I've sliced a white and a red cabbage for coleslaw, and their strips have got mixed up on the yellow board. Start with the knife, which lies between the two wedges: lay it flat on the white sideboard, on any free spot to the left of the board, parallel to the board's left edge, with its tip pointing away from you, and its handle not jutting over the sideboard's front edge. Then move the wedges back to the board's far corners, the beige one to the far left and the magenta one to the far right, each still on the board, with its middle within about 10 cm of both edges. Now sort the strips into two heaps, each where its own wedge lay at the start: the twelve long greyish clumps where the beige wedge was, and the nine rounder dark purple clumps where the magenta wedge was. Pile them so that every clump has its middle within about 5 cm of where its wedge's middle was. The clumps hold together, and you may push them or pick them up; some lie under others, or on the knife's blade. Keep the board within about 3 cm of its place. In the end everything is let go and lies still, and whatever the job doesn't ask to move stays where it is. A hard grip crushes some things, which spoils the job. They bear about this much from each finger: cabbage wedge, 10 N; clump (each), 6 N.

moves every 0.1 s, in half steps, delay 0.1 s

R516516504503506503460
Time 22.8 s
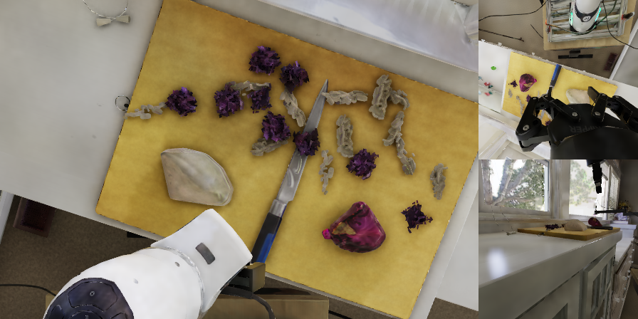C597 R490670192520596482402521501088e469595085

R531530507504510506460
R561558514514526514463
R584580521523540519474
R592598523528548523484
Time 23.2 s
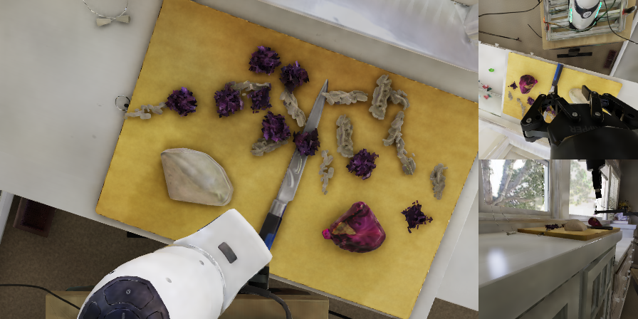C597 R497676194515598485402516511054e470595085

R592606521531552524494
R566602518525542520500
R541596515520532514500
R515578512512520507500
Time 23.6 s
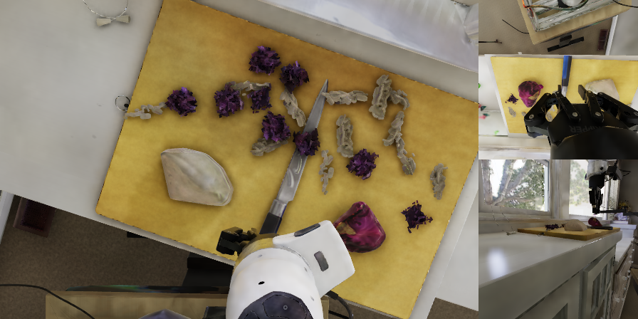C597 R511691195502600496406503533048e471595087

R500562511507512503500
R497538509506508502500
R498518510506506502500
R498506510506504502500
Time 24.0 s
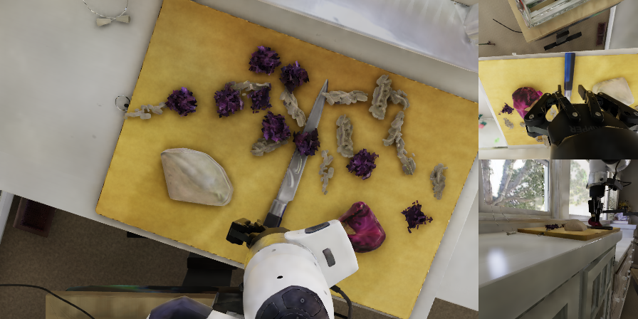C597 R511699196501600497407502536048e472595089

R501500509504504501500
R502500507
R502500507
R502500507
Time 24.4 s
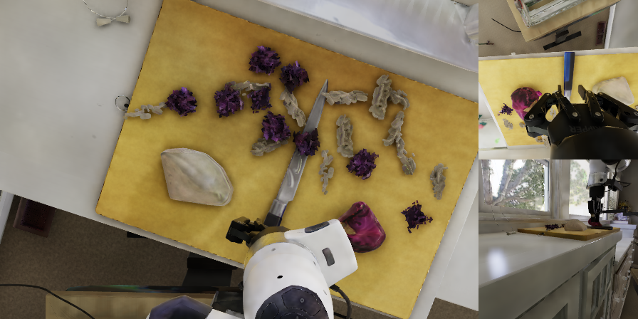C597 R511699196501600498407501537048e472595089

R500502504
hold
hold
hold
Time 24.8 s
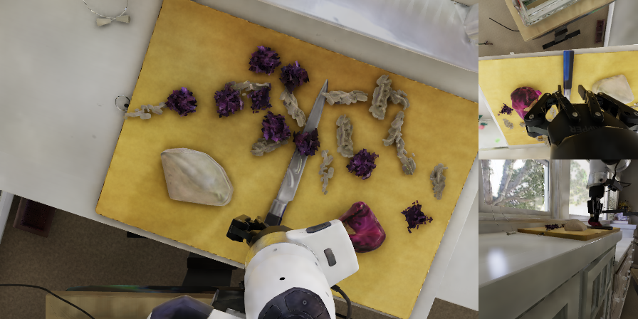C597 R511699197500600499407501538048e472595089

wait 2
R500506500
R499510502
R499514502
R499518502
R500520500
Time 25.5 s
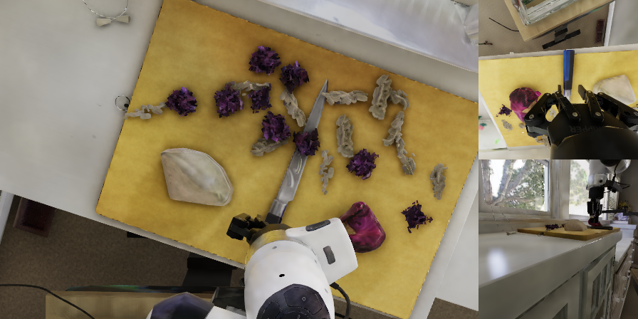C597 R511701197500600499407501538048e472594090

R500518500
R500518500
R500518500
R500514500
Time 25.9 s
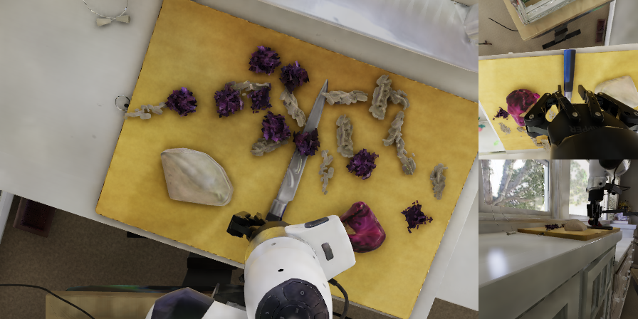C597 R511704197500600499407501538048e472594091

R500514500
R500516500
R500516500
R500518500
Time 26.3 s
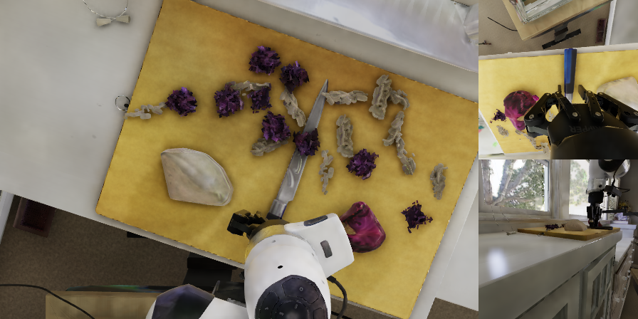C597 R511706197500600499407501538048e473594092

R500516500
R500516500
R500516500
R500516500
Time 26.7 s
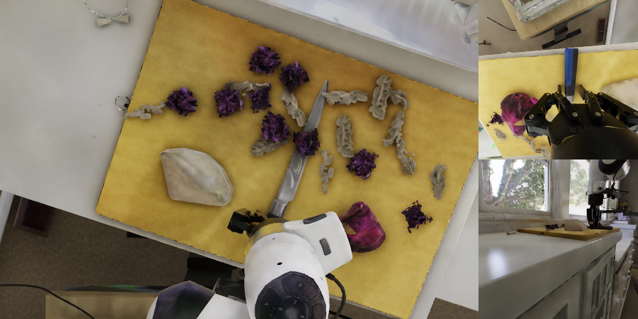C597 R511708197500600499407501538048e473594093

R500522500
R500500500
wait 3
R500494500500500500464
R498490499500500500464
R498490499500500500468
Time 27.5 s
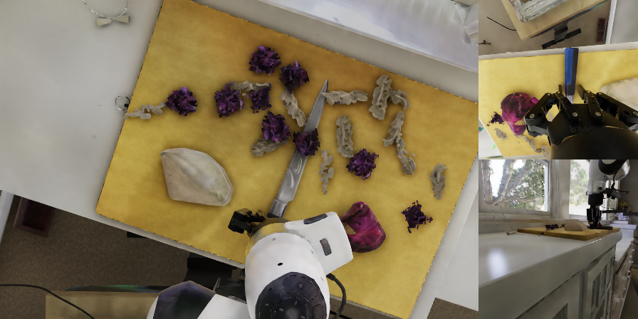C597 R511707197500600500408501538035e473594093

R495486496499498502478
R495488496499498502487
R495488496499498502487
R491482484495498502487
R485478471492498504490
R479478454492498504490
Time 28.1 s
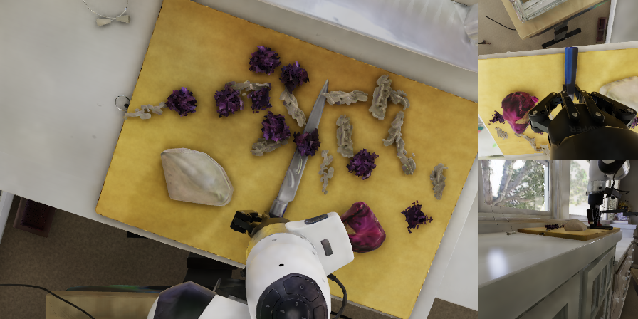C597 R511707197500600499408500538026e473594092

R474478443495498502490
R471478436498498506490
R468478431500498506490
R469476433510500525490
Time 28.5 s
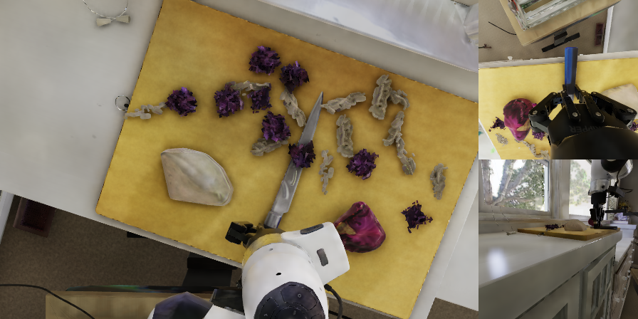C597 R508707191498600496408499538026e472595087

R471474440518500543490
R475474446524498556490
R473472452528496562490
R469472458529496564490
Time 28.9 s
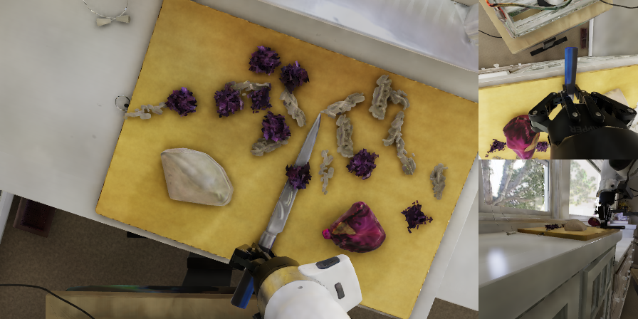C597 R506706183475597506412475541026e474597079

R463470463529494564490
R457470467531494565490
R456468469532494563490
R449464477526494550490
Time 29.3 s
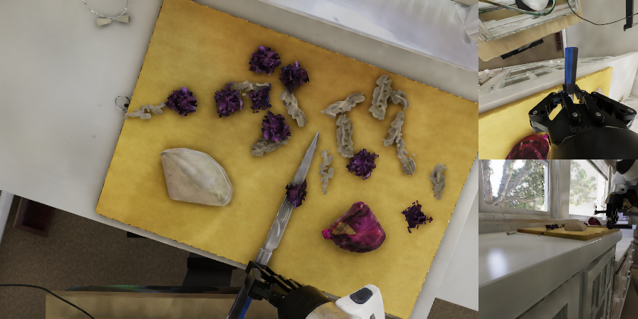C597 R503704177446582519427443537026e478599073

R441460480520492537490
R433454492515492523490
R428450499510492512490
R437446502502490490490
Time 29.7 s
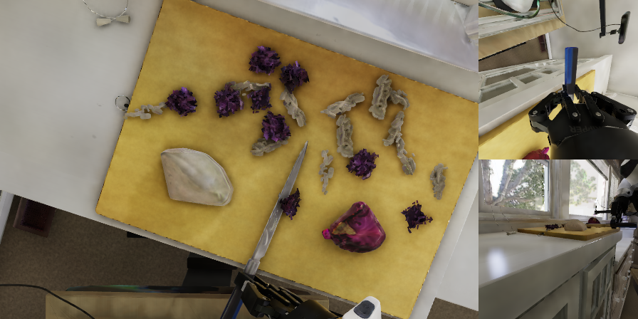C597 R497702176435572524436431532026e479601069

R446444501490492469490
R460446498482494451490
R477450494479496441490
R489466489485498454490
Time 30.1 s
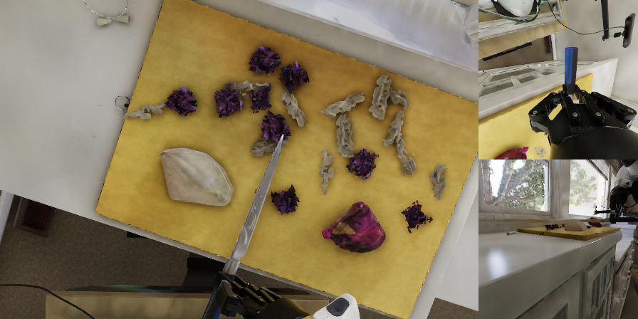C597 R491695177448584516423446534026e474603064

R498478489493500472490
R505490487499500487490
R507496486498500493490
R507496488
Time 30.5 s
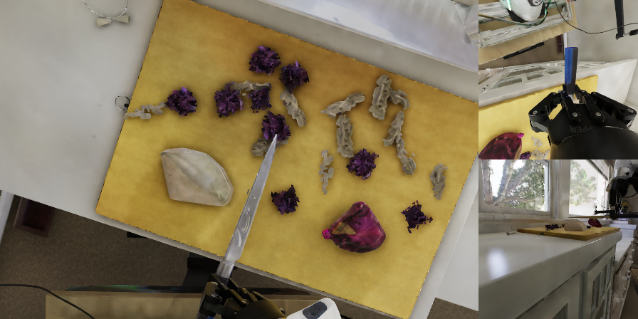C597 R490693177457589513418455535026e470605061

R503496491
R501494492
R498494493
R496494494
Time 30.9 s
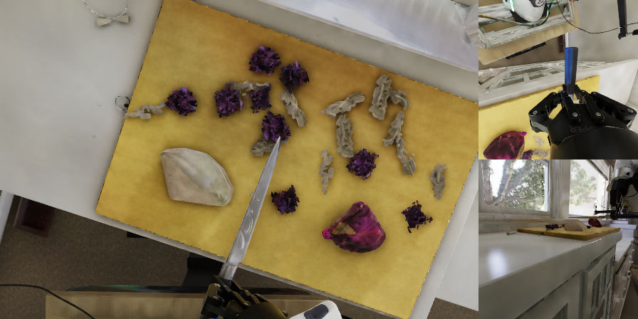C597 R491693176459590513417457535026e469605060

R495496496
R497498497
hold
hold
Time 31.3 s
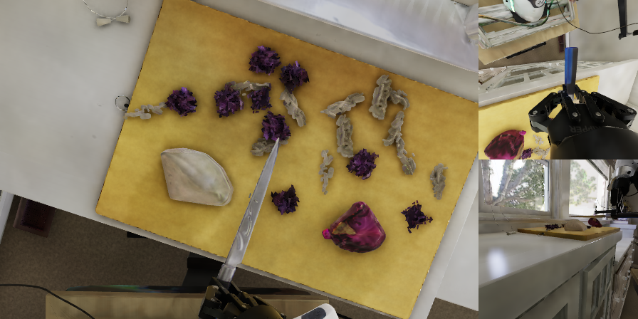C597 R490692176459590513417457535026e469606059

hold
hold
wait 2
R496478505
R493456508
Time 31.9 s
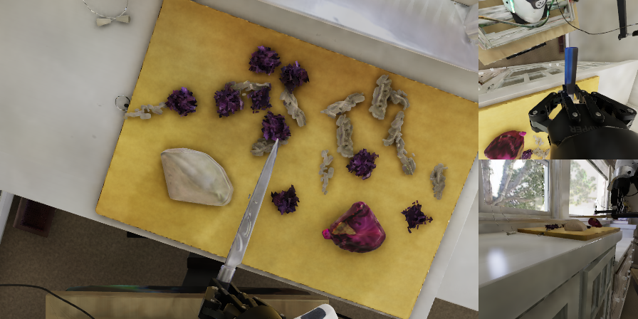C597 R490692176459590513417457535026e469606059

R454450536500500496490
R416452565499500491490
R375466590498498489490
R351480609498498489490
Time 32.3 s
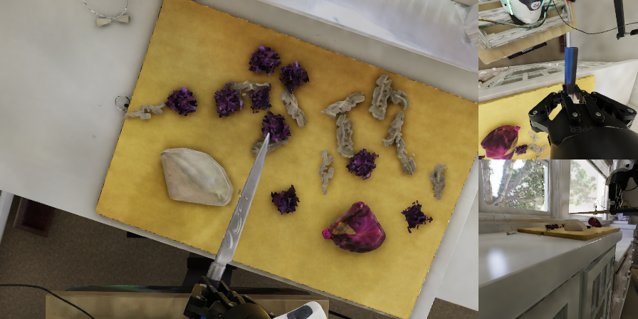C597 R482686181463592511415462536026e469605061

R345492619497498486490
R347500625495498485490
R349502630493498485490
R348504633493498485490
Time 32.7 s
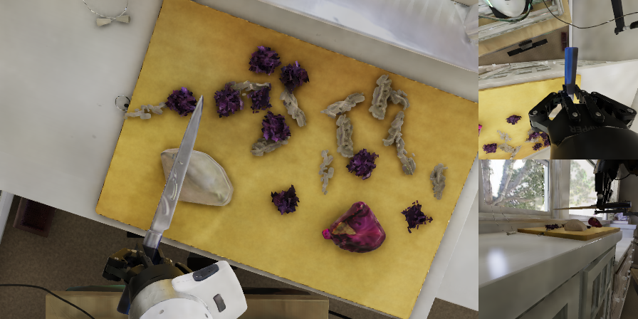C597 R459685194473596508411472535026e469601070

R346502639493498485490
R343504640493498485490
R345504641494496483490
R345504641492496482490
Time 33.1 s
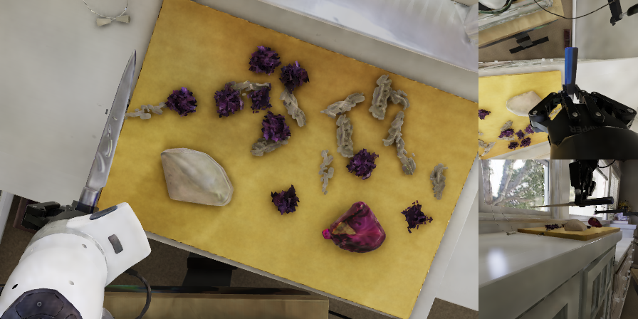C597 R437685210483598505408483534026e467595090

R343506642494498483490
R340506643493498485490
R357540626492498486490
R375572612490498486490
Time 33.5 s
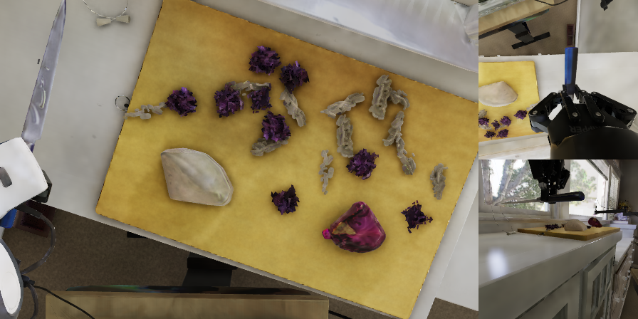C597 R415686226494600504406493533026e463595113

R419602579491500490490
R451618552492500493490
R475602533495500496490
R485580524
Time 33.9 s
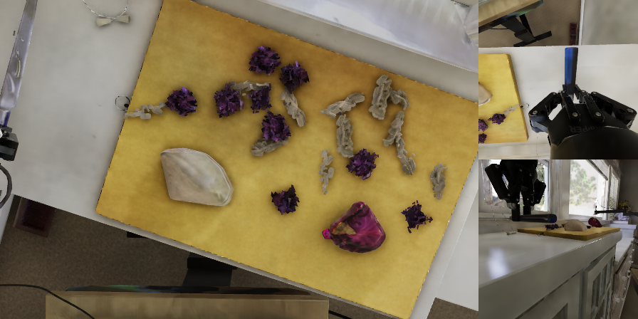C597 R406702234500600498406501533026e460599132

R484552520
R484534515
R485524512
R488518510
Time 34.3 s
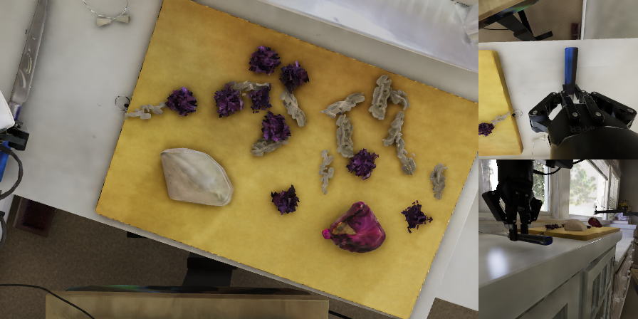C597 R406709235500600497406501533026e460602137

R488514508
R490512509
R491510507
R491508507
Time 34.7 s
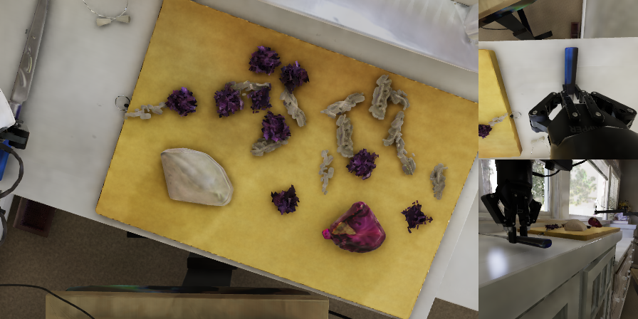C597 R406710235500600497406501533026e460602138

R491508507
R491508507
R492508505
R497506503
hold
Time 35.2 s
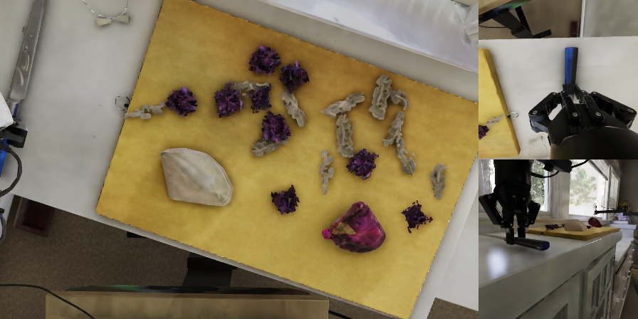C597 R404711236500600499405500533026e459602138

hold
hold
hold
hold
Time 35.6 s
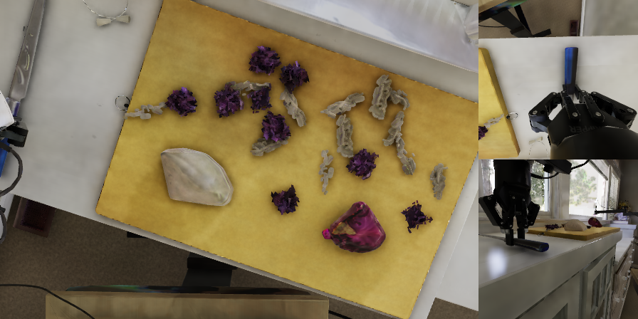C597 R405711236500600499406500533026e459602138

hold
R501498498500500500527
R501498498500500500527
R501498498500500500526
R501498498501500498516
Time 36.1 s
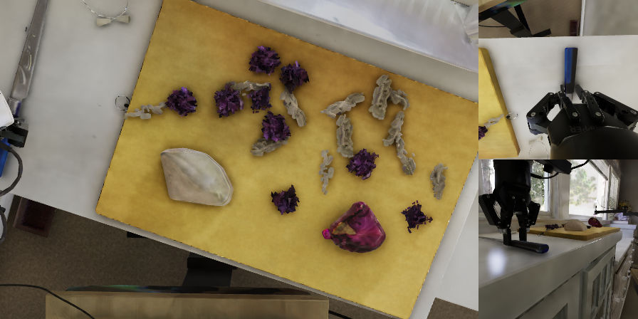C597 R405711237500600499406500533046e459602138

R501498498501500498506
hold
hold
hold
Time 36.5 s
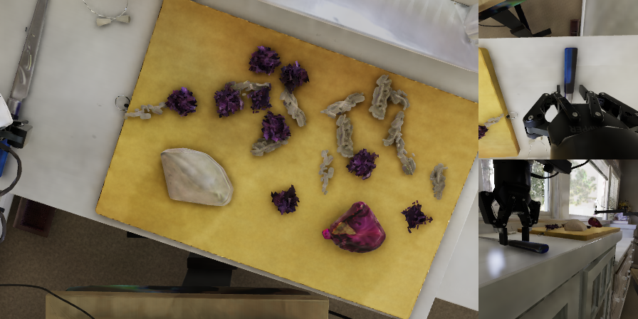C597 R404710237500600500406500533053e459602137

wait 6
R501476498
R501450498498502499500
R532422501498524499500
R560400505497544501500
R609422511497572503500
R648450515496592505500
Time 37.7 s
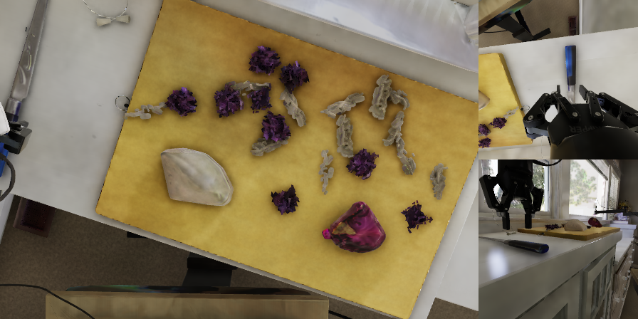C597 R412699238502600501413501549053e461600133

R670480514496606505500
R676502510496614505500
R673508507496618505500
R666508506498618506500
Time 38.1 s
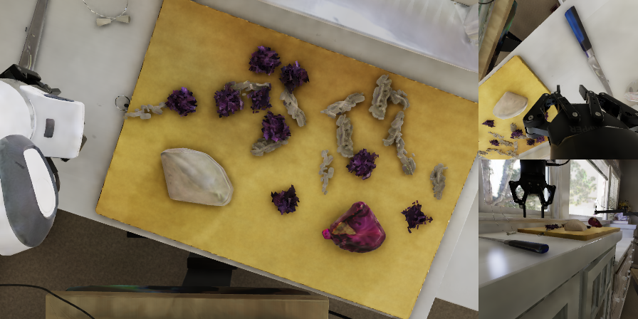C597 R441696242502600500454501589053e466598128

R659504508500608506500
R652502510500598506500
R631506510500576506500
R610510509500556506500
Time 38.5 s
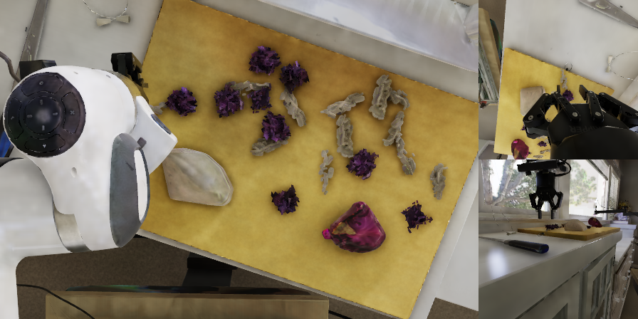C597 R467696243503600500505500600053e470597127

R566524507499534508500
R531536507499518508500
R503536510500508506500
R491530512502504507500
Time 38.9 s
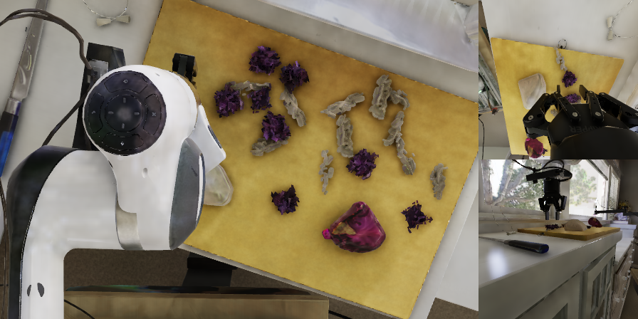C597 R478698242502600499518501598053e472597128

R489522513502502507500
R489514513502500507500
R490512515502500505500
R490512515
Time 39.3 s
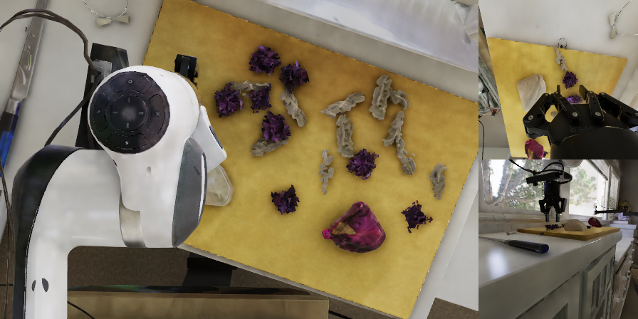C597 R477699243501600499519501598053e472598128

R491512512
R493510508
R498504506
hold
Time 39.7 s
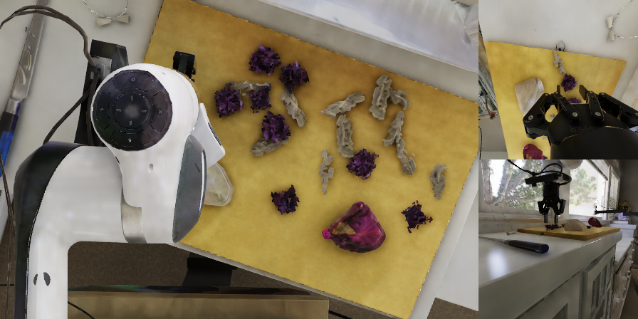C597 R476701244500600500520500598053e472598129

R503496503
R501496503
R501496503
R499496502
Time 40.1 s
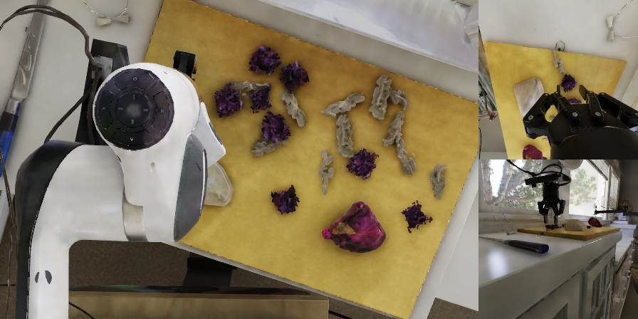C597 R476701244500600500519500598053e472598130

hold
hold
hold
hold
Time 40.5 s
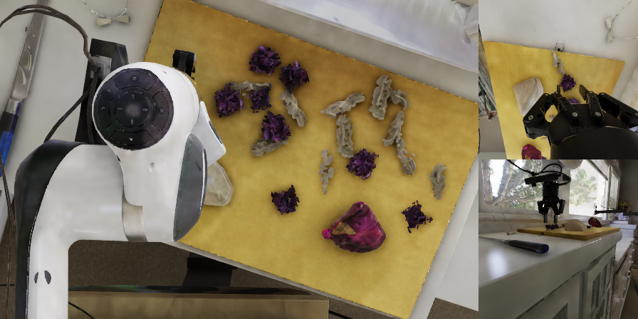C597 R476701244500600500519500598053e472598130

hold
R499510497
R499520497
R499528497
R499532497
R499530497
R499528497
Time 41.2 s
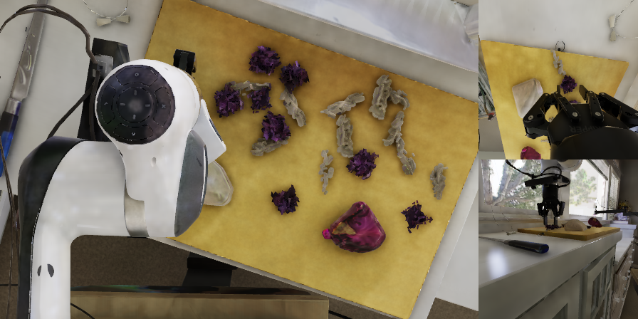C597 R476704245499600499519501598053e472599131

R500522496
R500516496
R500512494
R500510494
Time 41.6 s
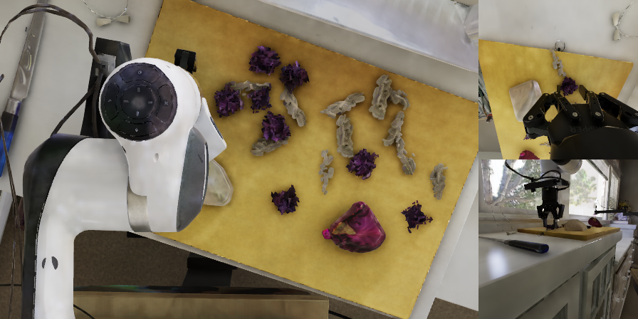C597 R476706245499600499519501598053e472599132

R500508494
R500508494
R500508494
R500506494
R500502494
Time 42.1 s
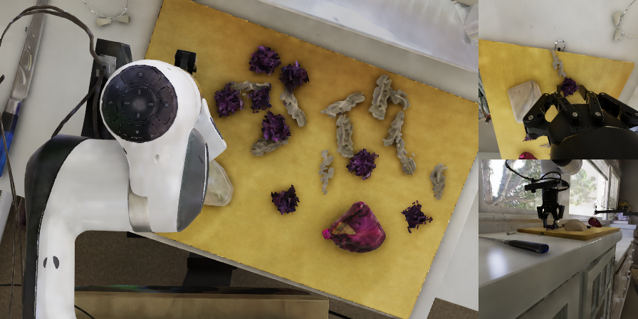C597 R476707245499600499519501598053e472599132

R500498496
R501496496
R501494496
R501494496
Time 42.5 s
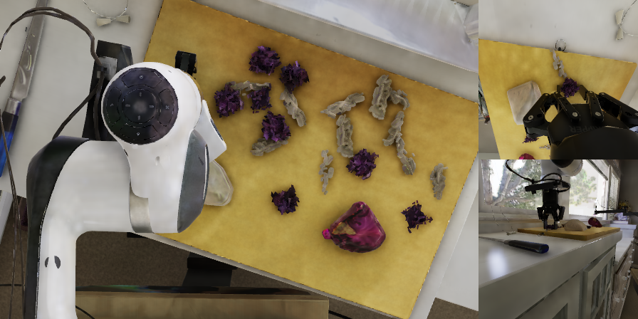C597 R476708244499600500519500598053e472599132

R501496496
R501496498
hold
hold
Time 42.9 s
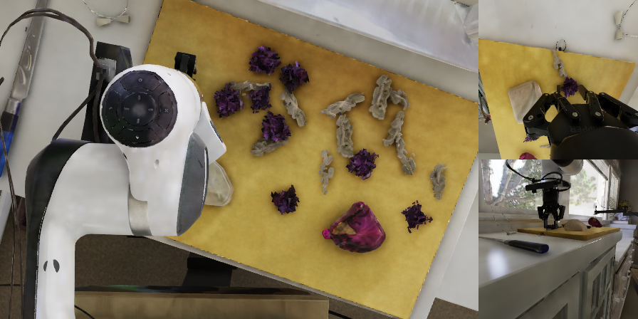C597 R476707244499600500519500598053e472599131

hold
R501504498
R501506496498498499500
R501504498
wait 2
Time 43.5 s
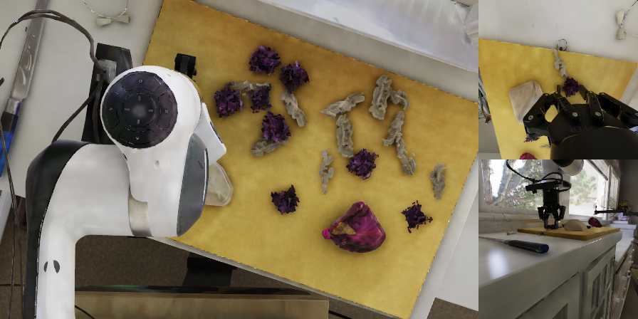C597 R476707244499600500519500598053e472599131

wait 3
R502502501500498500489
R502502501500498500489
R502502501500498500492
hold
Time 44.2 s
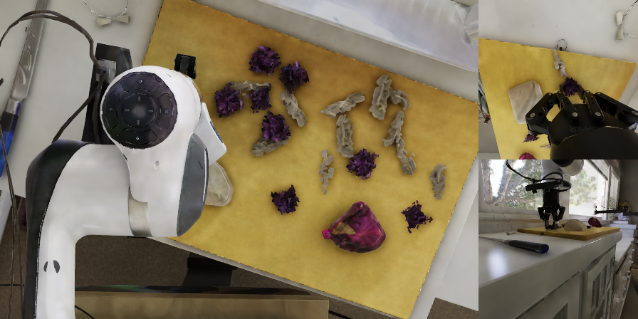C597 R476707244499600500518500598041e472599131

hold
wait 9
R500474500
R500448500
R501400496500492500500
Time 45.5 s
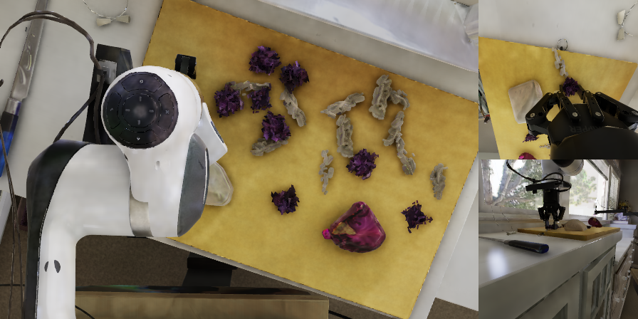C597 R476707243499600499518501598041e472598130

R504354495500486500500
R530364447502478501500
R556392401502474501500
R580438359501468503500
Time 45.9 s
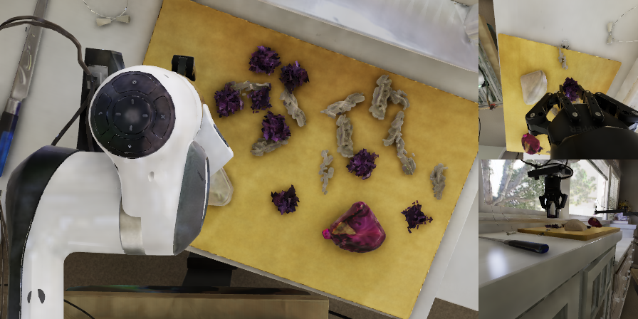C597 R480690239500600499508501600041e472596122

R590470333501466503500
R588488321503464503500
R583492317503462503500
R578498320506462502500
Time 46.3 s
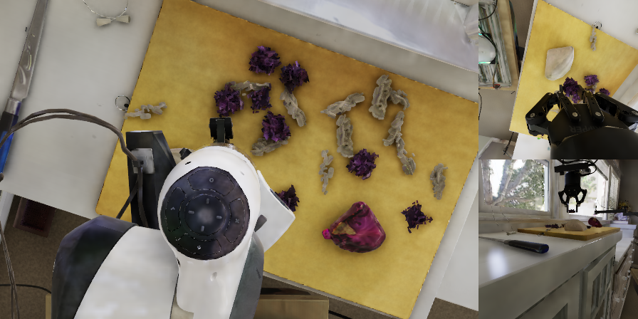C597 R496687216499600497490503599041e471594103

R578504324506464500500
R553542368506470500500
R528576414507476498500
R508584462505484498500
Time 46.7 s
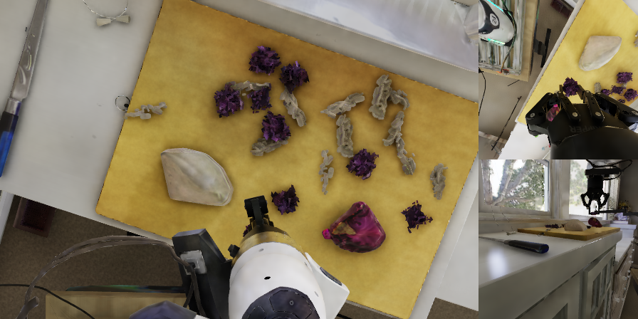C597 R507692194498600497474502597041e470595087

R500582489506488496500
R501558503504494495500
R505540510505496498500
R508524514
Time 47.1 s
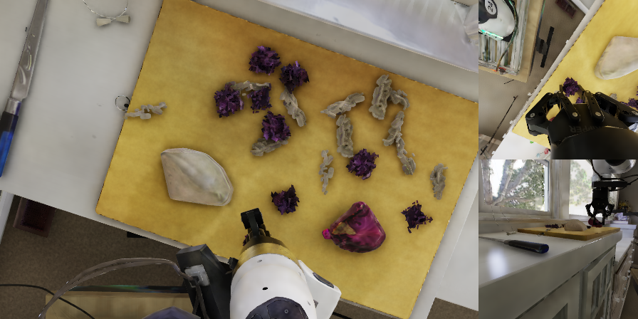C597 R506703191498600497469502595041e470595085

R509516516
R509508516
R507504515
R508500514
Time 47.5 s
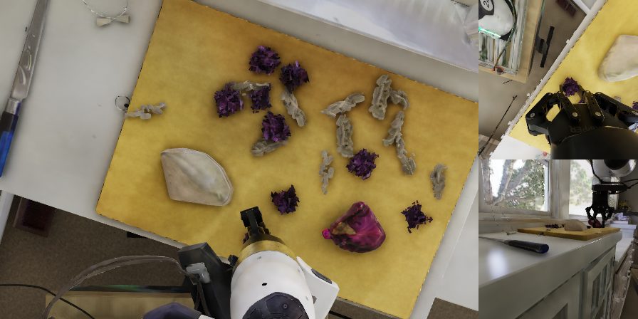C597 R506706191498600497469502595041e470595087

R508498514
R508498514
R508498514
R507500511
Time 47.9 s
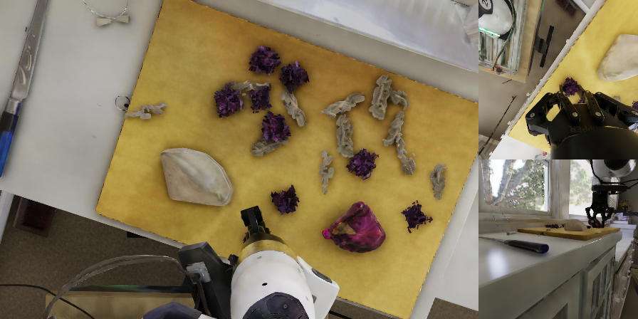C597 R506706192499600499469501595041e470595087

R505500508
R505500504
hold
hold
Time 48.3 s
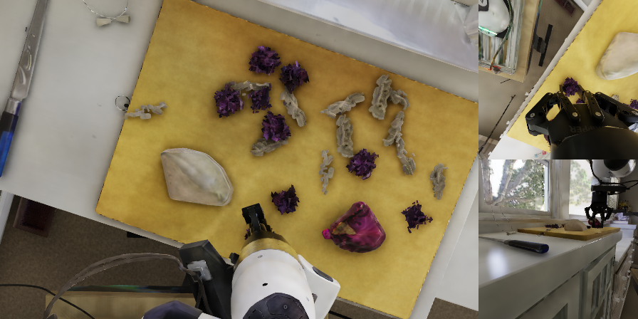C597 R507706192499600500469500595041e470595087

hold
hold
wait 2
R499498502498500499509
R499498502498500499509
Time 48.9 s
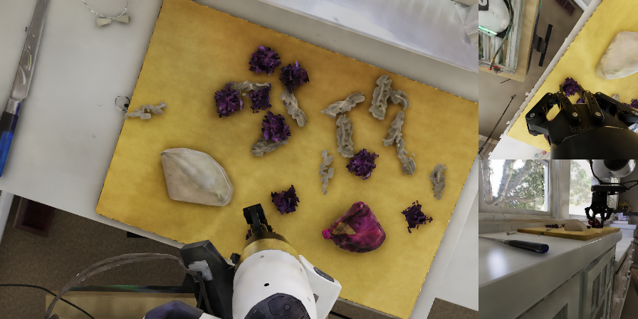C597 R507706192499600500469500595044e470595087

R499498502499500497506
hold
hold
hold
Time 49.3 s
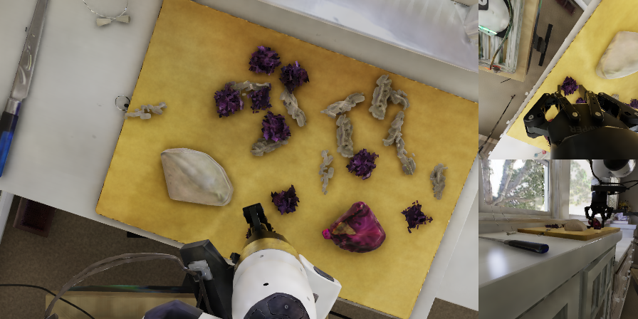C597 R507706193499600500469500595051e470595087

hold
hold
hold
hold
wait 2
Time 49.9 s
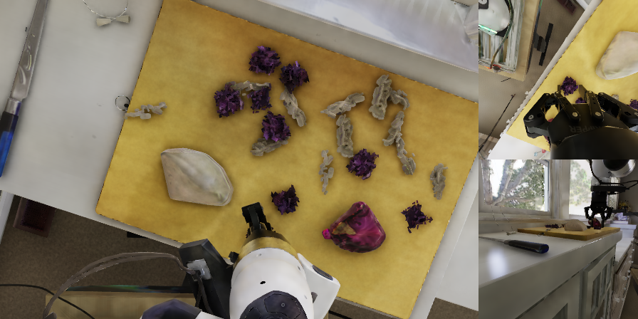C597 R507706193500600499468501595051e470595088

R498476499
R498452499499498502500
R495408502499478502500
R490372505501460503500
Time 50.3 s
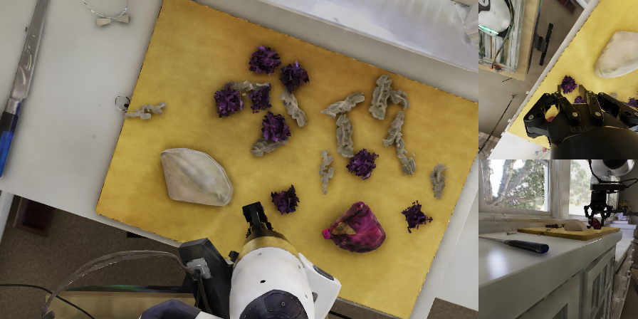C597 R508701193500600498468502595051e470595087

R451386539501430503500
R413414574503408503500
R385456598501392503500
R373486611497384503500
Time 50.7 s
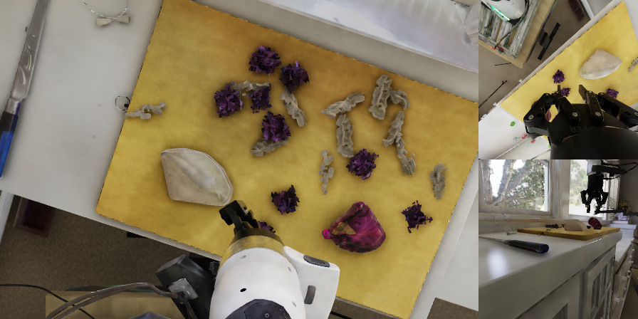C597 R499686202502600501434501575051e471595088

R376504616494382504500
R382508623493380506500
R382508629495380507500
R380504634495380507500
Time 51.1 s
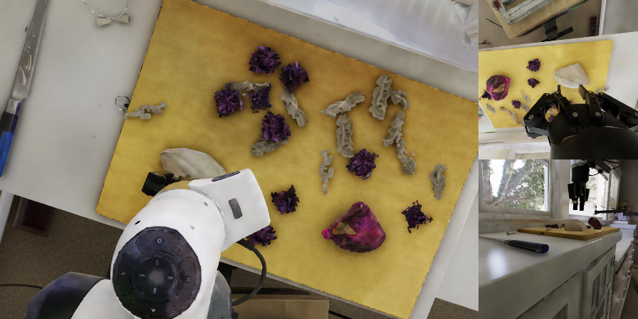C597 R481686218503600500403503525051e473594100

R382506633498392506500
R385510630498404506500
R414536600498426506500
R441558572498444506500
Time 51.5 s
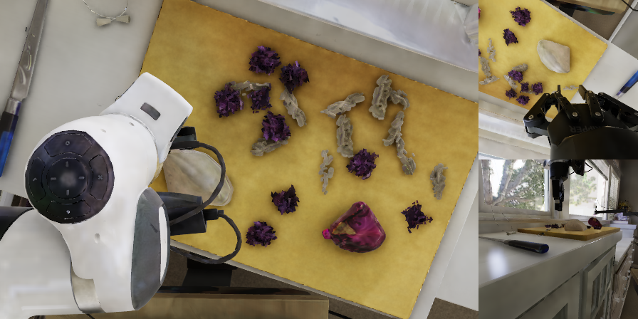C597 R464688236503600499403503476051e471595117

R469562544500464506500
R484556526502478507500
R490530515504488506500
R492508510504492506500
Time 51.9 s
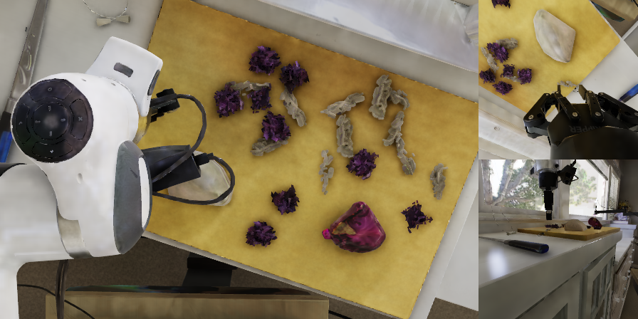C597 R461699240503600497407502464051e469597126

R492496505504494506500
R492490504504494506500
R492490504506494507500
R492490504506494507500
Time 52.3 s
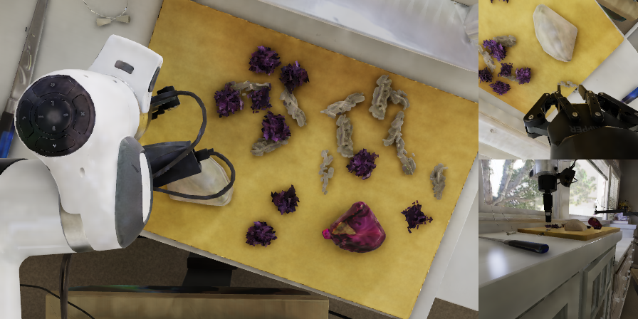C597 R461699241503600497407502463051e469597127

R495492502504496506500
R497492497
R500494496
R498496495
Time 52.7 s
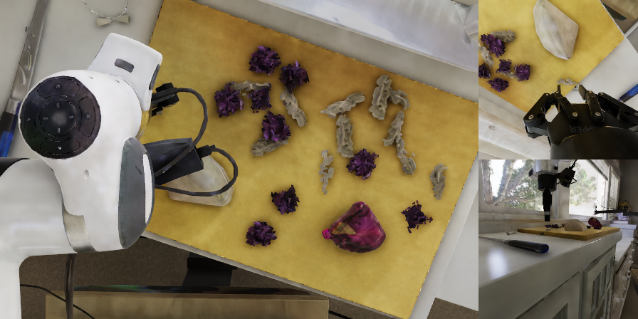C597 R461698242501600499408500461051e469597127

R498500495
R498502493
R500504494
R501504496
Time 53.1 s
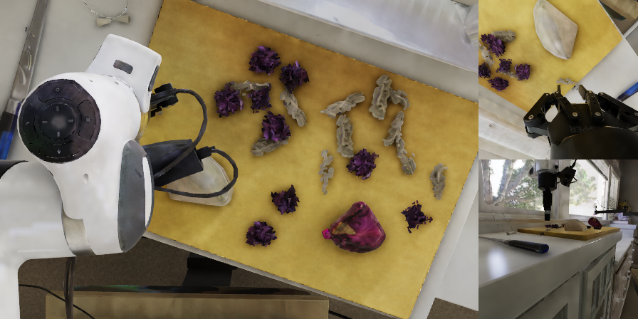C597 R460698241501600499408500461051e469597126

hold
hold
hold
hold
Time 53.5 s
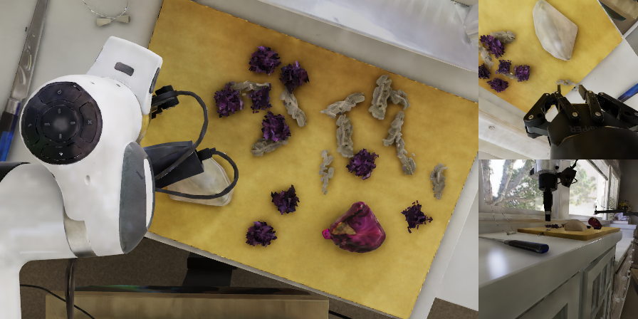C597 R460698241501600499408500461051e469597126

R499504502500500500532
R499510502500500500532
R497522501500500500529
R497532501500500500519
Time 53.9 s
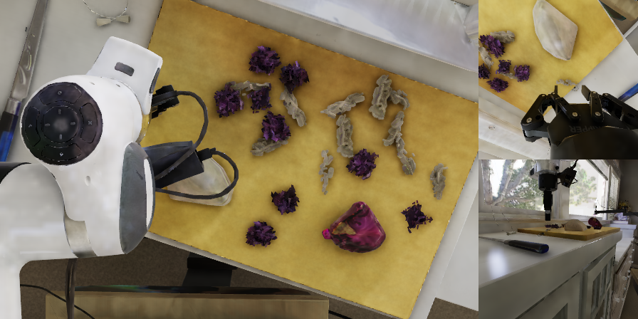C597 R460699241500600500408500461073e469597126

R499544502500500500509
R499554504
R498550506
R499544508
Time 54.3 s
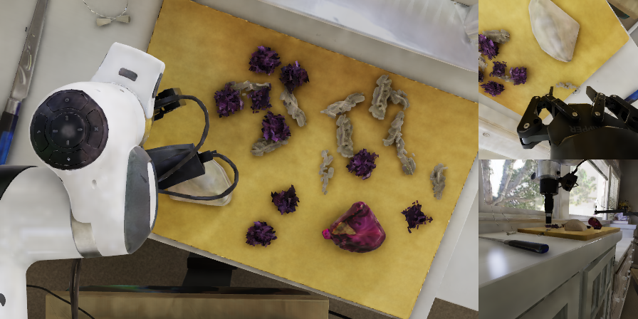C597 R460704240500600500408500461082e469597127

R498532510
R498522510
R498516510
R498514510
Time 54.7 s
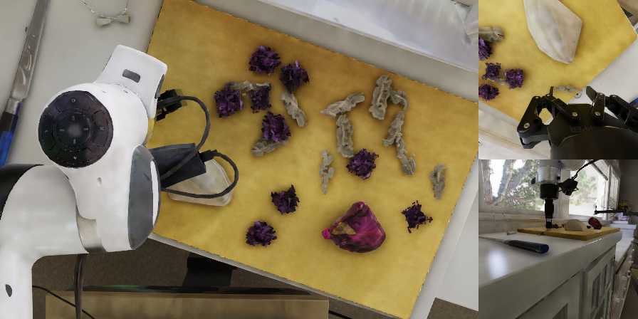C597 R460707240500600500408501461082e468597128

R498512510
R498512510
R498512510
R498512510
R498510510
R499506508
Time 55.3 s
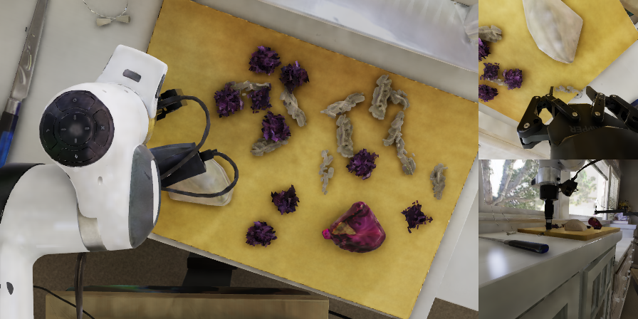C597 R460709240500600500408500461082e468598128

R499502508
R499496508
R500494506
R500496504
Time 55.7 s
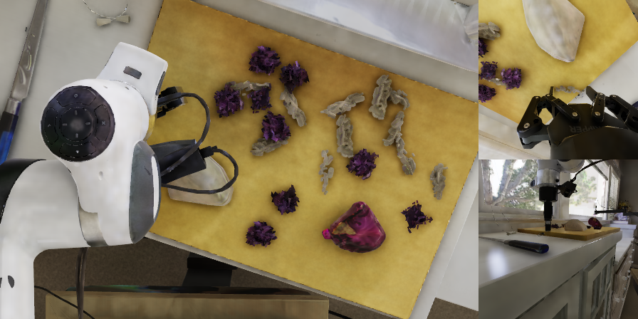C597 R460709241500600500408500461082e468598130

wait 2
R500500496
R500500496
R500500496
R501498496
R501498496
R501498496
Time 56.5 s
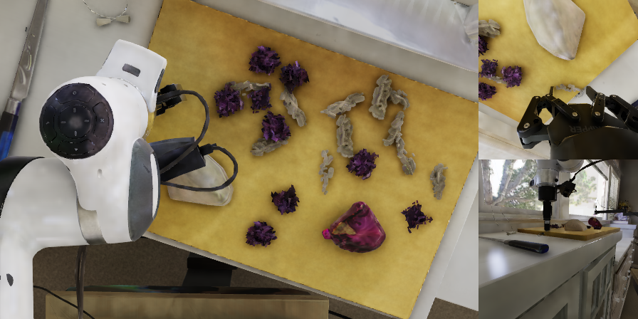C597 R460709242501600500408500461082e468598130

hold
hold
R501498498500500500489
R501498498500500500489
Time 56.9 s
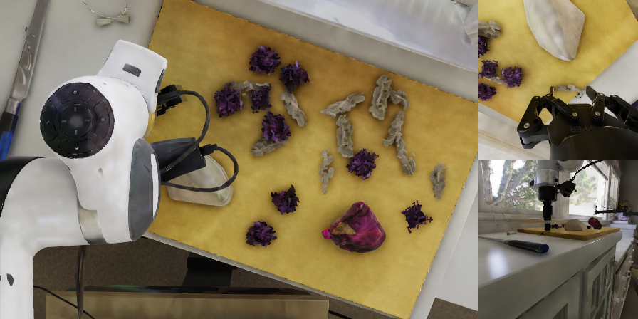C597 R460709241501600500408500461080e468598130

R501498498500500500492
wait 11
R500484500
R500468500
R500460500
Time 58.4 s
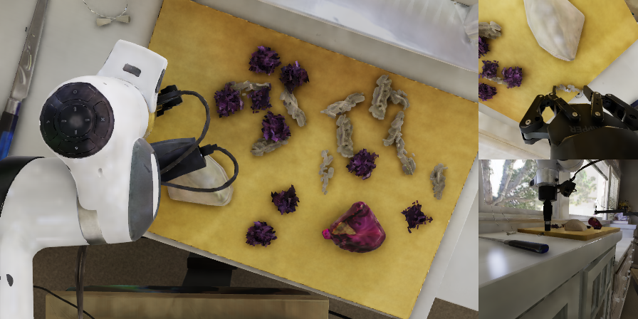C597 R460708241500600499408500461071e468598129

R500456500
R500470500
R500484500
hold
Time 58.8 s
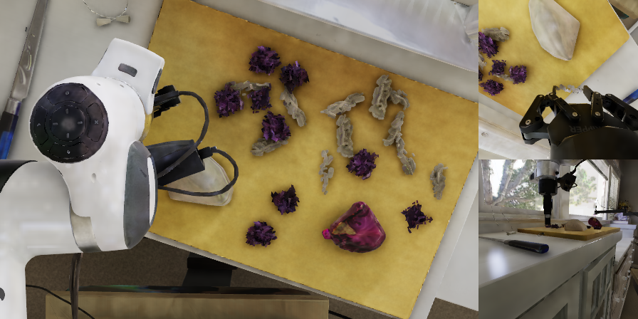C597 R460702241500600500408500461071e469597127

hold
R501504503
R501504503
R501504503
R501504503
R501504503
R501504503
R501504503
R501502503
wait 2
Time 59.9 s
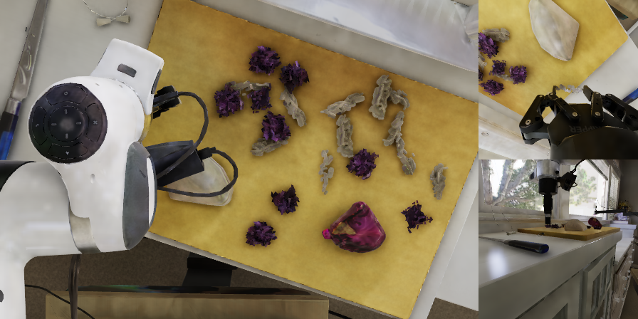C597 R460702241500600499408500461071e469597127

hold
R501500503
R501500503
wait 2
R501474503500504500500
R501448503500506500500
R494414476500514500500
R487390448500522500500
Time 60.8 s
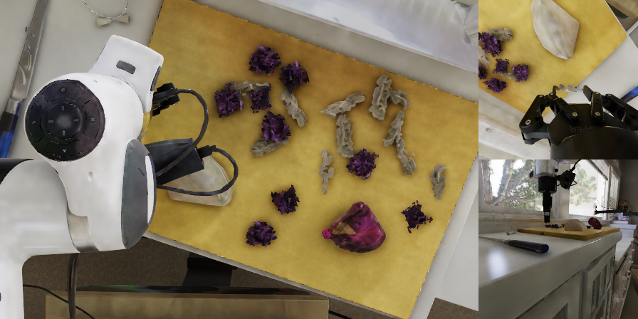C597 R460698242500600499407500463071e469597125

R473408390500530500500
R461436340500536500500
R455480306500538500500
R455514287500540500500
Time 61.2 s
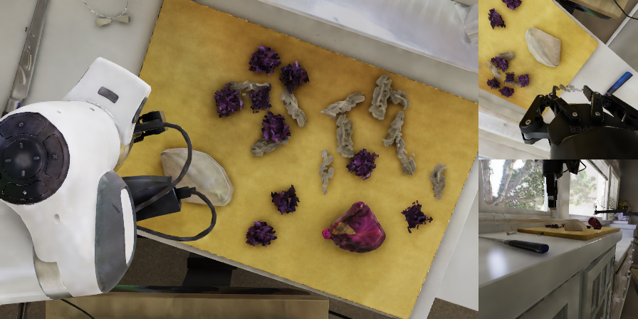C597 R455686229500600499402500478071e470595113

R471564331503534499500
R486600384504530500500
R498606435504520501500
R502600465504514501500
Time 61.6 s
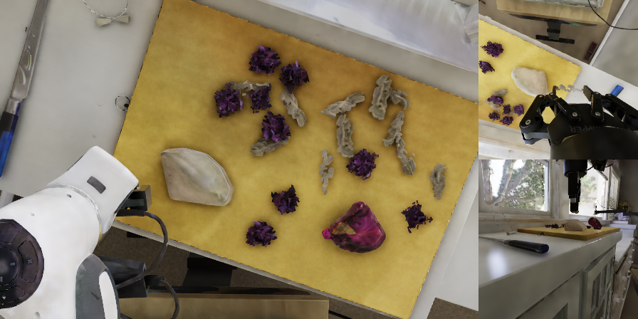C597 R451696210501600498400501493071e471594098

R503574482504508501500
R502554490504506501500
R500538494
R500530494
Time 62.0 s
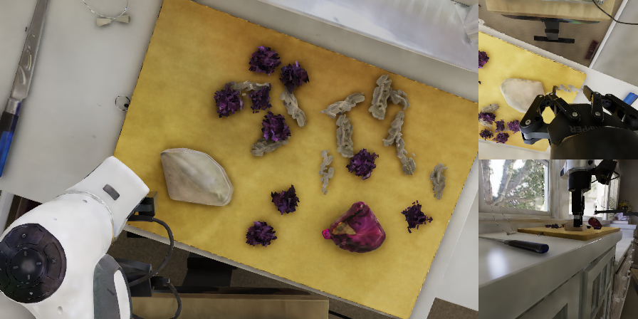C597 R451705208501600498400501495071e471594099

R500522494
R500516494
R500512494
R500510494
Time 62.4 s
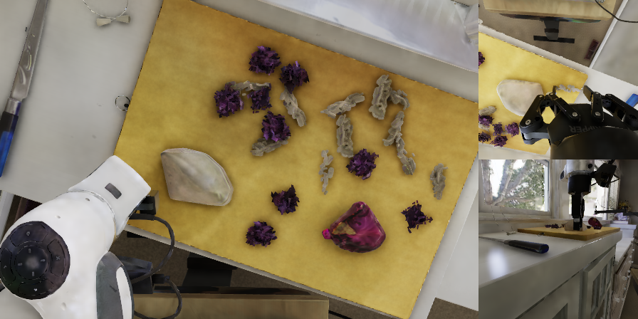C597 R451706208501600499400501496071e471593100

R500508494
R500506494
R501500496
R501498496
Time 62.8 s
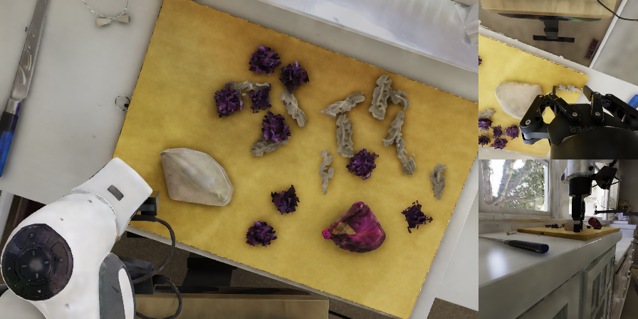C597 R451708208501600499400501497071e471593100

R501496498
R501494498
R501494498
R499496497
R499498497
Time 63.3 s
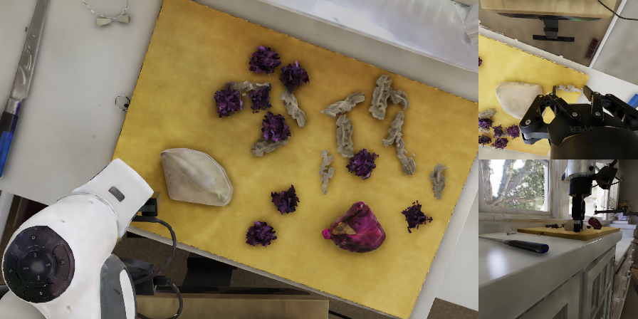C597 R452707208501600500400501497071e471594099

hold
hold
hold
hold
R501500498498500499517
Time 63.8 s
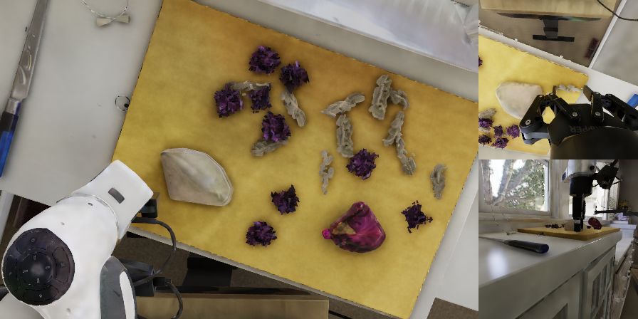C597 R451707208501600500400501497071e471594099

R501500498498500499517
R501500498498500499514
hold
hold
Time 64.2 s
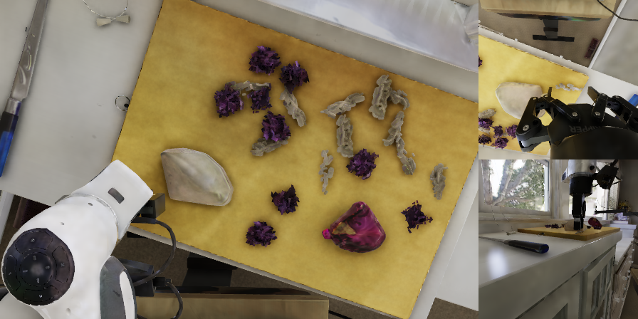C597 R451707208501600500400501497089e471594099

hold
hold
hold
hold
hold
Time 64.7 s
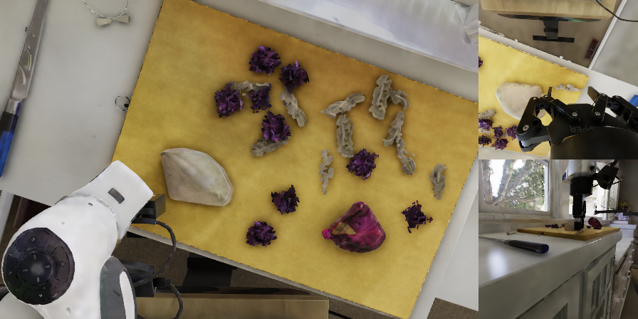C597 R451707207501600499400501497089e472594098

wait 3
R499472504
R499446504
R506400502502506501500
R513362499502510501500
R568380483504516501500
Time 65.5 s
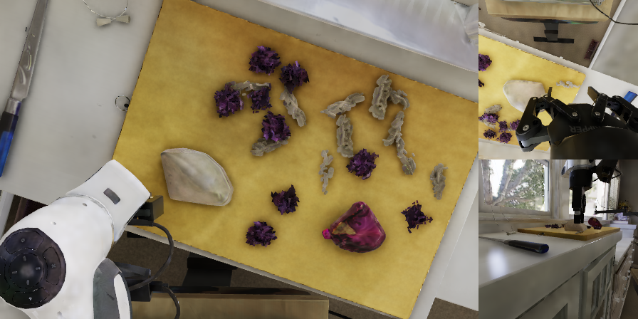C597 R452697207501600498400501499089e472594095

R621412466504522501500
R660460455502522501500
R673494449501522503500
R634534454501514503500
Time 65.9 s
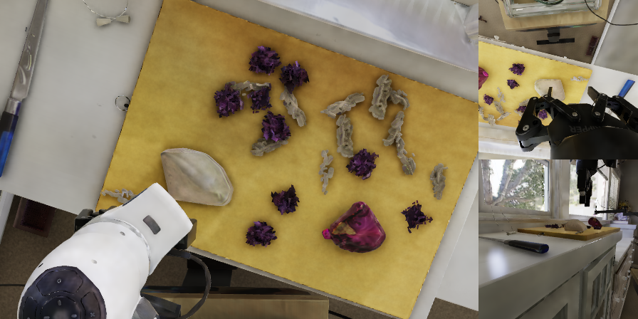C597 R472685203501600499401501512089e474595086

R596562461501508503500
R547572477
R518572492
R504552501504494500500
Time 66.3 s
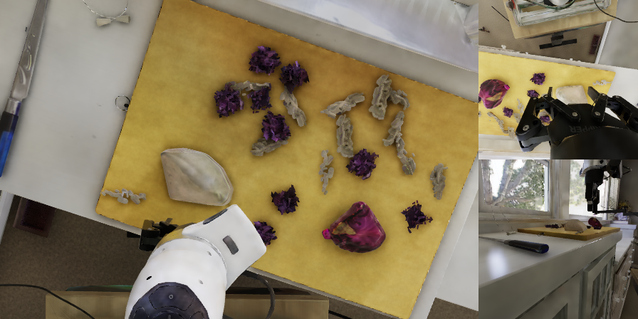C597 R484693198500600497402500518089e475596083

R502532505504494500500
R503518510504494500500
R505512510504494500500
R504512512504494500500
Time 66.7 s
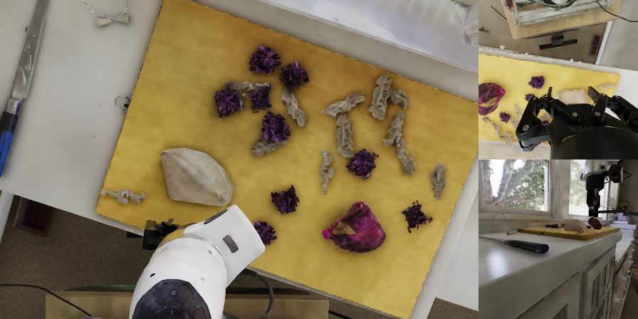C597 R484696197500600497401501517089e475596083

R505512510504494500500
R504512508
R503508503
R501504503
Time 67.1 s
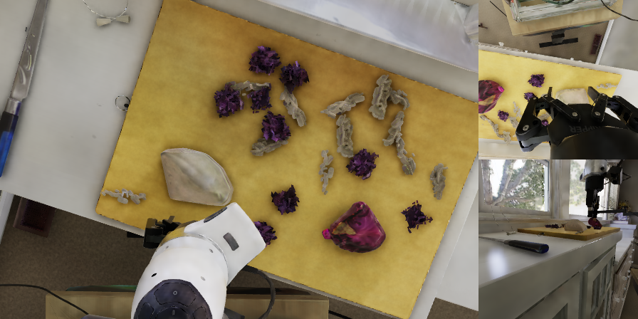C597 R484697198500600499401500515089e475596083

hold
hold
hold
hold
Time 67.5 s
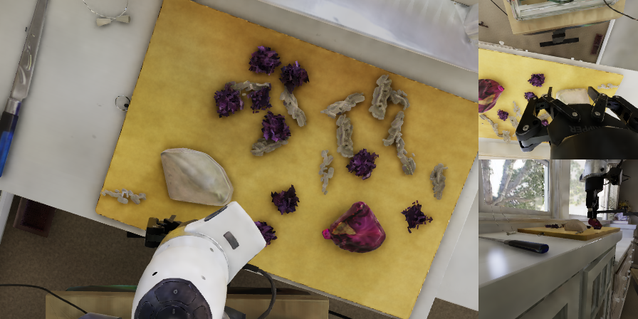C597 R484697198501600499401501514089e474596084

R498514499502502501479
R498528499502502501479
R498542499499502502482
R496548499499502502493
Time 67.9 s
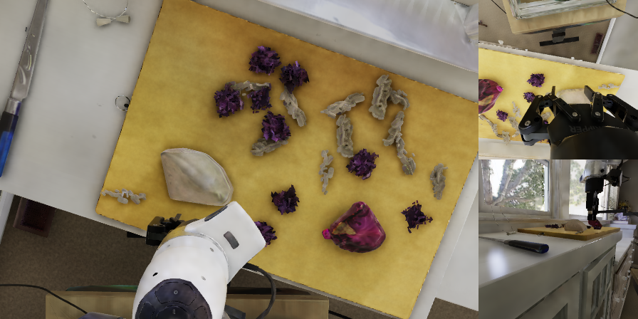C597 R484700198501600500401501514067e474596085

R498544499
R498538499
R498528499
R497518501
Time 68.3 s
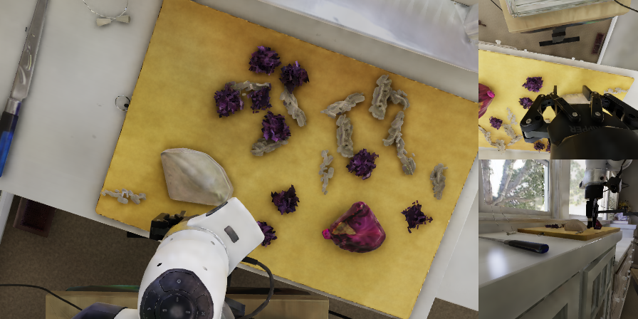C597 R484706198501600499401501515067e474595087

R497510501
R497506501
R495504507
R493504512
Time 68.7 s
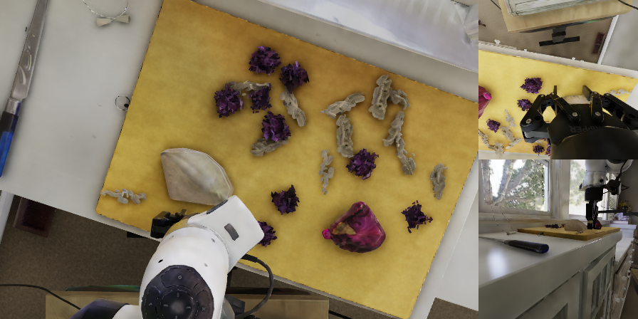C597 R484707199501600499401501515067e474595088

R488502521
R485502529
R481498540
R477498549
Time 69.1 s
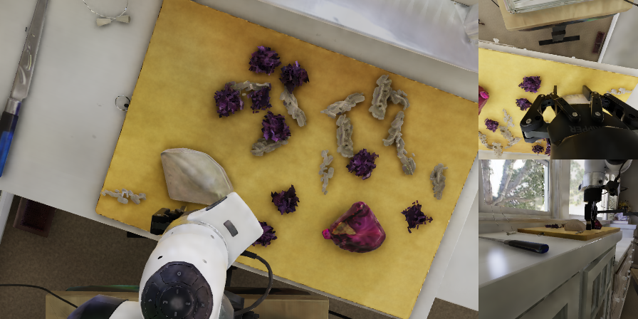C597 R484708201501600500401501514067e474594091

R475496557
R473498562
R471498566
R473500567
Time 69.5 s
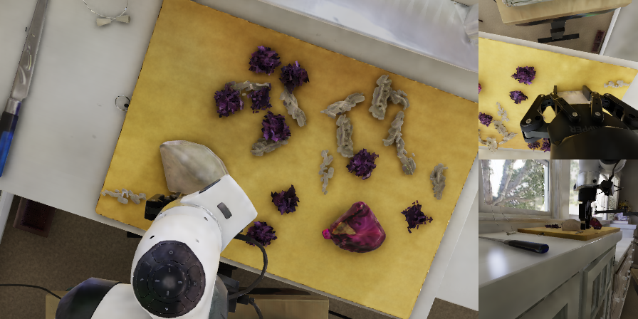C597 R481707207501600500401501513067e473594097

R474500569
R477500568
R479500569
R479500569
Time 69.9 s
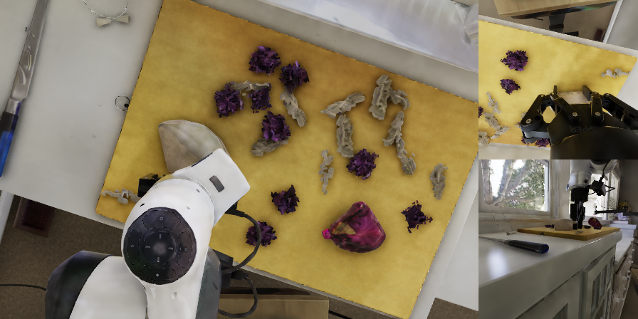C597 R479708215501600500401501513067e473594105

R481498570
R481498570497506501500
R482498570497506501500
R485498569497506501500
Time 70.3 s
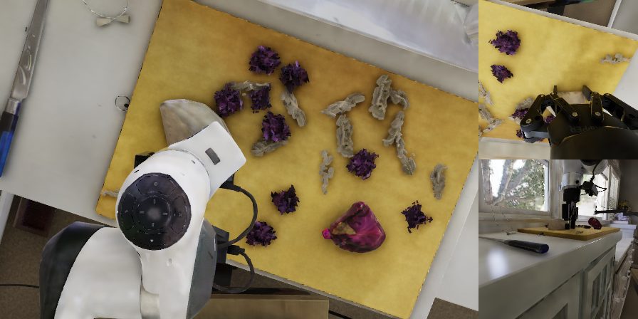C597 R478708224500600500401500513067e472594113

R485498565497506501500
R487498559497506501500
R488496549496506500500
R489494541496504500500
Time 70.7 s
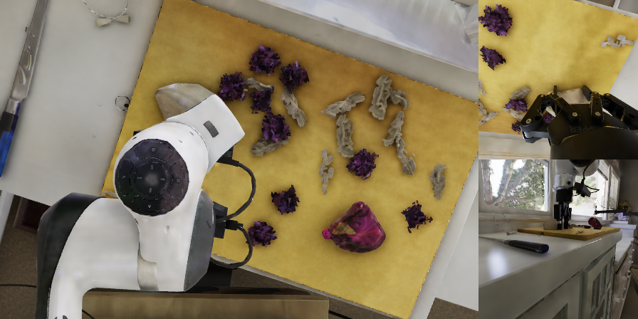C597 R478708232501600501401500513067e472595120

R488494527496504500500
R487492517496504500500
R486492508496504500500
R488490504496506500500
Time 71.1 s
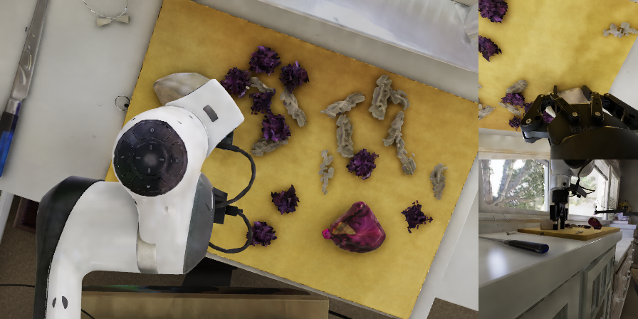C597 R478709235501600501401501513067e472596123

R489490502496506500500
R489490502496506500500
R491492501
R494494500
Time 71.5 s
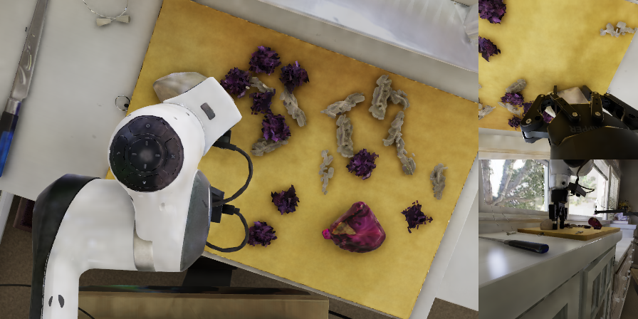C597 R476708235501600500401501514067e472596123

hold
hold
hold
hold
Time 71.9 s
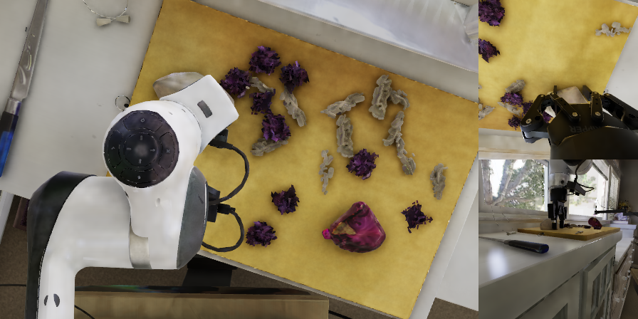C597 R476707235501600499401501515067e471596124

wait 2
R500500506500494500500
R500500513500492500500
R502500524500486500500
R503502531500480500500
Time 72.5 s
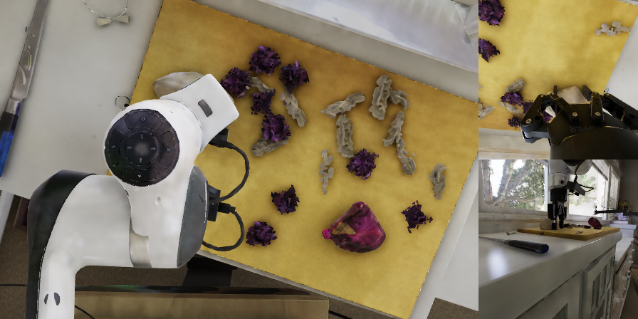C597 R476707236501600499401501514067e471597125

R504502540499474502500
R504504546499470502500
R503504555499468502500
R504504559500466500500
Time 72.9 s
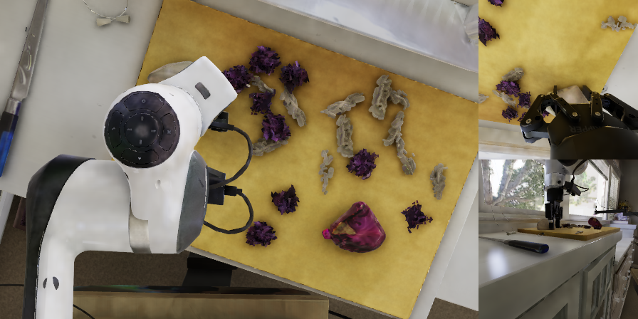C597 R476707241501600499400501503067e471598129

R505504562500470500500
R504504563500474500500
R506504560499482502500
R505504555499488502500
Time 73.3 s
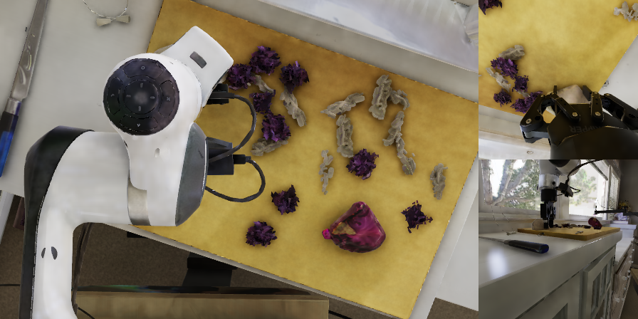C597 R476707249501600499400501492067e470600135

R506502547499492502500
R507502539500492500500
R507502528502494501500
R508500518502494501500
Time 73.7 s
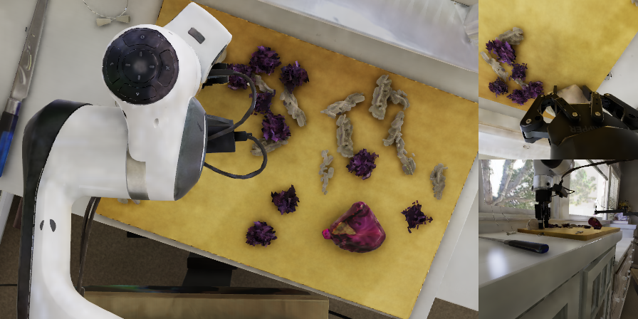C597 R476708254501600499400501491067e470602140

R507500509502494501500
R508498507501494503500
R507498505
R507498505
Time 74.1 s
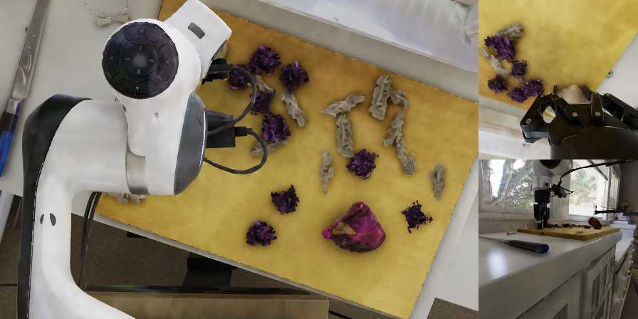C597 R476708255501600499401501490067e470603141

R507500505
R503500503
hold
hold
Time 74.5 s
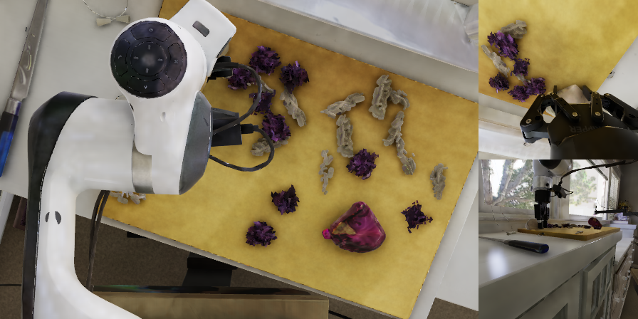C597 R477708255500600499401500488067e470603141

hold
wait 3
R500474494
R500448487
R506400472500498500500
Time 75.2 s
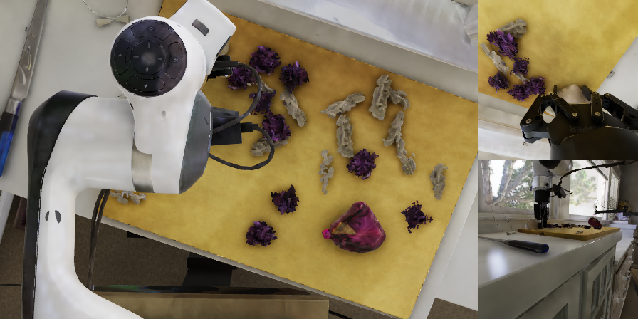C597 R477706256500600499401500488067e471603140

R510360457501496498500
R553372421501486498500
R594400390501476498500
R634448364501466496500
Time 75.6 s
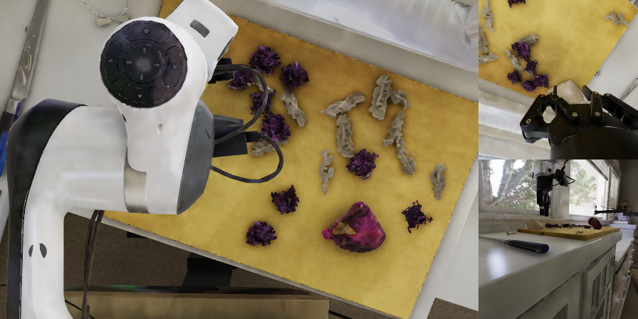C597 R481689251499600500402499482067e472599132

R653484348500460496500
R651502341500456496500
R643508340501452498500
R635506343503450499500
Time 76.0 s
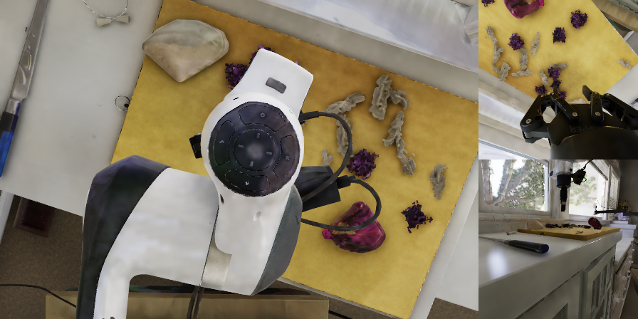C597 R506686232499600498407499462067e475595119

R633504349503450497500
R628504356503454497500
R622504362505458498500
R604506381505466498500
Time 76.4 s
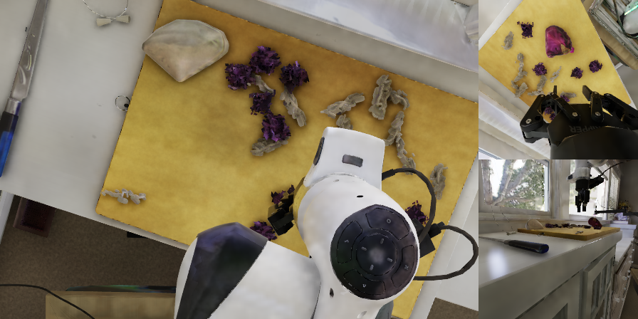C597 R528686212499600498419498442067e477594107

R588506394505474498500
R562510420503484497500
R543514441503490497500
R520514465503494497500
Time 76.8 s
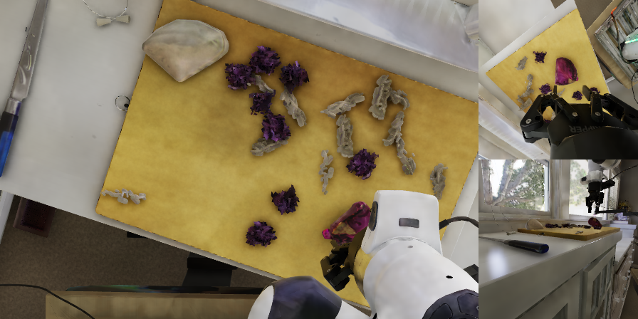C597 R541686199499600499424498434067e478594101

R506512479503496497500
R500510487504496495500
R500508489504498495500
R500508489504498495500
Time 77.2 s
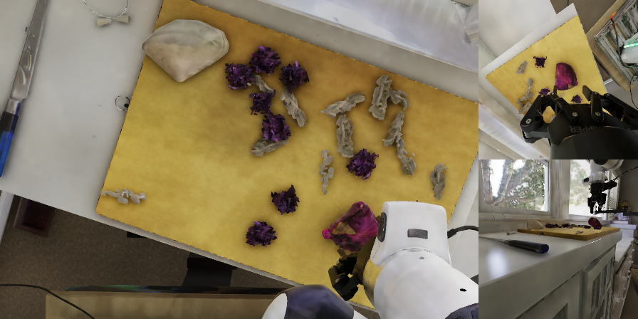C597 R542686197499600498425498434067e478594100

R499508491504498495500
R497506490
R496504492
R497500497
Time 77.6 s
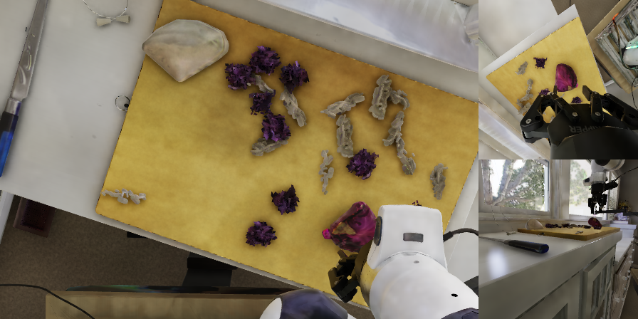C597 R542687196501600499426500433067e478594098

hold
hold
R500500504
hold
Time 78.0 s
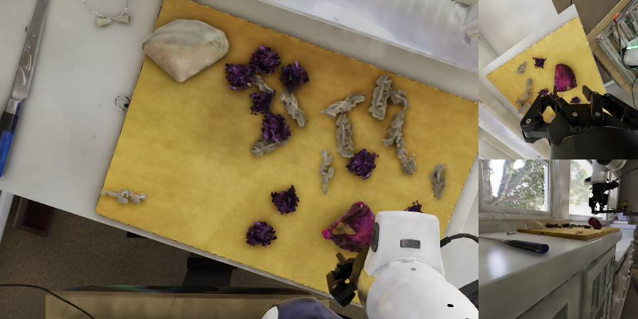C597 R541687196501600501426501432067e478594096

hold
hold
hold
hold
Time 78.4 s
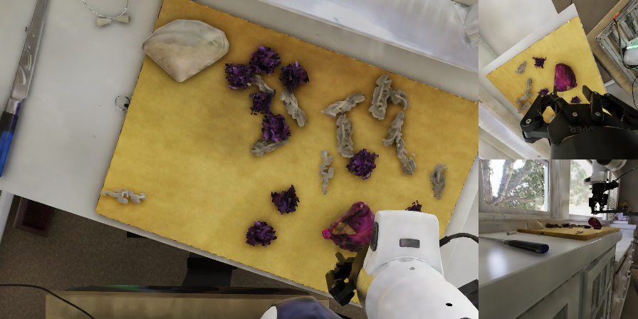C597 R541687196501600500426501433067e478594096

hold
hold
hold
hold
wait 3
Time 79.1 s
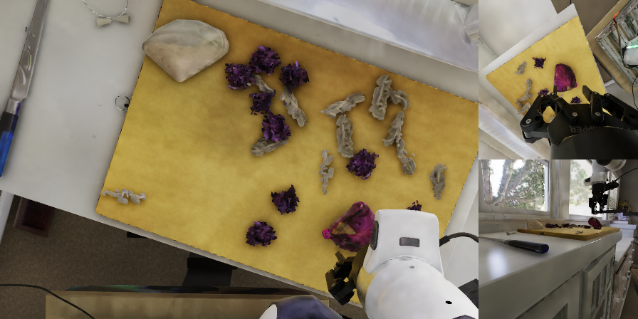C597 R541687196501600500426501433067e478594097

hold
hold
R502504501499498502522
R502510501499496502522
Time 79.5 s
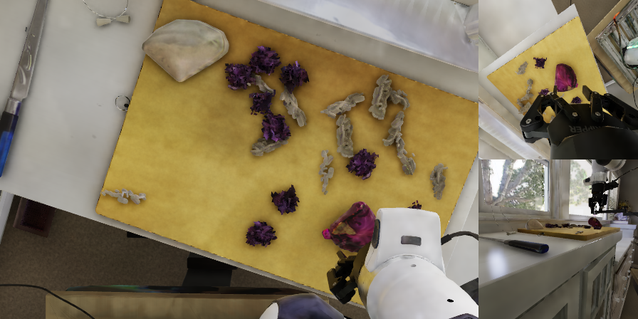C597 R542687196501600500426501433070e478594097

R502510501499496502518
R501508503500496500508
R499504502
hold
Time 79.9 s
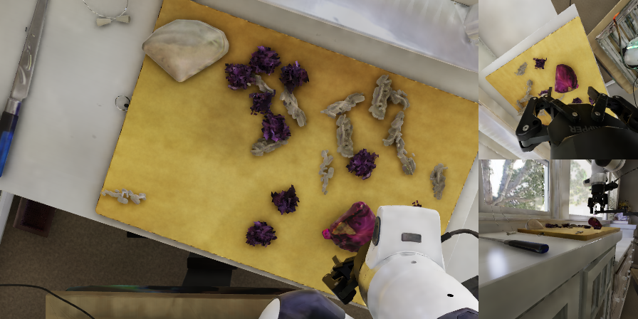C597 R542688196501600499426500433089e479594098

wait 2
R498520499
R498540499
R496560499
R495574496501500503500
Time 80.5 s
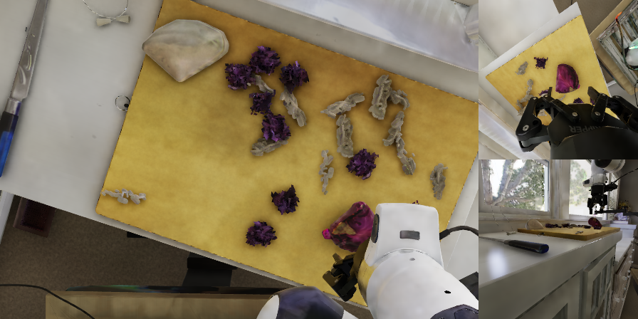C597 R543691197502600500426501433089e479594100

R493570495
R493562495
R491546497
R490536498
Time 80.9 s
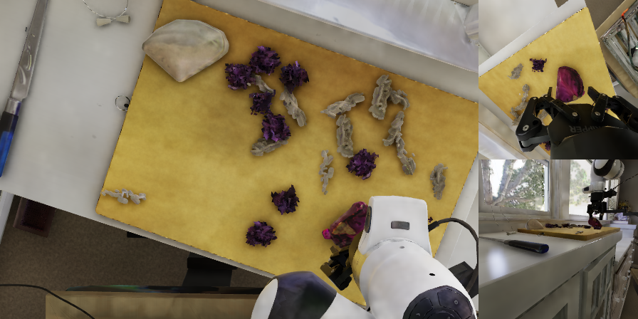C597 R543700197502600499426501433089e480594103

R490526498
R487522500
R487516500
R487512500
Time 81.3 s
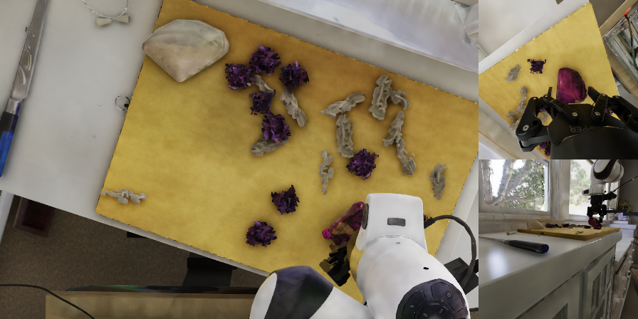C597 R543703197503600499426501433089e480594104

R487508500
R488508498
R490506498
R493504497
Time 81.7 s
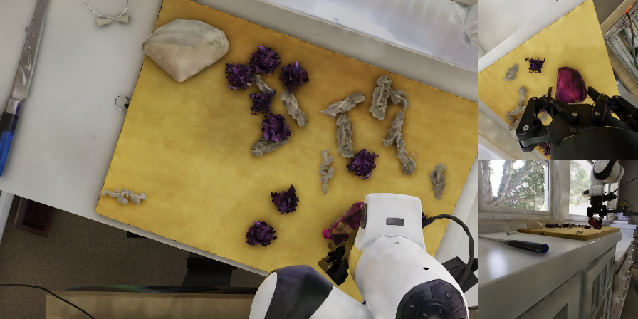C597 R543704197501600500426501433089e480594104

R494500498
hold
R498496499
R498496499
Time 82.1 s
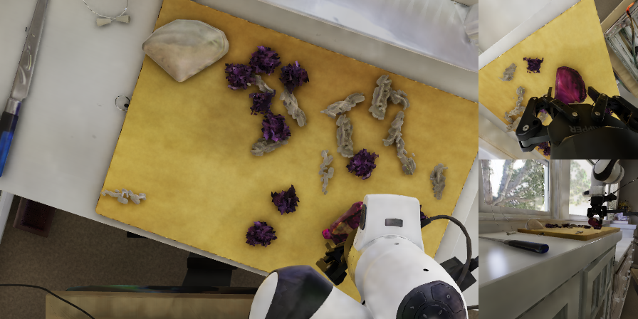C597 R542704197501600500426500433089e480594104

R498496499
R498496499
hold
hold
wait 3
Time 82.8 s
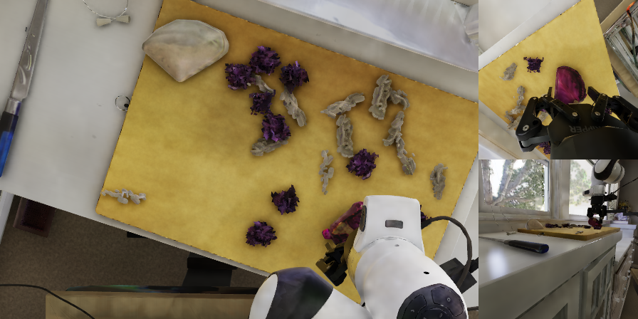C597 R542704197500600500426501433089e480594103

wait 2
R500500500498500499486
R500500500498500499486
R500500500498500499489
hold
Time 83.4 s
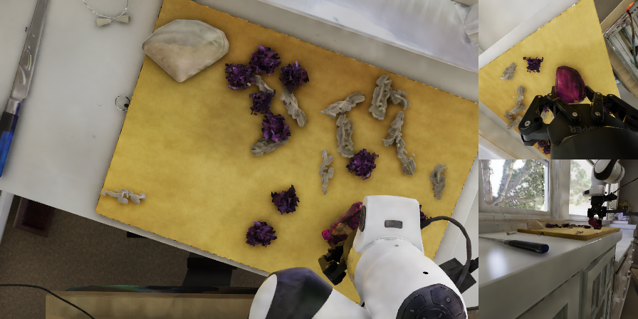C597 R542704197500600501426501433075e480594103

hold
hold
hold
hold
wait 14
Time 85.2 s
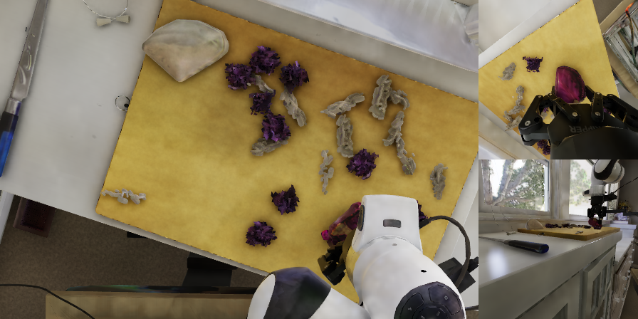C597 R542704197501600499426500433075e480594103

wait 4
R504474501
R504448501
R532440533502512501500
R557440564503522499500
R579458591502534501500
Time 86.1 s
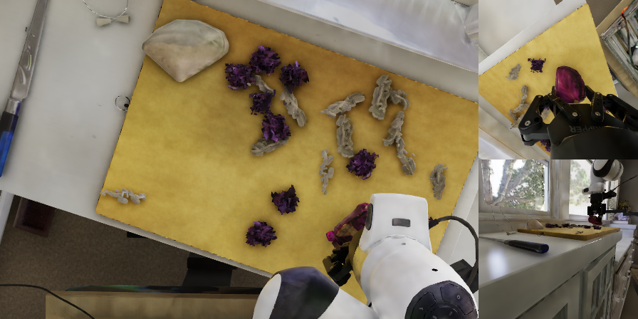C597 R545697199502600499423501436075e481594107

R592480609501542503500
R603500619501548503500
R608508623499550502500
R610506624499550502500
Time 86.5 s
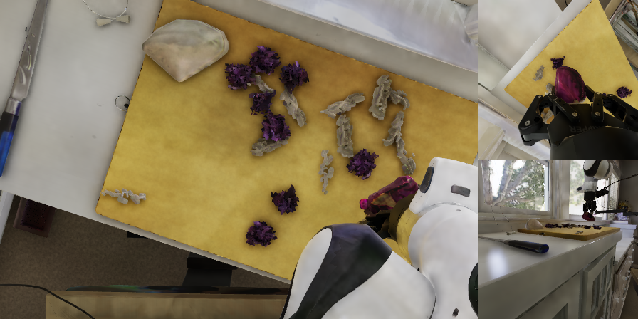C597 R558695213501600500411501455075e484598122

R611500627499550502500
R608500623499546502500
R605502618500540500500
R579518591502528501500
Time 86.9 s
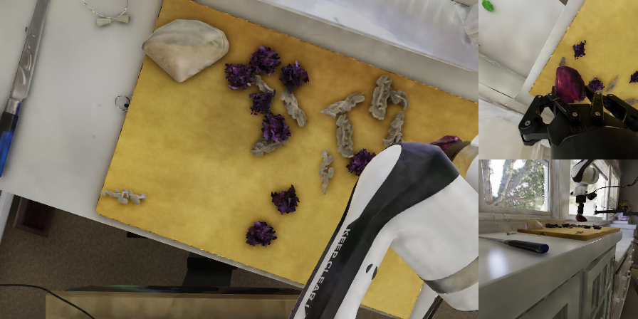C597 R572697228501600498402500478075e490607142

R556532568502518501500
R531532542504510501500
R516522527504506501500
R508506520506504502500
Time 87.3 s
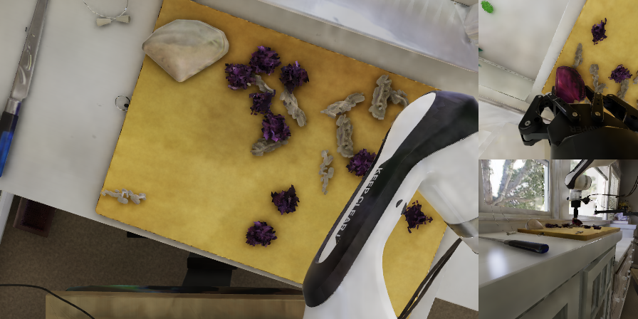C597 R579704234501600496401500485075e495615152

R504500518508502501500
R504500517508502501500
R504500517508502501500
R504500517508502501500
R504500517508502501500
R504500517508502501500
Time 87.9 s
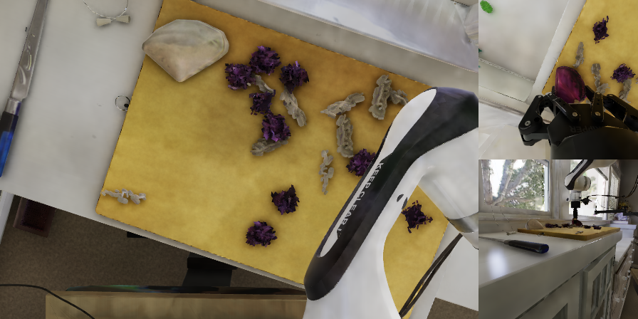C597 R579704235500600496401500485075e495616153

R504500517506502500500
R503500514
R503500510
R502500505
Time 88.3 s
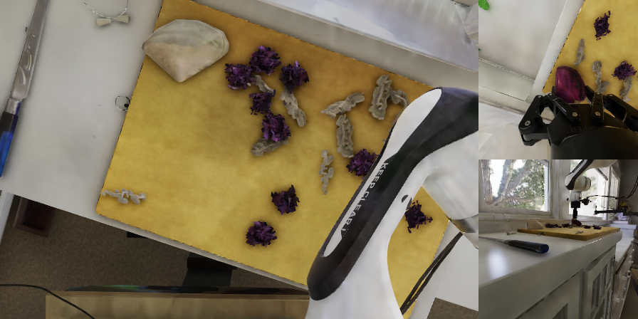C597 R579704236500600499401500486075e496616153

hold
hold
hold
hold
R501500498500498500514
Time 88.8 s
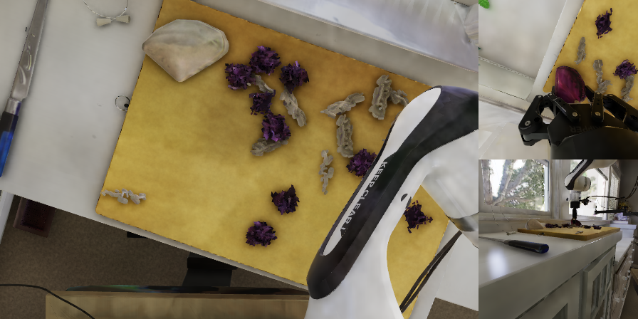C597 R579704237500600499401500486075e496616153

R501500498500498500514
R501498498500498500511
R499496497
R499492497
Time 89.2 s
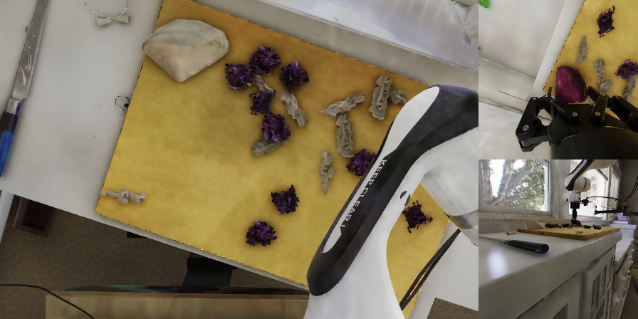C597 R579705237501600499401500486089e496616153

R499490497
R497492497
R498494495
R496496494
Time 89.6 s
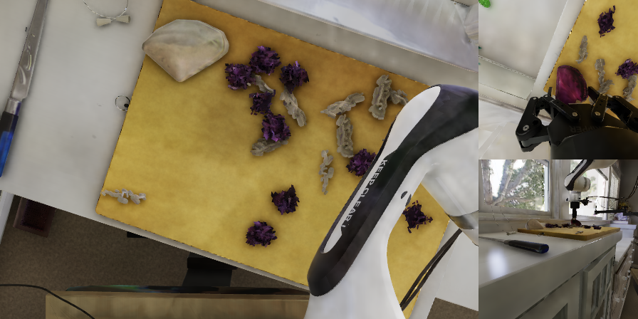C597 R580705237501600500401501486089e496616153

R496496494
R496496494
R493496495
R493496495
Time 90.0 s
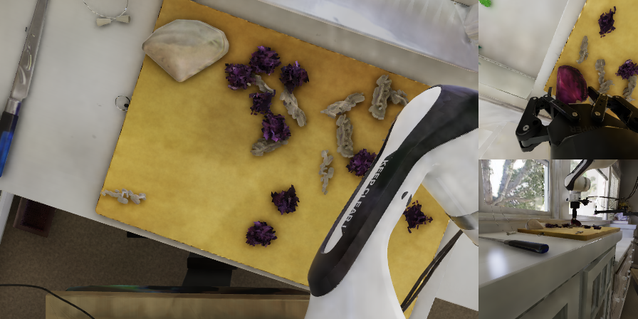C597 R580705237501600500401501486089e496616153

R493474495
R495454496
R493416489500502500500
R496386482498506499500
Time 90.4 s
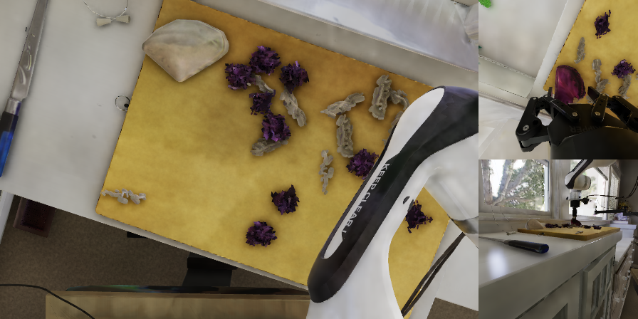C597 R579700237500600500401500485089e495614151

R485402432498514499500
R472430385497524497500
R459468346496532499500
R439496326496538499500
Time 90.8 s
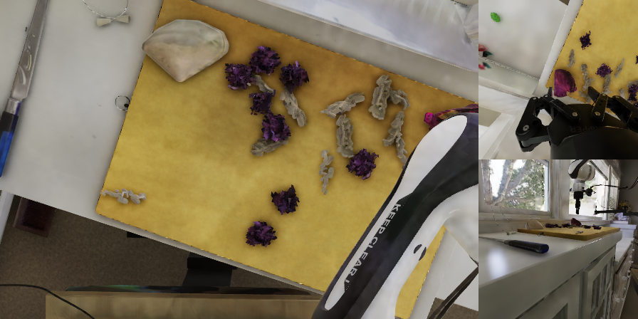C597 R578685226500600499400500492089e492607141

R433526336501536498500
R431546353503532499500
R443574402503524497500
R459592444503518497500
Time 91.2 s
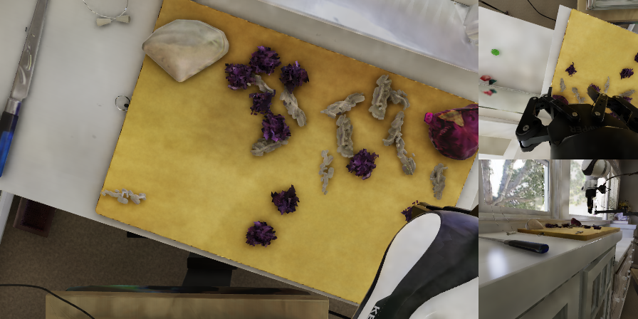C597 R571688203498600498400499508089e487599126

R476588478501512496500
R489578494500508494500
R499550502500508494500
R505528504500506494500
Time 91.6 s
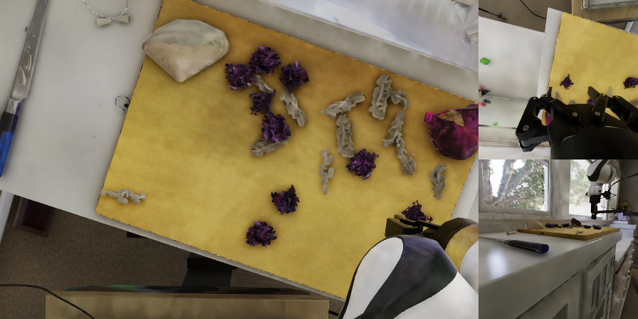C597 R567699200498600499401498510089e486597120

R509516505500506494500
R510512508500506494500
R509512505500506494500
R509512505500506496500
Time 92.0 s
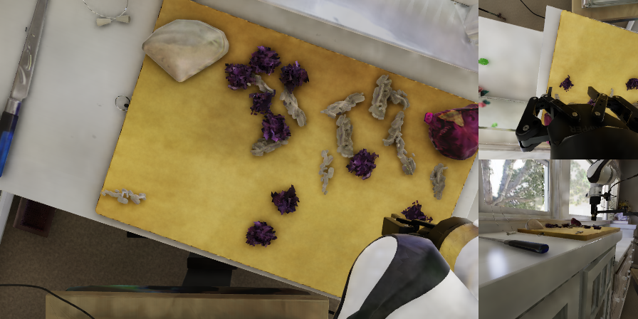C597 R567700200498600500401498511089e486597121

R507510503500504496500
R508508501
R506506500
R504502500
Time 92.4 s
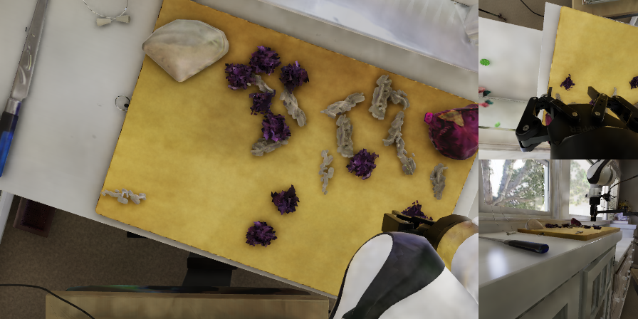C597 R568701201500600500401500513089e486597121

hold
hold
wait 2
R500508500500506500500
R499520497500510500500
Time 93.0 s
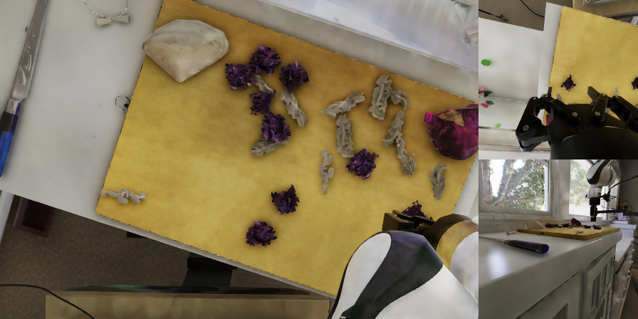C597 R568701201500600499401501513089e486597121

R499528497500508500500
R499532497
R498528499
R498524499
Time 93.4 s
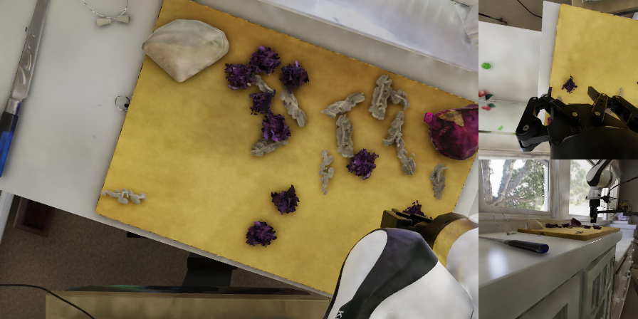C597 R569705200501600499401501516089e486597122

R497516501
R496512500
R495508502
R495508502
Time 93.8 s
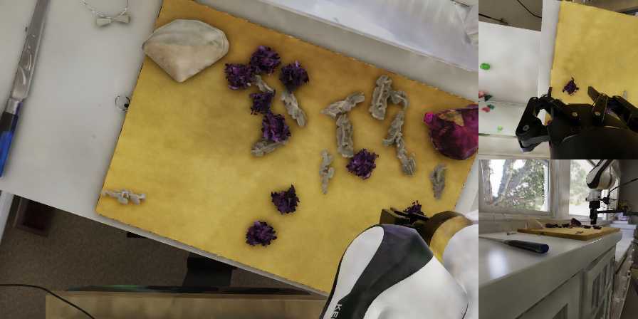C597 R569707200502600498401502516089e486598123

R495506502
R495506502
R495504502
R495504502
R495504502
R497502503
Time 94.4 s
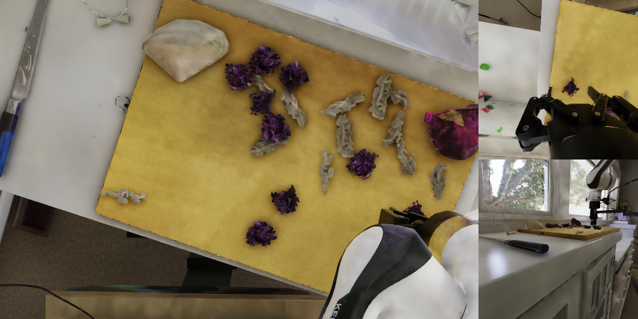C597 R568707200501600499401501517089e486598123

hold
hold
hold
R503500499500500500460
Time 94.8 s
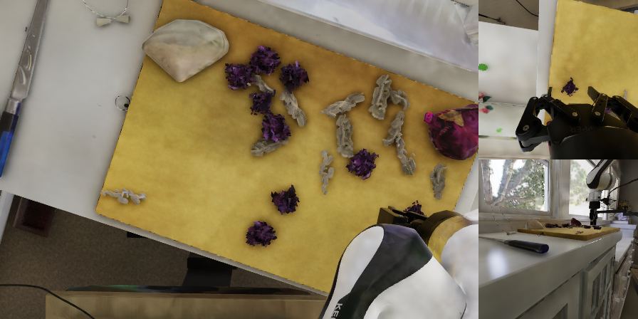C597 R568707200500600499402501518089e486598123

R503500499500498500460
R503500499500498500460
R501500498500498500468
R500500500500498500478
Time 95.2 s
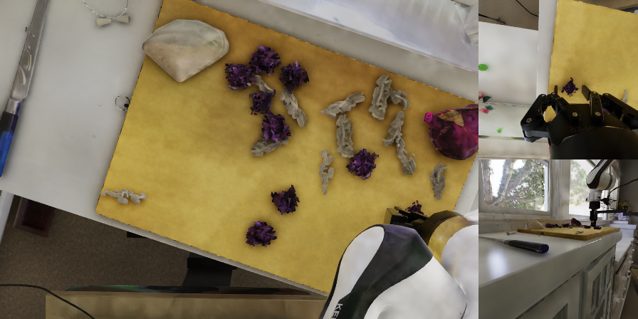C597 R568707200500600499402501518054e486598123

R500500500500498500488
hold
hold
hold
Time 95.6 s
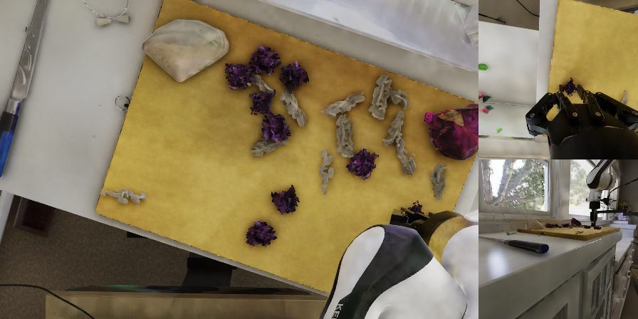C597 R568707200500600499401501517042e486598123

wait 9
R500478500
R500456500
R475436482500504500500
R446420461499506502500
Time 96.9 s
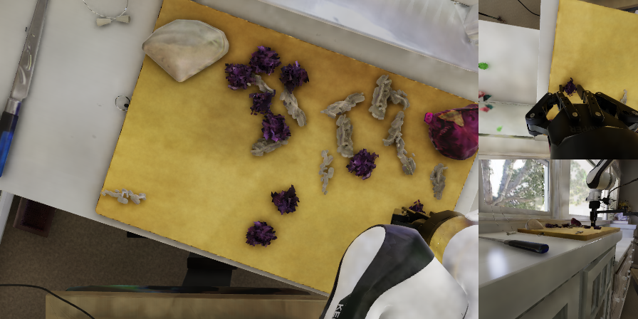C597 R569705201501600500401501516042e486597121

R409432434497512501500
R381452413499514502500
R377486412499514502500
R388510418499512502500
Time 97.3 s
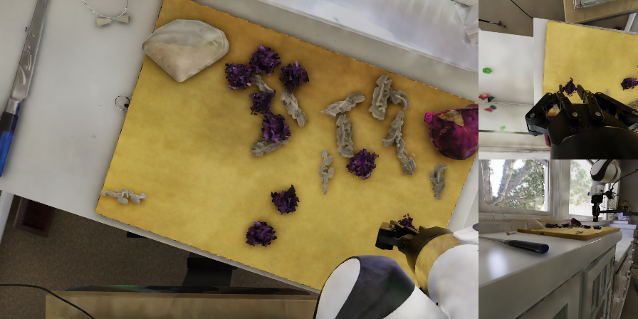C597 R557698194501600499402501521042e482595109

R421526437499510502500
R454534457501508498500
R479534475501506498500
R491530484
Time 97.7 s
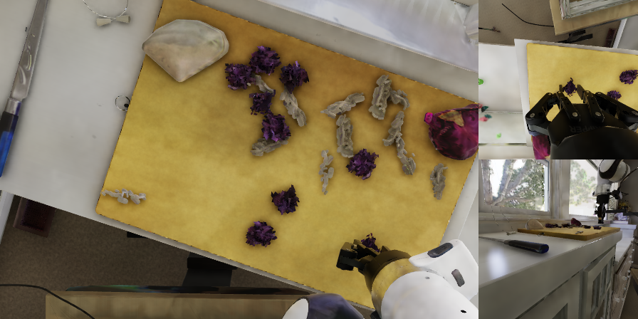C597 R548703188499600500403499523042e479594099

R496520488
R499514491
R503508493
R503506493
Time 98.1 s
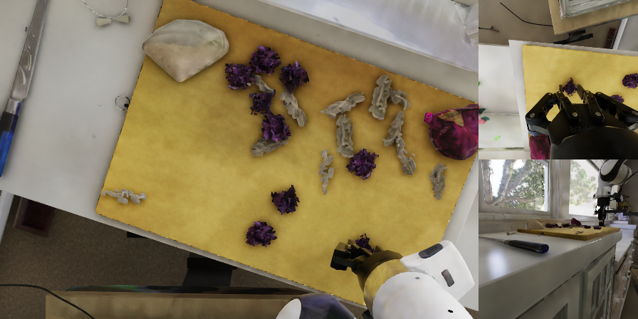C597 R547705187499600500403499523042e479594099

R503504493
R503502493
R505502493
R505502493
R505502493
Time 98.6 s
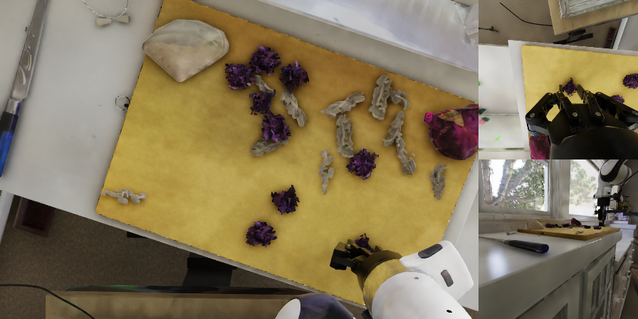C597 R547706187499600500403499524042e479594099

R502502494
hold
hold
hold
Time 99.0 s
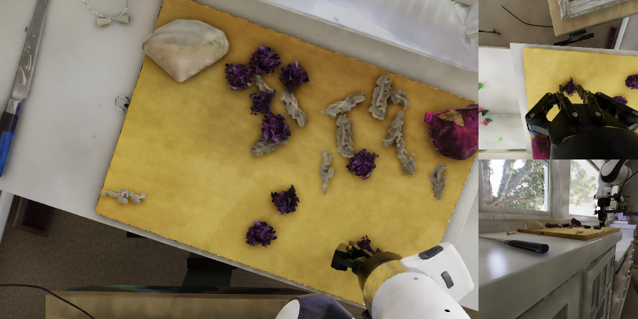C597 R548706186500600499403500525042e479594099

hold
hold
R497498501
hold
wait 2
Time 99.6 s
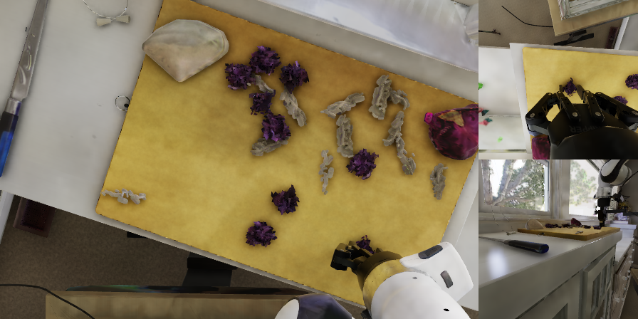C597 R548706186500600499403500525042e479594099

R500498500500500500512
R500498500500500500512
R500498500500500500509
hold
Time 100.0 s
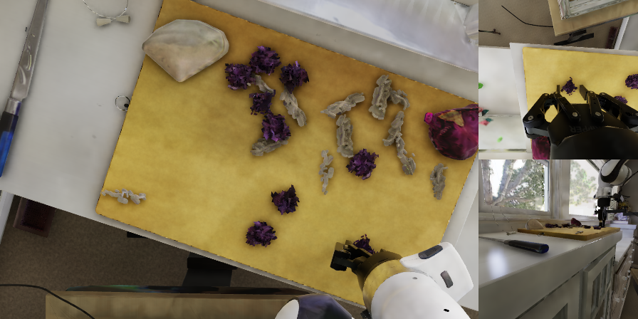C597 R548706186500600499403500525054e479594098

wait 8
R498478499
R498458499
R470442519500496500500
R441434538500492500500
R404450563498486499500
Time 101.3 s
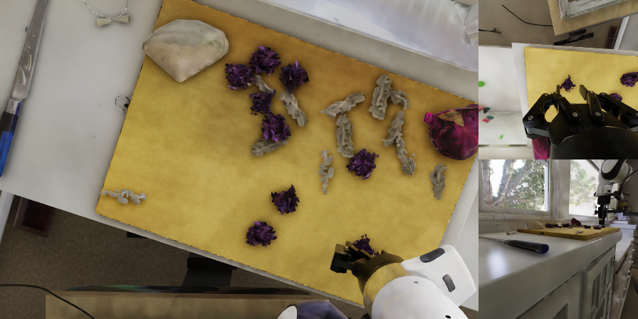C597 R545701188500600501403500524054e479594096

R380468577496482499500
R375486577496482500500
R380496575496482500500
R400506561497488503500
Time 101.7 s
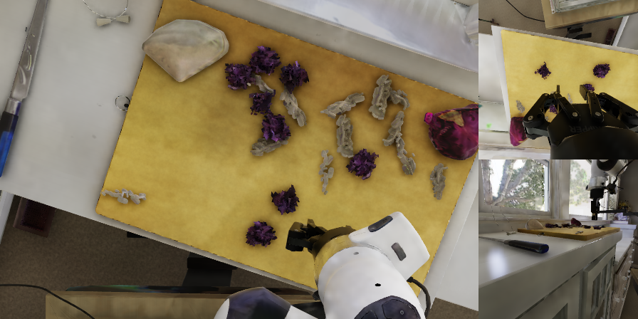C597 R527696200502600501401502514054e477594095

R416514554496492505500
R448526536496496505500
R471538526
R489532519
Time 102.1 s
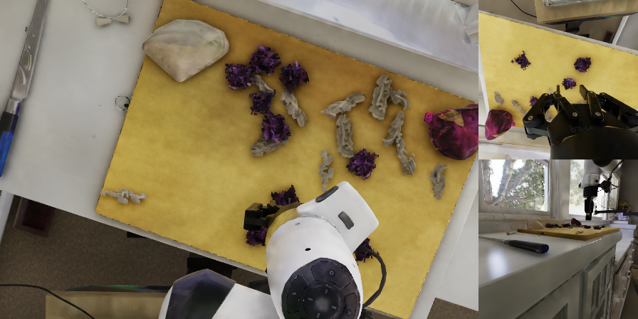C597 R517698205502600500400502510054e477594097

R496526516
R495518513
R495512513
R495510513
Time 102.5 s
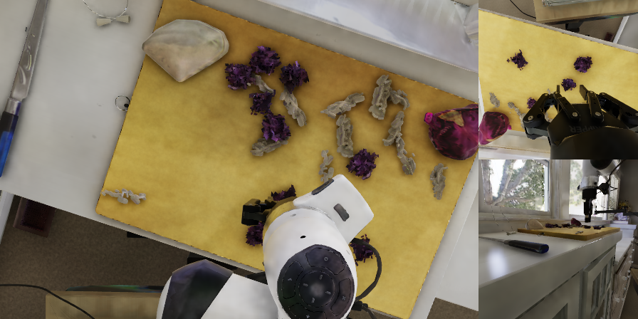C597 R517700206502600499400502510054e477594099

R495510513
R496508511
R499506508
R502502505
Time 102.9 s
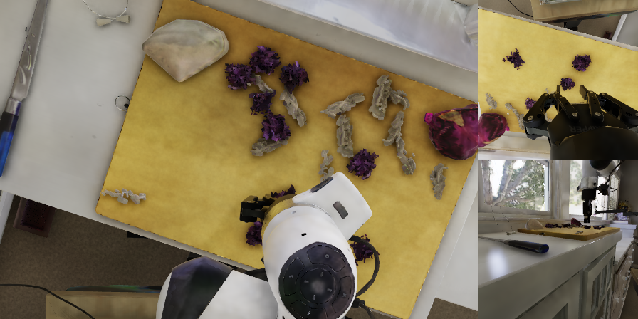C597 R515701207500600500401500511054e477594100

R506498502
R506496502
R504496501
R502496501
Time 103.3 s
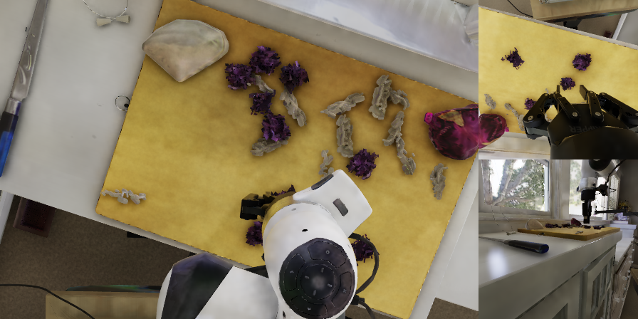C597 R516701208501600500401501511054e477594101

hold
hold
hold
hold
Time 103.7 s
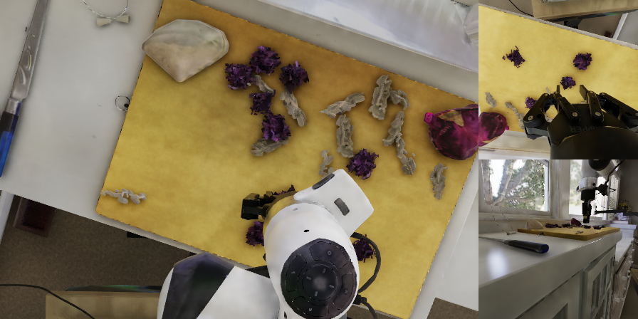C597 R516701208501600500401501510054e477594101

R498512499
R497522501
R497528501
R499532504
R499530502
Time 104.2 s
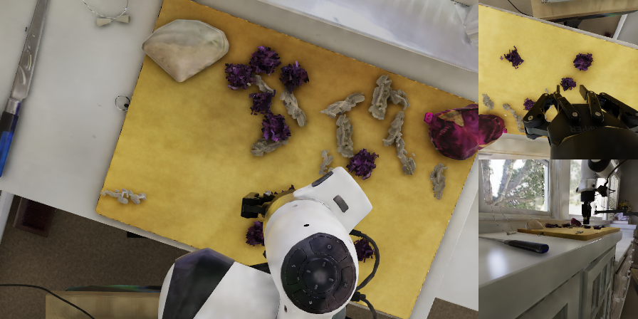C597 R516703208500600498401500510054e477594103

R497526501
R498520499
R497516497
R497512497
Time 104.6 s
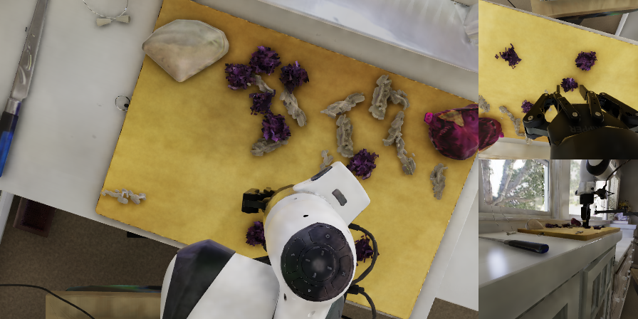C597 R516706208500600498401501510054e477594105

R497510497
R497508497
R497508497
R497508497
R497508497
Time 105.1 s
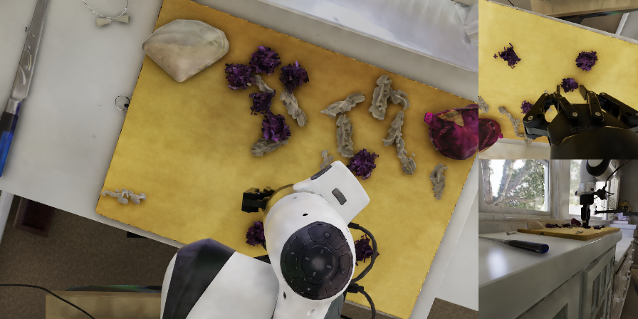C597 R516707209500600498401501510054e477594106

R498506495
R498502495
R498498495
R500496496
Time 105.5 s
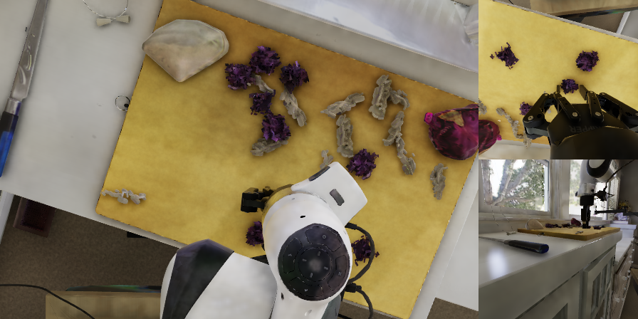C597 R516708208501600499400501510054e477594106

R499494497
R499494497
R499496497
R499498497
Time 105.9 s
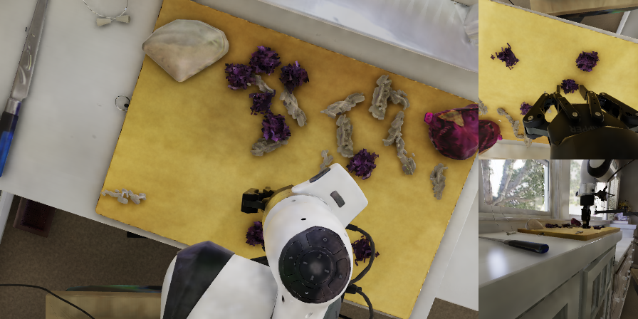C597 R516708208500600499401501510054e477594105

hold
hold
hold
hold
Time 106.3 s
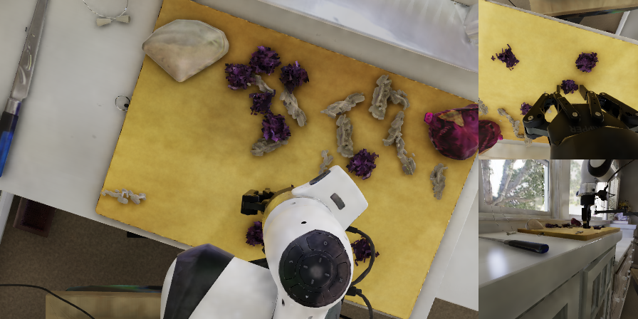C597 R516707208500600500401500510054e477594104

R499500502500500500489
R499500502500500500489
R499500502500500500492
hold
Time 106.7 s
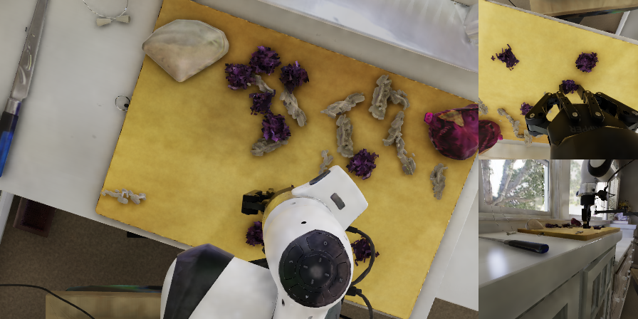C597 R516707208500600500401500510043e477594104

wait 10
R502474501
R502450501
R542432490498506499500
R580424474497508501500
R628442460496512500500
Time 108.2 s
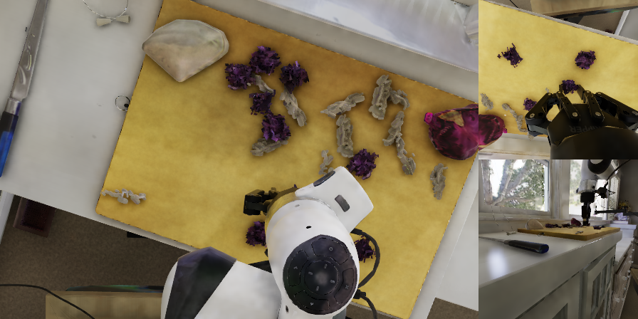C597 R519701208500600501401500512043e477594102

R662466449496514500500
R658490448494514498500
R645506456492512499500
R602524472490506498500
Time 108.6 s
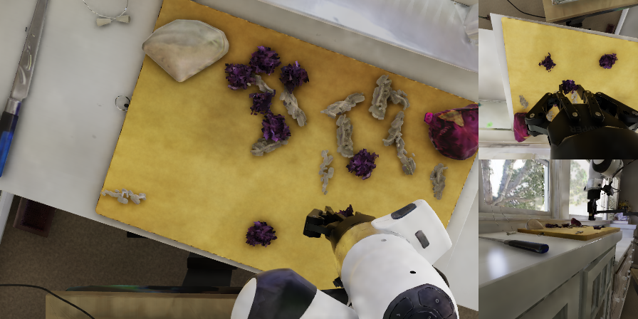C597 R542696200500600504402499520043e479594102

R571536488490502498500
R539540499492500499500
R522538508
R516530508
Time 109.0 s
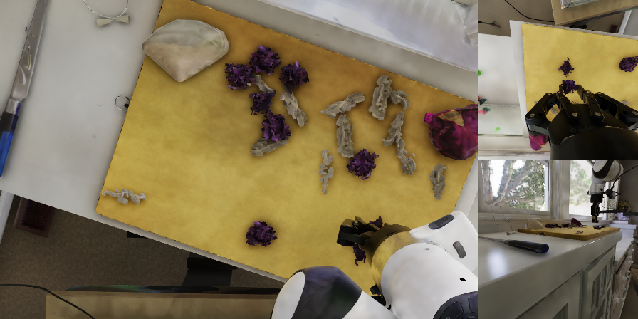C597 R549701198500600500402500521043e481594106

R514522507
R513514505
R511508504
R511506504
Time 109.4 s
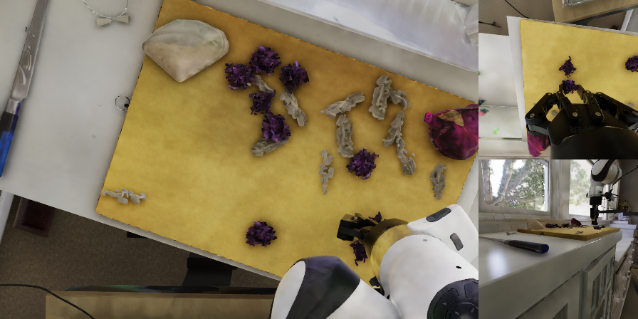C597 R549703199500600500402500521043e481594109

R509504503
R509504503
R507502503
R505502504
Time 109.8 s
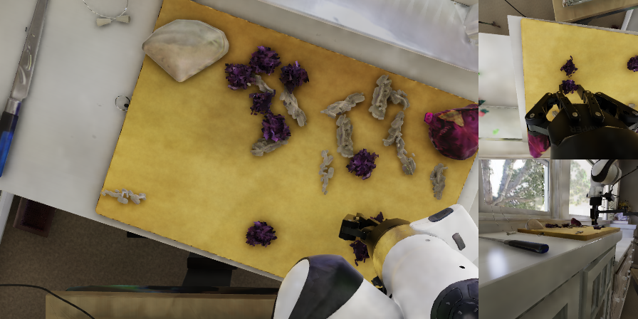C597 R550704198500600500402500521043e482594109

hold
hold
hold
hold
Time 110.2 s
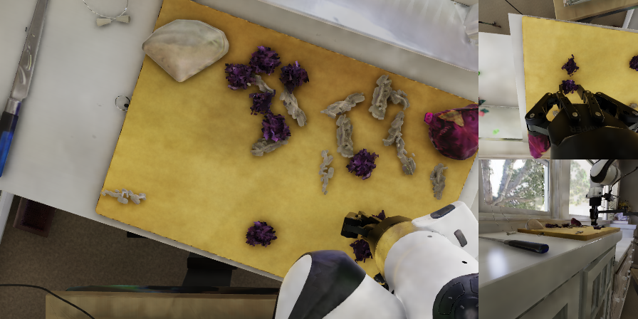C597 R551704199500600499402501521043e482595111

hold
hold
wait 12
R498498499500500500513
R498498499500500500513
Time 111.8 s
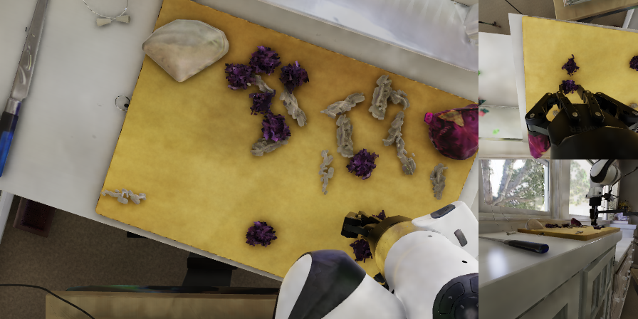C597 R551704199500600499402501521046e482595111

R498498499500500500510
hold
hold
hold
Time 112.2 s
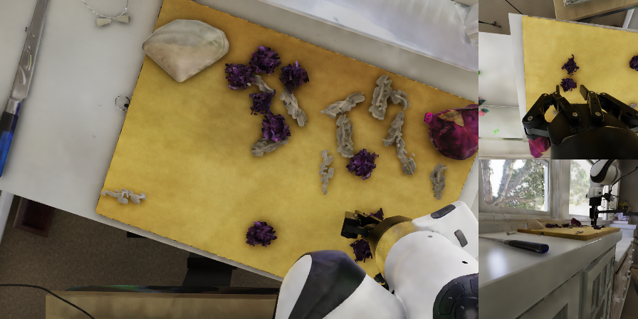C597 R551704199500600500402501521056e481595110

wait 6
R495480496
R491458497
R450450492
R413450487500496500500
R371466480499494497500
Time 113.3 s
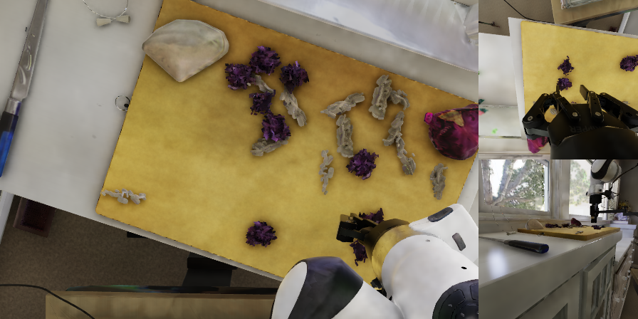C597 R545699199499600499402499520056e480594105

R341484473499490497500
R337496467501490496500
R342502465501492496500
R370508465501496496500
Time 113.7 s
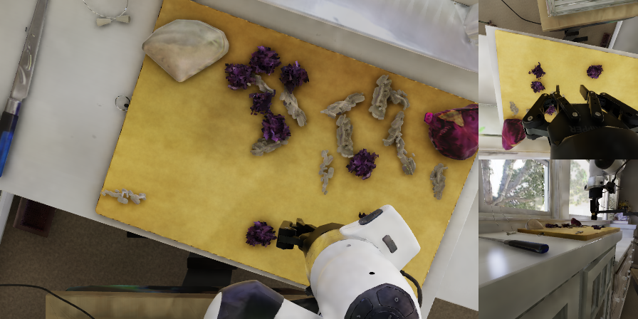C597 R521696197499600498401499514056e476594093

R390510468
R432522477
R463532484
R488528491
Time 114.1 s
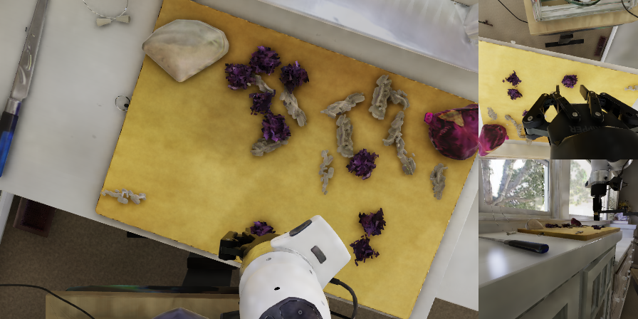C597 R507698193499600498401499512056e473595085

R500522500
R504512506
R507508509504500495500
R507506509504500495500
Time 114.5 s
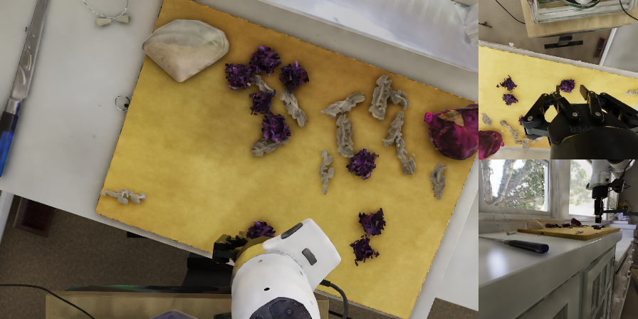C597 R506700192498600497401499512056e473596084

R507506509504500495500
R504506506
R502504505
hold
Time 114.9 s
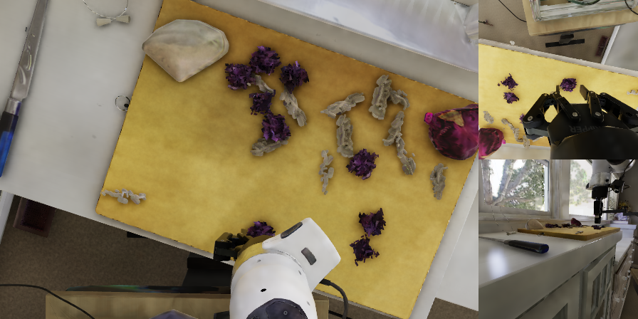C597 R507701193500600499401501512056e473596084

hold
hold
hold
hold
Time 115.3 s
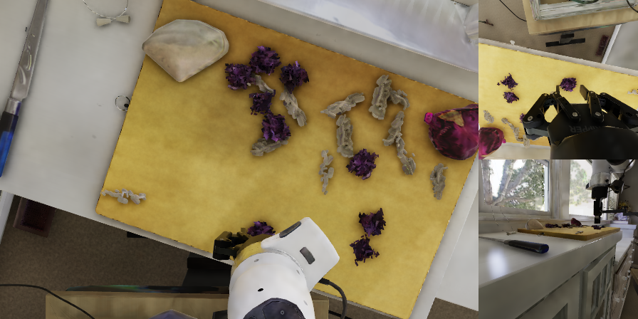C597 R507701193501600499401501512056e473596084

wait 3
R500510500500498500500
R500520500500494500500
R500528500
R500534500
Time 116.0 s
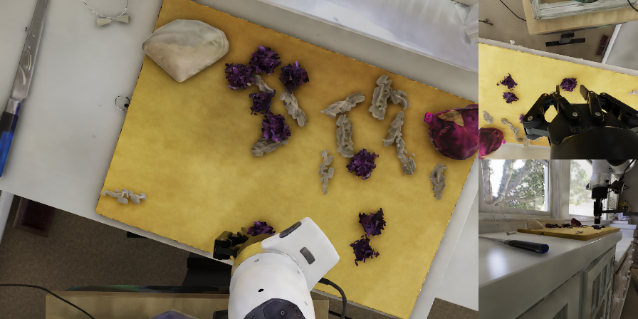C597 R506702193501600500401501512056e473596084

R502532501
R504528501
R504520501
R504516501
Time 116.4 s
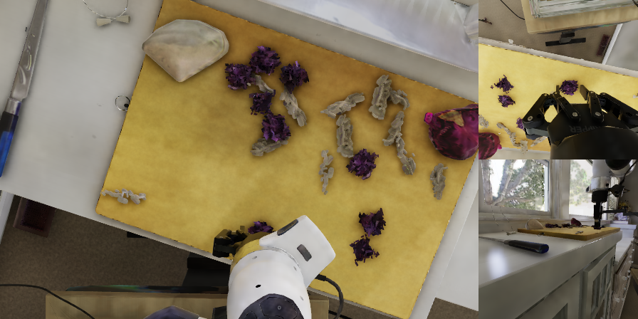C597 R506706193501600500401501512056e474595085

R504512501
R504510501
R504508501
R504506501
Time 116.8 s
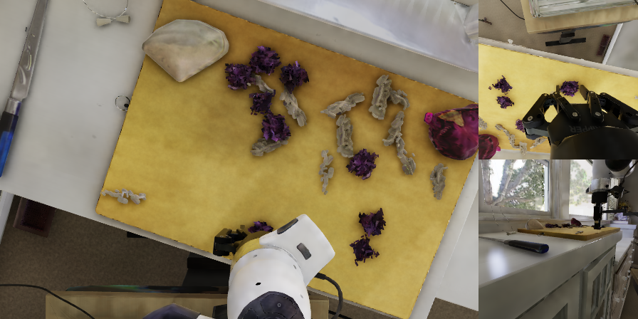C597 R506707193501600500401501511056e474595086

R504506501
R504506501
R502504501
hold
hold
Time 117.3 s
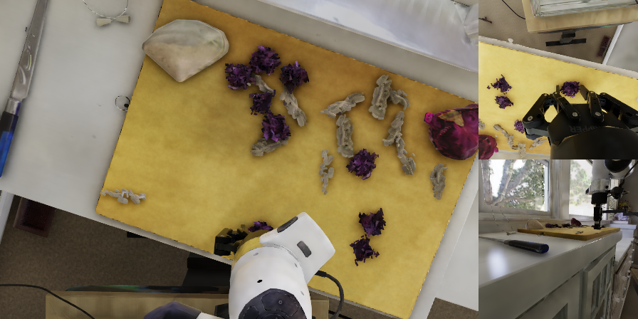C597 R507708193501600499400501510056e474595087

hold
hold
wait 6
R501498503501500503489
R500498500501500503489
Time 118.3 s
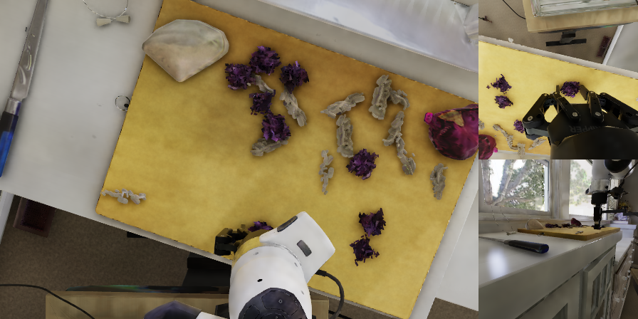C597 R507708193501600499400501509053e474595087

R500498500499500502492
hold
hold
hold
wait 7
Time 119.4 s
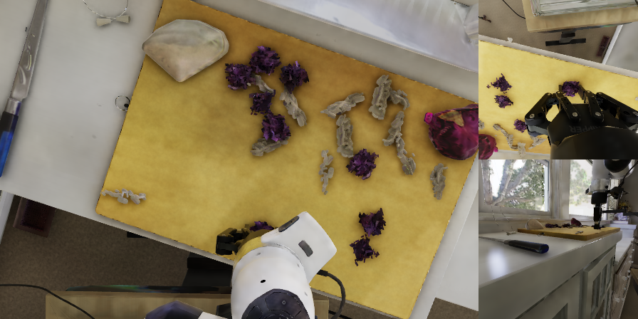C597 R507707193500600499400500509045e474595087

hold
R500478500
R500456500
R532438499503506499500
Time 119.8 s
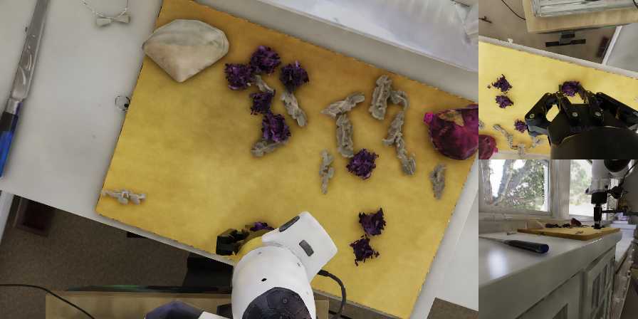C597 R507706193500600498400500510045e474595087

R563428496503510499500
R605444488503514499500
R633464481503516499500
R630490482501514498500
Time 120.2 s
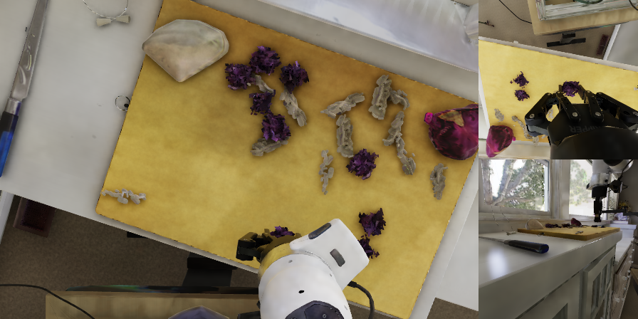C597 R519697193499600500401499516045e474595087

R618510486499512497500
R581528494495506496500
R552538502496502494500
R529540509498500495500
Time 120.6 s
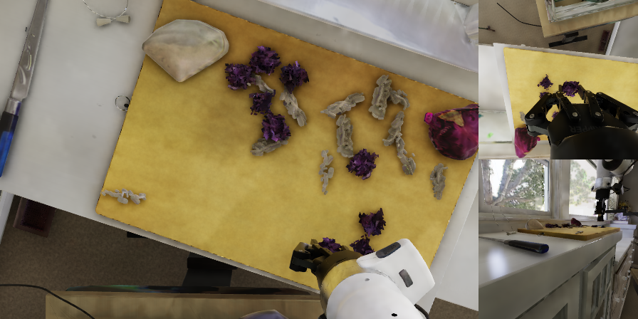C597 R533699189497600499402498521045e476595091

R515536510500500494500
R511526511502500494500
R507520509504500495500
R506512507504498495500
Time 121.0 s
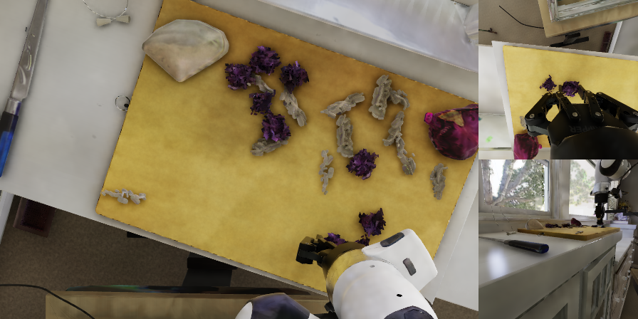C597 R535703190498600497402499521045e477594095

R504508506504498495500
R502506505504500495500
R502506505504500495500
R502506505504500495500
R502506505504500495500
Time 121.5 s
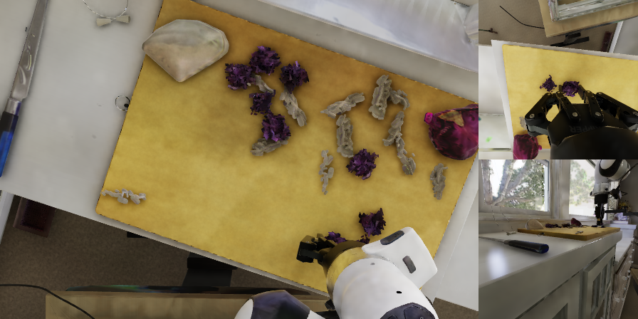C597 R535703190498600498402499521045e477594096

R501506503
R500506500
R499504497
hold
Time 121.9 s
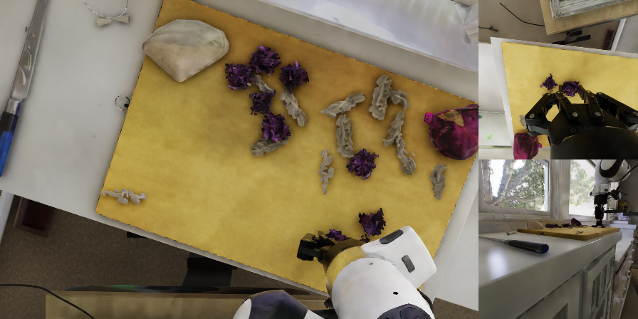C597 R535704191500600499402500521045e477594096

hold
R498496499
R498496499
R498496499
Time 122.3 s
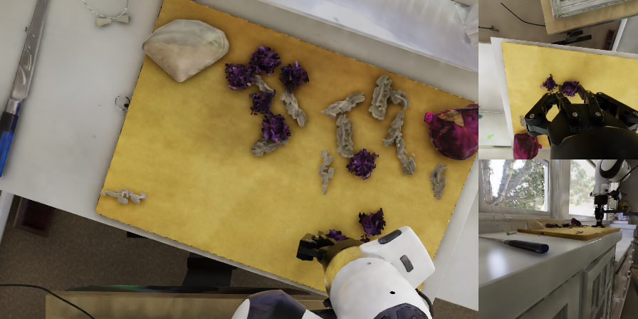C597 R536705191500600499402501521045e477594095

R498496499
R498496499
R498496499
R496498499
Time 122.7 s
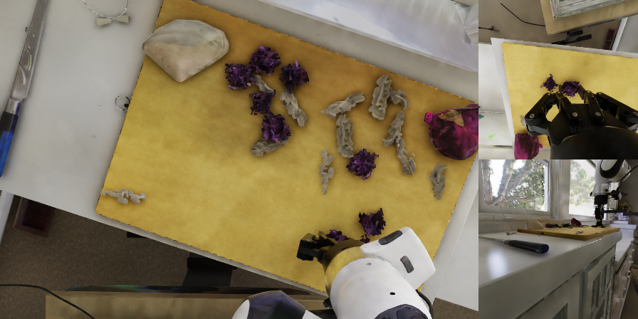C597 R536704191500600499402501521045e477594095

hold
hold
hold
hold
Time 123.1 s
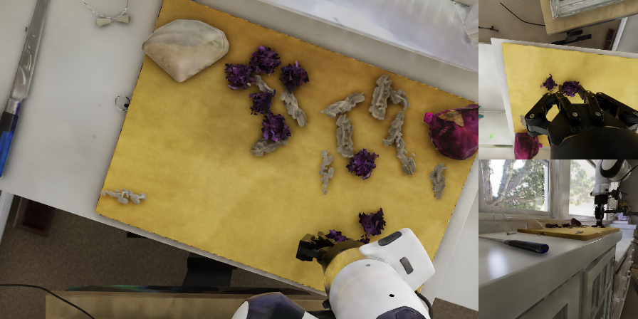C597 R535704191500600499402501521045e477594095

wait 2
R500500500500500500509
R500500500500500500509
R500500500500500500506
hold
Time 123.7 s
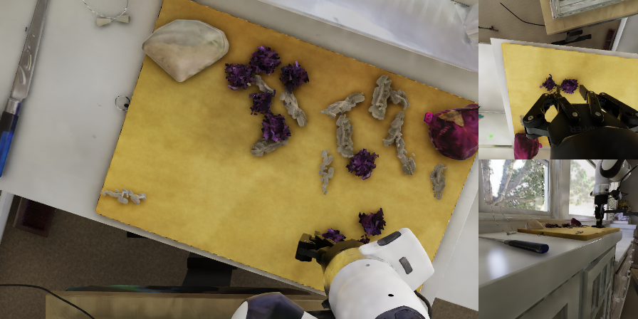C597 R535704191500600499402501521054e477594095

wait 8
R501478503
R500456504
R504450546500490500500
R508450586499482502500
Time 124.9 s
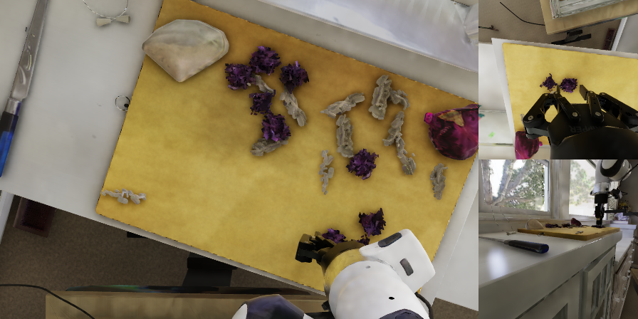C597 R535701192501600500402501521054e477594095

R514466629497470501500
R517486660495460502500
R525506669492458504500
R527518668490458503500
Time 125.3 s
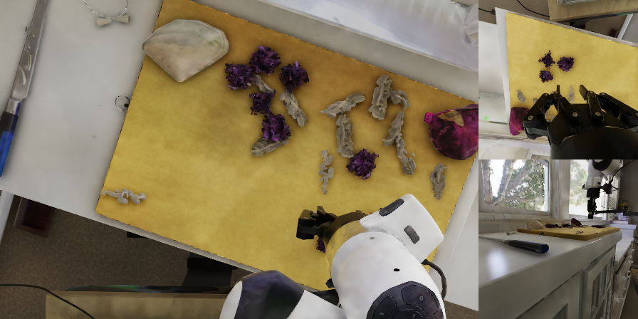C597 R535694209502600503400502506054e479594105

R530526650490466503500
R528528632492474504500
R521534593494482504500
R515538563494488504500
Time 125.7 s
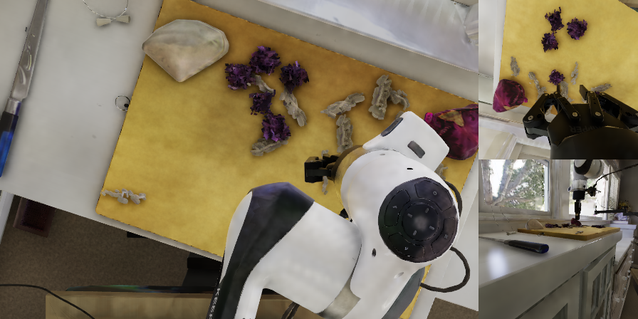C597 R538697228502600501400502493054e480597123

R510530536496492505500
R506520524498494506500
R504510518498494506500
R503506516500494506500
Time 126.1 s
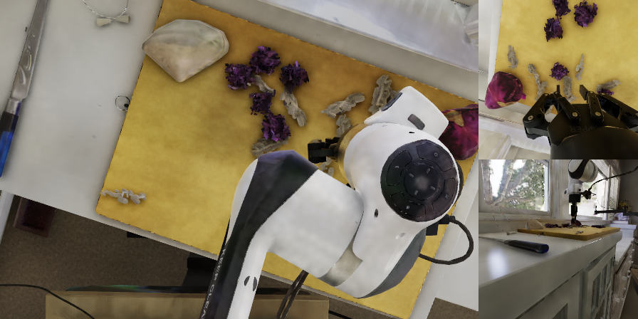C597 R539700230503600500400503492054e481599129

R503506516500494506500
R501506513500494506500
R504508512
R505506508
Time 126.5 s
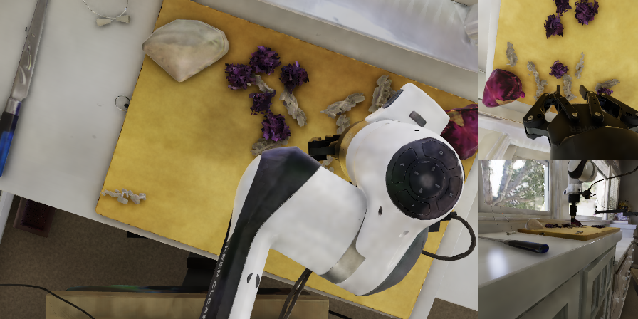C597 R538700231501600500400501490054e481599131

R504504506
hold
hold
R496498499
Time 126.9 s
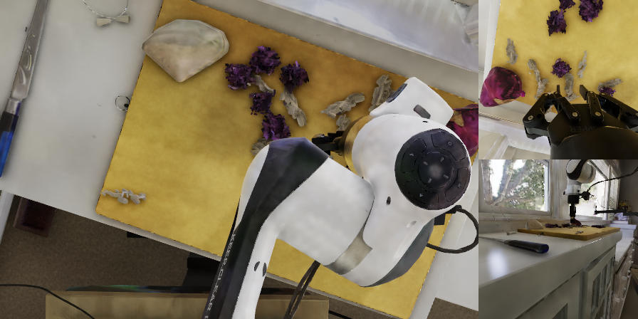C597 R539701232500600499401500489054e482600132

R497498497
R497498497
R497498497
R497498497
R497498497
R497498497
R497498497
R497498497
R497498497
R497498497
R498498495
R498500495
R498502495
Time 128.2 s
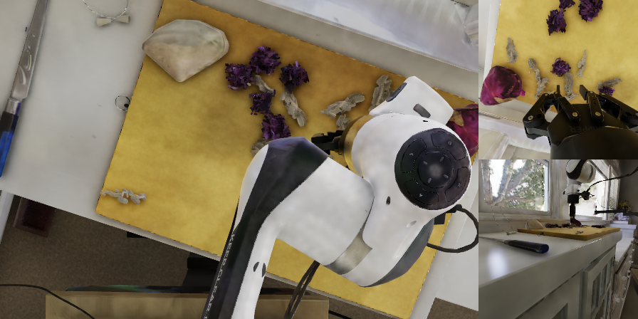C597 R539701233500600500401500489054e482600132

R500502496
hold
hold
hold
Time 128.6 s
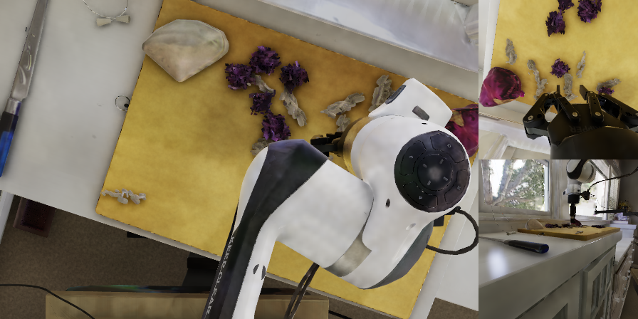C597 R539701232500600500401499489054e481600132

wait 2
R499510502499502497474
R497520501499502497474
R497526501499502497477
R500530504501500498488
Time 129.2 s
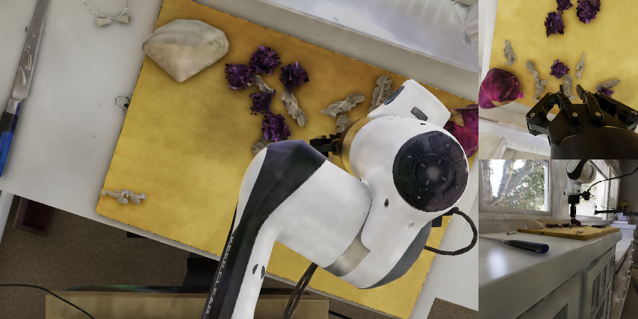C597 R538702231499600499401499490030e481600132

R504528508
R507526509
R508522512
R508518514
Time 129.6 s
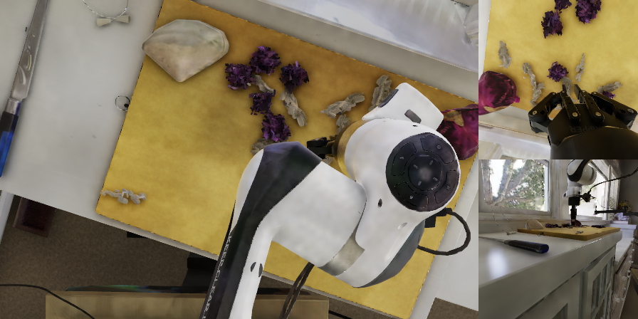C597 R537705230499600499401499490028e481600132

R510516514
R509516516
R509514516
R509514516
R509514516
R510514514
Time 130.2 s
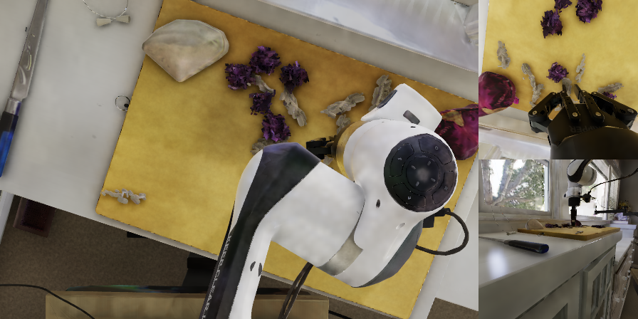C597 R537705230499600499401499490028e481600132

R508512514
R505508510
R504502508
R500500500
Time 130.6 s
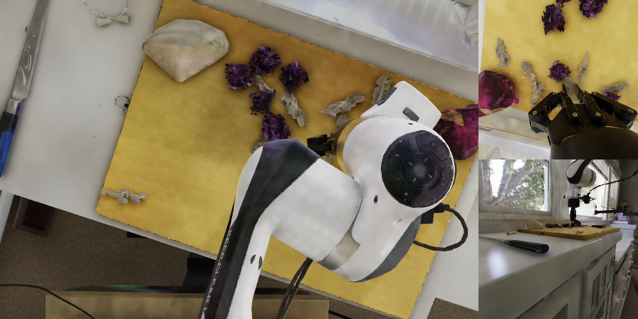C597 R538707231500600499401500490028e482600133

hold
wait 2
R500500500500500500486
R500500500500500500486
R498500499500500500489
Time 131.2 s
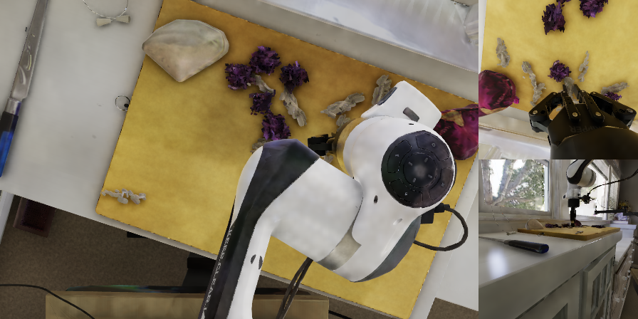C597 R538707231500600500401500490014e482600133

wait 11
R496474499
R494448498
R452434484500496500500
R412424467498494499500
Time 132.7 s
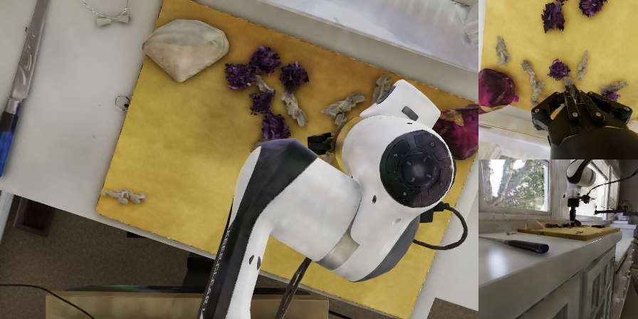C597 R537705232500600500401500489014e481599131

R366436448498492499500
R333454432498490499500
R319472420498488499500
R317482413499486497500
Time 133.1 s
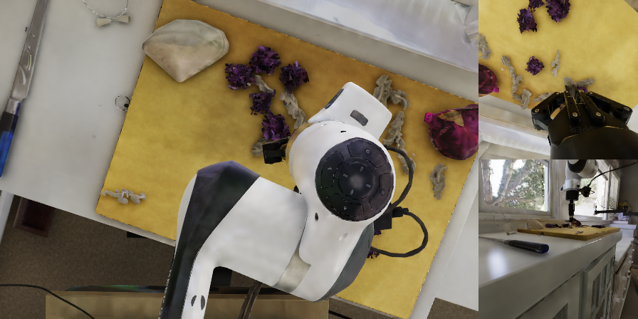C597 R514698229499600500401499483014e477596120

R324486411499488497500
R329488415501488496500
R351494423501490496500
R371500433504492495500
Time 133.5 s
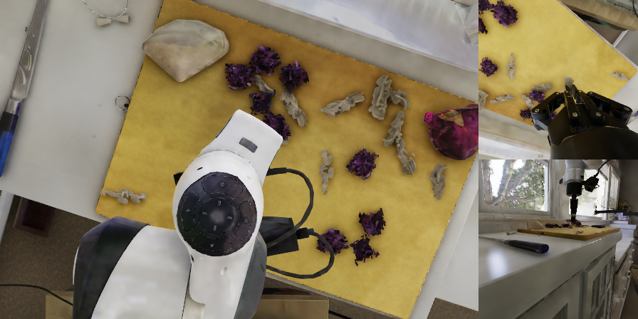C597 R485698219498600498403498475014e474594107

R416516450504496495500
R452530467504498495500
R488534481
R505532491
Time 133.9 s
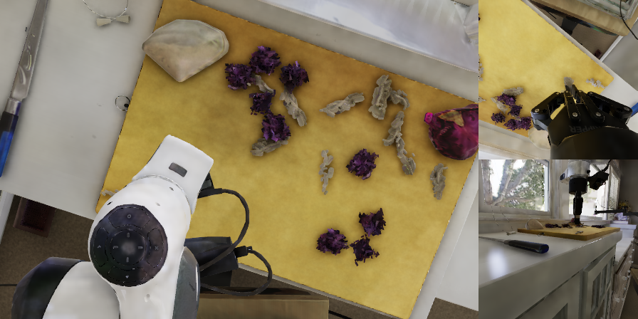C597 R472702213499600498404499472014e473593101

R511522498
R512514502
R511506504
R513502505
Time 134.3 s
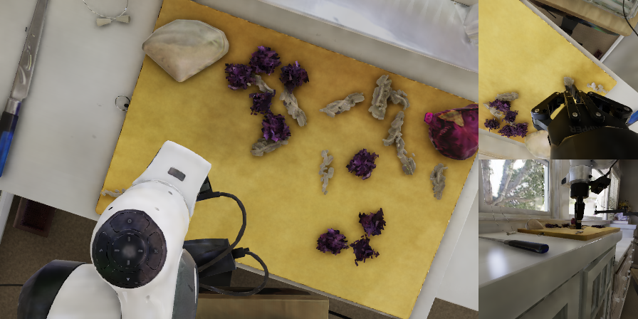C597 R472706211499600499404499472014e473593101

R513500505
R513500505
R513500505
R511500504
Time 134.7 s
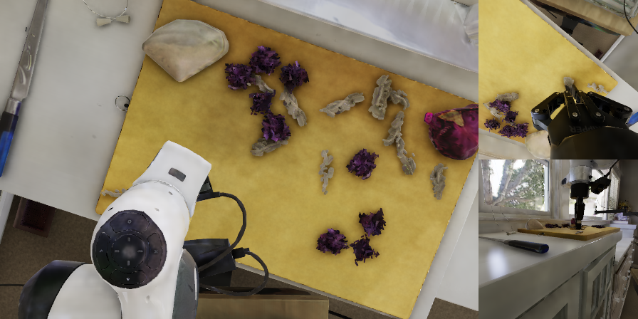C597 R472706212500600499404500472014e473593101

R507500503
hold
hold
hold
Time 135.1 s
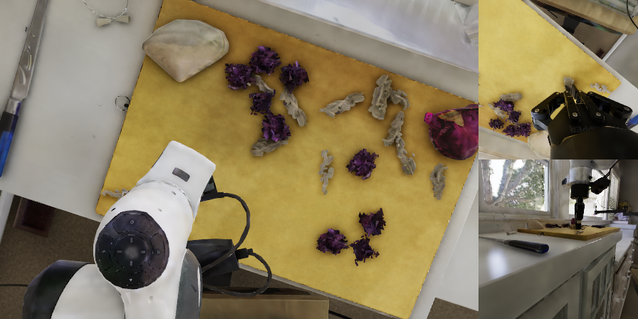C597 R473706212501600499404501473014e473594101

hold
hold
hold
hold
R499498502500500500509
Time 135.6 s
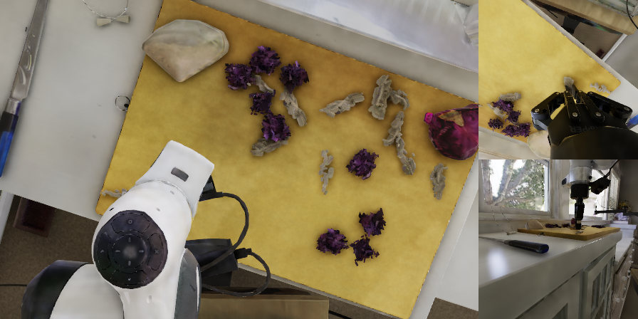C597 R473706212501600499404501473014e473594101

R499498502500500500509
R499498502500500500506
hold
hold
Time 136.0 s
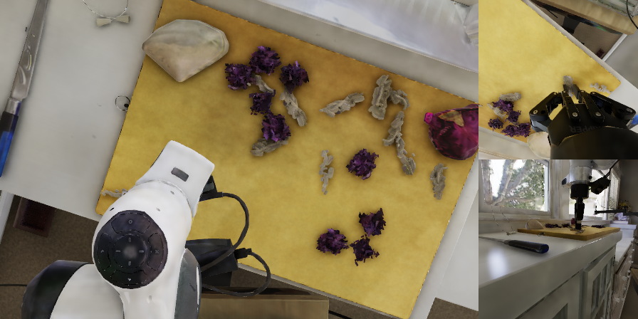C597 R473706212501600499404501473023e473594101

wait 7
R498476499500502500500
R494452498
R454444487499522502500
R412442474497540501500
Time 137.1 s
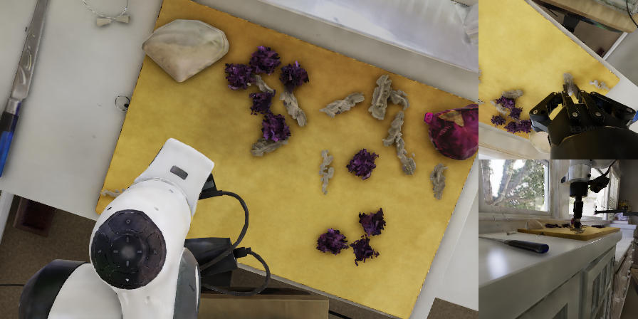C597 R472702214501600500403501476023e473594100

R386458462497544501500
R379474457497542501500
R406492461497528503500
R436504466497516503500
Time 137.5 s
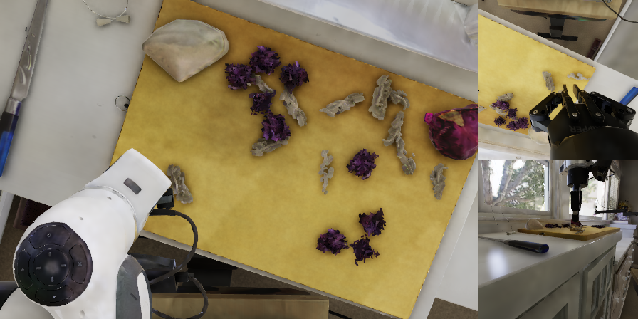C597 R455697211502600501400502496023e472594097

R469508469496508505500
R488506474496506505500
R496504477497504503500
R498502478
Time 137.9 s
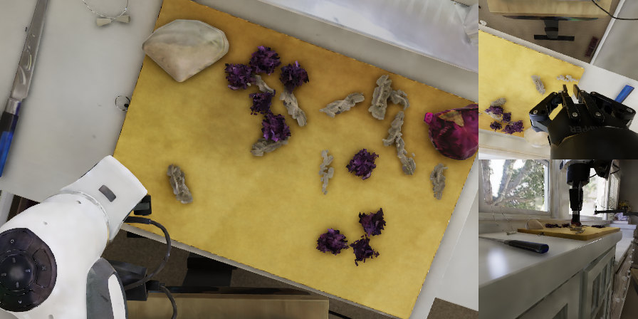C597 R452698210502600500400502499023e471594097

R497502480
R497502480
R499502480
R500498483
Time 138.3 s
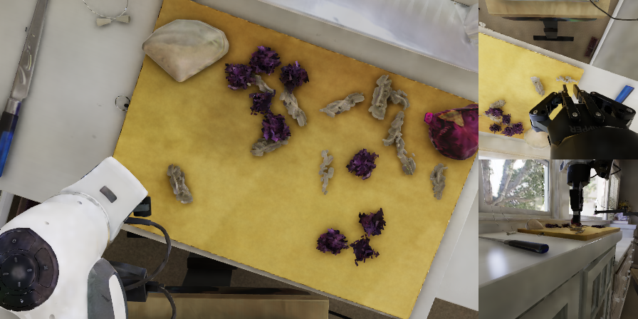C597 R451699209501600499400501500023e471594097

R502496488
R503496493
R503498499
hold
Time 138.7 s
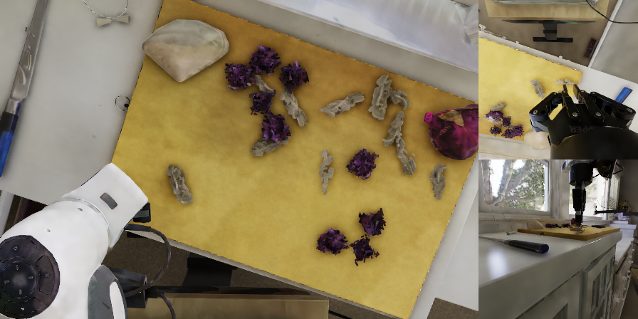C597 R451698207501600499400501500023e471594095

hold
hold
hold
R501506503499496502540
R501512503499496502540
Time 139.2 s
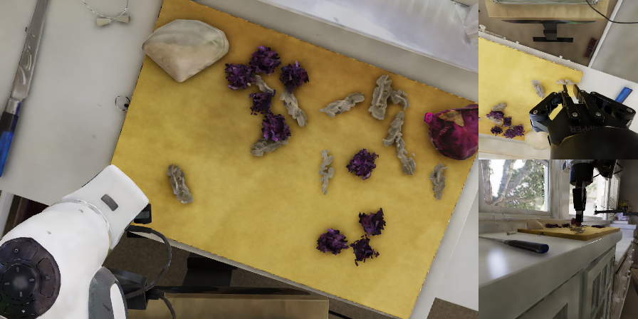C597 R451698207501600499400501500026e471594095

R501524503499496502540
R500534504502496501540
R501546509502496501537
R500556513502496501527
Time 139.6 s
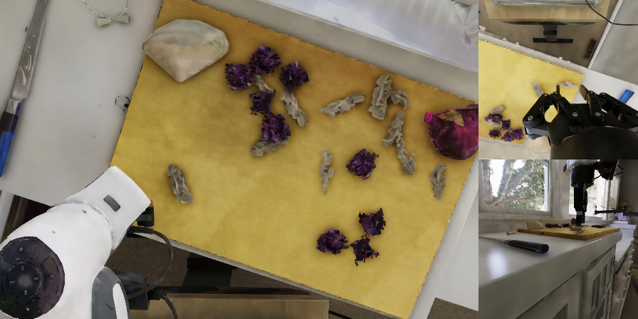C597 R452701206501600498400501500065e471594095

R499552515502496501518
R499544515502496501508
R498530516
R498520516
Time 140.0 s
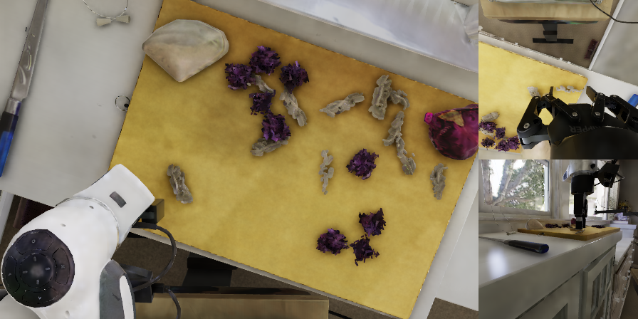C597 R452707206501600497400501500083e470594098

R498514516
R499510515
R499510515
R499510515
R499508515
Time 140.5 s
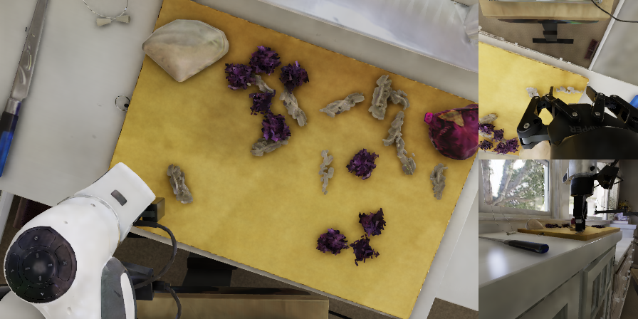C597 R452708206501600498400501499083e470594099

R500508513
R501506509
R500504504
hold
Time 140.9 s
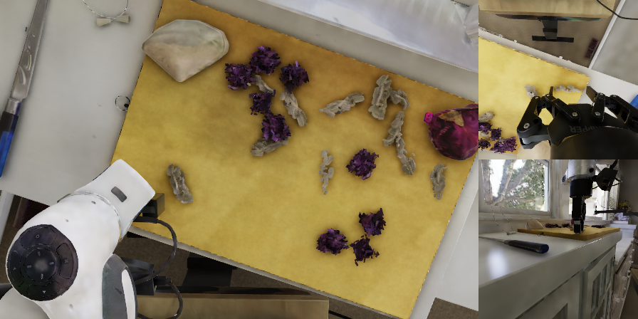C597 R451709207500600499400500498083e470593100

hold
hold
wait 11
R500498500500500500489
R500498500500500500489
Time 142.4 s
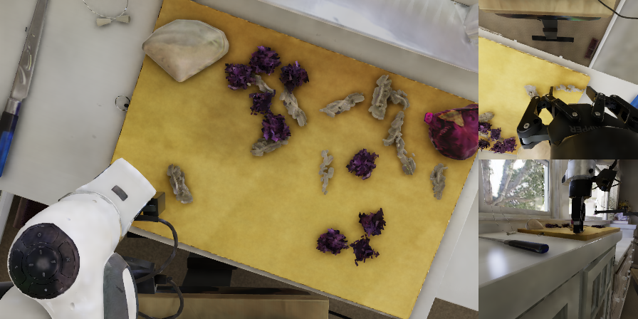C597 R451709208500600499400500498080e470593100

R500498500500500500492
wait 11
R501484498
R501468498
R501460498
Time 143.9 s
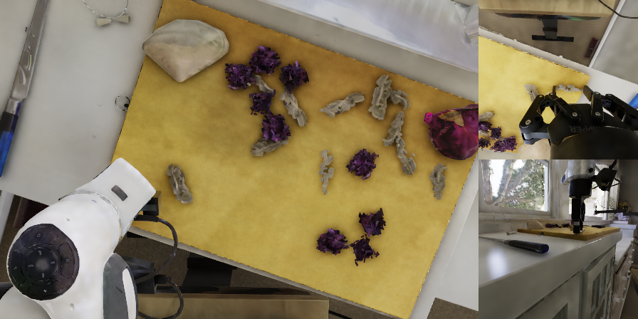C597 R451708208500600499400500498071e470594099

R501458498
R501470496
R500484496
R500496496
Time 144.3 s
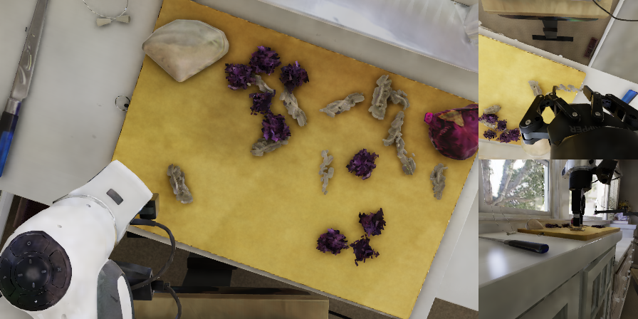C597 R451702208500600500400500498071e471594097

R500502496
R501502496
R501502496
hold
hold
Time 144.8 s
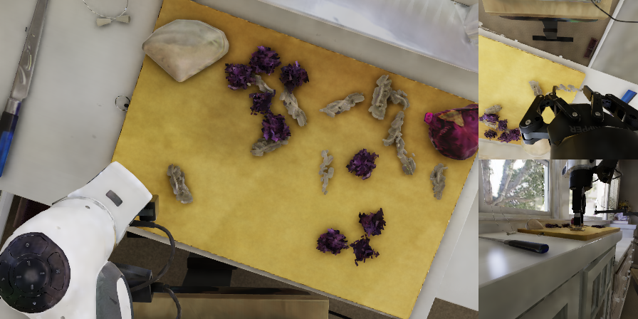C597 R451702208500600499400500498071e471594096

hold
R509482503500516500500
R519462507500532500500
R548460516500566500500
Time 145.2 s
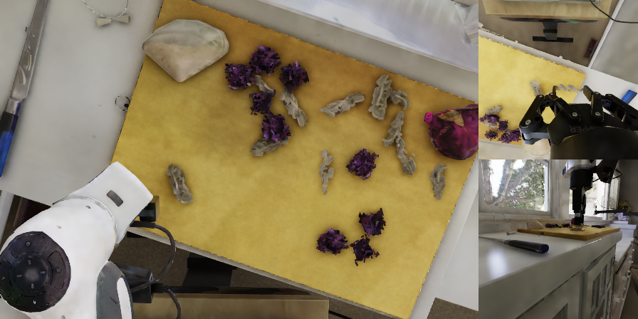C597 R452701208500600499400500502071e471594096

R571466520501594498500
R588482522501612498500
R590494521500618500500
R590506523500618500500
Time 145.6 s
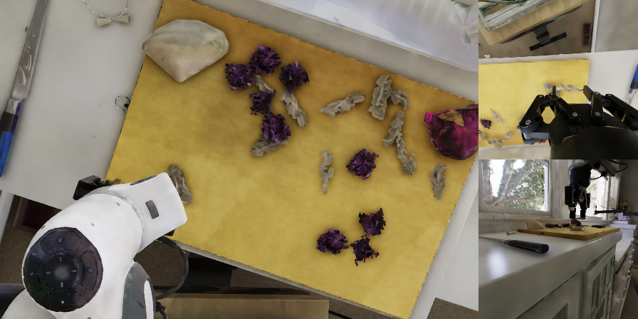C597 R464696211500600499413500549071e470594096

R589514525500616500500
R566530523498590499500
R545544523500564500500
R519548522501538498500
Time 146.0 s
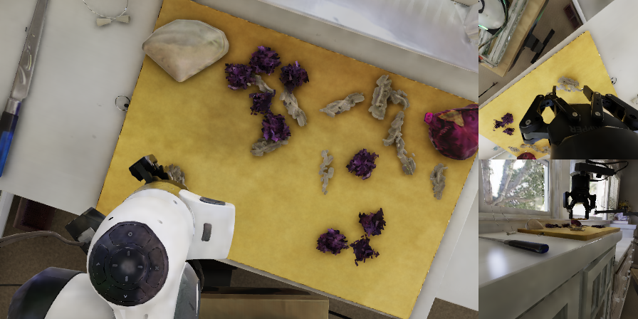C597 R476698211499600498445501584071e469594098

R506548519503522499500
R499540515503514499500
R500534513503510499500
R499524508503508499500
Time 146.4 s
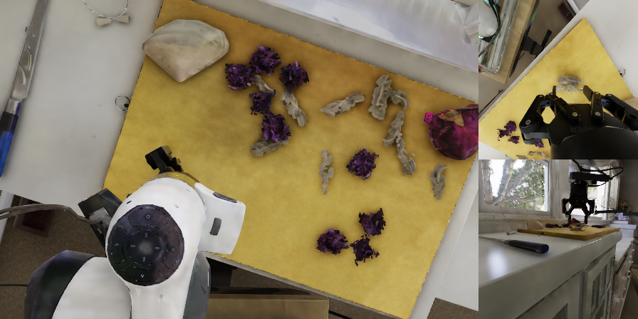C597 R477703213499600498451502587071e470593102

R499518508503506499500
R499516508505506498500
R499514508505506498500
R500514506505506498500
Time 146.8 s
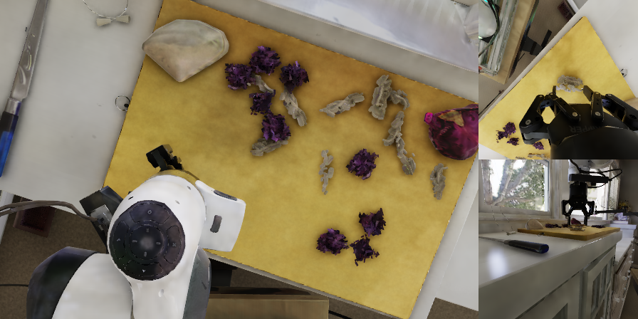C597 R477703213499600498451502587071e470593103

R500514506503506499500
R499512504503506499500
R501510503
R499506502
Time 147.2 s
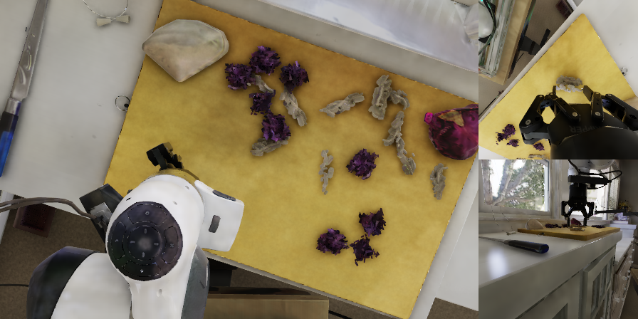C597 R477705214500600499453501589071e469593103

R500502500
hold
hold
hold
R500498500500500500517
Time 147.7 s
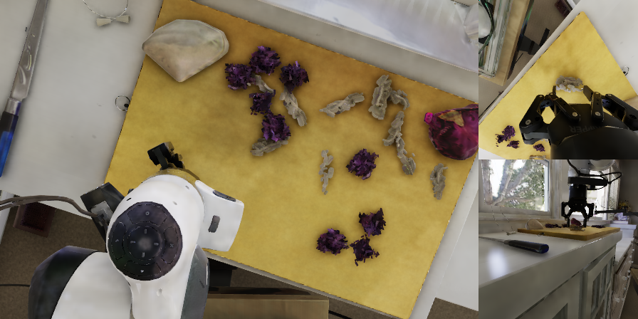C597 R477706214500600499454501589071e469593103

R500498500500500500517
R500498500500500500514
hold
hold
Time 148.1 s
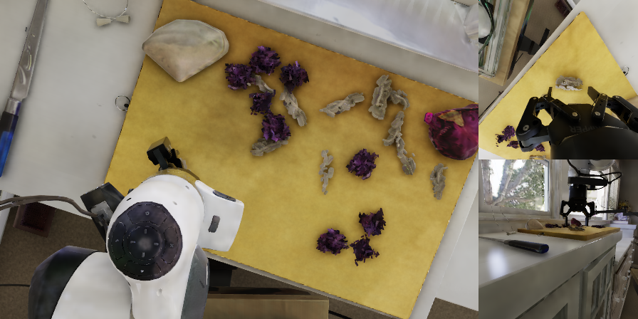C597 R477706214500600499454501589089e469593103

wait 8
R500476500
R502454501
R536444518
R572442531
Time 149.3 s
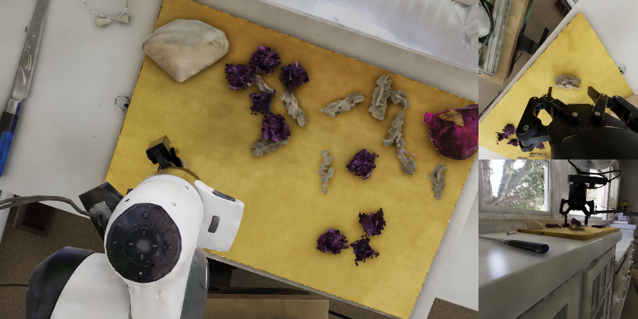C597 R477702215500600501454499589089e469593103

R614460549
R643480562
R659500572494496500500
R662514581491496501500
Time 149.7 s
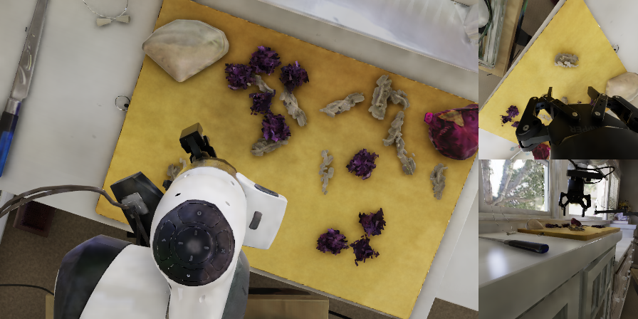C597 R495695222499600504457496590089e472594108

R660518585489496500500
R657518588489496500500
R647514587491494501500
R638512581491494501500
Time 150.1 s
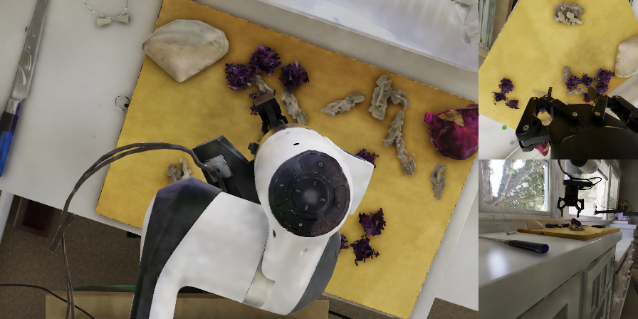C597 R519696233500600502458498591089e477596122

R616514573493494502500
R598516564493494502500
R565526548494494504500
R539536532494494504500
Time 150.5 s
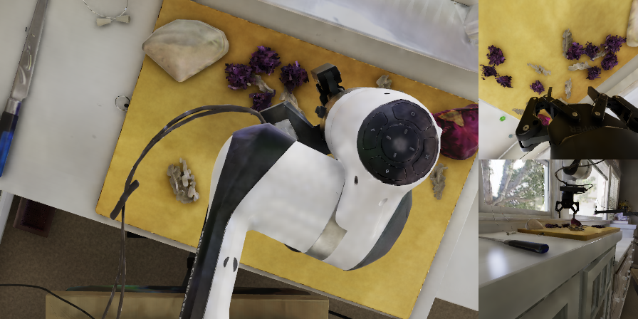C597 R535697242501600502458499591089e483601134

R519530518494494504500
R507520509495494502500
R504508508497494503500
R502502505497494503500
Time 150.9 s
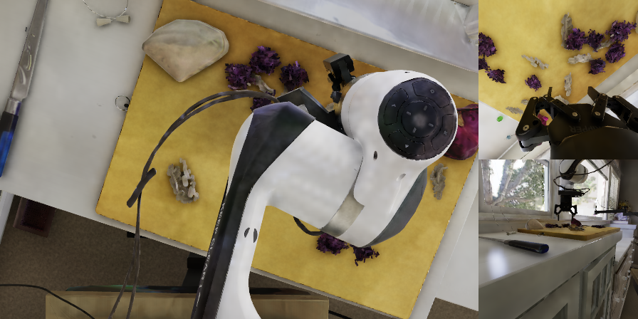C597 R537701244501600500458500591089e485603139

R501502503497494503500
R501504503497494503500
R502504501497494503500
R502504501
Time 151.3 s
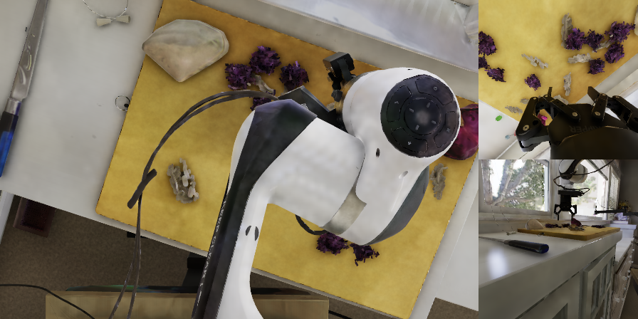C597 R537701244500600500457500590089e485604139

hold
hold
hold
hold
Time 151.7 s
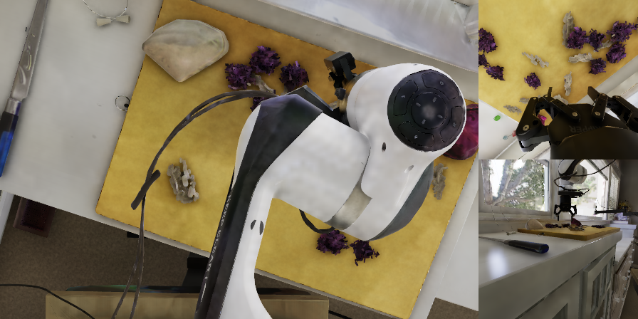C597 R538701244499600499455501590089e485604140

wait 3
R501508496
R501518496501498498500
R501524496
R501530496
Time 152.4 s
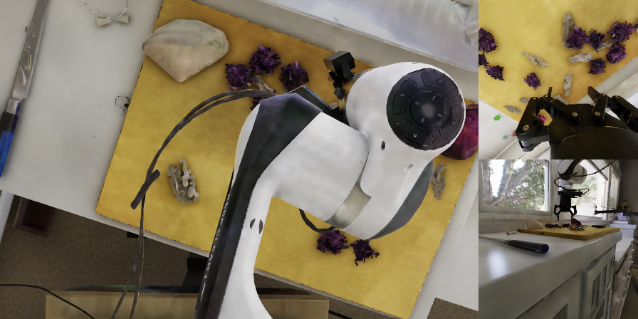C597 R537702244499600498455501589089e485604141

R501530498
R502526501
R502522501
R502518501
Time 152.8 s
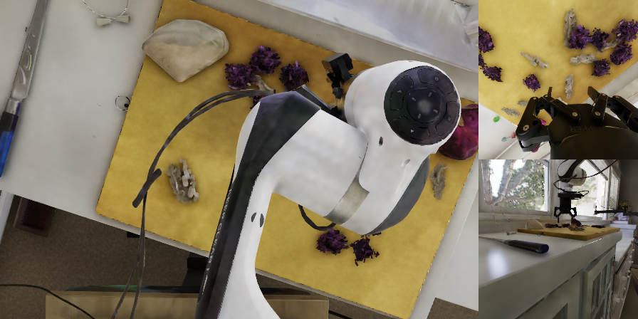C597 R537705244499600497455502589089e486605142

R502514501
R502512501
R502510501
R502510501
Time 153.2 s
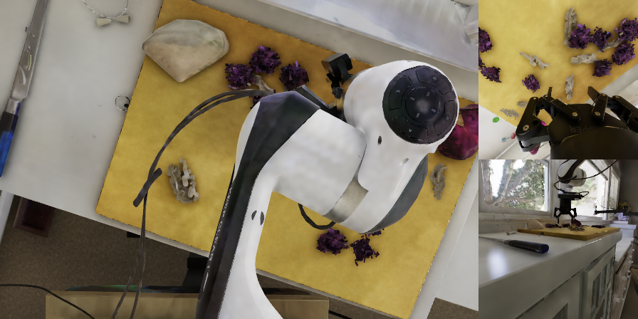C597 R538706244499600498455502589089e486605142

R501508498
R499504497
hold
R499496497
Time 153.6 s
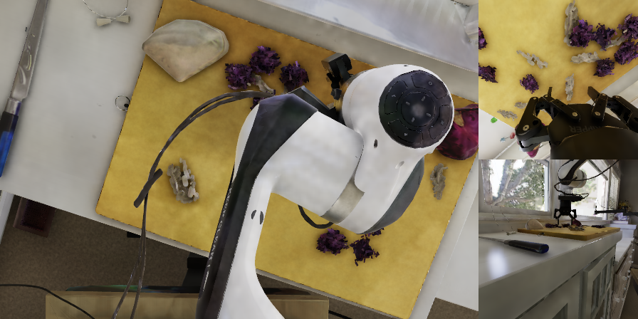C597 R538707244500600499455501589089e486605142

R499494497
R499494497
R499494497
R499496497
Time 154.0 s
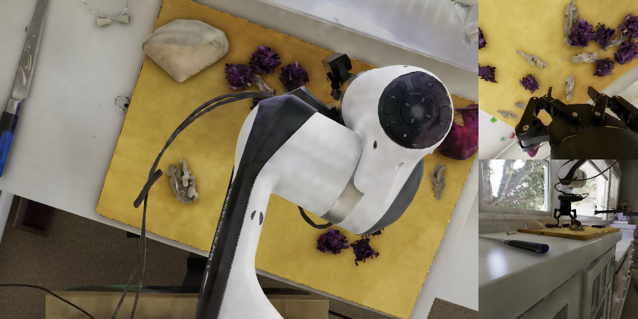C597 R538707244500600499455501589089e486605142

R499498497
hold
hold
hold
R501500498500500500460
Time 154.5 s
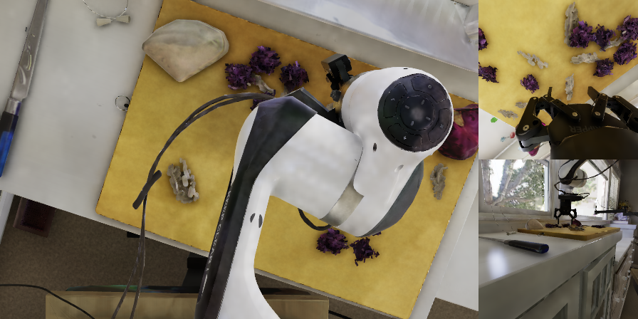C597 R538707244500600499455501589089e485605141

R500500500500500500460
R500500500500500500460
R500500500500500500460
R500500500500500500460
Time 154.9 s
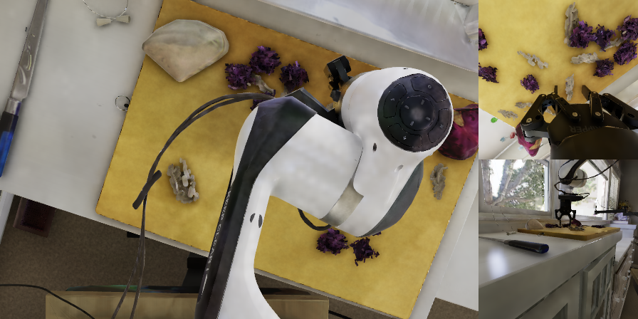C597 R538707244500600499455501589054e485605141

R500500500500500500460
R500500500500500500467
R500500500500500500478
R500500500500500500488
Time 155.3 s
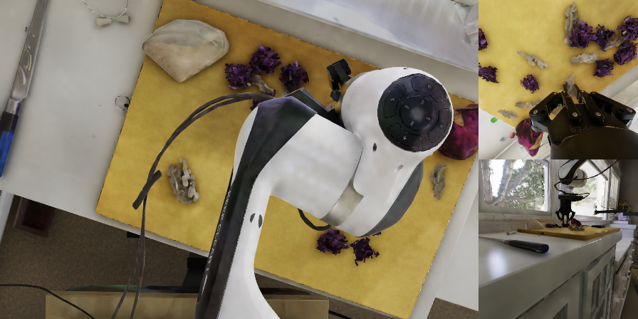C597 R538707244500600499455501589013e485605141

hold
hold
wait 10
R501474498
R499448497500496500500
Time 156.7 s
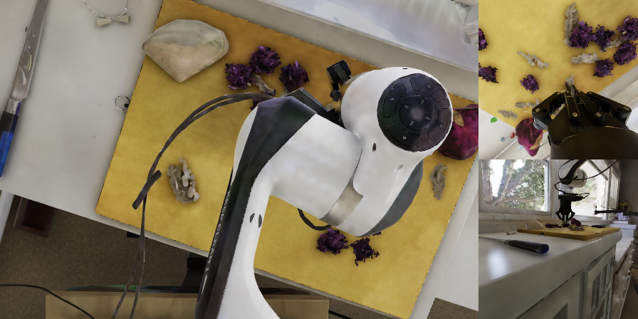C597 R538706244500600499455500589011e485604140

R458438476500472500500
R414436455497448501500
R373456434497420501500
R350476416497400501500
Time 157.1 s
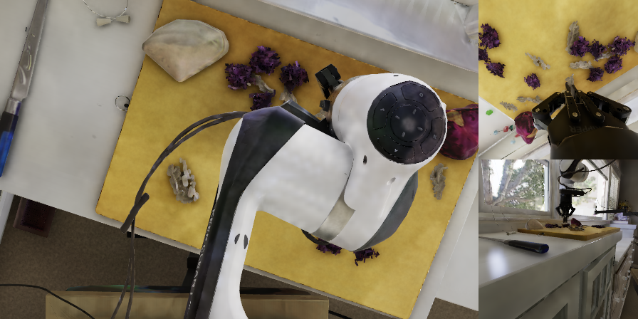C597 R529698242500600500437500577011e482601134

R345490406497388501500
R349498406498384499500
R353500407501382498500
R354500411503382499500
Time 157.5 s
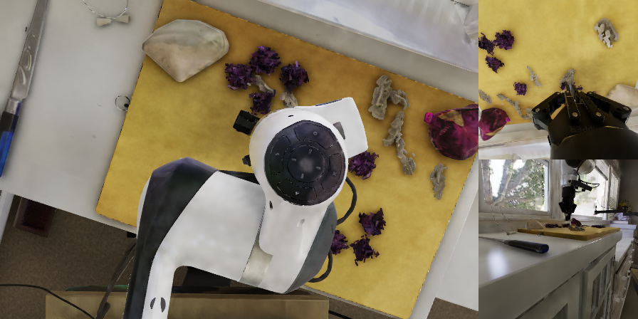C597 R505697229499600498404500529011e475596120

R366502418504398500500
R378502427504416500500
R411512446506442500500
R437522462506464500500
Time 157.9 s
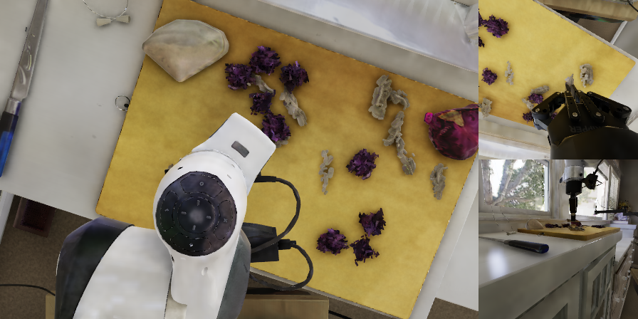C597 R485698218501600497402500481011e471594107

R468528482504480501500
R487530495504490501500
R496524505
R498518510
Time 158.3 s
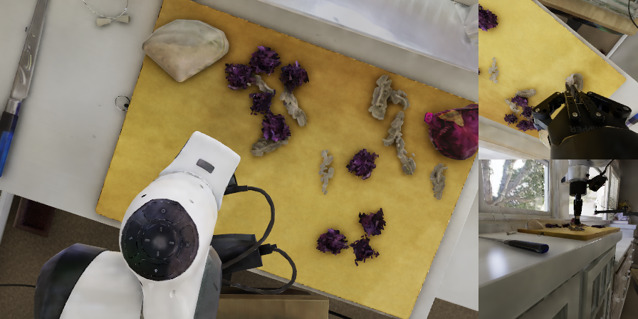C597 R481702214501600498404501473011e470593103

R498510512
R499504515
R498502516
R498500516
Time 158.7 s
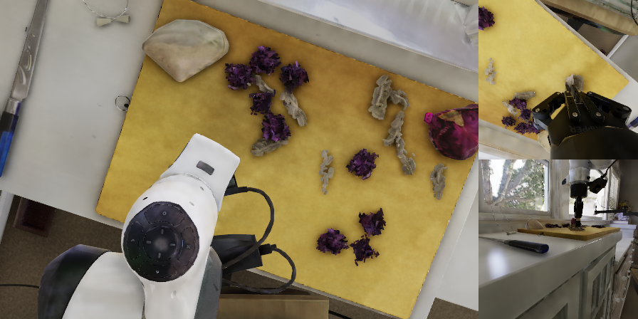C597 R481703214501600499404501473011e470593103

R498500516
R499500515
R499502515
R498502512
R498502510
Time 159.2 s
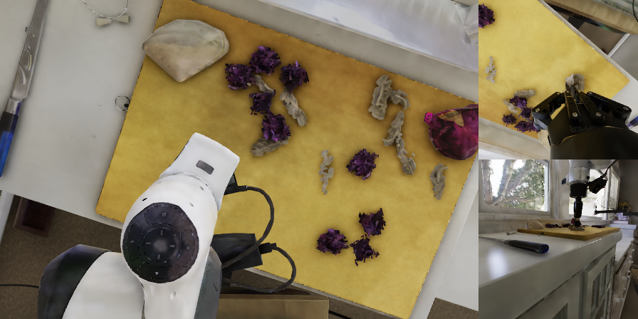C597 R481703215501600500404501473011e470593103

R499502508
R500500506
R500498506
R499498504
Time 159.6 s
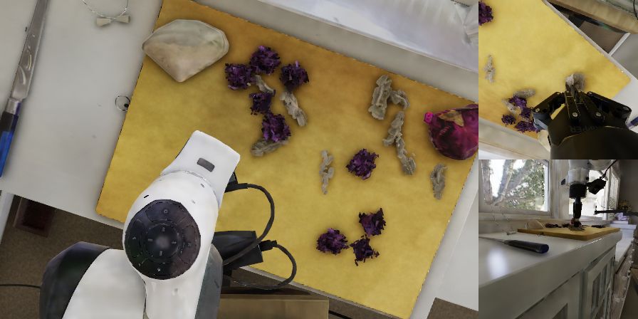C597 R481704216501600500404501473011e470593104

hold
hold
hold
hold
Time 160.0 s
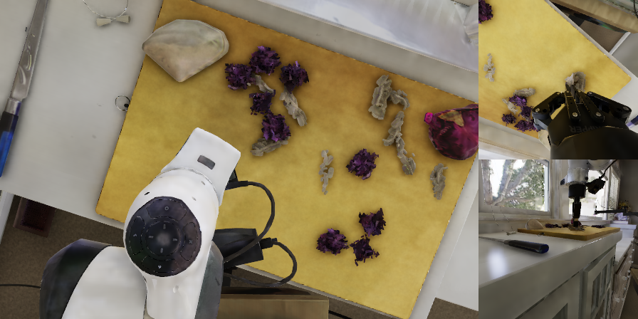C597 R481703216501600500404501473011e470593104

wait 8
R499498497498500499509
R499498497500500500509
R501498498500500500506
hold
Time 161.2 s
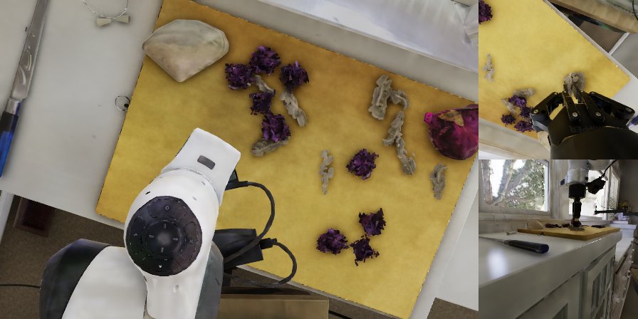C597 R481704216500600500404500473020e470593104

hold
hold
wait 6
R506478500
R515456501
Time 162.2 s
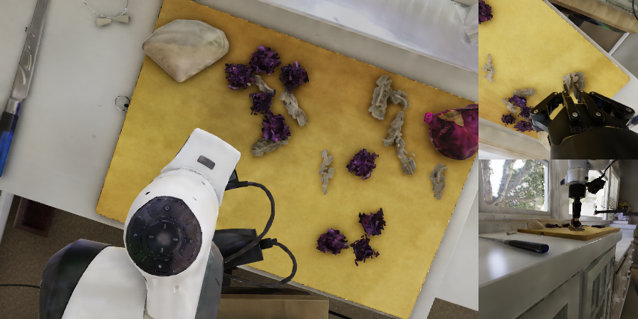C597 R481703216500600499404500473020e470593104

R564454507
R609462511
R656480515
R682496516
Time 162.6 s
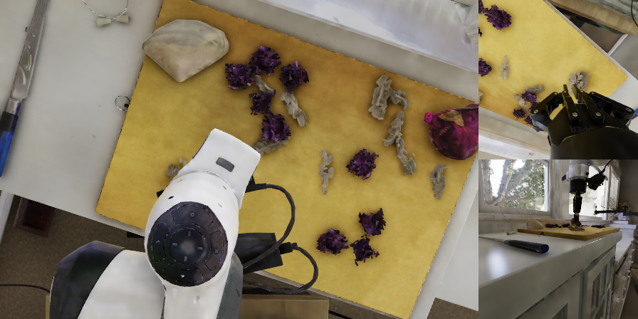C597 R492696217499600501404499473020e472593104

R692508522497498497500
R693514527495496496500
R684518532493494495500
R677518534493496495500
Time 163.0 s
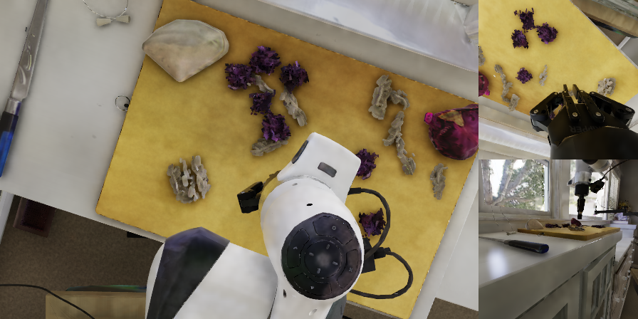C597 R520695217498600502404499472020e476594110

R656518534493496495500
R635518533495498496500
R600520531
R574524525
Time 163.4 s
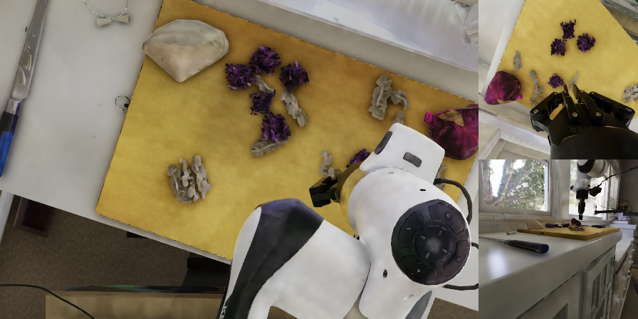C597 R541695220500600501404501471020e480596119

R544520520
R526516516
R514512514
R511510511
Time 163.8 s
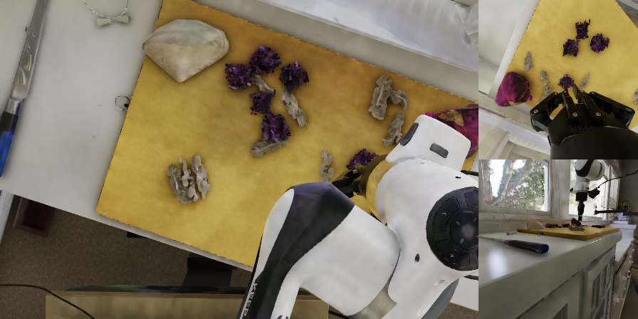C597 R545697221500600500404501471020e482597124

R510510508
R508512507
R508512507
R507510505
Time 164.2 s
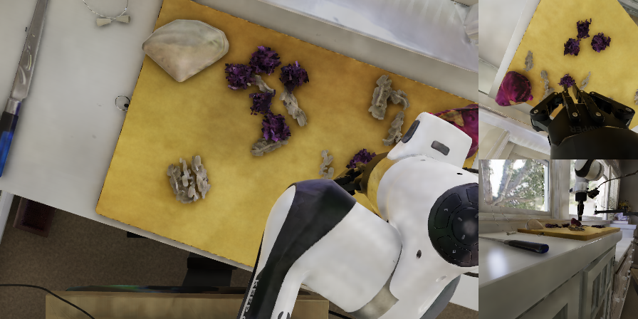C597 R546697222500600500404500471020e483597125

R505504504
hold
hold
hold
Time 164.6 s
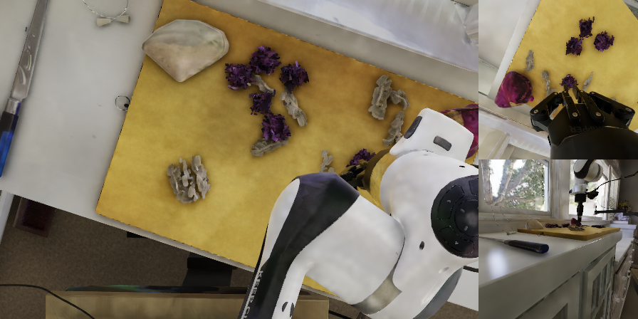C597 R547698222501600499404500471020e483598126

hold
hold
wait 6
R497504497500498500540
R496508499500496500540
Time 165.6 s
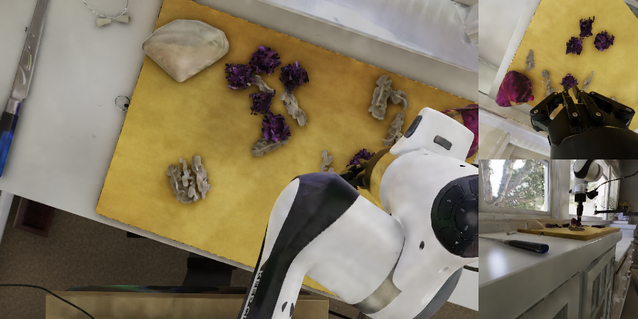C597 R547698223501600499404500471023e483598126

R497518497500496500538
R497528497500498500528
R497542497500498500519
R500552500500498500509
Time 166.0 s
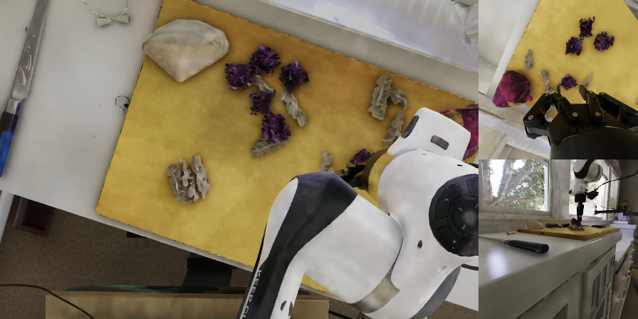C597 R546700222500600499405499470062e483598126

R503550503
R506546507
R506534507
R506526507
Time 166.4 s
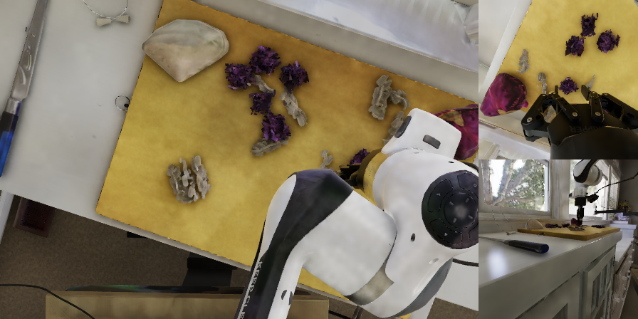C597 R546705221499600498405499469062e484598128

R506518507
R504516506
R504514506
R504514506
R504514506
R504514506
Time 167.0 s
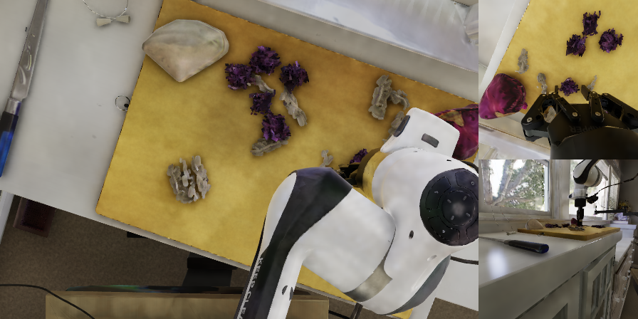C597 R546706222499600498405499469062e484599128

R504512506
R503508503
R501504503
hold
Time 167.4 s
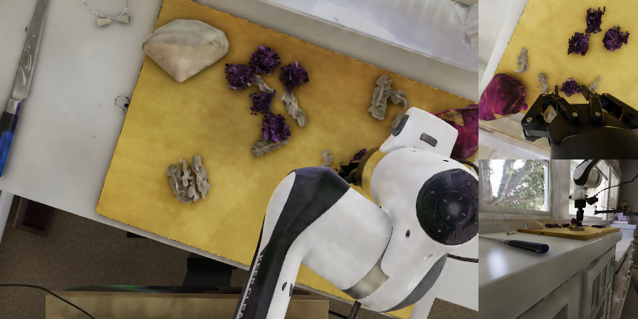C597 R546708222500600499405500469062e484599129

hold
hold
R500498500500500500489
R500498500500500500489
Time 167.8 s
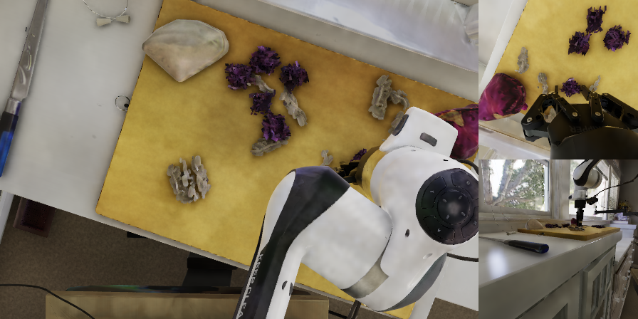C597 R546708222500600499405500469059e484599129

R500498500500500500492
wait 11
R500474500500502500500
R500448500
R487434461500522500500
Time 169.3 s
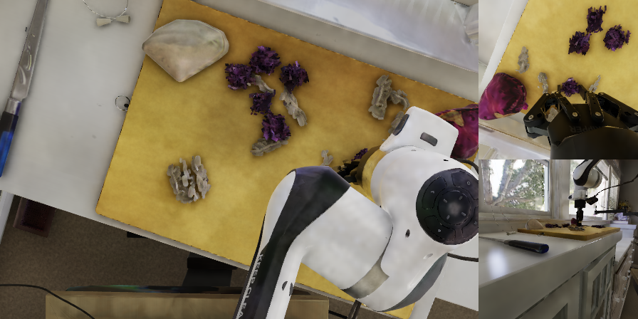C597 R547706223501600500405501469051e483598127

R472426419500540500500
R463448386497552501500
R457472364496554499500
R460504378496542499500
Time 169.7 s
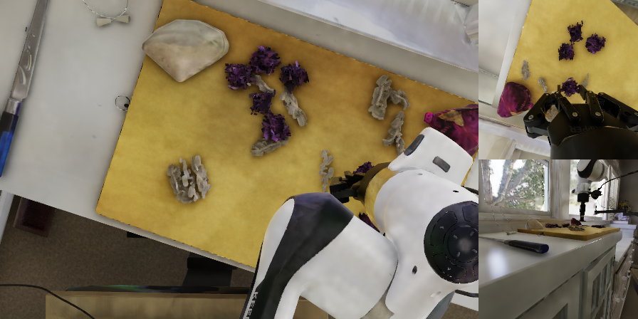C597 R544697214500600501401500488051e481596118

R465524399496528499500
R475534435496516499500
R489536462497510497500
R497532480498508495500
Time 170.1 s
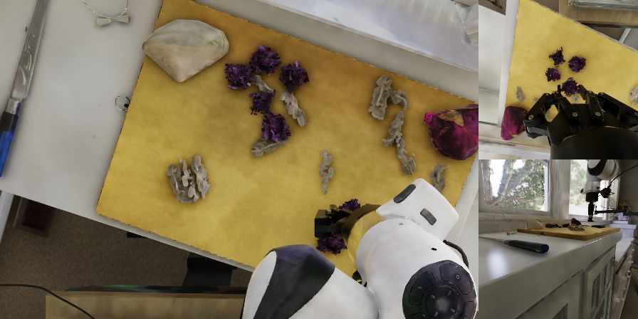C597 R539700203498600500400498498051e478594109

R503526486498506495500
R504516489498506495500
R506512489498506495500
R505508491498506495500
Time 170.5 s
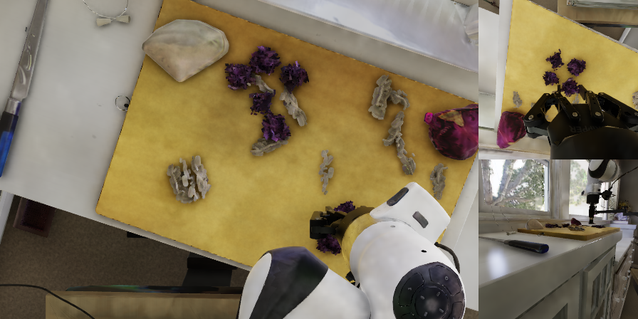C597 R539702203498600500400498498051e478594108

R505508491498504495500
R505506491498504495500
R505506491498504495500
R503506491
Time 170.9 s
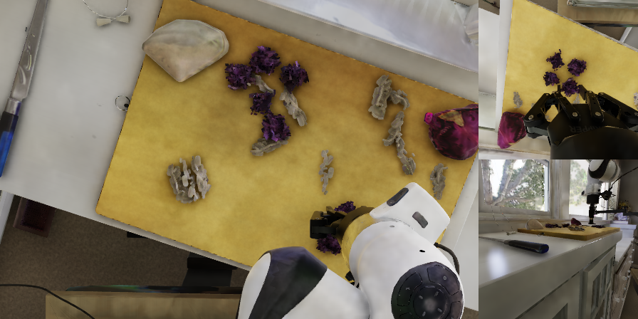C597 R539703202500600500400500499051e478594108

R502504494
hold
hold
R497496501
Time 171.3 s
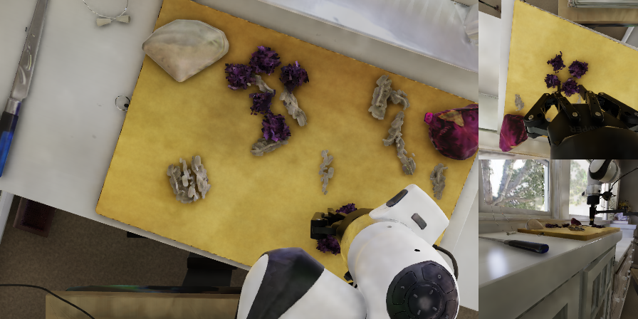C597 R540704202501600499400501501051e478594108

R497496501
R497498501
hold
hold
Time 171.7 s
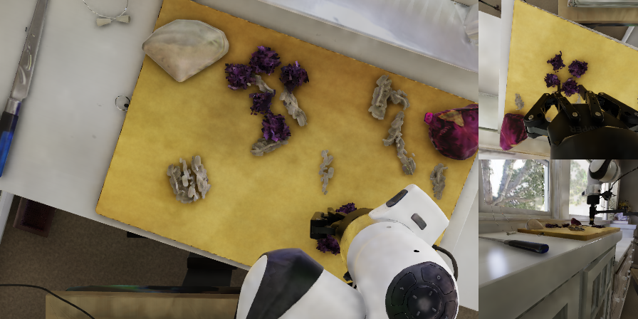C597 R540703202501600499400501500051e478594108

hold
R501500498500500500509
R500500500500500500509
R500500500500500500506
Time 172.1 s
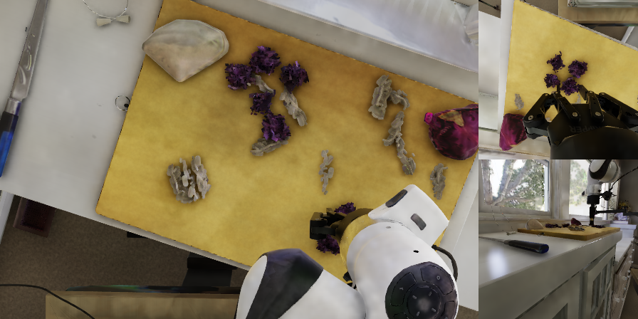C597 R540703202501600499400501501060e478594108

hold
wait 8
R500480504
R502460507
R513456545500504500500
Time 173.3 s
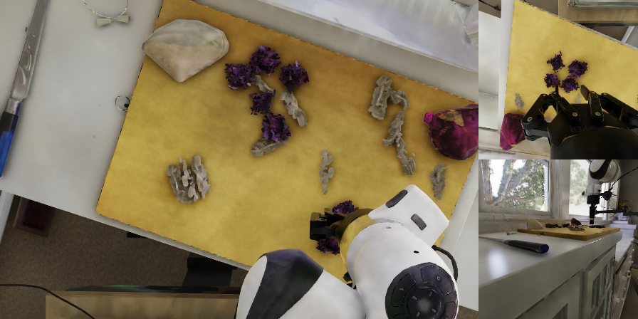C597 R540702202501600500400501500060e478594108

R521456582497508501500
R531470623497514503500
R539490653494520504500
R542510663493520506500
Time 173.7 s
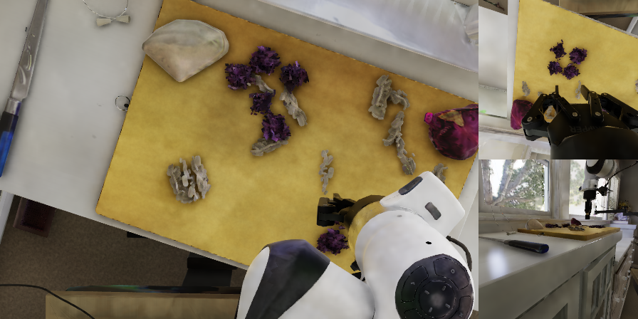C597 R543694214503600503400503506060e479595114

R544520663491520507500
R539524647491516507500
R535522630492512505500
R526524597493506506500
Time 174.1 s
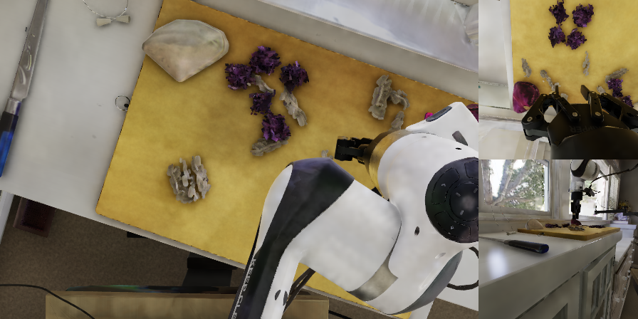C597 R548696233503600501401503515060e484600131

R516528572495504507500
R507522545495502507500
R502516529497502507500
R497508518497500507500
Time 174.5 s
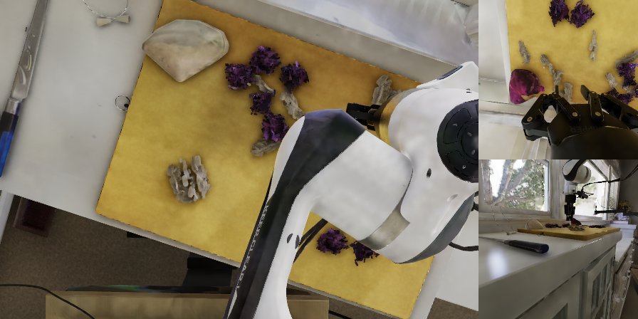C597 R551699240504600500401504516060e486604139

R495506513497500507500
R496506511497500509500
R496508511497500509500
R498508512498500506500
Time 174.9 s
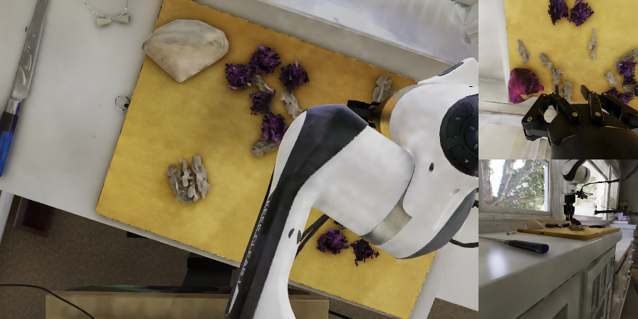C597 R550698241502600500401502516060e487605141

R503508510
R502506505
hold
hold
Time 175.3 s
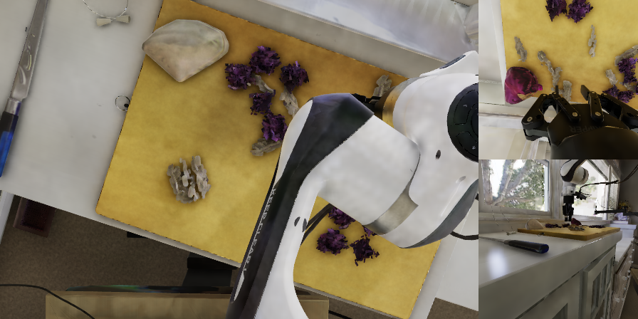C597 R550700242501600499401501517060e488606143

R499496497
R499496497
R497498497
R497498497
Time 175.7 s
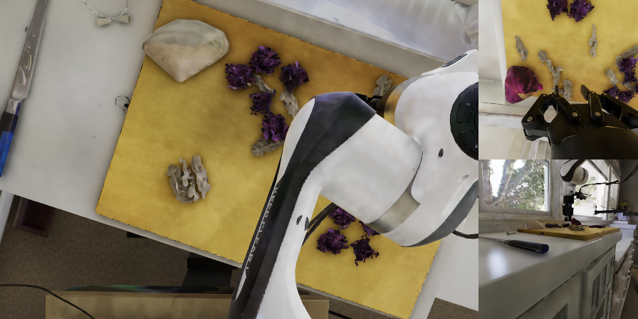C597 R551700243501600499401501516060e488606143

R497498497
R497498497
R497498497
R497498497
R497498497
R497498497
R497498497
R497498497
R498500495
R498502495
R498502495
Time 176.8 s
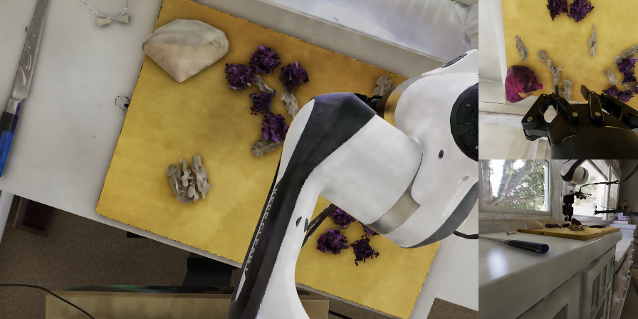C597 R550699242501600499401501516060e488606143

hold
hold
hold
hold
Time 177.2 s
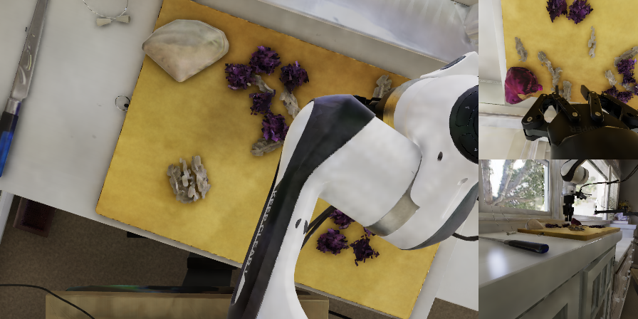C597 R550699242500600499401500516060e488606142

hold
hold
R502504505500498500470
R502506507500496500470
R502514507500496500473
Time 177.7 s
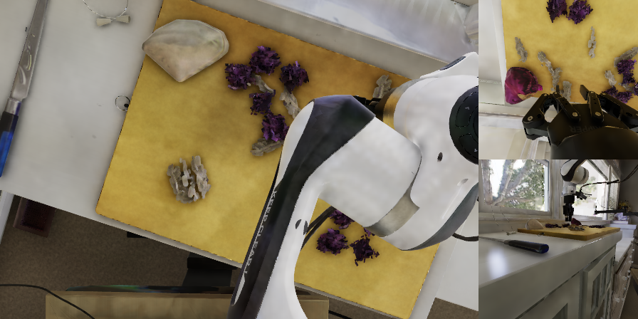C597 R550699242500600499401500515046e488606142

R502524507500498500484
R504532508500498500494
R505538510
R508536514
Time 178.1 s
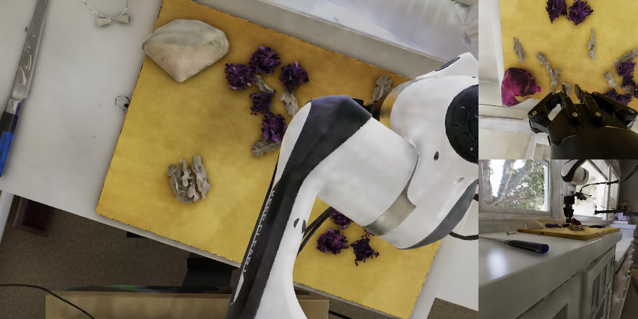C597 R549702241500600498401500514029e488606142

R510536514
R512530515
R512524515
R511518517
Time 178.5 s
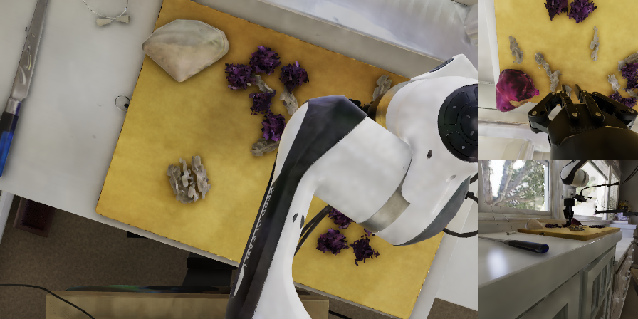C597 R549705241500600498401500514029e488606143

R511516517
R511514517
R511514517
R512514515
R510512514
R510512512
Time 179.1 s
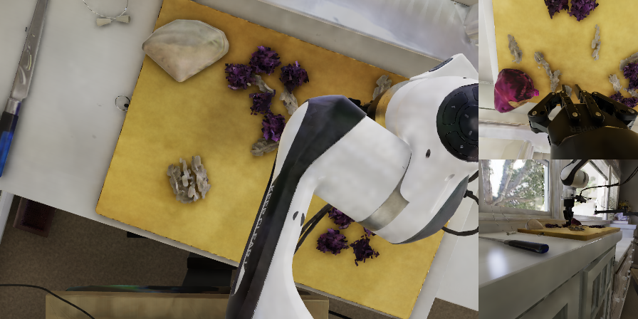C597 R549706242500600499401500514029e488607143

R507508509
R506502507
R504498506
R504496506
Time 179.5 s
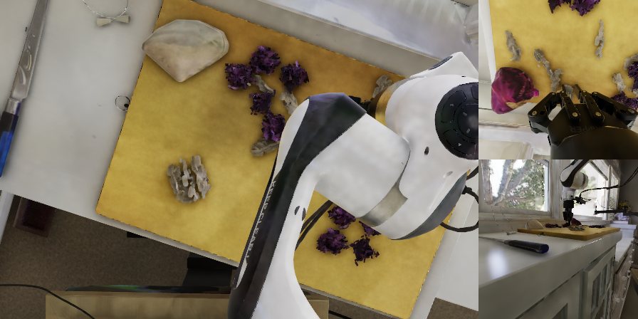C597 R550707242500600499401500514029e488607144

R502496505
R501498503
hold
hold
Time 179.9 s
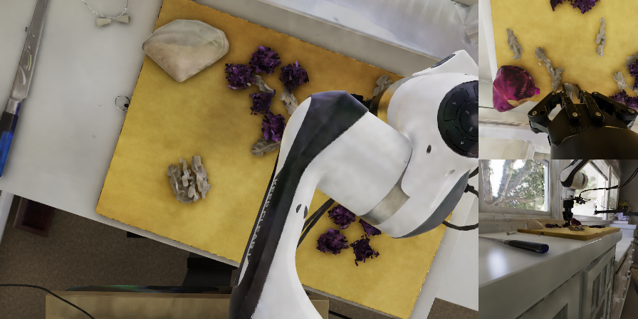C597 R551707243501600499401501514029e488607145

hold
hold
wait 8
R500498500500500500485
R500498500500500500485
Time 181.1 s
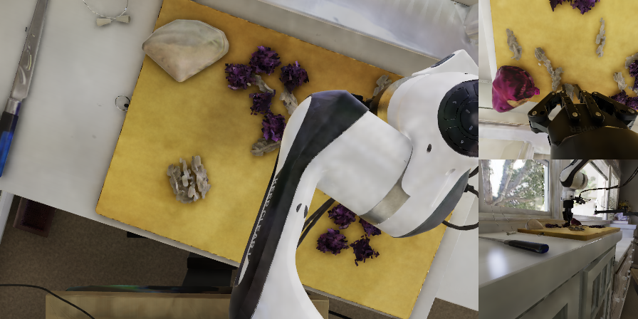C597 R550707243500600499401500514026e489608145

R500498500500500500489
hold
hold
hold
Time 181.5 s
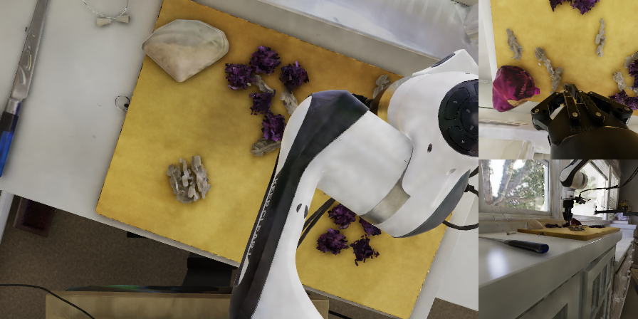C597 R550707243500600499401500514015e489608145

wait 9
R500484500
R500468500
R500460500
R499456497
R498468495
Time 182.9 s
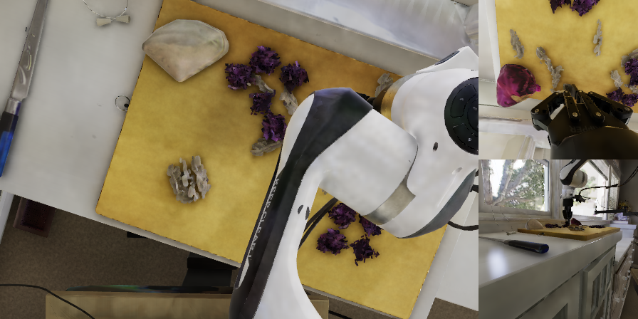C597 R550703244500600499401500514015e489607144

R498480493
R498492493
R500496494
R500498494
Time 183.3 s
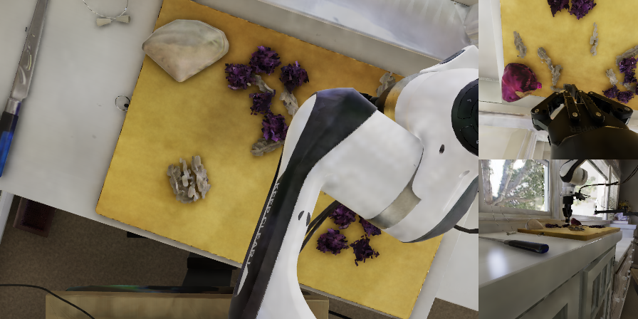C597 R550700243500600499401500514015e488607144

R500498494
R500498494
R500498494
R500500496
R500502496
R500502496
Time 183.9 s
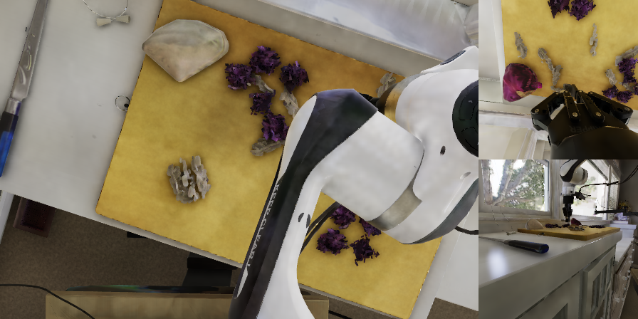C597 R550700243500600499401500513015e488607143

R499502497
hold
hold
hold
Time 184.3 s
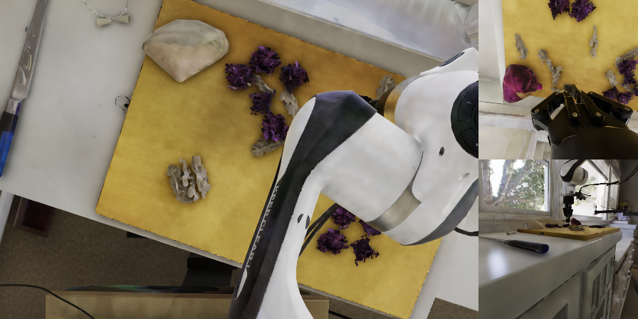C597 R550700243500600499401500513015e488606143

R483488494
R469478486500498500500
R425478466500490500500
R385482447500484500500
R351488425502476501500
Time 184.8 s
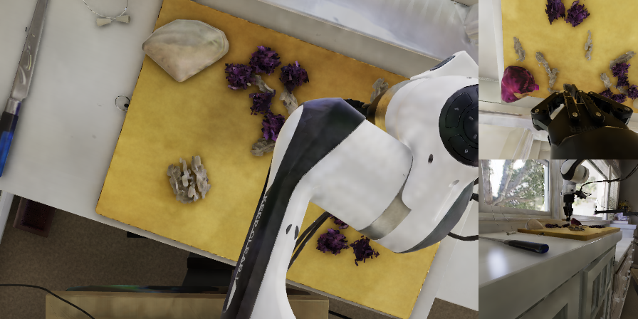C597 R543698240500600498400500509015e485603137

R333492415503472499500
R327496408504468500500
R329498404507466498500
R332500406507466498500
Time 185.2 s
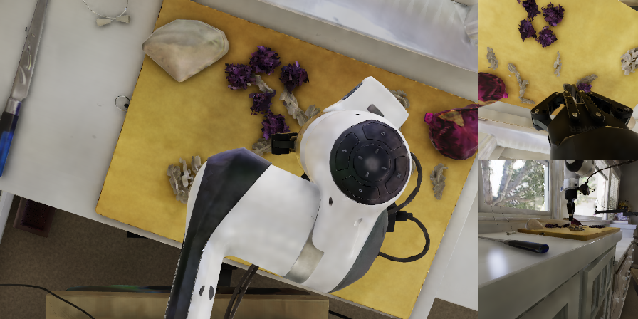C597 R518697228500600496400499493015e478597122

R338500408507466498500
R355502418507472498500
R375504430507478498500
R412514450507486498500
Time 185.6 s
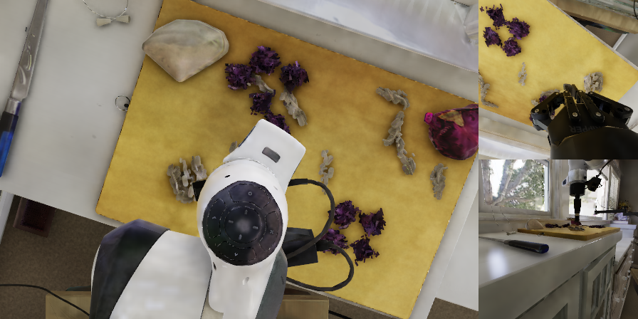C597 R493697215500600496403499476015e472594106

R441524470506492500500
R472530490506498500500
R490532503506500500500
R498526512
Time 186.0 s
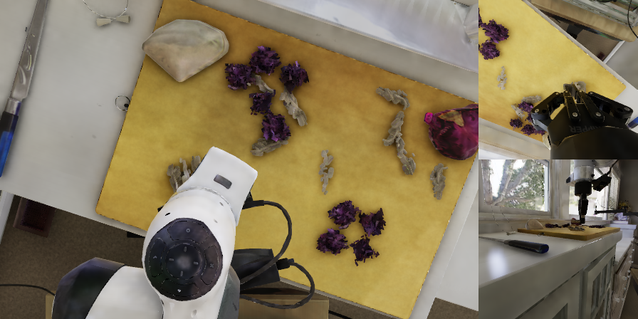C597 R486701209501600497404500473015e471594098

R499520515
R500510517
R501504520
R501500520
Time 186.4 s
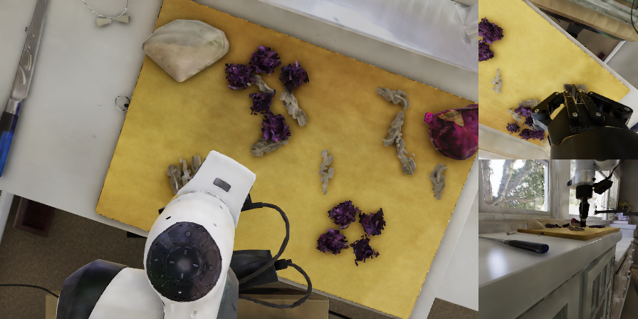C597 R486704208501600498404500472015e471594098

R501500520
R501500520
R501500520
R500500517
R500502513
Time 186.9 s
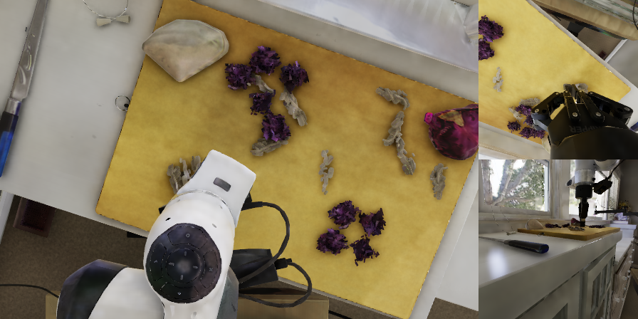C597 R486703210501600500404501473015e471594099

R500502511
R499502508
R499500508
R500498506
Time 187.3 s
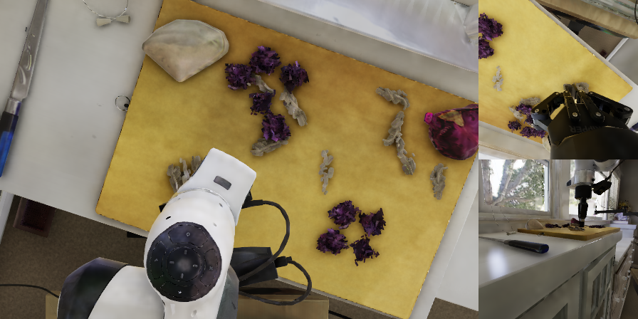C597 R486704210501600500404501473015e471593099

R499498504
hold
hold
hold
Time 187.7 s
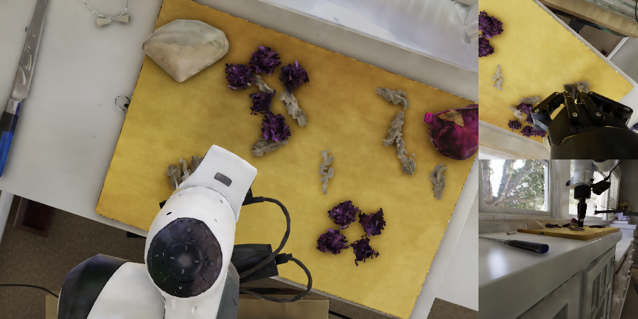C597 R486704211501600500404501473015e471593100

hold
R499500497499500502509
R499500497499500502509
R499498497499500502506
hold
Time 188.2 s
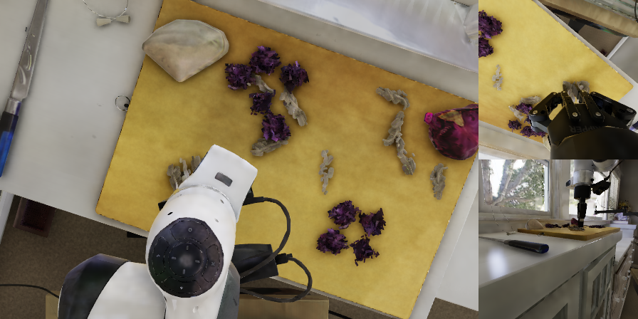C597 R486704211500600500404500474025e471593100

hold
hold
hold
hold
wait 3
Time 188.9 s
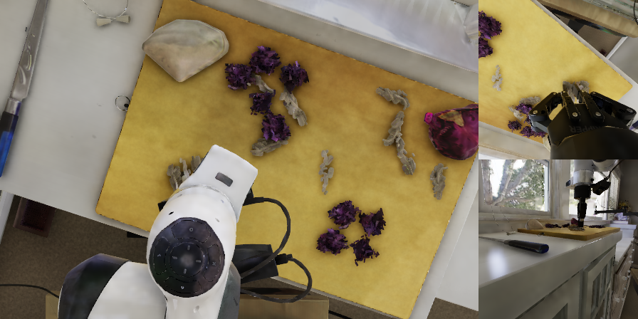C597 R486704211500600500404500474025e471593100

hold
R506478500500502500500
R512456502500506500500
R544452508500540500500
R575456511501572498500
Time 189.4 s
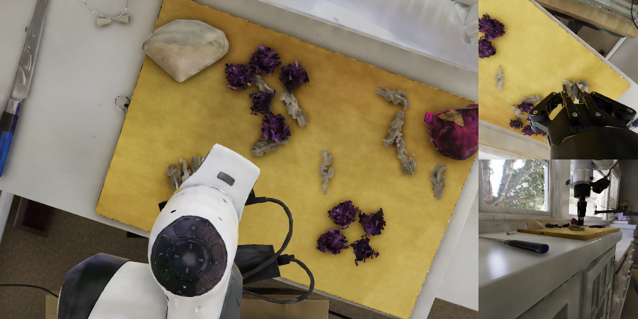C597 R487700212500600499403499477025e471593100

R592474511501600498500
R596490510499612497500
R589500512498618499500
R584508516496620499500
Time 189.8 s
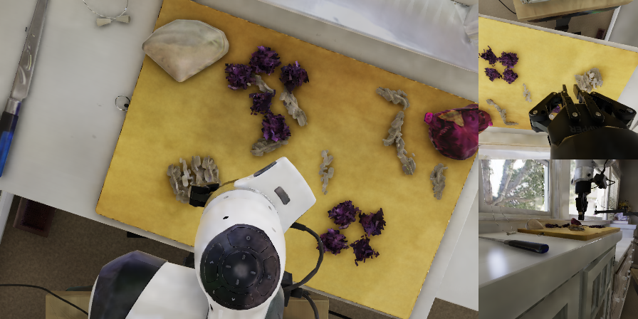C597 R501696212499600500404499529025e471593101

R580508519496622499500
R580508519496622499500
R584508521498622499500
R590508521498622499500
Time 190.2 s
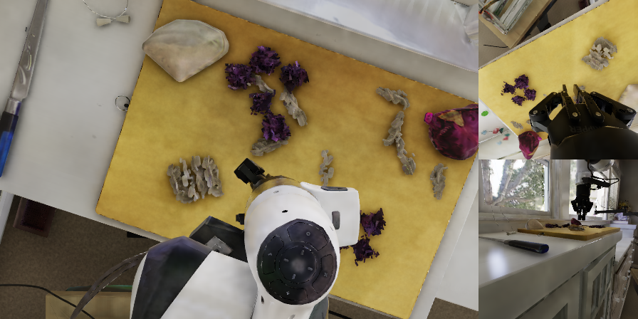C597 R513696214499600500438499578025e473594106

R596508523498610499500
R600508524498596499500
R583514522498564499500
R565518520497538501500
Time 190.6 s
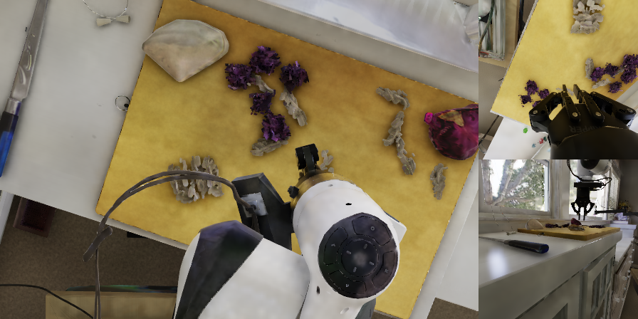C597 R527696216499600501482499598025e475594112

R539518515497520501500
R519512511498512499500
R510508508498510499500
R504504506498508499500
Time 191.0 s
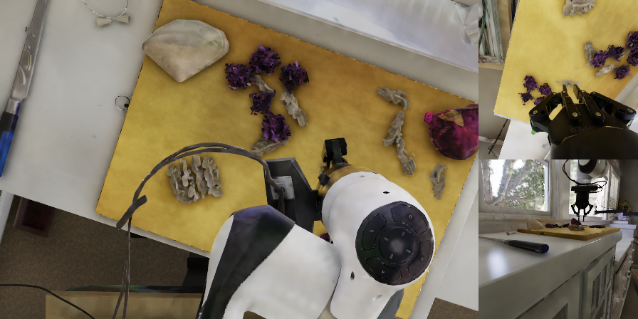C597 R531698217499600500487500599025e477595116

R503502503498506499500
R503504503498506499500
R501504503
R502504501
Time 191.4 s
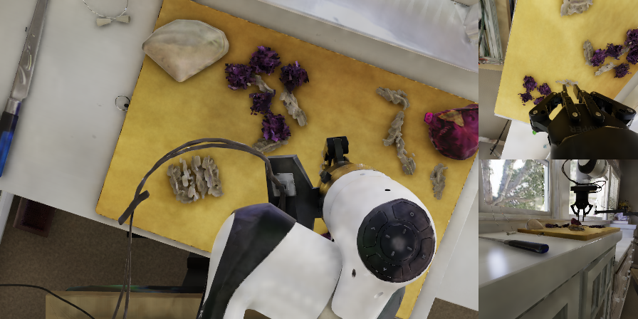C597 R531698217499600500490500599025e478595116

hold
hold
hold
hold
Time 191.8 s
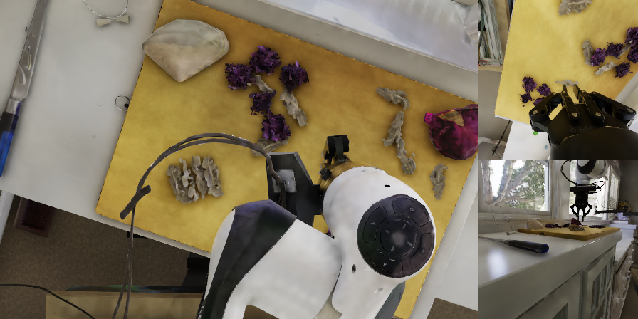C597 R532698218499600499491501600025e478595117

hold
hold
R503504499501498498540
R503508497501496498540
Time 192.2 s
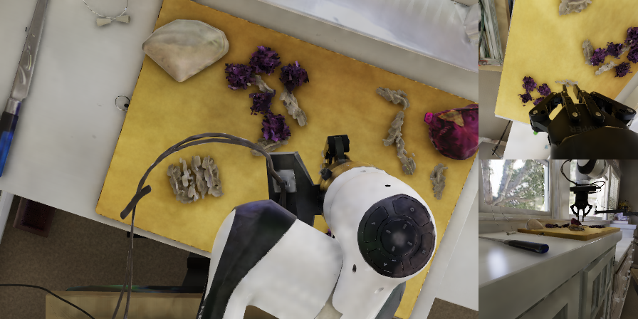C597 R532698218499600499491501600028e478595117

R503520497501496498540
R503532497501496498540
R503546497501496498533
R505558498501496498524
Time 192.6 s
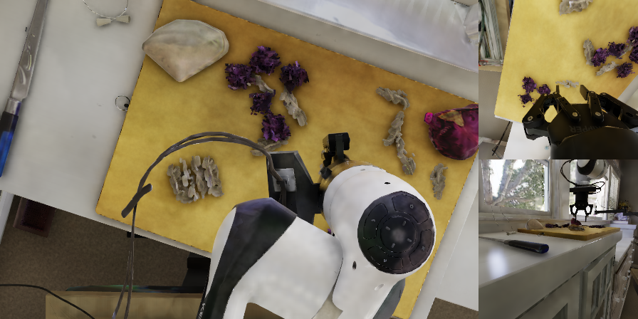C597 R531701217498600498491502600066e478595118

R504554500503496497514
R504544500503496497500
R504530500505496498500
R503518499505496498500
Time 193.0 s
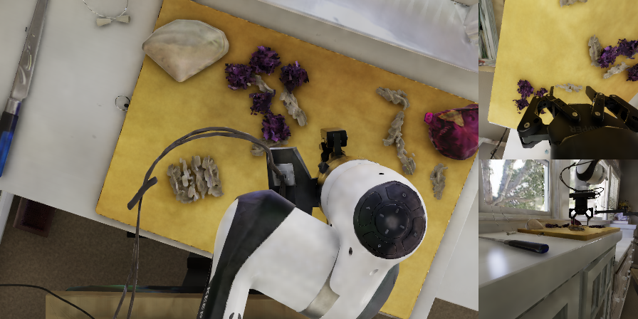C597 R532707217498600497491503600081e479596121

R503512499506496496500
R503510499505496498500
R503508499505496498500
R503508499505496498500
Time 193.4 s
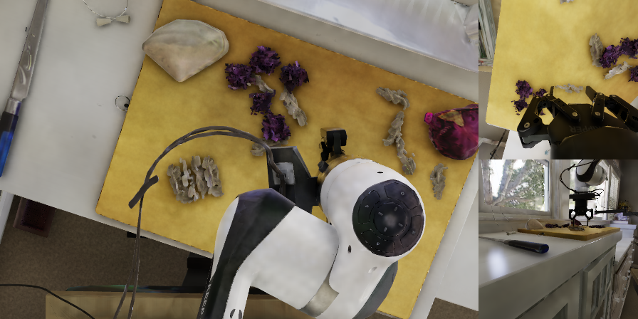C597 R532708217498600497491503600081e480596121

R503508499505496498500
R503508499505496498500
R501506496503496497500
R500504496
R500500496
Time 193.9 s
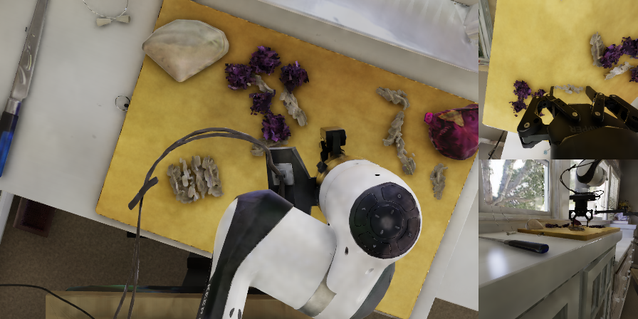C597 R532709218499600499490501599081e480596121

R500496496
R500494496
R500494496
R499494497
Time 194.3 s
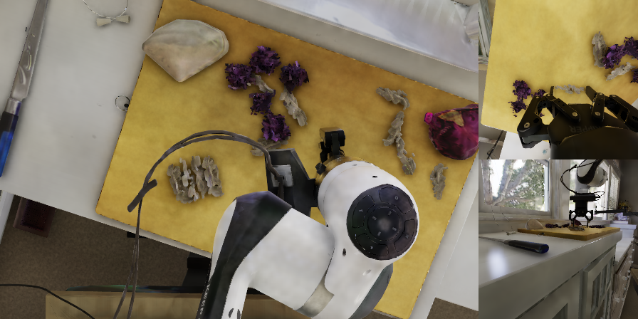C597 R532709217500600499489501599081e479596121

R499496497
hold
hold
hold
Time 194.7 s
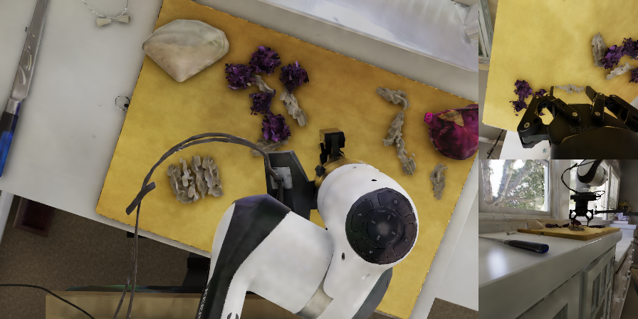C597 R532708217500600499489501599081e479596120

R500502500500500500491
R500500500500500500491
R500500500500500500493
hold
hold
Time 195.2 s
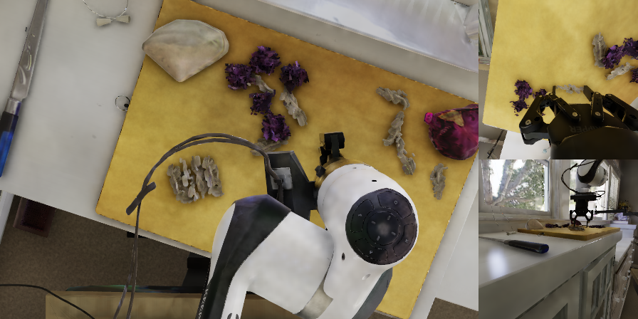C597 R532708217500600499489501599072e479596119

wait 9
R500484500
R500468500
R500460500
R500456500
R498466499
R500478500
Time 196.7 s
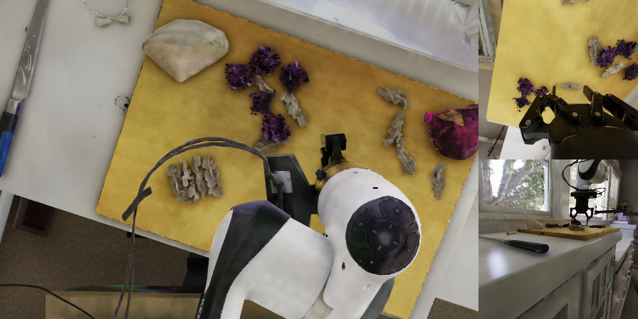C597 R532703217501600501489499599072e478595117

R500490500
R500496500
hold
hold
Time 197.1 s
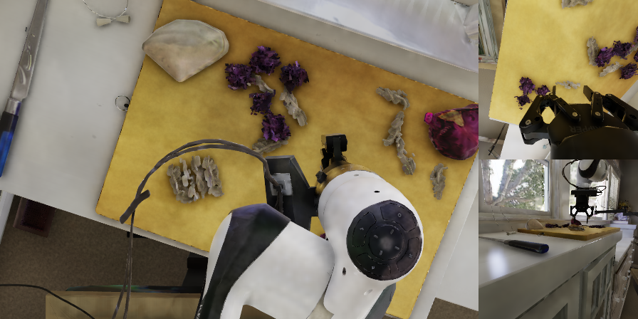C597 R532702217500600501489499599072e478595117

hold
R503498503
R503502503
R503504503
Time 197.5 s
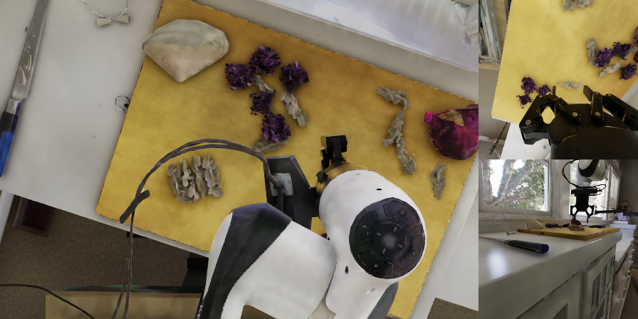C597 R532701217500600500489500599072e478595117

R503506503
R501506503
R501504503
hold
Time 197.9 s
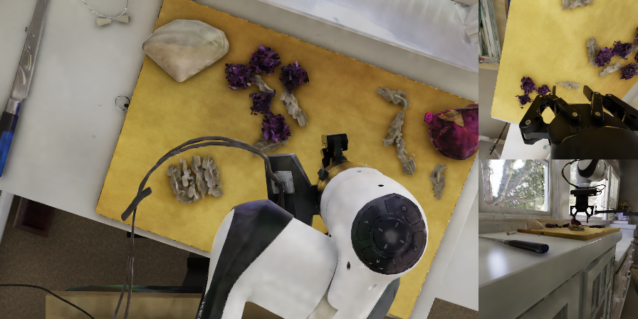C597 R532702217500600499489501599072e478595117

hold
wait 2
R500498500500500500509
R500498500500500500509
R498498499500500500506
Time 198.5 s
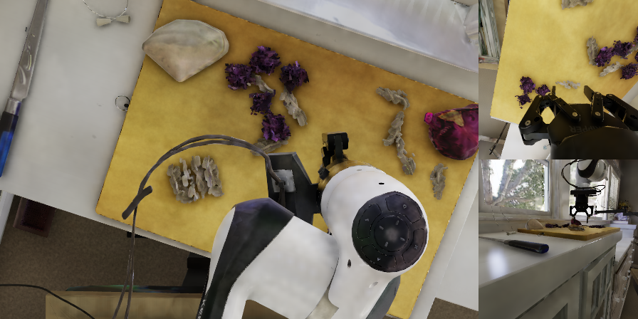C597 R532702217500600499489501599081e478595118

hold
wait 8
R501480498
R502460501500502500500
R502476501500506500500
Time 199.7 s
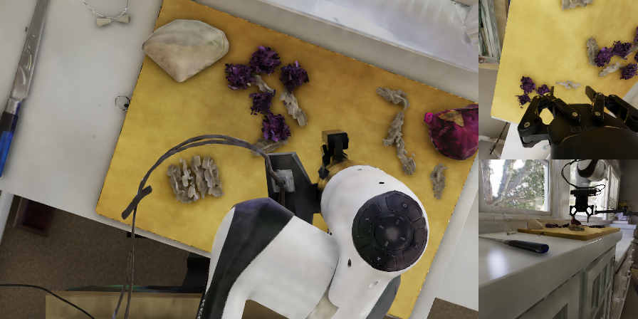C597 R532701217499600499489501599080e478595118

R502500501502508501500
R501512498500508500500
R500516496500506500500
R501514498
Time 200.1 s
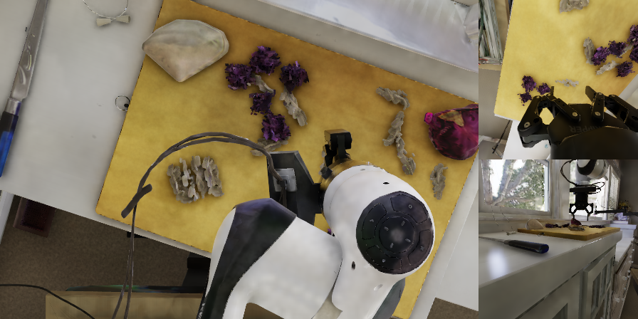C597 R532699217499600499491501600080e478595117

R501512498
R501512498
R501510498
R502510501
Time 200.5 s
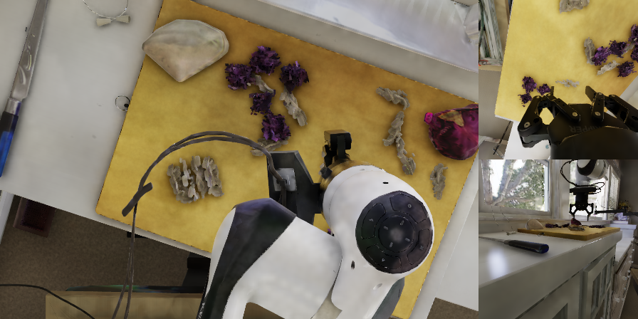C597 R532700217499600498491502600080e478595117

R504508501
R503504503
R503502503
hold
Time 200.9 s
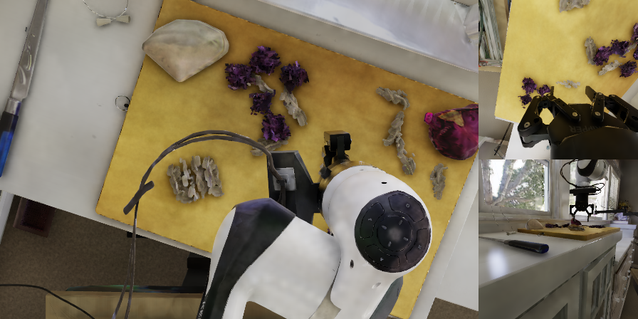C597 R532701217499600498492501600080e478595118

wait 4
R500502500
R500506500
R500514500
R500522500
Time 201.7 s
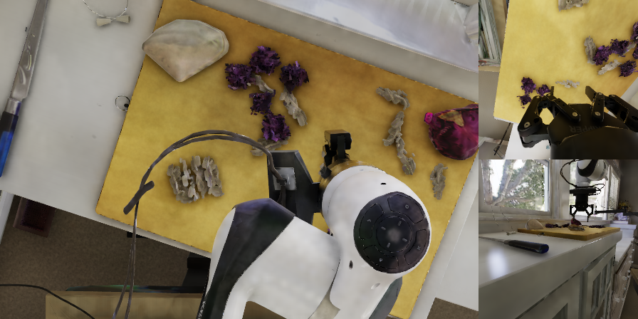C597 R532701217500600499492501600080e478595118

R500530500
R500536500
R502532501
R501528503
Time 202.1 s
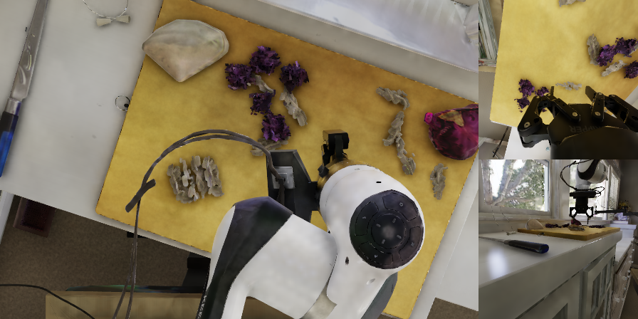C597 R532706217500600499492501600080e479596119

R501518503
R499512502
R499506502
hold
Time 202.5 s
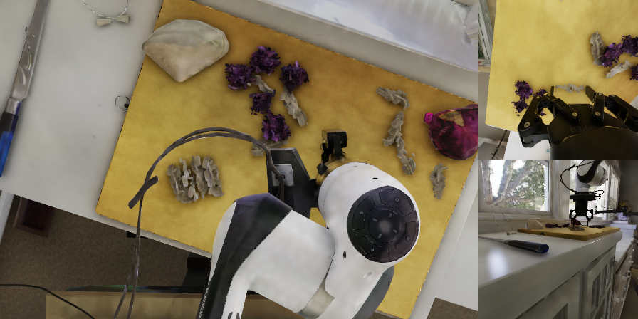C597 R532708217500600499492501600080e479596120

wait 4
R500504500
R498504499
R498504499
hold
hold
hold
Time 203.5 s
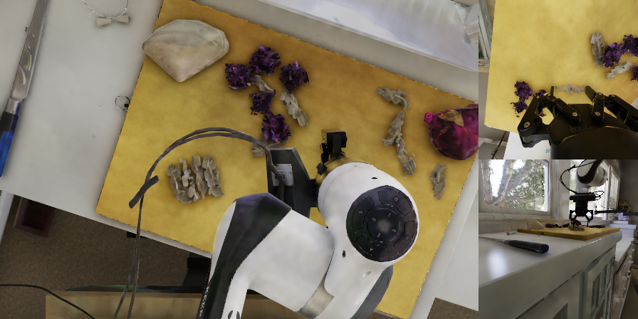C597 R532709217500600499492501600080e479596120

hold
hold
R499500502501500503491
R499500502501500503491
R499500502501500503494
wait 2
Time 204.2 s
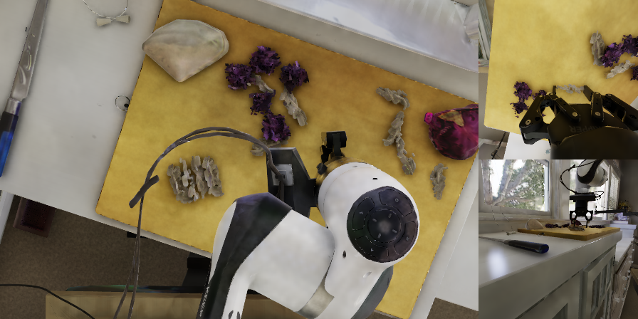C597 R532709217499600499493501600071e479596120

hold
hold
hold
hold
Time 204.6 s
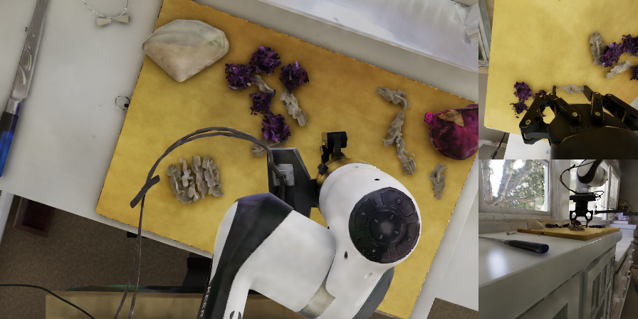C597 R532709217499600500493500600071e479596120

hold
hold
hold
hold
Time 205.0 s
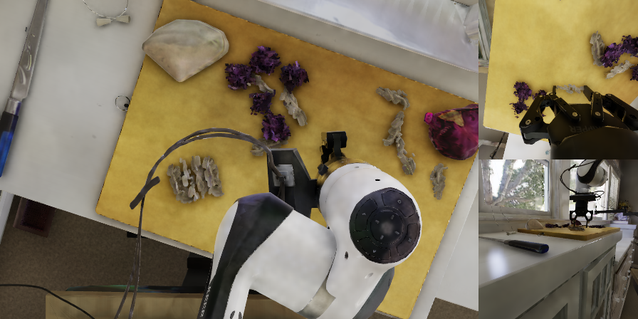C597 R532709217499600500492500600071e479596120

hold
R501484498
R500468500
R500458500
R499450497
R498456495
R496466492
R496474492
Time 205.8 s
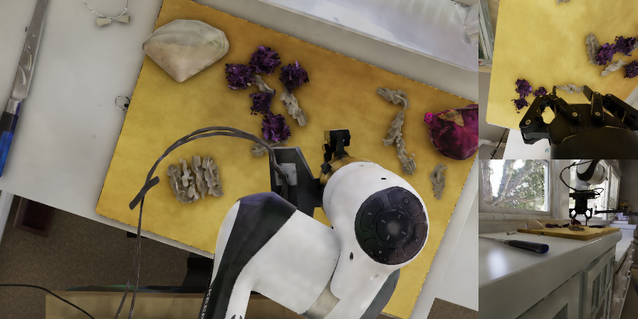C597 R533705218499600500492500600071e479596120

R496480492
R496482492
R496482492
R498482493
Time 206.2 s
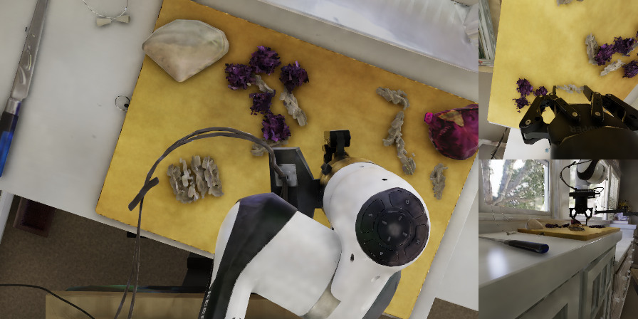C597 R532704218498600499492500600071e479596119

R498486495
R500492496
hold
hold
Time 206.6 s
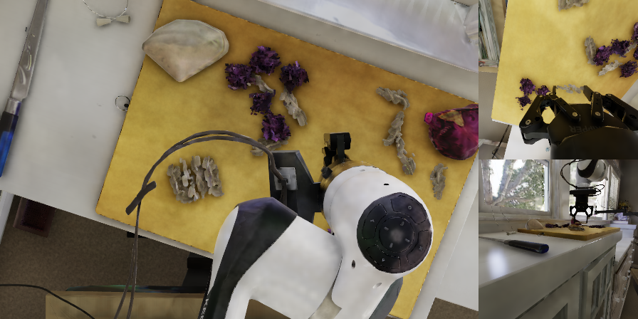C597 R532702217498600500492500600071e478595118

R501504498
R500504500
R500504500
R500504500
R500504500
R500504500
R500504500
R502504501
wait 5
R490480503501498498500
R478460502501494498500
R427458503501480498500
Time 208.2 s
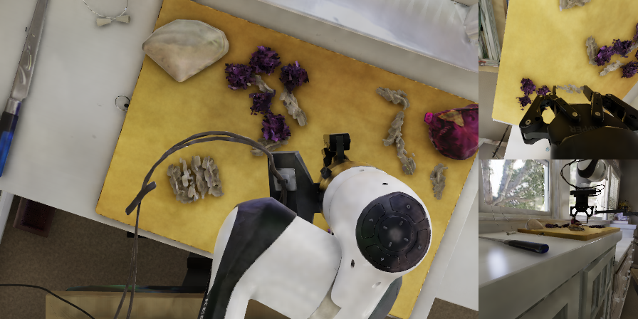C597 R532702217499600499491501600071e478595117

R378458502500468500500
R333468496500456500500
R311478487500448500500
R322490481502450501500
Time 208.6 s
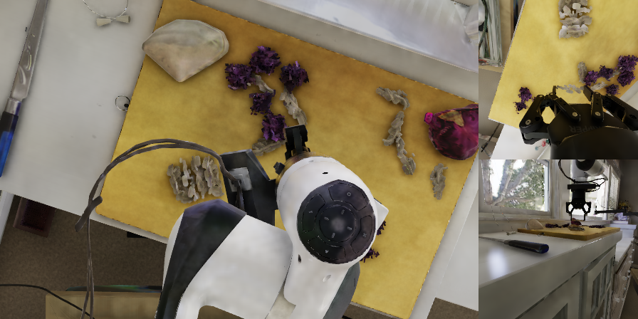C597 R512698220499600498473501596071e474594113

R340498477502456501500
R389514476502470501500
R428528482504480501500
R466534487504490501500
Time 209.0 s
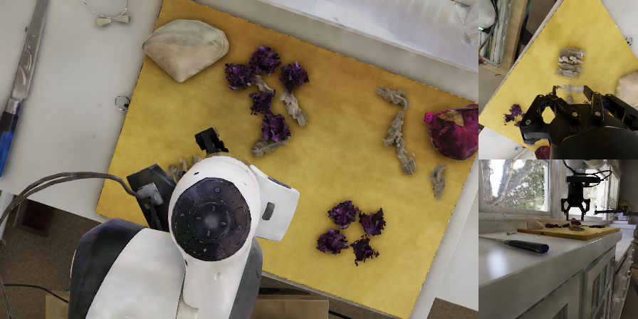C597 R491700218501600497456503590071e470594108

R486534493505494504500
R493526497505496504500
R495518502505496504500
R494510504505498504500
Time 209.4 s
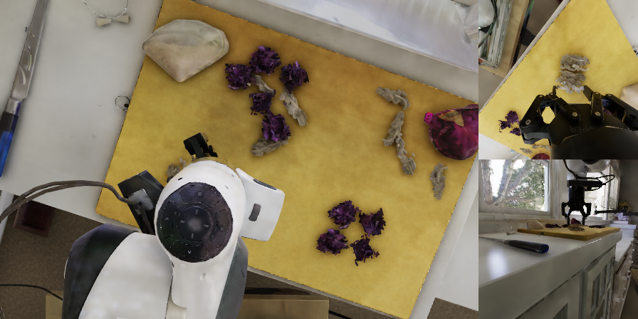C597 R490704217501600497455503589071e470594108

R495506507
R495504507
R495502507
R495502507
R495502507
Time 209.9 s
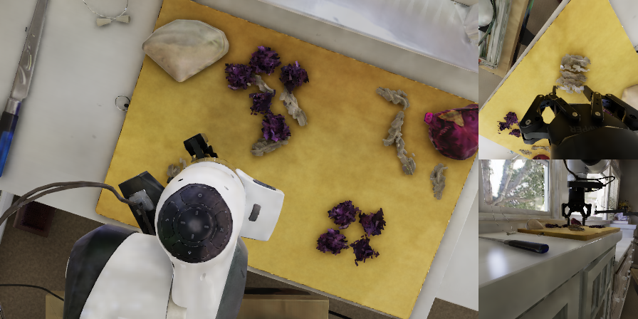C597 R490705217501600498454503589071e470594108

R494502504
R497502503
hold
hold
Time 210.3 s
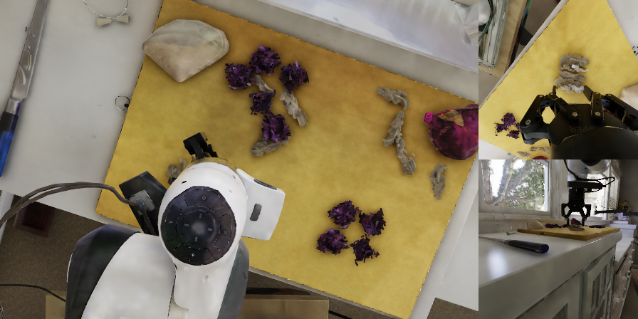C597 R489705217499600499454501589071e470594108

hold
hold
hold
R498500499500500500518
R498500499500500500518
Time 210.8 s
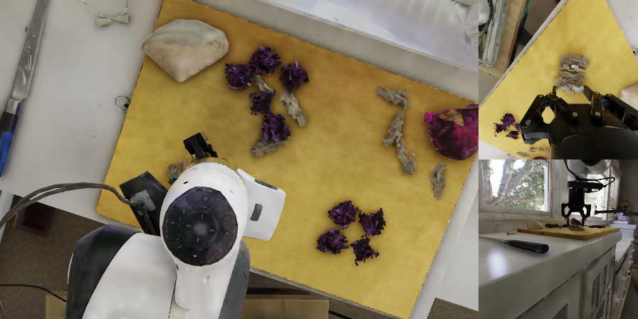C597 R489705218499600499454500589074e470594108

R498500499500500500515
hold
hold
hold
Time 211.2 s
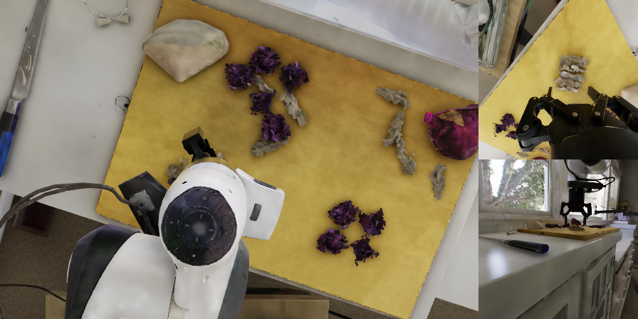C597 R489705218499600499454500589089e470594108

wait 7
R502476501500498500500
R504454501500496500500
R526444522500464500500
R546440536498430499500
R560456546496406499500
R566474552494396498500
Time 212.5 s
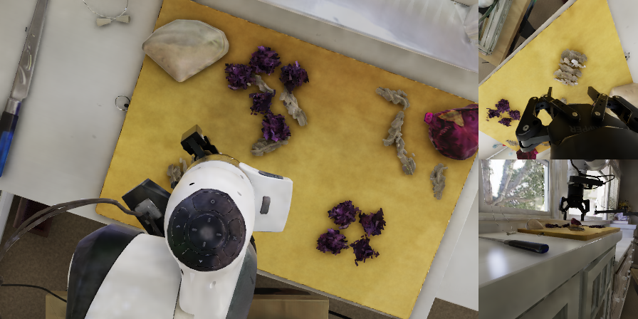C597 R493698222499600502432498573089e471594109

R563492555493390497500
R560502556493386497500
R559504558493386497500
R559502558493386497500
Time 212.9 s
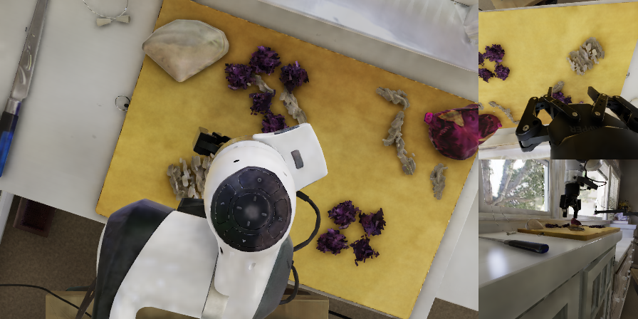C597 R502697229499600503403499525089e474595115

R561498561493386497500
R564496564493384497500
R567500567494398498500
R572504570494412498500
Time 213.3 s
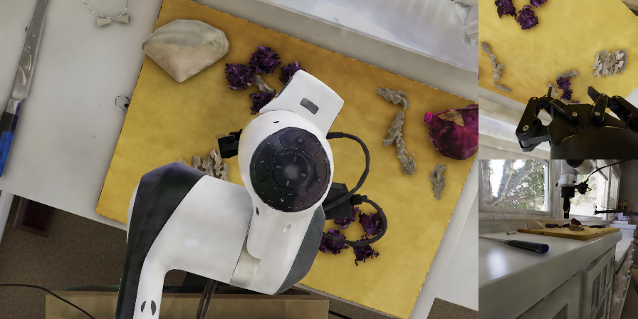C597 R510697237501600502405501468089e477597124

R558516556494444500500
R542526541493468502500
R523522525493486502500
R512510515495492502500
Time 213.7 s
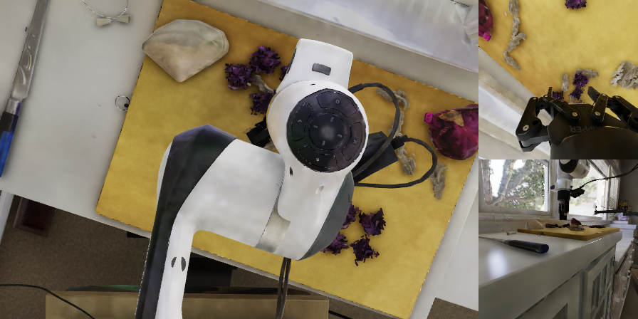C597 R517701243501600501415501447089e479599132

R507498509
R506492507
R506490507
R507492505
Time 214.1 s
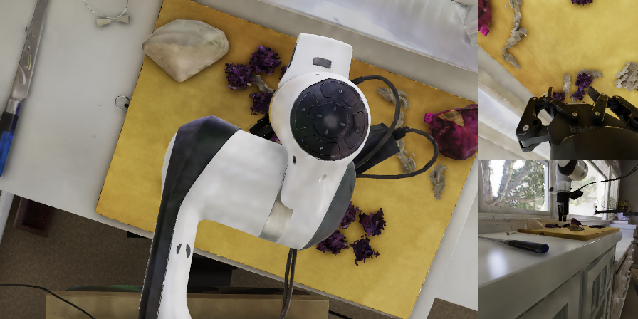C597 R517702244501600501416501446089e480600134

R507494505
R505498504
hold
hold
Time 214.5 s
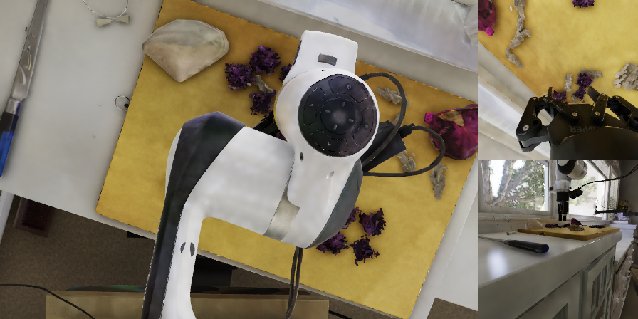C597 R518701244500600500416500446089e480601135

hold
hold
hold
hold
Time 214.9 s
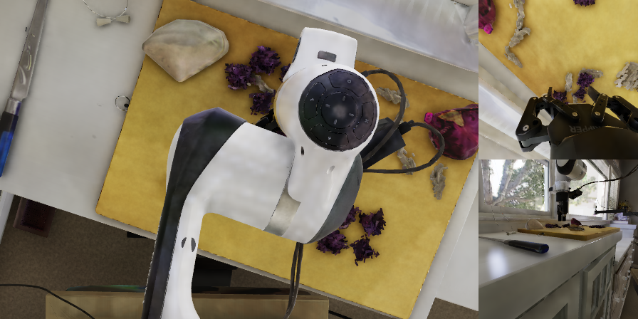C597 R518701244500600500416500446089e480601135

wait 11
R497502497501500498460
R495504496501502498460
R497510497501502498460
R497516497501502498460
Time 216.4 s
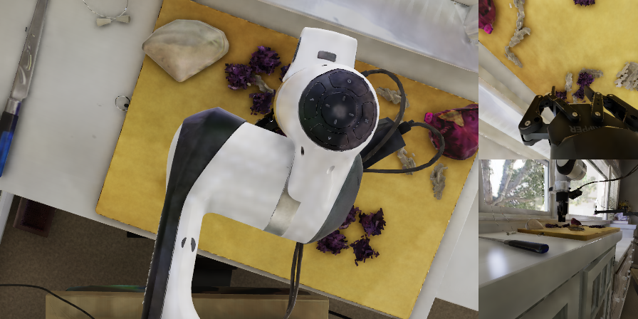C597 R518701245500600500416500445065e480601135

R498524495501502498460
R499530497501502498466
R498530499501502498477
R500530504503502499487
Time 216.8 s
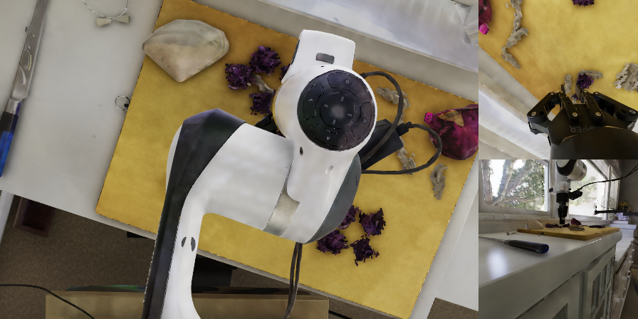C597 R517703243499600498416499445023e480601135

R502526507
R503524510
R503522510
R503520510
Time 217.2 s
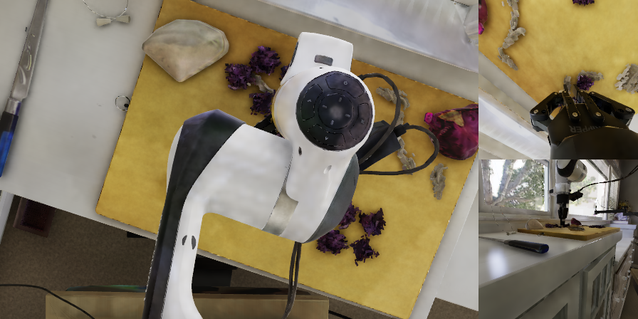C597 R517704243499600498416498446020e480601136

R503518510
R503518510
R503518510
R502516507
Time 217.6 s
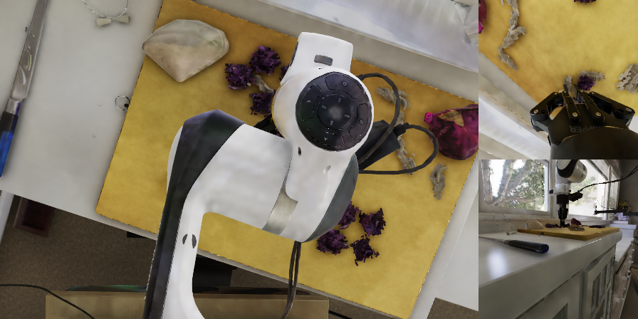C597 R518705243500600499416499446020e480601136

R500510504
R499504502
hold
hold
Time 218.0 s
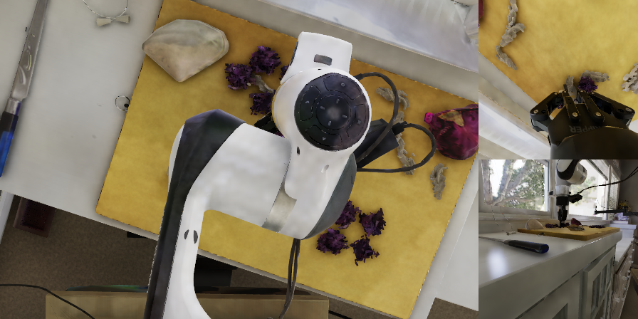C597 R518707244500600500416500446020e480601136

hold
R498498499501500498490
R498498499501500498490
R498498499498500499493
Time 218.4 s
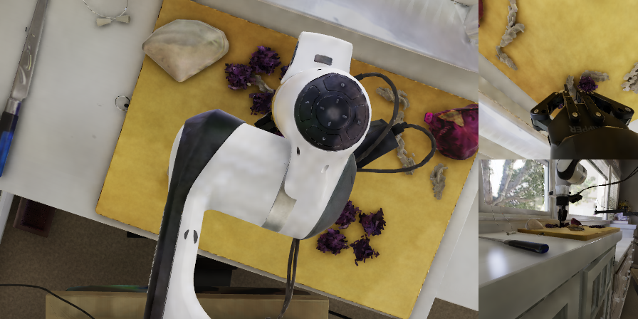C597 R518707244500600500416500446010e480601136

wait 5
R501498496
R501498496
R503498497
R503498497
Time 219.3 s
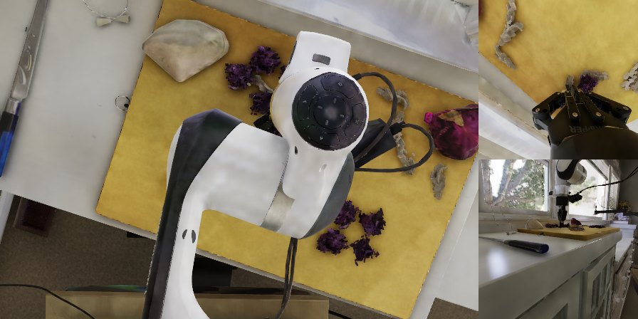C597 R517707244500600500416500446010e480601137

R503498499
R504496501
R502472501501502498500
R500448500501504498500
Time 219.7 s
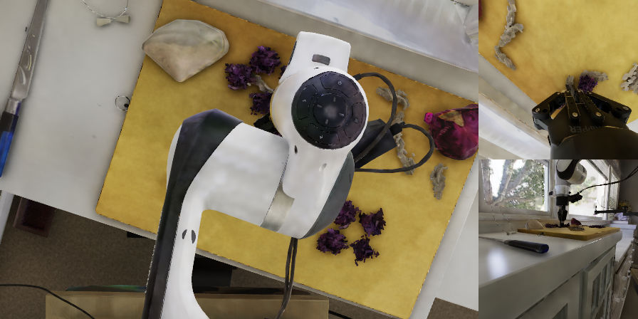C597 R517706244500600499416500446010e480601136

R475438476503538499500
R450436451502570501500
R430454431502594501500
R422476418500606500500
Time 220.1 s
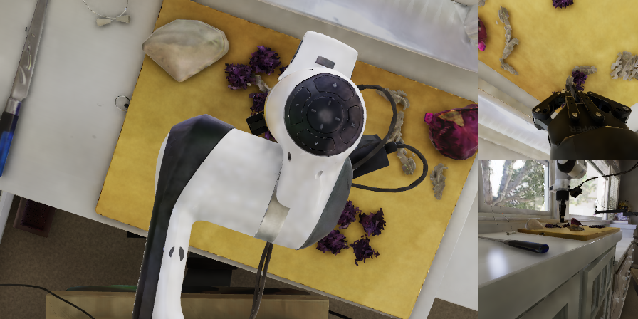C597 R513698241500600499404500472010e478599131

R422494411501612498500
R426504411501616498500
R430506414503618499500
R432506419505618498500
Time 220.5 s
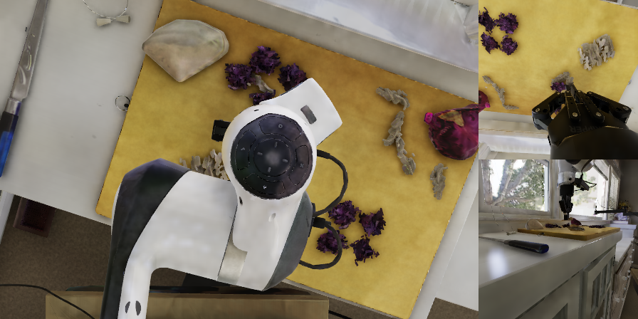C597 R502696230500600496405501531010e475596120

R431506421505618498500
R429506422506618496500
R426508419508612496500
R424512416508606496500
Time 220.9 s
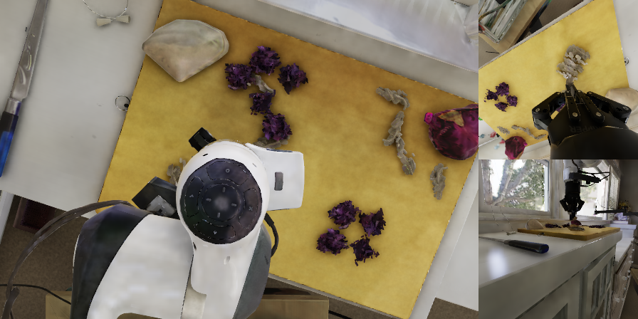C597 R491696220499600496441503580010e471594109

R437522428507578498500
R454532440509554499500
R473538462508530501500
R489540479507516503500
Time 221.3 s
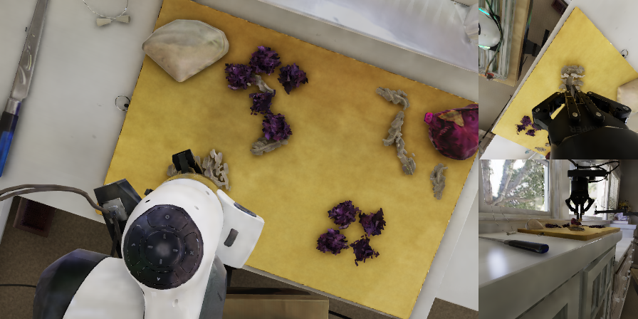C597 R483698211501600497470504595010e468593100

R495536490505508504500
R497530497505506504500
R496522500505504504500
R495516502505504504500
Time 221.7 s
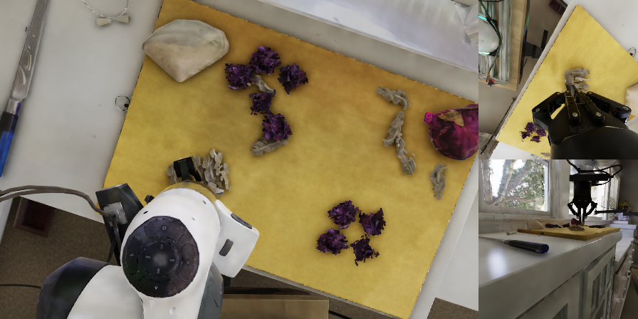C597 R483701209501600497472503596010e468594099

R494514504505502504500
R494512504505502504500
R494512504505502504500
R496512500
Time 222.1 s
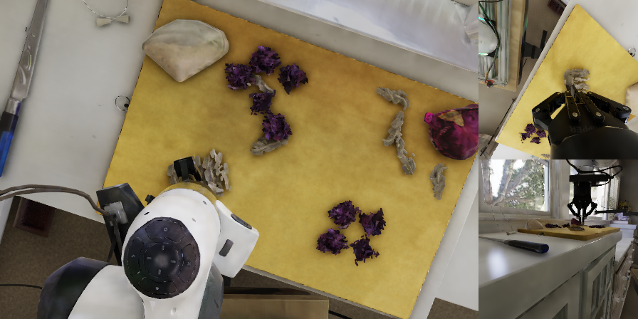C597 R482702210500600498473502596010e468594099

R498508499
R500504500
hold
hold
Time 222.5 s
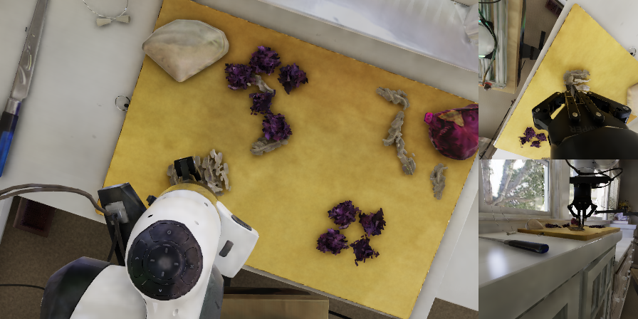C597 R482703210500600499475501597010e467594099

hold
R500498500500498500540
R500498500500498500540
R500498500500498500540
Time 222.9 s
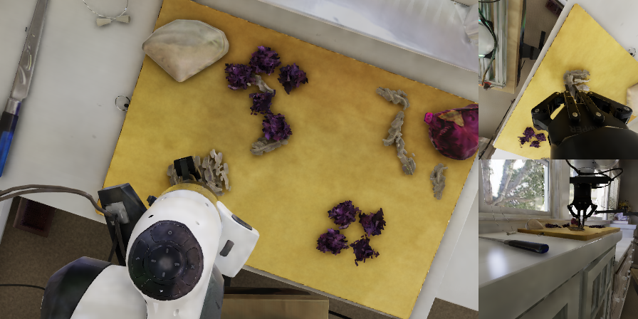C597 R482703210500600499474501596023e467594099

R500498500500500500530
R500498500500500500521
R500498500500500500511
hold
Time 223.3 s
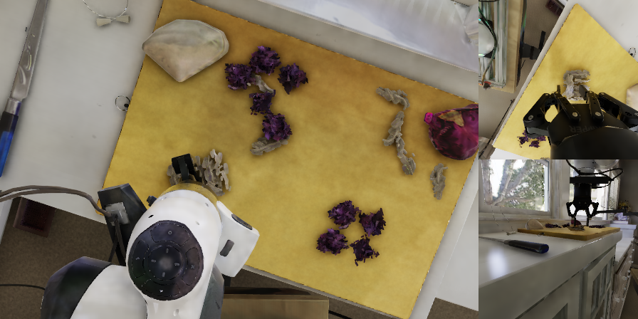C597 R482703210500600499473501596054e467594099

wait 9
R503480503
R506458507
R532454540500512500500
R560458569498522499500
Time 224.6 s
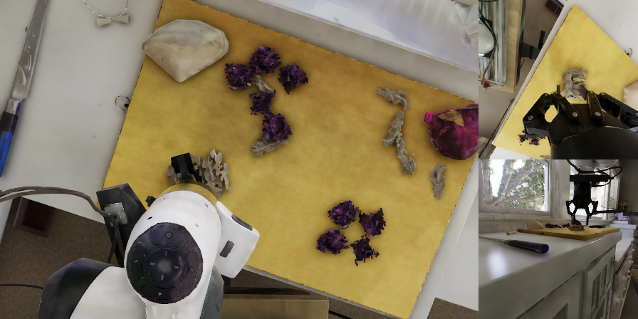C597 R483700211500600501474499596054e468594100

R586476602497540501500
R603496626493552502500
R612512642491560501500
R614522651489564502500
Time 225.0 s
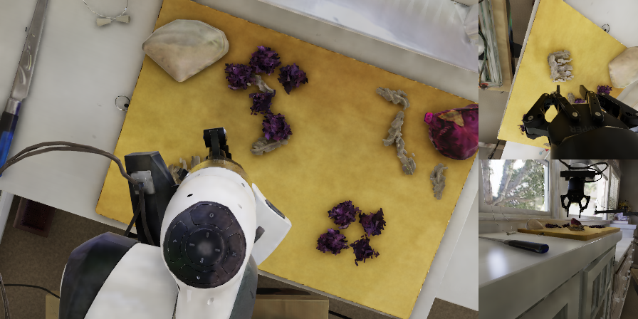C597 R495694225499600504494496600054e471594110

R610524647489560500500
R605522642490556498500
R591522623490542498500
R577522608491532497500
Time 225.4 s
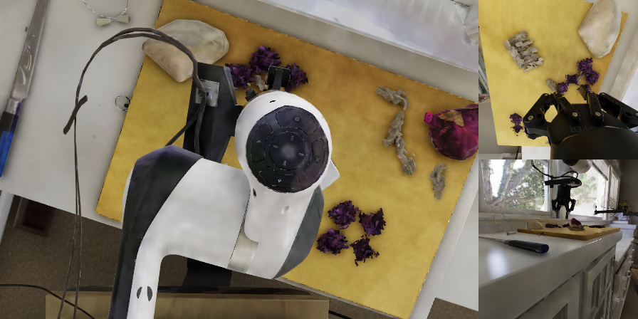C597 R510696244498600504521497598054e478598129

R555530576491520497500
R537538550491514497500
R522532527491508497500
R514522514493506495500
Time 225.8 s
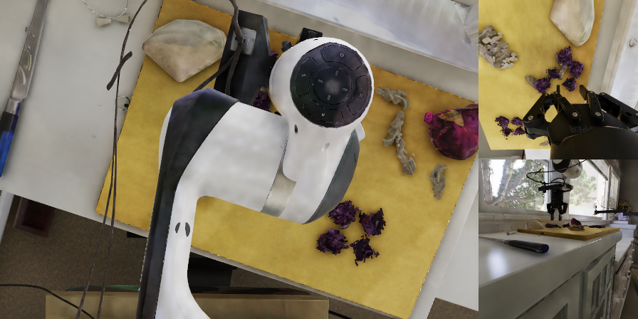C597 R516699253497600502527498596054e482603139

R511512506493506495500
R509506503493506495500
R509506503493506495500
R510506502493506495500
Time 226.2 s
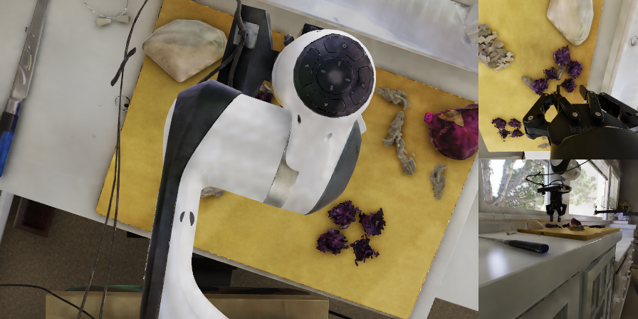C597 R516700253497600502527499596054e483604141

R507508503495504496500
R505508504
R500506504
hold
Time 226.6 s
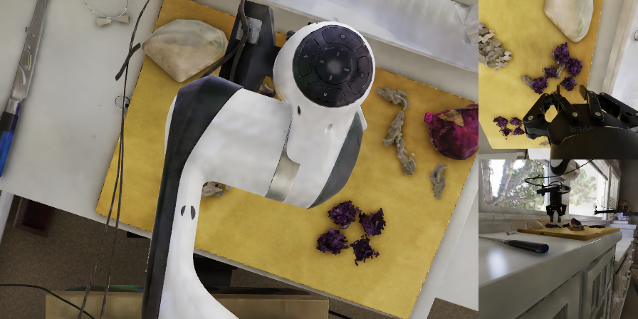C597 R517701254499600500529501596054e483605142

hold
hold
R501496498
R500498496
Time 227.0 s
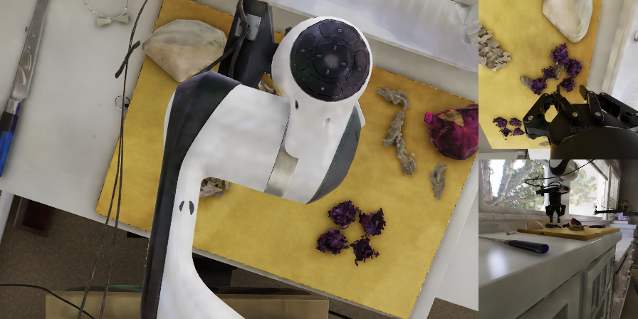C597 R518701254499600500529501596054e483605143

R500498496
R499498497
R499498497
R497498497
R499498497
R499498497
R500498496
R500498496
R500498496
R500498496
R500500496
R499500497
R499502497
R499502497
R499502497
R500512494500502500500
R503520493
R502526494
R502530501
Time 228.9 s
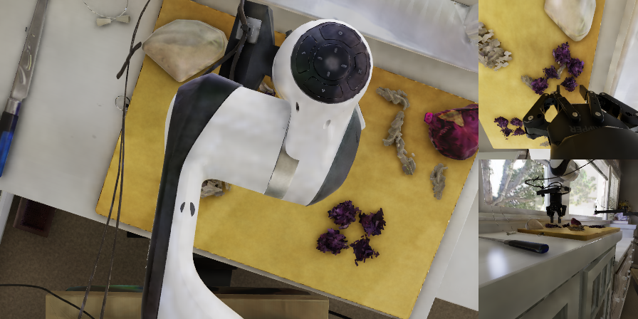C597 R517703252499600498530502595054e483605143

R502526507
R503524510
R504520512
R504518512
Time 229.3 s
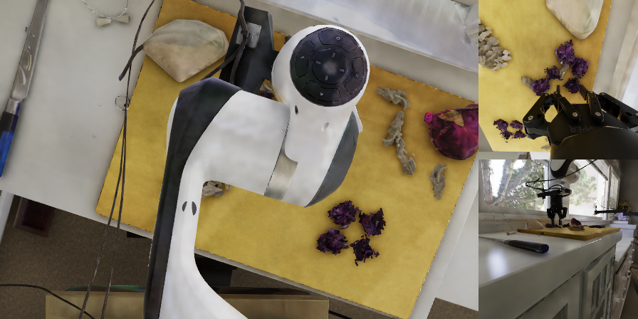C597 R517705252499600498530502595054e483605143

R504518512
R502518511
R502518511
R502518511
R502518511
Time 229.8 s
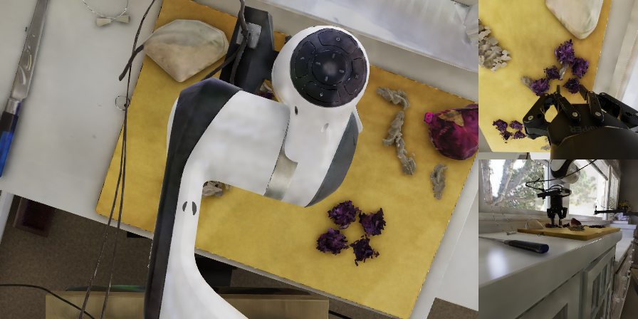C597 R518705252499600498530502595054e483605143

R501518509
R501516509
R500516506
R498516506
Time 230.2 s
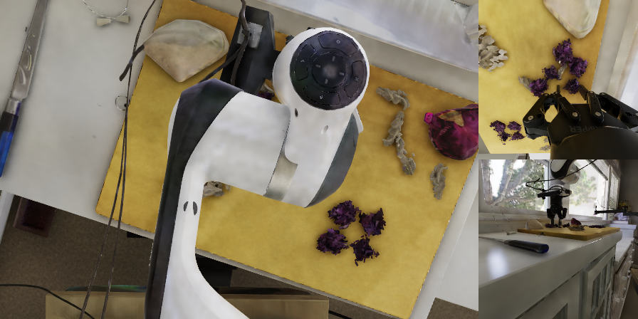C597 R518705252500600500530500595054e483605143

R498514506
R499514504
R497514503
R497514503
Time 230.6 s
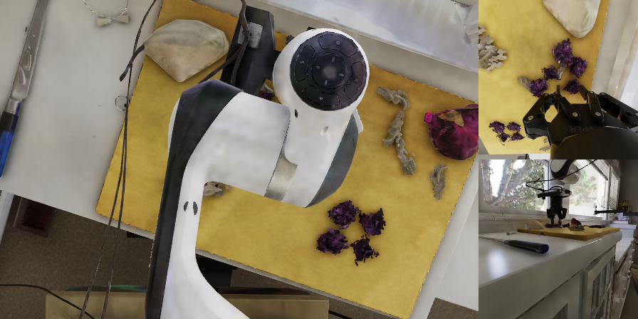C597 R518705253500600500530500595054e483605142

R497514503
R497490503
R499466504499498502500
R529448498499468502500
R560434494497436501500
R587438490497408501500
R603452487497396501500
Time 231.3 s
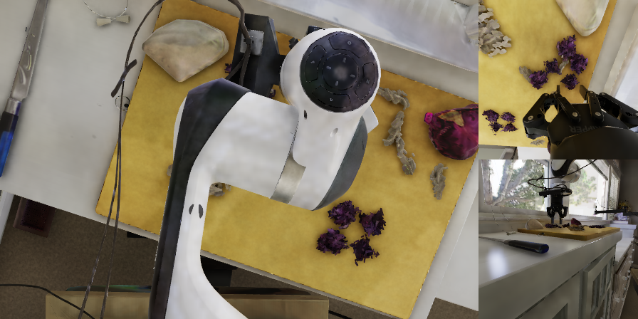C597 R524701252500600500506500600054e484605142

R605468488497388501500
R599480492497384501500
R599486496497384501500
R602490502497382503500
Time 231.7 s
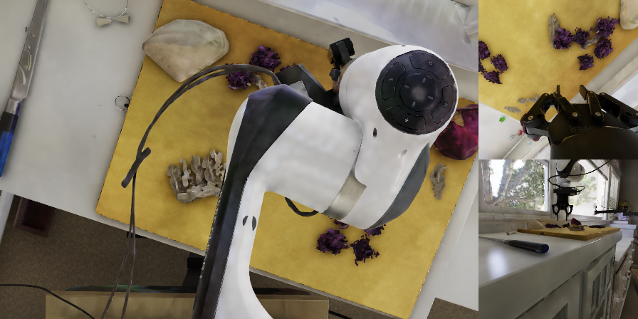C597 R540698248501600500450501587054e489606141

R604494502497400503500
R605496505499418504500
R578508510499448504500
R551516512499470504500
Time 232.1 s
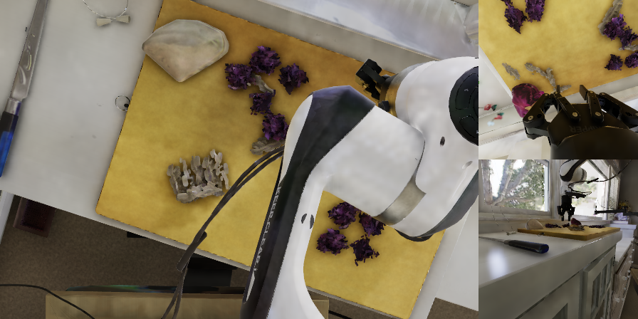C597 R555699246501600500418501557054e493608143

R522512517499484504500
R508502520499490502500
R505490521501494503500
R508484518
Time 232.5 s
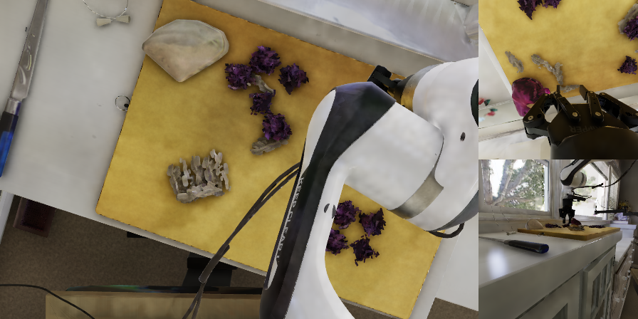C597 R556703246500600498415501553054e496610145

R512482515
R510484514
R508488512
R506492507
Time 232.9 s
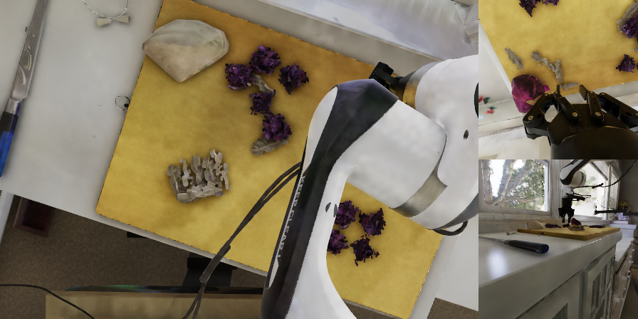C597 R557701247501600499415501552054e496611145

R503498503
hold
hold
hold
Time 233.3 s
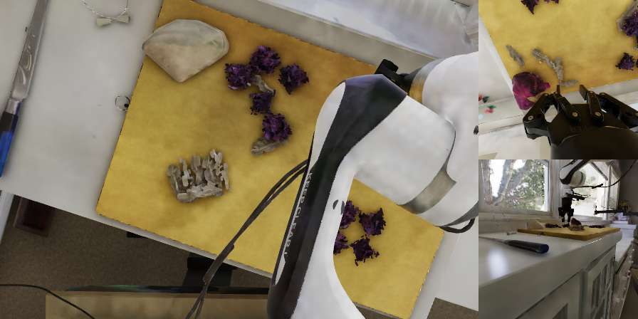C597 R558701248500600499414500552054e497611146

hold
hold
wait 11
R498510499500500500510
R498520499500500500510
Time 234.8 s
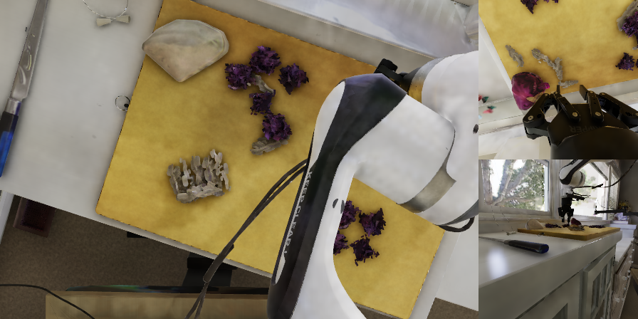C597 R558701248500600499414500552056e497612146

R498528499500500500508
R499536502
R500536504
R504534508
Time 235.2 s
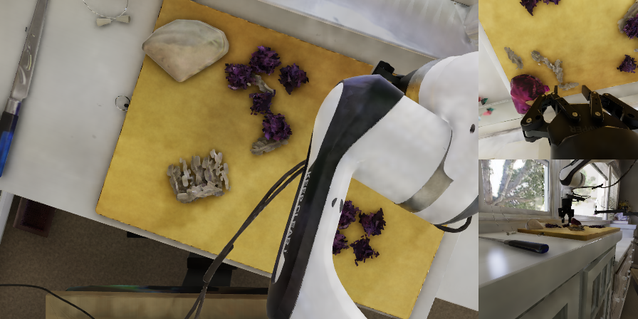C597 R557704247499600498414500552065e497612146

R505530510
R507524511
R506520513
R506518513
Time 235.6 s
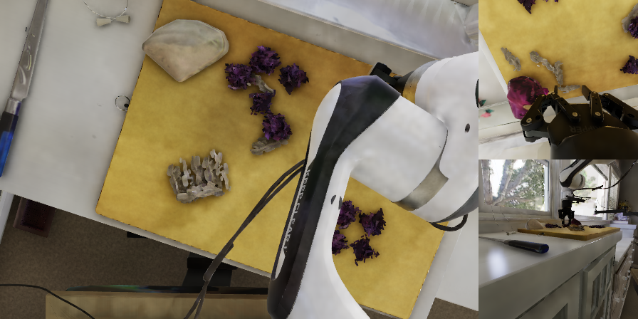C597 R557706247499600497414500552065e498612147

R506516513
R507516511
R507516511
R504514508
R502510505
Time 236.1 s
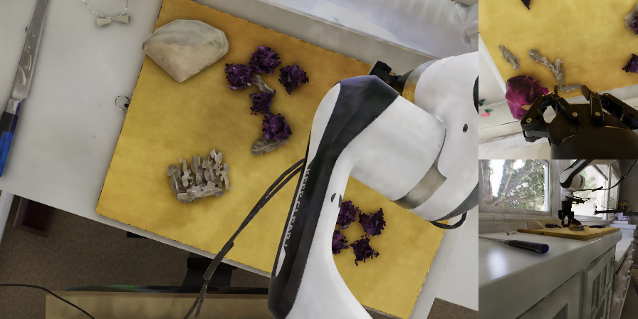C597 R557707248499600499414500552065e498612147

R501504503
hold
hold
hold
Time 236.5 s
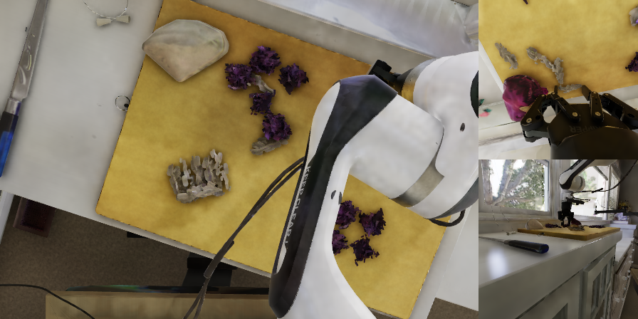C597 R558708248500600499414500552065e498613147

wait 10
R500498500500500500492
R500498500500500500492
R500498500500500500495
hold
hold
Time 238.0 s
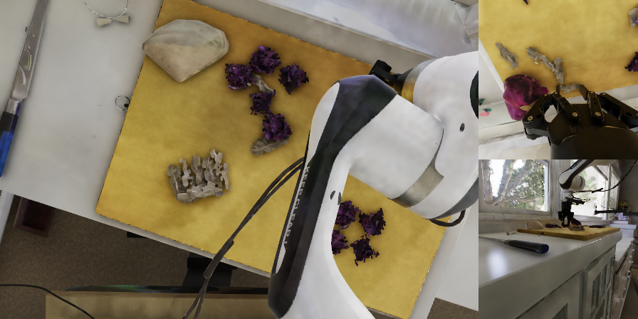C597 R558708248500600499414500552057e498612147

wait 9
R498474499
R498448499
R455434483500488500500
R413430465498478499500
R362452447497464501500
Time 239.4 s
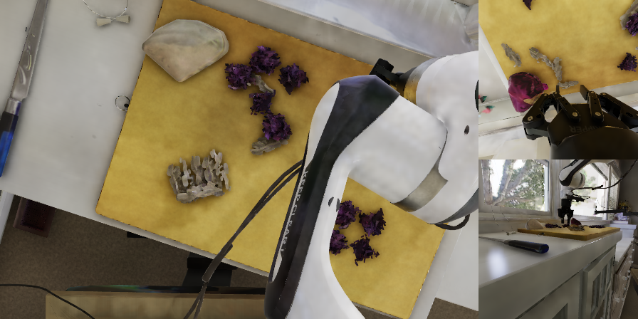C597 R555700249501600500413500548057e495609144

R328474428497454501500
R312494413497446501500
R311504406500442500500
R315506406501438498500
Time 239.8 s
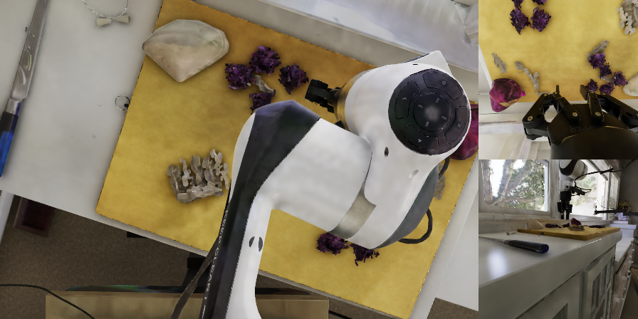C597 R528696242499600498403499526057e484601134

R320508405503438497500
R323506409503440497500
R326506412505442498500
R346508419506452496500
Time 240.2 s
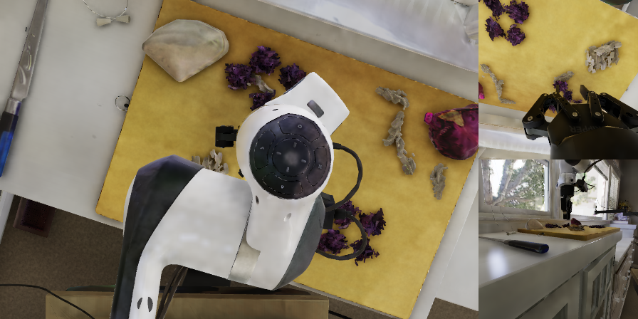C597 R500696231498600497400498495057e474596120

R364510428506460496500
R405524446506472496500
R438536460505482498500
R472542477503490497500
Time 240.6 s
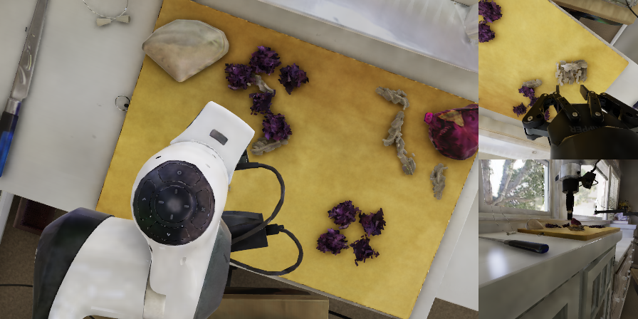C597 R481698222499600498402499479057e468594110

R493542489503494497500
R501534498
R501528503
R502520505
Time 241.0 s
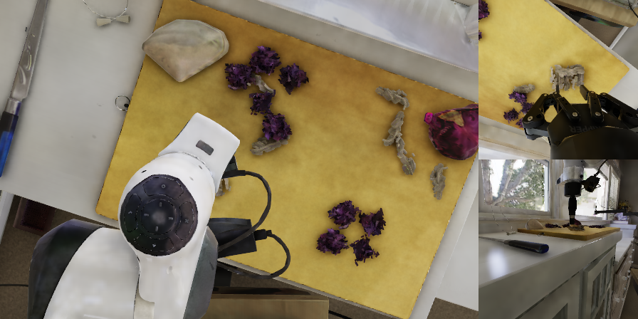C597 R480702220500600498402499478057e467594109

R502514505
R502512507
R502510507
R502510507
R502510507
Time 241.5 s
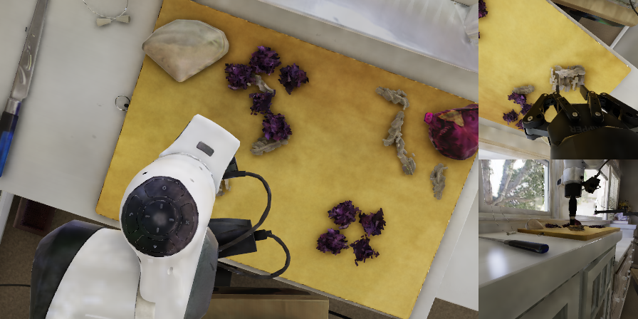C597 R480703220500600499402500478057e467594109

R500510504
R501508503
R503506503
R506502502
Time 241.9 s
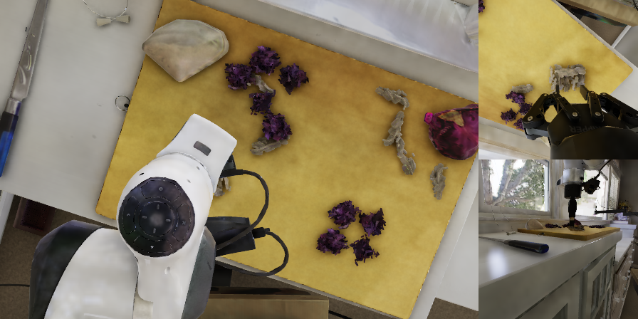C597 R479704220500600500403500477057e467594109

R506500502
R504500501
hold
hold
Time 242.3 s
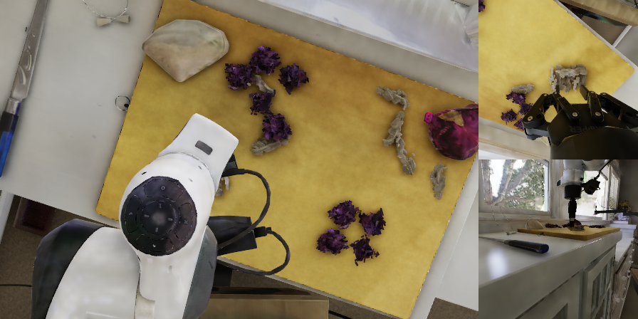C597 R480704220500600500403500477057e467594109

hold
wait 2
R499498502500500500507
R499498502500500500507
R499498502500500500505
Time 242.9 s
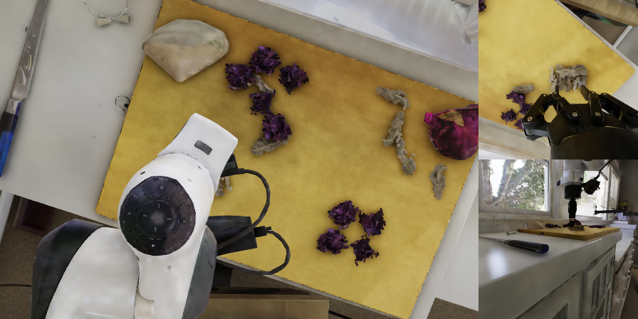C597 R480704220501600500403501476064e467594109

hold
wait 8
R506476500
R512452502500502500500
R560448518499514502500
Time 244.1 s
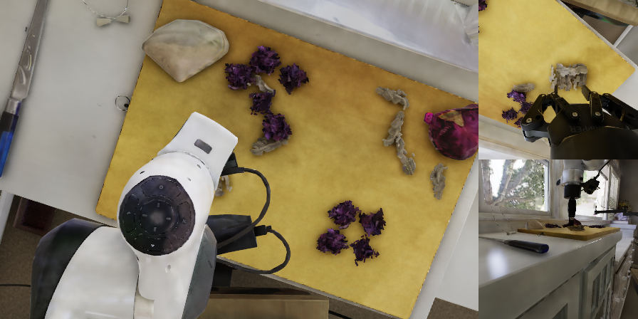C597 R480703222501600500403501476064e467594110

R608452530497526501500
R655470543497542501500
R677488553495554502500
R679502562495562502500
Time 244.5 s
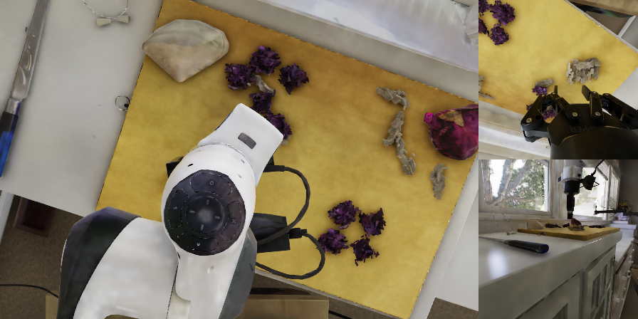C597 R499696227502600502400502492064e471595114

R677508568494566504500
R674508571494568504500
R675504574494570504500
R672502572495564502500
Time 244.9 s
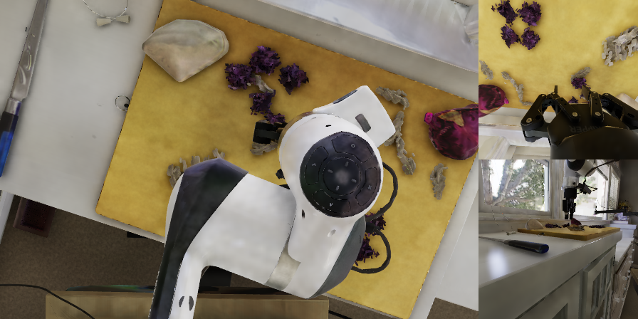C597 R527697236501600502403501525064e481598127

R665500572495558502500
R645502564495544502500
R626504557495534502500
R587514543497522503500
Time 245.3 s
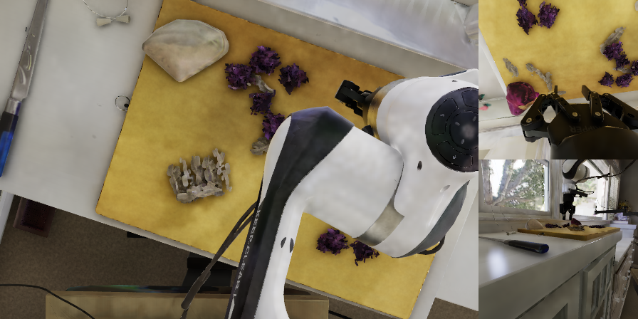C597 R551698244501600501412501548064e491606140

R553522530497512503500
R523516519497508503500
R505504510497506503500
R499492504
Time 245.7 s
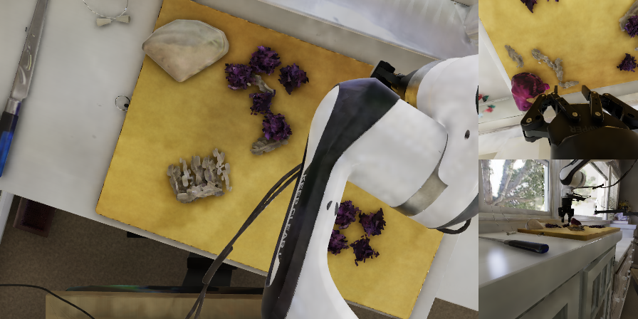C597 R558702248501600500414501551064e496611146

R496486499
R495486496
R493488495
R495492496
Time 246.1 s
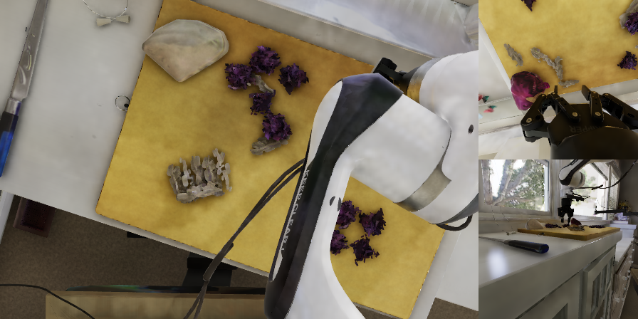C597 R558701248501600499415501552064e497612147

R494494498
R496496499
R496498499
hold
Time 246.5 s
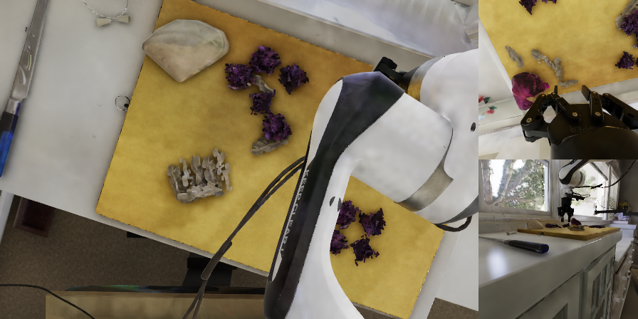C597 R558701248500600499415501553064e497612147

hold
hold
R498510499
R497522501502496501500
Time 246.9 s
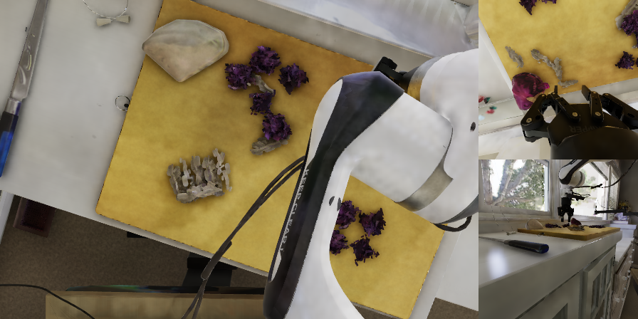C597 R558701248500600499415501553064e497612147

R497532501
R497538501
R499538502
R502534505
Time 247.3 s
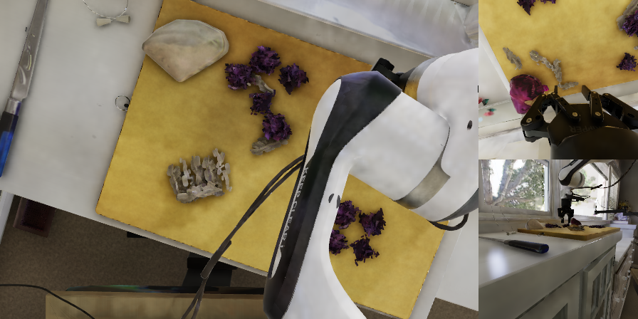C597 R557704248499600498415501553064e497612147

R502528505
R504522506
R502518505
R502514505
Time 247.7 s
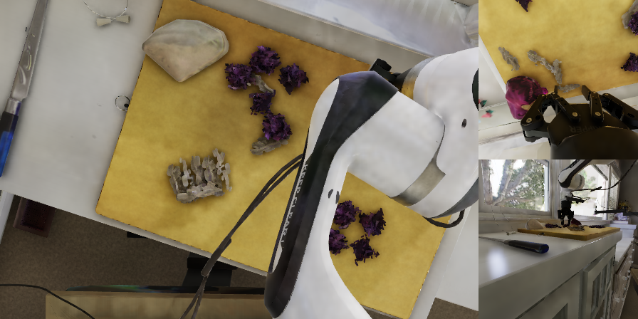C597 R557706248499600497415501553064e497612148

R502512505
R502512505
R504512506
R503510503
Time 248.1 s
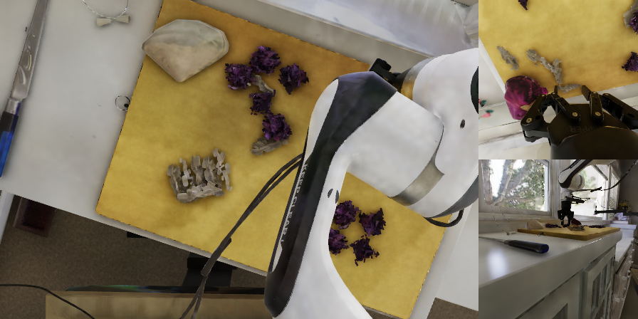C597 R557707248500600498415501553064e497613148

R502506501
hold
hold
hold
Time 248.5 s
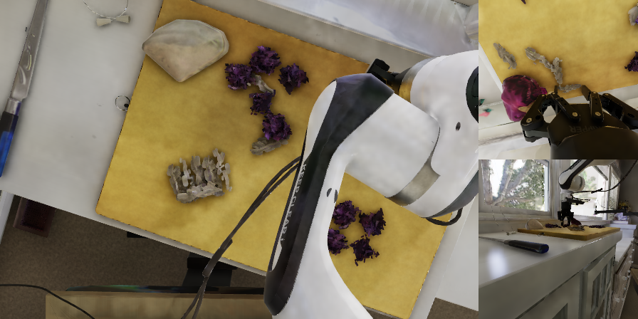C597 R557708249500600499414500552064e497613148

hold
R501498498500500500492
R499498497500500500492
R499498497500500500495
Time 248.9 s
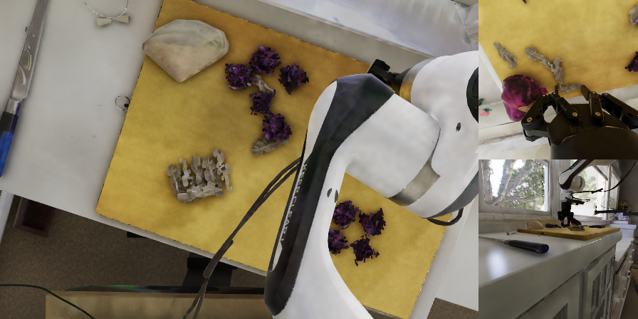C597 R557708248500600500414500552056e497612148

hold
hold
hold
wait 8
R500484500
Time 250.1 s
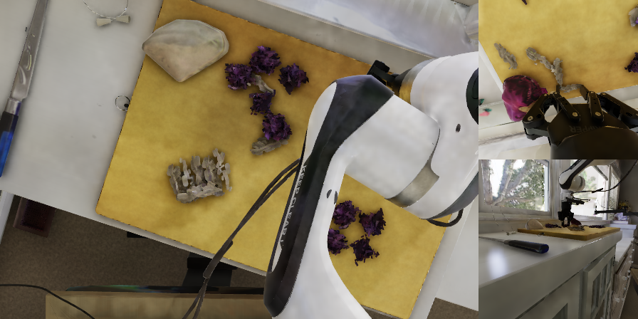C597 R557708248500600499414500551056e497612147

R502468501
R502458501
R502454501
R501466498
R500478500
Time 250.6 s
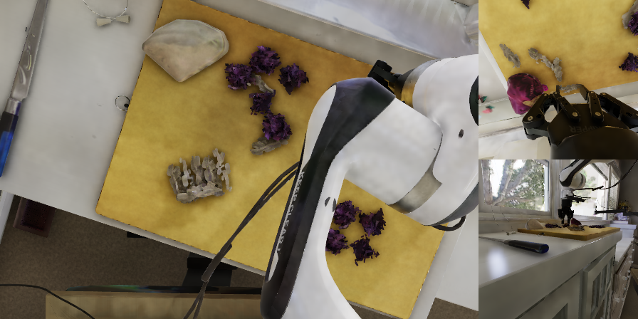C597 R557703248501600501414500551056e496611146

R502490501
R502496501
R504496501
R504496501
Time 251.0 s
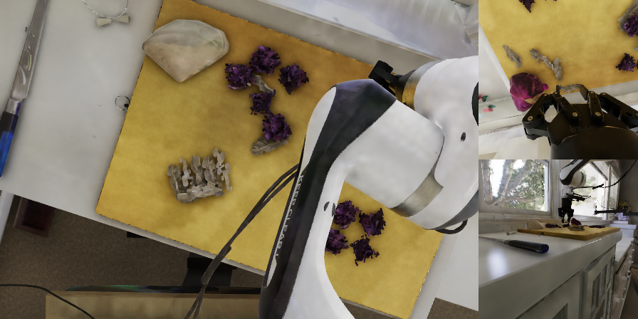C597 R557702248501600501414500551056e496610145

R505496504
R504498506
R505502508
R504506508
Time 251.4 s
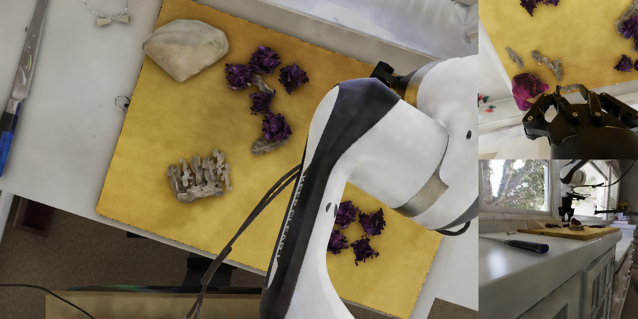C597 R557700248500600500414500551056e496611146

R504508506
R501506503
hold
hold
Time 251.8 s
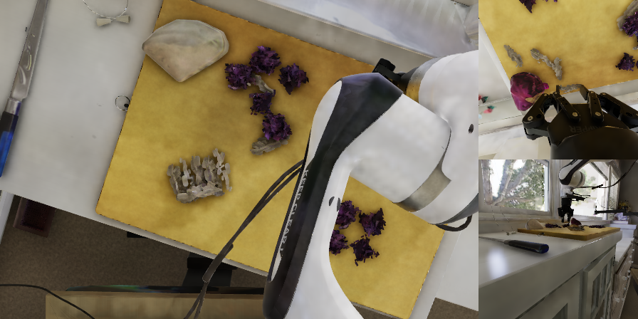C597 R557702248500600499414500551056e496611147

R500496500
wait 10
R486484493500498500500
R473468488500494500500
R429466472500484500500
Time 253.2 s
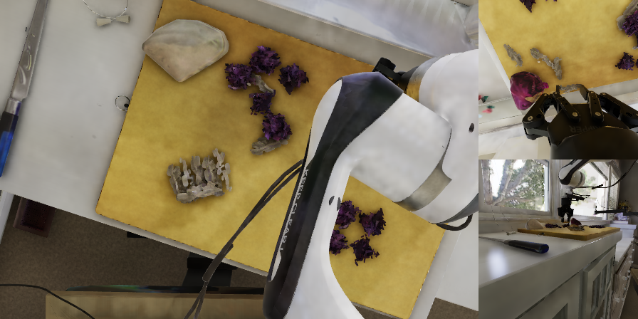C597 R557701249500600499414500551056e495610146

R389470454500474500500
R351482436498462499500
R329492421499452497500
R321498414501446496500
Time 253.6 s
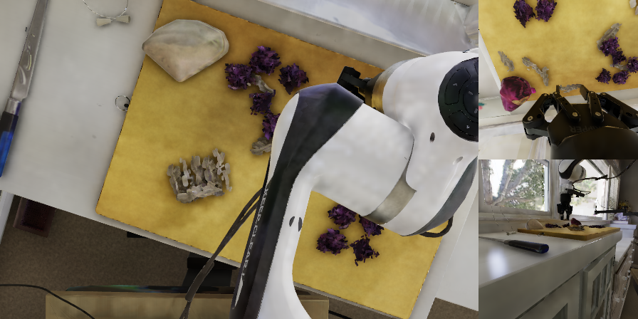C597 R538697245498600498407499537056e489605139

R324500411504442495500
R329502409506440496500
R331502409506438496500
R336504413508442496500
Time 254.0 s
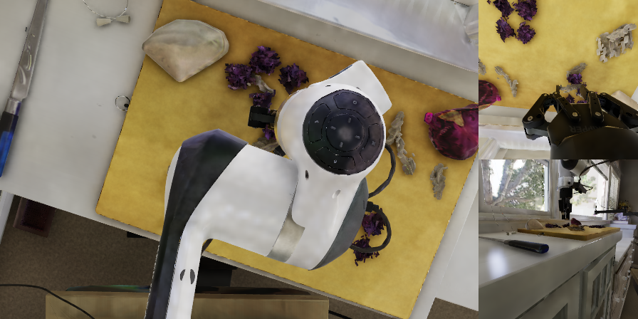C597 R511696235498600496400499507056e478598126

R338504419508446496500
R358508428508458496500
R377512435510466497500
R417524452510476497500
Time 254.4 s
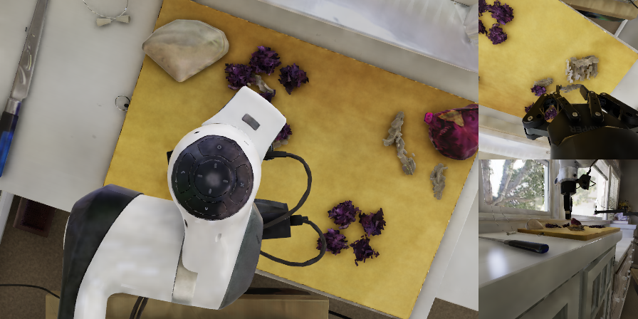C597 R486697225499600496401499483056e470594115

R451534467509484499500
R479538482507492498500
R495538492506496500500
R501530498506498500500
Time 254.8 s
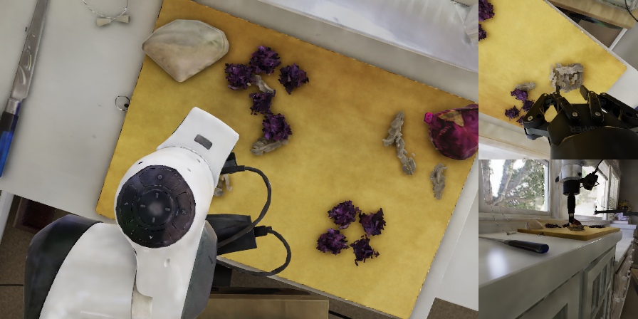C597 R480701220500600496403499478056e467594110

R501524503506498500500
R502516507506498500500
R501512509506498500500
R501510509506498500500
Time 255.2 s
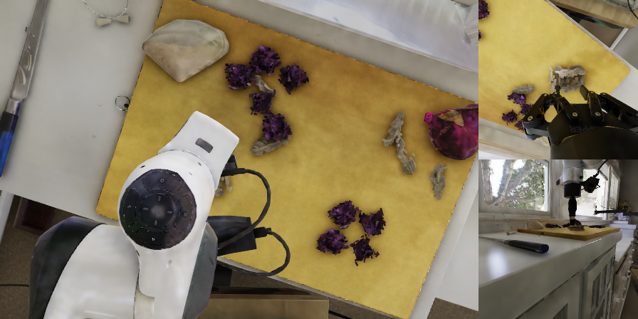C597 R480703220500600497403500478056e467594110

R501510509506498500500
R499510508506498500500
R500510506506498500500
R500508504
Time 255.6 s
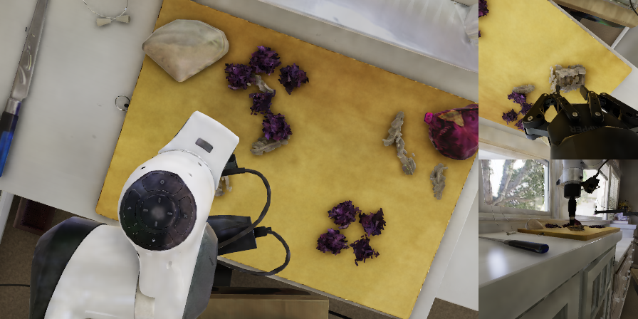C597 R480703221500600498403500477056e467594110

R499504502
hold
hold
hold
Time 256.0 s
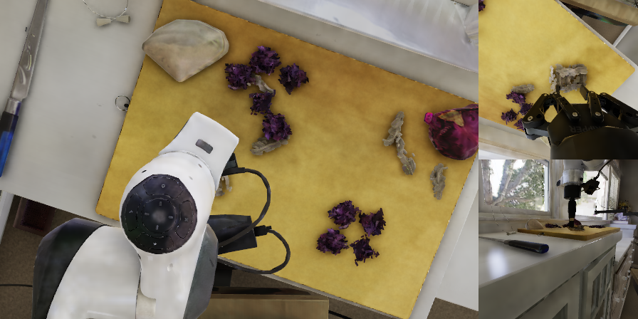C597 R480704221500600500403500477056e467594110

hold
hold
R500498500500500500509
R500498500500500500509
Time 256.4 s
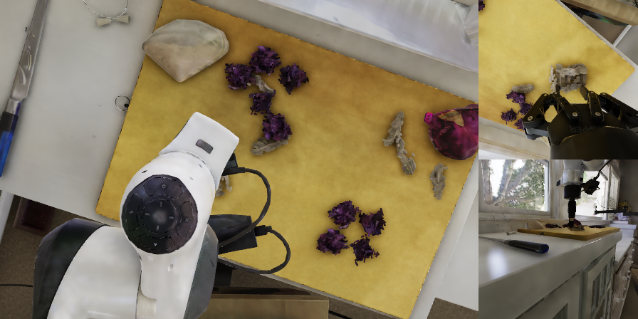C597 R480704221500600500403500477059e467594110

R500498500500500500506
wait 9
R503478499
R506456500
R549450501498498499500
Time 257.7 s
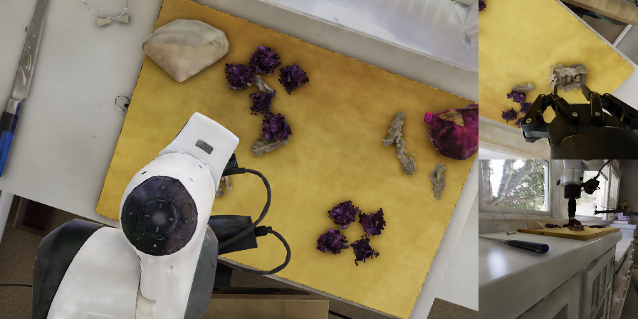C597 R480703221500600501403500477066e468594109

R588452499498496499500
R633468498496492500500
R663486499494490500500
R677498502494488498500
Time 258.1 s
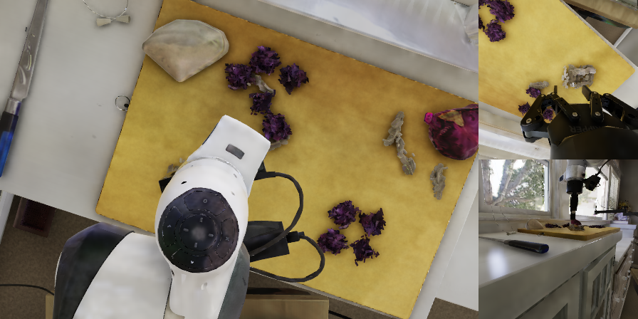C597 R495696221499600503403500474066e469594108

R681506507493486497500
R679510513493484497500
R678512515491484497500
R680512516491484497500
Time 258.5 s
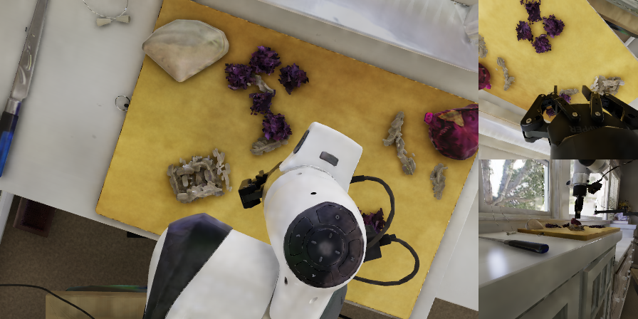C597 R521695221500600504405501467066e475594113

R680510516490486498500
R673510517490486498500
R665510516490488498500
R641512518492490499500
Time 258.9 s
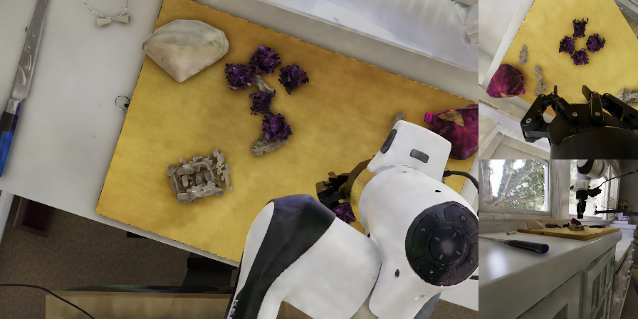C597 R546695221501600503408502461066e482597121

R622514517491494501500
R590516516491496501500
R567520516493498502500
R541518515495498502500
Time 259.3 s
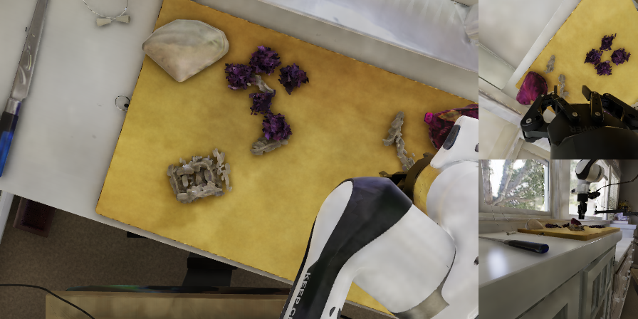C597 R561696222502600502409502459066e488600128

R524514511495500502500
R512510507495500502500
R509506505
R507506503
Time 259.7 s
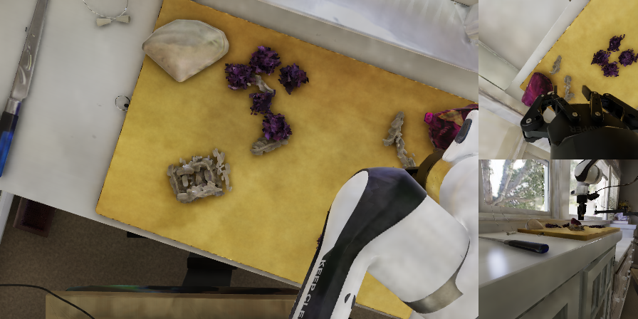C597 R563697223502600502409502458066e490601131

R507506503
R507508503
R507508503
R506506502
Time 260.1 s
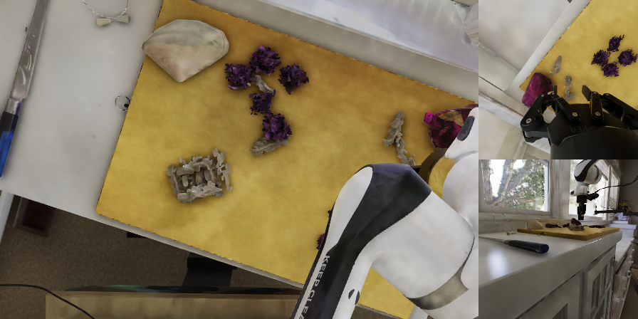C597 R564698223501600500409501459066e490601132

hold
hold
R498496499
R496496499
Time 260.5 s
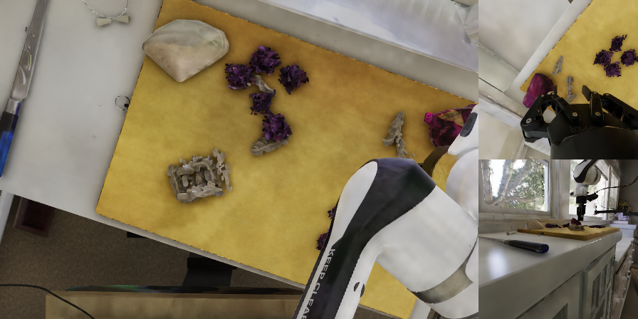C597 R565698224501600499409500459066e491602133

R497498497
R497498497
R500498496
R500498496
R500498496
R497498497
R497498497
R497498497
R497498497
R497498497
R497500497
R499500497
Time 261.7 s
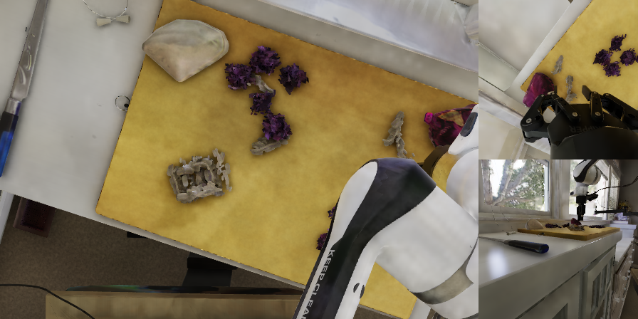C597 R564698224501600500409500459066e491602133

R500502496
R499502497
hold
hold
hold
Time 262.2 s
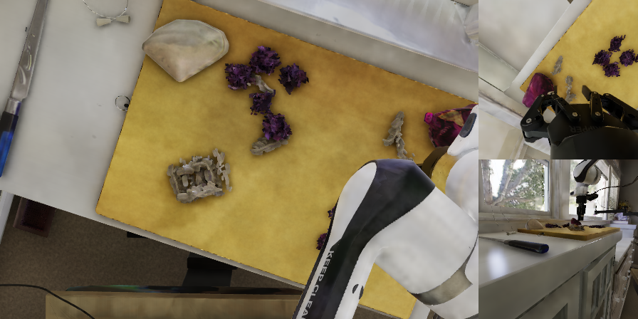C597 R564698223501600499409500458066e491602132

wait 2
R498504499500500500465
R499508497500500500465
R499518497500500500468
R500526500502500501479
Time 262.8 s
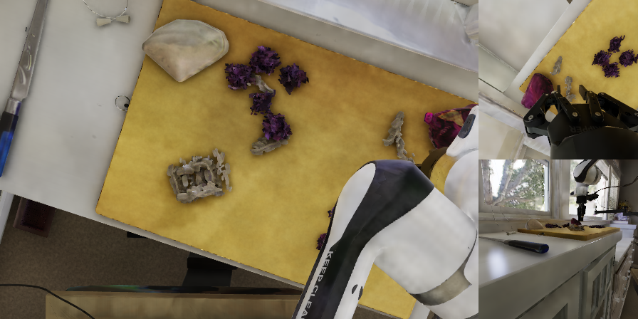C597 R564699223500600499409500458042e491602132

R501534503503500499489
R504540506
R505538508
R507534509
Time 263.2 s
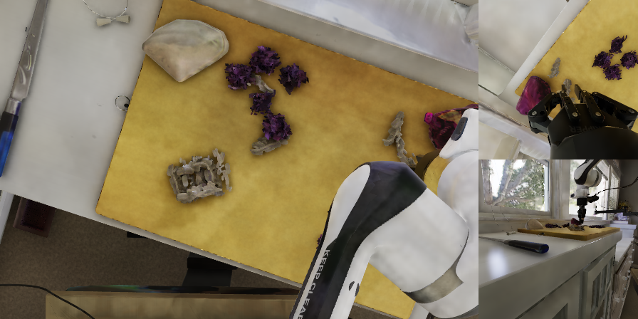C597 R563703221500600498409499459030e491602132

R508526512
R510522514
R510518514
R509516516
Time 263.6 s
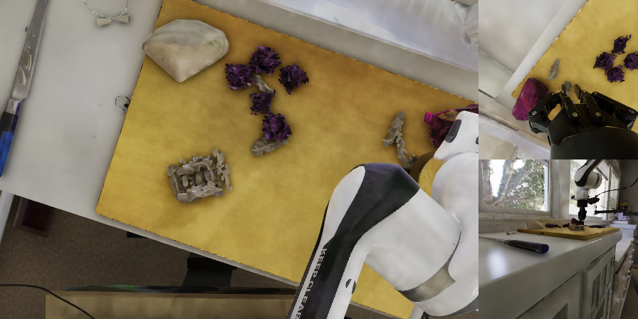C597 R563705221500600498409500459030e491602132

R511514517
R511512517
R511512517
R511512517
R510512514
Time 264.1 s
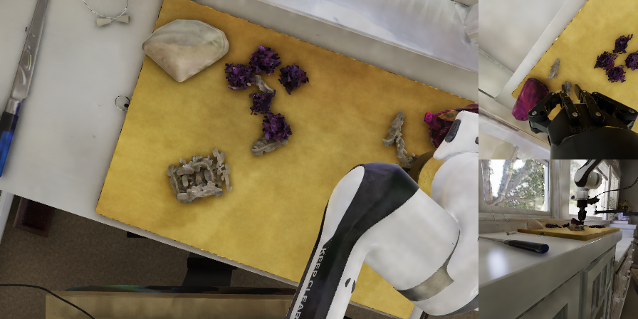C597 R563705221501600499409500459030e491602133

R507512511
R505506508
R502498507
R502496505
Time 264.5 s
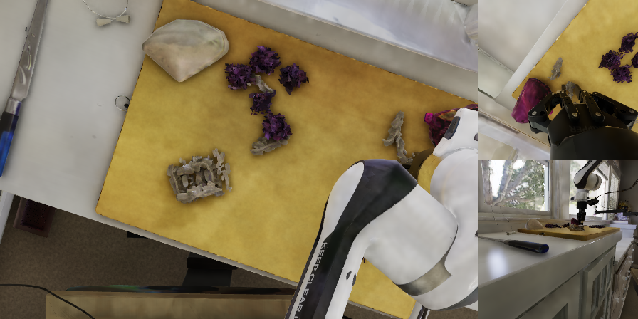C597 R564707222501600499409501458030e492603134

R500496504
R500496504
hold
hold
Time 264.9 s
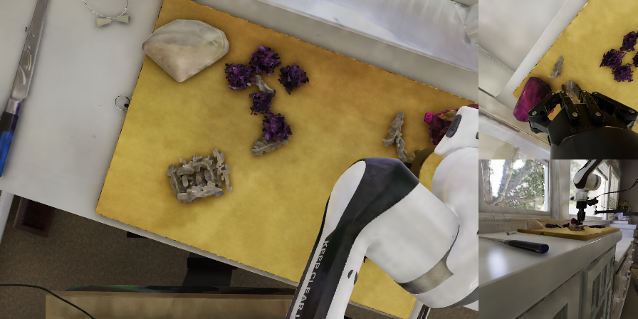C597 R564707223501600500409501458030e492603134

hold
R497500497
R498500495
R498500495
R498500495
R498500495
R498500495
R499500497
hold
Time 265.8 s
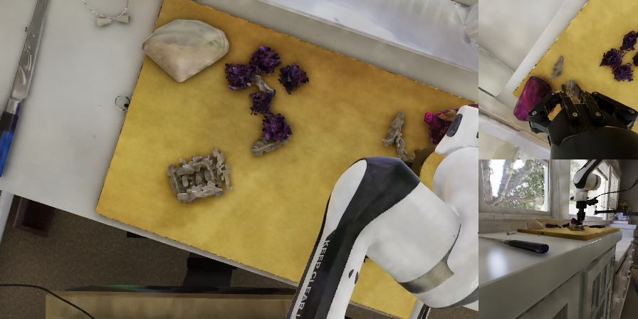C597 R564707223501600500409501458030e492603134

R499500497499500502489
R501498498499500502489
R501498498500500500492
hold
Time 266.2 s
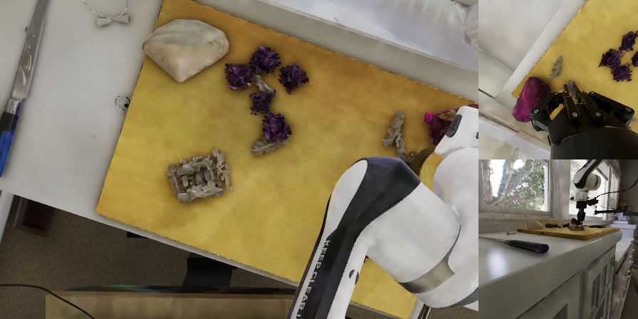C597 R564707223500600500409500458019e492603134

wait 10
R500484500
R500468500
R500460500
R499456497
R498468495
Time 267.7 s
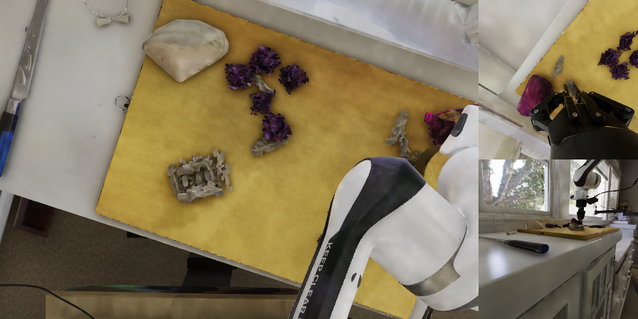C597 R564702224501600500409501458019e491602133

R496480492
R496492492
R496498492
R496500492
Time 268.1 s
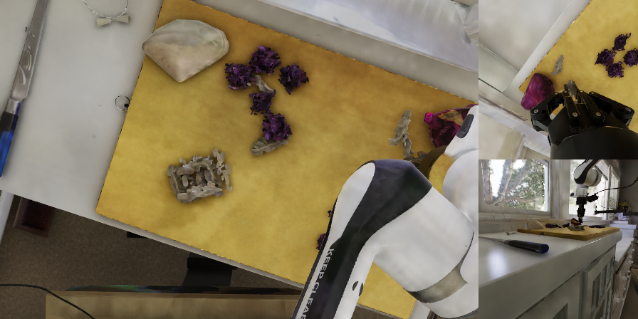C597 R564700223500600501409501458019e491602133

R496500494
R498498495
R498498495
R500498496
hold
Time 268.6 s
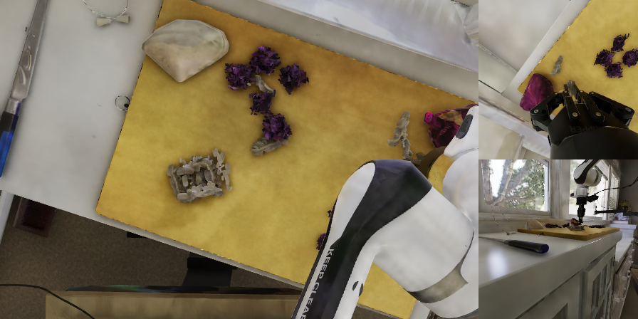C597 R564700223500600500409500458019e491602132

hold
R482488496498508499500
R463476495500516500500
R414476489500540500500
R369482485500562500500
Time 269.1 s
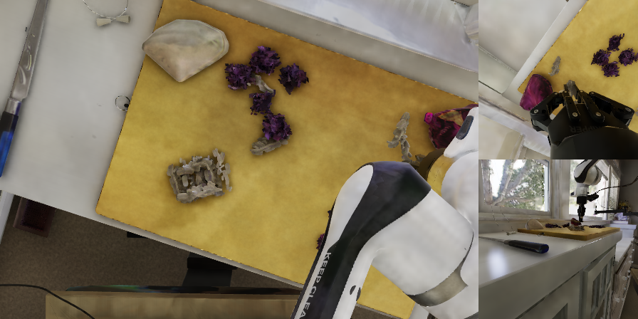C597 R561698223500600500406500465019e489601130

R329492477500586500500
R314498472499602497500
R363502473501578496500
R371504473504584495500
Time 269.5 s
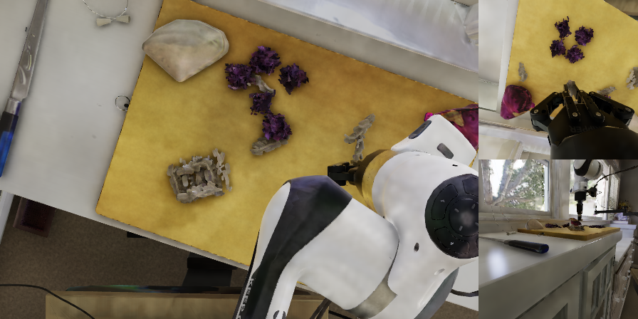C597 R537696221499600497400499506019e481597122

R371506473504598495500
R358508475504612495500
R387506483504584495500
R378504483504588495500
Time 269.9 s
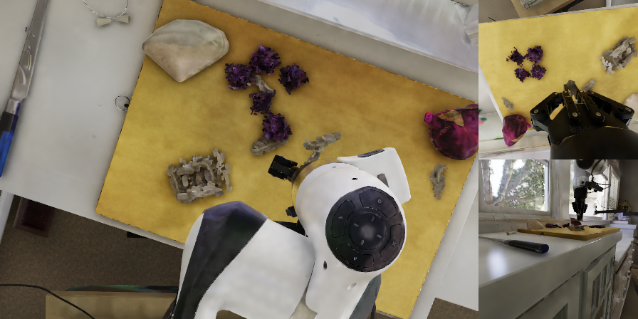C597 R517696217498600496414500551019e474594113

R367504480504598495500
R341506479506610496500
R334508481506598496500
R341506481507584498500
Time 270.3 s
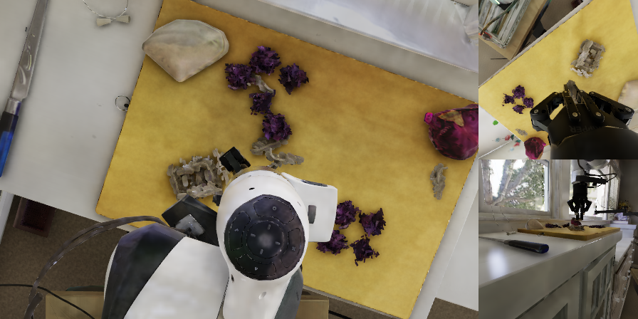C597 R497696214500600496448503585019e468594105

R378510484507560498500
R411514488508542501500
R446522495507526503500
R468528501507516505500
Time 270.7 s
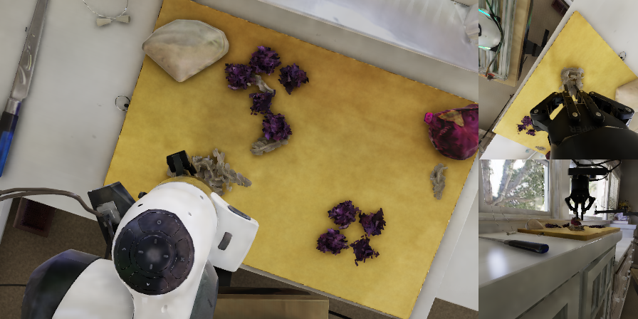C597 R481697211501600497469503595019e464594100

R482528504505512504500
R485526507505508504500
R486520510505506504500
R485514512505506504500
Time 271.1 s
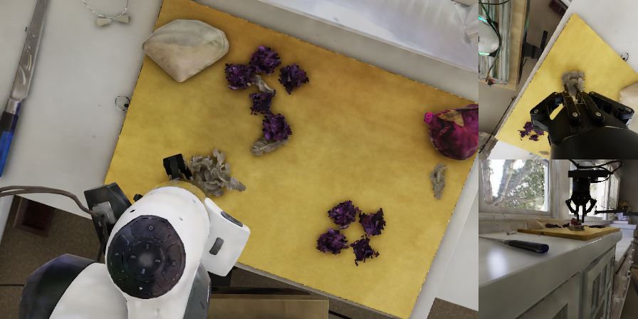C597 R480699210501600497471503596019e463594099

R485512512505506504500
R485510512505506504500
R485510512505506504500
R485510512505506504500
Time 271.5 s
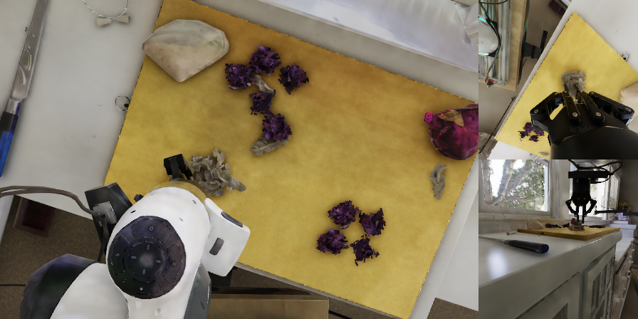C597 R480700211501600498472502596019e463594099

R488508508
R492506505
R494504504
R497502503
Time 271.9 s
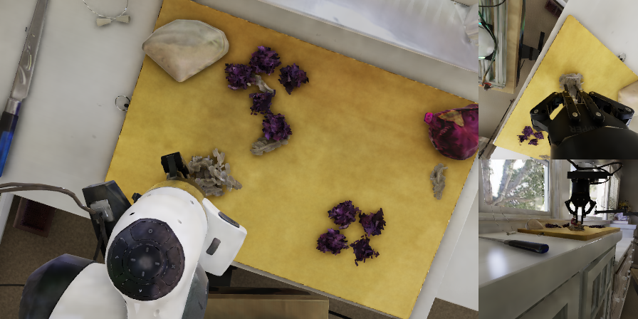C597 R478700211500600500473500596019e463594099

hold
hold
hold
R501502503498498499540
R501500503498500499540
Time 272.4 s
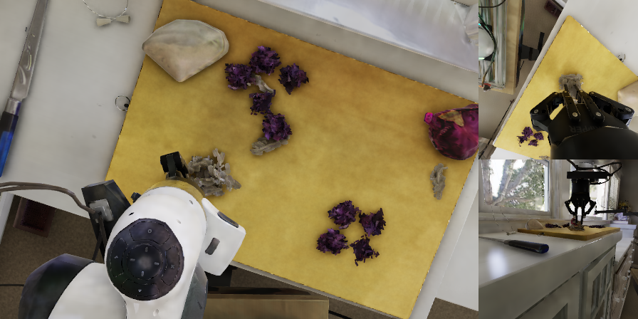C597 R478701211500600500474500596022e463594099

R501500503500500500540
R501498503500500500530
R501498503500500500520
R501498503500500500511
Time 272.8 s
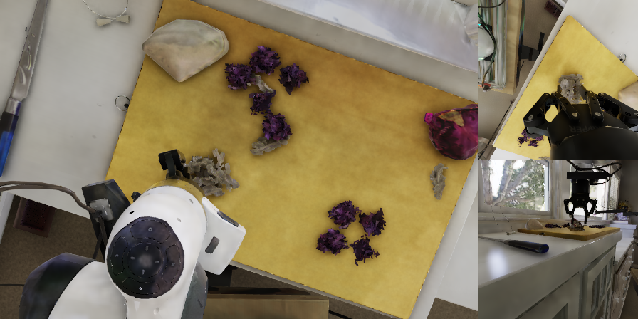C597 R478701211499600500474500596061e463594099

hold
hold
hold
hold
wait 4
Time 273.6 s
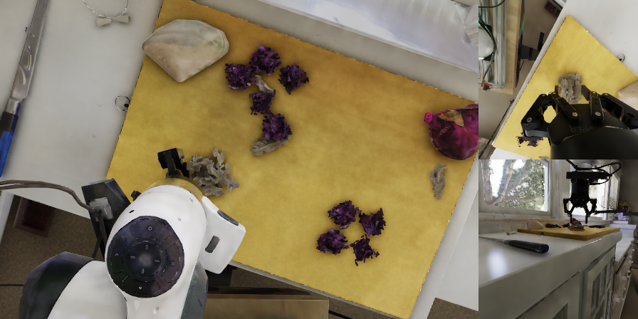C597 R478701212499600500474500596063e463594100

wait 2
R511484506
R518470515
R547470545498510499500
R573478568496518499500
R601490595496534500500
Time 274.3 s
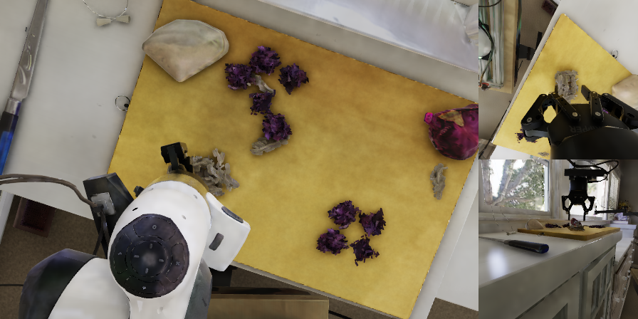C597 R482696217500600502477498597063e465594104

R616502613493544502500
R620508624493552502500
R621510628493556502500
R612508625493552502500
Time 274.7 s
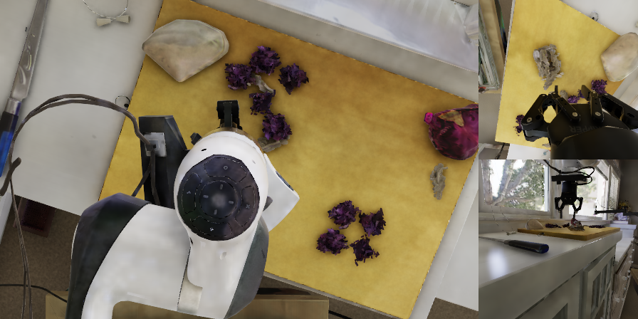C597 R499696233500600503502497600063e473596119

R605504618493546502500
R590504602493534502500
R578504589494524500500
R552514560494514500500
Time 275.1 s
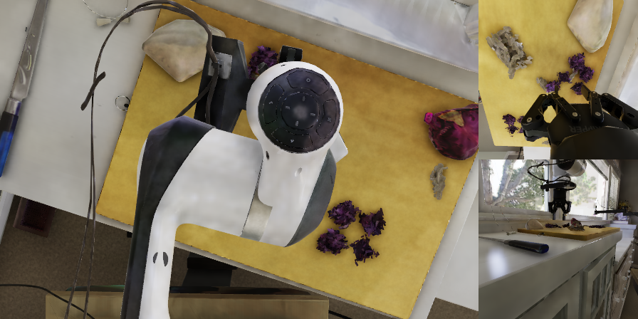C597 R513698249499600501523499597063e481601135

R533522538496508500500
R515514516
R509504505
R506492500
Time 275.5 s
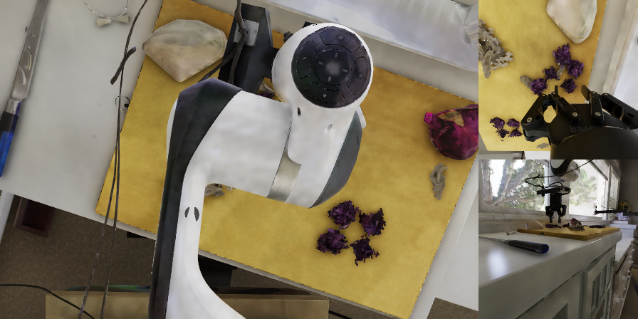C597 R517703254498600500526500597063e485605142

R505486498
R504486495
R505488493
R503490493
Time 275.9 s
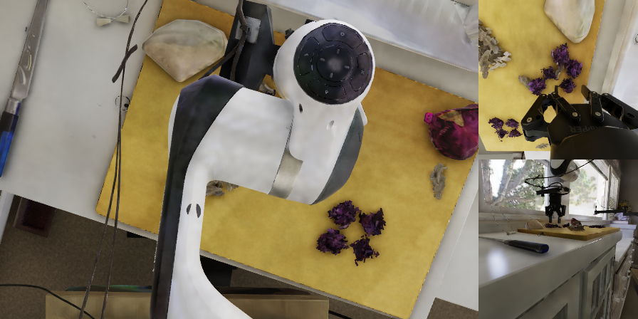C597 R517702255498600500526500597063e485605142

R500494494
R500496494
R500496496
R500498496
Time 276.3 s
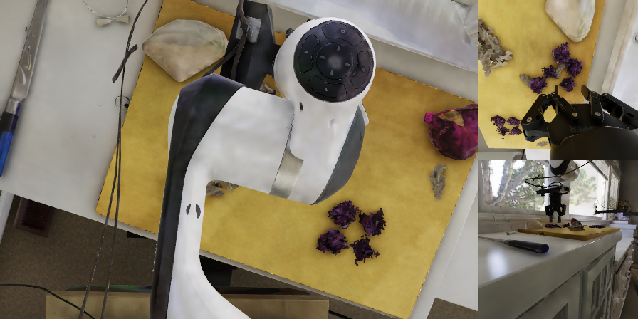C597 R518701254499600499526501597063e485605142

R499496497
R499498497
R499498497
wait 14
R501508498501498498500
R501518496
R503526497
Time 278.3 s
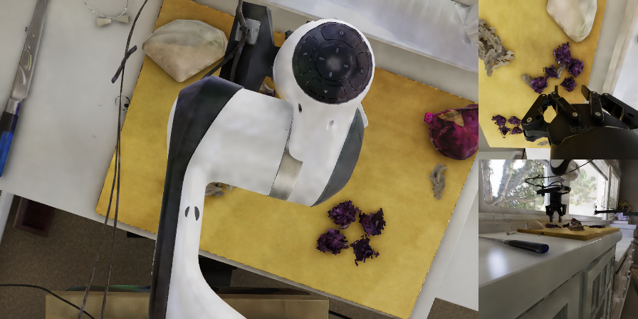C597 R517702253499600499526502597063e485605142

R504530501
R504528506
R505524508
R505520510
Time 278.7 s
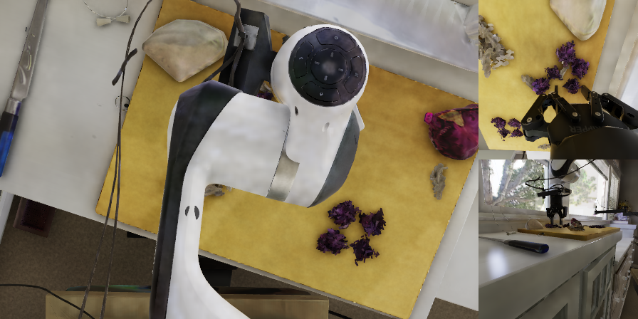C597 R517705252499600498526502597063e485605142

R506516513
R506512513
R508512514
R508510514
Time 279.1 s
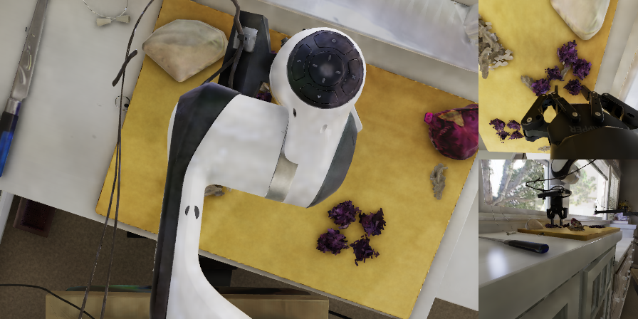C597 R517706251499600498526502597063e485605142

R507510515
R507508515
R507508515
R506508513
R505508510
R504508506
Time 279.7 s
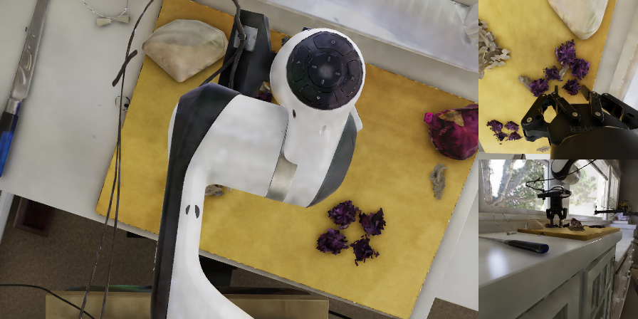C597 R517707252500600499525501597063e485605142

R502504505
hold
R501498503
R501496503
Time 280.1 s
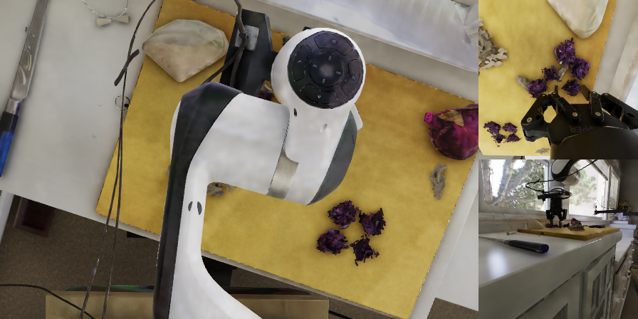C597 R518708253500600500526501597063e485605143

R501496503
R499496502
R499496502
hold
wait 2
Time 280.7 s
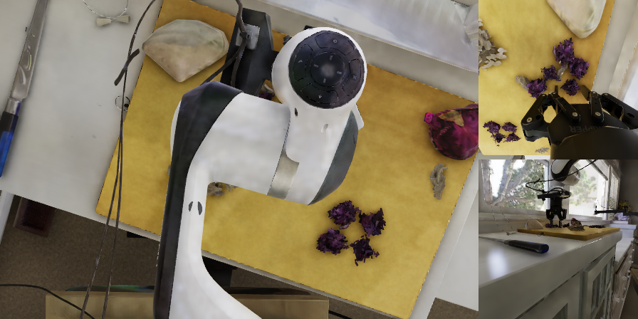C597 R518707253500600500526500597063e485606143

R498500499497498501480
R498500499497498501480
R498502499497498501484
R499502497497498501494
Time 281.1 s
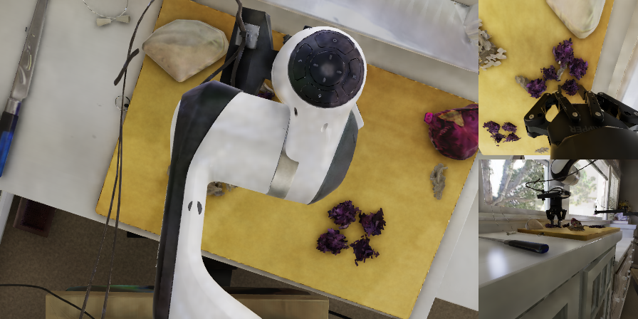C597 R518707253500600500525500597042e486606143

hold
hold
hold
hold
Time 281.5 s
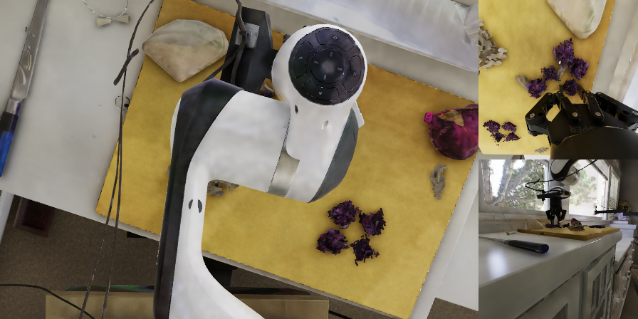C597 R518707253499600499525501597043e486606143

hold
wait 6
R500474500
R501448498
R514434456502492501500
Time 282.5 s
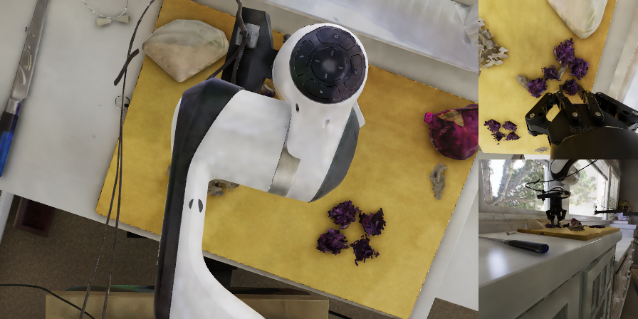C597 R518706253499600498525502597043e485605142

R529430410502484501500
R542446358502474501500
R550466318502466501500
R551484295502460501500
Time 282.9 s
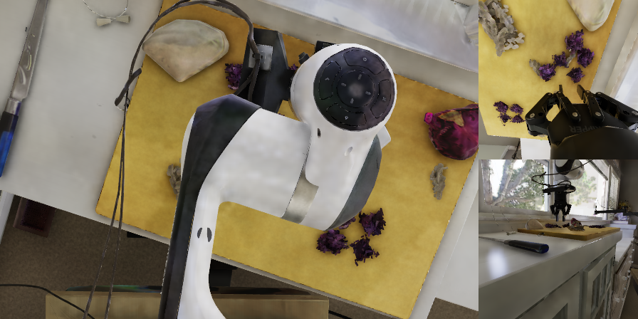C597 R526697241500600497513503599043e483601134

R547494287504456501500
R541500291506456500500
R539502297508458501500
R533504318509464499500
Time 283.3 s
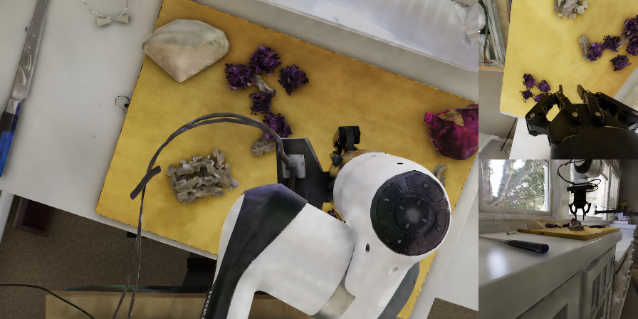C597 R536696212499600495490505599043e478595117

R528506340511470500500
R515516380510480497500
R507526411510488497500
R498534448508494496500
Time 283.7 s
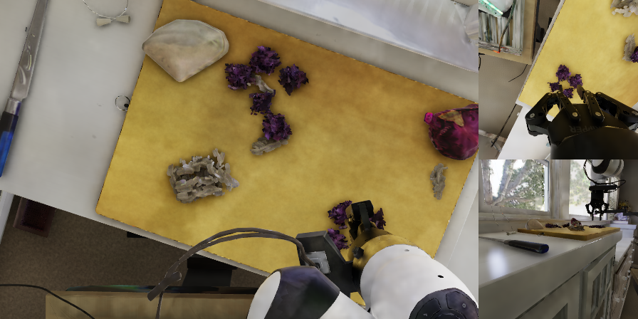C597 R542697192497600496478503597043e473593105

R495538473506496496500
R494532487506498496500
R496526492507500494500
R498518493506500496500
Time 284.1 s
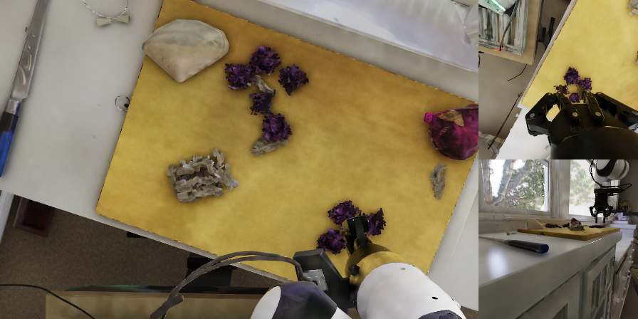C597 R541701189497600497476502597043e471593103

R500512496504500495500
R500508496504500495500
R501508496504500495500
R501508496504500495500
R501508496504500495500
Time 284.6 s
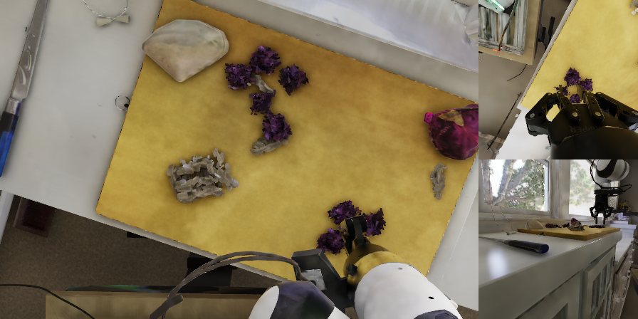C597 R541702189498600497476502597043e471593102

R500506494
R498502493
R498498493
R498496495
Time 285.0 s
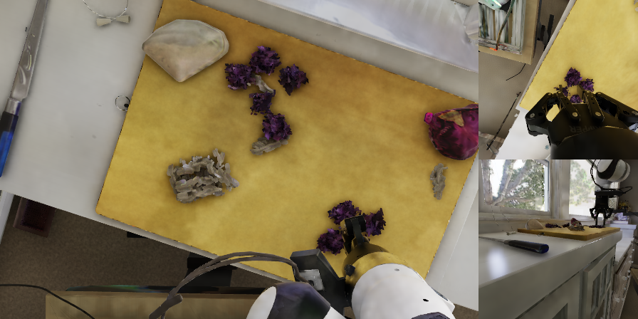C597 R541703188499600499476501597043e471593102

R499496497
hold
hold
hold
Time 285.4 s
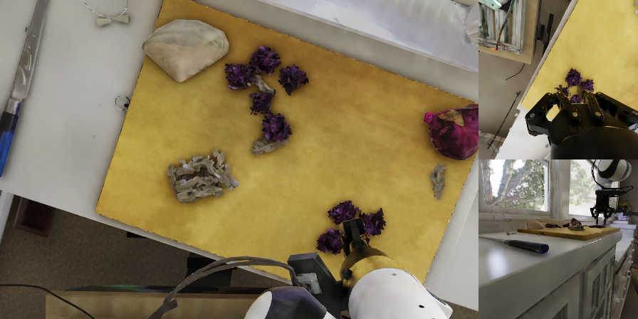C597 R541703188500600499476501597043e470593101

hold
R502502501500500500509
R502502501500500500509
R502502501500500500507
hold
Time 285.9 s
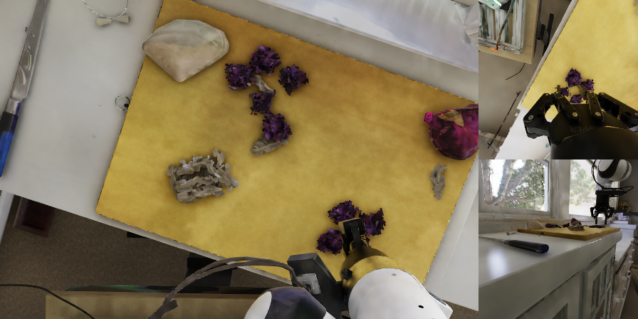C597 R541703188500600499476501597052e470593101

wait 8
R505482504
R510462508
R539456532500472500500
R567456550499444502500
R583470563497420503500
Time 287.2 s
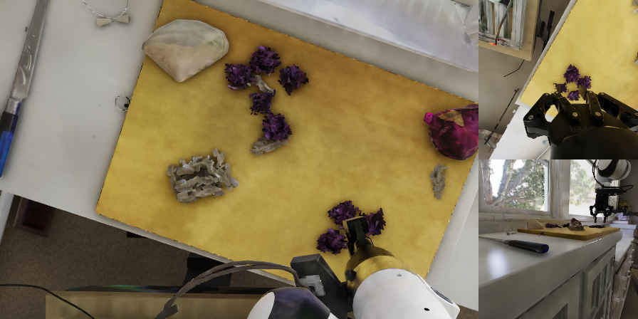C597 R545698191502600501465499594052e472594103

R591486570494406504500
R589500576492398505500
R584504578492394505500
R584502584493394506500
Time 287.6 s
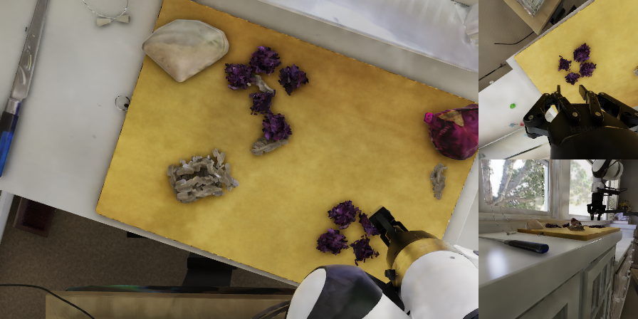C597 R559697199503600501424502565052e480595113

R587498588495396507500
R581498586495416507500
R576502582495436507500
R554512563497462507500
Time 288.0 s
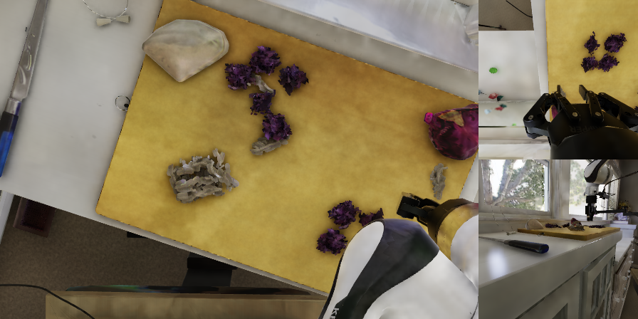C597 R572698209504600500403504523052e488599124

R532522546497480507500
R513514528499490508500
R502502518500496506500
R497490514502498507500
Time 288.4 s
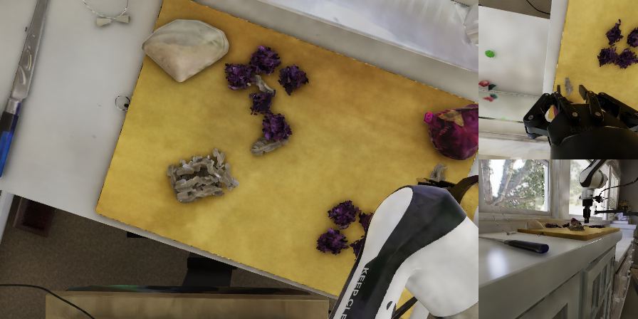C597 R576703213503600498401503514052e493602131

R496484511502500507500
R494484511502500507500
R494486511500500506500
R495490509
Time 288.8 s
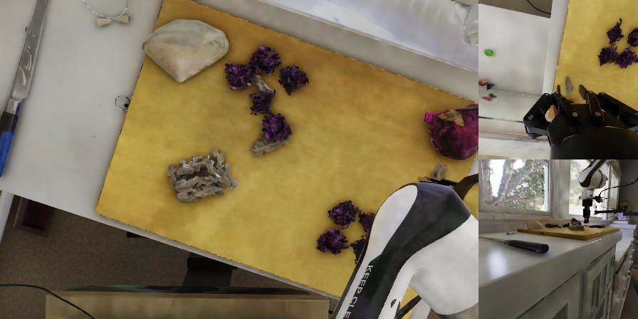C597 R576701214501600499401502514052e494602132

R497496507
R498500506
R499504504
hold
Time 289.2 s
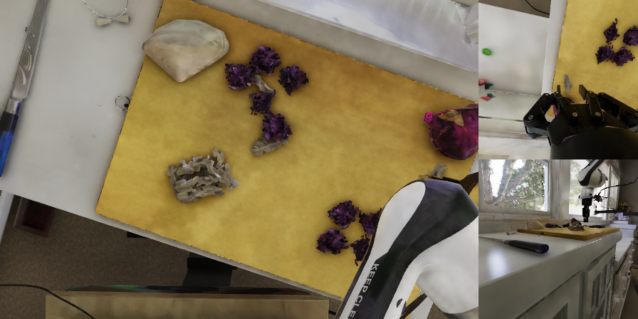C597 R576701215500600499401500514052e494603132

hold
hold
hold
hold
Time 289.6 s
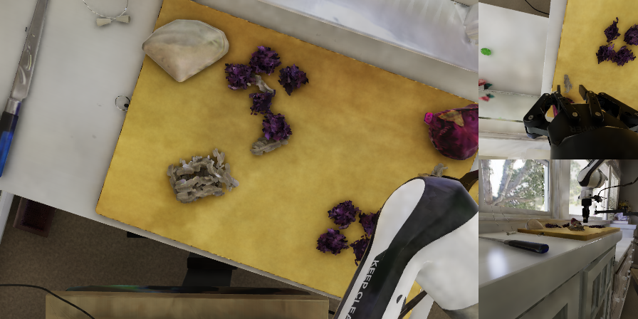C597 R576701215500600499401500514052e494603133

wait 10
R498508493503492499500
R498518489503484499500
R498526489503486499500
R499532491503490499500
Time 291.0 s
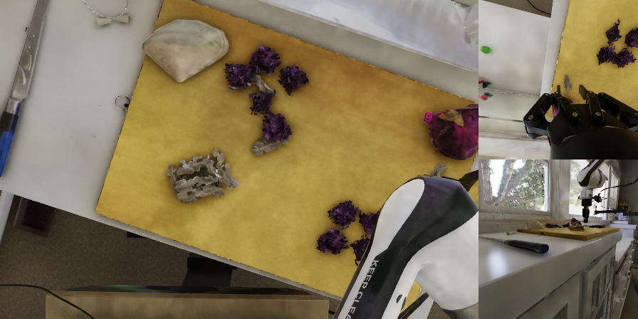C597 R576702214500600498400500509052e494603133

R500532494503494499500
R501528496
R503524499
R504520501
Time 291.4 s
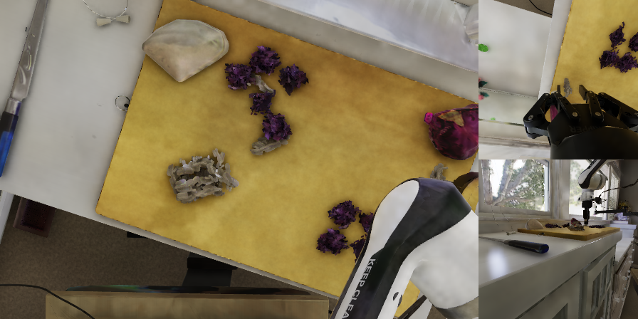C597 R575705213499600498400500507052e494603133

R506518502
R506516502
R505516504
R505516504
R505514504
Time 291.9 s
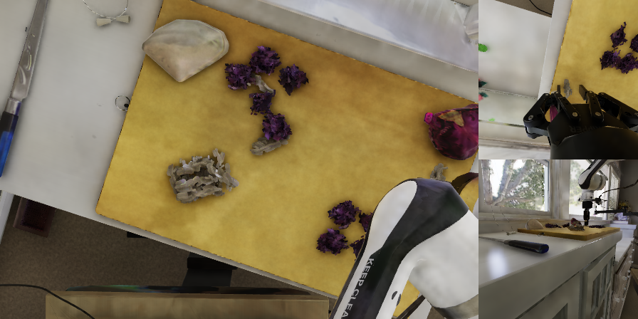C597 R575706213500600498400500507052e494603133

R504512501
R504508501
R502504501
hold
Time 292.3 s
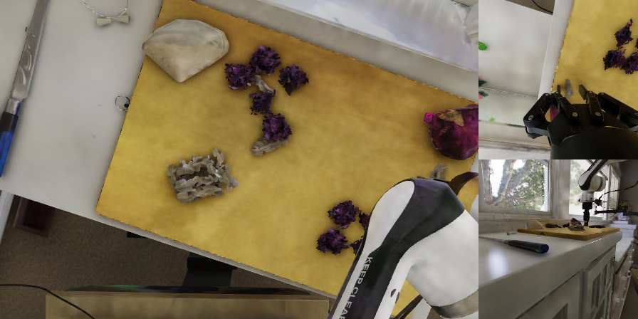C597 R576707213500600499400500506052e494603133

hold
hold
R489500502500484500500
R480498503500468500500
R470498500500456500500
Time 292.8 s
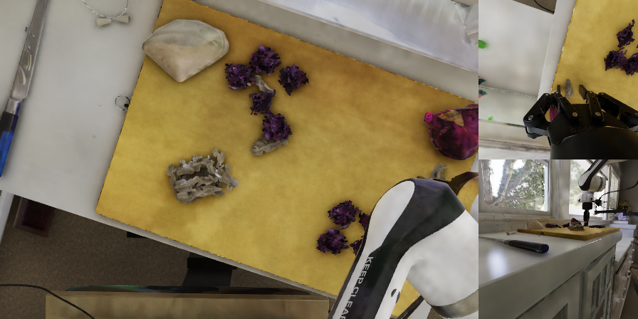C597 R575708214500600499400500500052e494603133

R465498496500452500500
R461498490500448500500
R459498485500446500500
R465498485498462499500
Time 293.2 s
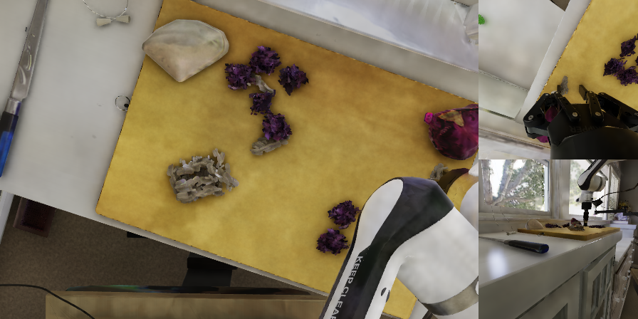C597 R571708215500600500403500474052e493603132

R476498485498478499500
R484498486499490497500
R488498487
R490498488
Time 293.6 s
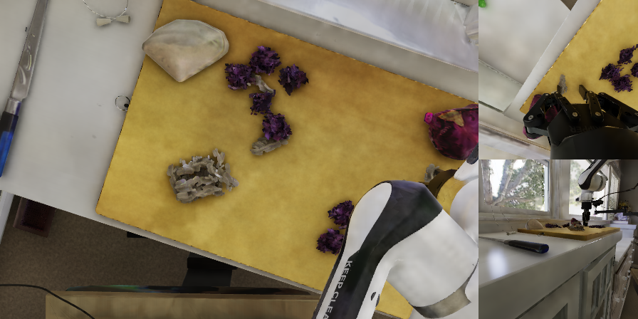C597 R569708215500600501406500466052e492602131

R490498488
R492496488
R495496490
R498496493
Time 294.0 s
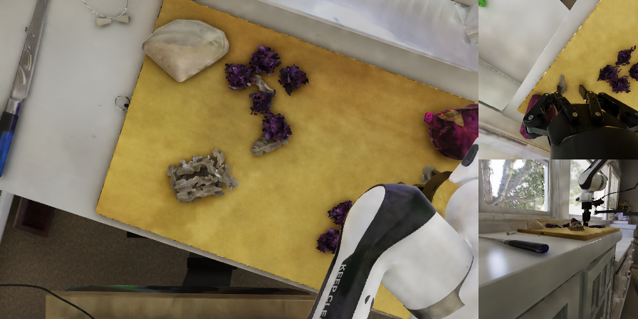C597 R568708214500600500406500465052e492601130

R501496496
R504496500
R506496502
R506498502
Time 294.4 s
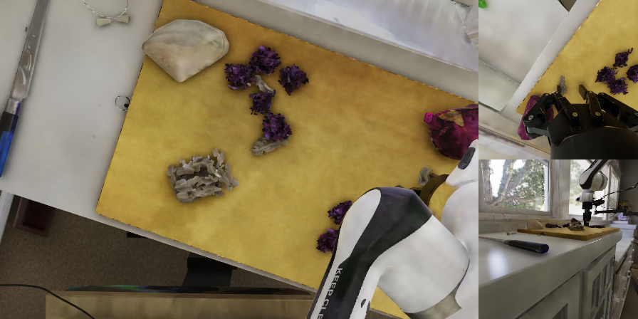C597 R568707213501600500406501465052e491601129

R506498502
R505498504
R503498503
R503498503
R503498503
R503498503
R503498503
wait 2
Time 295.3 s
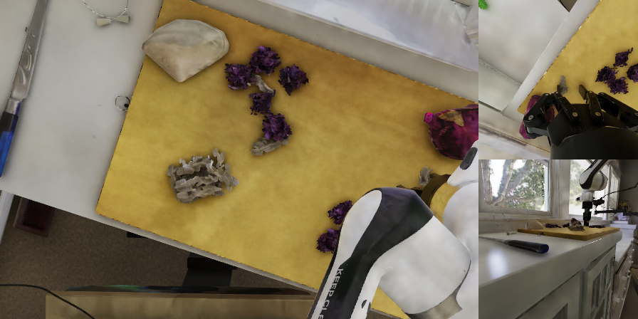C597 R568707213501600500406501465052e491601129

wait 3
R502482501499504502500
R504462501499506502500
R502458501499540502500
R499462497499570502500
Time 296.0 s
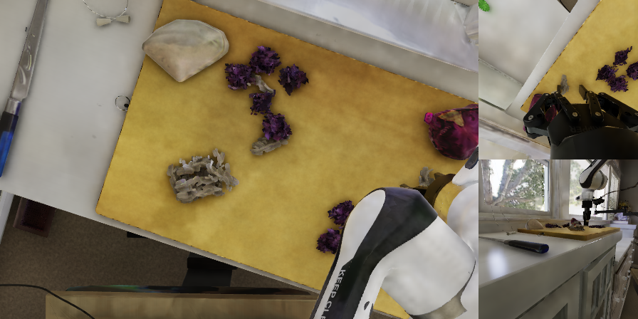C597 R569704214502600500404502471052e491601129

R493472495499594504500
R489480494499602504500
R489484496499608504500
R489484496499610504500
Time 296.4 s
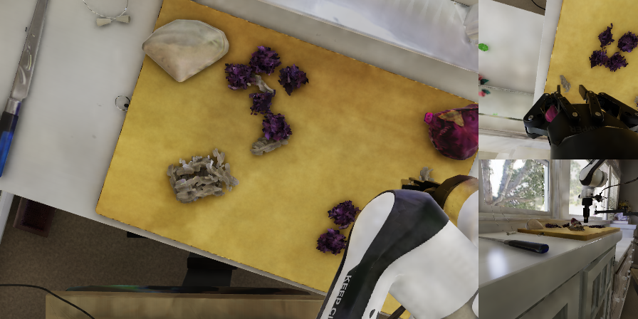C597 R570701214502600500402502522052e491600129

R489484494499610504500
R489482494499610504500
R491482495499610504500
R491482495499610504500
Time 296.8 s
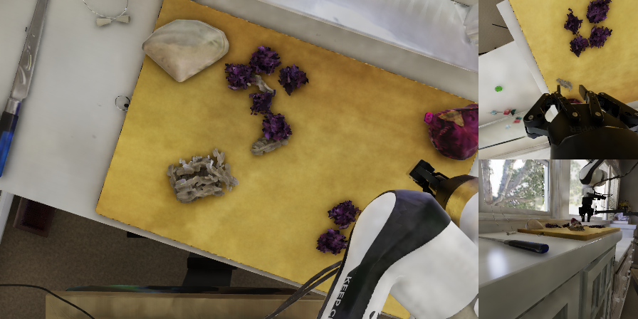C597 R571699214501600500431501572052e490600129

R500486496499602504500
R507490498499594504500
R505508498497562503500
R503526499496536505500
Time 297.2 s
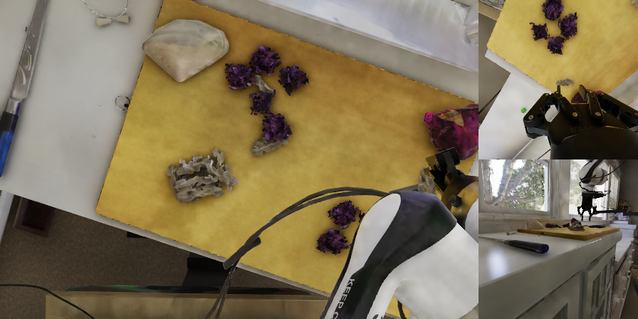C597 R572697214502600501472499596052e490600129

R498528499496516505500
R497524501496506505500
R497516503
R496508505
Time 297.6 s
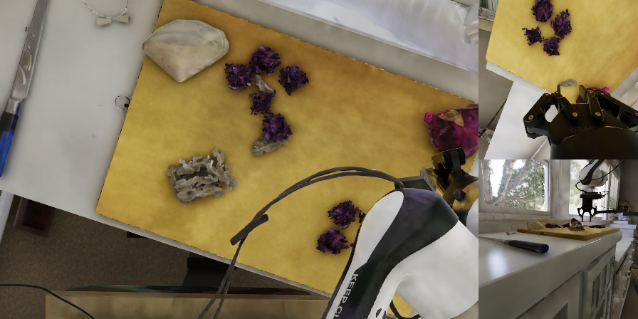C597 R572700213501600499478501598052e491601130

R495506507
R495504507
R496506505
R497504503
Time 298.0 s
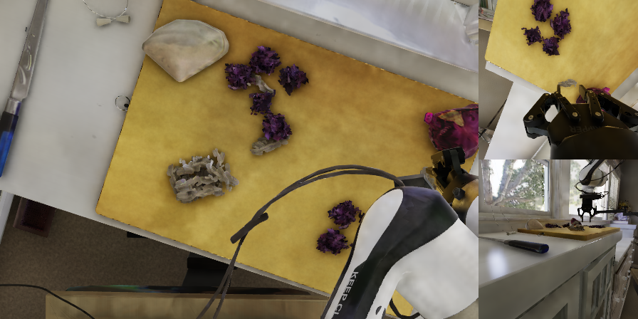C597 R572700213501600499478501598052e491601130

R495504502
hold
hold
hold
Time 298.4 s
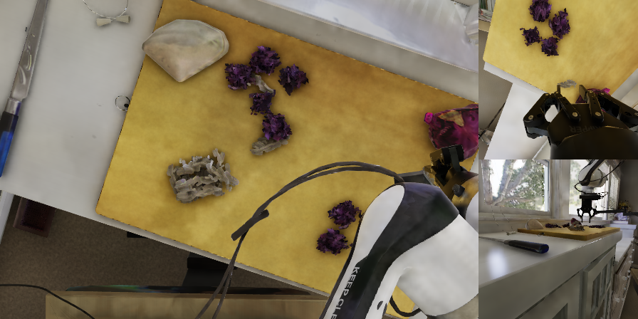C597 R572701214500600499479501598052e491601131

hold
hold
hold
R501510496500504500514
R502520494500508500514
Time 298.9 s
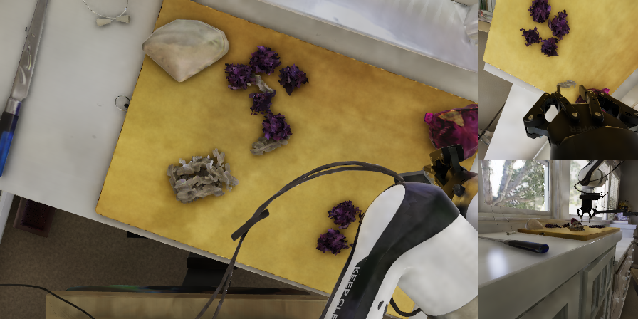C597 R572701214499600499479501598055e491602131

R502528494501508498511
R501534496501506498500
R500534500
R499530502
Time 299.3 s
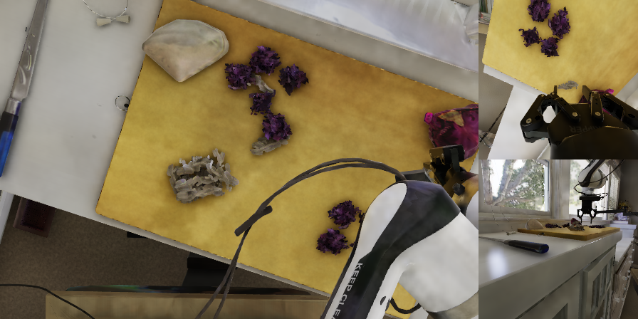C597 R572704213498600498481502598066e492602132

R499524502503504497500
R499518502505504498500
R500514500505502498500
R502510501504502495500
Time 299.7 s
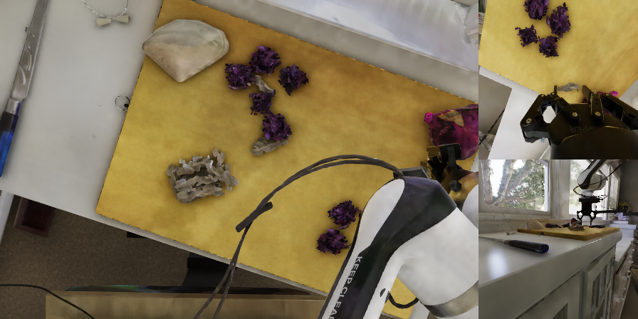C597 R572706213498600498482502598066e493603133

R502510501
R502508501
R501508498
R499508497
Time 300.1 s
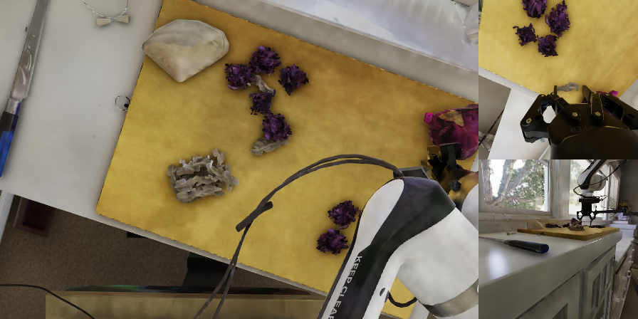C597 R572707214499600499483501598066e493603133

R497504497
R497498497
R497494497
R498492495
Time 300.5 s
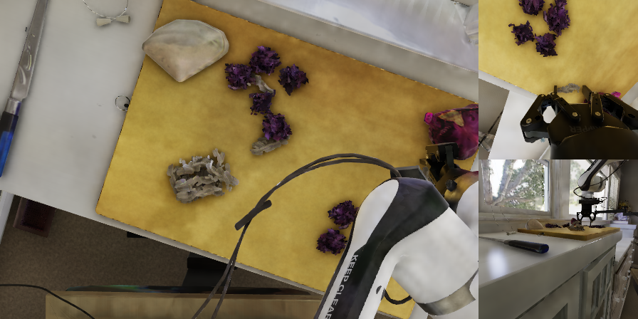C597 R572708214499600499483500599066e492602133

R498492495
R500494496
hold
hold
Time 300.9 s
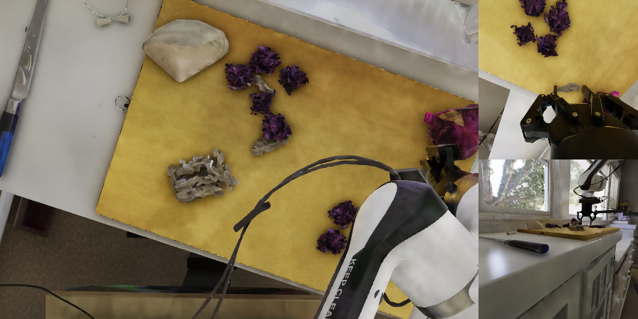C597 R572707213500600500483500599066e492602132

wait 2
R503504499499498502500
R504504500
R504504500
R504504500
R504504500
R504504500
R504504500
R504504500
R504504500
R504504501
R503502503
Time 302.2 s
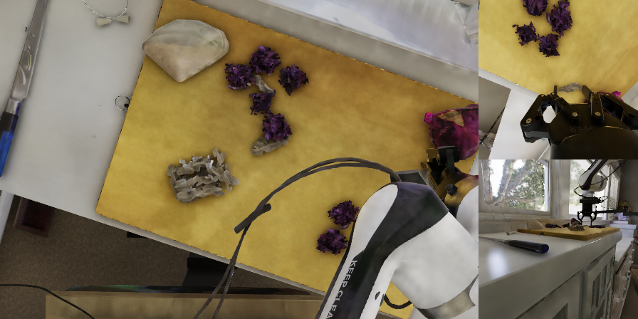C597 R573708212500600499482501598066e492602132

R500500504
R500498506
R500498506
R500498506
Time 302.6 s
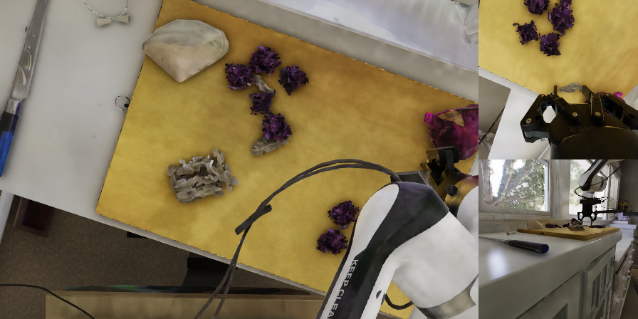C597 R573708212500600499482501598066e492602132

R500498504
hold
hold
hold
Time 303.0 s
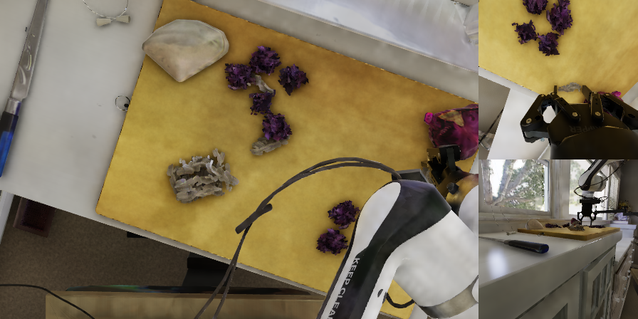C597 R573708213500600499482501598066e492602132

R500500500500498500490
R500500500500498500490
R498500499500498500493
hold
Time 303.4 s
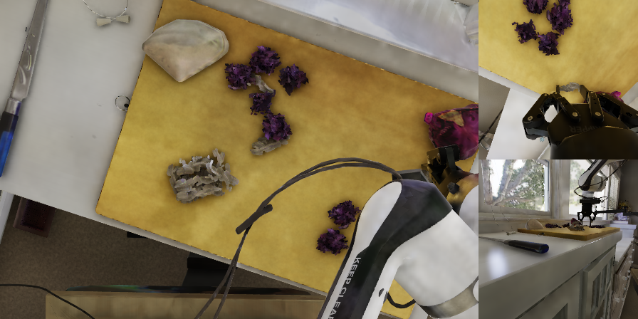C597 R573708213499600499481501598056e493602133

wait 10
R500474500
R500450500
R458432499
R417422499
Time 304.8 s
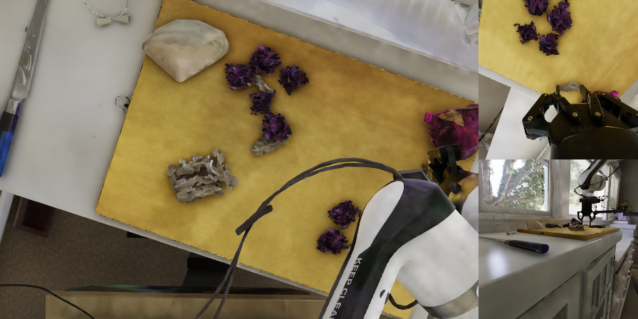C597 R572704214499600499481501598056e491601131

R365438497
R328460492500502496500
R306482483500500496500
R300494477
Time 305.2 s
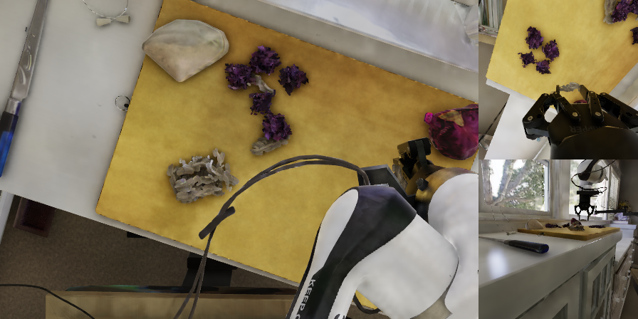C597 R551697217497600499478500598056e484598124

R305498472500502494500
R313500475503502493500
R317500477505502491500
R320500480505502491500
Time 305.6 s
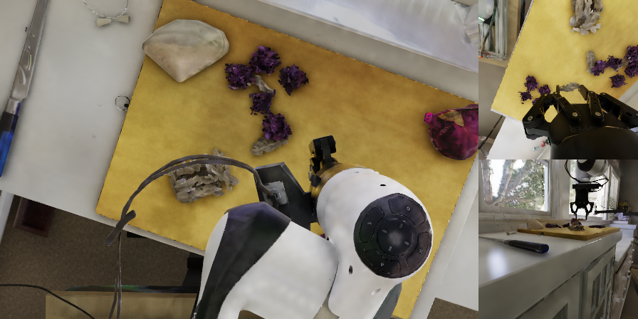C597 R521697216496600497476502597056e475594113

R323500481505504491500
R326500485505504493500
R345502487507504494500
R363504490508504496500
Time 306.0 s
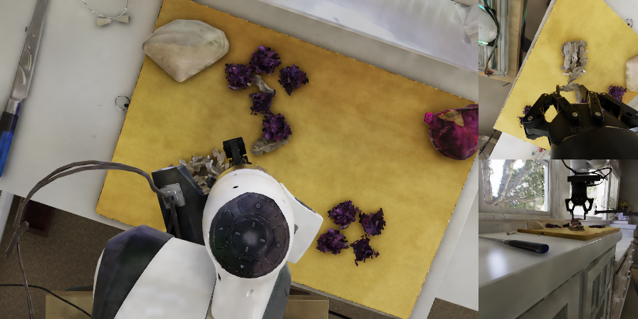C597 R493696215498600496474503597056e470594105

R396510493508506496500
R421514494507508498500
R455520496507508498500
R475524497506508500500
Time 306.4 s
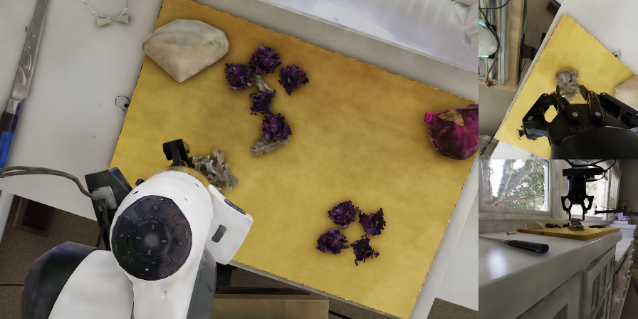C597 R478698214500600497474503596056e467593103

R490524498506506500500
R496522500506506500500
R496516500506506500500
R495510502506506500500
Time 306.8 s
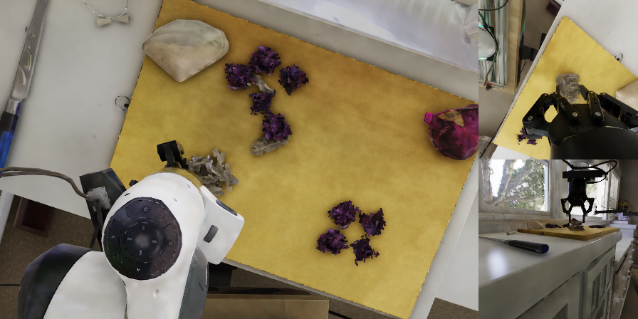C597 R478700214500600497474503597056e467593103

R495508502506506500500
R496506505506506500500
R496506505506506500500
R496504500504506500500
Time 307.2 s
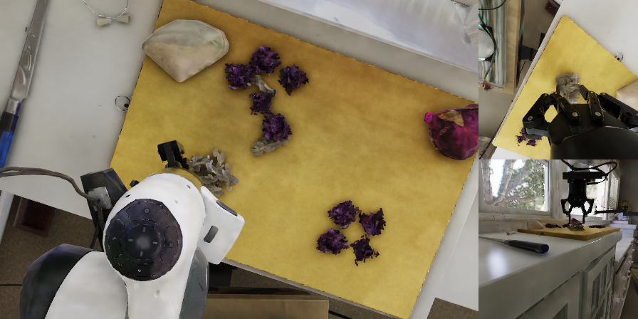C597 R478701214500600498475501597056e467593102

R496502499
hold
R501498498
R501496496
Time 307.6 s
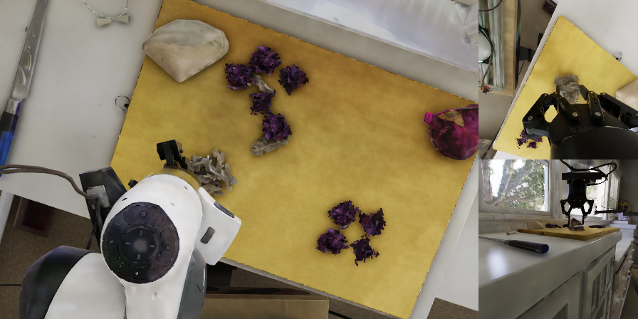C597 R477702214499600500477500597056e467593102

R503498497
R503498499
hold
hold
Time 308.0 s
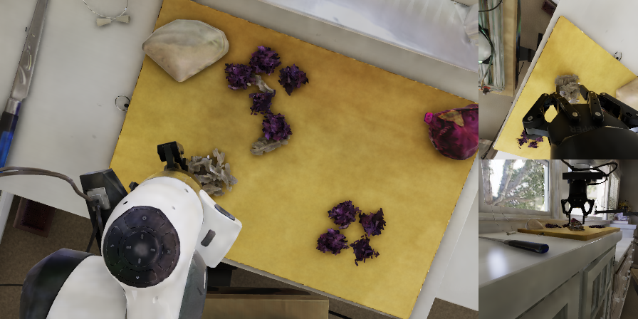C597 R477701214499600500477500597056e467593101

hold
R500500500500498500509
R500500500500498500509
R500500500500498500506
hold
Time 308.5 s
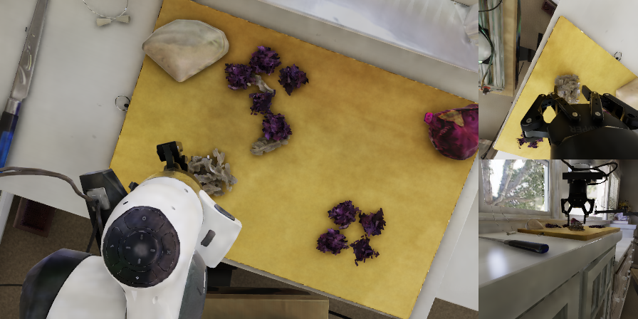C597 R477701214499600500477500597065e467593101

hold
hold
hold
hold
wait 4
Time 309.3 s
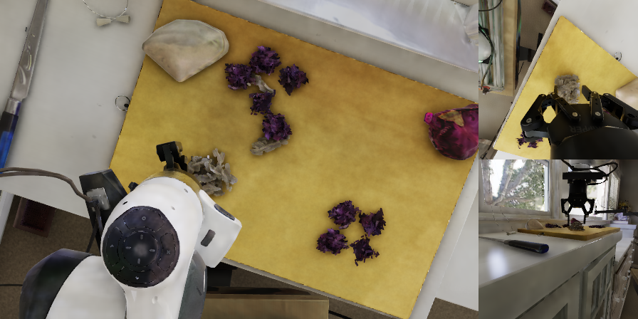C597 R477701214499600500477500597065e467593101

R506482507
R513464511
R542462541498510499500
R571464567498518499500
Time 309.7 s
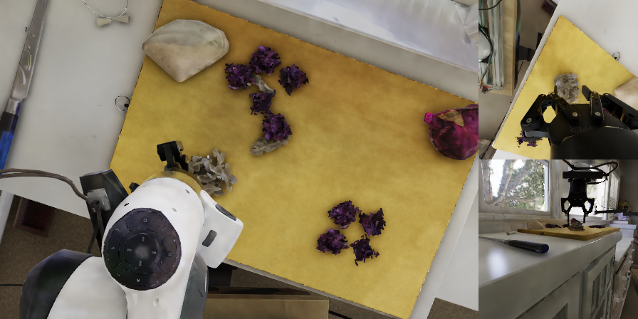C597 R478699216499600502477498597065e468594103

R601478595496532500500
R621494617491544501500
R628508631489552500500
R628516639489556500500
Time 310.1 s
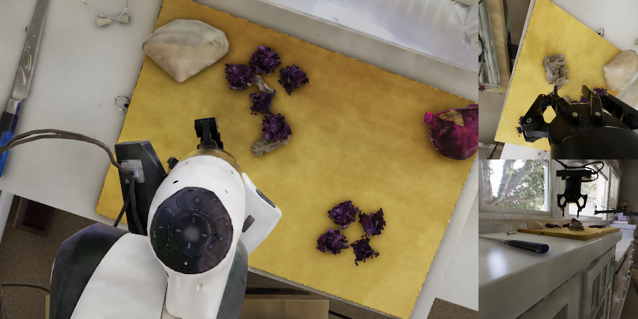C597 R494694228499600504493496600065e471594112

R618518636489552500500
R611516631491548501500
R595518612491538501500
R583520599491528501500
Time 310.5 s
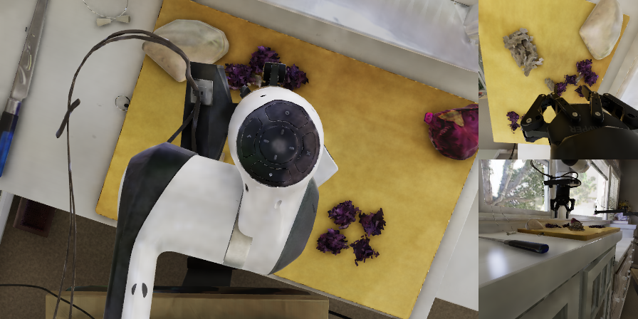C597 R510695245500600503516497599065e478598129

R555530570491518501500
R534538547491512501500
R516530527493510502500
R507520515494508500500
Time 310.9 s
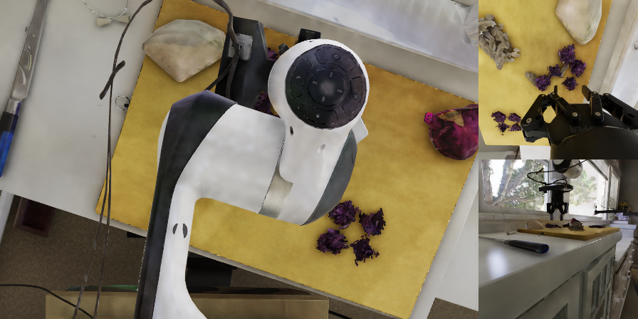C597 R517700252499600502520498598065e481603139

R507508511496508500500
R505502508496508500500
R505502508496506500500
R505502508496506500500
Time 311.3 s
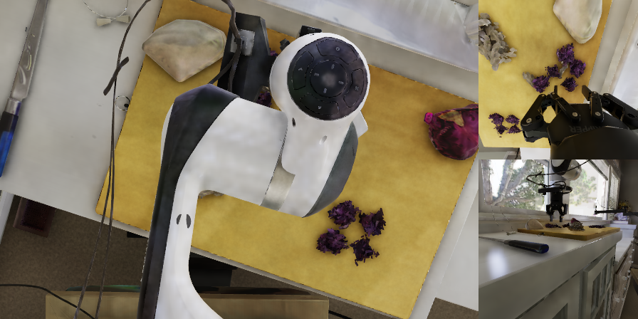C597 R517700253499600502521499598065e482604140

R504504506496506500500
R504506506
R501504503
hold
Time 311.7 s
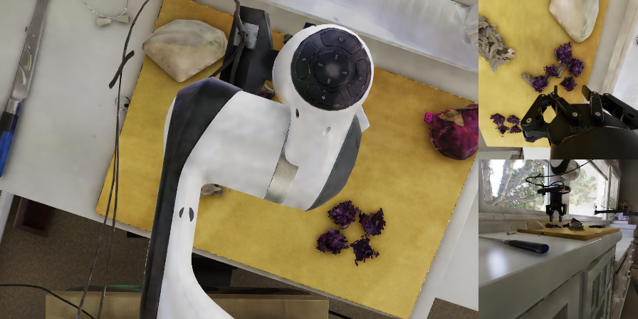C597 R518701253499600500524500597065e482604142

hold
hold
hold
hold
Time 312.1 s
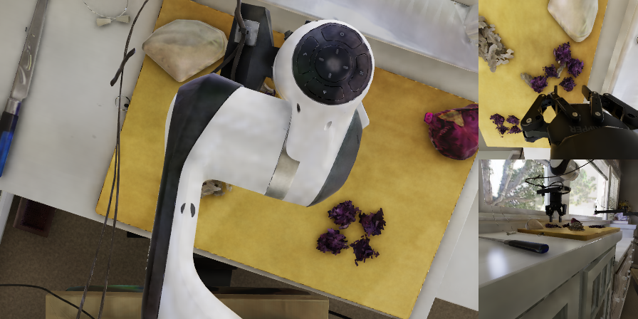C597 R518700254499600500524500597065e483605142

hold
hold
hold
hold
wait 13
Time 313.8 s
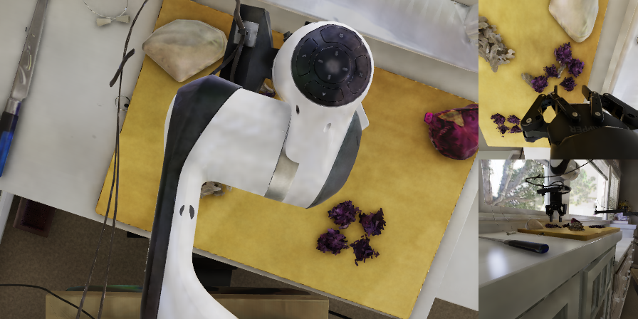C597 R517701253499600499524501597065e483605142

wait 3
R504512501
R505522498500502500500
R504528500
R505532504
R505530508
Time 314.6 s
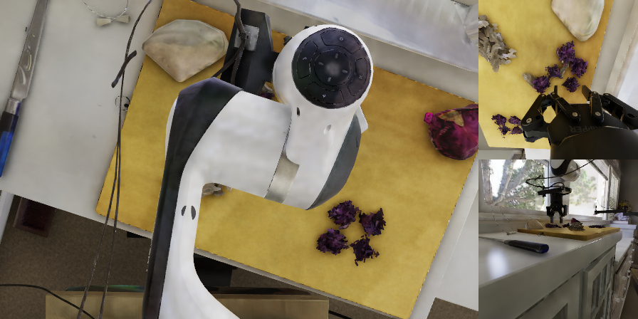C597 R517703251499600498524502597065e483605142

R504528512
R505524515
R507520515
R506518517
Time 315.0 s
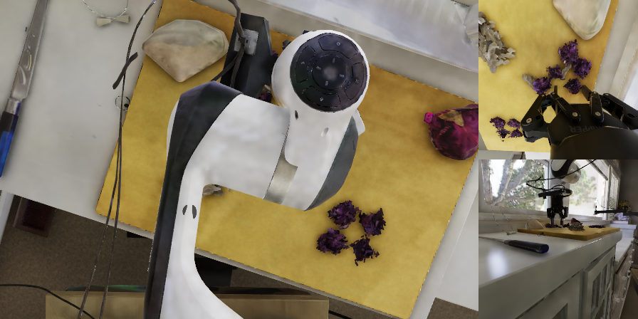C597 R517705251499600498524502597065e483605142

R506516517
R506514517
R506514517
R506512517
R506512517
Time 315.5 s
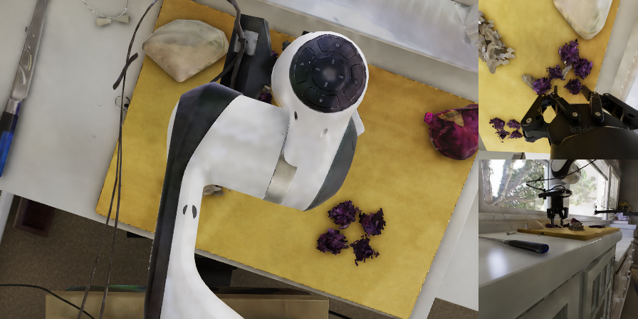C597 R517706251499600499524502597065e483605142

R505512515
R504508512
R503504510
R504498508
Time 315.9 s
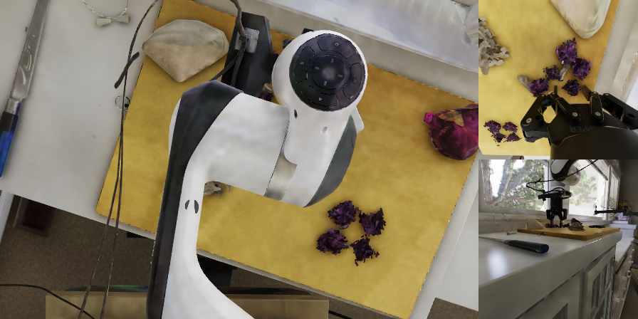C597 R518708252499600499524501597065e483605143

R502496505
R502494505
R499496502
hold
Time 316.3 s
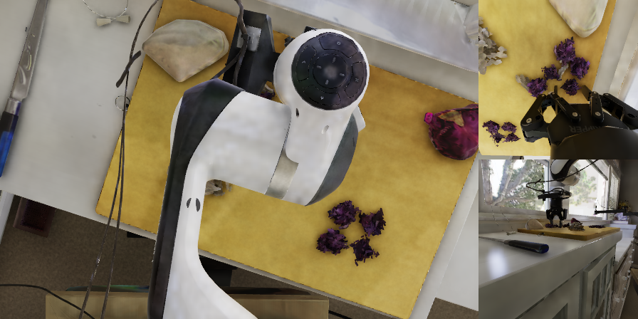C597 R518707253499600500525500597065e483605143

hold
hold
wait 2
R499500497498500499477
R499500497498500499477
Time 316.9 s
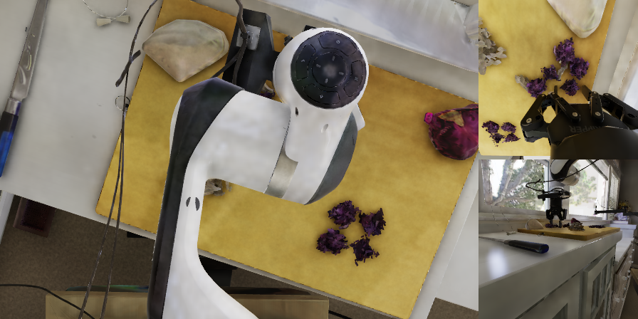C597 R518707253499600500525500597062e483606143

R499500497498500499481
R501500498500500500491
hold
hold
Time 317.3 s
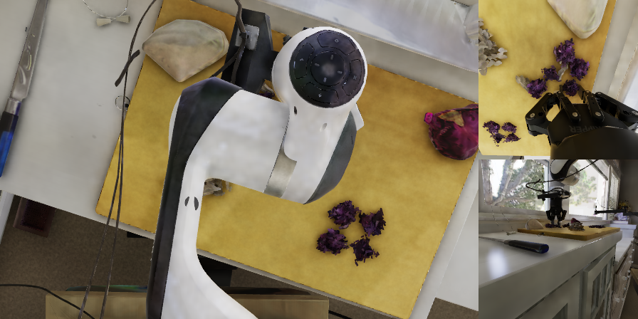C597 R518707253499600500525501597042e483605143

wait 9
R500484500
R500468500
R500458500
R500452496
R498462493
R497474490
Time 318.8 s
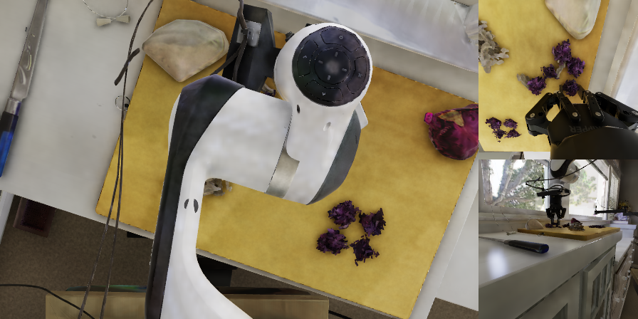C597 R518703254500600500525500597042e483605143

R497484490
R497490490
R496492492
R496492492
R498492493
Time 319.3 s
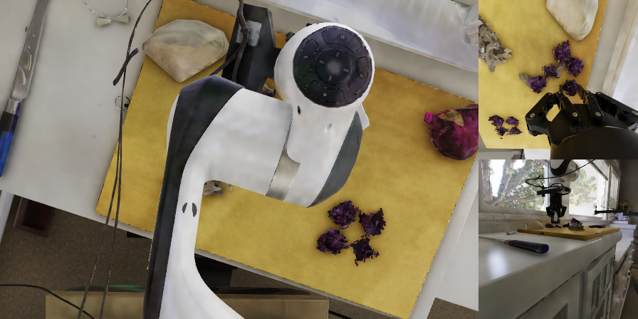C597 R518702254499600500525500597042e483605142

R498492495
R500494496
hold
hold
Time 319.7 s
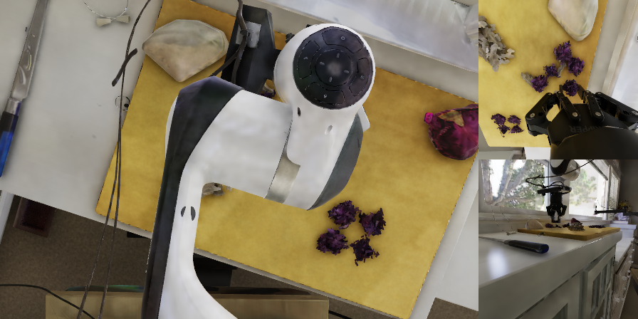C597 R518700253499600500525500597042e483604142

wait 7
R505488487500498500500
R510472474500496500500
R526472431500486500500
R539474389500478500500
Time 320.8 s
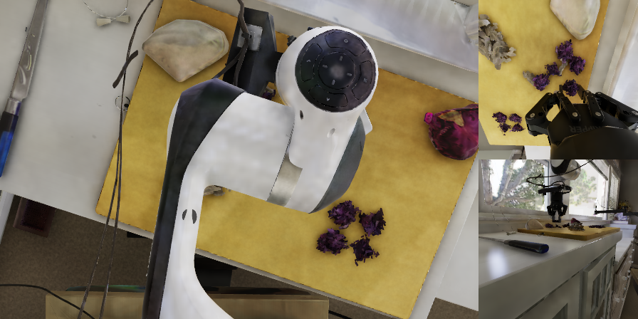C597 R520699251499600499523501597042e482603138

R550482348500468500500
R552488325502462501500
R550492318504456500500
R548494319506454500500
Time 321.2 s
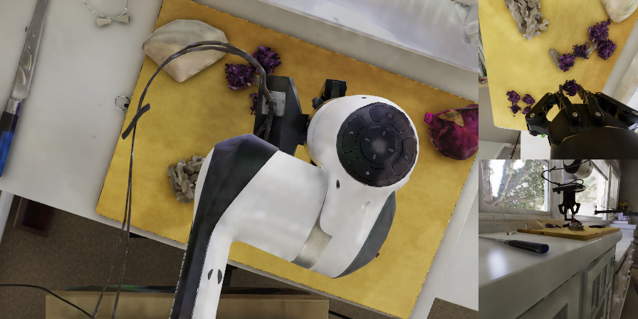C597 R529697228499600496506504600042e480598125

R547496323507454498500
R546498329507456498500
R543500350508464496500
R537502371508470496500
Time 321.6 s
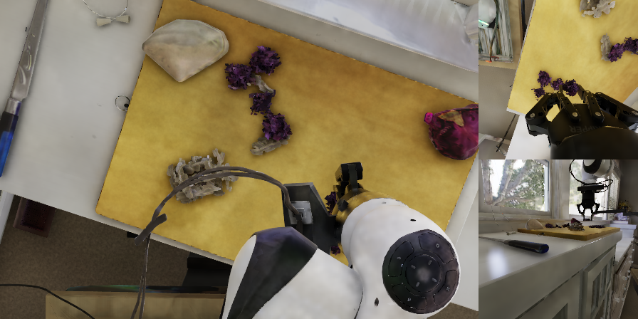C597 R538697201498600496485503599042e476594109

R525512409508480496500
R519520439506486496500
R510526472506492496500
R509528493505494493500
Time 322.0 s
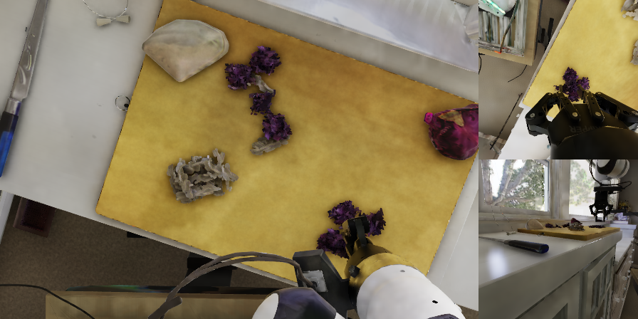C597 R541700188497600497477502597042e473594100

R509522503505496493500
R511516506504496495500
R512508509504498495500
R514504509504498495500
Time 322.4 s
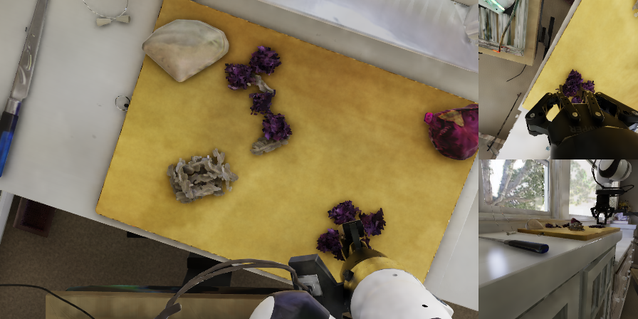C597 R540703187498600498476502597042e472594099

R514500509504498495500
R514500509
R514500509
R514500509
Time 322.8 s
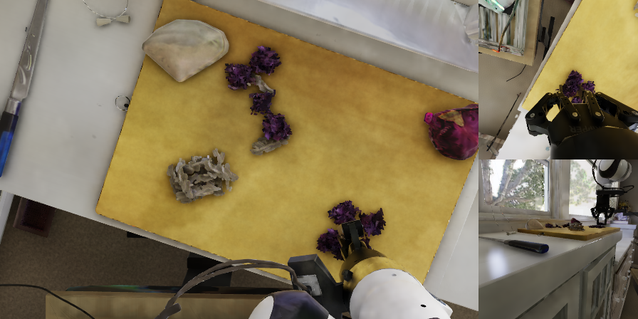C597 R540703187498600498476501597042e472594099

R512500507
R509500503
R506502502
R504502501
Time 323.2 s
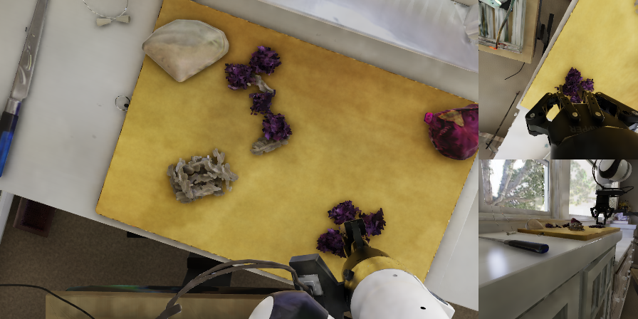C597 R542703188500600500475500597042e472594099

hold
hold
hold
hold
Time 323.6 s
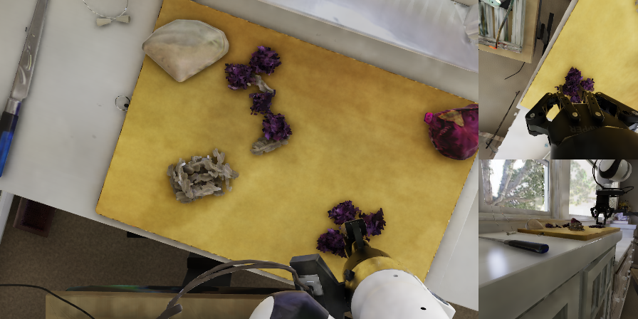C597 R542703188500600500475500597042e473594099

hold
hold
hold
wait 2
R501498503500500500509
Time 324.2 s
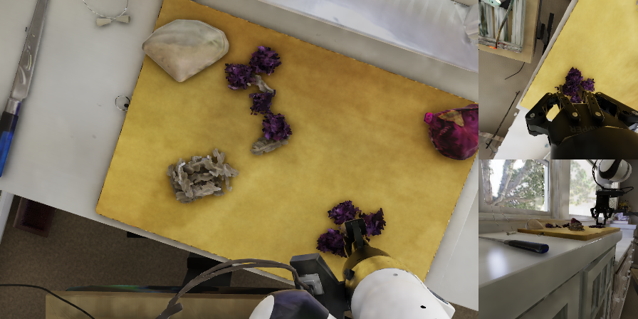C597 R542703188500600500475500597042e473594100

R501498503500500500509
R501498503500500500507
hold
hold
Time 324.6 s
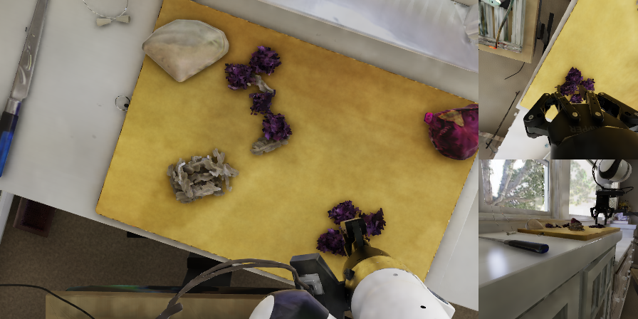C597 R542703188500600500475500597051e473594100

hold
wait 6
R494476504
R488454510
R454452545499504502500
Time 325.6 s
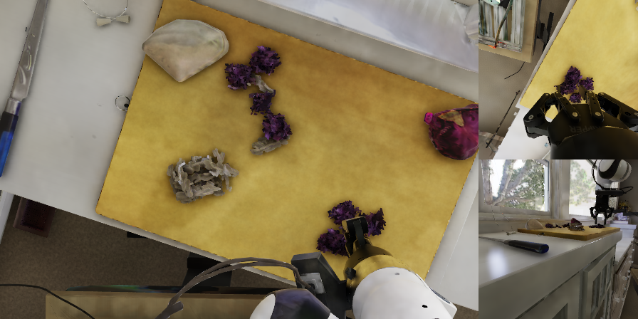C597 R542701189500600500475500597051e473593100

R419456579499510502500
R384470611499516502500
R366486631499520504500
R361496638498524506500
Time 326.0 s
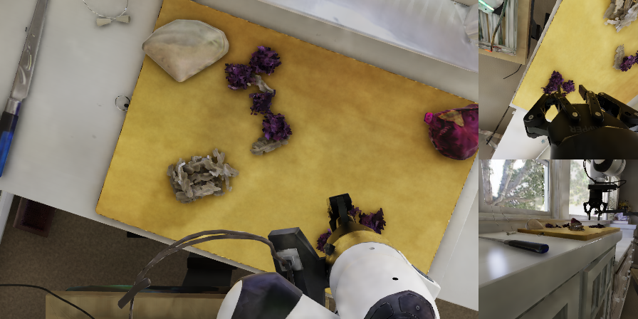C597 R530696203502600501477499597051e472594103

R367504640496526505500
R377504636496526505500
R382504633496524505500
R399504618495522507500
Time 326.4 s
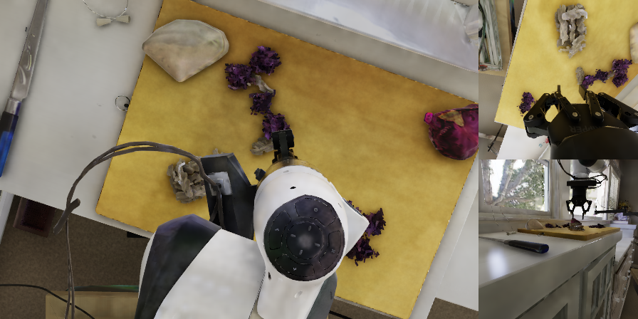C597 R510696224502600501486499599051e473594113

R410504603495518507500
R437514571496514505500
R459522547496512505500
R477516521496510505500
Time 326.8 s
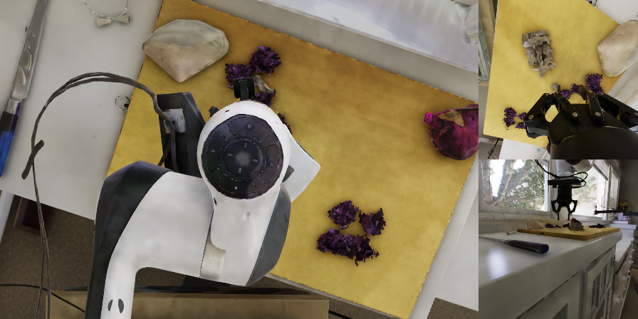C597 R499699237501600500490500600051e475596123

R488508508497508503500
R490498503499508502500
R489492500499508502500
R490490498499506502500
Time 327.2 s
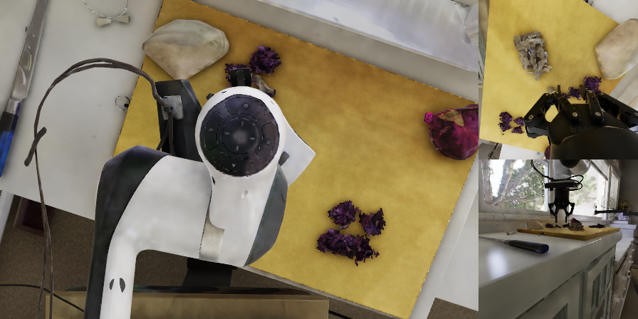C597 R499700239500600499491501600051e475597127

R490492498499506502500
R489494496
R491494497
R493496495
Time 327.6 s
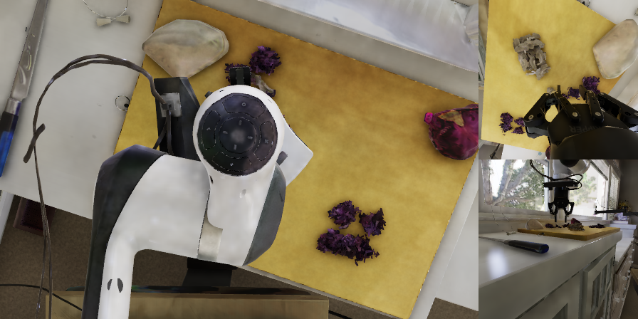C597 R498700239500600499493501600051e475597127

R498496495
R501498496
R501498496
R501498496
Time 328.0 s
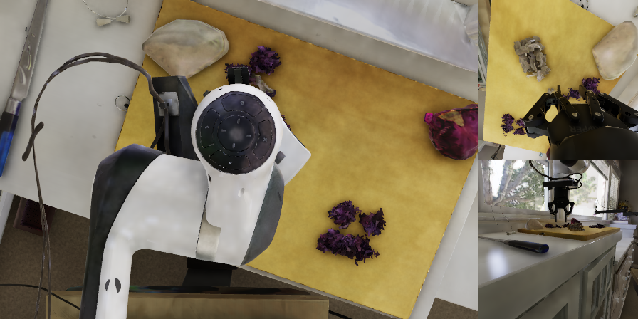C597 R498700239499600499494501600051e475597127

hold
hold
hold
hold
hold
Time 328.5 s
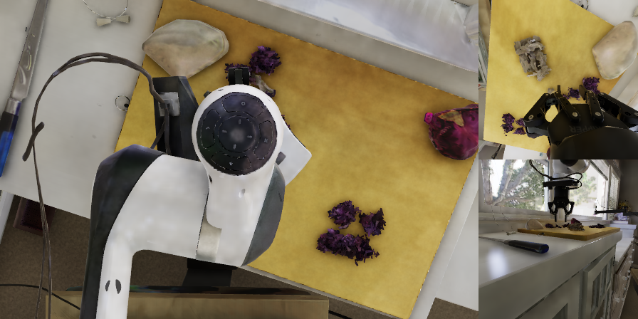C597 R498699239499600499494501600051e475597126

hold
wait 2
R499504497500500500469
R499508497500500500469
R499516497500500500473
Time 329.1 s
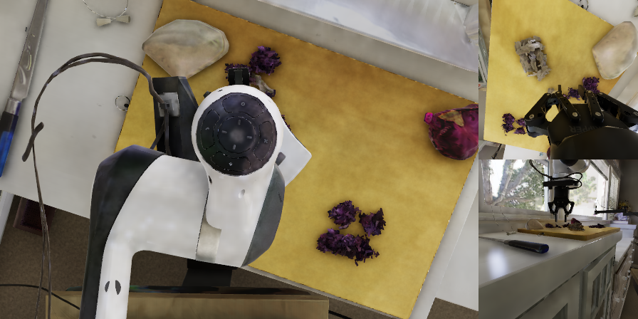C597 R498699238499600499494501600037e475597126

R500522500502500501483
R501530503502500501494
R502534507
R503534510
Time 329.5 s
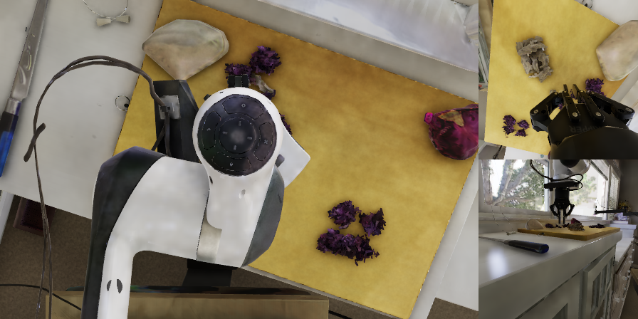C597 R498702237499600498494502600020e475597126

R501534513
R503530516
R502524518
R504520518
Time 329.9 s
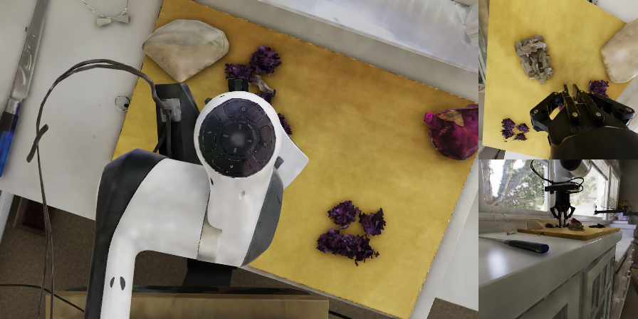C597 R497705236499600497494502600020e475597127

R504516518
R504514518
R502514518
R502514518
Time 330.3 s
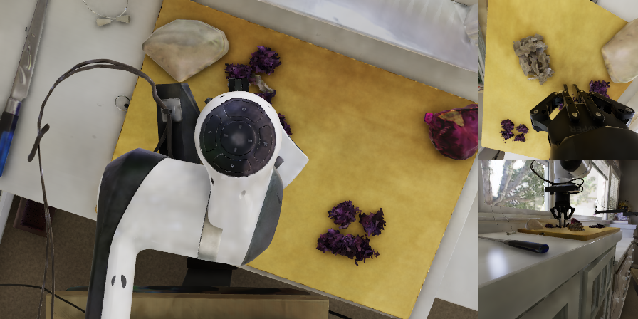C597 R498705236499600498494502600020e475597127

R501514513
R503510510
R502504507
hold
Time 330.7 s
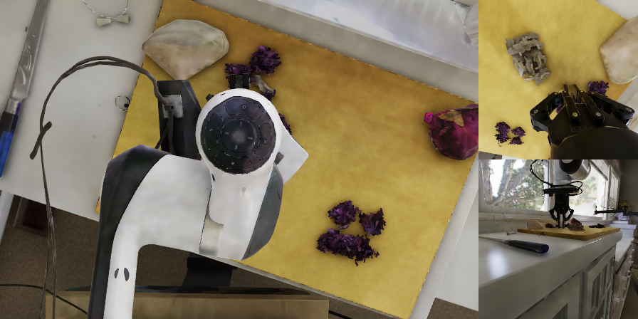C597 R498707238499600499494501600020e476598128

hold
R510498502
R519498501
R525498501
R530498500
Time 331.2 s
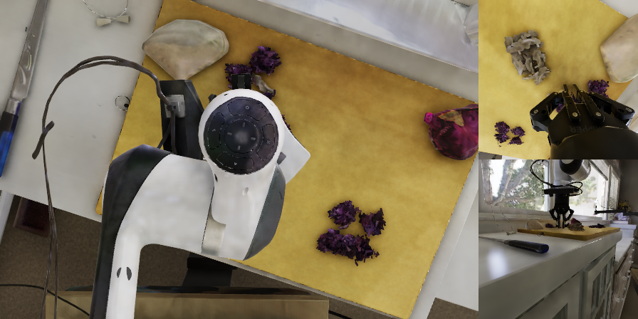C597 R499707238499600499495500600020e476598128

R532498501
R533498502
R535498502
R537498505
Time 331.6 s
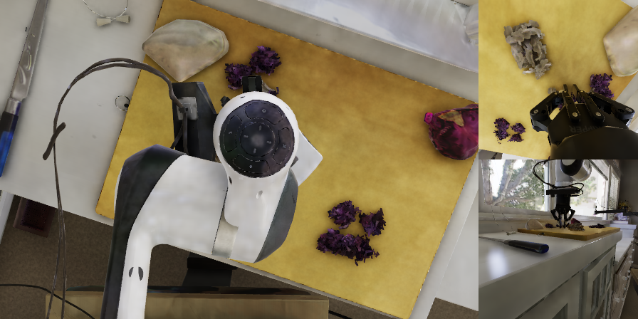C597 R503707237499600500495500600020e477598128

R537498505
R535498504
R535498504
R535498502
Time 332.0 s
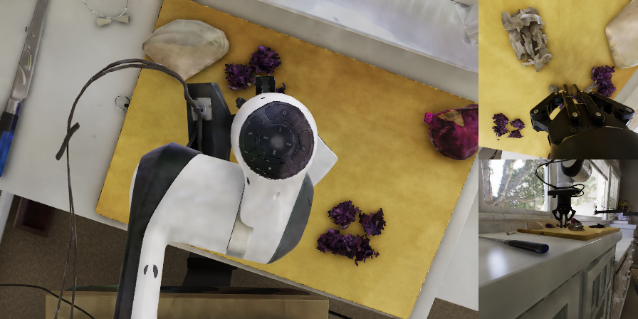C597 R508707237499600500495500600020e478598129

R535498502
R535498502
R535498502
R535498502
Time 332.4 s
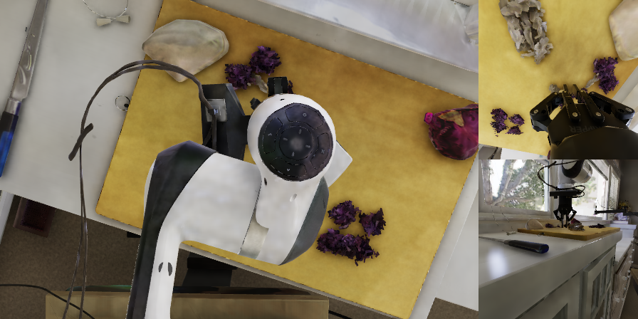C597 R512707237500600500495500600020e479598130

R535498502
R535498502
R525498503
R516498502
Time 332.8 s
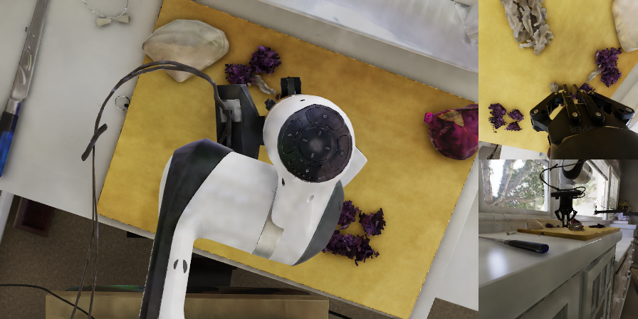C597 R517707237500600500495500600020e479599130

R507498503
R506498502
R506498502
R504498500
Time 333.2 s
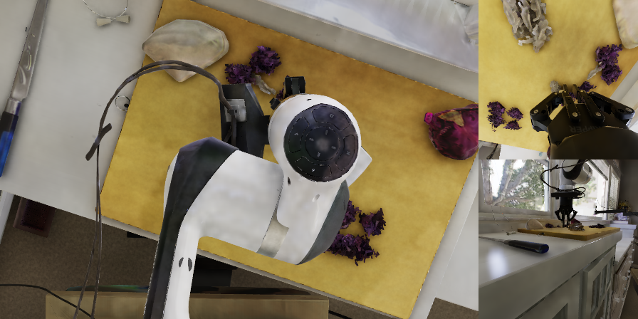C597 R518707238500600500494500600020e480599131

hold
hold
R496498499
R496498499
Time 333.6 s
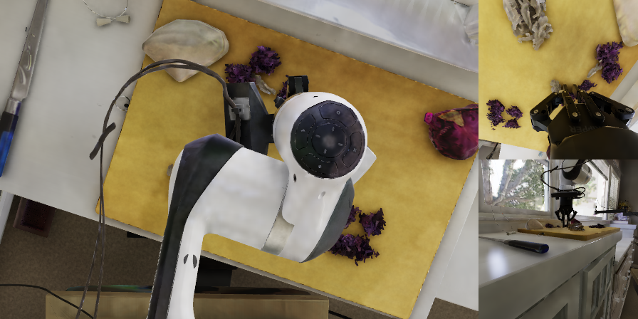C597 R518707238499600499494500600020e480599131

R496498499
hold
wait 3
R496478499
R492460499
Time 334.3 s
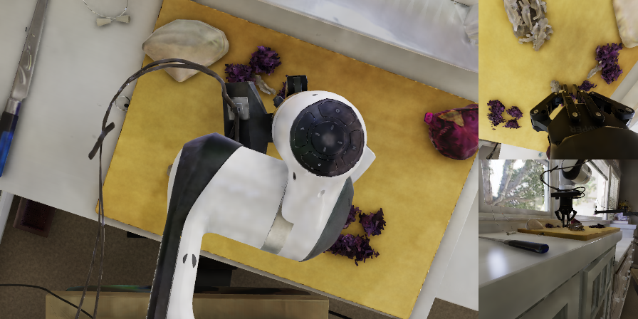C597 R518707238499600499494501600020e480599131

R494448498501468498500
R496442494501438498500
R507450488501416498500
R517460483501406498500
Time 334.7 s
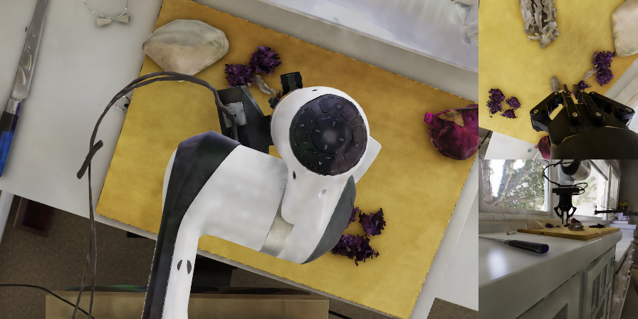C597 R517700238499600499470501595020e480599130

R532476478501412498500
R544486474500422500500
R541496475500448500500
R538502478500472500500
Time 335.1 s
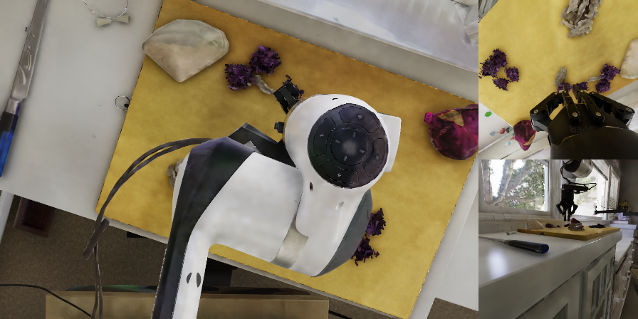C597 R523698236499600499435501576020e480598129

R523502485501488498500
R510502491501494498500
R502502494
R500502494
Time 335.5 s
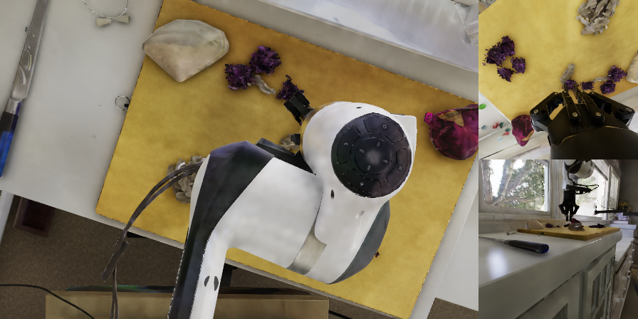C597 R526698235500600499431501572020e481598128

R500502494
R500502494
R500502494
R500502494
R500502496
hold
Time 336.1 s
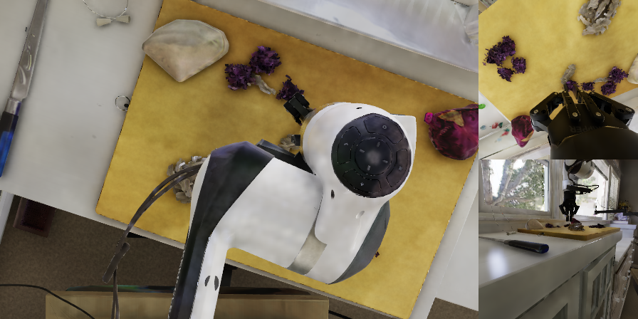C597 R526698234499600498431501572020e481598128

hold
hold
hold
hold
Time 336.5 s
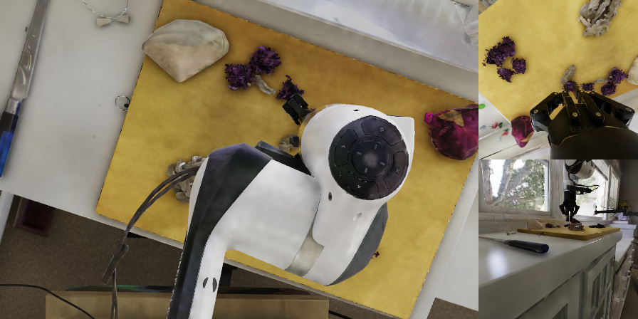C597 R525698234500600499431501572020e480598128

hold
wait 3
R485494490500508500500
R469490480500516500500
R462490475500554500500
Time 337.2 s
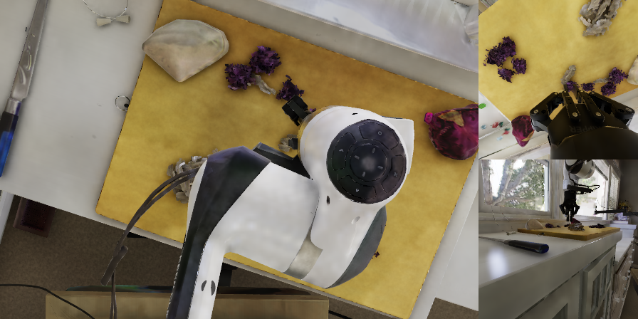C597 R525698233500600499432501573020e480597126

R460492475500588500500
R465504479500590500500
R473516481500578500500
R483518487500552500500
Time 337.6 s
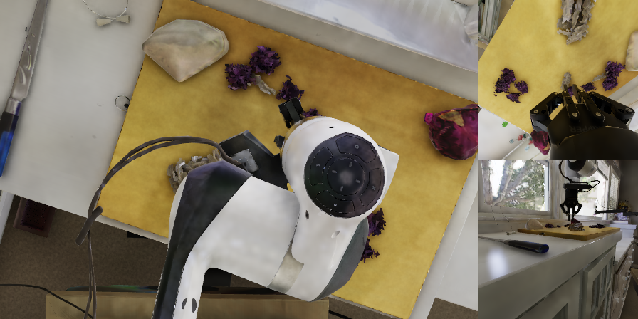C597 R519698230500600499464501593020e478596123

R489512494500530500500
R494506498500516500500
R496500500500510500500
R496498500500508500500
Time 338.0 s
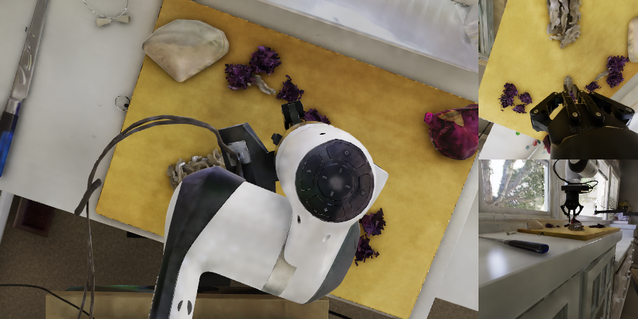C597 R519700229499600499474501597020e477596122

R496498500500506500500
R496498500
hold
hold
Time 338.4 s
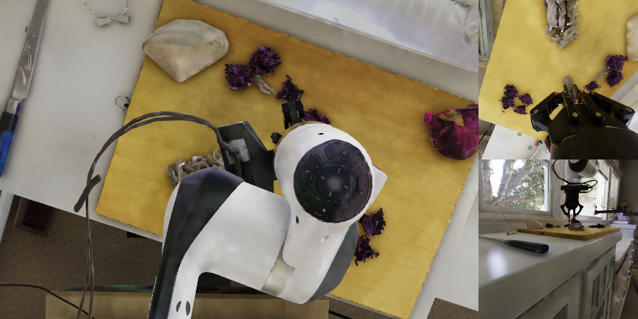C597 R518699229499600499477501597020e477596122

hold
hold
hold
hold
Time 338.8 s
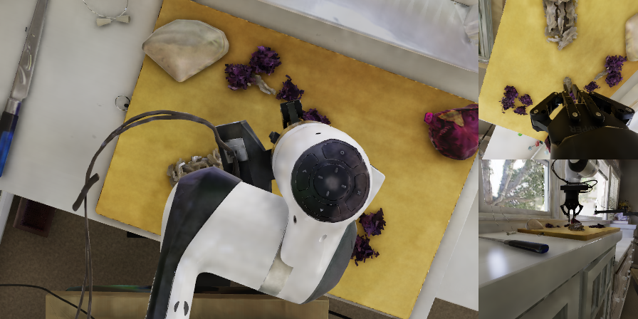C597 R518699229499600499477501597020e477596122

hold
hold
hold
R498504499500500500506
R499506497500498500506
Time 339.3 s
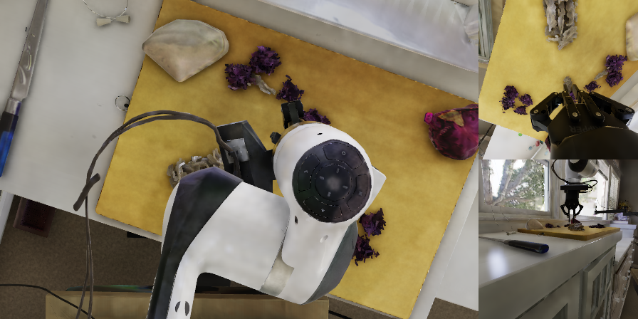C597 R518699229499600499477501597022e477596122

R499514497
R500522500
R499528502
R501532503
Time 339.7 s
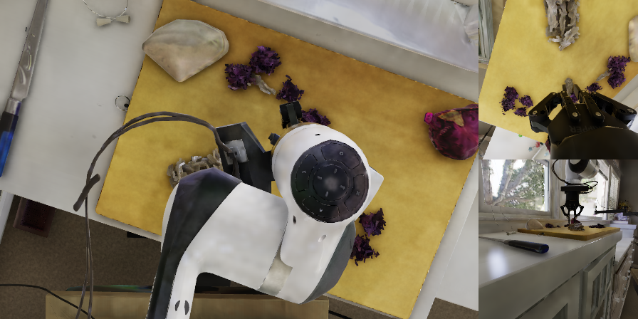C597 R518701228499600499477501597027e477596122

R502532505
R504530508
R505524510
R505520510
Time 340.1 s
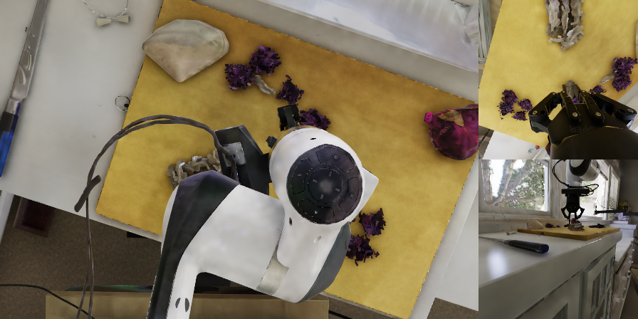C597 R517705227499600499477501597027e477596122

R504516512
R506514513
R506512513
R506512513
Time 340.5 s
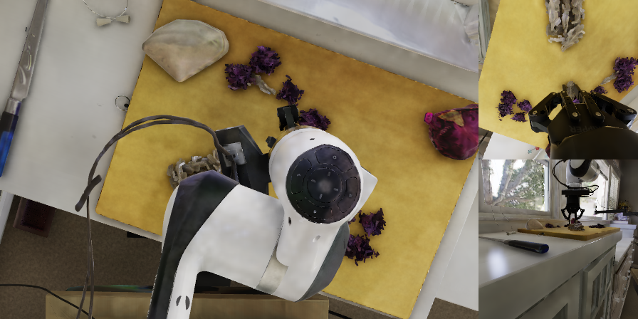C597 R517705227499600499477501597027e477596123

R507512511
R507512511
R505510510
R504508508
R504502508
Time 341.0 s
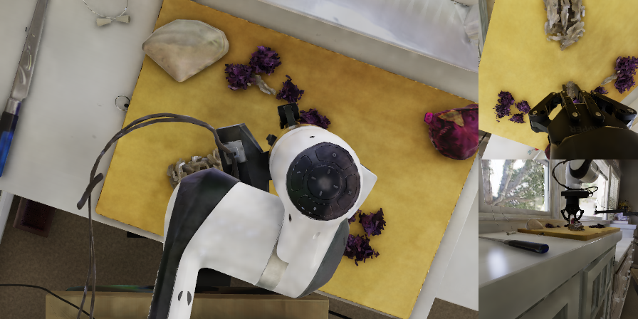C597 R518707228499600499477501597027e478597124

R502498505
R502496505
R501496503
hold
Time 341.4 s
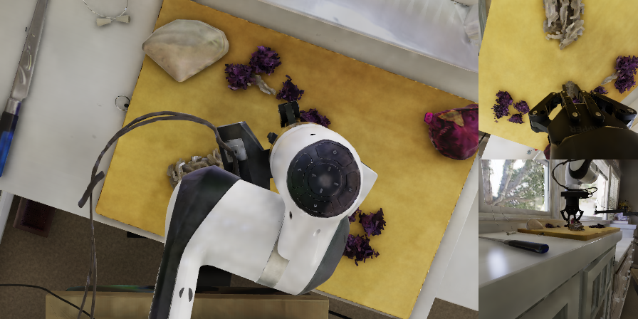C597 R518707229500600500477500597027e478597124

hold
hold
hold
R499500497500500500486
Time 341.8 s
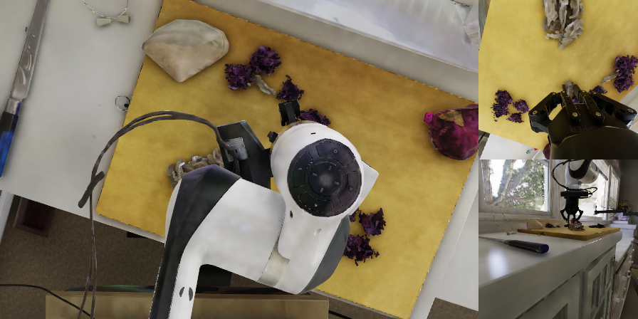C597 R518707229500600500476500597027e478597124

R499500497500502500486
R499500497500502500489
hold
hold
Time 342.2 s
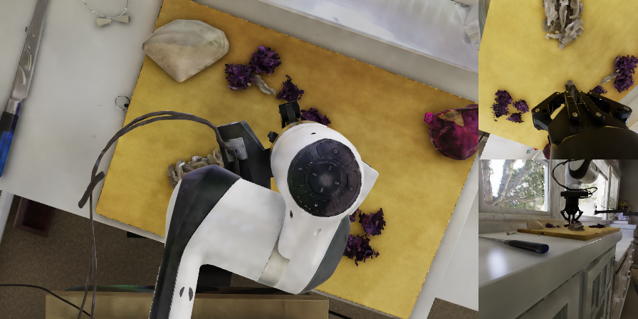C597 R518707229500600500477500597012e478597124

hold
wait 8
R499484497
R499468497
R499458497
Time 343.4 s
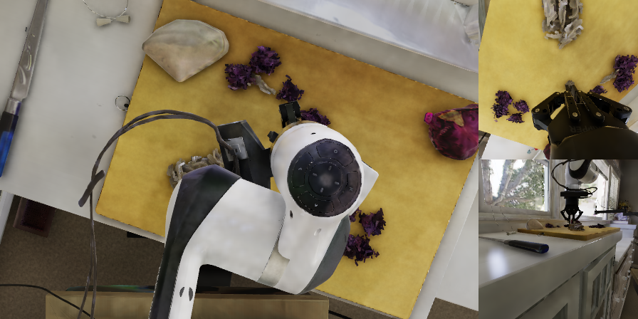C597 R518706229500600500477500597012e478597124

R499452497
R500460500
R500472500
R500484500
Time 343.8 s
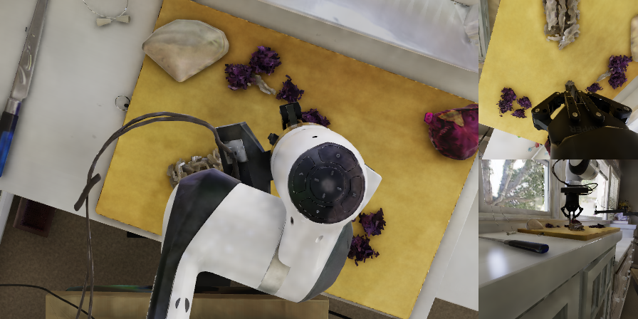C597 R518702229500600500477500597012e477596122

R500490500
R500492500
R500492500
R500492500
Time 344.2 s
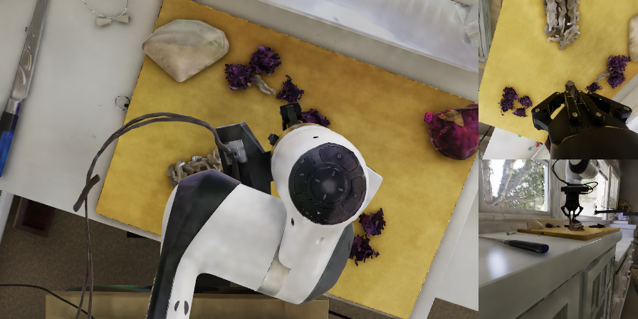C597 R518701229500600500477500597012e477596122

R500496500
hold
hold
hold
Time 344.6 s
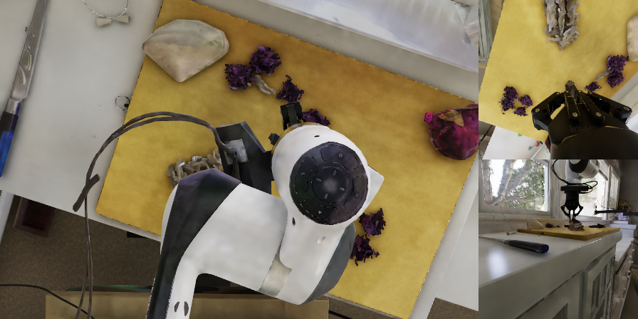C597 R518700229500600500477500597012e477596122

R489486494500482500500
R478470490500466500500
R456470480500436500500
R443474470500412500500
R435486463500396500500
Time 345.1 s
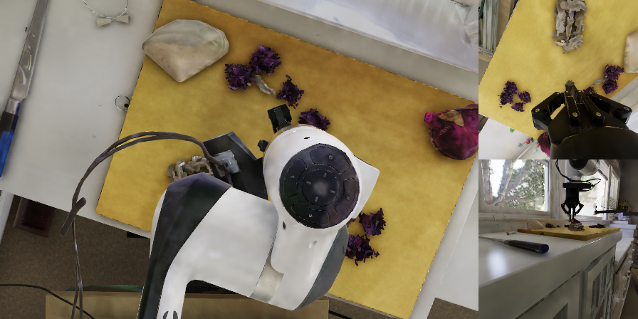C597 R513696228500600499455501589012e475595119

R432498458500388500500
R435506457502384501500
R438508455502384501500
R437508457502384501500
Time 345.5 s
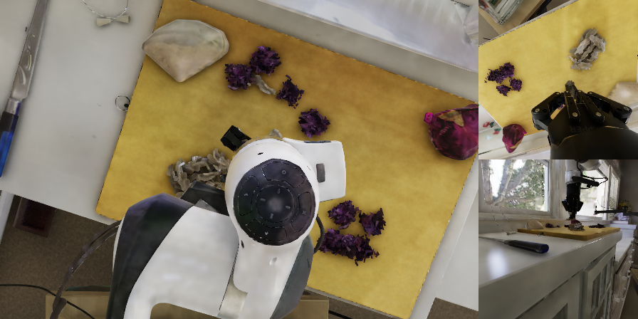C597 R504695223500600498414501551012e473594113

R434506459502384501500
R431506457504388501500
R429506456504392501500
R436508459504420501500
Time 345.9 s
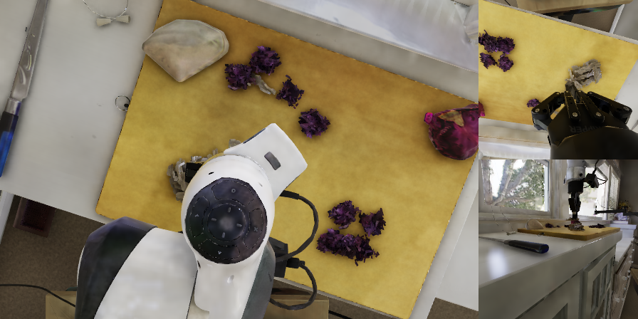C597 R493696219501600498400501496012e471594107

R446510463504446501500
R466516472504468501500
R477520481504482501500
R489522489506490502500
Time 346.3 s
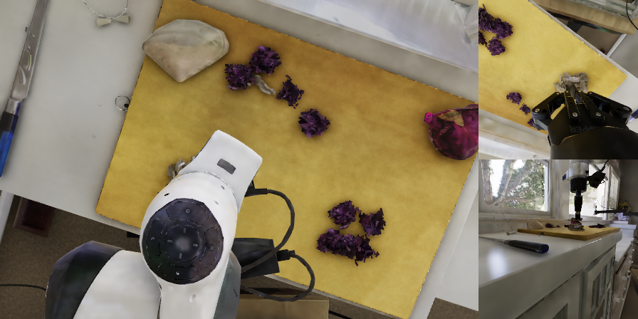C597 R486696214501600497403500476012e470593102

R494522498506492502500
R497518503506494502500
R498514506507494503500
R497510507508494501500
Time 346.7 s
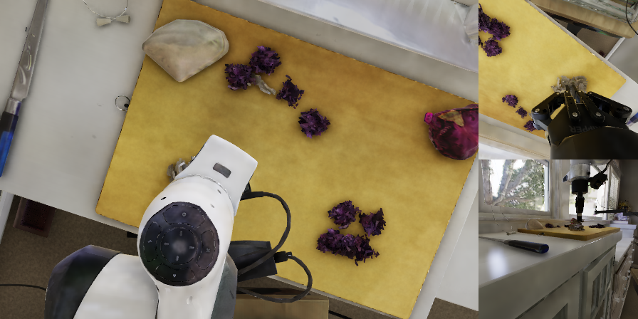C597 R486698213501600496403500475012e470593102

R499510508508494501500
R497510507507496503500
R498508506506496502500
R499508504506496502500
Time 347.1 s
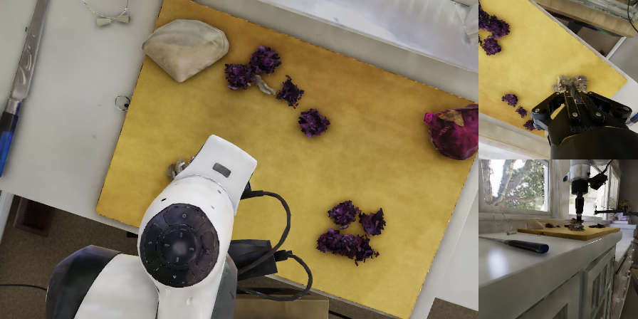C597 R486699214501600498403500474012e470593102

R499504502
hold
hold
hold
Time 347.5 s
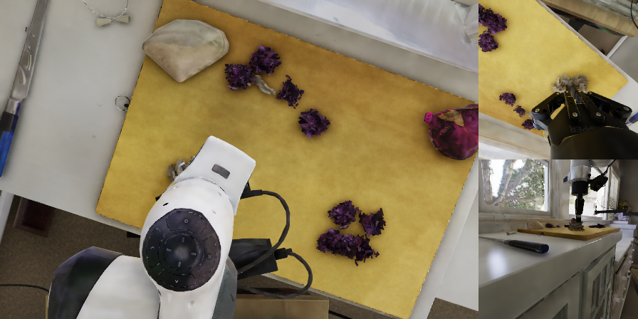C597 R485699214500600500404500473012e470593101

hold
hold
hold
hold
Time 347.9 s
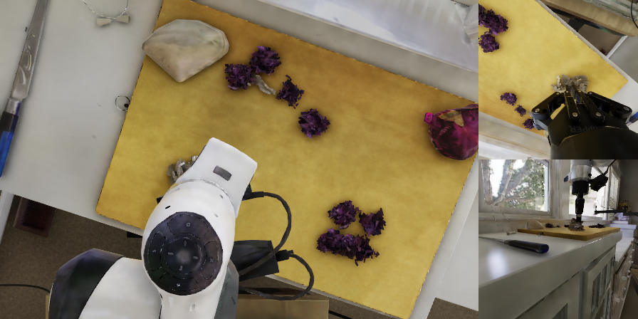C597 R486699214500600500404500473012e469593101

hold
hold
hold
R500500500498500499540
R500500500498500499540
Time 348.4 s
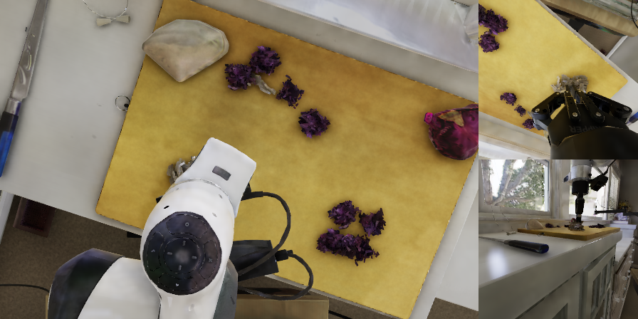C597 R485699214500600500404500473016e469593101

R500500500498500499540
R502500501498500499531
R502500501498500499521
R502500501498500499512
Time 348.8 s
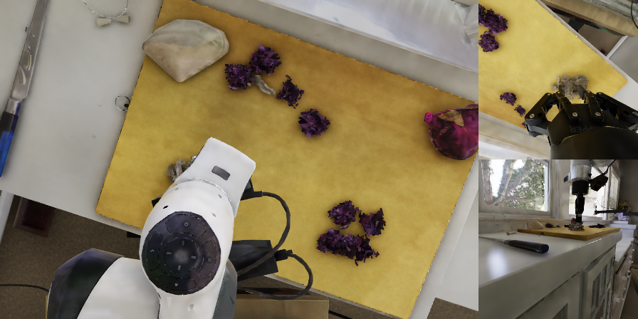C597 R485699214500600500404500473055e469593101

hold
hold
hold
hold
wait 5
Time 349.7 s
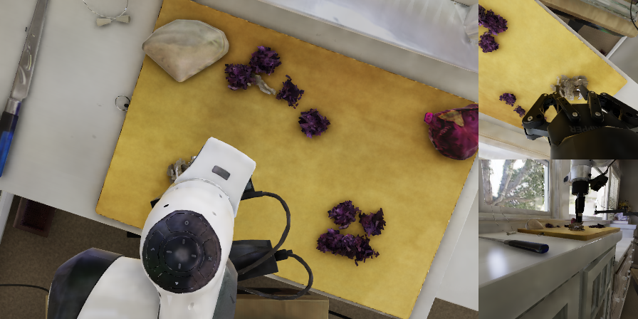C597 R485699214500600499404500473057e469593101

hold
R512486507
R525472514
R563472536500510500500
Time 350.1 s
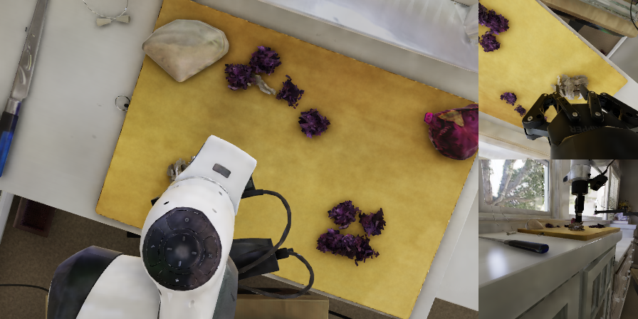C597 R486698214501600499404500473057e470593103

R596478557502518501500
R630492576500528500500
R649502587499536502500
R647508593497538501500
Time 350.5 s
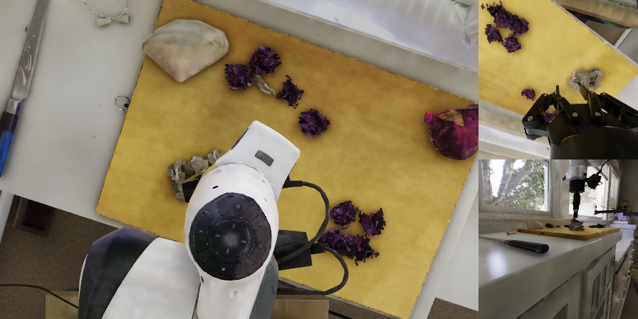C597 R503694222501600501401501484057e473594110

R640510595497538501500
R615516586497530501500
R595520576497524501500
R557530553499516502500
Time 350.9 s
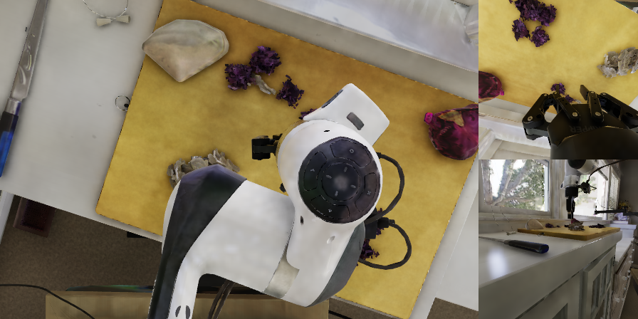C597 R523696233502600500400502499057e478597124

R527536536499510502500
R505526521501508503500
R495512513503506503500
R493498512506506502500
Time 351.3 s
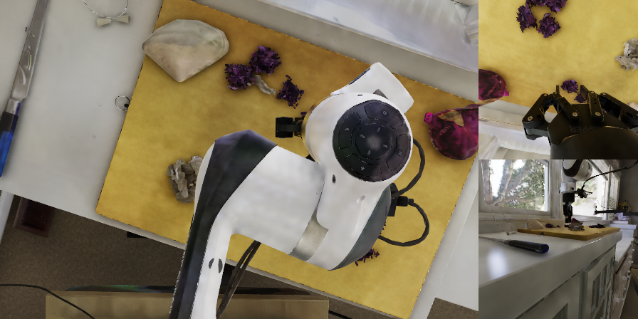C597 R527702236501600497400502502057e481600132

R493492512506504502500
R494492511506504502500
R492494510506504502500
R493496508506504502500
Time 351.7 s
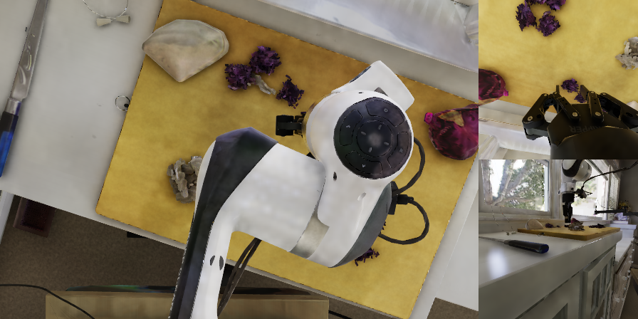C597 R527701237501600497400501502057e481600132

R496498505
hold
hold
hold
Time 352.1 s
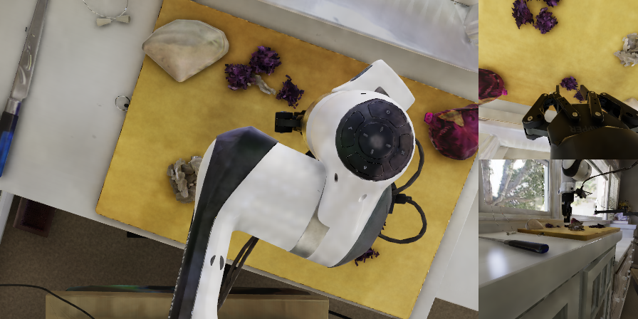C597 R527701238500600499400500504057e481600132

R498500495
R498500495
R498500495
R498500495
R498500495
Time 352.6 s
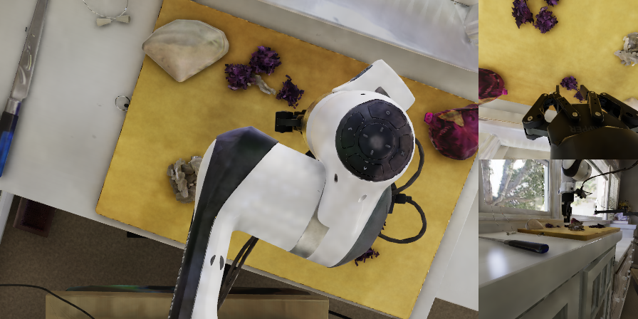C597 R527701238500600499400500504057e481600132

R498498495
hold
hold
hold
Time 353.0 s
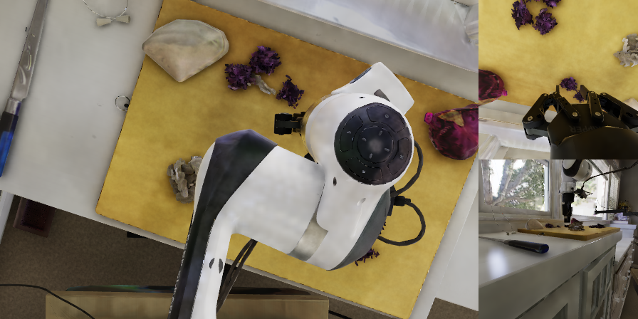C597 R527701238500600500400500504057e481599131

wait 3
R501512503
R499522502
R499530502
R499534504
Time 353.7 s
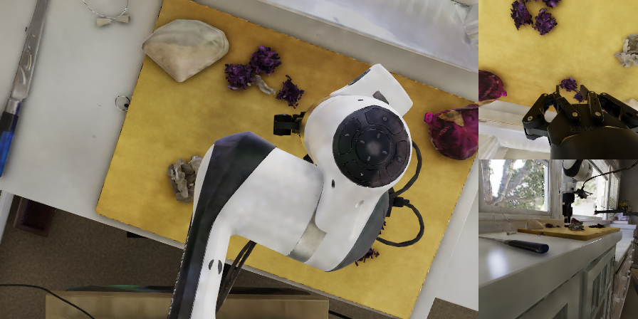C597 R526702237501600500400501504057e481599131

R500532504
R504528508
R504522508
R505518510
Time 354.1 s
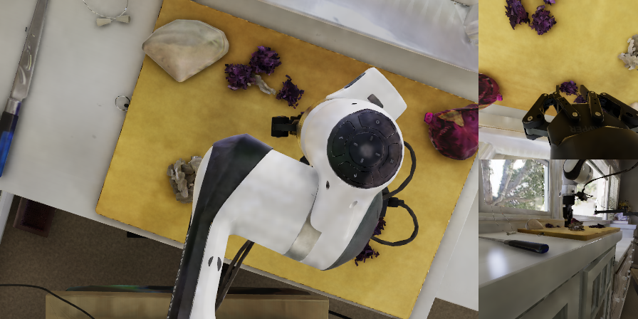C597 R526705237501600500400501504057e481599132

R505516510
R505514510
R503512510
R503512510
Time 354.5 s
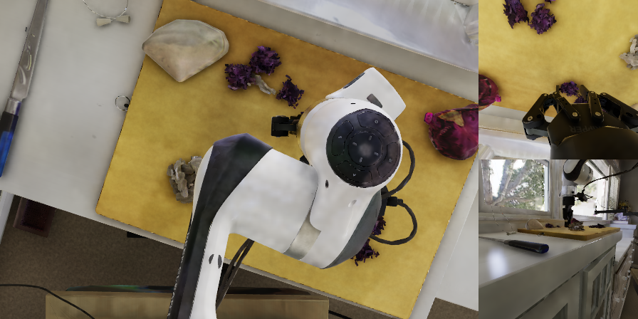C597 R526706237501600500400501504057e481600132

R503510510
R504510508
R504506508
R504502508
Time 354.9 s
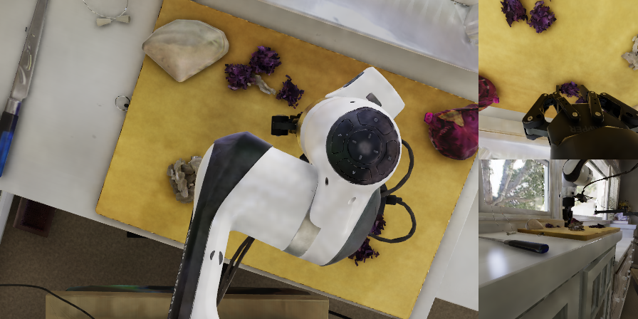C597 R526708237500600500400500504057e481600133

R504496508
R502496505
R501496503
hold
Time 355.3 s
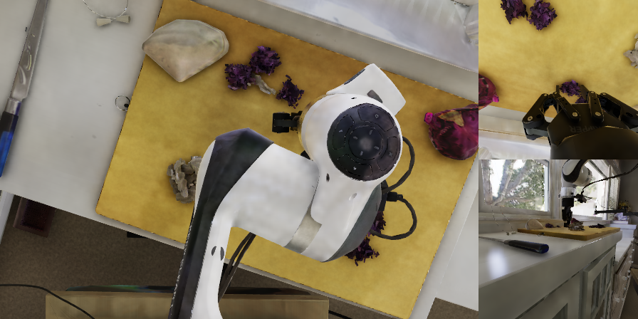C597 R527707238501600500400501504057e482600134

hold
hold
hold
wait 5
R501498498498500499489
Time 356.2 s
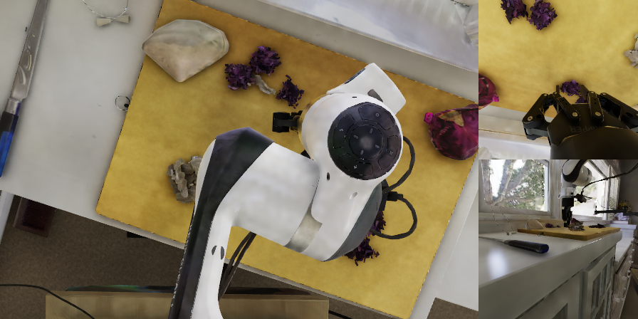C597 R526708238501600500400501504057e482600134

R500498500500500500489
R500498500500500500492
hold
hold
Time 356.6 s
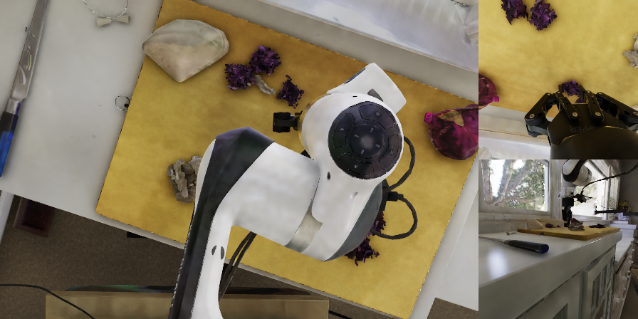C597 R526707238500600499400500504046e482600133

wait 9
R500474500
R501446498
R522432457500506500500
R545428414500510500500
R568448363501516498500
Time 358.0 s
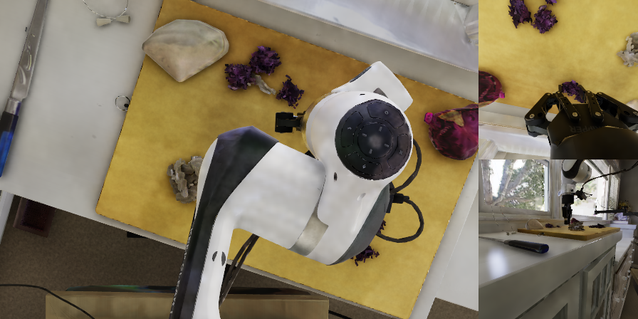C597 R529701236500600499400500506046e481599130

R580470329501518498500
R573490322501516498500
R559500330501512498500
R539506365501506496500
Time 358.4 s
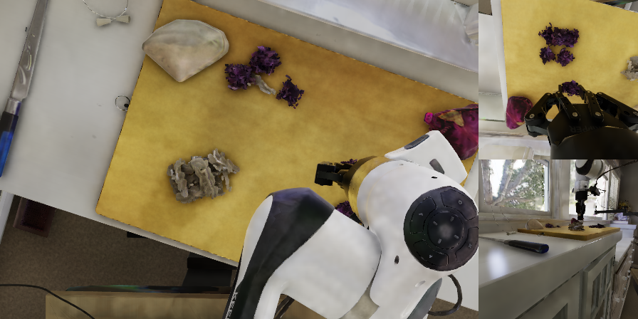C597 R543696213499600498402499517046e480596118

R526510396
R512518432
R505524457504496495500
R503526475504496495500
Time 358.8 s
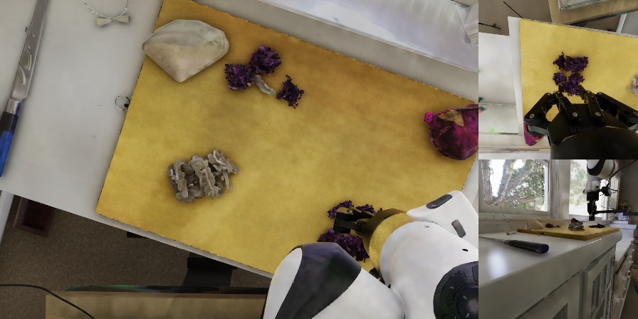C597 R546697201498600497402499520046e479594111

R501524485504496495500
R503518491504496495500
R505512491504496495500
R505508493504496495500
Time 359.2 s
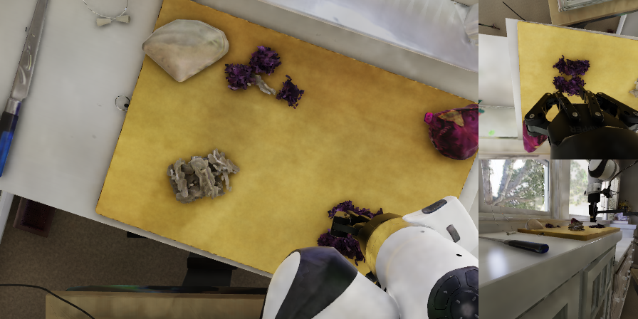C597 R546700200498600497402499520046e478594110

R505506493504496495500
R505506493504496495500
R503506493504496495500
R500502494
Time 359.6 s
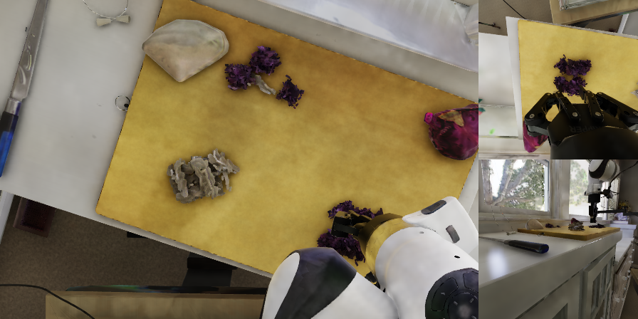C597 R547701200500600498402500519046e478594110

R498498495
R496496499
R497496501
hold
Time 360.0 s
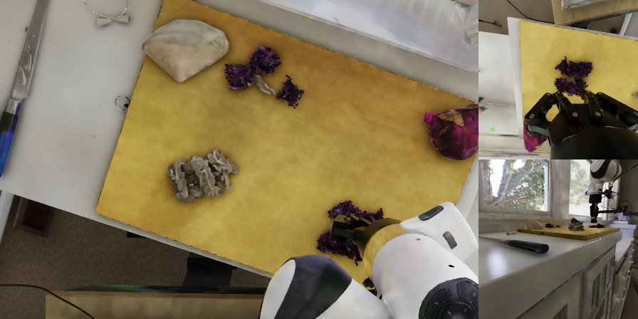C597 R546700199501600499402501518046e478594108

hold
hold
hold
hold
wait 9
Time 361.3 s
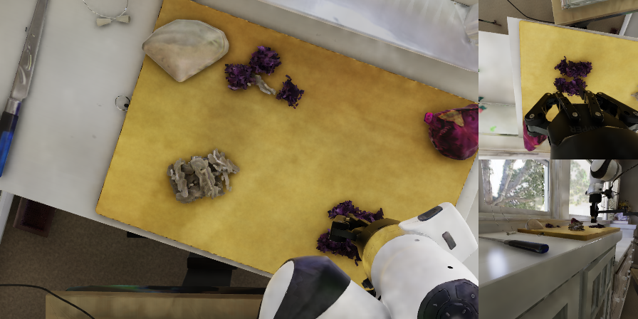C597 R546700199500600499402501518046e478594108

hold
hold
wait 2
R501498503500500500516
R501500503500500500516
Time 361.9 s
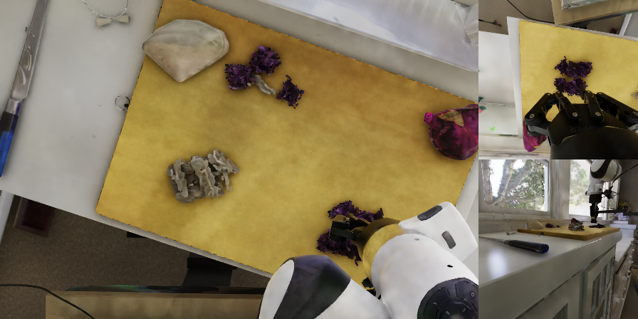C597 R546700199501600499402501518049e478594108

R502500501500500500512
hold
hold
hold
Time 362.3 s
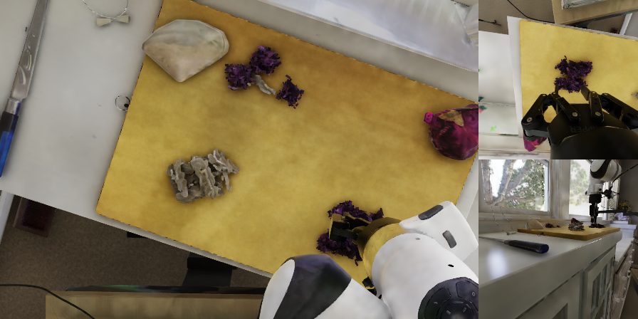C597 R547700199501600499402501518061e478594109

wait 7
R491486512
R485472524500502500500
R462472563500528500500
R437478594499552502500
R419488619497580503500
R411498631496598505500
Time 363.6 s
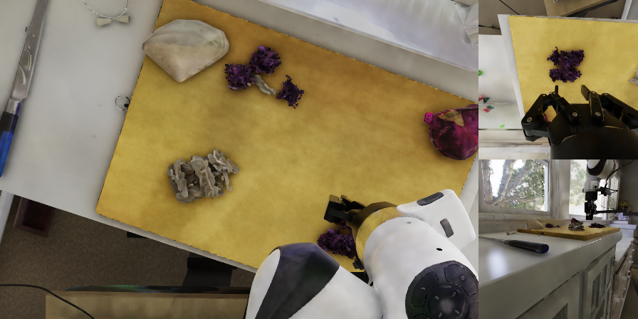C597 R541696210503600501407502537061e478595112

R414504634497610507500
R419506632497616507500
R422504629497612507500
R424502630497608507500
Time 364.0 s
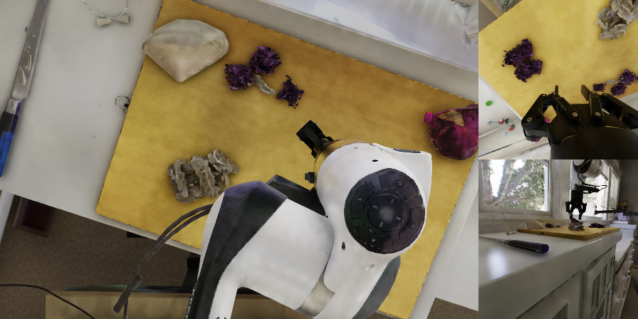C597 R529697230503600501440501580061e479597123

R429504617497586507500
R436508604495566507500
R455520571495540507500
R471528543495524507500
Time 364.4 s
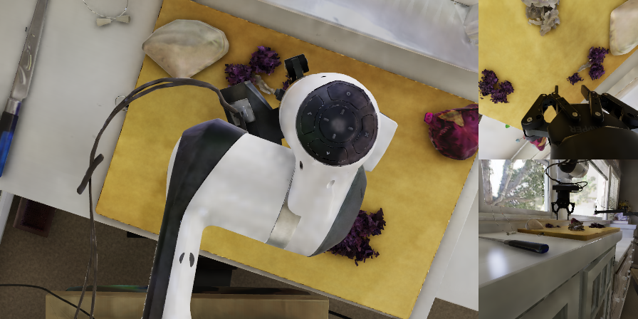C597 R519698247502600501472500596061e480600134

R483522517495514507500
R490510505495510507500
R489500502498506506500
R487494500498506506500
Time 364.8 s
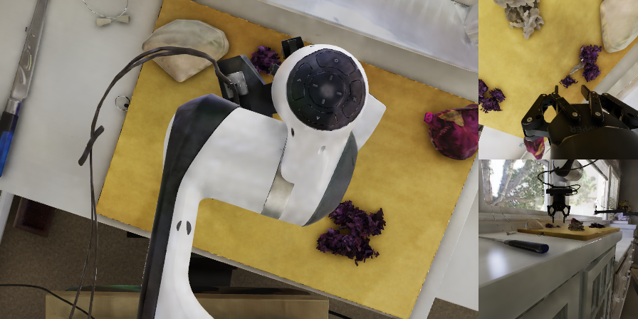C597 R519702249502600500476501597061e481603139

R486492497498506506500
R487494495498506506500
R489494496498504506500
R491496497
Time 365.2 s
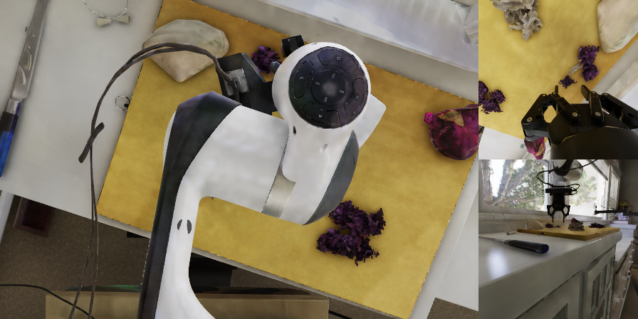C597 R518701249500600499478501597061e481603139

R494498498
hold
hold
hold
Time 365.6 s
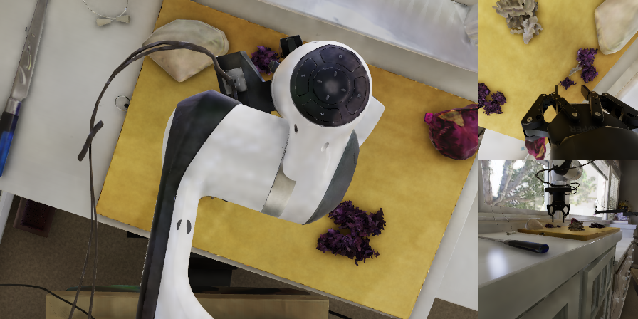C597 R517701249499600499478501598061e481603139

hold
hold
hold
hold
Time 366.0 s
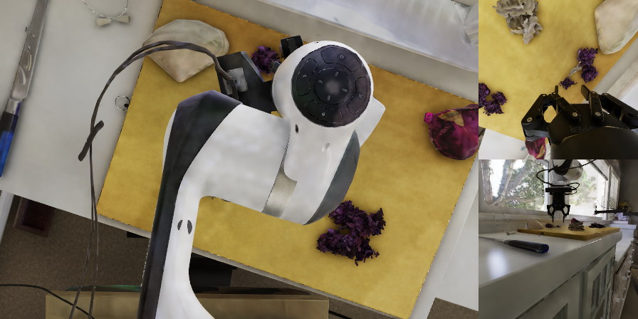C597 R517701249499600499478501598061e481603139

hold
R499512497500502500500
R500522496501504498500
R500530496
R499536497
R500534500
R500530500
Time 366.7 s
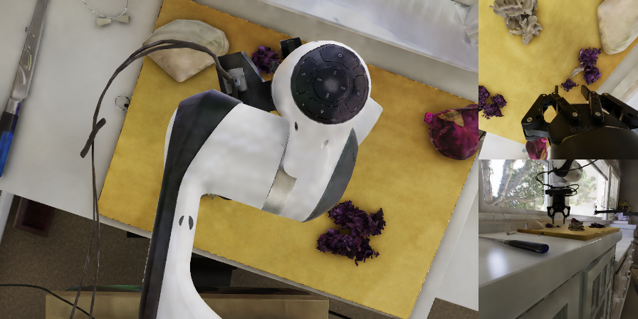C597 R517704248499600497480502598061e481603140

R501522503
R501518503
R501512503
R501512503
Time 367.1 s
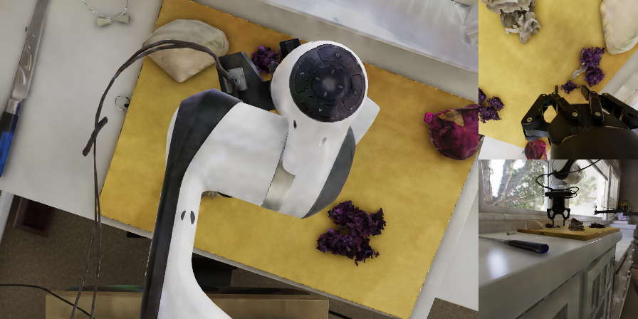C597 R517706248499600497480503598061e481604141

R502510501
R502510501
R502508501
R501508503
R500506500
R499504497
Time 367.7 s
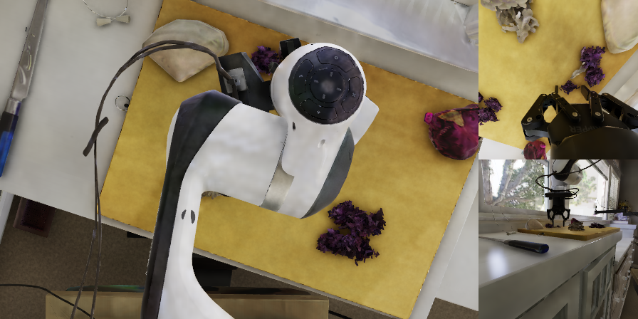C597 R517708249499600499480501598061e481604141

hold
R499496497
R499494497
R499494497
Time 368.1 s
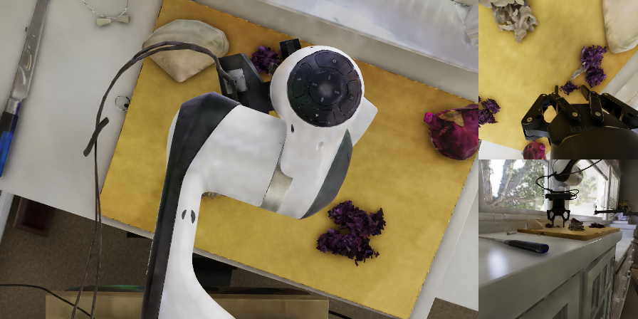C597 R517708249499600499480501598061e481604141

R500496496
R500496496
R501498496
R503498497
hold
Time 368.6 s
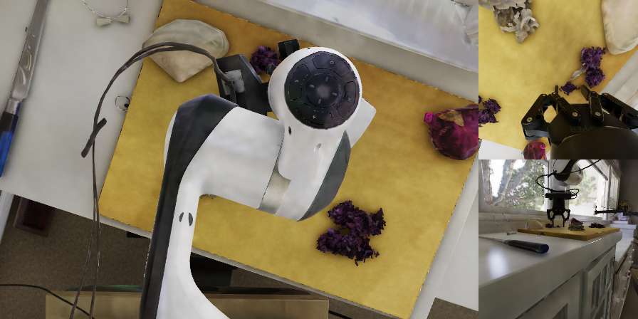C597 R517708249500600499480500598061e481603140

hold
R503502499500500500489
R503502499499500502489
R502500501499500502492
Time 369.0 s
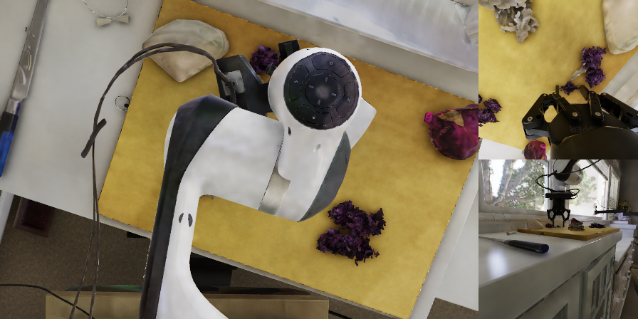C597 R517708248500600499480501598050e481603140

hold
hold
hold
hold
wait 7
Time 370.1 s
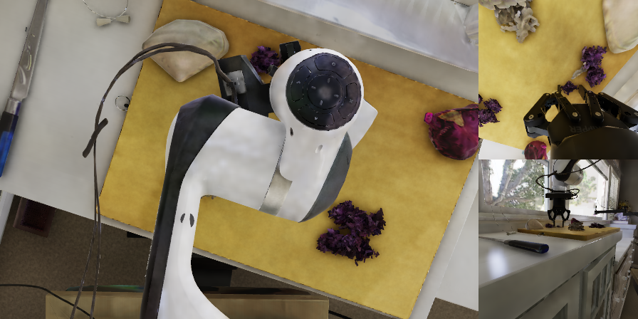C597 R517708248500600499481501598050e481603140

R499484502
R499470502
R501462503
R500458500
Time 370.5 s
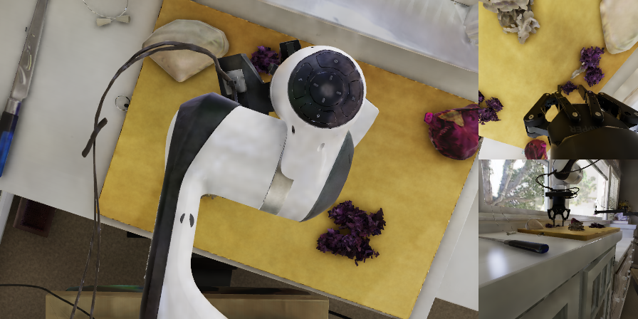C597 R517705249499600499480501598050e481603140

R501468498
R500480496
R500490496
R500496494
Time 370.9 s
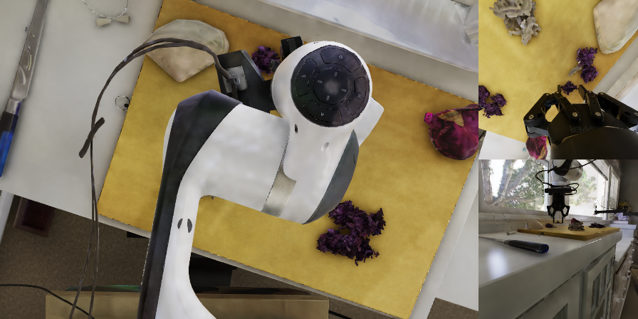C597 R517701249499600499480501598050e481603139

R500498496
R500498496
R500498496
R500498496
R500498496
R500498496
R500500496
R499502497
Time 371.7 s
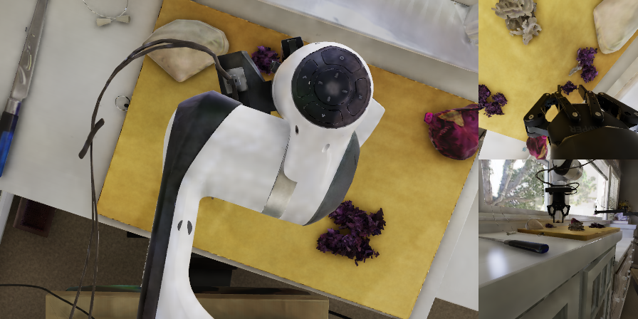C597 R517701249499600499480501598050e481602139

R499502497
R499502497
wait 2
R504486489501498498500
R510470480501496498500
R532470442501486498500
R552474406501480498500
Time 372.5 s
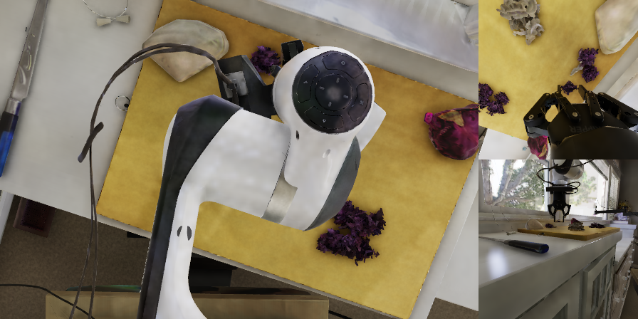C597 R518699246499600499478501597050e481601135

R570484370500470500500
R580492348500462500500
R581496338503456499500
R579498339503452497500
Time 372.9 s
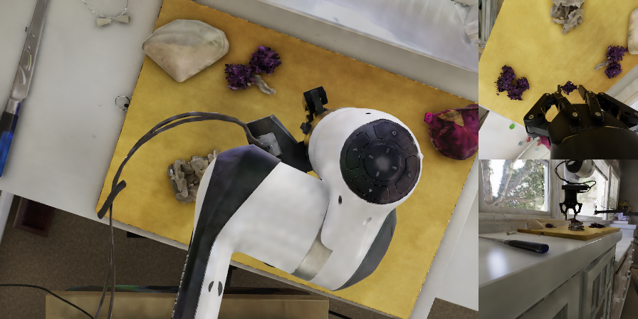C597 R530697226498600497461502592050e480597124

R576500347506454496500
R575500355504456495500
R568500376505466493500
R560502396505472493500
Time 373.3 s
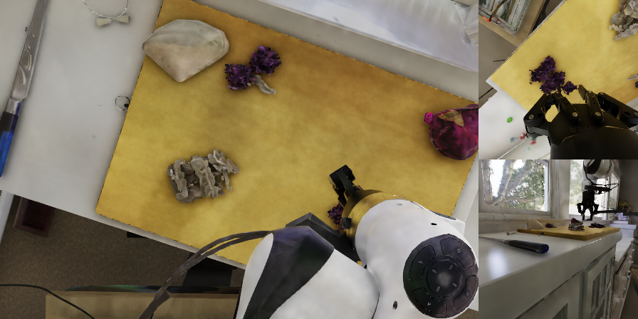C597 R541697203496600498442500582050e478594110

R547504426503482491500
R539508446503488491500
R530512471502492490500
R525518486501496492500
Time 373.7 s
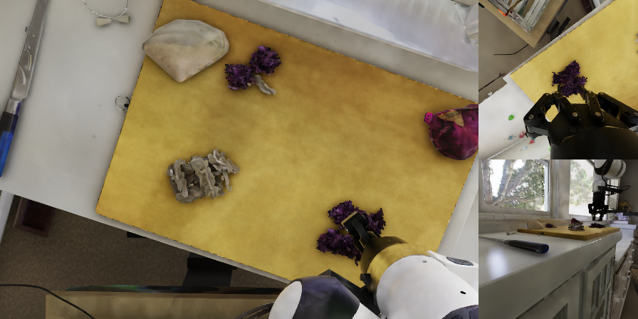C597 R545698192496600499437499577050e476594104

R522516498501498492500
R523516502501498492500
R524508505501498492500
R524504505501498492500
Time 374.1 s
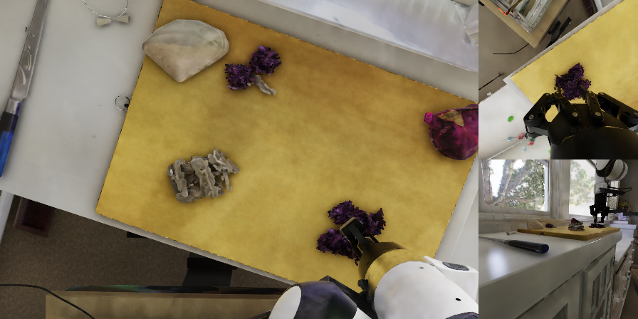C597 R545700191496600499436498577050e476594103

R525502507501500492500
R525500507501500492500
R525500507501500492500
R525500507501500492500
R522502504500500494500
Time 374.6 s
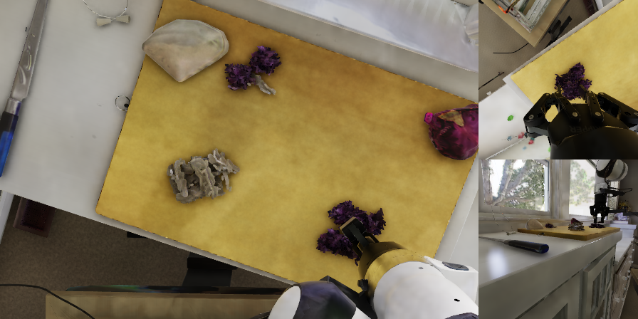C597 R546700191498600500436499576050e476594103

R516502504
R509504503
R505504504
R500502504
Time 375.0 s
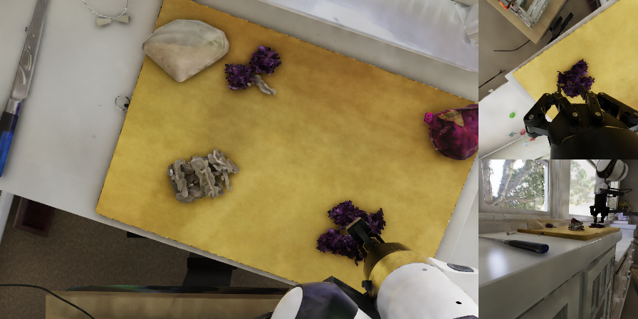C597 R548701191500600500436500576050e476594103

hold
R501498503
R501496503
R504496501
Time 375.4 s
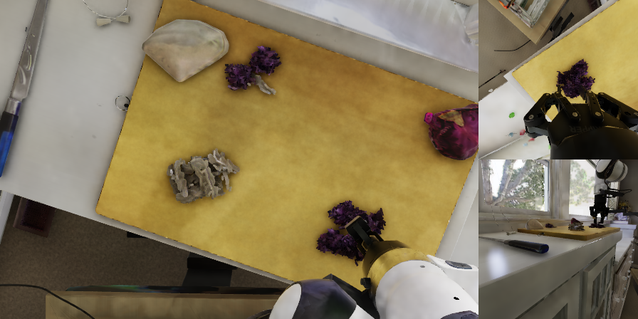C597 R548701192500600500435500576050e476594104

R501496503
hold
hold
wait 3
R498500499498502499509
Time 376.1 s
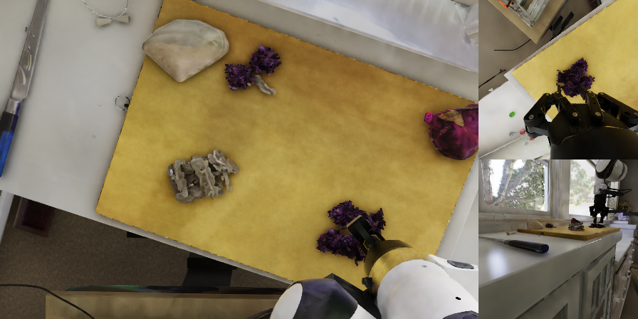C597 R548701192500600500435500576050e476594104

R498500499500502500509
R499500497500500500506
hold
hold
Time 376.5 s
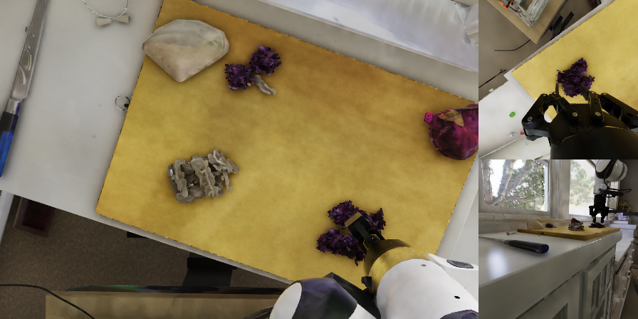C597 R548701192500600500436500577059e476594104

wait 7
R494478504
R491458507
R465452547500492500500
R439454584500484500500
R410470620500474500500
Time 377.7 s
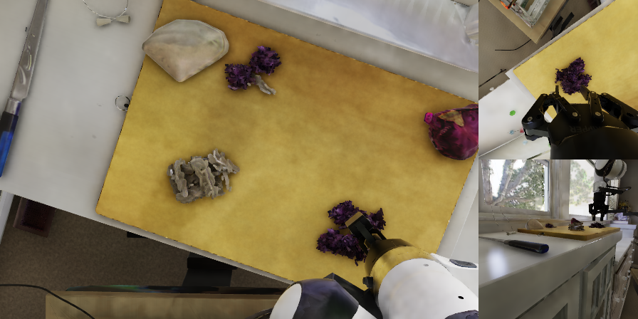C597 R546696196501600500433501574059e476594105

R396486643499468502500
R392498654499464504500
R394506659498460506500
R400508661496456505500
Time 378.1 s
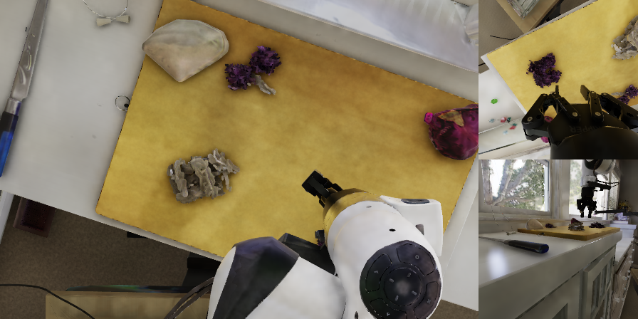C597 R530693216503600500421502561059e476594112

R401506662498452506500
R401506664498452506500
R401504664498454506500
R404504656498458506500
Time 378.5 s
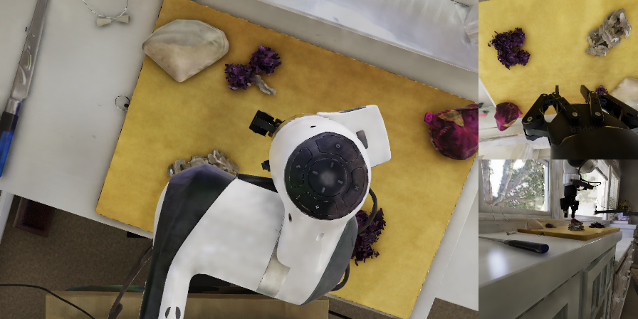C597 R515694238503600500409503541059e477597126

R408504651497462507500
R420508635497472507500
R430510619498478506500
R452520589498486506500
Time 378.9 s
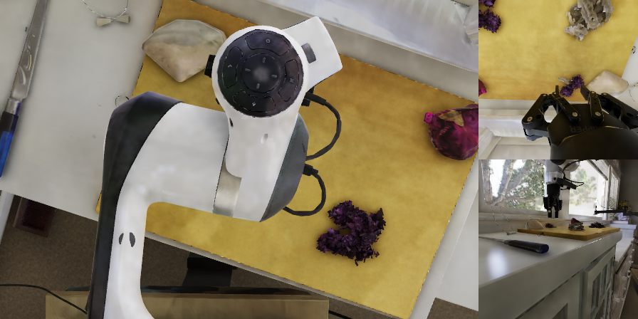C597 R502694256503600499404503527059e477602139

R469530561498490506500
R482524536500494506500
R488512521500496504500
R489500517500496504500
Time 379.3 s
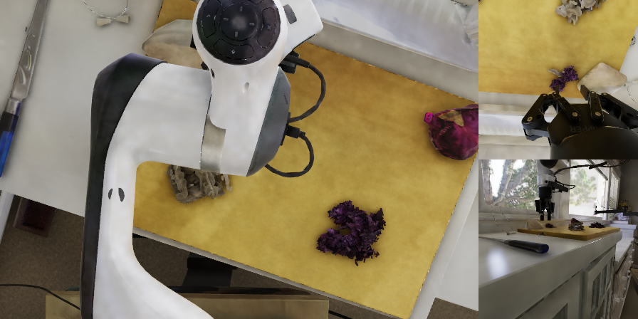C597 R500699262502600498403503524059e478606146

R488494515502496505500
R489494513502496505500
R488498510500496504500
R488500508
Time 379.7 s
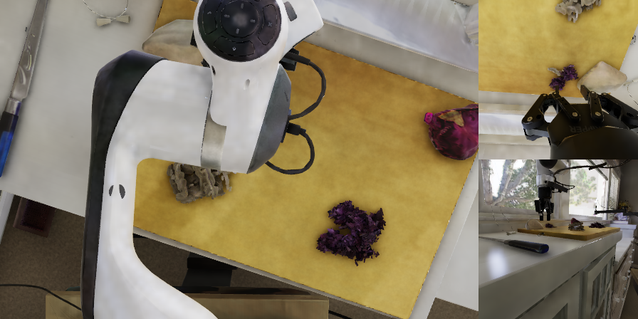C597 R499698263502600499403502523059e478607147

R491502507
R494502504
hold
hold
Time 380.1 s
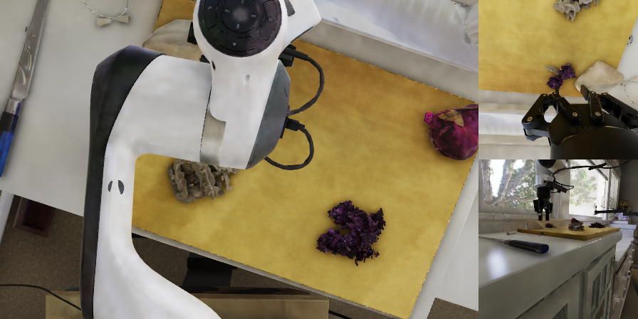C597 R498698264500600499403501522059e478607147

hold
hold
hold
R502502501500502500460
R501506503500502500460
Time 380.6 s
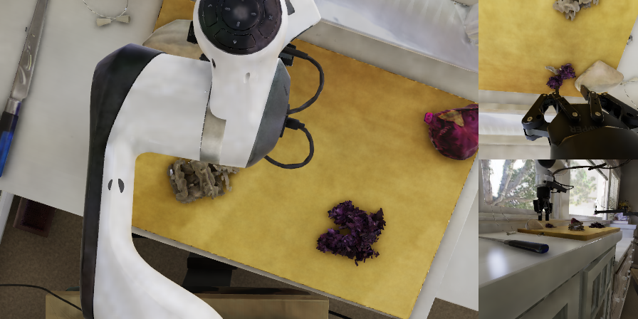C597 R498698264500600499403501522056e478607148

R501516503500500500460
R501524503500500500460
R500534504502500501469
R500540504503500499479
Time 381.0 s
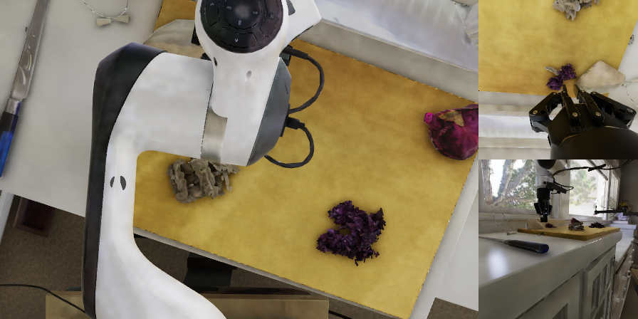C597 R498701264500600497403501523014e478608149

R502538505504500500489
R502536505
R501526503
R500518500
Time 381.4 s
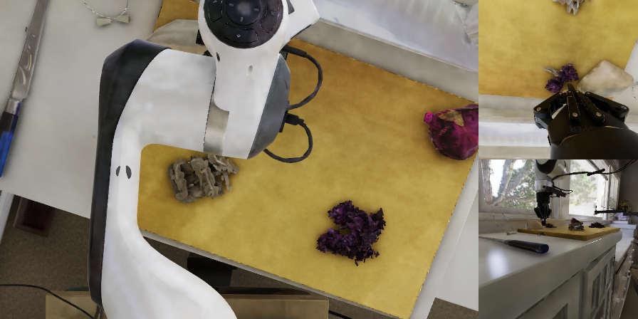C597 R498705264500600497403500522003e478609150

R500512500
R500510500
R500508500
R501508498
R501508498
R501508498
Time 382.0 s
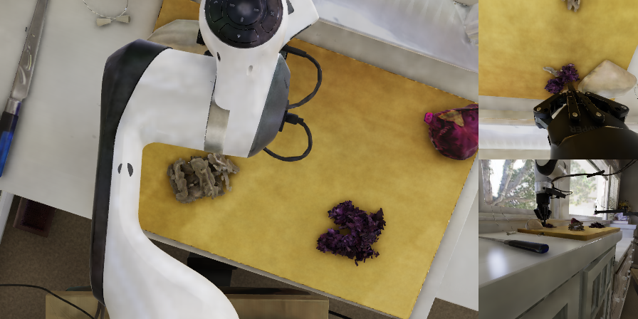C597 R498706265500600498403500523003e478609151

R500506496
R500502496
R500498494
R498498493
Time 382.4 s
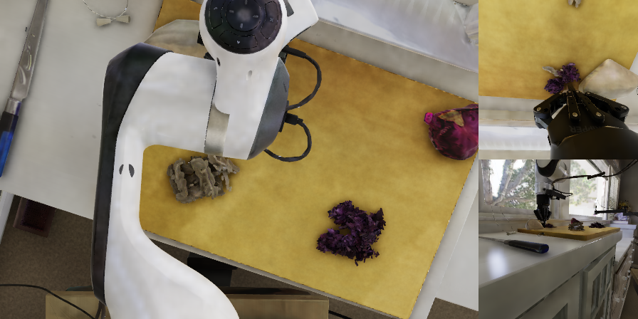C597 R498707265500600499403500523003e478609150

R498498493
R500498496
R500498496
hold
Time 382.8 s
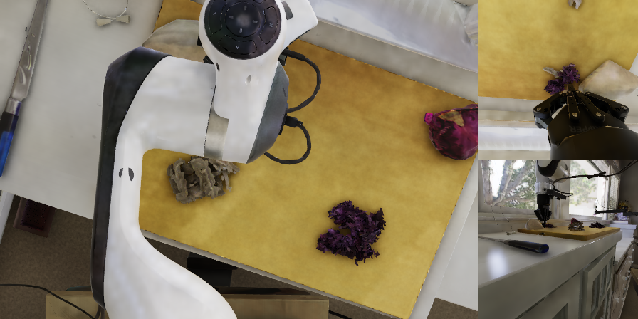C597 R498707264500600500403500523003e478609149

hold
R499498491
R496498483
R495498475
R494498470
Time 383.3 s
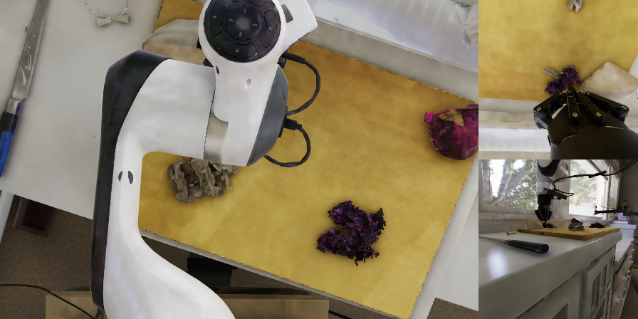C597 R498707263500600499403500523003e478608148

R493498467
R493498467
R493498467
R492498469
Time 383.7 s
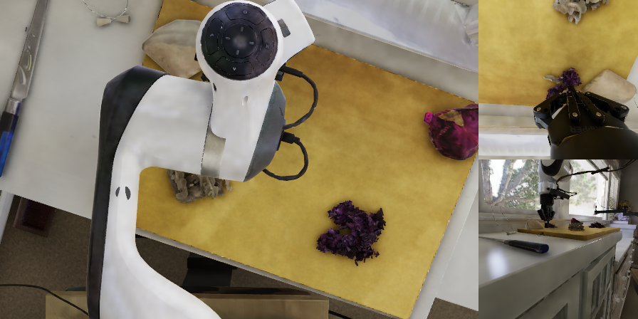C597 R497707258500600499403500523003e477605145

R492498469
R494498470
R494498470
R492498469
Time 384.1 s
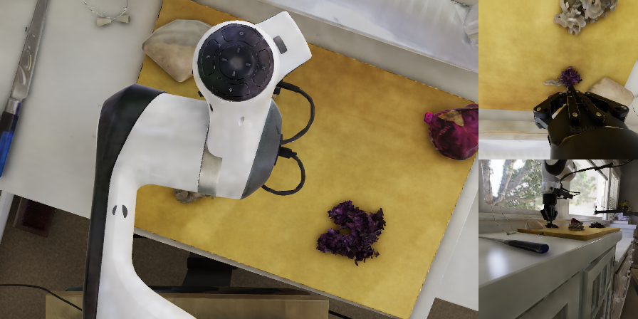C597 R496707253500600499403500523003e477603141

R492498469
R492498469
R493498472
R493498472
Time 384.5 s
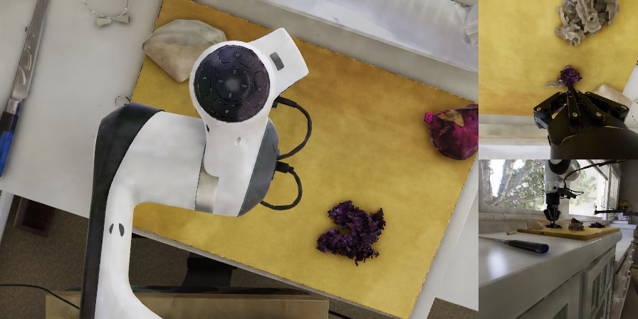C597 R496707249500600499403500523003e476601137

R493498472
R493498472
R494498481
R495496490
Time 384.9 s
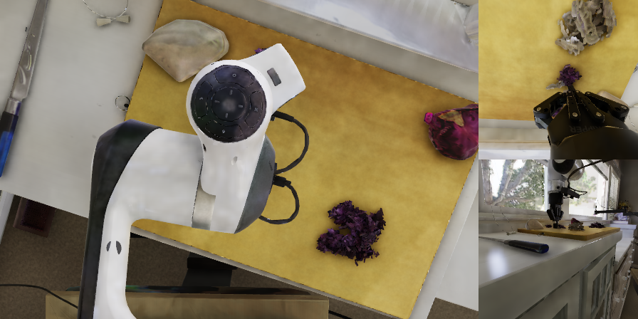C597 R495707244500600499403500523003e475600134

R497498497
R499498504
R500496506
R500496506
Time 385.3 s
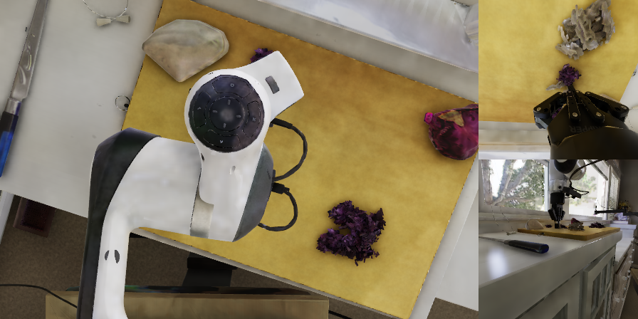C597 R494707243500600499403500523003e475599132

R500496506
R500498506
R500498504
R501498503
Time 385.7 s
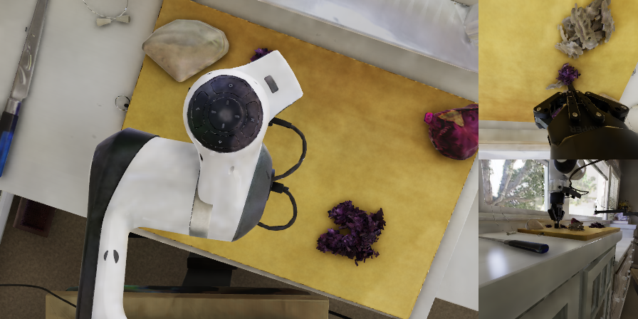C597 R494707244500600499403500522003e475599132

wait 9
R502474505
R503450510
R522432481498482499497
R542424450496466499497
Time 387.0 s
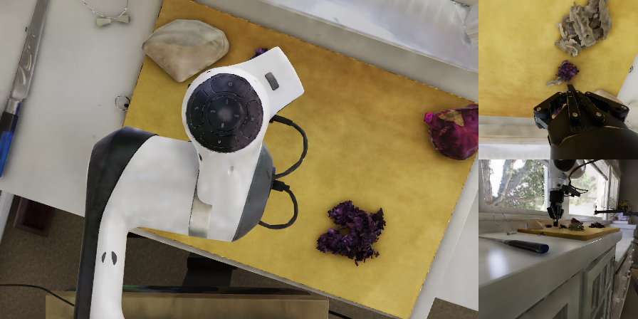C597 R495702245500600501402500521003e475598130

R557448421496462499498
R566474403496464500500
R547510415496474500500
R527534433496484500500
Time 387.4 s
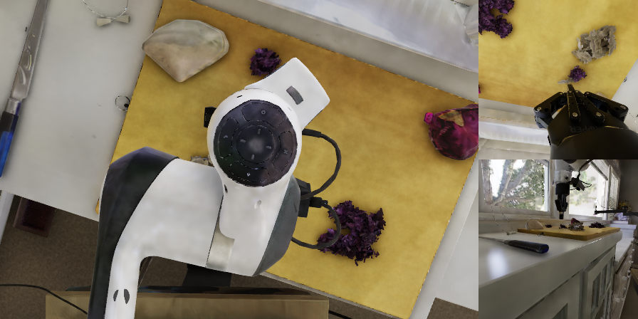C597 R504695236501600501400501505001e475596124

R507534458497490501500
R498526478498492499500
R499516487
R499508491
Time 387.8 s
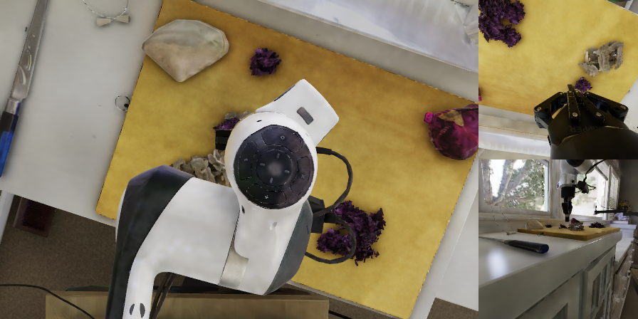C597 R505699232500600499400500502001e475596121

R500506494
R500506494
R500504494
R500502494
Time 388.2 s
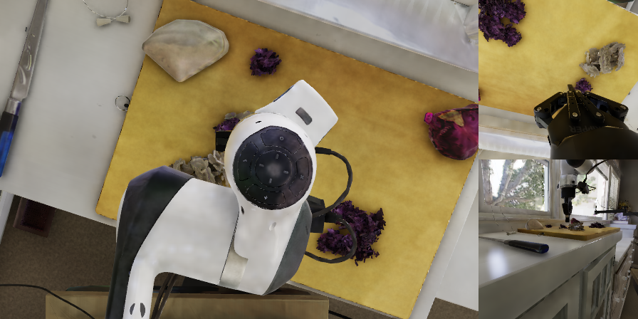C597 R505699232501600499400501501001e475596121

R500500496
hold
hold
hold
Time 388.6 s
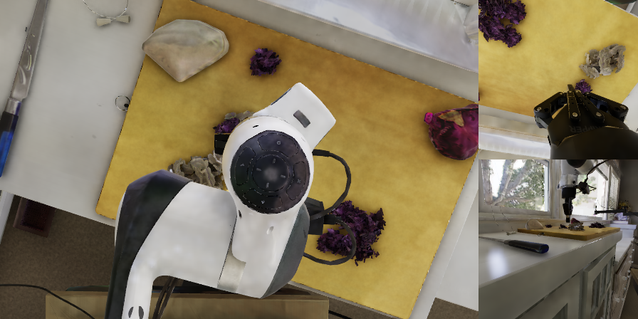C597 R505699231501600499400501500001e475596121

hold
hold
hold
R500504500500502500520
R501508498500502500520
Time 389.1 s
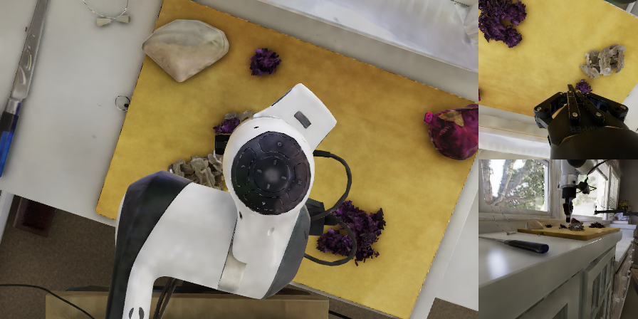C597 R505699231501600499400501500004e475596120

R501516498500502500516
R499522497500502500507
R498528499
R500532500
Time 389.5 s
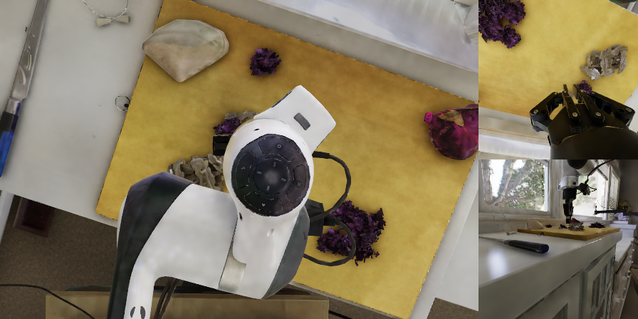C597 R505701230501600499400501500021e475596120

R499532502
R500530504
R502524507
R501520509
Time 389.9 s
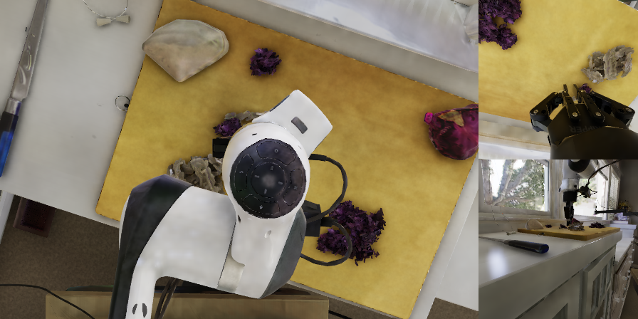C597 R505705229501600500400501500021e475596121

R503516510
R501514509
R501512509
R501510509
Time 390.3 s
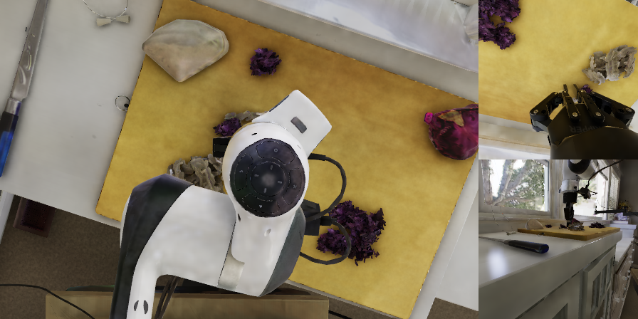C597 R505706229501600500400501500021e475596121

R501510509
R501510509
R501508509
R501506509
R502500507
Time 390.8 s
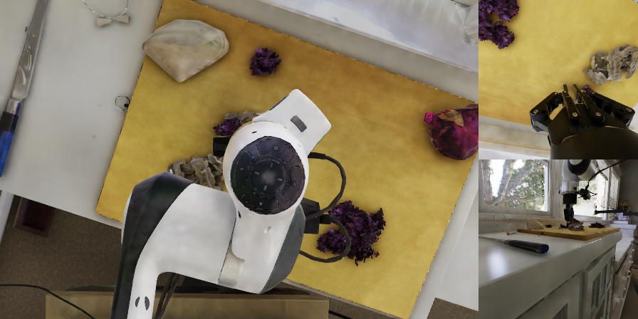C597 R505707230501600499400501500021e475596122

R502498507
R502498507
R501498515
R501498522
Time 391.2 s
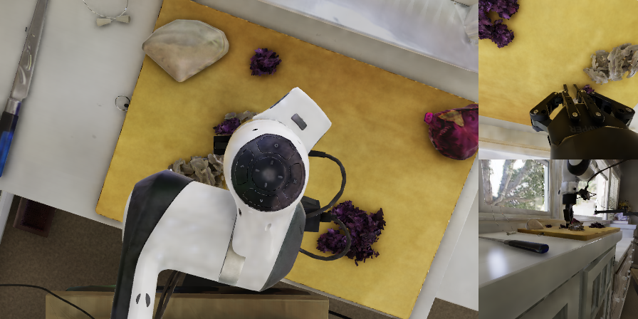C597 R505707231501600499400501500021e476596123

R499498525
R496498528
R494498528
R494498528
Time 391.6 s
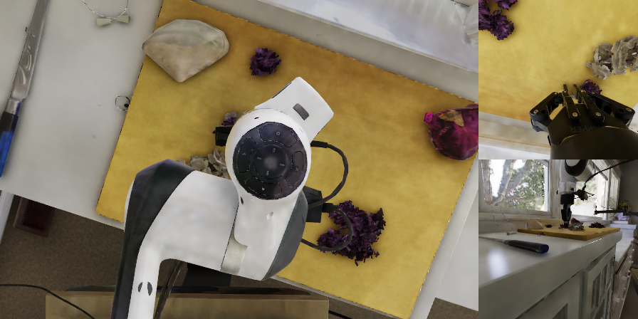C597 R506707235501600500400501500021e476597126

R494498528
R492498527
R492498527
R490498526
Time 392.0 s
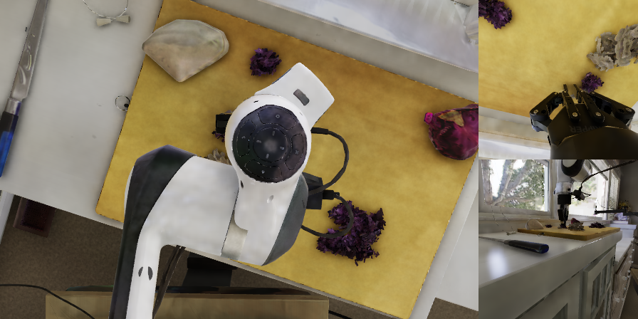C597 R506707239502600501400502500021e477598129

R492498516
R491498507
R489498500
R489498496
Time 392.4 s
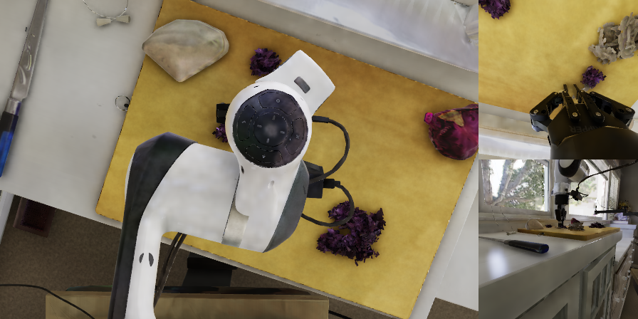C597 R506707242502600501400502500021e477599131

R489498494
R491498495
R493498497
R496498499
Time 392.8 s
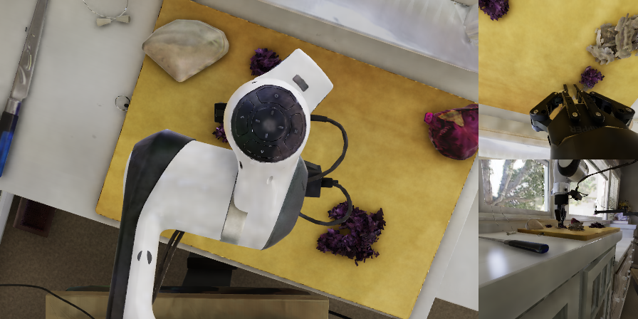C597 R505707241501600499400501501021e477599132

hold
hold
hold
hold
hold
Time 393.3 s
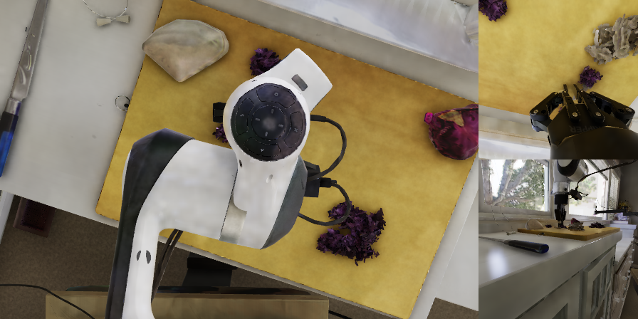C597 R505707241501600499400501501021e477599132

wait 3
R500478496502498501500
R501456492502496501500
R485434482500466500500
R470418472500434500500
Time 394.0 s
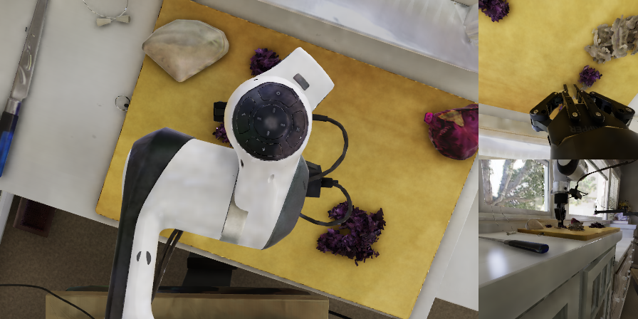C597 R505704241501600499400501498021e477599130

R446434463502426501500
R429458456502428501500
R438492460502452501500
R454518462500470500500
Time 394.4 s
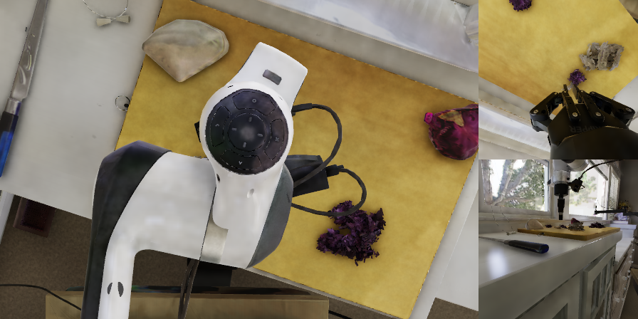C597 R496695239500600499406500466021e475597126

R478522468500484500500
R491516478503490499500
R499506485504494500500
R500502489507494498500
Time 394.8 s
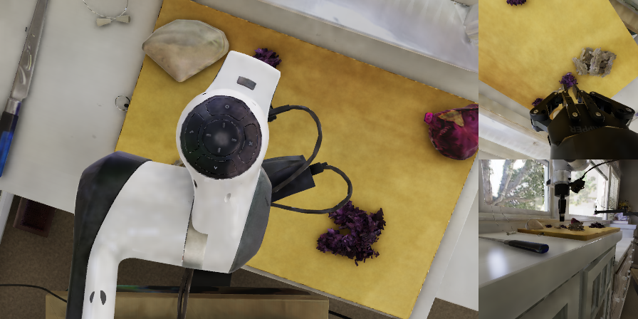C597 R493698236500600497408499462021e474596124

R501500492507494498500
R501500492507494498500
R499500491504496500500
R501498492
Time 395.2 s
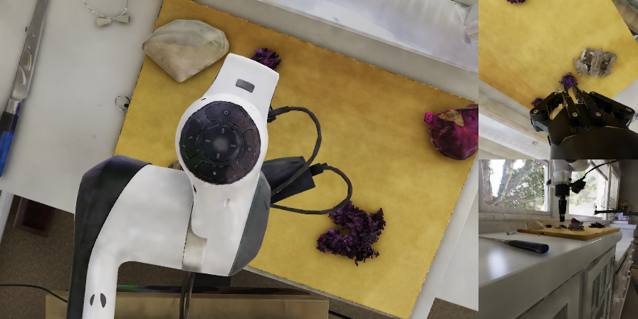C597 R493698236500600498408500460021e474596123

R502498494
hold
hold
hold
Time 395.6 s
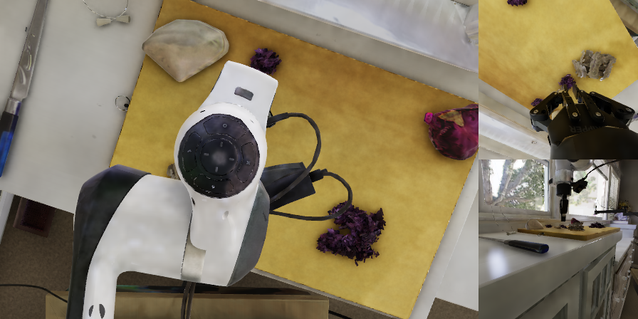C597 R493698235500600499409500459021e474596121

R500502504
R499502504
R499502504
R500502504
R500502504
R500502504
R500502504
R500502504
R500502504
R500502504
R500500504
R500498504
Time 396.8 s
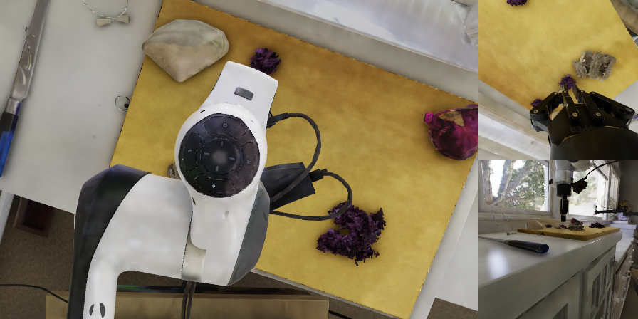C597 R493698235500600499409500459021e474596122

R500498504
hold
hold
hold
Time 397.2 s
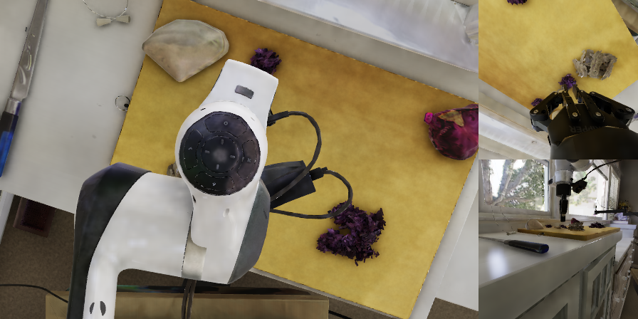C597 R493698235500600499409500459021e474596122

hold
hold
R501504498500498500540
R503508499500496500540
R503518499500496500538
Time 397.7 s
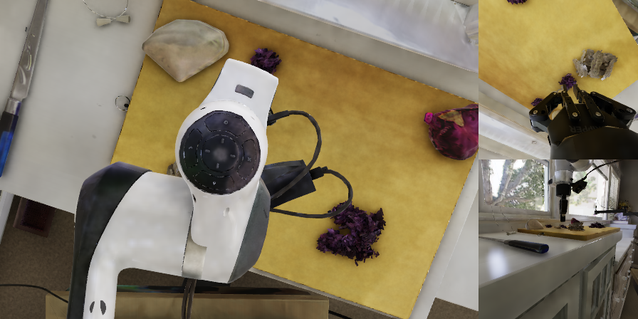C597 R493698235500600499409500459034e474596122

R503528499500498500528
R503538499503498499518
R503546499503498499508
R502544494
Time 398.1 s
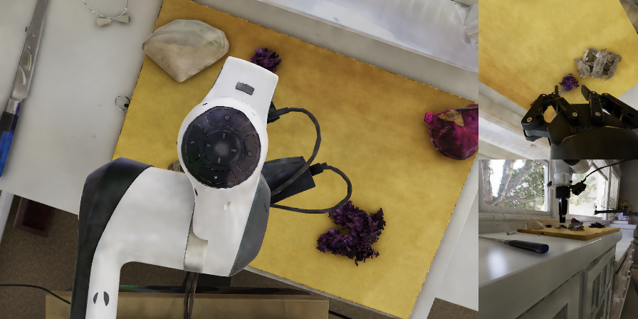C597 R494702236500600499409500459062e474596124

R501536492
R501524492
R501516492
R501510492
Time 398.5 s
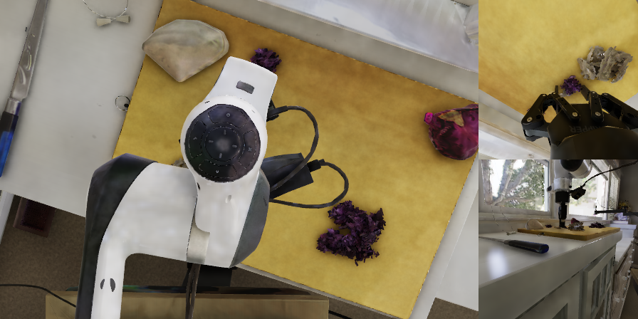C597 R494707236500600499409500459061e474597126

R502508490
R502506490
R502506490
R502506490
R502506490
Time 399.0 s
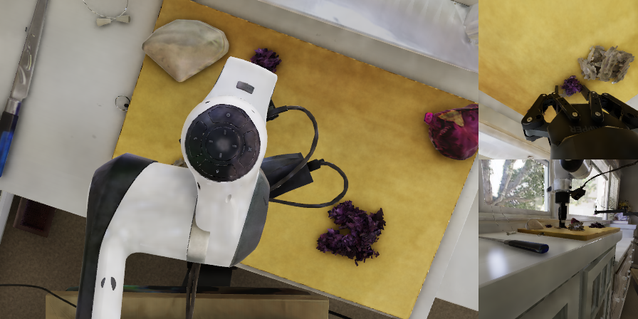C597 R494707236500600499409500459061e474597126

R502504490
R501500492
R500496494
R500494494
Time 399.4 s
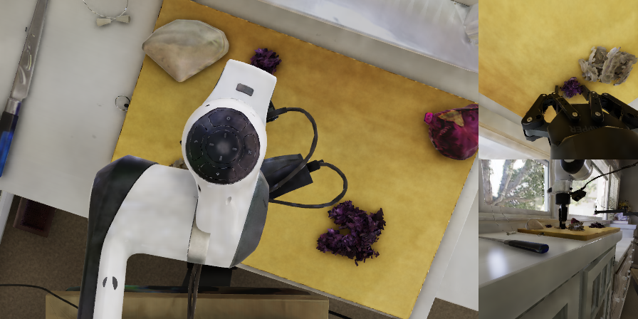C597 R494708236500600500409500458061e474597126

R500494494
R501494496
R501496498
hold
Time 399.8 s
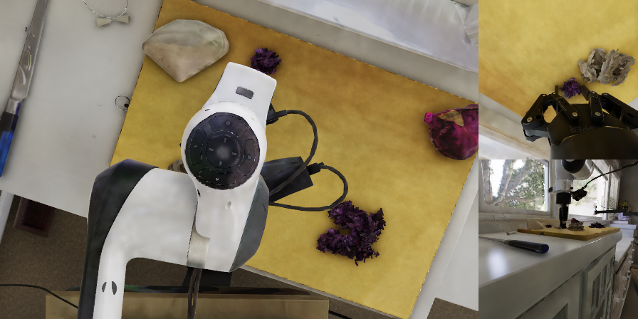C597 R494708235501600500409501458061e474597125

hold
hold
R500502500498500499489
R499500502498500499489
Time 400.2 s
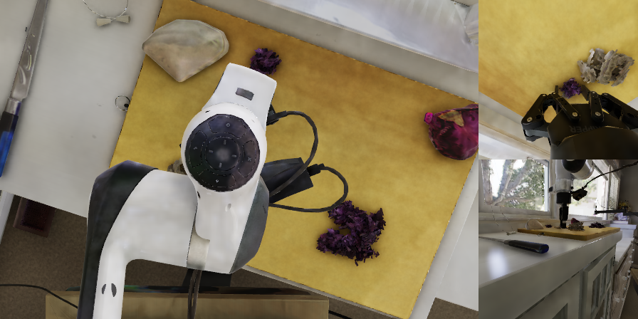C597 R494707235501600500409501458058e474597125

R499500502498500499492
hold
hold
hold
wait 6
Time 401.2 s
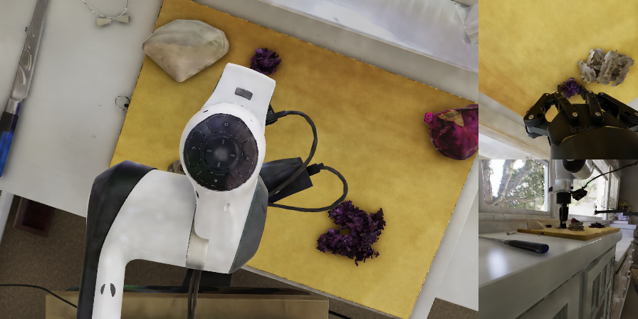C597 R494707235501600500409501458051e474597125

hold
hold
R501486503
R501472503
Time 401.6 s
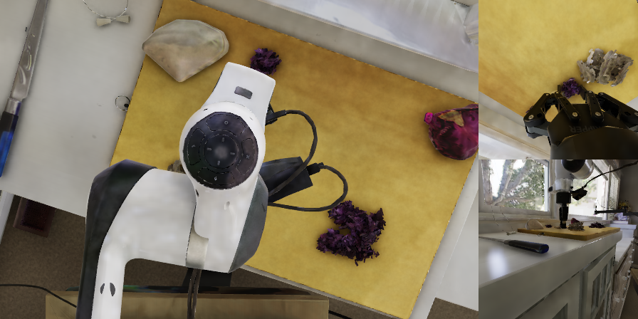C597 R494707235501600499409500458051e474597125

R502462501
R500458500
R500468496
R500478494
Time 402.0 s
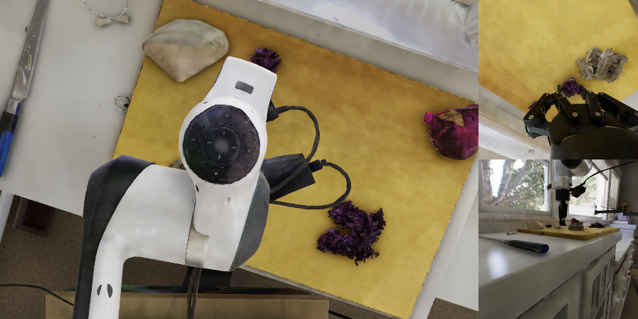C597 R494703236501600499409500458051e474597125

R499486491
R500490489
R500492489
R500492489
R499492491
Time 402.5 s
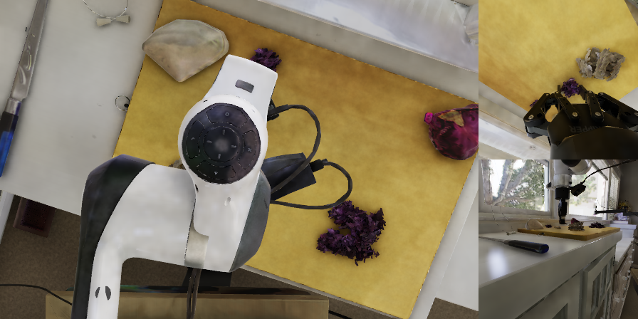C597 R494702236501600499409500458051e474596124

R499494491
R499498491
R499502491
R498504493
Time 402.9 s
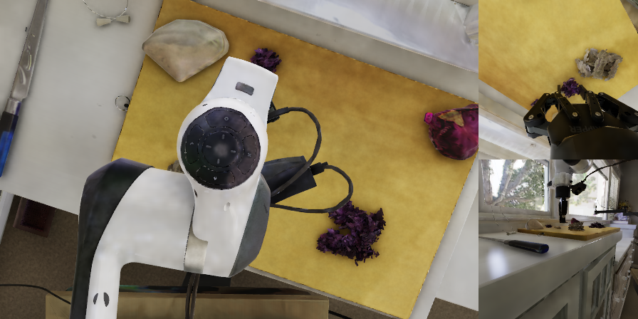C597 R494701235501600499409500458051e474596123

R499504497
hold
R500500504
R500500504
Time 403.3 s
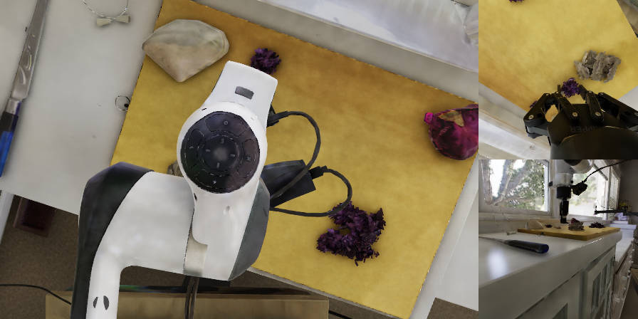C597 R494701235501600499409500458051e474596123

R500500504
R500500504
R500500504
R500500504
R500500504
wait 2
R505478498500502500500
R512454492500504500500
R548452458500514500500
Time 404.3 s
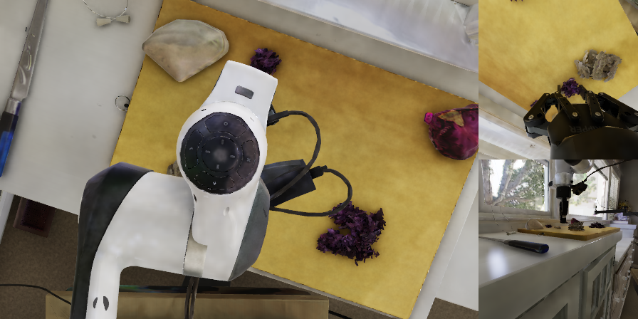C597 R494700235501600500409501459051e474596121

R584454423499520502500
R618470388497530501500
R636486365497536503500
R635496354497538503500
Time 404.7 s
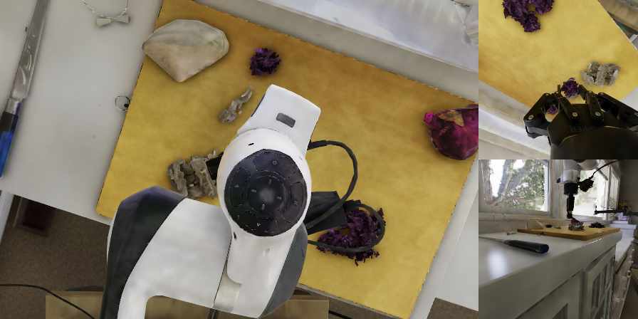C597 R510694225502600501404502472051e474594113

R629498354497538503500
R613500369497532503500
R599498383497526501500
R572504409497518501500
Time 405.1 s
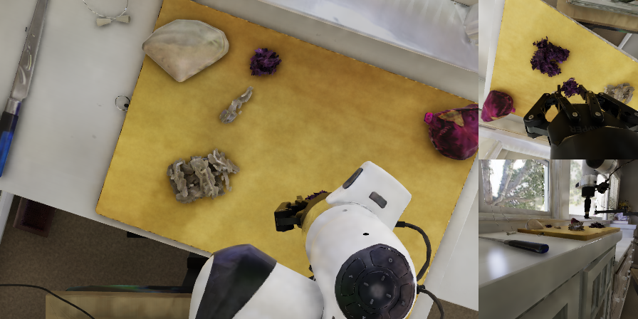C597 R531694205501600500400501491051e475594104

R554508430497510501500
R529516457
R515520476
R507520488
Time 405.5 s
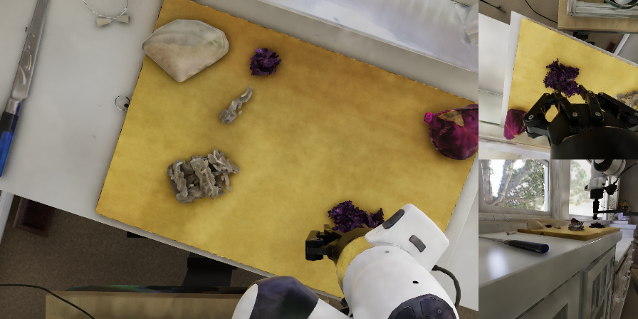C597 R538696197501600499400501497051e474594100

R507518494
R508514496
R508508496
R509506499
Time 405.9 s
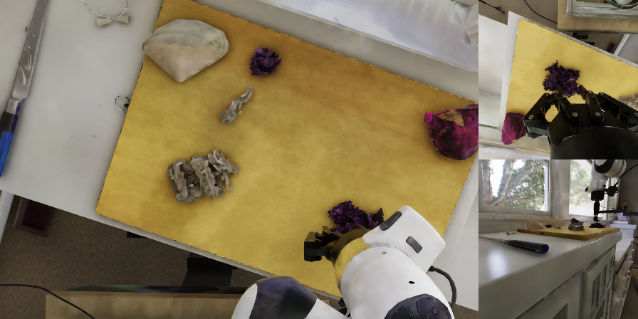C597 R537698196501600499400501497051e475594100

R509504499
R509502499
R509502499
R509502499
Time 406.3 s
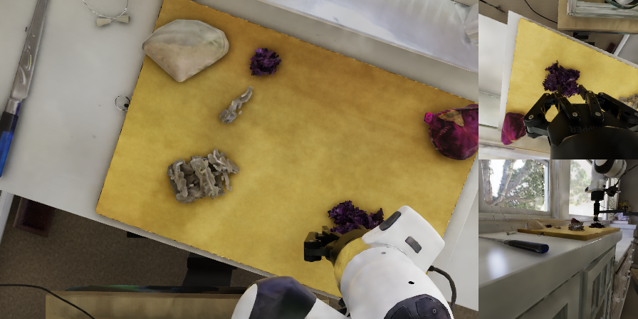C597 R537698196501600499400501496051e475594100

R506504500
R504504501
R501502503
R499502504
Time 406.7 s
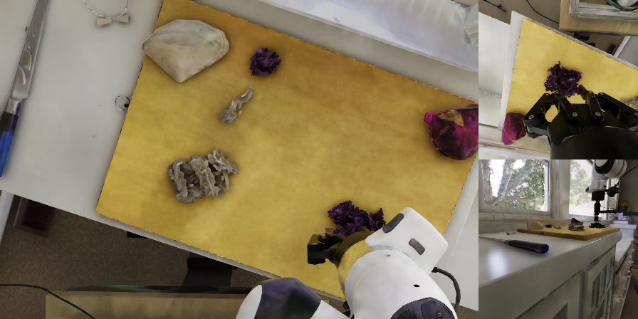C597 R539698195501600499400501495051e475594101

R499500504
R499500504
hold
hold
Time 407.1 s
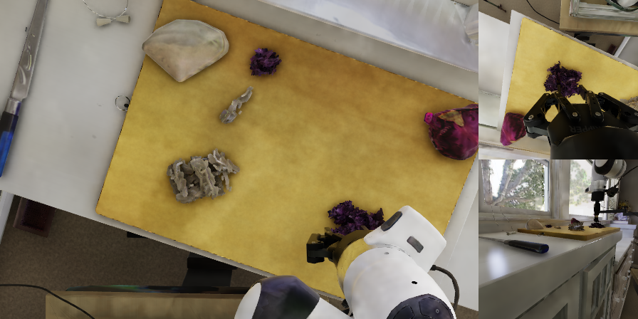C597 R538699196501600499400501495051e475594101

hold
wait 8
R500500500500500500512
R500500500500500500512
R500500500500500500509
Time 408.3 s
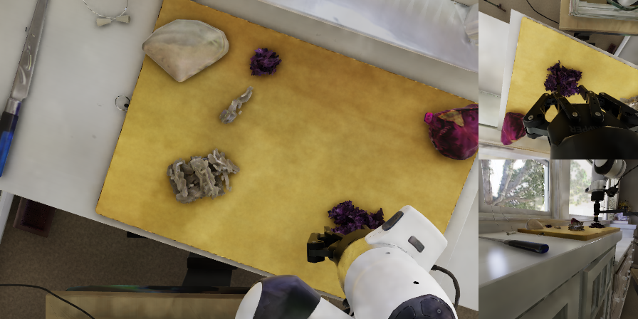C597 R538699196501600499400501495062e475594101

hold
hold
hold
hold
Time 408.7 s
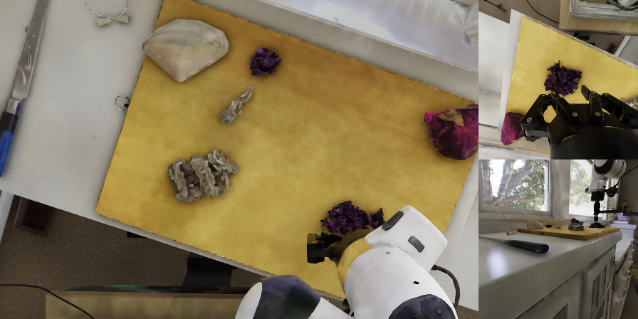C597 R538699196501600499400501495063e475594101

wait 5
R494484511
R490468520
R470466559
R451472593
R432486626497500503500
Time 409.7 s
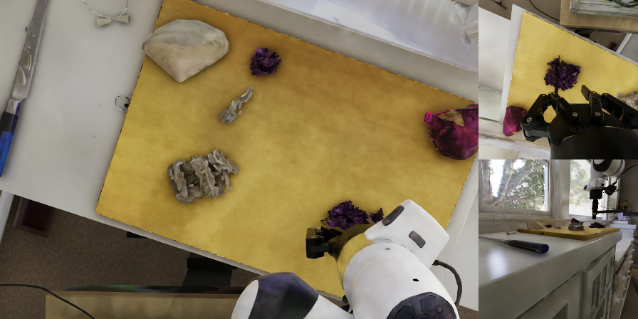C597 R536694203501600502400501494063e475594104

R422498646495500502500
R423504655493500502500
R426506658493500502500
R430504660493500502500
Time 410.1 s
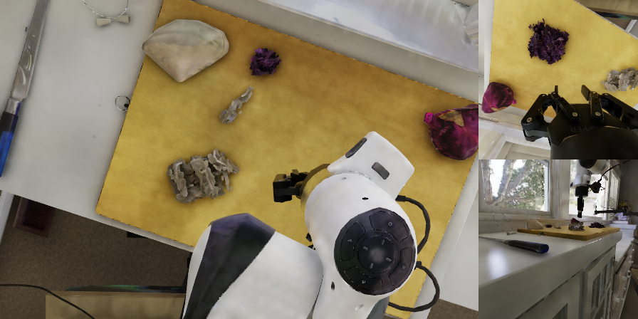C597 R523694225501600503400501492063e477595116

R432502660493500502500
R437500654493502502500
R439500646494502500500
R452510623494502500500
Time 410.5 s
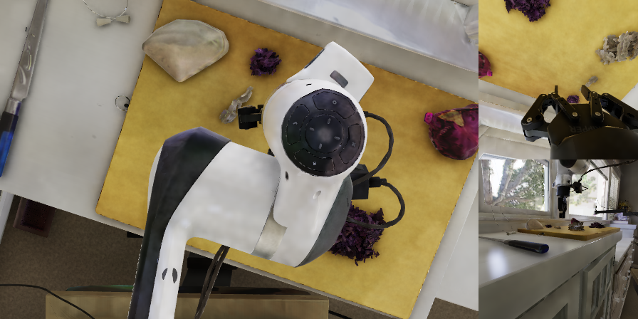C597 R512695248500600502400500490063e479600133

R462520603494504500500
R478530564496504500500
R492536533496504500500
R500522513
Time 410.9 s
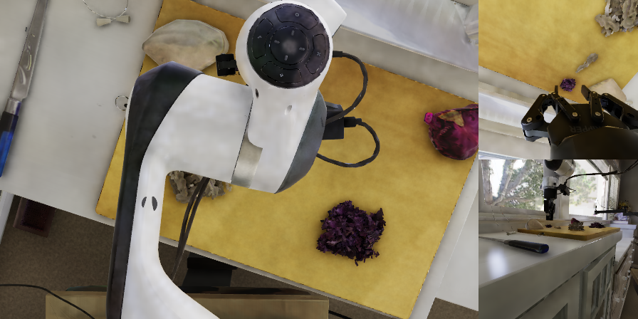C597 R507700260500600500401500490063e479606145

R500504504
R501492503
R501486503
R500488500
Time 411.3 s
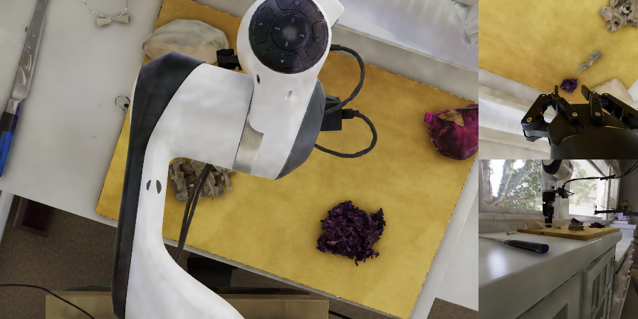C597 R507702261499600499401499490063e480607147

R501488498
R501492498
R500494496
R500496494
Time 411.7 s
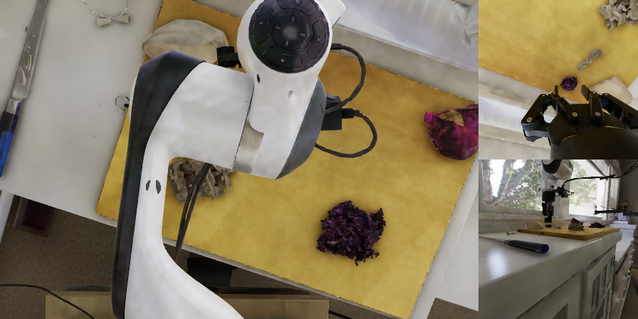C597 R507701262500600500400500491063e480607147

R500496494
R498496493
R498496493
R500496496
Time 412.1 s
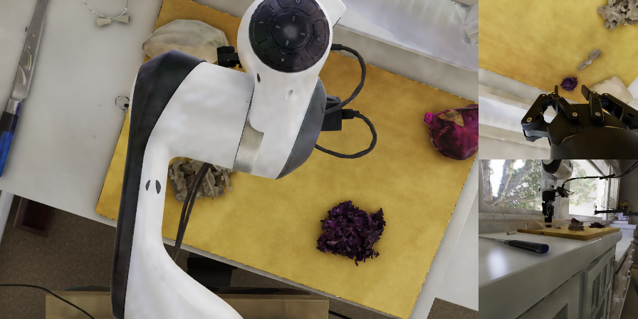C597 R507701261500600500400500491063e480607147

R500496496
R501498496
hold
hold
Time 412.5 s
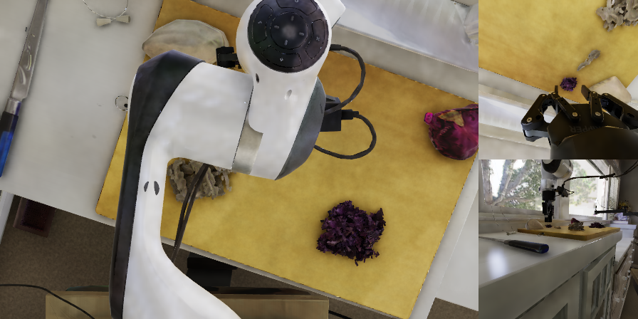C597 R507701261500600500400500491063e480607147

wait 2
R501512498
R498522499
R500530500
R499536502
R502536505
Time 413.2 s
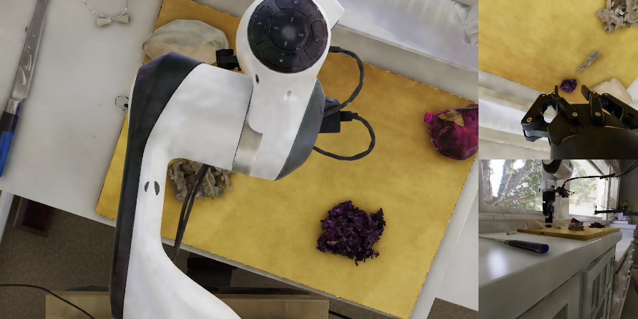C597 R507702260499600498400499491063e480607147

R503534510
R503528514
R503524514
R503520516
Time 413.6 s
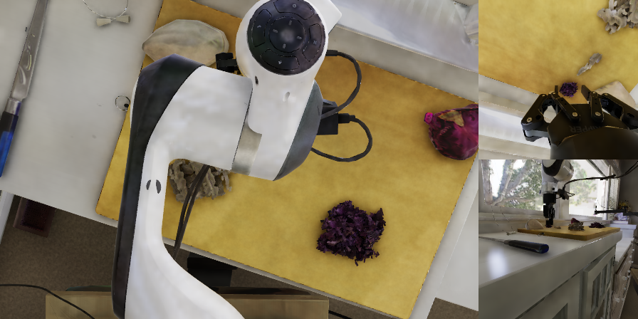C597 R507705259499600497400499491063e480607147

R503520516
R504518517
R504518517
R504516517
R504516517
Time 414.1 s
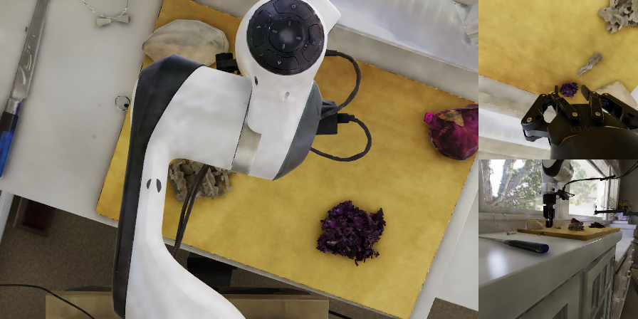C597 R507706259499600498400499491063e480607147

R504514512
R502510507
R500504504
hold
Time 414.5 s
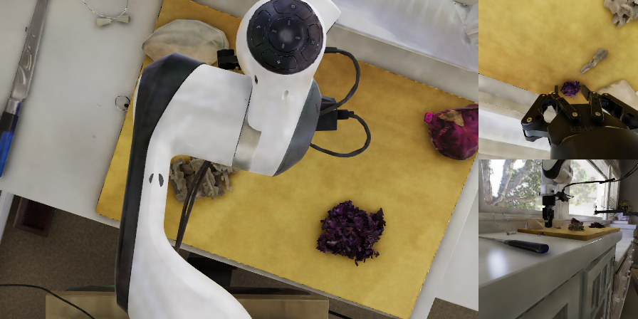C597 R507708261500600499400500491063e480608148

hold
hold
hold
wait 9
R501500498500500500483
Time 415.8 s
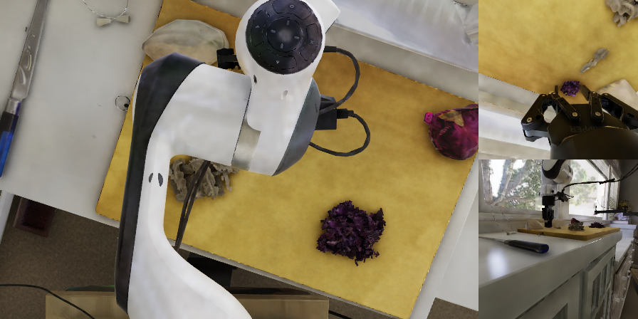C597 R507707261500600500400500491063e480608148

R501500498500500500483
R501500498500500500486
hold
hold
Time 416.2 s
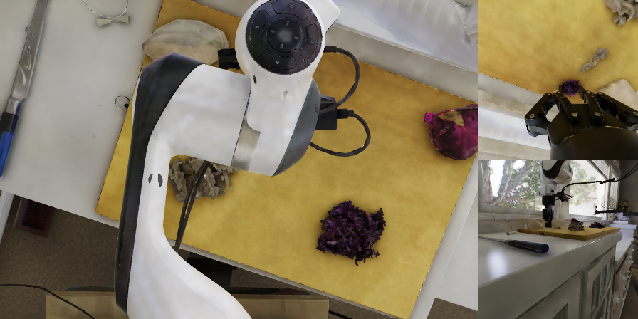C597 R507707261500600500400500491045e480608148

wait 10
R499478497
R499452497
R513428471498504499500
R527410446498506499500
R551428402498510499500
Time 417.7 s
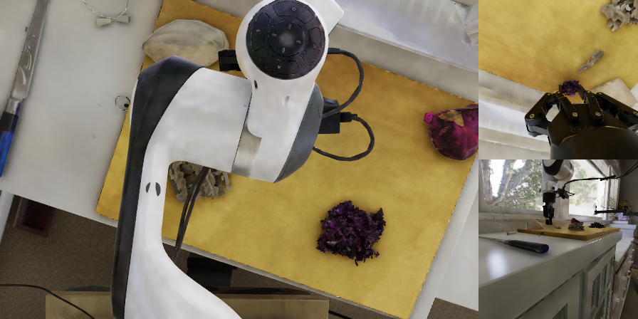C597 R509700259501600500400501492045e480605143

R568456363497514501500
R577484334497516501500
R578500320497514503500
R575504321499514502500
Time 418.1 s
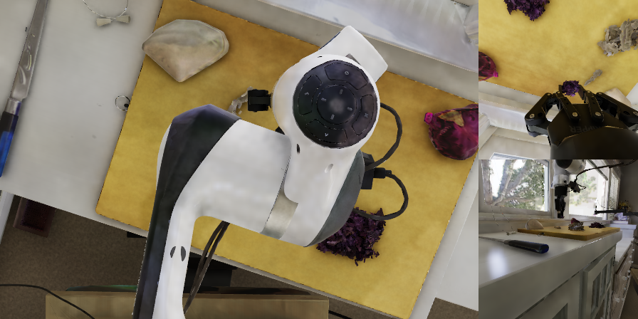C597 R521694239501600498400501501045e479599130

R573504327502512501500
R570502334504512500500
R568502340506510500500
R559502360506508500500
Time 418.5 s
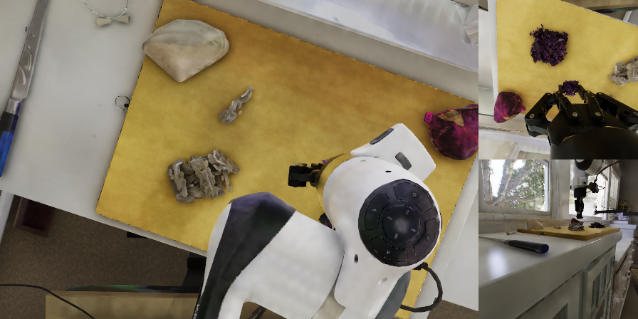C597 R534694214501600497400501510045e478595114

R552502378506504500500
R538506410
R528510436
R516516463
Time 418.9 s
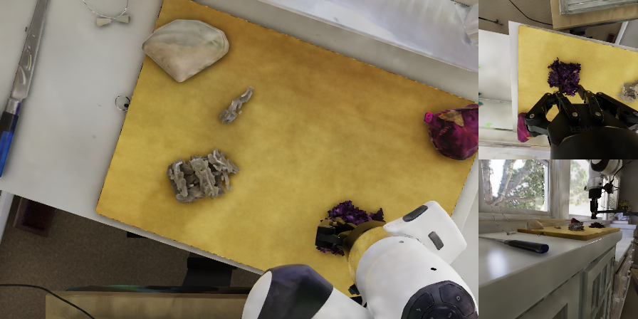C597 R541694197500600498401501513045e475594104

R510522485
R506522496
R507518503
R509512503
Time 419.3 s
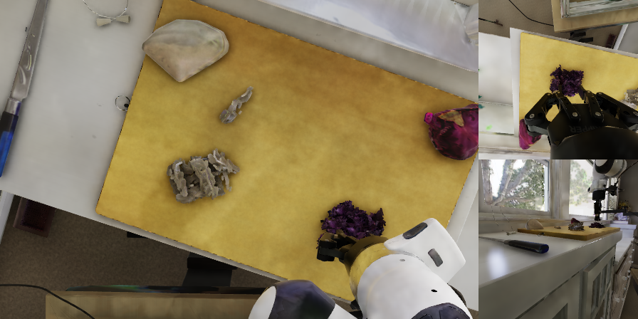C597 R541697194500600498401501513045e475594101

R511506506
R511502506
R511502506
R511502506
R511502506
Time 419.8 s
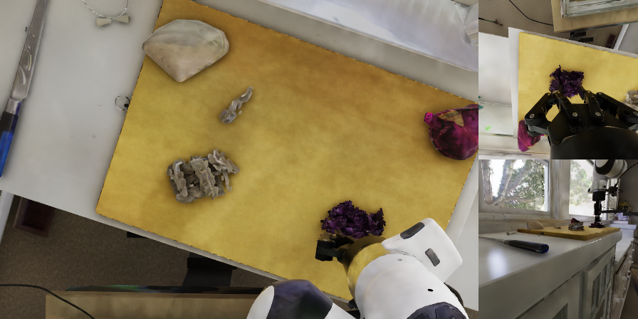C597 R541698194501600499401501513045e475594101

R509502505
R507502505
R502502505
R500502506
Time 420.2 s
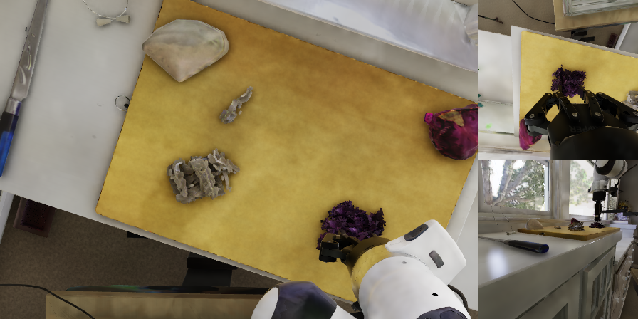C597 R543698194501600500401501512045e475594101

R498502506
R498502506
R500502504
hold
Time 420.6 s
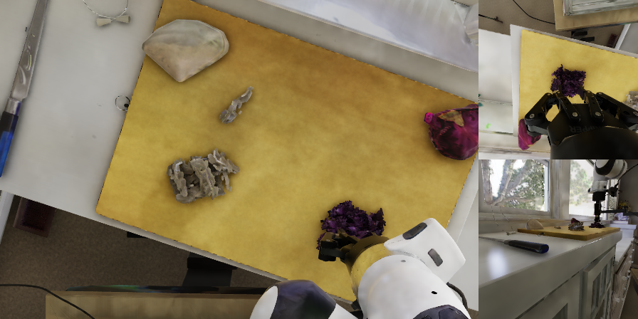C597 R542698194501600500401501511045e475594101

hold
hold
R501496503
R501496503
hold
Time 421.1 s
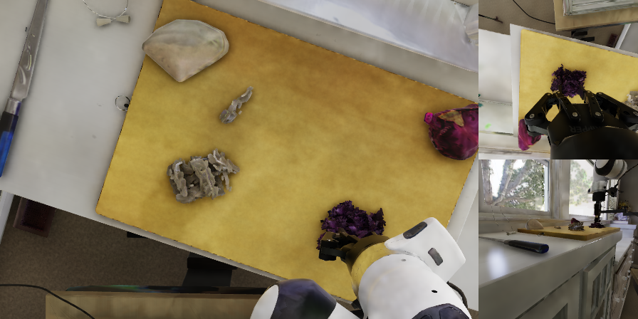C597 R543698194501600500401501511045e475594102

hold
hold
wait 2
R498500499499502502537
R498500499499502502537
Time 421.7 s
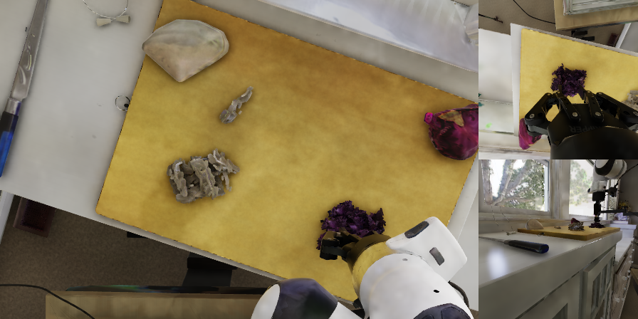C597 R543698195501600500401501512048e475594102

R499500497499502502534
R499500497497500501524
R499500497498500499514
R497498497498500499505
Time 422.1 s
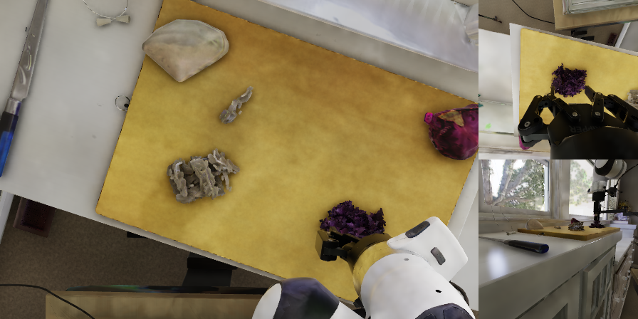C597 R543698195500600500401500512083e476594102

hold
hold
hold
hold
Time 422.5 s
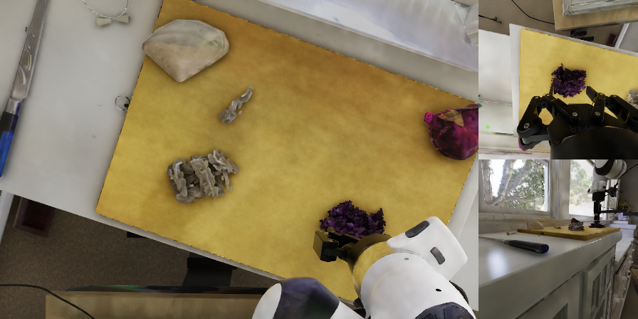C597 R543698195500600500401500512083e476594102

hold
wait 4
R497478501
R493458506
R464454540500484500500
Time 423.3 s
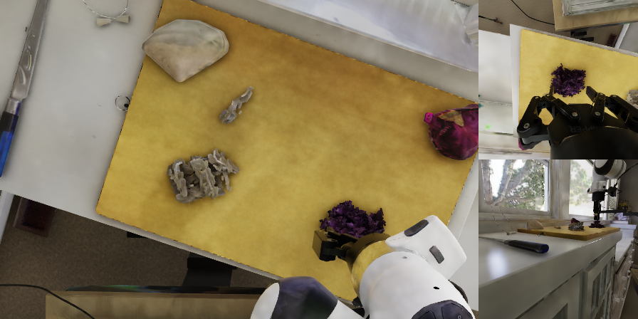C597 R542697195500600499401500512083e475594102

R436460570502470501500
R407476600502448501500
R392492618501430503500
R389504627499418504500
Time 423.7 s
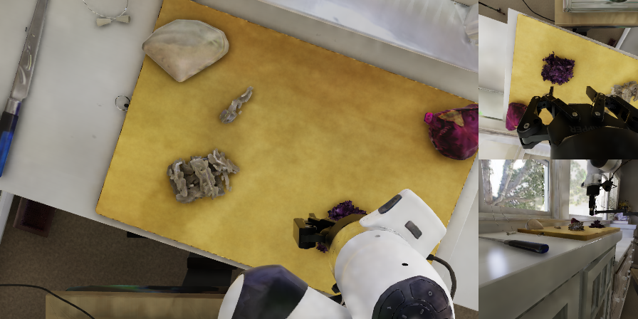C597 R530690207502600500400502492083e475594104

R390510634499410504500
R393512637498406506500
R395512640498406506500
R401514634498416506500
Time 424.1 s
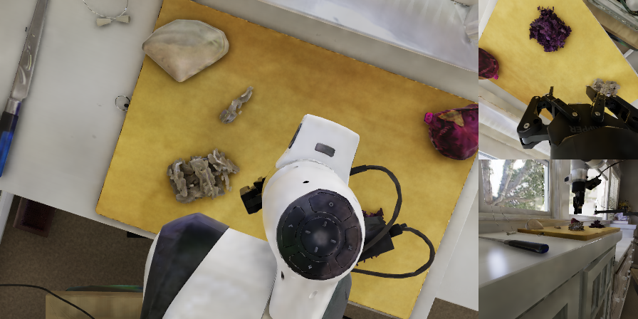C597 R512690225503600500414503449083e475594114

R408516628498426506500
R429534604498444506500
R450552582498460506500
R476560553500476506500
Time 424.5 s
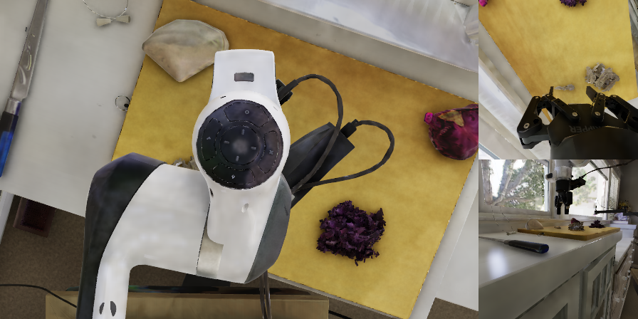C597 R498693240503600499434502425083e475597125

R494560534502486507500
R502542524504490506500
R504524518504494506500
R504510517506494507500
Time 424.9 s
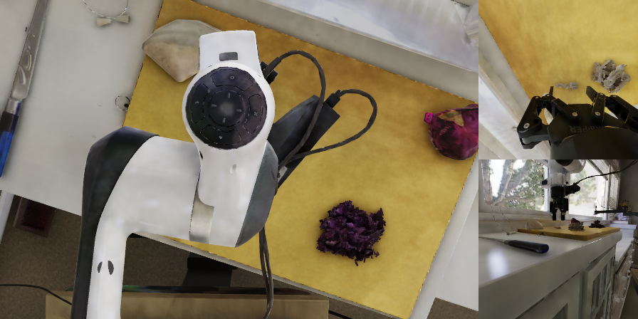C597 R497700243503600497437500422083e475598131

R503506516506496507500
R504504517506496507500
R505506515507496505500
R506506513505496504500
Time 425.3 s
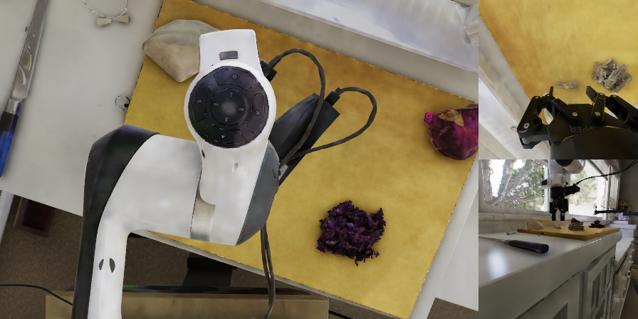C597 R497700244502600499438500422083e475599131

R505508508
R500506504
R499504502
hold
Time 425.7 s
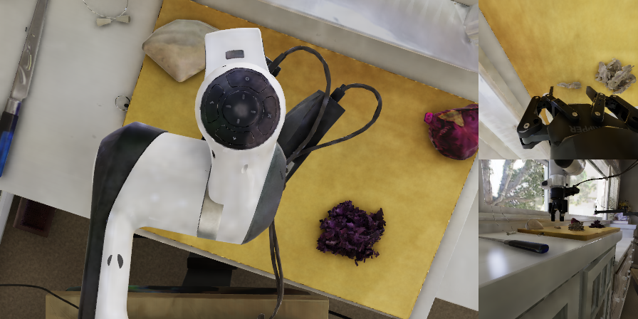C597 R497701245500600500439500421083e475599132

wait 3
R498502499
R497504501
R497514501
R498522499
R498532499
R497536497
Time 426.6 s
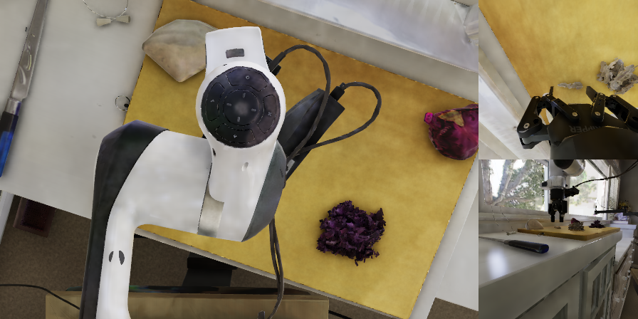C597 R498703245501600500439500421083e475599133

R498536495
R496532494
R496522492
R496516492
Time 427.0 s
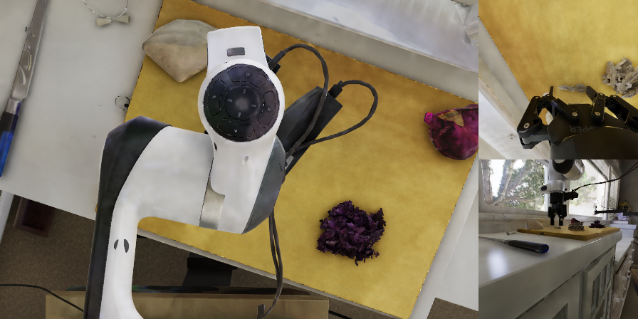C597 R498707246501600500439500421083e476600134

R496510492
R496508492
R495506492
R495506492
R495506492
R496506492
R496506492
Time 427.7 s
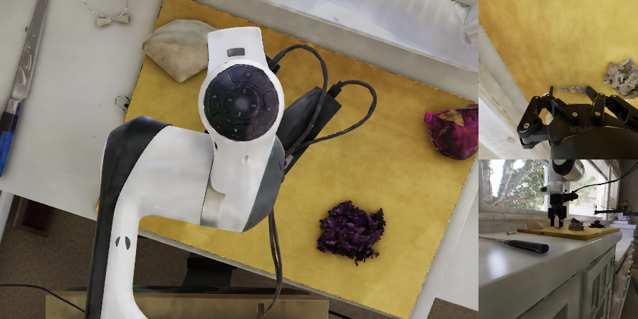C597 R498708246501600500439500421083e476600135

R496502494
R496500494
R497496497
R499494497
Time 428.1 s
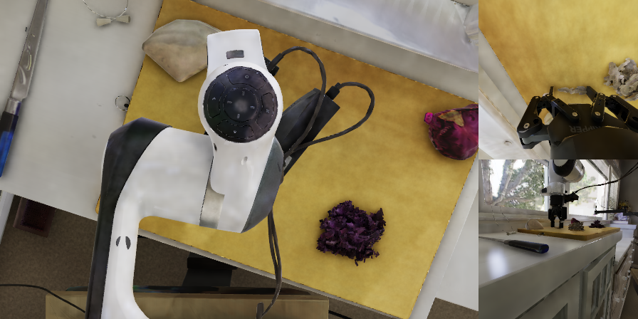C597 R497709245500600500439500421083e476600135

R499494497
R499494497
R499496497
R500498496
hold
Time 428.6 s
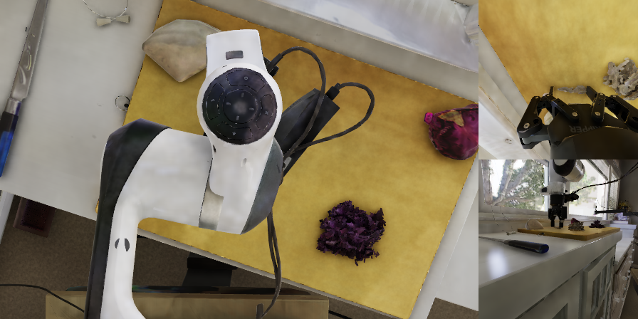C597 R497708245500600500439500421083e476600134

hold
hold
hold
R501500503500500500489
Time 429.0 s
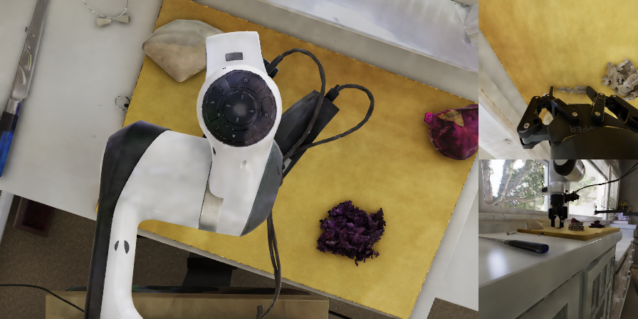C597 R497708244500600500439500421083e476600134

R501500503500500500489
R501500503500500500492
hold
hold
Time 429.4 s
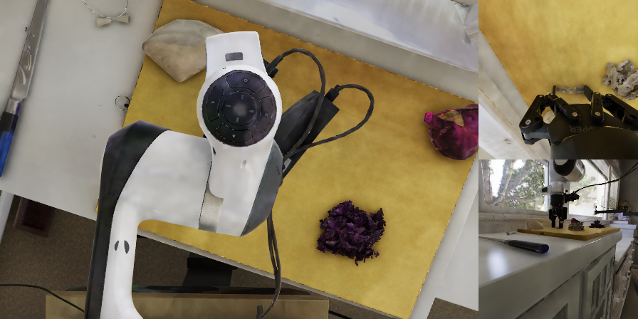C597 R497708244500600500439500421071e476600134

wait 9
R501476503500504500500
R501452503500506500500
R496432492500542500500
R491418478497576501500
R482432457496600500500
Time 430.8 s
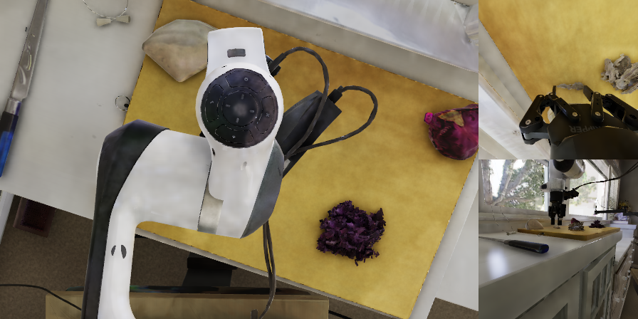C597 R497702246500600502428501430071e475599131

R472450443496610500500
R467472434496614500500
R465490427494616500500
R467500424494618500500
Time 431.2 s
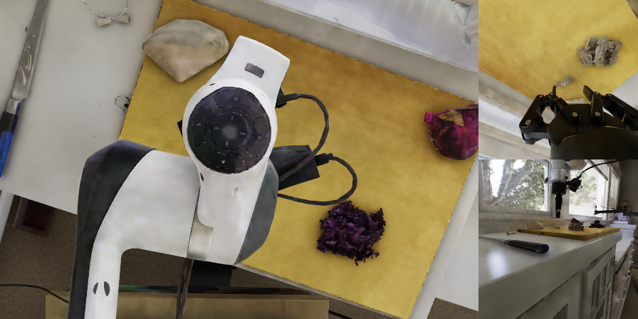C597 R494695241499600502402500479071e474597125

R467502424494618498500
R468502424494618498500
R468500424497618497500
R471500423498618495500
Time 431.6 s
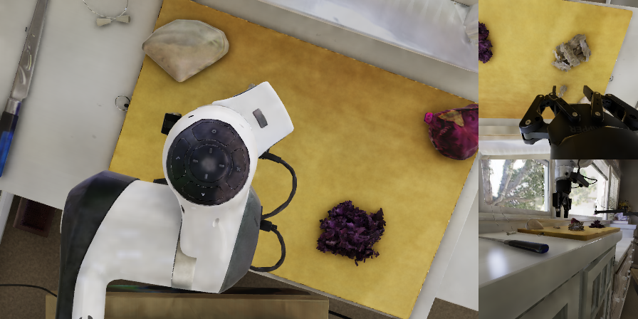C597 R488695233498600500408498538071e473595117

R471502423498618495500
R471504419498616495500
R471506417498614493500
R475514423498588493500
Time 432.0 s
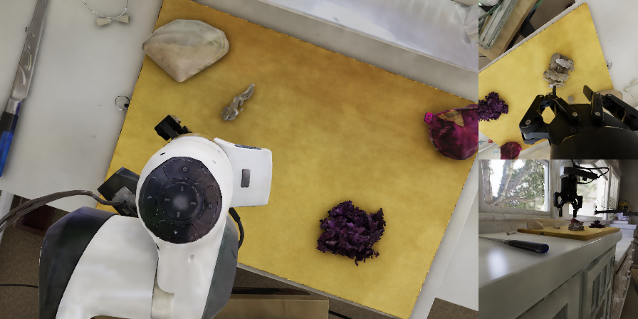C597 R482695223497600499444499583071e471594109

R480518428500562494500
R490524447500536494500
R499528463500522496500
R505526476500512496500
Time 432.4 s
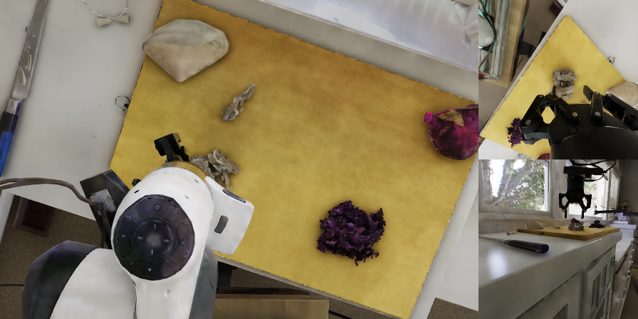C597 R479697216498600499465500594071e470593103

R508524484500510496500
R507518488500508496500
R506512489500506496500
R506508489500506496500
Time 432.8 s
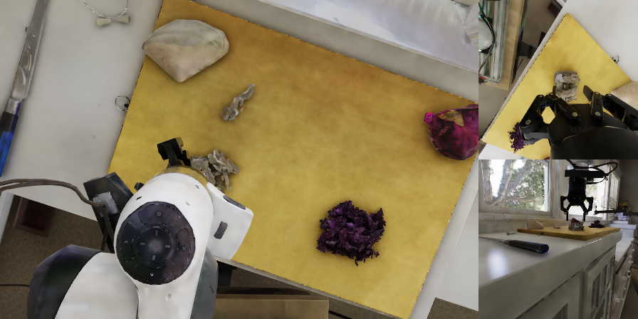C597 R479699215498600500466500594071e469593102

R505508491500506496500
R504506489500506496500
R504506489500504496500
R503506491
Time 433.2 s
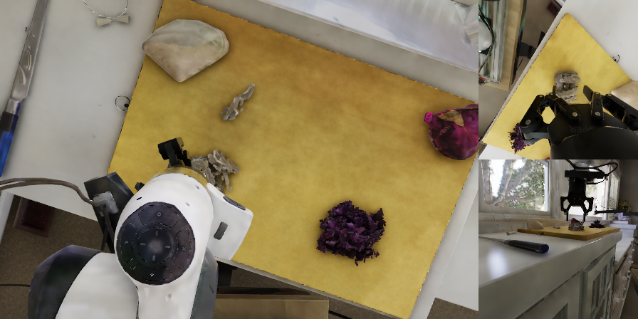C597 R479700215498600500467500595071e469593102

R505502491
R506500496
R503498497
hold
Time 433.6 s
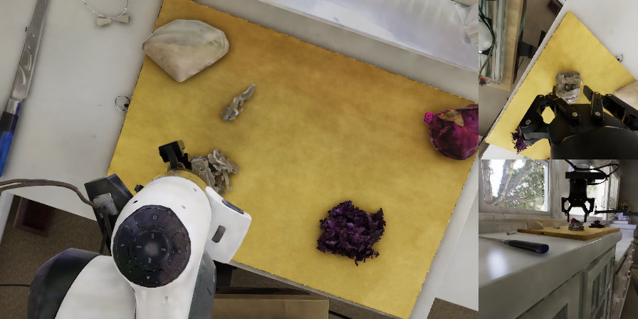C597 R480700214500600500468500595071e469593101

hold
hold
hold
hold
R499502502499500502517
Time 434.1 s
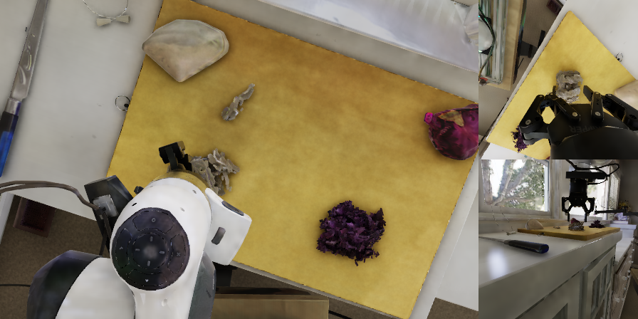C597 R480700214500600500468500595071e469593101

R499502502499500502517
R499500502499500502514
R499500502
R499500502
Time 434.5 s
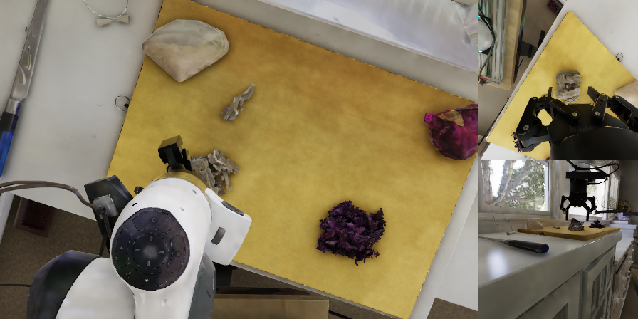C597 R480700214500600500468500595089e469593101

R499500502
R499500502
R499500502
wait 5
R505484510
R510466519
R530466556498474499500
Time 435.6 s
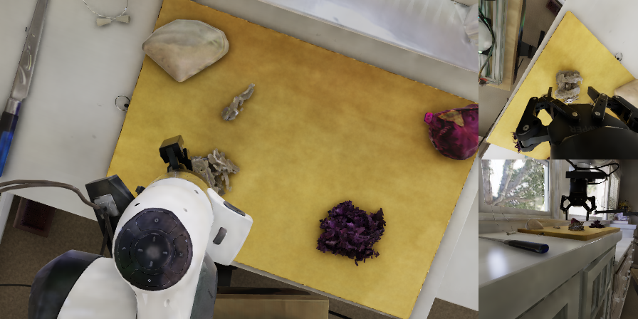C597 R480699215499600501469499595089e469593102

R551472587498450499500
R566488614496430499500
R576502629494418498500
R571518620493430497500
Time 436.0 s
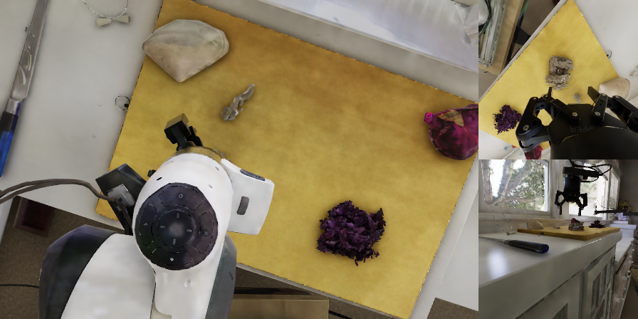C597 R488694228499600503443497582089e472594111

R560526608493444497500
R539534574493466497500
R520538544494480498500
R507524522494490498500
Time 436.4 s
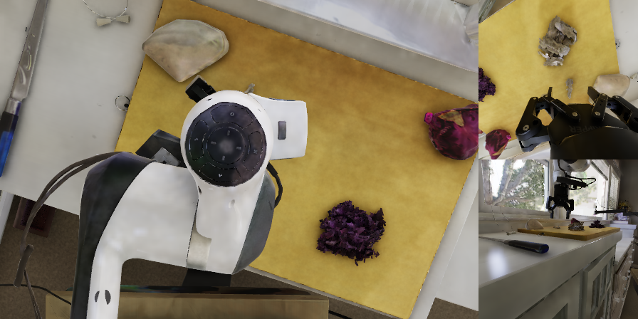C597 R495700240499600500427499568089e474597125

R501508509498494499500
R502496507
R500490506
R500490504
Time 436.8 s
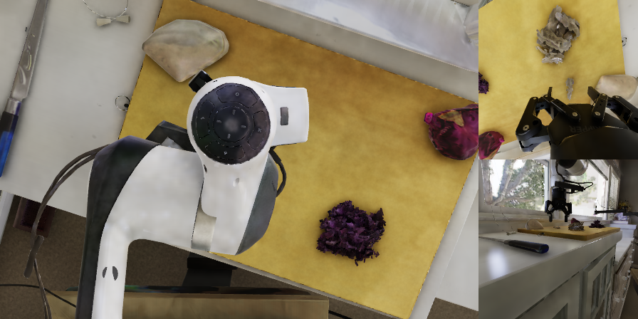C597 R496702241499600499426500567089e475598129

R500492504
R499494502
R500496500
hold
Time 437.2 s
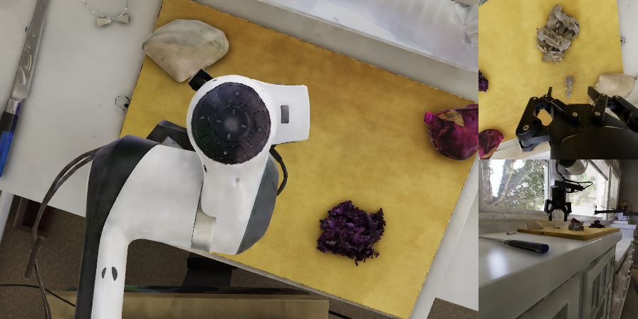C597 R496701242499600500425499567089e475598129

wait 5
R498508495
R498518495
R498526495
R498532495
R500532496
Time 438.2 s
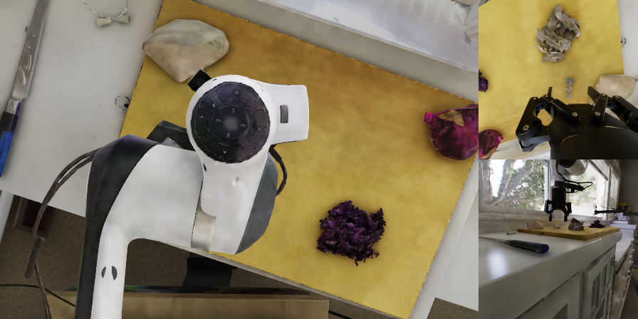C597 R495702241499600498425500566088e475598129

R500530500
R501526503
R500522504
R500518504
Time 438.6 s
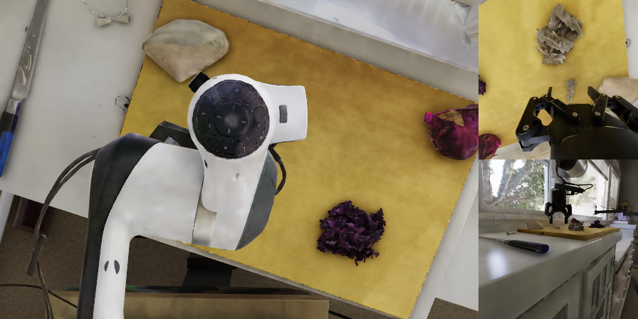C597 R495705241499600497425501566088e475598130

R500516504
R500514504
R500514504
R501512503
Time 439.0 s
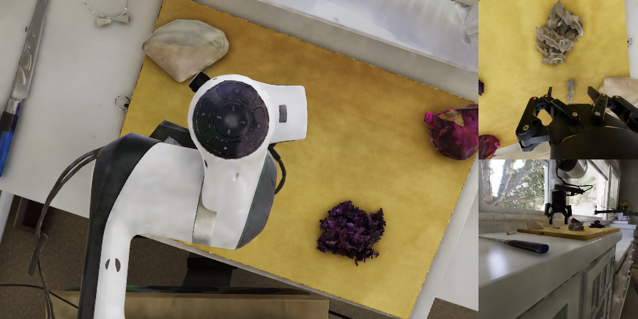C597 R495706241499600498425500566088e475598130

R500508500
hold
hold
hold
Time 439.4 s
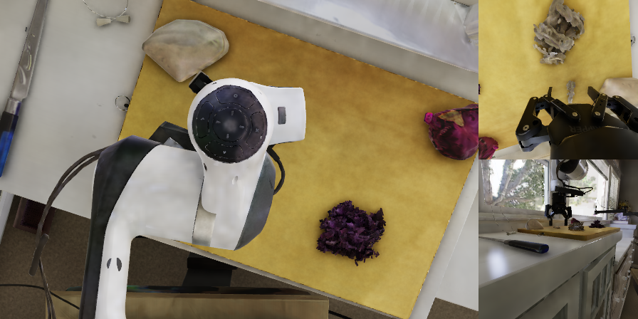C597 R495707241499600499425500566088e475598130

hold
R500498500499500497460
R500498500499500497460
R500498500498500499460
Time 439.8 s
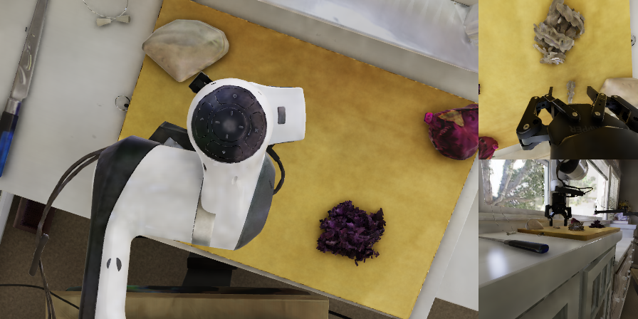C597 R495707241500600499425500566075e475598130

R500498500500500500460
R500498500500502500460
R500498500500502500465
R500498500500502500475
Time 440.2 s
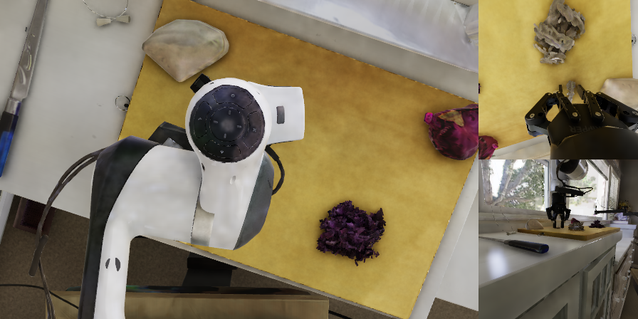C597 R495707241500600499425500566033e475598130

R500498500500502500486
hold
hold
hold
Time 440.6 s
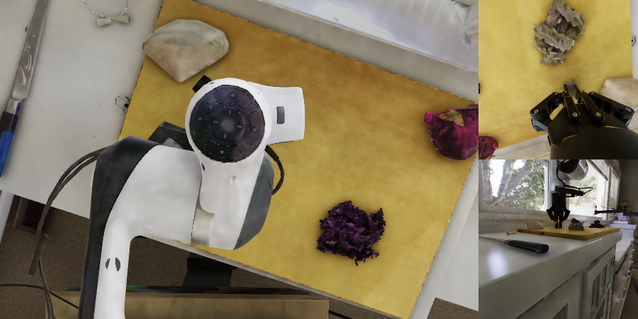C597 R495707241500600499425500566019e475598130

hold
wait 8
R501482498
R501468498
R501460498
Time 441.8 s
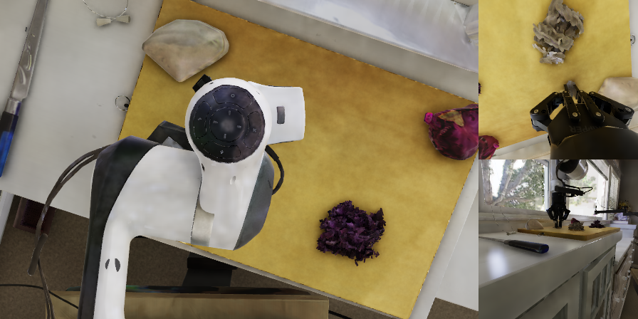C597 R495706242500600500425500566019e475598130

R500458496
R500470494
R500484494
R500496494
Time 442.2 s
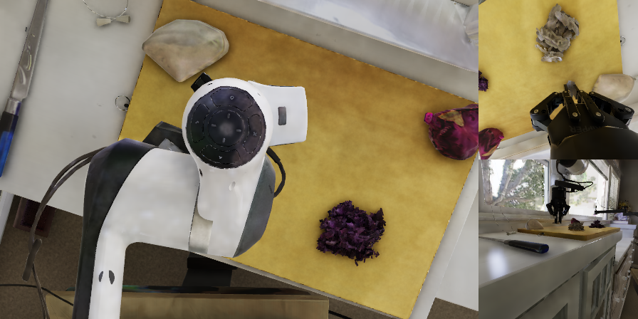C597 R495700242500600501425499566019e475598128

R500502494
R500504494
R500502496
hold
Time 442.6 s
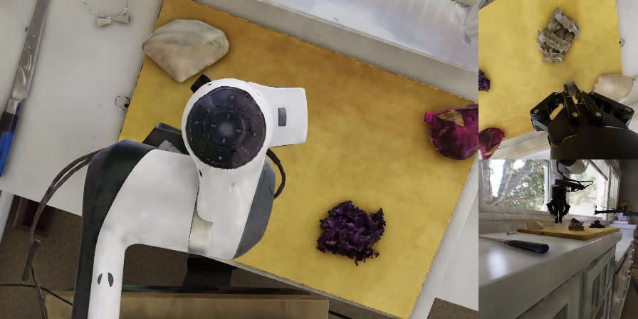C597 R495700241500600500425500566019e475597128

hold
hold
R496482492500488500500
R491464484500476500500
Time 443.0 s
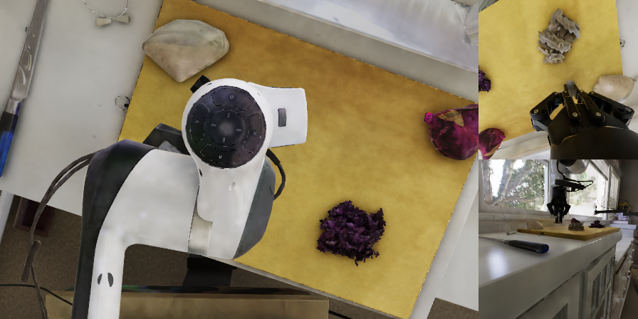C597 R495700241500600499425501566019e474597127

R478464451500442500500
R463468422500412500500
R454480400502394501500
R449492385502384501500
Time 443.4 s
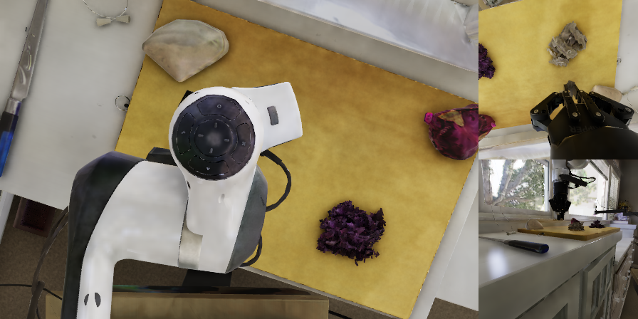C597 R491695235500600498407501537019e473596121

R449500379502388501500
R452504377504394501500
R459506393504422501500
R468508409506446502500
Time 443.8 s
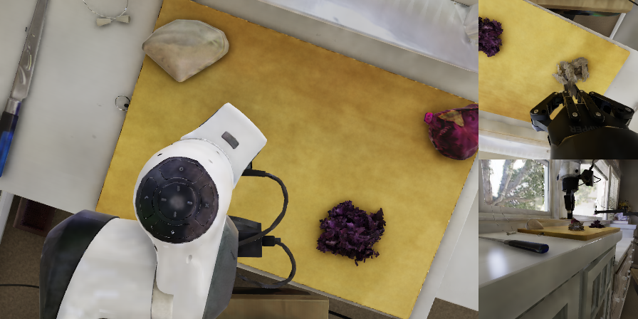C597 R484695220501600497401500487019e472594108

R479514435506468502500
R487518455506480500500
R495522475506488500500
R498522489506492500500
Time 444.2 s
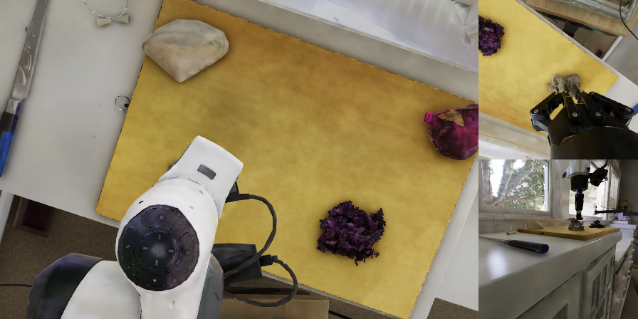C597 R481696212501600496403500476019e471593100

R499518497506494500500
R499514502508494501500
R501510503508494501500
R501508503508494501500
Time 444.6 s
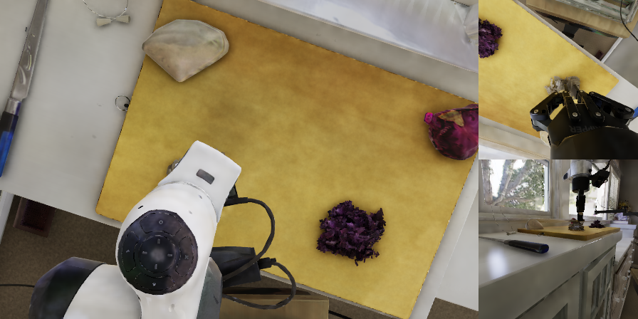C597 R481697211501600496403500476019e471594099

R501508503506494500500
R501506503506494500500
R500506500506494500500
hold
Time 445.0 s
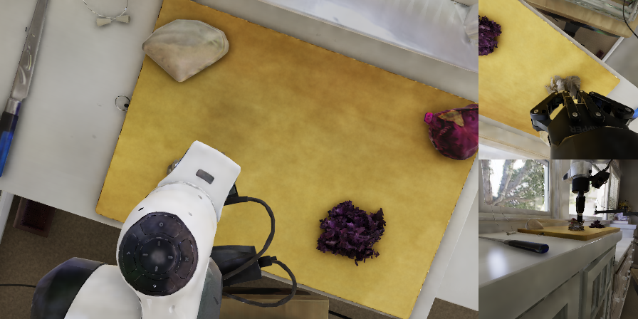C597 R481698212501600498403500474019e471594099

hold
hold
hold
hold
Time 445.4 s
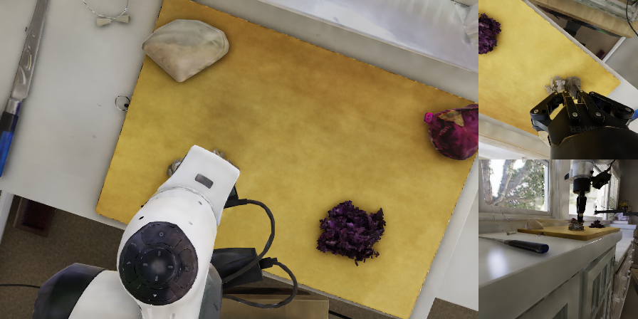C597 R481698211501600500404501473019e471594097

hold
hold
hold
R499502502497500501509
R499502502497500501509
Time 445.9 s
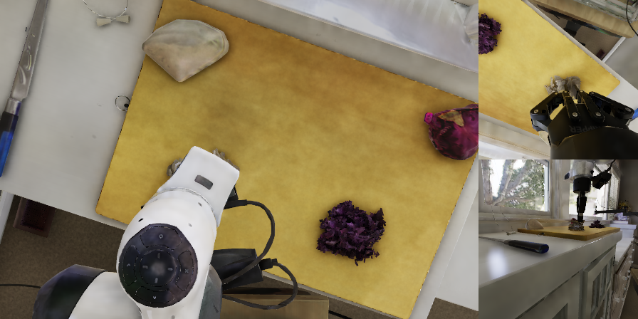C597 R481698211501600500404501473022e471594097

R499502502497502501507
hold
hold
hold
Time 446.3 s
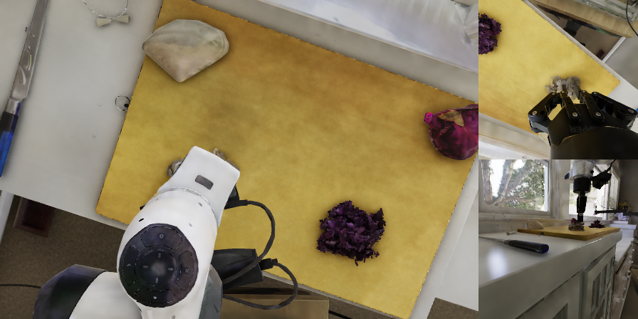C597 R481698211501600500404501473029e471594097

hold
hold
R501498503
R501496503
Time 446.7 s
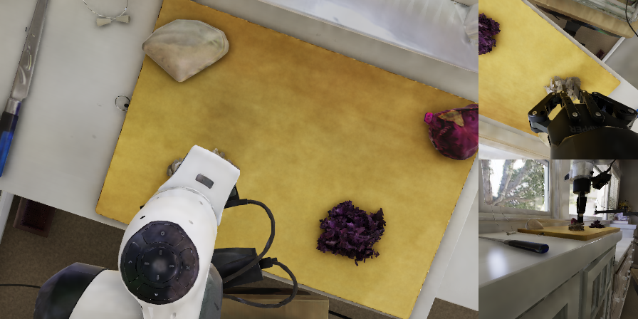C597 R481699211500600499404500473029e471594098

R501496503
hold
R512486509
R522476515500504500500
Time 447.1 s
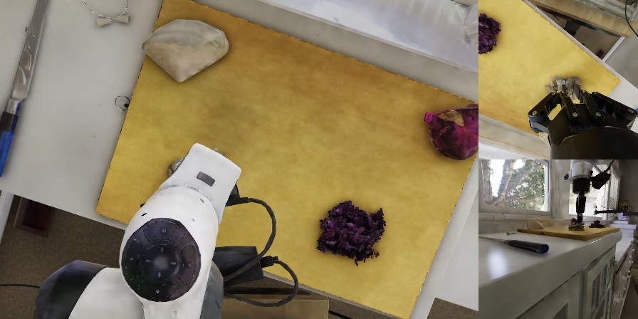C597 R481698212500600499404500474029e471594099

R536478524500536500500
R546484532501568498500
R543494533500592500500
R538502531498602499500
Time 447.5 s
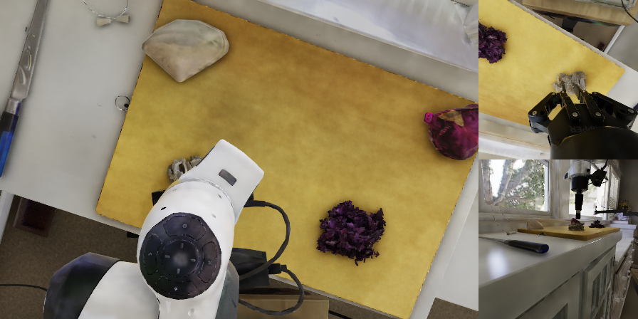C597 R488695215500600500400500500029e471593101

R532504529498608499500
R527504529498610499500
R529502530498610499500
R531502531498610499500
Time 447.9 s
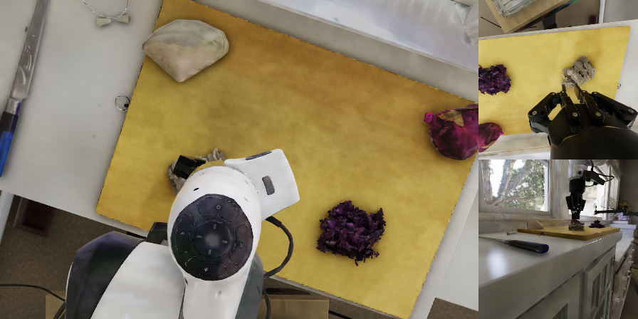C597 R493695219499600499415500553029e471594106

R536508535499600497500
R541514539498590499500
R529526530498560499500
R518536521501534498500
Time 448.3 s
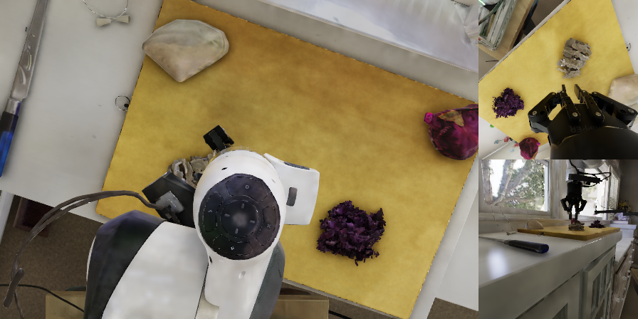C597 R500696223499600499448501585029e472594111

R505530515501516498500
R498518512503508499500
R497506509503504497500
R497500509505504498500
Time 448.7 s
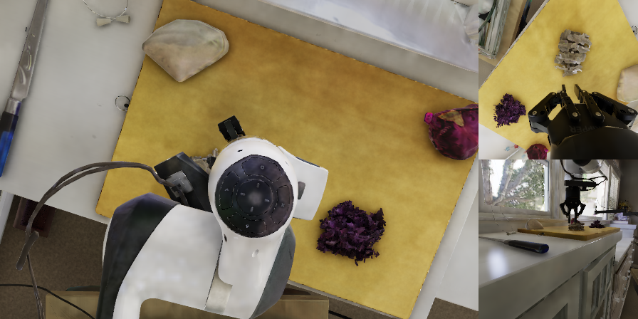C597 R501700224498600497453502588029e473594115

R497498509505504498500
R497500507
R497500503
hold
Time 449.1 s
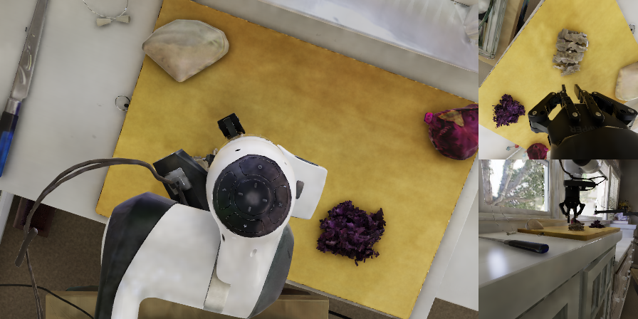C597 R500700225499600499454501589029e473594115

hold
R500502496
R500502494
R500502494
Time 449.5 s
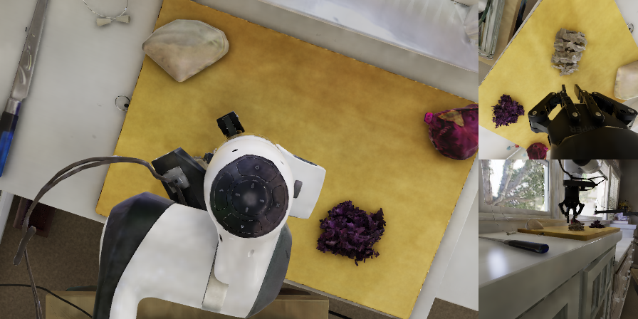C597 R500700226499600499454500589029e473594115

R500500496
R500498496
R500496496
R499496497
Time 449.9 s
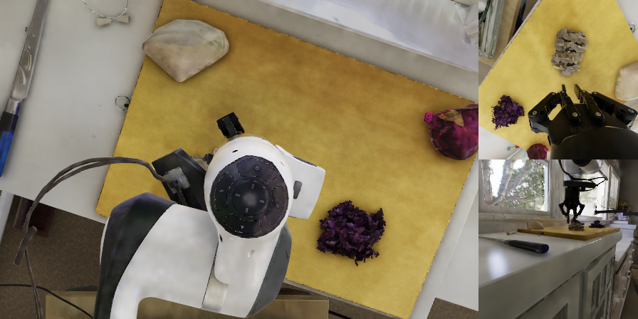C597 R500700225499600499454500589029e473594115

R501496498
hold
hold
hold
hold
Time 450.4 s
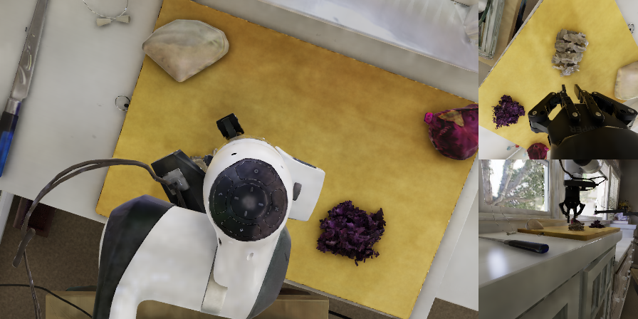C597 R500700225499600499454500589029e473594115

hold
R501512496
R505522493
R504530495
R503532497
R504530500
R505526504
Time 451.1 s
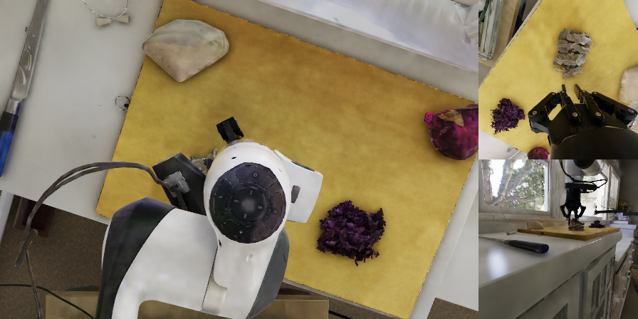C597 R500704223499600499454500589029e473594115

R504522506
R505518508
R505516508
R505514508
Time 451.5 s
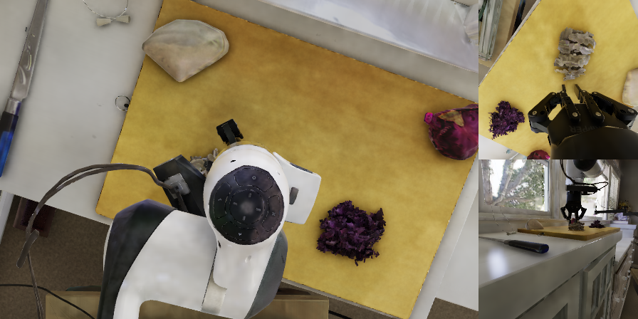C597 R500705223499600500455500589029e473594115

R505512510
R507510511
R507510511
R507510511
R505508508
R505506508
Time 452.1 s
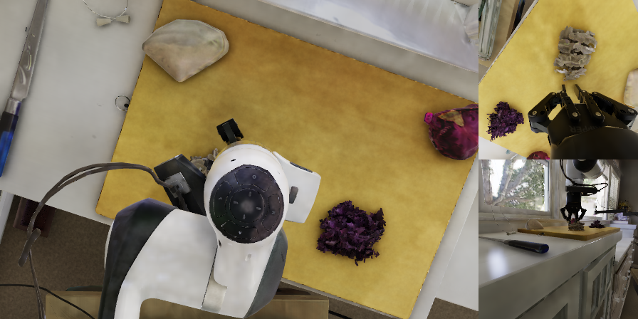C597 R500707223499600500454500589029e473594115

R504500508
R504498508
R502498505
hold
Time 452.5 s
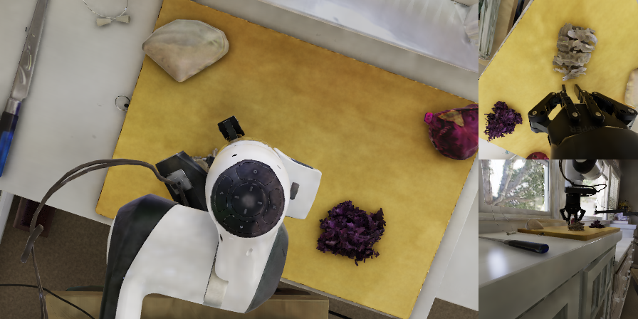C597 R500707224500600499454500589029e473595117

hold
hold
R500498496
R500498496
R500498496
R498498495
R498498495
R497498497
R497498497
R497498497
R497498497
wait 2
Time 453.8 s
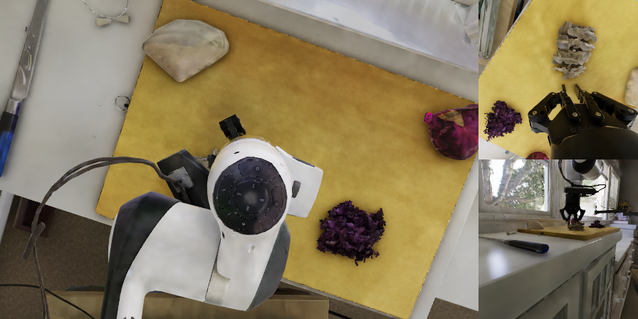C597 R501707224499600499454501589029e474595117

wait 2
R491498495
R483498489
R475498486
R472500483
R470502478
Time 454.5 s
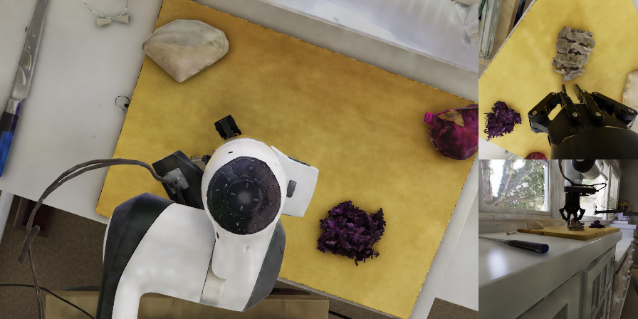C597 R498707224499600499453501588029e473595116

R467504475
R474504478
R481504482
R488504487
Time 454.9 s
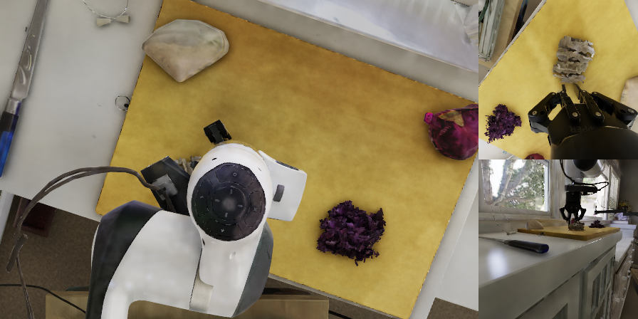C597 R495706222499600499452501587029e472594114

R493504491500506500500
R494504493
R496502499
hold
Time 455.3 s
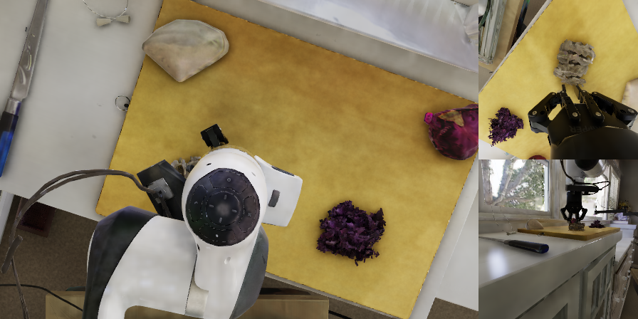C597 R494707221499600498454502589029e472594113

hold
R503500503
R503500503
R503500503
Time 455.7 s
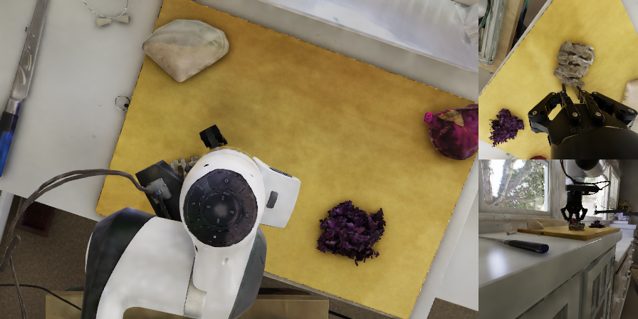C597 R494707220499600498454502589029e472594113

R503500503
hold
hold
hold
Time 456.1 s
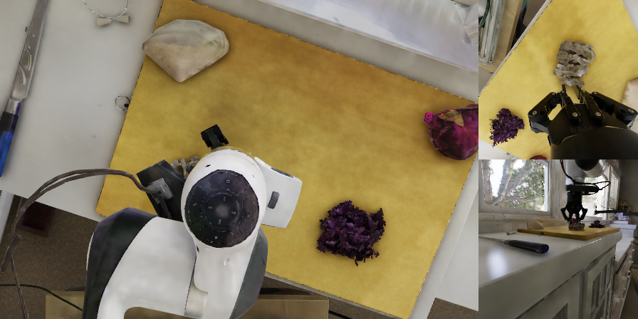C597 R494707221500600499454501589029e472594112

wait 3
R501480503
R505458504
R511426483500492500500
R516398457500486500500
R520390411497474501500
R521392374497466501500
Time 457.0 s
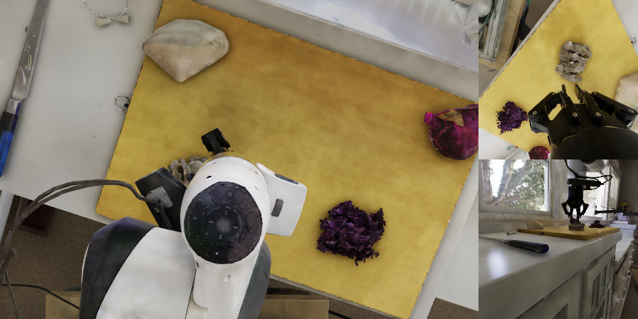C597 R496696218500600500450500587029e470594104

R523402346497460501500
R520414330500458500500
R518426332500460500500
R517434340500464500500
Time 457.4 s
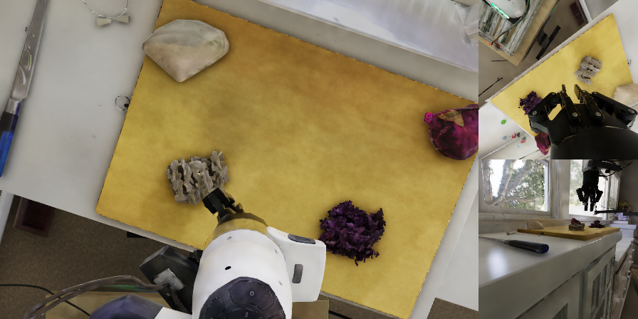C597 R500682198499600499435500576029e466596084

R516444361498472499500
R515454380499478497500
R513466409499486497500
R510476427498490499500
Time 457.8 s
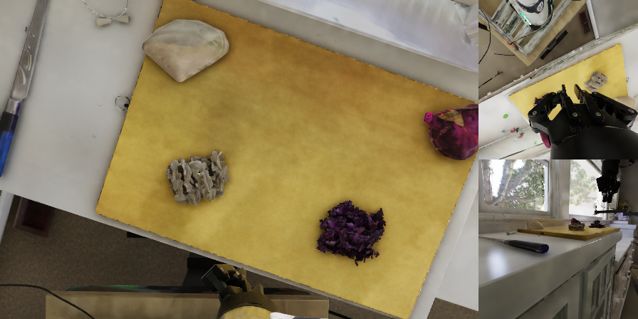C597 R501674180500600501427499569029e462602067

R510486450496494499500
R510494467496494499500
R511500481494496500500
R510502485494496500500
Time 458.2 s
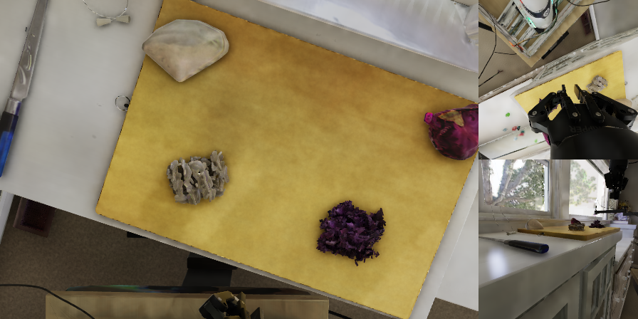C597 R501672176500600502426499568029e461606061

R511500487494496500500
R511500487494496500500
R510498491
R506498496
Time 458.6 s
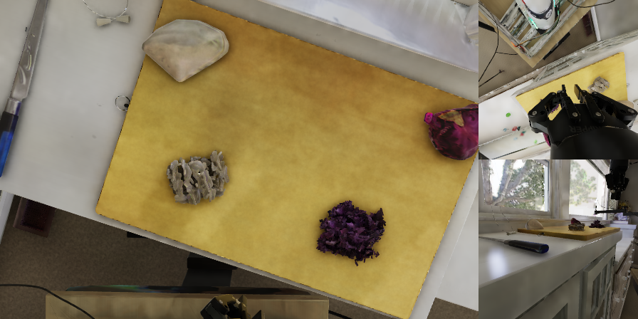C597 R502673174500600500426500567029e461606061

R504496501
R500494504
R500494504
R498496506
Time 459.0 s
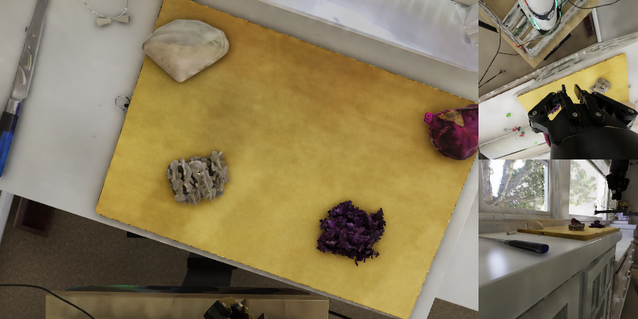C597 R502672174500600499425501566029e461606061

R498498506
R499500504
hold
hold
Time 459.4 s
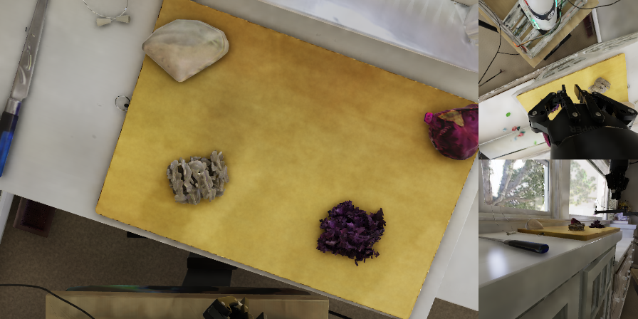C597 R502672174500600499425501566029e461605061

hold
hold
hold
hold
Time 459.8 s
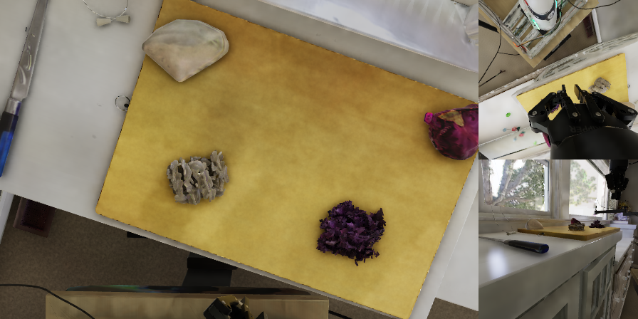C597 R502672175500600499425501566029e462605062

hold
hold
hold
hold
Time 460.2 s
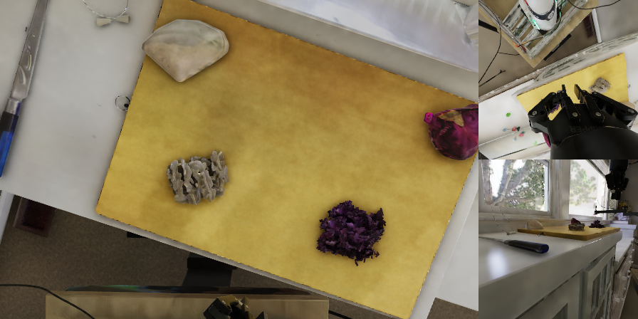C597 R502672175500600499425501566029e462605062

hold
hold
hold
hold
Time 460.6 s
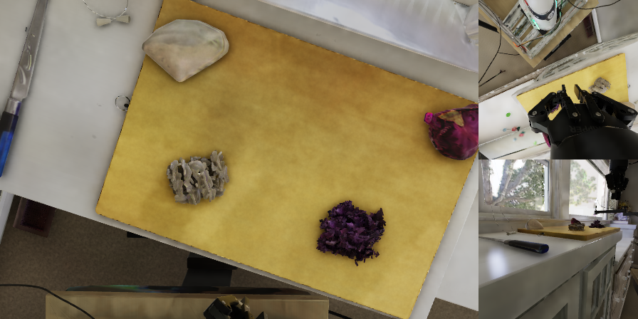C597 R502672175500600499425501566029e462605062

done
